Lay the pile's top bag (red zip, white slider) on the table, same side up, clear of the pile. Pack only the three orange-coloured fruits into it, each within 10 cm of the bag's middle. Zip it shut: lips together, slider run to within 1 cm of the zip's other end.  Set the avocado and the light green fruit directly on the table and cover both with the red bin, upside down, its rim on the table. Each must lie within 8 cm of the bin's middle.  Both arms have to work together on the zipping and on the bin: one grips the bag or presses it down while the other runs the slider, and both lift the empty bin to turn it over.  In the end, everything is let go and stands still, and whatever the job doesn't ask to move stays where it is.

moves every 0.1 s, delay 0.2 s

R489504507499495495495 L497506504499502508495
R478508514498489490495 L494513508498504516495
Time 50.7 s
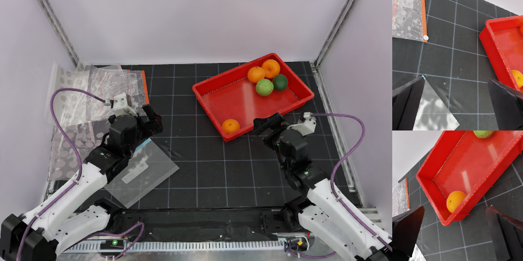C560 R558695367502530595576561480089 L456689372510535593592462504090

R469511522497484486491 L492518511498505523492
R462504525500481485495 L490518513499506526495
R459490529504479486491 L489514515500507527492
R456480531507478488494 L488513517502507527495
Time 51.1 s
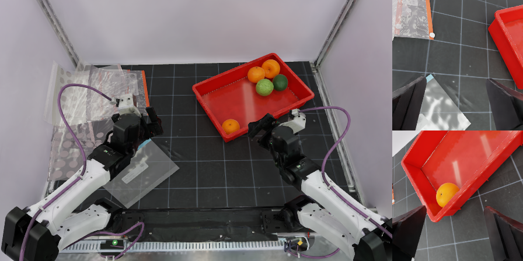C560 R554705369498541591584550480082 L455694373508541591597475502083

R456477534508478488491 L487513517502507528492
R456482533507478487495 L487512518502506528495
R456487531505478486491 L486512518502506529492
R456488531505478486494 L485512518502506529495
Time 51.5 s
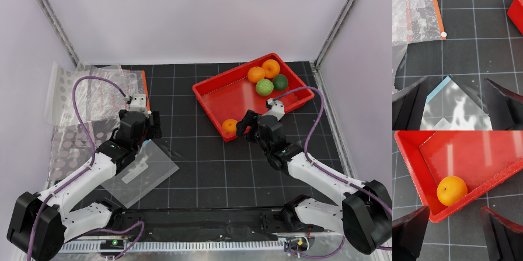C560 R544709376486546588593535496072 L453701376505545589600500494074

R456489531505478486491 L485511518503506529492
R457490530504478486495 L484511518503505528495
R457492530504478486491 L484511518503505528492
R457494528503478486494 L484511518503505528495
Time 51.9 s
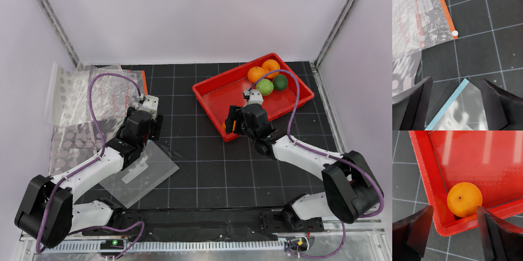C560 R533712384477552582597521514063 L450707380500548588595526485066

R458498526501478485491 L484510518503505528491
R460501524500478484495 L485509518503505529494
R471498517500484488500 L485509519503505529492
R482495508501489493500 L485508519503505528495
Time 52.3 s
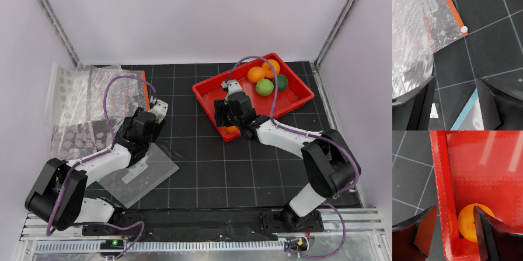C560 R522714393469556576594507533053 L448714384494549587584550477056

R492492502502494497500 L485508518503506528492
R494489502502496499500 L484507518503506528495
R493488503503498500500 L484507518503505528492
R493487504503498501500 L485507518503505528495
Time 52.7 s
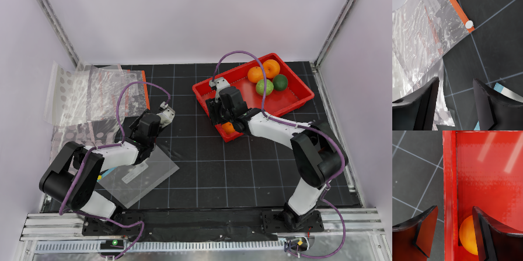C560 R518716395466561572591500542051 L445721388488549586565569470048

R493487504503499501500 L486506517503505526492
R495489504503499502500 L487503516504504524495
R497493503 L488499514505503520500
R499497501 L491494511505502514500
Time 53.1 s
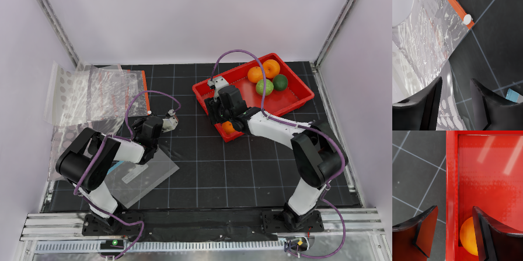C560 R516714395465560572590499544051 L442727391483547586543583464039

R499497501 L491493509505501511495
R500498501 L491494509505500510495
R500498501 L491498508503500511500
R499497501 L491502507502500512500
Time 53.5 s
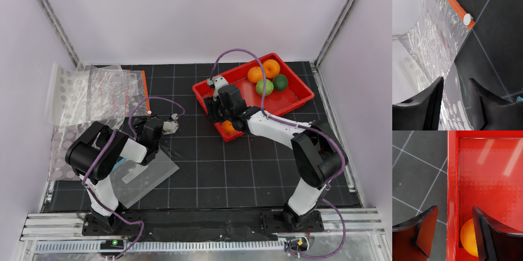C560 R516714396465560572590499544051 L441728394480543588529588463035

R500498501 L491500507503500511500
R500498501 L492496507504500508500
L493494506504499505500
L494491505504499503500
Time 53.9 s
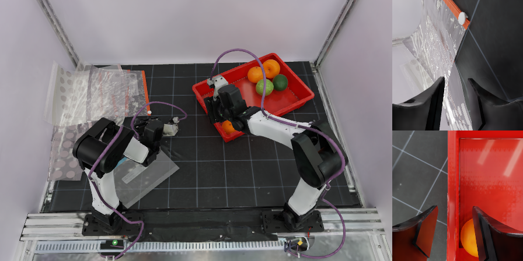C560 R516714396465559572590499544051 L440731395478542588519590461033

L495492503504498502500
L495494503503498501500
L495495502503498501500
L495496502
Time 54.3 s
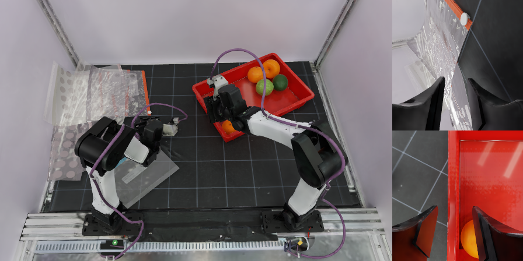C560 R516713396464559573590499544051 L439730396478540589516591462033

L497498501
hold
hold
hold
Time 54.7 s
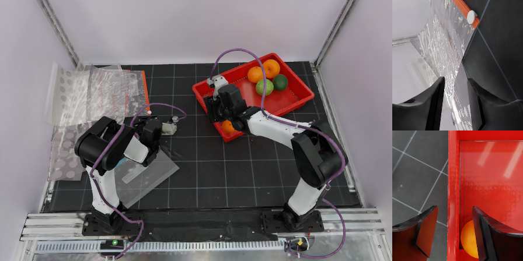C560 R516713396464559573590499544051 L438729397476538589515592465033

hold
hold
R501502499
R501502499
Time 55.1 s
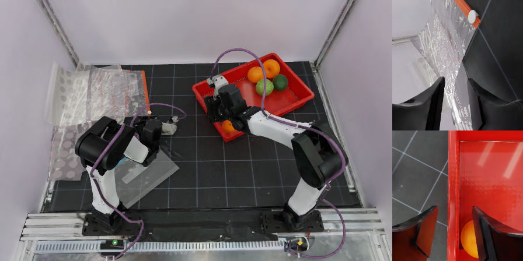C560 R516713396464558573590499544051 L438729397476538590515593465033

R501502499
R500512499 L499506506499501501500
R500522499 L497512513498501503500
R499530499499500499494 L495516520498502504495
R497534500499500500494 L497512526500503504495
R496530502499500500495 L503501525503503502500
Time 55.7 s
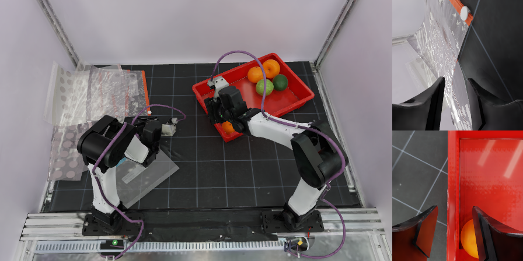C560 R516715395464558573590499544051 L436733397474540588513592462032

R496531502 L505494524504504500500
R496527501 L505494520503504499500
R496525502 L504494520502503499500
R497526500 L504495519502503498500
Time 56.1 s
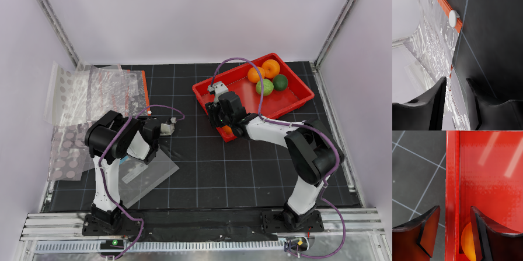C560 R516721395464558573590500544045 L434736401473540588509592461028

R497522500 L505495516502503498500
R497518500 L505496515501503499500
R497515500 L504496515
R497514499 L503496518
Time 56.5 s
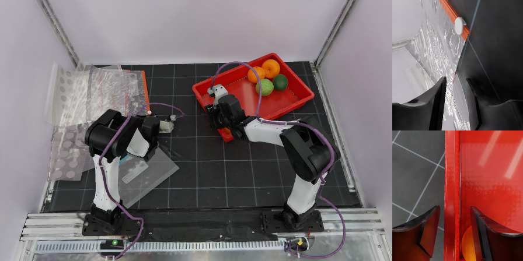C560 R516725395464557574590500544045 L434736404473539588509592462028

R498515499 L502496518
R498515498498499498500 L503497515
R499514498498499498500 L504498512
R499508498 L505498509
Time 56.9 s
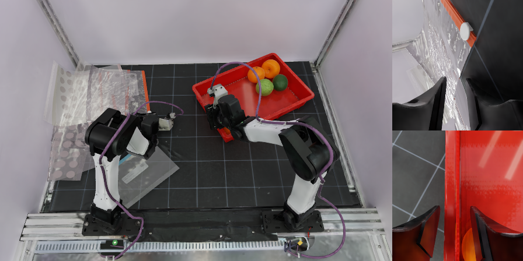C560 R516725396464557574590500544045 L433736407473538588509592463028

R499502499500500500460 L505499508500502499472
R499499500500500500460 L505498508500502499472
R499500500500500500469 L505498508500502499483
R501500501500501501485 L504497507
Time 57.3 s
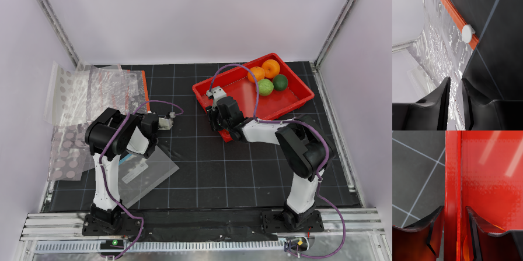C560 R515728395464559573589499545024 L433736407473538589509592463009

R501500501499501501485 L503499504
R501500500499501501485
hold
hold
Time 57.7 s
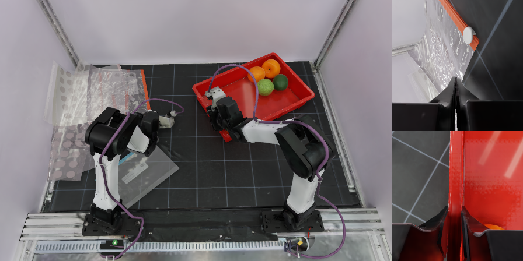C560 R515728395464559572589499546016 L434735409475538589509592463000

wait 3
R501498505500502501490 L499494500503500501500
R502495510500504501490 L499489500506500502500
R504495519500508501490 L499484500509500502500
R505494529500512501490 L499481499511500502500
R508494538499516501490 L499481497512499502500
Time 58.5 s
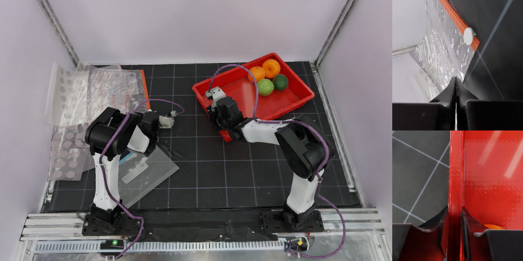C560 R515728395464559573589499546016 L435734410476537590508593464000

R513495542499519501490 L498482494511499503500
R517495544500521501490 L498487494509498503500
R520495545500523501490 L497491493506498502500
R522496544500524501490 L498495493504498501500
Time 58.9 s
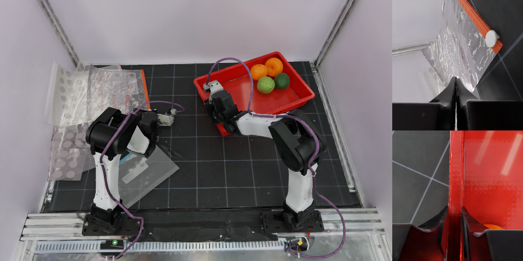C560 R514728404470559575593498538016 L435729411476528593506596473000

R523495544499525502490 L499498493
R525495543499526502490 L499500493
R526496543499526502490 L499501493
R527497542499526501490 L500501493
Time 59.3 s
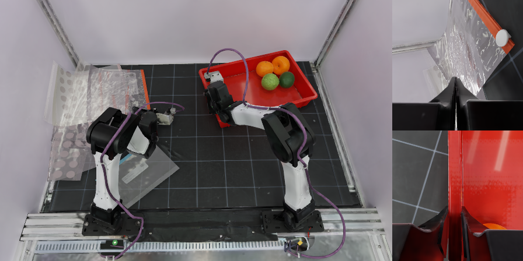C560 R515728416483558579597498523016 L434727411475524594506597477000

R527498541499526501490 L501500496
R528497540499527501490
R528496539500527501490
R526496527500522501490
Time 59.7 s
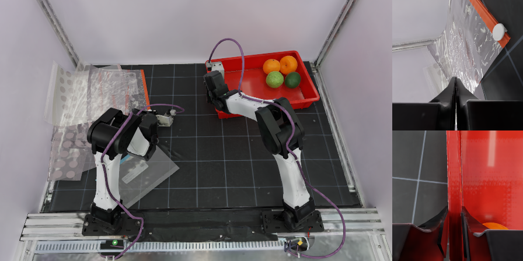C560 R517728429496558581600498507016 L434728409474523594505597477000

R526496524500521501490
R525495522500520501490
R524495525501521501490
R523495518501517501490
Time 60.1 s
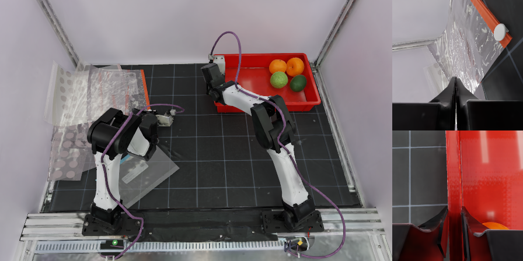C560 R519728437507559581600498493016 L434727409474523594506597478000

R522495514501516501490
R521495513501515501490
R520495515501515501490
R521495514501514501490
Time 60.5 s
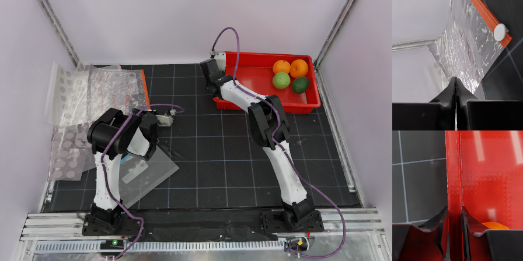C560 R521728442514559580599497485016 L434727409474523594506597478000

R520495513501514501490
R520494512501513501490
R520495512501513501490
R519495509501512501490
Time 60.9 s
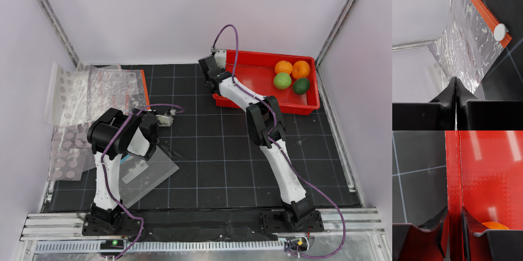C560 R522728446519559579598497479016 L434727409474523594506597478000

R518495506501511501490
R518495504501509501490
R517494503502509501490
R517495503502509501490
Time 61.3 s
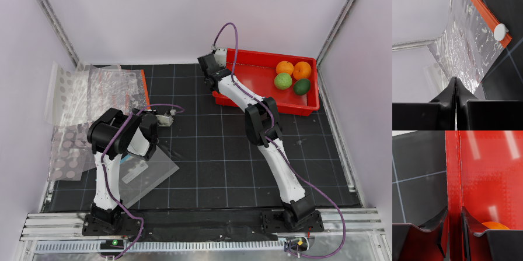C560 R522728448521559578597497476016 L434727409474523594506597478000

R517495503502509501490
R516495503501508501490
R514495503501507501490
R508495502501504500490
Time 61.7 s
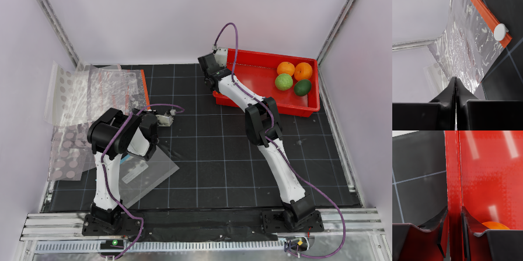C560 R524728448523559577596497473017 L434727409474523594506597478000

R501497501
R494497501
R491497501502497500490
R491496501502497500490
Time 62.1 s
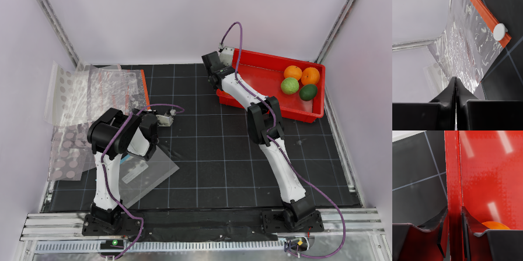C560 R529728448529560575594498466017 L434728409474523594505597477000

R491496501502497500490
R493496502502497500490
R495496502502497500490
R495496502502497500490
R495497502
R495495502
R495496501
R495496500
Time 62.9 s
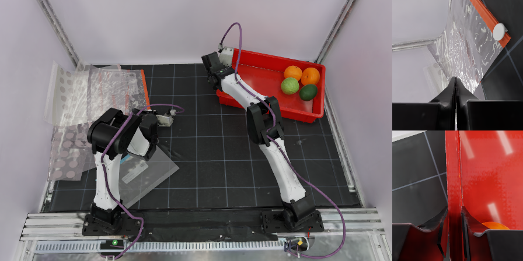C560 R529728449529559576594497466016 L434728409474523594505597477000

R495496500
R496496499
R496496499
R496496499
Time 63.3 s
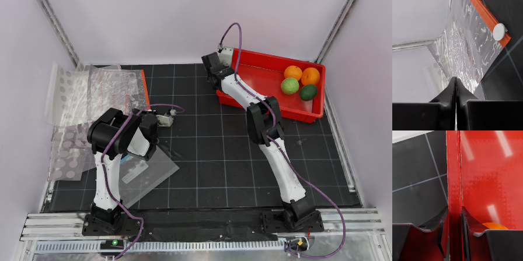C560 R529728449529558576594497467016 L434728409474523594505597477000

R496496499
R497496499
R497496499
R497496499
R497496499
R497496499
R498497499
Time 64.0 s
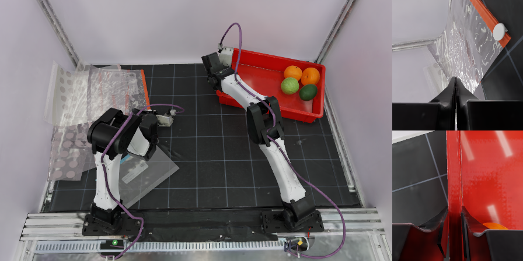C560 R529728449529558576594497467016 L434728409474523594505597477000

R498497500
R499497500
R499497500
R499497500
R499497500
R499498500
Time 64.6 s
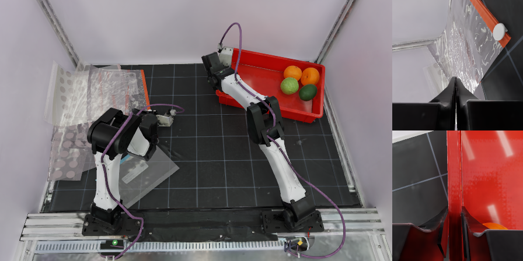C560 R529728449528558576595497468016 L434728409474523594505597477000

R500498500
R500498500
R500498501
R501498501
R501498501500501500525 L500505490494501498529
R501498501500501500525 L500510480489502497529
R501498501500501499523 L499516481488502496530
R508504498498500495500 L499522486490501496507
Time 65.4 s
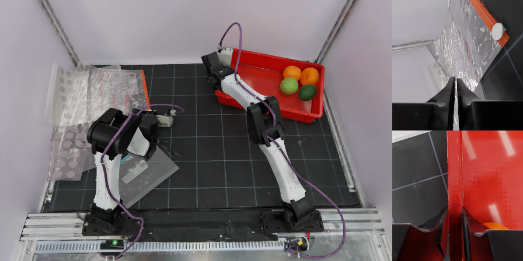C560 R527727449526558577595500468027 L434728409474525593505597475016

R510496492496500493500 L499524497493501497500
R508483487496500493500 L497524502494500498500
R507476485496500493500 L497521505496500498500
R509467479497498494500 L496517510497500498500
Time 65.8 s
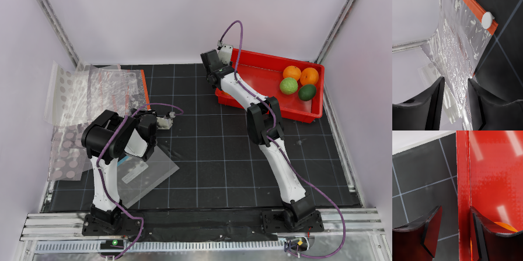C560 R525724450524558578594504467040 L434730406475531592506595469033

R512465474497496495500 L495512514
R515478475496497494500 L495510512
R520493470494492495495 L496511511
R524511466492488495495 L496513509497500499500
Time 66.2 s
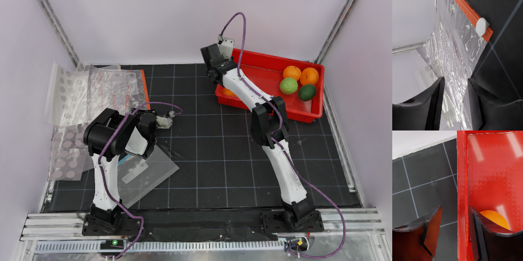C560 R525711445522557579595506469040 L433731409476532591507595468033

R529525458489484495495 L496514511496500500500
R528518461492482497494 L496513508497500500500
R530508467496482499495 L497513504497500500500
R530504469497482500500 L498513500496501500500
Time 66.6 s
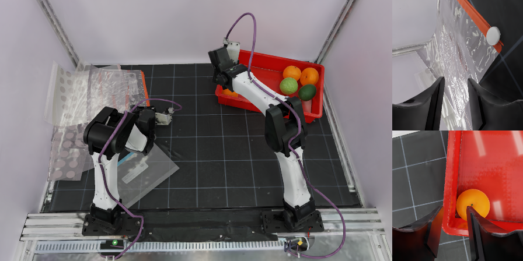C560 R529708431514562577598504479034 L432731413476532591508595469033

R528505468497481500495 L499509499502501502480
R526509466496480500495 L499505499507500503480
R527513464494480499500 L498501499512500504486
R527516462493479499495 L498500497510500503485
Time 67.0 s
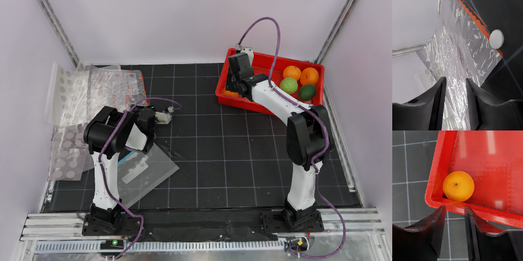C560 R537704420500563578599509493028 L432732414476531592508595470022

R528517462493478498495 L497498496508499502486
R525520465493479498500 L497497496505499501493
R526524466492477498494 L497501496502499501500
R528529465490475499494 L497506494
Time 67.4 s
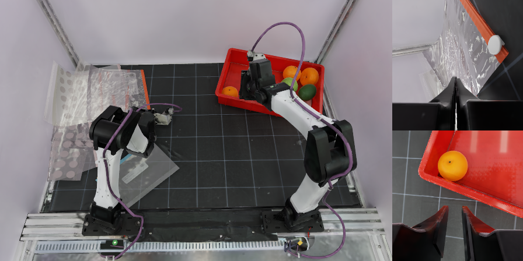C560 R545702408485564575599513509022 L432731415476523594506597478000

R522532472490479498500 L497508494
R523537470488477498494 L497508494
R522539469487475498494 L498507496
R518538472487478498500 L499503498
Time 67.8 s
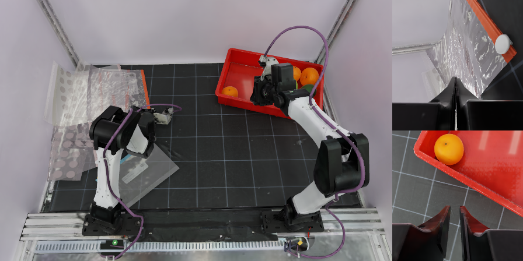C560 R553701401472565571596515524016 L432730414476521595505598479000

R522538472487479498500
R517538472487479499500
R517538473487479499500
R514536478488484499500
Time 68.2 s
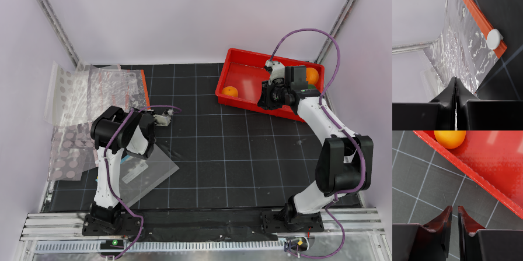C560 R559704397461568562591517538011 L431732413475522594505598478000

R511535481488485500489
R509532484489486501489
R511530485490487501495
R511528487490488501500
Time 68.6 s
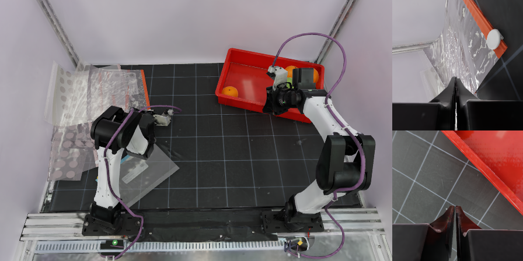C560 R562707392454571554586518548003 L431732413475522594505598478000

R509527487491488501500
R508526487491489501500
R509527486490490502500
R508526487490491502500
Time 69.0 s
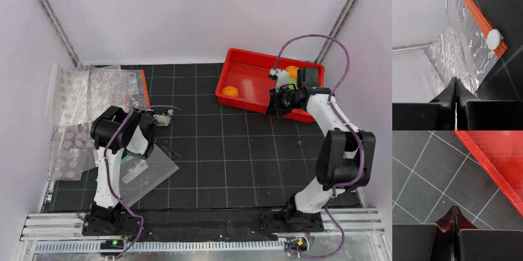C560 R565709390451572548582519554000 L431732413475522594505598478000

R506524489491492502500
R503523490492494502500
R501521490492495502500
R502521491493496502500
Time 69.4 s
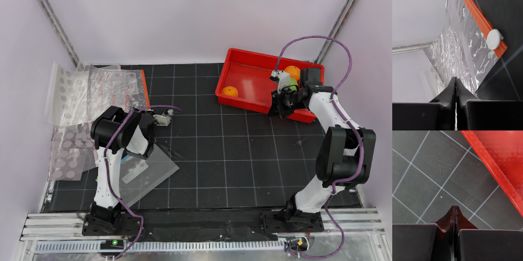C560 R567710389449573544579520558000 L431732413475522594505598478000

R502521492492496502500
R502519493493497502500
R501514494495498502500
R500505497
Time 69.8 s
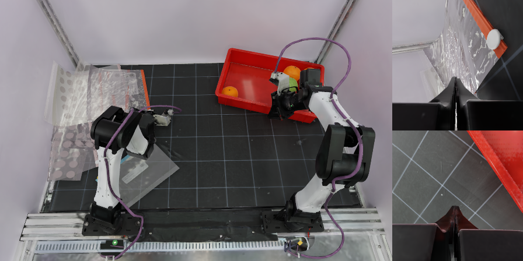C560 R567713388447574541577523559000 L431732413475522594505598478000

hold
hold
hold
hold
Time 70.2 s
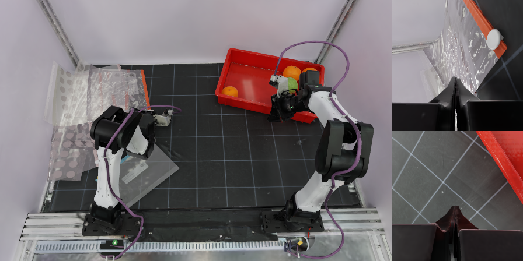C560 R567716387445575537576526560000 L431732413475522594505598478000

hold
L503499501494502497514
L506497501488503493507
L508494502483505489507
L510491503482505486500
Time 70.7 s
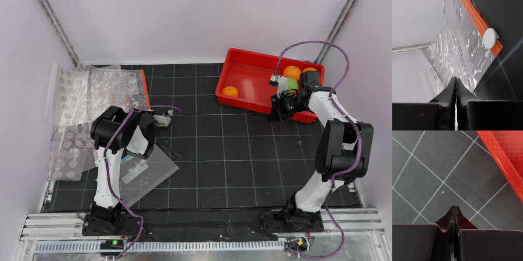C560 R567716387445575537576526560000 L431733413475525594504597475005

L512496504479506485500
L510505503476506485500
L509510499474506485508
L509509497473506485508
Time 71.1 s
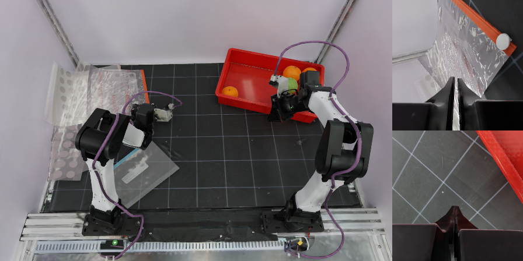C560 R567716387445575537576526560000 L435727414484541590511591461005

L511507496473506484509
L513505496474506484500
L513504495474506484506
L514505493474506484500
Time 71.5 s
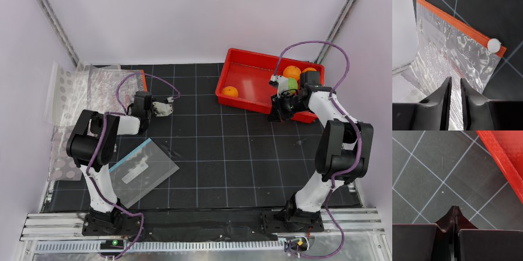C560 R567716387445575537576526560000 L437728416494561579518578441015

L515506492474506484500
L516509492473505484500
L517517490472505484500
L518525488470506484500
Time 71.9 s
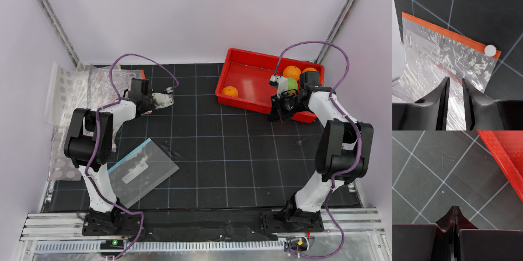C560 R567716387445575537576526560000 L441725418507575566523563426019

L519528486469506484506
L520526486469506484505
L520522487471505485506
L518519485473504486500
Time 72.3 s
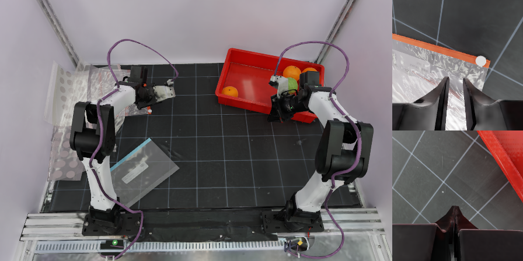C560 R567716387445575537576526560000 L446727419520586548524543413022

L515517483475503487500
L510514482480502490500
L509513484482502491500
L509512485483502491500
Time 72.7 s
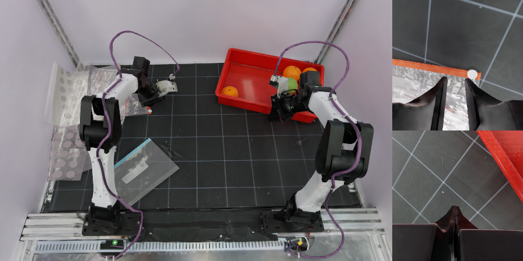C560 R567716387445575538576526560000 L450730420530591530523524406026

L511511490484502491500
L511512490483502490500
L508511488485502492500
L505509487488501493500
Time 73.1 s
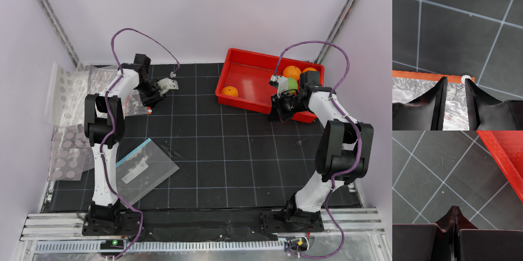C560 R567716387445575538576526560000 L453732420535592520522513403026

L502507486490501495500
L501505489493501495500
L501505492494501496500
L501506493495501496500
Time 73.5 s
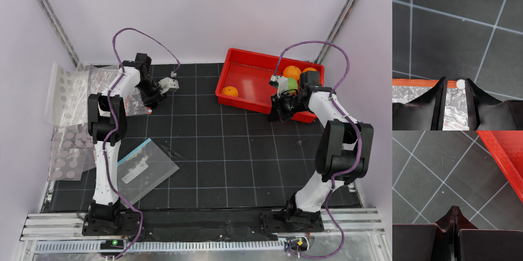C560 R567716387445575538576526560000 L454733418538592513522505402026

L501506495496500497500
L501504496497500498500
L502502498
hold
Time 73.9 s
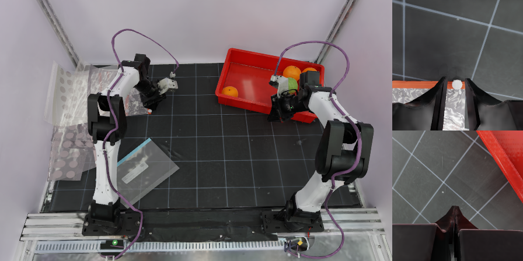C560 R567716387445575538576526560000 L454734417540591509522501402026

hold
hold
hold
L497501501500500508500
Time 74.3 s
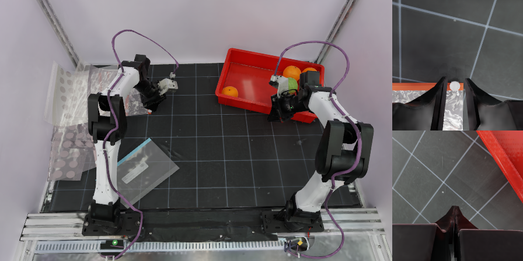C560 R567716387445575538576526560000 L454734416541591508521499402026

L495502500499500515500
L492504500498499522500
L491507496496499527500
L489508493495498529500
L485508491494496531500
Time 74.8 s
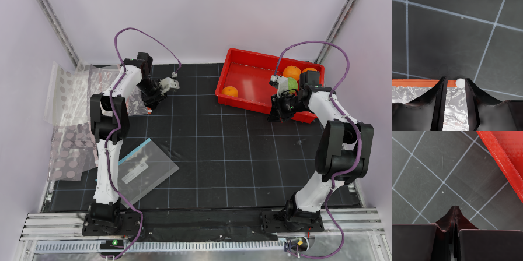C560 R567716387445575538576526560000 L454734419532594509520503402026

L481507491495495531500
L479506491495495530500
L481506491496495524500
L484506491497496518500
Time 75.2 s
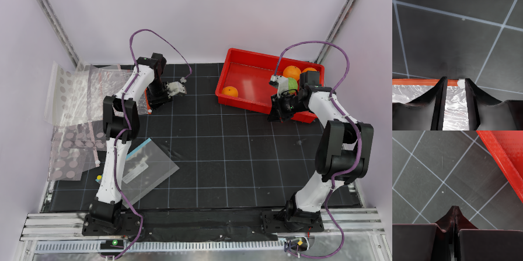C560 R567716387445575538576526560000 L454736419510599507519505402026

L486504492498496513500
L489503495499497509500
L492506495499497507500
L494507495499498506500
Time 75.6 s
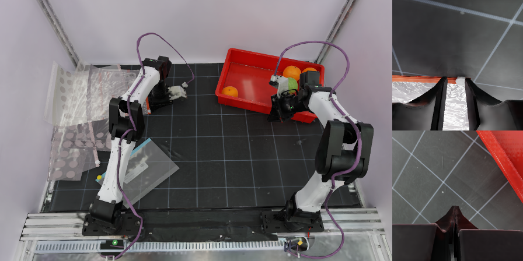C560 R567716387445575538576526560000 L451738418497600504519505402026

L495507496499498506500
L495507496499498506500
L495506496499498506474
L495505496500498505474
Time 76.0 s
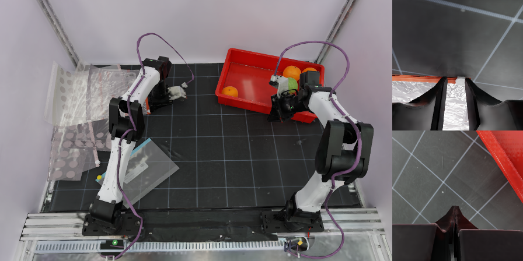C560 R567716387445575538576526560000 L450739418496600504520505402026

L495503497500498505484
L496503497500498504500
L499498500501499503500
hold
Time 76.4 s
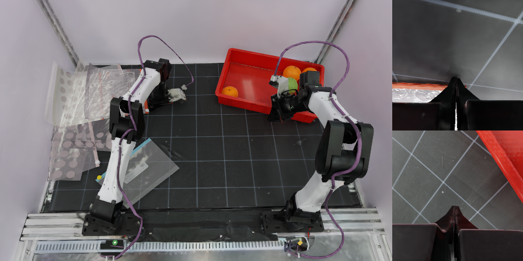C560 R567716387445575538576526560000 L449741417493600502520504402000

hold
hold
hold
hold
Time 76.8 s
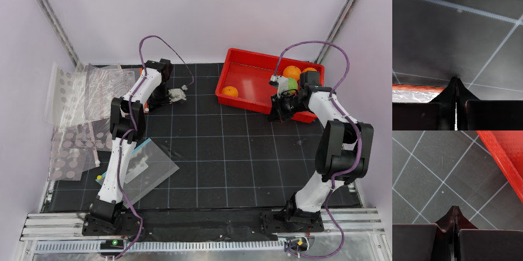C560 R567716387445575538576526560000 L449740416491600503521505402000

hold
L508493502507497502514
L516487504514495504507
L517484501521493506508
L517482500525492505500
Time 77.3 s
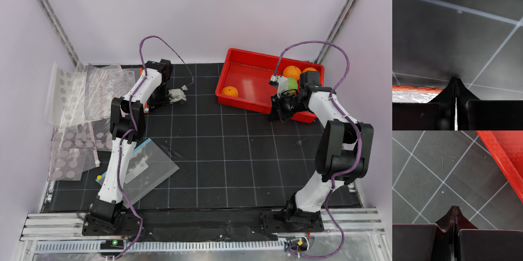C560 R567716387445575538576526560000 L450741416489599505522507403005

L512481503529491505505
L507480509532490504500
L503479513534489504507
L502479512535489504505
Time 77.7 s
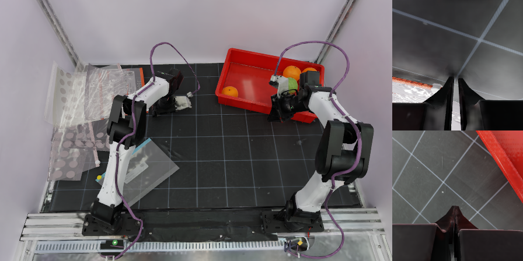C560 R567716387445575538576526560000 L453740410479596518524522406009

L503478511535489505507
L503478510535490505500
L503478509534490505507
L502478507534489505505
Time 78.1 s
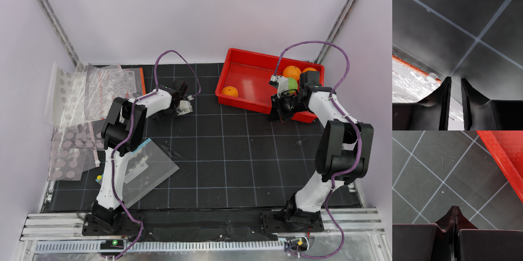C560 R567716387445575538576526560000 L453739408470587539528547416016

L502478505534489504508
L501478503534489504505
L501478502532490504507
L501479501530490503505
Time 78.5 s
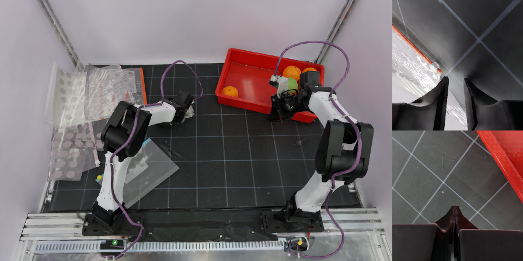C560 R567716387445575538576526560000 L454738406460572557527569433024

L501479502526491502500
L500480501525491502505
L500479501526491503500
L498481500525491503500
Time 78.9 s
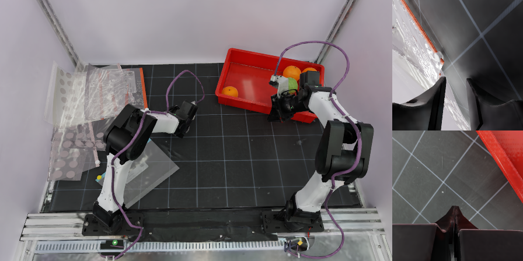C560 R567716387445575538576526560000 L454736404453556569526583450030

L498484501519493502500
L498488502514494501500
L497491503509495500500
L497494502507496500500
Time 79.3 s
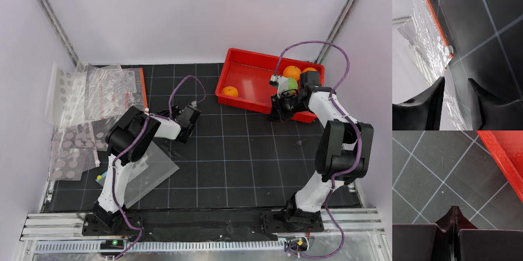C560 R567716387445575538576526560000 L455733404449543575526590466033

L497496501505497500500
L497496501505497500500
L497498501504498501500
L498500500
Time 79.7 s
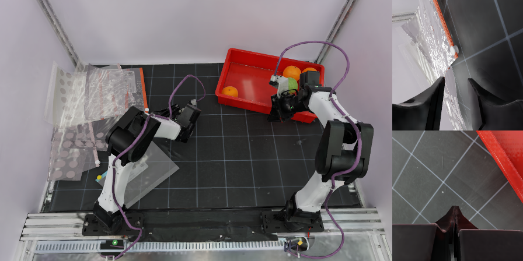C560 R567716387445575538576526560000 L455732404448540576527592470033

L498501499
hold
hold
hold
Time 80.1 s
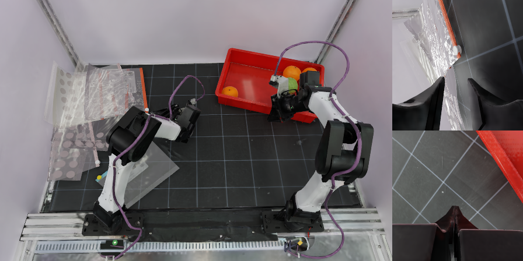C560 R567716387445575538576526560000 L454731404446537576527593474033

hold
L499503505497501502500
L497506511495502504500
L496508515494503505500
L496507519495503504500
L495502522497503501500
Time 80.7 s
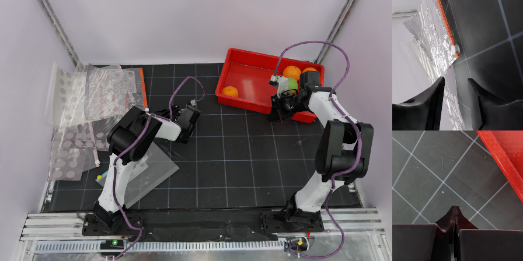C560 R567716387445575538576526560000 L454733404446537575524593471033

L496499524
L496497526500503498500
L496497527501503497500
L499497522501503497500
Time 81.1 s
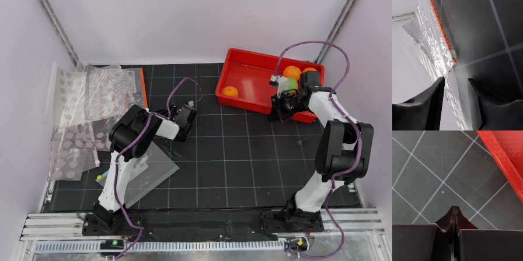C560 R567716387445575538576526560000 L450735407444538574519593467033

L499497521501503497500
L500496521501503497500
L500497522501503497500
L500497519501502497500
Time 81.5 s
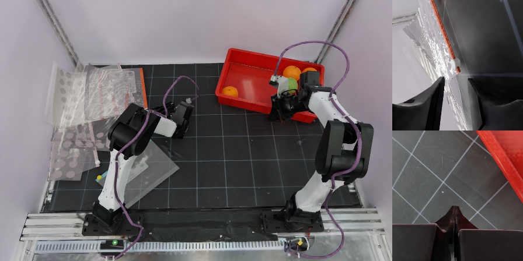C560 R567716387445575538576526560000 L448735411444537574519593467033

L501496518501502497500
L501496517501503497500
L501496518501503497500
L499497519501503497500
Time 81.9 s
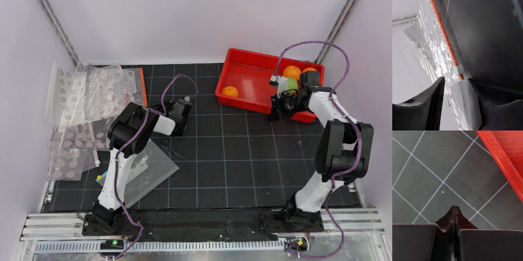C560 R567716387445575538576526560000 L446735414444537574519593468033

L500497517501502497500
L502497515501503496500
L504496513501503496500
L505496512501503496467
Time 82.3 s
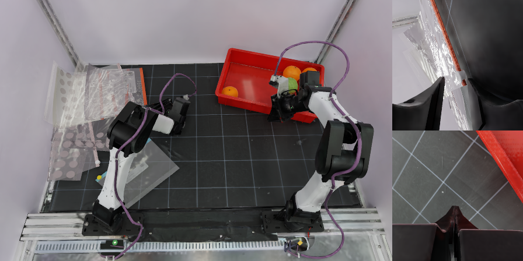C560 R567716387445575538576526560000 L445736415444537574519593467033

L504496512501502497467
L504496512501502497479
L504497510501502497490
L503501506500502498490
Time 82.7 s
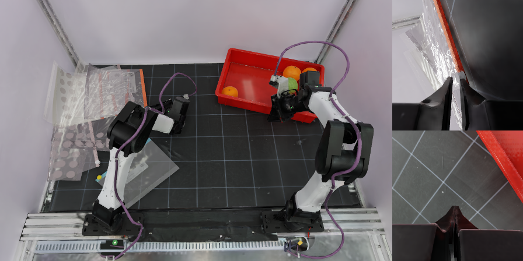C560 R567716387445575538576526560000 L445735417444537574519593468011

L502504502499502499490
L502504501
L502503501
L502503501
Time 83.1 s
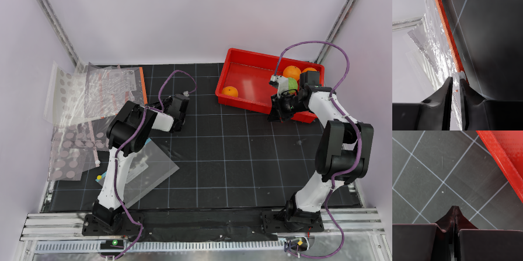C560 R567716387445575538576526560000 L445734418445537575520593469011

L502503501
L502503501
L502503500
L502503500
L501502500
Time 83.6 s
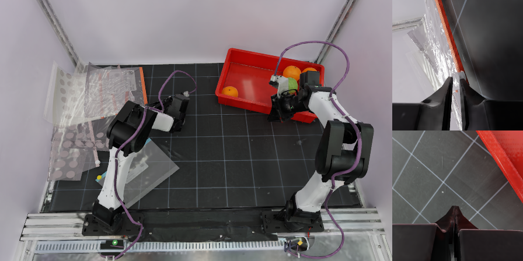C560 R567716387445575538576526560000 L446734418445537575520593469011

L501502500
L501502500
L501502500
L501502500
L501502500
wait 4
L502493497504500502490
L503484496508500505490
L503476493512499509490
L502468490514498512490
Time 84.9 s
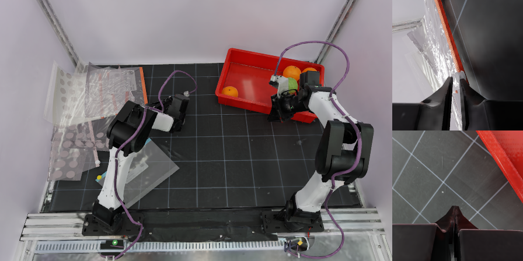C560 R567716387445575538576526560000 L446734419446537576520593469011

L503461488517496514490
L500456486519494515491
L494462486515491513491
L489470485511489510492
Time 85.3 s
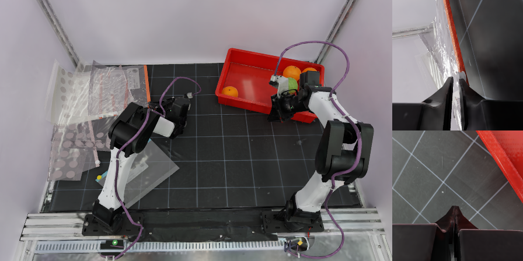C560 R567716387445575538576526560000 L450730419450527583514596477009

L487476486507488507492
L486481485505488506492
L487486484503489505492
L487488484503489505492
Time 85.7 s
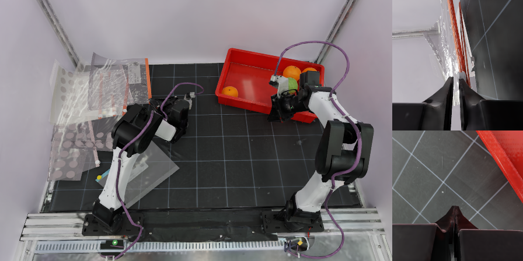C560 R567716387445575538576526560000 L451725420450516585509599486009

L488490485502490504492
L490491488502491503492
L492492491501493502492
L494494493501494501492
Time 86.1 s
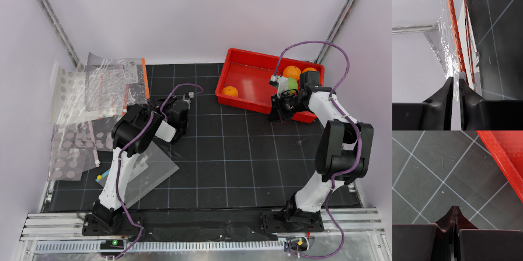C560 R567716387445575538576526560000 L449723418447513584506599488009

L496495495501496500492
L498496498
L500496500
L501497501
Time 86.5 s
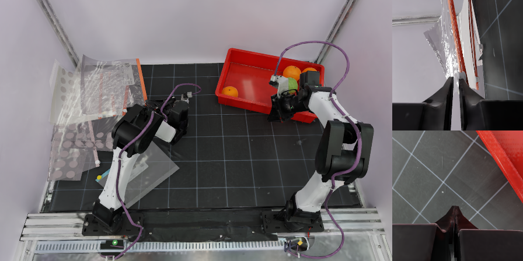C560 R567716387445575538576526560000 L448723416442512580505599489009

L501497501
L501497501
L501497501
L501497501
L501498501
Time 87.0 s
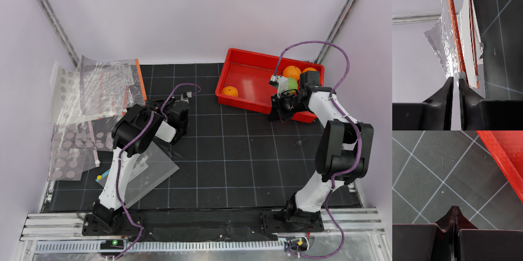C560 R567716387445575538576526560000 L447722416441511580505599489009

hold
hold
L501501501
hold
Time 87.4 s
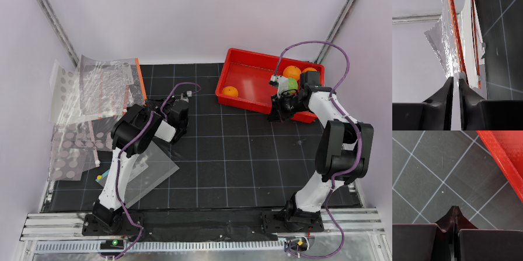C560 R567716387445575538576526560000 L448721416441511580505599490009

hold
hold
hold
hold
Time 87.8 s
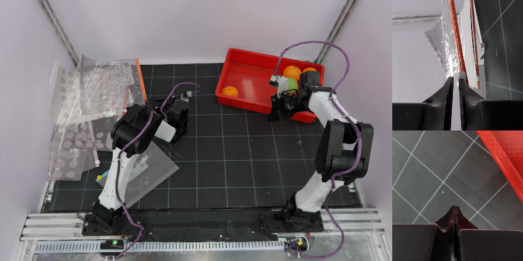C560 R567716387445575538576526560000 L448722416441512580505599490009

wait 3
L508494489501503501492
L517488479501507501492
L525481470502509501492
L521480479504507500492
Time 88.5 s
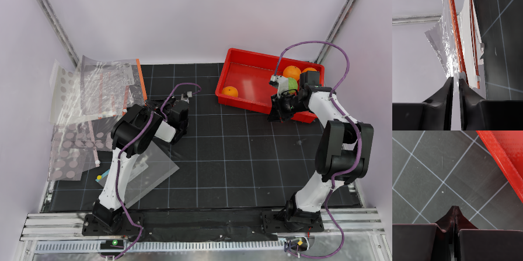C560 R567716387445575538576526560000 L448722414443512581505599489009

L520477480505507500492
L516480477504506501492
L518480469503507503492
L516482477503505502492
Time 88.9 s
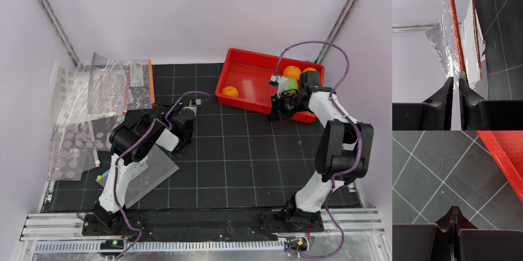C560 R567716387445575538576526560000 L457717406452511587504599490009

L518480477504506501492
L515482475504505501492
L517482468503506502492
L514485476503504501492
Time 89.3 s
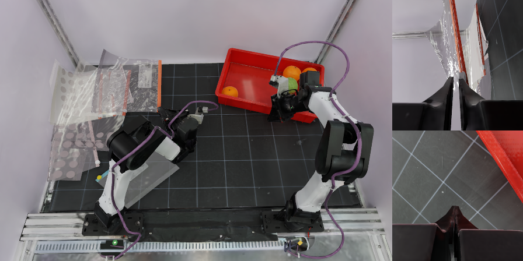C560 R567716387445575538576526560000 L464712398460508591502600492009

L516487475502506501492
L516491473502506501492
L518493466501508502492
L516495474501506501492
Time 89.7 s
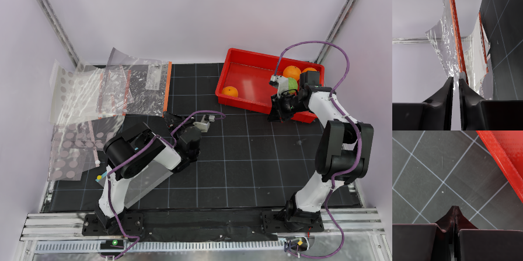C560 R567716387445575538576526560000 L470708390469506595502600494009

L516495474501507501492
L515497473500507501492
L519499467500509501492
L517499474500507501492
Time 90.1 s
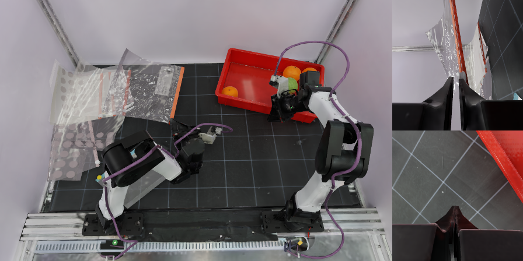C560 R567716387445575538576526560000 L477707381479506598500600494009

L517500474500507500492
L515502473499507500492
L518502466499508501492
L516502473499507501492
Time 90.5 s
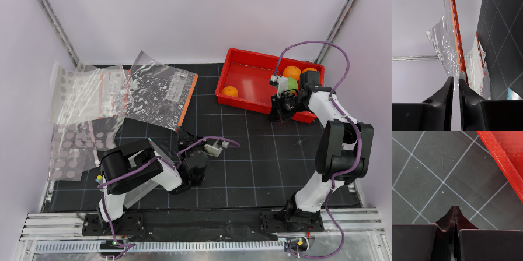C560 R567716387445575538576526560000 L484706372491506599499600494009

L515503474499506501492
L514505474499506502492
L518505468499508502492
L515504474499507502492
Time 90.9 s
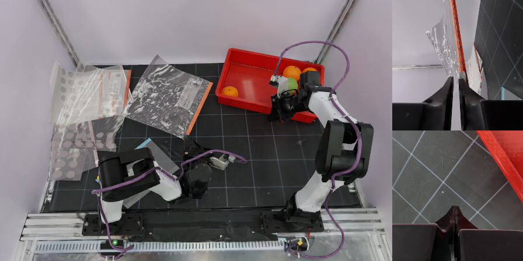C560 R567716387445575538576526560000 L491705362503507600500600493009

R501507496 L515505474499507502492
R503513493 L514505474499507502492
R505520489 L519506468499509502492
R505514493 L515506475499507502492
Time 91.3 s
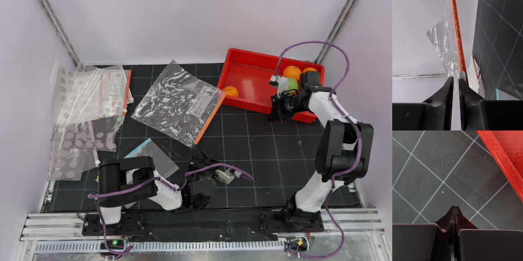C560 R567716386445575537576526560000 L498705353514507599499600493009

R505512495 L514510476498506502492
R505511497504499499500 L515514477497506502492
R505515493504499499500 L520517472496507503492
R506517492504499499500 L525522468495509503492
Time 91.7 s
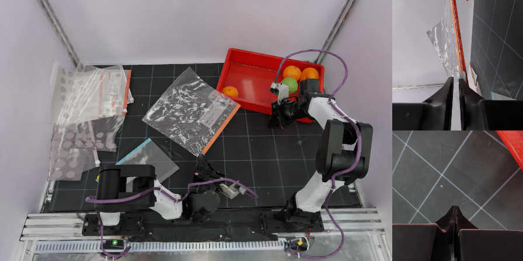C560 R569722383446576536577528558000 L504707344525509596497600491009

R506516493504498499500 L526527470494509503492
R506514495505498499500 L523533474493508504492
R504509499505498500500 L517532481495506505492
R502505501505498500500 L515531484495505506492
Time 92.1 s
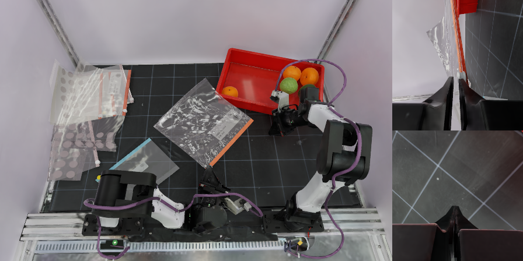C560 R570729379446577535577528557000 L511710334536514592496599487009

R500500503504498500500 L513527486496504505492
R499498503504498501500 L514525487496504504492
R499498501503498501500 L513523488497504504492
R499499501503498501500 L510521490498503504492
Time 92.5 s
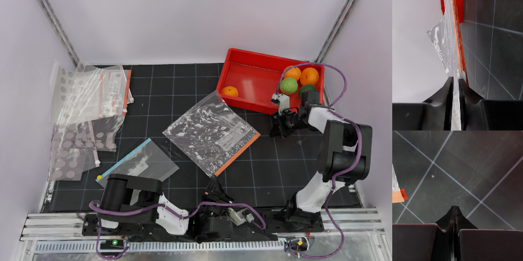C560 R572731378447576536577527557000 L515716328541520589493598482009

R498499500502498501500 L509518492498502503492
R498498500 L509516493498502503492
R498497500 L509515494499502503492
R498498500 L508516494499502503492
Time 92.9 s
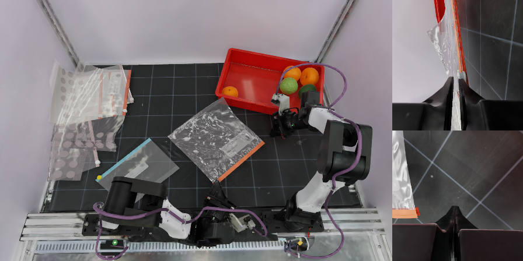C560 R572731378447576537577526558000 L517720325545523586491597479009

L508516494499502504492
L507514496500501503492
L506511498
L504510499
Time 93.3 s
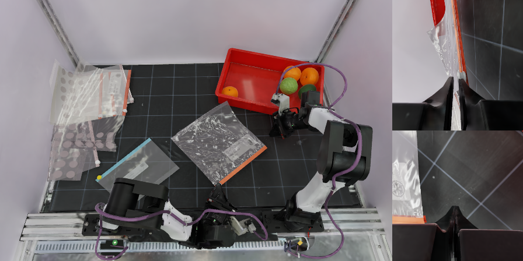C560 R571731378445575537576526560000 L519722323547525585489597478009

L503509500
L504508500
L503507500
L502503500
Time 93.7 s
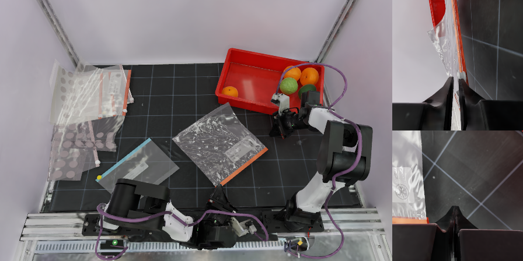C560 R571731378445575537576526560000 L519723323547525584488597478009

hold
hold
hold
hold
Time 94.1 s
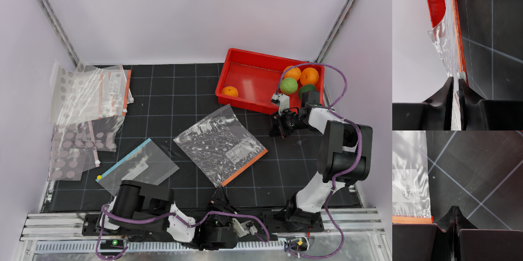C560 R571730378445575537576526560000 L520725322547526585487597478009

hold
hold
hold
hold
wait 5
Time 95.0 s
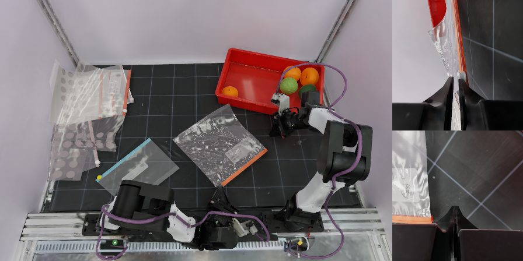C560 R571730378445575537576526560000 L520725322546525585487597478009

hold
R499504496496498496500
R498509492491496491500
R498512489486494487500
R498514488484493485500
R499517488482492484500
R501521484480493483500
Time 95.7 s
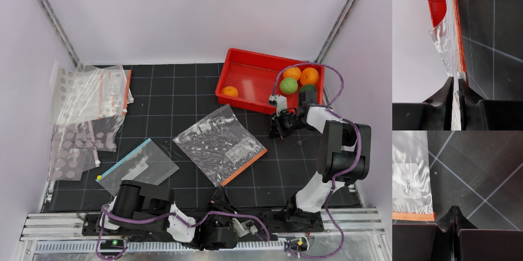C560 R570731377449580531576525560000 L520725323546525585487597478008

R501520483480493483500
R501519483481493483500
R500516484486494486500 L500500500500500500514
R498515485490496490500
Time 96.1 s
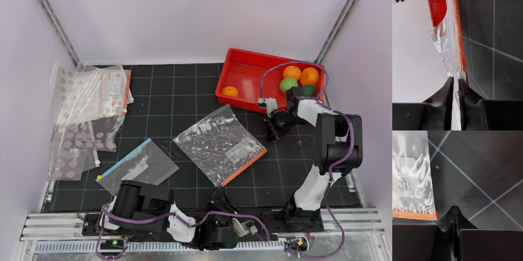C560 R569736374458589515575525562000 L520725323546525585487597478008

R500510489493498493500
R501509492494500495500 L500500500500500500489
R502508492494500496500 L503501502500500500488
R502508492494500497500 L505502505500500500491
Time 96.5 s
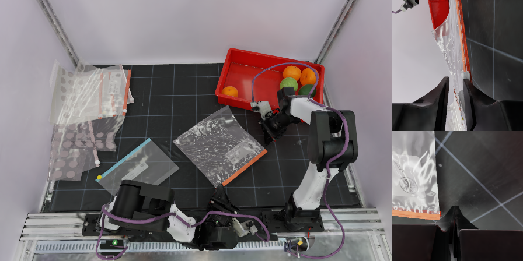C560 R568738372464593509573522564000 L520725323546525585487597478019

R501508492494500497500 L505502505
R501508492494500497500 L506504506
R501507493495500498500 L506505508
R500504495497501498500 L506505509
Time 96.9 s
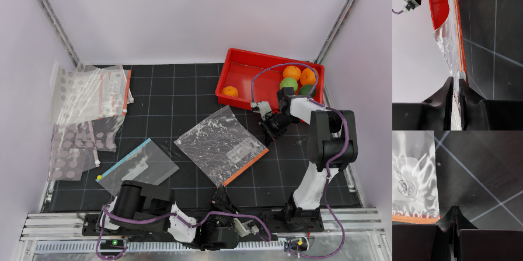C560 R568738371465593508574522564000 L521724322547524585489597478009

L507505510
L508506509
L509506508
L507506506499502502500
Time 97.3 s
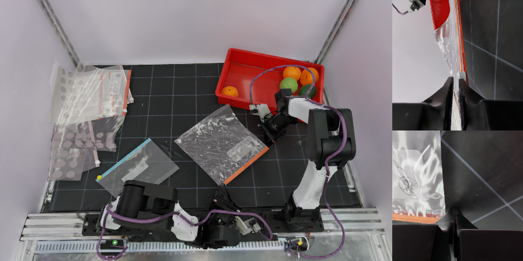C560 R568740370467594504574523563000 L522724324546524586490597479009

L505505505498502502500
L504505504498502502500
L503505503498502502500
L503505503499502502500
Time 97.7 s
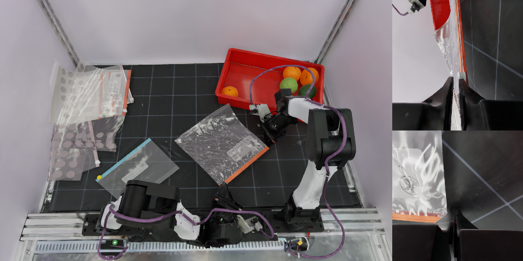C560 R568740370468595504575523562000 L524725325545523586490597479009

L503505503499502503500
L502505503499502503500
L502504502
L501503501
L500503500
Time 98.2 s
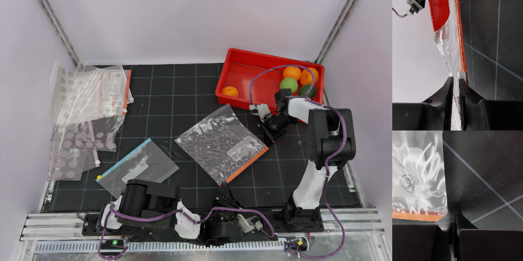C560 R568740370468595504575523562000 L524725326546525585489597478009

L500502500
hold
hold
hold
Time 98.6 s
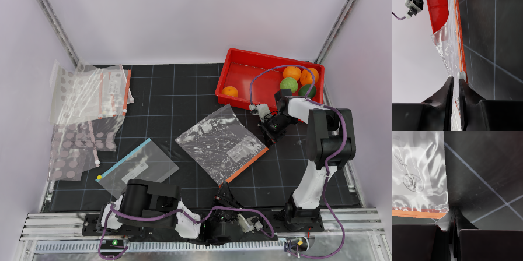C560 R568740370468595504575523562000 L525726326547526585487597478009

hold
L501500502
L503500503
L505501505
L507501506
R500500498 L506501505
R500500496 L505500503
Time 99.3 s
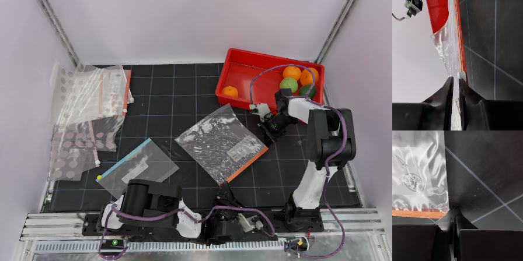C560 R568740371468594506575521563000 L525726327546526585487597478009

R500500495497499501500 L504499501499501498517
R500500495497499501500 L504499501499501498517
R500500496 L503499500499501498513
R501501502 L502498500
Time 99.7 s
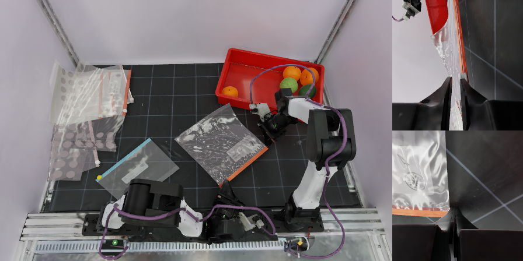C560 R568740370467594505575523563000 L526727327546526585485596478019

R502501505 L502498499
R502501506 L501498499
R502501506 L501498500
R508496511 L500502500496498496500
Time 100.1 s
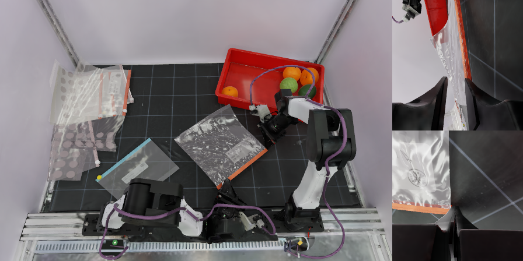C560 R568739368466594503574525562000 L526727328547526584486596478025

R513491516 L500507500492497494500
R508488523505502502500 L500511500487495492500
R503489525508504506500 L498515501485494491500
R492493524510506510500 L496516501483494491500
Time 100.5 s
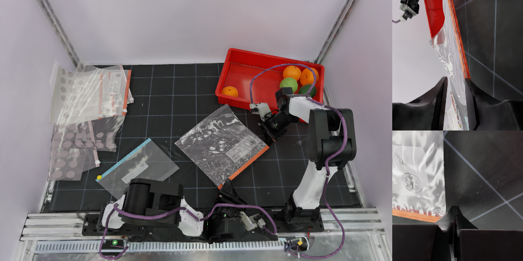C560 R569737371466594505574523563000 L527727327547527584490596475025

R484493528513507513500 L495515500483494490500
R480491533517509515500 L500510494482495488500
R477489534519510516500 L507502487482495485500
R476486535520511517500 L509492482483495484500
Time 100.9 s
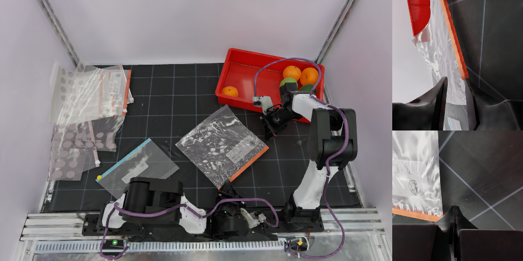C560 R567736377460590513574524563000 L527733328545536582498592461025

R475483539522511518500 L508484480484495484500
R481485533517509514500 L497474480488497489486
R488487524512506509500 L488466480491500494486
R494489517508504505500 L481471485494505502488
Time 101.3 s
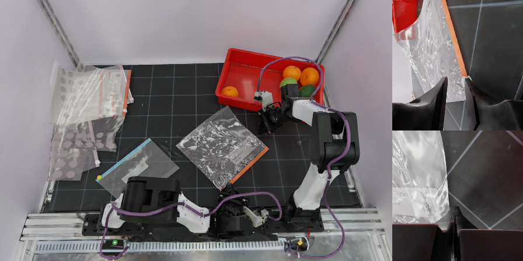C560 R561735384450581530576525560000 L530733325546542578511585448024

R496491511506503503500 L476481491494509508500
R497493508504502503500 L471497497495513515500
R497493506504502502500 L468509500495517522500
R498494505503502502500 L469511501496519524500
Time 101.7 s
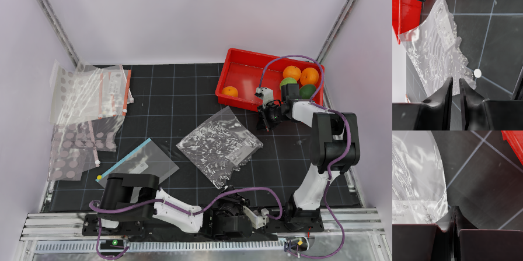C560 R560733388447577536577525559000 L528723321552545573512580442011

R499496503 L470509503495520523500
R499498502 L471507501495521523500
L472508500495522523500
R500502499 L471509500495522523500
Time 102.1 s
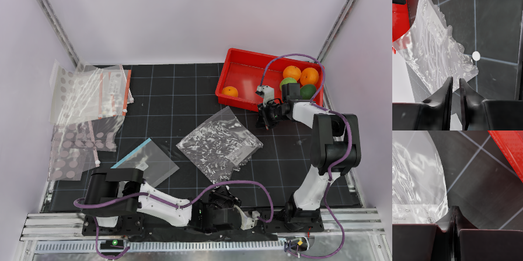C560 R559731389446575540577524558000 L522725322553557562489578438011

R500502499 L470512499495523524500
R500502499 L468513499495523524495
R500502499 L468513498495523524495
R500502499 L466514501494522524492
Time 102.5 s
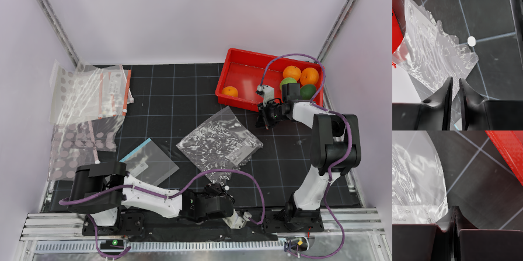C560 R559731390446574540578524558000 L517725324553569550464571439010

R500502499 L465515504493521524500
R501502499 L466517509493516521500
R500502499 L469516510494511517500
L474514508494508512500
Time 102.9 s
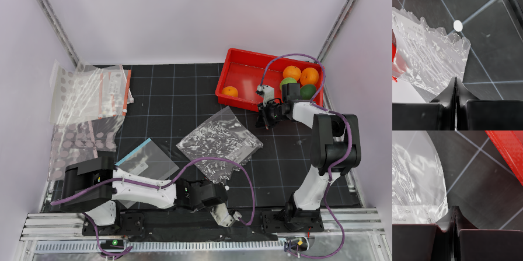C560 R559731390446574540578524558000 L511727327547580538443560444000

R500502499 L478512506495506509500
L481510504495505508500
L482510502496504507500
L482510500496504507500
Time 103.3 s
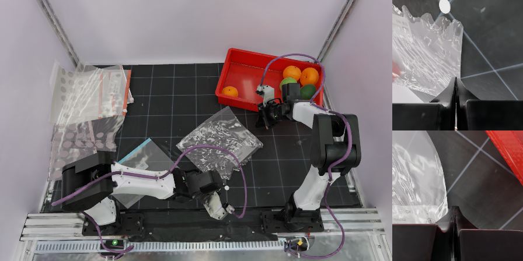C560 R559731390446574540578525558000 L507730333541585533435553445000

L483509500496503507500
L483510500496503507500
L483510500496503507500
L485509498496502506500
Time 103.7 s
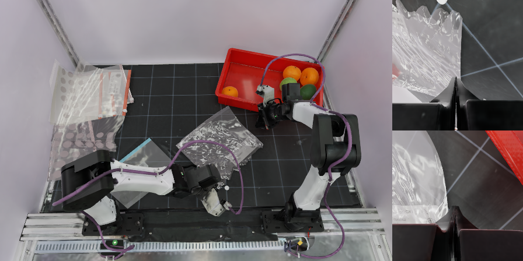C560 R559731389446574540578525558000 L505730335540586531433550446000

L487509495496502505500
L488508493496502505500
L489508492496502505500
L488508493497502505500
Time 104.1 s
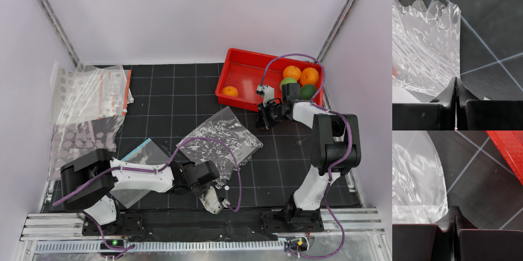C560 R559731389446574540578525558000 L504731337539587530432549446000

L489507493497501505500
L490506494497501504500
L491505496498501503500
L493504497
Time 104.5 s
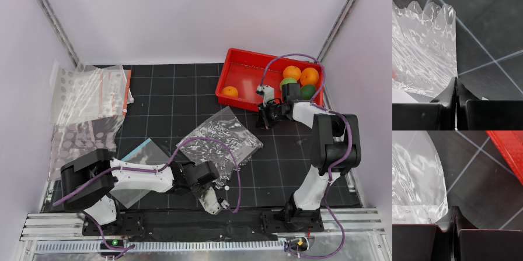C560 R559731389446574540578525558000 L503732336537588528430547446000

L496502498
hold
L502497501
L502496501
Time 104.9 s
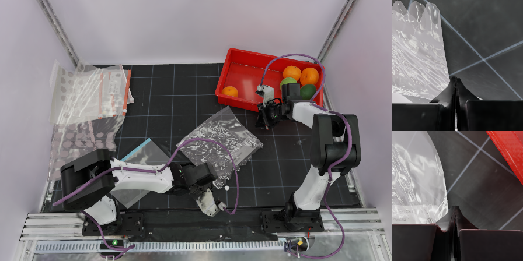C560 R559731389446574540578525558000 L500734335534590526428543445000

L502497501
L502498501
hold
hold
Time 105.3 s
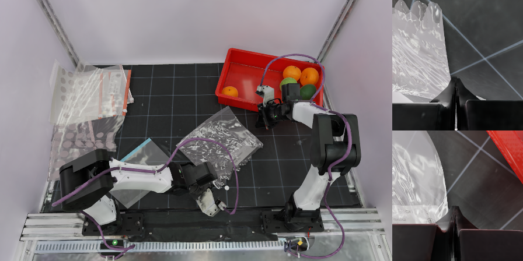C560 R559732389446574540578525558000 L501733335535590527429544445000

hold
R502502485498496493500 L510500495494500500500
R503503472496492487500 L518501490487501499500
R504504459494489481500 L526501486481502499500
R507499455495488478500 L531503484477502500500
R510494456496488477500 L528505480474501501500
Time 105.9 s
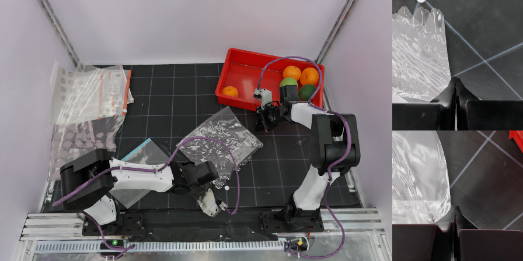C560 R558734385449579534576523560000 L503732334536591522428542445000

R512494457496488476500 L526507476473501502500
R513499460496489477500 L524507474472501502500
R513502462496490479500 L523507474472501502500
R513501474498494485500 L516506479478501502500
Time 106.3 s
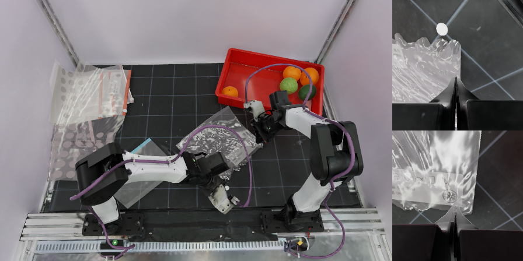C560 R558735371461589523571513569000 L513732330538592503427532439000

R512502487500497490500 L514505480479500503500
R510503498502499494500 L513504480480500503500
R507505502503500496500 L515503481481500503500
R505503504503500497500 L510504485485500502500
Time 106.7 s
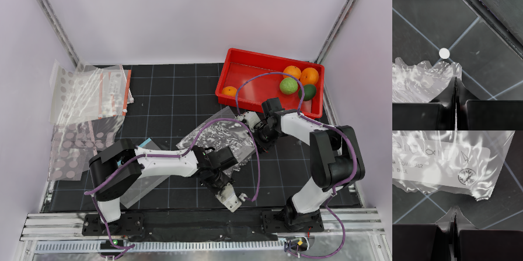C560 R560737362472595515567508574000 L519733326538591485426520436000

R503502505503500498500 L507504486486500503500
R503501506503500498500 L506503487487499503500
R502502505 L509503488487499502500
R502503504 L509503488487499502500
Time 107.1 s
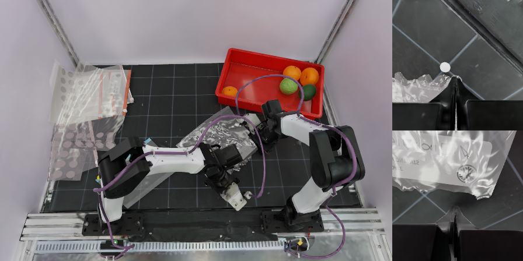C560 R561739362474595515567506574000 L522734323537589475425513436000

R502504504 L508503488487499502500
R502505504 L509503489487499503500
R502504504 L506503490489499503500
R502504504 L503502491491499503500
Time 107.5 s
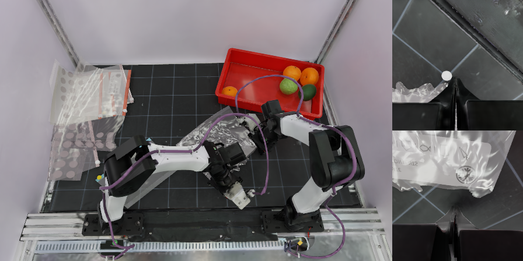C560 R561739362474595516567506574000 L525734321537587468424509435000

R502504504 L500502492493499503500
R502504504 L500502493494498503500
R502504504 L501502494494498502500
R502504504 L501502495494498502500
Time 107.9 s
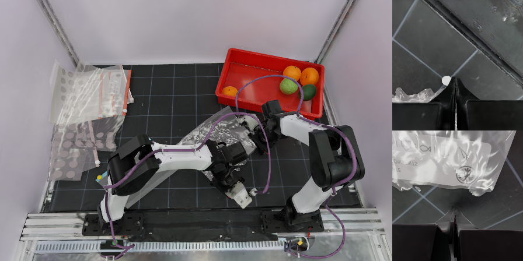C560 R561739362474595516567506574000 L526734320537586464424506435000

R502503504 L501502496495499502500
R502503504 L500502497497499502500
R502503504 L499501498
R502503504
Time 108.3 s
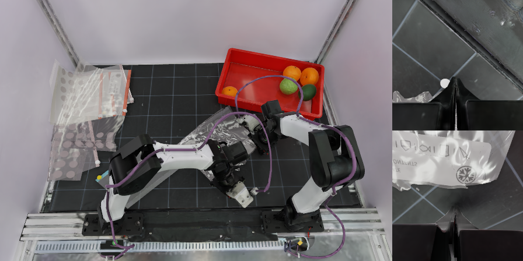C560 R561739362474595516567506574000 L526734320536585462425502434000

R502503504
R502503504
R502503504
R502503504
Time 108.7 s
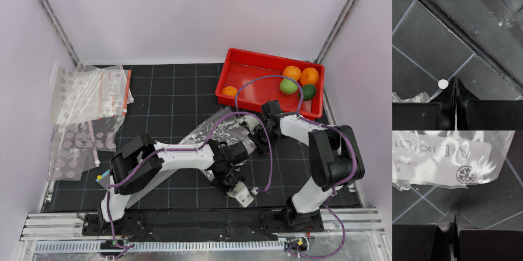C560 R561739362474595516567506574000 L526734319536585461425501434000

R502505504 L499505501
R502507504 L498510501
R502507504 L497513502
R502507504 L496517504500501500500
R502507504 L496517505
R502507504 L498515506
R502506504 L501510506
R502506504 L504506506501503499500
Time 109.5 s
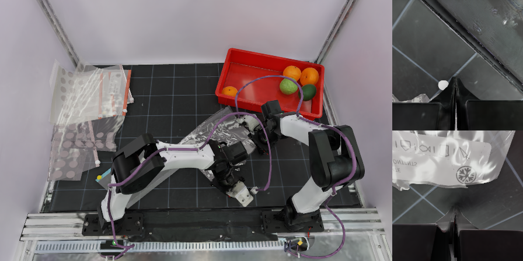C560 R561740362474595516567506574000 L526737320535585461426500433000

R502507504 L507503507501503498500
R502507504 L509501509502503498500
R502506504 L506500507501502498500
R502506504 L502501504
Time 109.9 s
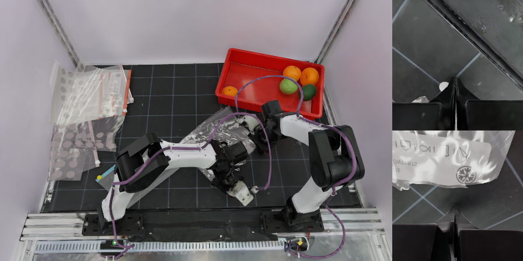C560 R561740362474595516567506574000 L527739321535585460426499433000

R502494504 L500494499502502498500
R502482504 L497487495503502498500
R501479516503503505500 L490487499509501499500
R500476527505505510500 L482486505515500499500
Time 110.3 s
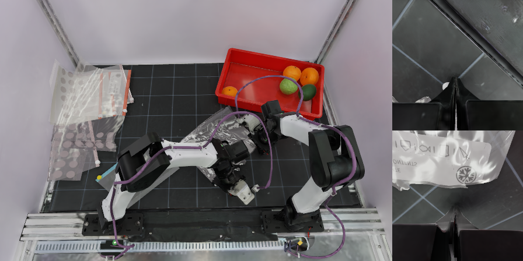C560 R561739362474595516567506574000 L527739322535585460426499433000

R498476541507508516500 L475488511522499499500
R497479548508510520500 L475489517526498498500
R494483551508510523500 L477492523529497498500
R491482553509511524500 L478493526530496498500
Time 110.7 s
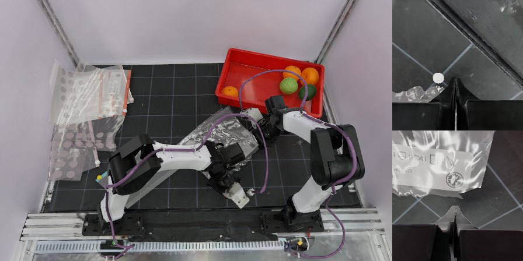C560 R561736368469593520570508571000 L521737321534588467426503433000

R490479555510511525500 L479493527530496498500
R490477553511511524500 L481492526529496497500
R491477545510509521500 L487491523525497497500
R493478532508506515500 L488491523524497497500
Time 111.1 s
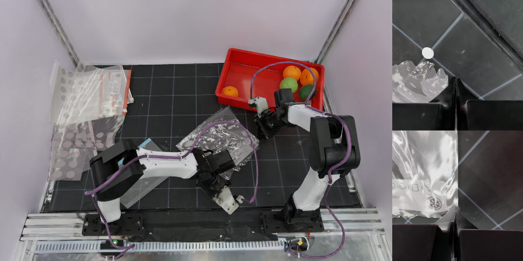C560 R560737380455585528574518565000 L513737325533594488427517434000

R494479523506503511500 L489491522523497497500
R496480517505502508500 L486492521522497497500
R498481515504502506500 L491491517518498497500
R500483514503502505500 L494490516517499497500
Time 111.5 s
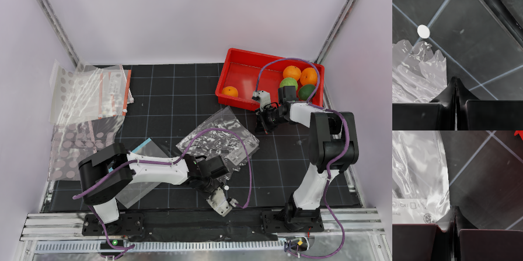C560 R559736386448578534575523562000 L508736329533594504428528436000

R501483513503502504500 L496490515516499497500
R501486511503502504500 L494491514516499497500
R500492504501501503500 L493491513515500498500
R499497499 L493490514515500497500
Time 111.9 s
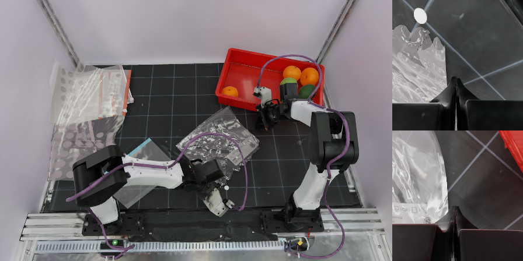C560 R558733389446576537575524562000 L505736331533593514430534438000

R499497499 L494490513515500497500
R500498499 L495491511513500498500
L499491510511500498500
L501491509509501498500
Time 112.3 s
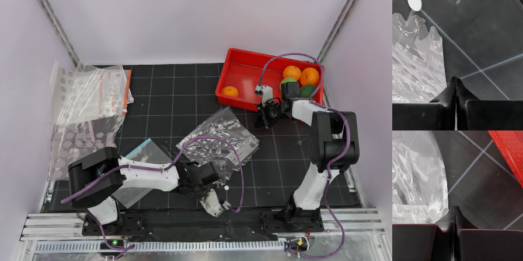C560 R558732390444574537575525561000 L502736333533592521430539440000

L501491508508501498500
L500492507508501498500
L500492507507501498500
L500493506506501498500
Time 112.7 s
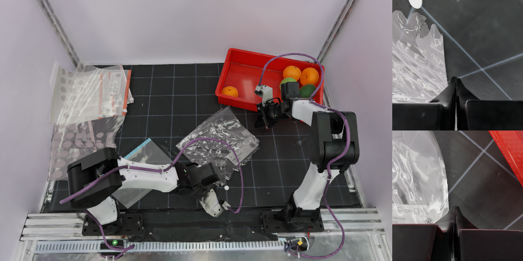C560 R558732390444574537575526561000 L502736333533591523430541441000

L501495504504500498500
L501498502
hold
hold
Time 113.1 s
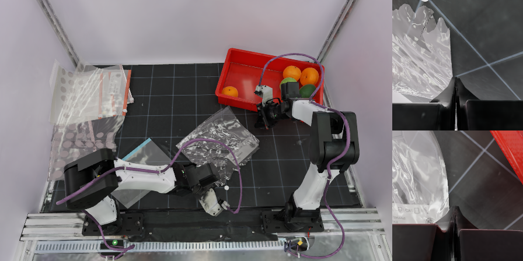C560 R558732390444575537575526561000 L503734335535589528431545444000

hold
hold
hold
hold
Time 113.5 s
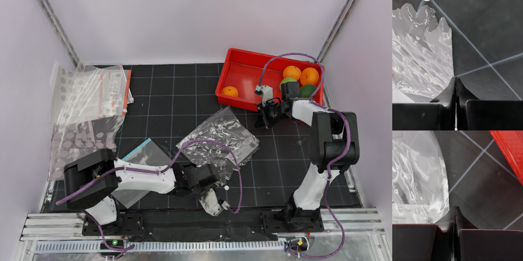C560 R558732390444574537575526561000 L503733335536589529431546444000

hold
R502503485498497492500 L506501494500496495500
R503505470496494486500 L513501489501491489500
R504506456494491479500 L519501484501486484500
R504511446492489476500 L523499485501482480500
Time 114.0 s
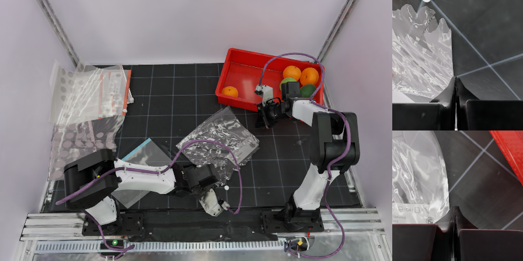C560 R559731389446575537575524561000 L503734334537588529432547444000

R504517441489488474500 L525498488501480478500
R508520439488488473500 L525499489501478478500
R510523446489490475500 L524502489501478478500
R511524452490491478500 L524503489501477478500
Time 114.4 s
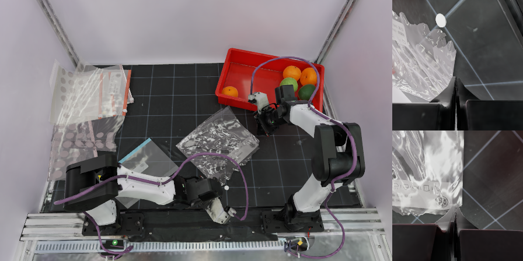C560 R559730377458586530573512568000 L509733328547581535446558438000

R510527468493494484500 L523502490501477478500
R509529479494496489500 L524500491501477477500
R507527488496498493500 L524499491501477476500
R504526493498498495500 L525497492502477476500
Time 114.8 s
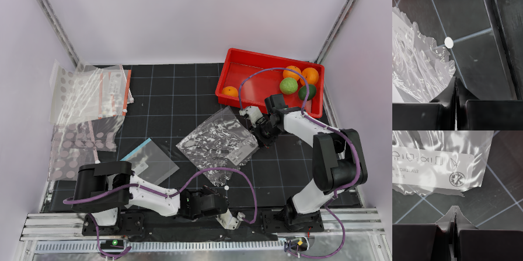C560 R560734366471593521569505573000 L515735322554572544467566433000

R502523494498498496500 L524498498501481479500
R502520493497498496500 L523498505501484483500
R501517494497498496500 L522498512500488487500
R501516493497498497500 L521500514501492490500
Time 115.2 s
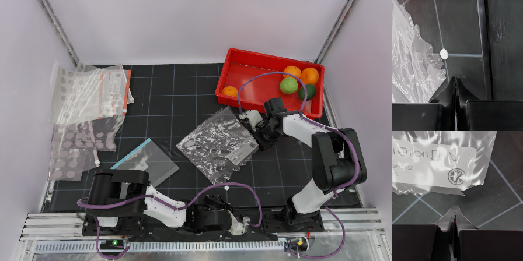C560 R561737365473594521569503573000 L519737318557563553487571430000

R501516493496498497500 L517500512500494492500
R501516492496498497500 L515499513501495494500
R501514492496498497500 L515497513501496495500
R501508494498498498500 L515496511501496495500
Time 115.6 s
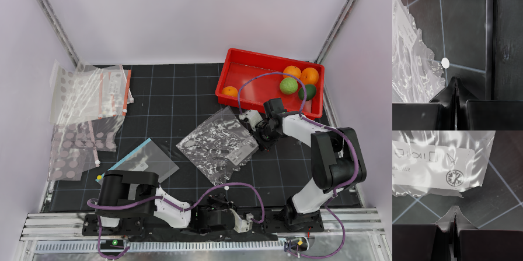C560 R561738365474594521569502573000 L522739319558559556494571430000

R501506495 L515496512501496496500
R500505495 L515496511501497496500
R501505495 L515496512501497496500
R500505494 L517496513500497496500
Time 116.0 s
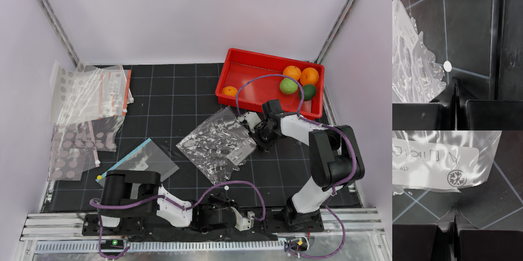C560 R561739365475595520568502574000 L524739321558559557496571430000

R500505494 L519495515500497496500
R500505493497500500500 L518495514500498496500
R499506492496500500500 L517495513501498496500
R498506490495500501500 L515495511501498496500
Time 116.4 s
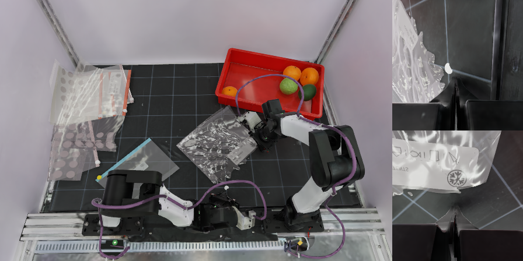C560 R562739366477595522567500574000 L525739321557559557497571430000

R497506489495500501500 L514496510501498496500
R497505489495500502500 L514496510501498496500
R498505489495500502500 L514495510501498496500
R497505488494500502500 L513495509500498496500
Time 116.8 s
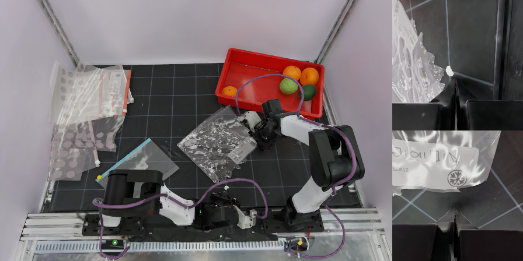C560 R562739366477595523567498574000 L525739322557559557496571430000

R497505487494500502500 L512495509500498496500
R496506486493500502500 L511496508500498496500
R496506486493500502500 L511496508500498496500
R496505487494500503500 L510496506500499496500
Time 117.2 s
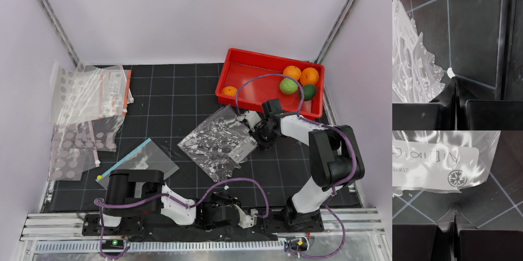C560 R563739367478594524567497574000 L526739323557559557497571430000

R496505486493500503500 L509496506500499496500
R496505486493500502500 L509495506500499496500
R496505486494500503500 L509495506500499496500
R496505486494500502500 L509495506500499496500
R496505486494500502500 L509495506500499496500
R496505486494500502500 L509495506500499496500
R496505486494500502500 L509495506500499496500
R496505486494500502500 L509495506500499496500
R496505486494500502500 L509495506500499496500
R496505486494500502500 L502491500500499496500
R496505486494500503500 L496487494500499496500
R496505486494500503500 L488485495500502500500
R496505486494500502500 L480484496499505504500
R494505485494500502500 L471487502499510511500
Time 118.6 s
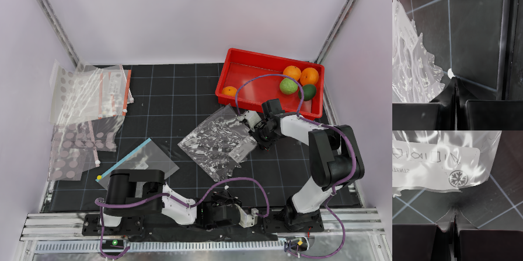C560 R563739367478594524567497574000 L526738323557558557497571430000

R492505483494500502500 L466495504498515519500
R491505481494500503500 L461503509498517524500
R489505480493500503500 L459508508497519527500
R489505480493501503500 L458510505497521528500
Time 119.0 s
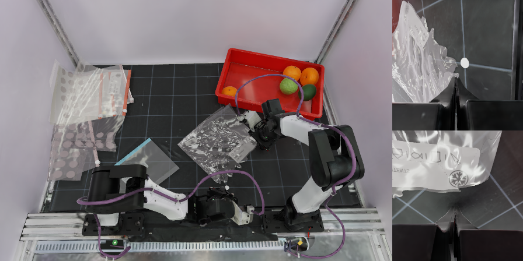C560 R562739367478594525567496574000 L522732325559561553490571430000

R490505480493501503500 L458510503496522529500
R491505481492501504500 L459510501496522528500
R491505481492502504500 L462510499496520526500
R492505481492502504500 L466510497496518523500
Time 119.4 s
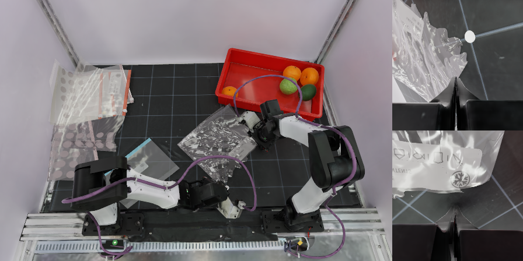C560 R562739367479594525566495575000 L514731330553573544466566433000

R492505481492502504500 L475508493496514517500
R492505481492501504500 L479505494497511514500
R492505481492501504500 L483502494497510511500
R492505481492501504500 L483500496497509511500
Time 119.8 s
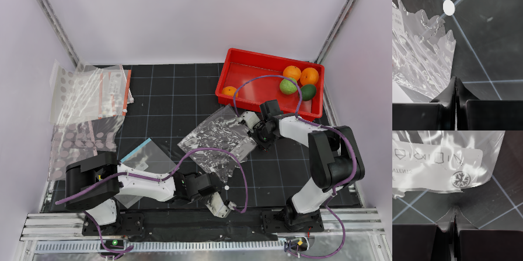C560 R562739367479594525566495575000 L507733332544582536446556437000

R492505482492501504500 L484499498497508510500
R492505482492501504500 L485498498497508510500
R493505481492501504500 L486498497497508509500
R492505482492501504500 L489497496497507507500
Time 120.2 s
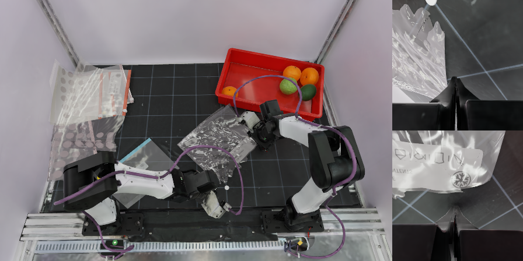C560 R562739367479594525566495575000 L503734333539586533438551441000

R492505482492501504500 L491497494498505505500
R492505482492501504500 L494497493498504504500
R493505481492501504500 L495497493498503503500
R492505482492501504500 L495497494498502502500
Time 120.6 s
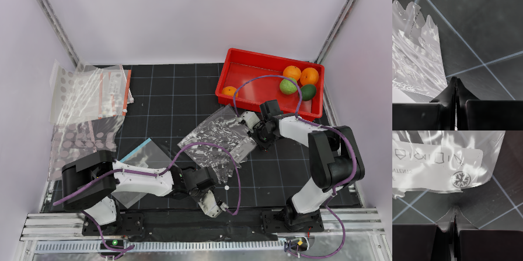C560 R562739367479594525566495575000 L501734334536588531433547443000

R492505482492501504500 L496497494498502502500
R493505481492501504500 L497497494
R493505482492501504500 L498499495
R492505482492501504500 L498501497
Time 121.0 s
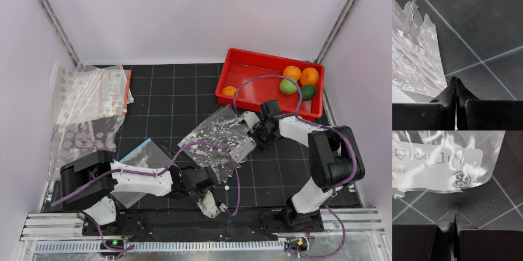C560 R562739367479594525566495575000 L500733334535589530431546444000

R492505481492501504500 L499501498
R492505482492501504500
R492505482492501504500
R492505482492501504500
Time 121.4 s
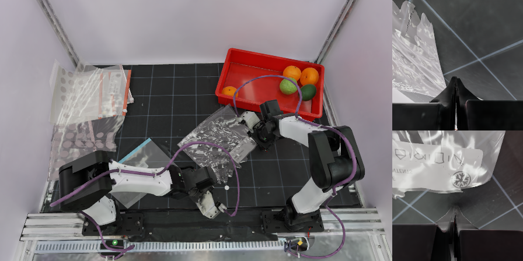C560 R562739367479594525566495575000 L499733333534590529431544443000

R492505482492501504500
R493505481492501504500 L515500497498500502500
R492505482492501504500 L530501493495500505500
R493505481492501504500 L529503494495500505500
R493505482492501504500 L528510491493498508500
R493505482492501504500 L520516489491497512500
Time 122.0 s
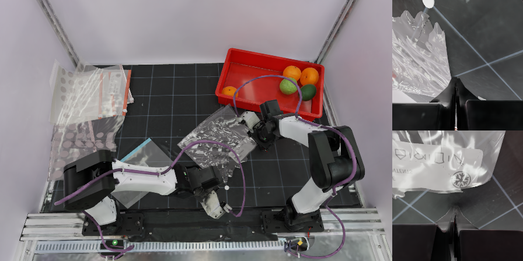C560 R562739367479594525566495575000 L507731332535590527429545445000

R492505482492501504500 L515515490492497511500
R492505482492501504500 L520514489492497510500
R493505482492501504500 L517514488492497512500
R493505482492501504500 L515514490493497511500
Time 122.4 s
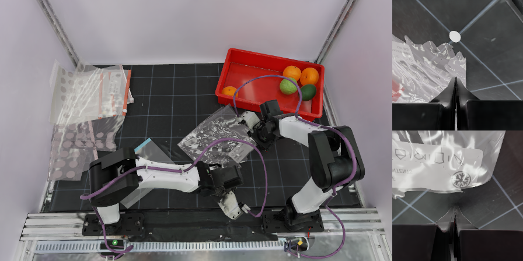C560 R562739367479594525566495575000 L518731330531592522427538443000

R492505482492501504500 L515515490493497510500
R492505482492501504500 L506517491493497511500
R493505482492501504500 L508516492493497511500
R493505482492501504500 L505516493494497509500
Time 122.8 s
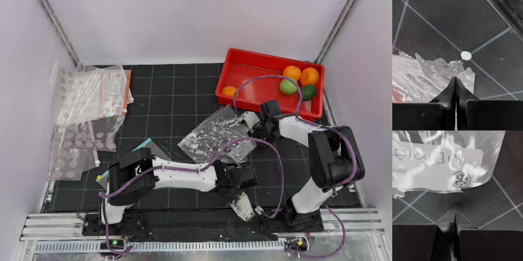C560 R562739367479594525566495575000 L526731328526595518425532442000

R493505481492501504500 L497520493495497508500
R492505482492501504500 L490524494496497508500
R493505482492501504500 L490525496497497507500
R493505481492501504500 L492523497498497505500
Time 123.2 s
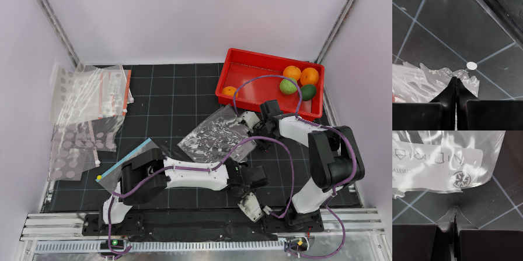C560 R562739367479594525566495575000 L531732327522596515424526441000

R493505481492501504500 L493522497498497504500
R492505482492501504500 L494522498498497504500
R492505482492501504500 L494523498498498504500
R492505482492501504500 L493523497498498504500
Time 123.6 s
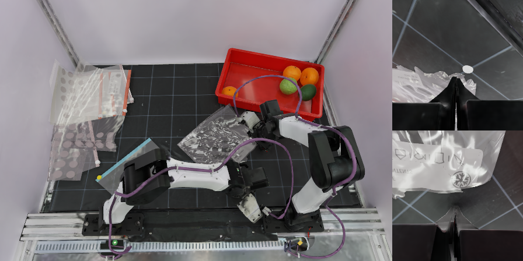C560 R562739367479594525566495575000 L530734327520597514424525440000

R493505482492501504500 L493521498498498503500
R493504482492501504500 L493518498499498503500
R493504482492501504500 L492518498499498504500
R493503482492501504500 L491519498499498504500
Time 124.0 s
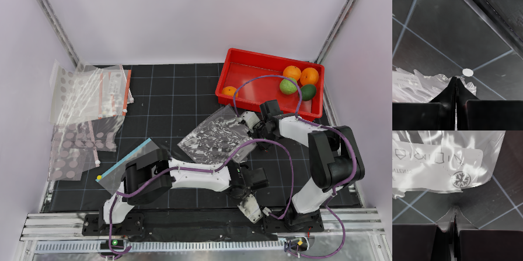C560 R562739367479594525566495575000 L531736327520597514424524440000

R493503482492501504500 L491519498499498504500
R493502482492501504500 L491517498499498504500
R493502482492501504500 L493512498499498503500
R493502482492501504500 L497506499
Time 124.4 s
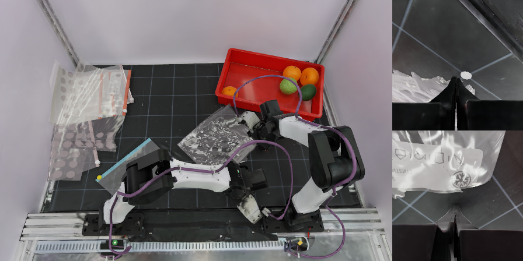C560 R562739367479594525566495575000 L530738326519597514424523440000

R493502482492501504500 L497505499
R493502482492501504500 L497505499
R493502482492501504500 L497505499
R493502482492501504500 L497505499
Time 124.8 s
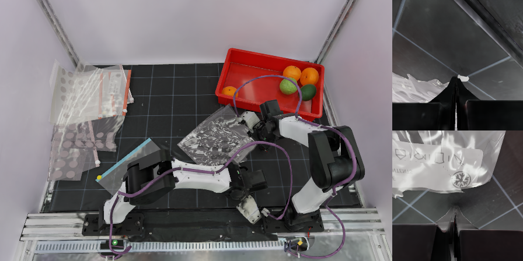C560 R562739367479594525566495575000 L529739326519597514425523439000

R493502482492501504500 L497505499
R493502482492501504500 L497504499
R493502482492501504500 L497504499
R493502482492501504500 L497504499
R493502482492501504500 L497504499
R493502482492501504500 L497504499
R493502482492501504500 L497504499
R493502482492501504500 L497504499
R493501482492501504500 L497504499
R493499482492501504500 L497504499
R493498482492501504500 L497504499
R493497482492501504500 L497504499
R495493483492501504500 L497504499
R497488485492501504500 L497504499
R502484492494503507500 L497504499
R509481502497505509500 L497504499
R515481517502508515500 L497504499
R520481530507511519500 L497504499
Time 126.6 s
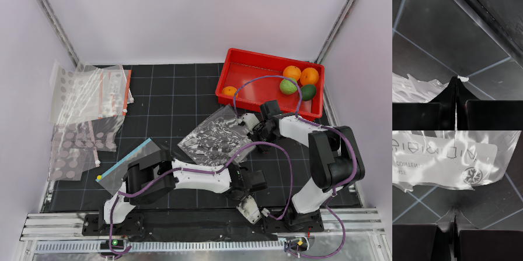C560 R561739363475595519566502575000 L529739326518597514425523438000

R514481533510508515500 L497504499
R510482538513506515500 L497504499
R507481540515505514500 L497504499
R509481543516505515500 L497504499
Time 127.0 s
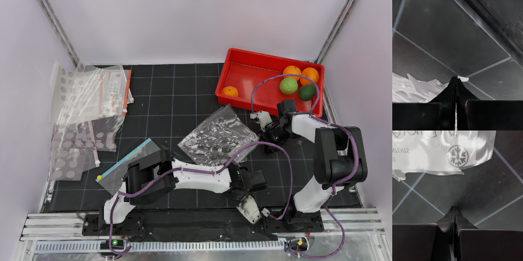C560 R566739363464592517573516566000 L529739326518597514425523438000

R511481540515505511500 L497504499
R509481538515504509500 L497504499
R507480537515503508500 L497504499
R509480538515503507500 L497504499
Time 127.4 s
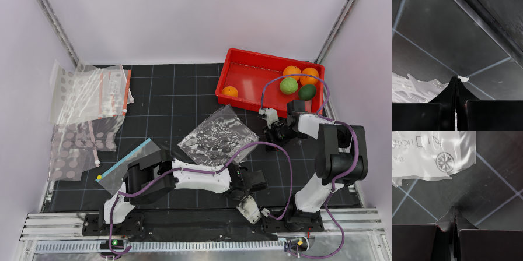C560 R568739366454586522575524562000 L529739326518597514425523438000

R511481539515504507500 L497504499
R512481540516504506500 L497504499
R514481542517504505500 L497504499
R514481542517504503500 L497504499
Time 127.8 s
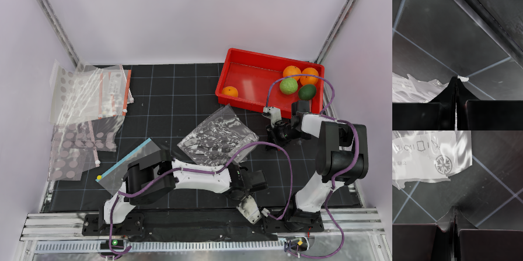C560 R568739367448582525575530559000 L529739326518597514425523438000

R513481540516503501500 L497504499
R512481538516502499500 L497504499
R512481536515502498500 L497504499
R512482535514502498500 L497504499
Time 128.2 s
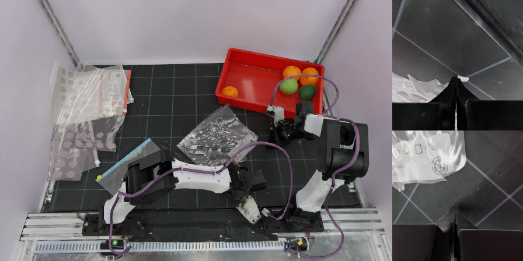C560 R568739369444578528574533558000 L529739326518597514425523438000

R512482534514502498500 L497504499
R511484529512502498500 L497504499
R506489516507501499500 L497504499
R501495504 L497504499
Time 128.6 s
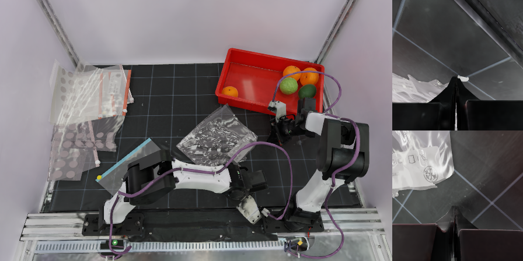C560 R570737376445576535576527560000 L529739326518597514425523438000

R499497499 L497504499
R499497498 L497504499
R499497498 L497504499
R499497498 L497504499
R499497498 L497504499
R499498498 L497504499
R500498498 L497504499
R500499498 L497504499
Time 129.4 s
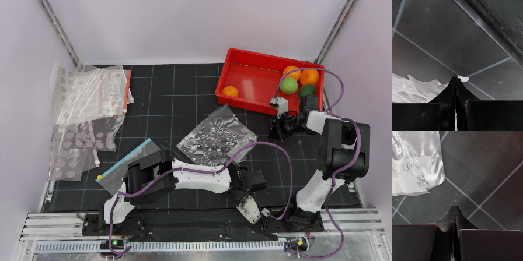C560 R572735378446575539576524560000 L529739326518597514425523438000

L497504499
L497504499
L497504499
L497504499
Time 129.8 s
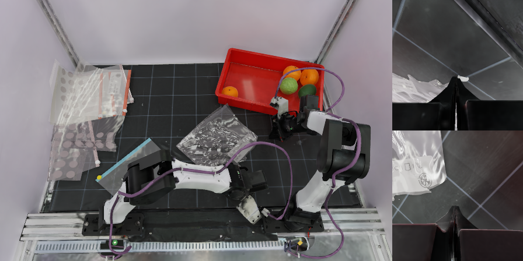C560 R571735378446575538576524560000 L529739326518597514425523438000

L497504499
R497505504500496500500 L497504499
R494510507500493500500 L497504499
R492513506499493500500 L497504499
R490519502498494501500 L497504499
R488518494497496501500 L497504499
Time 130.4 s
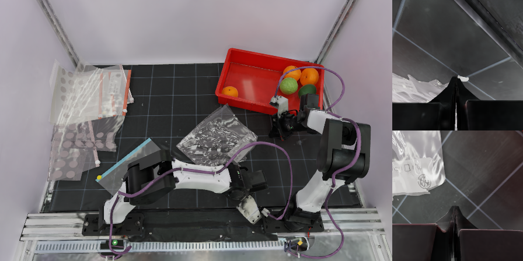C560 R572734380445574539575523563000 L529739326518597514425523438000

R487514493498496501500 L497504499
R486512490498497500500 L497504499
R486513487497498500500 L497504499
R485512485497499500500 L497504499
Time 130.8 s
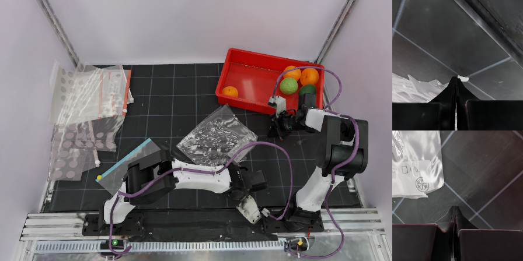C560 R570736380444574537573523565000 L529739326518597514425523438000

R486509486 L497504499
R490506491 L497504499
R492505492 L497504499
R492505492 L497504499
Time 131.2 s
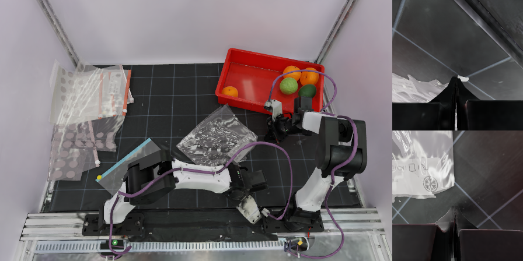C560 R567738377443574534571524566000 L529739326518597514425523438000

R492507490 L497504499
R491507489 L497504499
R491507490 L497504499
R492507490 L497504499
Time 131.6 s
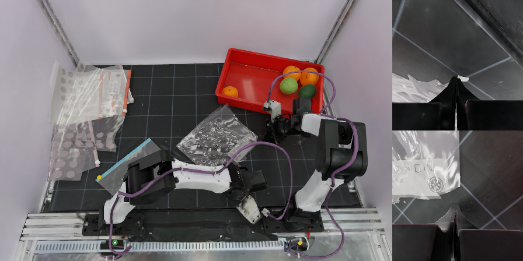C560 R566737376442574535571524567000 L529739326518597514425523438000

R494507492 L497504499
R497507494 L497504499
R498508495 L497504499
R498508494498502499500 L497504499
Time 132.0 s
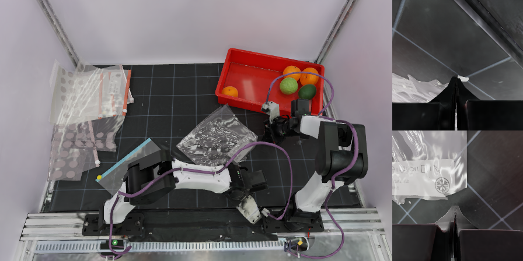C560 R564737375442574535570524567000 L529739326518597514425523438000

R498508494 L497504499
R498507495 L497504499
R499504498 L497504499
R500504498 L497504499
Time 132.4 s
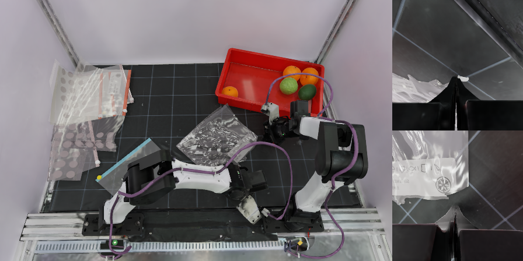C560 R564738374442574535571524566000 L529739326518597514425523438000

R501504497 L497504499
R501504497 L497504499
R501504497 L497504499
R501503497 L497504499
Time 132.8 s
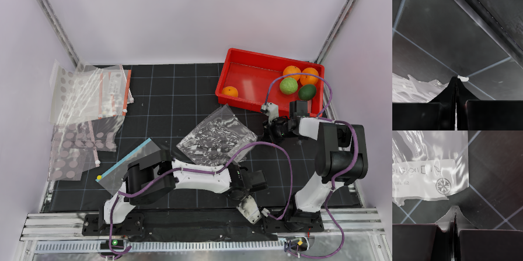C560 R563738374443574536572524565000 L529739326518597514425523438000

R501503497 L497504499
R501503497 L497504499
R501503497 L497504499
R501503498 L497504499
R507500501 L497504499
R513498504 L497504499
R518498509 L497504499
R521498515 L497504499
R521499518 L497504499
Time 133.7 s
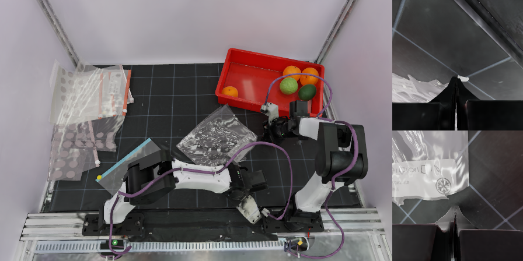C560 R564738374443574535571524566000 L529739326518597514425523438000

R520500520 L497504499
R515504515 L497504499
R510506511 L497504499
R503502506 L497504499
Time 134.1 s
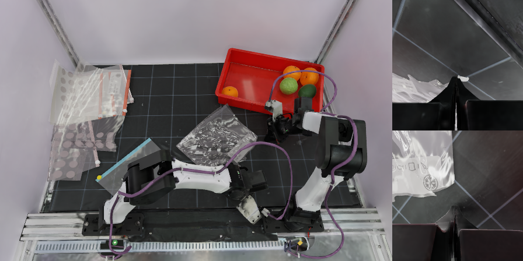C560 R568739377443575534572526564000 L529739326518597514425523438000

R501501504 L497504499
R499501501 L497504499
R497502499 L497504499
R496502497 L497504499
R495502495 L497504499
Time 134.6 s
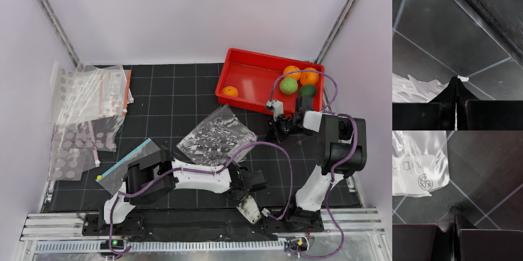C560 R569739378443575534572526564000 L529739326518597514425523438000

R493502493 L497504499
R491502491 L497504499
R489502489 L497504499
R488502488496499502500 L497504499
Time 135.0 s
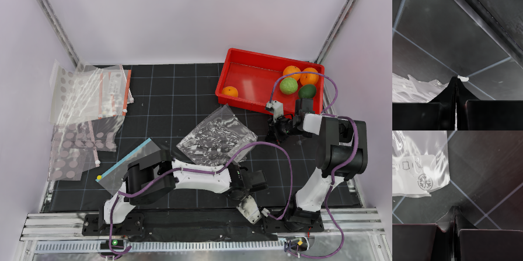C560 R569739377444574537572522566000 L529739326518597514425523438000

R489502489496500502500 L497504499
R487502487495500503500 L497504499
R486502485495500504500 L497504499
R486502485495499505500 L497504499
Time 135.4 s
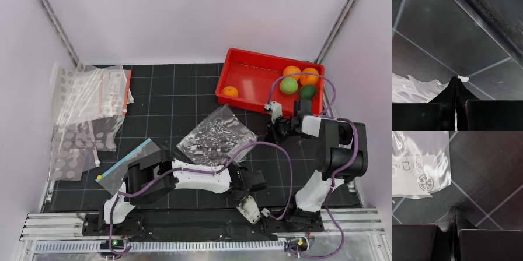C560 R568739377446575538573518566000 L529739326518597514425523438000

R487502485494499505500 L497504499
R487502485493499506500 L497504499
R487502485493499506500 L497504499
R487502486493499506500 L497504499
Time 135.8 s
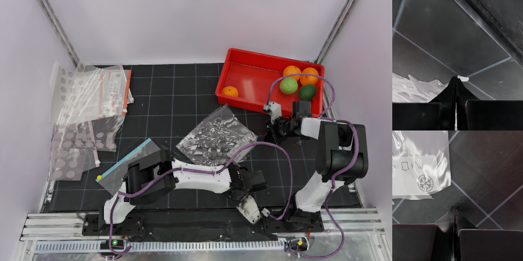C560 R568739377447575540573516566000 L529739326518597514425523438000

R487502486493499506500 L497504499
R488502486493499506500 L497504499
R489502486493499505500 L497504499
R490502487493499505500 L497504499
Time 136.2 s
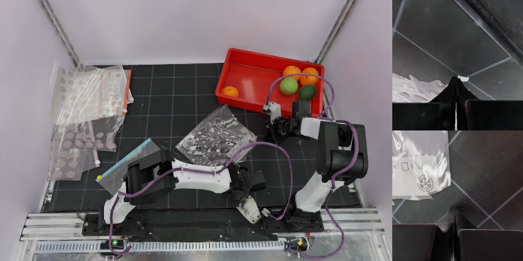C560 R567739377447575540573517566000 L529739326518597514425523438000

R490502487494499505500 L497504499
R493502489495499504500 L497504499
R496502492496499503500 L497504499
R498502494497500502500 L497504499
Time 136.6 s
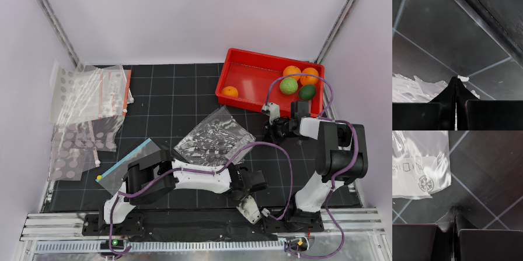C560 R565739375445575537572520566000 L529739326518597515425523439000

R499502496 L497504499
R500502498 L497504499
R501502498 L497504499
R501502499 L497504499
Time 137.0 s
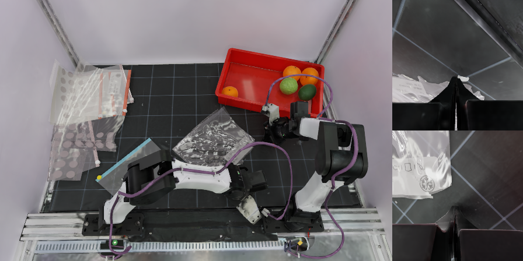C560 R564739374443574536572523566000 L529739326518597515425523439000

R501502499 L497504499
R501502499 L497504499
R501502499 L497504499
R501502499 L497504499
R501502499 L497504499
R501501500 L497504499
R501501500 L497504499
R499497496 L495495499
R497493492499502499500 L494486499
R494489503 L480485503501499498500
R491485514 L467484506504498495500
R494485521 L467485506504499495500
R495481534506501498500 L462487509506498495500
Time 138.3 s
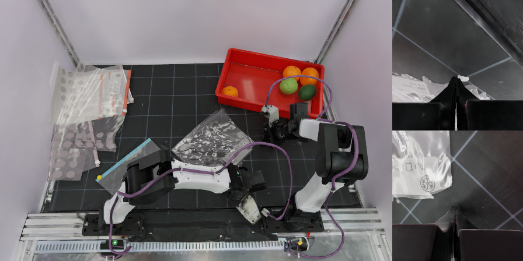C560 R563739371442575533572527564000 L528739326520597515425525439000

R497478545509501498500 L470484516508497490500
R498478547511501497500 L475482517508498490500
R494479551514500497500 L469481520510497490500
R491480552515501497500 L472481521511498488500
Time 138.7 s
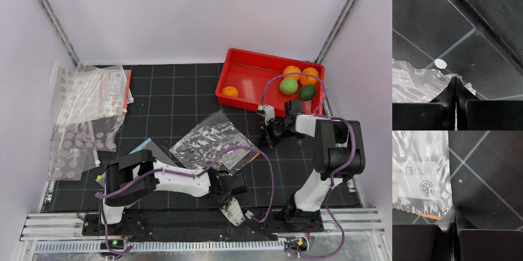C560 R559739371441577526571534561000 L515739326522596518427529438000

R492480550515501497500 L477481518511498489500
R489482554516501497500 L482485519510498490500
R487484556517501498500 L496487520510499489500
R491488552517501498500 L504489519509500489500
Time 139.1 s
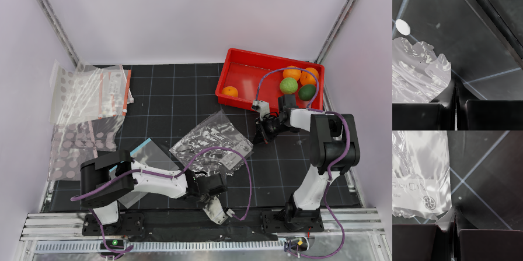C560 R556739375441578523571535561000 L502740328525594523430534437000

R495492547517501497500 L505493517507500492500
R500496540517501497500 L507497514505500495500
R502500536516501496500 L506501512504500496500
R501500534516500496500 L505501511503501498500
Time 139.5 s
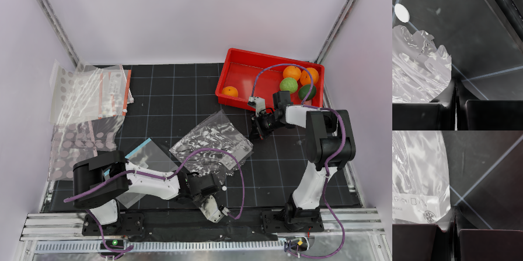C560 R552739380441577524571536561000 L501740330532591528433542439000

R501500531515500495500 L504501510
R500500500500500500500 L500500500500500500500
R500500500 L500500500
hold
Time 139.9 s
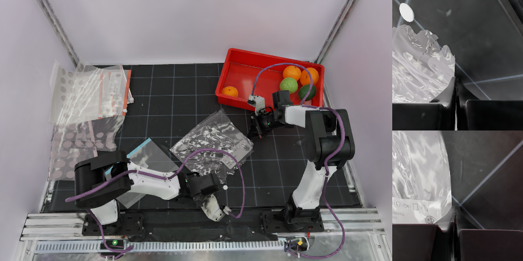C560 R551739382439575527571536561000 L503740332534589530434545440000

R501500502
R505498505507502496500 L500500502500502500500
R508495509514504494500 L500500503500504500500
R508495509513504493500 L500500503500504500500
R511495512511503493500 L502500503500504500500
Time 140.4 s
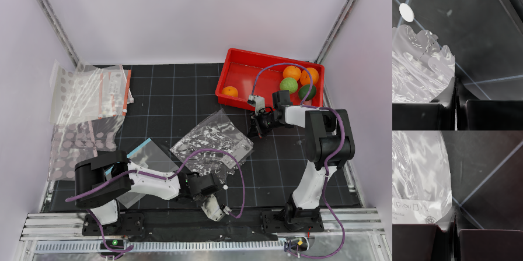C560 R551739382439574528571535561000 L503740332534589531434546440000

R512495516508502494500 L503500504499503500500
R513495519508502494500 L504500504499503500500
R514495519508502494500 L504500504
R513495519508502494500 L506500506
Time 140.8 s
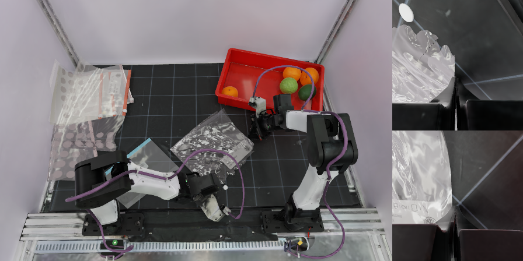C560 R552739381441574533573531561000 L503740332534589531433546441000

R512495519508501494500 L507500507
R512495518507501494500 L508500509
R512495519508501494500 L510500510
R511495518507501495500 L510500510
R500500500500500500500 L500500500500500500500
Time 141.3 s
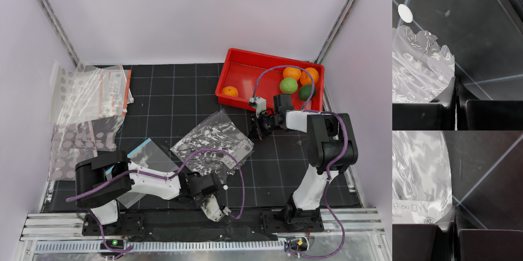C560 R552739381441574533573531561000 L503740332533589530432545442000

L500500500
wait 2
R502497501 L498497500
R503493502 L497495499
R503490502 L496492498
R503487503 L495489497
R502487503 L495490497
R501487505 L495490497
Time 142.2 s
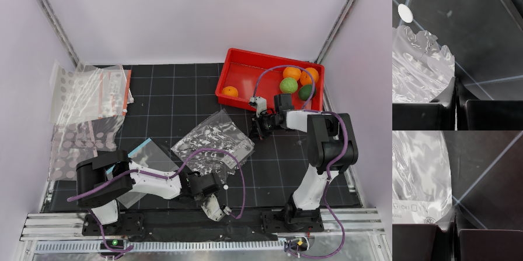C560 R553739381442574532573531560000 L503740332533589531432545442000

R500487508504499500500 L496490498
R500487509505499500500 L497490499
R500487510505499500500 L497490499
R500487510505499500500 L497490499
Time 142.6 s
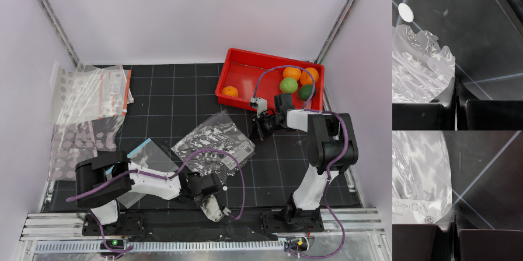C560 R553739379442576530574533559000 L502740332532590530432544442000

R500487511506499500500 L498490499
R500487514507499500500 L502490501
R500487516508500500500 L506490502502500497500
R500488516508500500500 L509491503502500496500
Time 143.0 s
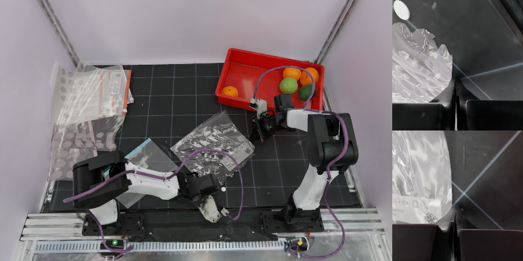C560 R553739377442577527573535558000 L500740331530591529431542441000

R500488515508500500500 L509493503502500496500
R500491513507500500500 L508494504502500497500
R500495510505500500500 L508495504502500497500
R500498506503500500500 L508495504502500497500
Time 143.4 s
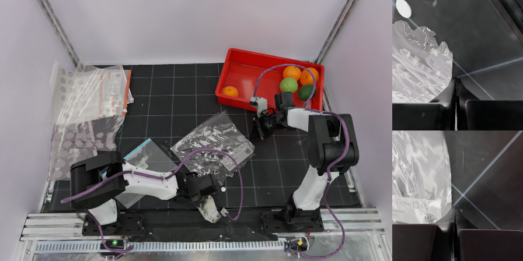C560 R553737379442576529573533560000 L500739330530591529431542441000

R501500503 L508495503501500497500
R501501501 L507496503
L505496502
L503498502
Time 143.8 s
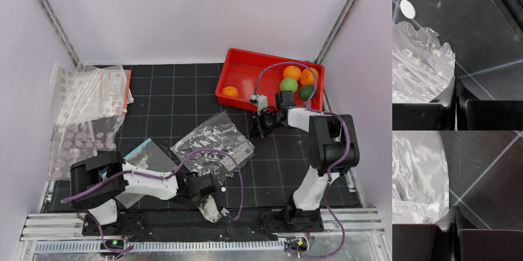C560 R553736381441574532573531561000 L501739331532590529432543441000

hold
hold
hold
hold
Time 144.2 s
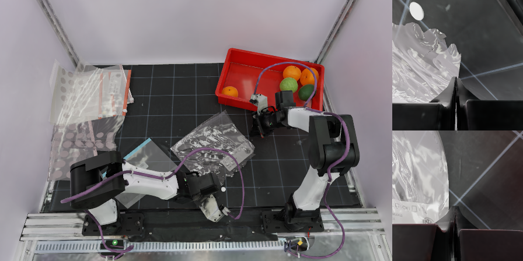C560 R553736382441574532573531561000 L502738331533590530432544441000

R500502499
R500502499
R497503499499498493500 L496501501496502506500
R495505499499496485500 L492502503491504512500
R492506498499494479500 L487503504486505517500
R490509494498493475500 L479511502483506522500
R493512491496494474500 L471520495481507526500
R498514491496496474500 L468523490481508526500
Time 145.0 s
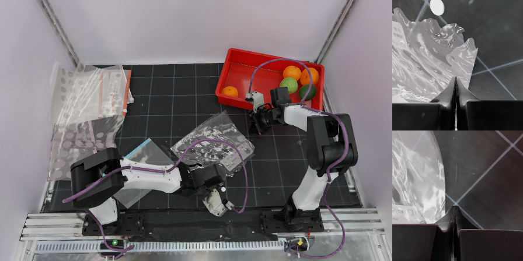C560 R551735384449580533574520564000 L504734335531592526431540440000

R503514491495498480500 L471520488484507521500
R505516490495499486500 L476518488488505516500
R506517489495500490500 L480517489491504512500
R504516491496500493500 L484518490493502509500
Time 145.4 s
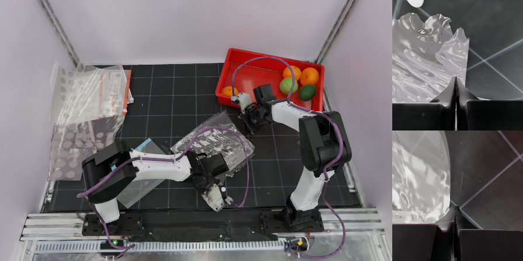C560 R549736384464588531573506569000 L501736336517598513423521440000

R501515491496499495500 L487517492494502508500
R499515491496499497500 L488517493495501507500
R498515491496499497500 L488517493495501506500
R498514491497499498500 L488515493495501506500
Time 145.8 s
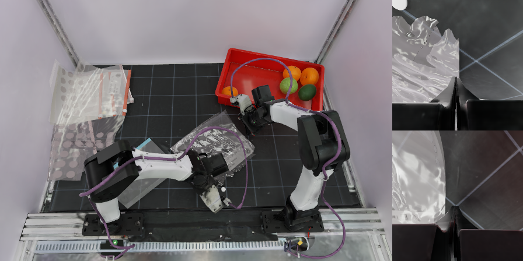C560 R550737384469590531573503568000 L499738335513599511421517441000

R498513492497499498500 L489514493495501505500
R498512492497499498500 L489514493495501505500
R498512491497499498500 L488514494495500506500
R498512491497499498500 L488514494496500506500
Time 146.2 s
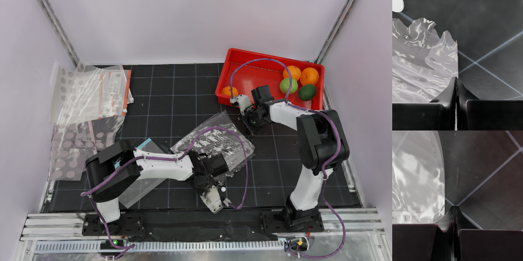C560 R550738384469590530573503568000 L499738335513599510421516441000

R498512490497499498500 L488513494496500505500
R499512490496499498500 L490509494497501504500
R500509491497499498500 L491507495497500504500
R501505495 L491507495497500504500
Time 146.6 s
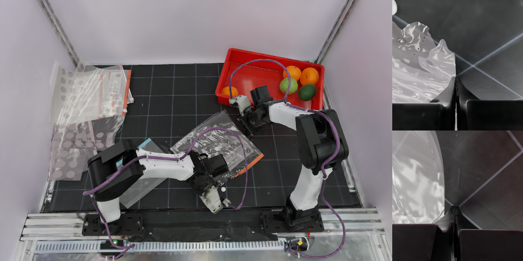C560 R550739383469590530573502568000 L499740335511599509420514441000

R501504496 L492507495498500503500
R501504496 L492507495498500503500
R501504496 L493506495498500503500
R501504496 L493506495498500503500
R501504496 L493506495498500503500
R501504496 L493506496498500503500
R501504496 L493506496498500503500
R501504496 L493506495498500503500
R501504496 L493506496498499503500
R501504496 L493506496498499503500
R501504496 L493506495498499503500
R501503496 L496504497498500503500
R501502496 L499501499498500503500
R501502496 L499497499498500503500
R501502496 L499492499498499503500
R501502496 L495492496
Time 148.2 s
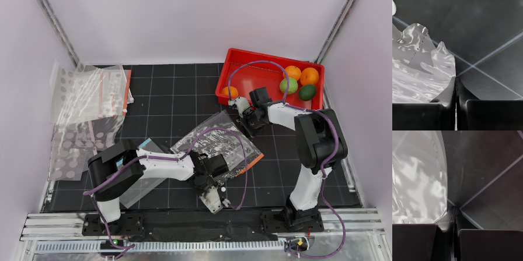C560 R550740383470591529573503569000 L499740335511599508420514442000

R501502496 L491492494
R501502496 L489493492
R501502496 L490493492
R501502496 L494495495
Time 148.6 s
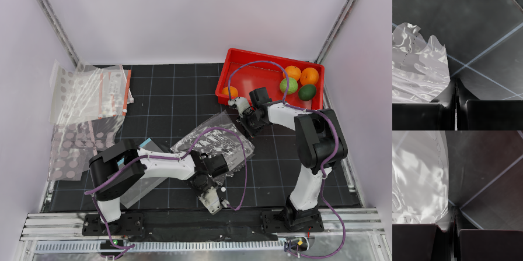C560 R550740383470591529573503569000 L497741333507600506419509441000

R501502496 L498497497502499498500
R501502496 L502499500502499497500
R501502496 L503500500
R500502495 L504500502
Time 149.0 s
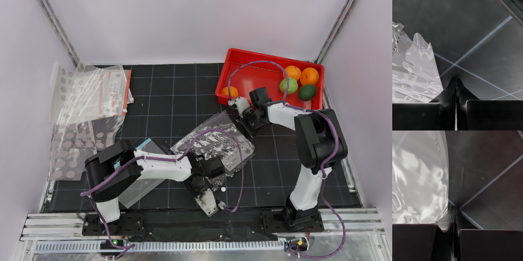C560 R550740383470591529573503569000 L494741332507600505419509442000

R499502494 L506500503
R498502493 L507500504
R496502492 L510500505
R495502491 L512500507
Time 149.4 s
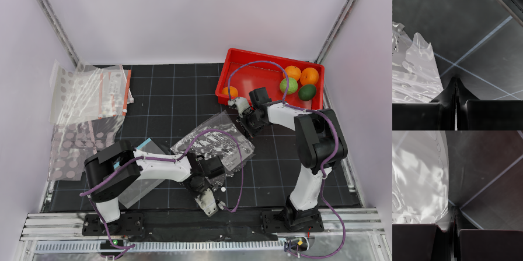C560 R550740383470591529573502569000 L494741332507600505419509442000

R494502490 L513500508
R493502489 L515500510
R493502488497501502500 L517499512502499497500
R494502488497501502500 L517499511502499496500
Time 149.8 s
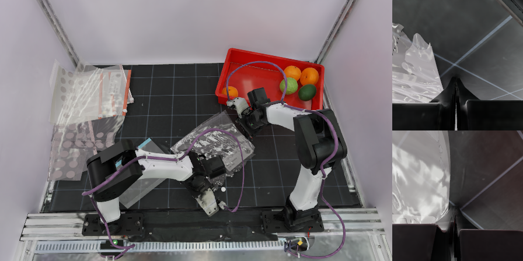C560 R549740383472591530572500569000 L494741332505600504419507442000

R495502488496501502500 L517499511503499495500
R495501488496502503500 L517498511504499493500
R495500487496502504500 L518497511505499492500
R494499487496503505500 L518496512506499491500
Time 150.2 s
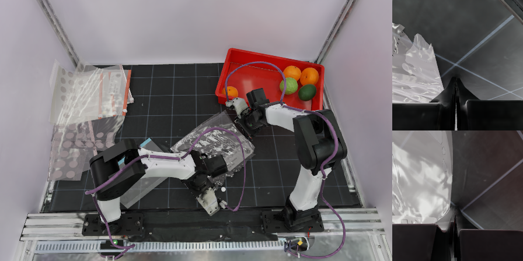C560 R549740383472591530572499570000 L494741332503600503419505441000

R494498487496502505500 L519495512507499490500
R494497487496502506500 L519495513507499489500
R494496487496502506500 L520493513508499488500
R495494488497502508500 L520492513510499487500
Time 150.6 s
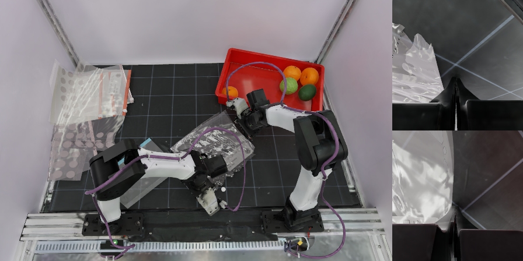C560 R548740382471590531573500568000 L494741332504600504419505441000

R496493489497503509500 L521490514511499485500
R496490491498504510500 L521488514513499483500
R497488493499505511500 L522486514514499483500
R498486496500506512500 L522484514515499482500
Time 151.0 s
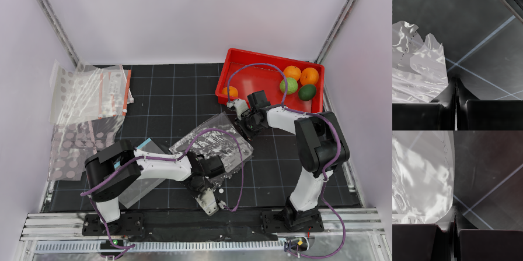C560 R547740380467590530574504568000 L495741332509599506420511441000

R498483498501506513500 L522481515515499482500
R495479498502507515500 L524477517517499480500
R493474500503507516500 L525473518518498479500
R490471499503506517500 L527468520519498478500
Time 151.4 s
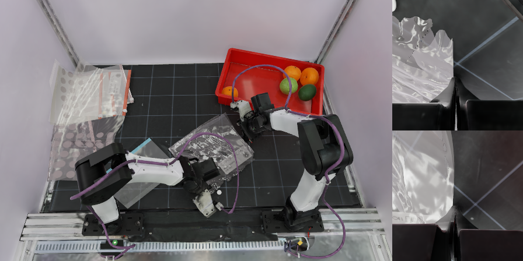C560 R547740377463588530576510564000 L495741333518598512421521443000

R488470499503506518500 L529464521519498477500
R485472496502504516500 L533460523517498478500
R484474493501503514500 L538457525516498478500
R482474491500502512500 L543453527516498479500
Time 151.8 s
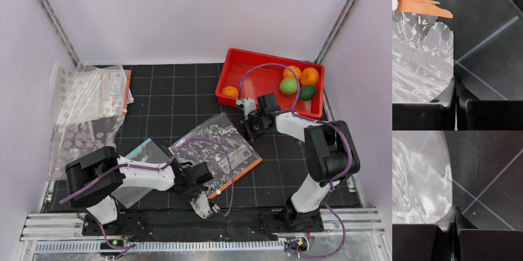C560 R547735377458583536579515559000 L494740333526595518423531445000

R481475488499502512500 L545450529516498478500
R482480486498500511500 L545450528516498479500
R482486486497499510500 L545450528516499479500
R483491486496498509500 L546450527516499479500
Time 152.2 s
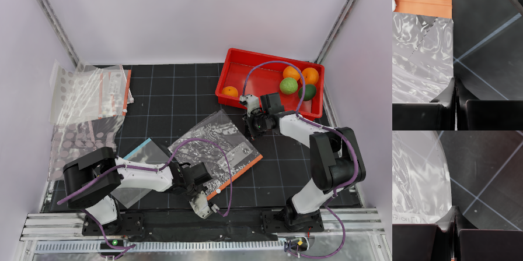C560 R546730378456579542581516556000 L494740333527594519423533445000

R484493486495497508500 L546450527516499478500
R484494486495497508500 L546450527516499478500
R484494486495496508500 L546450527516499478500
R484494486495496507500 L546452526515499479500
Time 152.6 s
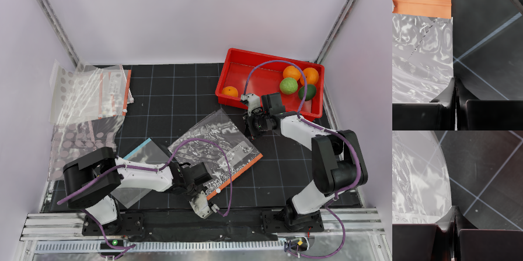C560 R546729378455578543582517555000 L494740334526594520423533445000

R485496485495496507500 L546455525514499479500
R485498484494496507500 L546458525513499479500
R485499483493496507500 L546459524513499479500
R486500483493496506500 L546460524513500479500
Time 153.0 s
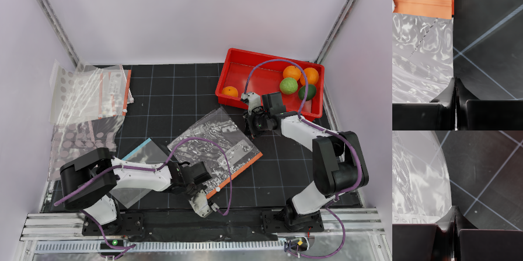C560 R546727379455577545582516555000 L493738334526594522424534445000

R486500483493496506500 L546460524513500479500
R486500483493496506500 L546460524513500479500
R486500483493496506500 L546460524513500479500
R486500483493496506500 L546459524513500479500
R486500483493495506500 L546460524513500479500
R486500483493495506500 L546460524513500479500
R486500483493495506500 L546460524513500479500
R500500500500500500500 L500500500500500500500
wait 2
L504498501
L505498501
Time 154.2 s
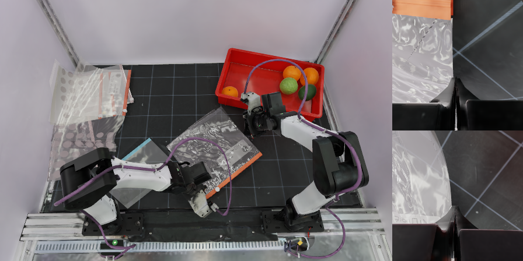C560 R545727379455577545582517554000 L493738334525594522423533445000

R502500501 L505498502
L504498502
L504498502
L504498502
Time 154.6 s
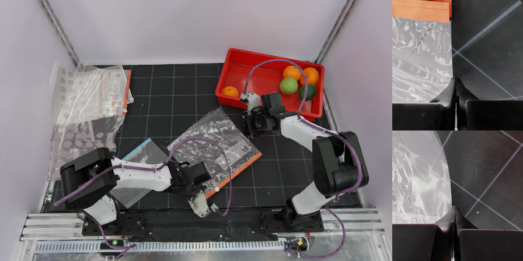C560 R545727379455577545582517555000 L492738334525594521423533445000

R501499501496500506500 L504498502
R501498500492500511500 L504498502
R499497499488499516500 L504498501
R496496500486499519500 L503498501
R493494500485498521500
R491492500485498522500
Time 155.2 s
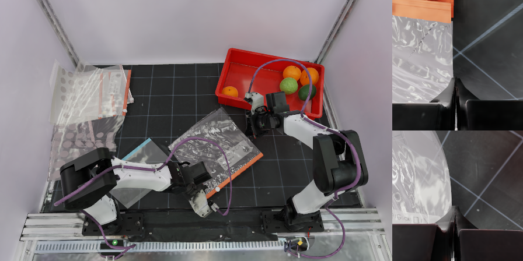C560 R547727378449576541581526552000 L493738334527594522424534445000

R491492498485498523500
R491492497485498523500
R491492495484498523500
R490491494484497523500
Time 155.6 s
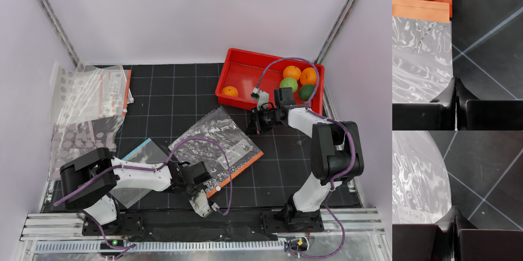C560 R547727379436570533575547547000 L494738335527594522424535445000

R489490493483497524500
R489490492483497524500
R490489491482498524500
R490489491482498524500
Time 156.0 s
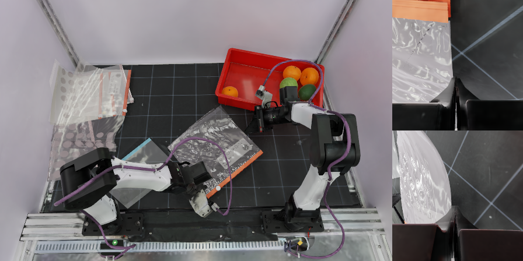C560 R546726380424560525565565540000 L493738334527594522424534445000

R490488490481498525500 L502499501
R490488490481498525500 L503499501
R491490490485498519500 L503499501
R492491490488498514500 L504498502
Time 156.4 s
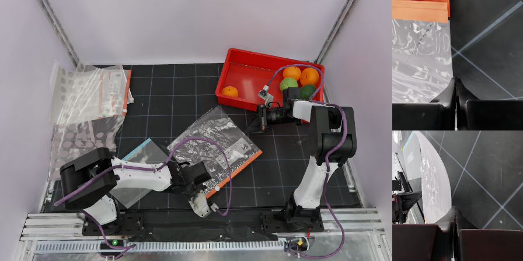C560 R545725380414547518550580532000 L493738334525594522423533445000

R492492491492498509500 L504498502
R493494492493498506500 L505498502
R494497492493498505500 L506498502
R495498493493498504500 L506498502
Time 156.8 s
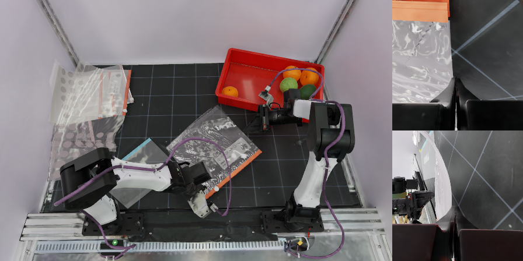C560 R544723379409538516541587527000 L492738334524595521423532445000

R495499493493498503500 L505498502
R496501493494499502500 L505498502
R497501493496499501500 L505498502
R497502493497499500500 L506497503
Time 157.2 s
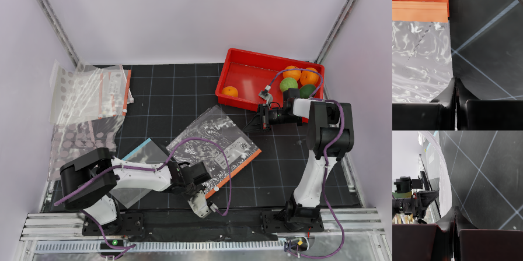C560 R544722379408536514538589525000 L492738334524595521423532445000

R498502494497499500500 L506497503
R498503494 L506497503
R498503494 L506497502
R498503494 L506497502501501497500
R498503494 L506497503501501497500
R498503494 L506497503501500497500
R498504495 L507497503502501497500
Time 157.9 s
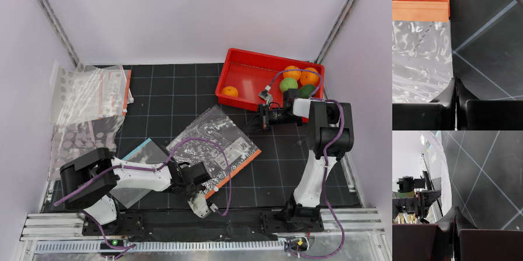C560 R543721379407535513537590524000 L492739334524595521423532444000

R498504495 L507497503502501498500
R498504495 L506497503502501497500
R498500494497500502500 L506497503502500498500
R497496494496501504500 L507497504502500498500
R497493493495502507500 L507498504502500498500
R497492492494503508500 L507498504502500498500
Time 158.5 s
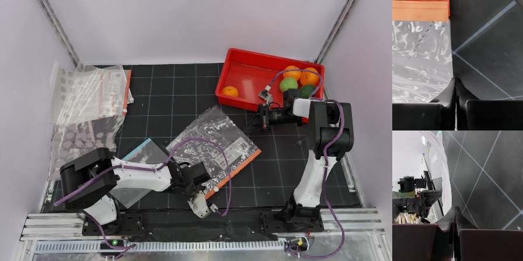C560 R543721378407534513536590523000 L492739334524595521423532444000

R497491492494503509500 L507498504502500498500
R495489493495503508500 L507498505502500498500
R494487493497503508500 L508499505502500498500
R494486493498503508500 L508499505502500498500
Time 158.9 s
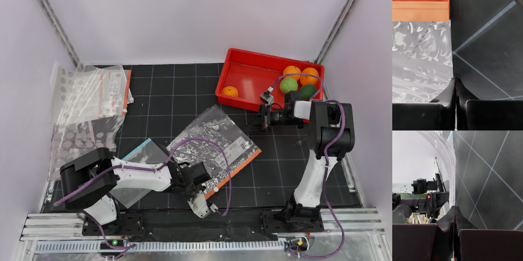C560 R543719378404526515528595516000 L492739334524595521423532444000

R494486493498503507500 L508499506502500497500
R494487495498503507500 L509499507503500497500
R493488496499503506500 L509499507503500497500
R493488498500504506500 L510499507503500497500
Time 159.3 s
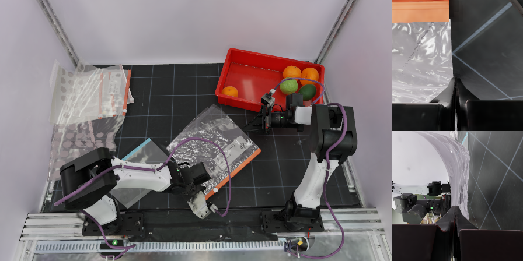C560 R542714376403516517517598509000 L492739333524595519423531444000

R494487501502504506500 L507500506
R499479512509506505500 L486512495497500508500
R502476518514506503500 L473521488493500514500
R502479516514506502514 L470522487493500515500
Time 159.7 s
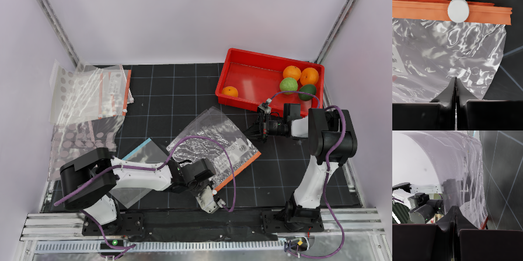C560 R539714370402509515508599493000 L502734338539588527429548448000

R502484514513506501507 L470522487493499515500
R502490514512506500508 L470522487492499515500
R502492513512506499500 L470523486492499515500
R502495512512506498507 L470522486492500515500
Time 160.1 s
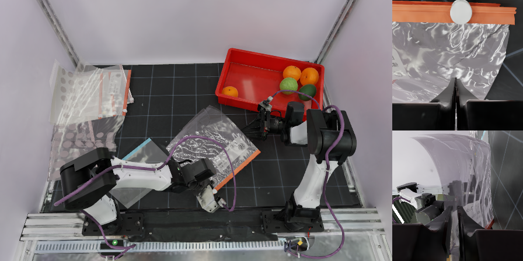C560 R538711371401505516504600494008 L502733339539587529429549449000

R502496512512506498506 L470522486492500515500
R502497512512506498509 L471521486492500514500
R502498512512506498506 L471521487493500514500
R502499511512506498509 L472521487493500514500
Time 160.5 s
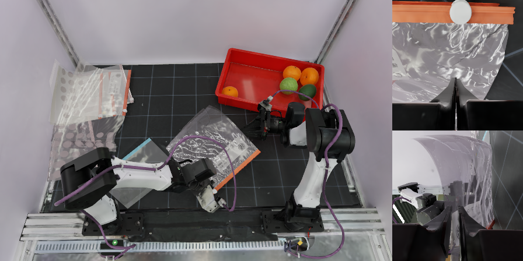C560 R538711371401504516503600495013 L502733339539588529429548449000

R502498511512506498506 L472521487493500514500
R502497511511506498500 L472521487493500514500
R502496511511506497500 L472521487493500514500
R502495511511506497500 L472521487493500514500
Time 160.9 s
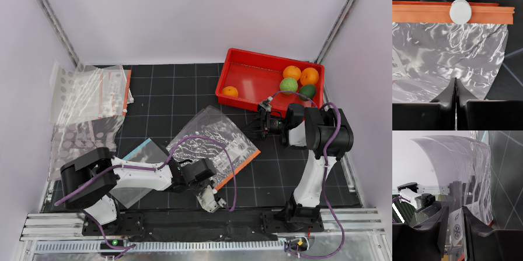C560 R538712371401503517503600495021 L502733339539588529429548449000

R502495511511506497500 L472521487493500514500
R502494511512506497500 L472521487493500514500
R502494511513506497500 L472521487493500514500
R502493511512505498500 L472521486493500514500
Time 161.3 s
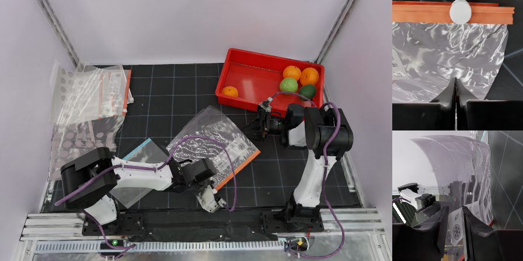C560 R538713371401504517503600494021 L502733339539588529429548449000

R502493509510504498500 L471521486493500514500
R502494506507503499500 L471521486493500514500
R502496503504502500500 L471521486493500514500
R501498501 L472521486492500514500
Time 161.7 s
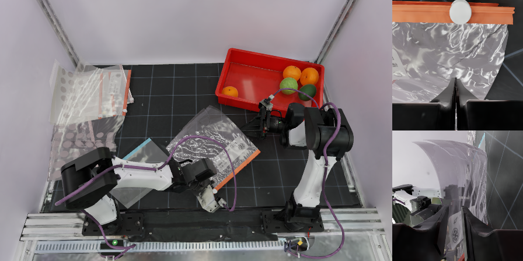C560 R538712373402504520505600502021 L502733339539588529429548449000

L471521486492500514500
R500501499497499501500 L471521486492500513500
R500502499495499500500 L472521486492500513500
R500503498496499500500 L472521486492500513500
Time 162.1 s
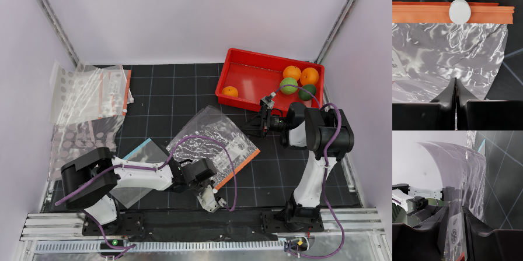C560 R538710374402503522505599509021 L502733339538588529429548449000

R500503499496499500500 L471522486492500514500
R500502499 L471521486492500513500
L472521486492500513500
L472521486492500513500
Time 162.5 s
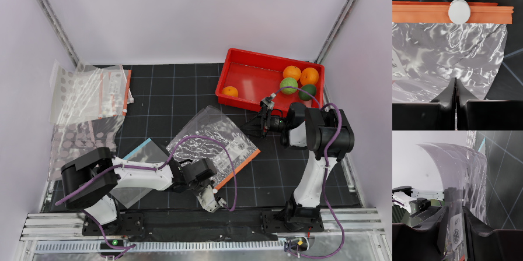C560 R539711374403504522505600504022 L502733339538588529429548449000

R500500500500500500500 L500500500500500500500
R500500500
L498501499
L498501499
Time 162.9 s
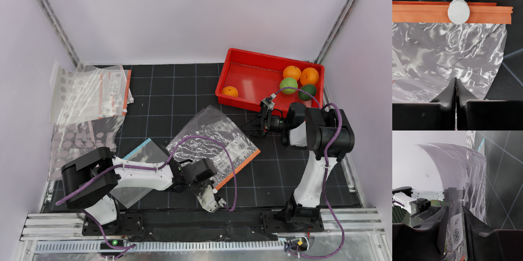C560 R539711374403504523505600503022 L502733339538588529429548449000

R500499500500500500506 L498501499
R501497501500500500506 L498501499
R502496501 L498501499
R502495501 L498501499
R502494501 L498501499
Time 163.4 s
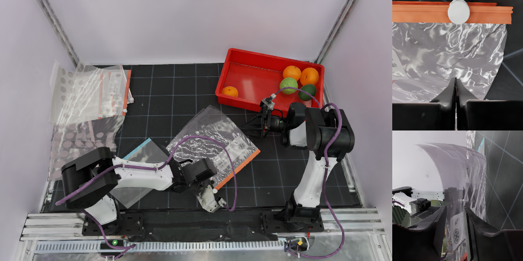C560 R539711374403504523505600503027 L502733339538588529429548449000

R502494502 L498500499
R502495503 L499498499
R501495503 L498498499
R501496503 L499498499
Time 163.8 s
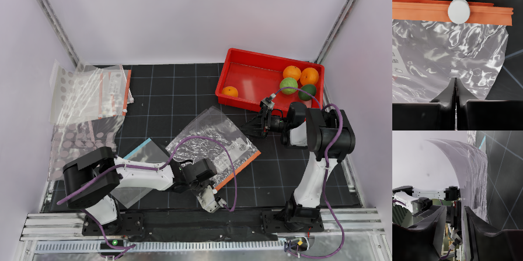C560 R539711374402504522505600502027 L502734339537588529428547449000

R501496503 L498498499
R501496503 L499498499
R501496503 L498498499
R501497503 L498498499
R501498503 L498499499
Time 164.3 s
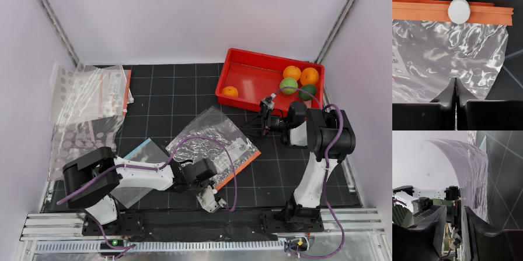C560 R539710374402504521505600502027 L502734339537588529428547449000

R501500502
hold
L501498501
L502498501
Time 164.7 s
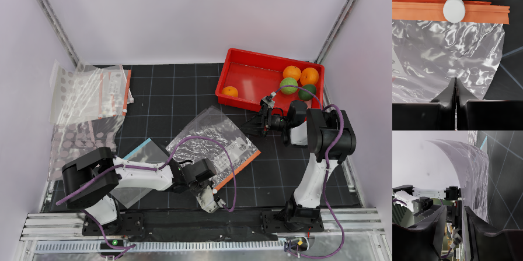C560 R539709374402504521505600504027 L501734339537588529428547449000

L502498501
L502499501
L502499501
L502499501
L502499501
R498501500502499497500 L502500501
R496502499503498493500 L503502502
R494502499505496491500 L503502502
R492504496505495489500 L503502502
R490511491503494488500 L503502502
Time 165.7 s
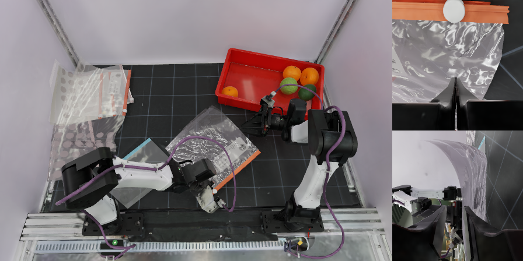C560 R539709375402506521508599506027 L501734339537589528428547448000

R488517485501493487500 L503502502
R487516483502492486492 L503502502
R489513484504491484492 L502502501
R489510486506491483491 L501502501
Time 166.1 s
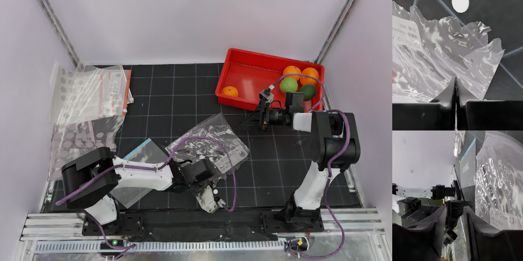C560 R538709376403516519519597514027 L502734339537588529428547449000

R490508487508490482500
R493508488505492487490
R496508490502495492492
R499509492500497496486
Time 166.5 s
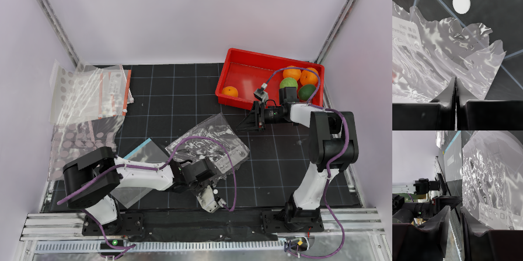C560 R535711375406530513533592522016 L502735339537588529428547448000

R499508494499498498492
R498506495
R497504496
R497504496
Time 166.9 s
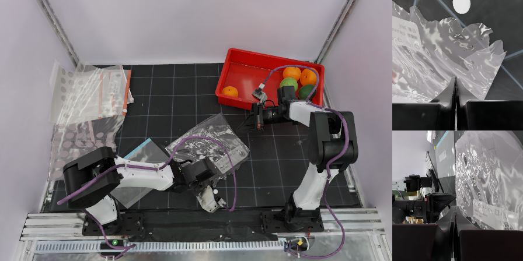C560 R536713374407535512537589525000 L502735339537588529428547448000

R497503496
R497503496
R497503496
R497503496
R497503497
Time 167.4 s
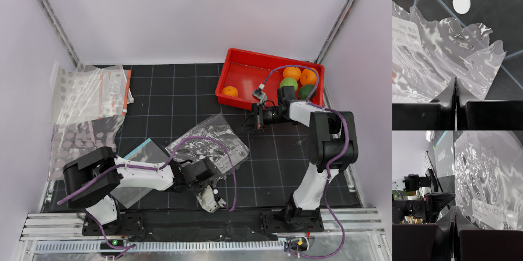C560 R536713373407536512537589525000 L502735339537588529428547448000

R497503497
R499503498
R499502499
hold
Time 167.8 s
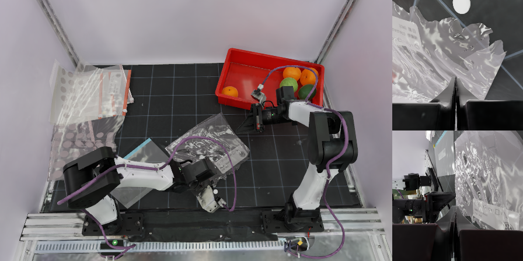C560 R535713373407536511537589525000 L502735339537588529428547448000

hold
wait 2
R513504493497501501514 L501497493497501501500
R526508486494502501508 L501494487494501502500
R526508485493502501507 L501494486494501502500
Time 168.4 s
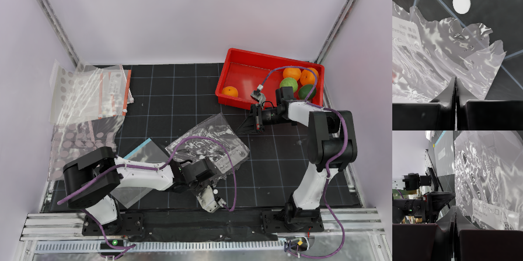C560 R535714373407536510537589525000 L502735339537588529428547448000

R533509482491503502504 L502498478489502504500
R534508479491503502506 L503503469485503506500
R528505482493502503505 L503504470486503506500
R532505481493503503507 L503507467483503507500
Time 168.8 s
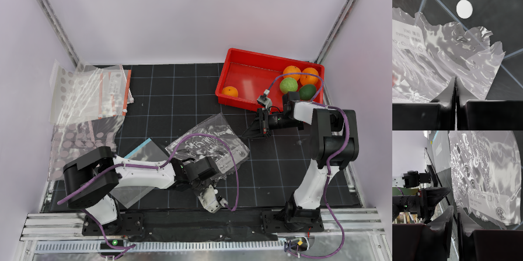C560 R542718369408537510538591518011 L504733337537590523427544447000

R533504480493502502507 L499511464481502508500
R528502484494502502505 L498509468484502508500
R532503484493502501507 L500508465483502508500
R534504480493501500507 L500508462482503508500
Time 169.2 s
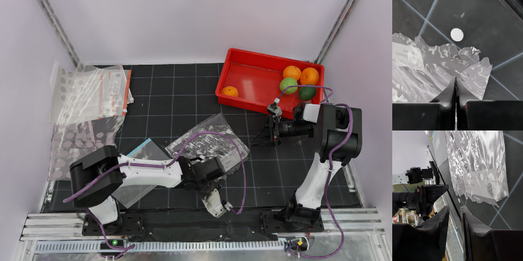C560 R552721364407536510536593508019 L507733330534594510423534445000

R529504482493501499505 L499507468484502507500
R528508482493501499505 L496510474487501506500
R523510483494499499505 L492511481491500505500
R517508486495499499500 L493510485493500504500
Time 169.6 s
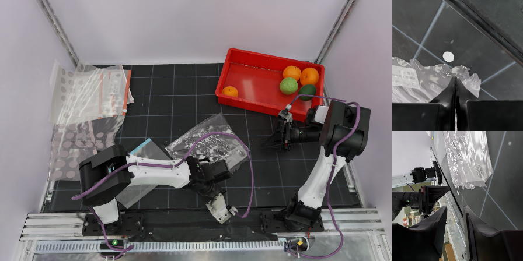C560 R561723360407534513535594501026 L510735323530595497420523444000

R512512490495499499500 L494509488495500504500
R508512493497499499500 L494509489496499503500
R505513494497498499500 L494509490497499503500
R504514495 L495508491497499502500
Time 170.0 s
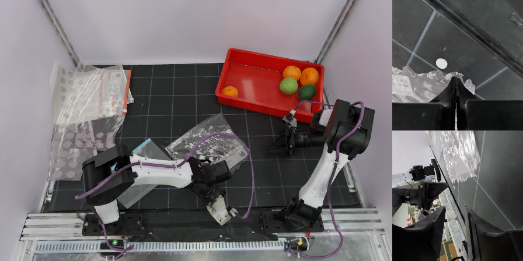C560 R564727357407534512534594498030 L509737321528596493420519444000

R504513497 L495507491497500502500
R504512498 L495508491497500502500
R503512497 L494508491497500502500
R503512497 L494508491497500502500
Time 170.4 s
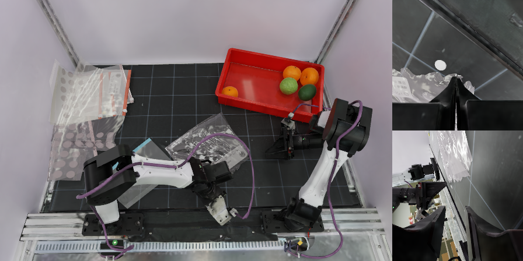C560 R564731357406534511534594497030 L509737321528596492420519443000

R502510496 L494507491497500502500
R502507495 L493509491498500503500
R502504495 L493510491498500503500
R502502494 L493510491498500503500
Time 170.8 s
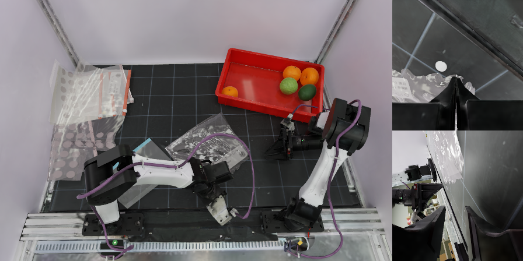C560 R564734357407534511534594498030 L510738321528596492420519443000

R502501494497500499500 L493509491498500503500
R502501494497500499500 L492508492498499503500
R501501494497500499500 L492508492498499503500
R502500496 L492507492498499502500
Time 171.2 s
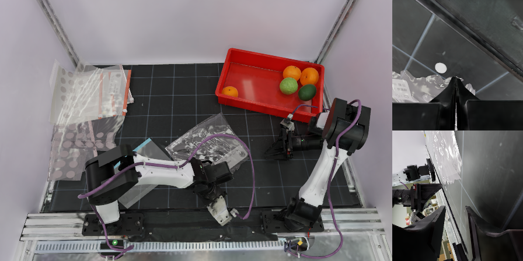C560 R564734357407535511535594498030 L510738321528596492420519443000

R502499498 L493506494
R502499500 L493505495
R501498500 L493504496
R500498501 L493504495498500503500
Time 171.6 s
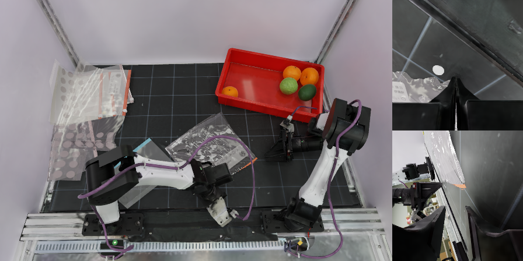C560 R565735356407536510535593497030 L510739320528596492420519443000

R500498501 L493504495498501503500
L493504495498501503500
L493504496498501503500
L493504496498501503500
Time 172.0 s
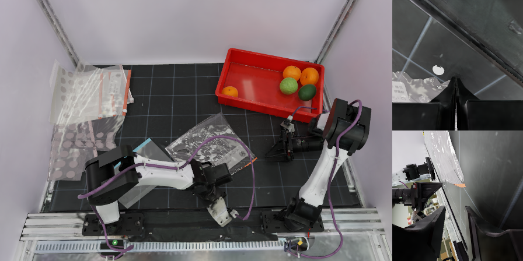C560 R565735356407536510535593496030 L510739320528596492420519442000

L493504496498501502500
L494504496
L495504496
L495504496
L495504496498501502500
L495504496498501503500
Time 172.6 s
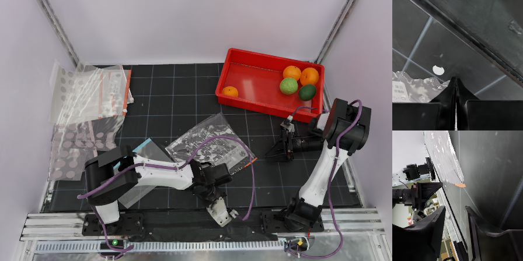C560 R565735356407536510536593496030 L510739320529595492421519442000

L494504496498501503500
L495504496498501502500
L495504496
L495504496498501502500
L495504496498501503500
L494499496498500503500
L494493495498501503500
L491494493498501503500
L489494491498501503500
L488495490498501503500
L489498492
L491500494
L493501497
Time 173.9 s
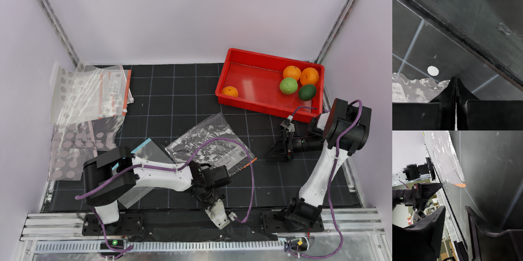C560 R565734356407536510536593496030 L508739318527596491419518444000

L494502498
L494503498
L494504498
L494504498
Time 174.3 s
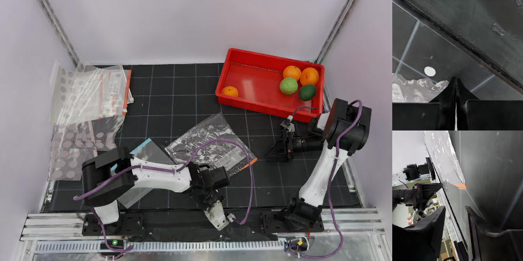C560 R565734356407536510536593496030 L507739317527596491419518444000

L494504498
L494503498
L494503498
L494504498
L494503498
L495503498
L494503498
L494503498
L494503498
L494503498
L494503498
L494504498
L494503498
L494503498
L494504498
L494505498
L494506498
L493506497
L493506497
L493506497498499503500
L493506497498499503500
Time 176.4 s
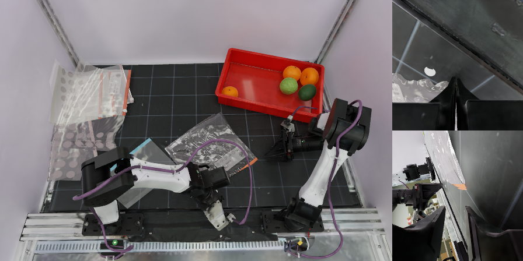C560 R565734356407536510536593496030 L507739317528596491419519444000

L493506497498499503500
L493506497498499503500
L493506497498499503500
L492506497498499503500
L492506497498499503500
L492506497498499503500
L493506497498499503500
L493506497498499503500
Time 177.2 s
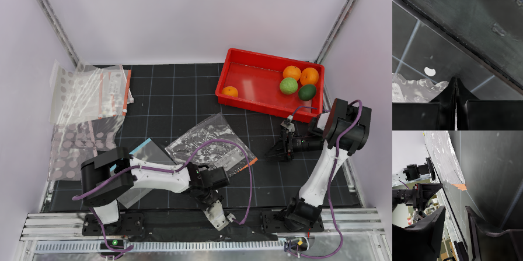C560 R565734356407536510535593496030 L507739317528595491420519444000

L492506497498499503500
L492506497498499503500
L492507497498500503500
L493506497498500503500
L493506497498500503500
R498503500 L492507497498500504500
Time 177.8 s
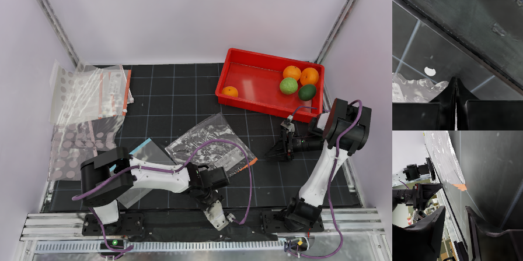C560 R565734356407536510535593496030 L507739317529595492420519443000

R497505499 L492506497498499504500
R495506500 L492506497498500504500
R493507500 L493506497498500503500
R490507499 L494506498498500503500
R488506498 L494506497498500503500
R485505497 L494506497498500503500
R485504498 L493506497498500503500
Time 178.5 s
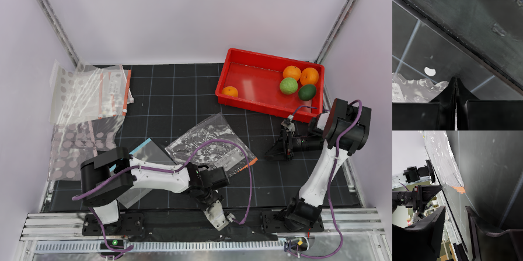C560 R565735357407536512535593496030 L507739317529595492420519443000

R485503499 L493506497498500503500
R485503499 L493506497498500503500
R485503498 L493506497498500503500
R485503499 L493506497498500503500
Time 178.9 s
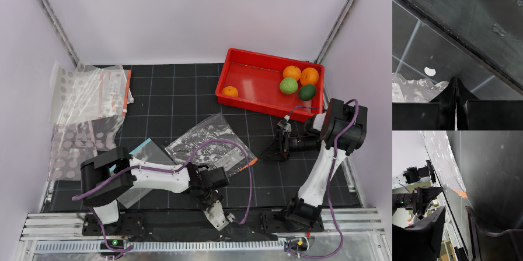C560 R561735357407536511536593496030 L507739317529595492420519443000

R485504499 L493506497498500503500
R486504499 L493506497498500503500
R488504499 L493506497498500503500
R487503497 L493506497498499503500
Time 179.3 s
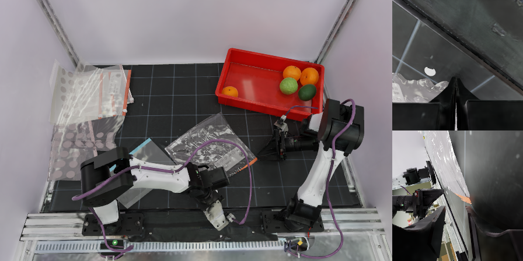C560 R558735357407536511536593496030 L507739317529595492420519443000

R485503496 L493506498498499503500
R486502495 L492507498498500504500
R487502494 L492507498498500504500
R489502493497498501500 L492507498498500504500
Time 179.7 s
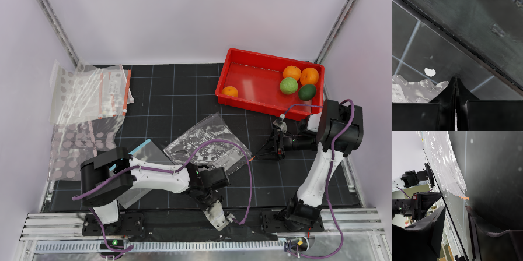C560 R557736359408537513537593497030 L507739317529595491420519443000

R490502491497498501500 L493507498499500503500
R490502491497498501500 L493506499499500503500
R491502491497498502500 L493506499499500503500
R492501491497498502500 L492507499499500504500
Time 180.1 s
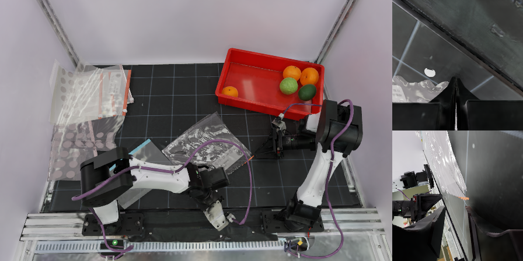C560 R556736359408537513537593498030 L507739317529595491420519443000

R496501495 L493507499499500504500
L493507499499500504500
R502502501 L493506499499500503500
R502502501 L493507499499500503500
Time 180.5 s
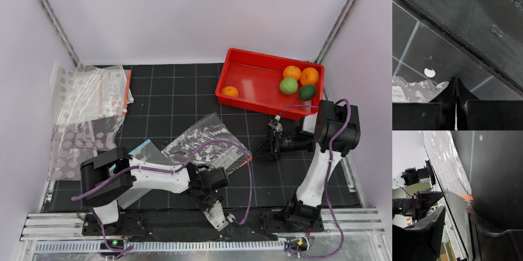C560 R553736357407536509536593496030 L507739317529595491420519443000

R502502501 L493506499499500503500
R502502501 L493507499499500504500
L493507499499500504500
L493507499499500504500
L493506499499500503500
L493506499499500503500
R501500502 L493506499499500503500
R501500502 L493507499499500504500
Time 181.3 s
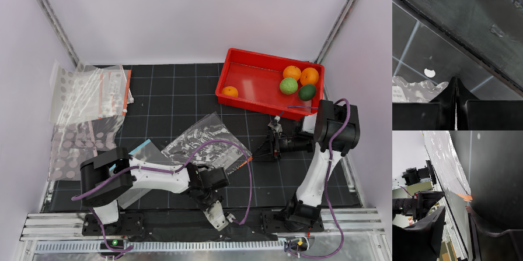C560 R553736356407536509536593495030 L507739317529595491420519443000

R508497503 L493507499499500504500
R514495503 L493506499499500504500
R516494509 L493506499499500503500
R515496511 L494506499499500503500
R510497512500497499500 L494506499499500503500
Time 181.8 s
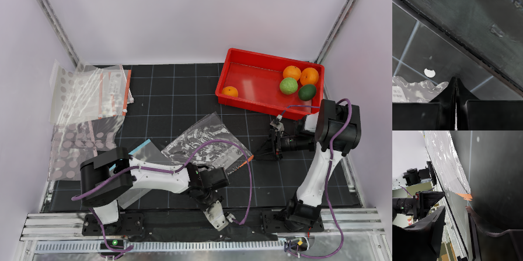C560 R556735358407535511535594496030 L507739317529595491420519443000

R509498512499496498500 L493506499499500503500
R501500510499490498500 L493507499499500504500
R495502507499485497500 L493506499499500503500
R493503501498486497500 L493506499499500504500
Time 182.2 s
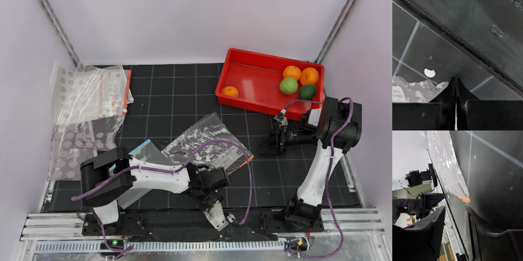C560 R559734364407534511534594498030 L507739317529595491420519443000

R489504496498484497500 L493506499499500503500
R489502495498484496500 L493507499499500503500
R490503497499484496500 L494506499499500503500
R491503497500485496500 L493506499499500504500
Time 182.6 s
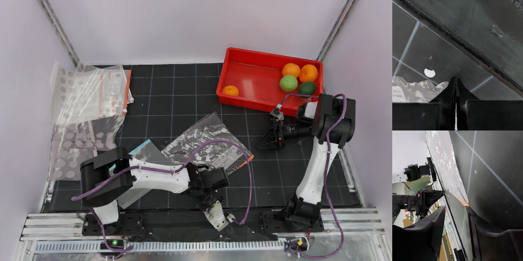C560 R558734367406534502534594501030 L507739317529595491420519443000

R493503495500488496500 L493506499499500504500
R495504494500490496500 L493506499499500504500
R497505494500492496500 L494506499499500503500
R497506494501493497500 L494506499499500503500
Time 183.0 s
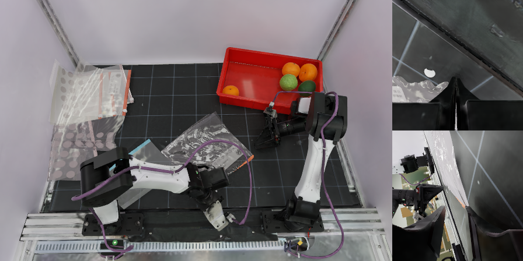C560 R556735368406534493534594504030 L507739317529595491420519443000

R497507494500494497500 L494506499499500503500
R497507493500495497500 L494506499499500503500
R497507493499495497500 L494506499499500503500
R498506494500495497500 L493506499499500503500
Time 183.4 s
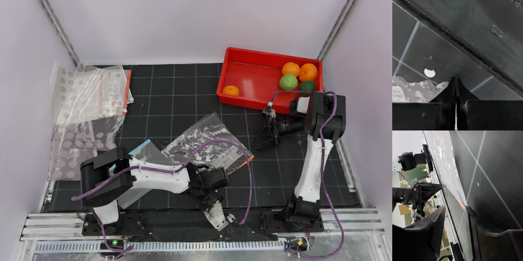C560 R555735368407534491534594506030 L507739317529595491420519443000

R498506494500495497500 L493506499499500503500
R498505494500496497500 L493506499499500504500
R498505494500496496500 L493506499499500504500
R498504495500496497500 L493506499499500504500
R499504496500497497500 L494506499499500503500
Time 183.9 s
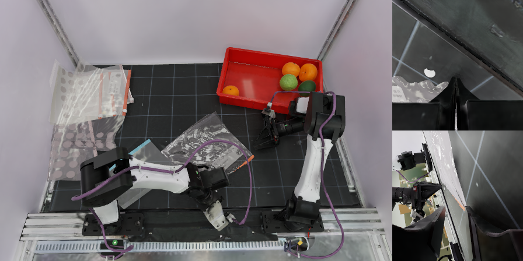C560 R555736368407535490534594506030 L507739317529595491420519443000

R500502497 L494506499499500503500
L494506499499500503500
L494506499499500503500
L494506499499500503500
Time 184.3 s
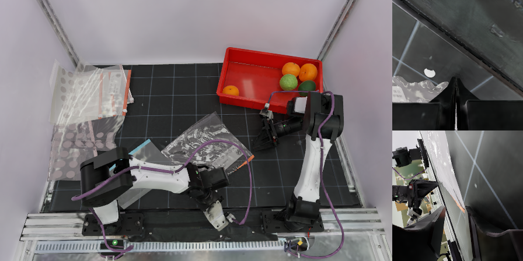C560 R554737367408537487536593507030 L507739317529595491420519443000

L493506499499500503500
L493506499499500503500
L493506499499500504500
L493506499499500504500
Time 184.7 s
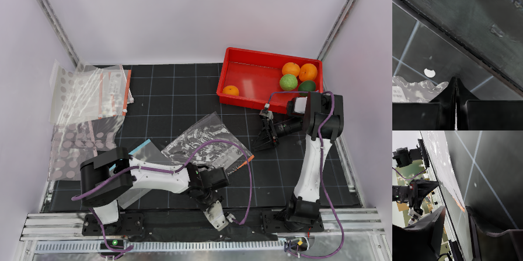C560 R554737366408537487536593506030 L507739317529595491420519443000

L493506499499500504500
L494506499499500503500
R500500500 L494506499499500503500
R499500499 L494506499499500503500
R498500498 L494506499499500503500
R497500498 L494506499499500503500
R496500497 L493506499499500503500
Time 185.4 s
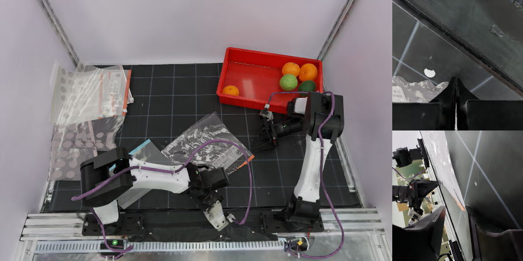C560 R554737366408537487537593506030 L507739317529595491420519443000

R495501497 L493506499499500503500
R494501497 L493506499499500504500
R494501498 L493507499499500504500
R495501499 L493507499499500504500
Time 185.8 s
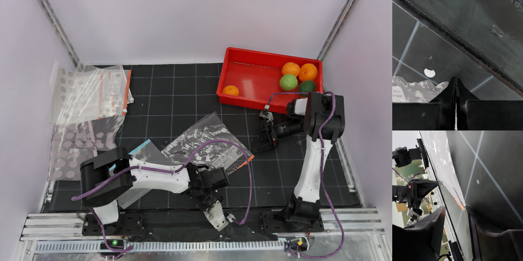C560 R554737364408537487537593506030 L507739317529595491420519443000

R496500500 L494506499499500503500
R497500501 L494506499499500503500
R497501501 L494506499499500503500
R497501501 L493506499499500503500
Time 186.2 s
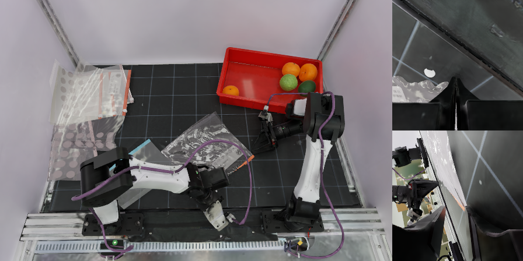C560 R553737364408537487537593506030 L507739317529595491420519443000

R497500501 L493506499499500503500
R498500501 L493506499499500504500
R499501501 L493507499499500504500
R500500502 L493507499499500504500
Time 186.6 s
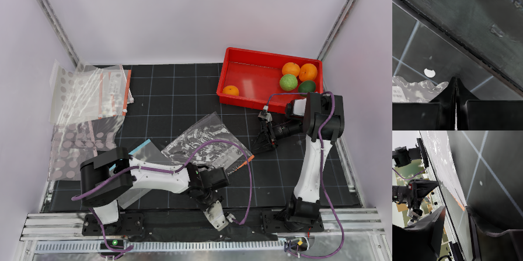C560 R553737364408538487537593506030 L507739317529595491420519443000

R500500502 L494506499499500503500
L494506499499500503500
L494506499499500503500
L493506499499500503500
L493506499499500504500
L493506499499500504500
R498500500 L493506499499500503500
R497500499 L494506499499500503500
R496500498 L494506499499500503500
R496500497 L493506499499500503500
R496500496 L493506499499500503500
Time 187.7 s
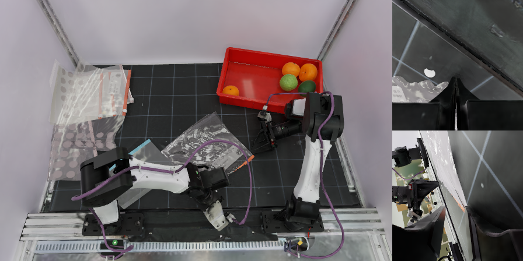C560 R552737364408537487537593507030 L507739317529595491420519443000

R496500495 L493506499499500504500
R497500496 L493506499499500504500
R498500496 L493507499499500504500
R499500496 L494506499499500503500
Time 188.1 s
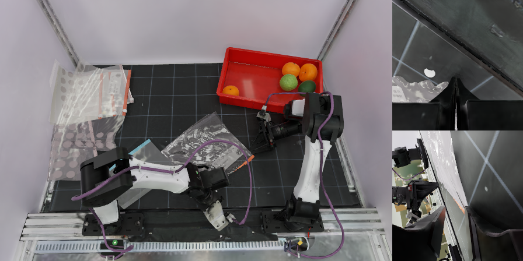C560 R551737363408537487536593508030 L507739317529595491420519443000

R500500496 L494506499499500503500
R500500496 L494506499499500503500
R500500496 L494506499499500503500
R500500496 L493506499499500503500
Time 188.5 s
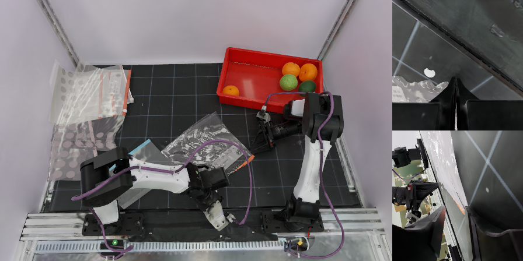C560 R551737363408537488536593508030 L507739317529595491420519443000

R500500497 L493506499499500503500
R500500497 L493506499499500504500
R500500497 L493507499499500504500
R500500498 L493507499499500504500
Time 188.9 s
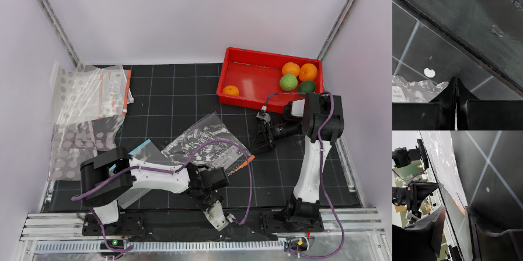C560 R550737363408537488536593508030 L507739317529595491420519443000

L494506499499500503500
L494506499499500503500
L494506499499500503500
L493506499499500503500
R500499497 L493506499499500503500
R498498496 L493506499499500504500
R497497494 L493507499499500504500
R497496494 L493507499499500504500
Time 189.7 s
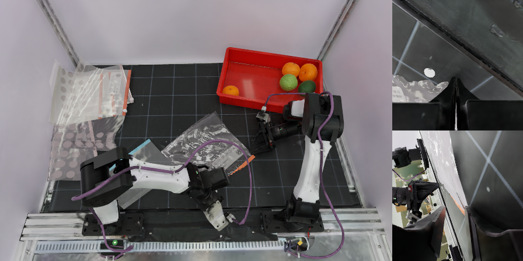C560 R550737363408537487537593507030 L507739317529595491420519443000

R497493496500501502500 L494506499499500503500
R497491498500501504500 L494506499499500503500
R498488499501502508491 L494506499499500503500
R499484499502502512491 L493506499499500503500
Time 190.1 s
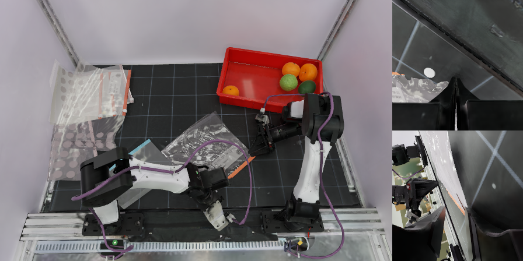C560 R550737360409538486538592507030 L507739317529595491420519443000

R499480499502503516488 L493506499499500503500
R498476499500504519493 L493507499499500504500
R497475501498505521490 L493507499499500504500
R498474503497507521493 L493507499499500504500
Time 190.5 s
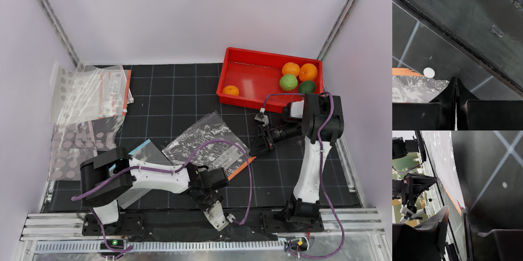C560 R550736359408535484533593515019 L507739317529595491420519443000

R498478504496507517486 L493507499499500504500
R499485503493509514489 L493507499499500504500
R499491503491509510494 L493507499499500504500
R500499504495507508500 L493507500499500503500
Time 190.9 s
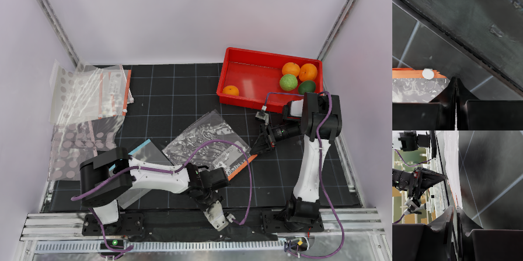C560 R549731359404524483521596519007 L507739317529595491420519443000

R500503505496507506500 L494507500499500503500
R500504505496507506500 L493507500499500504500
R501505505497507505497 L493508499499500504500
R501505505497507505497 L493508500499500504500
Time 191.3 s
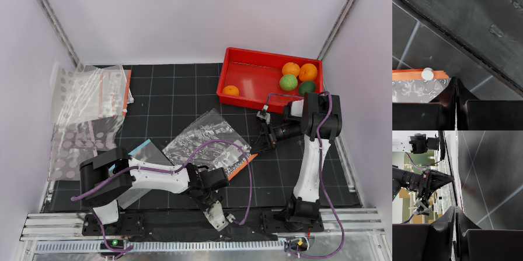C560 R549728358403521484518597516005 L507739317529595491420519443000

R501505505497506505497 L493507500499500503500
R500506505497506505497 L493507500499500504500
R500506504497506504497 L493508499498500504500
R500508502497506503497 L492508499498500504500
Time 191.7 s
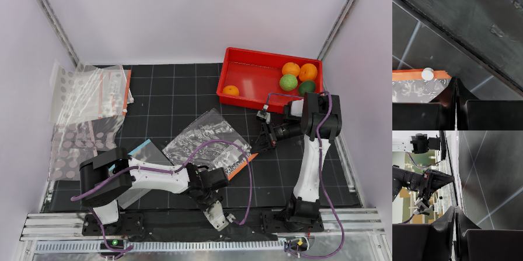C560 R549728359403520484517597516004 L507739317529595492420520443000

R500509503497506503497 L492508498498500504500
R501509503497506503497 L492508498498500504500
R501509502497506502497 L492508498498500504500
R501508502497506502497 L492508499498500504500
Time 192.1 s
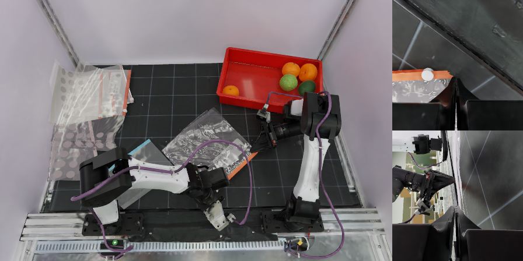C560 R549727359403518484516597517004 L508739317530595492420520443000

R501509502497506502497 L492508498498500504500
R501510501496506502497 L492508498498500504500
R501509501497505502497 L492508498498500504500
R501508501497505501497 L491508498498500504500
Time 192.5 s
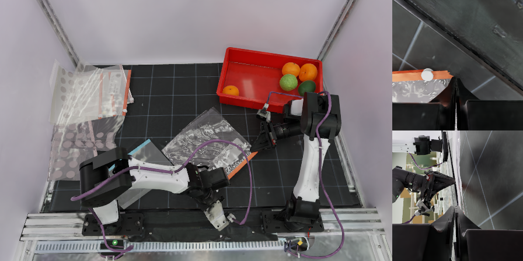C560 R549727360403518485515597517004 L508739317530595492420520443000

R502508500498504501497 L491508498498500504500
R502508500497504501497 L491508498498500505500
R502508500497504501497 L491500498498500505500
R502508500497504501497 L491492498498500505500
R502508500497504501497 L496488493498500505500
R502508500497504501497 L500484488498500504500
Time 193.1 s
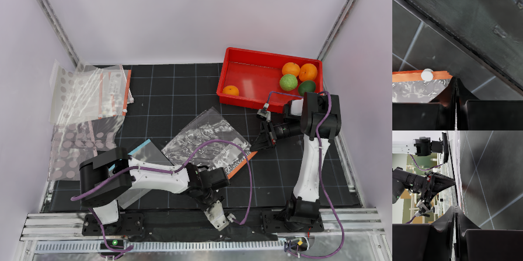C560 R549727360403517486515597517004 L508739317530595492420520443000

R503505498496504500497 L512481484
R505504493494503498497 L525477485
R506502489491502496497 L527473493502497494514
R500500500500500500497 L500500500500500500506
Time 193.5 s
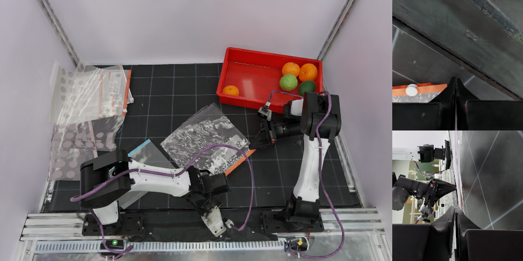C560 R548726363401514491513598517004 L504738311521597488418511444000

R500500500500500500497 L500500500500500500505
R499505501
R499511498498497499497 L510493503501501497500
R500513495498496498497 L513491505502500495500
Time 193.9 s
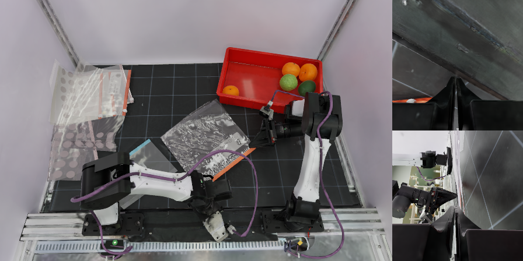C560 R548725364401512496511598518004 L504738308519597487417509444003

R500514493498495497497 L513491505502500496500
R500515492499495497497 L513491506502500496500
R500515492500495496497 L513491506502500496500
R500516492500495496497 L513491506502500496500
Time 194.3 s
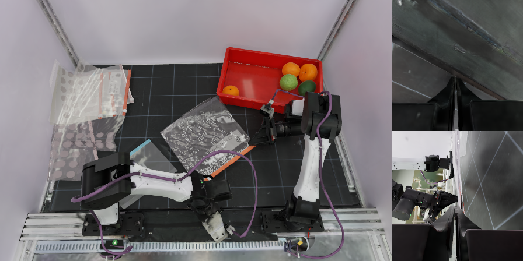C560 R547723366401510498510598517004 L504739307519597486417508445003

R500516491500494496497 L511492506502500496500
R500516491500494496497 L508494505501500497500
R500516491500494496497 L504497504
R500516491500494496497 L503498503
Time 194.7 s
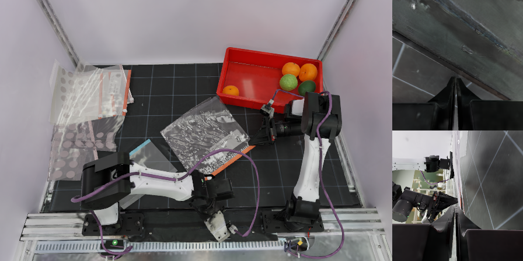C560 R547723366401510498510598517004 L506737308521597487417510445003

R500516491500494496497 L502498503
R500516491500494496497 L501499502
R500516491500494496497 L501499502
R501516491500494496497 L501499502
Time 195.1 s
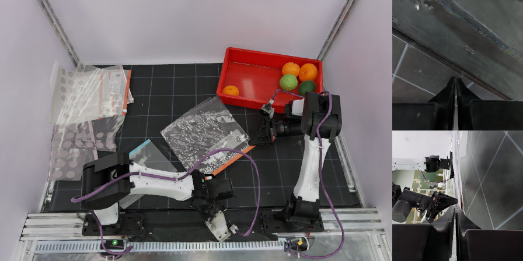C560 R547723366401510498510598517004 L507737308522597487417511445003

R500516491500494496497
R500516491500494496497
R500516491500494496497
R500516491500494496497
R500516491500494496497
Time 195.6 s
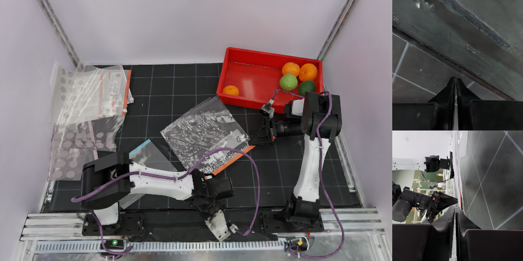C560 R547723366401510498510598517004 L507737308522597487417511445003

R501516491500494496497 L500494502
R500516491500494496497 L499490503
R500516491500494496497 L499485505
R500516491500494496497 L497481505
R500516491500494496497 L495479504
R500516491500494496497 L494478503
R501513490499495495497 L493481502501499499500
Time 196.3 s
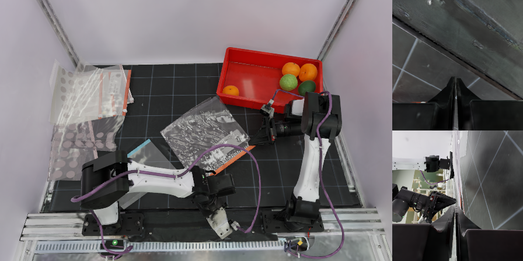C560 R547723366401510498510598517004 L508734310523596488418513445003

R501511489497496495497 L492485500502498497500
R501508488496496494497 L492486500503496495500
R502505488495497493497 L492488499503495493500
R503502488494498493497 L491491499504493492505
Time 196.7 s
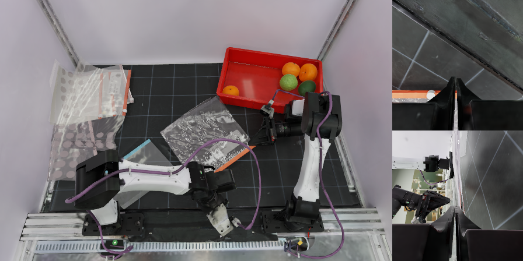C560 R547724365401511499510598517004 L509728311527596489418517445003

R504498488493498492497 L493492500504492491505
R504492489492499492497 L495490500504491489506
R500500500500500500497 L500500500500500500500
R500500500500500500497 L500500500500500500500
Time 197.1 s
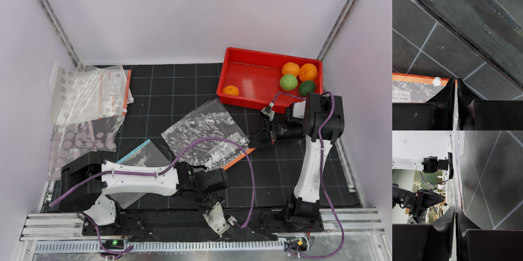C560 R547725364401512501512598514004 L508724313536593495423526442004

R499498502 L500504499
R499504502 L497503497
R499506498499497498497 L496503497
R500507496499496497497 L497503497
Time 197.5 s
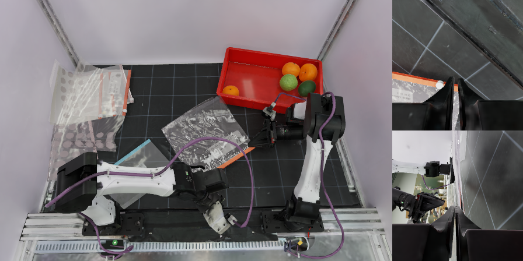C560 R547724365401510505510598514004 L509722313538592496424529442007

R500508495499495497497 L497503497
R500508495499495497497 L497503497
R500508495499495497497 L497503497
R500509494499495496497 L497503497
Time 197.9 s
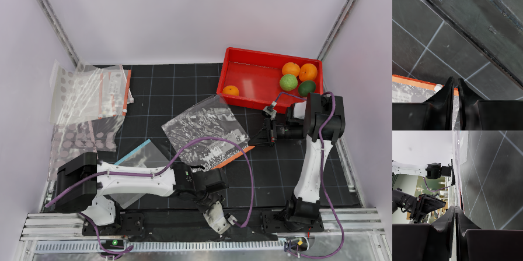C560 R547723366401509506509599514004 L509722313538592496424529442007

R500509493499495496497 L497503497
R500509494499495497497 L496503498
R500508495500496497497 L496503498
R499507496500497498497 L496503499
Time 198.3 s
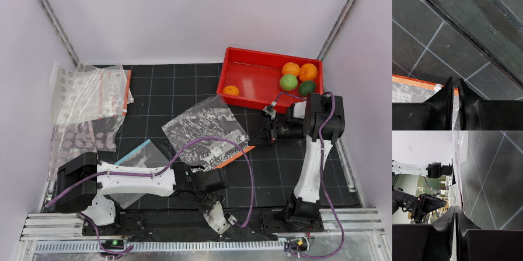C560 R547723365401509504510599513004 L509722313538592496424529442007

R499507496500497498497 L497503498
R499507496501497498497 L497502498
R499507496501497498497 L499501499
R499507497501497498497
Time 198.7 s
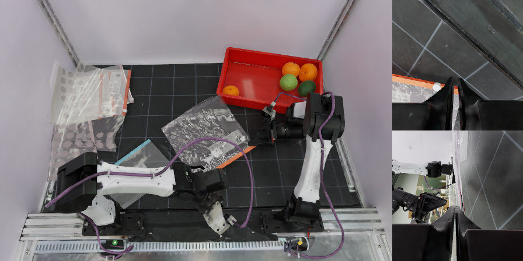C560 R547723365401510504510599512004 L508723313538593496424528442007

R499506497
R499506497
R499506498
R499506498
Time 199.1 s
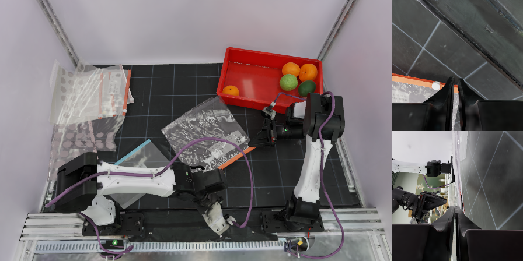C560 R547724365401510503511599512004 L508723313537593495423528442007

R499506498
R499498499502498498497 L501495503502497495500
R500490500503499497497 L502490506504495491500
R500482500504499496497 L503484508505493486500
R501475500504499495497 L508476511507490482500
R502468501504499495497 L512473512508489480506
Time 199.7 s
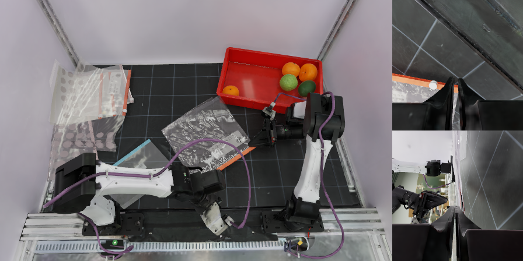C560 R547724364401511503511599512004 L506724312538592496424529441007

R503461502504499494497 L513473512509488480506
R503454502504500494497 L512475510509488481507
R502447501503500494497 L512475509509488480500
R501444500502500494497 L511474509509487480500
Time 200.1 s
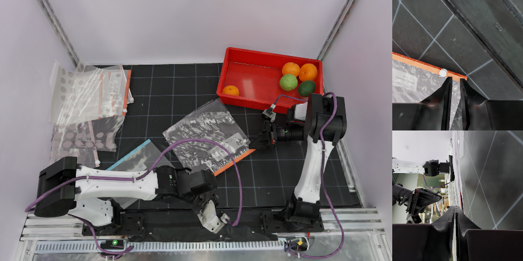C560 R548725363401513503513599509004 L506718314551586504434542438013

R501445499501500494497 L511472510508487479500
R501448497499500494497 L511471510508486479500
R501450495497501494497 L511471510508486478500
R500451494496501494497 L510471509508486478506
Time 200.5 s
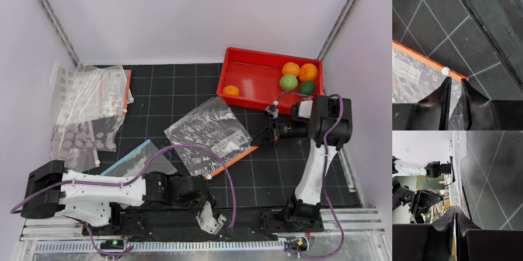C560 R549719363402517504517598507004 L506714314562577513445555437015

R500452493496502494497 L509471509508486478506
R500453493495502494497 L509470510508485477507
R500455493495502494497 L508469510508485476500
R500456493494503494497 L507470511507485476505
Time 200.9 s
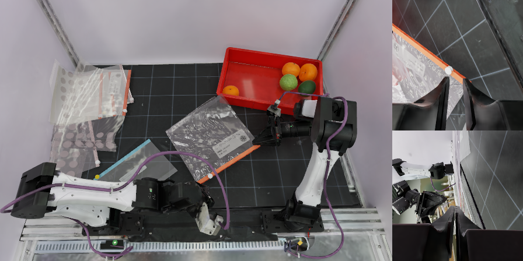C560 R550715362402520505520598498004 L507710314571567522458566437020

R499458492493503494497 L506469512507485476500
R499459492492504494497 L505468513507485475500
R499461492491504495497 L504467513507485475500
R499463493490504495497 L503468514507485475500
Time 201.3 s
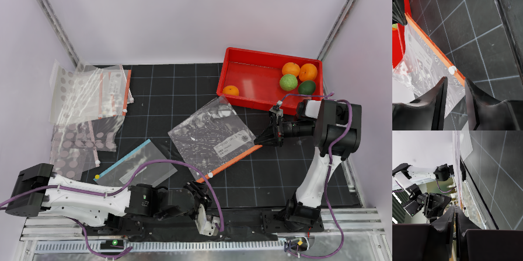C560 R550712361403524506523596486004 L507706315578554533473575439025

R499464493489505495497 L503467515507485475500
R499466493490504495497 L502468516506485475506
R499466493491504495497 L501469515506486476506
R499466495493504495497 L501471514505488478505
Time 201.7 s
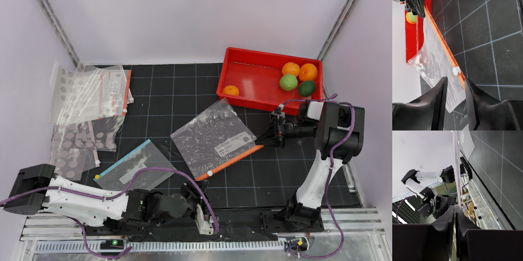C560 R551711360404527507524592471004 L507703317581540542490581443026

R499468495493504495497 L500473513505489480500
R499469495494503495497 L500475513505490482500
R499471495494503495497 L499478513505490483500
R499473495497502495497 L499480511504492486500
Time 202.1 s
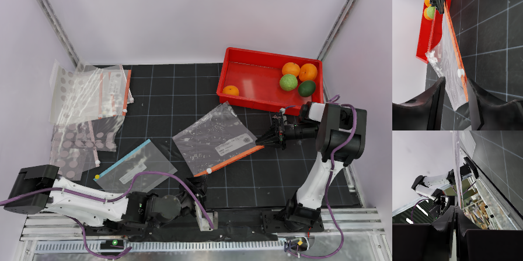C560 R551710359405529507524587458004 L506699320583526550507584446031

R499473495500501495497 L499482509503493488500
R499473495503499494497 L499483507502494490500
R499473495503499494497 L499486506502495492500
R499473495503499495497 L499489506502495494500
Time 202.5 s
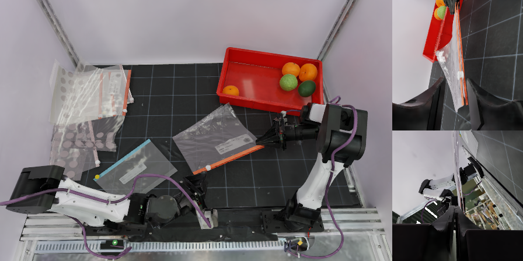C560 R551709359405530508522584451004 L506697321583518554515584449031

R499473495503499495497 L499491505501495495500
R499474495504498495497 L499492504501496496500
R499477496504498496497 L499494503500497497500
R499481497505498497497 L500495501
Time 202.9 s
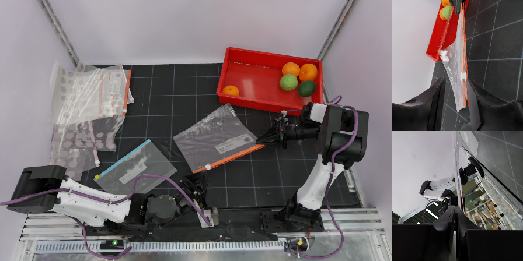C560 R551708359405531508523583450004 L506696322582514556520584450031

R498486499505499498497 L501498500
R498490500504500500497
R498494502503500501497 L501499499
R499496503 L501499499
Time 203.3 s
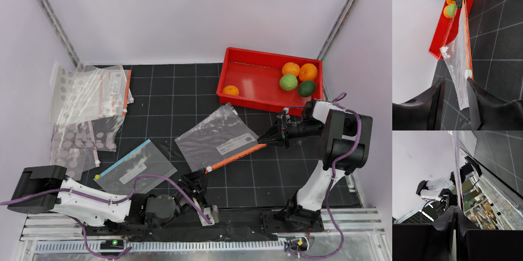C560 R552704357407536507528583452004 L506694323580512558523584451031

R499498503 L501499499
R499498502 L501499499
R499499502
R499499502
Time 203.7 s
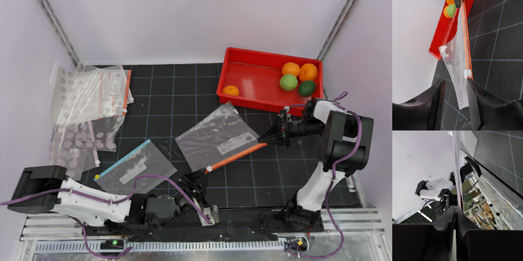C560 R552703358407536508528583452004 L506694323580512558523584451031

R499499502
R499499501
hold
L501498499
L501497499
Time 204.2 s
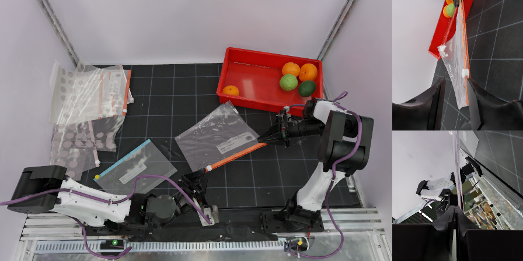C560 R552703358407535508527584453004 L506695323580513558522584451031

L501497499
L501497500
hold
hold
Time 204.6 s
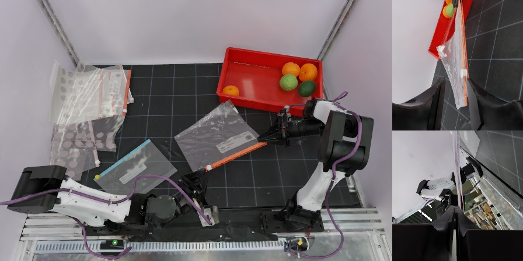C560 R552702358406534509527584453004 L506694323580513558522584451031

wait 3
L503506506
L506511513
L509514517
L509516518
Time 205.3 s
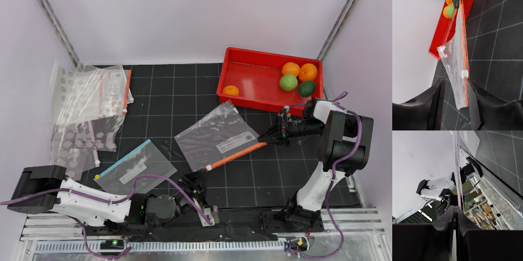C560 R552703358406534509527584453004 L506694323580512558522584451031

L507510511501502499500
L506507508502503498500
L504506508502503498500
L503508509
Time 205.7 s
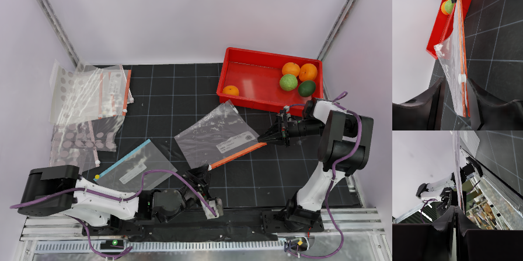C560 R552703358406534509527584453004 L509698328579513559523584450031

L501509507
L500509506501502502500
L500510506501502502500
L500511508502501502500
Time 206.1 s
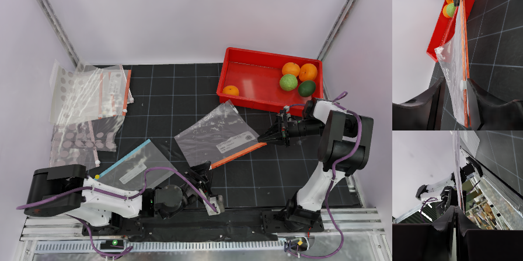C560 R552703358406534509527584453004 L510698331580511559525583450031

L501512508502501502500
L500510506502502502500
L499506504
L498504502
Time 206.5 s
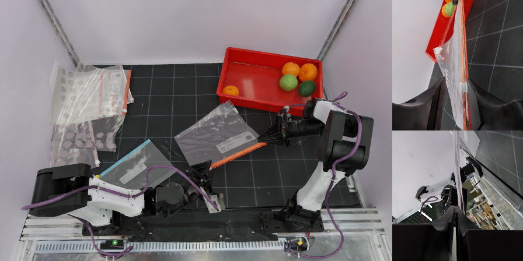C560 R552703358406534509527584453004 L511700333580512559524583450031

L497505501
L497506501
L497506501
L496507501
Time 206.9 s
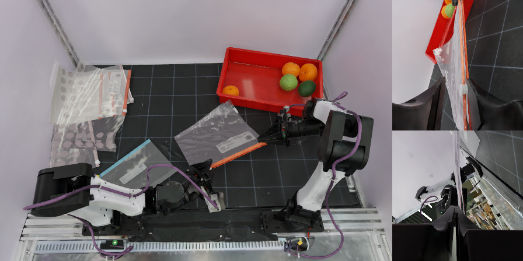C560 R552703358406534509527584453004 L512700333581511558524583450031

L496507501
L498505500
L499502500
hold
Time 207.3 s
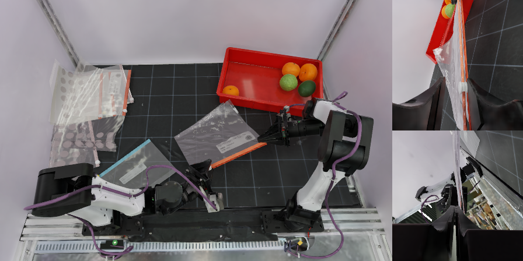C560 R552703358406534509527584453004 L511701333581511557523584451031

hold
hold
L500501500499499500469
L500501500499500500469
L500501500500500500480
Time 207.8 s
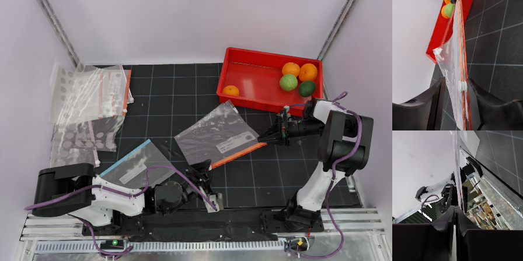C560 R552703358406534509527584453004 L511701333581511557523584451026

L500501500499500500493
L500501500499500500493
L500501500499500500493
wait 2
L498501499
L497501498
L495501497
L493502497
L492502496
L491502497
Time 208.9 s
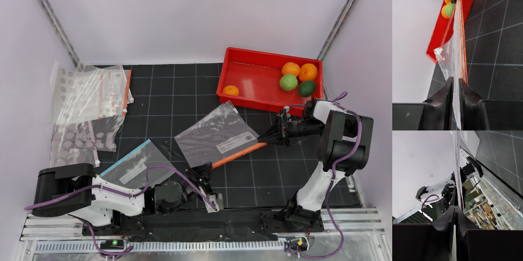C560 R552703358406534508527584453004 L510701333581511557522584451009

L491502497
L491501497
L493501497
L495501498
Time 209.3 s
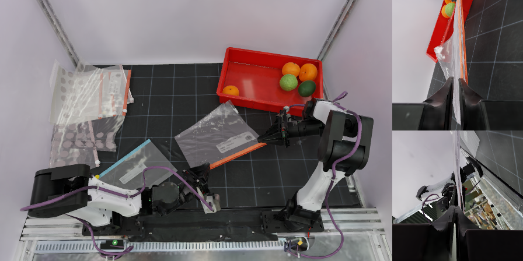C560 R552703358406534508527584453004 L509701333581511557523584451009

L497501498
L497502498
L497501498
L497502498
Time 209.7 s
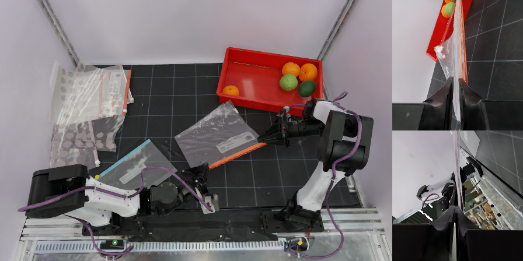C560 R552703358406534508526584453004 L508701333582511557522584451008

L498501498
L498502499
hold
hold
hold
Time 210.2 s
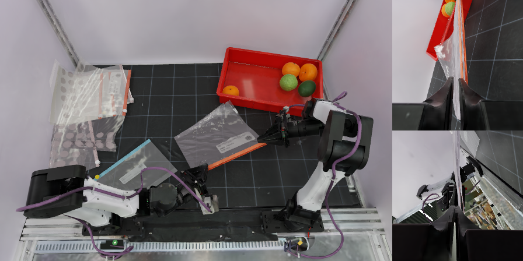C560 R551703358406534508527584453004 L507701332581511557523584451008

hold
R500500501501500500527
R500500501501500500527
R500500501500501500523
L501498500
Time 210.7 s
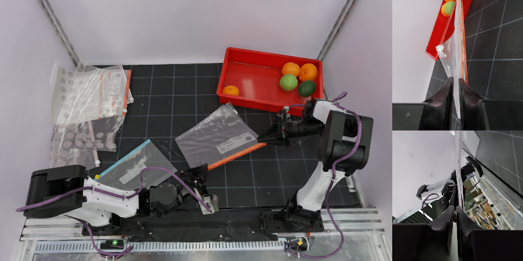C560 R551703358406534508527584453017 L507702332581512557523584450008

L501497500
L501497500
L501497500
L501497500
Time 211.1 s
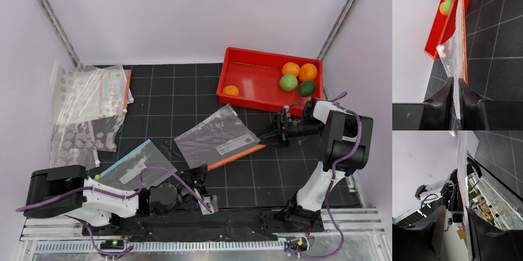C560 R552703358407535509527585454030 L507702332581513557522584450008

L501497500
R510496502502506497500 L501497500
R520494505504513493500 L501497500
R526491507508515489500 L501497500
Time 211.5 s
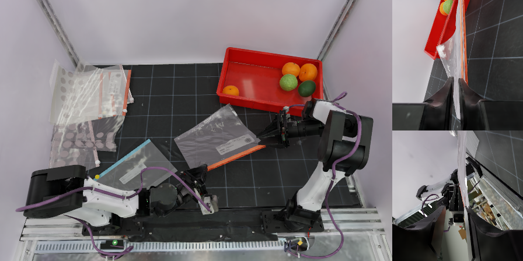C560 R551703358407535509527584453030 L507702332581513557522584450008

R530489510510516486500 L501497500
R521486511512507485500 L501497500
R513483511512500485500 L501498500
R507480511514493484494 L504499499503499502493
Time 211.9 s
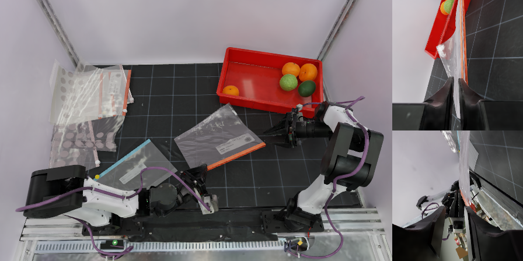C560 R558699359412541524528586456030 L507702332581512558523584450008

R505474512517490483494 L507499497504497503493
R499473509518488483492 L510500496506495505493
R494475506519486482500 L513499497507493506493
R484481508519486482494 L514495499509491505493
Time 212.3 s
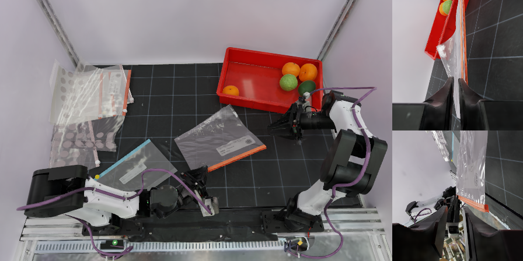C560 R560693363417548528539586468024 L507703331581514557520585451008

R476487510519486482500 L514494500510490505493
R468493514519487482493 L513495501510490506493
R464497520520489483495 L512495501510490505493
R472498523518493486500 L509494502508491503493
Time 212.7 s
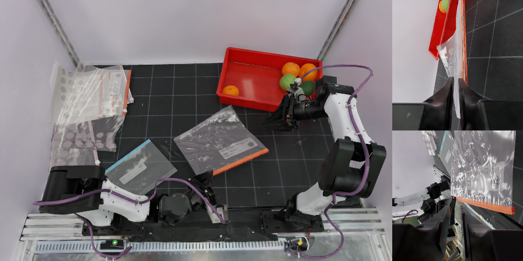C560 R553688363420556522554583488018 L512705328577516562514590459008

R471497527519495486500 L509496502509491504493
R470496530520496487500 L510497501509491504493
R471494529519496488500 L510497501508491504493
R468493530520495488495 L510498501509491504493
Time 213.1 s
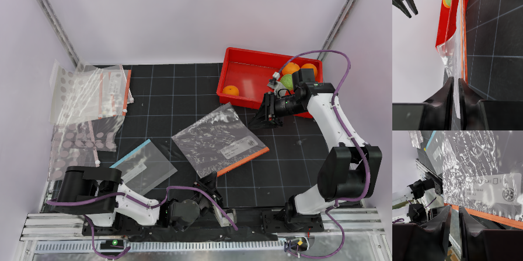C560 R541689364424563519564576504014 L515706327572516567510594467008

R467493532521496488495 L509499501509491504493
R470495532519496489500 L508499502509492503493
R466499532519496489500 L509501501509492503493
R465501535519496488500 L509500501510492503493
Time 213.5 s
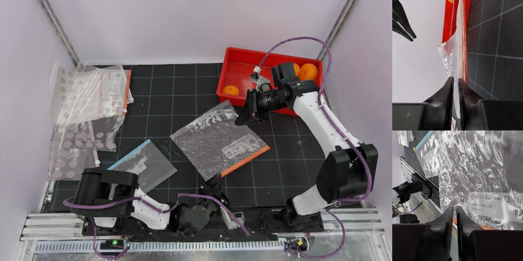C560 R530689367429567520570568521008 L518707326567515573506597475008

R469500533518497489500 L508499501508492502493
R467502533519496489493 L508500501509492503493
R468506533520496489493 L507500502509492503493
R466512533521494489500 L509502502510491503493
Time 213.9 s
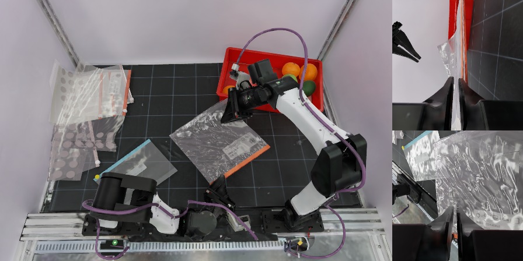C560 R519690370434572522574558534005 L521709326563512577502599483008

R464516533522493489500 L508504502510492504493
R476510531519496492500 L505501502507494502493
R480509531519496494500 L503499502506494501493
R482506531519497495500 L502497502505495500493
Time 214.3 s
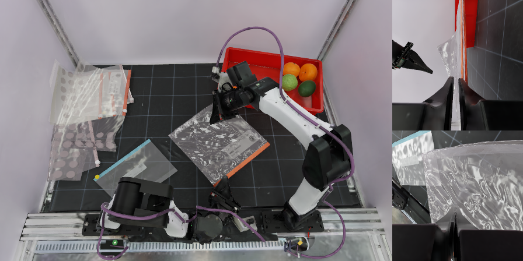C560 R510697373440576523576547545000 L524711326558508581498600492008

R479507530519496495500 L504499501505495500493
R482505525516497496500 L503501501503497501493
R485505524514497497500 L502500501502497500493
R487502524514498497500
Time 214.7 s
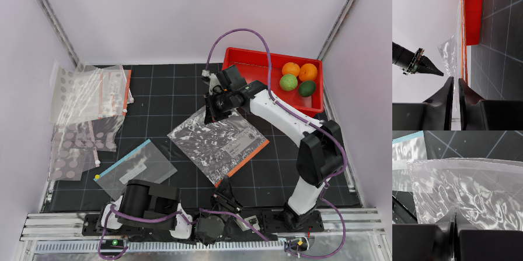C560 R505701376443577528576538552000 L525711326555504584497600497008

R487503523513498497500
R486504521512497497500
R486503521512497498500 L502502500
R487501521512498498500 L501502500
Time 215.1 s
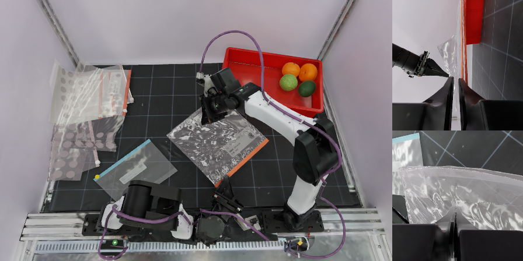C560 R503704377444578530576533555000 L525711326554503584497600498008

R487500522512498499500 L501502500
R488499520512498499500
R489498520511499499500
R491496519510499499500
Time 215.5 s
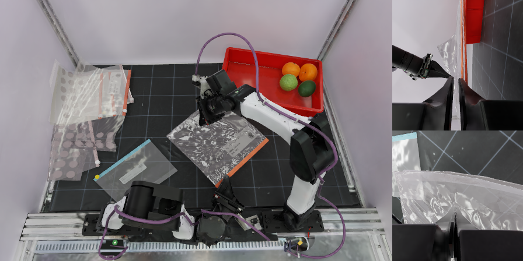C560 R501706378445578530575530558000 L525711326553503585497600498008

R492496518509500500500
R493496518508500500500
R493495517508500500500
R493494515508500500500
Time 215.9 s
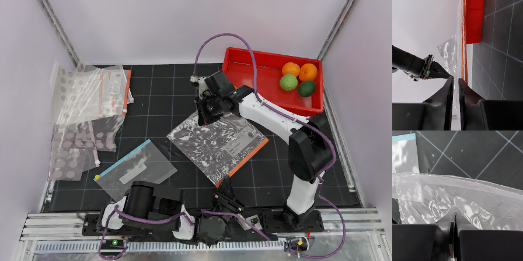C560 R500707378446578532575529559000 L525711326553503585497600498008

R495494511506500501500
R497494507504500501500
R499496503
R500498501
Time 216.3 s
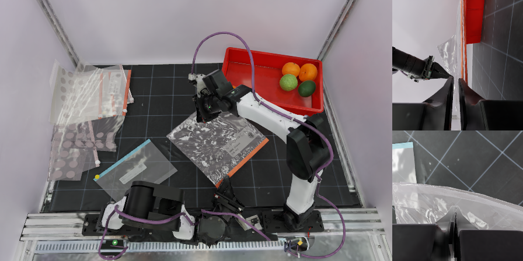C560 R499707382446576536575525561000 L525711326553503585497600498008

hold
hold
R501501499
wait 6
R501508499
R500515498
R501520498
R501525497
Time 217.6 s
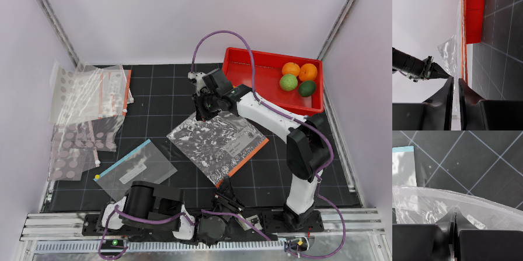C560 R498706383445575538575524561000 L525711326553503585497600498008

R502527497
R502525497
R501523498
R501521498
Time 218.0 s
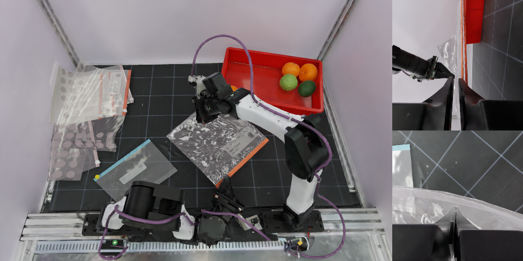C560 R499710383446575537575524561000 L525711326553503585497600498008

R502520497
R503522496
R504525495497500498500
R504526494497500498500
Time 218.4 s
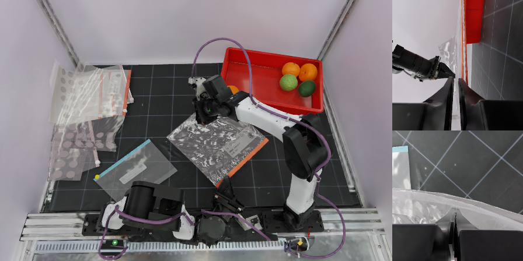C560 R498712383444573539575524562000 L525711326553503585498600498008

R505525493496500498500
R506524492496500497500
R506522492496500497500
R506522492496500496500
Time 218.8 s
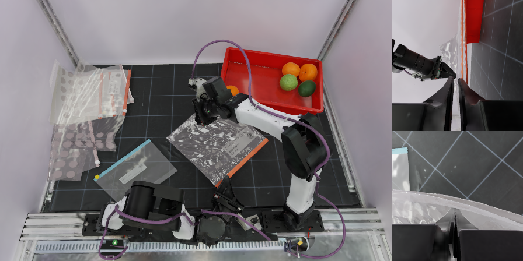C560 R497713384443572540574524562000 L525711326552503585498600497008

R507522492495500496500
R507522492495500496500
R507520492495500496500
R507516492496500497500
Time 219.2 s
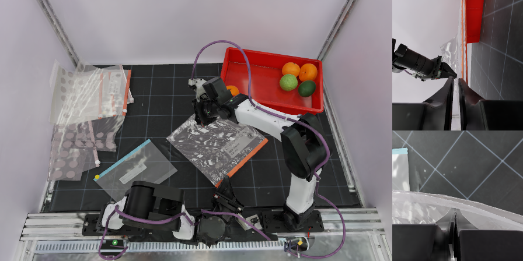C560 R497714384443572540574524562000 L525711326552503585498600497008

R506510493497500497500
R505505495497500498500 L499499502
R503502496 L499499502
R503501497 L499499502
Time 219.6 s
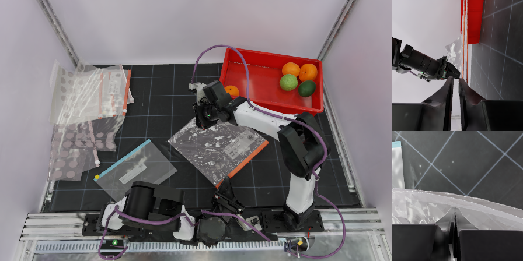C560 R498718383444574538575524562000 L525711325553503585498600498009

R502501497
R501500497
hold
hold
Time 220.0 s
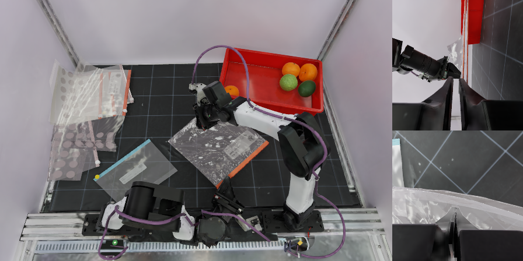C560 R499719382445575537575524562000 L525711325553503584497600498010

R499498501
R499497502
R499497502
R498497502
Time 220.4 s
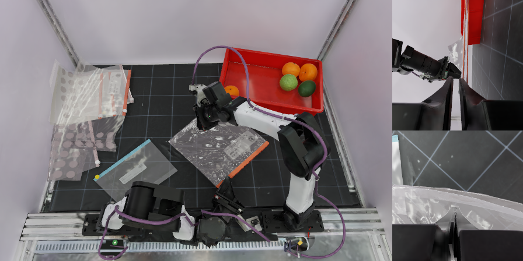C560 R499720381446576536575525561000 L525711325554503584497600498010

R498491502
R498486502
R498480503
R497477503
R496473504503500502500
R495470506504500503500
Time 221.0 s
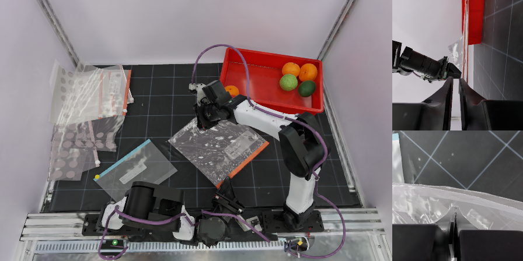C560 R500718381447578534575525561000 L525711325554503584495600499010

R494466508505500504500 L499501500498500497491
R493462511506500505500 L499501499498500497491
R492465511507500505500
R492470510507500505500
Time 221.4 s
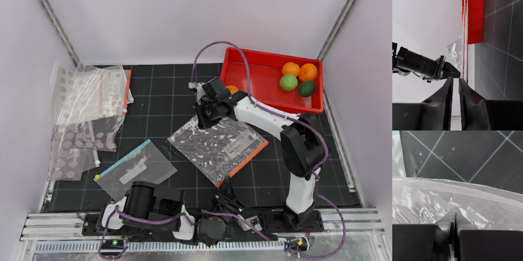C560 R501715380449580532576525560000 L525711326553503585494600500009

R492475510507500506500
R492477511508500506500
R491476512509500506500
R491476512509500506500
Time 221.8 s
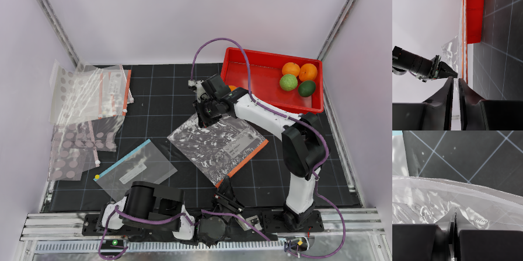C560 R501713379450581531576525560000 L525711326553503585496600499008

R491476512509500506500
R492477512508500506500
R494480510507500505500
R496486507505500504500
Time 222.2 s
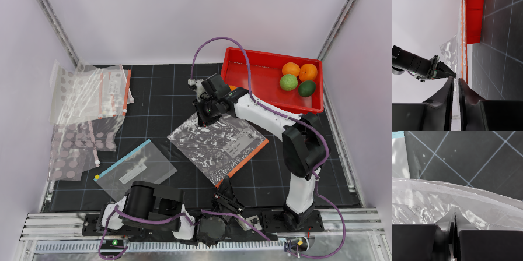C560 R500712380449579532576525560000 L525711326553503585497600498008

R498494503
hold
R501504498
R502505498
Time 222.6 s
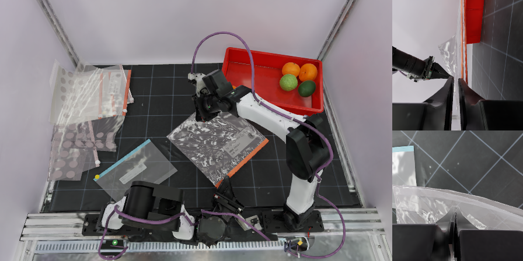C560 R498706383445575537575524562000 L525711326553503585497600498008

R502505497
R501505497
R501505497
R501505497
R502505498
R501505498
R502505498
R498506485497500497500 L501503500500500501493
R496507473496500495500 L501506501499500502493
R494506463495500494500 L502510501498500503493
R493503457495500494500 L502513501497500504493
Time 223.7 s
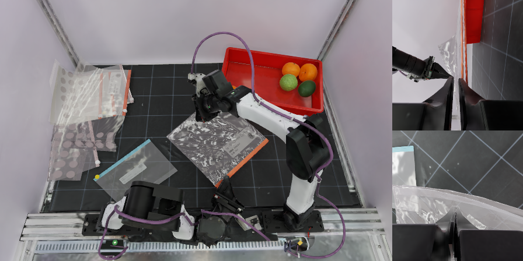C560 R498707382445575537575524562000 L525711326553503585497600498008

R494500458495502494500 L503516501496500504493
R497500461495503494500 L504517502496500504493
R497502461495504493500 L505518502495500503493
R498504460494504492500 L507518503495501503493
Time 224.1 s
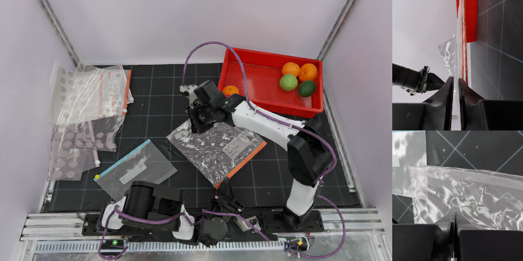C560 R494708370447579531572523565000 L525715326552507585492600496008

R500507464495504492500 L508519503494501503493
R501510469495504493500 L509519503494500503493
R504515479497505494500 L509519503495500503493
R505518486497505496500 L509518503495500503493
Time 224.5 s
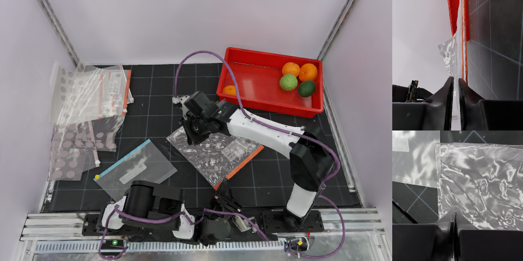C560 R491709358451583527572522565000 L524720326552513584486599493008

R505521493499505497500 L508518503496500503493
R502521498500505499500 L507518503496500503493
R499520502502504500500 L507515502497500502493
R496521503502504501500 L506513501
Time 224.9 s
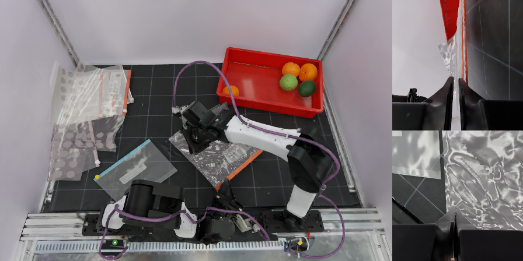C560 R493715353455586524574521564000 L526723327552518583483598489008

R496520503502503501500 L505511501
R496520503501503501500 L505510501
R496519503 L505509501
R496520502 L505509501
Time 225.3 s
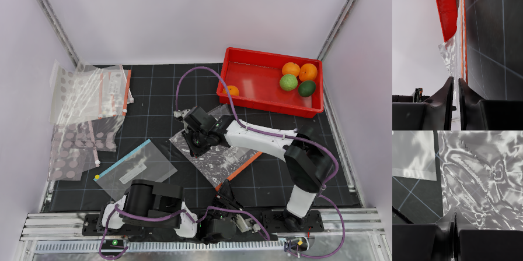C560 R493720353455586525575521563000 L526724327552520583482598488008

R497521502500503499500 L504508501
R498523501499503498500 L502505501
R499522501499503498500
R499522500499503498500 L501498500
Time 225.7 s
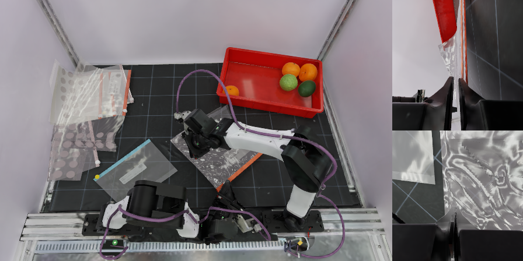C560 R492723353453584526574522563000 L527726327552521583482597487008

R500521500499503497500 L502497500
R501523499499503497500 L501497500
R502526498498503496500 L501497500
R503527497497503496500 L501498499
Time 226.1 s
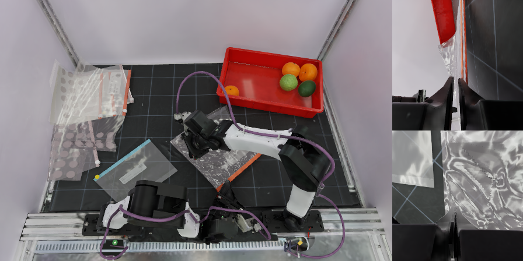C560 R491725354452583527574522564000 L527727327552521583483598486008

R504526496497502495500 L501498500
R505525495497502494500 L501498499
R507525494496502494500 L501498499
R507525494496503494500 L501498499
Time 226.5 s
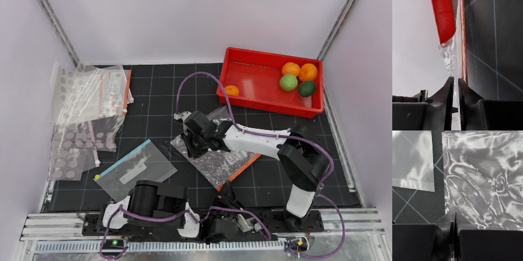C560 R490725355450582529574522564000 L527727327551521583483598486008

R507525494496502494500 L501498500
R507523494496502494500 L500498500
R507517495497502494500
R508511496498502495500
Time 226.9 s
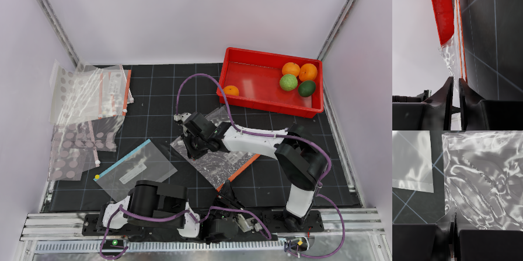C560 R490728354451583528574523563000 L527727327552521583484598486009

R508507497498501496500
R508507497498501496500
R508507497498500496500
R508507497498500496500
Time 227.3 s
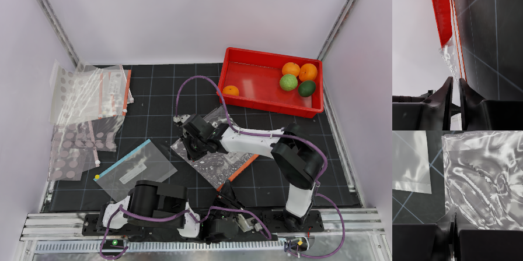C560 R490729354452583528575522562000 L527726327551521583484598486010

R508507496498500496500
R508507496498500496500
R508507496498500496500
R508507496498500496500
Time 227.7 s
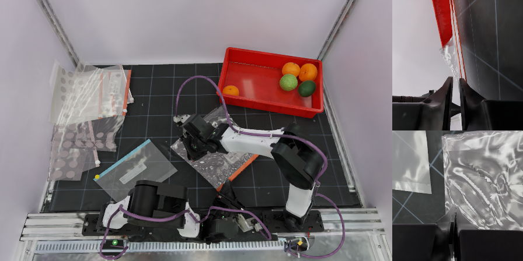C560 R490729354452583528575522562000 L527726328551521583482598487010

R508507496498500496500
R508507496498500496500
R508507496498500496500 L500500500500500500514
R508507496498500496500 L500499500
R507506497498500496500 L500498500
R499493501 L500498500497499495493
R499493501 L499496501497498493500
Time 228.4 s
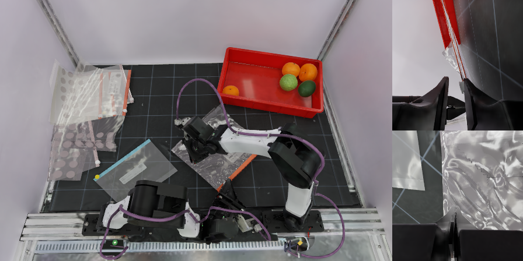C560 R492733353456586526576520561000 L527726327552521583477597490023

R499493502 L500493501497498492500
R499482502 L500497501491496489506
R498471502 L500501501486494486506
R504464505 L501506501481492484505
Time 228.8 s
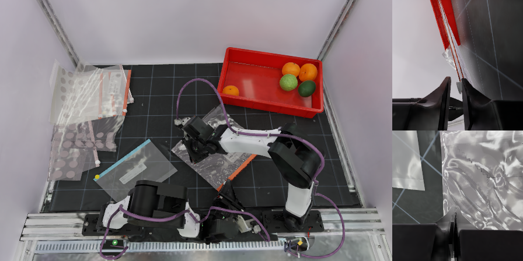C560 R492733353456586526577520561000 L527727327552523582474596490017

R507459510503500504500 L500510502478491482500
R516459519505500506500 L499515502477491483500
R522459527506499509500 L497519502476491484500
R517464529507499510500 L498516501480492485500
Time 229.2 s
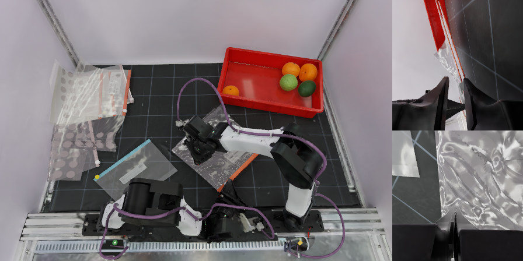C560 R497731350463590522578517560000 L528727327550529581480596478022

R521471526506498509500 L499514500481492485500
R523476522505496508500 L500512499483492485500
R518478518505496508500 L501509499485492486500
R522476523506497509500 L502506500488493486500
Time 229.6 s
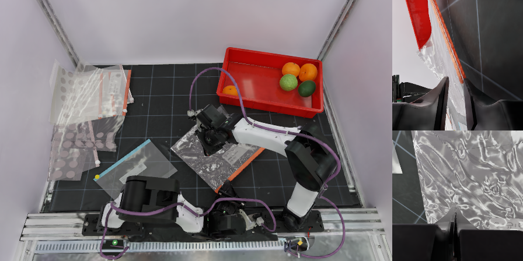C560 R507727356463590524580517558000 L527732328548539579485592464022

R523474524507496510500 L502504500490494488500
R518475521507496510500 L502503500492494488500
R522475524507497509500 L502503500493494489500
R522476523507495508500 L502503500494495489500
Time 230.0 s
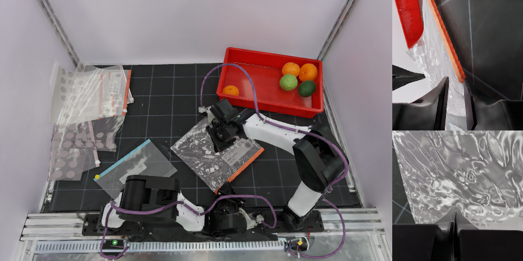C560 R517726360463590523580518558000 L527735328548543577488590457022

R517477521507495508500 L502503501495495490500
R523478524508496508500 L503503498492494488500
R524477525509496509500 L503502496489493487500
R519477523509496509500 L503502495489493487500
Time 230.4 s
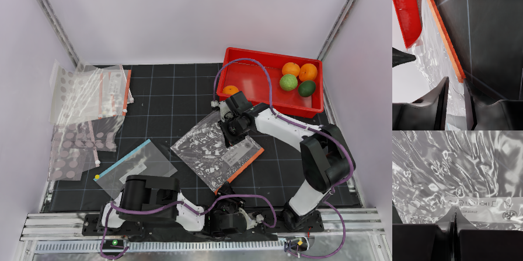C560 R527725365463590522580519557000 L527735328548543577489589456022

R522479526510496509500 L503501493488492486500
R522481528510496510500 L503499492487492485500
R516482526510496510500 L503497492488492485500
R519485531511497511500 L504496492487492485500
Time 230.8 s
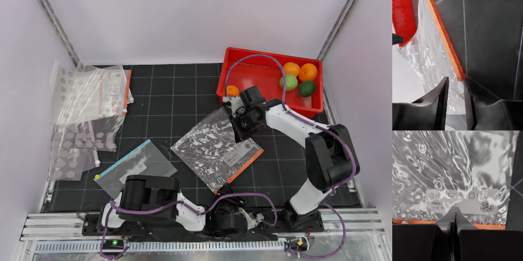C560 R537724369462590523580520557000 L527736327547546575492587452022

R518489534513497512500 L504497491487492485500
R513490532512497512500 L504497491488493486500
R517494538513498512500 L502495489490493487500
R517496540514497513500 L501492487491494488500
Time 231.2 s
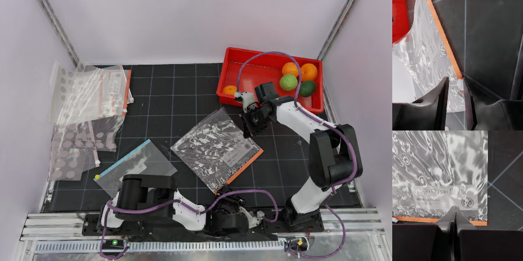C560 R545724374458587525580522556000 L527736326547549574498584445022

R513494538514497512500 L502492488492495489500
R513497538515498511500 L497483487493495490494
R509499537516497511500 L491474486494495490494
R504507532515496510500 L486473487494497493491
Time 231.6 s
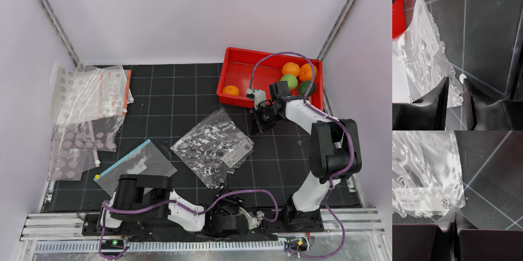C560 R554728379454584528580526554000 L526735324547551572501582442021

R502515527513497508500 L481476488494500497495
R497507522513497506500 L475492494494504504494
R494495522513497506500 L471507498493508511500
R494485524514497506500 L471515499493512515500
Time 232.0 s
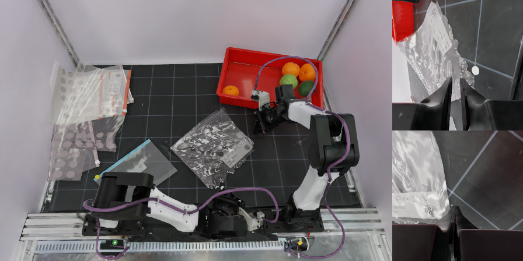C560 R557735382450582530579528554000 L525724320551550570502580441012

R494482525514497506500 L473515500493515516500
R495483522513497505500 L474514502493515516500
R495483521512497505500 L476513501493516516500
R497484519510498504500 L477513500492516517500
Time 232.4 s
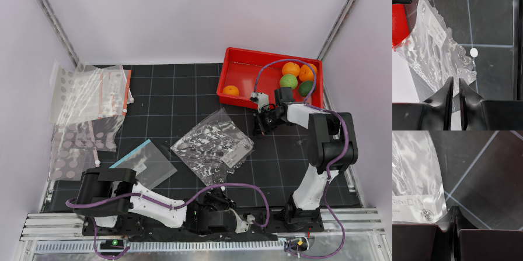C560 R556737383449580531578528555000 L517725320552560561482577439009

R498486515508499503500 L475515499492517518500
R500489512506500502500 L473516499492517519500
R500490510505500501500 L472517498492517519500
R500492507504500500500 L470518502492516519491
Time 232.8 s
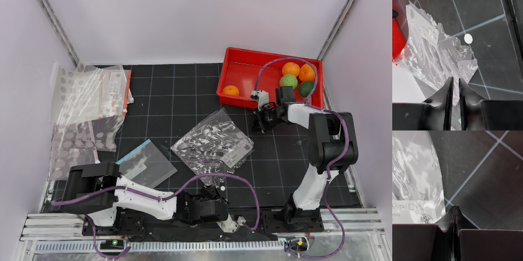C560 R555735386446577535576528558000 L512725322551570550459571443009

R500493505 L469520505491514519491
R501494503 L470521511491509516500
R500495502 L474521512491504513500
R500498501 L478520510491501509500
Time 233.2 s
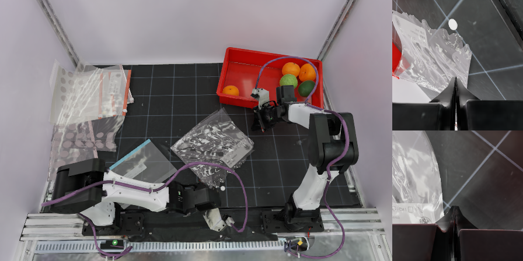C560 R555734388445575537576526559000 L506727325546580539438560449000

L481518507492499507500
R501502498 L483517505492498505500
R501503498 L485516503493497504500
R501502498 L486515502493496503500
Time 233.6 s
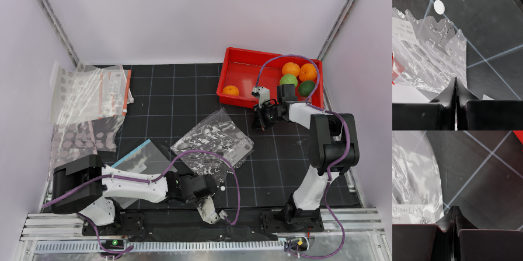C560 R555732388445574538576525560000 L502729331540585534430553451000

R500502498 L486515502493496503500
R501502498 L485516502493496503500
R501502498 L485516502493495504500
R500502498 L487515499493495503500
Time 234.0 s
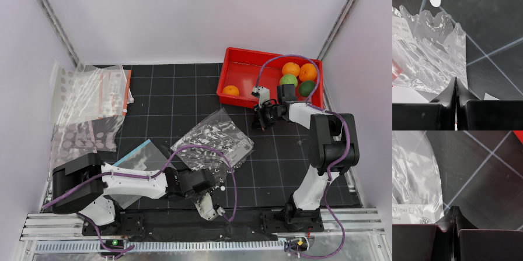C560 R555732388445574538576525560000 L501730333539586532429550451000

R500502498 L489514496493495503500
R501502498 L490514495494495502500
R501502498 L491513494494494502500
R500502498 L491513495494494501500
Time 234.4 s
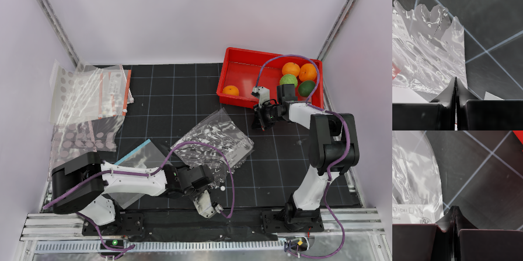C560 R555732388445574538576525560000 L499730335538587531427549451000

R500502499 L491513495494494501500
L492512495495494501500
L492511496496494501500
L495508497497495501500
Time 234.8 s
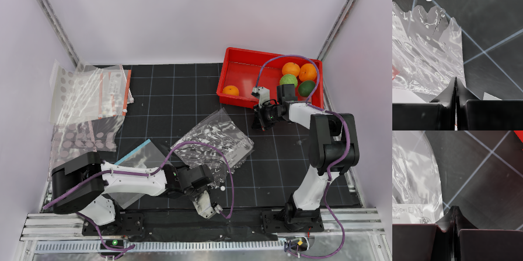C560 R555732388446575538576525560000 L499731334537588530427548451000

L497504498498496500500
hold
hold
hold
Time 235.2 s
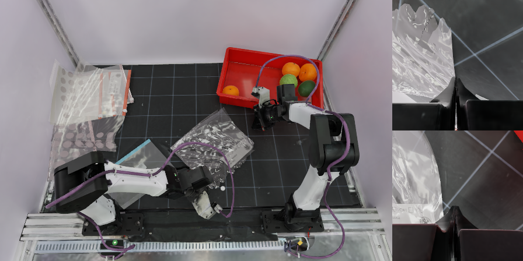C560 R555732388446575538576525560000 L497734333535589529429545446000

hold
hold
R495506498 L501503502497501504500
R490511497 L501508504493501508500
R486516496500500501500 L503511505490501511500
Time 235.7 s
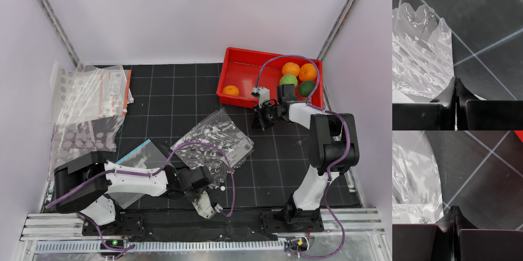C560 R555732388446575538576525560000 L497734333534589529430545444000

R482520495 L507509507489501512500
R486520495 L507505505493502508500
R491518498 L505504502496503505500
R496515500 L502503500498503502500
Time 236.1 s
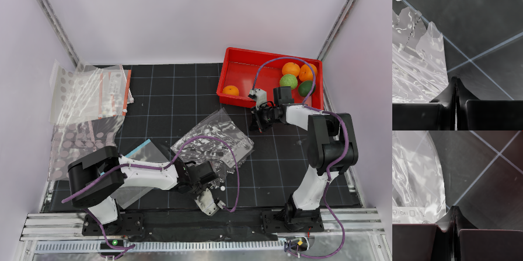C560 R552735387445575538575524561000 L497738335524595521427532439000

R496514499 L504502502499503500500
R495512496 L507501504500503500500
R494511494 L508500505500503500500
R492509493 L511498507500503499500
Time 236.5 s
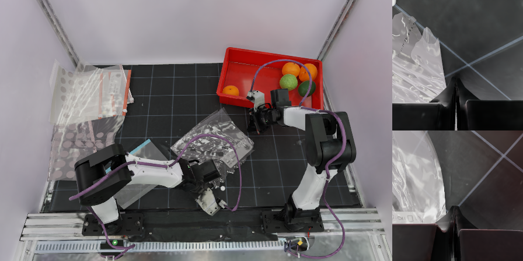C560 R551737388445574539576524561000 L497740334521596518426527438000

R491508492 L512498509501503499500
R491507492 L513498510501503499500
R491505492 L513498510501503499500
R493503495 L511498508500503499500
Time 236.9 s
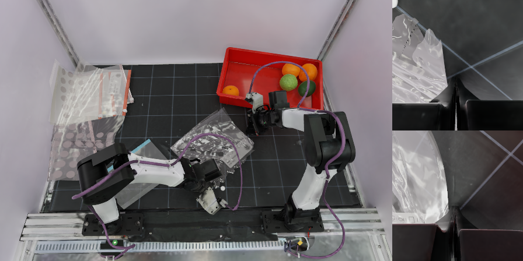C560 R550739386445575538576525561000 L498741335520596518426527438000

R495502497 L509498506
R495501496 L508496505501503498500
R495500495 L508495505502503497500
R495498494 L509494505502503496500
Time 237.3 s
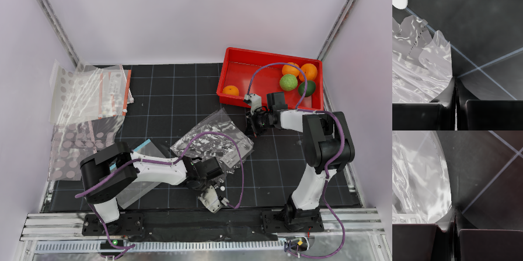C560 R549739386445575538576525560000 L499741336520596518426527439000

R495497494 L509493506503503496500
R495496493 L510492506504502495500
R494494493 L510490507505502493500
R493492493 L511488507506502492500
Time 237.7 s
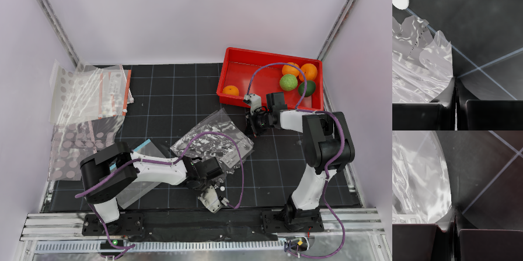C560 R548739385446575538576524560000 L499741336520596518426527439000

R492491492 L511485507508502490500
R492491490 L512482508509502489500
R492491489498500502500 L512480509510502488500
R491488489498500502500 L515476511512502487500
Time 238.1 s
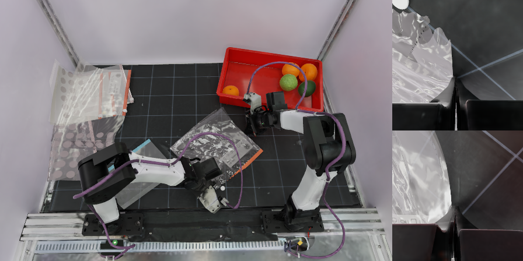C560 R548737386446575540576523560000 L499740336523595519427530439000

R491487488497500501500 L518472513513502485500
R489485486496500501500 L521470514514502484500
R487484485495500500500 L524467516514502484500
R484483485495500501500 L528465518513502485500
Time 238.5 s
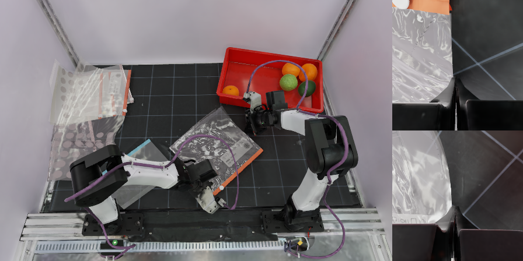C560 R548735385447575540577522560000 L498739337528593523429537440000

R481482484495499502500 L532463520513502485500
R479483480495499503500 L535461522512503485500
R478485477493498504500 L538458524512503485500
R479490477492498505500 L538458524512503485500
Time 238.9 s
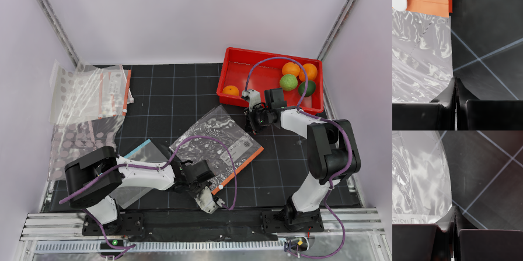C560 R547730385451576542578518560000 L497738337530592525430539441000

R481495478491498506500 L540458523513503484500
R482500478491498506500 L540459524513503484500
R482501478491497506500 L540459523513503484500
R481500478491497506500 L540459523513503484500
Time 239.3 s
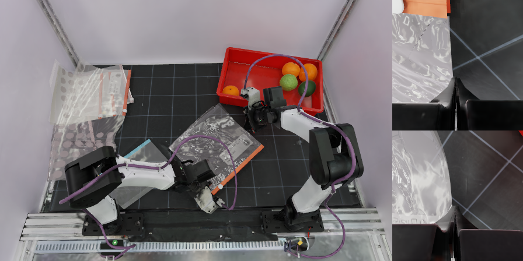C560 R546727385452576544579515559000 L497737337529592525429538441000

R481500478491497506500 L540459524513503484500
R482500479491497507500 L540461523513503483500
R483501480491496507500 L540463523513502482500
R483503479491496507500 L540463523513502481500
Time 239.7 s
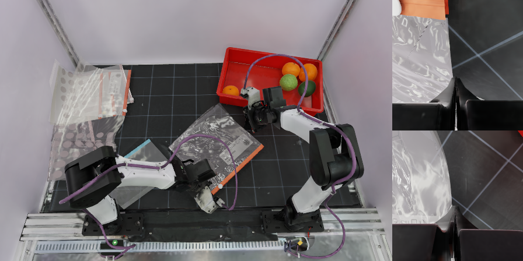C560 R546726385453576545580515558000 L497737337527593525428537442000

R483504479491495507500 L540463523512502481500
R483504479491495507500 L540463522512502481500
R483504479491495507500 L540464522512501481500
R483504479491495507500 L540464522512501481500
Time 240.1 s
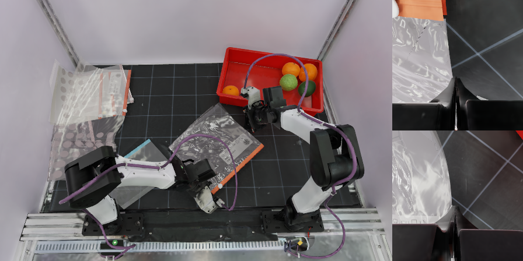C560 R546726385453576546580515558000 L497736337527593525427537442000

R483504479491495507500 L540464523512501481500
R483504479491495507500 L540464523512501481500
R483504479491495507500 L540464523512501481500
R483504479491495507500 L541464522512501481500
R500500500500500500500 L500500500500500500500
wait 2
L503498502
L504498502
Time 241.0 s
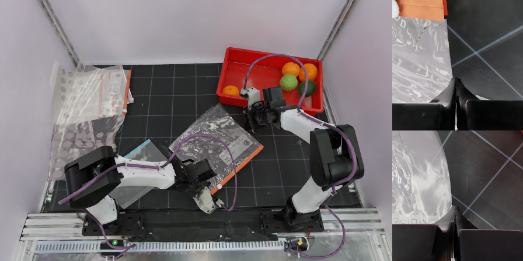C560 R546726384453577544580515558000 L496736337526593524427536442000

R499499502 L504498502
R500504503 L506499503
R501509504 L507500505
R501514505 L508502506
R503520505 L509503507
R504526504 L509505508
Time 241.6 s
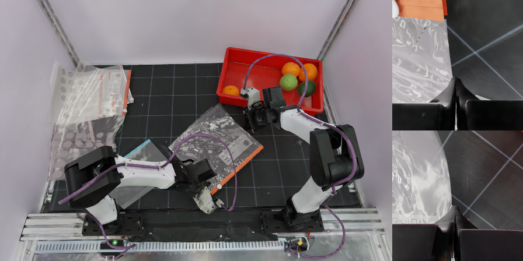C560 R546726384453576545580515558000 L496736337526593524427536442000

R506530502 L509506508
R507529502 L510506508
R508527503 L511505508
R507524502 L511504508501500497500
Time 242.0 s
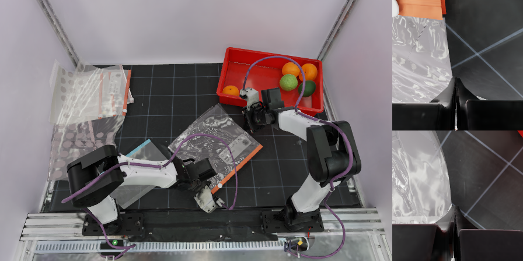C560 R546730386453576546580515558000 L496737338525594524426535442000

R506521501 L511503507
R506520500 L510503506
R506519499 L510503506
R509517500 L506502503
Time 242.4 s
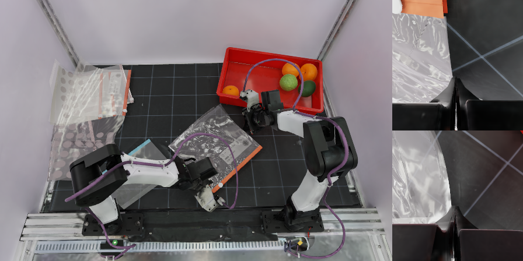C560 R547734388454576546581515557000 L497738339525594525427535442000

R511514501 L502502500
R511501502 L500493498
R511488503 L496485496
R512481500501495498500 L495483498498495499500
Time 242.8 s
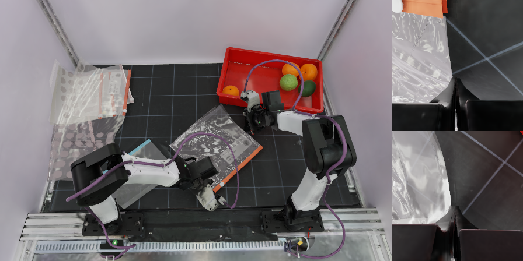C560 R548736388454576546581515557000 L498738339527593525427537442000

R514476499503491497500 L495485500496489499500
R518479491506486493500 L495493503493482499500
R521485485507481491500 L494501504490477499500
R522492479507477489500 L492506505489473499500
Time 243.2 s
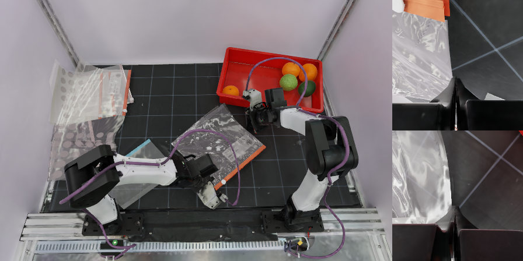C560 R551733387454578543580514559000 L500732340530592527430540441000

R523498474506475488500 L491511505487471500500
R524504469505474487500 L492514502487471500500
R524506467504473487500 L492513502486471499500
R524506468505473487500 L493513501486470498500
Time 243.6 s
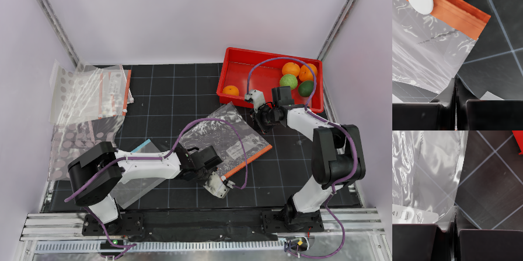C560 R556728384455579541569501573000 L501730344528592528447539425000

R528503474508473485500 L487516498485470500500
R532502477509475484500 L484520495483470502500
R533502479510475483500 L482522492481471503500
R533503478509475483500 L482521491481471503500
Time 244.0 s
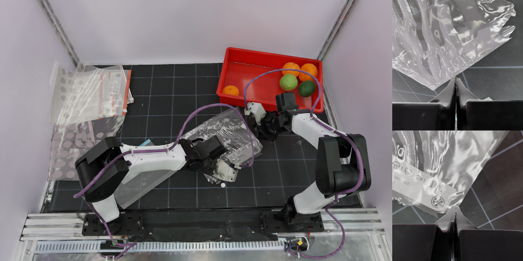C560 R559729373453582531548494588000 L504728349529591530471539413000

R534505477509475483500 L482521490480471503500
R535505477509475482500 L482521488480471503500
R535505477509475481500 L483521488480470503500
R533505477509475481500 L483521487480470503500
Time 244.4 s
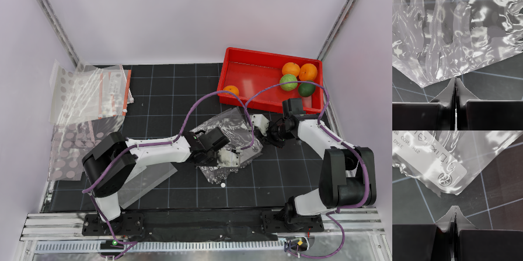C560 R565728366454585527526483595000 L505728353527592529495532405000

R531506476508475480500 L483520487479470503500
R525507474507475480500 L483519487479470502500
R520508473507475480500 L483519487479470502500
R509508471507475480500 L484519487479471502500
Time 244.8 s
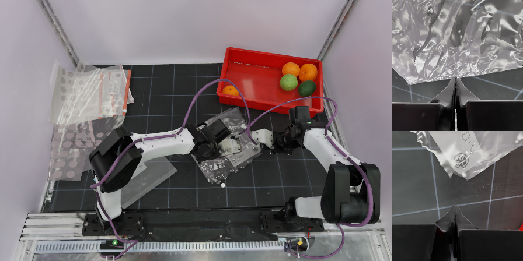C560 R570727359459588525501473596000 L505729356525593527521522405000

R499509470506475480500 L486519486479471502500
R487510469506476481500 L486519486479472502500
R483510470505479481500 L486519485480472502500
R491510478504486484500 L485518482482478503500
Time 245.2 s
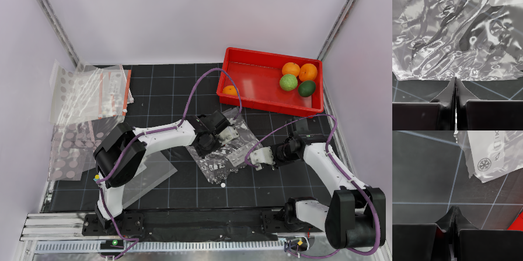C560 R568728350464591523474467591000 L506729359524594525545512411000

R492509481504490485500 L485517480484484505500
R491510482504493485500 L485517478486490506500
R492510484504494486500 L486517478487494506500
R488510485504497488500 L485517479487495506500
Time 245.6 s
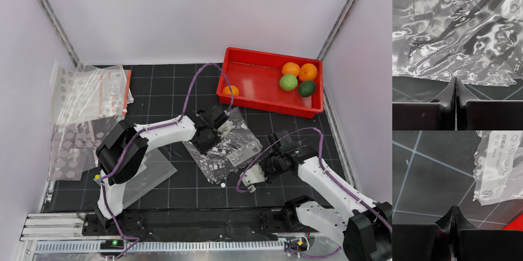C560 R559729341468593519450466580000 L505730361523595523560505420000

R488510487505501489500 L485517479488496507500
R488509490505502490500 L485516481489497507500
R483510491505504492500 L487511486492498506500
R480509494506508494500 L491505491495499503500
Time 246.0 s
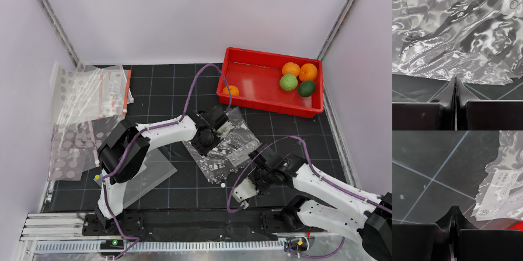C560 R550731332473595516437471571000 L505732358521596518562501422000

R478508496507508496500 L495502495
R471506496507508498500 L497501498
R468502500508510501500 L498501499
R465500502508509502500
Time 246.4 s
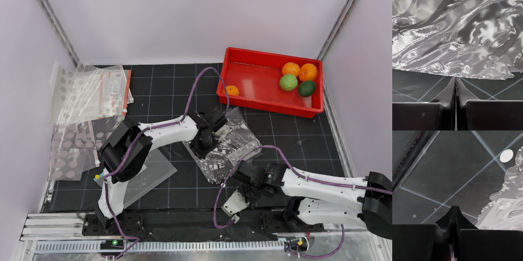C560 R543735324480597513432477570000 L502734356517598513564499423000

R471496508509509504500
R474496510509508504500
R477496510509507503500
R477497508508505502500 L501498501
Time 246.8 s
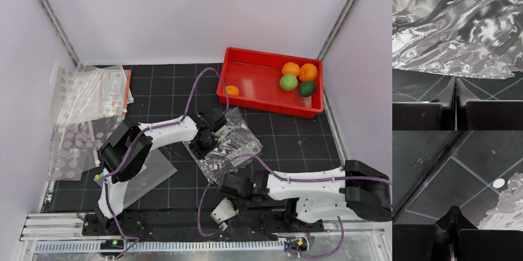C560 R536737319482597513434478572000 L502734355517598512564499423000

R479497509508505503500 L502498502
R481497511507504503500 L502498502
R483496511507504503500 L502498502
R483496512507503502500 L502498502
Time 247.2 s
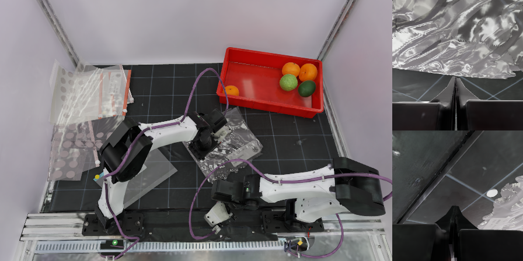C560 R532737317482597515435477573000 L501734355517598512564499423000

R483497511508503503500 L502498502
R483497511508503502500 L502498502
R485497512508503502500 L501498502
R487496514507503502500 L501498501
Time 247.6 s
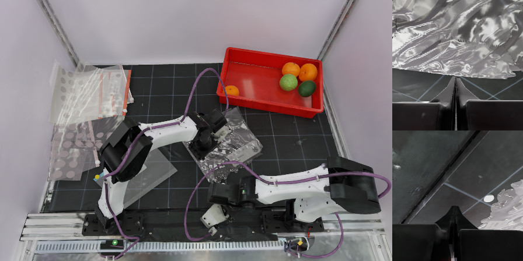C560 R529738316482597515436477573000 L501734355517598512564499423000

R490495516507503503500 L501498501
R491496516507502503500 L500498501
R492496516507502502500 L500498501
R492496516507502502500 L500498501
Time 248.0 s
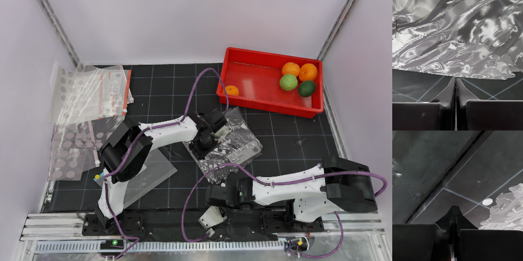C560 R528738315482597515436477574000 L502734355517598512564499423000

R493496514507502502500
R495497511505501501500
R498498508504501501500
R499499505
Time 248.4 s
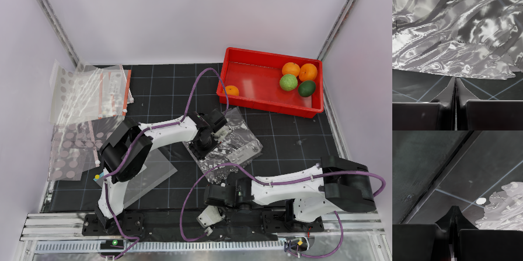C560 R526737317481596519437473573000 L502734355517598512564499423000

hold
hold
hold
hold
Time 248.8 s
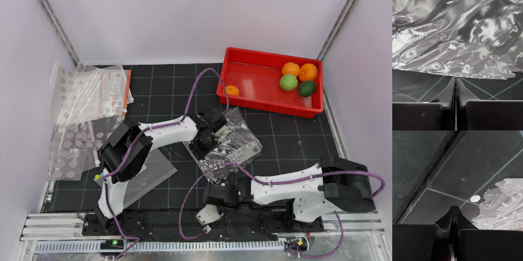C560 R525737319480595522439470573000 L502734355517598512564499423000

hold
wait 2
R500503502499503499500 L506503506501505502500
R500506505498507499500 L511506511502509503500
R499507507498509499500 L515508514502511504500
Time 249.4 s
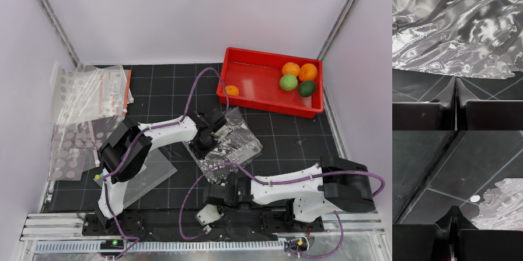C560 R525737319480595522438470573000 L502734355517598513563499423000

R499505505499508500500 L512512510501509504500
R497504504499508502500 L505520504498508506500
R496504505499508502500 L501522500498507507500
R496505506499509502500 L504520501498506506500
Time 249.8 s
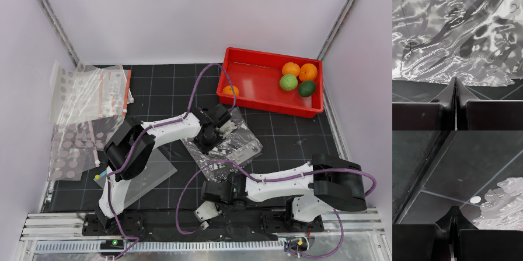C560 R526739321484596522441473576000 L506732360520597516557501418000

R497504505499508502500 L504519501498505505500
R496503503499506502500 L503518499498504504500
R496503502499505502500 L502519497498503504500
R496504502499504502500 L502521497498502503500
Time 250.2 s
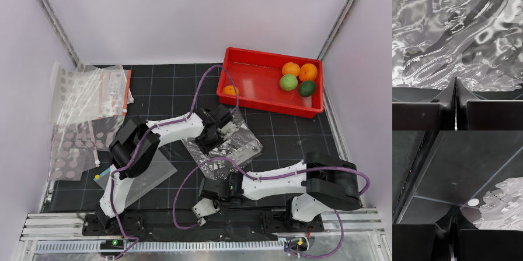C560 R525740323485596523445473579000 L507735361518597515554503416000

R497503501499503502500 L502521497498502503500
R498502500499503502500 L502520496498501503500
R498501499 L501518496498501503500
L500518495497501503500
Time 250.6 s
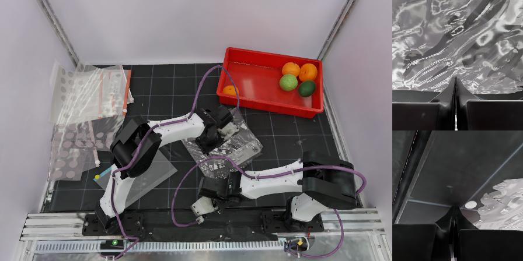C560 R524741324485596523447473580000 L507736362518597515553503415000

L500518495497501503500
L500518494497501503500
L500516495498501503500
L500509496
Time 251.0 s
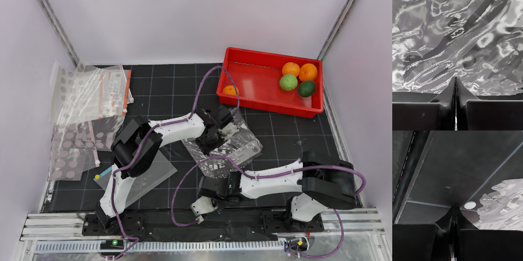C560 R524741324485596523448472580000 L507737362517597515553503415000

L500506497
L500506497
L500506497
L500506497
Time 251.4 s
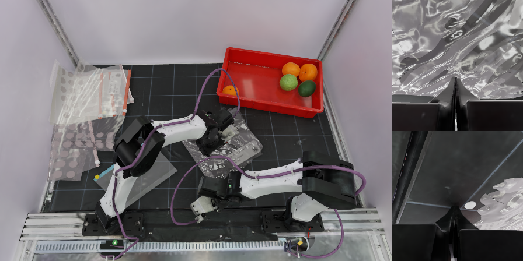C560 R524741324485596523449472581000 L507739362516598515552504415000

L500506497
L500506497
L500505497
L500505497
L500505497
L500505497
R499500502 L500505497
R497500505 L500505497
R496500507 L500505497
R495500508 L500505497
R495500508 L500505497
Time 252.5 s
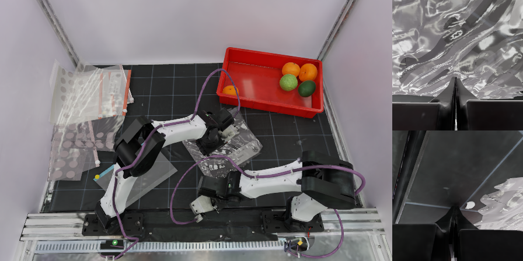C560 R524741324485596523450472582000 L507739362516598515552505415000

R495500508 L500505497
R497500506501497499500 L500505497
R497500505501497499500 L500505497
R497496505502497500500 L500505497
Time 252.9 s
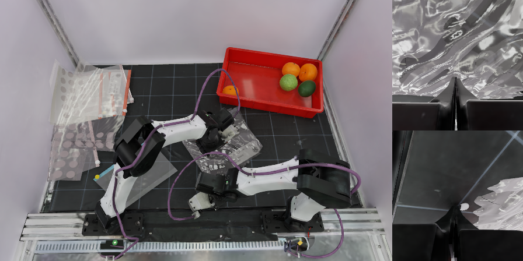C560 R522741326485596523452473583000 L507739362516598515552505415000

R497492506502497500500 L500505497
R496488506502497500500 L500505497
R496484506502497500500 L500505497
R495481507502497501500 L500505497
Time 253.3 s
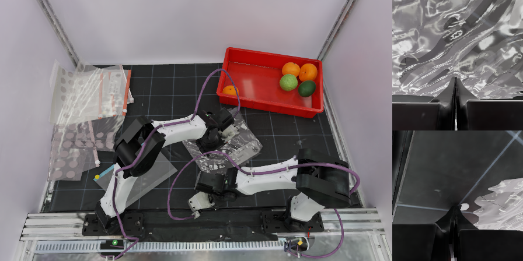C560 R522741326486597522451474583000 L507739362516598515552505415000

R495480509503497501500 L500505497
R495479510503498502500 L500505497
R495477510504498502500 L500505497
R499478508503498500500 L500505497
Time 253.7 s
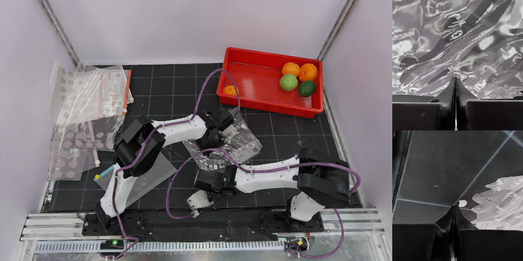C560 R521739326486597520451475583000 L507739362516598515552505415000

R501480507503497499500 L500505497
R503484506502497498500 L500505497
R505488505502497499500 L500505497
R505491504502498499500 L500505497
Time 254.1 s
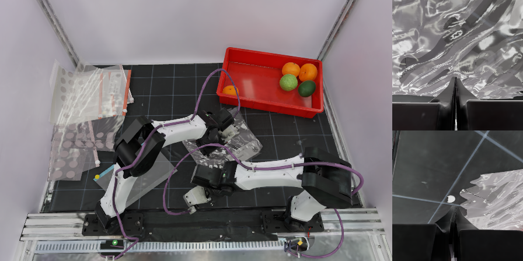C560 R519735328484596521451473583000 L507739362516598515552505415000

R505492503502498499500 L500505497
R504492502502498499500 L500505497
R504492502502498499500 L500505497
R503492502502498500500 L500505497
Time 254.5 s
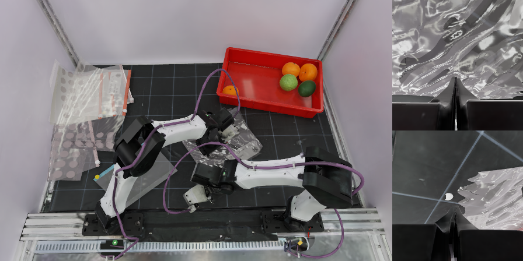C560 R519734329485596521451474583000 L507739362516598515552505415000

R502494503 L500505497
R501497502 L500505497
R501500502 L500505497
L500505497
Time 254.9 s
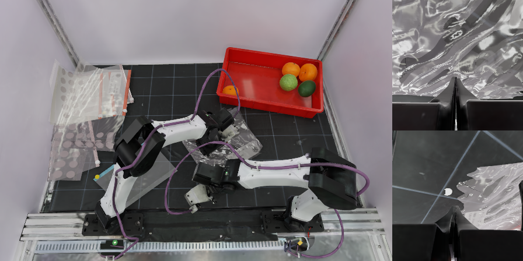C560 R520732329484596522450473582000 L507739362516598515552505415000

L500505497
L500505497
L500505497
L500505497
L500505497
L500505497
L500505497
L500505497
R502509498497500498521 L500505497
R503515496495501496521 L500505497
R503517495495501496518 L500505497
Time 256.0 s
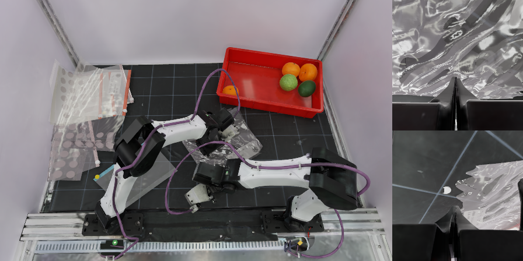C560 R520732329484596523449472582001 L507739362516598515552505415000

R502518494495500497508 L500505497
R500515495496500499507 L500505497
R499513495496500500505 L500505497
R501514495496500500500 L500505497
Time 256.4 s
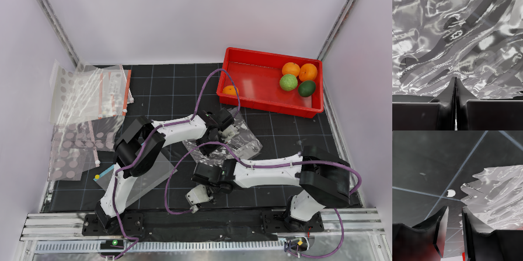C560 R521735329489597521449476583025 L507739362516598515552505415000

R502515495497500500500 L500505497
R503514495497500500500 L500505497
R504516494497500499500 L500505497
R505516494497500498500 L500505497
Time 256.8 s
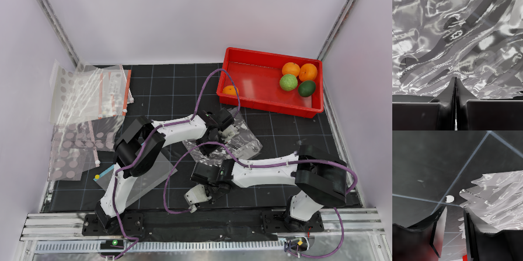C560 R520737330488597520449476583027 L507739362516598515552505415000

R505515494497500498500 L500505497
R505513494497500499500 L500505497
R506511494497500499500 L500505497
R506511494497500499500 L500505497
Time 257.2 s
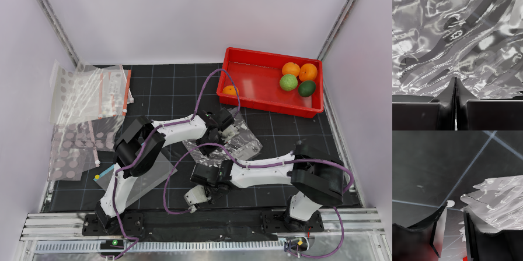C560 R520739330488597520449476583027 L507739362516598515552505415000

R505511494497499499500 L500505497
R506511494497500499500 L500505497
R506511494497500499500 L500505497
R505511494497500499500 L500505497
R506511494497500499500 L500505497
R506511494497500499500 L500505497
R505511494497500499500 L500505497
R505511494497500499500 L500505497
R506511494497500499500 L500505497
R506511494497500499500 L500505497
R505511494497500499500 L500505497
R506511494497500499500 L500505497
R505507494497500499500 L500505497
R505503495497500499500 L500505497
R505500495497500499500 L500505497
R505497495497500499500 L500505497
R506497494497499499500 L500505497
R507497492497499499500 L500505497
R506497492497500499500 L500505497
R506497492 L500505497
R505497493 L500505497
R504497494 L500505497
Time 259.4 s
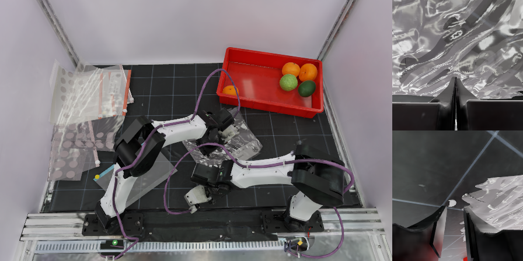C560 R520739329488597519449477583027 L507739362516598515552505415000

R504500494 L500505497
R504503494 L500505497
R504504495 L500505497
R503507495 L500505497
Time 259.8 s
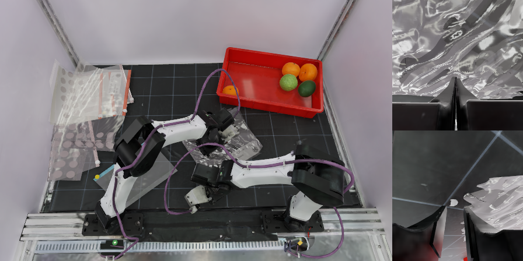C560 R521739329489598519449478583027 L507739362516598515552505415000

R501508496 L500505497
R500508497 L500505497
R500507497 L500505497
R500505497 L500505497
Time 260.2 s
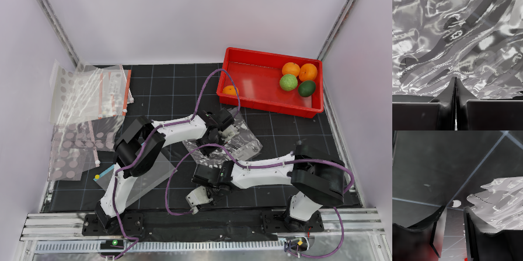C560 R522740329489598518449479583027 L507739362516598515552505415000

R500505496 L500505497
R501505496 L500505497
R502505496 L500505497
R502504498 L500505497
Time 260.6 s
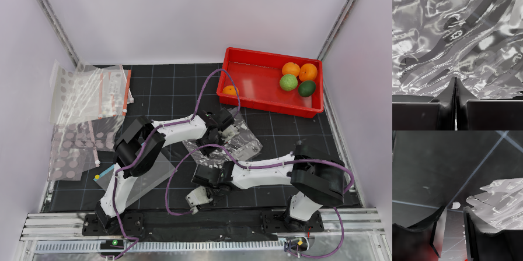C560 R521740329488598518449478583027 L507739362516598515552505415000

R502504498 L500505497
R502503498 L500505497
R502503498 L500505497
R502504498 L500505497
R502503498 L500505497
R502503498 L500505497
R502504498 L500505497
R502504498 L500505497
R502504497 L500505497
R500502498498500498500 L500505497
R498501498496500497500 L500505497
R499503498496500497500 L500505497
R498505497495500497500 L500505497
R498505497496500498500 L500505497
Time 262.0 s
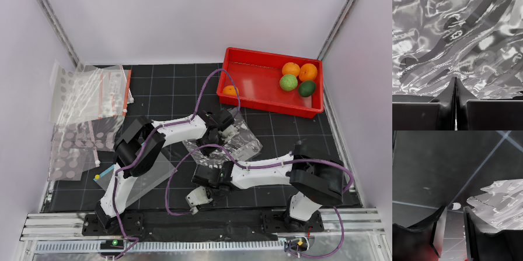C560 R521740329489598518449479583027 L507739362516598515552505415000

R498505497496500499500 L500505497
R498505497496500500473 L500505497
R498505497496500500473 L500505497
R499504498497500500484 L500505497
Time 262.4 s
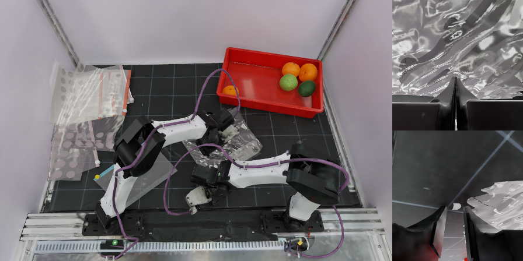C560 R521741329491598517449481584022 L507739362516598515552505415000

R499505497497499500486 L500505497
R499504497497499500486 L500505497
R499504497497499500486 L500505497
R499504497497499500490 L500505497
R499504497497499500490 L500505497
R499504498497499500490 L500505497
R499504497497499500490 L500505497
R499504497497499500490 L500505497
R499504497497499500490 L500505497
R499504497497499500490 L500505497
R499504497497499500490 L500505497
R499504497497499500490 L500505497
R499504497497499500490 L500505497
R499504497497499500490 L500505497
R499504497497499500490 L500505497
R499504497497499500490 L500505497
R499501499496499499490 L500505497
R499498500494499498490 L500505497
R499495501493499497490 L500505497
R499492502493499497490 L500505497
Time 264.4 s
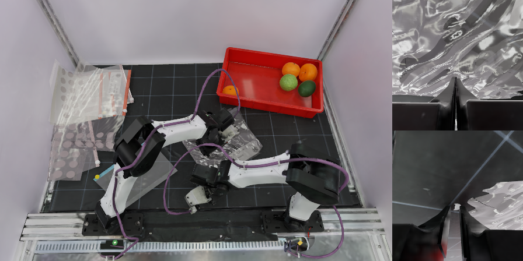C560 R521741329491598516449482584016 L507739362515598515552505415000

R499489502493499496490 L500505497
R499486503493499496490 L500505497
R498483504493498495490 L500505497
R496481505493498496490 L500505497
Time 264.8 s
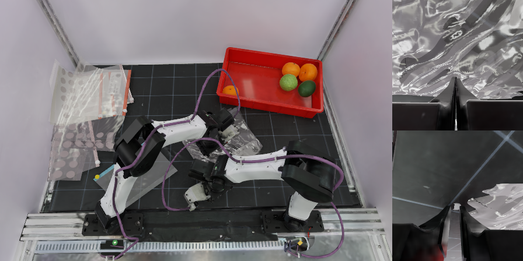C560 R521740328494599508450490586015 L507739362515598515552505415000

R496478506493498496490 L500505497
R495476507494498496490 L500505497
R495477506497498498490 L500506497
R495480506 L500507497
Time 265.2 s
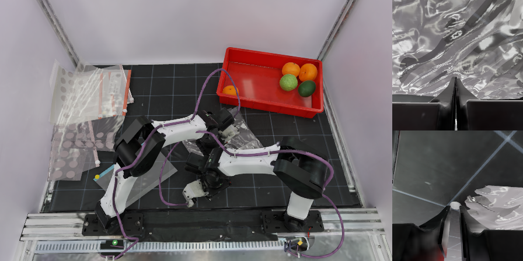C560 R521739328500600499450501586015 L507739362515598515552505415000

R495482506502498501490 L500508497
R495482507502498502490 L500508497
R495483507502498502490 L500508497
R495483506502498502490 L500508497
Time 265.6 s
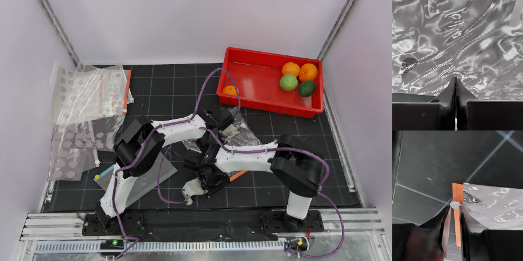C560 R521738329502600495450505586015 L507738362515598515552505415000

R495484506502498502490 L500508497
R495487506503498502490 L500510497
R495489506504498502490 L500511497
R495492505504499503490 L500512497
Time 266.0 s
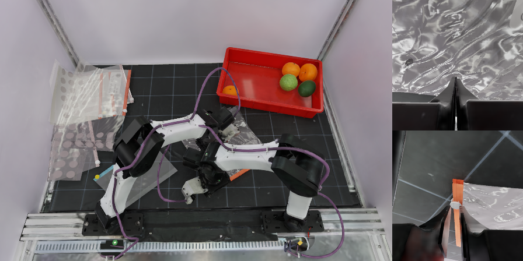C560 R521736329503600494449507586015 L507737362516598515552505415000

R495493504503499503490 L500513496
R495494504503499503490 L500513497
R495495504503500503490 L500513496
R495496504503500503490 L500514496
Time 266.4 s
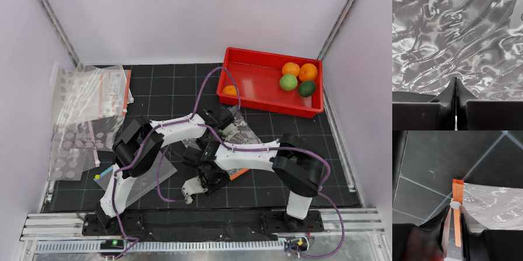C560 R521735329503600493449507585015 L507737362516598515552505415000

R496498504503501502490 L499515495497500501500
R497500504 L499516495497500501500
R498500504 L499516495497500501500
R498500504 L499516495497500501500
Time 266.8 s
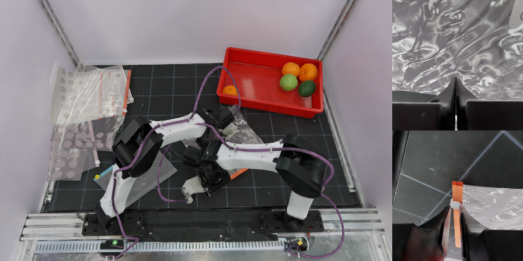C560 R521734329502600494448506585015 L507736362516597516552505415000

R498500503 L499516495497500501500
R498500503 L499516495497500501500
R498500503 L499516495497500501500
R498500504 L499516495497500501500
R498500504 L499516495497500501500
R498500504 L499516495497500501500
R498500503 L499516495497500501500
R498500503 L499516495497500501500
R498500503 L499509495497500501500
R498500503 L499502495497500501500
R499497501 L498495495496500501500
R500495499 L498488494496500501500
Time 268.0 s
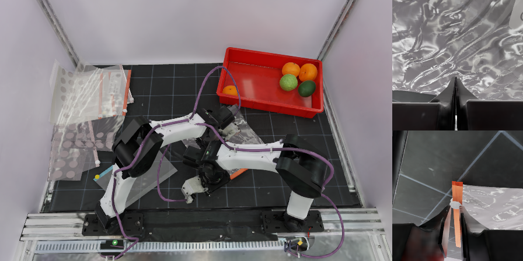C560 R521734329502600495449505586015 L507736363516597517552506415000

R501493497 L493485494495500501500
R504494495 L489484494495500501500
R506496493496497497490 L482484495496499501500
R507497492496497496490 L478484495496499501500
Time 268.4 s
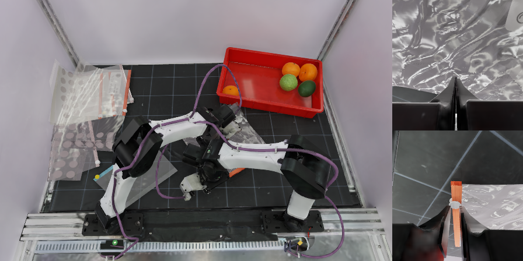C560 R519731331499600499451500587015 L507734364515597517551507414000

R508499492495497496490 L478485494496499500500
R510499491495497496490 L478488494496499501500
R512500489493497494490 L479490493496500501500
R514503486492496493490 L483495492496500501500
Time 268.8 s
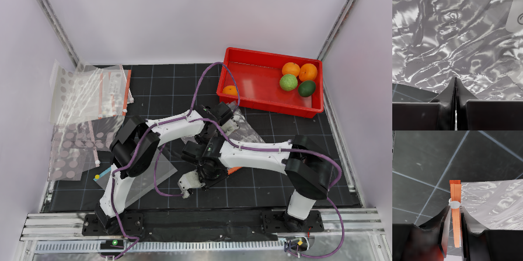C560 R517728333496600502451496587013 L505733365515597518551508415000

R518513479488496491500 L488494496
R500500500500500500500 L500500500500500500500
R500500500500500500500 L500500500
L503497501
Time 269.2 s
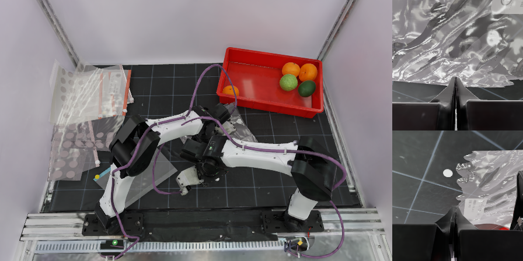C560 R516723337495599512451487586000 L502736363512598514551506414000

R501508493495499499500 L502496500
R502513489492499498500 L502495499
R501515488490498498500 L501495498
R501515487489498499500 L501495498
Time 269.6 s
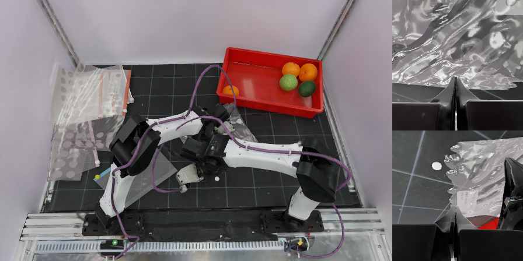C560 R516720340494598521452479585000 L502736364513598514552506415000

R500515486489498499500 L501495498
R500515486489498499500 L501495498
R501514487490498499500 L501495498
R502513489491498498500 L501495498
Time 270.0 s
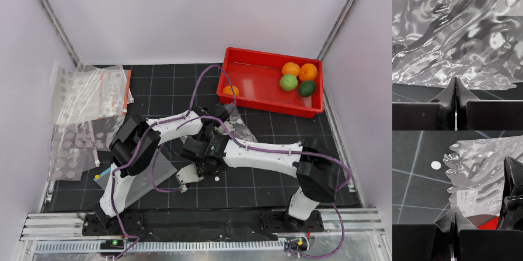C560 R516720340494598521453479585000 L502736364513598514552506415000

R503512491493499498500 L501495498
R504511494495499497500 L501495498
R506510497497499496500 L501495498
R507506498498500497500 L501495498
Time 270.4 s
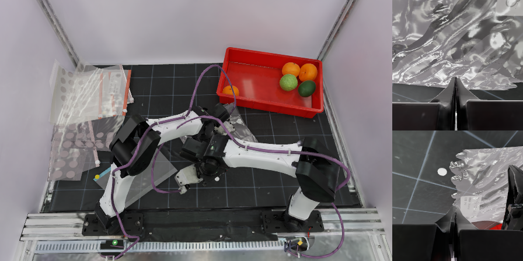C560 R515721338492598515452483586000 L502736364513598515552506415000

R507504499 L501496498
R507502500 L502495499
R507502500 L503496499
R507502500 L503496499
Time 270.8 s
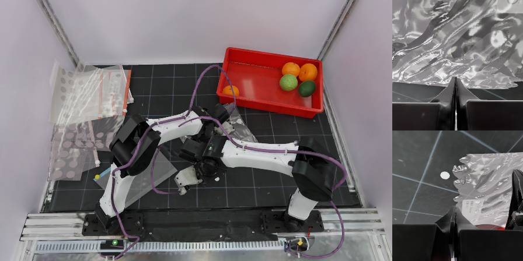C560 R514723337493599513451485586000 L502736364512598514552506415000

R512502491 L499494506
R517501482 L494493513
R514506479499500499514 L489491522500498499500
R507508479499498502509 L484488533501495499500
R496515484499497504521 L480484543501491498500
R490522487498496505511 L476486546500488498500
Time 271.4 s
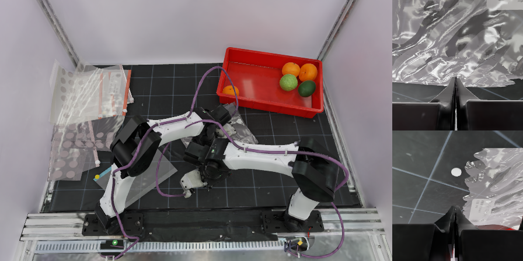C560 R520726335497599511452489587006 L502735363512598514549506413000

R487518489498495505509 L477493538498488499500
R487517490498495504507 L478498531497489500500
R489514490498495502507 L480504525496490501500
R492513490498495501505 L480507523495490501500
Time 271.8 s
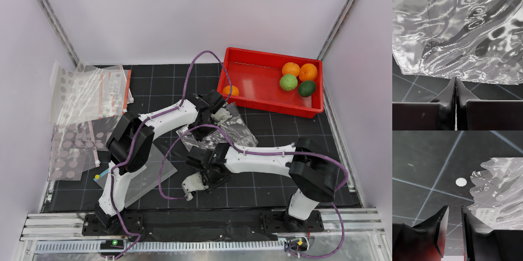C560 R520732334494599510452489587022 L500728373514597518556508417000

R494511489498495501500 L481508523495490500500
R495509489498496500500 L481508522496490500500
R496506489498496500500 L483509519496491500500
R496507489499496500500 L486510515496492500500
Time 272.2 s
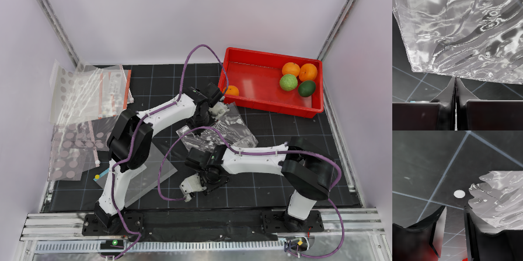C560 R518736334492599508451489586028 L498726377513597518559507419000

R497508489499496500500 L488511513496493500500
R498509488499496500500 L487512513497493500500
R498510488499496499500 L487512513497493500500
R498507488499496499500 L487512513497493500500
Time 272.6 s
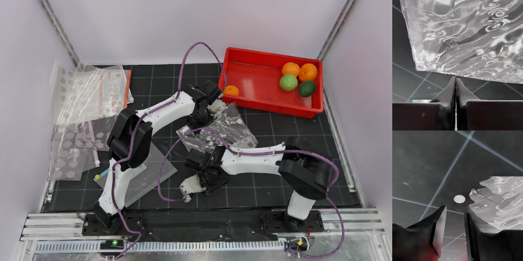C560 R517738334491599508451489586028 L497725378513598518560507420000

R498504489499496500500 L489511512497493500500
R498502489499496500500 L494507508498496500500
R498502489499496500500 L500501502
R498502489499496500500 L503498499
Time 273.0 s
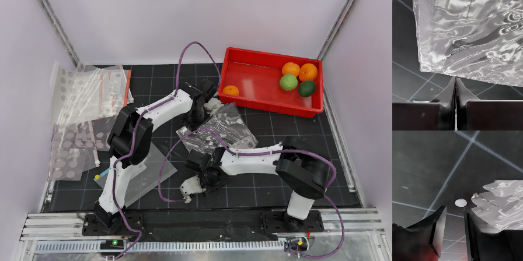C560 R517739333492599508451489586028 L494729381511598516564505423000

R498502489499496500500 L502498498
R499502490499497500500 L501498498
R499501491499497500500 L501498499
R499501491498498500500 L501498499
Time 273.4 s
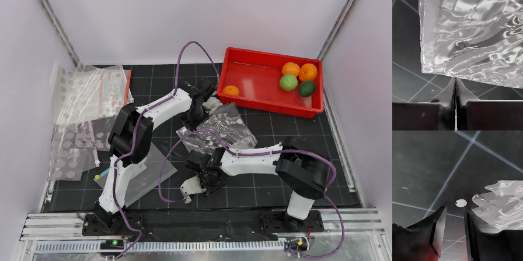C560 R517740333492599509450489586028 L493729382512598515565504424000

R498501491497498500500 L501498499
R499501492497499500500 L501498499
R499501493497499500500 L501498500
R500501494497500500500 L501498500
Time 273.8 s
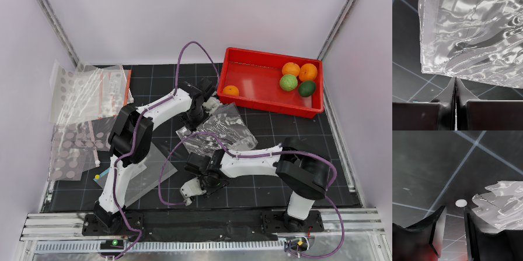C560 R517740333492599510449487585028 L493729382512598515565504424000

R500501494497500500500 L500498500
R500501495497500500500
R501501495497500500500 L500498501
R500501496
R500501496
R500501497
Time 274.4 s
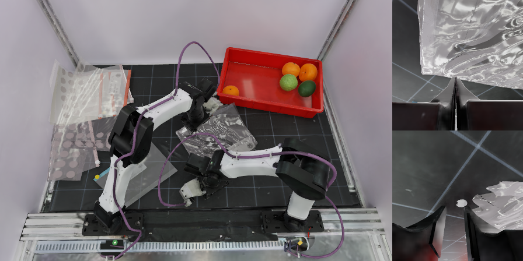C560 R517740332492599510448487584028 L494729382512598515565504424000

R500501497
R500501497
R500501497
R500501498
R500501498
R500501498
R500500498
R500501498
R500500498
R499496498
R499492499500501501500
R496491501502501501500
R494492503504502501500
R493493507506502501500
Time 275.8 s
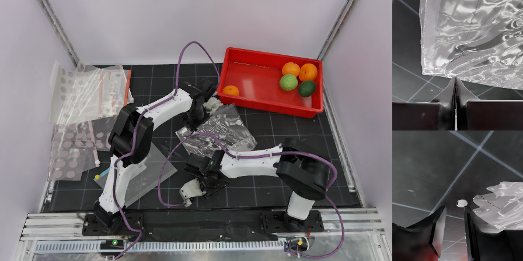C560 R517739331491599508448488584028 L494729382512598515565504424000

R494493509506503501500
R495493511506503501500
R496493512506504501500
R497493512506504501500
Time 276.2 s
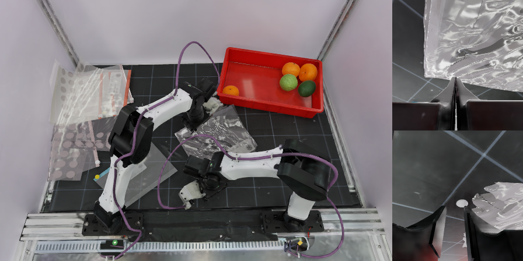C560 R516739330491599507446489584028 L494729382512598515565504424000

R497493512506504501500
R497493512506504501500
R497493512506503500500
R498493512506503500500
R498493512506502500500
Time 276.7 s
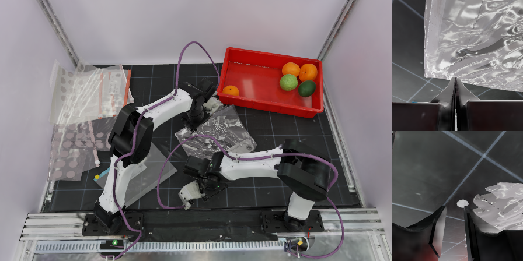C560 R516739329490599507448489584028 L494729382512598515565504424000

R499495510505501500500
R500496508504500500500
R500498505
R500498503
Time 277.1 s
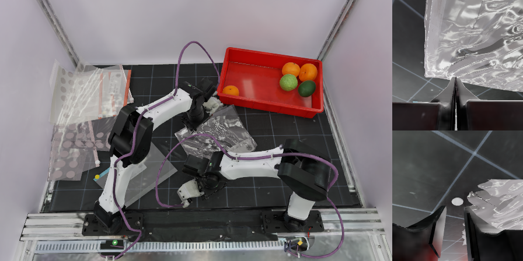C560 R515738331490599510449486585028 L494729382512598515565504424000

R499498502
hold
hold
hold
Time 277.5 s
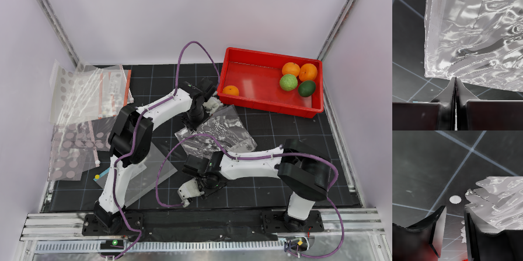C560 R515738332491599512449485585028 L494729382512598515565504424000

hold
R497500498
R494501496501499500500
R495501497
R496501497
R499503498
R499505498
R499507498
R499509498
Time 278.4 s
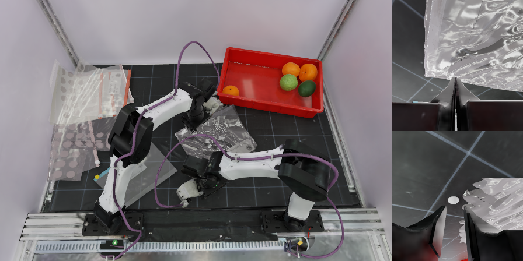C560 R514737332490599513448484584028 L494729382512598515565504424000

R499511498
R500513498
R501515497
R502515497
R504513496
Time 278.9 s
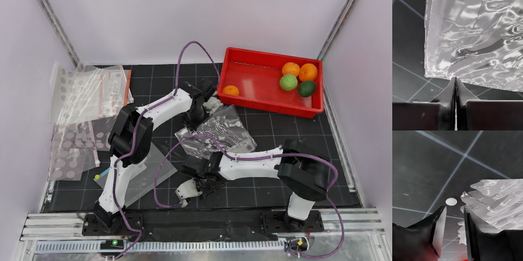C560 R513738332488598514449482584028 L494729382512598515565504424000

R505512496
R506512496
R506512496
R506512496
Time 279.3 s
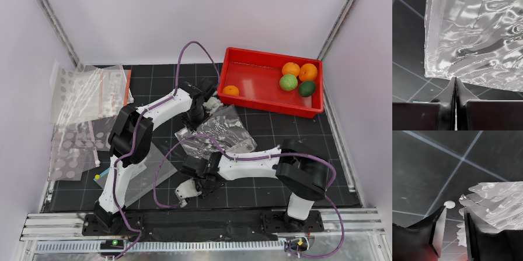C560 R512738333488598514449482584028 L494729382512598515565504424000

R506511495
R506510495
R506510496
R507509497
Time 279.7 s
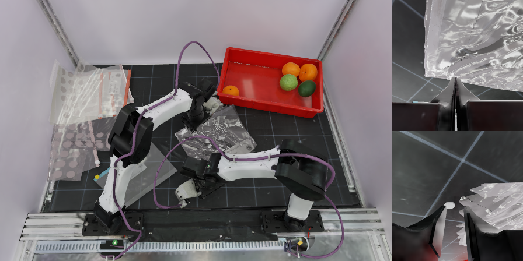C560 R512739333488598515448481583028 L494729382512598515565504424000

R507509497498501498500
R507509497498501498500
R507509497498501498500
R507508497498501498500
R507508497498501498500
R507508497498501498500
R507508497497501498500
R507508497497501498500
R507508497497501498500
R505502497497501498506
R504496497497501498506
R507496495497501498507
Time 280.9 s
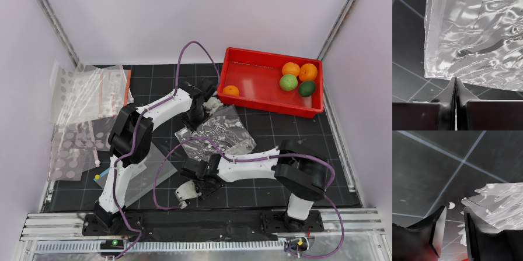C560 R512739333488598516448480583029 L494729382512598515565504424000

R509497493496501498500
R509498493496501499500
R510498492496501498500
R510498492496501498500
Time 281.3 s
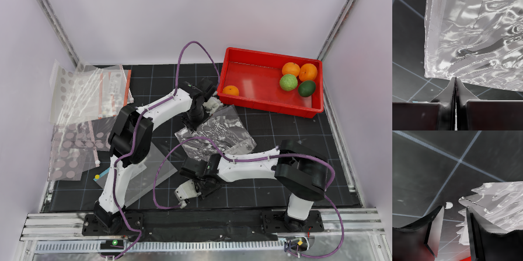C560 R512739333488598517448479583035 L494729382512598515565504424000

R509501493496501498500
R509503493496501498500
R509505493496501498500
R510507492496501498500
R510509492496501498500
R511510492496501498500
R511510492495501497500
R510510492495501497500
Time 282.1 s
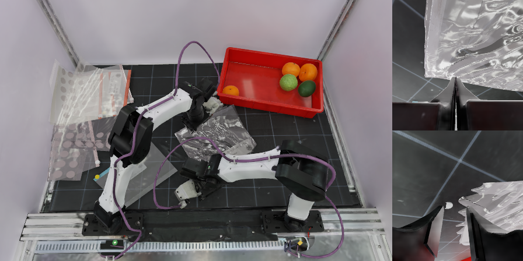C560 R512739333487598518448478583035 L494729382512598515565504424000

R511510492495501497500
R511510492495501497500
R511510492495501497500
R511510492495501497500
R511510492495501497500
R511510492495501497500
R510510492495501497500
R511510492495501496500
R510510492495501497500
R511510492495501497500
R510510492495501497500
R511510492495501496500
R511510492495501496500
R509502493495501497500
R507494495495501497500
R507491495495501497500
R506488495495501497500
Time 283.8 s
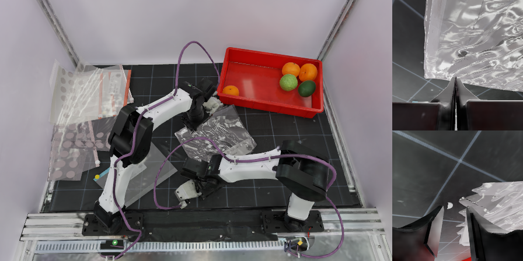C560 R512739333487597518448478583035 L494729382512598515565504424000

R506491494496501498500
R503493496
R499493498
R499495499
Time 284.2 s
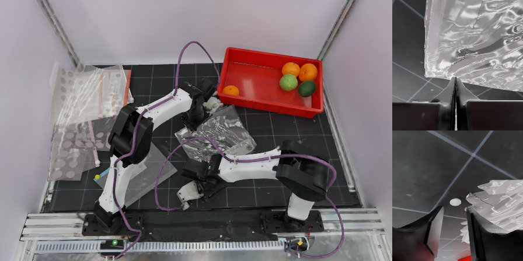C560 R515739332491598515447483583036 L494729382512598515565504424000

R498498499
R498498499
R498498499
R498497499
R498497499
R499496499
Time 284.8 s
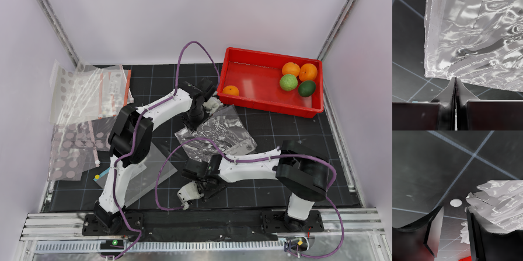C560 R515739332491598515448482583036 L494729382512598515565504424000

R499497499
R499497499
R499496500
R499496500
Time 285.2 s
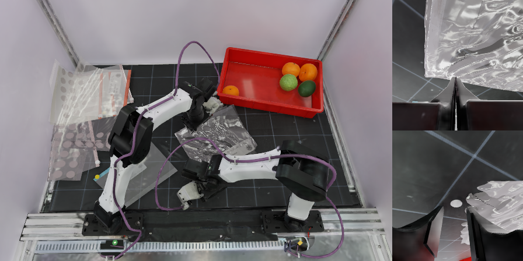C560 R515739331491599515448483584036 L494729382512598515565504424000

R499496501
R499496500
R499496501
R499496501
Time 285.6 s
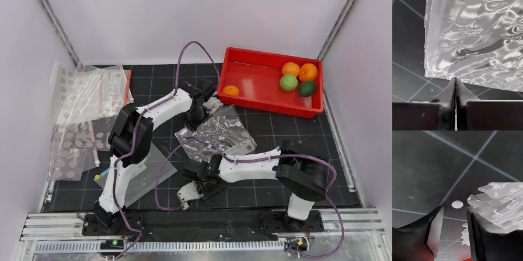C560 R514739331490599514448483584036 L494729382512598515565504424000

R499497501
R499498501
hold
hold
hold
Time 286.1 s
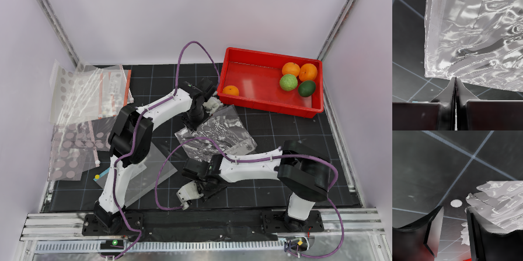C560 R514739331489598514448483584036 L494729382512598515565504424000

R499502501
R499505501
R500507502
R501510502
R501510502
R502510501
R503510501
R504510500
R504510500
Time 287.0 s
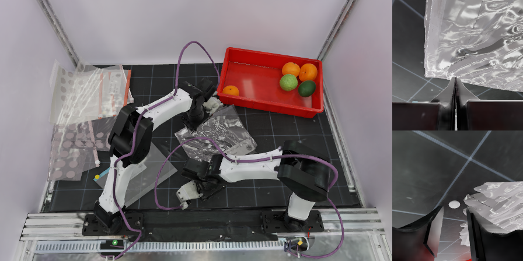C560 R513739331488598515449481584036 L494729382512598515565504424000

R504510500
R504510500
R504508500
R502505501
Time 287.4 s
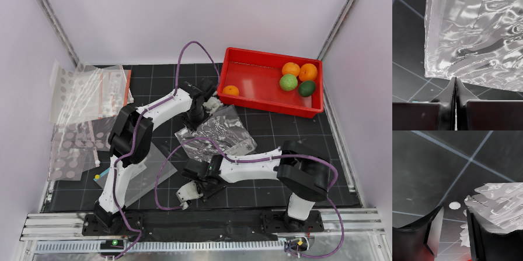C560 R514740331488598514449482584036 L494729382512598515565504424000

R502503501
R501503501
R501503501
R501503501
R501503501
R501503501
R501503501
R501502501
R501503501
R501502501
R501503501500500499465
R501502501500500499465
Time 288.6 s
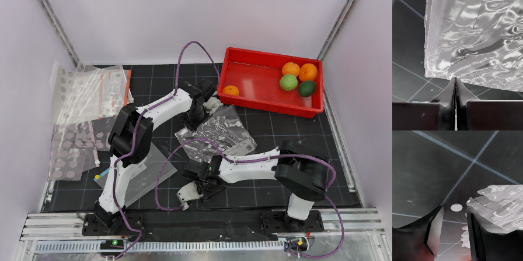C560 R514740331489598514449482584036 L494729382512598515565504424000

R502502499499500499477
R504503496498500498485
R504502496498500498485
R504502496498500498485
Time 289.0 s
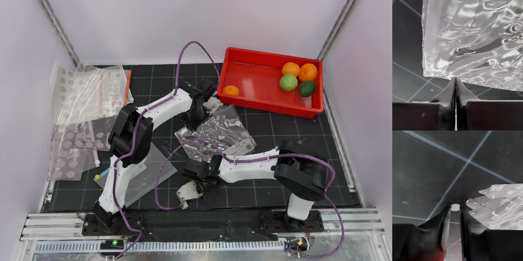C560 R513741332488598516449480584016 L494729382512598515565504424000

R504502497
R503502497
R502501497
R502501497
R502501497
R502501497
R502501497
R502501497
R502501497
R502501497
R502501497
R502501497
R502501497
R502501497 L501506510501503500500
R502501497 L502511521502506501500
R502501497 L503516530502509502500
R502501497 L502523533502511503500
R502501497 L497527524499509505500
R502501497 L494526517498508505500
R502501497 L496522515499507504500
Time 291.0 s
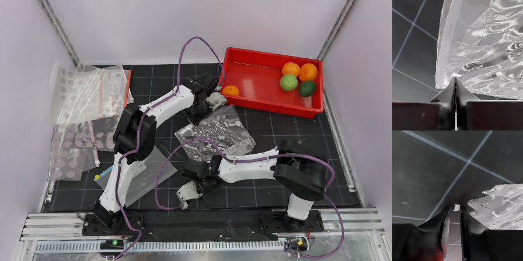C560 R513741332488598516449481584016 L497729390514597519559507419000

R502501497 L497519514499506503500
R502501497 L496518511499505503500
R502501497 L496520507498503503500
R502501497 L495522503498502503500
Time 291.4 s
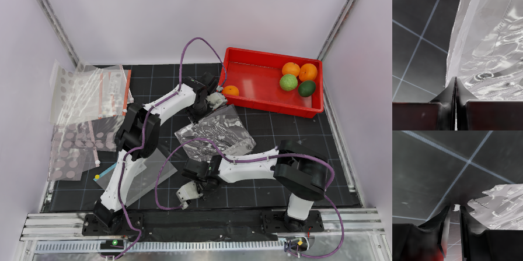C560 R513741332488598516449481584016 L497732394513597519554509416000

R502501497 L496521502498501502500
R502501497 L496522502
R502501497 L496525502
R502501497 L496526501
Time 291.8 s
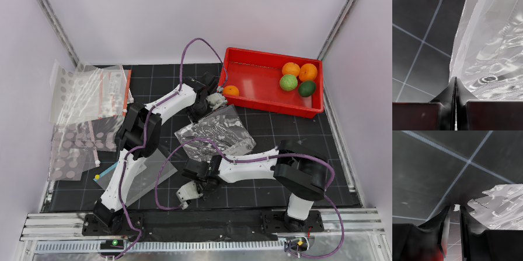C560 R513741332488598516449481584016 L497734395513597519552509415000

R502501497 L495526500497500502500
R502501497 L495525499497500503500
R502501497 L495524499497500503500
R502501497 L495522499497500502500
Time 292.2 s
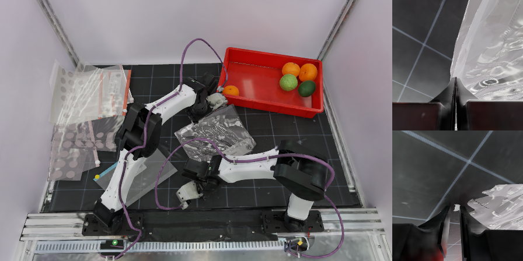C560 R513741332488598516449481584016 L497735396514597520552510415000

R502501497 L495521500497500502500
R502501497 L495520500497500502500
R502501497 L495519499497500502500
R502501497 L496513499
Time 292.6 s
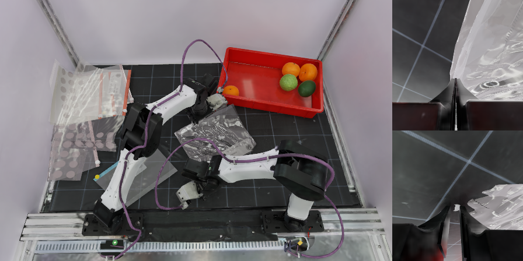C560 R513741332488598516449481584016 L497736396513597519552510415000

R502501497 L498505499
R502501497 L498505499
R502501497 L498505499
R502501497 L499505499
R502501497 L498505499
R502501497 L498504499
R502501497 L499504499
R502501497 L499505499
R502501497 L498505499
R502501497 L498504499
R501499498 L498505499
R501496498499500500490 L499505499
R500494499 L499504499
R500492499 L499504499
R499489499500500500490 L499504499
R499486500 L499505499
R499484500 L498504499
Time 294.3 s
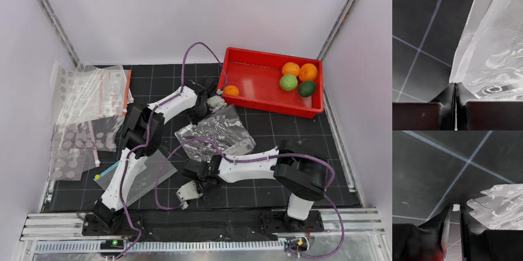C560 R513741332489598516449481584016 L496739396512598518551509415000

R499481501 L499504499
R499479501 L499504499
R498477501 L498504499
R498475501 L499504499
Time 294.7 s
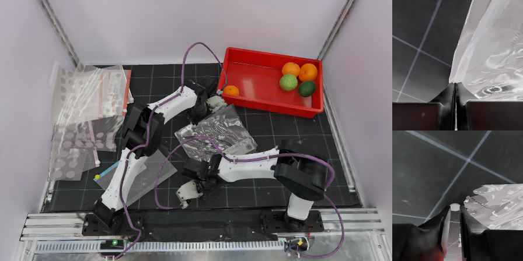C560 R513740332489598515449482584016 L496739396512598518551509415000

R498473502 L499504499
R498475502 L498504499
R498477502502500502490 L498504499
R498478501503500502490 L499504499
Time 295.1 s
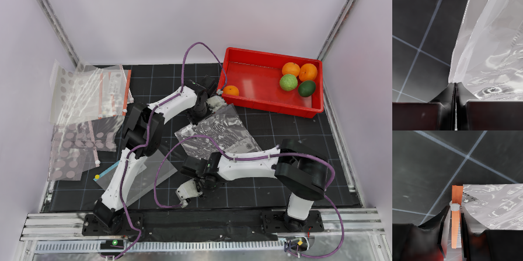C560 R513738332490599513448484584016 L496739396512598518551509415000

R498478501503500502490 L498504499
R498478501503500502490 L498504499
R498478502503500502490 L499504499
R498480502503500503490 L499504499
R498484503503500503490 L498505499
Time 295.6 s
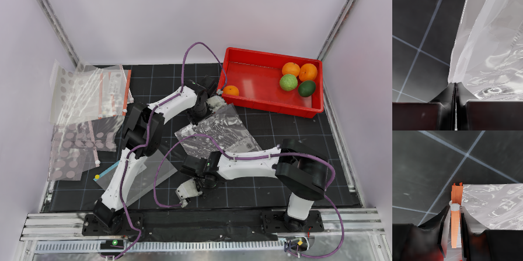C560 R514737332491599513448484584016 L496739396512598517551509415000

R497490502503500502490 L498505499
R497496502 L498505499
R496500502 L498506499
R496501501 L498506499
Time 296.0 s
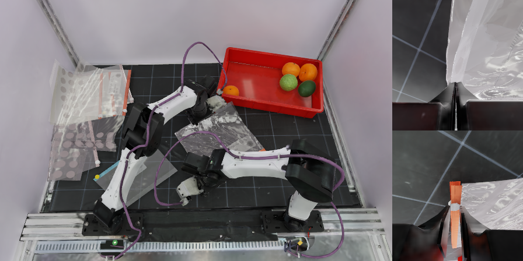C560 R514733333489598514449482584016 L496739396512598517551509415000

R496501501 L498506499
R496501501 L498505499
R496501501 L498506499
R496501501 L498505499
R496501501 L498505499
R496501501 L498506499
R497501501 L498506499
R497502501 L498505499
R498502501 L498506499
R498502500 L498505499
R499502500 L498505499
R499502500 L498506499
L498505499
L498505499
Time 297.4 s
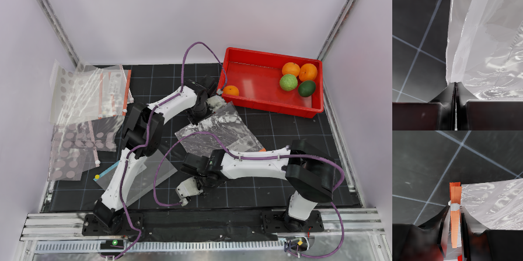C560 R514733332489598515449482584016 L496739396512598517551509415000

L498506499
L498505499
L498505499
R499501501497500499490 L498506499
R499501501495500498490 L498505499
R499501501494500497490 L498505499
R500500501493499497490 L498505499
R501499502492499496490 L498505499
R502499502491499496490 L498505499
R503499503491499495490 L498505499
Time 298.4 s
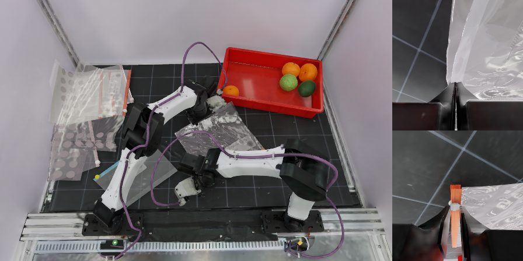C560 R513733332492599511448486585016 L496739396512598517551509415000

R503499503491499496490 L498505499
R504499503492499496490 L498505499
R504499503492498496490 L498505499
R504499502493498497490 L498505499
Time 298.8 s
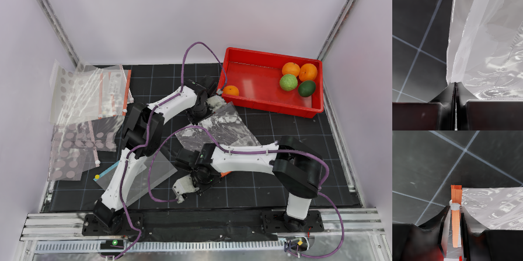C560 R512733332497600504449495586016 L496739396512598517551509415000

R504499503495498498490 L498505499
R504499503497498499490 L498505499
R504499503497498499490 L498505499
R503500503498498499490 L498505499
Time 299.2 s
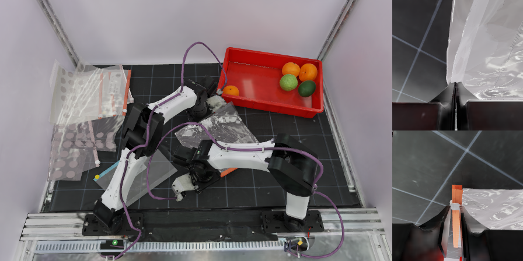C560 R512733332499600500449500586015 L496739396512598517551509415000

R502499503 L498505499
R502500502 L498505499
R502500502 L498505499
L498505499
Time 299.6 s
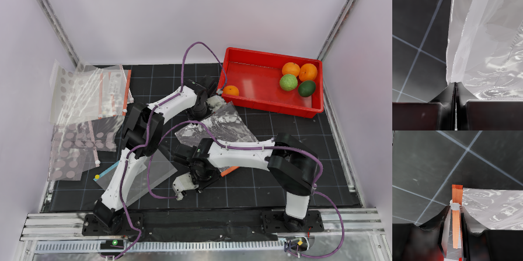C560 R513733332499600498448502586015 L496739396512598518551509415000

L498505498
L498505498
L498505498
L498505498
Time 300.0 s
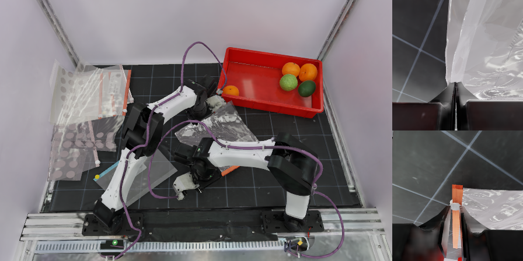C560 R513733332500600497447502585015 L496739396512598518551509415000

L500494495
L502484491
L504479488498495500500
L505474484497490499500
L506473482495483497500
L508471479493478495500
L510470478493474494500
L513469478493473492500
L515468479494472491500
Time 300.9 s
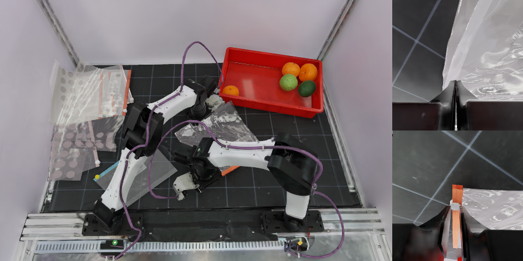C560 R513733332500600497447502585015 L495738393510598515562506422000

L516466479494471490500
L517465477493471489500
L517464476493471489500
L515462476493471490500
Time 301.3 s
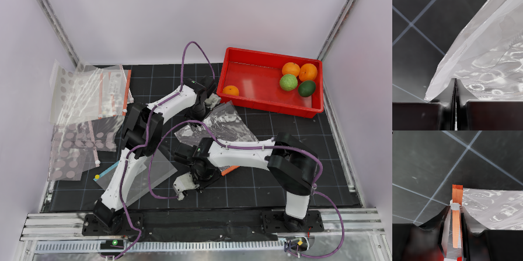C560 R513733332500600497447502585015 L496738390509599512579500439000

L515461477494470490500
L515461478495470490500
L516460478495470490500
L518460480496471490500
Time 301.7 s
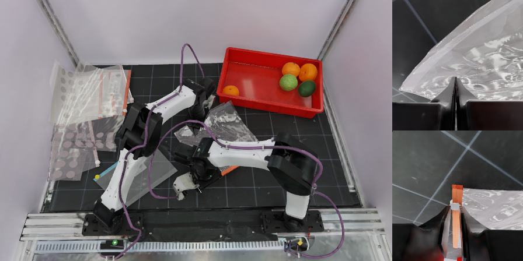C560 R513733333500600498447502585015 L498737384511599506592492462000

L520461483496471489500
L522464482496471490500
L524466481496471490500
L526467480495472490500
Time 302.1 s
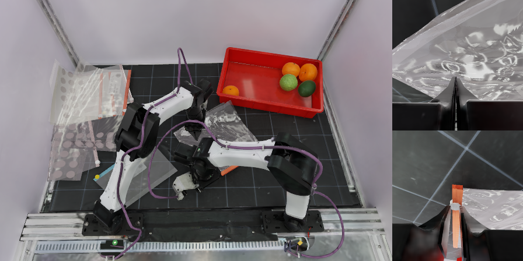C560 R513733333499600498447501585015 L499736378513599501598488488000

L527468479495472490500
L528468479495472490500
L528469479494472491500
L528471479494472491500
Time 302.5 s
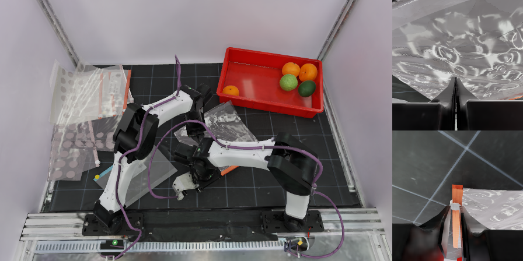C560 R513733333499600498447502585015 L501736372515599497598485514000

L528473479493472491500
L524477482495477492500
L522481486497483493500
L518486491499489494500
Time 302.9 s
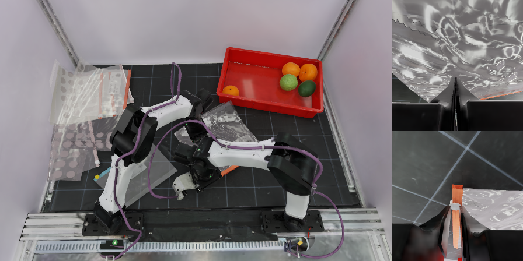C560 R513733333499600497447502585015 L505736366520598495591484539000

L516492493500494495500
L514491493500497496500
L513491493500498497500
L511494493
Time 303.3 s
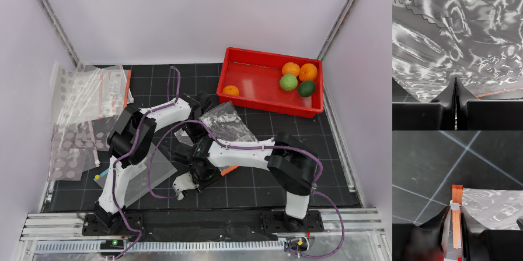C560 R513733332499600497447502585015 L507736365523597495585482549000

L511496493
L511499493
L510501493
L509503493
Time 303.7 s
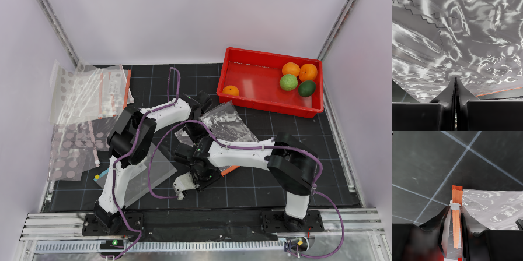C560 R513733332500600497447502585015 L508736365525597495585481550000

R498499501 L508505493
R498499501 L508507493
R498498501 L507510493
R498498501 L506509493
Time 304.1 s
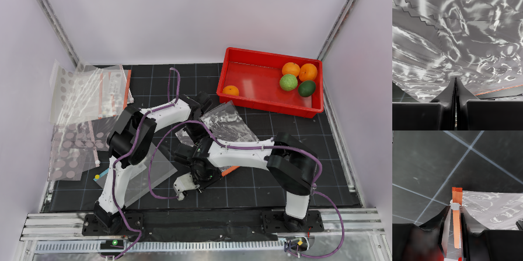C560 R514733332501600497448503585015 L509736365527596495584479550000

R498498502 L505509492
R497498502 L504509492
R497498502 L504509492
R497498502 L504509492500499503500
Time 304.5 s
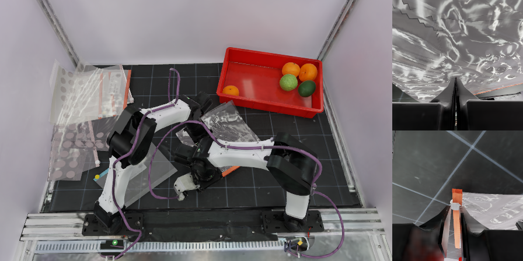C560 R514733332501600496448504585015 L510736365529596495584477550000

R497498502 L503509492500499503500
R497498502 L503509492500499503500
R497498502 L503509492500499504500
R497498502 L503509492499499504500
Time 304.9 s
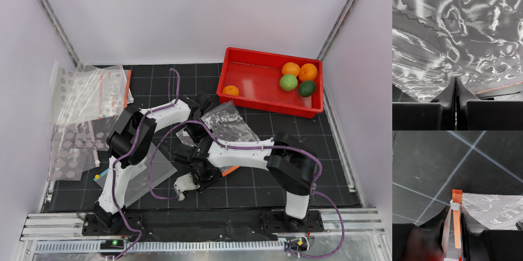C560 R514733332501600496448504585015 L510736366529596496584477550000

R497498502 L503509492499499504500
R497498502 L503509492499500504500
R498498502 L503509492499500504500
R498499502 L502509492499500504500
R497499502 L502510492499500504500
R498499502 L502512493499500504500
R498498502499500501490 L502513494499500504500
R498498503498500500490 L502514494500500504500
R497498502496500499490 L502515495499500504500
R497498502495500498490 L501517496499500504500
R497499503494500497490 L501517495500500505500
R498500503494500497490 L501517495500500505500
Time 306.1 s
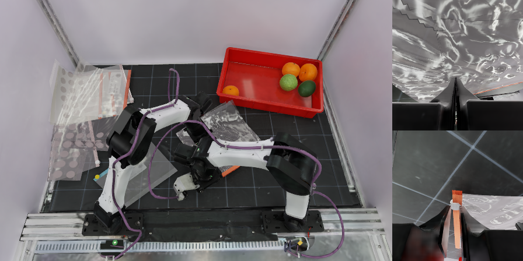C560 R514733332502600495448505585015 L510736366530595495583476550000

R499500503495499498490 L501518495500500506500
R499500503497499500490 L501518495500500506500
R500500503 L501518494500500506500
R500500503 L501518494500500506500
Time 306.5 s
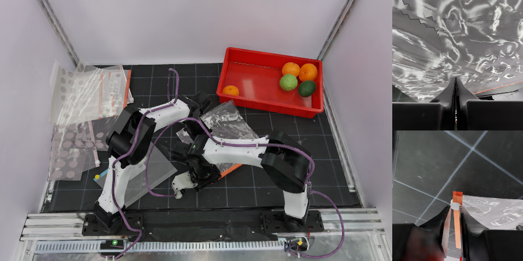C560 R513733332505600491449510585015 L510736366531595495583476550000

R500500503 L501518494500500506500
R499500502 L501518494500500506500
R499500502 L500518493500500506500
R499501502 L500518493500500506500
R499501501 L500518493500500506500
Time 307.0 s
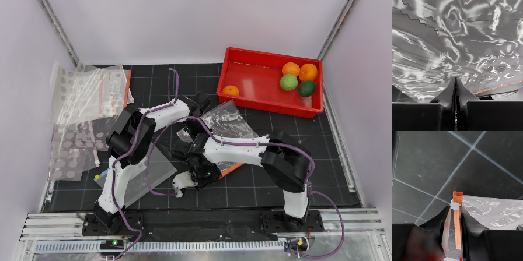C560 R514732332504599490449511585015 L510736366531595496583475550000

R498501501 L500518493499500506500
R498501501 L500518492499500506500
R498501501 L500518492499500507500
R498501501 L500518492499500507500
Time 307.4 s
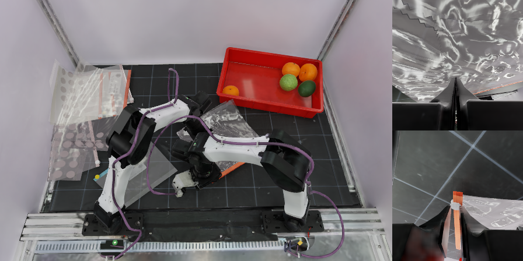C560 R514732332505599489448512585015 L510736366532595496583475550000

R498501501 L500518492499500506500
R498501501 L500518492499500506500
L500516493499500507500
R498500501 L500514495499500507500
R500501502 L500513496499500507500
R501501502502500501490 L500511497499500507500
R503501503503500502490 L500511497500500506500
R504501504504500502490 L500511497500500506500
R506501504504500503490 L500511497500500506500
R508501505505500503490 L500511496500500506500
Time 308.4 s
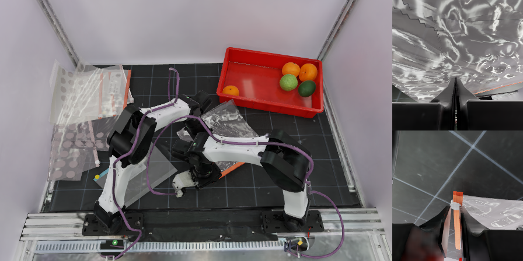C560 R514732332505599489448512585015 L510736367531595495583476550000

R510500505506500503490 L501510496500500505500
R511497506506500503490 L501509496501500505500
R511496506506500502490 L501508495500500505500
R510495505505500501490 L500507495500500505500
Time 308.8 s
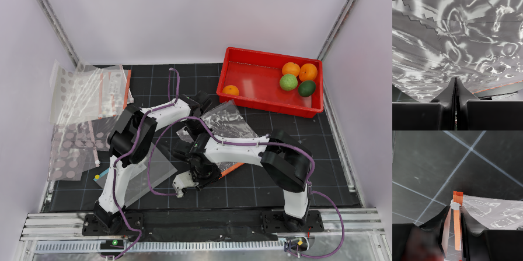C560 R514734332502599490448509585015 L510737367530595495583476551000

R510495504505500500490 L500508494500500506500
R510495504505501500490 L500508494500500506500
R510495504505501500490 L500507494500500506500
R509495504504501500490 L500507494500500505500
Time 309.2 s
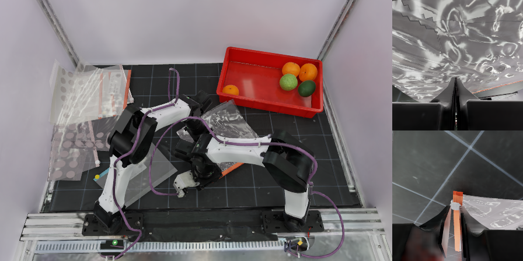C560 R514734333501600491447508585015 L510737367531595496583476550000

R508495503503501499490 L499507494500500506500
R505496501 L499508494500500506500
R504497501 L499508494500500506500
R503497500 L498508494500500506500
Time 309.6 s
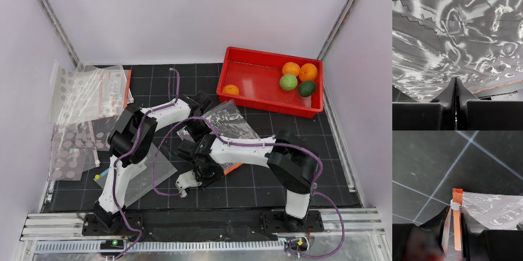C560 R515734334500600494447505585015 L511737367531595496583475550000

R502498500 L498509493500500506500
R502498500 L498509493500500506500
R501499500 L498509493500500506500
L498509493500500507500
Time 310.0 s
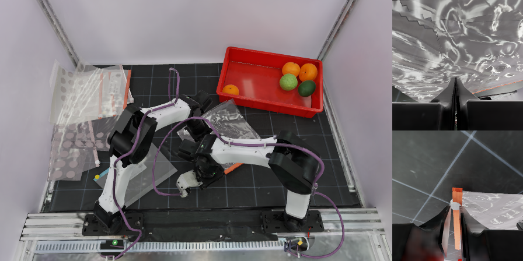C560 R516733334500600495447505585015 L511736367531595496583475550000

L498509493500500507500
L498509493499500507500
L496509492499500507500
L495509491500500507500
L493510489500500507500
L492510488499500507500
L491510487499500507500
L489510486499500507500
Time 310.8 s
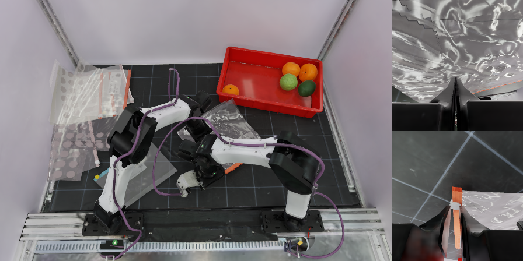C560 R516733334501600495447504585015 L511736367532595496583474550000

L489510486498500508500
L490510486498500508500
L490510487497500508500
L490510487497500508500
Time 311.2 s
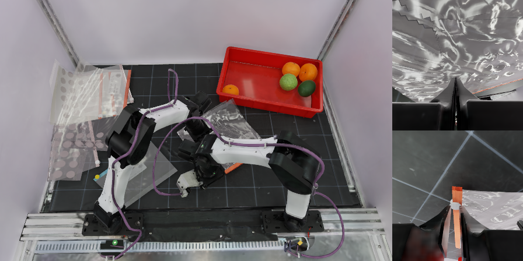C560 R516733334501600496447504585015 L511736367533594498582472550000

L490510486497500509500
L490510486497500509500
L490510486497500509500
L490510486497500509500
L490510487497500509500
L490510487497500509500
L490510487497500508500
L490510487497500508500
L490510487497500508500
L490510486497500509500
L490510486497500509500
R500500499 L490510486497500509500
R501500500 L490510486497500509500
R502500500 L490510486497500509500
R503500501 L490510487498500509500
R503500501 L490510487498500509500
R503500501 L490510487498500509500
R503500501 L492509489497500509500
R503500501 L495507492497500509500
R503500500 L497505494497500509500
R503501500 L500502498498500509500
R503502500 L499497497498500508500
R503503500 L498493497499500508500
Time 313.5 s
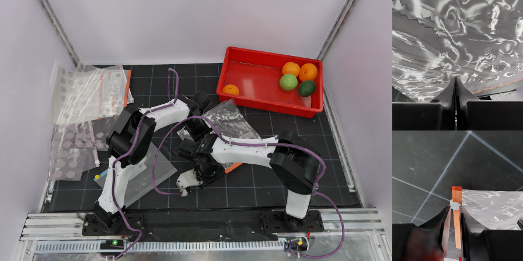C560 R516732334500600496448504585015 L511736367533594497582473550000

R502503499 L497490497500500507500
R502504499 L498490497501500506500
R502505498 L499488497501500505500
R503505498 L499485498501500505500
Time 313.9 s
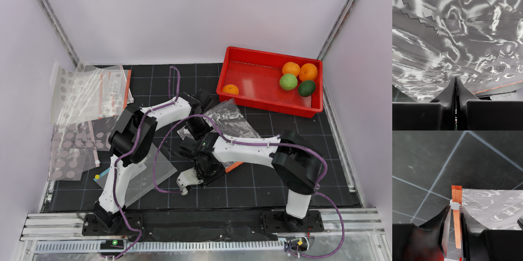C560 R516732335499600496449503586015 L511735368530595495583476551000

R503505497 L500482498501500505500
R504505497499499497490 L501480498501501504500
R505505496498499497490 L502478498
R505505496498499497490 L503478497
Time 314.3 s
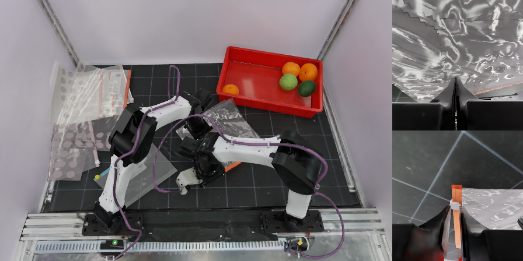C560 R516732336498600497448502586015 L510735368527596496583479551000

R505505495498499497490 L505479498
R505505495498499497490 L505480498
R505505496498499497490 L506480499
R504504496498500498490 L506480500
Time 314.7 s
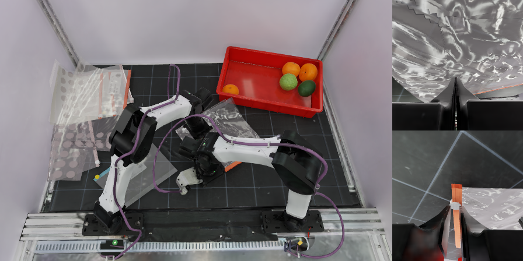C560 R516732336498600497448501586015 L509734368525597495584481551000

R503504497 L507480500503501499500
R503504497 L506482500503501499500
R502503497 L504486498
R501503497 L501489499
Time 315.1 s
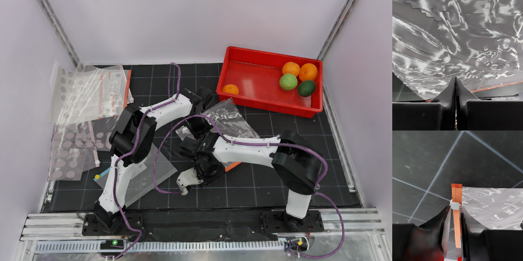C560 R516732336499600497448502585015 L510733368525597495584481551000

R500502497 L501489501
R500501498 L501490503
L502491503
L502494503
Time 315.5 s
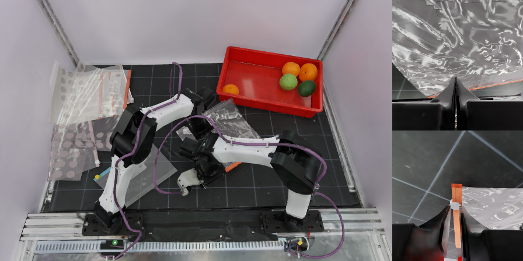C560 R517733336500600497447502585015 L510731367524597495585482550000

L501498502
hold
hold
L500502500
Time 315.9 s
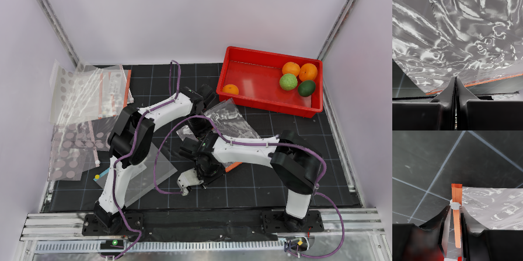C560 R517733336500600497447503585015 L510729368525597497585480549000

hold
L499502500
L499502499
L499502499
L499502499
L499502499
L493492496
L486481494
R499497498499499499490 L479477488501499497514
R499494496 L474477483503499493507
R498490496498498499490 L470488479505499487509
R498488496498498499490 L476495480508500481500
R496487496498497499490 L481501482511501477509
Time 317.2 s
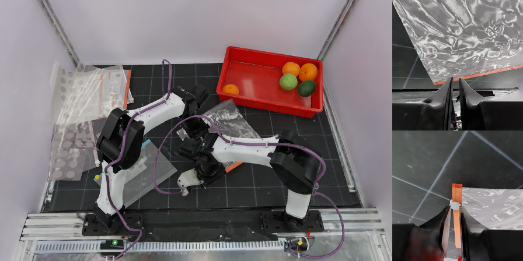C560 R517732335501600496448504585015 L504723363527596498583478551008

R495487496499497499490 L486500485513501475506
R495487497499496499490 L489498488516502473511
R495487497499496499490 L490495490517502472507
R495487497499496499490 L490495490517502472511
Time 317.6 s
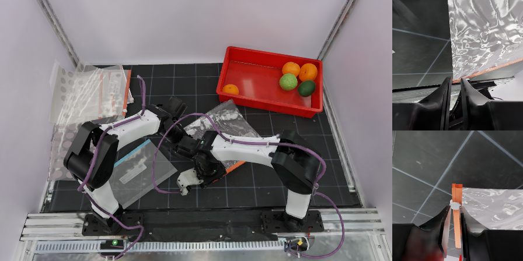C560 R517729334502600492447508585015 L493724354542591505576463553015

R495487497500495499490 L491495490517502472507
R495487497500495499490 L496498493518503472511
R495486497500495499490 L500502496518504472507
R495489499500496500490 L506504501518504473511
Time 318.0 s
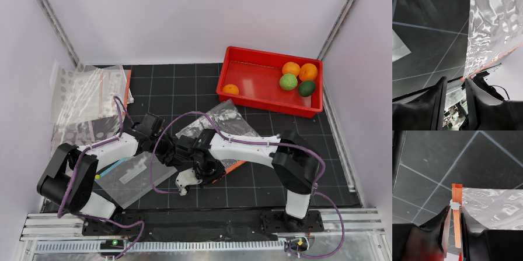C560 R516726332504599490447511584015 L486725348560578517563441551028

R496493500501496500490 L509503505517503475507
R497496501501496500490 L511500507516503478505
R496497501501496501490 L510499508514503481507
R495497502502496501490 L509496508513502483506
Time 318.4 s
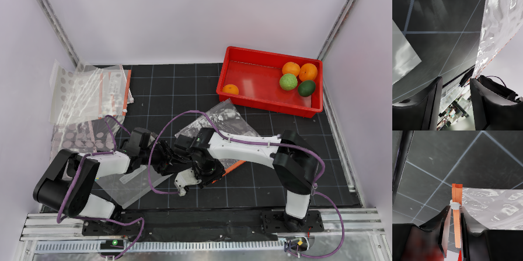C560 R516724331506599489446513583015 L484730345574563525549425545039

R495497503502496502490 L508496506512502484505
R495497503502497502490 L506498503511502485500
R497498503502497501490 L505499502510502485500
R497498503 L504496502509502488500
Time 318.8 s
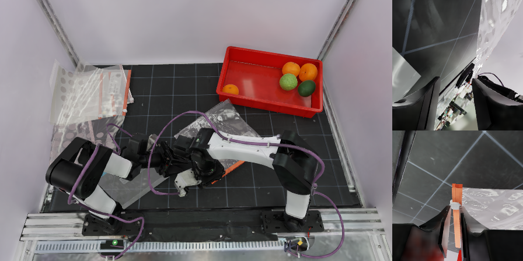C560 R516724331506599488445513582015 L486733347580552530539417539045

R498498503 L504491502509503491500
R499499503 L502492499506503494500
R500500502 L501494497504503496500
L501497495502503497500
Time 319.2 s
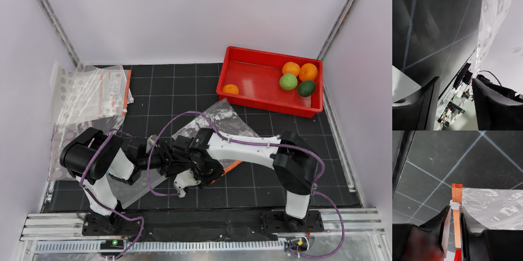C560 R515724331505599489443512581015 L487733349584543533532412535046

L500499494501502497500
L500500495501502498500
L500500496
hold
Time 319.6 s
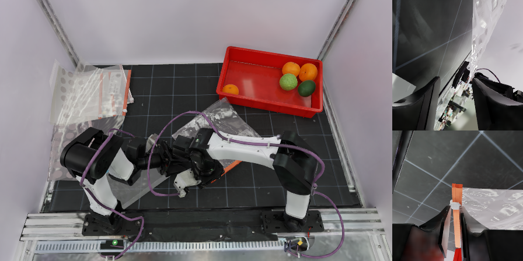C560 R515723332506599490443511581015 L487732348586540532530410533046

hold
hold
hold
hold
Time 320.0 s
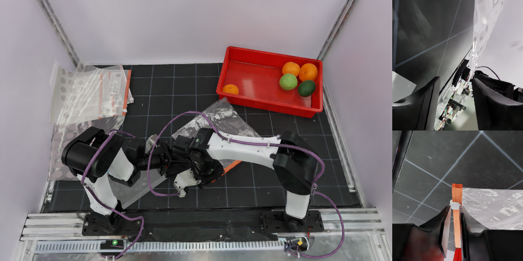C560 R515723332506599490443511581015 L487732348586539532529410532046

L502495504501500498500
L505489507503500495500
L508486510504500494494
L511485512504499493494
L515489512503500494495
L518491514503500495500
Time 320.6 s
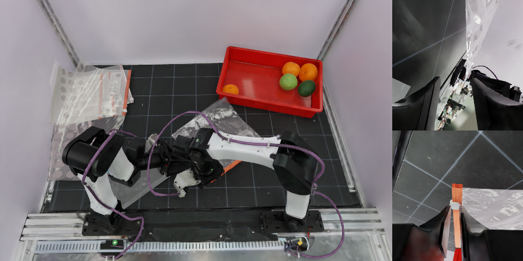C560 R515724332505599490443511581015 L488730348587536533526408530043

L520492513504500496500
L518493513504499497500
L515495514504498498500
L511496514503497499500
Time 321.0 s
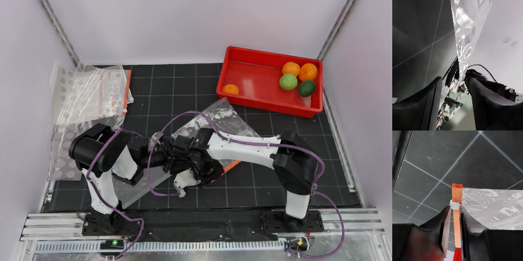C560 R515724332505599490443511581015 L492729350589532531523407530040

L511497514503497499500
L511497513503497499500
L513498513503497499500
L512497513503497499500
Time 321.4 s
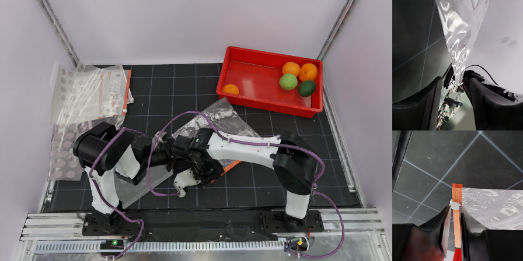C560 R515724332505599490443511581015 L494728351590530532521407529040

L509497512503497499500
L507497511503497500500
L505497510503497500460
L505497510502498500460
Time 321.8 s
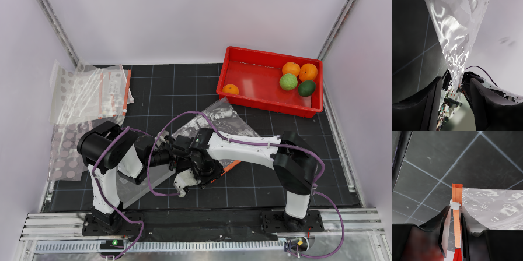C560 R515724332505599490443511581015 L496729351590530532521406528040

L505497509502498500474
L505498509503498500495
L504498507
R502500499 L503498506
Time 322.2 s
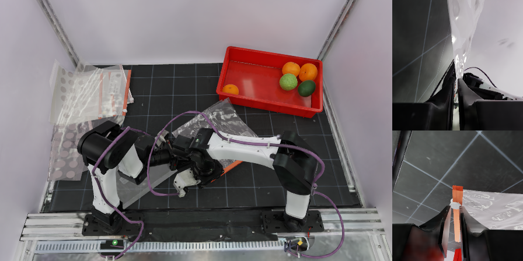C560 R515724332505599491443511581015 L496728352590529533520406529005

R502500499 L501498504
R502500499 L500499503
R502500499 L500499503
R502499499 L500499502
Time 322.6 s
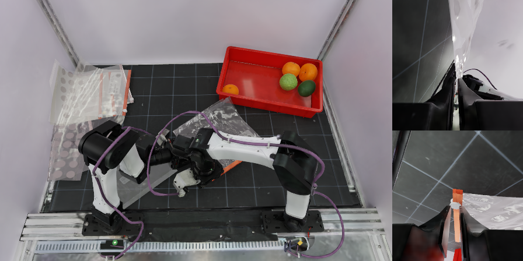C560 R515724332505599491443510582015 L497728353589529534520406528005

R502499499
R502499499
R502499499
R502500499
R502499498
R502500499
R502500499
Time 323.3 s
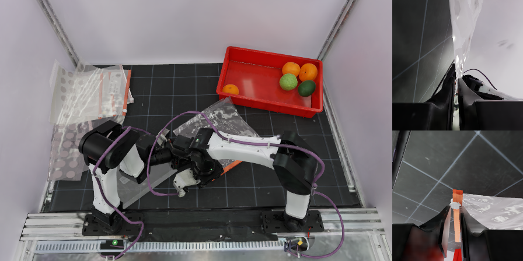C560 R514724332505599491443510582015 L498728354589529534520406527005

R502500499
R502500498
R502500498499500499514
R502500499499500499514
R502500499499500499513
L499502498
L499503498
L499503498497501501497
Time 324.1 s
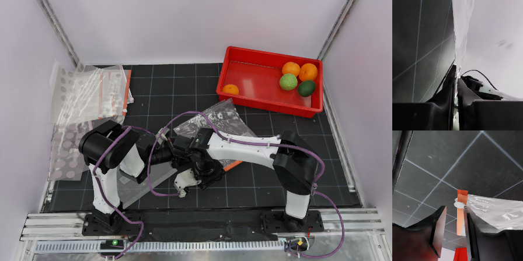C560 R515723332506599490443512581028 L498727354589527536519405525004

L499503497497501501497
R499495500502500503500 L500503497497501501497
R499489499504501504500 L500503497497501501497
R500489497509501509500 L500503497497501501497
R501489496514501514500 L499503497
R502492495518501517500 L499504497
R498493499522502520500 L499504498
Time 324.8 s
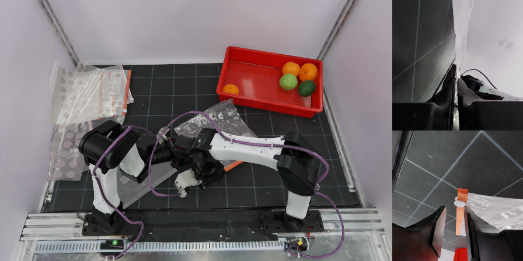C560 R516722331503600492442508581028 L498727354590527535519405524004

R490496506525503523500 L499503498
R486497509526504524500 L498503498
R483496511526505526500 L499503498
R481494512526506527500 L499504498
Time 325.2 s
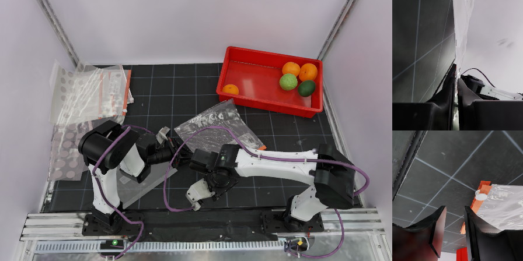C560 R522722325491599505440490579028 L498727354590528534520405525004

R481493512526507528500 L499504498
R480492512527507528500 L499504498
R479491513526508529500 L499503498
R479490513526509530500 L499503498
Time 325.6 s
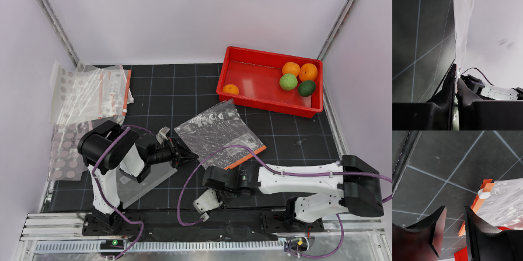C560 R523724324474594524443465574028 L498727354590528534520405525004

R479488514526510531500 L499503498
R480486513526510532500 L499503499
R480484512525511533500 L499503498
R481482512524511534500 L499503499
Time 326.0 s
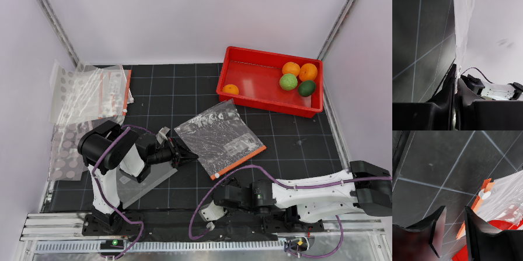C560 R523727323460582542449442564028 L498727354590528534520405525004

R481479511518511530500 L499503498
R482476511512510526500 L499502498
R483475510508509521500 L499502498
R486479508505508517500 L499502499
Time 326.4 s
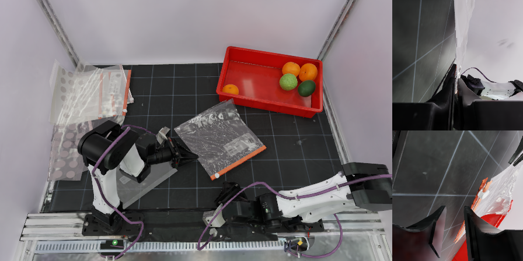C560 R522729324449565555461425552028 L498727354590528534520405525004

R490484507504507513500
R492487506503506511500
R493489505503505510500
R494491503502504508500
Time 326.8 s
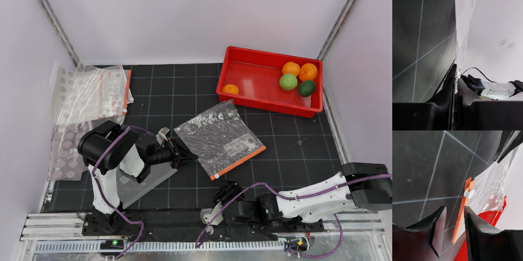C560 R520726326445559560469420551028 L498727354589529534520406526004

R495493502501502506500
R496495501500501504500
R497497500
hold
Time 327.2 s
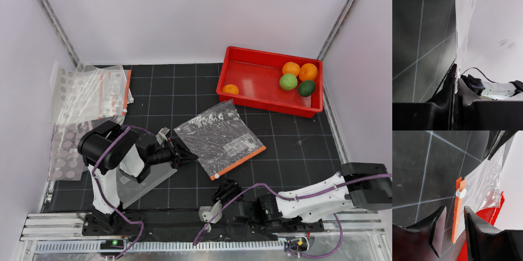C560 R519724327444554563476417550028 L498728354589529534521406526004

hold
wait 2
R498501501504505502500
R497501502509510504500
R496501502513515506500
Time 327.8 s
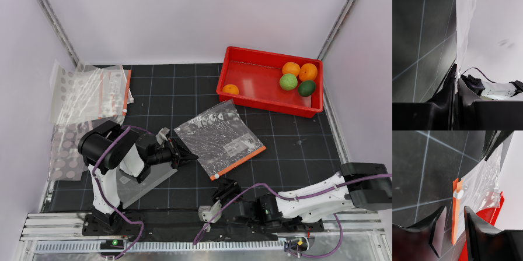C560 R518724327443553563478416550028 L498728354589529534521406526004

R495497504515517508500
R493490507514517511495
R489486508513516513495
R487486508509511512495
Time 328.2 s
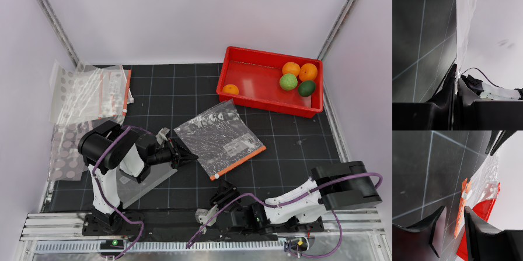C560 R519728327451546574480412542028 L498728354589529534520406526005

R488489508506507510500
R491490506503504507500
R491492507502502505500
R492495508502502502500
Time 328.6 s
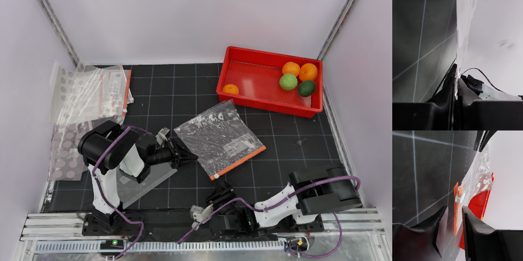C560 R517726329455536582491407536023 L498728354589529534521406527005

R494497508
R493499508
R492499508
R492498508
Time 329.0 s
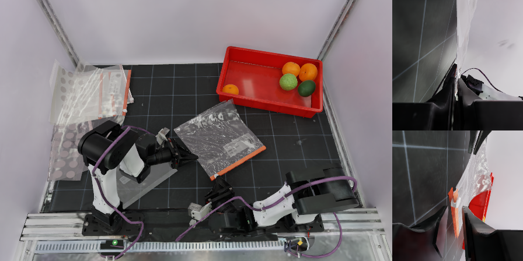C560 R515726330455534583496407536023 L498728354589529534521406527005

R493498505
R493498502
R493499501
R494499501
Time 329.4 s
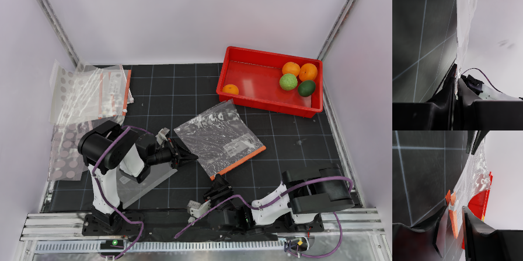C560 R515726332456533584496406535023 L498728354589529534521406527005

R494499501
R494499501
R495499501
R498500500
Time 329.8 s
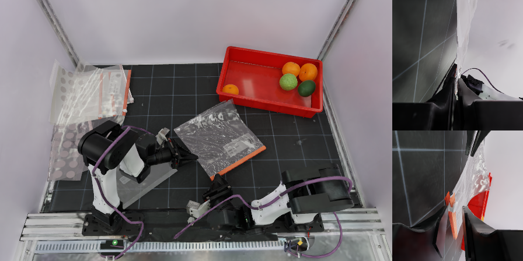C560 R514725332456533583496406535023 L498728354589529534521406527005

hold
hold
hold
R501501502
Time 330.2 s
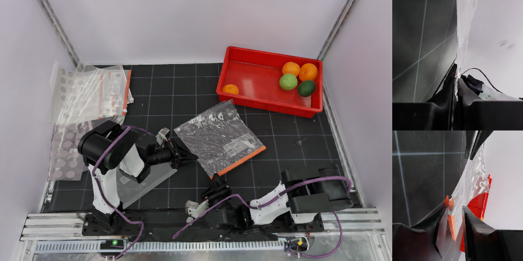C560 R513725332455533583495406535023 L498728354589529534521406527005

R502502503
R503502504500500499495
R503502505500500500495
R503502503
R504503502
R504503501
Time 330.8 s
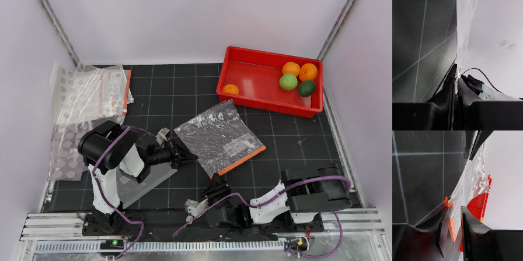C560 R513725333456533583495406535019 L498728354589529534521406527005

R505504500
R506504501
R506504500
R506504500
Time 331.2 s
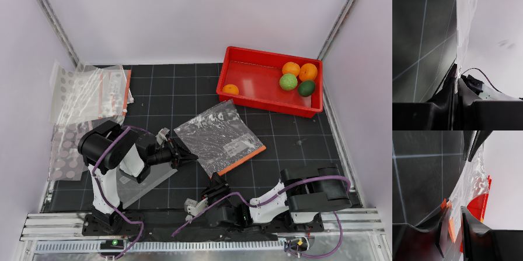C560 R512725333455533583496406535019 L498728354589529534521406527005

R504502500
R502501500
hold
hold
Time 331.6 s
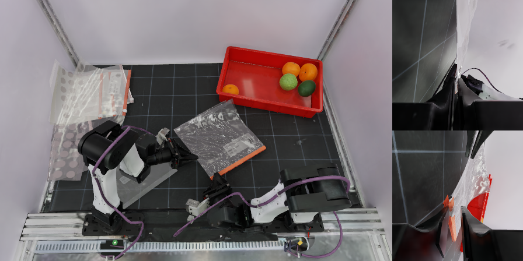C560 R514726333455534583495406535019 L498728354589529534521406527005

R500500500500500500482
R500500500500500500482
R500500500500500500490
R500500500500500500490
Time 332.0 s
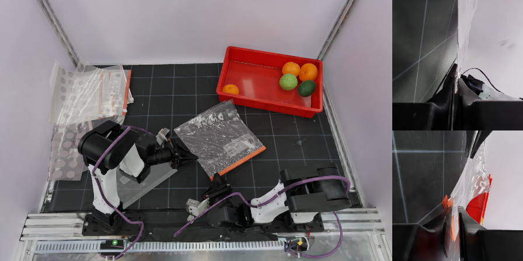C560 R514726333455533583495406535011 L498728354589529534521406527005

R500500500500500500490
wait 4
R502501501
R504501502
R505502503
R506502504
R506502504
R506502504
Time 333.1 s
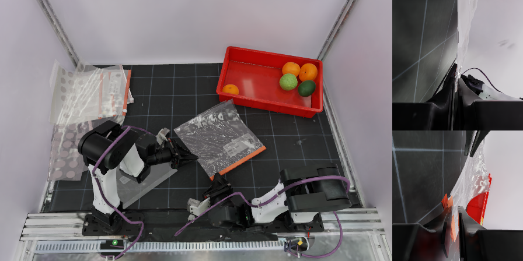C560 R515726334455533583495406534011 L498728354589529534521406527005

R504502503
R502501502
hold
hold
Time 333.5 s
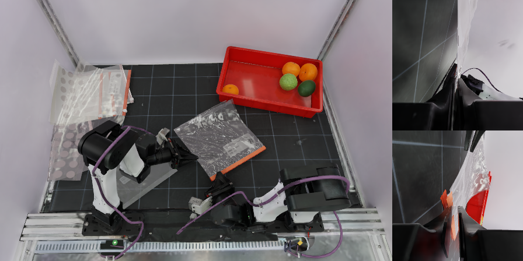C560 R516726335456532584496406534011 L498728354589529534521406527005

hold
hold
L501499500501500499528
L501499500501500500528
L500499500501500500524
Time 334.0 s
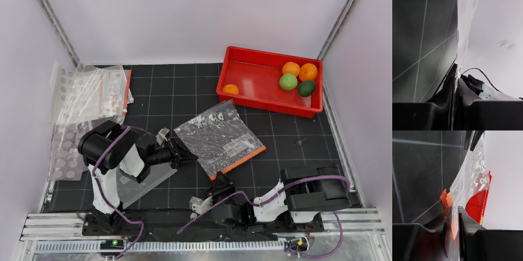C560 R517726335456532584495406534011 L498728354589529534521406527006

hold
hold
hold
hold
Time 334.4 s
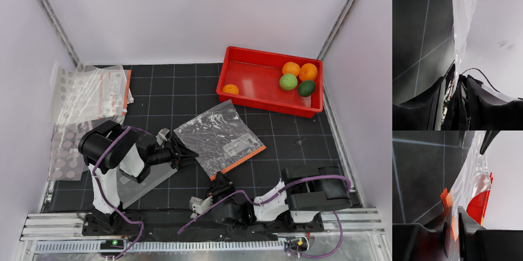C560 R516727335455534583494407535011 L497728354589530534520406528031

L492500497
L484501494
R500499499502500499491 L478501491
R500500500504500498491 L476499492503501500500
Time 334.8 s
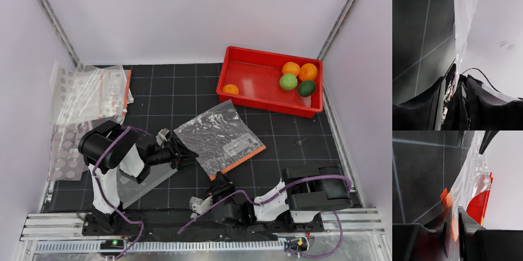C560 R516727335455534583494407535011 L497729353589530534521406529031

R501500500505500496491 L482493495508504505500
R501500501506501495491 L488488498512506509500
R502500500506501495491 L492486500514508514492
R502500500507501495491 L493492500512508518492
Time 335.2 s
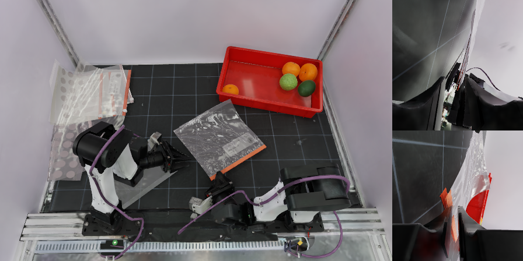C560 R516727335455533583493406534011 L490729352588532536522407528031

R501499500507502495491 L492500502510507521489
R501499501508502495491 L491504503509506523495
R501498501506502496491 L492509501505503519500
R500497501506502497491 L492509501504503519495
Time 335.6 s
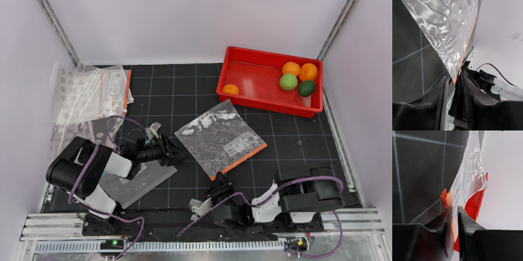C560 R517728335457532584488405530010 L489722353587536535534407510021

R499496500506501498492 L492508501504503518495
R499497500506501498492 L494502503506503517500
R499497500505501498492 L495497504508504516494
R500497500504501499492 L495496504509504517495
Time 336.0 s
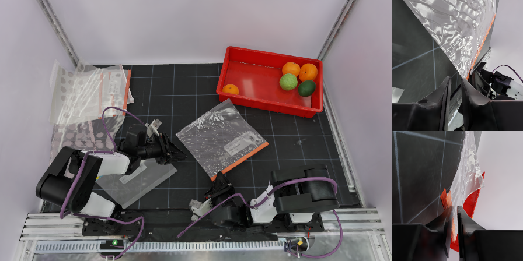C560 R517728336458531585485405527009 L486723353581547535548413504016

R500498499503501499492 L494497504508503517500
R500499499503501499492 L495498503506502513500
R500500499502501498492 L495500502503501509500
L496502502501501506500
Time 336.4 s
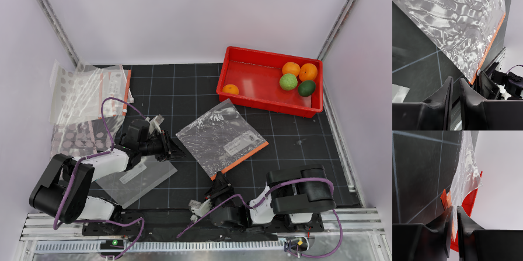C560 R517727336458529586485404525009 L486721354576553536559419495010

L498500502501501504500
L500497504502501503500
L500496505502500502500
L501496505
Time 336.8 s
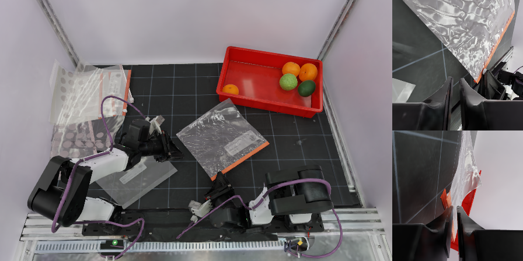C560 R517727336459528587484404523009 L484722353574557536563422494010

L500498502
hold
hold
hold
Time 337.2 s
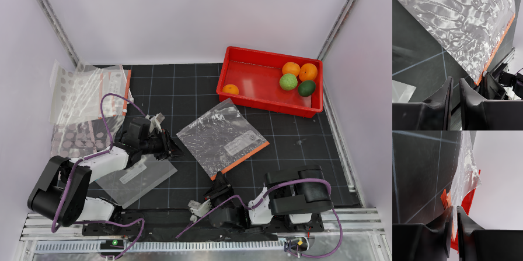C560 R517727336460528587484404523009 L484721355573557537564423493010

hold
hold
hold
hold
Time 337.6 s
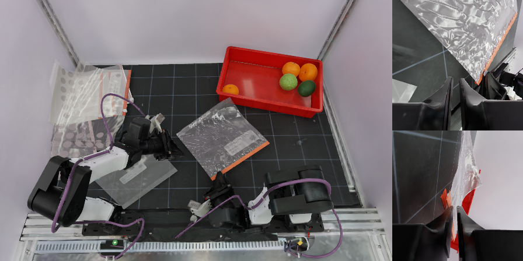C560 R517727336460528587483404523009 L484721355573558537564424493010

R499500500497500499493
R499500500495500498493
R499499501493500497493
R499499501491500497493
R499502501490499496493
R501504501489499495493
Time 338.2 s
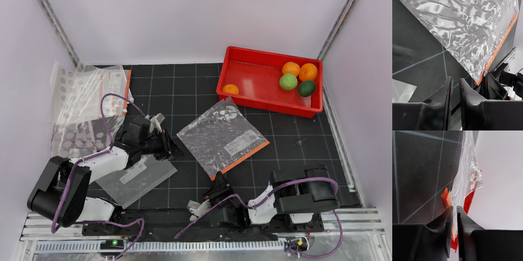C560 R516726335461531586480405525008 L484721355573558537564423493010

R502506502489500495493
R502506502489500494493
R503507501491500495493
R504508501493499496493
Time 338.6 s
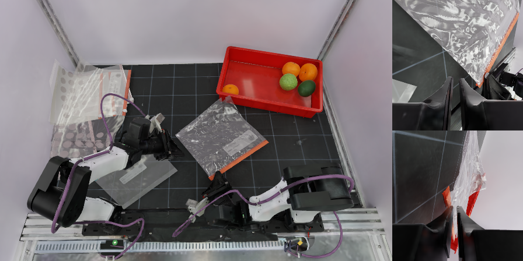C560 R515725335461538584477408531008 L484721355573558537564423493010

R505510500494499496493
R506510500495499496493
R506510500495499497493
R505508500496499497493
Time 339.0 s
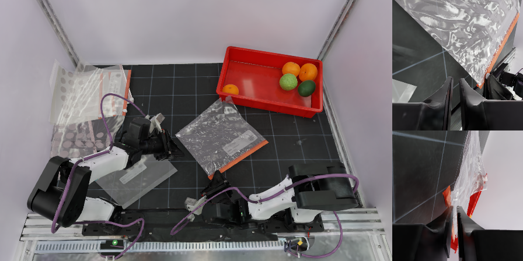C560 R515724335462541583477409534008 L484721355573558537564423493010

R504508500497499497493
R504508500498499497493
R503507499498499497493
R502506499
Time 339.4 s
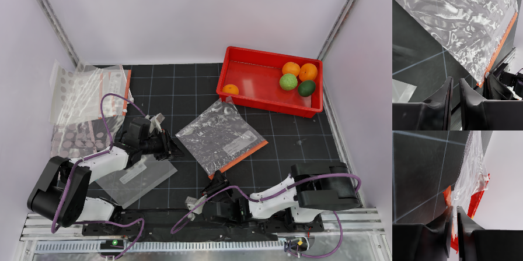C560 R516725336463543582477410536009 L484721355573558537564423493010

R502505499
R502504499
R501503499
R501503499
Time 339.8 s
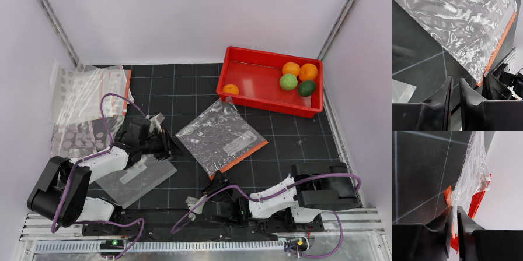C560 R516726336463544582476410537009 L484721355573557537564423493010

R501503499
R501503499
R501502499
hold
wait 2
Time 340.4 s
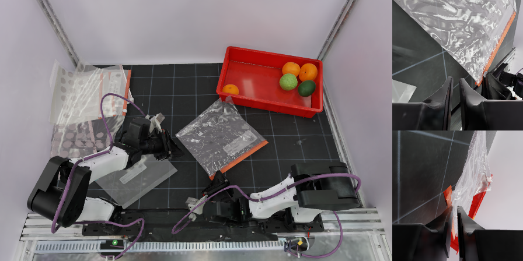C560 R516726336463545581475411538009 L484721355573557537564423493010

R501502497499498499492
R502503493497497498492
R503504490496495497492
R503503489495495497492
R502503488495494499491
R500503487495494500491
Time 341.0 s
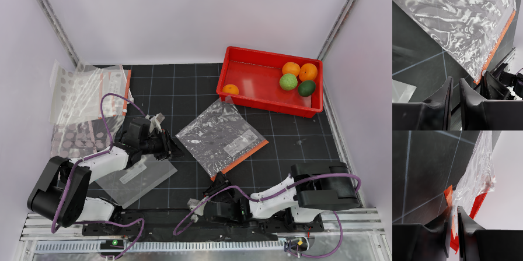C560 R518728335464548580470413539010 L484721355573557537564423493010

R499505487495495500491
R497506488495495500491
R496507489495496501491
R496508489495496502490
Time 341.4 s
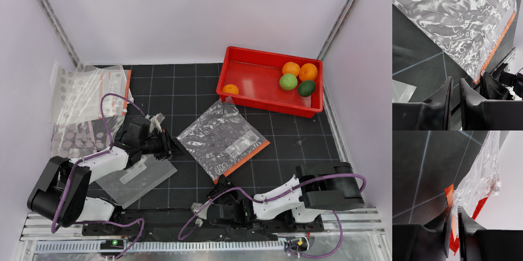C560 R520730333463552577465416541011 L484721355573557537564423493010

R495509489495496502490
R495509490495496502490
R494508491496496502490
R494507491496496502490
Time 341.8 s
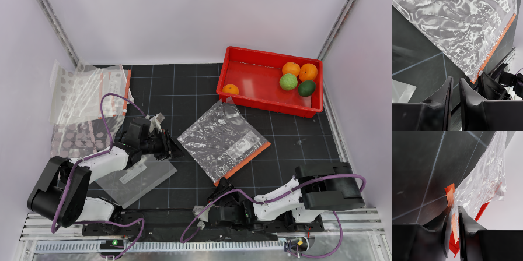C560 R521732331462555574462417542012 L484721355573557537564423493010

R494508491496496502490
R492506491496497503490
R491503492496497504490
R490500493497498505490
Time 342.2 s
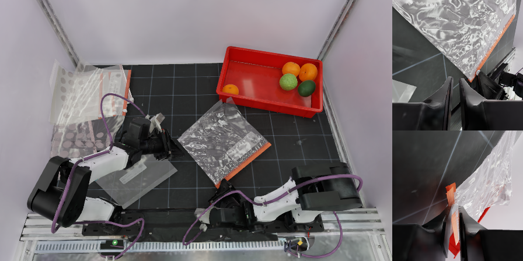C560 R522735330463558573458420543012 L484721355573557537564423493010

R490499494497498506490
R490498494497498506490
R490498494497498506490
R490498494498499506490
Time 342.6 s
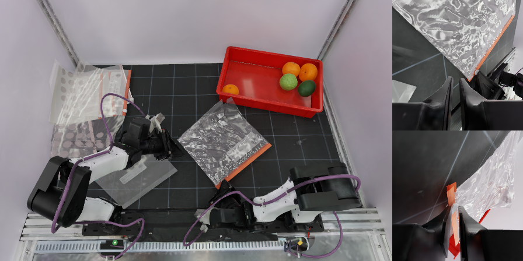C560 R522736330463559572457420543013 L484721355573557537564423492010

R491497496498499505490
R492496498499500505490
R494495500500500504490
R495495501501500503490
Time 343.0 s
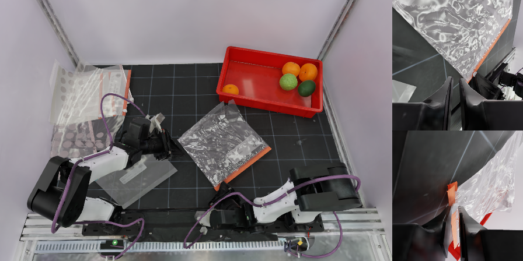C560 R521737328461560570458421544013 L484721355573557537564423492010

R496495501
R497495502
R498495502
R498495502
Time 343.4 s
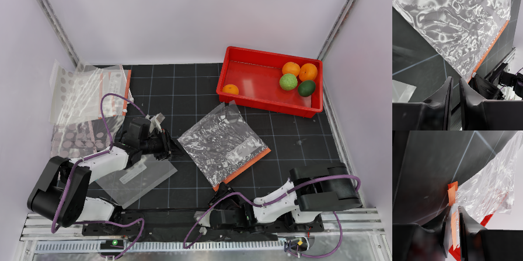C560 R520737328459560569459421545013 L484721355573557537564423492010

R499495502
R500496503
R500496503
R500497502
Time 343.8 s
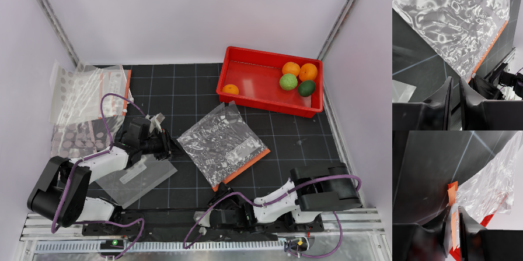C560 R520737328458560568460420546013 L484721355573557537564423492010

R500497502
R500497502
R500497502
R500497502
R500498502
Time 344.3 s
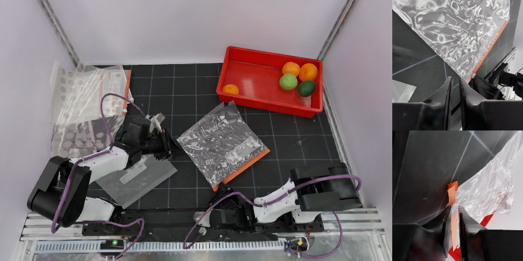C560 R519737328458560568460420545013 L484721355573557537564423492010

R500498502
R501498502
R500498501
R500498501
R500498501
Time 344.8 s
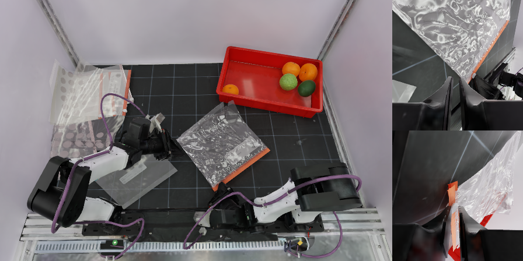C560 R519737328458560568459420545012 L484721355573557537564423492010

hold
hold
hold
hold
hold
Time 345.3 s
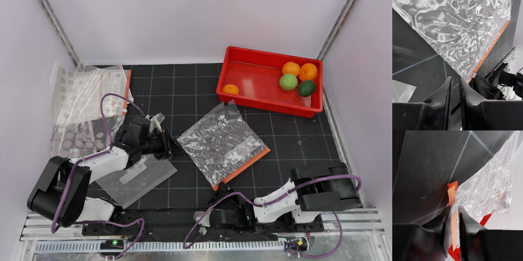C560 R520736328459559569459420544012 L484721355573557537564423492010

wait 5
R501501500499500500514
R501501500500500500510
R501501500500500500509
hold
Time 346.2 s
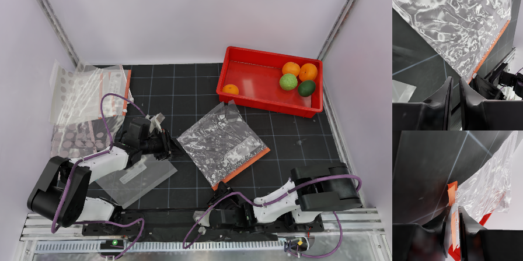C560 R519736328459559570460420544017 L484721355573557537564423492010

hold
hold
R505499494
R509498489
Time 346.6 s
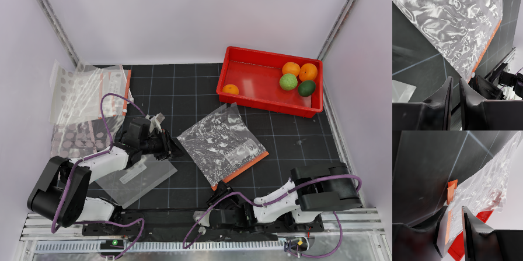C560 R519736328459559570460420544022 L484721355573557537564423492010

R509487489496504503500
R510477494493509506500
R513471505489514509492 L504505494495496503500
R513472510487516511492 L508510489490491507500
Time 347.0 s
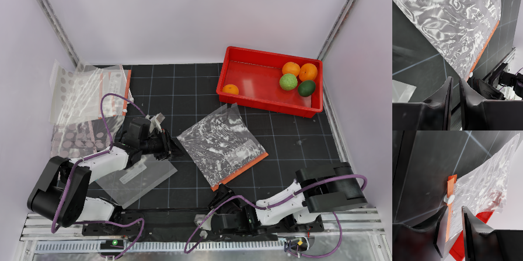C560 R520734325457559568462420546022 L484721355573557537564423492010

R523484518485516510493 L511515484485487510500
R530495523484516508500 L508518484483482513500
R531501525483514508500 L505519488482479514500
R531505524482513509500 L504517492482478515500
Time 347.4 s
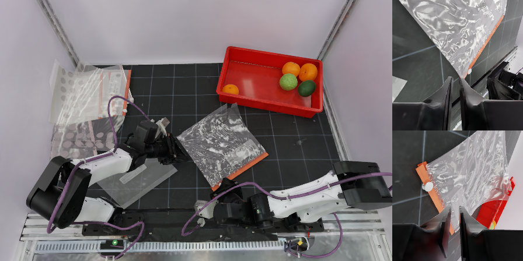C560 R522723328457559569484420559014 L489723349570563533567426500010

R531509522481511509500 L505515494483477515500
R530512520481510509500 L505518494482477516500
R528512519481508510495 L503522490481477517490
R525512518481507510495 L502524489481477517490
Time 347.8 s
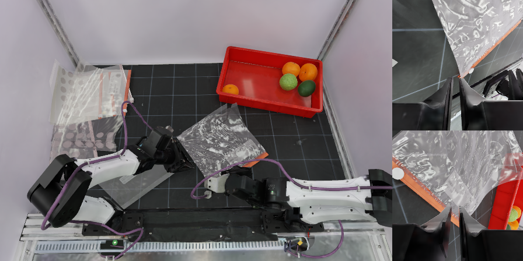C560 R532719339462562568510429570014 L493727343558576531573435522010

R523511517480506511500 L498518494487482514495
R520510516481505511500 L494512499492487510500
R516505518481504513500 L491507504497491507500
R511498521483504516500 L493504506499494506500
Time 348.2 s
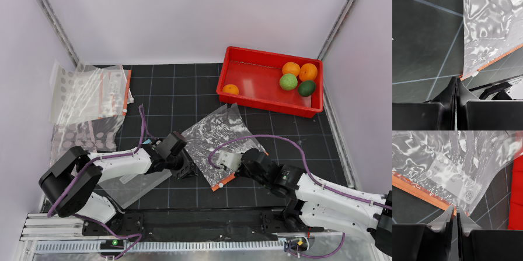C560 R543720347466568565532443576007 L496732338545586525575449542000

R507497526484504517493 L494503506500495505500
R506499527485504518493 L495503506500496505500
R504502529485504518500 L496503506500497504500
R503501532486504519500 L497503504500498503500
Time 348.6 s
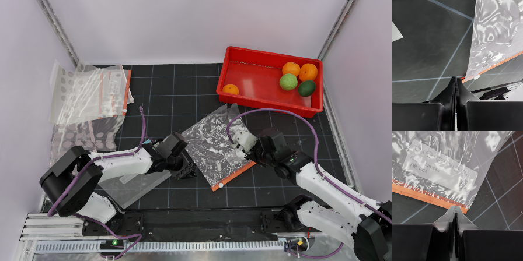C560 R552721355467574559552462576001 L495732338541588525574452547000

R501501537487505520500 L498502502
R500502540488506521500
R500502542489508522500
R500502542489510522500
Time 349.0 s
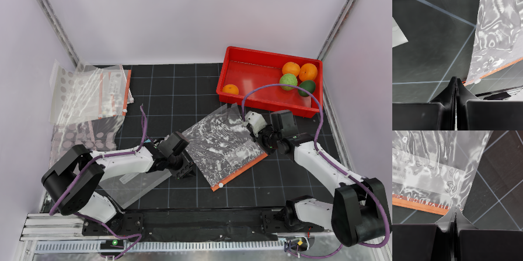C560 R557723365464578551565482573000 L494733339538589526575454548000

R501501544489511522500
R501500542490511521500
R499499530493507517500
R498501523493506516500
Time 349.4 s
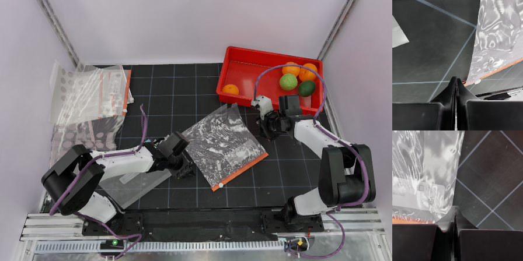C560 R560726378459578547577502564000 L494733339537589526575455548000

R497502519494504514500
R498504520493505514500
R498505513494503511500
R496507505496501509500
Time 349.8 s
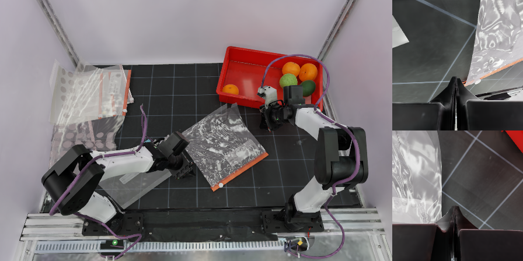C560 R562727386455577546582514556000 L494733339537589526575455548000

R494507501498499508500
R493508500499499507500
R493511500499498507500
R494513499499498506500
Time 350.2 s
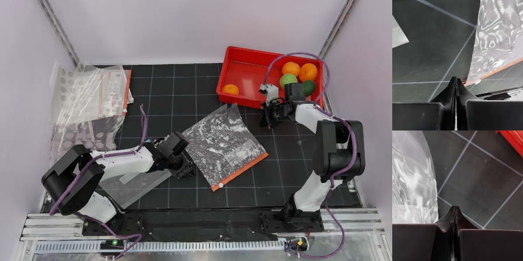C560 R562728388454577545583520552000 L494733339537589526575455548000

R494515497499498506500
R494516496498498506500
R494513496499498506500
R494510497499498505500
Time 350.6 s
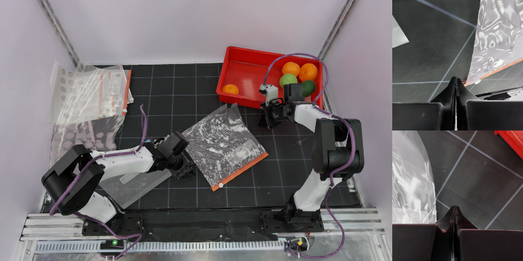C560 R562730389454576545583520551000 L494733339537589526575455548000

R494508496499497505500
R494507496499497505500
R494507495499497505500
R494507495499497505500
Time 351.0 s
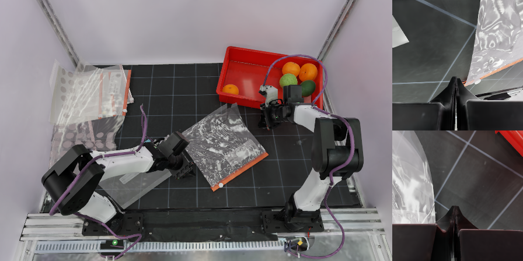C560 R562731389454576546584521551000 L494733339537589526575455548000

R495506496499497504500
R497504497499498503500
hold
hold
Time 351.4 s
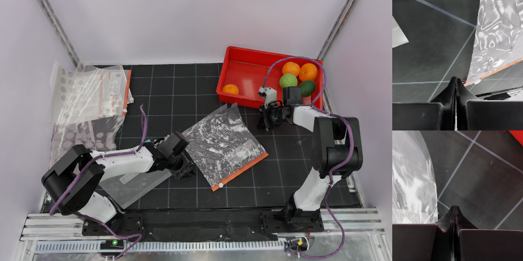C560 R560733388450575544582524552000 L494733339537589526575455548000

hold
hold
hold
hold
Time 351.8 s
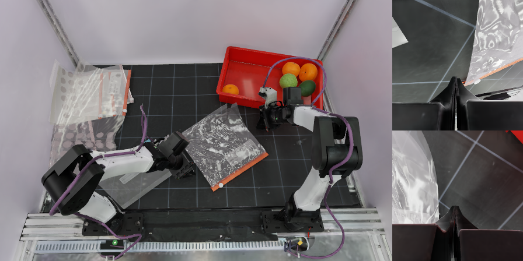C560 R560733388449574544581526552000 L494733340537589526575454548000

R498505495500503499500 L500504503500502500500
R496510490501505499500 L501508507
R496509491501505499500 L501512510500504500500
R498500498502505499500 L501512511500506500500
R498492509505504498500 L502511508501506499500
R497494511505503498500 L504509504501505498500
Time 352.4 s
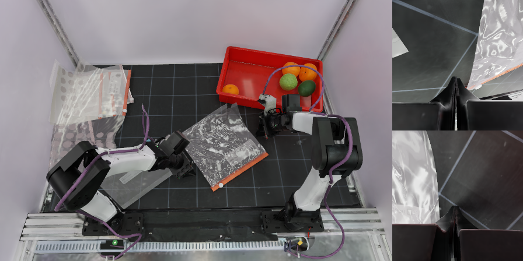C560 R560738383449576542582528549000 L494736341536590525575456549000

R496498507504502498500 L505508501501504498500
R495500504503502499500 L504508500501503499500
R494500502 L503507500
R493499501 L503505499
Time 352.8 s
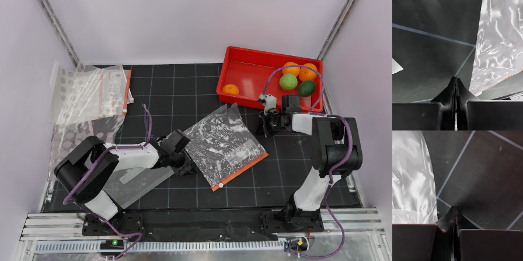C560 R560739385450574545583526549000 L495739344538589525576455546000

R491498500 L504502501
R490497498 L507501502
R489497496 L509499504
R489498494 L509500504
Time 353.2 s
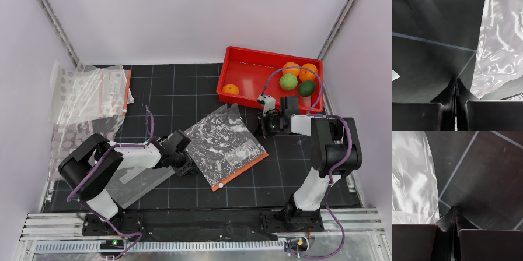C560 R558739385450573546583526549000 L496740345538589525576455546000

R491498495 L506500501
R495498496499502498500 L503501498
R496497497499502498500 L501500497
R496495496 L502498497
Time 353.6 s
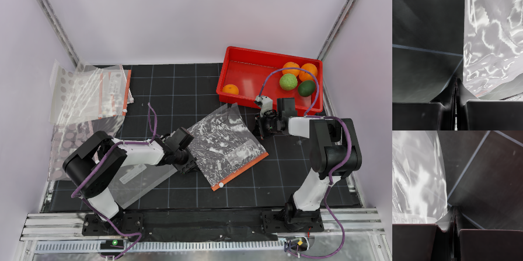C560 R556739384450573546583525550000 L498740347538589526576454546000

R495494495 L503497498
R494493495 L504496498
R493491494 L504495498
R492489494 L505494499500502499500
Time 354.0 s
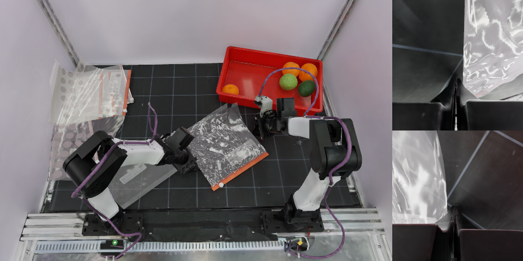C560 R556739384451573547583524550000 L498740347538589525576454546000

R491487493 L505492499
R491487493 L506490500501502498500
R489485491497501500500 L508486501502502496500
R488483491496501500500 L509483503503502495500
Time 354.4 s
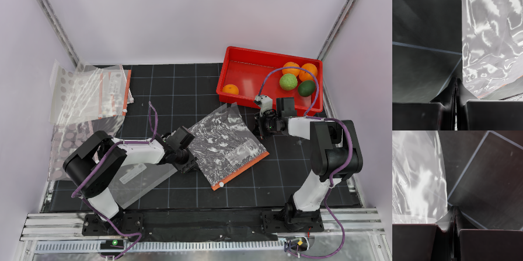C560 R556738384452573548584523549000 L498739347537590524577456547000

R486480490496501500500 L512478504504502493500
R485477492497501500500 L514473506505502492500
R484475493 L517470507506502491500
R483474494499501499500 L519469508505502491500
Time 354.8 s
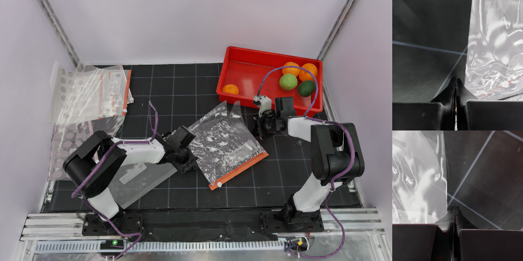C560 R555736381452575546584523549000 L499739347537589525576455546000

R483475494 L519471508505502492500
R483475494 L519473507504502492500
R489479498499503499500 L513480502503502494500
R493482501500503499500 L509485499501501496500
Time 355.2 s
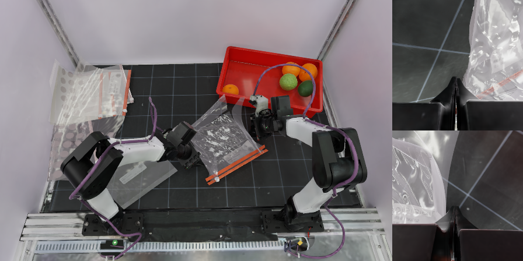C560 R550732378452576544583524550000 L503733350542586528574449544000

R497485505501503499500 L506489497501501496500
R498486506502503499500 L505489497501501497500
R497486506502503499500 L504490497500501497500
R497485507502502499500 L504490497500501497500
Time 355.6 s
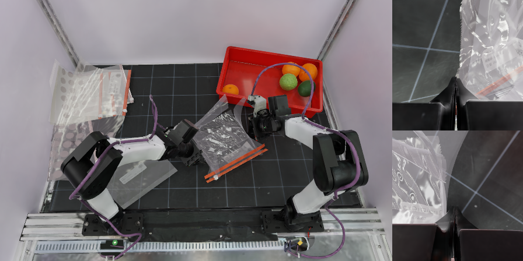C560 R549730377452577542583525549000 L504731351544585529574448543000

R497486506502502499500 L504490497500501497500
R498490505 L503491498
R500496501 L502495499
hold
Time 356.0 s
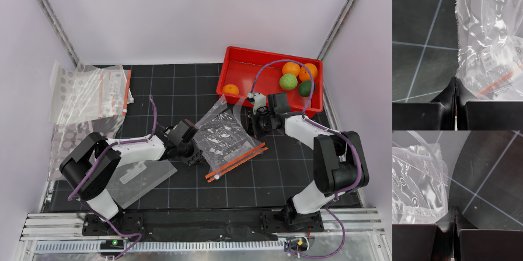C560 R548727378453576544584524548000 L505729351546584529573446542000

R500502499 L499502499
L498503499
L498503499
L499503499
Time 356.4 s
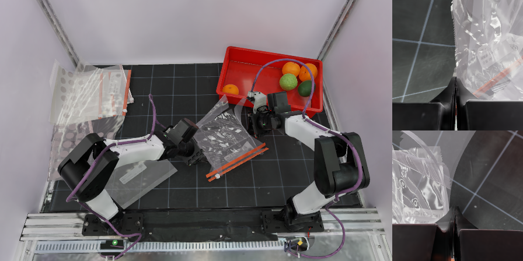C560 R548727378454577545585523547000 L506728351547583529572445542000

L499502500
L499502500
L499502500
hold
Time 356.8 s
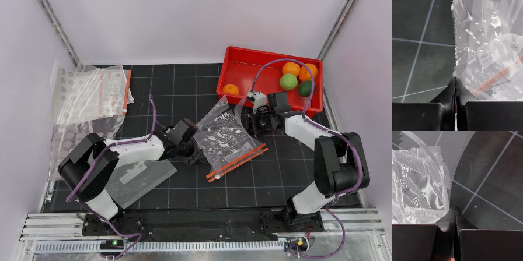C560 R548727378454577545585523547000 L506728351547584529572445542000

hold
R498500501 L501501500
R497499501 L502500500
R495498501 L504499500
R495497502 L506498500
R497497502 L505499500
R497498501 L504500501
L503501503
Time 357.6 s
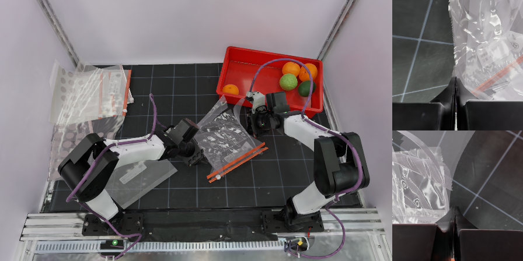C560 R547726379454577545585523548000 L506728350547584528573446542000

L502501503
L502501504
L502500504
L502501504
L502500503
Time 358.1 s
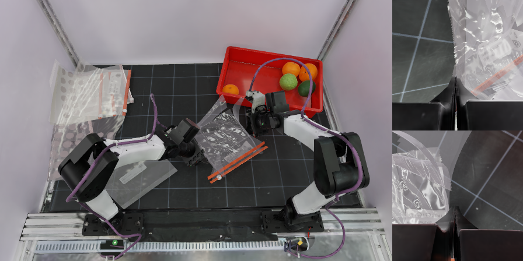C560 R547726379454577545585522548000 L506728349546584528573446542000

L503499503
L503498503
L503498503
L502498503
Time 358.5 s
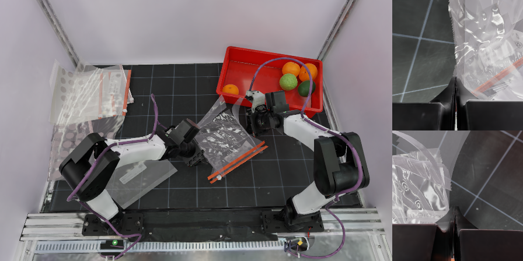C560 R547726379455577545585523547000 L507728349546585527573447543000

R499501498 L502498502
R510500503 L492497497
R521500508 L482497491
R523490508502494498514 L478495486505503497514
R522483506504489495507 L474495479508506497506
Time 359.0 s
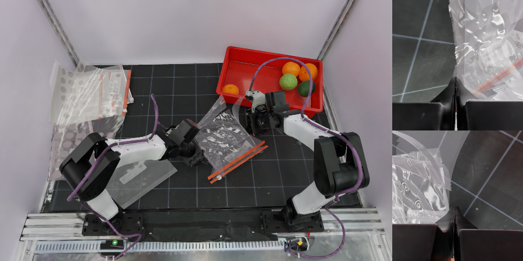C560 R547725379454577545585523547000 L507728350546584528573446543000

R513471500507483491510 L475497477512510496507
R505463496509479489500 L479499477515513496500
R502458492510477487510 L483501477518516496505
R501456489511476487507 L486500477519518495500
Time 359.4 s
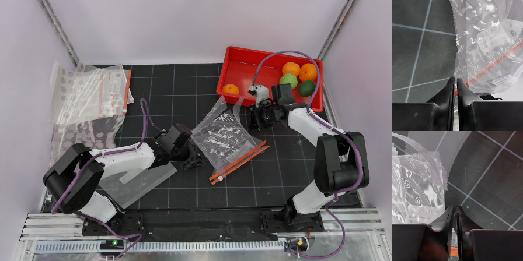C560 R550720382453577543582520555009 L502724346553578534570438535004

R493463484509478488514 L490499477520519495505
R489473479507482489510 L493500477521520495500
R481485474504488491518 L497501478521520495505
R477493473503493492512 L499502479521520494500
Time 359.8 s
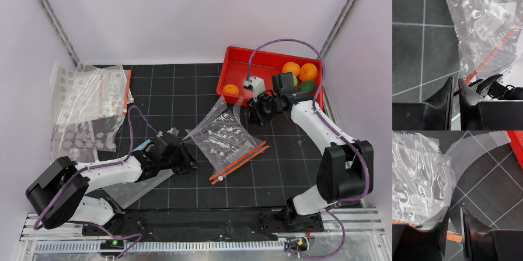C560 R547707381450576541570507571022 L499723342562567540568429514009

R486496482503497494508 L498503483516515496500
R487501482501501495512 L500503484516515496500
R487505482500504496512 L502502484516515495500
R489508483499505496509 L501504484514514496500
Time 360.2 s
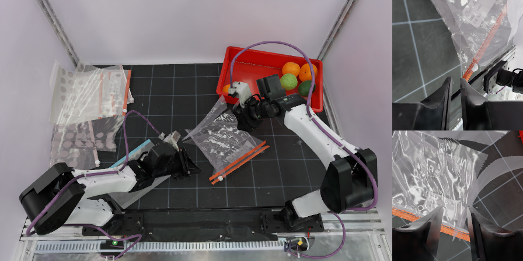C560 R537702373448577537560502580038 L500722338572556541564424493013

R487508483500505497513 L500507484514514497505
R492506490501506497512 L501509486513513498505
R493505492502506497508 L500511485512513499500
R494504495503505498500 L499511485511512500500
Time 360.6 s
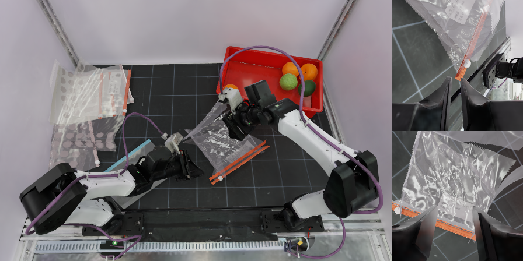C560 R530703367449579535559503580056 L502720336579545541557422476015

R499508499503505498500 L499509485512512498500
R504511502503505498500 L500509484513513498500
R505512504504505498500 L500511483513513498500
R506510504504504498500 L499509485511511499500
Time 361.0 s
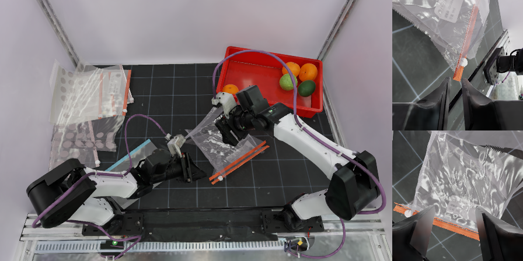C560 R526704363450579535560503580060 L504721335584538539552423464017

R506507505504503499500 L499506485512511498505
R507504506504503499500 L499506485513512497505
R507503506504503499500 L499508483514513497500
R508503506504503499500 L497509484511511499500
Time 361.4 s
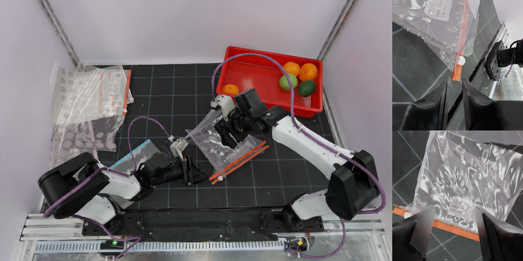C560 R525706363451579536561503579060 L506721333588531536546425453020

R508503505503502498500 L496504487509509499500
R508503505503502498500 L495501489507506499500
R507502505503502498500 L493505490504505501500
R506501504503501499500 L492510489502504503500
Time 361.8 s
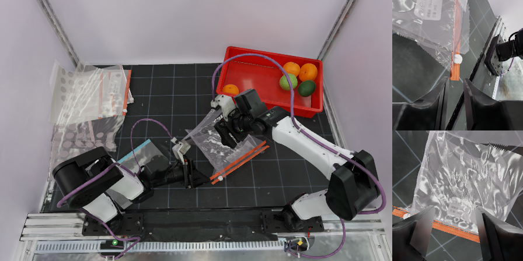C560 R525706363451579536562502579060 L508722332591525532540428443022

R504500503 L491512488501504504500
R502499502 L492511490500503504500
R501499502 L495506494500502503500
R501500502 L498502497
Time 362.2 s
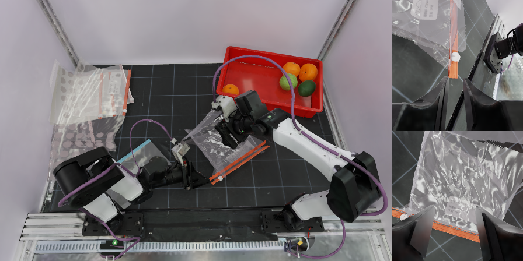C560 R526707363452579539563500578060 L507723330592525530538429441022

hold
hold
hold
hold
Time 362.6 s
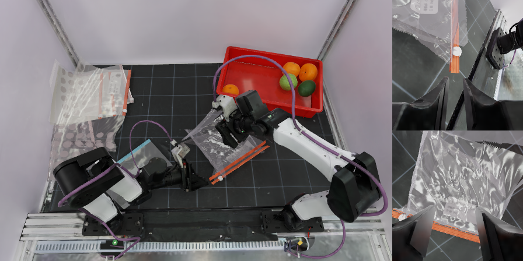C560 R527707364452578539563499578060 L506723329592526529538430440022

hold
hold
hold
hold
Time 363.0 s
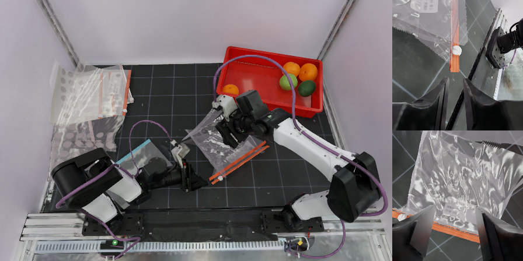C560 R527707364452578539563499578060 L506724329592526529539430440022

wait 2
R499503500 L508500502
R499505500 L515500504499498499500
R500507500 L519500508
R500510499 L522497515500497498500
R500510498 L522493520500497497500
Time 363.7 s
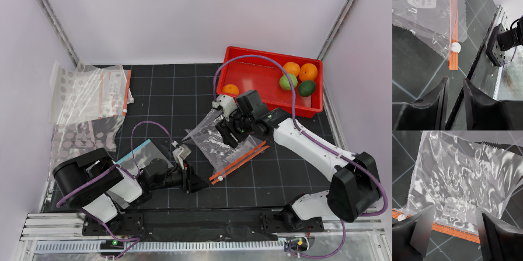C560 R527706364452578540563499578060 L507725328592528527539430440022

R500508498 L522493520500497497500
R500505499 L517495515500497498500
R500505499 L511498511
R500505499 L506500508499498499478
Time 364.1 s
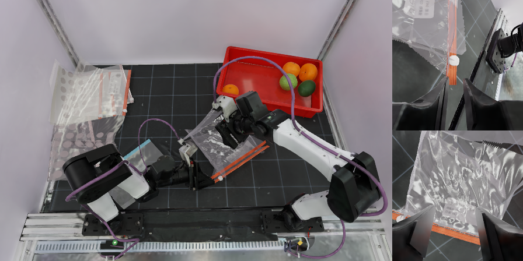C560 R527708364452578540563499578060 L512724331592527528539430440022

R500505498 L505500507499498499478
R500504499 L505500507499498499487
R500503499 L504499506
R500502499 L503496506
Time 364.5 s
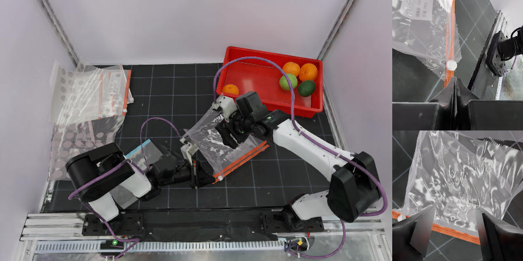C560 R527708364452578540563499578060 L513724332592527528539430440001

L502497504
L502495501495499496500
L503494497490500493500
L504491495486500489500
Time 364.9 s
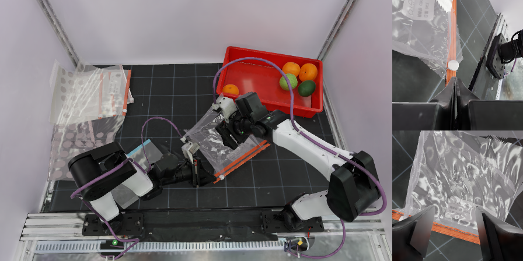C560 R527709364452579539563499578060 L514724333592527529539429441001

L504488494484501487500
L502489495488501490500
L501488494487502489500
L501487493486502489500
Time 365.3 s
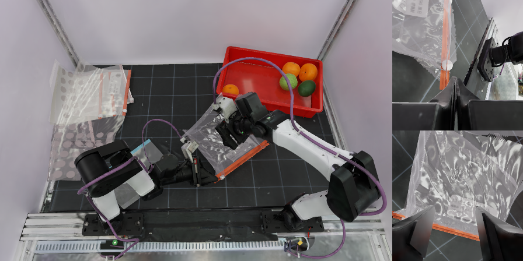C560 R527709364452579539562499578060 L516723332593523528535420451001

L500490493489502491500
L500489492488503490500
L500488492487503489500
L499491493489503491499
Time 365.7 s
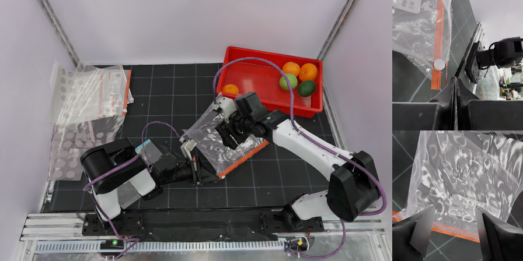C560 R527709364452579539562499578060 L517721332595519526528412461001

L498493494493502493500
L497493495496502496500
L497495495498502497500
L496497495
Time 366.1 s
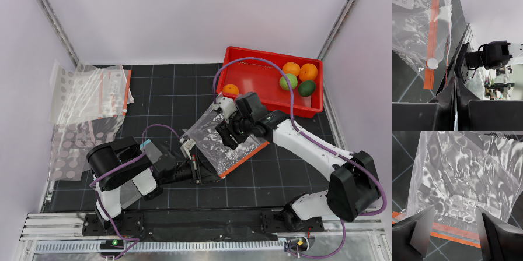C560 R527709364452579539562499578060 L517719331596514525522407470001

L496498495
L496499495
L497501496
L498501497
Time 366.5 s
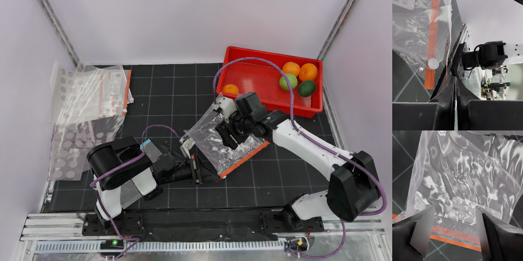C560 R527709364452579539562499578060 L517718331596512524519406471001

L499501499
hold
hold
hold
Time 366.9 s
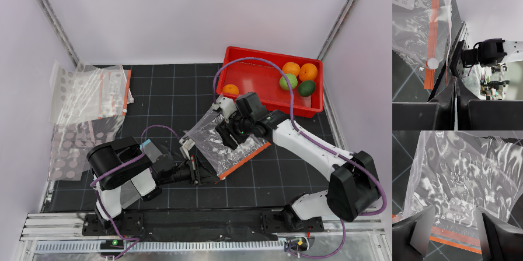C560 R527709364452579539562499578060 L517718330597512522519406471001

R502500501 L499501501500500501528
R504500501500498500500 L499501501500500501528
R506500502 L504500503502499502523
R506501501500496500500 L509499505504499503500
R504501500499496499500 L513497508506498504500
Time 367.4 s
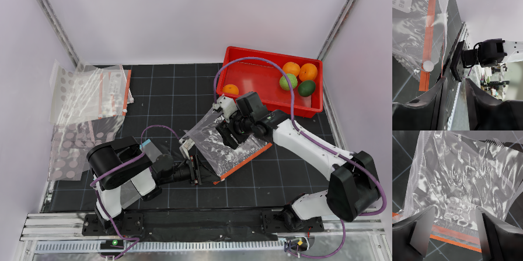C560 R527709364452578539563500578060 L516718330597512523519406471027

R502501498499497499500 L517494512508497504500
R500501497 L515488510504497500500
R500501497 L511487507498498497500
R500501497 L507486504492498494500
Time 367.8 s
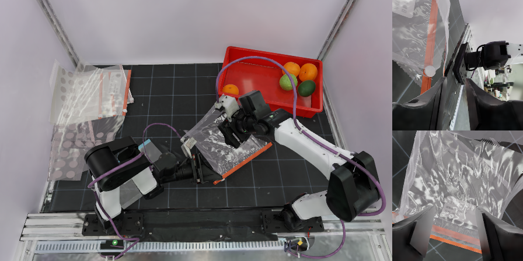C560 R528709365451578539561500579060 L518718332596514524522407469028

R500501497 L507482503488499491500
R500501498 L508478502488499490500
L508476501490500490500
L507474501492500491500
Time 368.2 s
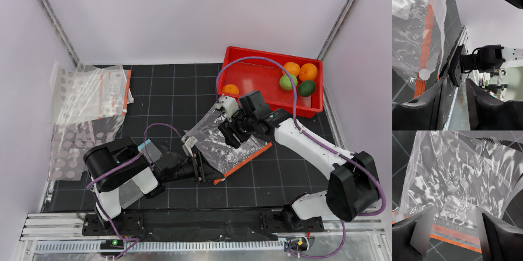C560 R529709365451579538561500579060 L519716332596513524519405476028

L506472502494501491500
L505468503495501491500
R499498501 L505468504496501492500
R499498501 L504471505496500493500
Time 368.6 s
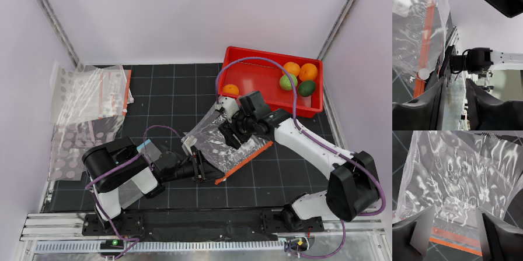C560 R529710364451579537560500580060 L520713331597510524514402485028

R499498501 L504479505497500495500
R499498501 L504483505497500497500
R499498501 L504484505497501497500
R499498502 L504482505498501497500
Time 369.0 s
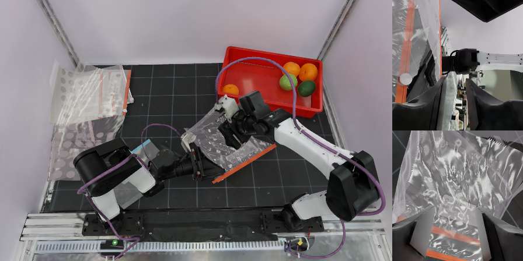C560 R529710364451579537560500580060 L520707332597506524509401488028

R499498502 L504480505498501496500
R499498501 L504481504498500496500
L504484504498500497500
L504487503
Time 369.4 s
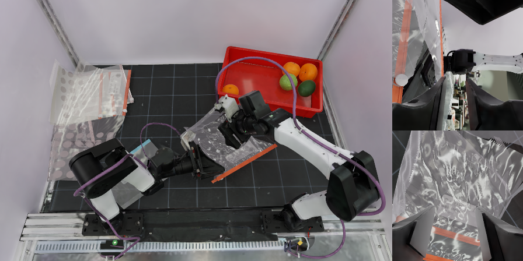C560 R529709364451579537560500580060 L519705333597505523508401491028

L505489503
L505489503
L505489503
L505489503
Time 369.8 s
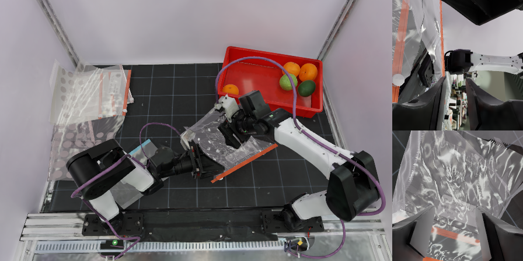C560 R529709364451579537560500580060 L519704333597505524507401493028

L504490503
L503494502
L501498500
hold
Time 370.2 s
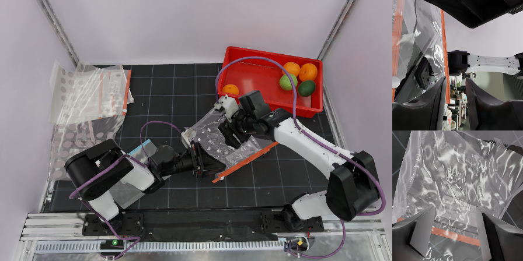C560 R529709364451579537560500580060 L520702334597504524506400492028

hold
hold
L488501493
L476502485
L465504478
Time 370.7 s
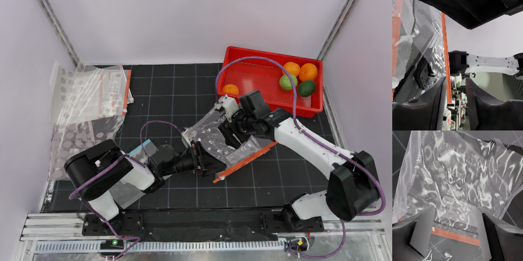C560 R529709364451579537560500580060 L520701334597503523505400492028

L459507475
L466508480504501503500
L473508483508501505500
R501485501 L483510488512502508500
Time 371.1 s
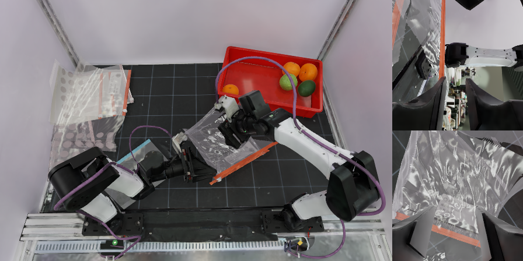C560 R529709364451579537560500580060 L511701328597504524505400493028

R501470501 L488518490514502513500
R501465500 L492525494512501515500
R512472507500502499500 L493530495513501518500
R526485512499504497500 L494530496515501519500
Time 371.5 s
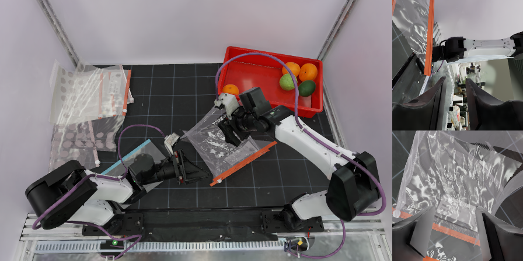C560 R528704366450578538560499580060 L507697325597501523506402481028

R527495510498504496500 L496527498513500517500
R529501516499505496506 L498522500514500515500
R528508519499504496506 L499521501514500515500
R533511526499505496505 L499520502515500515500
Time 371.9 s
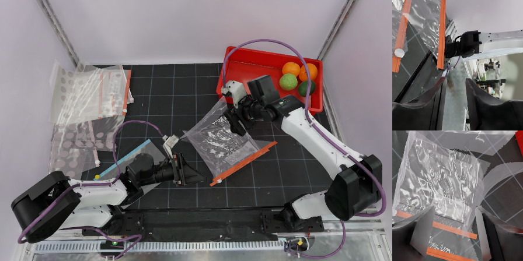C560 R533696371453577543565497576060 L505701324597510523517407469028

R526508521500504497500 L499515502512499512500
R524505521501503498500 L499515502513499512500
R523503523502503498500 L499516502513499513500
R529503531503505498500 L499516503515500514500
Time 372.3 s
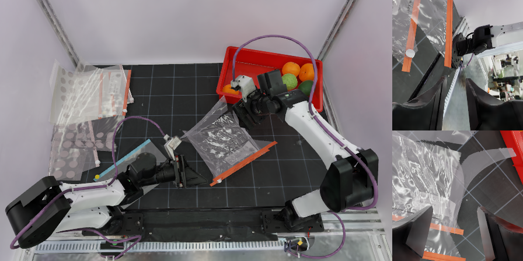C560 R543699378459579545570495571066 L505704324596516523525413458028

R524503526503504498500 L499513504512500511500
R524504526503503498507 L498514504513499511500
R524502527504503498507 L498515503514499512500
R531502535505505498505 L499514502516500513500
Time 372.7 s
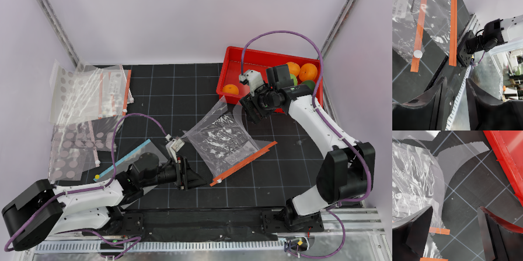C560 R550701384464580548574493567067 L504705323595522524532420449028

R525502528504504498500 L499510503513500510500
R524503527504504498500 L499511505514499511500
R525502528504504498500 L498513504514499512500
R532502534505506497500 L499512503516500513500
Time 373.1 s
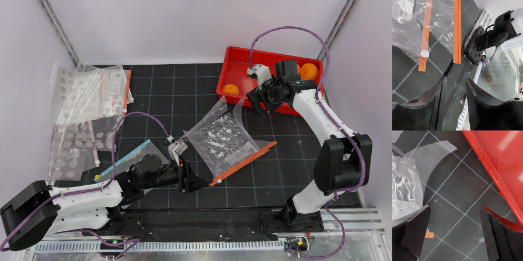C560 R559703392468580551578491562072 L504707323593526526537429440028

R526502528504505498500 L498509505513499511500
R526503528504505497507 L498510506514499511500
R527502529504505497507 L498512505515499512500
R534502535505507496505 L498512504516499513500
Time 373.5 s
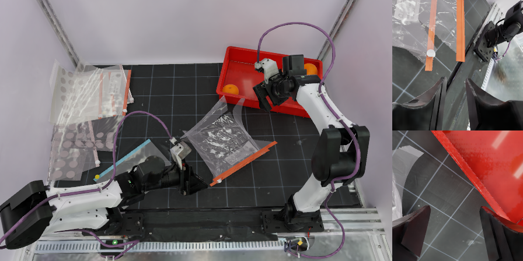C560 R566704400473579555581488557073 L504708323591531528541440432028

R530503527504506496500 L498510504513499510500
R530504526504506496500 L498510506514498511500
R530503528504506496500 L498510507515498511500
R535502535505507496500 L499510505517499513500
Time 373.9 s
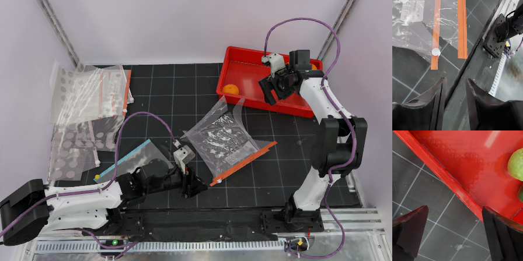C560 R574705408478578558584486552078 L504710322589534530545451425028

R530502528504506496500 L499509506513499510500
R530504526503506496507 L498511507514498511500
R531503526503507496507 L498513507514498512500
R536502533504508496505 L499514505516499514500
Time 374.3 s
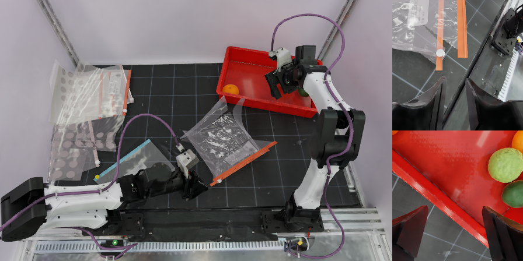C560 R582707416483577561587483546079 L505710322587536534547463420028

R531503524503507496500 L499511506513499512500
R531505524503507496500 L499511507514498512500
R531505525503507496500 L498511507515497513500
R535504532504508496500 L499513506517498514500
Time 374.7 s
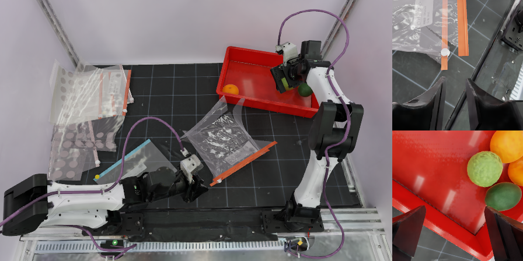C560 R590708424489576564589479540085 L505712322584539538549476416028

R535517529503508496505 L499513507519498515500
R530527521502507497505 L499513508519497515500
R522530515501505497500 L500511508518497514500
R515520510502503498500 L501510509521497514500
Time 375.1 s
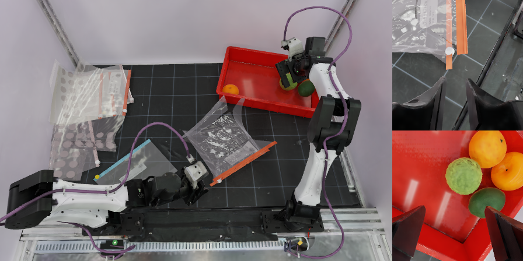C560 R598710433495575566591476534087 L505714321580542542549492413028

R510510507502502498500 L502510510523496515500
R508502504502502498500 L503510509526496516500
R508502502 L504508509527496516500
R507503500 L504505511528496515500
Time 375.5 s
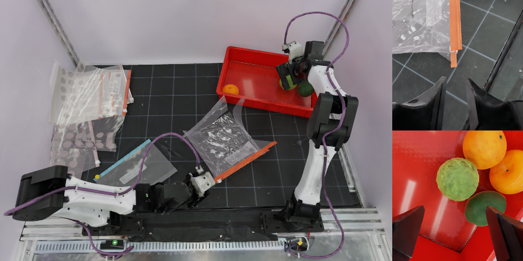C560 R601716436497575567591475532089 L506718321575545549548513413028

R507503500 L504504511528496515500
R506503500 L502501511521495510500
R505504499 L501501510520496509500
R503505498 L501500510520496509500
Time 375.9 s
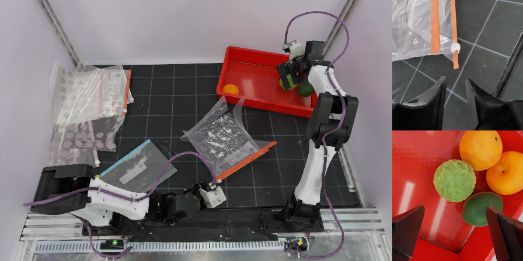C560 R602716436498574568591474531089 L508722321569544558543539419028

R500505498 L501502507519496510500
R499506498 L502504506520496511500
R498505498 L501503506520496511500
R498504498 L500503506519496510500
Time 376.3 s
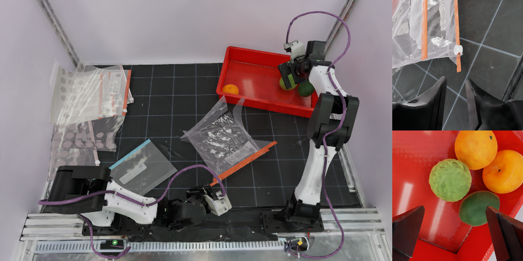C560 R603716436499573568591473530089 L509723322565540565540555426028

R499502499 L498501506514497508500
R499501499 L497498506510497504500
L497497506507497502500
L497499504505497502500
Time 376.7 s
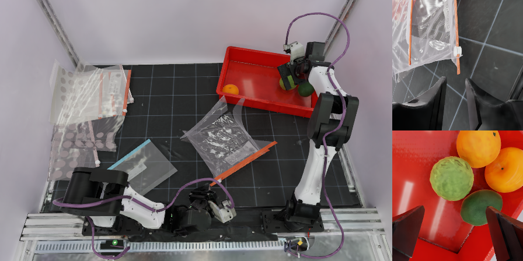C560 R603717436499574567592473530089 L510724322562536570535567434028

L497501504504497502500
L496502503504497503500
L497503502503498502500
L497502501502498502500
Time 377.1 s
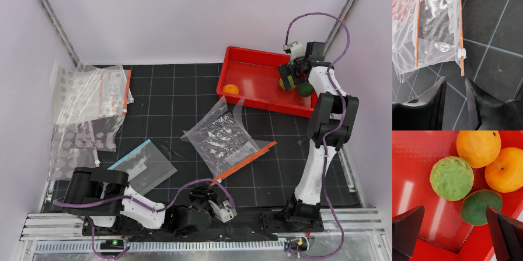C560 R603717436499574567592473530089 L510723323561534571535569437028

hold
hold
hold
hold
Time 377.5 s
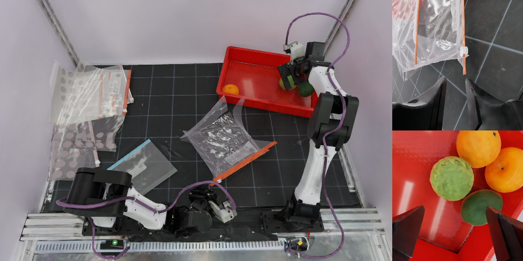C560 R603717436499574567592473530089 L510723324559533574536571439028

hold
hold
hold
hold
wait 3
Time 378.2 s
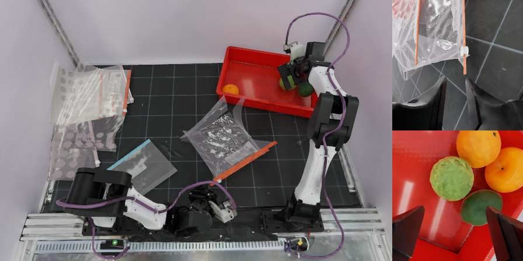C560 R603717436499574567592473530089 L509723324559534574535571439028

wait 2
R497510504 L505503501501500499500
R495520509501500501500 L509506503502499500500
R495526514 L512507507
R497530518 L512505511
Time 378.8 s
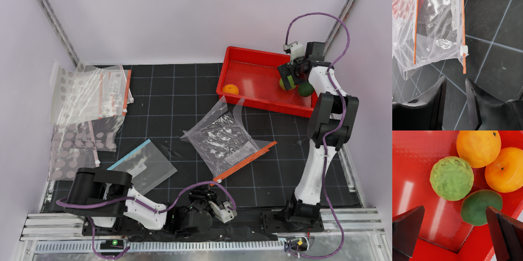C560 R603717436499574567592473530089 L510724324558534574535572440028

R497521514 L509499511501499497500
R497512517 L508498512501500497500
R497500520505500501500 L509498511
R497502520504500501500 L510500510
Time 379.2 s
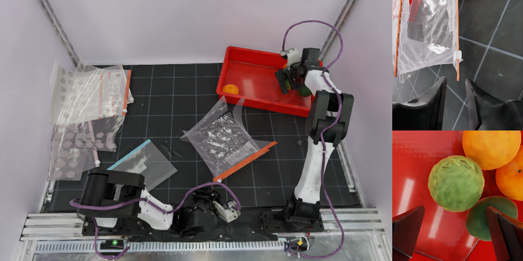C560 R603728438499576565592475531089 L512727325557534575535573441028

R497500517504500501500 L508500508
R496499516504501501500 L507499505
R496499514503501501500 L505498503
R496500515503501501500 L504497503
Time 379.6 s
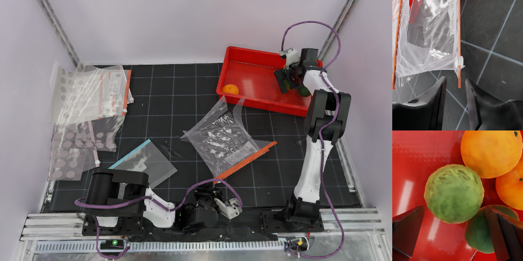C560 R604730441499575566592475531089 L513727327557533575535573441028

R495501516503501501500 L503498504
R495500515503501501500 L503498504
R495499514503501501500 L502498503
R495497511503501501500 L502499501
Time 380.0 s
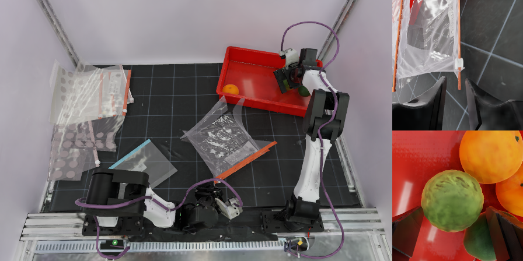C560 R604732443499575566591474531089 L514727327558533575535572441028

R495495510503501501500
R495494509503501501460 L500501500500500500472
R495494509503501501460 L499501500500500500472
R495494509503501501460 L499500500500500500483
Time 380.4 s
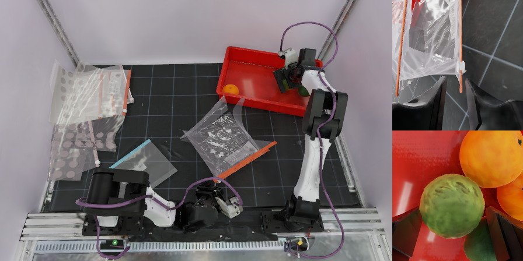C560 R604733444498575566591474531083 L515727328559532574535572441023

R495493509503501501460
R496493508503501500460
R497494506503501500460
R500494505
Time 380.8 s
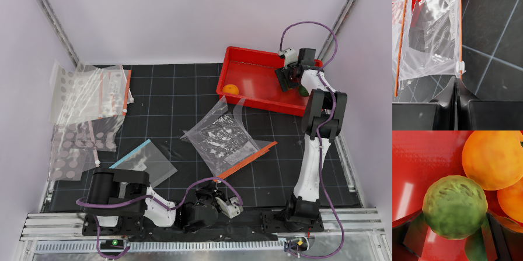C560 R603733445498575566592475531069 L515727328559532574535572441001

R503495504
R504495503
R504496503
R503496503
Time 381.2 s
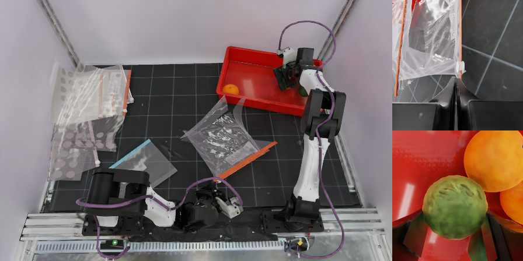C560 R602733445498575566592476531069 L515727328559532574535572441001

R503496503
R502497502
R502498501
R501498500
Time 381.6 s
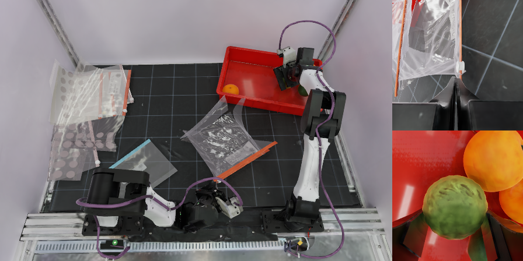C560 R602732446498574567592475530069 L515727328559532574535572441001

hold
hold
hold
hold
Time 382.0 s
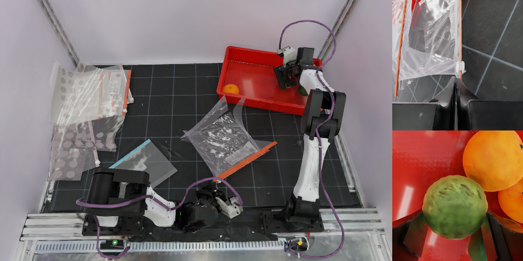C560 R602732446498573568592475530069 L515727328559532574535572441001

R500484499 L503501498499496500500
R500469498 L507500496499492500500
R500455498 L510500494498488499500
R500458498 L508501495498489499500
R497453495 L507502495498487500500
R493450491 L506503496498485500500
R492449490498500501490 L508503496499484500500
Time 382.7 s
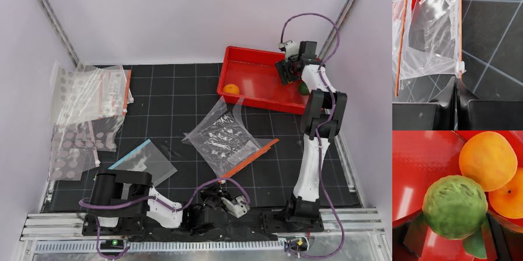C560 R602724448498572569592474530069 L518726327554533577541570442001

R478454489500502503490 L503504496500488501500
R462465486501503505490 L496505498500492502500
R456478484499504506490 L493504499501494502500
R449489485500504506490 L495502499501496501500
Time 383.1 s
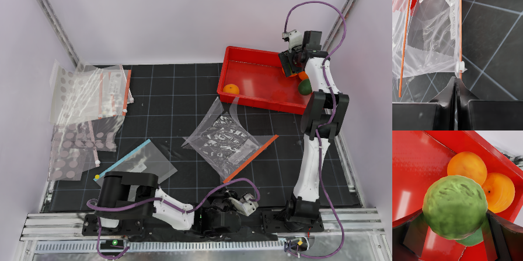C560 R602712450501570572592472527069 L522725326546534582548569445001

R451495489502506506490 L497502499501497501500
R453500489502508507490 L498502499501497501500
R467496492502507505490 L499501499
R466491495505507505490
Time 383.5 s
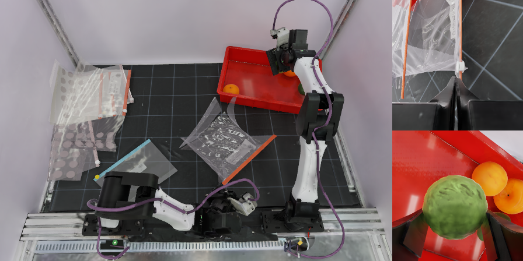C560 R587710448499568573594476525069 L520726326544534583549569446001

R465488494506508505490
R459489493506509506490
R465488494505506505490
R463489494505506505490
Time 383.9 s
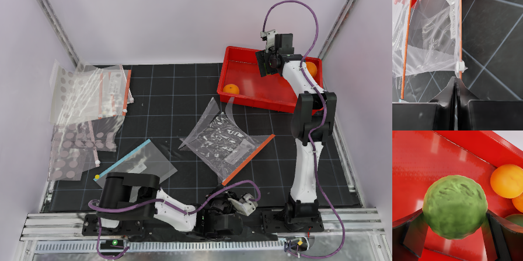C560 R576711448501566575596478518069 L520726326542534584549569448001

R465491493505508505490
R460492492505509506490
R469492492504507505490
R465492492504507505490
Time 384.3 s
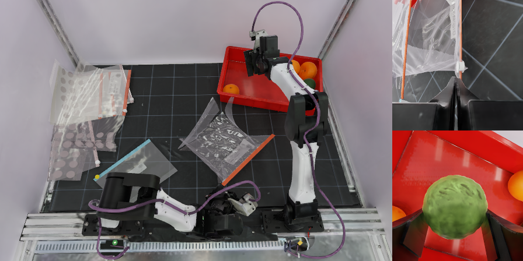C560 R564710448502561579597481513069 L520726326542534584550569448001

R466493492504508505490
R462494493505509505490
R470496493503507504490
R466498493503507504490
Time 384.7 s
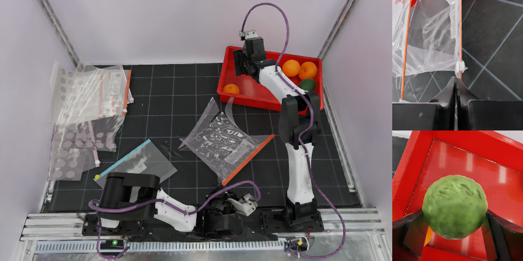C560 R552709448503557582599484507069 L520726326542534584550569448001

R467501494503508504490
R462503496504510505490
R469504497503508504490
R466508498502507504490
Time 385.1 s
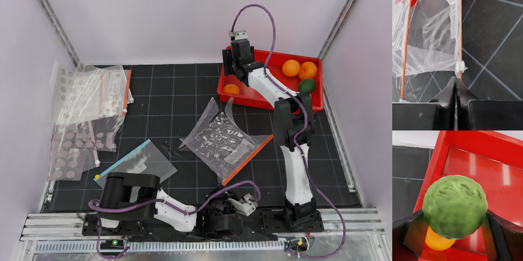C560 R541706447505553585599488502069 L520726326542534584550569448001

R467511498502508504490
R462511499502510504490
R470512497501508502490
R467513495501507502490
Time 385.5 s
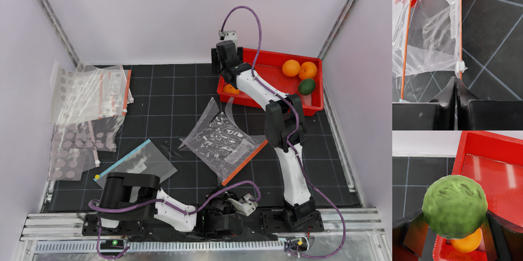C560 R529704447506547588600493496069 L520726326542534584549569448001

R468515494500508502490
R464513497501510503490
R474515495499508501490
R475528494497507500490
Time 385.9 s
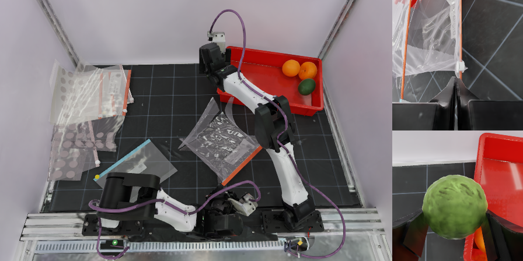C560 R517703448508542590600499491069 L520726326542534584549570448001

R479539496496507499490
R484549504497507498490
R490559505495505497490
R496556501494503496490
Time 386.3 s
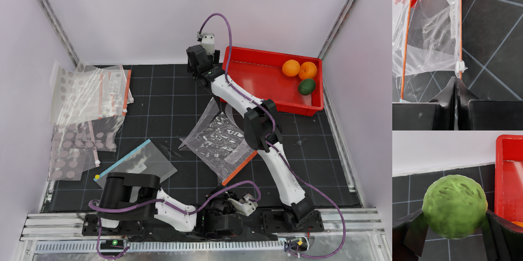C560 R506705450511538592599505487069 L520726326542534584549570448002

R498546503495503497490
R498532504498502498490
R498524506
R499525503498502498490
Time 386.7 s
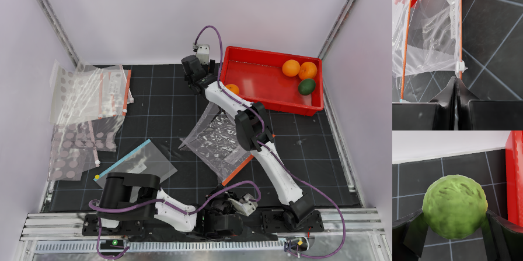C560 R504720452513541590599502485069 L520726326542534584549570448001

R500526502498502498490
R501526501497502497490
R503523497496502497490
R503521497497502497490
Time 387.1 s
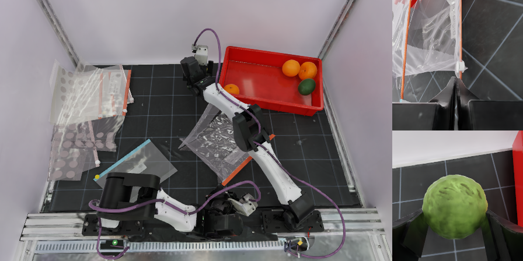C560 R502723454513539591599504484069 L520726326542534584549570448001

R504521496496502497490
R504523496496502497490
R504527495496501497490
R504525495496501497490
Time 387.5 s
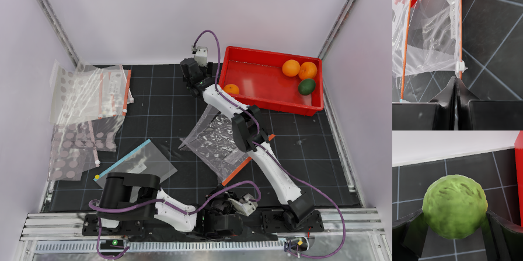C560 R502725455513539591599504484069 L520726326542534584549570448001

R504523495496501497490
R505522494495501496490
R505522494495501496521
R505522494495501496521
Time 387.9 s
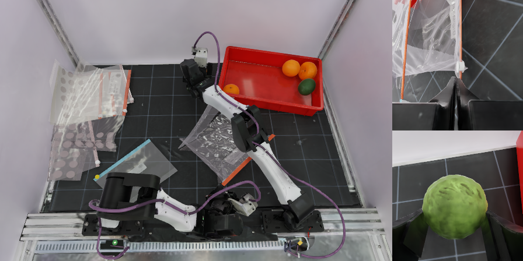C560 R502726455513538591599504484069 L520726326542534584549570448001

R505522494495501496520
R505522494495501496500
R504521494495501496500
R504518495496501497500
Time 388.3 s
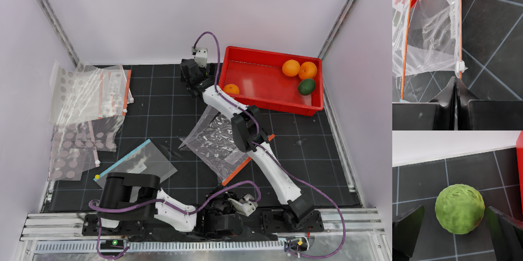C560 R502726455513538591599504484089 L520726326542534584549570448001

R503512496497501498500
R501503497
R499497499
R499496500
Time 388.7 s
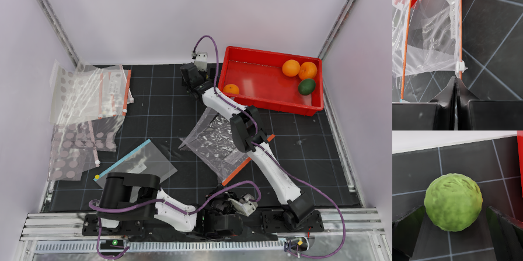C560 R503732453515542590599500483089 L520726326542534584549570448001

R498495500
R498495500
R498495500
R498495500
R498495500
R498495500
R498496500
R499496501
R500496501
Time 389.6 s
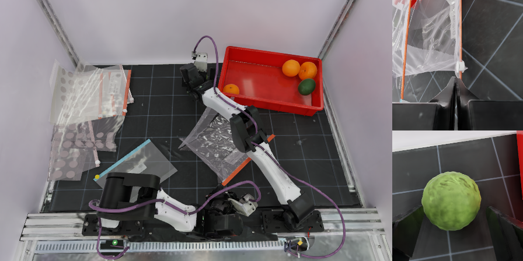C560 R503732453516542589598500483089 L520726326542534584549570448001

R500496501
R500496501
R498484491
R497472481
R496459473
R491437473504500503500
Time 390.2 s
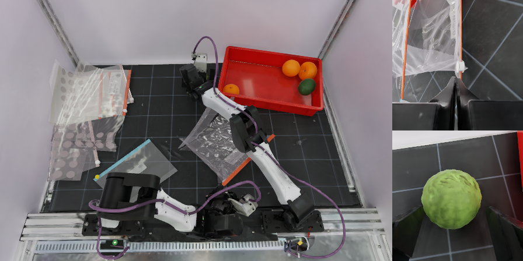C560 R504734451516544588598498483089 L520726326542534584549570448001

R498426480507502505500
R509430484506504506500
R530453489503509505500
R544474492501512506500
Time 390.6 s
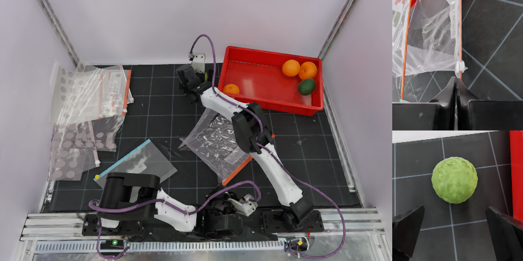C560 R501722443515543589599499484089 L520726326542534584549570448001

R550490494500514505500
R558496498499517506500
R560490502502518508500
R559485501503518509500
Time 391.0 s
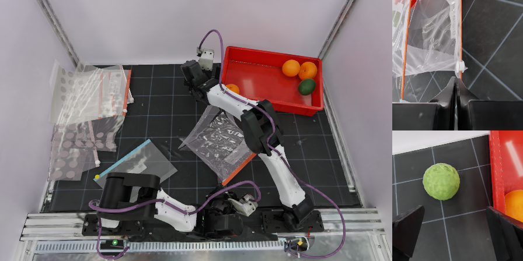C560 R509715438520544587597503476089 L520726326542534584549570448001

R545482500503514507500
R542480501504514508500
R544483499503514508500
R552489495501516507500
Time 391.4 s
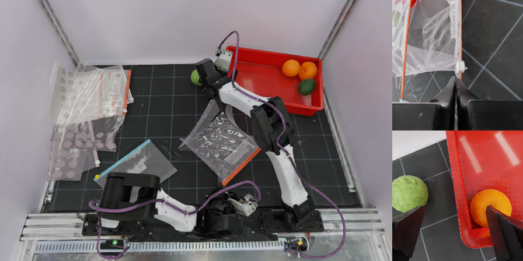C560 R524715438531545584592509461089 L520726326542534584549570448001

R547491497501514505500
R549489497501514506500
R548490496501514506500
R553491493501516507500
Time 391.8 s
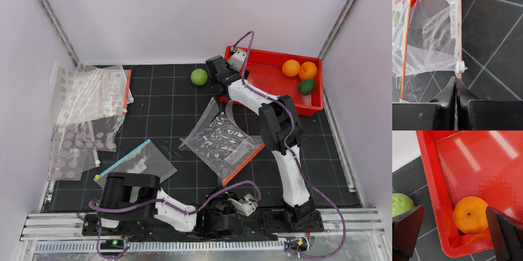C560 R536713438538547580585515450089 L520726326542534584549570448001

R544490495501513505500
R546491495501514505500
R547492494500514506500
R552493492500516506500
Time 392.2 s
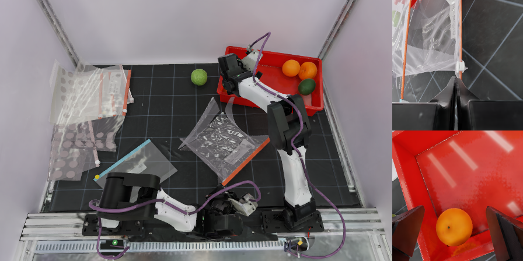C560 R548712437545548575577521440089 L520726326542534584549570448001

R547493492499513505500
R547493492500513505500
R546493491500513506500
R550494490499515507500
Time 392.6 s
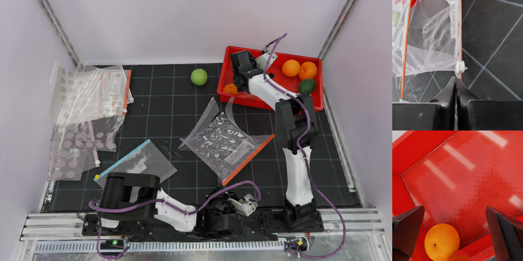C560 R560712437552551569567525430089 L520726326542534584549570448001

R543494492499512506500
R544494491499512506500
R542492492500512507500
R546490492500513508500
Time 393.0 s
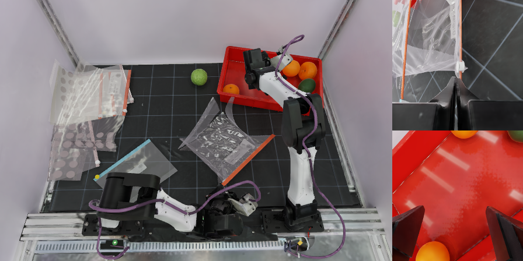C560 R573712435559553561556528422089 L520726326542534584549570448001

R539489494501511507500
R541488495501512507500
R540485496502512508500
R544484496502513509500
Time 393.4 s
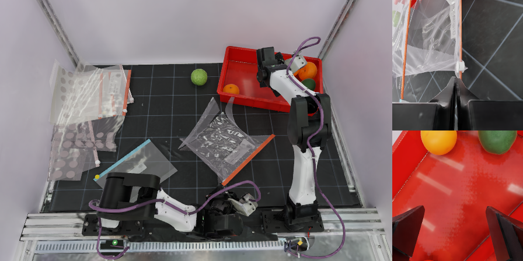C560 R586713433564557552544529415089 L520726326542534584549570448001

R538488496502511508500
R540494494500512507500
R537500494499511507500
R537501495499511508500
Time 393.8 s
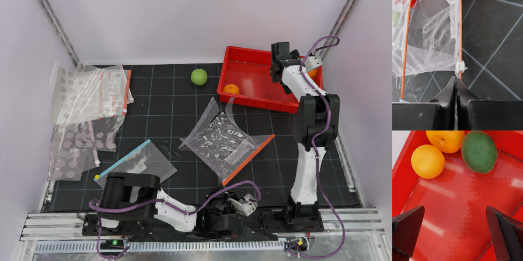C560 R598710432567559546531534411089 L520726326542534584549570448001

R532506496499509507500
R523520496497506505500
R512530497495503504500
R506534498495501504500
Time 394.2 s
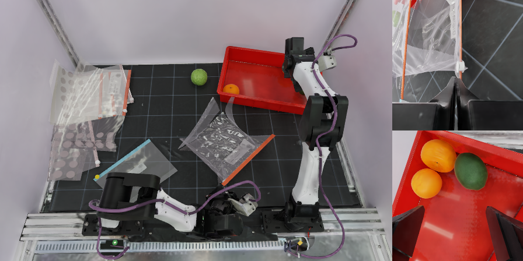C560 R608706431568561541520539410089 L520726326542534584549570448001

R504534498495501503500
R506532498496501503500
R507529499497501503500
R507528499497501502500
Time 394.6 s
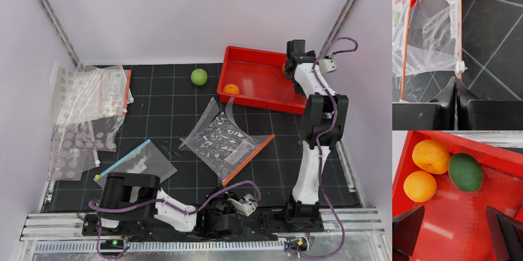C560 R609710431568562539518538409089 L520726326542534584549570448001

R508528498497501502500
R508528498497501502500
R508526498496501502500
R508523498496501502500
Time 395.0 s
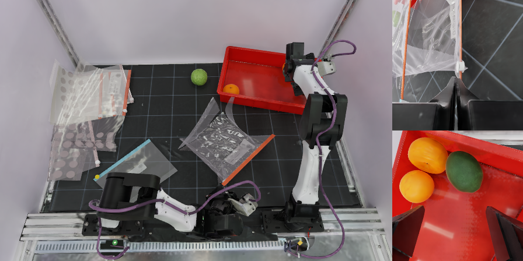C560 R609713431568563539517538409089 L520726326542534584549570448001

R507521498497501502500
R507518498497501502500
R507517498497501502500
R507517497496501502500
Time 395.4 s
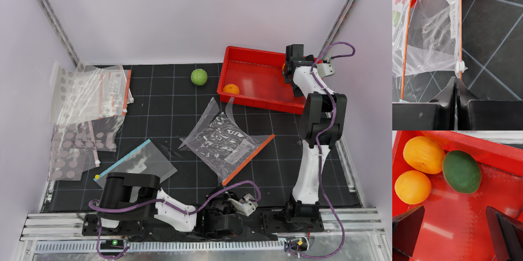C560 R609715431568563538517538409089 L520726326542534584549570448001

R506516497497501502500
R503511498
R500504499
hold
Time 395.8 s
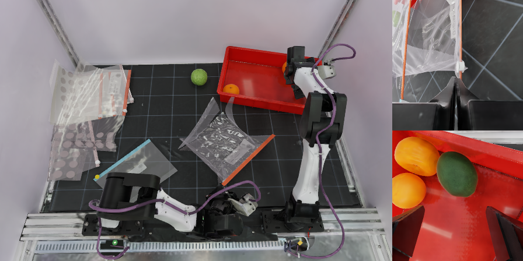C560 R611719431567564536515536408089 L520726326542534584549570448001

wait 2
R506507506498501500500
R512515513497502499500
R519520517496502499500
R522520515497502499500
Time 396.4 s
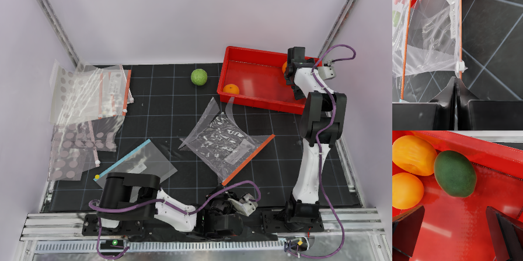C560 R612720431567565536515535408089 L520726326542534584549570448001

R518509508
R516501507
R513497510
R512498512
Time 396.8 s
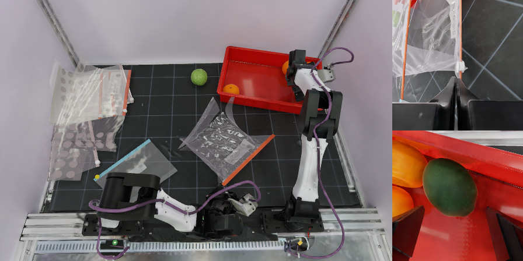C560 R617730434568567531511532406089 L520726326542534584549570448001

R510498511
R510499510
R509496510
R509495512502498498500
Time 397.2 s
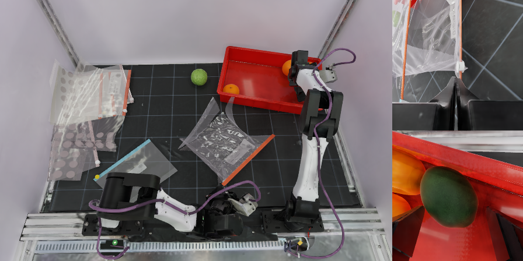C560 R620732435568567530511531406089 L520726326542534584549570448001

R510495512502498498500
R510496512502498498500
R510496511
R508494510
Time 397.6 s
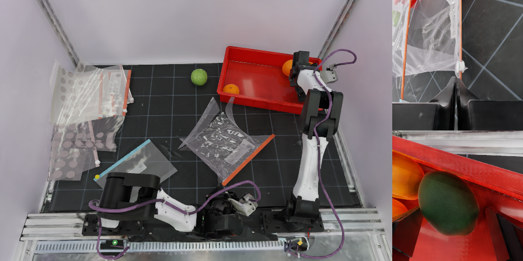C560 R622733436568567530511531406089 L520726326542534584549570448001

R506493508
R505493507501499499494
R504493506501499499494
R503493506501499499489
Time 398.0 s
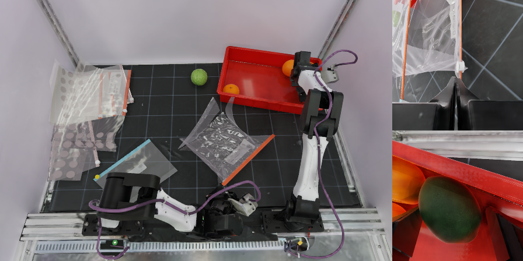C560 R623734437568567531511532406088 L520726326542534584549570448001

R503493505501499499489
R503493504501499499489
R503496502500499499489
R503497501500499499489
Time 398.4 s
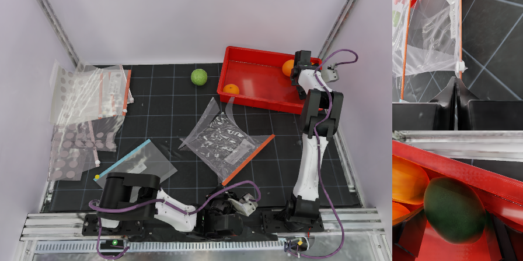C560 R623733438567567532512533406076 L520726326542534584549570448001

R502498501500500499489
R501498501500500499489
R501498501501500499494
R501499500500501499494
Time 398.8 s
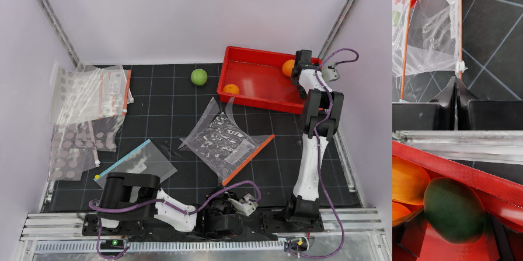C560 R623733439567566532513532406073 L520726326542534584549570448001

R501499499500501500494
R501499500500501500504
hold
hold
hold
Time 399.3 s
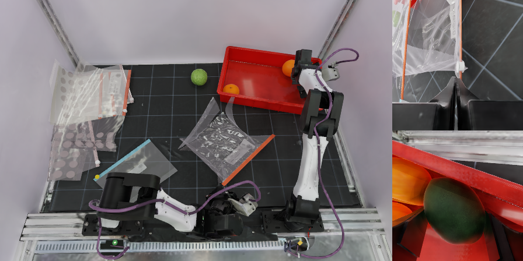C560 R624732439567566533513533406073 L520726326542534584549570448001

R500501498
R500501498
R500501498
hold
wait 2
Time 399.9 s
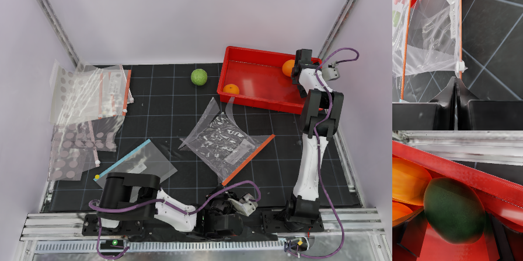C560 R624732439567566533513532406073 L520726326542534584549570448001

hold
R501476499
R500452499
R496434499501499499500
R491426498502497498500
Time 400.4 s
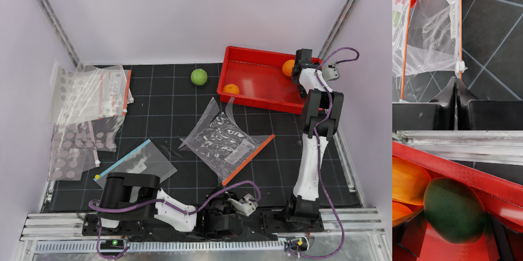C560 R623731439567567532513531406073 L520726326542534584549570448001

R475444492499493497500
R460457490498489496500
R453462493500487496500
R443470495500484495500
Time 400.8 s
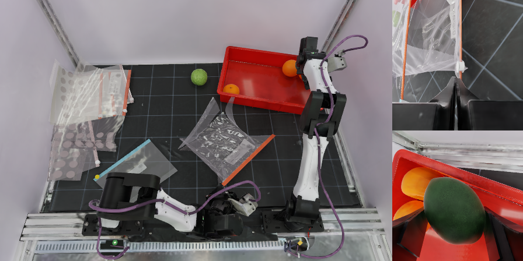C560 R623718439568566532513531406073 L520726326542534584549570448001

R442476499501483495500
R445480499502483494500
R458479501504487495500
R459477502505487495500
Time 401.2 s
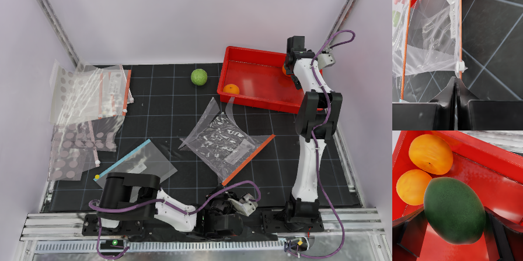C560 R609714437566565537526527407073 L520726326542534584549570448001

R457474503506486494500
R451475501505484494500
R456475502505486495500
R454475503505486495500
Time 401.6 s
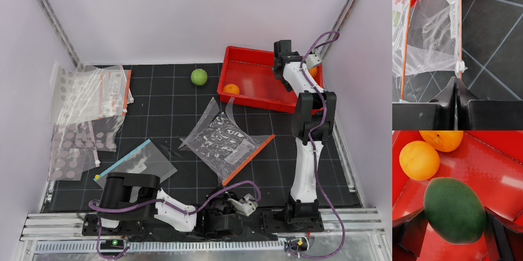C560 R598715436564563543537524410073 L520726326542534584549570448001

R454476501505486495500
R451478498504485494500
R457478498504486496500
R454477499505486496500
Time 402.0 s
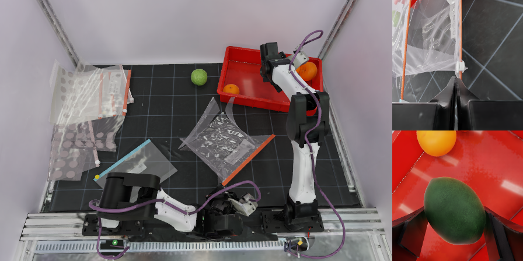C560 R585715436561561551548522415073 L520726326542534584549570448001

R455477499505486496500
R450477498504485495500
R456478498504486496500
R454478497504486496500
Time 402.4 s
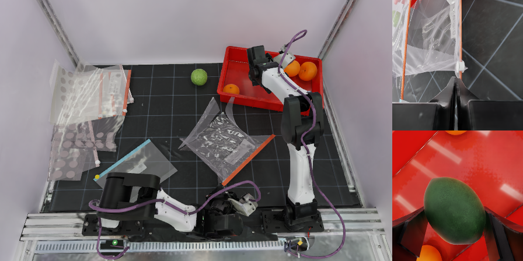C560 R573715435557559557558520421073 L520726326542534584549570448001

R455479497504486496500
R451479496504485495500
R457480497504487496500
R454481496504486496500
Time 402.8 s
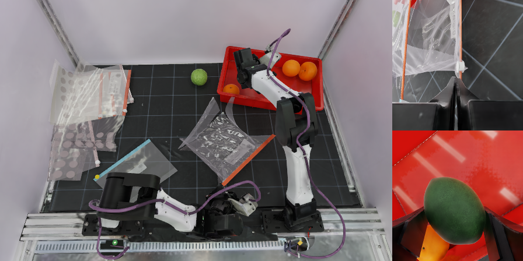C560 R561714435552557563568517429073 L520726326542534584549570448001

R454482497503486496500
R450483497503485496500
R456484498503486497500
R452484500503486497500
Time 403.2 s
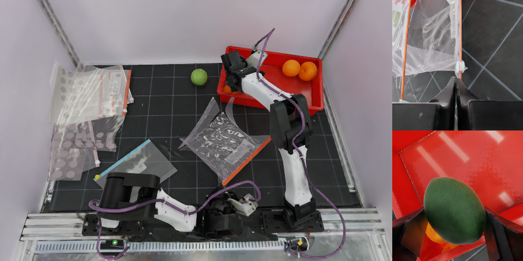C560 R549713434547555569576514437073 L520726326542534584549570448001

R451486501503485496500
R446488501503484496500
R453494499502486496500
R451497498501486495500
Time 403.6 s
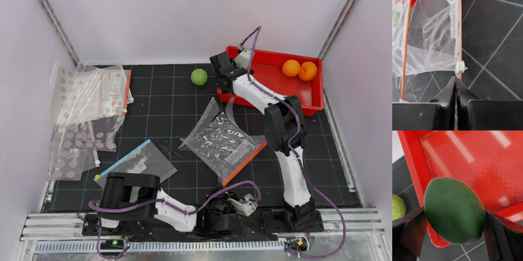C560 R538710433540553574583512446073 L520726326542534584549570448001

R451496499501486495500
R446494499501484495500
R454494497501486496500
R453495494500485495500
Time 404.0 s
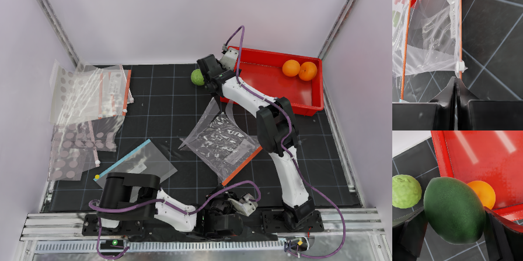C560 R525711433534552579589509456073 L520726326542534584549570448001

R452496494500485495500
R447497495499484495500
R453498494499485495500
R453507494498485495500
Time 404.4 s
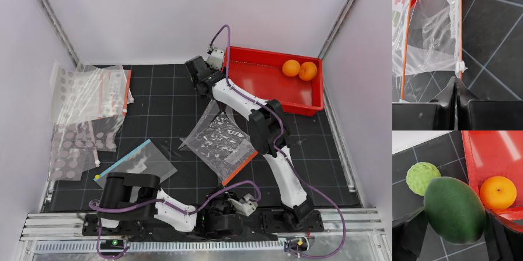C560 R514710433527550582594506466073 L520726326542534584549570448001

R455516496498486495500
R462515499498488497500
R468526501498490497500
R473531502498491499500
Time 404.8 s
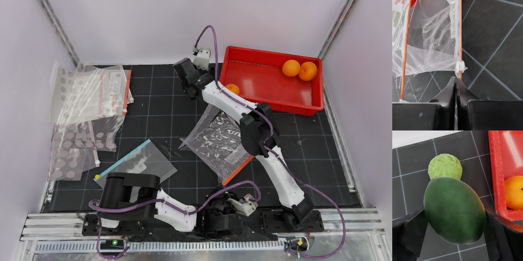C560 R503712433522549585597502474073 L520726326542534584549570448001

R476526505499492500500
R476524506500493502500
R476518507502493503500
R477512508503494504500
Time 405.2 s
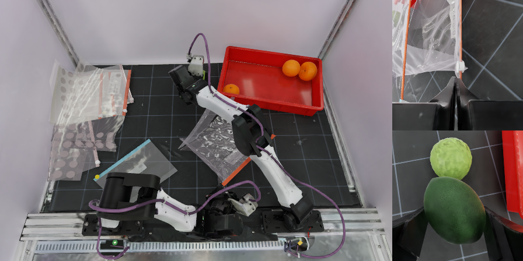C560 R499723434521551583597496477073 L520726326542534584549570448001

R477508507503494504500
R478506507503494504500
R480504505502494504500
R481500503502494504500
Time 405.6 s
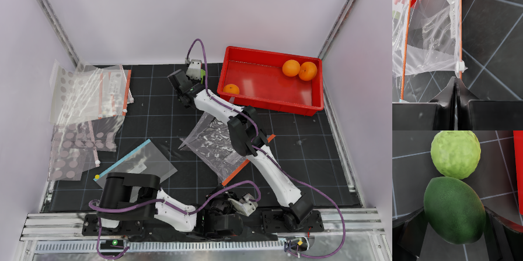C560 R498730436521551583597496478073 L520726326542534584549570448001

R481500503502494504500
R482500502502494504500
R483502502502494503500
R483505501502494503500
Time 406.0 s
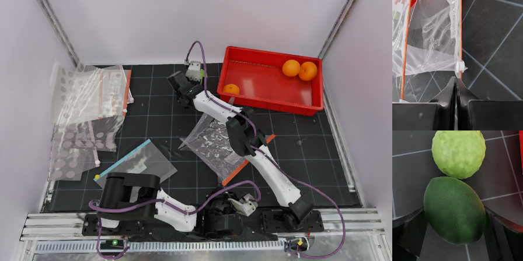C560 R497732436521551583597497478073 L520726326542534584549570448001

R484504500502494503500
R485504499501494502500
R486505498500494502500
R487505497500494501517
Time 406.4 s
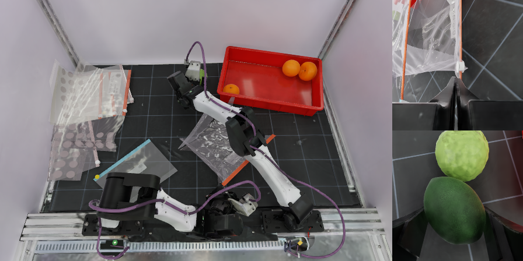C560 R496732437520550584598499478073 L520726326542534584549570448001

R487505497499494501517
R487505497499494501514
R488505496499495501500
R490504496499496501500
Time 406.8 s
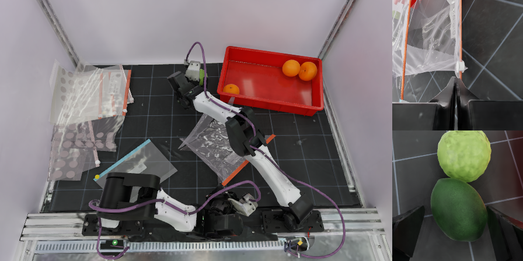C560 R496732438519549585598499479088 L520726326542534584549570448001

R492504496
R494502497
R497500499
hold
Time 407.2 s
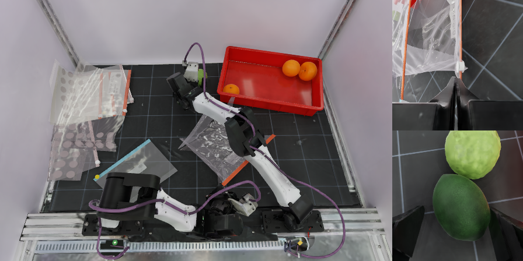C560 R493733437515550585598500483089 L520726326542534584549570448001

R502500501
R502500501
R502500501
R502500501
R502500501
R502500501
R502499501
R502499501
R502499501
R502499501
R501499501
R499487491
R498475482
R498464475
R495446470
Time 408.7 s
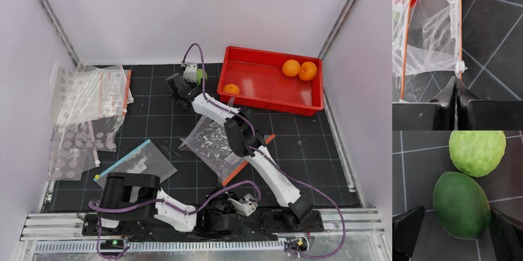C560 R493734436515551585599499484089 L520726326542534584549570448001

R496425475505501503500
R498430484506502504500
R506434487505502504500
R524453493503501500500
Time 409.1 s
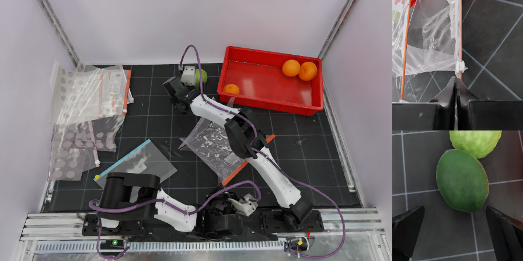C560 R491729428514553583599496486089 L520726326542534584549570448001

R538467496501499496500
R539470500502498496500
R541467510504496497500
R542465516505494499500
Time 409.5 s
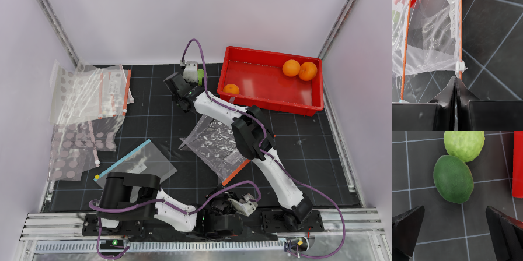C560 R496722425515553583599493486089 L520726326542534584549570448001

R543465516505492498500
R543465516505491498500
R541465516506490498500
R544467516506491497500
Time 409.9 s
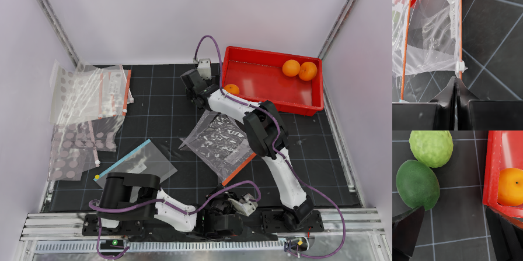C560 R511720427516553583599487489089 L520726326542534584549570448001

R528469513506492498500
R526468512506492498500
R526469511506490498500
R535470510505490497500
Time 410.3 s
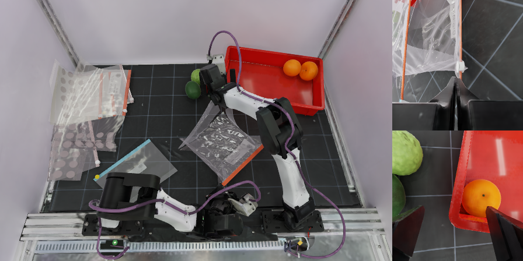C560 R525719431515553584598482494089 L520726326542534584549570448001

R528469510505492499500
R532467513506493499500
R533468512506492497500
R542470511506491496500
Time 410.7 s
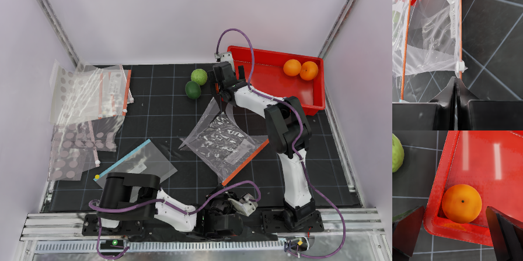C560 R534718433511553584598478501089 L520726326542534584549570448001

R538471510506494496500
R544471511506495495500
R544473511506494494500
R547473511505493493500
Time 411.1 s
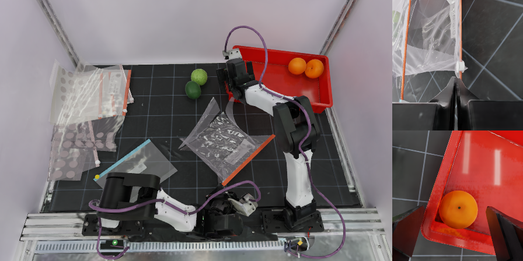C560 R542716436506553585597476507089 L520726326542534584549570448001

R538475508505495495500
R535475508505493495500
R529473507505491496500
R533472509505489495500
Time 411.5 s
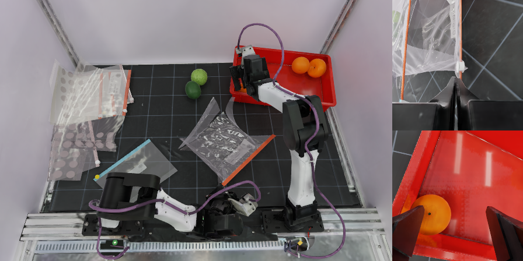C560 R558716439509552585595470509089 L520726326542534584549570448001

R525470508506491497500
R531468509507491496500
R531467510507490496500
R535466511507489495500
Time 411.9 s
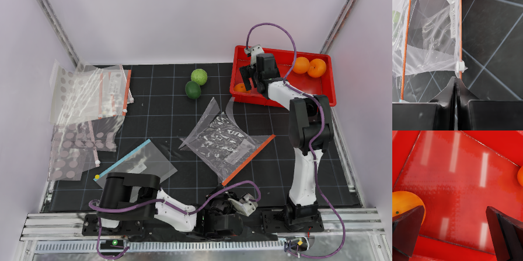C560 R568717440507554584593465514089 L520726326542534584549570448001

R527466510508491497500
R529464512508491496500
R528463514508490495500
R534462517508489495500
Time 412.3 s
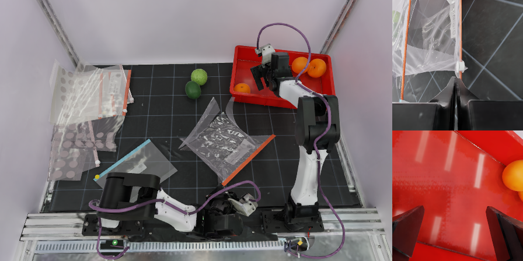C560 R580717441505555584590461519089 L520726326542534584549570448001

R526466514507491496500
R530474512505491495500
R529483510503490495500
R534486511502489494500
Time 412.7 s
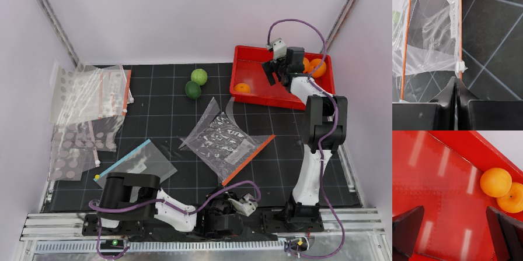C560 R591710445504550586587456522089 L520726326542534584549570448001

R526489509502491496500
R529496509501491495500
R525501509501490495500
R523501510501490496500
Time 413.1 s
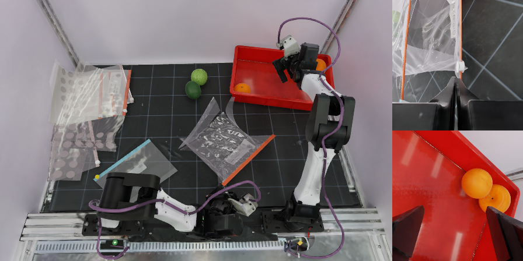C560 R601708447502549587584452526089 L520726326542534584549570448001

R516507507501492497500
R508509504502494499500
R500508505503494499500
R496507505503494500500
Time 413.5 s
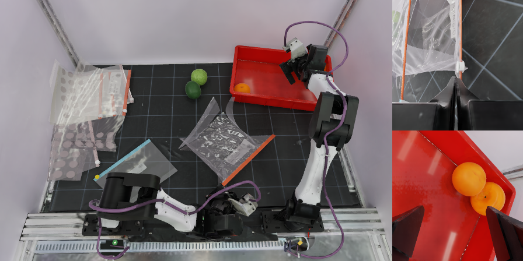C560 R609713449500551586580449530089 L520726326542534584549570448001

R497508504503495500500
R497509502502496501500
R498509502502496501500
R498509502502497501500
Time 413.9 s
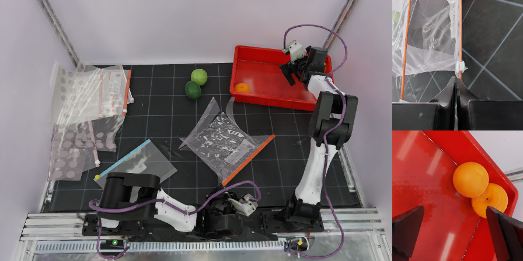C560 R609715450498551586579448532089 L520726326542534584549570448001

R499508502503497501500
R499507501502497501500
R499504501502497501500
R499501501502497501500
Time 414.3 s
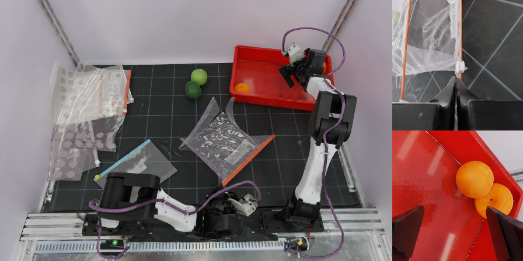C560 R609718450498551586579448532089 L520726326542534584549570448001

R499499501503497501500
R499499501503497501500
R499499500502497501500
R499499500502497501500
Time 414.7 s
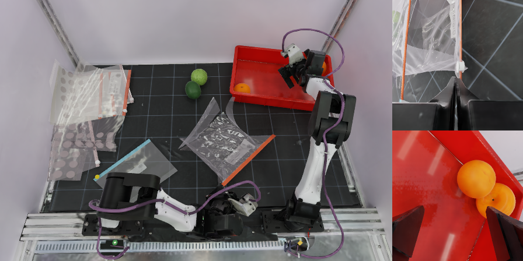C560 R609719450498550586579448532089 L520726326542534584549570448001

R500498501
R500498500
R499498500
hold
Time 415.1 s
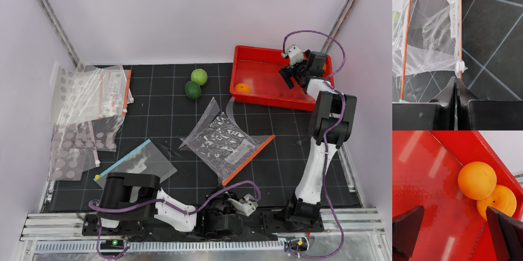C560 R609720450495549587579448533089 L520726326542534584549570448001

hold
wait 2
R496496491497494500495
R492495482494487501495
R488493474491481502491
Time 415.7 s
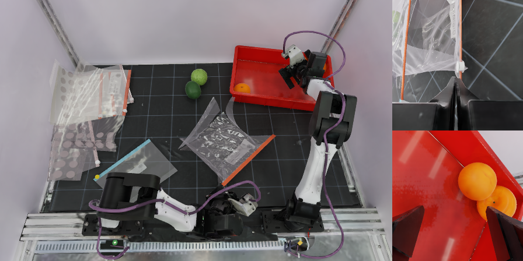C560 R609720450494549587578448534089 L520726326542534584549570448001

R486487468490478503495
R483478466491476503492
R479474466491475503495
R477474466491474503491
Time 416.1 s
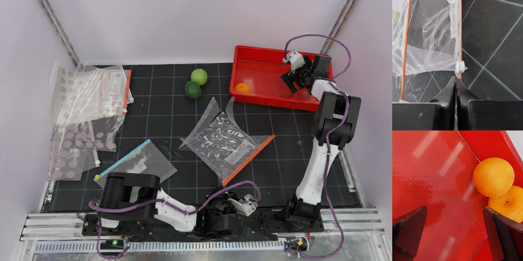C560 R607723444481556581573454550080 L520726326542534584549570448001

R477475467491473504494
R478474466491473504491
R478474464491473505494
R478477461490473505491
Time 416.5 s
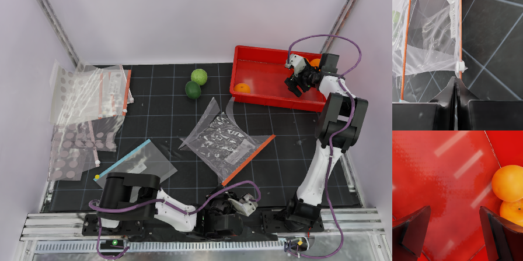C560 R603720436462562569561461569070 L520726326542534584549570448001

R476482459488473506494
R475489456486473506491
R475497454484473507495
R475506451482475508492
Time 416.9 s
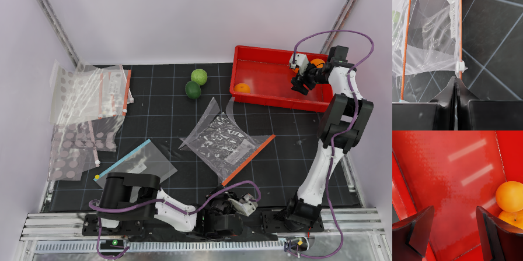C560 R600711429448565556543464583060 L520726326542534584549570448001

R475507450481476508495
R479514457484481508495
R482520465487486508500
R485527473490491507500
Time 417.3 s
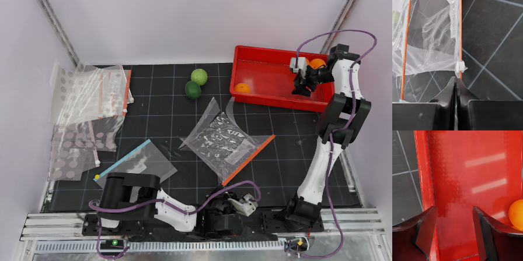C560 R596712422437569536523473593052 L520726326542534584549570448001

R488529480492495507500
R490530485492497506500
R492520491495499505500
R493516494496500505500
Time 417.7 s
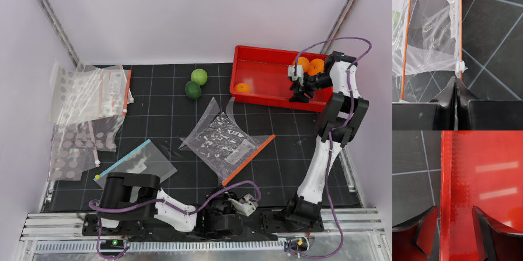C560 R594719416433569526515479597051 L520726326542534584549570448001

R493515493496500505500
R493513493496500505500
R493512492495500505500
R493512492495500505500
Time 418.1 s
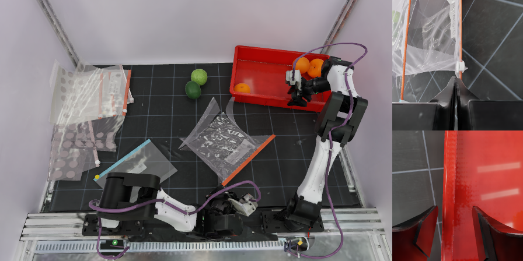C560 R594724416432569526514479597051 L520726326542534584549570448001

R492513491495500505500
R492515491494500506500
R492513490494500506500
R492509491494500506500
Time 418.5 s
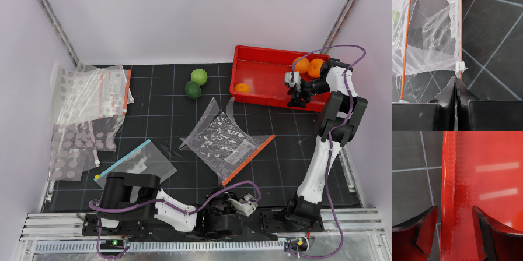C560 R594726417433569526514478596051 L520726326542534584549570448001

R492506491495500505500
R492504490494500505460
R492504490494500506460
R492503489494500506462
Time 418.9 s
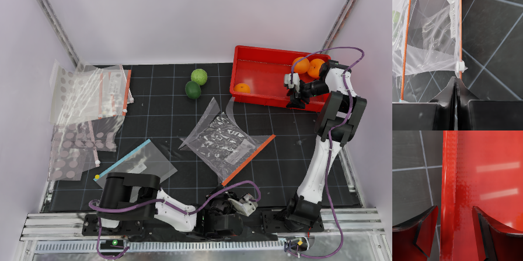C560 R594728417433569526514478596045 L520726326542534584549570448001

R493502494496500505486
R493502495497500504487
R493502495497500504487
R494502495497499503490
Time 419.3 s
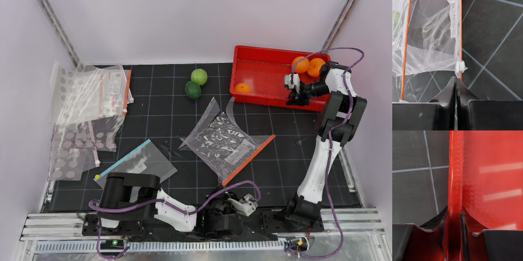C560 R594729416432569525515480597015 L520726326542534584549570448001

R495502495497499503490
R496501495497500502490
R498501496
R499501496
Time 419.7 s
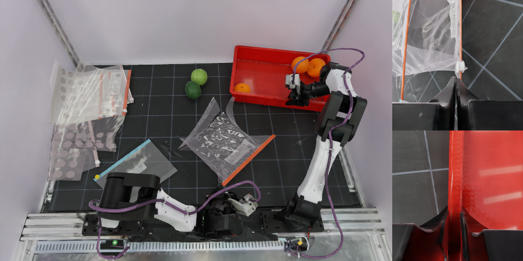C560 R593729415429566525516480597015 L520726326542534584549570448001

R499502496
R500501496
R500501497
R500501497
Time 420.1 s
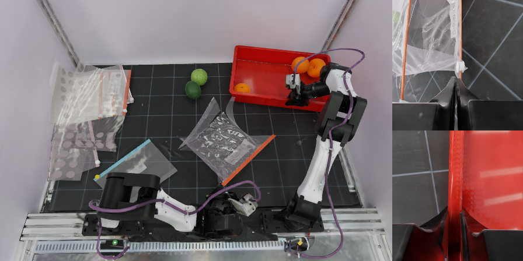C560 R593729415429566525516481597015 L520726326542534584549570448001

R500501497
R501501498
R501501498
R501501499
hold
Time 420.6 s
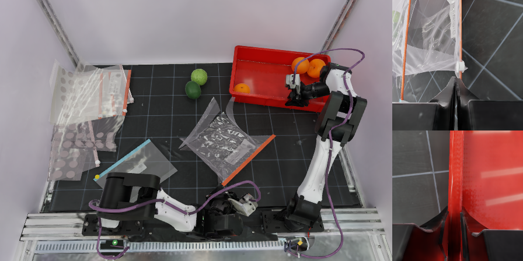C560 R593729415428565524516482597014 L520726326542534584549570448001

hold
hold
hold
hold
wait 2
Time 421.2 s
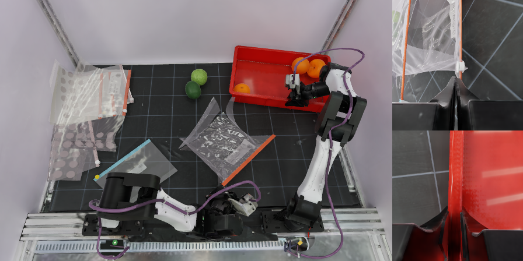C560 R593729414429566523516483597014 L520726326542534584549570448001

R498499498
R494497496
R489497493
R483496490500501499490
R477496488501503499490
R473496488502504500490
R472496490503505500490
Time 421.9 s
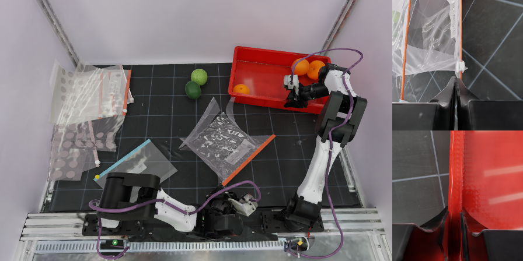C560 R590729412429567523518485597014 L520726326542534584549570448001

R473496494504506500490
R476496498506506499490
R478495500506505499490
R481495502507504500490
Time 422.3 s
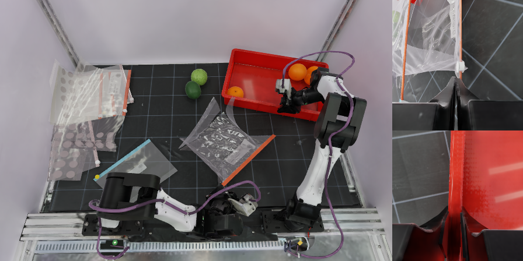C560 R582729406431568525523489597014 L520726326542534584549570448001

R487495505507502500490
R489495505507502500490
R490495505507501500490
R488495503507501500490
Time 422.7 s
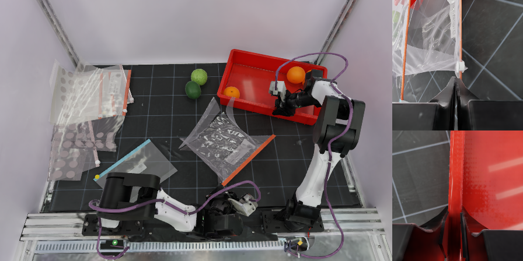C560 R578729404433568528528489595014 L520726326542534584549570448001

R488495503506501501490
R487495502506500501490
R488495502506500501490
R489495503506500501490
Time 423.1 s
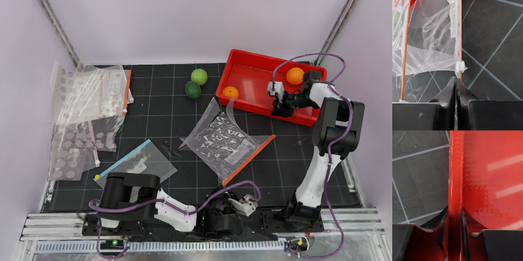C560 R576729403434569530530488595014 L520726326542534584549570448001

R491495504506499501490
R493495504506498501490
R494495505506498501490
R494495505506498501490
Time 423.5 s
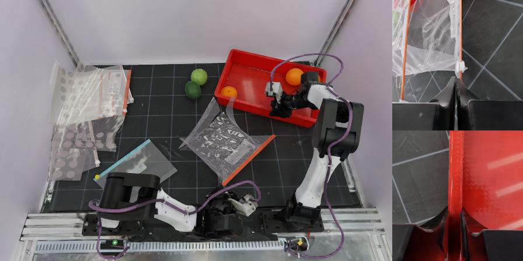C560 R574729402435569531532488594014 L520726326542534584549570448001

R494495505507498501490
R494495505506498501490
R495495505506497501490
R497495505505497501490
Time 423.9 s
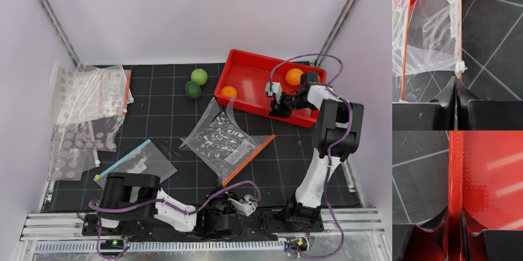C560 R574729402435569532533488594014 L520726326542534584549570448001

R497496504504498501490
R498496504504498501490
R498496504504498501490
R498496504504498501490
R498496504504498501490
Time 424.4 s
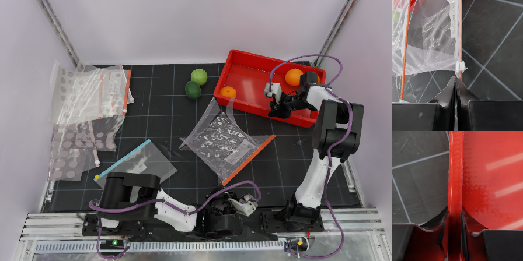C560 R573729402434568532532487594014 L520726326542534584549570448001

R499496504503498500490
R499496504503498500490
R500496504503498500490
R501496504
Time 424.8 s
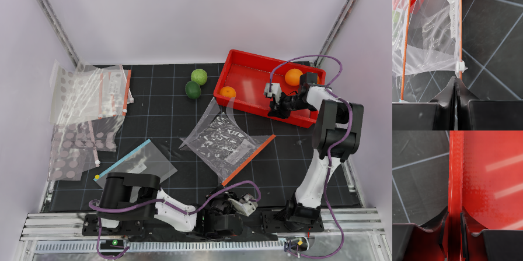C560 R573729402434568532532487594014 L520726326542534584549570448001

R502496504
R503496504
R503496504
R502496504
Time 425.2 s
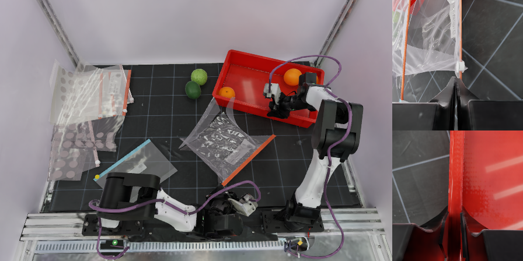C560 R572729402433567532530486594014 L520726326542534584549570448001

R503496504
R503496504
R502496504
R502497504
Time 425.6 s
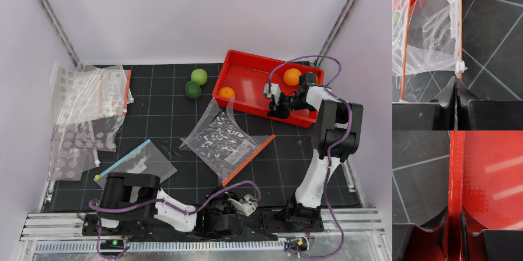C560 R572729402433567531530486594014 L520726326542534584549570448001

R502497504
R502496504501501500537
R501497504501501500537
R501497503500501500533
R501503496497503500500
R501506492494503500500
R501506492494503500500
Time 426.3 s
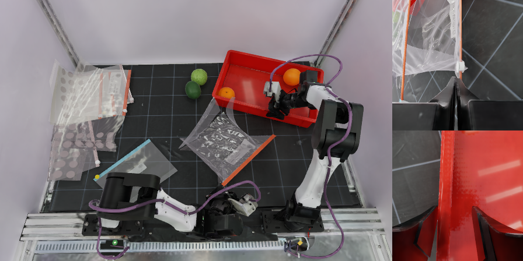C560 R572727405432565534528480594050 L520726326542534584549570448001

R501506492494503500500
R501506492494502500500
R501506492495502500500
R501505493496501499500
R501505495
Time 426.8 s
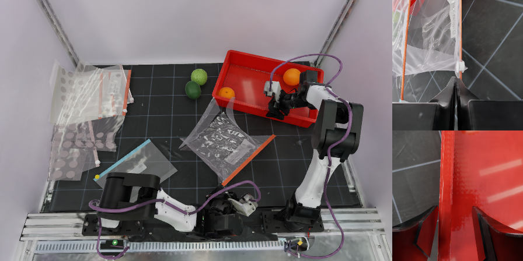C560 R572727405432565534529482594050 L520726326542534584549570448001

R501484496
R502463496
R505448501501503499500
R508436509506505498500
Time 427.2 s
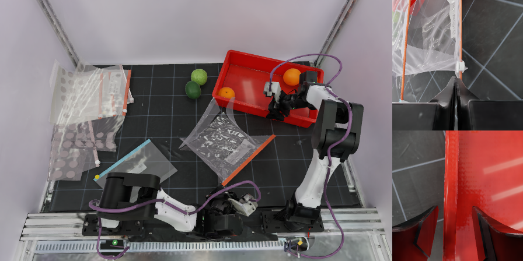C560 R572727402432567531530486594050 L520726326542534584549570448001

R515447518510511497507
R523465523510516497507
R531481530511521497511
R537489537513524496506
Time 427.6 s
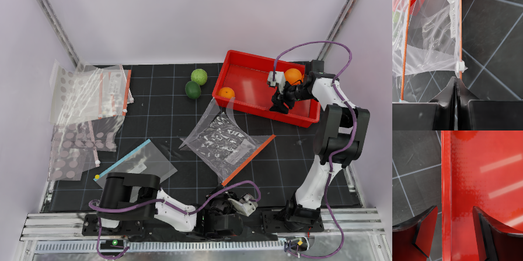C560 R573713404435567537534483592054 L520726326542534584549570448001

R538491540514526496510
R539486543517527495506
R540480546519527494510
R541477546520528494506
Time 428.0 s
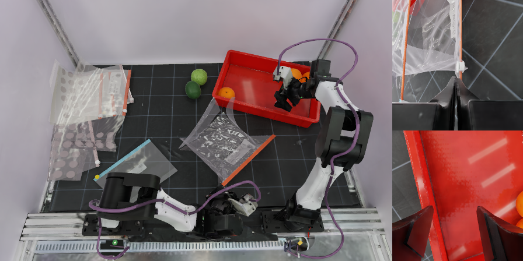C560 R581713410446566552552478582066 L520726326542534584549570448001

R543475547521528493510
R543475546521528494506
R544477545520528494510
R544480545519528494506
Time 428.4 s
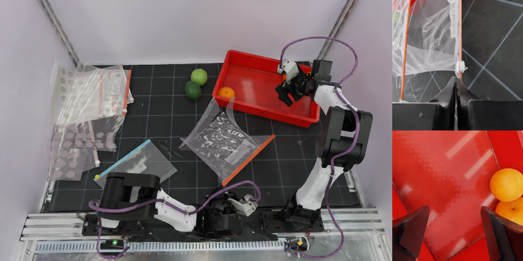C560 R590712420464562570569467565076 L520726326542534584549570448001

R541492542517527494509
R538502539516525495506
R529501531513518496500
R521503524512512496500
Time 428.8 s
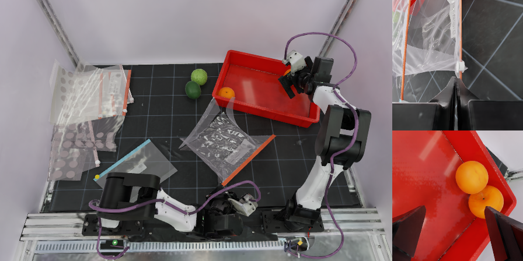C560 R600710429486554583580456542087 L520726326542534584549570448001

R513504518510508497500
R510508515509505497500
R507512513507504497500
R506511512506503497500
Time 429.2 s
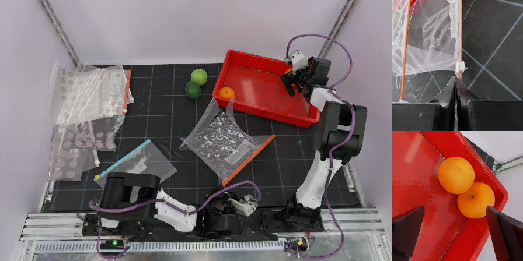C560 R605713433497550587583453530089 L520726326542534584549570448001

R505507512506502497500
R504505512507502498500
R503505511507502498500
R503507511506502498500
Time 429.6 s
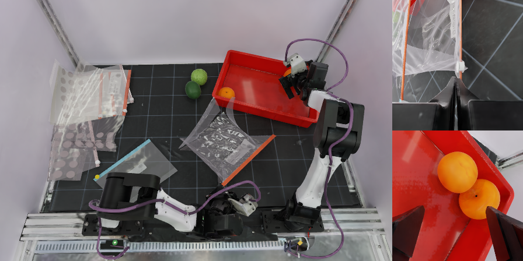C560 R606717434499549587583452528089 L520726326542534584549570448001

R503506510505502498500
R503502510505501498500
R502499510506501498500
R502497510506501498500
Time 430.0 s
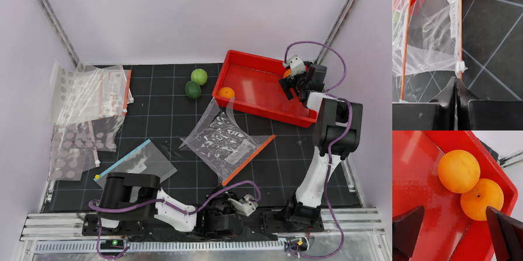C560 R606720434500549587584452527089 L520726326542534584549570448001

R502497509506501498500
R502499508505501498500
R502499507504501498500
R501498506503500498500
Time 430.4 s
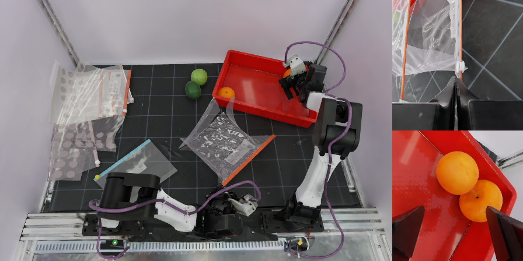C560 R607720435500547588584451526089 L520726326542534584549570448001

R500496504
R499495503
R499496502
R500498501
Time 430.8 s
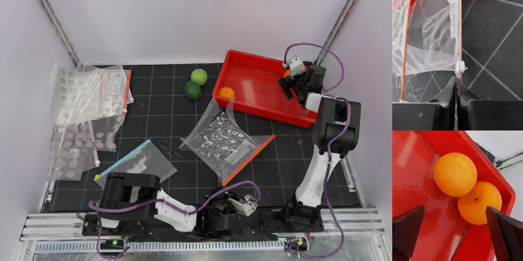C560 R607720436501545589583450524089 L520726326542534584549570448001

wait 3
R499506509499501499500
R498513517498502498500
R498516525498502499500
R498515527
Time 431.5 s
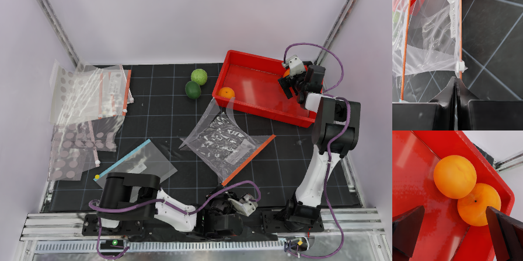C560 R607721438501545589583450524089 L520726326542534584549570448001

R501506518
R503502516
R503501515
R502502517
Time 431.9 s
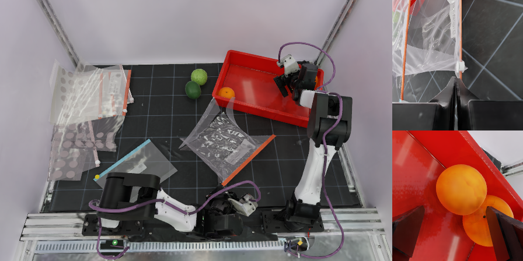C560 R606727444502546589582449525089 L520726326542534584549570448001

R501503511
R500504508
R499503508
R500501511
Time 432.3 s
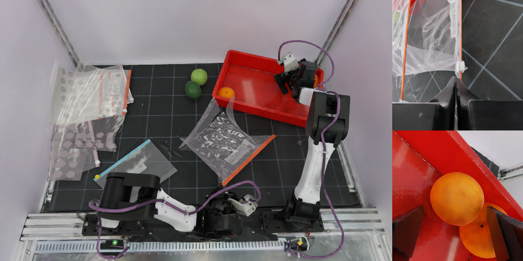C560 R607728448503545589582448524089 L520726326542534584549570448001

R500502511
R499503511
R500503509
R499501506
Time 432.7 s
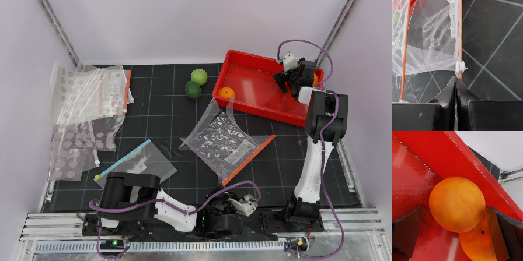C560 R607729450503545589582448524089 L520726326542534584549570448001

R499500503
R499498502499501500494
R500498503499501500494
R499498503499501501489
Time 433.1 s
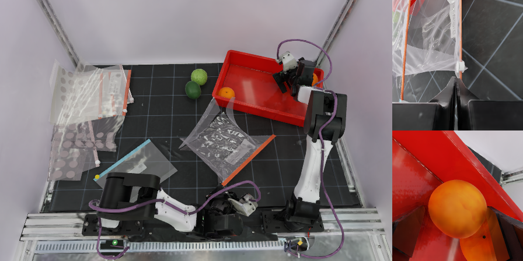C560 R607730452503546589582448524088 L520726326542534584549570448001

R500498502500501501489
R500500500499501501489
R500502499499501501489
R500502499499501501489
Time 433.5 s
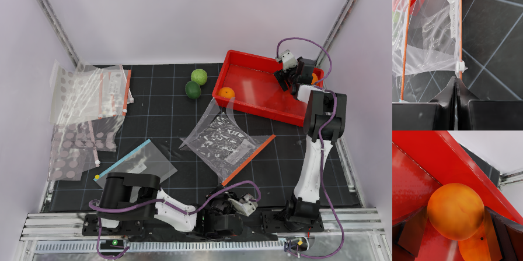C560 R607729453503546589582448524076 L520726326542534584549570448001

R500501500500500501489
R500501500500500501489
R500501500500500500494
R500501500500500500494
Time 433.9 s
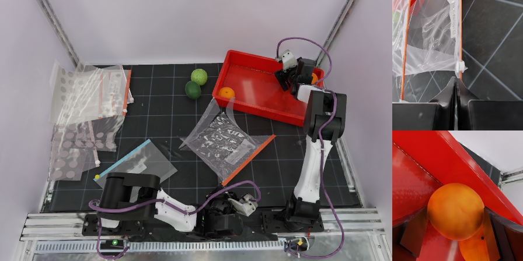C560 R607729452504546589583449523074 L520726326542534584549570448001

R500501500500500500494
R500501500500500500504
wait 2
R500478500
R500454499
R499434497
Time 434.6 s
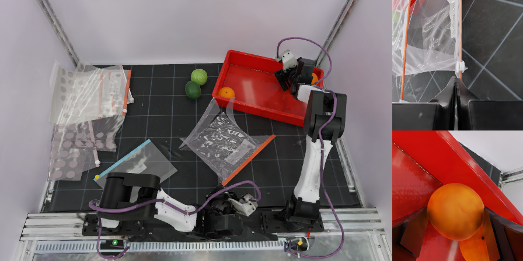C560 R607729452504546589583449523074 L520726326542534584549570448001

R499415494502499500500
R499419495505499500500
R497428483505497501500
R497446469504496502500
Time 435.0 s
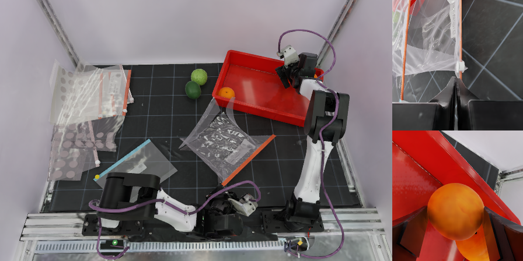C560 R606721452503551586583451526074 L520726326542534584549570448001

R496465464501495503500
R493477457500493504500
R496480456500492504500
R498483449500492505500
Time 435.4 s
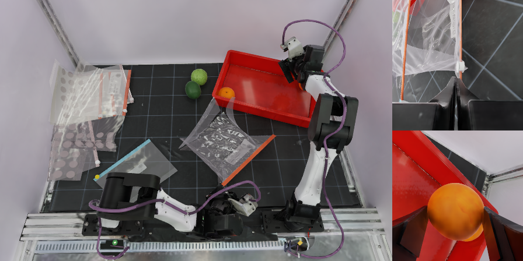C560 R604709446500549587583452527074 L520726326542534584549570448001

R500480463502493503500
R498477463504492503500
R495478462504491503500
R493484452503490503500
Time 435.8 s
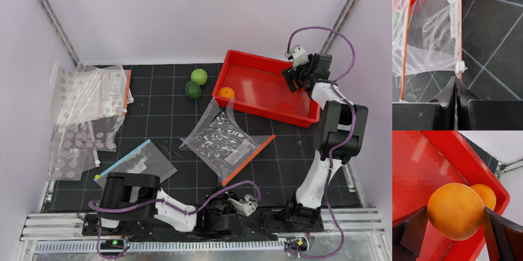C560 R603709433493553585585458533074 L520726326542534584549570448001

R496481464504491502500
R496480464504491502500
R495483461504490502500
R493489450501489503500
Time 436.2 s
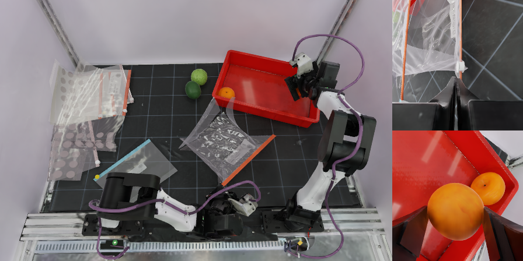C560 R602707422486553584585463537074 L520726326542534584549570448001

R494489460502491502500
R493487461502490502500
R491490458502489503500
R490496448500489504500
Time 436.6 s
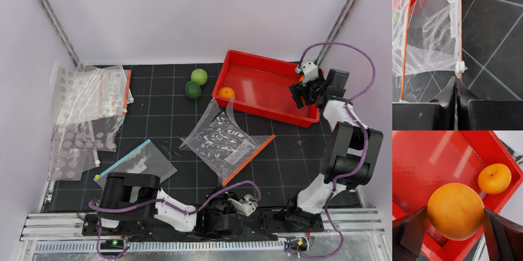C560 R601705411480552583584466542074 L520726326542534584549570448001

R492495458500491503500
R490494459501490503500
R488495457501488503500
R488500447499488504500
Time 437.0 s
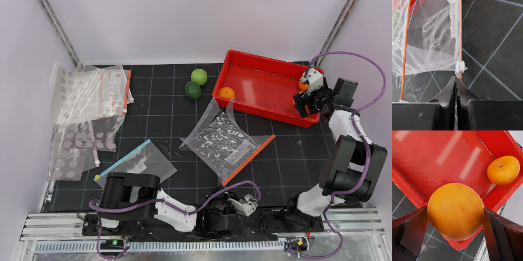C560 R600703400473552581583470546074 L520726326542534584549570448001

R489498456500490504500
R486498457500489504500
R484500454500488505500
R484503445498487506500
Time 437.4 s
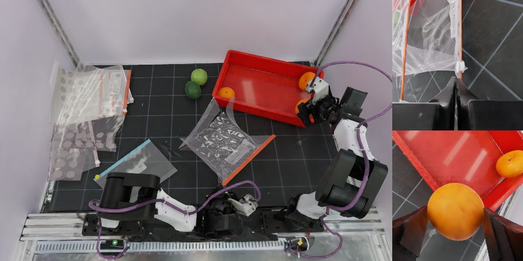C560 R599702389467551580581472551074 L520726326542534584549570448001

R485502455499489505500
R479503456499488506500
R473506454499487507500
R472509448498487509500
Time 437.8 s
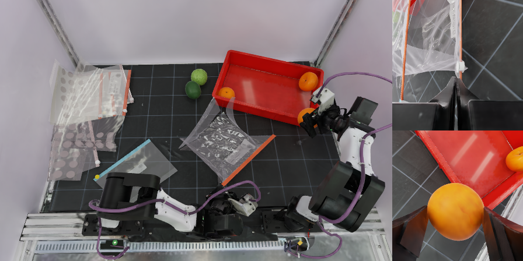C560 R599701378462551577579475556074 L520726326542534584549570448001

R467508447499487509500
R461508449499486510500
R457510450499485511500
R454510453499485512500
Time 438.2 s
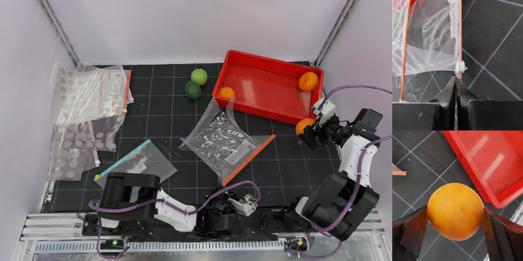C560 R594702366454551572575480562074 L520726326542534584549570448001

R453511455499486512500
R450511456499487513500
R460505466500490511500
R460504468500491511500
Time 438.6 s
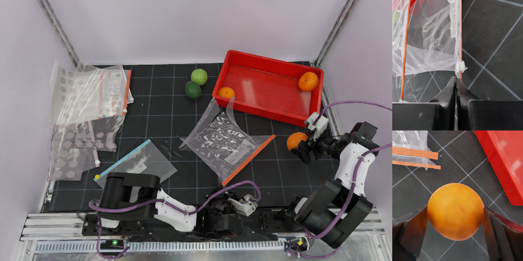C560 R585706355443551564569487571074 L520726326542534584549570448001

R459505467500491512500
R453508461499490514500
R461505468500492513500
R458503471501492513500
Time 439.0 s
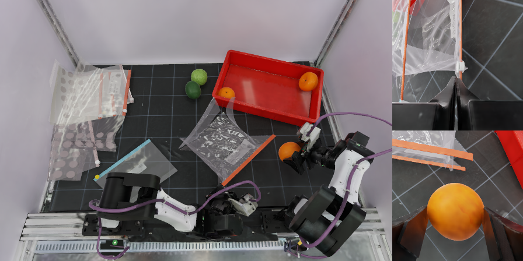C560 R577709347436550559564490577074 L520726326542534584549570448001

R455503472501493513500
R452504471501494514500
R449502480502499515500
R448500491502504518500
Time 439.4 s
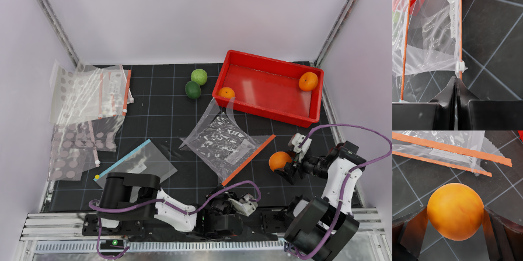C560 R568711339430547554558493581074 L520726326542534584549570448001

R452498506502505517500
R461495520499507516500
R468499529494508514500
R473500535496509511500
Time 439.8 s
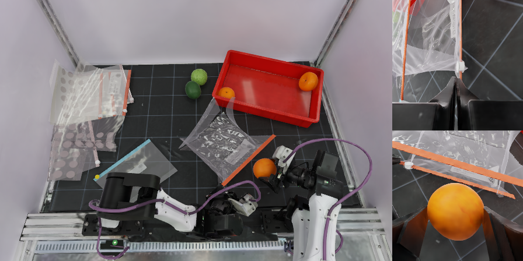C560 R554712335425539553554489584074 L520726326542534584549570448001

R482498538500511508500
R488500537502511506500
R490502532503509504500
R489503526505506503500
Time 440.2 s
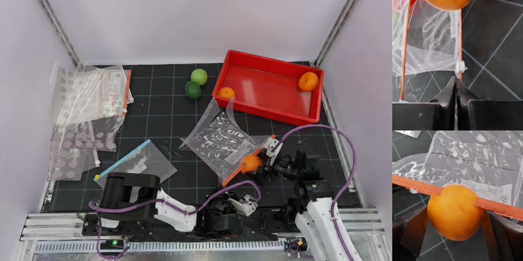C560 R544714341422536551555500584074 L520726326542534584549570448001

R493501519506504502500
R495502516506503502500
R496504513506503501500
R495506511505502501500
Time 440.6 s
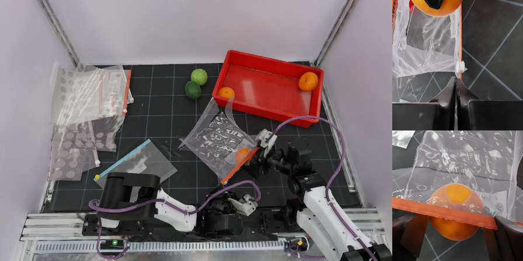C560 R541715348424535554559503581074 L520726326541534585549570448001

R497505507505501500500 L501501498
R498506506504501500500 L502501498
R498508505503501499500 L502501498
R497510505 L502501498
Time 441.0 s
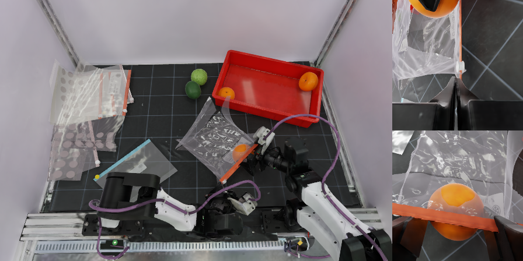C560 R539715351424533556560502580074 L520726326540533585550570449001

R496510505 L502501498
R498509502 L502501498
R500508500 L502501498
R502508497502500499516 L502501498
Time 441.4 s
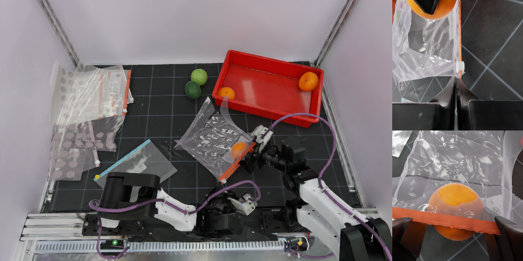C560 R537716353424532557560501580074 L520726326540533585549570449001

R502509496501500499516 L502501498
R502509496501500499513 L502501498
R502506497 L501501498
R501504497
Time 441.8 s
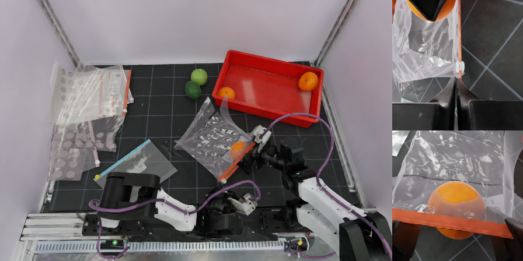C560 R537717353425533557561502579088 L520726326541533585549570449002

hold
R500498500
R499497501
R499497501
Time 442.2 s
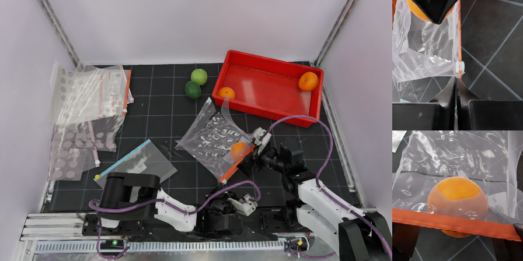C560 R538719352425534557561502579088 L520726326541534585549570448002

R499498501
R500498501
hold
hold
hold
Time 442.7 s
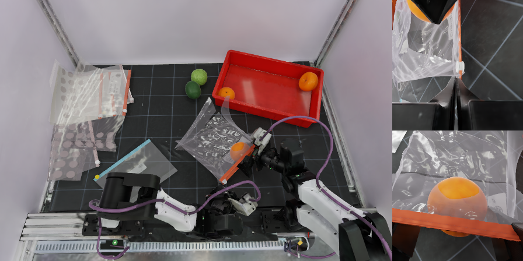C560 R538719352425533557561501579088 L520726326541534585550570448002

hold
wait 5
R507493492
R514487484499499499500
R521484475
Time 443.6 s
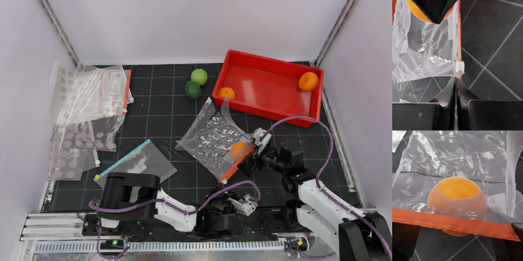C560 R538719352425533557561500579088 L520726326541533585550570448002

R526490469494498497500
R529500464489496495500
R531506459485493494500 L499498502
R521514462483492496500 L499498502
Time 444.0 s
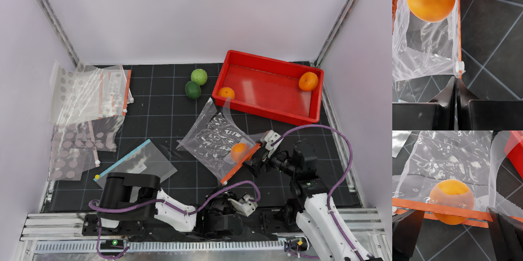C560 R545709349426526562562491578088 L520726325542534584549569447002

R520512460484490498500 L499498502
R519510458485489499500 L499498502
R514506464487491501500 L499499502
R512498477491493500500
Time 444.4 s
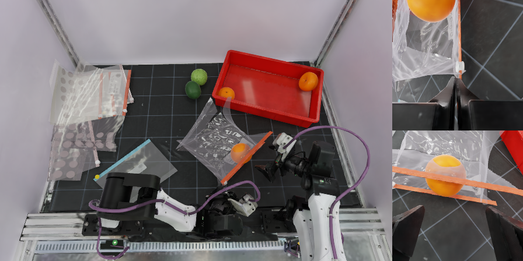C560 R556709344429536560561490578088 L520726325542534584549569447002

R509491487495494499500
R516483499497498498500
R523481509497502497500
R524485512495504497500
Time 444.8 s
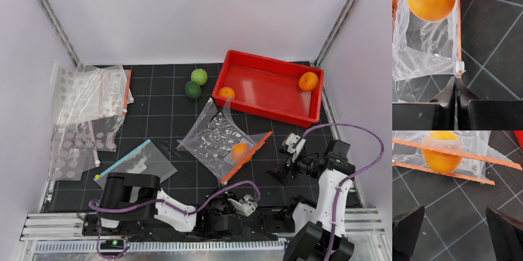C560 R565709342430544557559490580088 L520726325542534584549569447002

R526487514494506496500
R520491508493506497500
R522491511493507496500
R525492515493508496500
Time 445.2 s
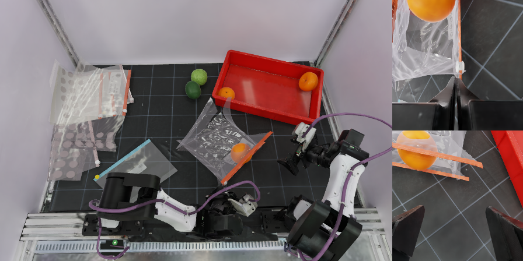C560 R574704349435547560561484578088 L520726325542534584549569447002

R530491520493509496500
R524494515493508498500
R523497517493509497500
R523499521493510497500
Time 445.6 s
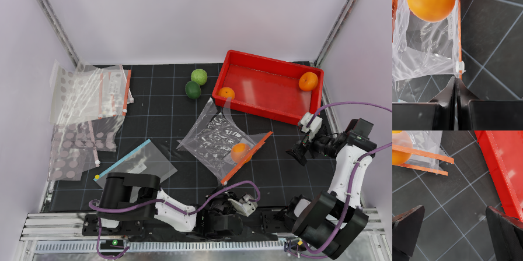C560 R582700356442551563562477575088 L520726325542534584549569447002

R526499528493511496500
R519500522493509498500
R516502525494509497500
R516504528494510497500
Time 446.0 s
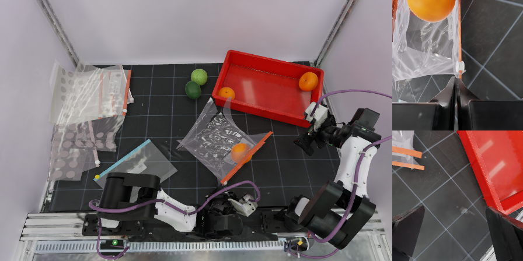C560 R590698364450555567565473571088 L520726325542534584549569447002

R518505536495511496500
R517505529495510497500
R518505530496510496500
R519504533496511495500
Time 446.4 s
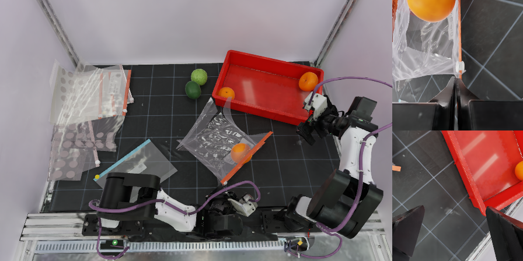C560 R594699374457558569567469568088 L520726325542534584549569447002

R520505539497511495500
R517505531496510496500
R518506531497510496500
R519504533497511495500
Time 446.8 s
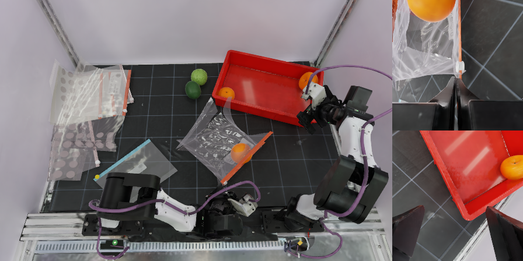C560 R599700385465560572568464563088 L520726325542534584549569447002

R521504540498511494500
R517505532497510495500
R518506531497511495500
R519505533497511495500
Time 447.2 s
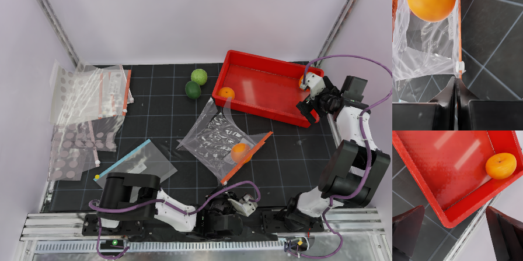C560 R604701396473562574569458559088 L520726325542534584549569447002

R521505540498511494500
R518506531498510495500
R518507530498510495500
R518506531498511495500
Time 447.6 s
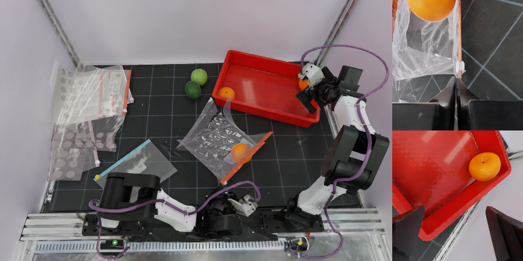C560 R610702407482562576569453555088 L520726325542534584549569447002

R521504540499511494500
R517505532498510495500
R517509530497511495500
R518510529498511495500
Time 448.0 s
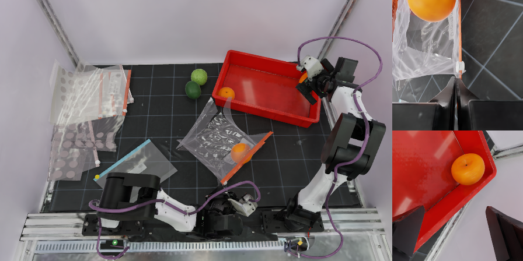C560 R615703418491562578568447550088 L520726325542534584549569447002

R518510533498511495500
R515511525498509496500
R510517515497508498500
R507519506498507499500
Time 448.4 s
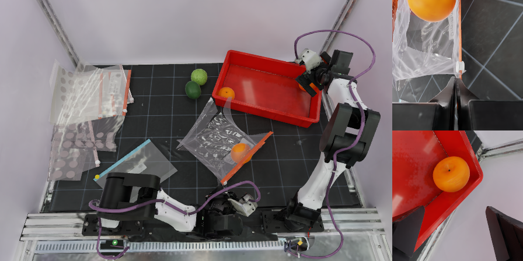C560 R619705428500562578567442546088 L520726325542534584549570447002

R505520504498506500500
R503521504498505500500
R501524501497505501500
R500526499496504502500
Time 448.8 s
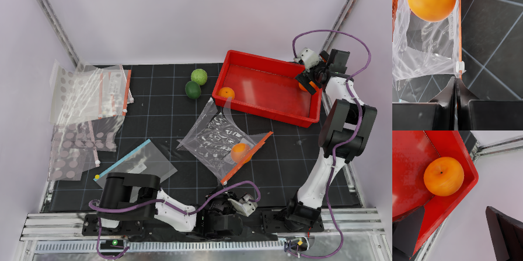C560 R622707432504561579567439543088 L520726325542534584549570447002

R499527498495504502500
R499527497495504502500
R499528497495504502500
R499527496494504503500
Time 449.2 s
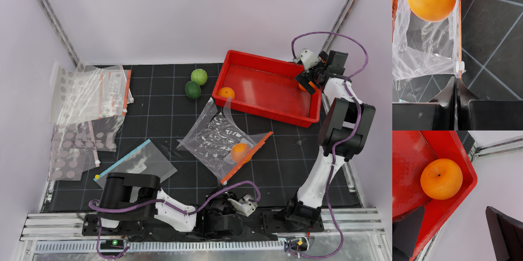C560 R623709433505560580566438542088 L520726325542534584549570447002

R498524495494504503500
R498521494494504503500
R498518494495504503500
R498517494495504503500
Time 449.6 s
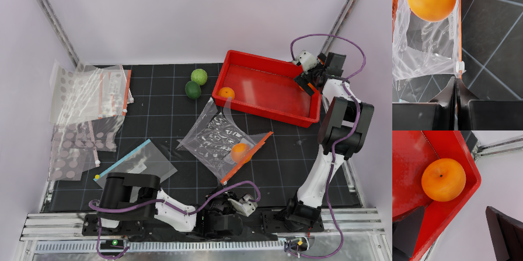C560 R623712434506560580566438542088 L520726325542534584549570448002

R498517494495504503500
R498516494495503502500
R498514494496502502500
R499510495497502501500
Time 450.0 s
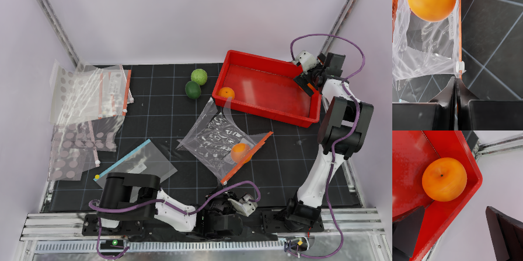C560 R623713434507561579567439541088 L520726325542534584549570448002

R499505496
R500501498
hold
hold
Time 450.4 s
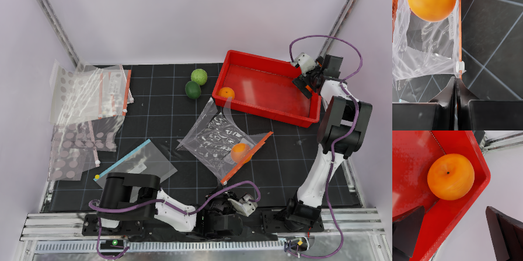C560 R623716433508563577569441541088 L520726325542534584549570448002

hold
hold
hold
L499497502497500497499
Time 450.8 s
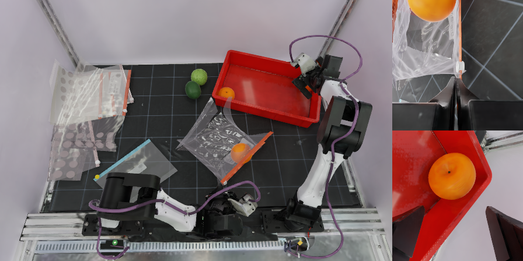C560 R622716432508563577569441542088 L520726325542534584549570448002

L497495503494501494499
L496493504491501491499
L494491506488501488499
L496493504490500489499
L497496501493500491499
L498499499495500494499
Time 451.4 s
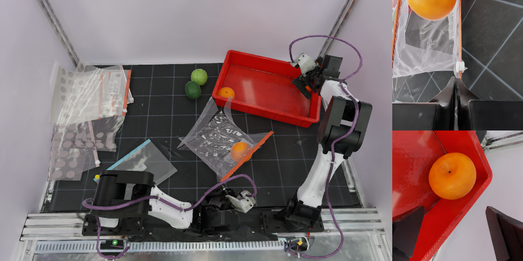C560 R622717432508564577569441542089 L519725327544537582552564443001

L498500498496500496499
L499498499497500495499
L499498499497500496499
L499498499497500496499
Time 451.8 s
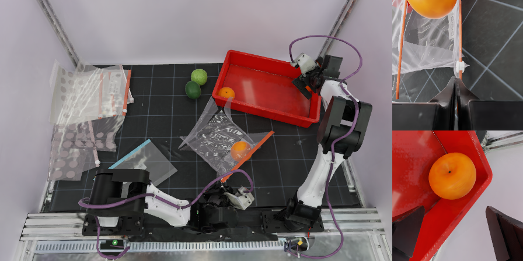C560 R622717432508564577569441542089 L519725327545538581554561442001

L500498499497500497499
hold
hold
hold
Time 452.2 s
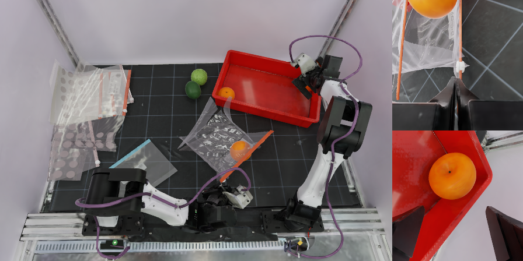C560 R622717432508564577569441542089 L518724327545538581555559441001

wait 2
R496481488
R491463475500499501500
R486458464500498503494
R483451460502496505494
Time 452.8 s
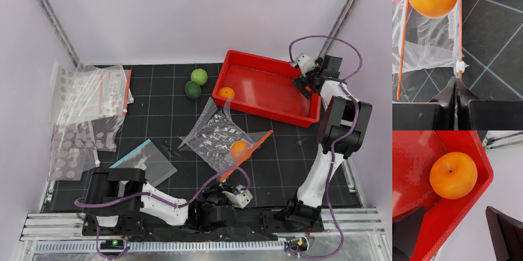C560 R622717431507565576570442543089 L518724327545538581556558441002

R483460464503495506495
R482480461501494509489
R480496459498493511494
R481502454497493512491
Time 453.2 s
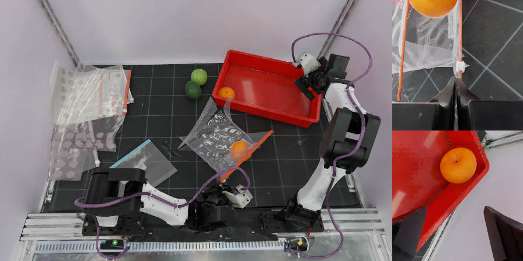C560 R616704420502563577570443544082 L518724327545538580556558441002

R488497467499495509500
R487492469501495509494
R484491468502494510489
R481495460501493512490
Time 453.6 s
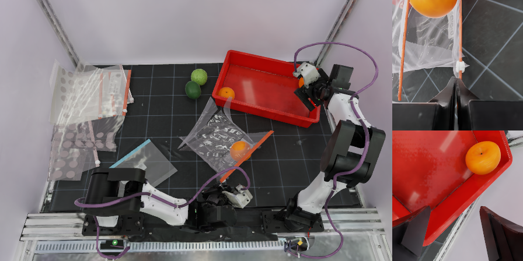C560 R610705408492566575572452550072 L518724327546538580556558441002

R486494469501495509493
R485492469501494510489
R483494468501493510494
R479498458499492512492
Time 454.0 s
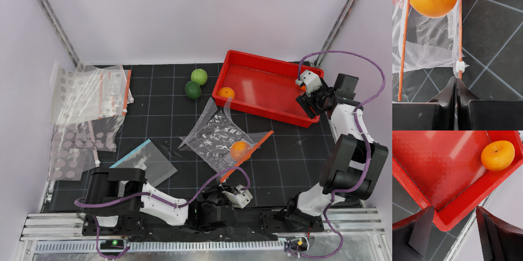C560 R606704398483564575573458553060 L518724327546539580556558441002

R484497467499494510500
R482496467500493510494
R480498466499493511489
R477502456498492513490
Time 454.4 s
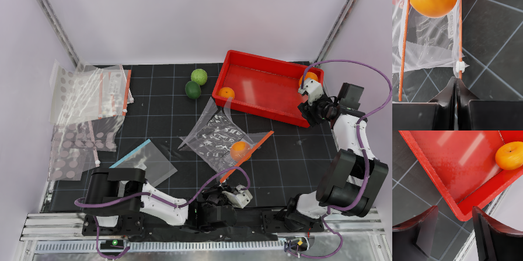C560 R601703388474562574574463557050 L518724327546539580556558440002

R481499466499493511494
R478499467499493511489
R474501466499492512494
R470504459498492514492
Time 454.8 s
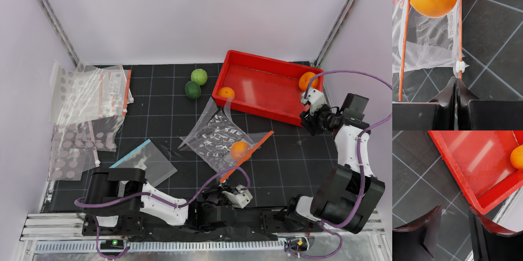C560 R596703377466560572574469560039 L518724327546539580556558440002

R476501468498493511500
R474501470499493512494
R470503469498492512495
R465507462497492514500
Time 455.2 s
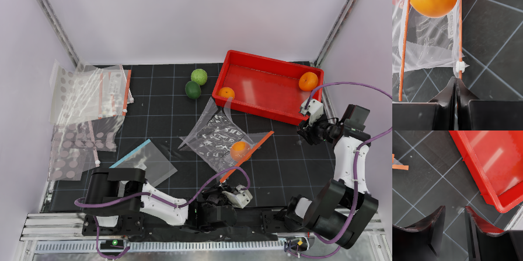C560 R590703368457557570572475565030 L518724327546539580556558440002

R472503470498494512500
R470502471498494513494
R468504471498494513494
R462506465497493515500
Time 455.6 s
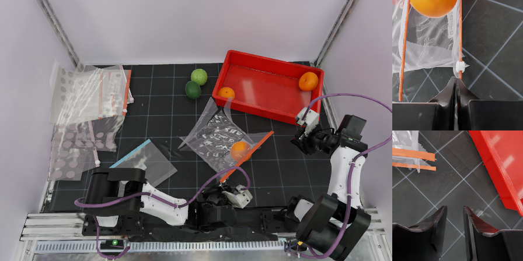C560 R582704359449554567570481569025 L518724327546539580556558440002

R469503472498495513500
R467502473498494513495
R465503471497494514495
R460505466496493515500
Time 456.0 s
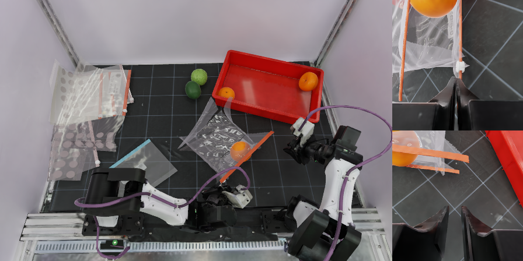C560 R575706352443551564568486572020 L518724327546539580556558440002

R466502472497494514500
R463501474496494515500
R459501476495494516500
R463502480494495515500
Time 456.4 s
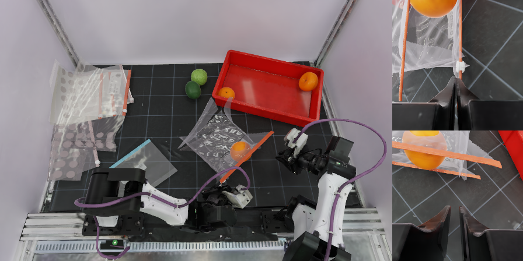C560 R567707344437546562565487575016 L518724327546539580556558440002

R466498494495498512500
R471493509495501509500
R469495518494502507500
R473494525495506505500
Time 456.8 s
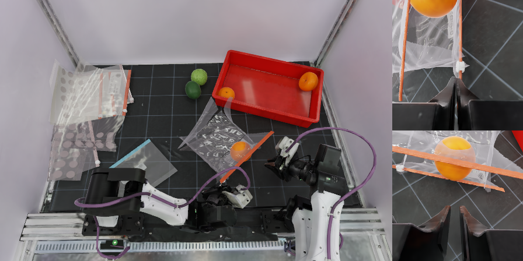C560 R555708338428541556559492581016 L518724327546539580556558440002

R486493525497510504500
R491496526498511503500
R492499525499511503500
R492504523499508502500
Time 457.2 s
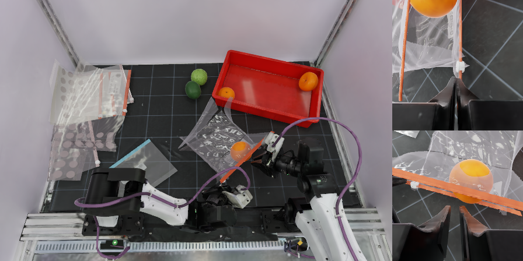C560 R546708341424540551555498584016 L518724327546539580555558440002

R491506519499506502500
R496506519500506501500
R496503516501505501500
R496502514502504502500
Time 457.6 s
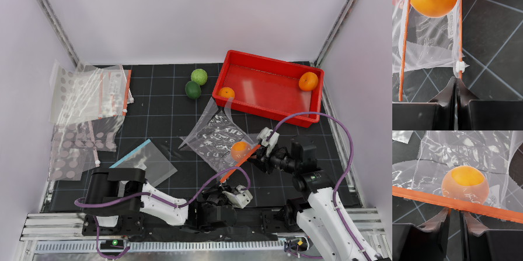C560 R543710345426541554559500581016 L518724327546539580555558440002

R496504513501504501500
R496506512501503501500 L501500498
R496508511500503501500 L502500498
R498508509499503501500 L502501497
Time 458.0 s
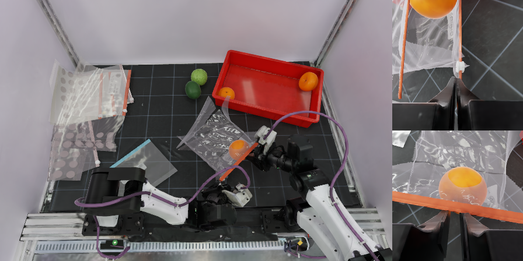C560 R541711348427539555560499580016 L518724328544538581556559442002

R499506507499503501500 L503501497
R500506505498503500500 L504501497
R501506504498503500500 L504501497
R501506503498503500500 L504501497
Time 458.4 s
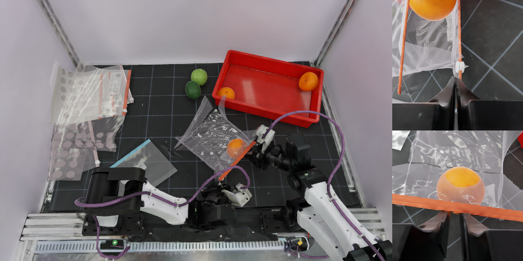C560 R540711350426538556560498580016 L517724329543538582556560443002

R501506503497503500500 L504501497
R501505502497502500500 L504501497
R501505501 L504501497
R501504499 L503501497
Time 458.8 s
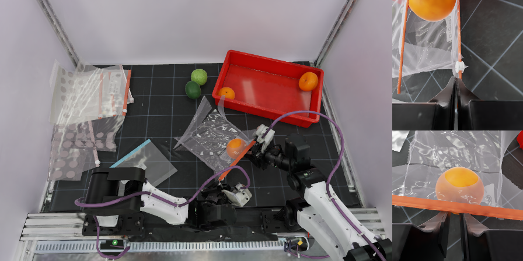C560 R540712350427538557561498579016 L517724329544538582556559442002

R501504498 L503501497
R501504497 L503501497
R501504497 L503501497
R501503497 L503501497
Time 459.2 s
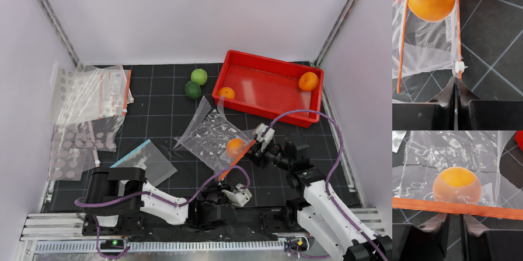C560 R540712351428538558562498579016 L517724328544538582556559442002

R501503497 L503501498
R500503497 L502501498
R500503497 L502501498
R500503497 L502500498
R500503497 L501500498
R500503497
R500502497
R500502498
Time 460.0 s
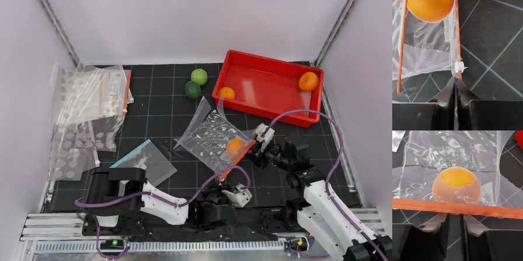C560 R540712351428538558562499578016 L518724328545538581556559441002

R500501498
hold
hold
hold
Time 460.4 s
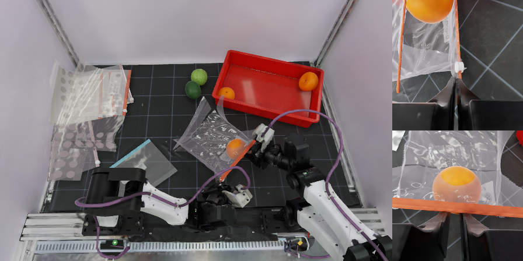C560 R541713351428539557562499578016 L518724328545539581556558441002

hold
R499498500
R498498500
R498498500
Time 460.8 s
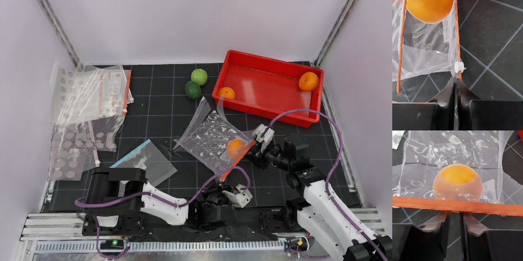C560 R541713350428540557562500578016 L518724328545539581556558441002

R499496500502499500511
R501494501502500500511
R502492501502500500522
R504490504503501500515
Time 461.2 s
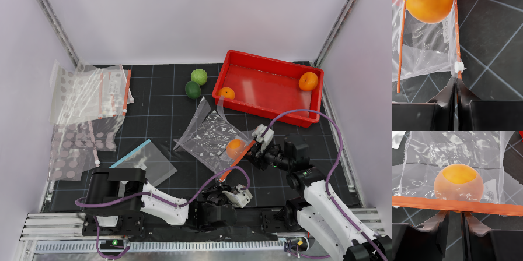C560 R540714350427540556561501579022 L518724328545539580556558441002

R503486506505501500523 L499499502
R503481510507502500514 L498500502
R500477513508502500522 L497500503
R498473516510502500513 L496500503
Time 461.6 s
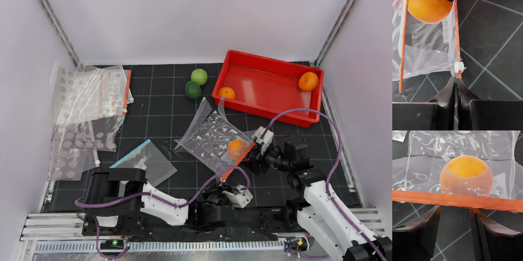C560 R541716347427544552560506579048 L519724327546538580557557440002

R496469518511502501521 L495500504502499502499
R495466520512502501513 L495501504502499503499
R494465520512502501521 L495501504502499503499
R494465521512502501513 L494501504502499503499
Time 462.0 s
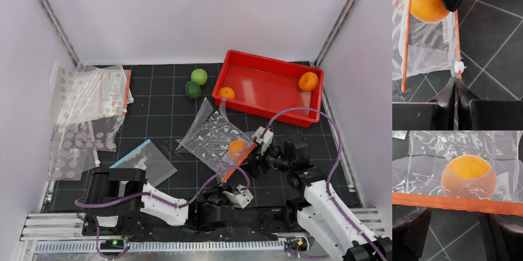C560 R541716346427546551560508579073 L520724327547538579557556439002

R495466521513502501509 L494501504502499503499
R497471520512503501500 L494501504502498503499
R499474519512504501500 L494501504502498502499
R499474518512504501500 L494501504502498502499
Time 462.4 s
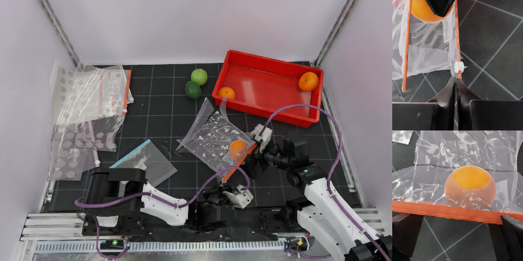C560 R539713347426545550559507580089 L520724327547538579557556439002

R499474518512503501500 L494501504502498502499
R499475518511503501500 L495501503
R499477517511503501500 L496501502
R499480514510502501500 L496501502
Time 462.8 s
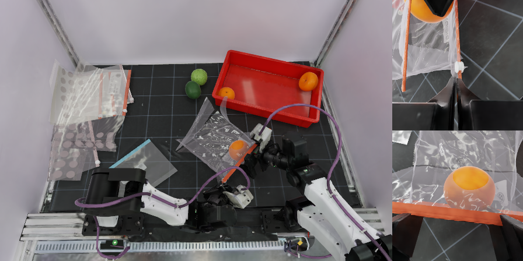C560 R539713347427545551560506580089 L520724327547538579556556439002

R499485510508501501500 L496502501
R499489507506500501500 L497503501
R499492504504500501500 L497503500
R499495502 L498503500
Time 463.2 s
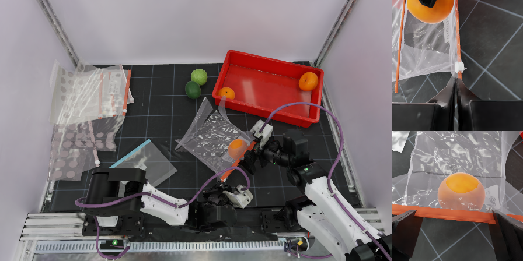C560 R539709351428542556562502578089 L519723327546537580557557441002

R500498500 L498503499
L499503499
L499503499
L499503500
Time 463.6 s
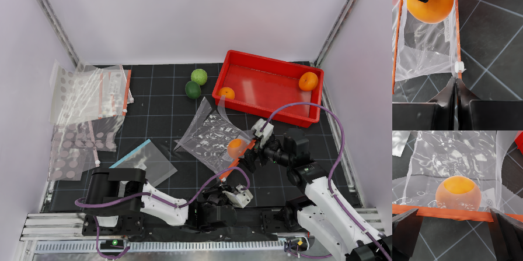C560 R539708351428540557562500578089 L519723327546537581557557441002

L499502500
L499502500
L499502499
L499502500
L499502500
L499502500
L499502499
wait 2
R499500500 L501503499502500503499
R498499501 L503505497504500505499
R497497502 L504506497506500508499
R496496503 L506507495507500509499
R496494503 L509501494505501505499
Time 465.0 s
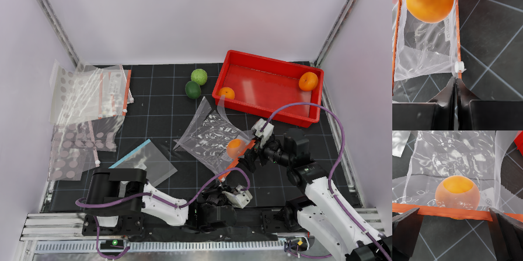C560 R539708352428540557562500578089 L518725328544537582555560443002

R495493503 L510498494503501502499
R496494503 L510497495
R498496503 L511497496
R499498502 L511497495
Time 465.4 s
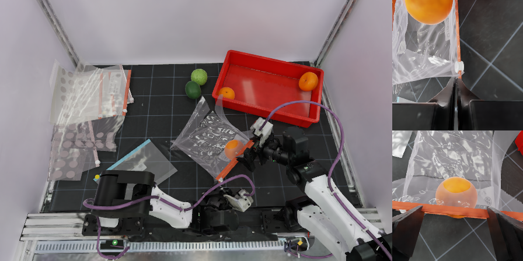C560 R538707352428540556561500579089 L517726328541536584551567446002

R499498502 L511497495
R499498502 L511497495500502498499
R499498502 L510497496499502497499
R499498502 L509497496499502497499
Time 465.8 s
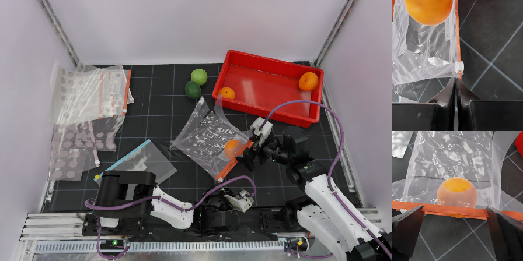C560 R538706352428540556561500579089 L517726328540536585551568447002

L508497496499502496499
L508498496498502496499
L507498497498502496499
L507498497498502496499
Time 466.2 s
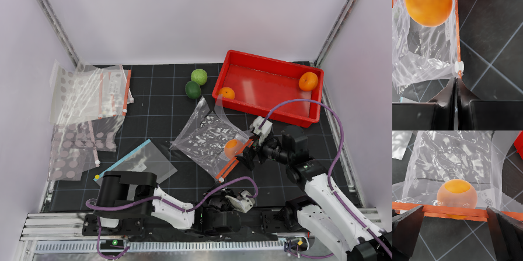C560 R538706353428540557562500579089 L518726327540535585550569448002

L506498497498502496499
L506499497498501497499
L504500498498501498499
L503500498
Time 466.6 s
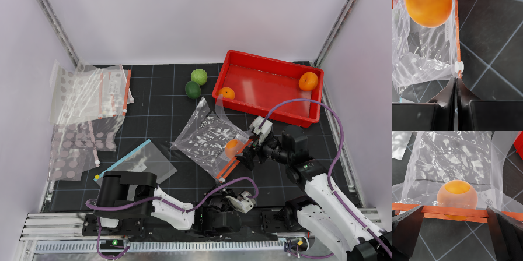C560 R538706353428540557562500578089 L519726327541535584550569447002

L502500499
L502500499
L502500499
L502500499
L502500499
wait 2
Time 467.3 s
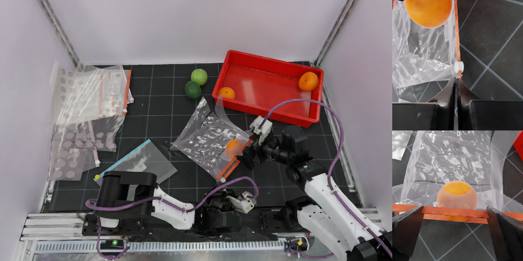C560 R538706353428540557562500578089 L519726327541535584550568447002

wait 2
R500499499 L499500500499500498498
R499497499 L498499501498500497498
R499496500 L498498501498500497498
R499494500 L497498502497500496498
R499493500 L495498503497499497498
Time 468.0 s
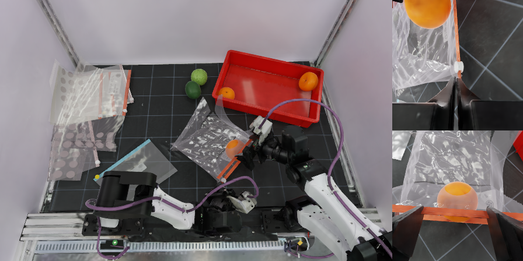C560 R538706353428540557562500578089 L520725326543536583551566445003

R499493499 L493499504498499497498
R499496499 L491501505498499498498
R499499498 L489503505498499499498
R500501498 L489504506498499499498
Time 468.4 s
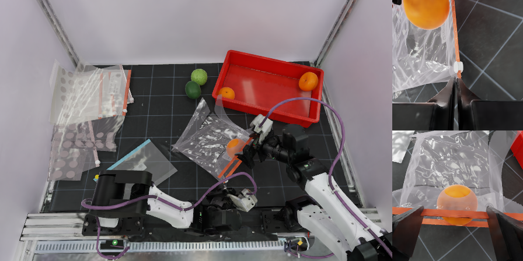C560 R538703353428539558562499578089 L521723326545536582554562443003

R500501498 L488504506
R500501498 L489505506
R500501498 L489505506
R500502498 L489506505
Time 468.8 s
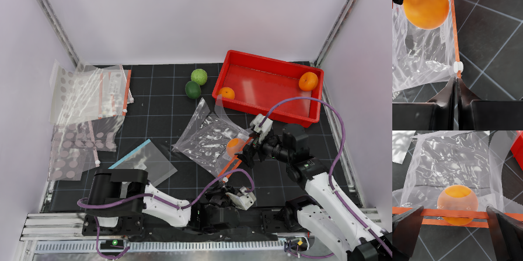C560 R537703354428539557562499578089 L521723326547537580555559441003

R501502498 L489506505
R501502499 L489506505
L489505505
L489505505501497503498
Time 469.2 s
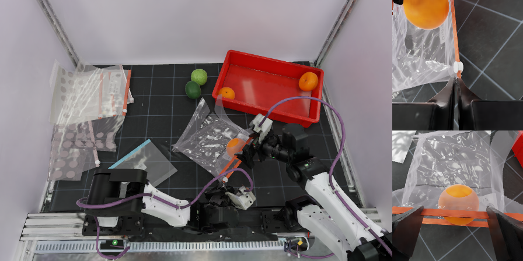C560 R537703353428540557562500579089 L521723326547537580556557440003

L490505505501497503498
L491504505501497504498
L492503504501498504498
L493502503502498504498
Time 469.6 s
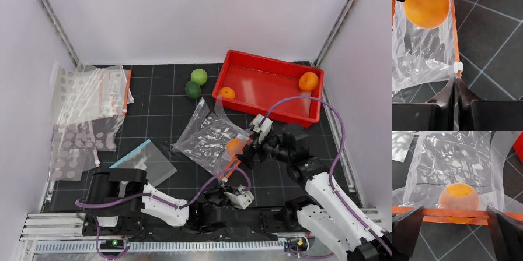C560 R537704353428541556562501579089 L520723326548537580557556440003

L493502503502499504498
L493502503502499504498
L494502503502499503498
L495501502502499503498
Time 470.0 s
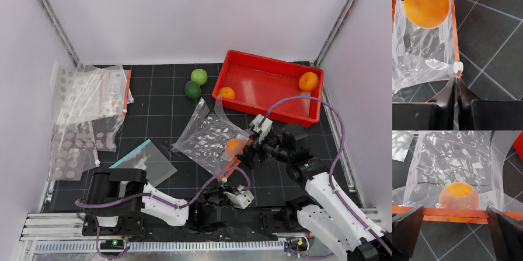C560 R537704353428541556562501578089 L520724327548537580557556440003

L497500502
L498499502
L499498501
L500498501
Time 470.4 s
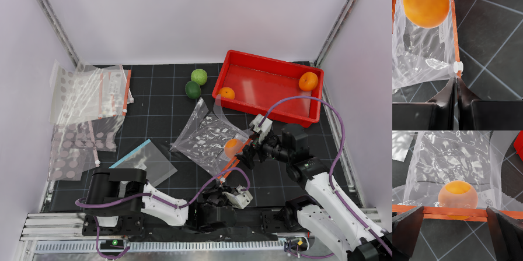C560 R537704353428541556562501578089 L519724327546538580556557440003

L500498501
L500498501
L500498501
L501498501
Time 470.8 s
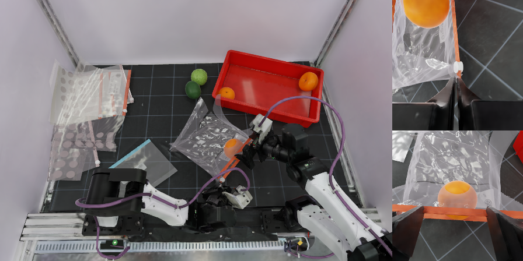C560 R537703353428540557562501578089 L518725327546538580556558441003

L501498501
L501498501
hold
R500502499 L501498500
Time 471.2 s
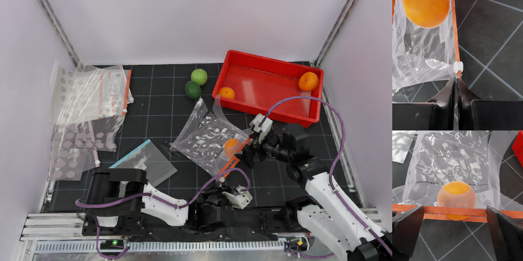C560 R537703353428540557562500578089 L518724327546538580555559441003

R501501499 L501499500
R501499498
R501498498
R501497498 L502499500
R502496498
R502495498
R502494498 L502499500
R501493497
R501492497
R501492497
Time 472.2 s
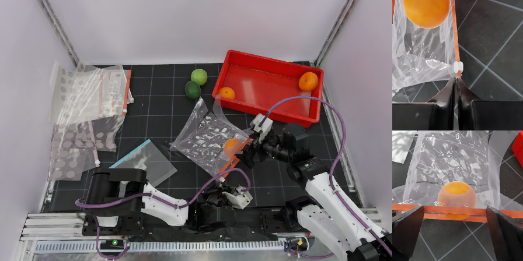C560 R537703353428540557562500578089 L518724327546538580555559441003

R501493497
R501494497
R501495498
R501496498
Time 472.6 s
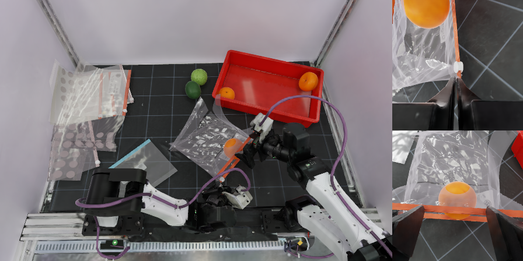C560 R537702353428540557562500578089 L518724327546538581555559441003

R501496498
R501497498
R501499498
hold
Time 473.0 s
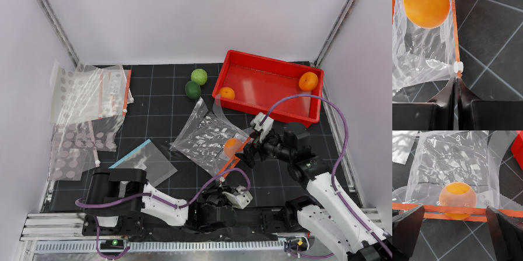C560 R537700353428540557562500579089 L518724327546538581555559441003

R501504498
R501504499
R501504499
R500504499
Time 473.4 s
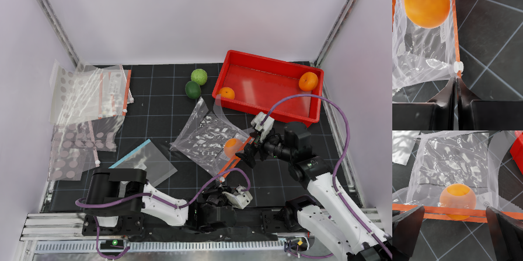C560 R537699352428539557561499579089 L518724327546538581555559441003

R500503499
R500503500
R500503500
R500502500
R511501495499500500489
R521499490499500500489
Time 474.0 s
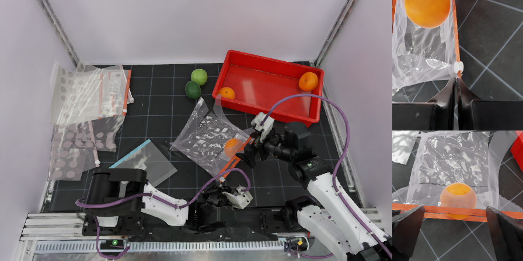C560 R538700352428540557562500579089 L518724327546538581555559441003

R531500492498499498478
R533500494497497496485
R530503506492493493472
R526507516489491491481
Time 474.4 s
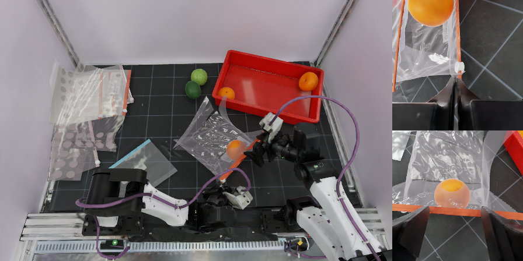C560 R545699352431540560565500576070 L519724327547538580555558440003

R524512522487490490487
R524513523487490490481
R526511522488491490481
R526506523490491490487
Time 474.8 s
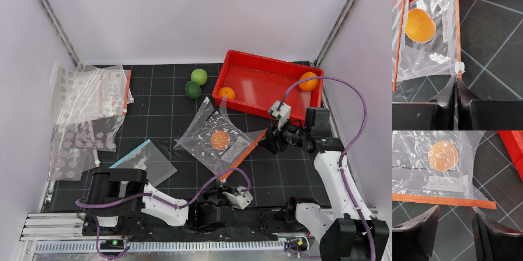C560 R556702360433553551563505577044 L519724327547538580555558440003

R527508523489492489481
R528512521487493488482
R528512519486494488487
R523515518483494486489
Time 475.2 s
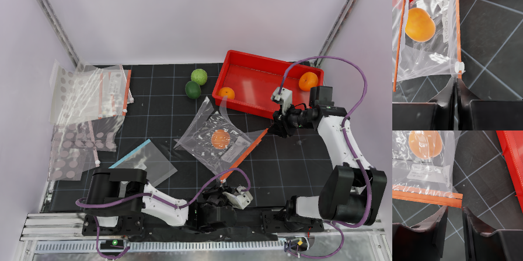C560 R564703371435564541559508581018 L519724327547538580555558440003

R516518517481494484489
R504522514478494483495
R493525510477494482500
R483526504476494481500
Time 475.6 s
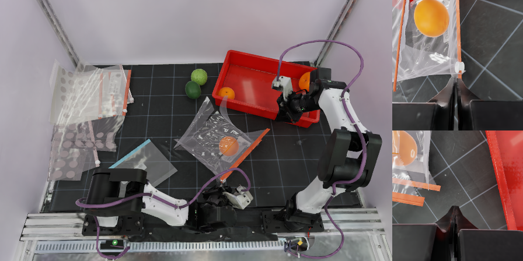C560 R571707382442576529556511582000 L519724327547538580555558440002

R480525502475496481500
R480523500475498481500
R480523499475499480500
R481523492476499482500
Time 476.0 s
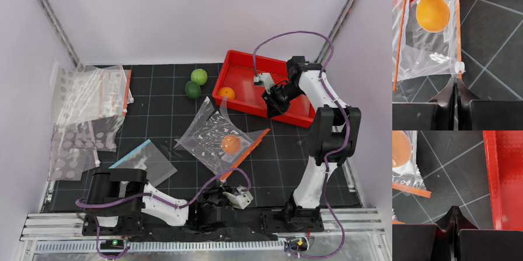C560 R565714389454588510551517584000 L519724327546538580555558440002

R481522486478500483500
R483519477481501486500
R486515474484501488500
R488511475487501490500
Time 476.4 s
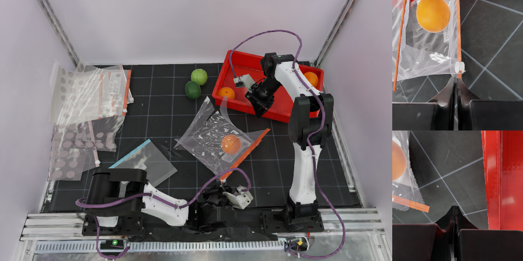C560 R557722393466594493550524583000 L519724327546538580555558441002

R493506481491502492500
R495506483492502493500
R495505485493502494500
R495507484493501494500
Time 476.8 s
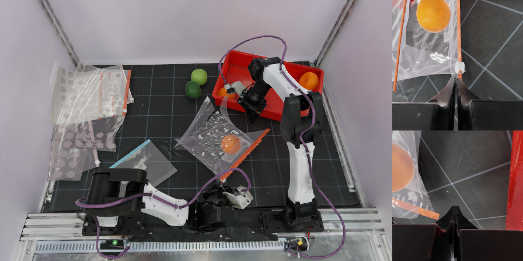C560 R553726389472595485551527581000 L519724327546538580555558441002

R494508484492500495500
R494509484492500495500
R495509483492500495500
R495508484493501495500
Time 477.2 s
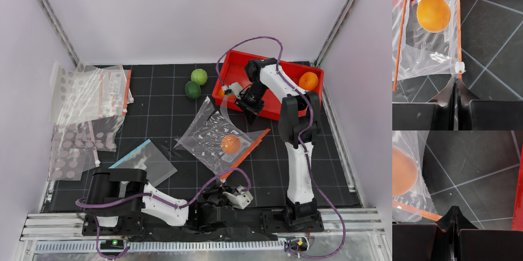C560 R551727388474595484552528581000 L519724327546538580555559441002

R496505485494501495500
R498505486494501495500
R500505487494501495500
R502505487494500496500
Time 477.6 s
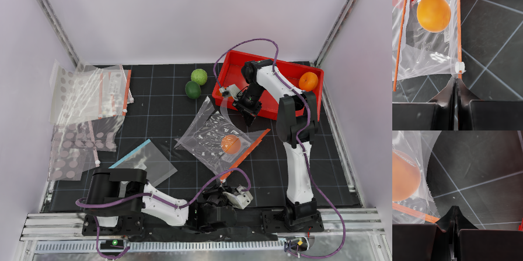C560 R549728387475595482552529580000 L519724327546538580555559441002

R502505487495500496500
R502504488495500496500
R501503488495500496500
R501502490496500497500
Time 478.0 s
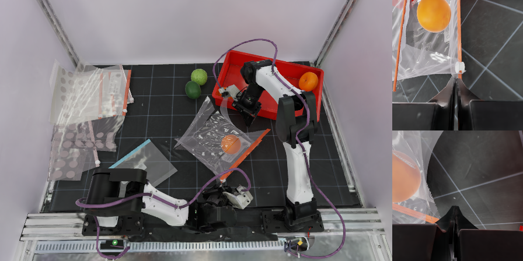C560 R549728387476595482553529580000 L519724327546538580555559441002

R502501491496500498500
R502501494497501499500
R502500497
hold
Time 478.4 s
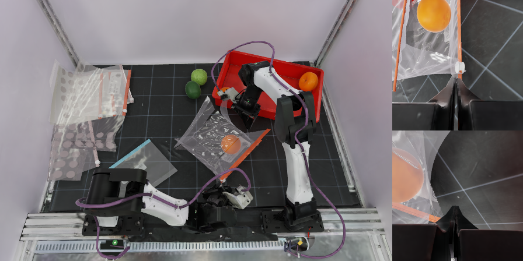C560 R549729384479595479553530579000 L519724327546538580555559441002

hold
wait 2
R505487506507502499500
R509474510514504497500
R512461516521505496500
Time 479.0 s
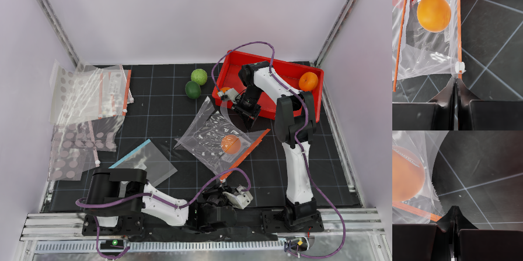C560 R549729384479595477554531578000 L519724327546538580555559441002

R513446525529506496500
R518440533533507496514
R523445536533507495506
R532460538529507495514
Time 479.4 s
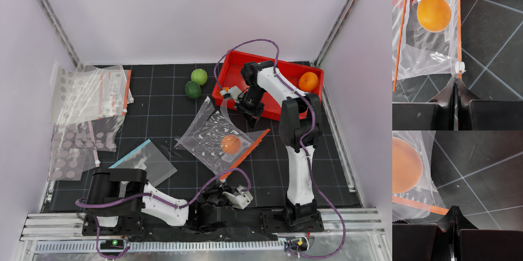C560 R552723384483598489558519579000 L519724327546538580555559441002

R539473539525507495506
R539480538522506496508
R540480539522504496513
R539478541523502497513
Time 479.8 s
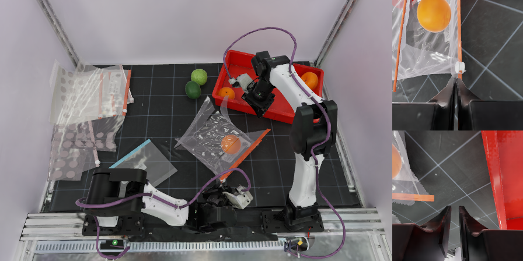C560 R561714390488599509564500577014 L519724327546538580555559441002

R540474543525501496509
R542473544526501496514
R543472544526501495514
R543472544526500495510
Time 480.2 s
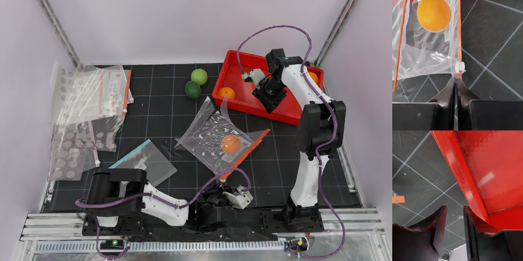C560 R572715398493598520568490573029 L519724327546538580555559441002

R544471545526500495514
R544470545526500495513
R544468546526500494509
R544467546526501494514
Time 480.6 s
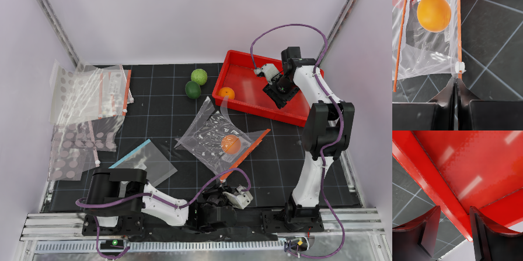C560 R585714405496594533570479568048 L519724327546538580555559441002

R544468546526501493513
R544469546525501493509
R545471546525501493514
R545474546524501493513
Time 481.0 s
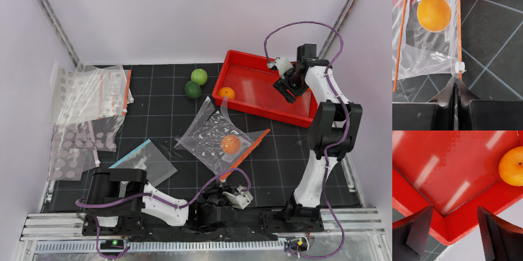C560 R597712414501589546572467561065 L519724327546538580555559441002

R545476547524500493510
R544482547523500494512
R541484546523500494511
R535482543522499494508
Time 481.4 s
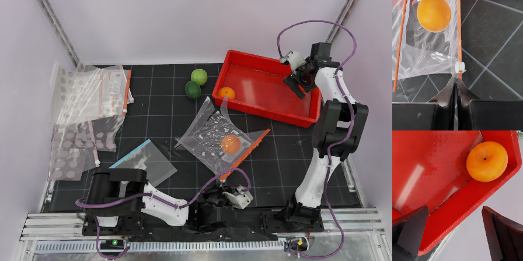C560 R610710421507582557572456553080 L519724327546538580555559441002

R524487536519498494500
R515490530516498495500
R509495524514497496500
R508497520512498497500
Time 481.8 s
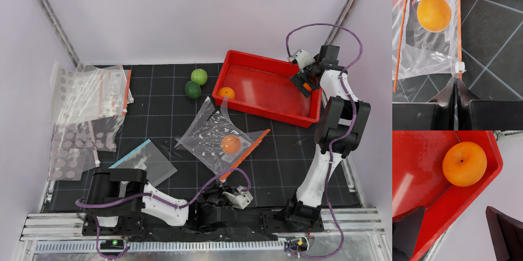C560 R619713427510575565572449547089 L519724327546538580555559441002

R507496519511498497500
R508492519511498496500
R509490518511498496500
R509491517511498497500
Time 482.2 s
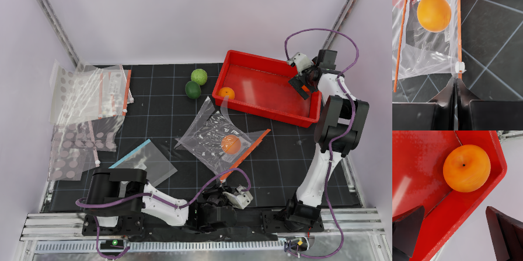C560 R619717429510574567572448547089 L519724327546538580555559441002

R508492517510498497500
R508491516510498497500
R508489516509499497500
R508486515509499497500
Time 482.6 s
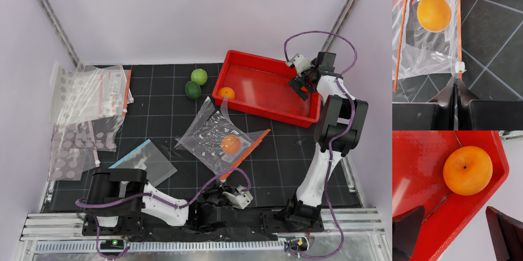C560 R619720429510573568572447546089 L519724327546538580555559441002

R508484515509499497500
R508482515510498497500
R508482515510498496500
R507483514509499497500
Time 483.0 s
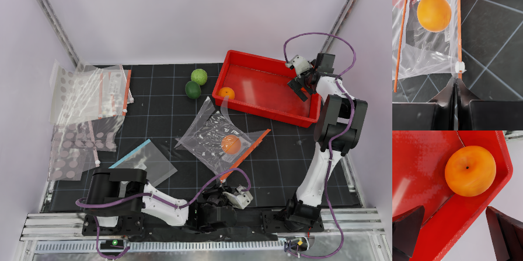C560 R619721430510573568572447546089 L519724327546538580555559441002

R505486511507499497500
R502490508505499499500
R501492505503499499500
R500495502
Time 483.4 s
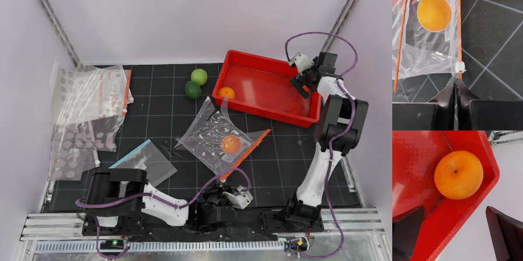C560 R621718432511568572570443543089 L519724327546538580555559441002

R500497500
R500497500
R500498500
R500498500
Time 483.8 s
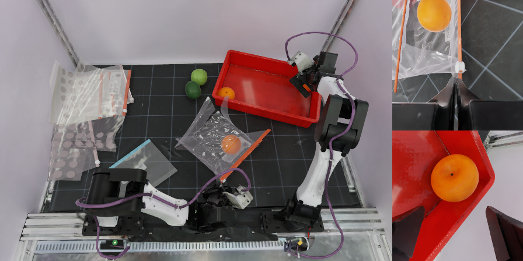C560 R621717433511567573569442543089 L519724327546538580555559441002

R500498500
R500498500
R500498500
R500498500
R500498500
R500498500
R500498500
R503501498505495502500
R505505496510489504500
R508509494514485505500
R508507495517483505500
R502497507517485503500
R494489517516487502500
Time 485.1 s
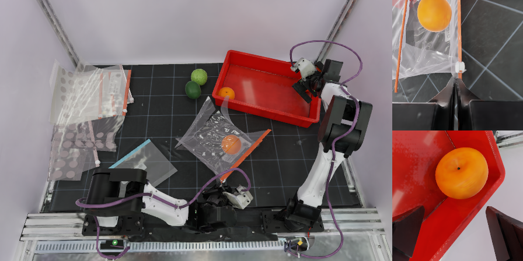C560 R624723430503565576569444545089 L519724327546538580555559441002

R490488520513490500500
R490497516508493500500
R491504514504495500500
R492510513502497501500
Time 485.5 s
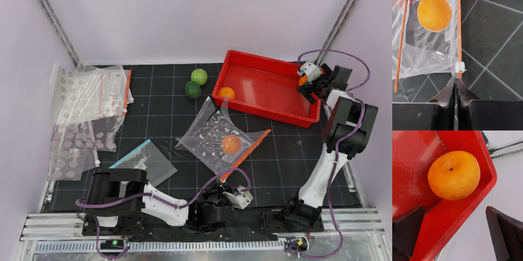C560 R626721432494554584567440544089 L519724327546538580555559441002

R493512513
R492512514
R492509512
R491506511
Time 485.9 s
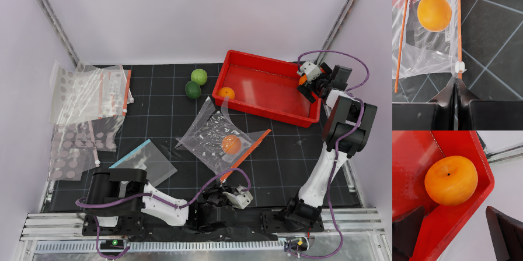C560 R626722434493553584566439544089 L519724327546538580555559441002

R491505508
R491504508
R491505507
R491505507
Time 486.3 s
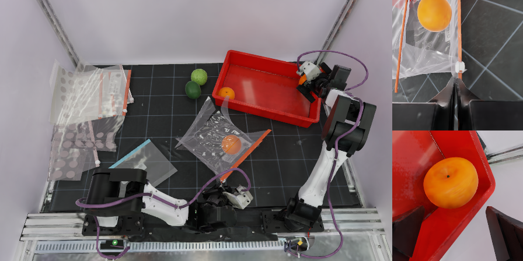C560 R626723435493553585566439544089 L519724327546538580555559441002

R492505506
R495504504
R498501502
hold
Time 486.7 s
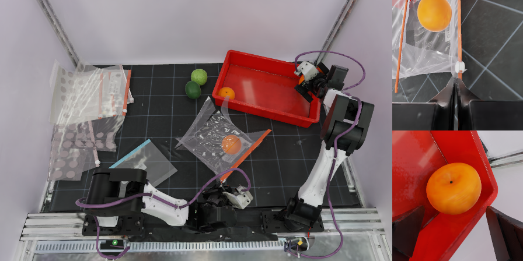C560 R624724437492553585565439544089 L519724327546538580555559441002

hold
hold
hold
R500502503
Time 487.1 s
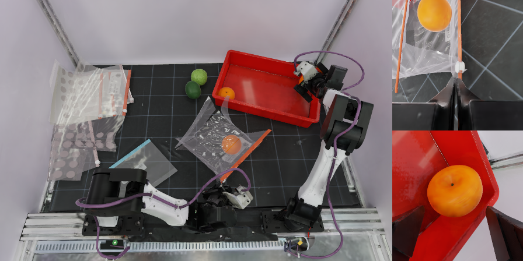C560 R624724437491552585565439544089 L519724327546538580555559441002

R499504507
R498507511
R497511512
R496513511
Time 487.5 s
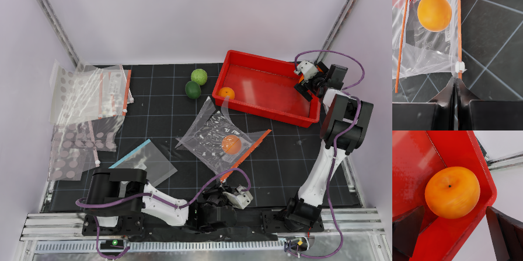C560 R624724439492551585566438544089 L519724327546538580555559441002

R498512510
R499509508
R501508507
R501508506
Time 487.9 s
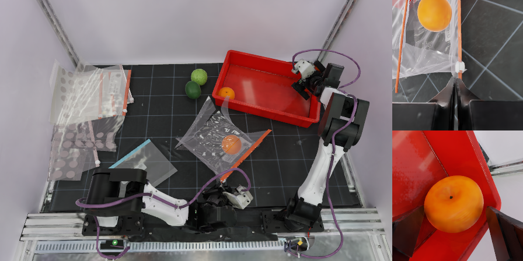C560 R623727443490551585566439544089 L519724327546538580555559441002

R501508507
R501507505
R502505503
R502504500
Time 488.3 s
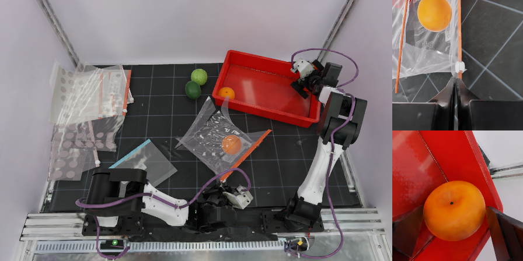C560 R622728445490551585566439544089 L519724327546538580555559441002

R503504499498502498494
R503505498498502498494
R503504498498502498489
R503504498498502499489
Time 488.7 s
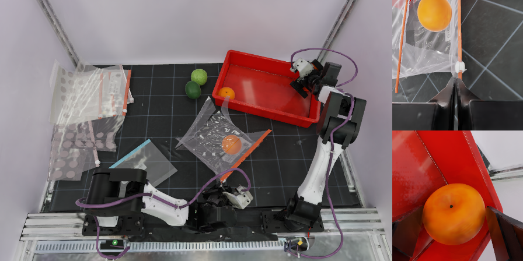C560 R622728446489551585566439544086 L519724327546538580555559441002

R503503498499501499489
R502503498499501499489
R502502499499500499489
R502502499499500499489
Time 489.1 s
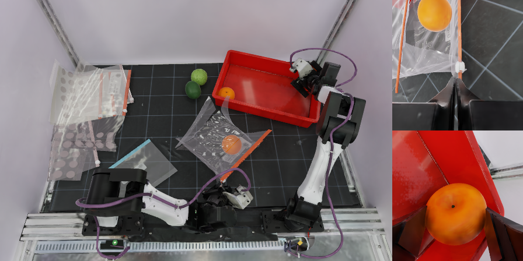C560 R622729446491552585566439544076 L519724327546538580555559441002

R501502499499500500494
R501502499500500500494
R501501499500500500494
R501502499500500500504
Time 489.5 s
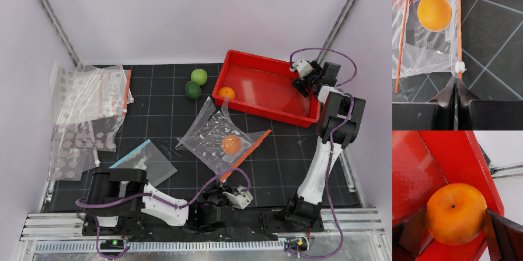C560 R623729446491552585566439544076 L519724327546538580555559441002

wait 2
R500478499
R499454499
R499434496
R498415494501499500500
R498420495504499499500
R492429484504497501500
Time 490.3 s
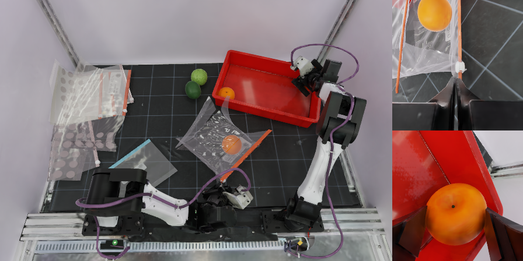C560 R623726445490556582567442547076 L519724327546538580555559441002

R485448470502496503500
R483468464499495505500
R479479457498493507500
R479483455499493508500
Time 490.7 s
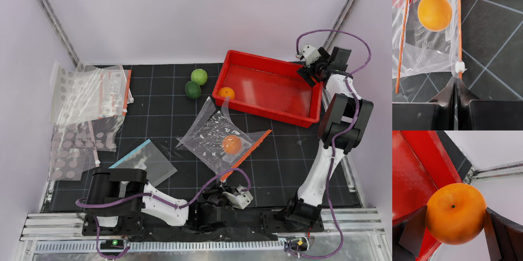C560 R621709442490554584566441546076 L519724327546538580555558441002

R478486450499492509500
R482483462500493507500
R481480464502493507500
R479481463502492507500
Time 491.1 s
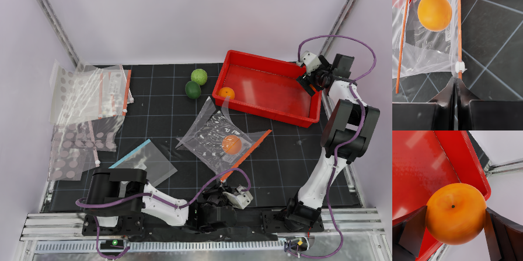C560 R616709429484557580568448551076 L519724327546538580555558441002

R475487453500491509500
R480485464501492507500
R480484463502492507500
R477486460501492508500
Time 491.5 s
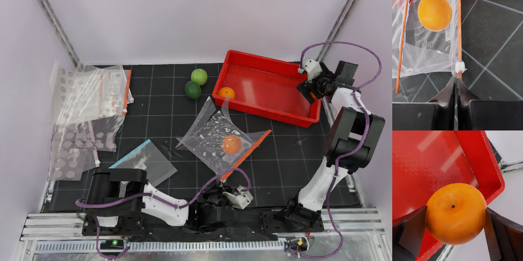C560 R612708419477558578569452555076 L519724327546538580555558441002

R474491451499491509500
R478489461500493508500
R477488462500492508500
R475492459500492509500
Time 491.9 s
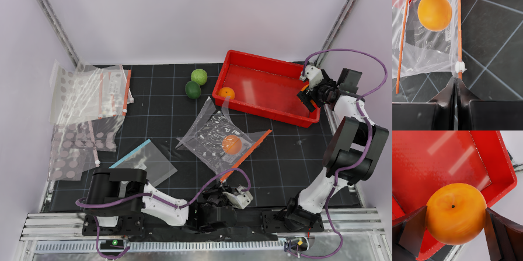C560 R608707409471557577568457559076 L519724327546538580555558441002

R472496450498491511500
R477495458499492509500
R476492459499492509500
R474494458499491510500
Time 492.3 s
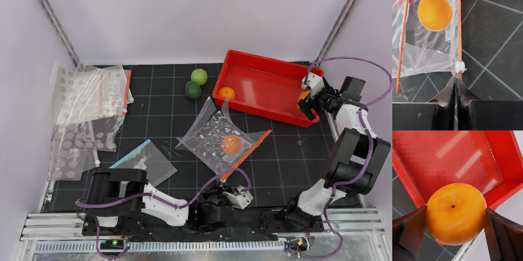C560 R604705398465557575568461562076 L519724327546538580555558441002

R470498449497491511500
R474497457498492510500
R472497457498492511500
R469499456498491512500
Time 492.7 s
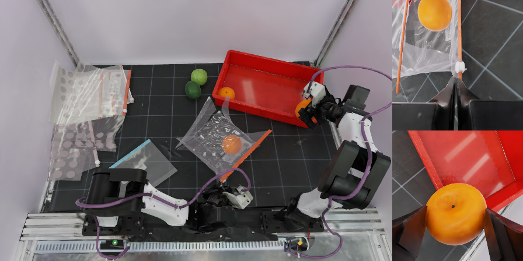C560 R600704388459556572567465565076 L519724327546538580555558441002

R466502449496491513500
R470500459497492511500
R467500460498491512500
R464502459497491513500
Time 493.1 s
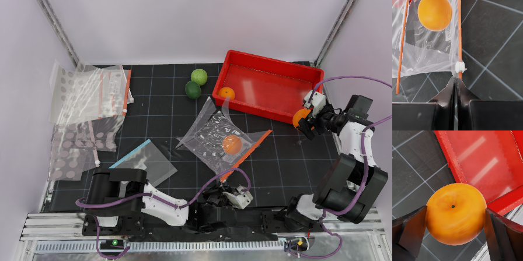C560 R595704378453555569566470569076 L519724327546538580555558441002

R459506452496491515500
R465502461497493513500
R463502462498492513500
R461504462497492514500
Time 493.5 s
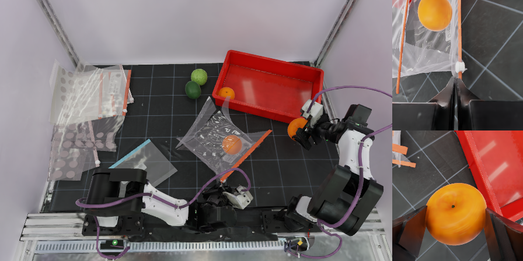C560 R589705368446554565563476573076 L519724327546538580555558441002

R455508457496492515500
R462504464497494514500
R460503465497493514500
R459503465497493515500
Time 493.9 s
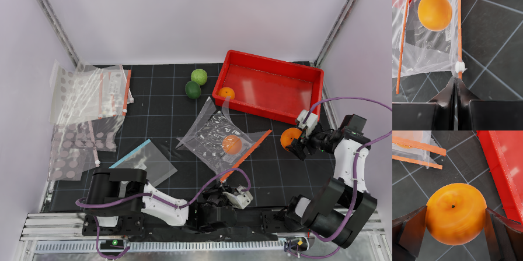C560 R581707359440553560561481577076 L519724327546538580555558441002

R453507459496492517500
R459504465496493515500
R458503465497492515500
R457503465496492516500
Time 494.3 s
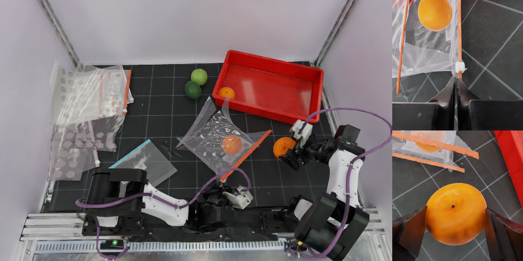C560 R574709351435551557559486579076 L519724327546538580555558441002

R452507458495492517500
R459503465495493516500
R456501471496497517500
R451501477496500519500
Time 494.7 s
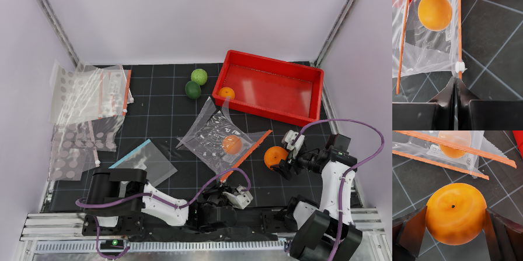C560 R565711343429548553554488583076 L519724327546538580555558441002

R455503481496501519500
R459497494498504517500
R465496508495508516500
R464500515493507513500
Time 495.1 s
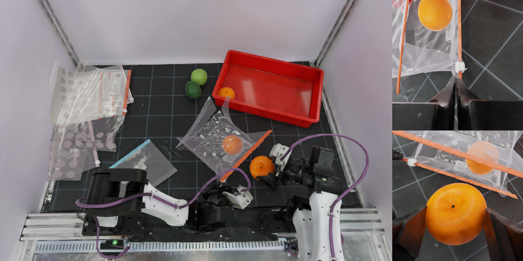C560 R552712336423539551550488586076 L519724327546538580555558441002

R467495523495508511500
R477494531497511509500
R481497533500511508500
R484500530502509507500
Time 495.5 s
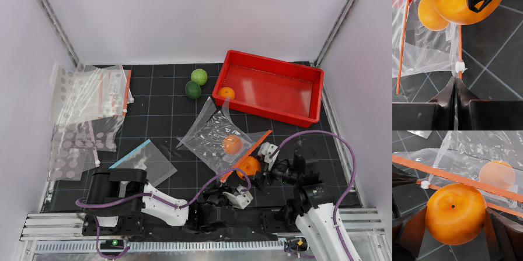C560 R540712337419535547549497587076 L519724327546538580555558441002

R483499527504506507500
R483498524505504507500
R484499520506503506500
R488496514506502505500
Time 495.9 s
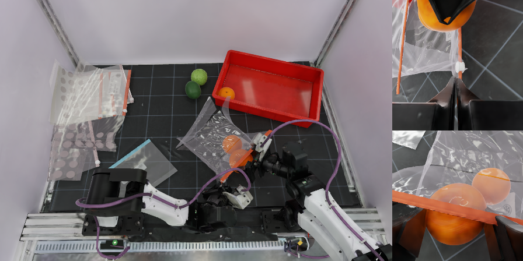C560 R536715345421534551555501583076 L519724327546538580555559441002

R490499510505501504500
R492501508503501503500
R492504506503501503500 L503500497
R494502504503501503500 L505499496
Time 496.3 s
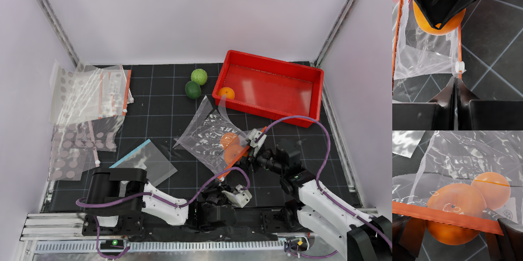C560 R532716349421531553556501583076 L517724328544537582556560443002

R495502504503501502500 L507498495498502498499
R496505504 L508498494498503497499
R496506504 L509498494498503497499
R496507504 L508498495498503497499
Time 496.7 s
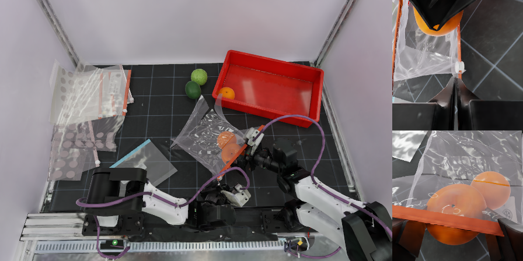C560 R530716351420530553555502583076 L516725329542537583556561444002

R497507501 L508498495498502497499
R499506498 L507499496498502498499
R499505496 L506499496498502498499
R500505495499500500515 L506499496498502498499
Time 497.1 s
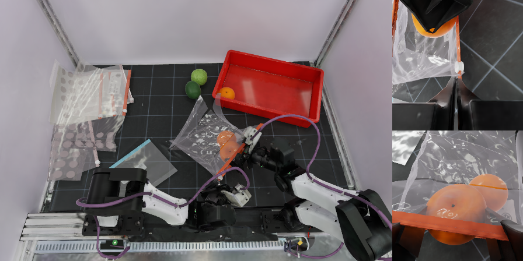C560 R529717354421528554557500582076 L517724329543537582556561444002

R500505494499499501515 L505499497
R499505494499499501512 L504500498
R499503495 L502500499
R498499497
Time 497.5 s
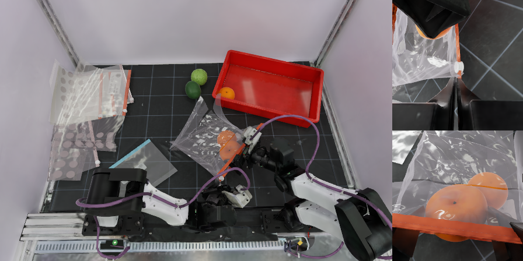C560 R529718354422529555558500582088 L518724328544537582556559442003

R498497498
R498497499
R498497499
R498497499
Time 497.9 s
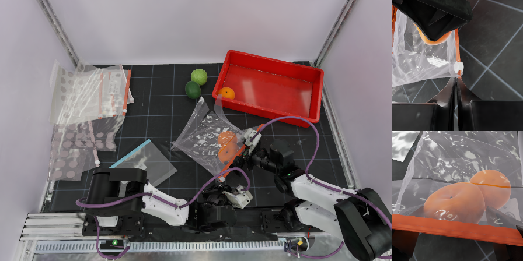C560 R529719353422530555558500582089 L518724327545537581556559442003

R498498499
R498498499
R498498499
R499499499
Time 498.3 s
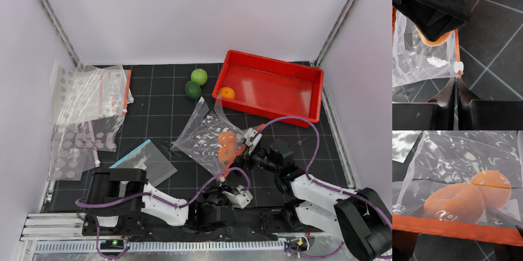C560 R529719353422529555558501582089 L519724327546537581556559441003

hold
L499501501
hold
L498501501
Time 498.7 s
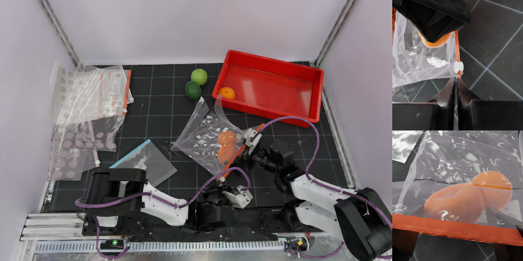C560 R529719353421529554557501582089 L519724327546537581556558441003

L498501501
L499501501
L498501501
L498501501
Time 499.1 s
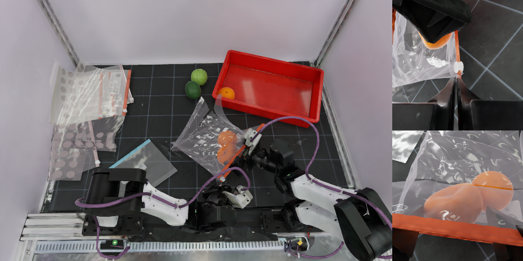C560 R529719353421529554557501582089 L519724327546537581556558441003

R507495496
R514492491
R520489486 L498501501
R525494483498501498500 L498501501
R530503478494499494500 L498500501
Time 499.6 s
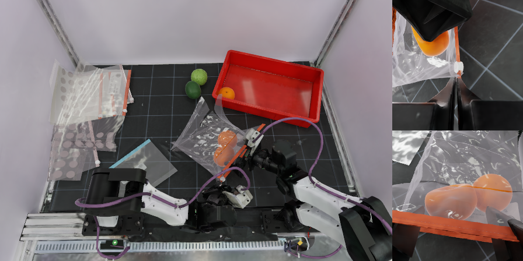C560 R530715351420525554556500583089 L519724327546538580556558441003

R534509474491497491500 L497500502
R535512473488496490500 L497499503502499502498
R530509473487494490500 L495498504503498502498
R524509473487493492500 L495498504503497502498
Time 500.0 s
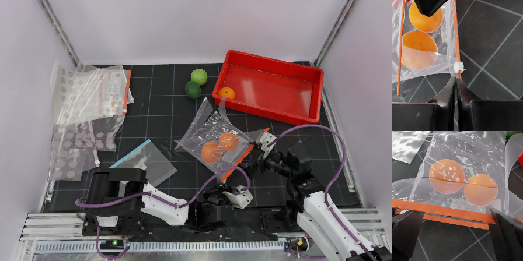C560 R539709348421523557557495582089 L520725326548539579556556439003

R514512475488493494500 L495498504503497502498
R511511476489494496500 L495498504503498502498
R509509478490494497500 L496498504503498502498
R511505482491496497500 L496498504503498502498
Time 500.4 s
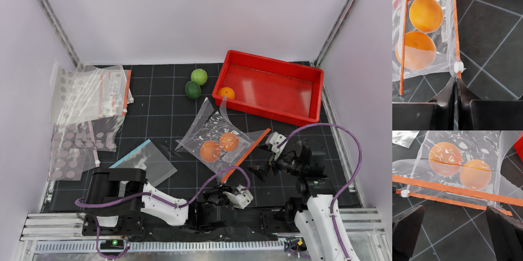C560 R546709344421531553554494584089 L520725326548539579556556438003

R510503485492497498500 L496499503503498502498
R507503484493496498500 L496499503502498502498
R507502484493497499500 L497499502
R507501485493497499500 L498500502
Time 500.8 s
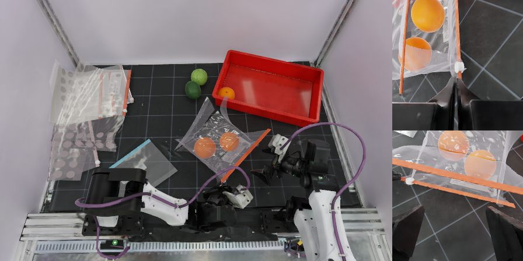C560 R550710341421535550552495585089 L519724327547539579556557440002

R506500485493497500500
R503501486494497500500
R500501487494498501500
R498500489495499502500
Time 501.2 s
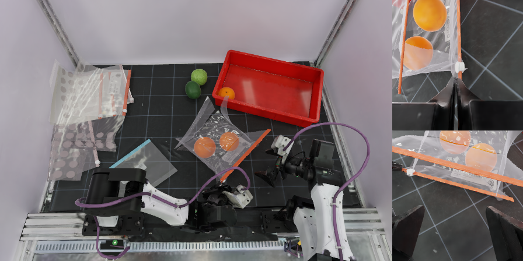C560 R553710339421538548551495586089 L519724327546538580556558440002

R498499491495500502500
R498498492495500502500
R498499492494500502500
R499499493494500502500
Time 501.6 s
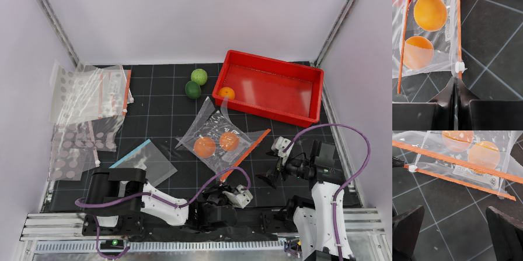C560 R553710338421539547549495587089 L519724327546538580556558441002

R499500494495500502500
R499501496496500502500
R499501497
hold
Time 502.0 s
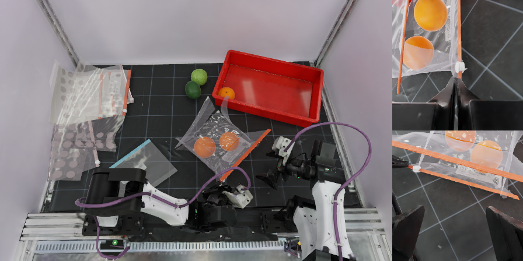C560 R553710337420540546549498587089 L519724327545538580556558441002

hold
hold
hold
hold
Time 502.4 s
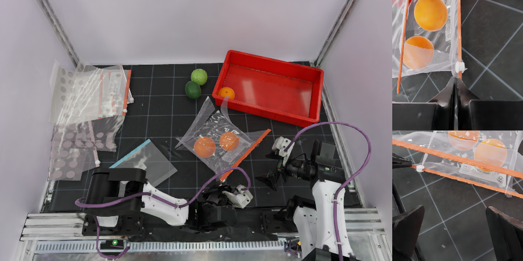C560 R552710336420540545549501587089 L519724327545538581556558441002

R511497511499502500500
R522495521497503500500
R531494530496504500500
R522497521
R520496518499499499500
R521493518500500498500
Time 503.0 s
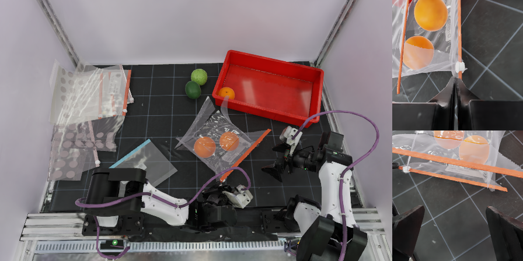C560 R560708344422541547554506584089 L519724327545538581556558441002

R528491525497501499500
R521497517496501499500
R520498515495501499500
R521496515495501499500
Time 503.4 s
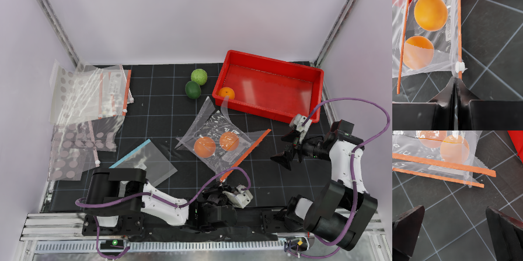C560 R568706352423542548555507583089 L519724327545538581556558441002

R529494522494503499500
R523499516493502499500
R521500513493502498500
R522499514492502498500
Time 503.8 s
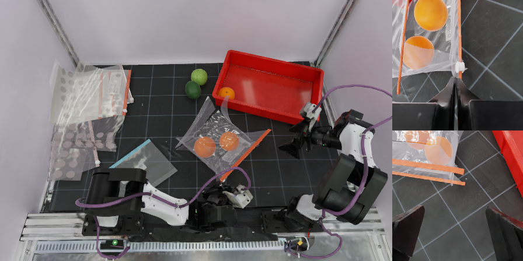C560 R576703361424542549557509581089 L519724327545538581556558441002

R529497521491503498500
R525499528488504498500
R517500530487505498500
R507501521487505499500
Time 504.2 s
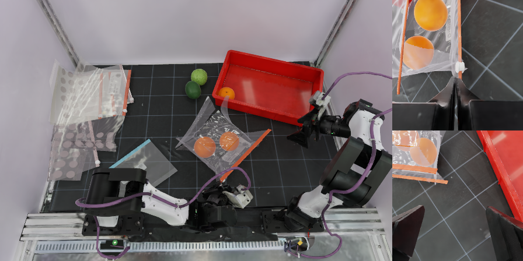C560 R584701369425544550560511579089 L519724327545538581556558441002

R493503523487505499500
R482506526486505500500
R478507529486506499500
R475507532487507499500
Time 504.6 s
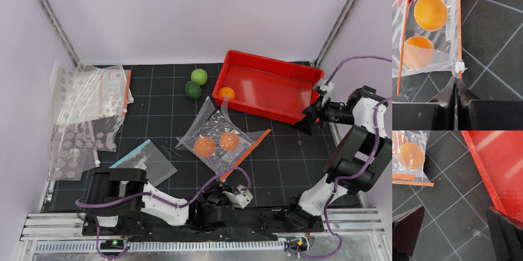C560 R587700378427548549563517576089 L519724327545538581556558441002

R475507534487509498500
R473506536488509498500
R481505529491508498500
R481505529491509498500
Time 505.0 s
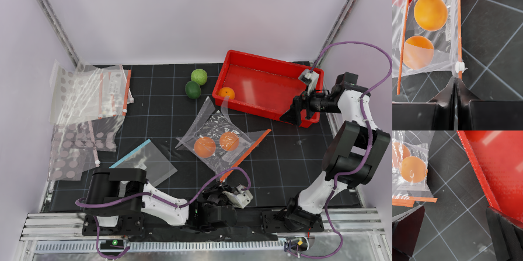C560 R578701386427552545563527573089 L519724327545538581556558441002

R480505531491510497500
R473505537491510497500
R477504530493508497500
R478505529492509498500
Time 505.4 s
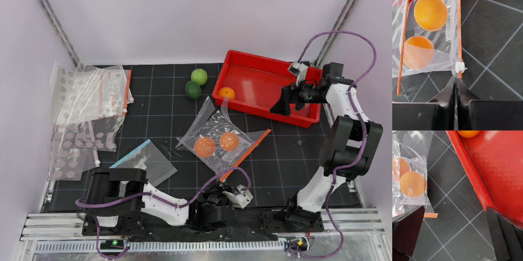C560 R571702394429555543566533567089 L519724327545538581556558441002

R479504531492510497500
R474503537492510497500
R477504529494507497500
R476504528493508498500
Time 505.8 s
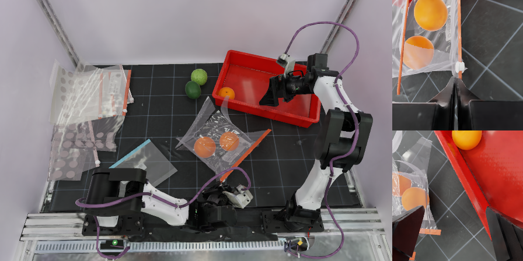C560 R564702403431558542569538562089 L519724327545538581556558441002

R477504530492509498500
R472502536492510497500
R476504526493508497500
R475510521491508497500
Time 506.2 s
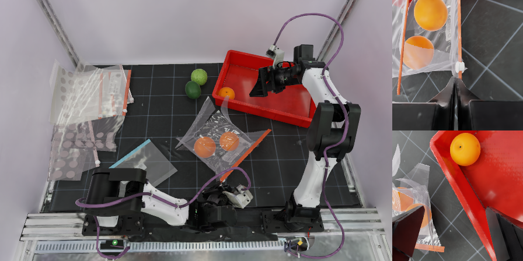C560 R556703413432561541571541557089 L519724327545538581556558441002

R478512521490508498500
R478512526491509497500
R482512517493507497500
R487517507494506497500
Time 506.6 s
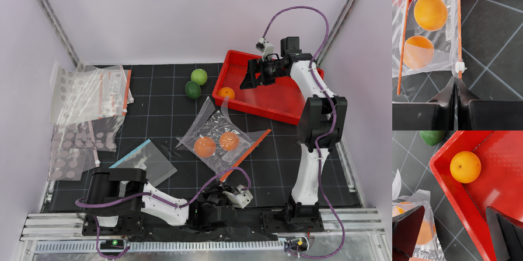C560 R548704421433563540573545552089 L519724327545538581556558441002

R494518502496505497500
R498519504498505497500
R497523505499504497500
R497525504499504497500
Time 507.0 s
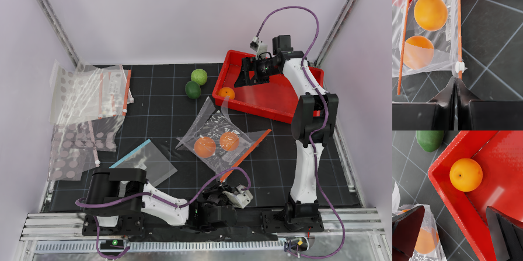C560 R545707424434565538574547548089 L519724327545538581556558441002

R497524504499503497500
R496521504499503497500
R496519505500503497500
R496519504500503497500
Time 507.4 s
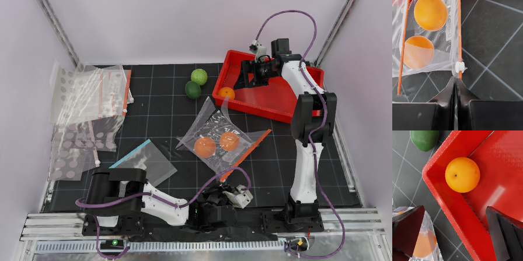C560 R545711424435565538575548546089 L519724327545538581556558441002

R496518503499503497500
R496516502499503497500
R496514502499503497500
R496511501500503497500
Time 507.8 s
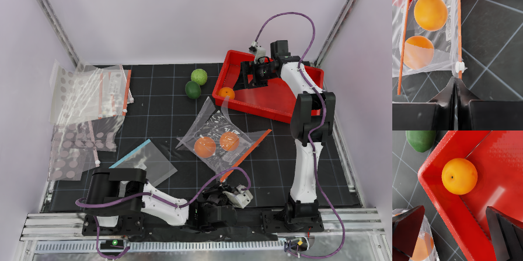C560 R545714425435565538575548546089 L519724327545538581556558441002

R496510501500503497500
R496511501499502497500
R496509501500502497500
R496507501500502497500
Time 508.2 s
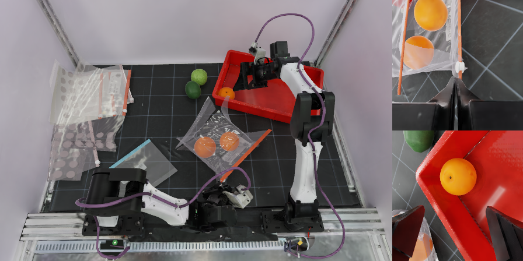C560 R545715425435565539575548545089 L519724327545538581556558441002

R498506500
R500502501
R502499502
R502497501
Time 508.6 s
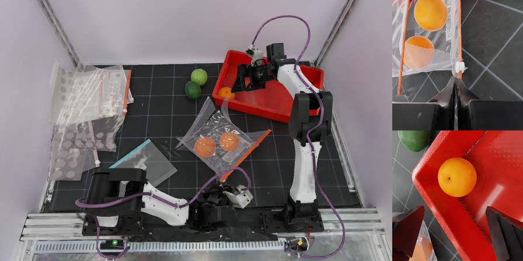C560 R543717425437567539577546544089 L519724327545538581556558441002

R501497500
R501497500
R501497500
R501498500
R501498500
R501498500
R500498500
R493508500500501504496
R485518500500503509500
R480525503500503510500
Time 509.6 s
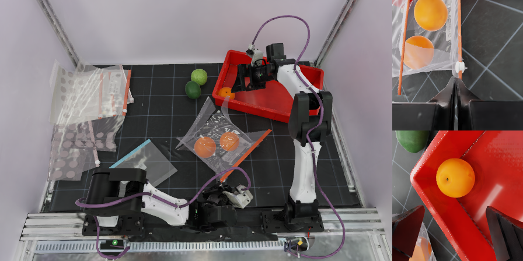C560 R543718425438567540577546544089 L519724327545538581556558441002

R476521506501502509500
R478506512504501507500
R477508512503499505500
R480513508501499504500
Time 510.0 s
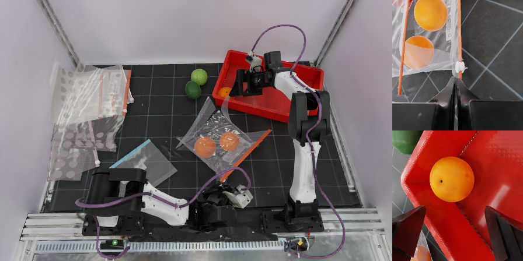C560 R541724425436565541577550540086 L519724327545538581556558441002

R482517507499499503500
R485513506
R487507507
R488502509
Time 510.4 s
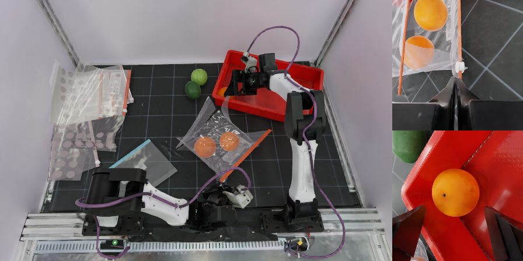C560 R536728427435563542576552540086 L519724327545538581556558441002

R487502510
R486504510
R486505509
R488505509
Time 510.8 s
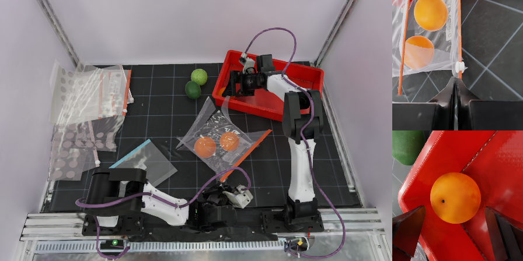C560 R534730428434563541575553540086 L519724327545538581556558441002

R490503508
R492502507
R494501506502500500494
R495501506502500500494
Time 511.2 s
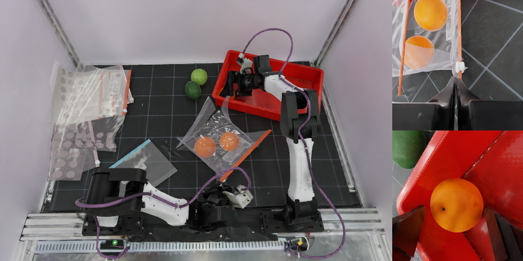C560 R532731429433562541575553540085 L519724327545538581556558441002

R495501506502500500489
R496501505501500500489
R497500504501500500489
R499499502501500500489
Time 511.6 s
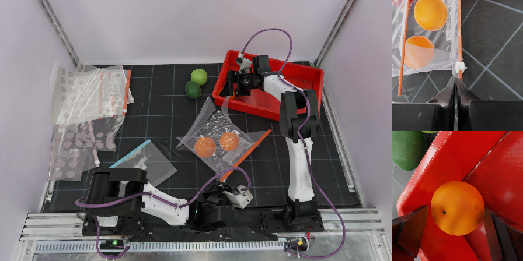C560 R531731430433562542574553541075 L519724327545538581556558441002

R500499501501500500489
R499499501500500500489
R499499500500500500489
R499499500500500500494
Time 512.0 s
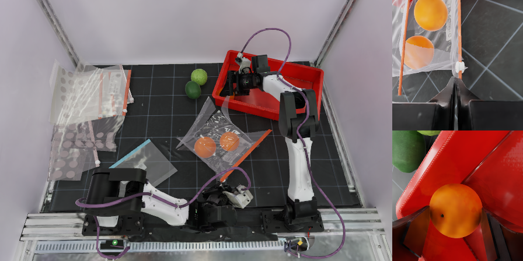C560 R531731430433562542574553541069 L519724327545538580556558441002

R499499499500500500494
R499499499500500500494
R500499499500500500504
hold
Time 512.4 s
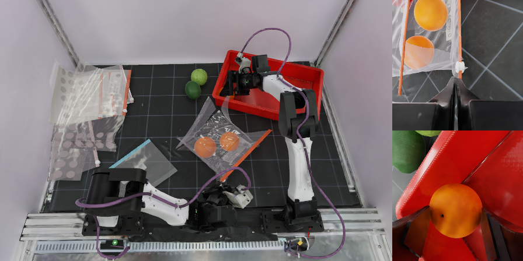C560 R531731430434562542575553541069 L519724327545538580556558441002

hold
R502475499
R504452499
R508431497
R511415494502499500500
R511429491
R521443481504498497500
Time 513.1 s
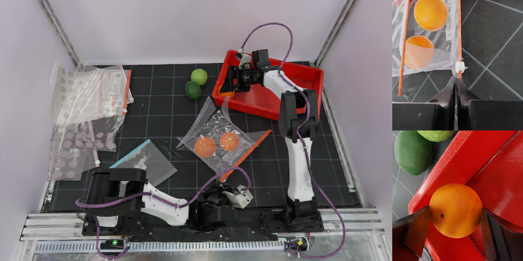C560 R531724432434562542575553540069 L519724327545538580556558441002

R530461473505497494500
R538474469505497493500
R546481467507497491500
R550483468509497490500
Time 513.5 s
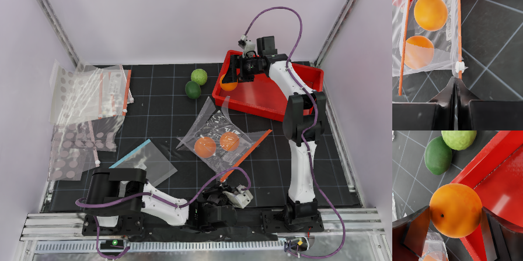C560 R533708429434561543575550544069 L519724327545538580556558441002

R550484467511496489500
R540485476510496491500
R539486476510496490500
R541487475511496490500
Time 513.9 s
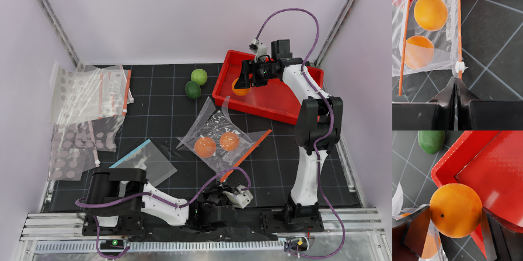C560 R545705420438563546577542548069 L519724327545538580556558441002

R545491468510496489500
R539489474509497491500
R540486476510497490500
R539488473510496490500
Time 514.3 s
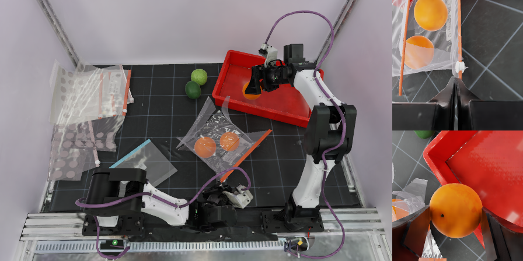C560 R554702413441564549578532553069 L519724327545538580556558441002

R543493466509496489500
R538494470507497490500
R535493468508496491500
R533495465508494491500
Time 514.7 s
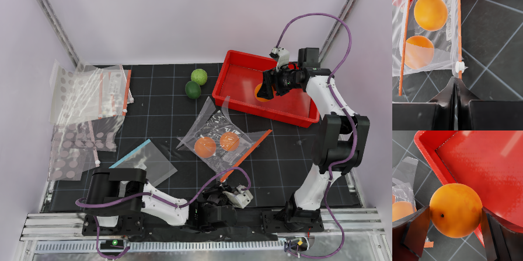C560 R564699407445564554580520557069 L519724327545538580556558441002

R536498459507494491500
R534499454507492494500
R526501450507490496500
R518505448506489498500
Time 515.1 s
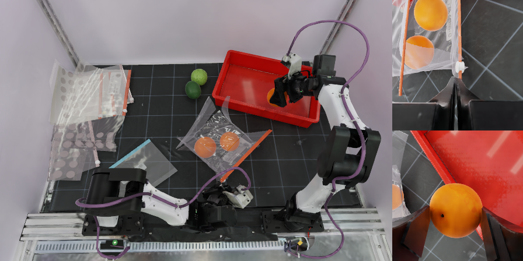C560 R575697400450564559580507560069 L519724327545538580556558441002

R510509446505488500500
R504512446504487503500
R500514444504486504500
R497511456502488505500
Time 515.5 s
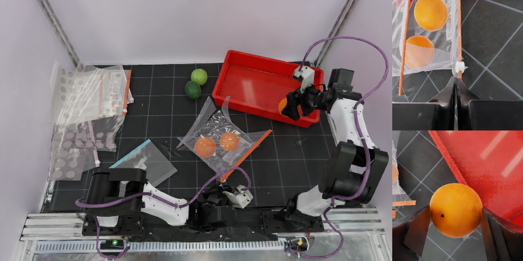C560 R582698387449562560576500565069 L519724327545538580556558441002

R494511455502488506500
R492511453503488506500
R492515444502488508500
R491511452502490507500
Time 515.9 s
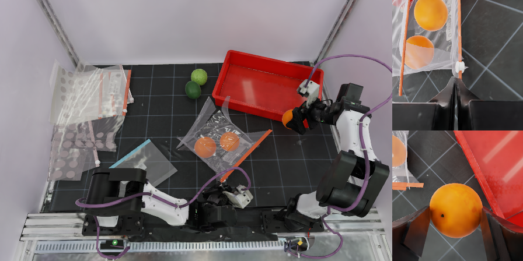C560 R584701376443559557570498571069 L519724327545538580556558441002

R483509454502489508500
R475510453503489509500
R471511448503490511500
R465509450503491511500
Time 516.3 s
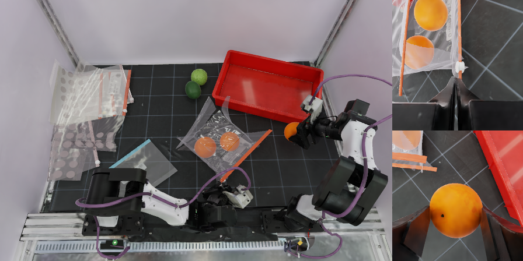C560 R584705365438557554564496577069 L519724327545538580556558441002

R459507454503492512500
R454506457503493512500
R462503467501495512500
R461502468501495512500
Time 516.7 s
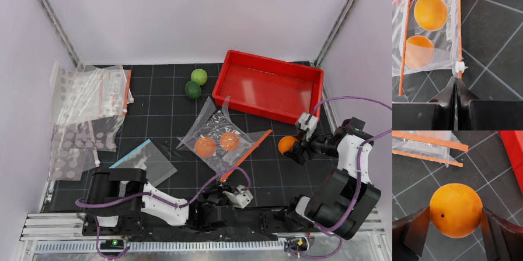C560 R577709353433553552558495581069 L519724327545538580556558441002

R459503468500495513500
R453507462500495514500
R461504469499497512500
R459503476499500514500
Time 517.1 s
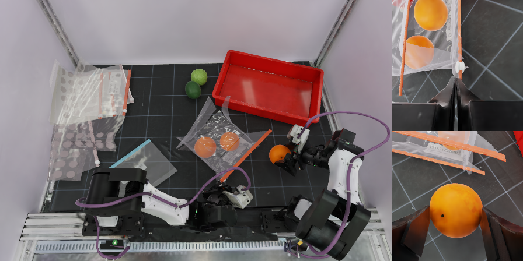C560 R568711345428549550554493584069 L519724327545538580556558441002

R456503481499503516500
R459505483498503516500
R461500495498506516500
R466500509495509516500
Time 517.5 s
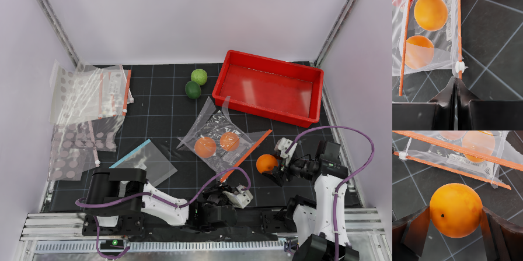C560 R556712338424542549550490586069 L519724327545538580556558441002

R467506518492509514500
R472503527495511511500
R482500535497513509500
R486501536499512507500
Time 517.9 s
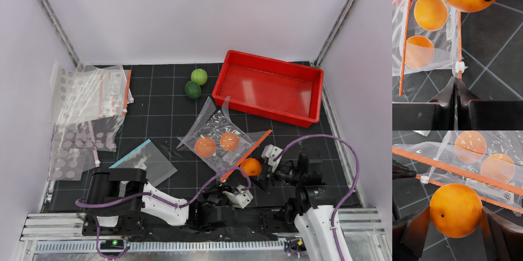C560 R542713336418533546547494588069 L519724327545538580556558441002

R488502534501510505500
R487501531504508505500
R488502526505506504500
R490504523505505503500
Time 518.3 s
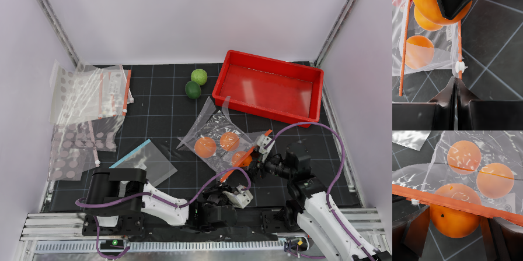C560 R536714344419531550553501585069 L519724327546538580556558441002

R494500517506505503500
R496503514505504502500
R497506511503504501500 L501501498
R497509509502503500500 L501501498
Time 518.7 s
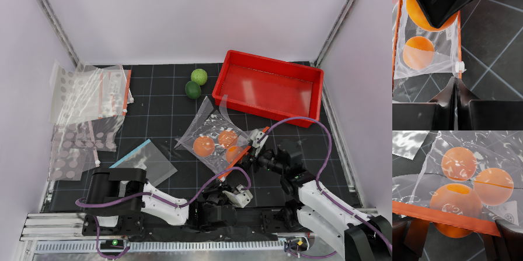C560 R532715349419528552555502584069 L518724328544537581556559442002

R499506507502503500500 L502502498
R499506506502502500500 L502502497
R500508504 L502502497
R498509505 L502502497
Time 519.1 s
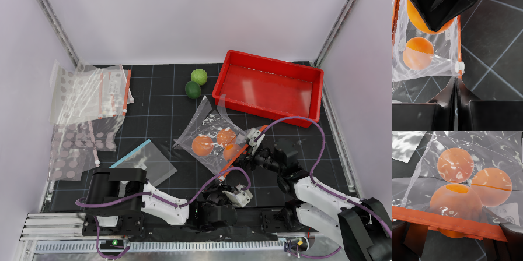C560 R531717352420528553556501583069 L518724328544537582556560443002

R498509505 L502502498
R499507503 L502502498
R500505502 L501502498
R502503500 L501502498
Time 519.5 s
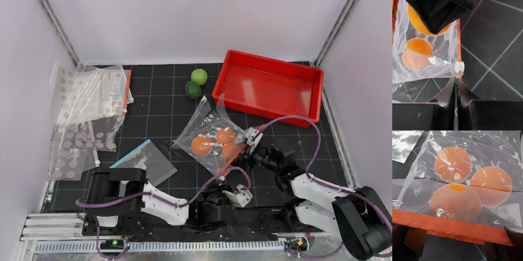C560 R529719354421528554556501583069 L518724328544537582556560443002

R502503499501501500518 L501502498
R502503499501501500518 L501502498
R502503499501501500515 L501501498
R502501500 L501502498
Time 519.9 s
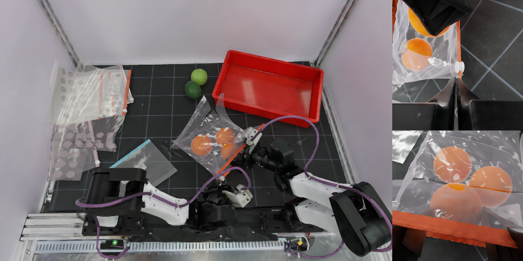C560 R529719354421528554556501583078 L518724328544537582556559443002

R502501500 L501501498
hold
hold
hold
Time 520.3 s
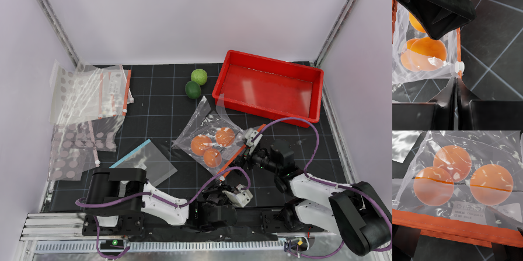C560 R529720354421527555557500582086 L518724328544537581556559442002

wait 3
R507496495
R513492490
R519489485
R522492481
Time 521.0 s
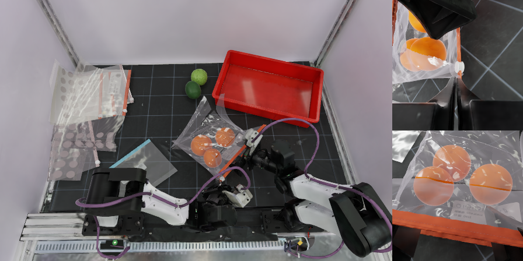C560 R530719353421527555557499582086 L518724328545538581556558442002

R526501475493496495500
R529507470490494493500 L499498502
R530509468488492491500 L498497503
R525505469488490491500 L497496505503498500498
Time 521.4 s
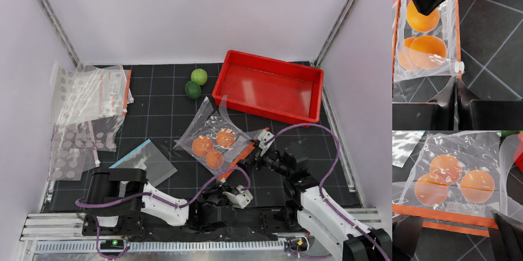C560 R538712351423522560560496580086 L519725327546539579555557439003

R519504469488489493500 L496496506504497500498
R508509471488489496500 L496496506504497500498
R505508472489490498500 L496496506504498500498
R503505475491491499500 L497496505503498500498
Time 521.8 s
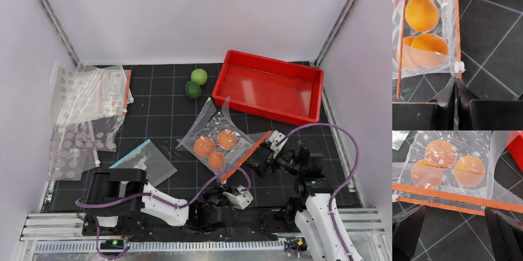C560 R548710347425530559560493580086 L519725326547540579555556438003

R506500479493492499500 L497496505503498500498
R505497482495493499500 L497496505503498500499
R503497482495493500500 L497496505502498500499
R501496483495493501500 L498497504502497500499
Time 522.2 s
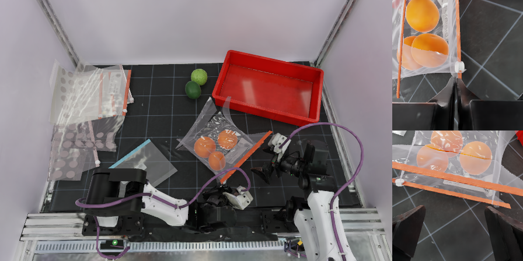C560 R551712343424536554557495582086 L519725326547540579554557439002

R502495484495494502500 L498497503
R501495485495494502500 L499498502
R498495486496495503500 L499498502
R495494487497495504500
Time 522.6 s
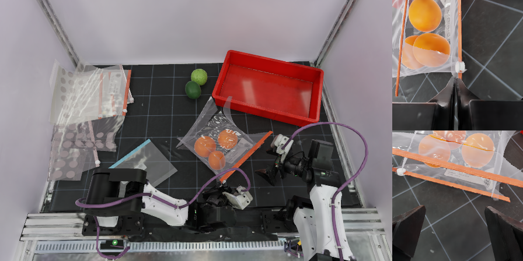C560 R554712341425540552555495584086 L519725327547538580555558440002

R493493489498496504500
R494492491498496505500
R494492492498497505500
R494492493498497505500
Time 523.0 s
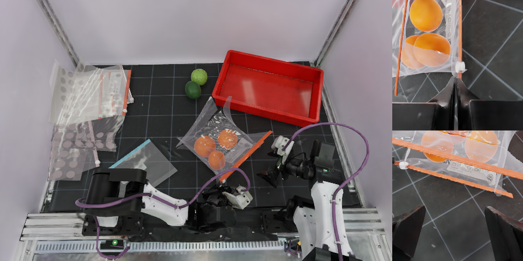C560 R555713340424542550553495585086 L519725327546538580555558440002

R494493493497498505500
R495496494497498504500
R497499496497499503500
R499501498
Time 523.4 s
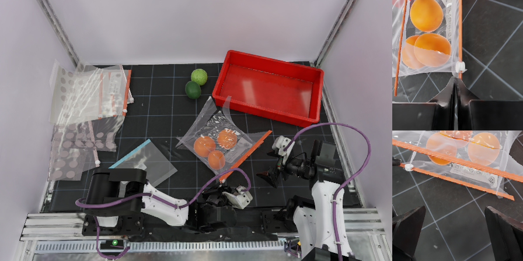C560 R554711339422540548551497586086 L518724327546538580555559441002

hold
hold
hold
hold
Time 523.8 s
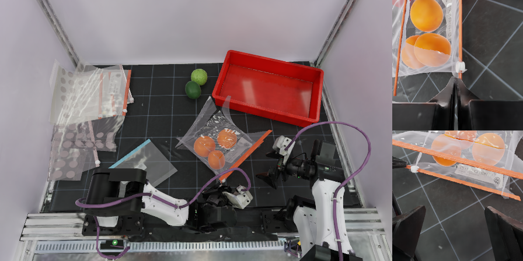C560 R553711338421539546551500586086 L518724327545538581556559441002

L501500500500501500525
L501500500500501500525
L501500500500501500521
hold
hold
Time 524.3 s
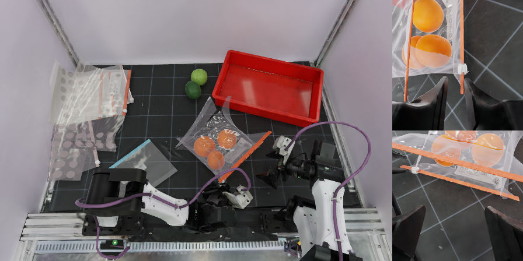C560 R553711338421539546551500586086 L518724327545538581556559441025

hold
hold
L495496488
L488491477
L480485478494498500500
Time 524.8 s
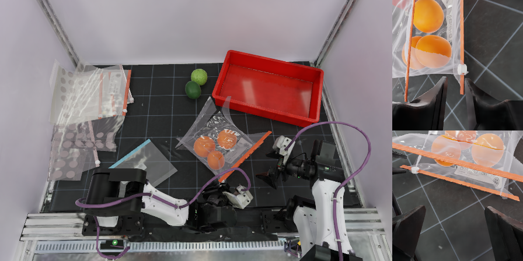C560 R553711338421539546551500586086 L519724327546538581556558441026

L474478484489495498500
L469474500483490496500
L469476507479488496500
L469481511476489498496
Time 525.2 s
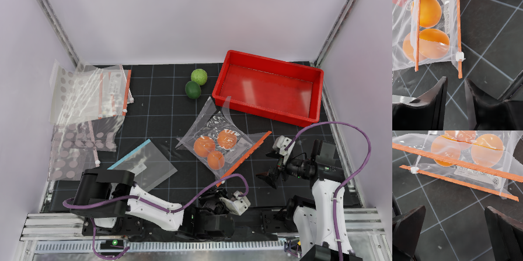C560 R553711338421539547551500586086 L515719321547541579556555438026

L469486511474490500500
L474489513472492502500
L478490516471493502500
L489493522472496504511
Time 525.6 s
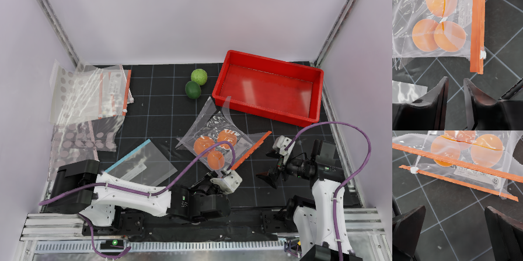C560 R553711338421539547551500586086 L509710327540553575567538437023

L497496525473499505511
L503499522476502506508
R500486503498502496465 L508505522478505508512
R500472506496503492465 L509509522478508510511
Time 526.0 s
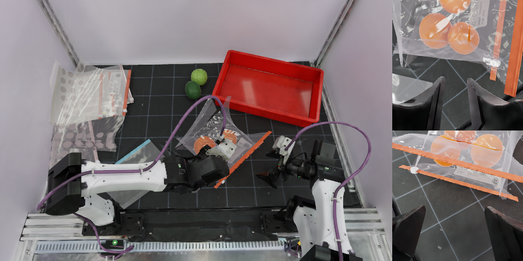C560 R553711338421539547551500586086 L507704338535568565575522437033

R500459509494505489475 L510507525478508510508
R499470504492505492500 L507506516482507508500
R497482505489507493469 L507504515482507507511
R495490507486508494469 L506504515481507508511
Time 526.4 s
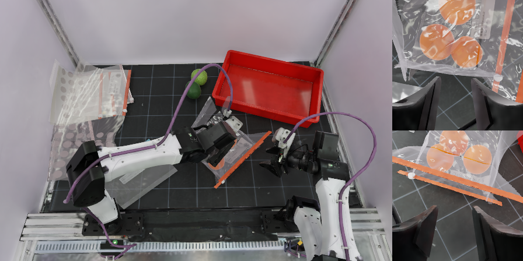C560 R553700341424543548550492586051 L512703350531579553574514434044

R490485512487507493478 L510501524479507508508
R494486513491508495500 L504504519483505507500
R490494519495508497480 L501507515481506508512
R485503524497507498480 L501507512479506509512
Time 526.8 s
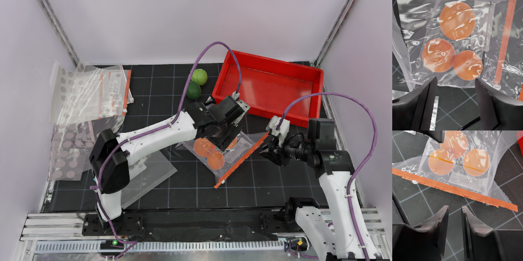C560 R550693344427552545551496586021 L518701361530586542572508431054

R478504529498505499489 L508503518479506507508
R481513528500505500500 L501520511480505508500
R488524526501506500500 L489538497481504511500
R494527519503506500500 L486540482483505511500
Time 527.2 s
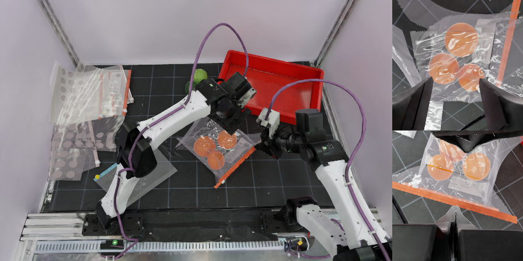C560 R545694348429556543552500585000 L523700373529590532571502430066

R496528511503504500500 L491531482487504508500
R497525509503503500500 L496523484490504505500
R497525508502502500500 L496522486491503504500
R497527506 L496526486491503505500
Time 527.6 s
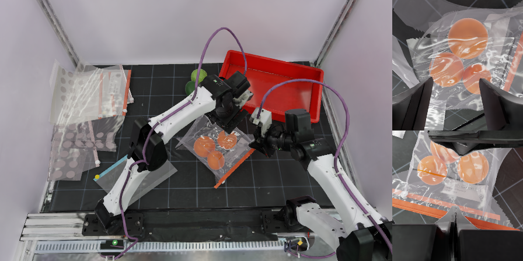C560 R543702353431557545555500584000 L521708374522595523570501429066

R497528505 L496529487491502505500
R497527504 L498530489492502504500
R497526504 L498529489492502504500
R497522503 L499528490493502503500
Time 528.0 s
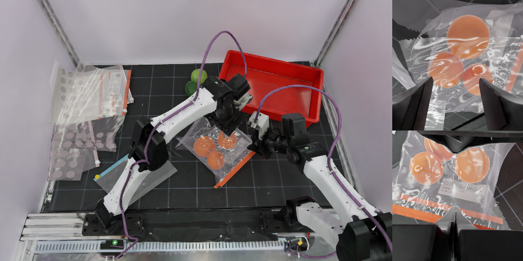C560 R543710354431557546555500583000 L520712373520596520570501429066

R497519503 L499528490493502503500
R497517502 L499529490493502503500
R497516502 L499529490493502504500
R498518501 L499524490493502503500
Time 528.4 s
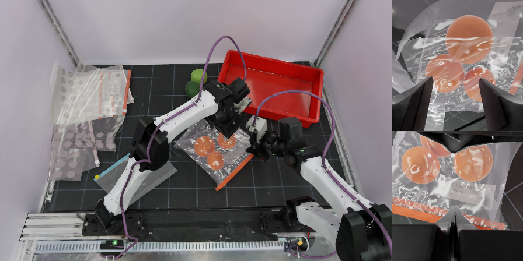C560 R542715355431557546555500583000 L520717373518597519570501429066

R498518500 L499520490493502503500
R498519500 L498515489494502502500
R498518500 L498512489494502502500
R498517500 L498511489494502502500
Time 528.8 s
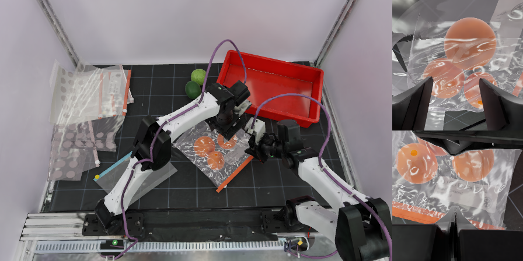C560 R542719355431556546555499583000 L520720373517597518570501429066

R498512500 L498510489494502502500
R498512499 L498510490495502502500
R498512499 L497508491495502502500
R498515498 L497506492496501502500
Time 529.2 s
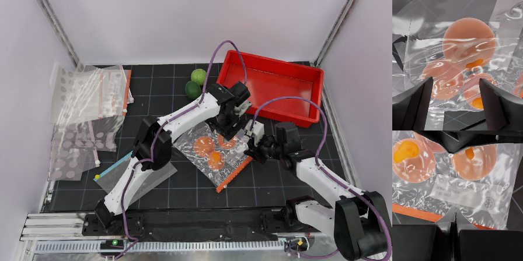C560 R542722356431556546555499583000 L521721373517597516570500428066

R498515498 L497506492496501502500
R499512498 L497506492496500502500
R499509498 L497506493497500502500
R499507497 L498505494497500501500
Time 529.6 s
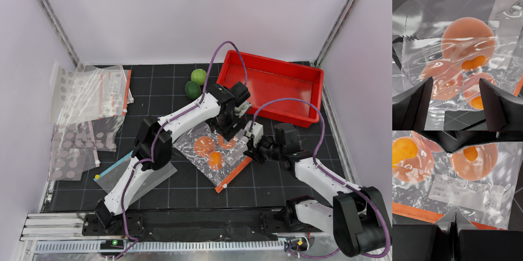C560 R542725356431556546555499583000 L521722373517597516569500427066

R499507497 L498505494497500501500
R499507496 L498505494497500501500
R500508495 L498505494497500501500
R500507496 L498505494497500501500
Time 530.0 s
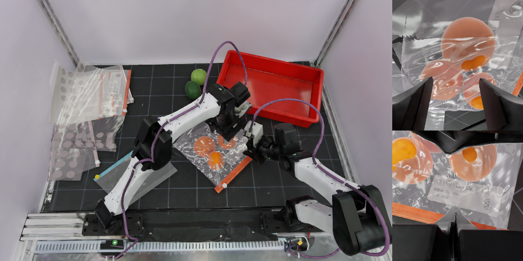C560 R542725356431555547555498583000 L521722373517597516569500427066

R500504498 L498505494497500501500
L498505494497500501500
L498505494497500501500
L498505494497500501500
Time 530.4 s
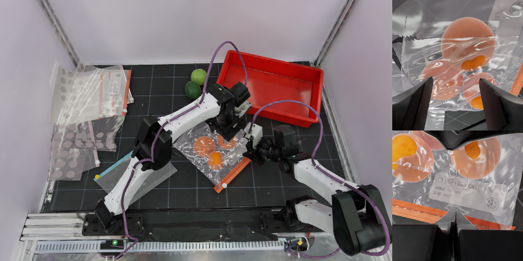C560 R541726356432556547556499583000 L521722373517597516569500427066

L498505494497500501500
L498505494497500501500
L498505494497500501500
L498505494497500501500
R497493493500501500514 L498507494497500501500
R494485486500502499506 L498509494497500501500
R489487473499505499511 L498510494497500501500
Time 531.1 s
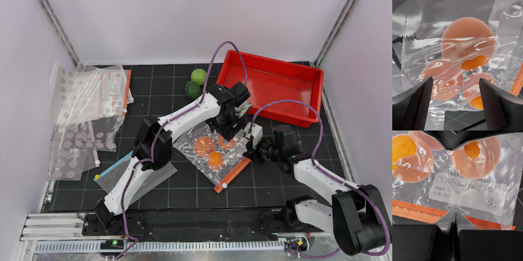C560 R541726356432556547557500582000 L521722373517597516569500427066

R487494464497508498500 L498511494497500501500
R488506458494511497506 L498512494497500501500
R492514457492514496509 L498513494497500502500
R495515461492517496509 L498515494496500502500
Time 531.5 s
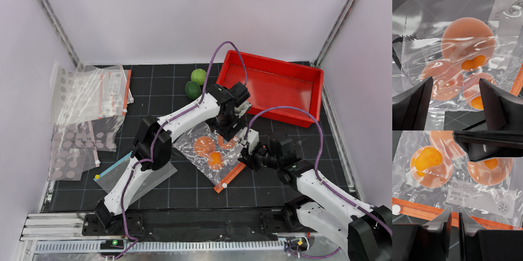C560 R535721348431554549556496583011 L521722373518597516569500427066

R496513465493518496506 L498516494496500502500
R498513470494519495509 L498516494496500502500
R501514476495520495508 L498516494496500502500
R503512484497520496506 L498516494496500502500
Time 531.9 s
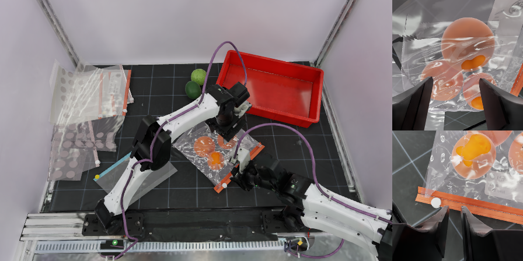C560 R528724332434558547558499582021 L521722373518597516569499427066

R505510490498519497500 L498516494496500503500
R507506499499516498500 L497516493496500503500
R507506505501513499500 L497516493496500503500
R507507508501510500500 L498516494496500502500
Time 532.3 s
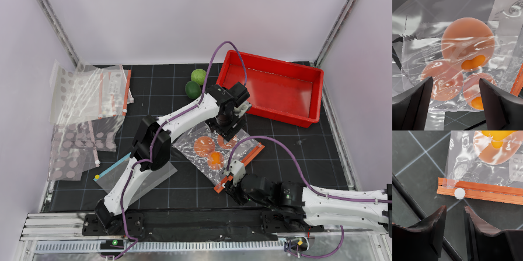C560 R526729323441563551565500576028 L521722373518597516569499427066

R505509507501507500500 L497516494496500503500
R503508505501504500500 L497516493496500503500
R500505505502503501500 L497516493496500503500
R498503505502503502500 L498516494496500503500
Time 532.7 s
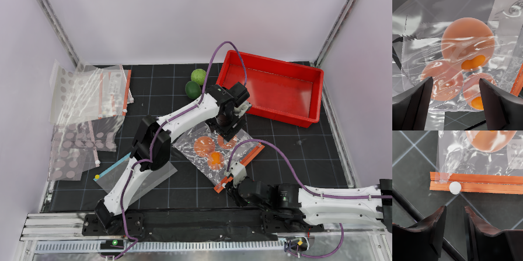C560 R528733323446565554570499571028 L521722373518597516569499427066

R497503504502503502500 L497516494496500503500
R497502504502502502500 L497516494496500503500
R498499504502502502500 L498516494496500503500
R498497505502502502500 L498516494496500503500
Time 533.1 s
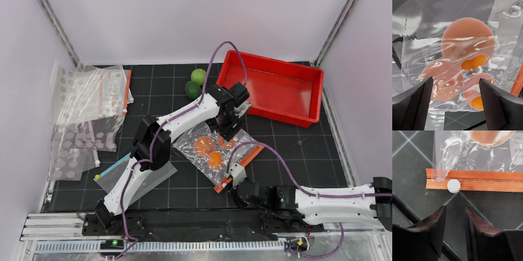C560 R528736323447565554571499571028 L521722373518597516569499427066

R498495505502502502500 L498516494496500502500
R499496505502502501500 L498516494496500502500
R500496505502502501500 L498516494496500502500
R501497505 L498516494496500503500
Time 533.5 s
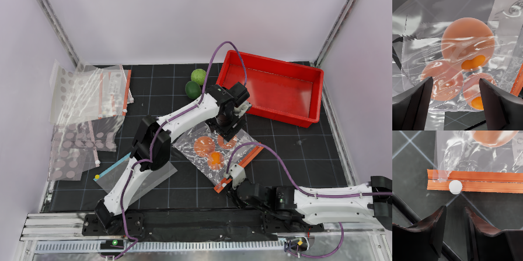C560 R527736323446564555571499571028 L521722373518597516569499427066

R501497504 L497516494496500503500
R501498503 L497516494496500503500
R500498502 L498516494496500503500
R500498502 L498516494496500503500
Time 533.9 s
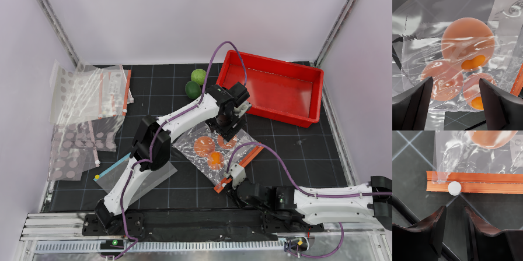C560 R527736323446564556571499570028 L521722373518597517569499427066

L498516494496500503500
L498516494496500502500
L498516494496500502500
L498516494496500502500
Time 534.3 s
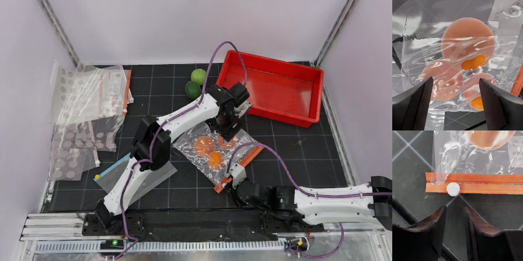C560 R527735324447563556572499570028 L521722373518597517569499427066

L498516494496500503500
R496499503500500500496 L497516494496500503500
R493498505 L497516494495500503500
R491498507 L498516494496500503500
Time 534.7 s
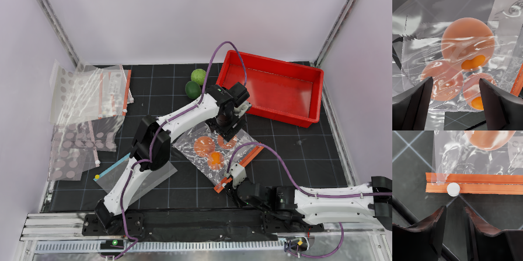C560 R527735324446563556572499570027 L521722373518597517569499427066

R488495508 L498516494496500503500
R485492508500498502500 L498516494496500503500
R484489506500497504500 L498516494496500503500
R483488505500497504500 L498516494496500503500
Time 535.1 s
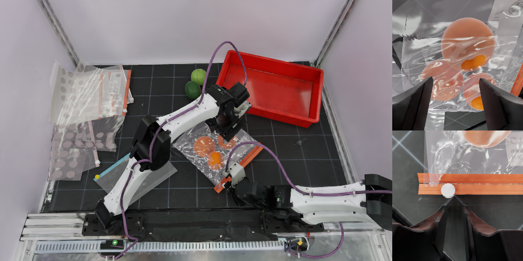C560 R528737325450565557573497568024 L521722373518597517569499427066

R483490505500497503500 L498516494496500503500
R485492504500497503500 L498516494496500502500
R487492503500497503500 L498516494496500502500
R489491501501497504490 L498516494496500503500
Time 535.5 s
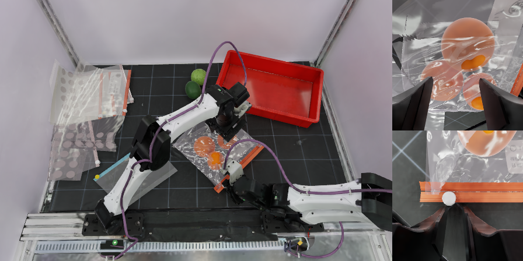C560 R526737327449564557573498568024 L521722373518597517569499427066

R489492500501497504490 L498516494496500503500
R490493500501498503492 L498516494496500503500
R492493500501498503500 L498516495496500503500
R492494500501498503500 L498516494496500503500
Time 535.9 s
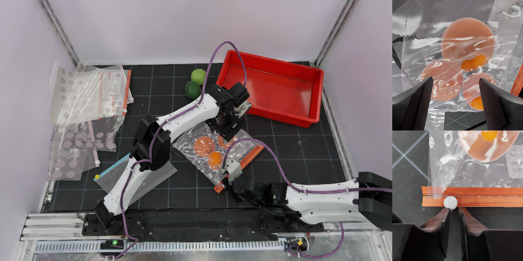C560 R525736327448564557573498568015 L521722373518597517569499427066

R493494500501498503500 L498516494496500503500
R493494500501499503500 L498516494496500503500
R493494500 L498516494496500503500
R494494501 L498516495496500503500
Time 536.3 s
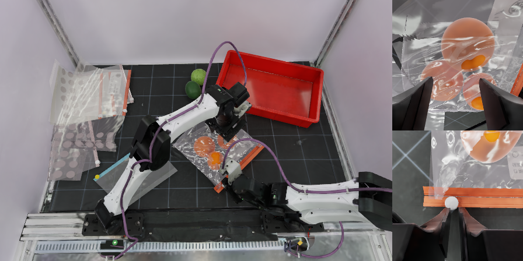C560 R524736327447563556572498569014 L521722373518597517569499427066

R495495502 L498516494496500503500
R496495502 L498516494496500503500
R496495502 L498516494496500503500
R496496502 L498516494496500503500
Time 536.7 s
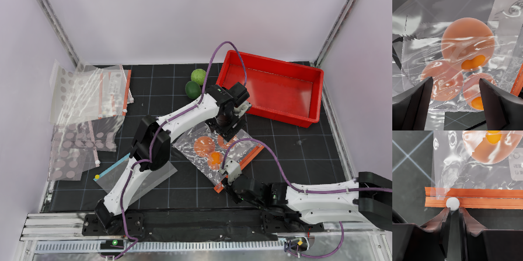C560 R524736327446563556572499570014 L521722373518597517569499427066

R497496502 L498516494496500503500
R498496502 L498516494496500503500
R498497502 L498516494496500503500
R498497502 L498516494496500503500
R499497502 L498516494496500503500
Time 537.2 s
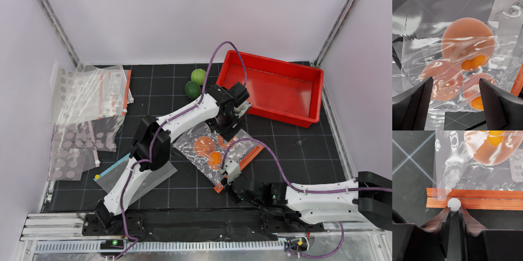C560 R523736327446563556571499570014 L521722373518597517569499427066

R499497502 L498516494496500503500
R499498502 L498516494496499503500
R500498502 L498516494496499503500
R500498502 L498516494496500503500
R500498502 L498516495496500503500
R500498502 L498516494496500503500
R500498502 L498516494496500503500
R500498501 L499516494496499502500
L499516494496499503500
L498516494496500503500
L498516494496500503500
L499516494496500502500
L499516494496499502500
L498516494496499503500
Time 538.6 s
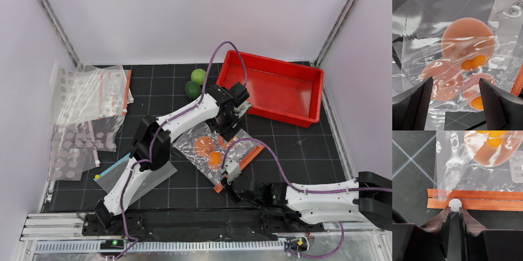C560 R523735327446562556572500570014 L521722373518597517568500427066

L498516494495499503500
R502500504 L498516494495499503500
R504500506500501499500 L499516494496499502500
R505500508499502499500 L499516494496499502500
R507499510499502498500 L499516494496499502500
R511499514498501498500 L498516494495499503500
R515499517498500497500 L498516494495499503500
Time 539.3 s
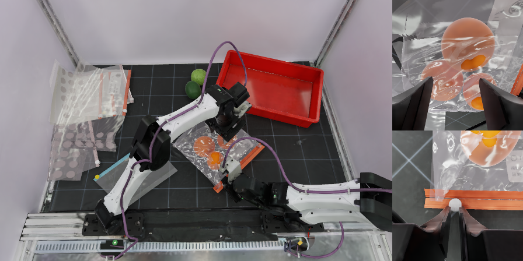C560 R524735328446562557573500568014 L521722373518597517568500427066

R518499520498498496500 L498516494495499503500
R518500519497496496500 L499516494496498502500
R517500517498494497500 L499516494496498502500
R516500516499493499500 L499516494496498502500
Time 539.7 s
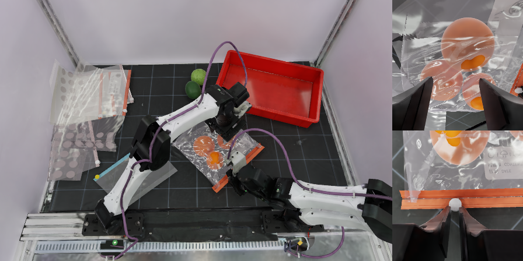C560 R530735334451565559577500564014 L520722373518597516568500426066

R515500515501492500500 L499516494496498502500
R514500514502492501500 L498516494495498503500
R513501514503491502500 L498516494495498503500
R513501514503491503500 L499516494495498503500
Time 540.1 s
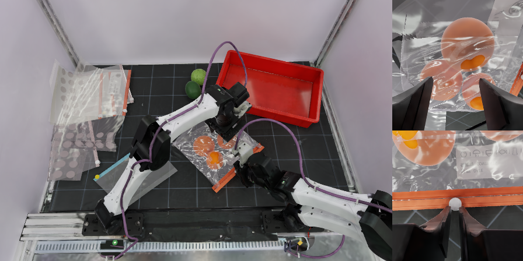C560 R537734341454567559578499562014 L520722373518597516568500426066

R513503513503491504500 L499516494496498502500
R512505511503490504500 L499516494496498502500
R511508508503489504500 L499516494496498502500
R511514503500487503500 L499516494496498503500
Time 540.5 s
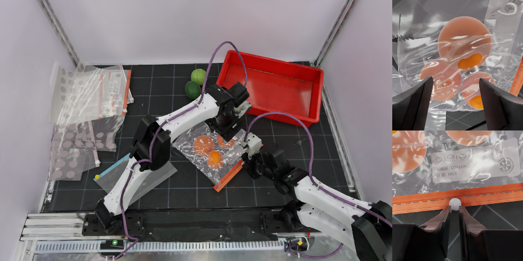C560 R544732349454563563580498560014 L521722373518597516568500426066

R512521497497487502500 L498516494496498503500
R512527491494486502500 L498516494496498503500
R509528488493485503500 L499516494496498502500
R508528487493485505500 L499516495496498502500
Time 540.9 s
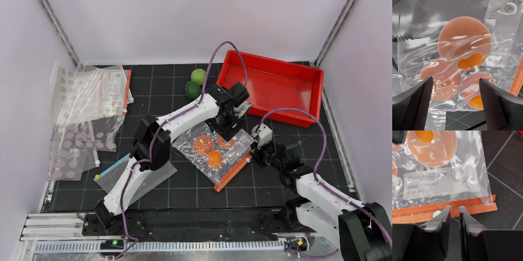C560 R551727360454553572582493557014 L521722373518597516568500426066

R499527481491485505500 L499516494496498502500
R490524476491485505500 L499516494496498503500
R485521473489492504511 L498516494496498503500
R488522472486501503511 L498516494496498503500
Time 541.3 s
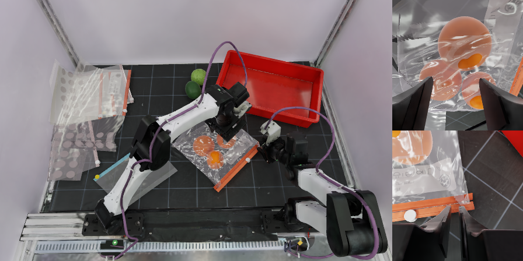C560 R558729364454550573581491558014 L521722373518597516568500426066

R492524471484508502517 L499516495496498502500
R497527470481514502510 L499516494496498502500
R505534470479514502525 L499516494496498502500
R511540470478512502519 L499516494496498503500
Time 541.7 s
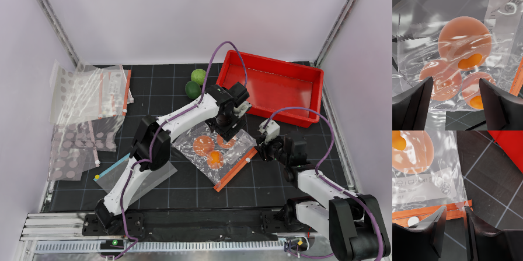C560 R556725366456546577583489554030 L521722373518597516568500426066

R512541472480505501531 L498516494496498503500
R509540473482498502519 L498516494496498503500
R506539474483494502513 L499516494496498502500
R501539474485488503518 L499516494496498502500
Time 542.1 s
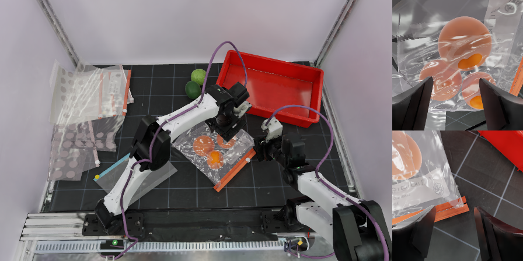C560 R560725366467548581590491542063 L521722373518597516568500426066

R494536475488482504517 L499516494496498502500
R491532478492478505512 L499516494496498503500
R488529477492479505500 L498516494496498503500
R483527475492481505500 L498516494496498503500
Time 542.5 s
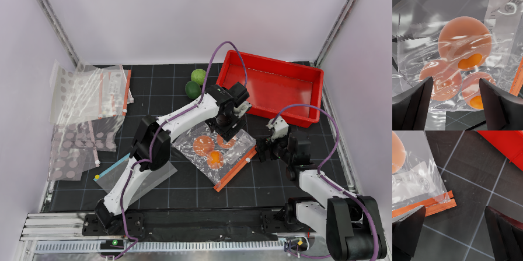C560 R565727367468549581591492541086 L521722373518597516568500426066

R480525472491483505500 L499516495496498502500
R481526471489486505500 L499516494496498502500
R484529470487488505500 L499516494496498502500
R485530470486490505500 L499516494496498503500
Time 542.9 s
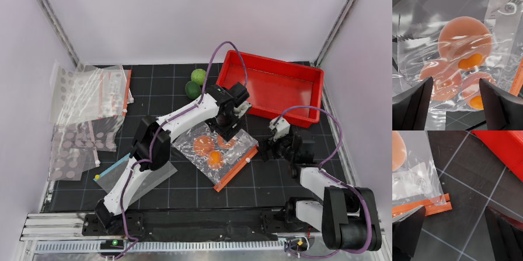C560 R565727369461546580587490548086 L521722373518597516568500426066

R486529471487491505500 L498516494496498503500
R487525473488493505500 L498516494496498503500
R490519478490494504500 L499516494496498502500
R491518480490496503500 L499516495496498502500
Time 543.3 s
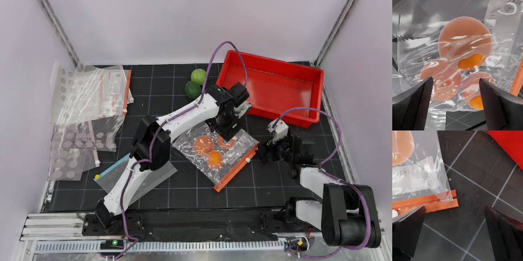C560 R564730367457548577585493553086 L521722373518597516568500426066

R493512486493497502500 L499516494496498502500
R497500498 L499516494496498503500
R500494505 L498516494496498503500
R501493507503501500500 L498516494496498503500
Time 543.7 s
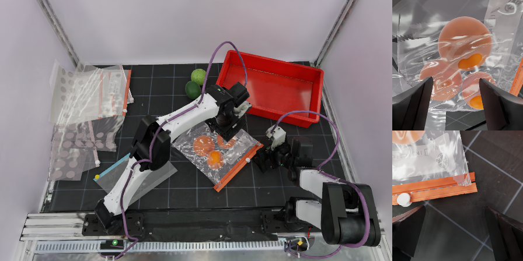C560 R562736360452554569583501556086 L521722373518597516568500426066

R501493507503501500500 L499516494496498502500
R501493507503501500500 L499516495496498502500
R501494506503501500500 L499516494496498502500
R501494506503501500500 L499516494496498503500
R501494506503501500500 L498516494496498503500
R501495505 L498516494496498503500
R501496504 L499516494496498502500
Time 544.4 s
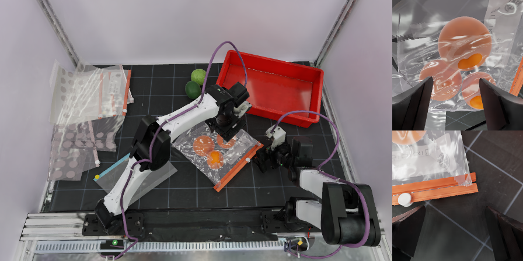C560 R562736360452554569582501557086 L521722373518597516568500426066

R501497503 L499516494496498502500
R501498502 L499516494496498502500
R501499502 L498516494496498503500
R501499502 L498516494496498503500
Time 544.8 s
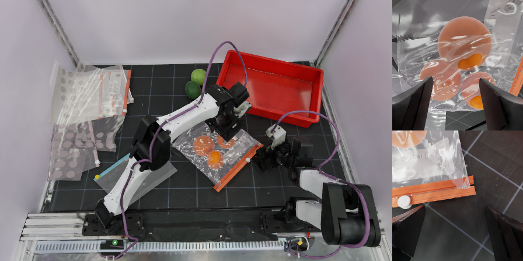C560 R562735361452552570582500557086 L521722373518597516568500426066

L498516494496498503500
L499516494496498502500
L499516494496498502500
L499516494496498502500
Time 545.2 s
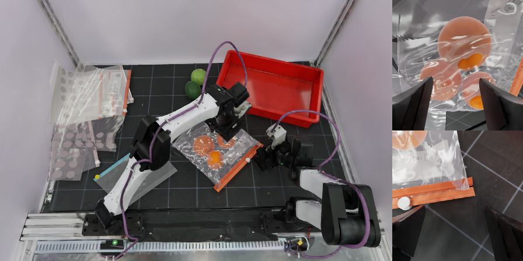C560 R562734361452552571583500556086 L521722373518597516568500426066

L498516494496498503500
R501501492498500499500 L498516493495498503500
R502501485497500498500 L498516494496498503500
R493501478494500496500 L499516494496498502500
R483504471490500494500 L499516494496498502500
R477511470487500494500 L499516494496498502500
R480515472485502495500 L498516494496498503500
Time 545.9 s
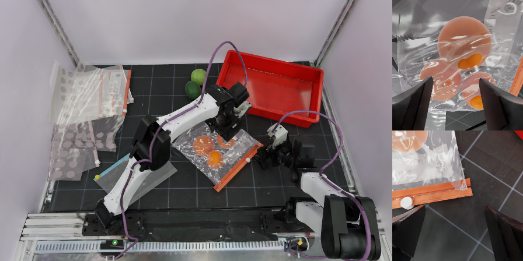C560 R561731360453551572583497556086 L521722373518597516568500426066

R491515486488505497500 L498516494496498503500
R496512497493505499500 L498516494496498503500
R500509505497505500500 L499516494496498503500
R500505509501503501500 L499516494496498502500
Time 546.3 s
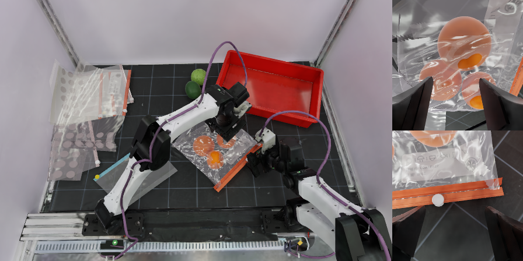C560 R553732354453559566581499559086 L521722373518597516568500426066

R502500511504501502500 L499516495496498502500
R505498512505500502500 L499516494496498502500
R508497513505499503500 L498516494496498503500
R510496515507499503500 L498516494496498503500
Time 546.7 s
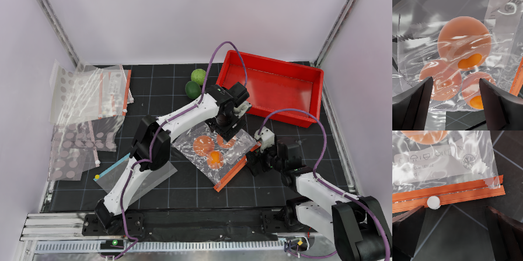C560 R554735355455561566583500556086 L521722373518597516568500426066

R509496516507497503500 L498516494496498503500
R508495517508496502500 L499516494496498502500
R508495518508494501500 L499516494496498502500
R508493519508492501500 L499516494496498502500
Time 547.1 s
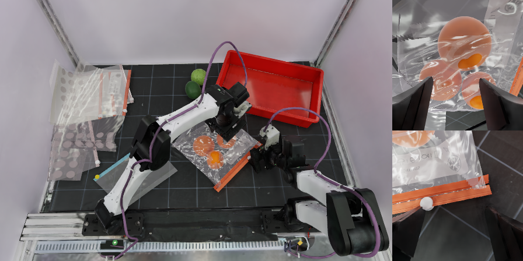C560 R558736359456559568585503553086 L521722373518597516568500426066

R508491520507490500500 L498516494496498503500
R508490520507489500500 L498516494496498503500
R506490520507488500500 L498516494496498503500
R505490518506487500500 L499516494496498503500
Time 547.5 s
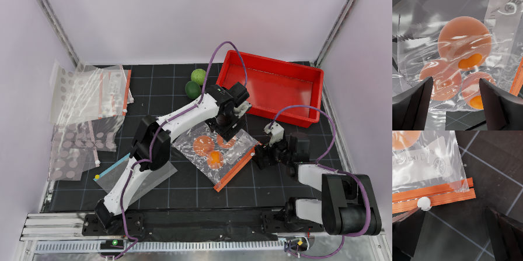C560 R562737363454557568584503555086 L521722373518597516568500426066

R504491517506488500500 L499516494496498502500
R503491516506489501500 L499516494496498502500
R500491511506491501500 L499516494496498502500
R499491510505492502500 L498516494496498503500
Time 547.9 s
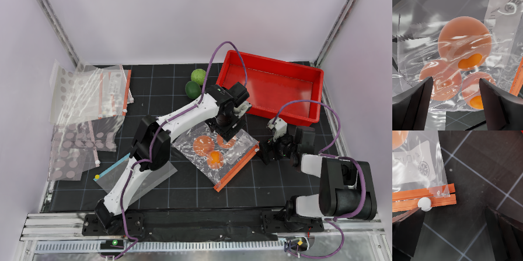C560 R566736368450557565580502559086 L521722373518597516568500426066

R499491509505493502500 L498516494496498503500
R500492510504493502500 L498516494496498503500
R501492510504494502500 L499516494496498502500
R500492510504494502500 L499516494496498502500
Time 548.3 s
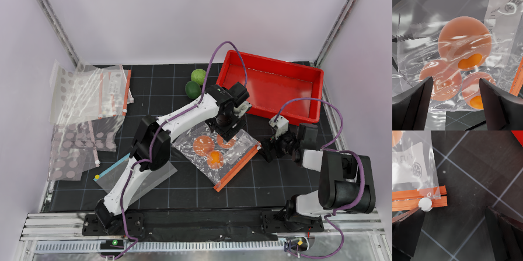C560 R568736370449557565579501562086 L521722373518597516568500426066

R500492510504494502500 L499516494496498502500
R499492508504494503500 L498516494496498503500
R497492506504494503500 L498516494496498503500
R495492505505495503500 L498516494496498503500
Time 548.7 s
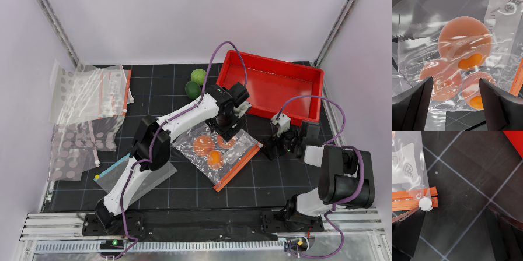C560 R569736372449557564578501562086 L521722373518597516568500426066

R495492505505495502500 L499516494496498503500
R496492504505495502500 L499516494496498502500
R496492505505495502500 L499516495496498502500
R496492504504496502500 L499516495496498502500
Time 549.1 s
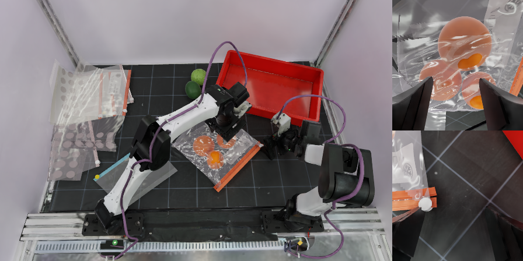C560 R570736372447557563578501563086 L521722373518597516568500426066

R497493504503497501500 L499516494496498503500
R497494504503498501500 L498516494496498503500
R498494504 L499516494496498503500
R499495503 L499516494496498502500
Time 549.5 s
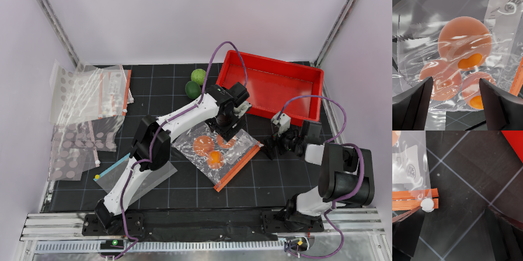C560 R569735372445555563576501566086 L521722373518597516568500426066

R499496503 L499516494496498502500
R499496503 L499516495496498502500
R499497502 L499516494496498503500
R499498501 L498516494496498503500
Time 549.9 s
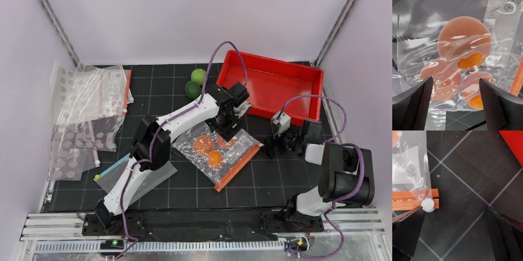C560 R569735373445554563575500566086 L520722373518597516568500426066

L499516494496498503500
L499516494496498502500
L499516494496498502500
L499516494496498502500
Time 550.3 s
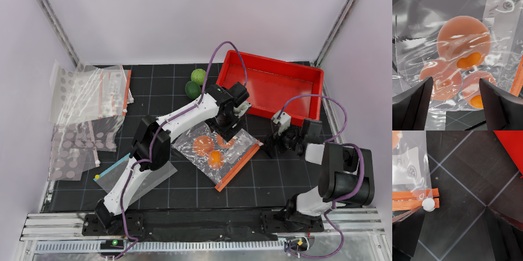C560 R569734374444553564575499566086 L520722373518597516568500426066

L499516494496498503500
R499500498 L499516494496498503500
R499501498 L499516494496498503500
R499501498 L500516494496498502500
R499501498 L500516495496498502500
R505493490 L499502495496497502500
R510486482 L498489496496496502500
R512473481499500500483 L495489499495492502500
R513472480495501498483 L492488503496488501500
R510476479490501497487 L489487508497484499500
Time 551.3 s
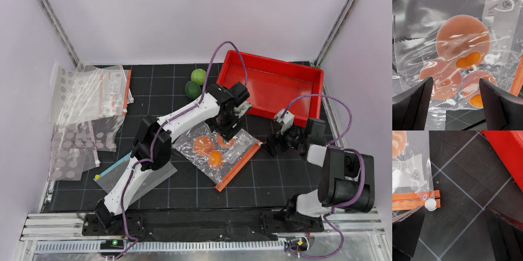C560 R570728374443548567575497566084 L520722372517598514568499427066

R507494478486501498500 L492487510500486498500
R512503477487501495491 L489488519501481497506
R518507477490501492491 L486488526502477497506
R526509481496501487493 L482489532502472498507
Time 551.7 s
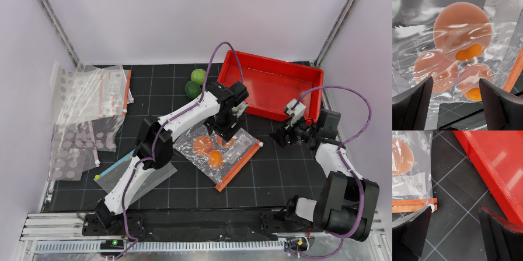C560 R572712375442543569574492567068 L519721370514599509574495432066

R531508486502501484500 L477489536502469499500
R533515490506500481500 L477490538502468499506
R535520492507499480500 L480490536503468498500
R535523494509498479500 L481491535503469498506
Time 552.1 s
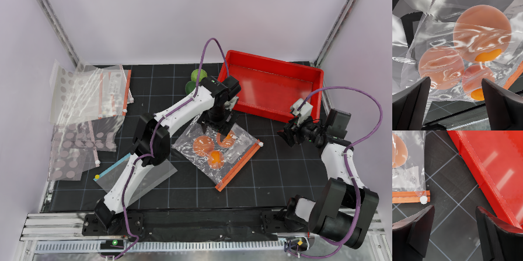C560 R579707373446543572574482565060 L514721374513599507586492450073

R535525495510498478500 L482490535503469498500
R534528495511498478500 L483487535504469498505
R533529495511498478500 L483485536505469498500
R534529496511498479500 L482485536506469498505
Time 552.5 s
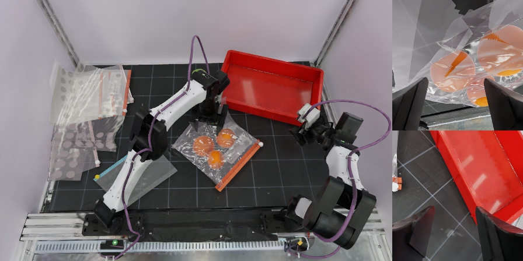C560 R589705375453538579568459561060 L508723380510599504596491475080

R534528498511498479500 L481485537506468499500
R533527498512499479500 L481486536505468499505
R532527498512499479500 L482487536505468499500
R532526498513499480500 L483490532505468500500
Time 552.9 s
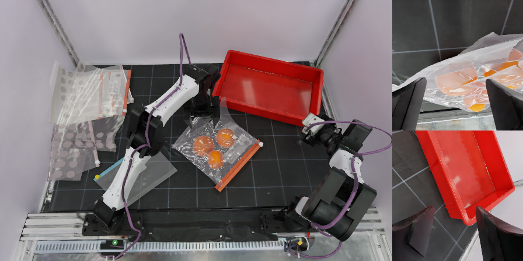C560 R599706377457531585557436552060 L503723386510599504600490501085

R533524499513499480500 L484492530505468500500
R532523500513499480500 L487496527504469500500
R530522500513499480500 L488499526504468501500
R526525500513499479500 L489503523504468501500
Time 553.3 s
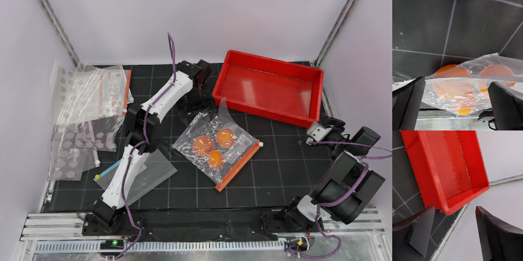C560 R610708379460522589542418539060 L500724390509600504596490527087

R524528500512500479500 L489506521503468502500
R519535501510500478500 L491507522504469501500
R515538502508501477500 L492507523506470502500
R512542503507501475500 L495515521507477501500
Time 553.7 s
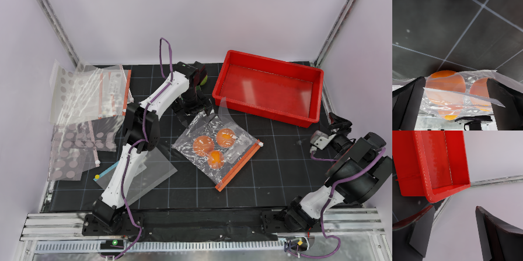C560 R618710381459514590524406525060 L497728392507600500585494552087

R511543504507502474500 L498521517507483501500
R509536501503503481500 L507509514509490500500
R508526500500504487500 L515492515512494499500
R507516499498505492500 L525481519514502498500
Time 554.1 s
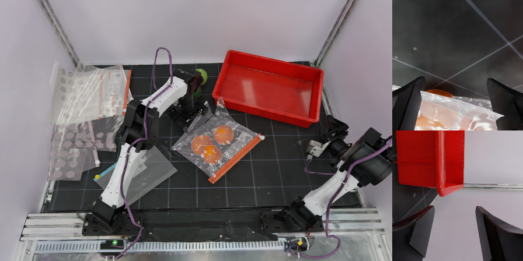C560 R620718383458512590502401514060 L495739391503600495574501568087

R506516498496506496500 L529480518513509499500
R505519497494506499500 L531479520514514498500
R505521497493506501500 L529482518514518498500
R505522496493506502500 L524485511513520499500
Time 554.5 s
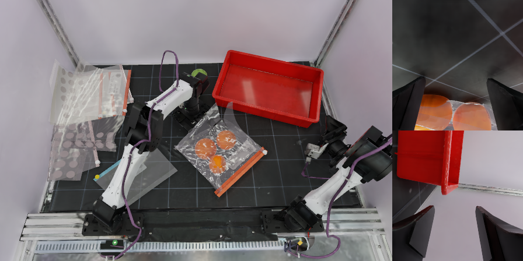C560 R621718384458511590492401508060 L502739391505600500576496565087

R504521496493506504500 L523484509514521498500
R503518496493505504500 L525483509515522497500
R501514497495504504500 L527481510517522496500
R500507498497502503500 L530481510518523495500
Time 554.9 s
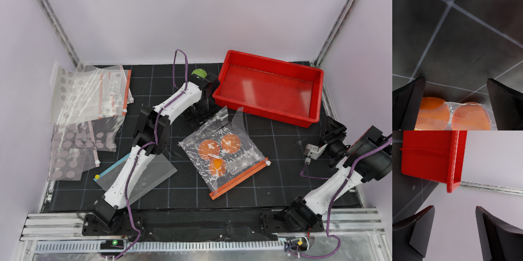C560 R622720383461513591491401511060 L510740390508600503586492550087

R500502499 L533481511518523494500
L526467519522517490500
L521453527525511486500
L513448532527511486500
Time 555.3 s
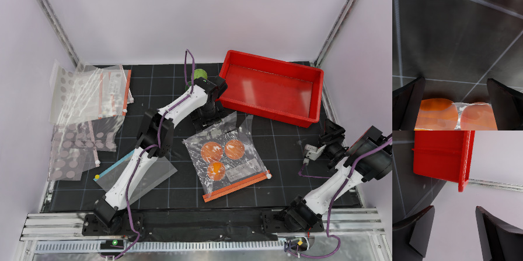C560 R622723383463516592493401515060 L515740387510599505595489530087

L510443537528513487500
L508441539530517489494
L505440538530519492494
L503442536530521494491
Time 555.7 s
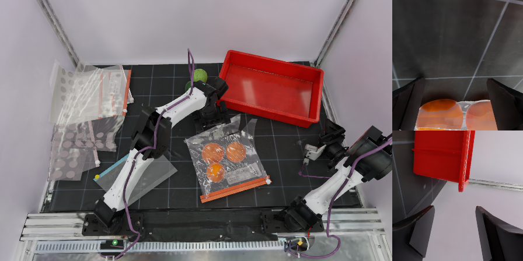C560 R622723383463516592494401515060 L517737387518597513597480516087

L501443536530522495495
L499445535530522497492
L497444535531522497494
L497443536531522497491
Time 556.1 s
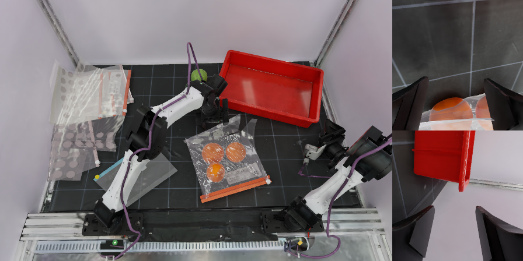C560 R622723383463516592495401515060 L517733390525595521597477492077

L496442537532522497495
L497440538532522497492
L496440538532521496495
L497440537531521496492
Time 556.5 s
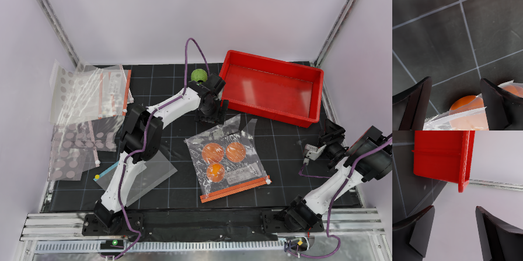C560 R622723383463516591495401515060 L515730391529592527592480466068

L497440536531522496495
L498439536531522496492
L498440535531522496494
L499440535532521496492
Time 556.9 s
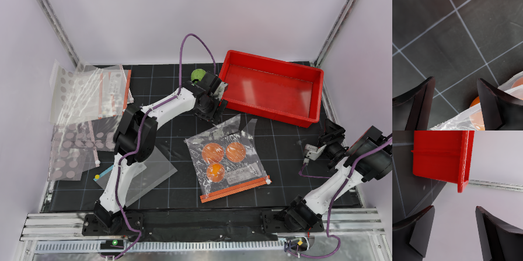C560 R622723383463516591495401515060 L512726394535588532582488443059

L499440535532521495495
L500440535533520495492
L501440536534520495494
L502440536535519495491
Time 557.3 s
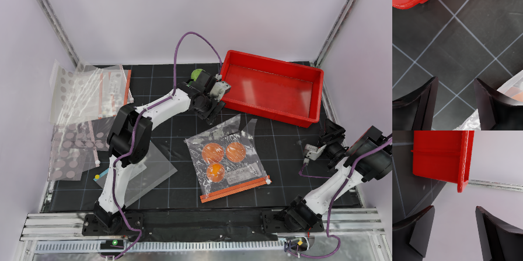C560 R622723383463516591495401515060 L510724396542584534566498425050

L502440536535518495495
L503441536536517494500
L503440537536517494500
L503440538537516493500
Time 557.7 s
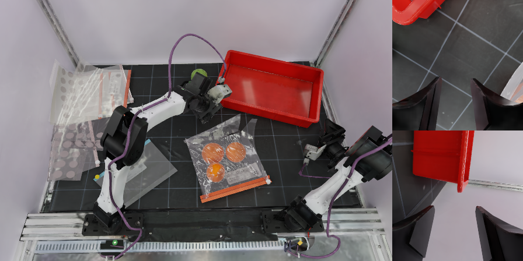C560 R622723383463516591495401515060 L509722398548579538549511414042

L504439539538516493500
L504439539539515493500
L505439539540515492500
L506438539541514492506
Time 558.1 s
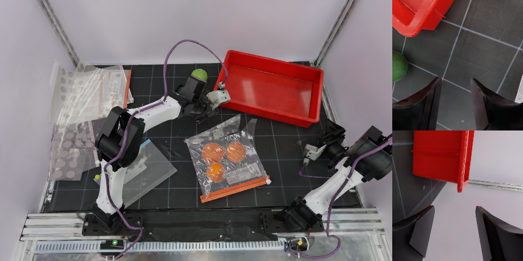C560 R622723383463516591495401515060 L508723401555572541532527409041

L506438538542513491506
L506436535536509491506
L506433532530505490500
L506431530524501490500
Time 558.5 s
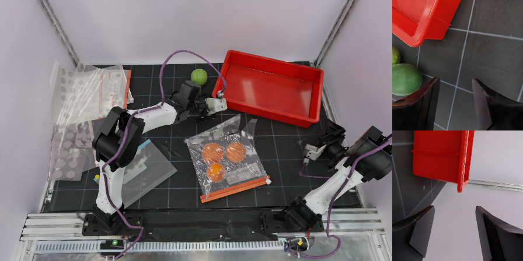C560 R622723383463516591495401515060 L508725404563564545518544412047

L505435530527503490500
L503440531532505491500
L502444532536508491500
L501445534539509491500
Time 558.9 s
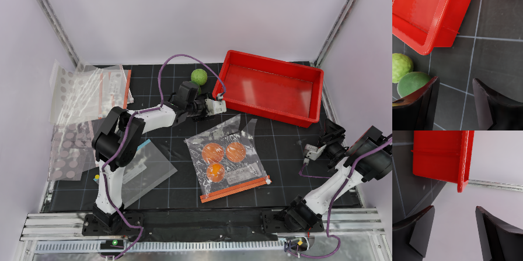C560 R622723383463516591495401515060 L510723407567557547513554416048

L503445535539510491505
L504448534539509492505
L504455529533507493500
L503460526531506494500
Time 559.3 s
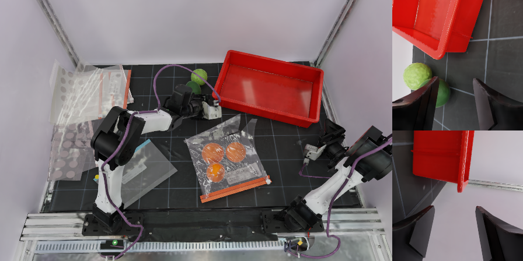C560 R622723383463516591495401515060 L509720410574545550506570429051

L502460525531506495500
L500460525530506495500
L498460522525503495500
L498459520521500494500
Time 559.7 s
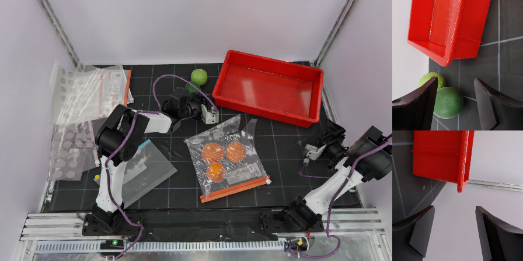C560 R622723383463516591495401515060 L511721413580535549500581442052

L498457517517499494500
L498458517515498494500
L497462516513497494500
L497463516512497494500
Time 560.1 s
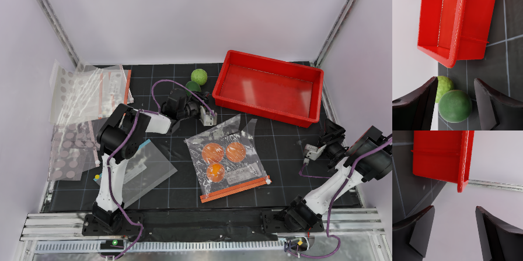C560 R622723383463516591495401515060 L511720414582531548498586449052

L497465515511497494500
L497469513509497495500
L499474510507498496500
L501479507505498497500
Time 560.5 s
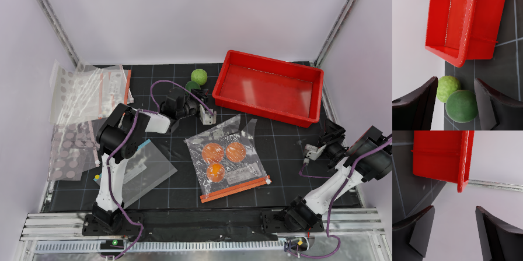C560 R622723383463516591495401515060 L511717416582526550500589454052

L501483505504498498500
L501486503503499499500
L500491501
L501493500
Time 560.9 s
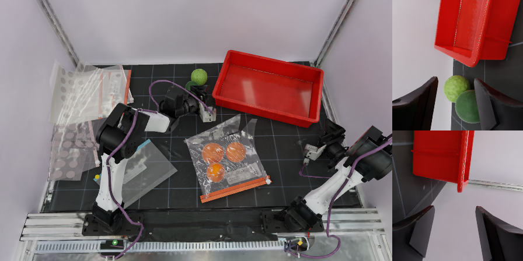C560 R622723383463516591495401515060 L510713418582522552503591458052

L501495500
L501498499
L500502499
L500504498
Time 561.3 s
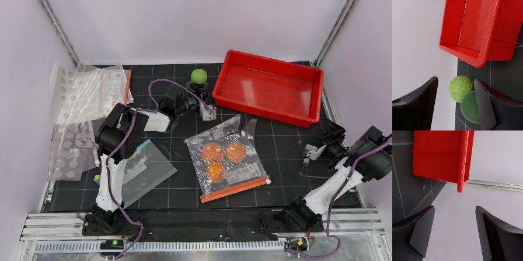C560 R622723383463516591495401515060 L511710419582520553504591460052

L500505499
L500504498
L500504499
L500504499
L500504499
L500503499
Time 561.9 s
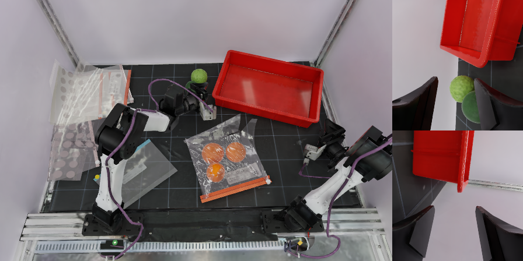C560 R622723383463516591494401515060 L511710419582520553504591459052

L500502499
L500506501506502502500
L500510504513505503500
L500517504518507506500
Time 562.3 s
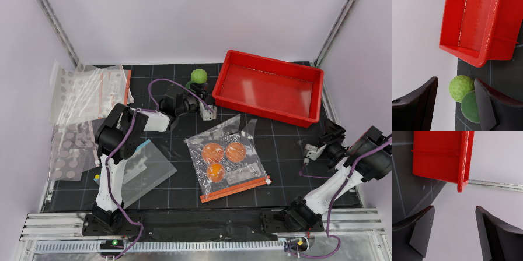C560 R622723383463516591494401515060 L510711419582521553503591459052

L501526503519507507500
L500533502515506508500
L501531499513505507500
L500525498511504506500
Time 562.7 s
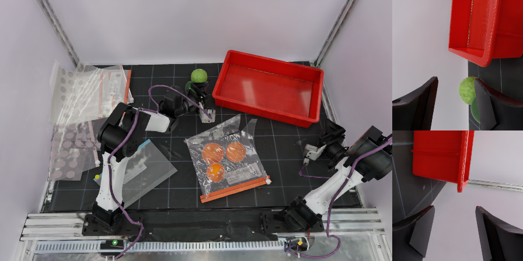C560 R622723383463516591494401515060 L511711420583516553498596474052

L500522498510504505500
L499525497508503505500
L499528497507503506500
L498530497506503506500
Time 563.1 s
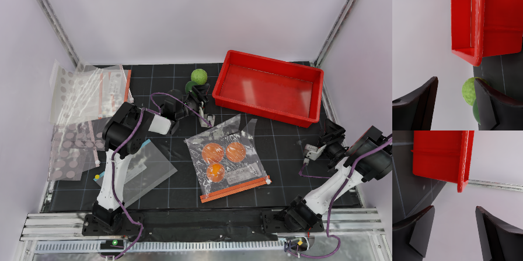C560 R622723383463516591494401515060 L511714421584514552492599486052

L498528496504503505500
L498525496502502503500
L498522496
L498521496
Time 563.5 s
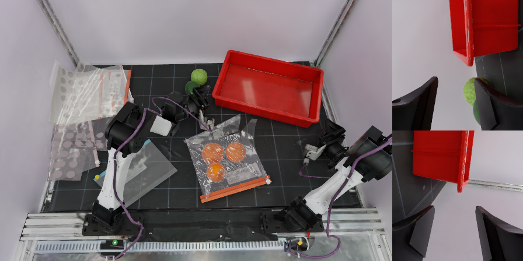C560 R622723383463516591494401515060 L511716421584514552487599493052

L498523496
L498524496497501501500
L498523496497501502500
L497515497497501501500
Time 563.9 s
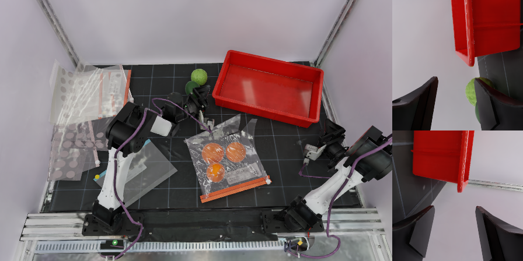C560 R622723383463516591494401515060 L512717421585513552487599495052

L498505498
hold
hold
hold
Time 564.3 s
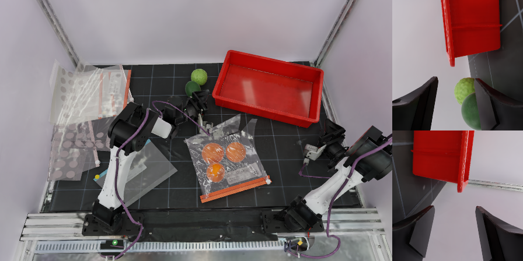C560 R622723383463516591494401515060 L511722420585516551486599493052

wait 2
R498501510 L506499507
R497502519 L511499513500499500500
R497502520 L512499515
R494504521499500501491 L515499516
R493504518499501502491 L514501513
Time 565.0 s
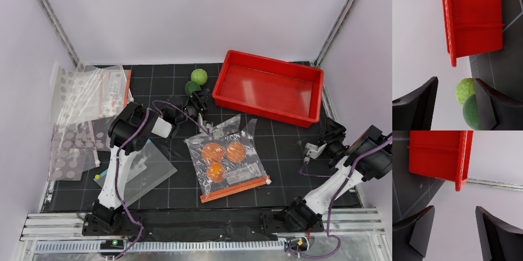C560 R623722385463515592493401514060 L511721421585515551487599494052

R493503517499501502494 L515502512
R494504513 L513502509
R495503511499501502494 L512503508498498501494
R496503510499501502494 L511502508498498501494
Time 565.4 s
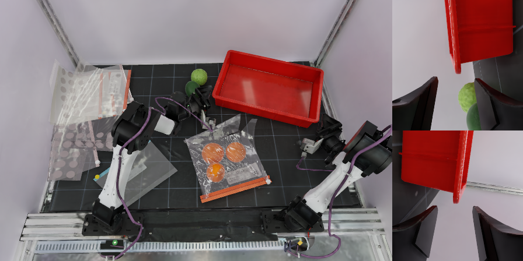C560 R621723390463516591492401514052 L514721425585514551487599495052

R494503511 L511501509498498501495
R493503512 L512501509
R493504512 L512501508
R495504509 L510502507
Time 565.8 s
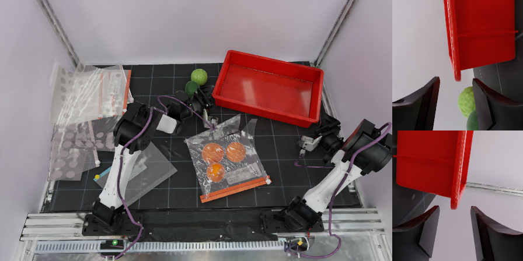C560 R621722392463516592492401514047 L516721426585515550487599494047

R496504506 L508502505
R497504504499501503460 L506502504499498501460
R496503503499500502460 L505500505499498500460
R496503503499500502467 L505500504499498500466
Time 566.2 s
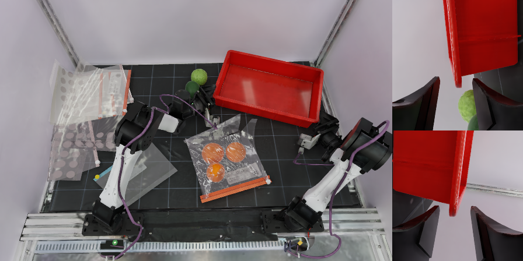C560 R620723394463516592492401514040 L518721427585515550486599494041

R495505503499500503492 L505502504498498500492
R495507502498500504493 L504504503497498501493
R494509500497500505493 L504507500497499501493
R495510499496500505494 L504507498496499501493
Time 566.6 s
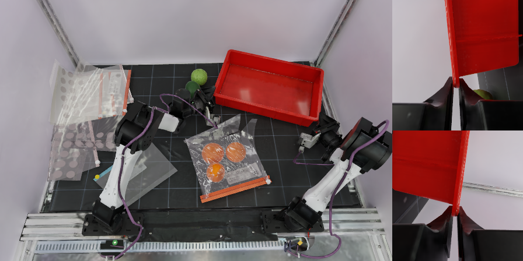C560 R621721395464514592490401511008 L518720428585513551487599496008

R495510499496499505494 L503507497496500501493
R495510498496499504494 L503507497496500501494
R495510498496499504494 L503507497496501501493
R495508498496499504494 L502507497497501500493
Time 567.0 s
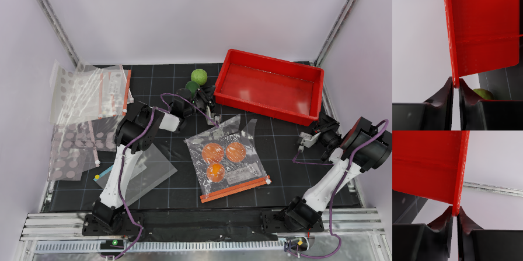C560 R621721395465513593490401511008 L518720429584514553487599496008

R495508498496499504494 L502507497497501500493
R495508498496499504494 L502507496497501500493
R495508498496499504494 L502507496497501500493
R496508498496499504494 L502507496497501500493
R496508498497499503494 L502506496497501500493
R496507498497499503494 L502506496497501500493
R496507498497499503494 L502506497497501500493
R496507498497499503494 L502506497
R496506498497499503494 L502505497
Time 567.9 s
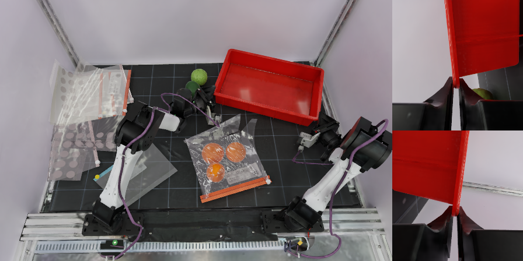C560 R621721395465514593491401511008 L518720429583514553486599495008

R496506498497499503494 L502504497
R496506498497499503494 L502504497
R496506498497499503494 L502503497
R496506498497499503494 L502503497
R496506498498499502494 L502503497
R496506498498499502494 L502503497
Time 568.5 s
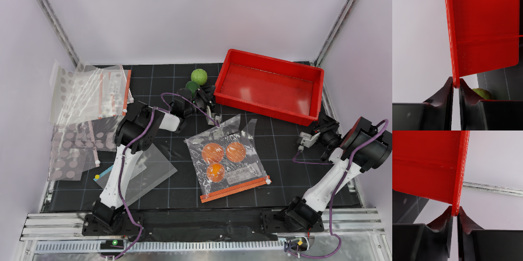C560 R621721395465514593491401511008 L518720429583514553487599495008

R496506498498499502494 L502503497
R496506498498499502494 L502503497
R496506498498499502494 L502503497
R496506498498499502494 L501503497
R496506498498499502494 L501503497
R496506498498499502494 L502503497
R496490495498499503494 L501487495
R496474492497498503494 L501472491
R495458490497498504493 L501455488498502500493
R495443488500497502493 L501441487497502499493
R495432489502496502493 L502431486498504499493
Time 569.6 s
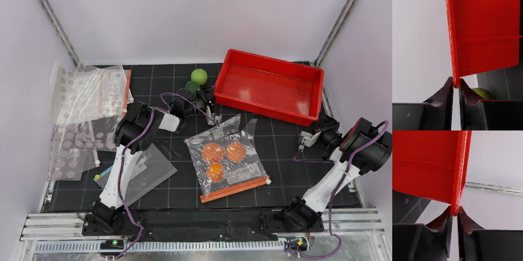C560 R620720394465517592495401516009 L518719428583515554487599492008

R496425490503494502493 L502425484500505499494
R495415492505493502493 L500414483500507497494
R496426497508492498494 L502426487504507497494
R495419497510491498494 L501416487507509496494
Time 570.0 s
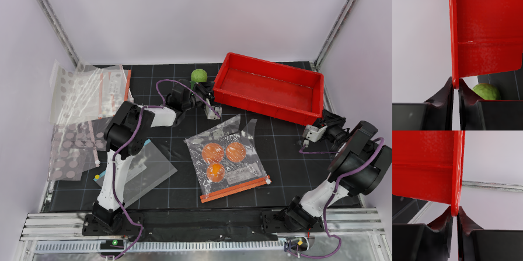C560 R618709390464523590505404527007 L517708425583522552488597479007

R497433500512492495495 L504425492512509496495
R495421500512491497495 L502412492510510494494
R495429501514491495495 L503417494514510494495
R496435502516491494494 L504421496516510494495
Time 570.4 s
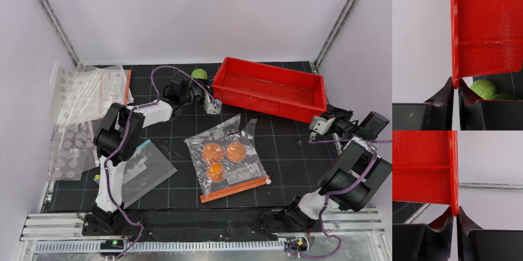C560 R617699389461527588513407534007 L515701422582529549488593466007

R496443503519491491494 L504428498520510494495
R493427503518490494494 L502412496517511492495
R493427504518490493494 L502412497518510491495
R494427505519490492494 L502414497518510491495
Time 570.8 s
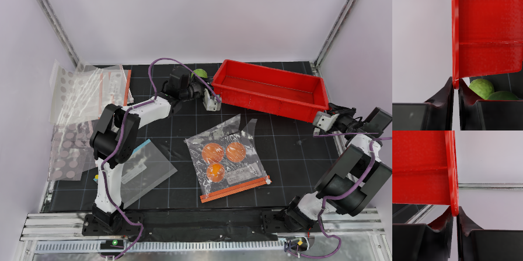C560 R617696388460529587517409538007 L515698420582532547488591460006

R494436505521490490494 L502419498522510492495
R496440506522490489494 L503421500524510492495
R496441506523490488494 L504422501524510492495
R496441507523490488494 L504422501524510492495
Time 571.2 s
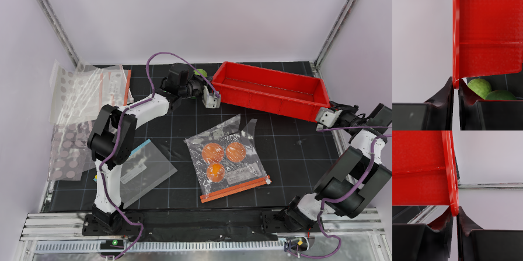C560 R616692387459531586521412542007 L514696420582534545489589455006

R496442507523490488494 L505424501525509492495
R498445508523491487494 L506427501525508492495
R494437509518490492494 L501420499518507491495
R489434510511490497494 L497418498509506490495
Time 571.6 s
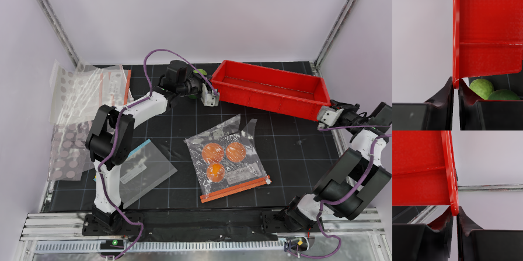C560 R615688387457528586522411540007 L514691419584532544489589456006

R484436513503491504494 L492423498498504490495
R477446512496491510494 L486433498489500490495
R472461512489491516494 L481450499481497491495
R470472513484491520494 L480464499475496492494
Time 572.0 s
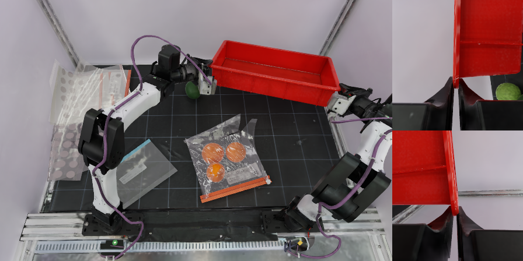C560 R614668389453522586519408534007 L513669419589523540493592463007

R470482515481491523494 L479477500471495492494
R468488515480491524494 L477485500469495491494
R465495514480491525494 L474497501469495490493
R463499514481491526494 L472506502469495489493
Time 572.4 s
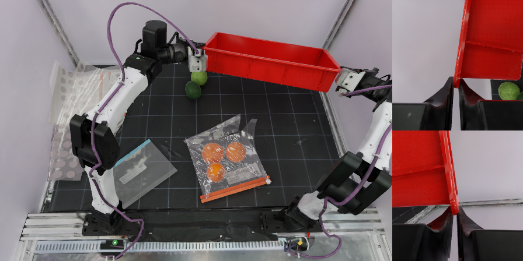C560 R608653392446524581528415545008 L505650418590522538501585448008

R460503514482491526494 L469513503470495488493
R459504515483491526493 L467511503471494487492
R458502517485490525493 L465506502473494486492
R457499518485489525493 L464504500474494486492
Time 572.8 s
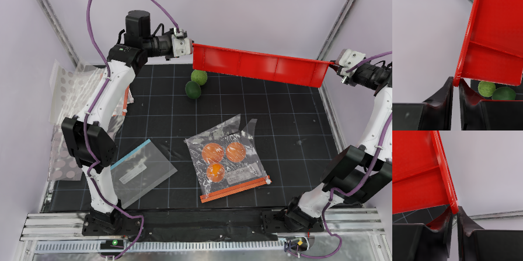C560 R599650395437526573542432560009 L496648416591523534509569428009

R457498520485489525493 L464505500474495486492
R458497521485489525492 L464509501473495486492
R458498520483489525492 L465513502471496486491
R458498520483489524492 L466516503470496487491
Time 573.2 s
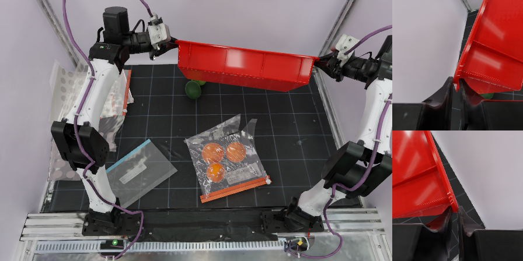C560 R588650398428522566551453572009 L483645414593518533520551416010

R459498522482489523492 L466517504471497487491
R459499522481489522492 L467517505471497487491
R462501527481490522492 L469520512470497486491
R464504531480491522492 L472523519470497486491
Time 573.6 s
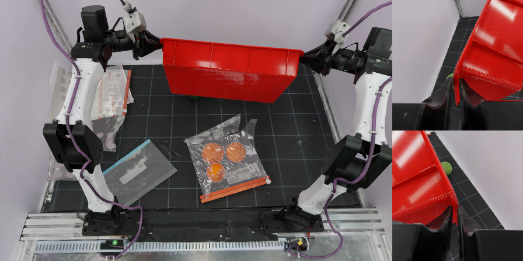C560 R577649401419516557553477582009 L471643413594512531526528408010

R468508538481492522492 L476529531470496484491
R471513544481493523492 L479538542470495483491
R474519549480494523492 L481544552470494482492
R474522551480495523492 L481548558469492482492
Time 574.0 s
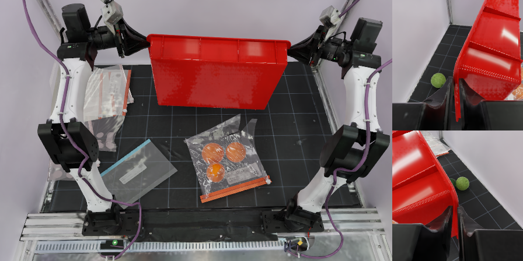C560 R569648409413508549549501587009 L462640412596505527527505404009

R478517540485496517492 L486543552475491486492
R477514539486498517492 L485539554476489485492
R476509540487498518492 L484535556476487483493
R478504535491500515492 L486531553480486485493
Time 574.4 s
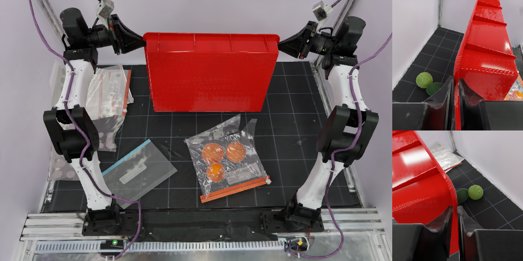C560 R565654421410500543541527587009 L458646420597498522522482404008

R476506541490501517492 L483532559479485482493
R475504543489502518492 L482528561478484479493
R478497539493504516492 L485520556482484480493
R477504542491505518492 L485525558479482478493
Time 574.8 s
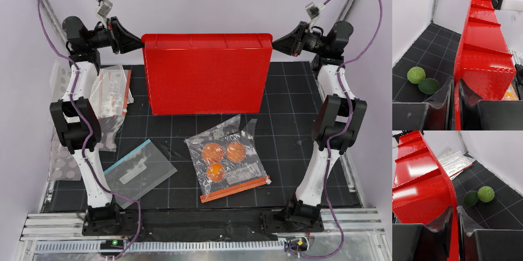C560 R563659428407495537532542585009 L455653426598496520518468407008

R478510544487507519493 L485527560476482476493
R480505542490508518493 L487521557479481477493
R481513545487511518493 L488528562477479476494
R482518547485513519493 L488535565473477474494
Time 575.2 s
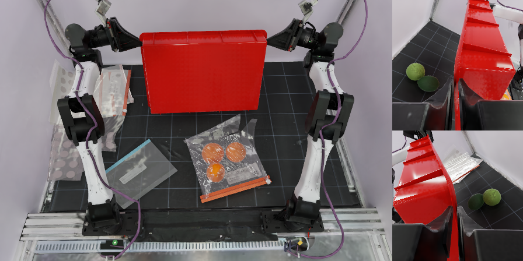C560 R560663436406493533524553581009 L452658432598495520516458411007

R483514546487515518493 L489531565476476475494
R484521550485517518493 L490538570473474475494
R485516543488517516493 L490532564476474476494
R485519546487519515493 L491536567475472477494
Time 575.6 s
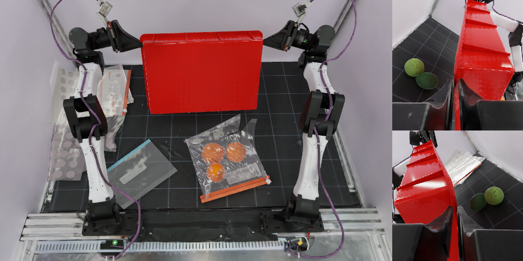C560 R559669442406492534521563574009 L451664437597494522515447417007

R486520546488519514493 L491538568476471478494
R486514542492518513493 L491534564479472480494
R486524544491519512493 L492544567478470481494
R487519538493518511493 L492540561480472482494
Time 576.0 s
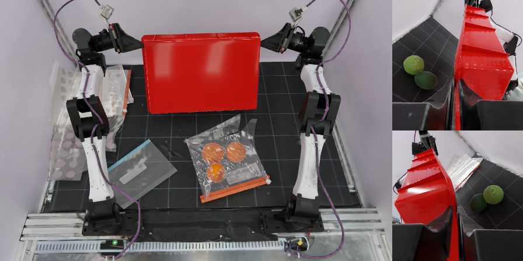C560 R559675447408491539521573565009 L450669442596492527516437424007

R487525541491519510493 L492547565479470483494
R487518536495517509493 L493543560482472484494
R488520537495517508493 L494546561482471485494
R488529538494519507493 L494555562481470486494
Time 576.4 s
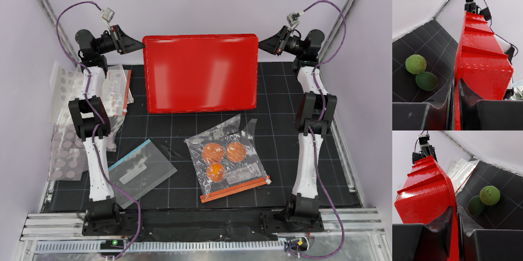C560 R559681452411492545521580556009 L449674447594491532517429432007

R488523534496517506493 L494550559483471487494
R488532536494519506493 L494559560481470488494
R487526532497516505493 L493553556483472490494
R487526531498516504493 L493553554484472490494
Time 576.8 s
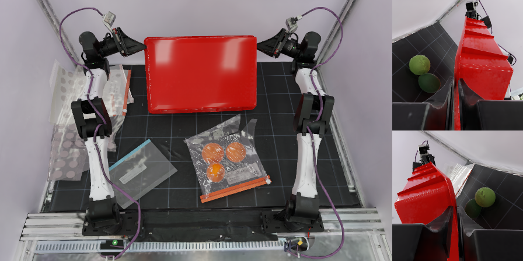C560 R559687456414494551522585548009 L449679451592491538518423438007

R487533531497517502493 L493561554483470492494
R487526528500516502493 L494555551485471492494
R488535530499518500493 L494566552483470494494
R487532527500516500493 L494564548483472494494
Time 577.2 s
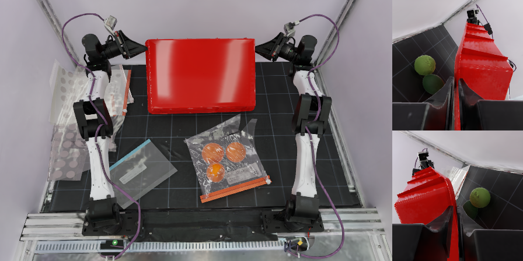C560 R559693459417496556523589540009 L449684455590492543519419444007

R487530525500514500493 L494563545484474494494
R486526521501512500493 L494560542485476494494
R486527520502512500492 L493561541485476495494
R486537524500515499493 L493572543483474496494
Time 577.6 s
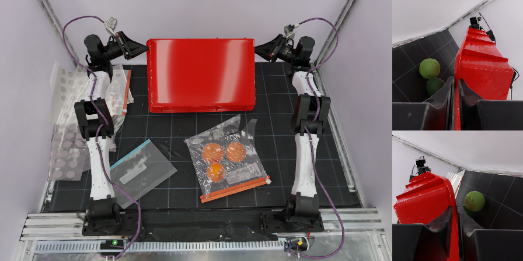C560 R560696462420498561525590535009 L449687457587492548522418448007

R487534523501514499493 L493569542484474496494
R486532521501513499492 L494567541484475496494
R486527518502511499492 L494563538485476496493
R486536520501513498492 L493573540483474497493
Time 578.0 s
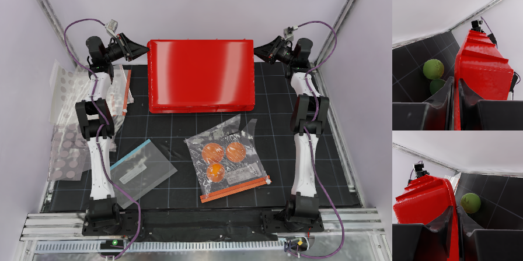C560 R560700464423500564527591532009 L449690459586494551523416450008

R486533519502513498492 L493569538484475497493
R486532518502512498492 L493568537484476497493
R485528516503510498492 L493565534485477497493
R486528517503510498492 L494566534485477497493
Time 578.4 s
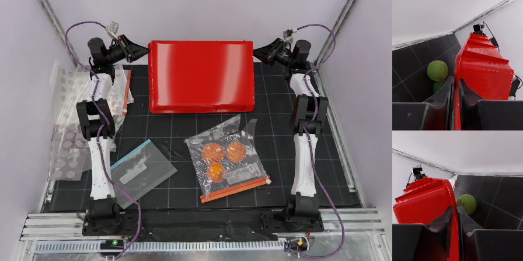C560 R560703465425503566528592528009 L449694461584495554525415453008

R486539519501513495492 L494577536483475500493
R486536519502513495492 L494575536484475500493
R486532518503512495492 L493571534485476500493
R485526515504510496492 L493566531486478499493
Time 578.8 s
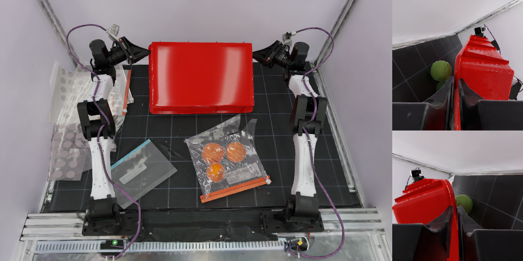C560 R560708466427505568529592524009 L449697462583497556526414456008

R485536517502511494492 L493575532484476501493
R485534516503511494492 L493574531485476501493
R485532515503510495492 L493572530485477501493
R485526513504508496492 L493567528486479501493
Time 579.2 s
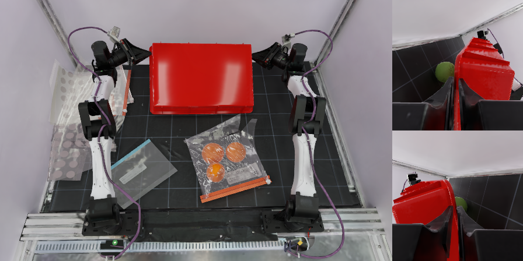C560 R560711467430509571532592521009 L449700464580499559529413460008

R485533514503509492492 L493575528485477505493
R484530513504509492492 L493572527486478504493
R485527513505509492492 L493569526487478504493
R484532514505509489492 L493576526486478507493
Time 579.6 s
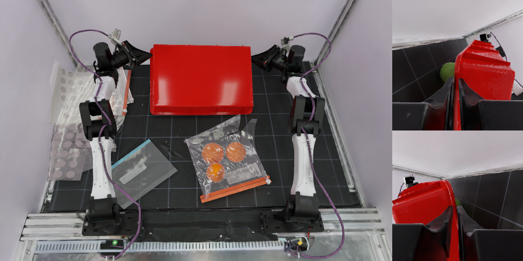C560 R560715468432513572534592516009 L449704465578502562531412463008

R484530513505508490492 L493574524487479506493
R485527512505507491492 L493571523488480506493
R484524511506506492492 L493567521489481506493
R484529511505506489492 L494572521488481509493
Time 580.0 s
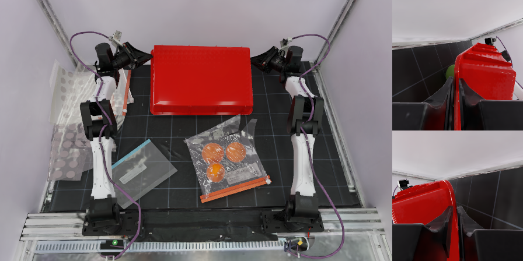C560 R560719469435517574539591513009 L449708467576506565535412468009

R484528510505506490492 L494571520489481509493
R484532511504506488492 L493575520488481511492
R484527510505505489492 L493569519490482510492
R484529510505505488492 L493571519490482512492
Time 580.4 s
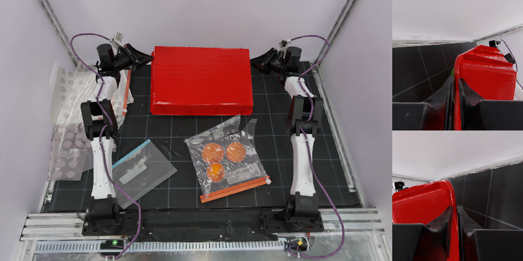C560 R560722469437522575542590510009 L449711467573511567538411473009

R484525511506505489492 L493566518492483511492
R484525511505505489493 L493566518492483513492
R484525511505505489493 L493565517493484513492
R484526511505504488493 L494565517493484514492
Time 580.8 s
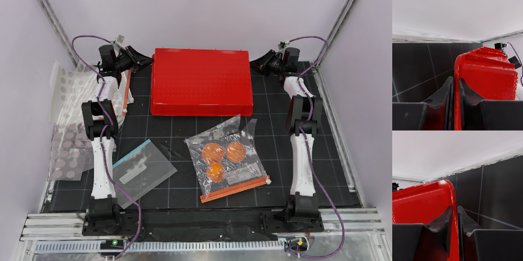C560 R560725469440527575547588506009 L449715468571517569541411479009

R484526512505504488493 L494565517493485514492
R484527512505504488493 L494566516493485514492
R484528511505504488493 L494566515493486514491
R484526511505504489493 L494564514494486514491
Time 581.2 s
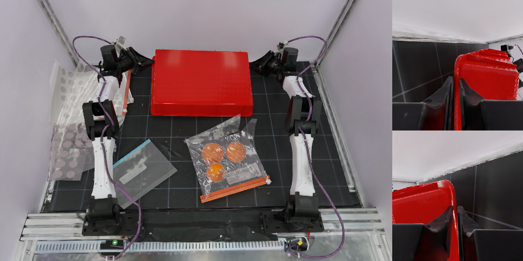C560 R560728469442532575551586503009 L449718469568522570545413483010

R484523511506503490493 L494560513495487513491
R484521510506503492493 L494557513496488512491
R484519510507502493493 L495555512497488511491
R484518510507502493493 L495553513497488511491
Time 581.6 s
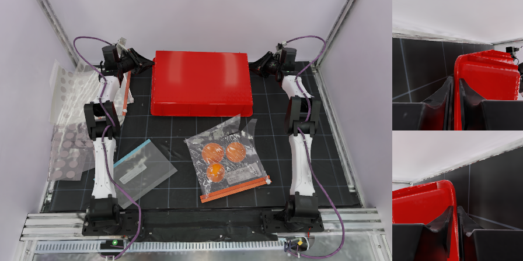C560 R560730469444535575554584501009 L448721469566526571548413487010

R484518510507502493493 L495554512497488511491
R485516510507502494493 L494551511498489510491
R486510509507501495493 L495542510499491509491
R488501507507500497493 L498525509501493507491
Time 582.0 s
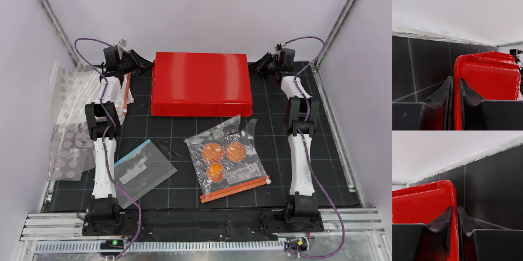C560 R560733470446537576557582500008 L448726470563529572551415490010

R490491506508499499493 L501505509503495505490
R491486505507498500493 L502490508505497503490
R492488503505498501493 L503488505503498501490
R491490500503497502500 L504488502
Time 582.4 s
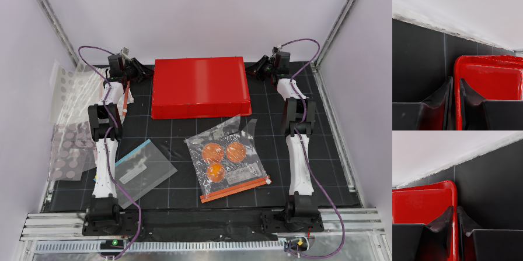C560 R559738471450538578561579500005 L446738471556535575558418495011

R491491499502497503500 L504489500
R491492499502497503500 L504489499
R491493499501497503500 L504489499499501497490
R491493498501497503500 L505489498499501497490
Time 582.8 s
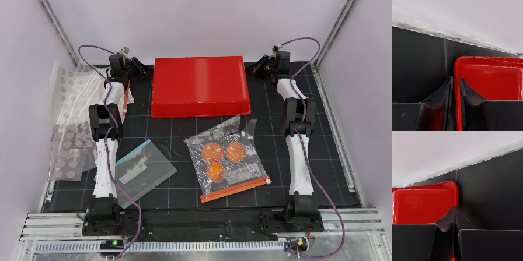C560 R559737472451537579562578502000 L446737472554535577560420494011

R491493498501497503500 L504489498499501497490
R491493498501497503500 L504490498499501497490
R491493498501497503500 L504490498499501497490
R491493498501497503500 L504490498499501497490
R491493498501497503500 L504490498499501497490
R491493498501497503500 L504490498499501497490
R499490497501497503500 L504488498499501497514
R507487495501497503500 L504487498499501497512
R515485493501497503500 L498487497498501497511
R520483492501497503500 L493491494496501496500
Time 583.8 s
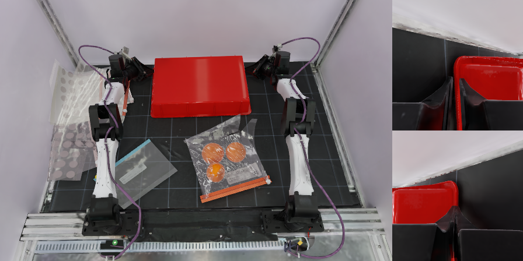C560 R559737472451537579562578503000 L445737473553534578560420493015

R527483494 L488492494495501496500
R526483494 L483492493495501496500
R525483495 L479492493495501496500
R525483496 L476492492495501495500
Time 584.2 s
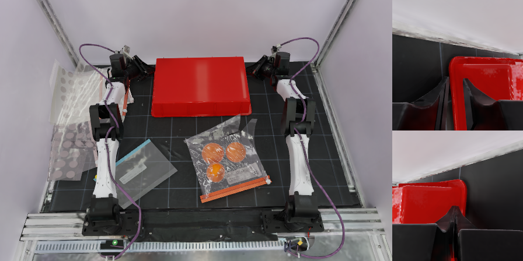C560 R558737471447535578561579506000 L446736473554533578561421491021

R525482497 L476492493495500495500
R525482497499502502500 L473492493494500495500
R524482499499503501500 L470493493494499495500
R522483502500504500500 L466493494494498495500
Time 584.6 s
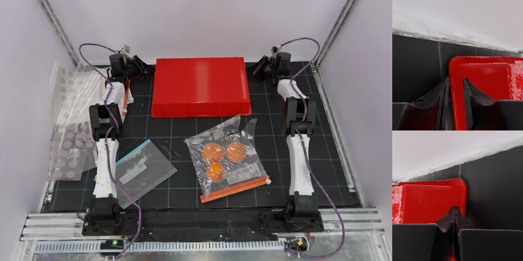C560 R558737470446535576560580506000 L447736473555532577561422489021

R521487505501505499500 L461494495494496496500
R518494506501506499500 L458494497494495497500
R515501505500506499500 L457495498494494497500
R513506505500505499500 L456495499494493497500
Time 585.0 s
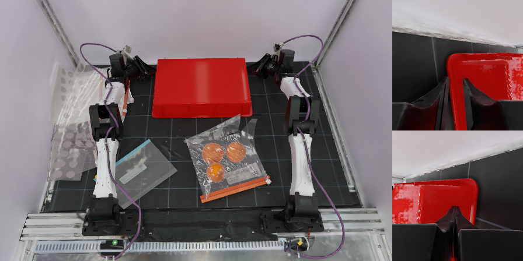C560 R559731469443534575558581508000 L448736471559531574559421486021

R512507505500505499500 L455494500494492497500
R508504505500504499500 L455494501494492498500
R504503504501503499500 L454494501494491498500
R501503503 L454494501495491498500
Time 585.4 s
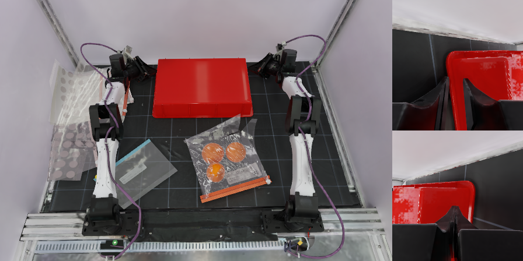C560 R562732469445535576559580506000 L449736470561532573559420486021

R499503502 L458494502496492498500
R498503500 L461493503497492498500
R498504499 L472494503497493499500
R498505499 L488493503499496499500
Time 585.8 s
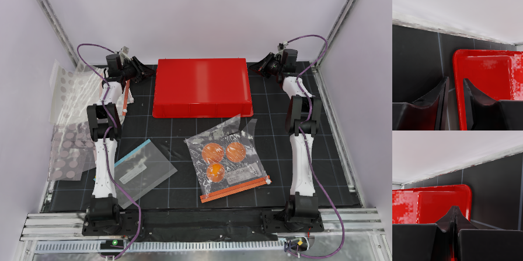C560 R563731470447534578560580506000 L443736470559533573558419489021

R498504499 L502493503
R498504499 L509494503
R498503499 L508497503
R498503499 L505498502
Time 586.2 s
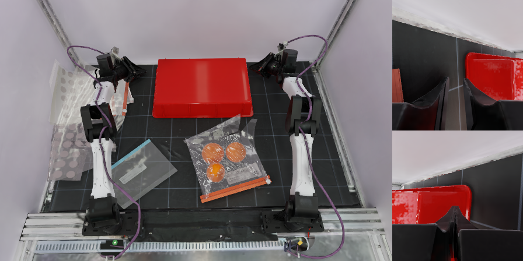C560 R563731470448534578560580506000 L436735470556534575557418495021

R498503499 L500500502
R498503499 L496500502
R499503499 L495500502
R499503499 L496500501
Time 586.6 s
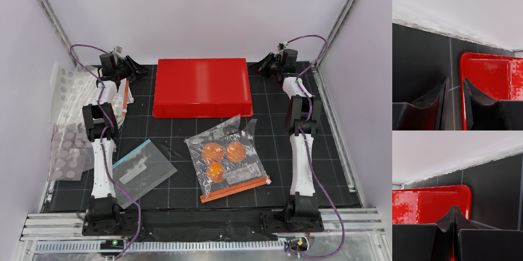C560 R563731470448534578560580506000 L439735470557534575557418494021

R500503499 L498500501
R499503499
R500503499
R499503499
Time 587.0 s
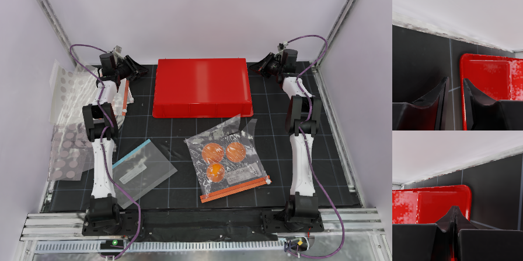C560 R563731470448534578560580506000 L439734471556534575558419494021

R500503499 L499502499
R500503499 L499502499
R500503499 L500502499
R499503499 L499503499
R499503499 L500502499
R499503499 L499502499
R500502499 L500502499
L500502499
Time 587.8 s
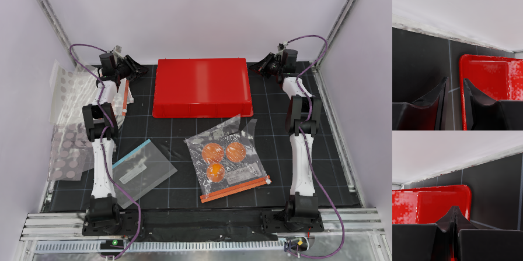C560 R563732470447534578560580506000 L439734471556533576558419493021

L500502499
L500502499
L500502499
L500502499
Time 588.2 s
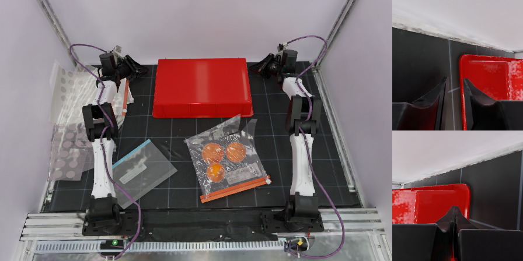C560 R563732470447534578560580505000 L439734471556533576558419493021

R504480495500500500523 L496483494499500500513
R507461490500500500523 L492464489499500500513
R511442484500500500540 L488445484500500500522
R515413485504500500524 L485429483503500501514
R516411492507500499533 L489447488503501501524
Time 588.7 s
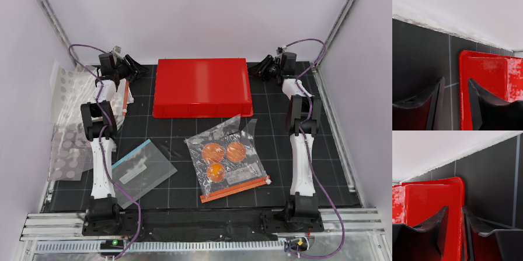C560 R563736467447538575559581501025 L438731469556536575558418496035

R513428497508500499519 L495475491501502500515
R516445487505500499512 L494493483498503500510
R519457474 L489499472494504500500
R527453462500500499514 L479486461495503500514
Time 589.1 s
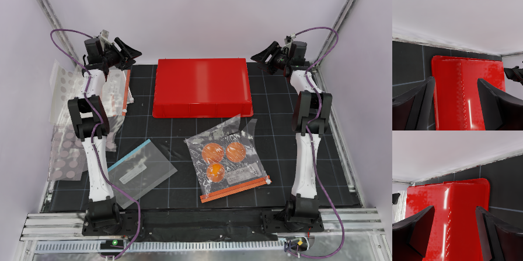C560 R566716465447534577559581505061 L433709467554531579558419492061

R535436459503500498514 L471463458500503501514
R528435472507500497524 L478463470504503501524
R526436470508499497516 L481466470504504501515
R522446465505498497511 L484478466501505501511
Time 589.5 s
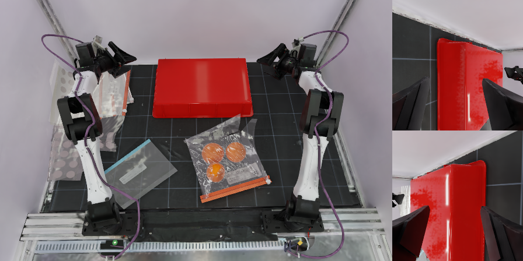C560 R573711455447537576557582500076 L426706456553536577557418498076

R516465469502498498500 L491497471498505500500
R511472480502498498500 L497503481498505500500
R506478490503499498500 L500506492499504500500
R501485492 L505512495498504500500
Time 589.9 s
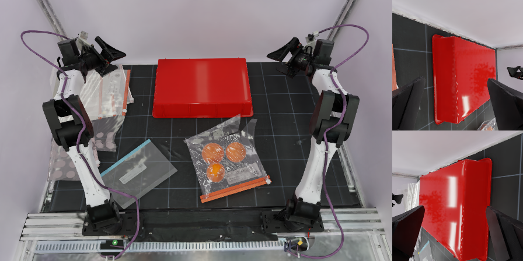C560 R579699447447535577558581503089 L419695448553533578558419495088

R500486493 L507513496497504500500
R500484494 L506512496497504499500
R500482495502499498500 L505511497498504499500
R501484496 L503509499498503499500
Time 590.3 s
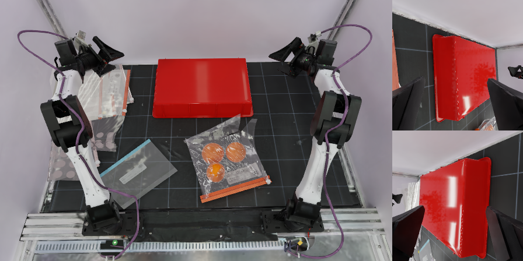C560 R580699446447535577558581503089 L419694447554533578558419494088

R501489498 L503509500
R502496500 L501509501
R502502502 L499508502
R502503502 L499507503
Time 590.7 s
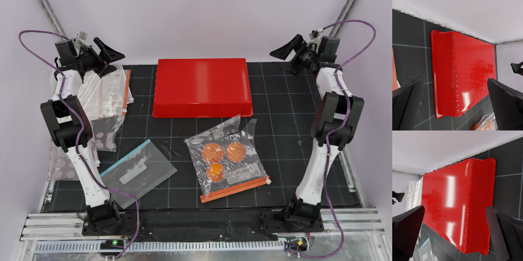C560 R579694445446534577559580506089 L420695446556533576558419493088

R502502502 L499506503
R502502503 L499503503
R502502503 L499498502
R501501503 L499494502
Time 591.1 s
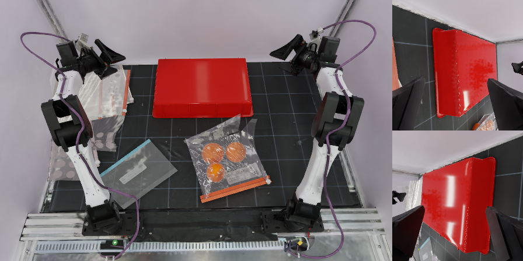C560 R580694444446535577559580505089 L420698446557535575557418494088

R501502502 L499494502
R500503502 L499495501
R500505501 L500497500
R500505501
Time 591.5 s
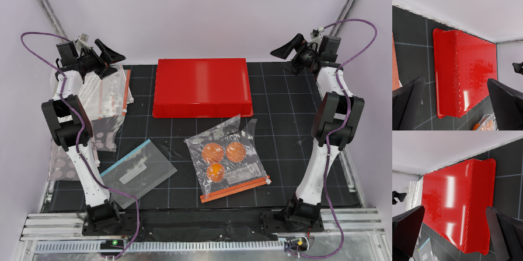C560 R580693445447534577560580506089 L420697446557534575557418494088

R500505501
R500505501
R500504501
R500504501
R500504501
R500502501
hold
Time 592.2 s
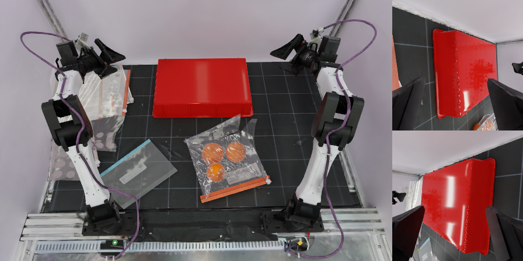C560 R580694445447534577559580505089 L420697446557534575557418494088

hold
hold
hold
hold
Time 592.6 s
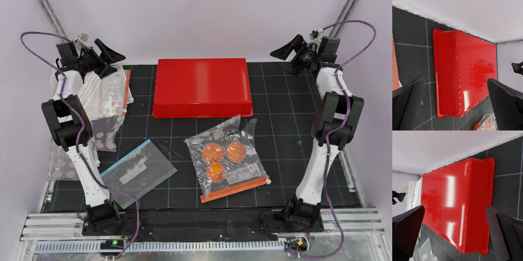C560 R580695445446535577559580505089 L420697446557534575557418494088

done
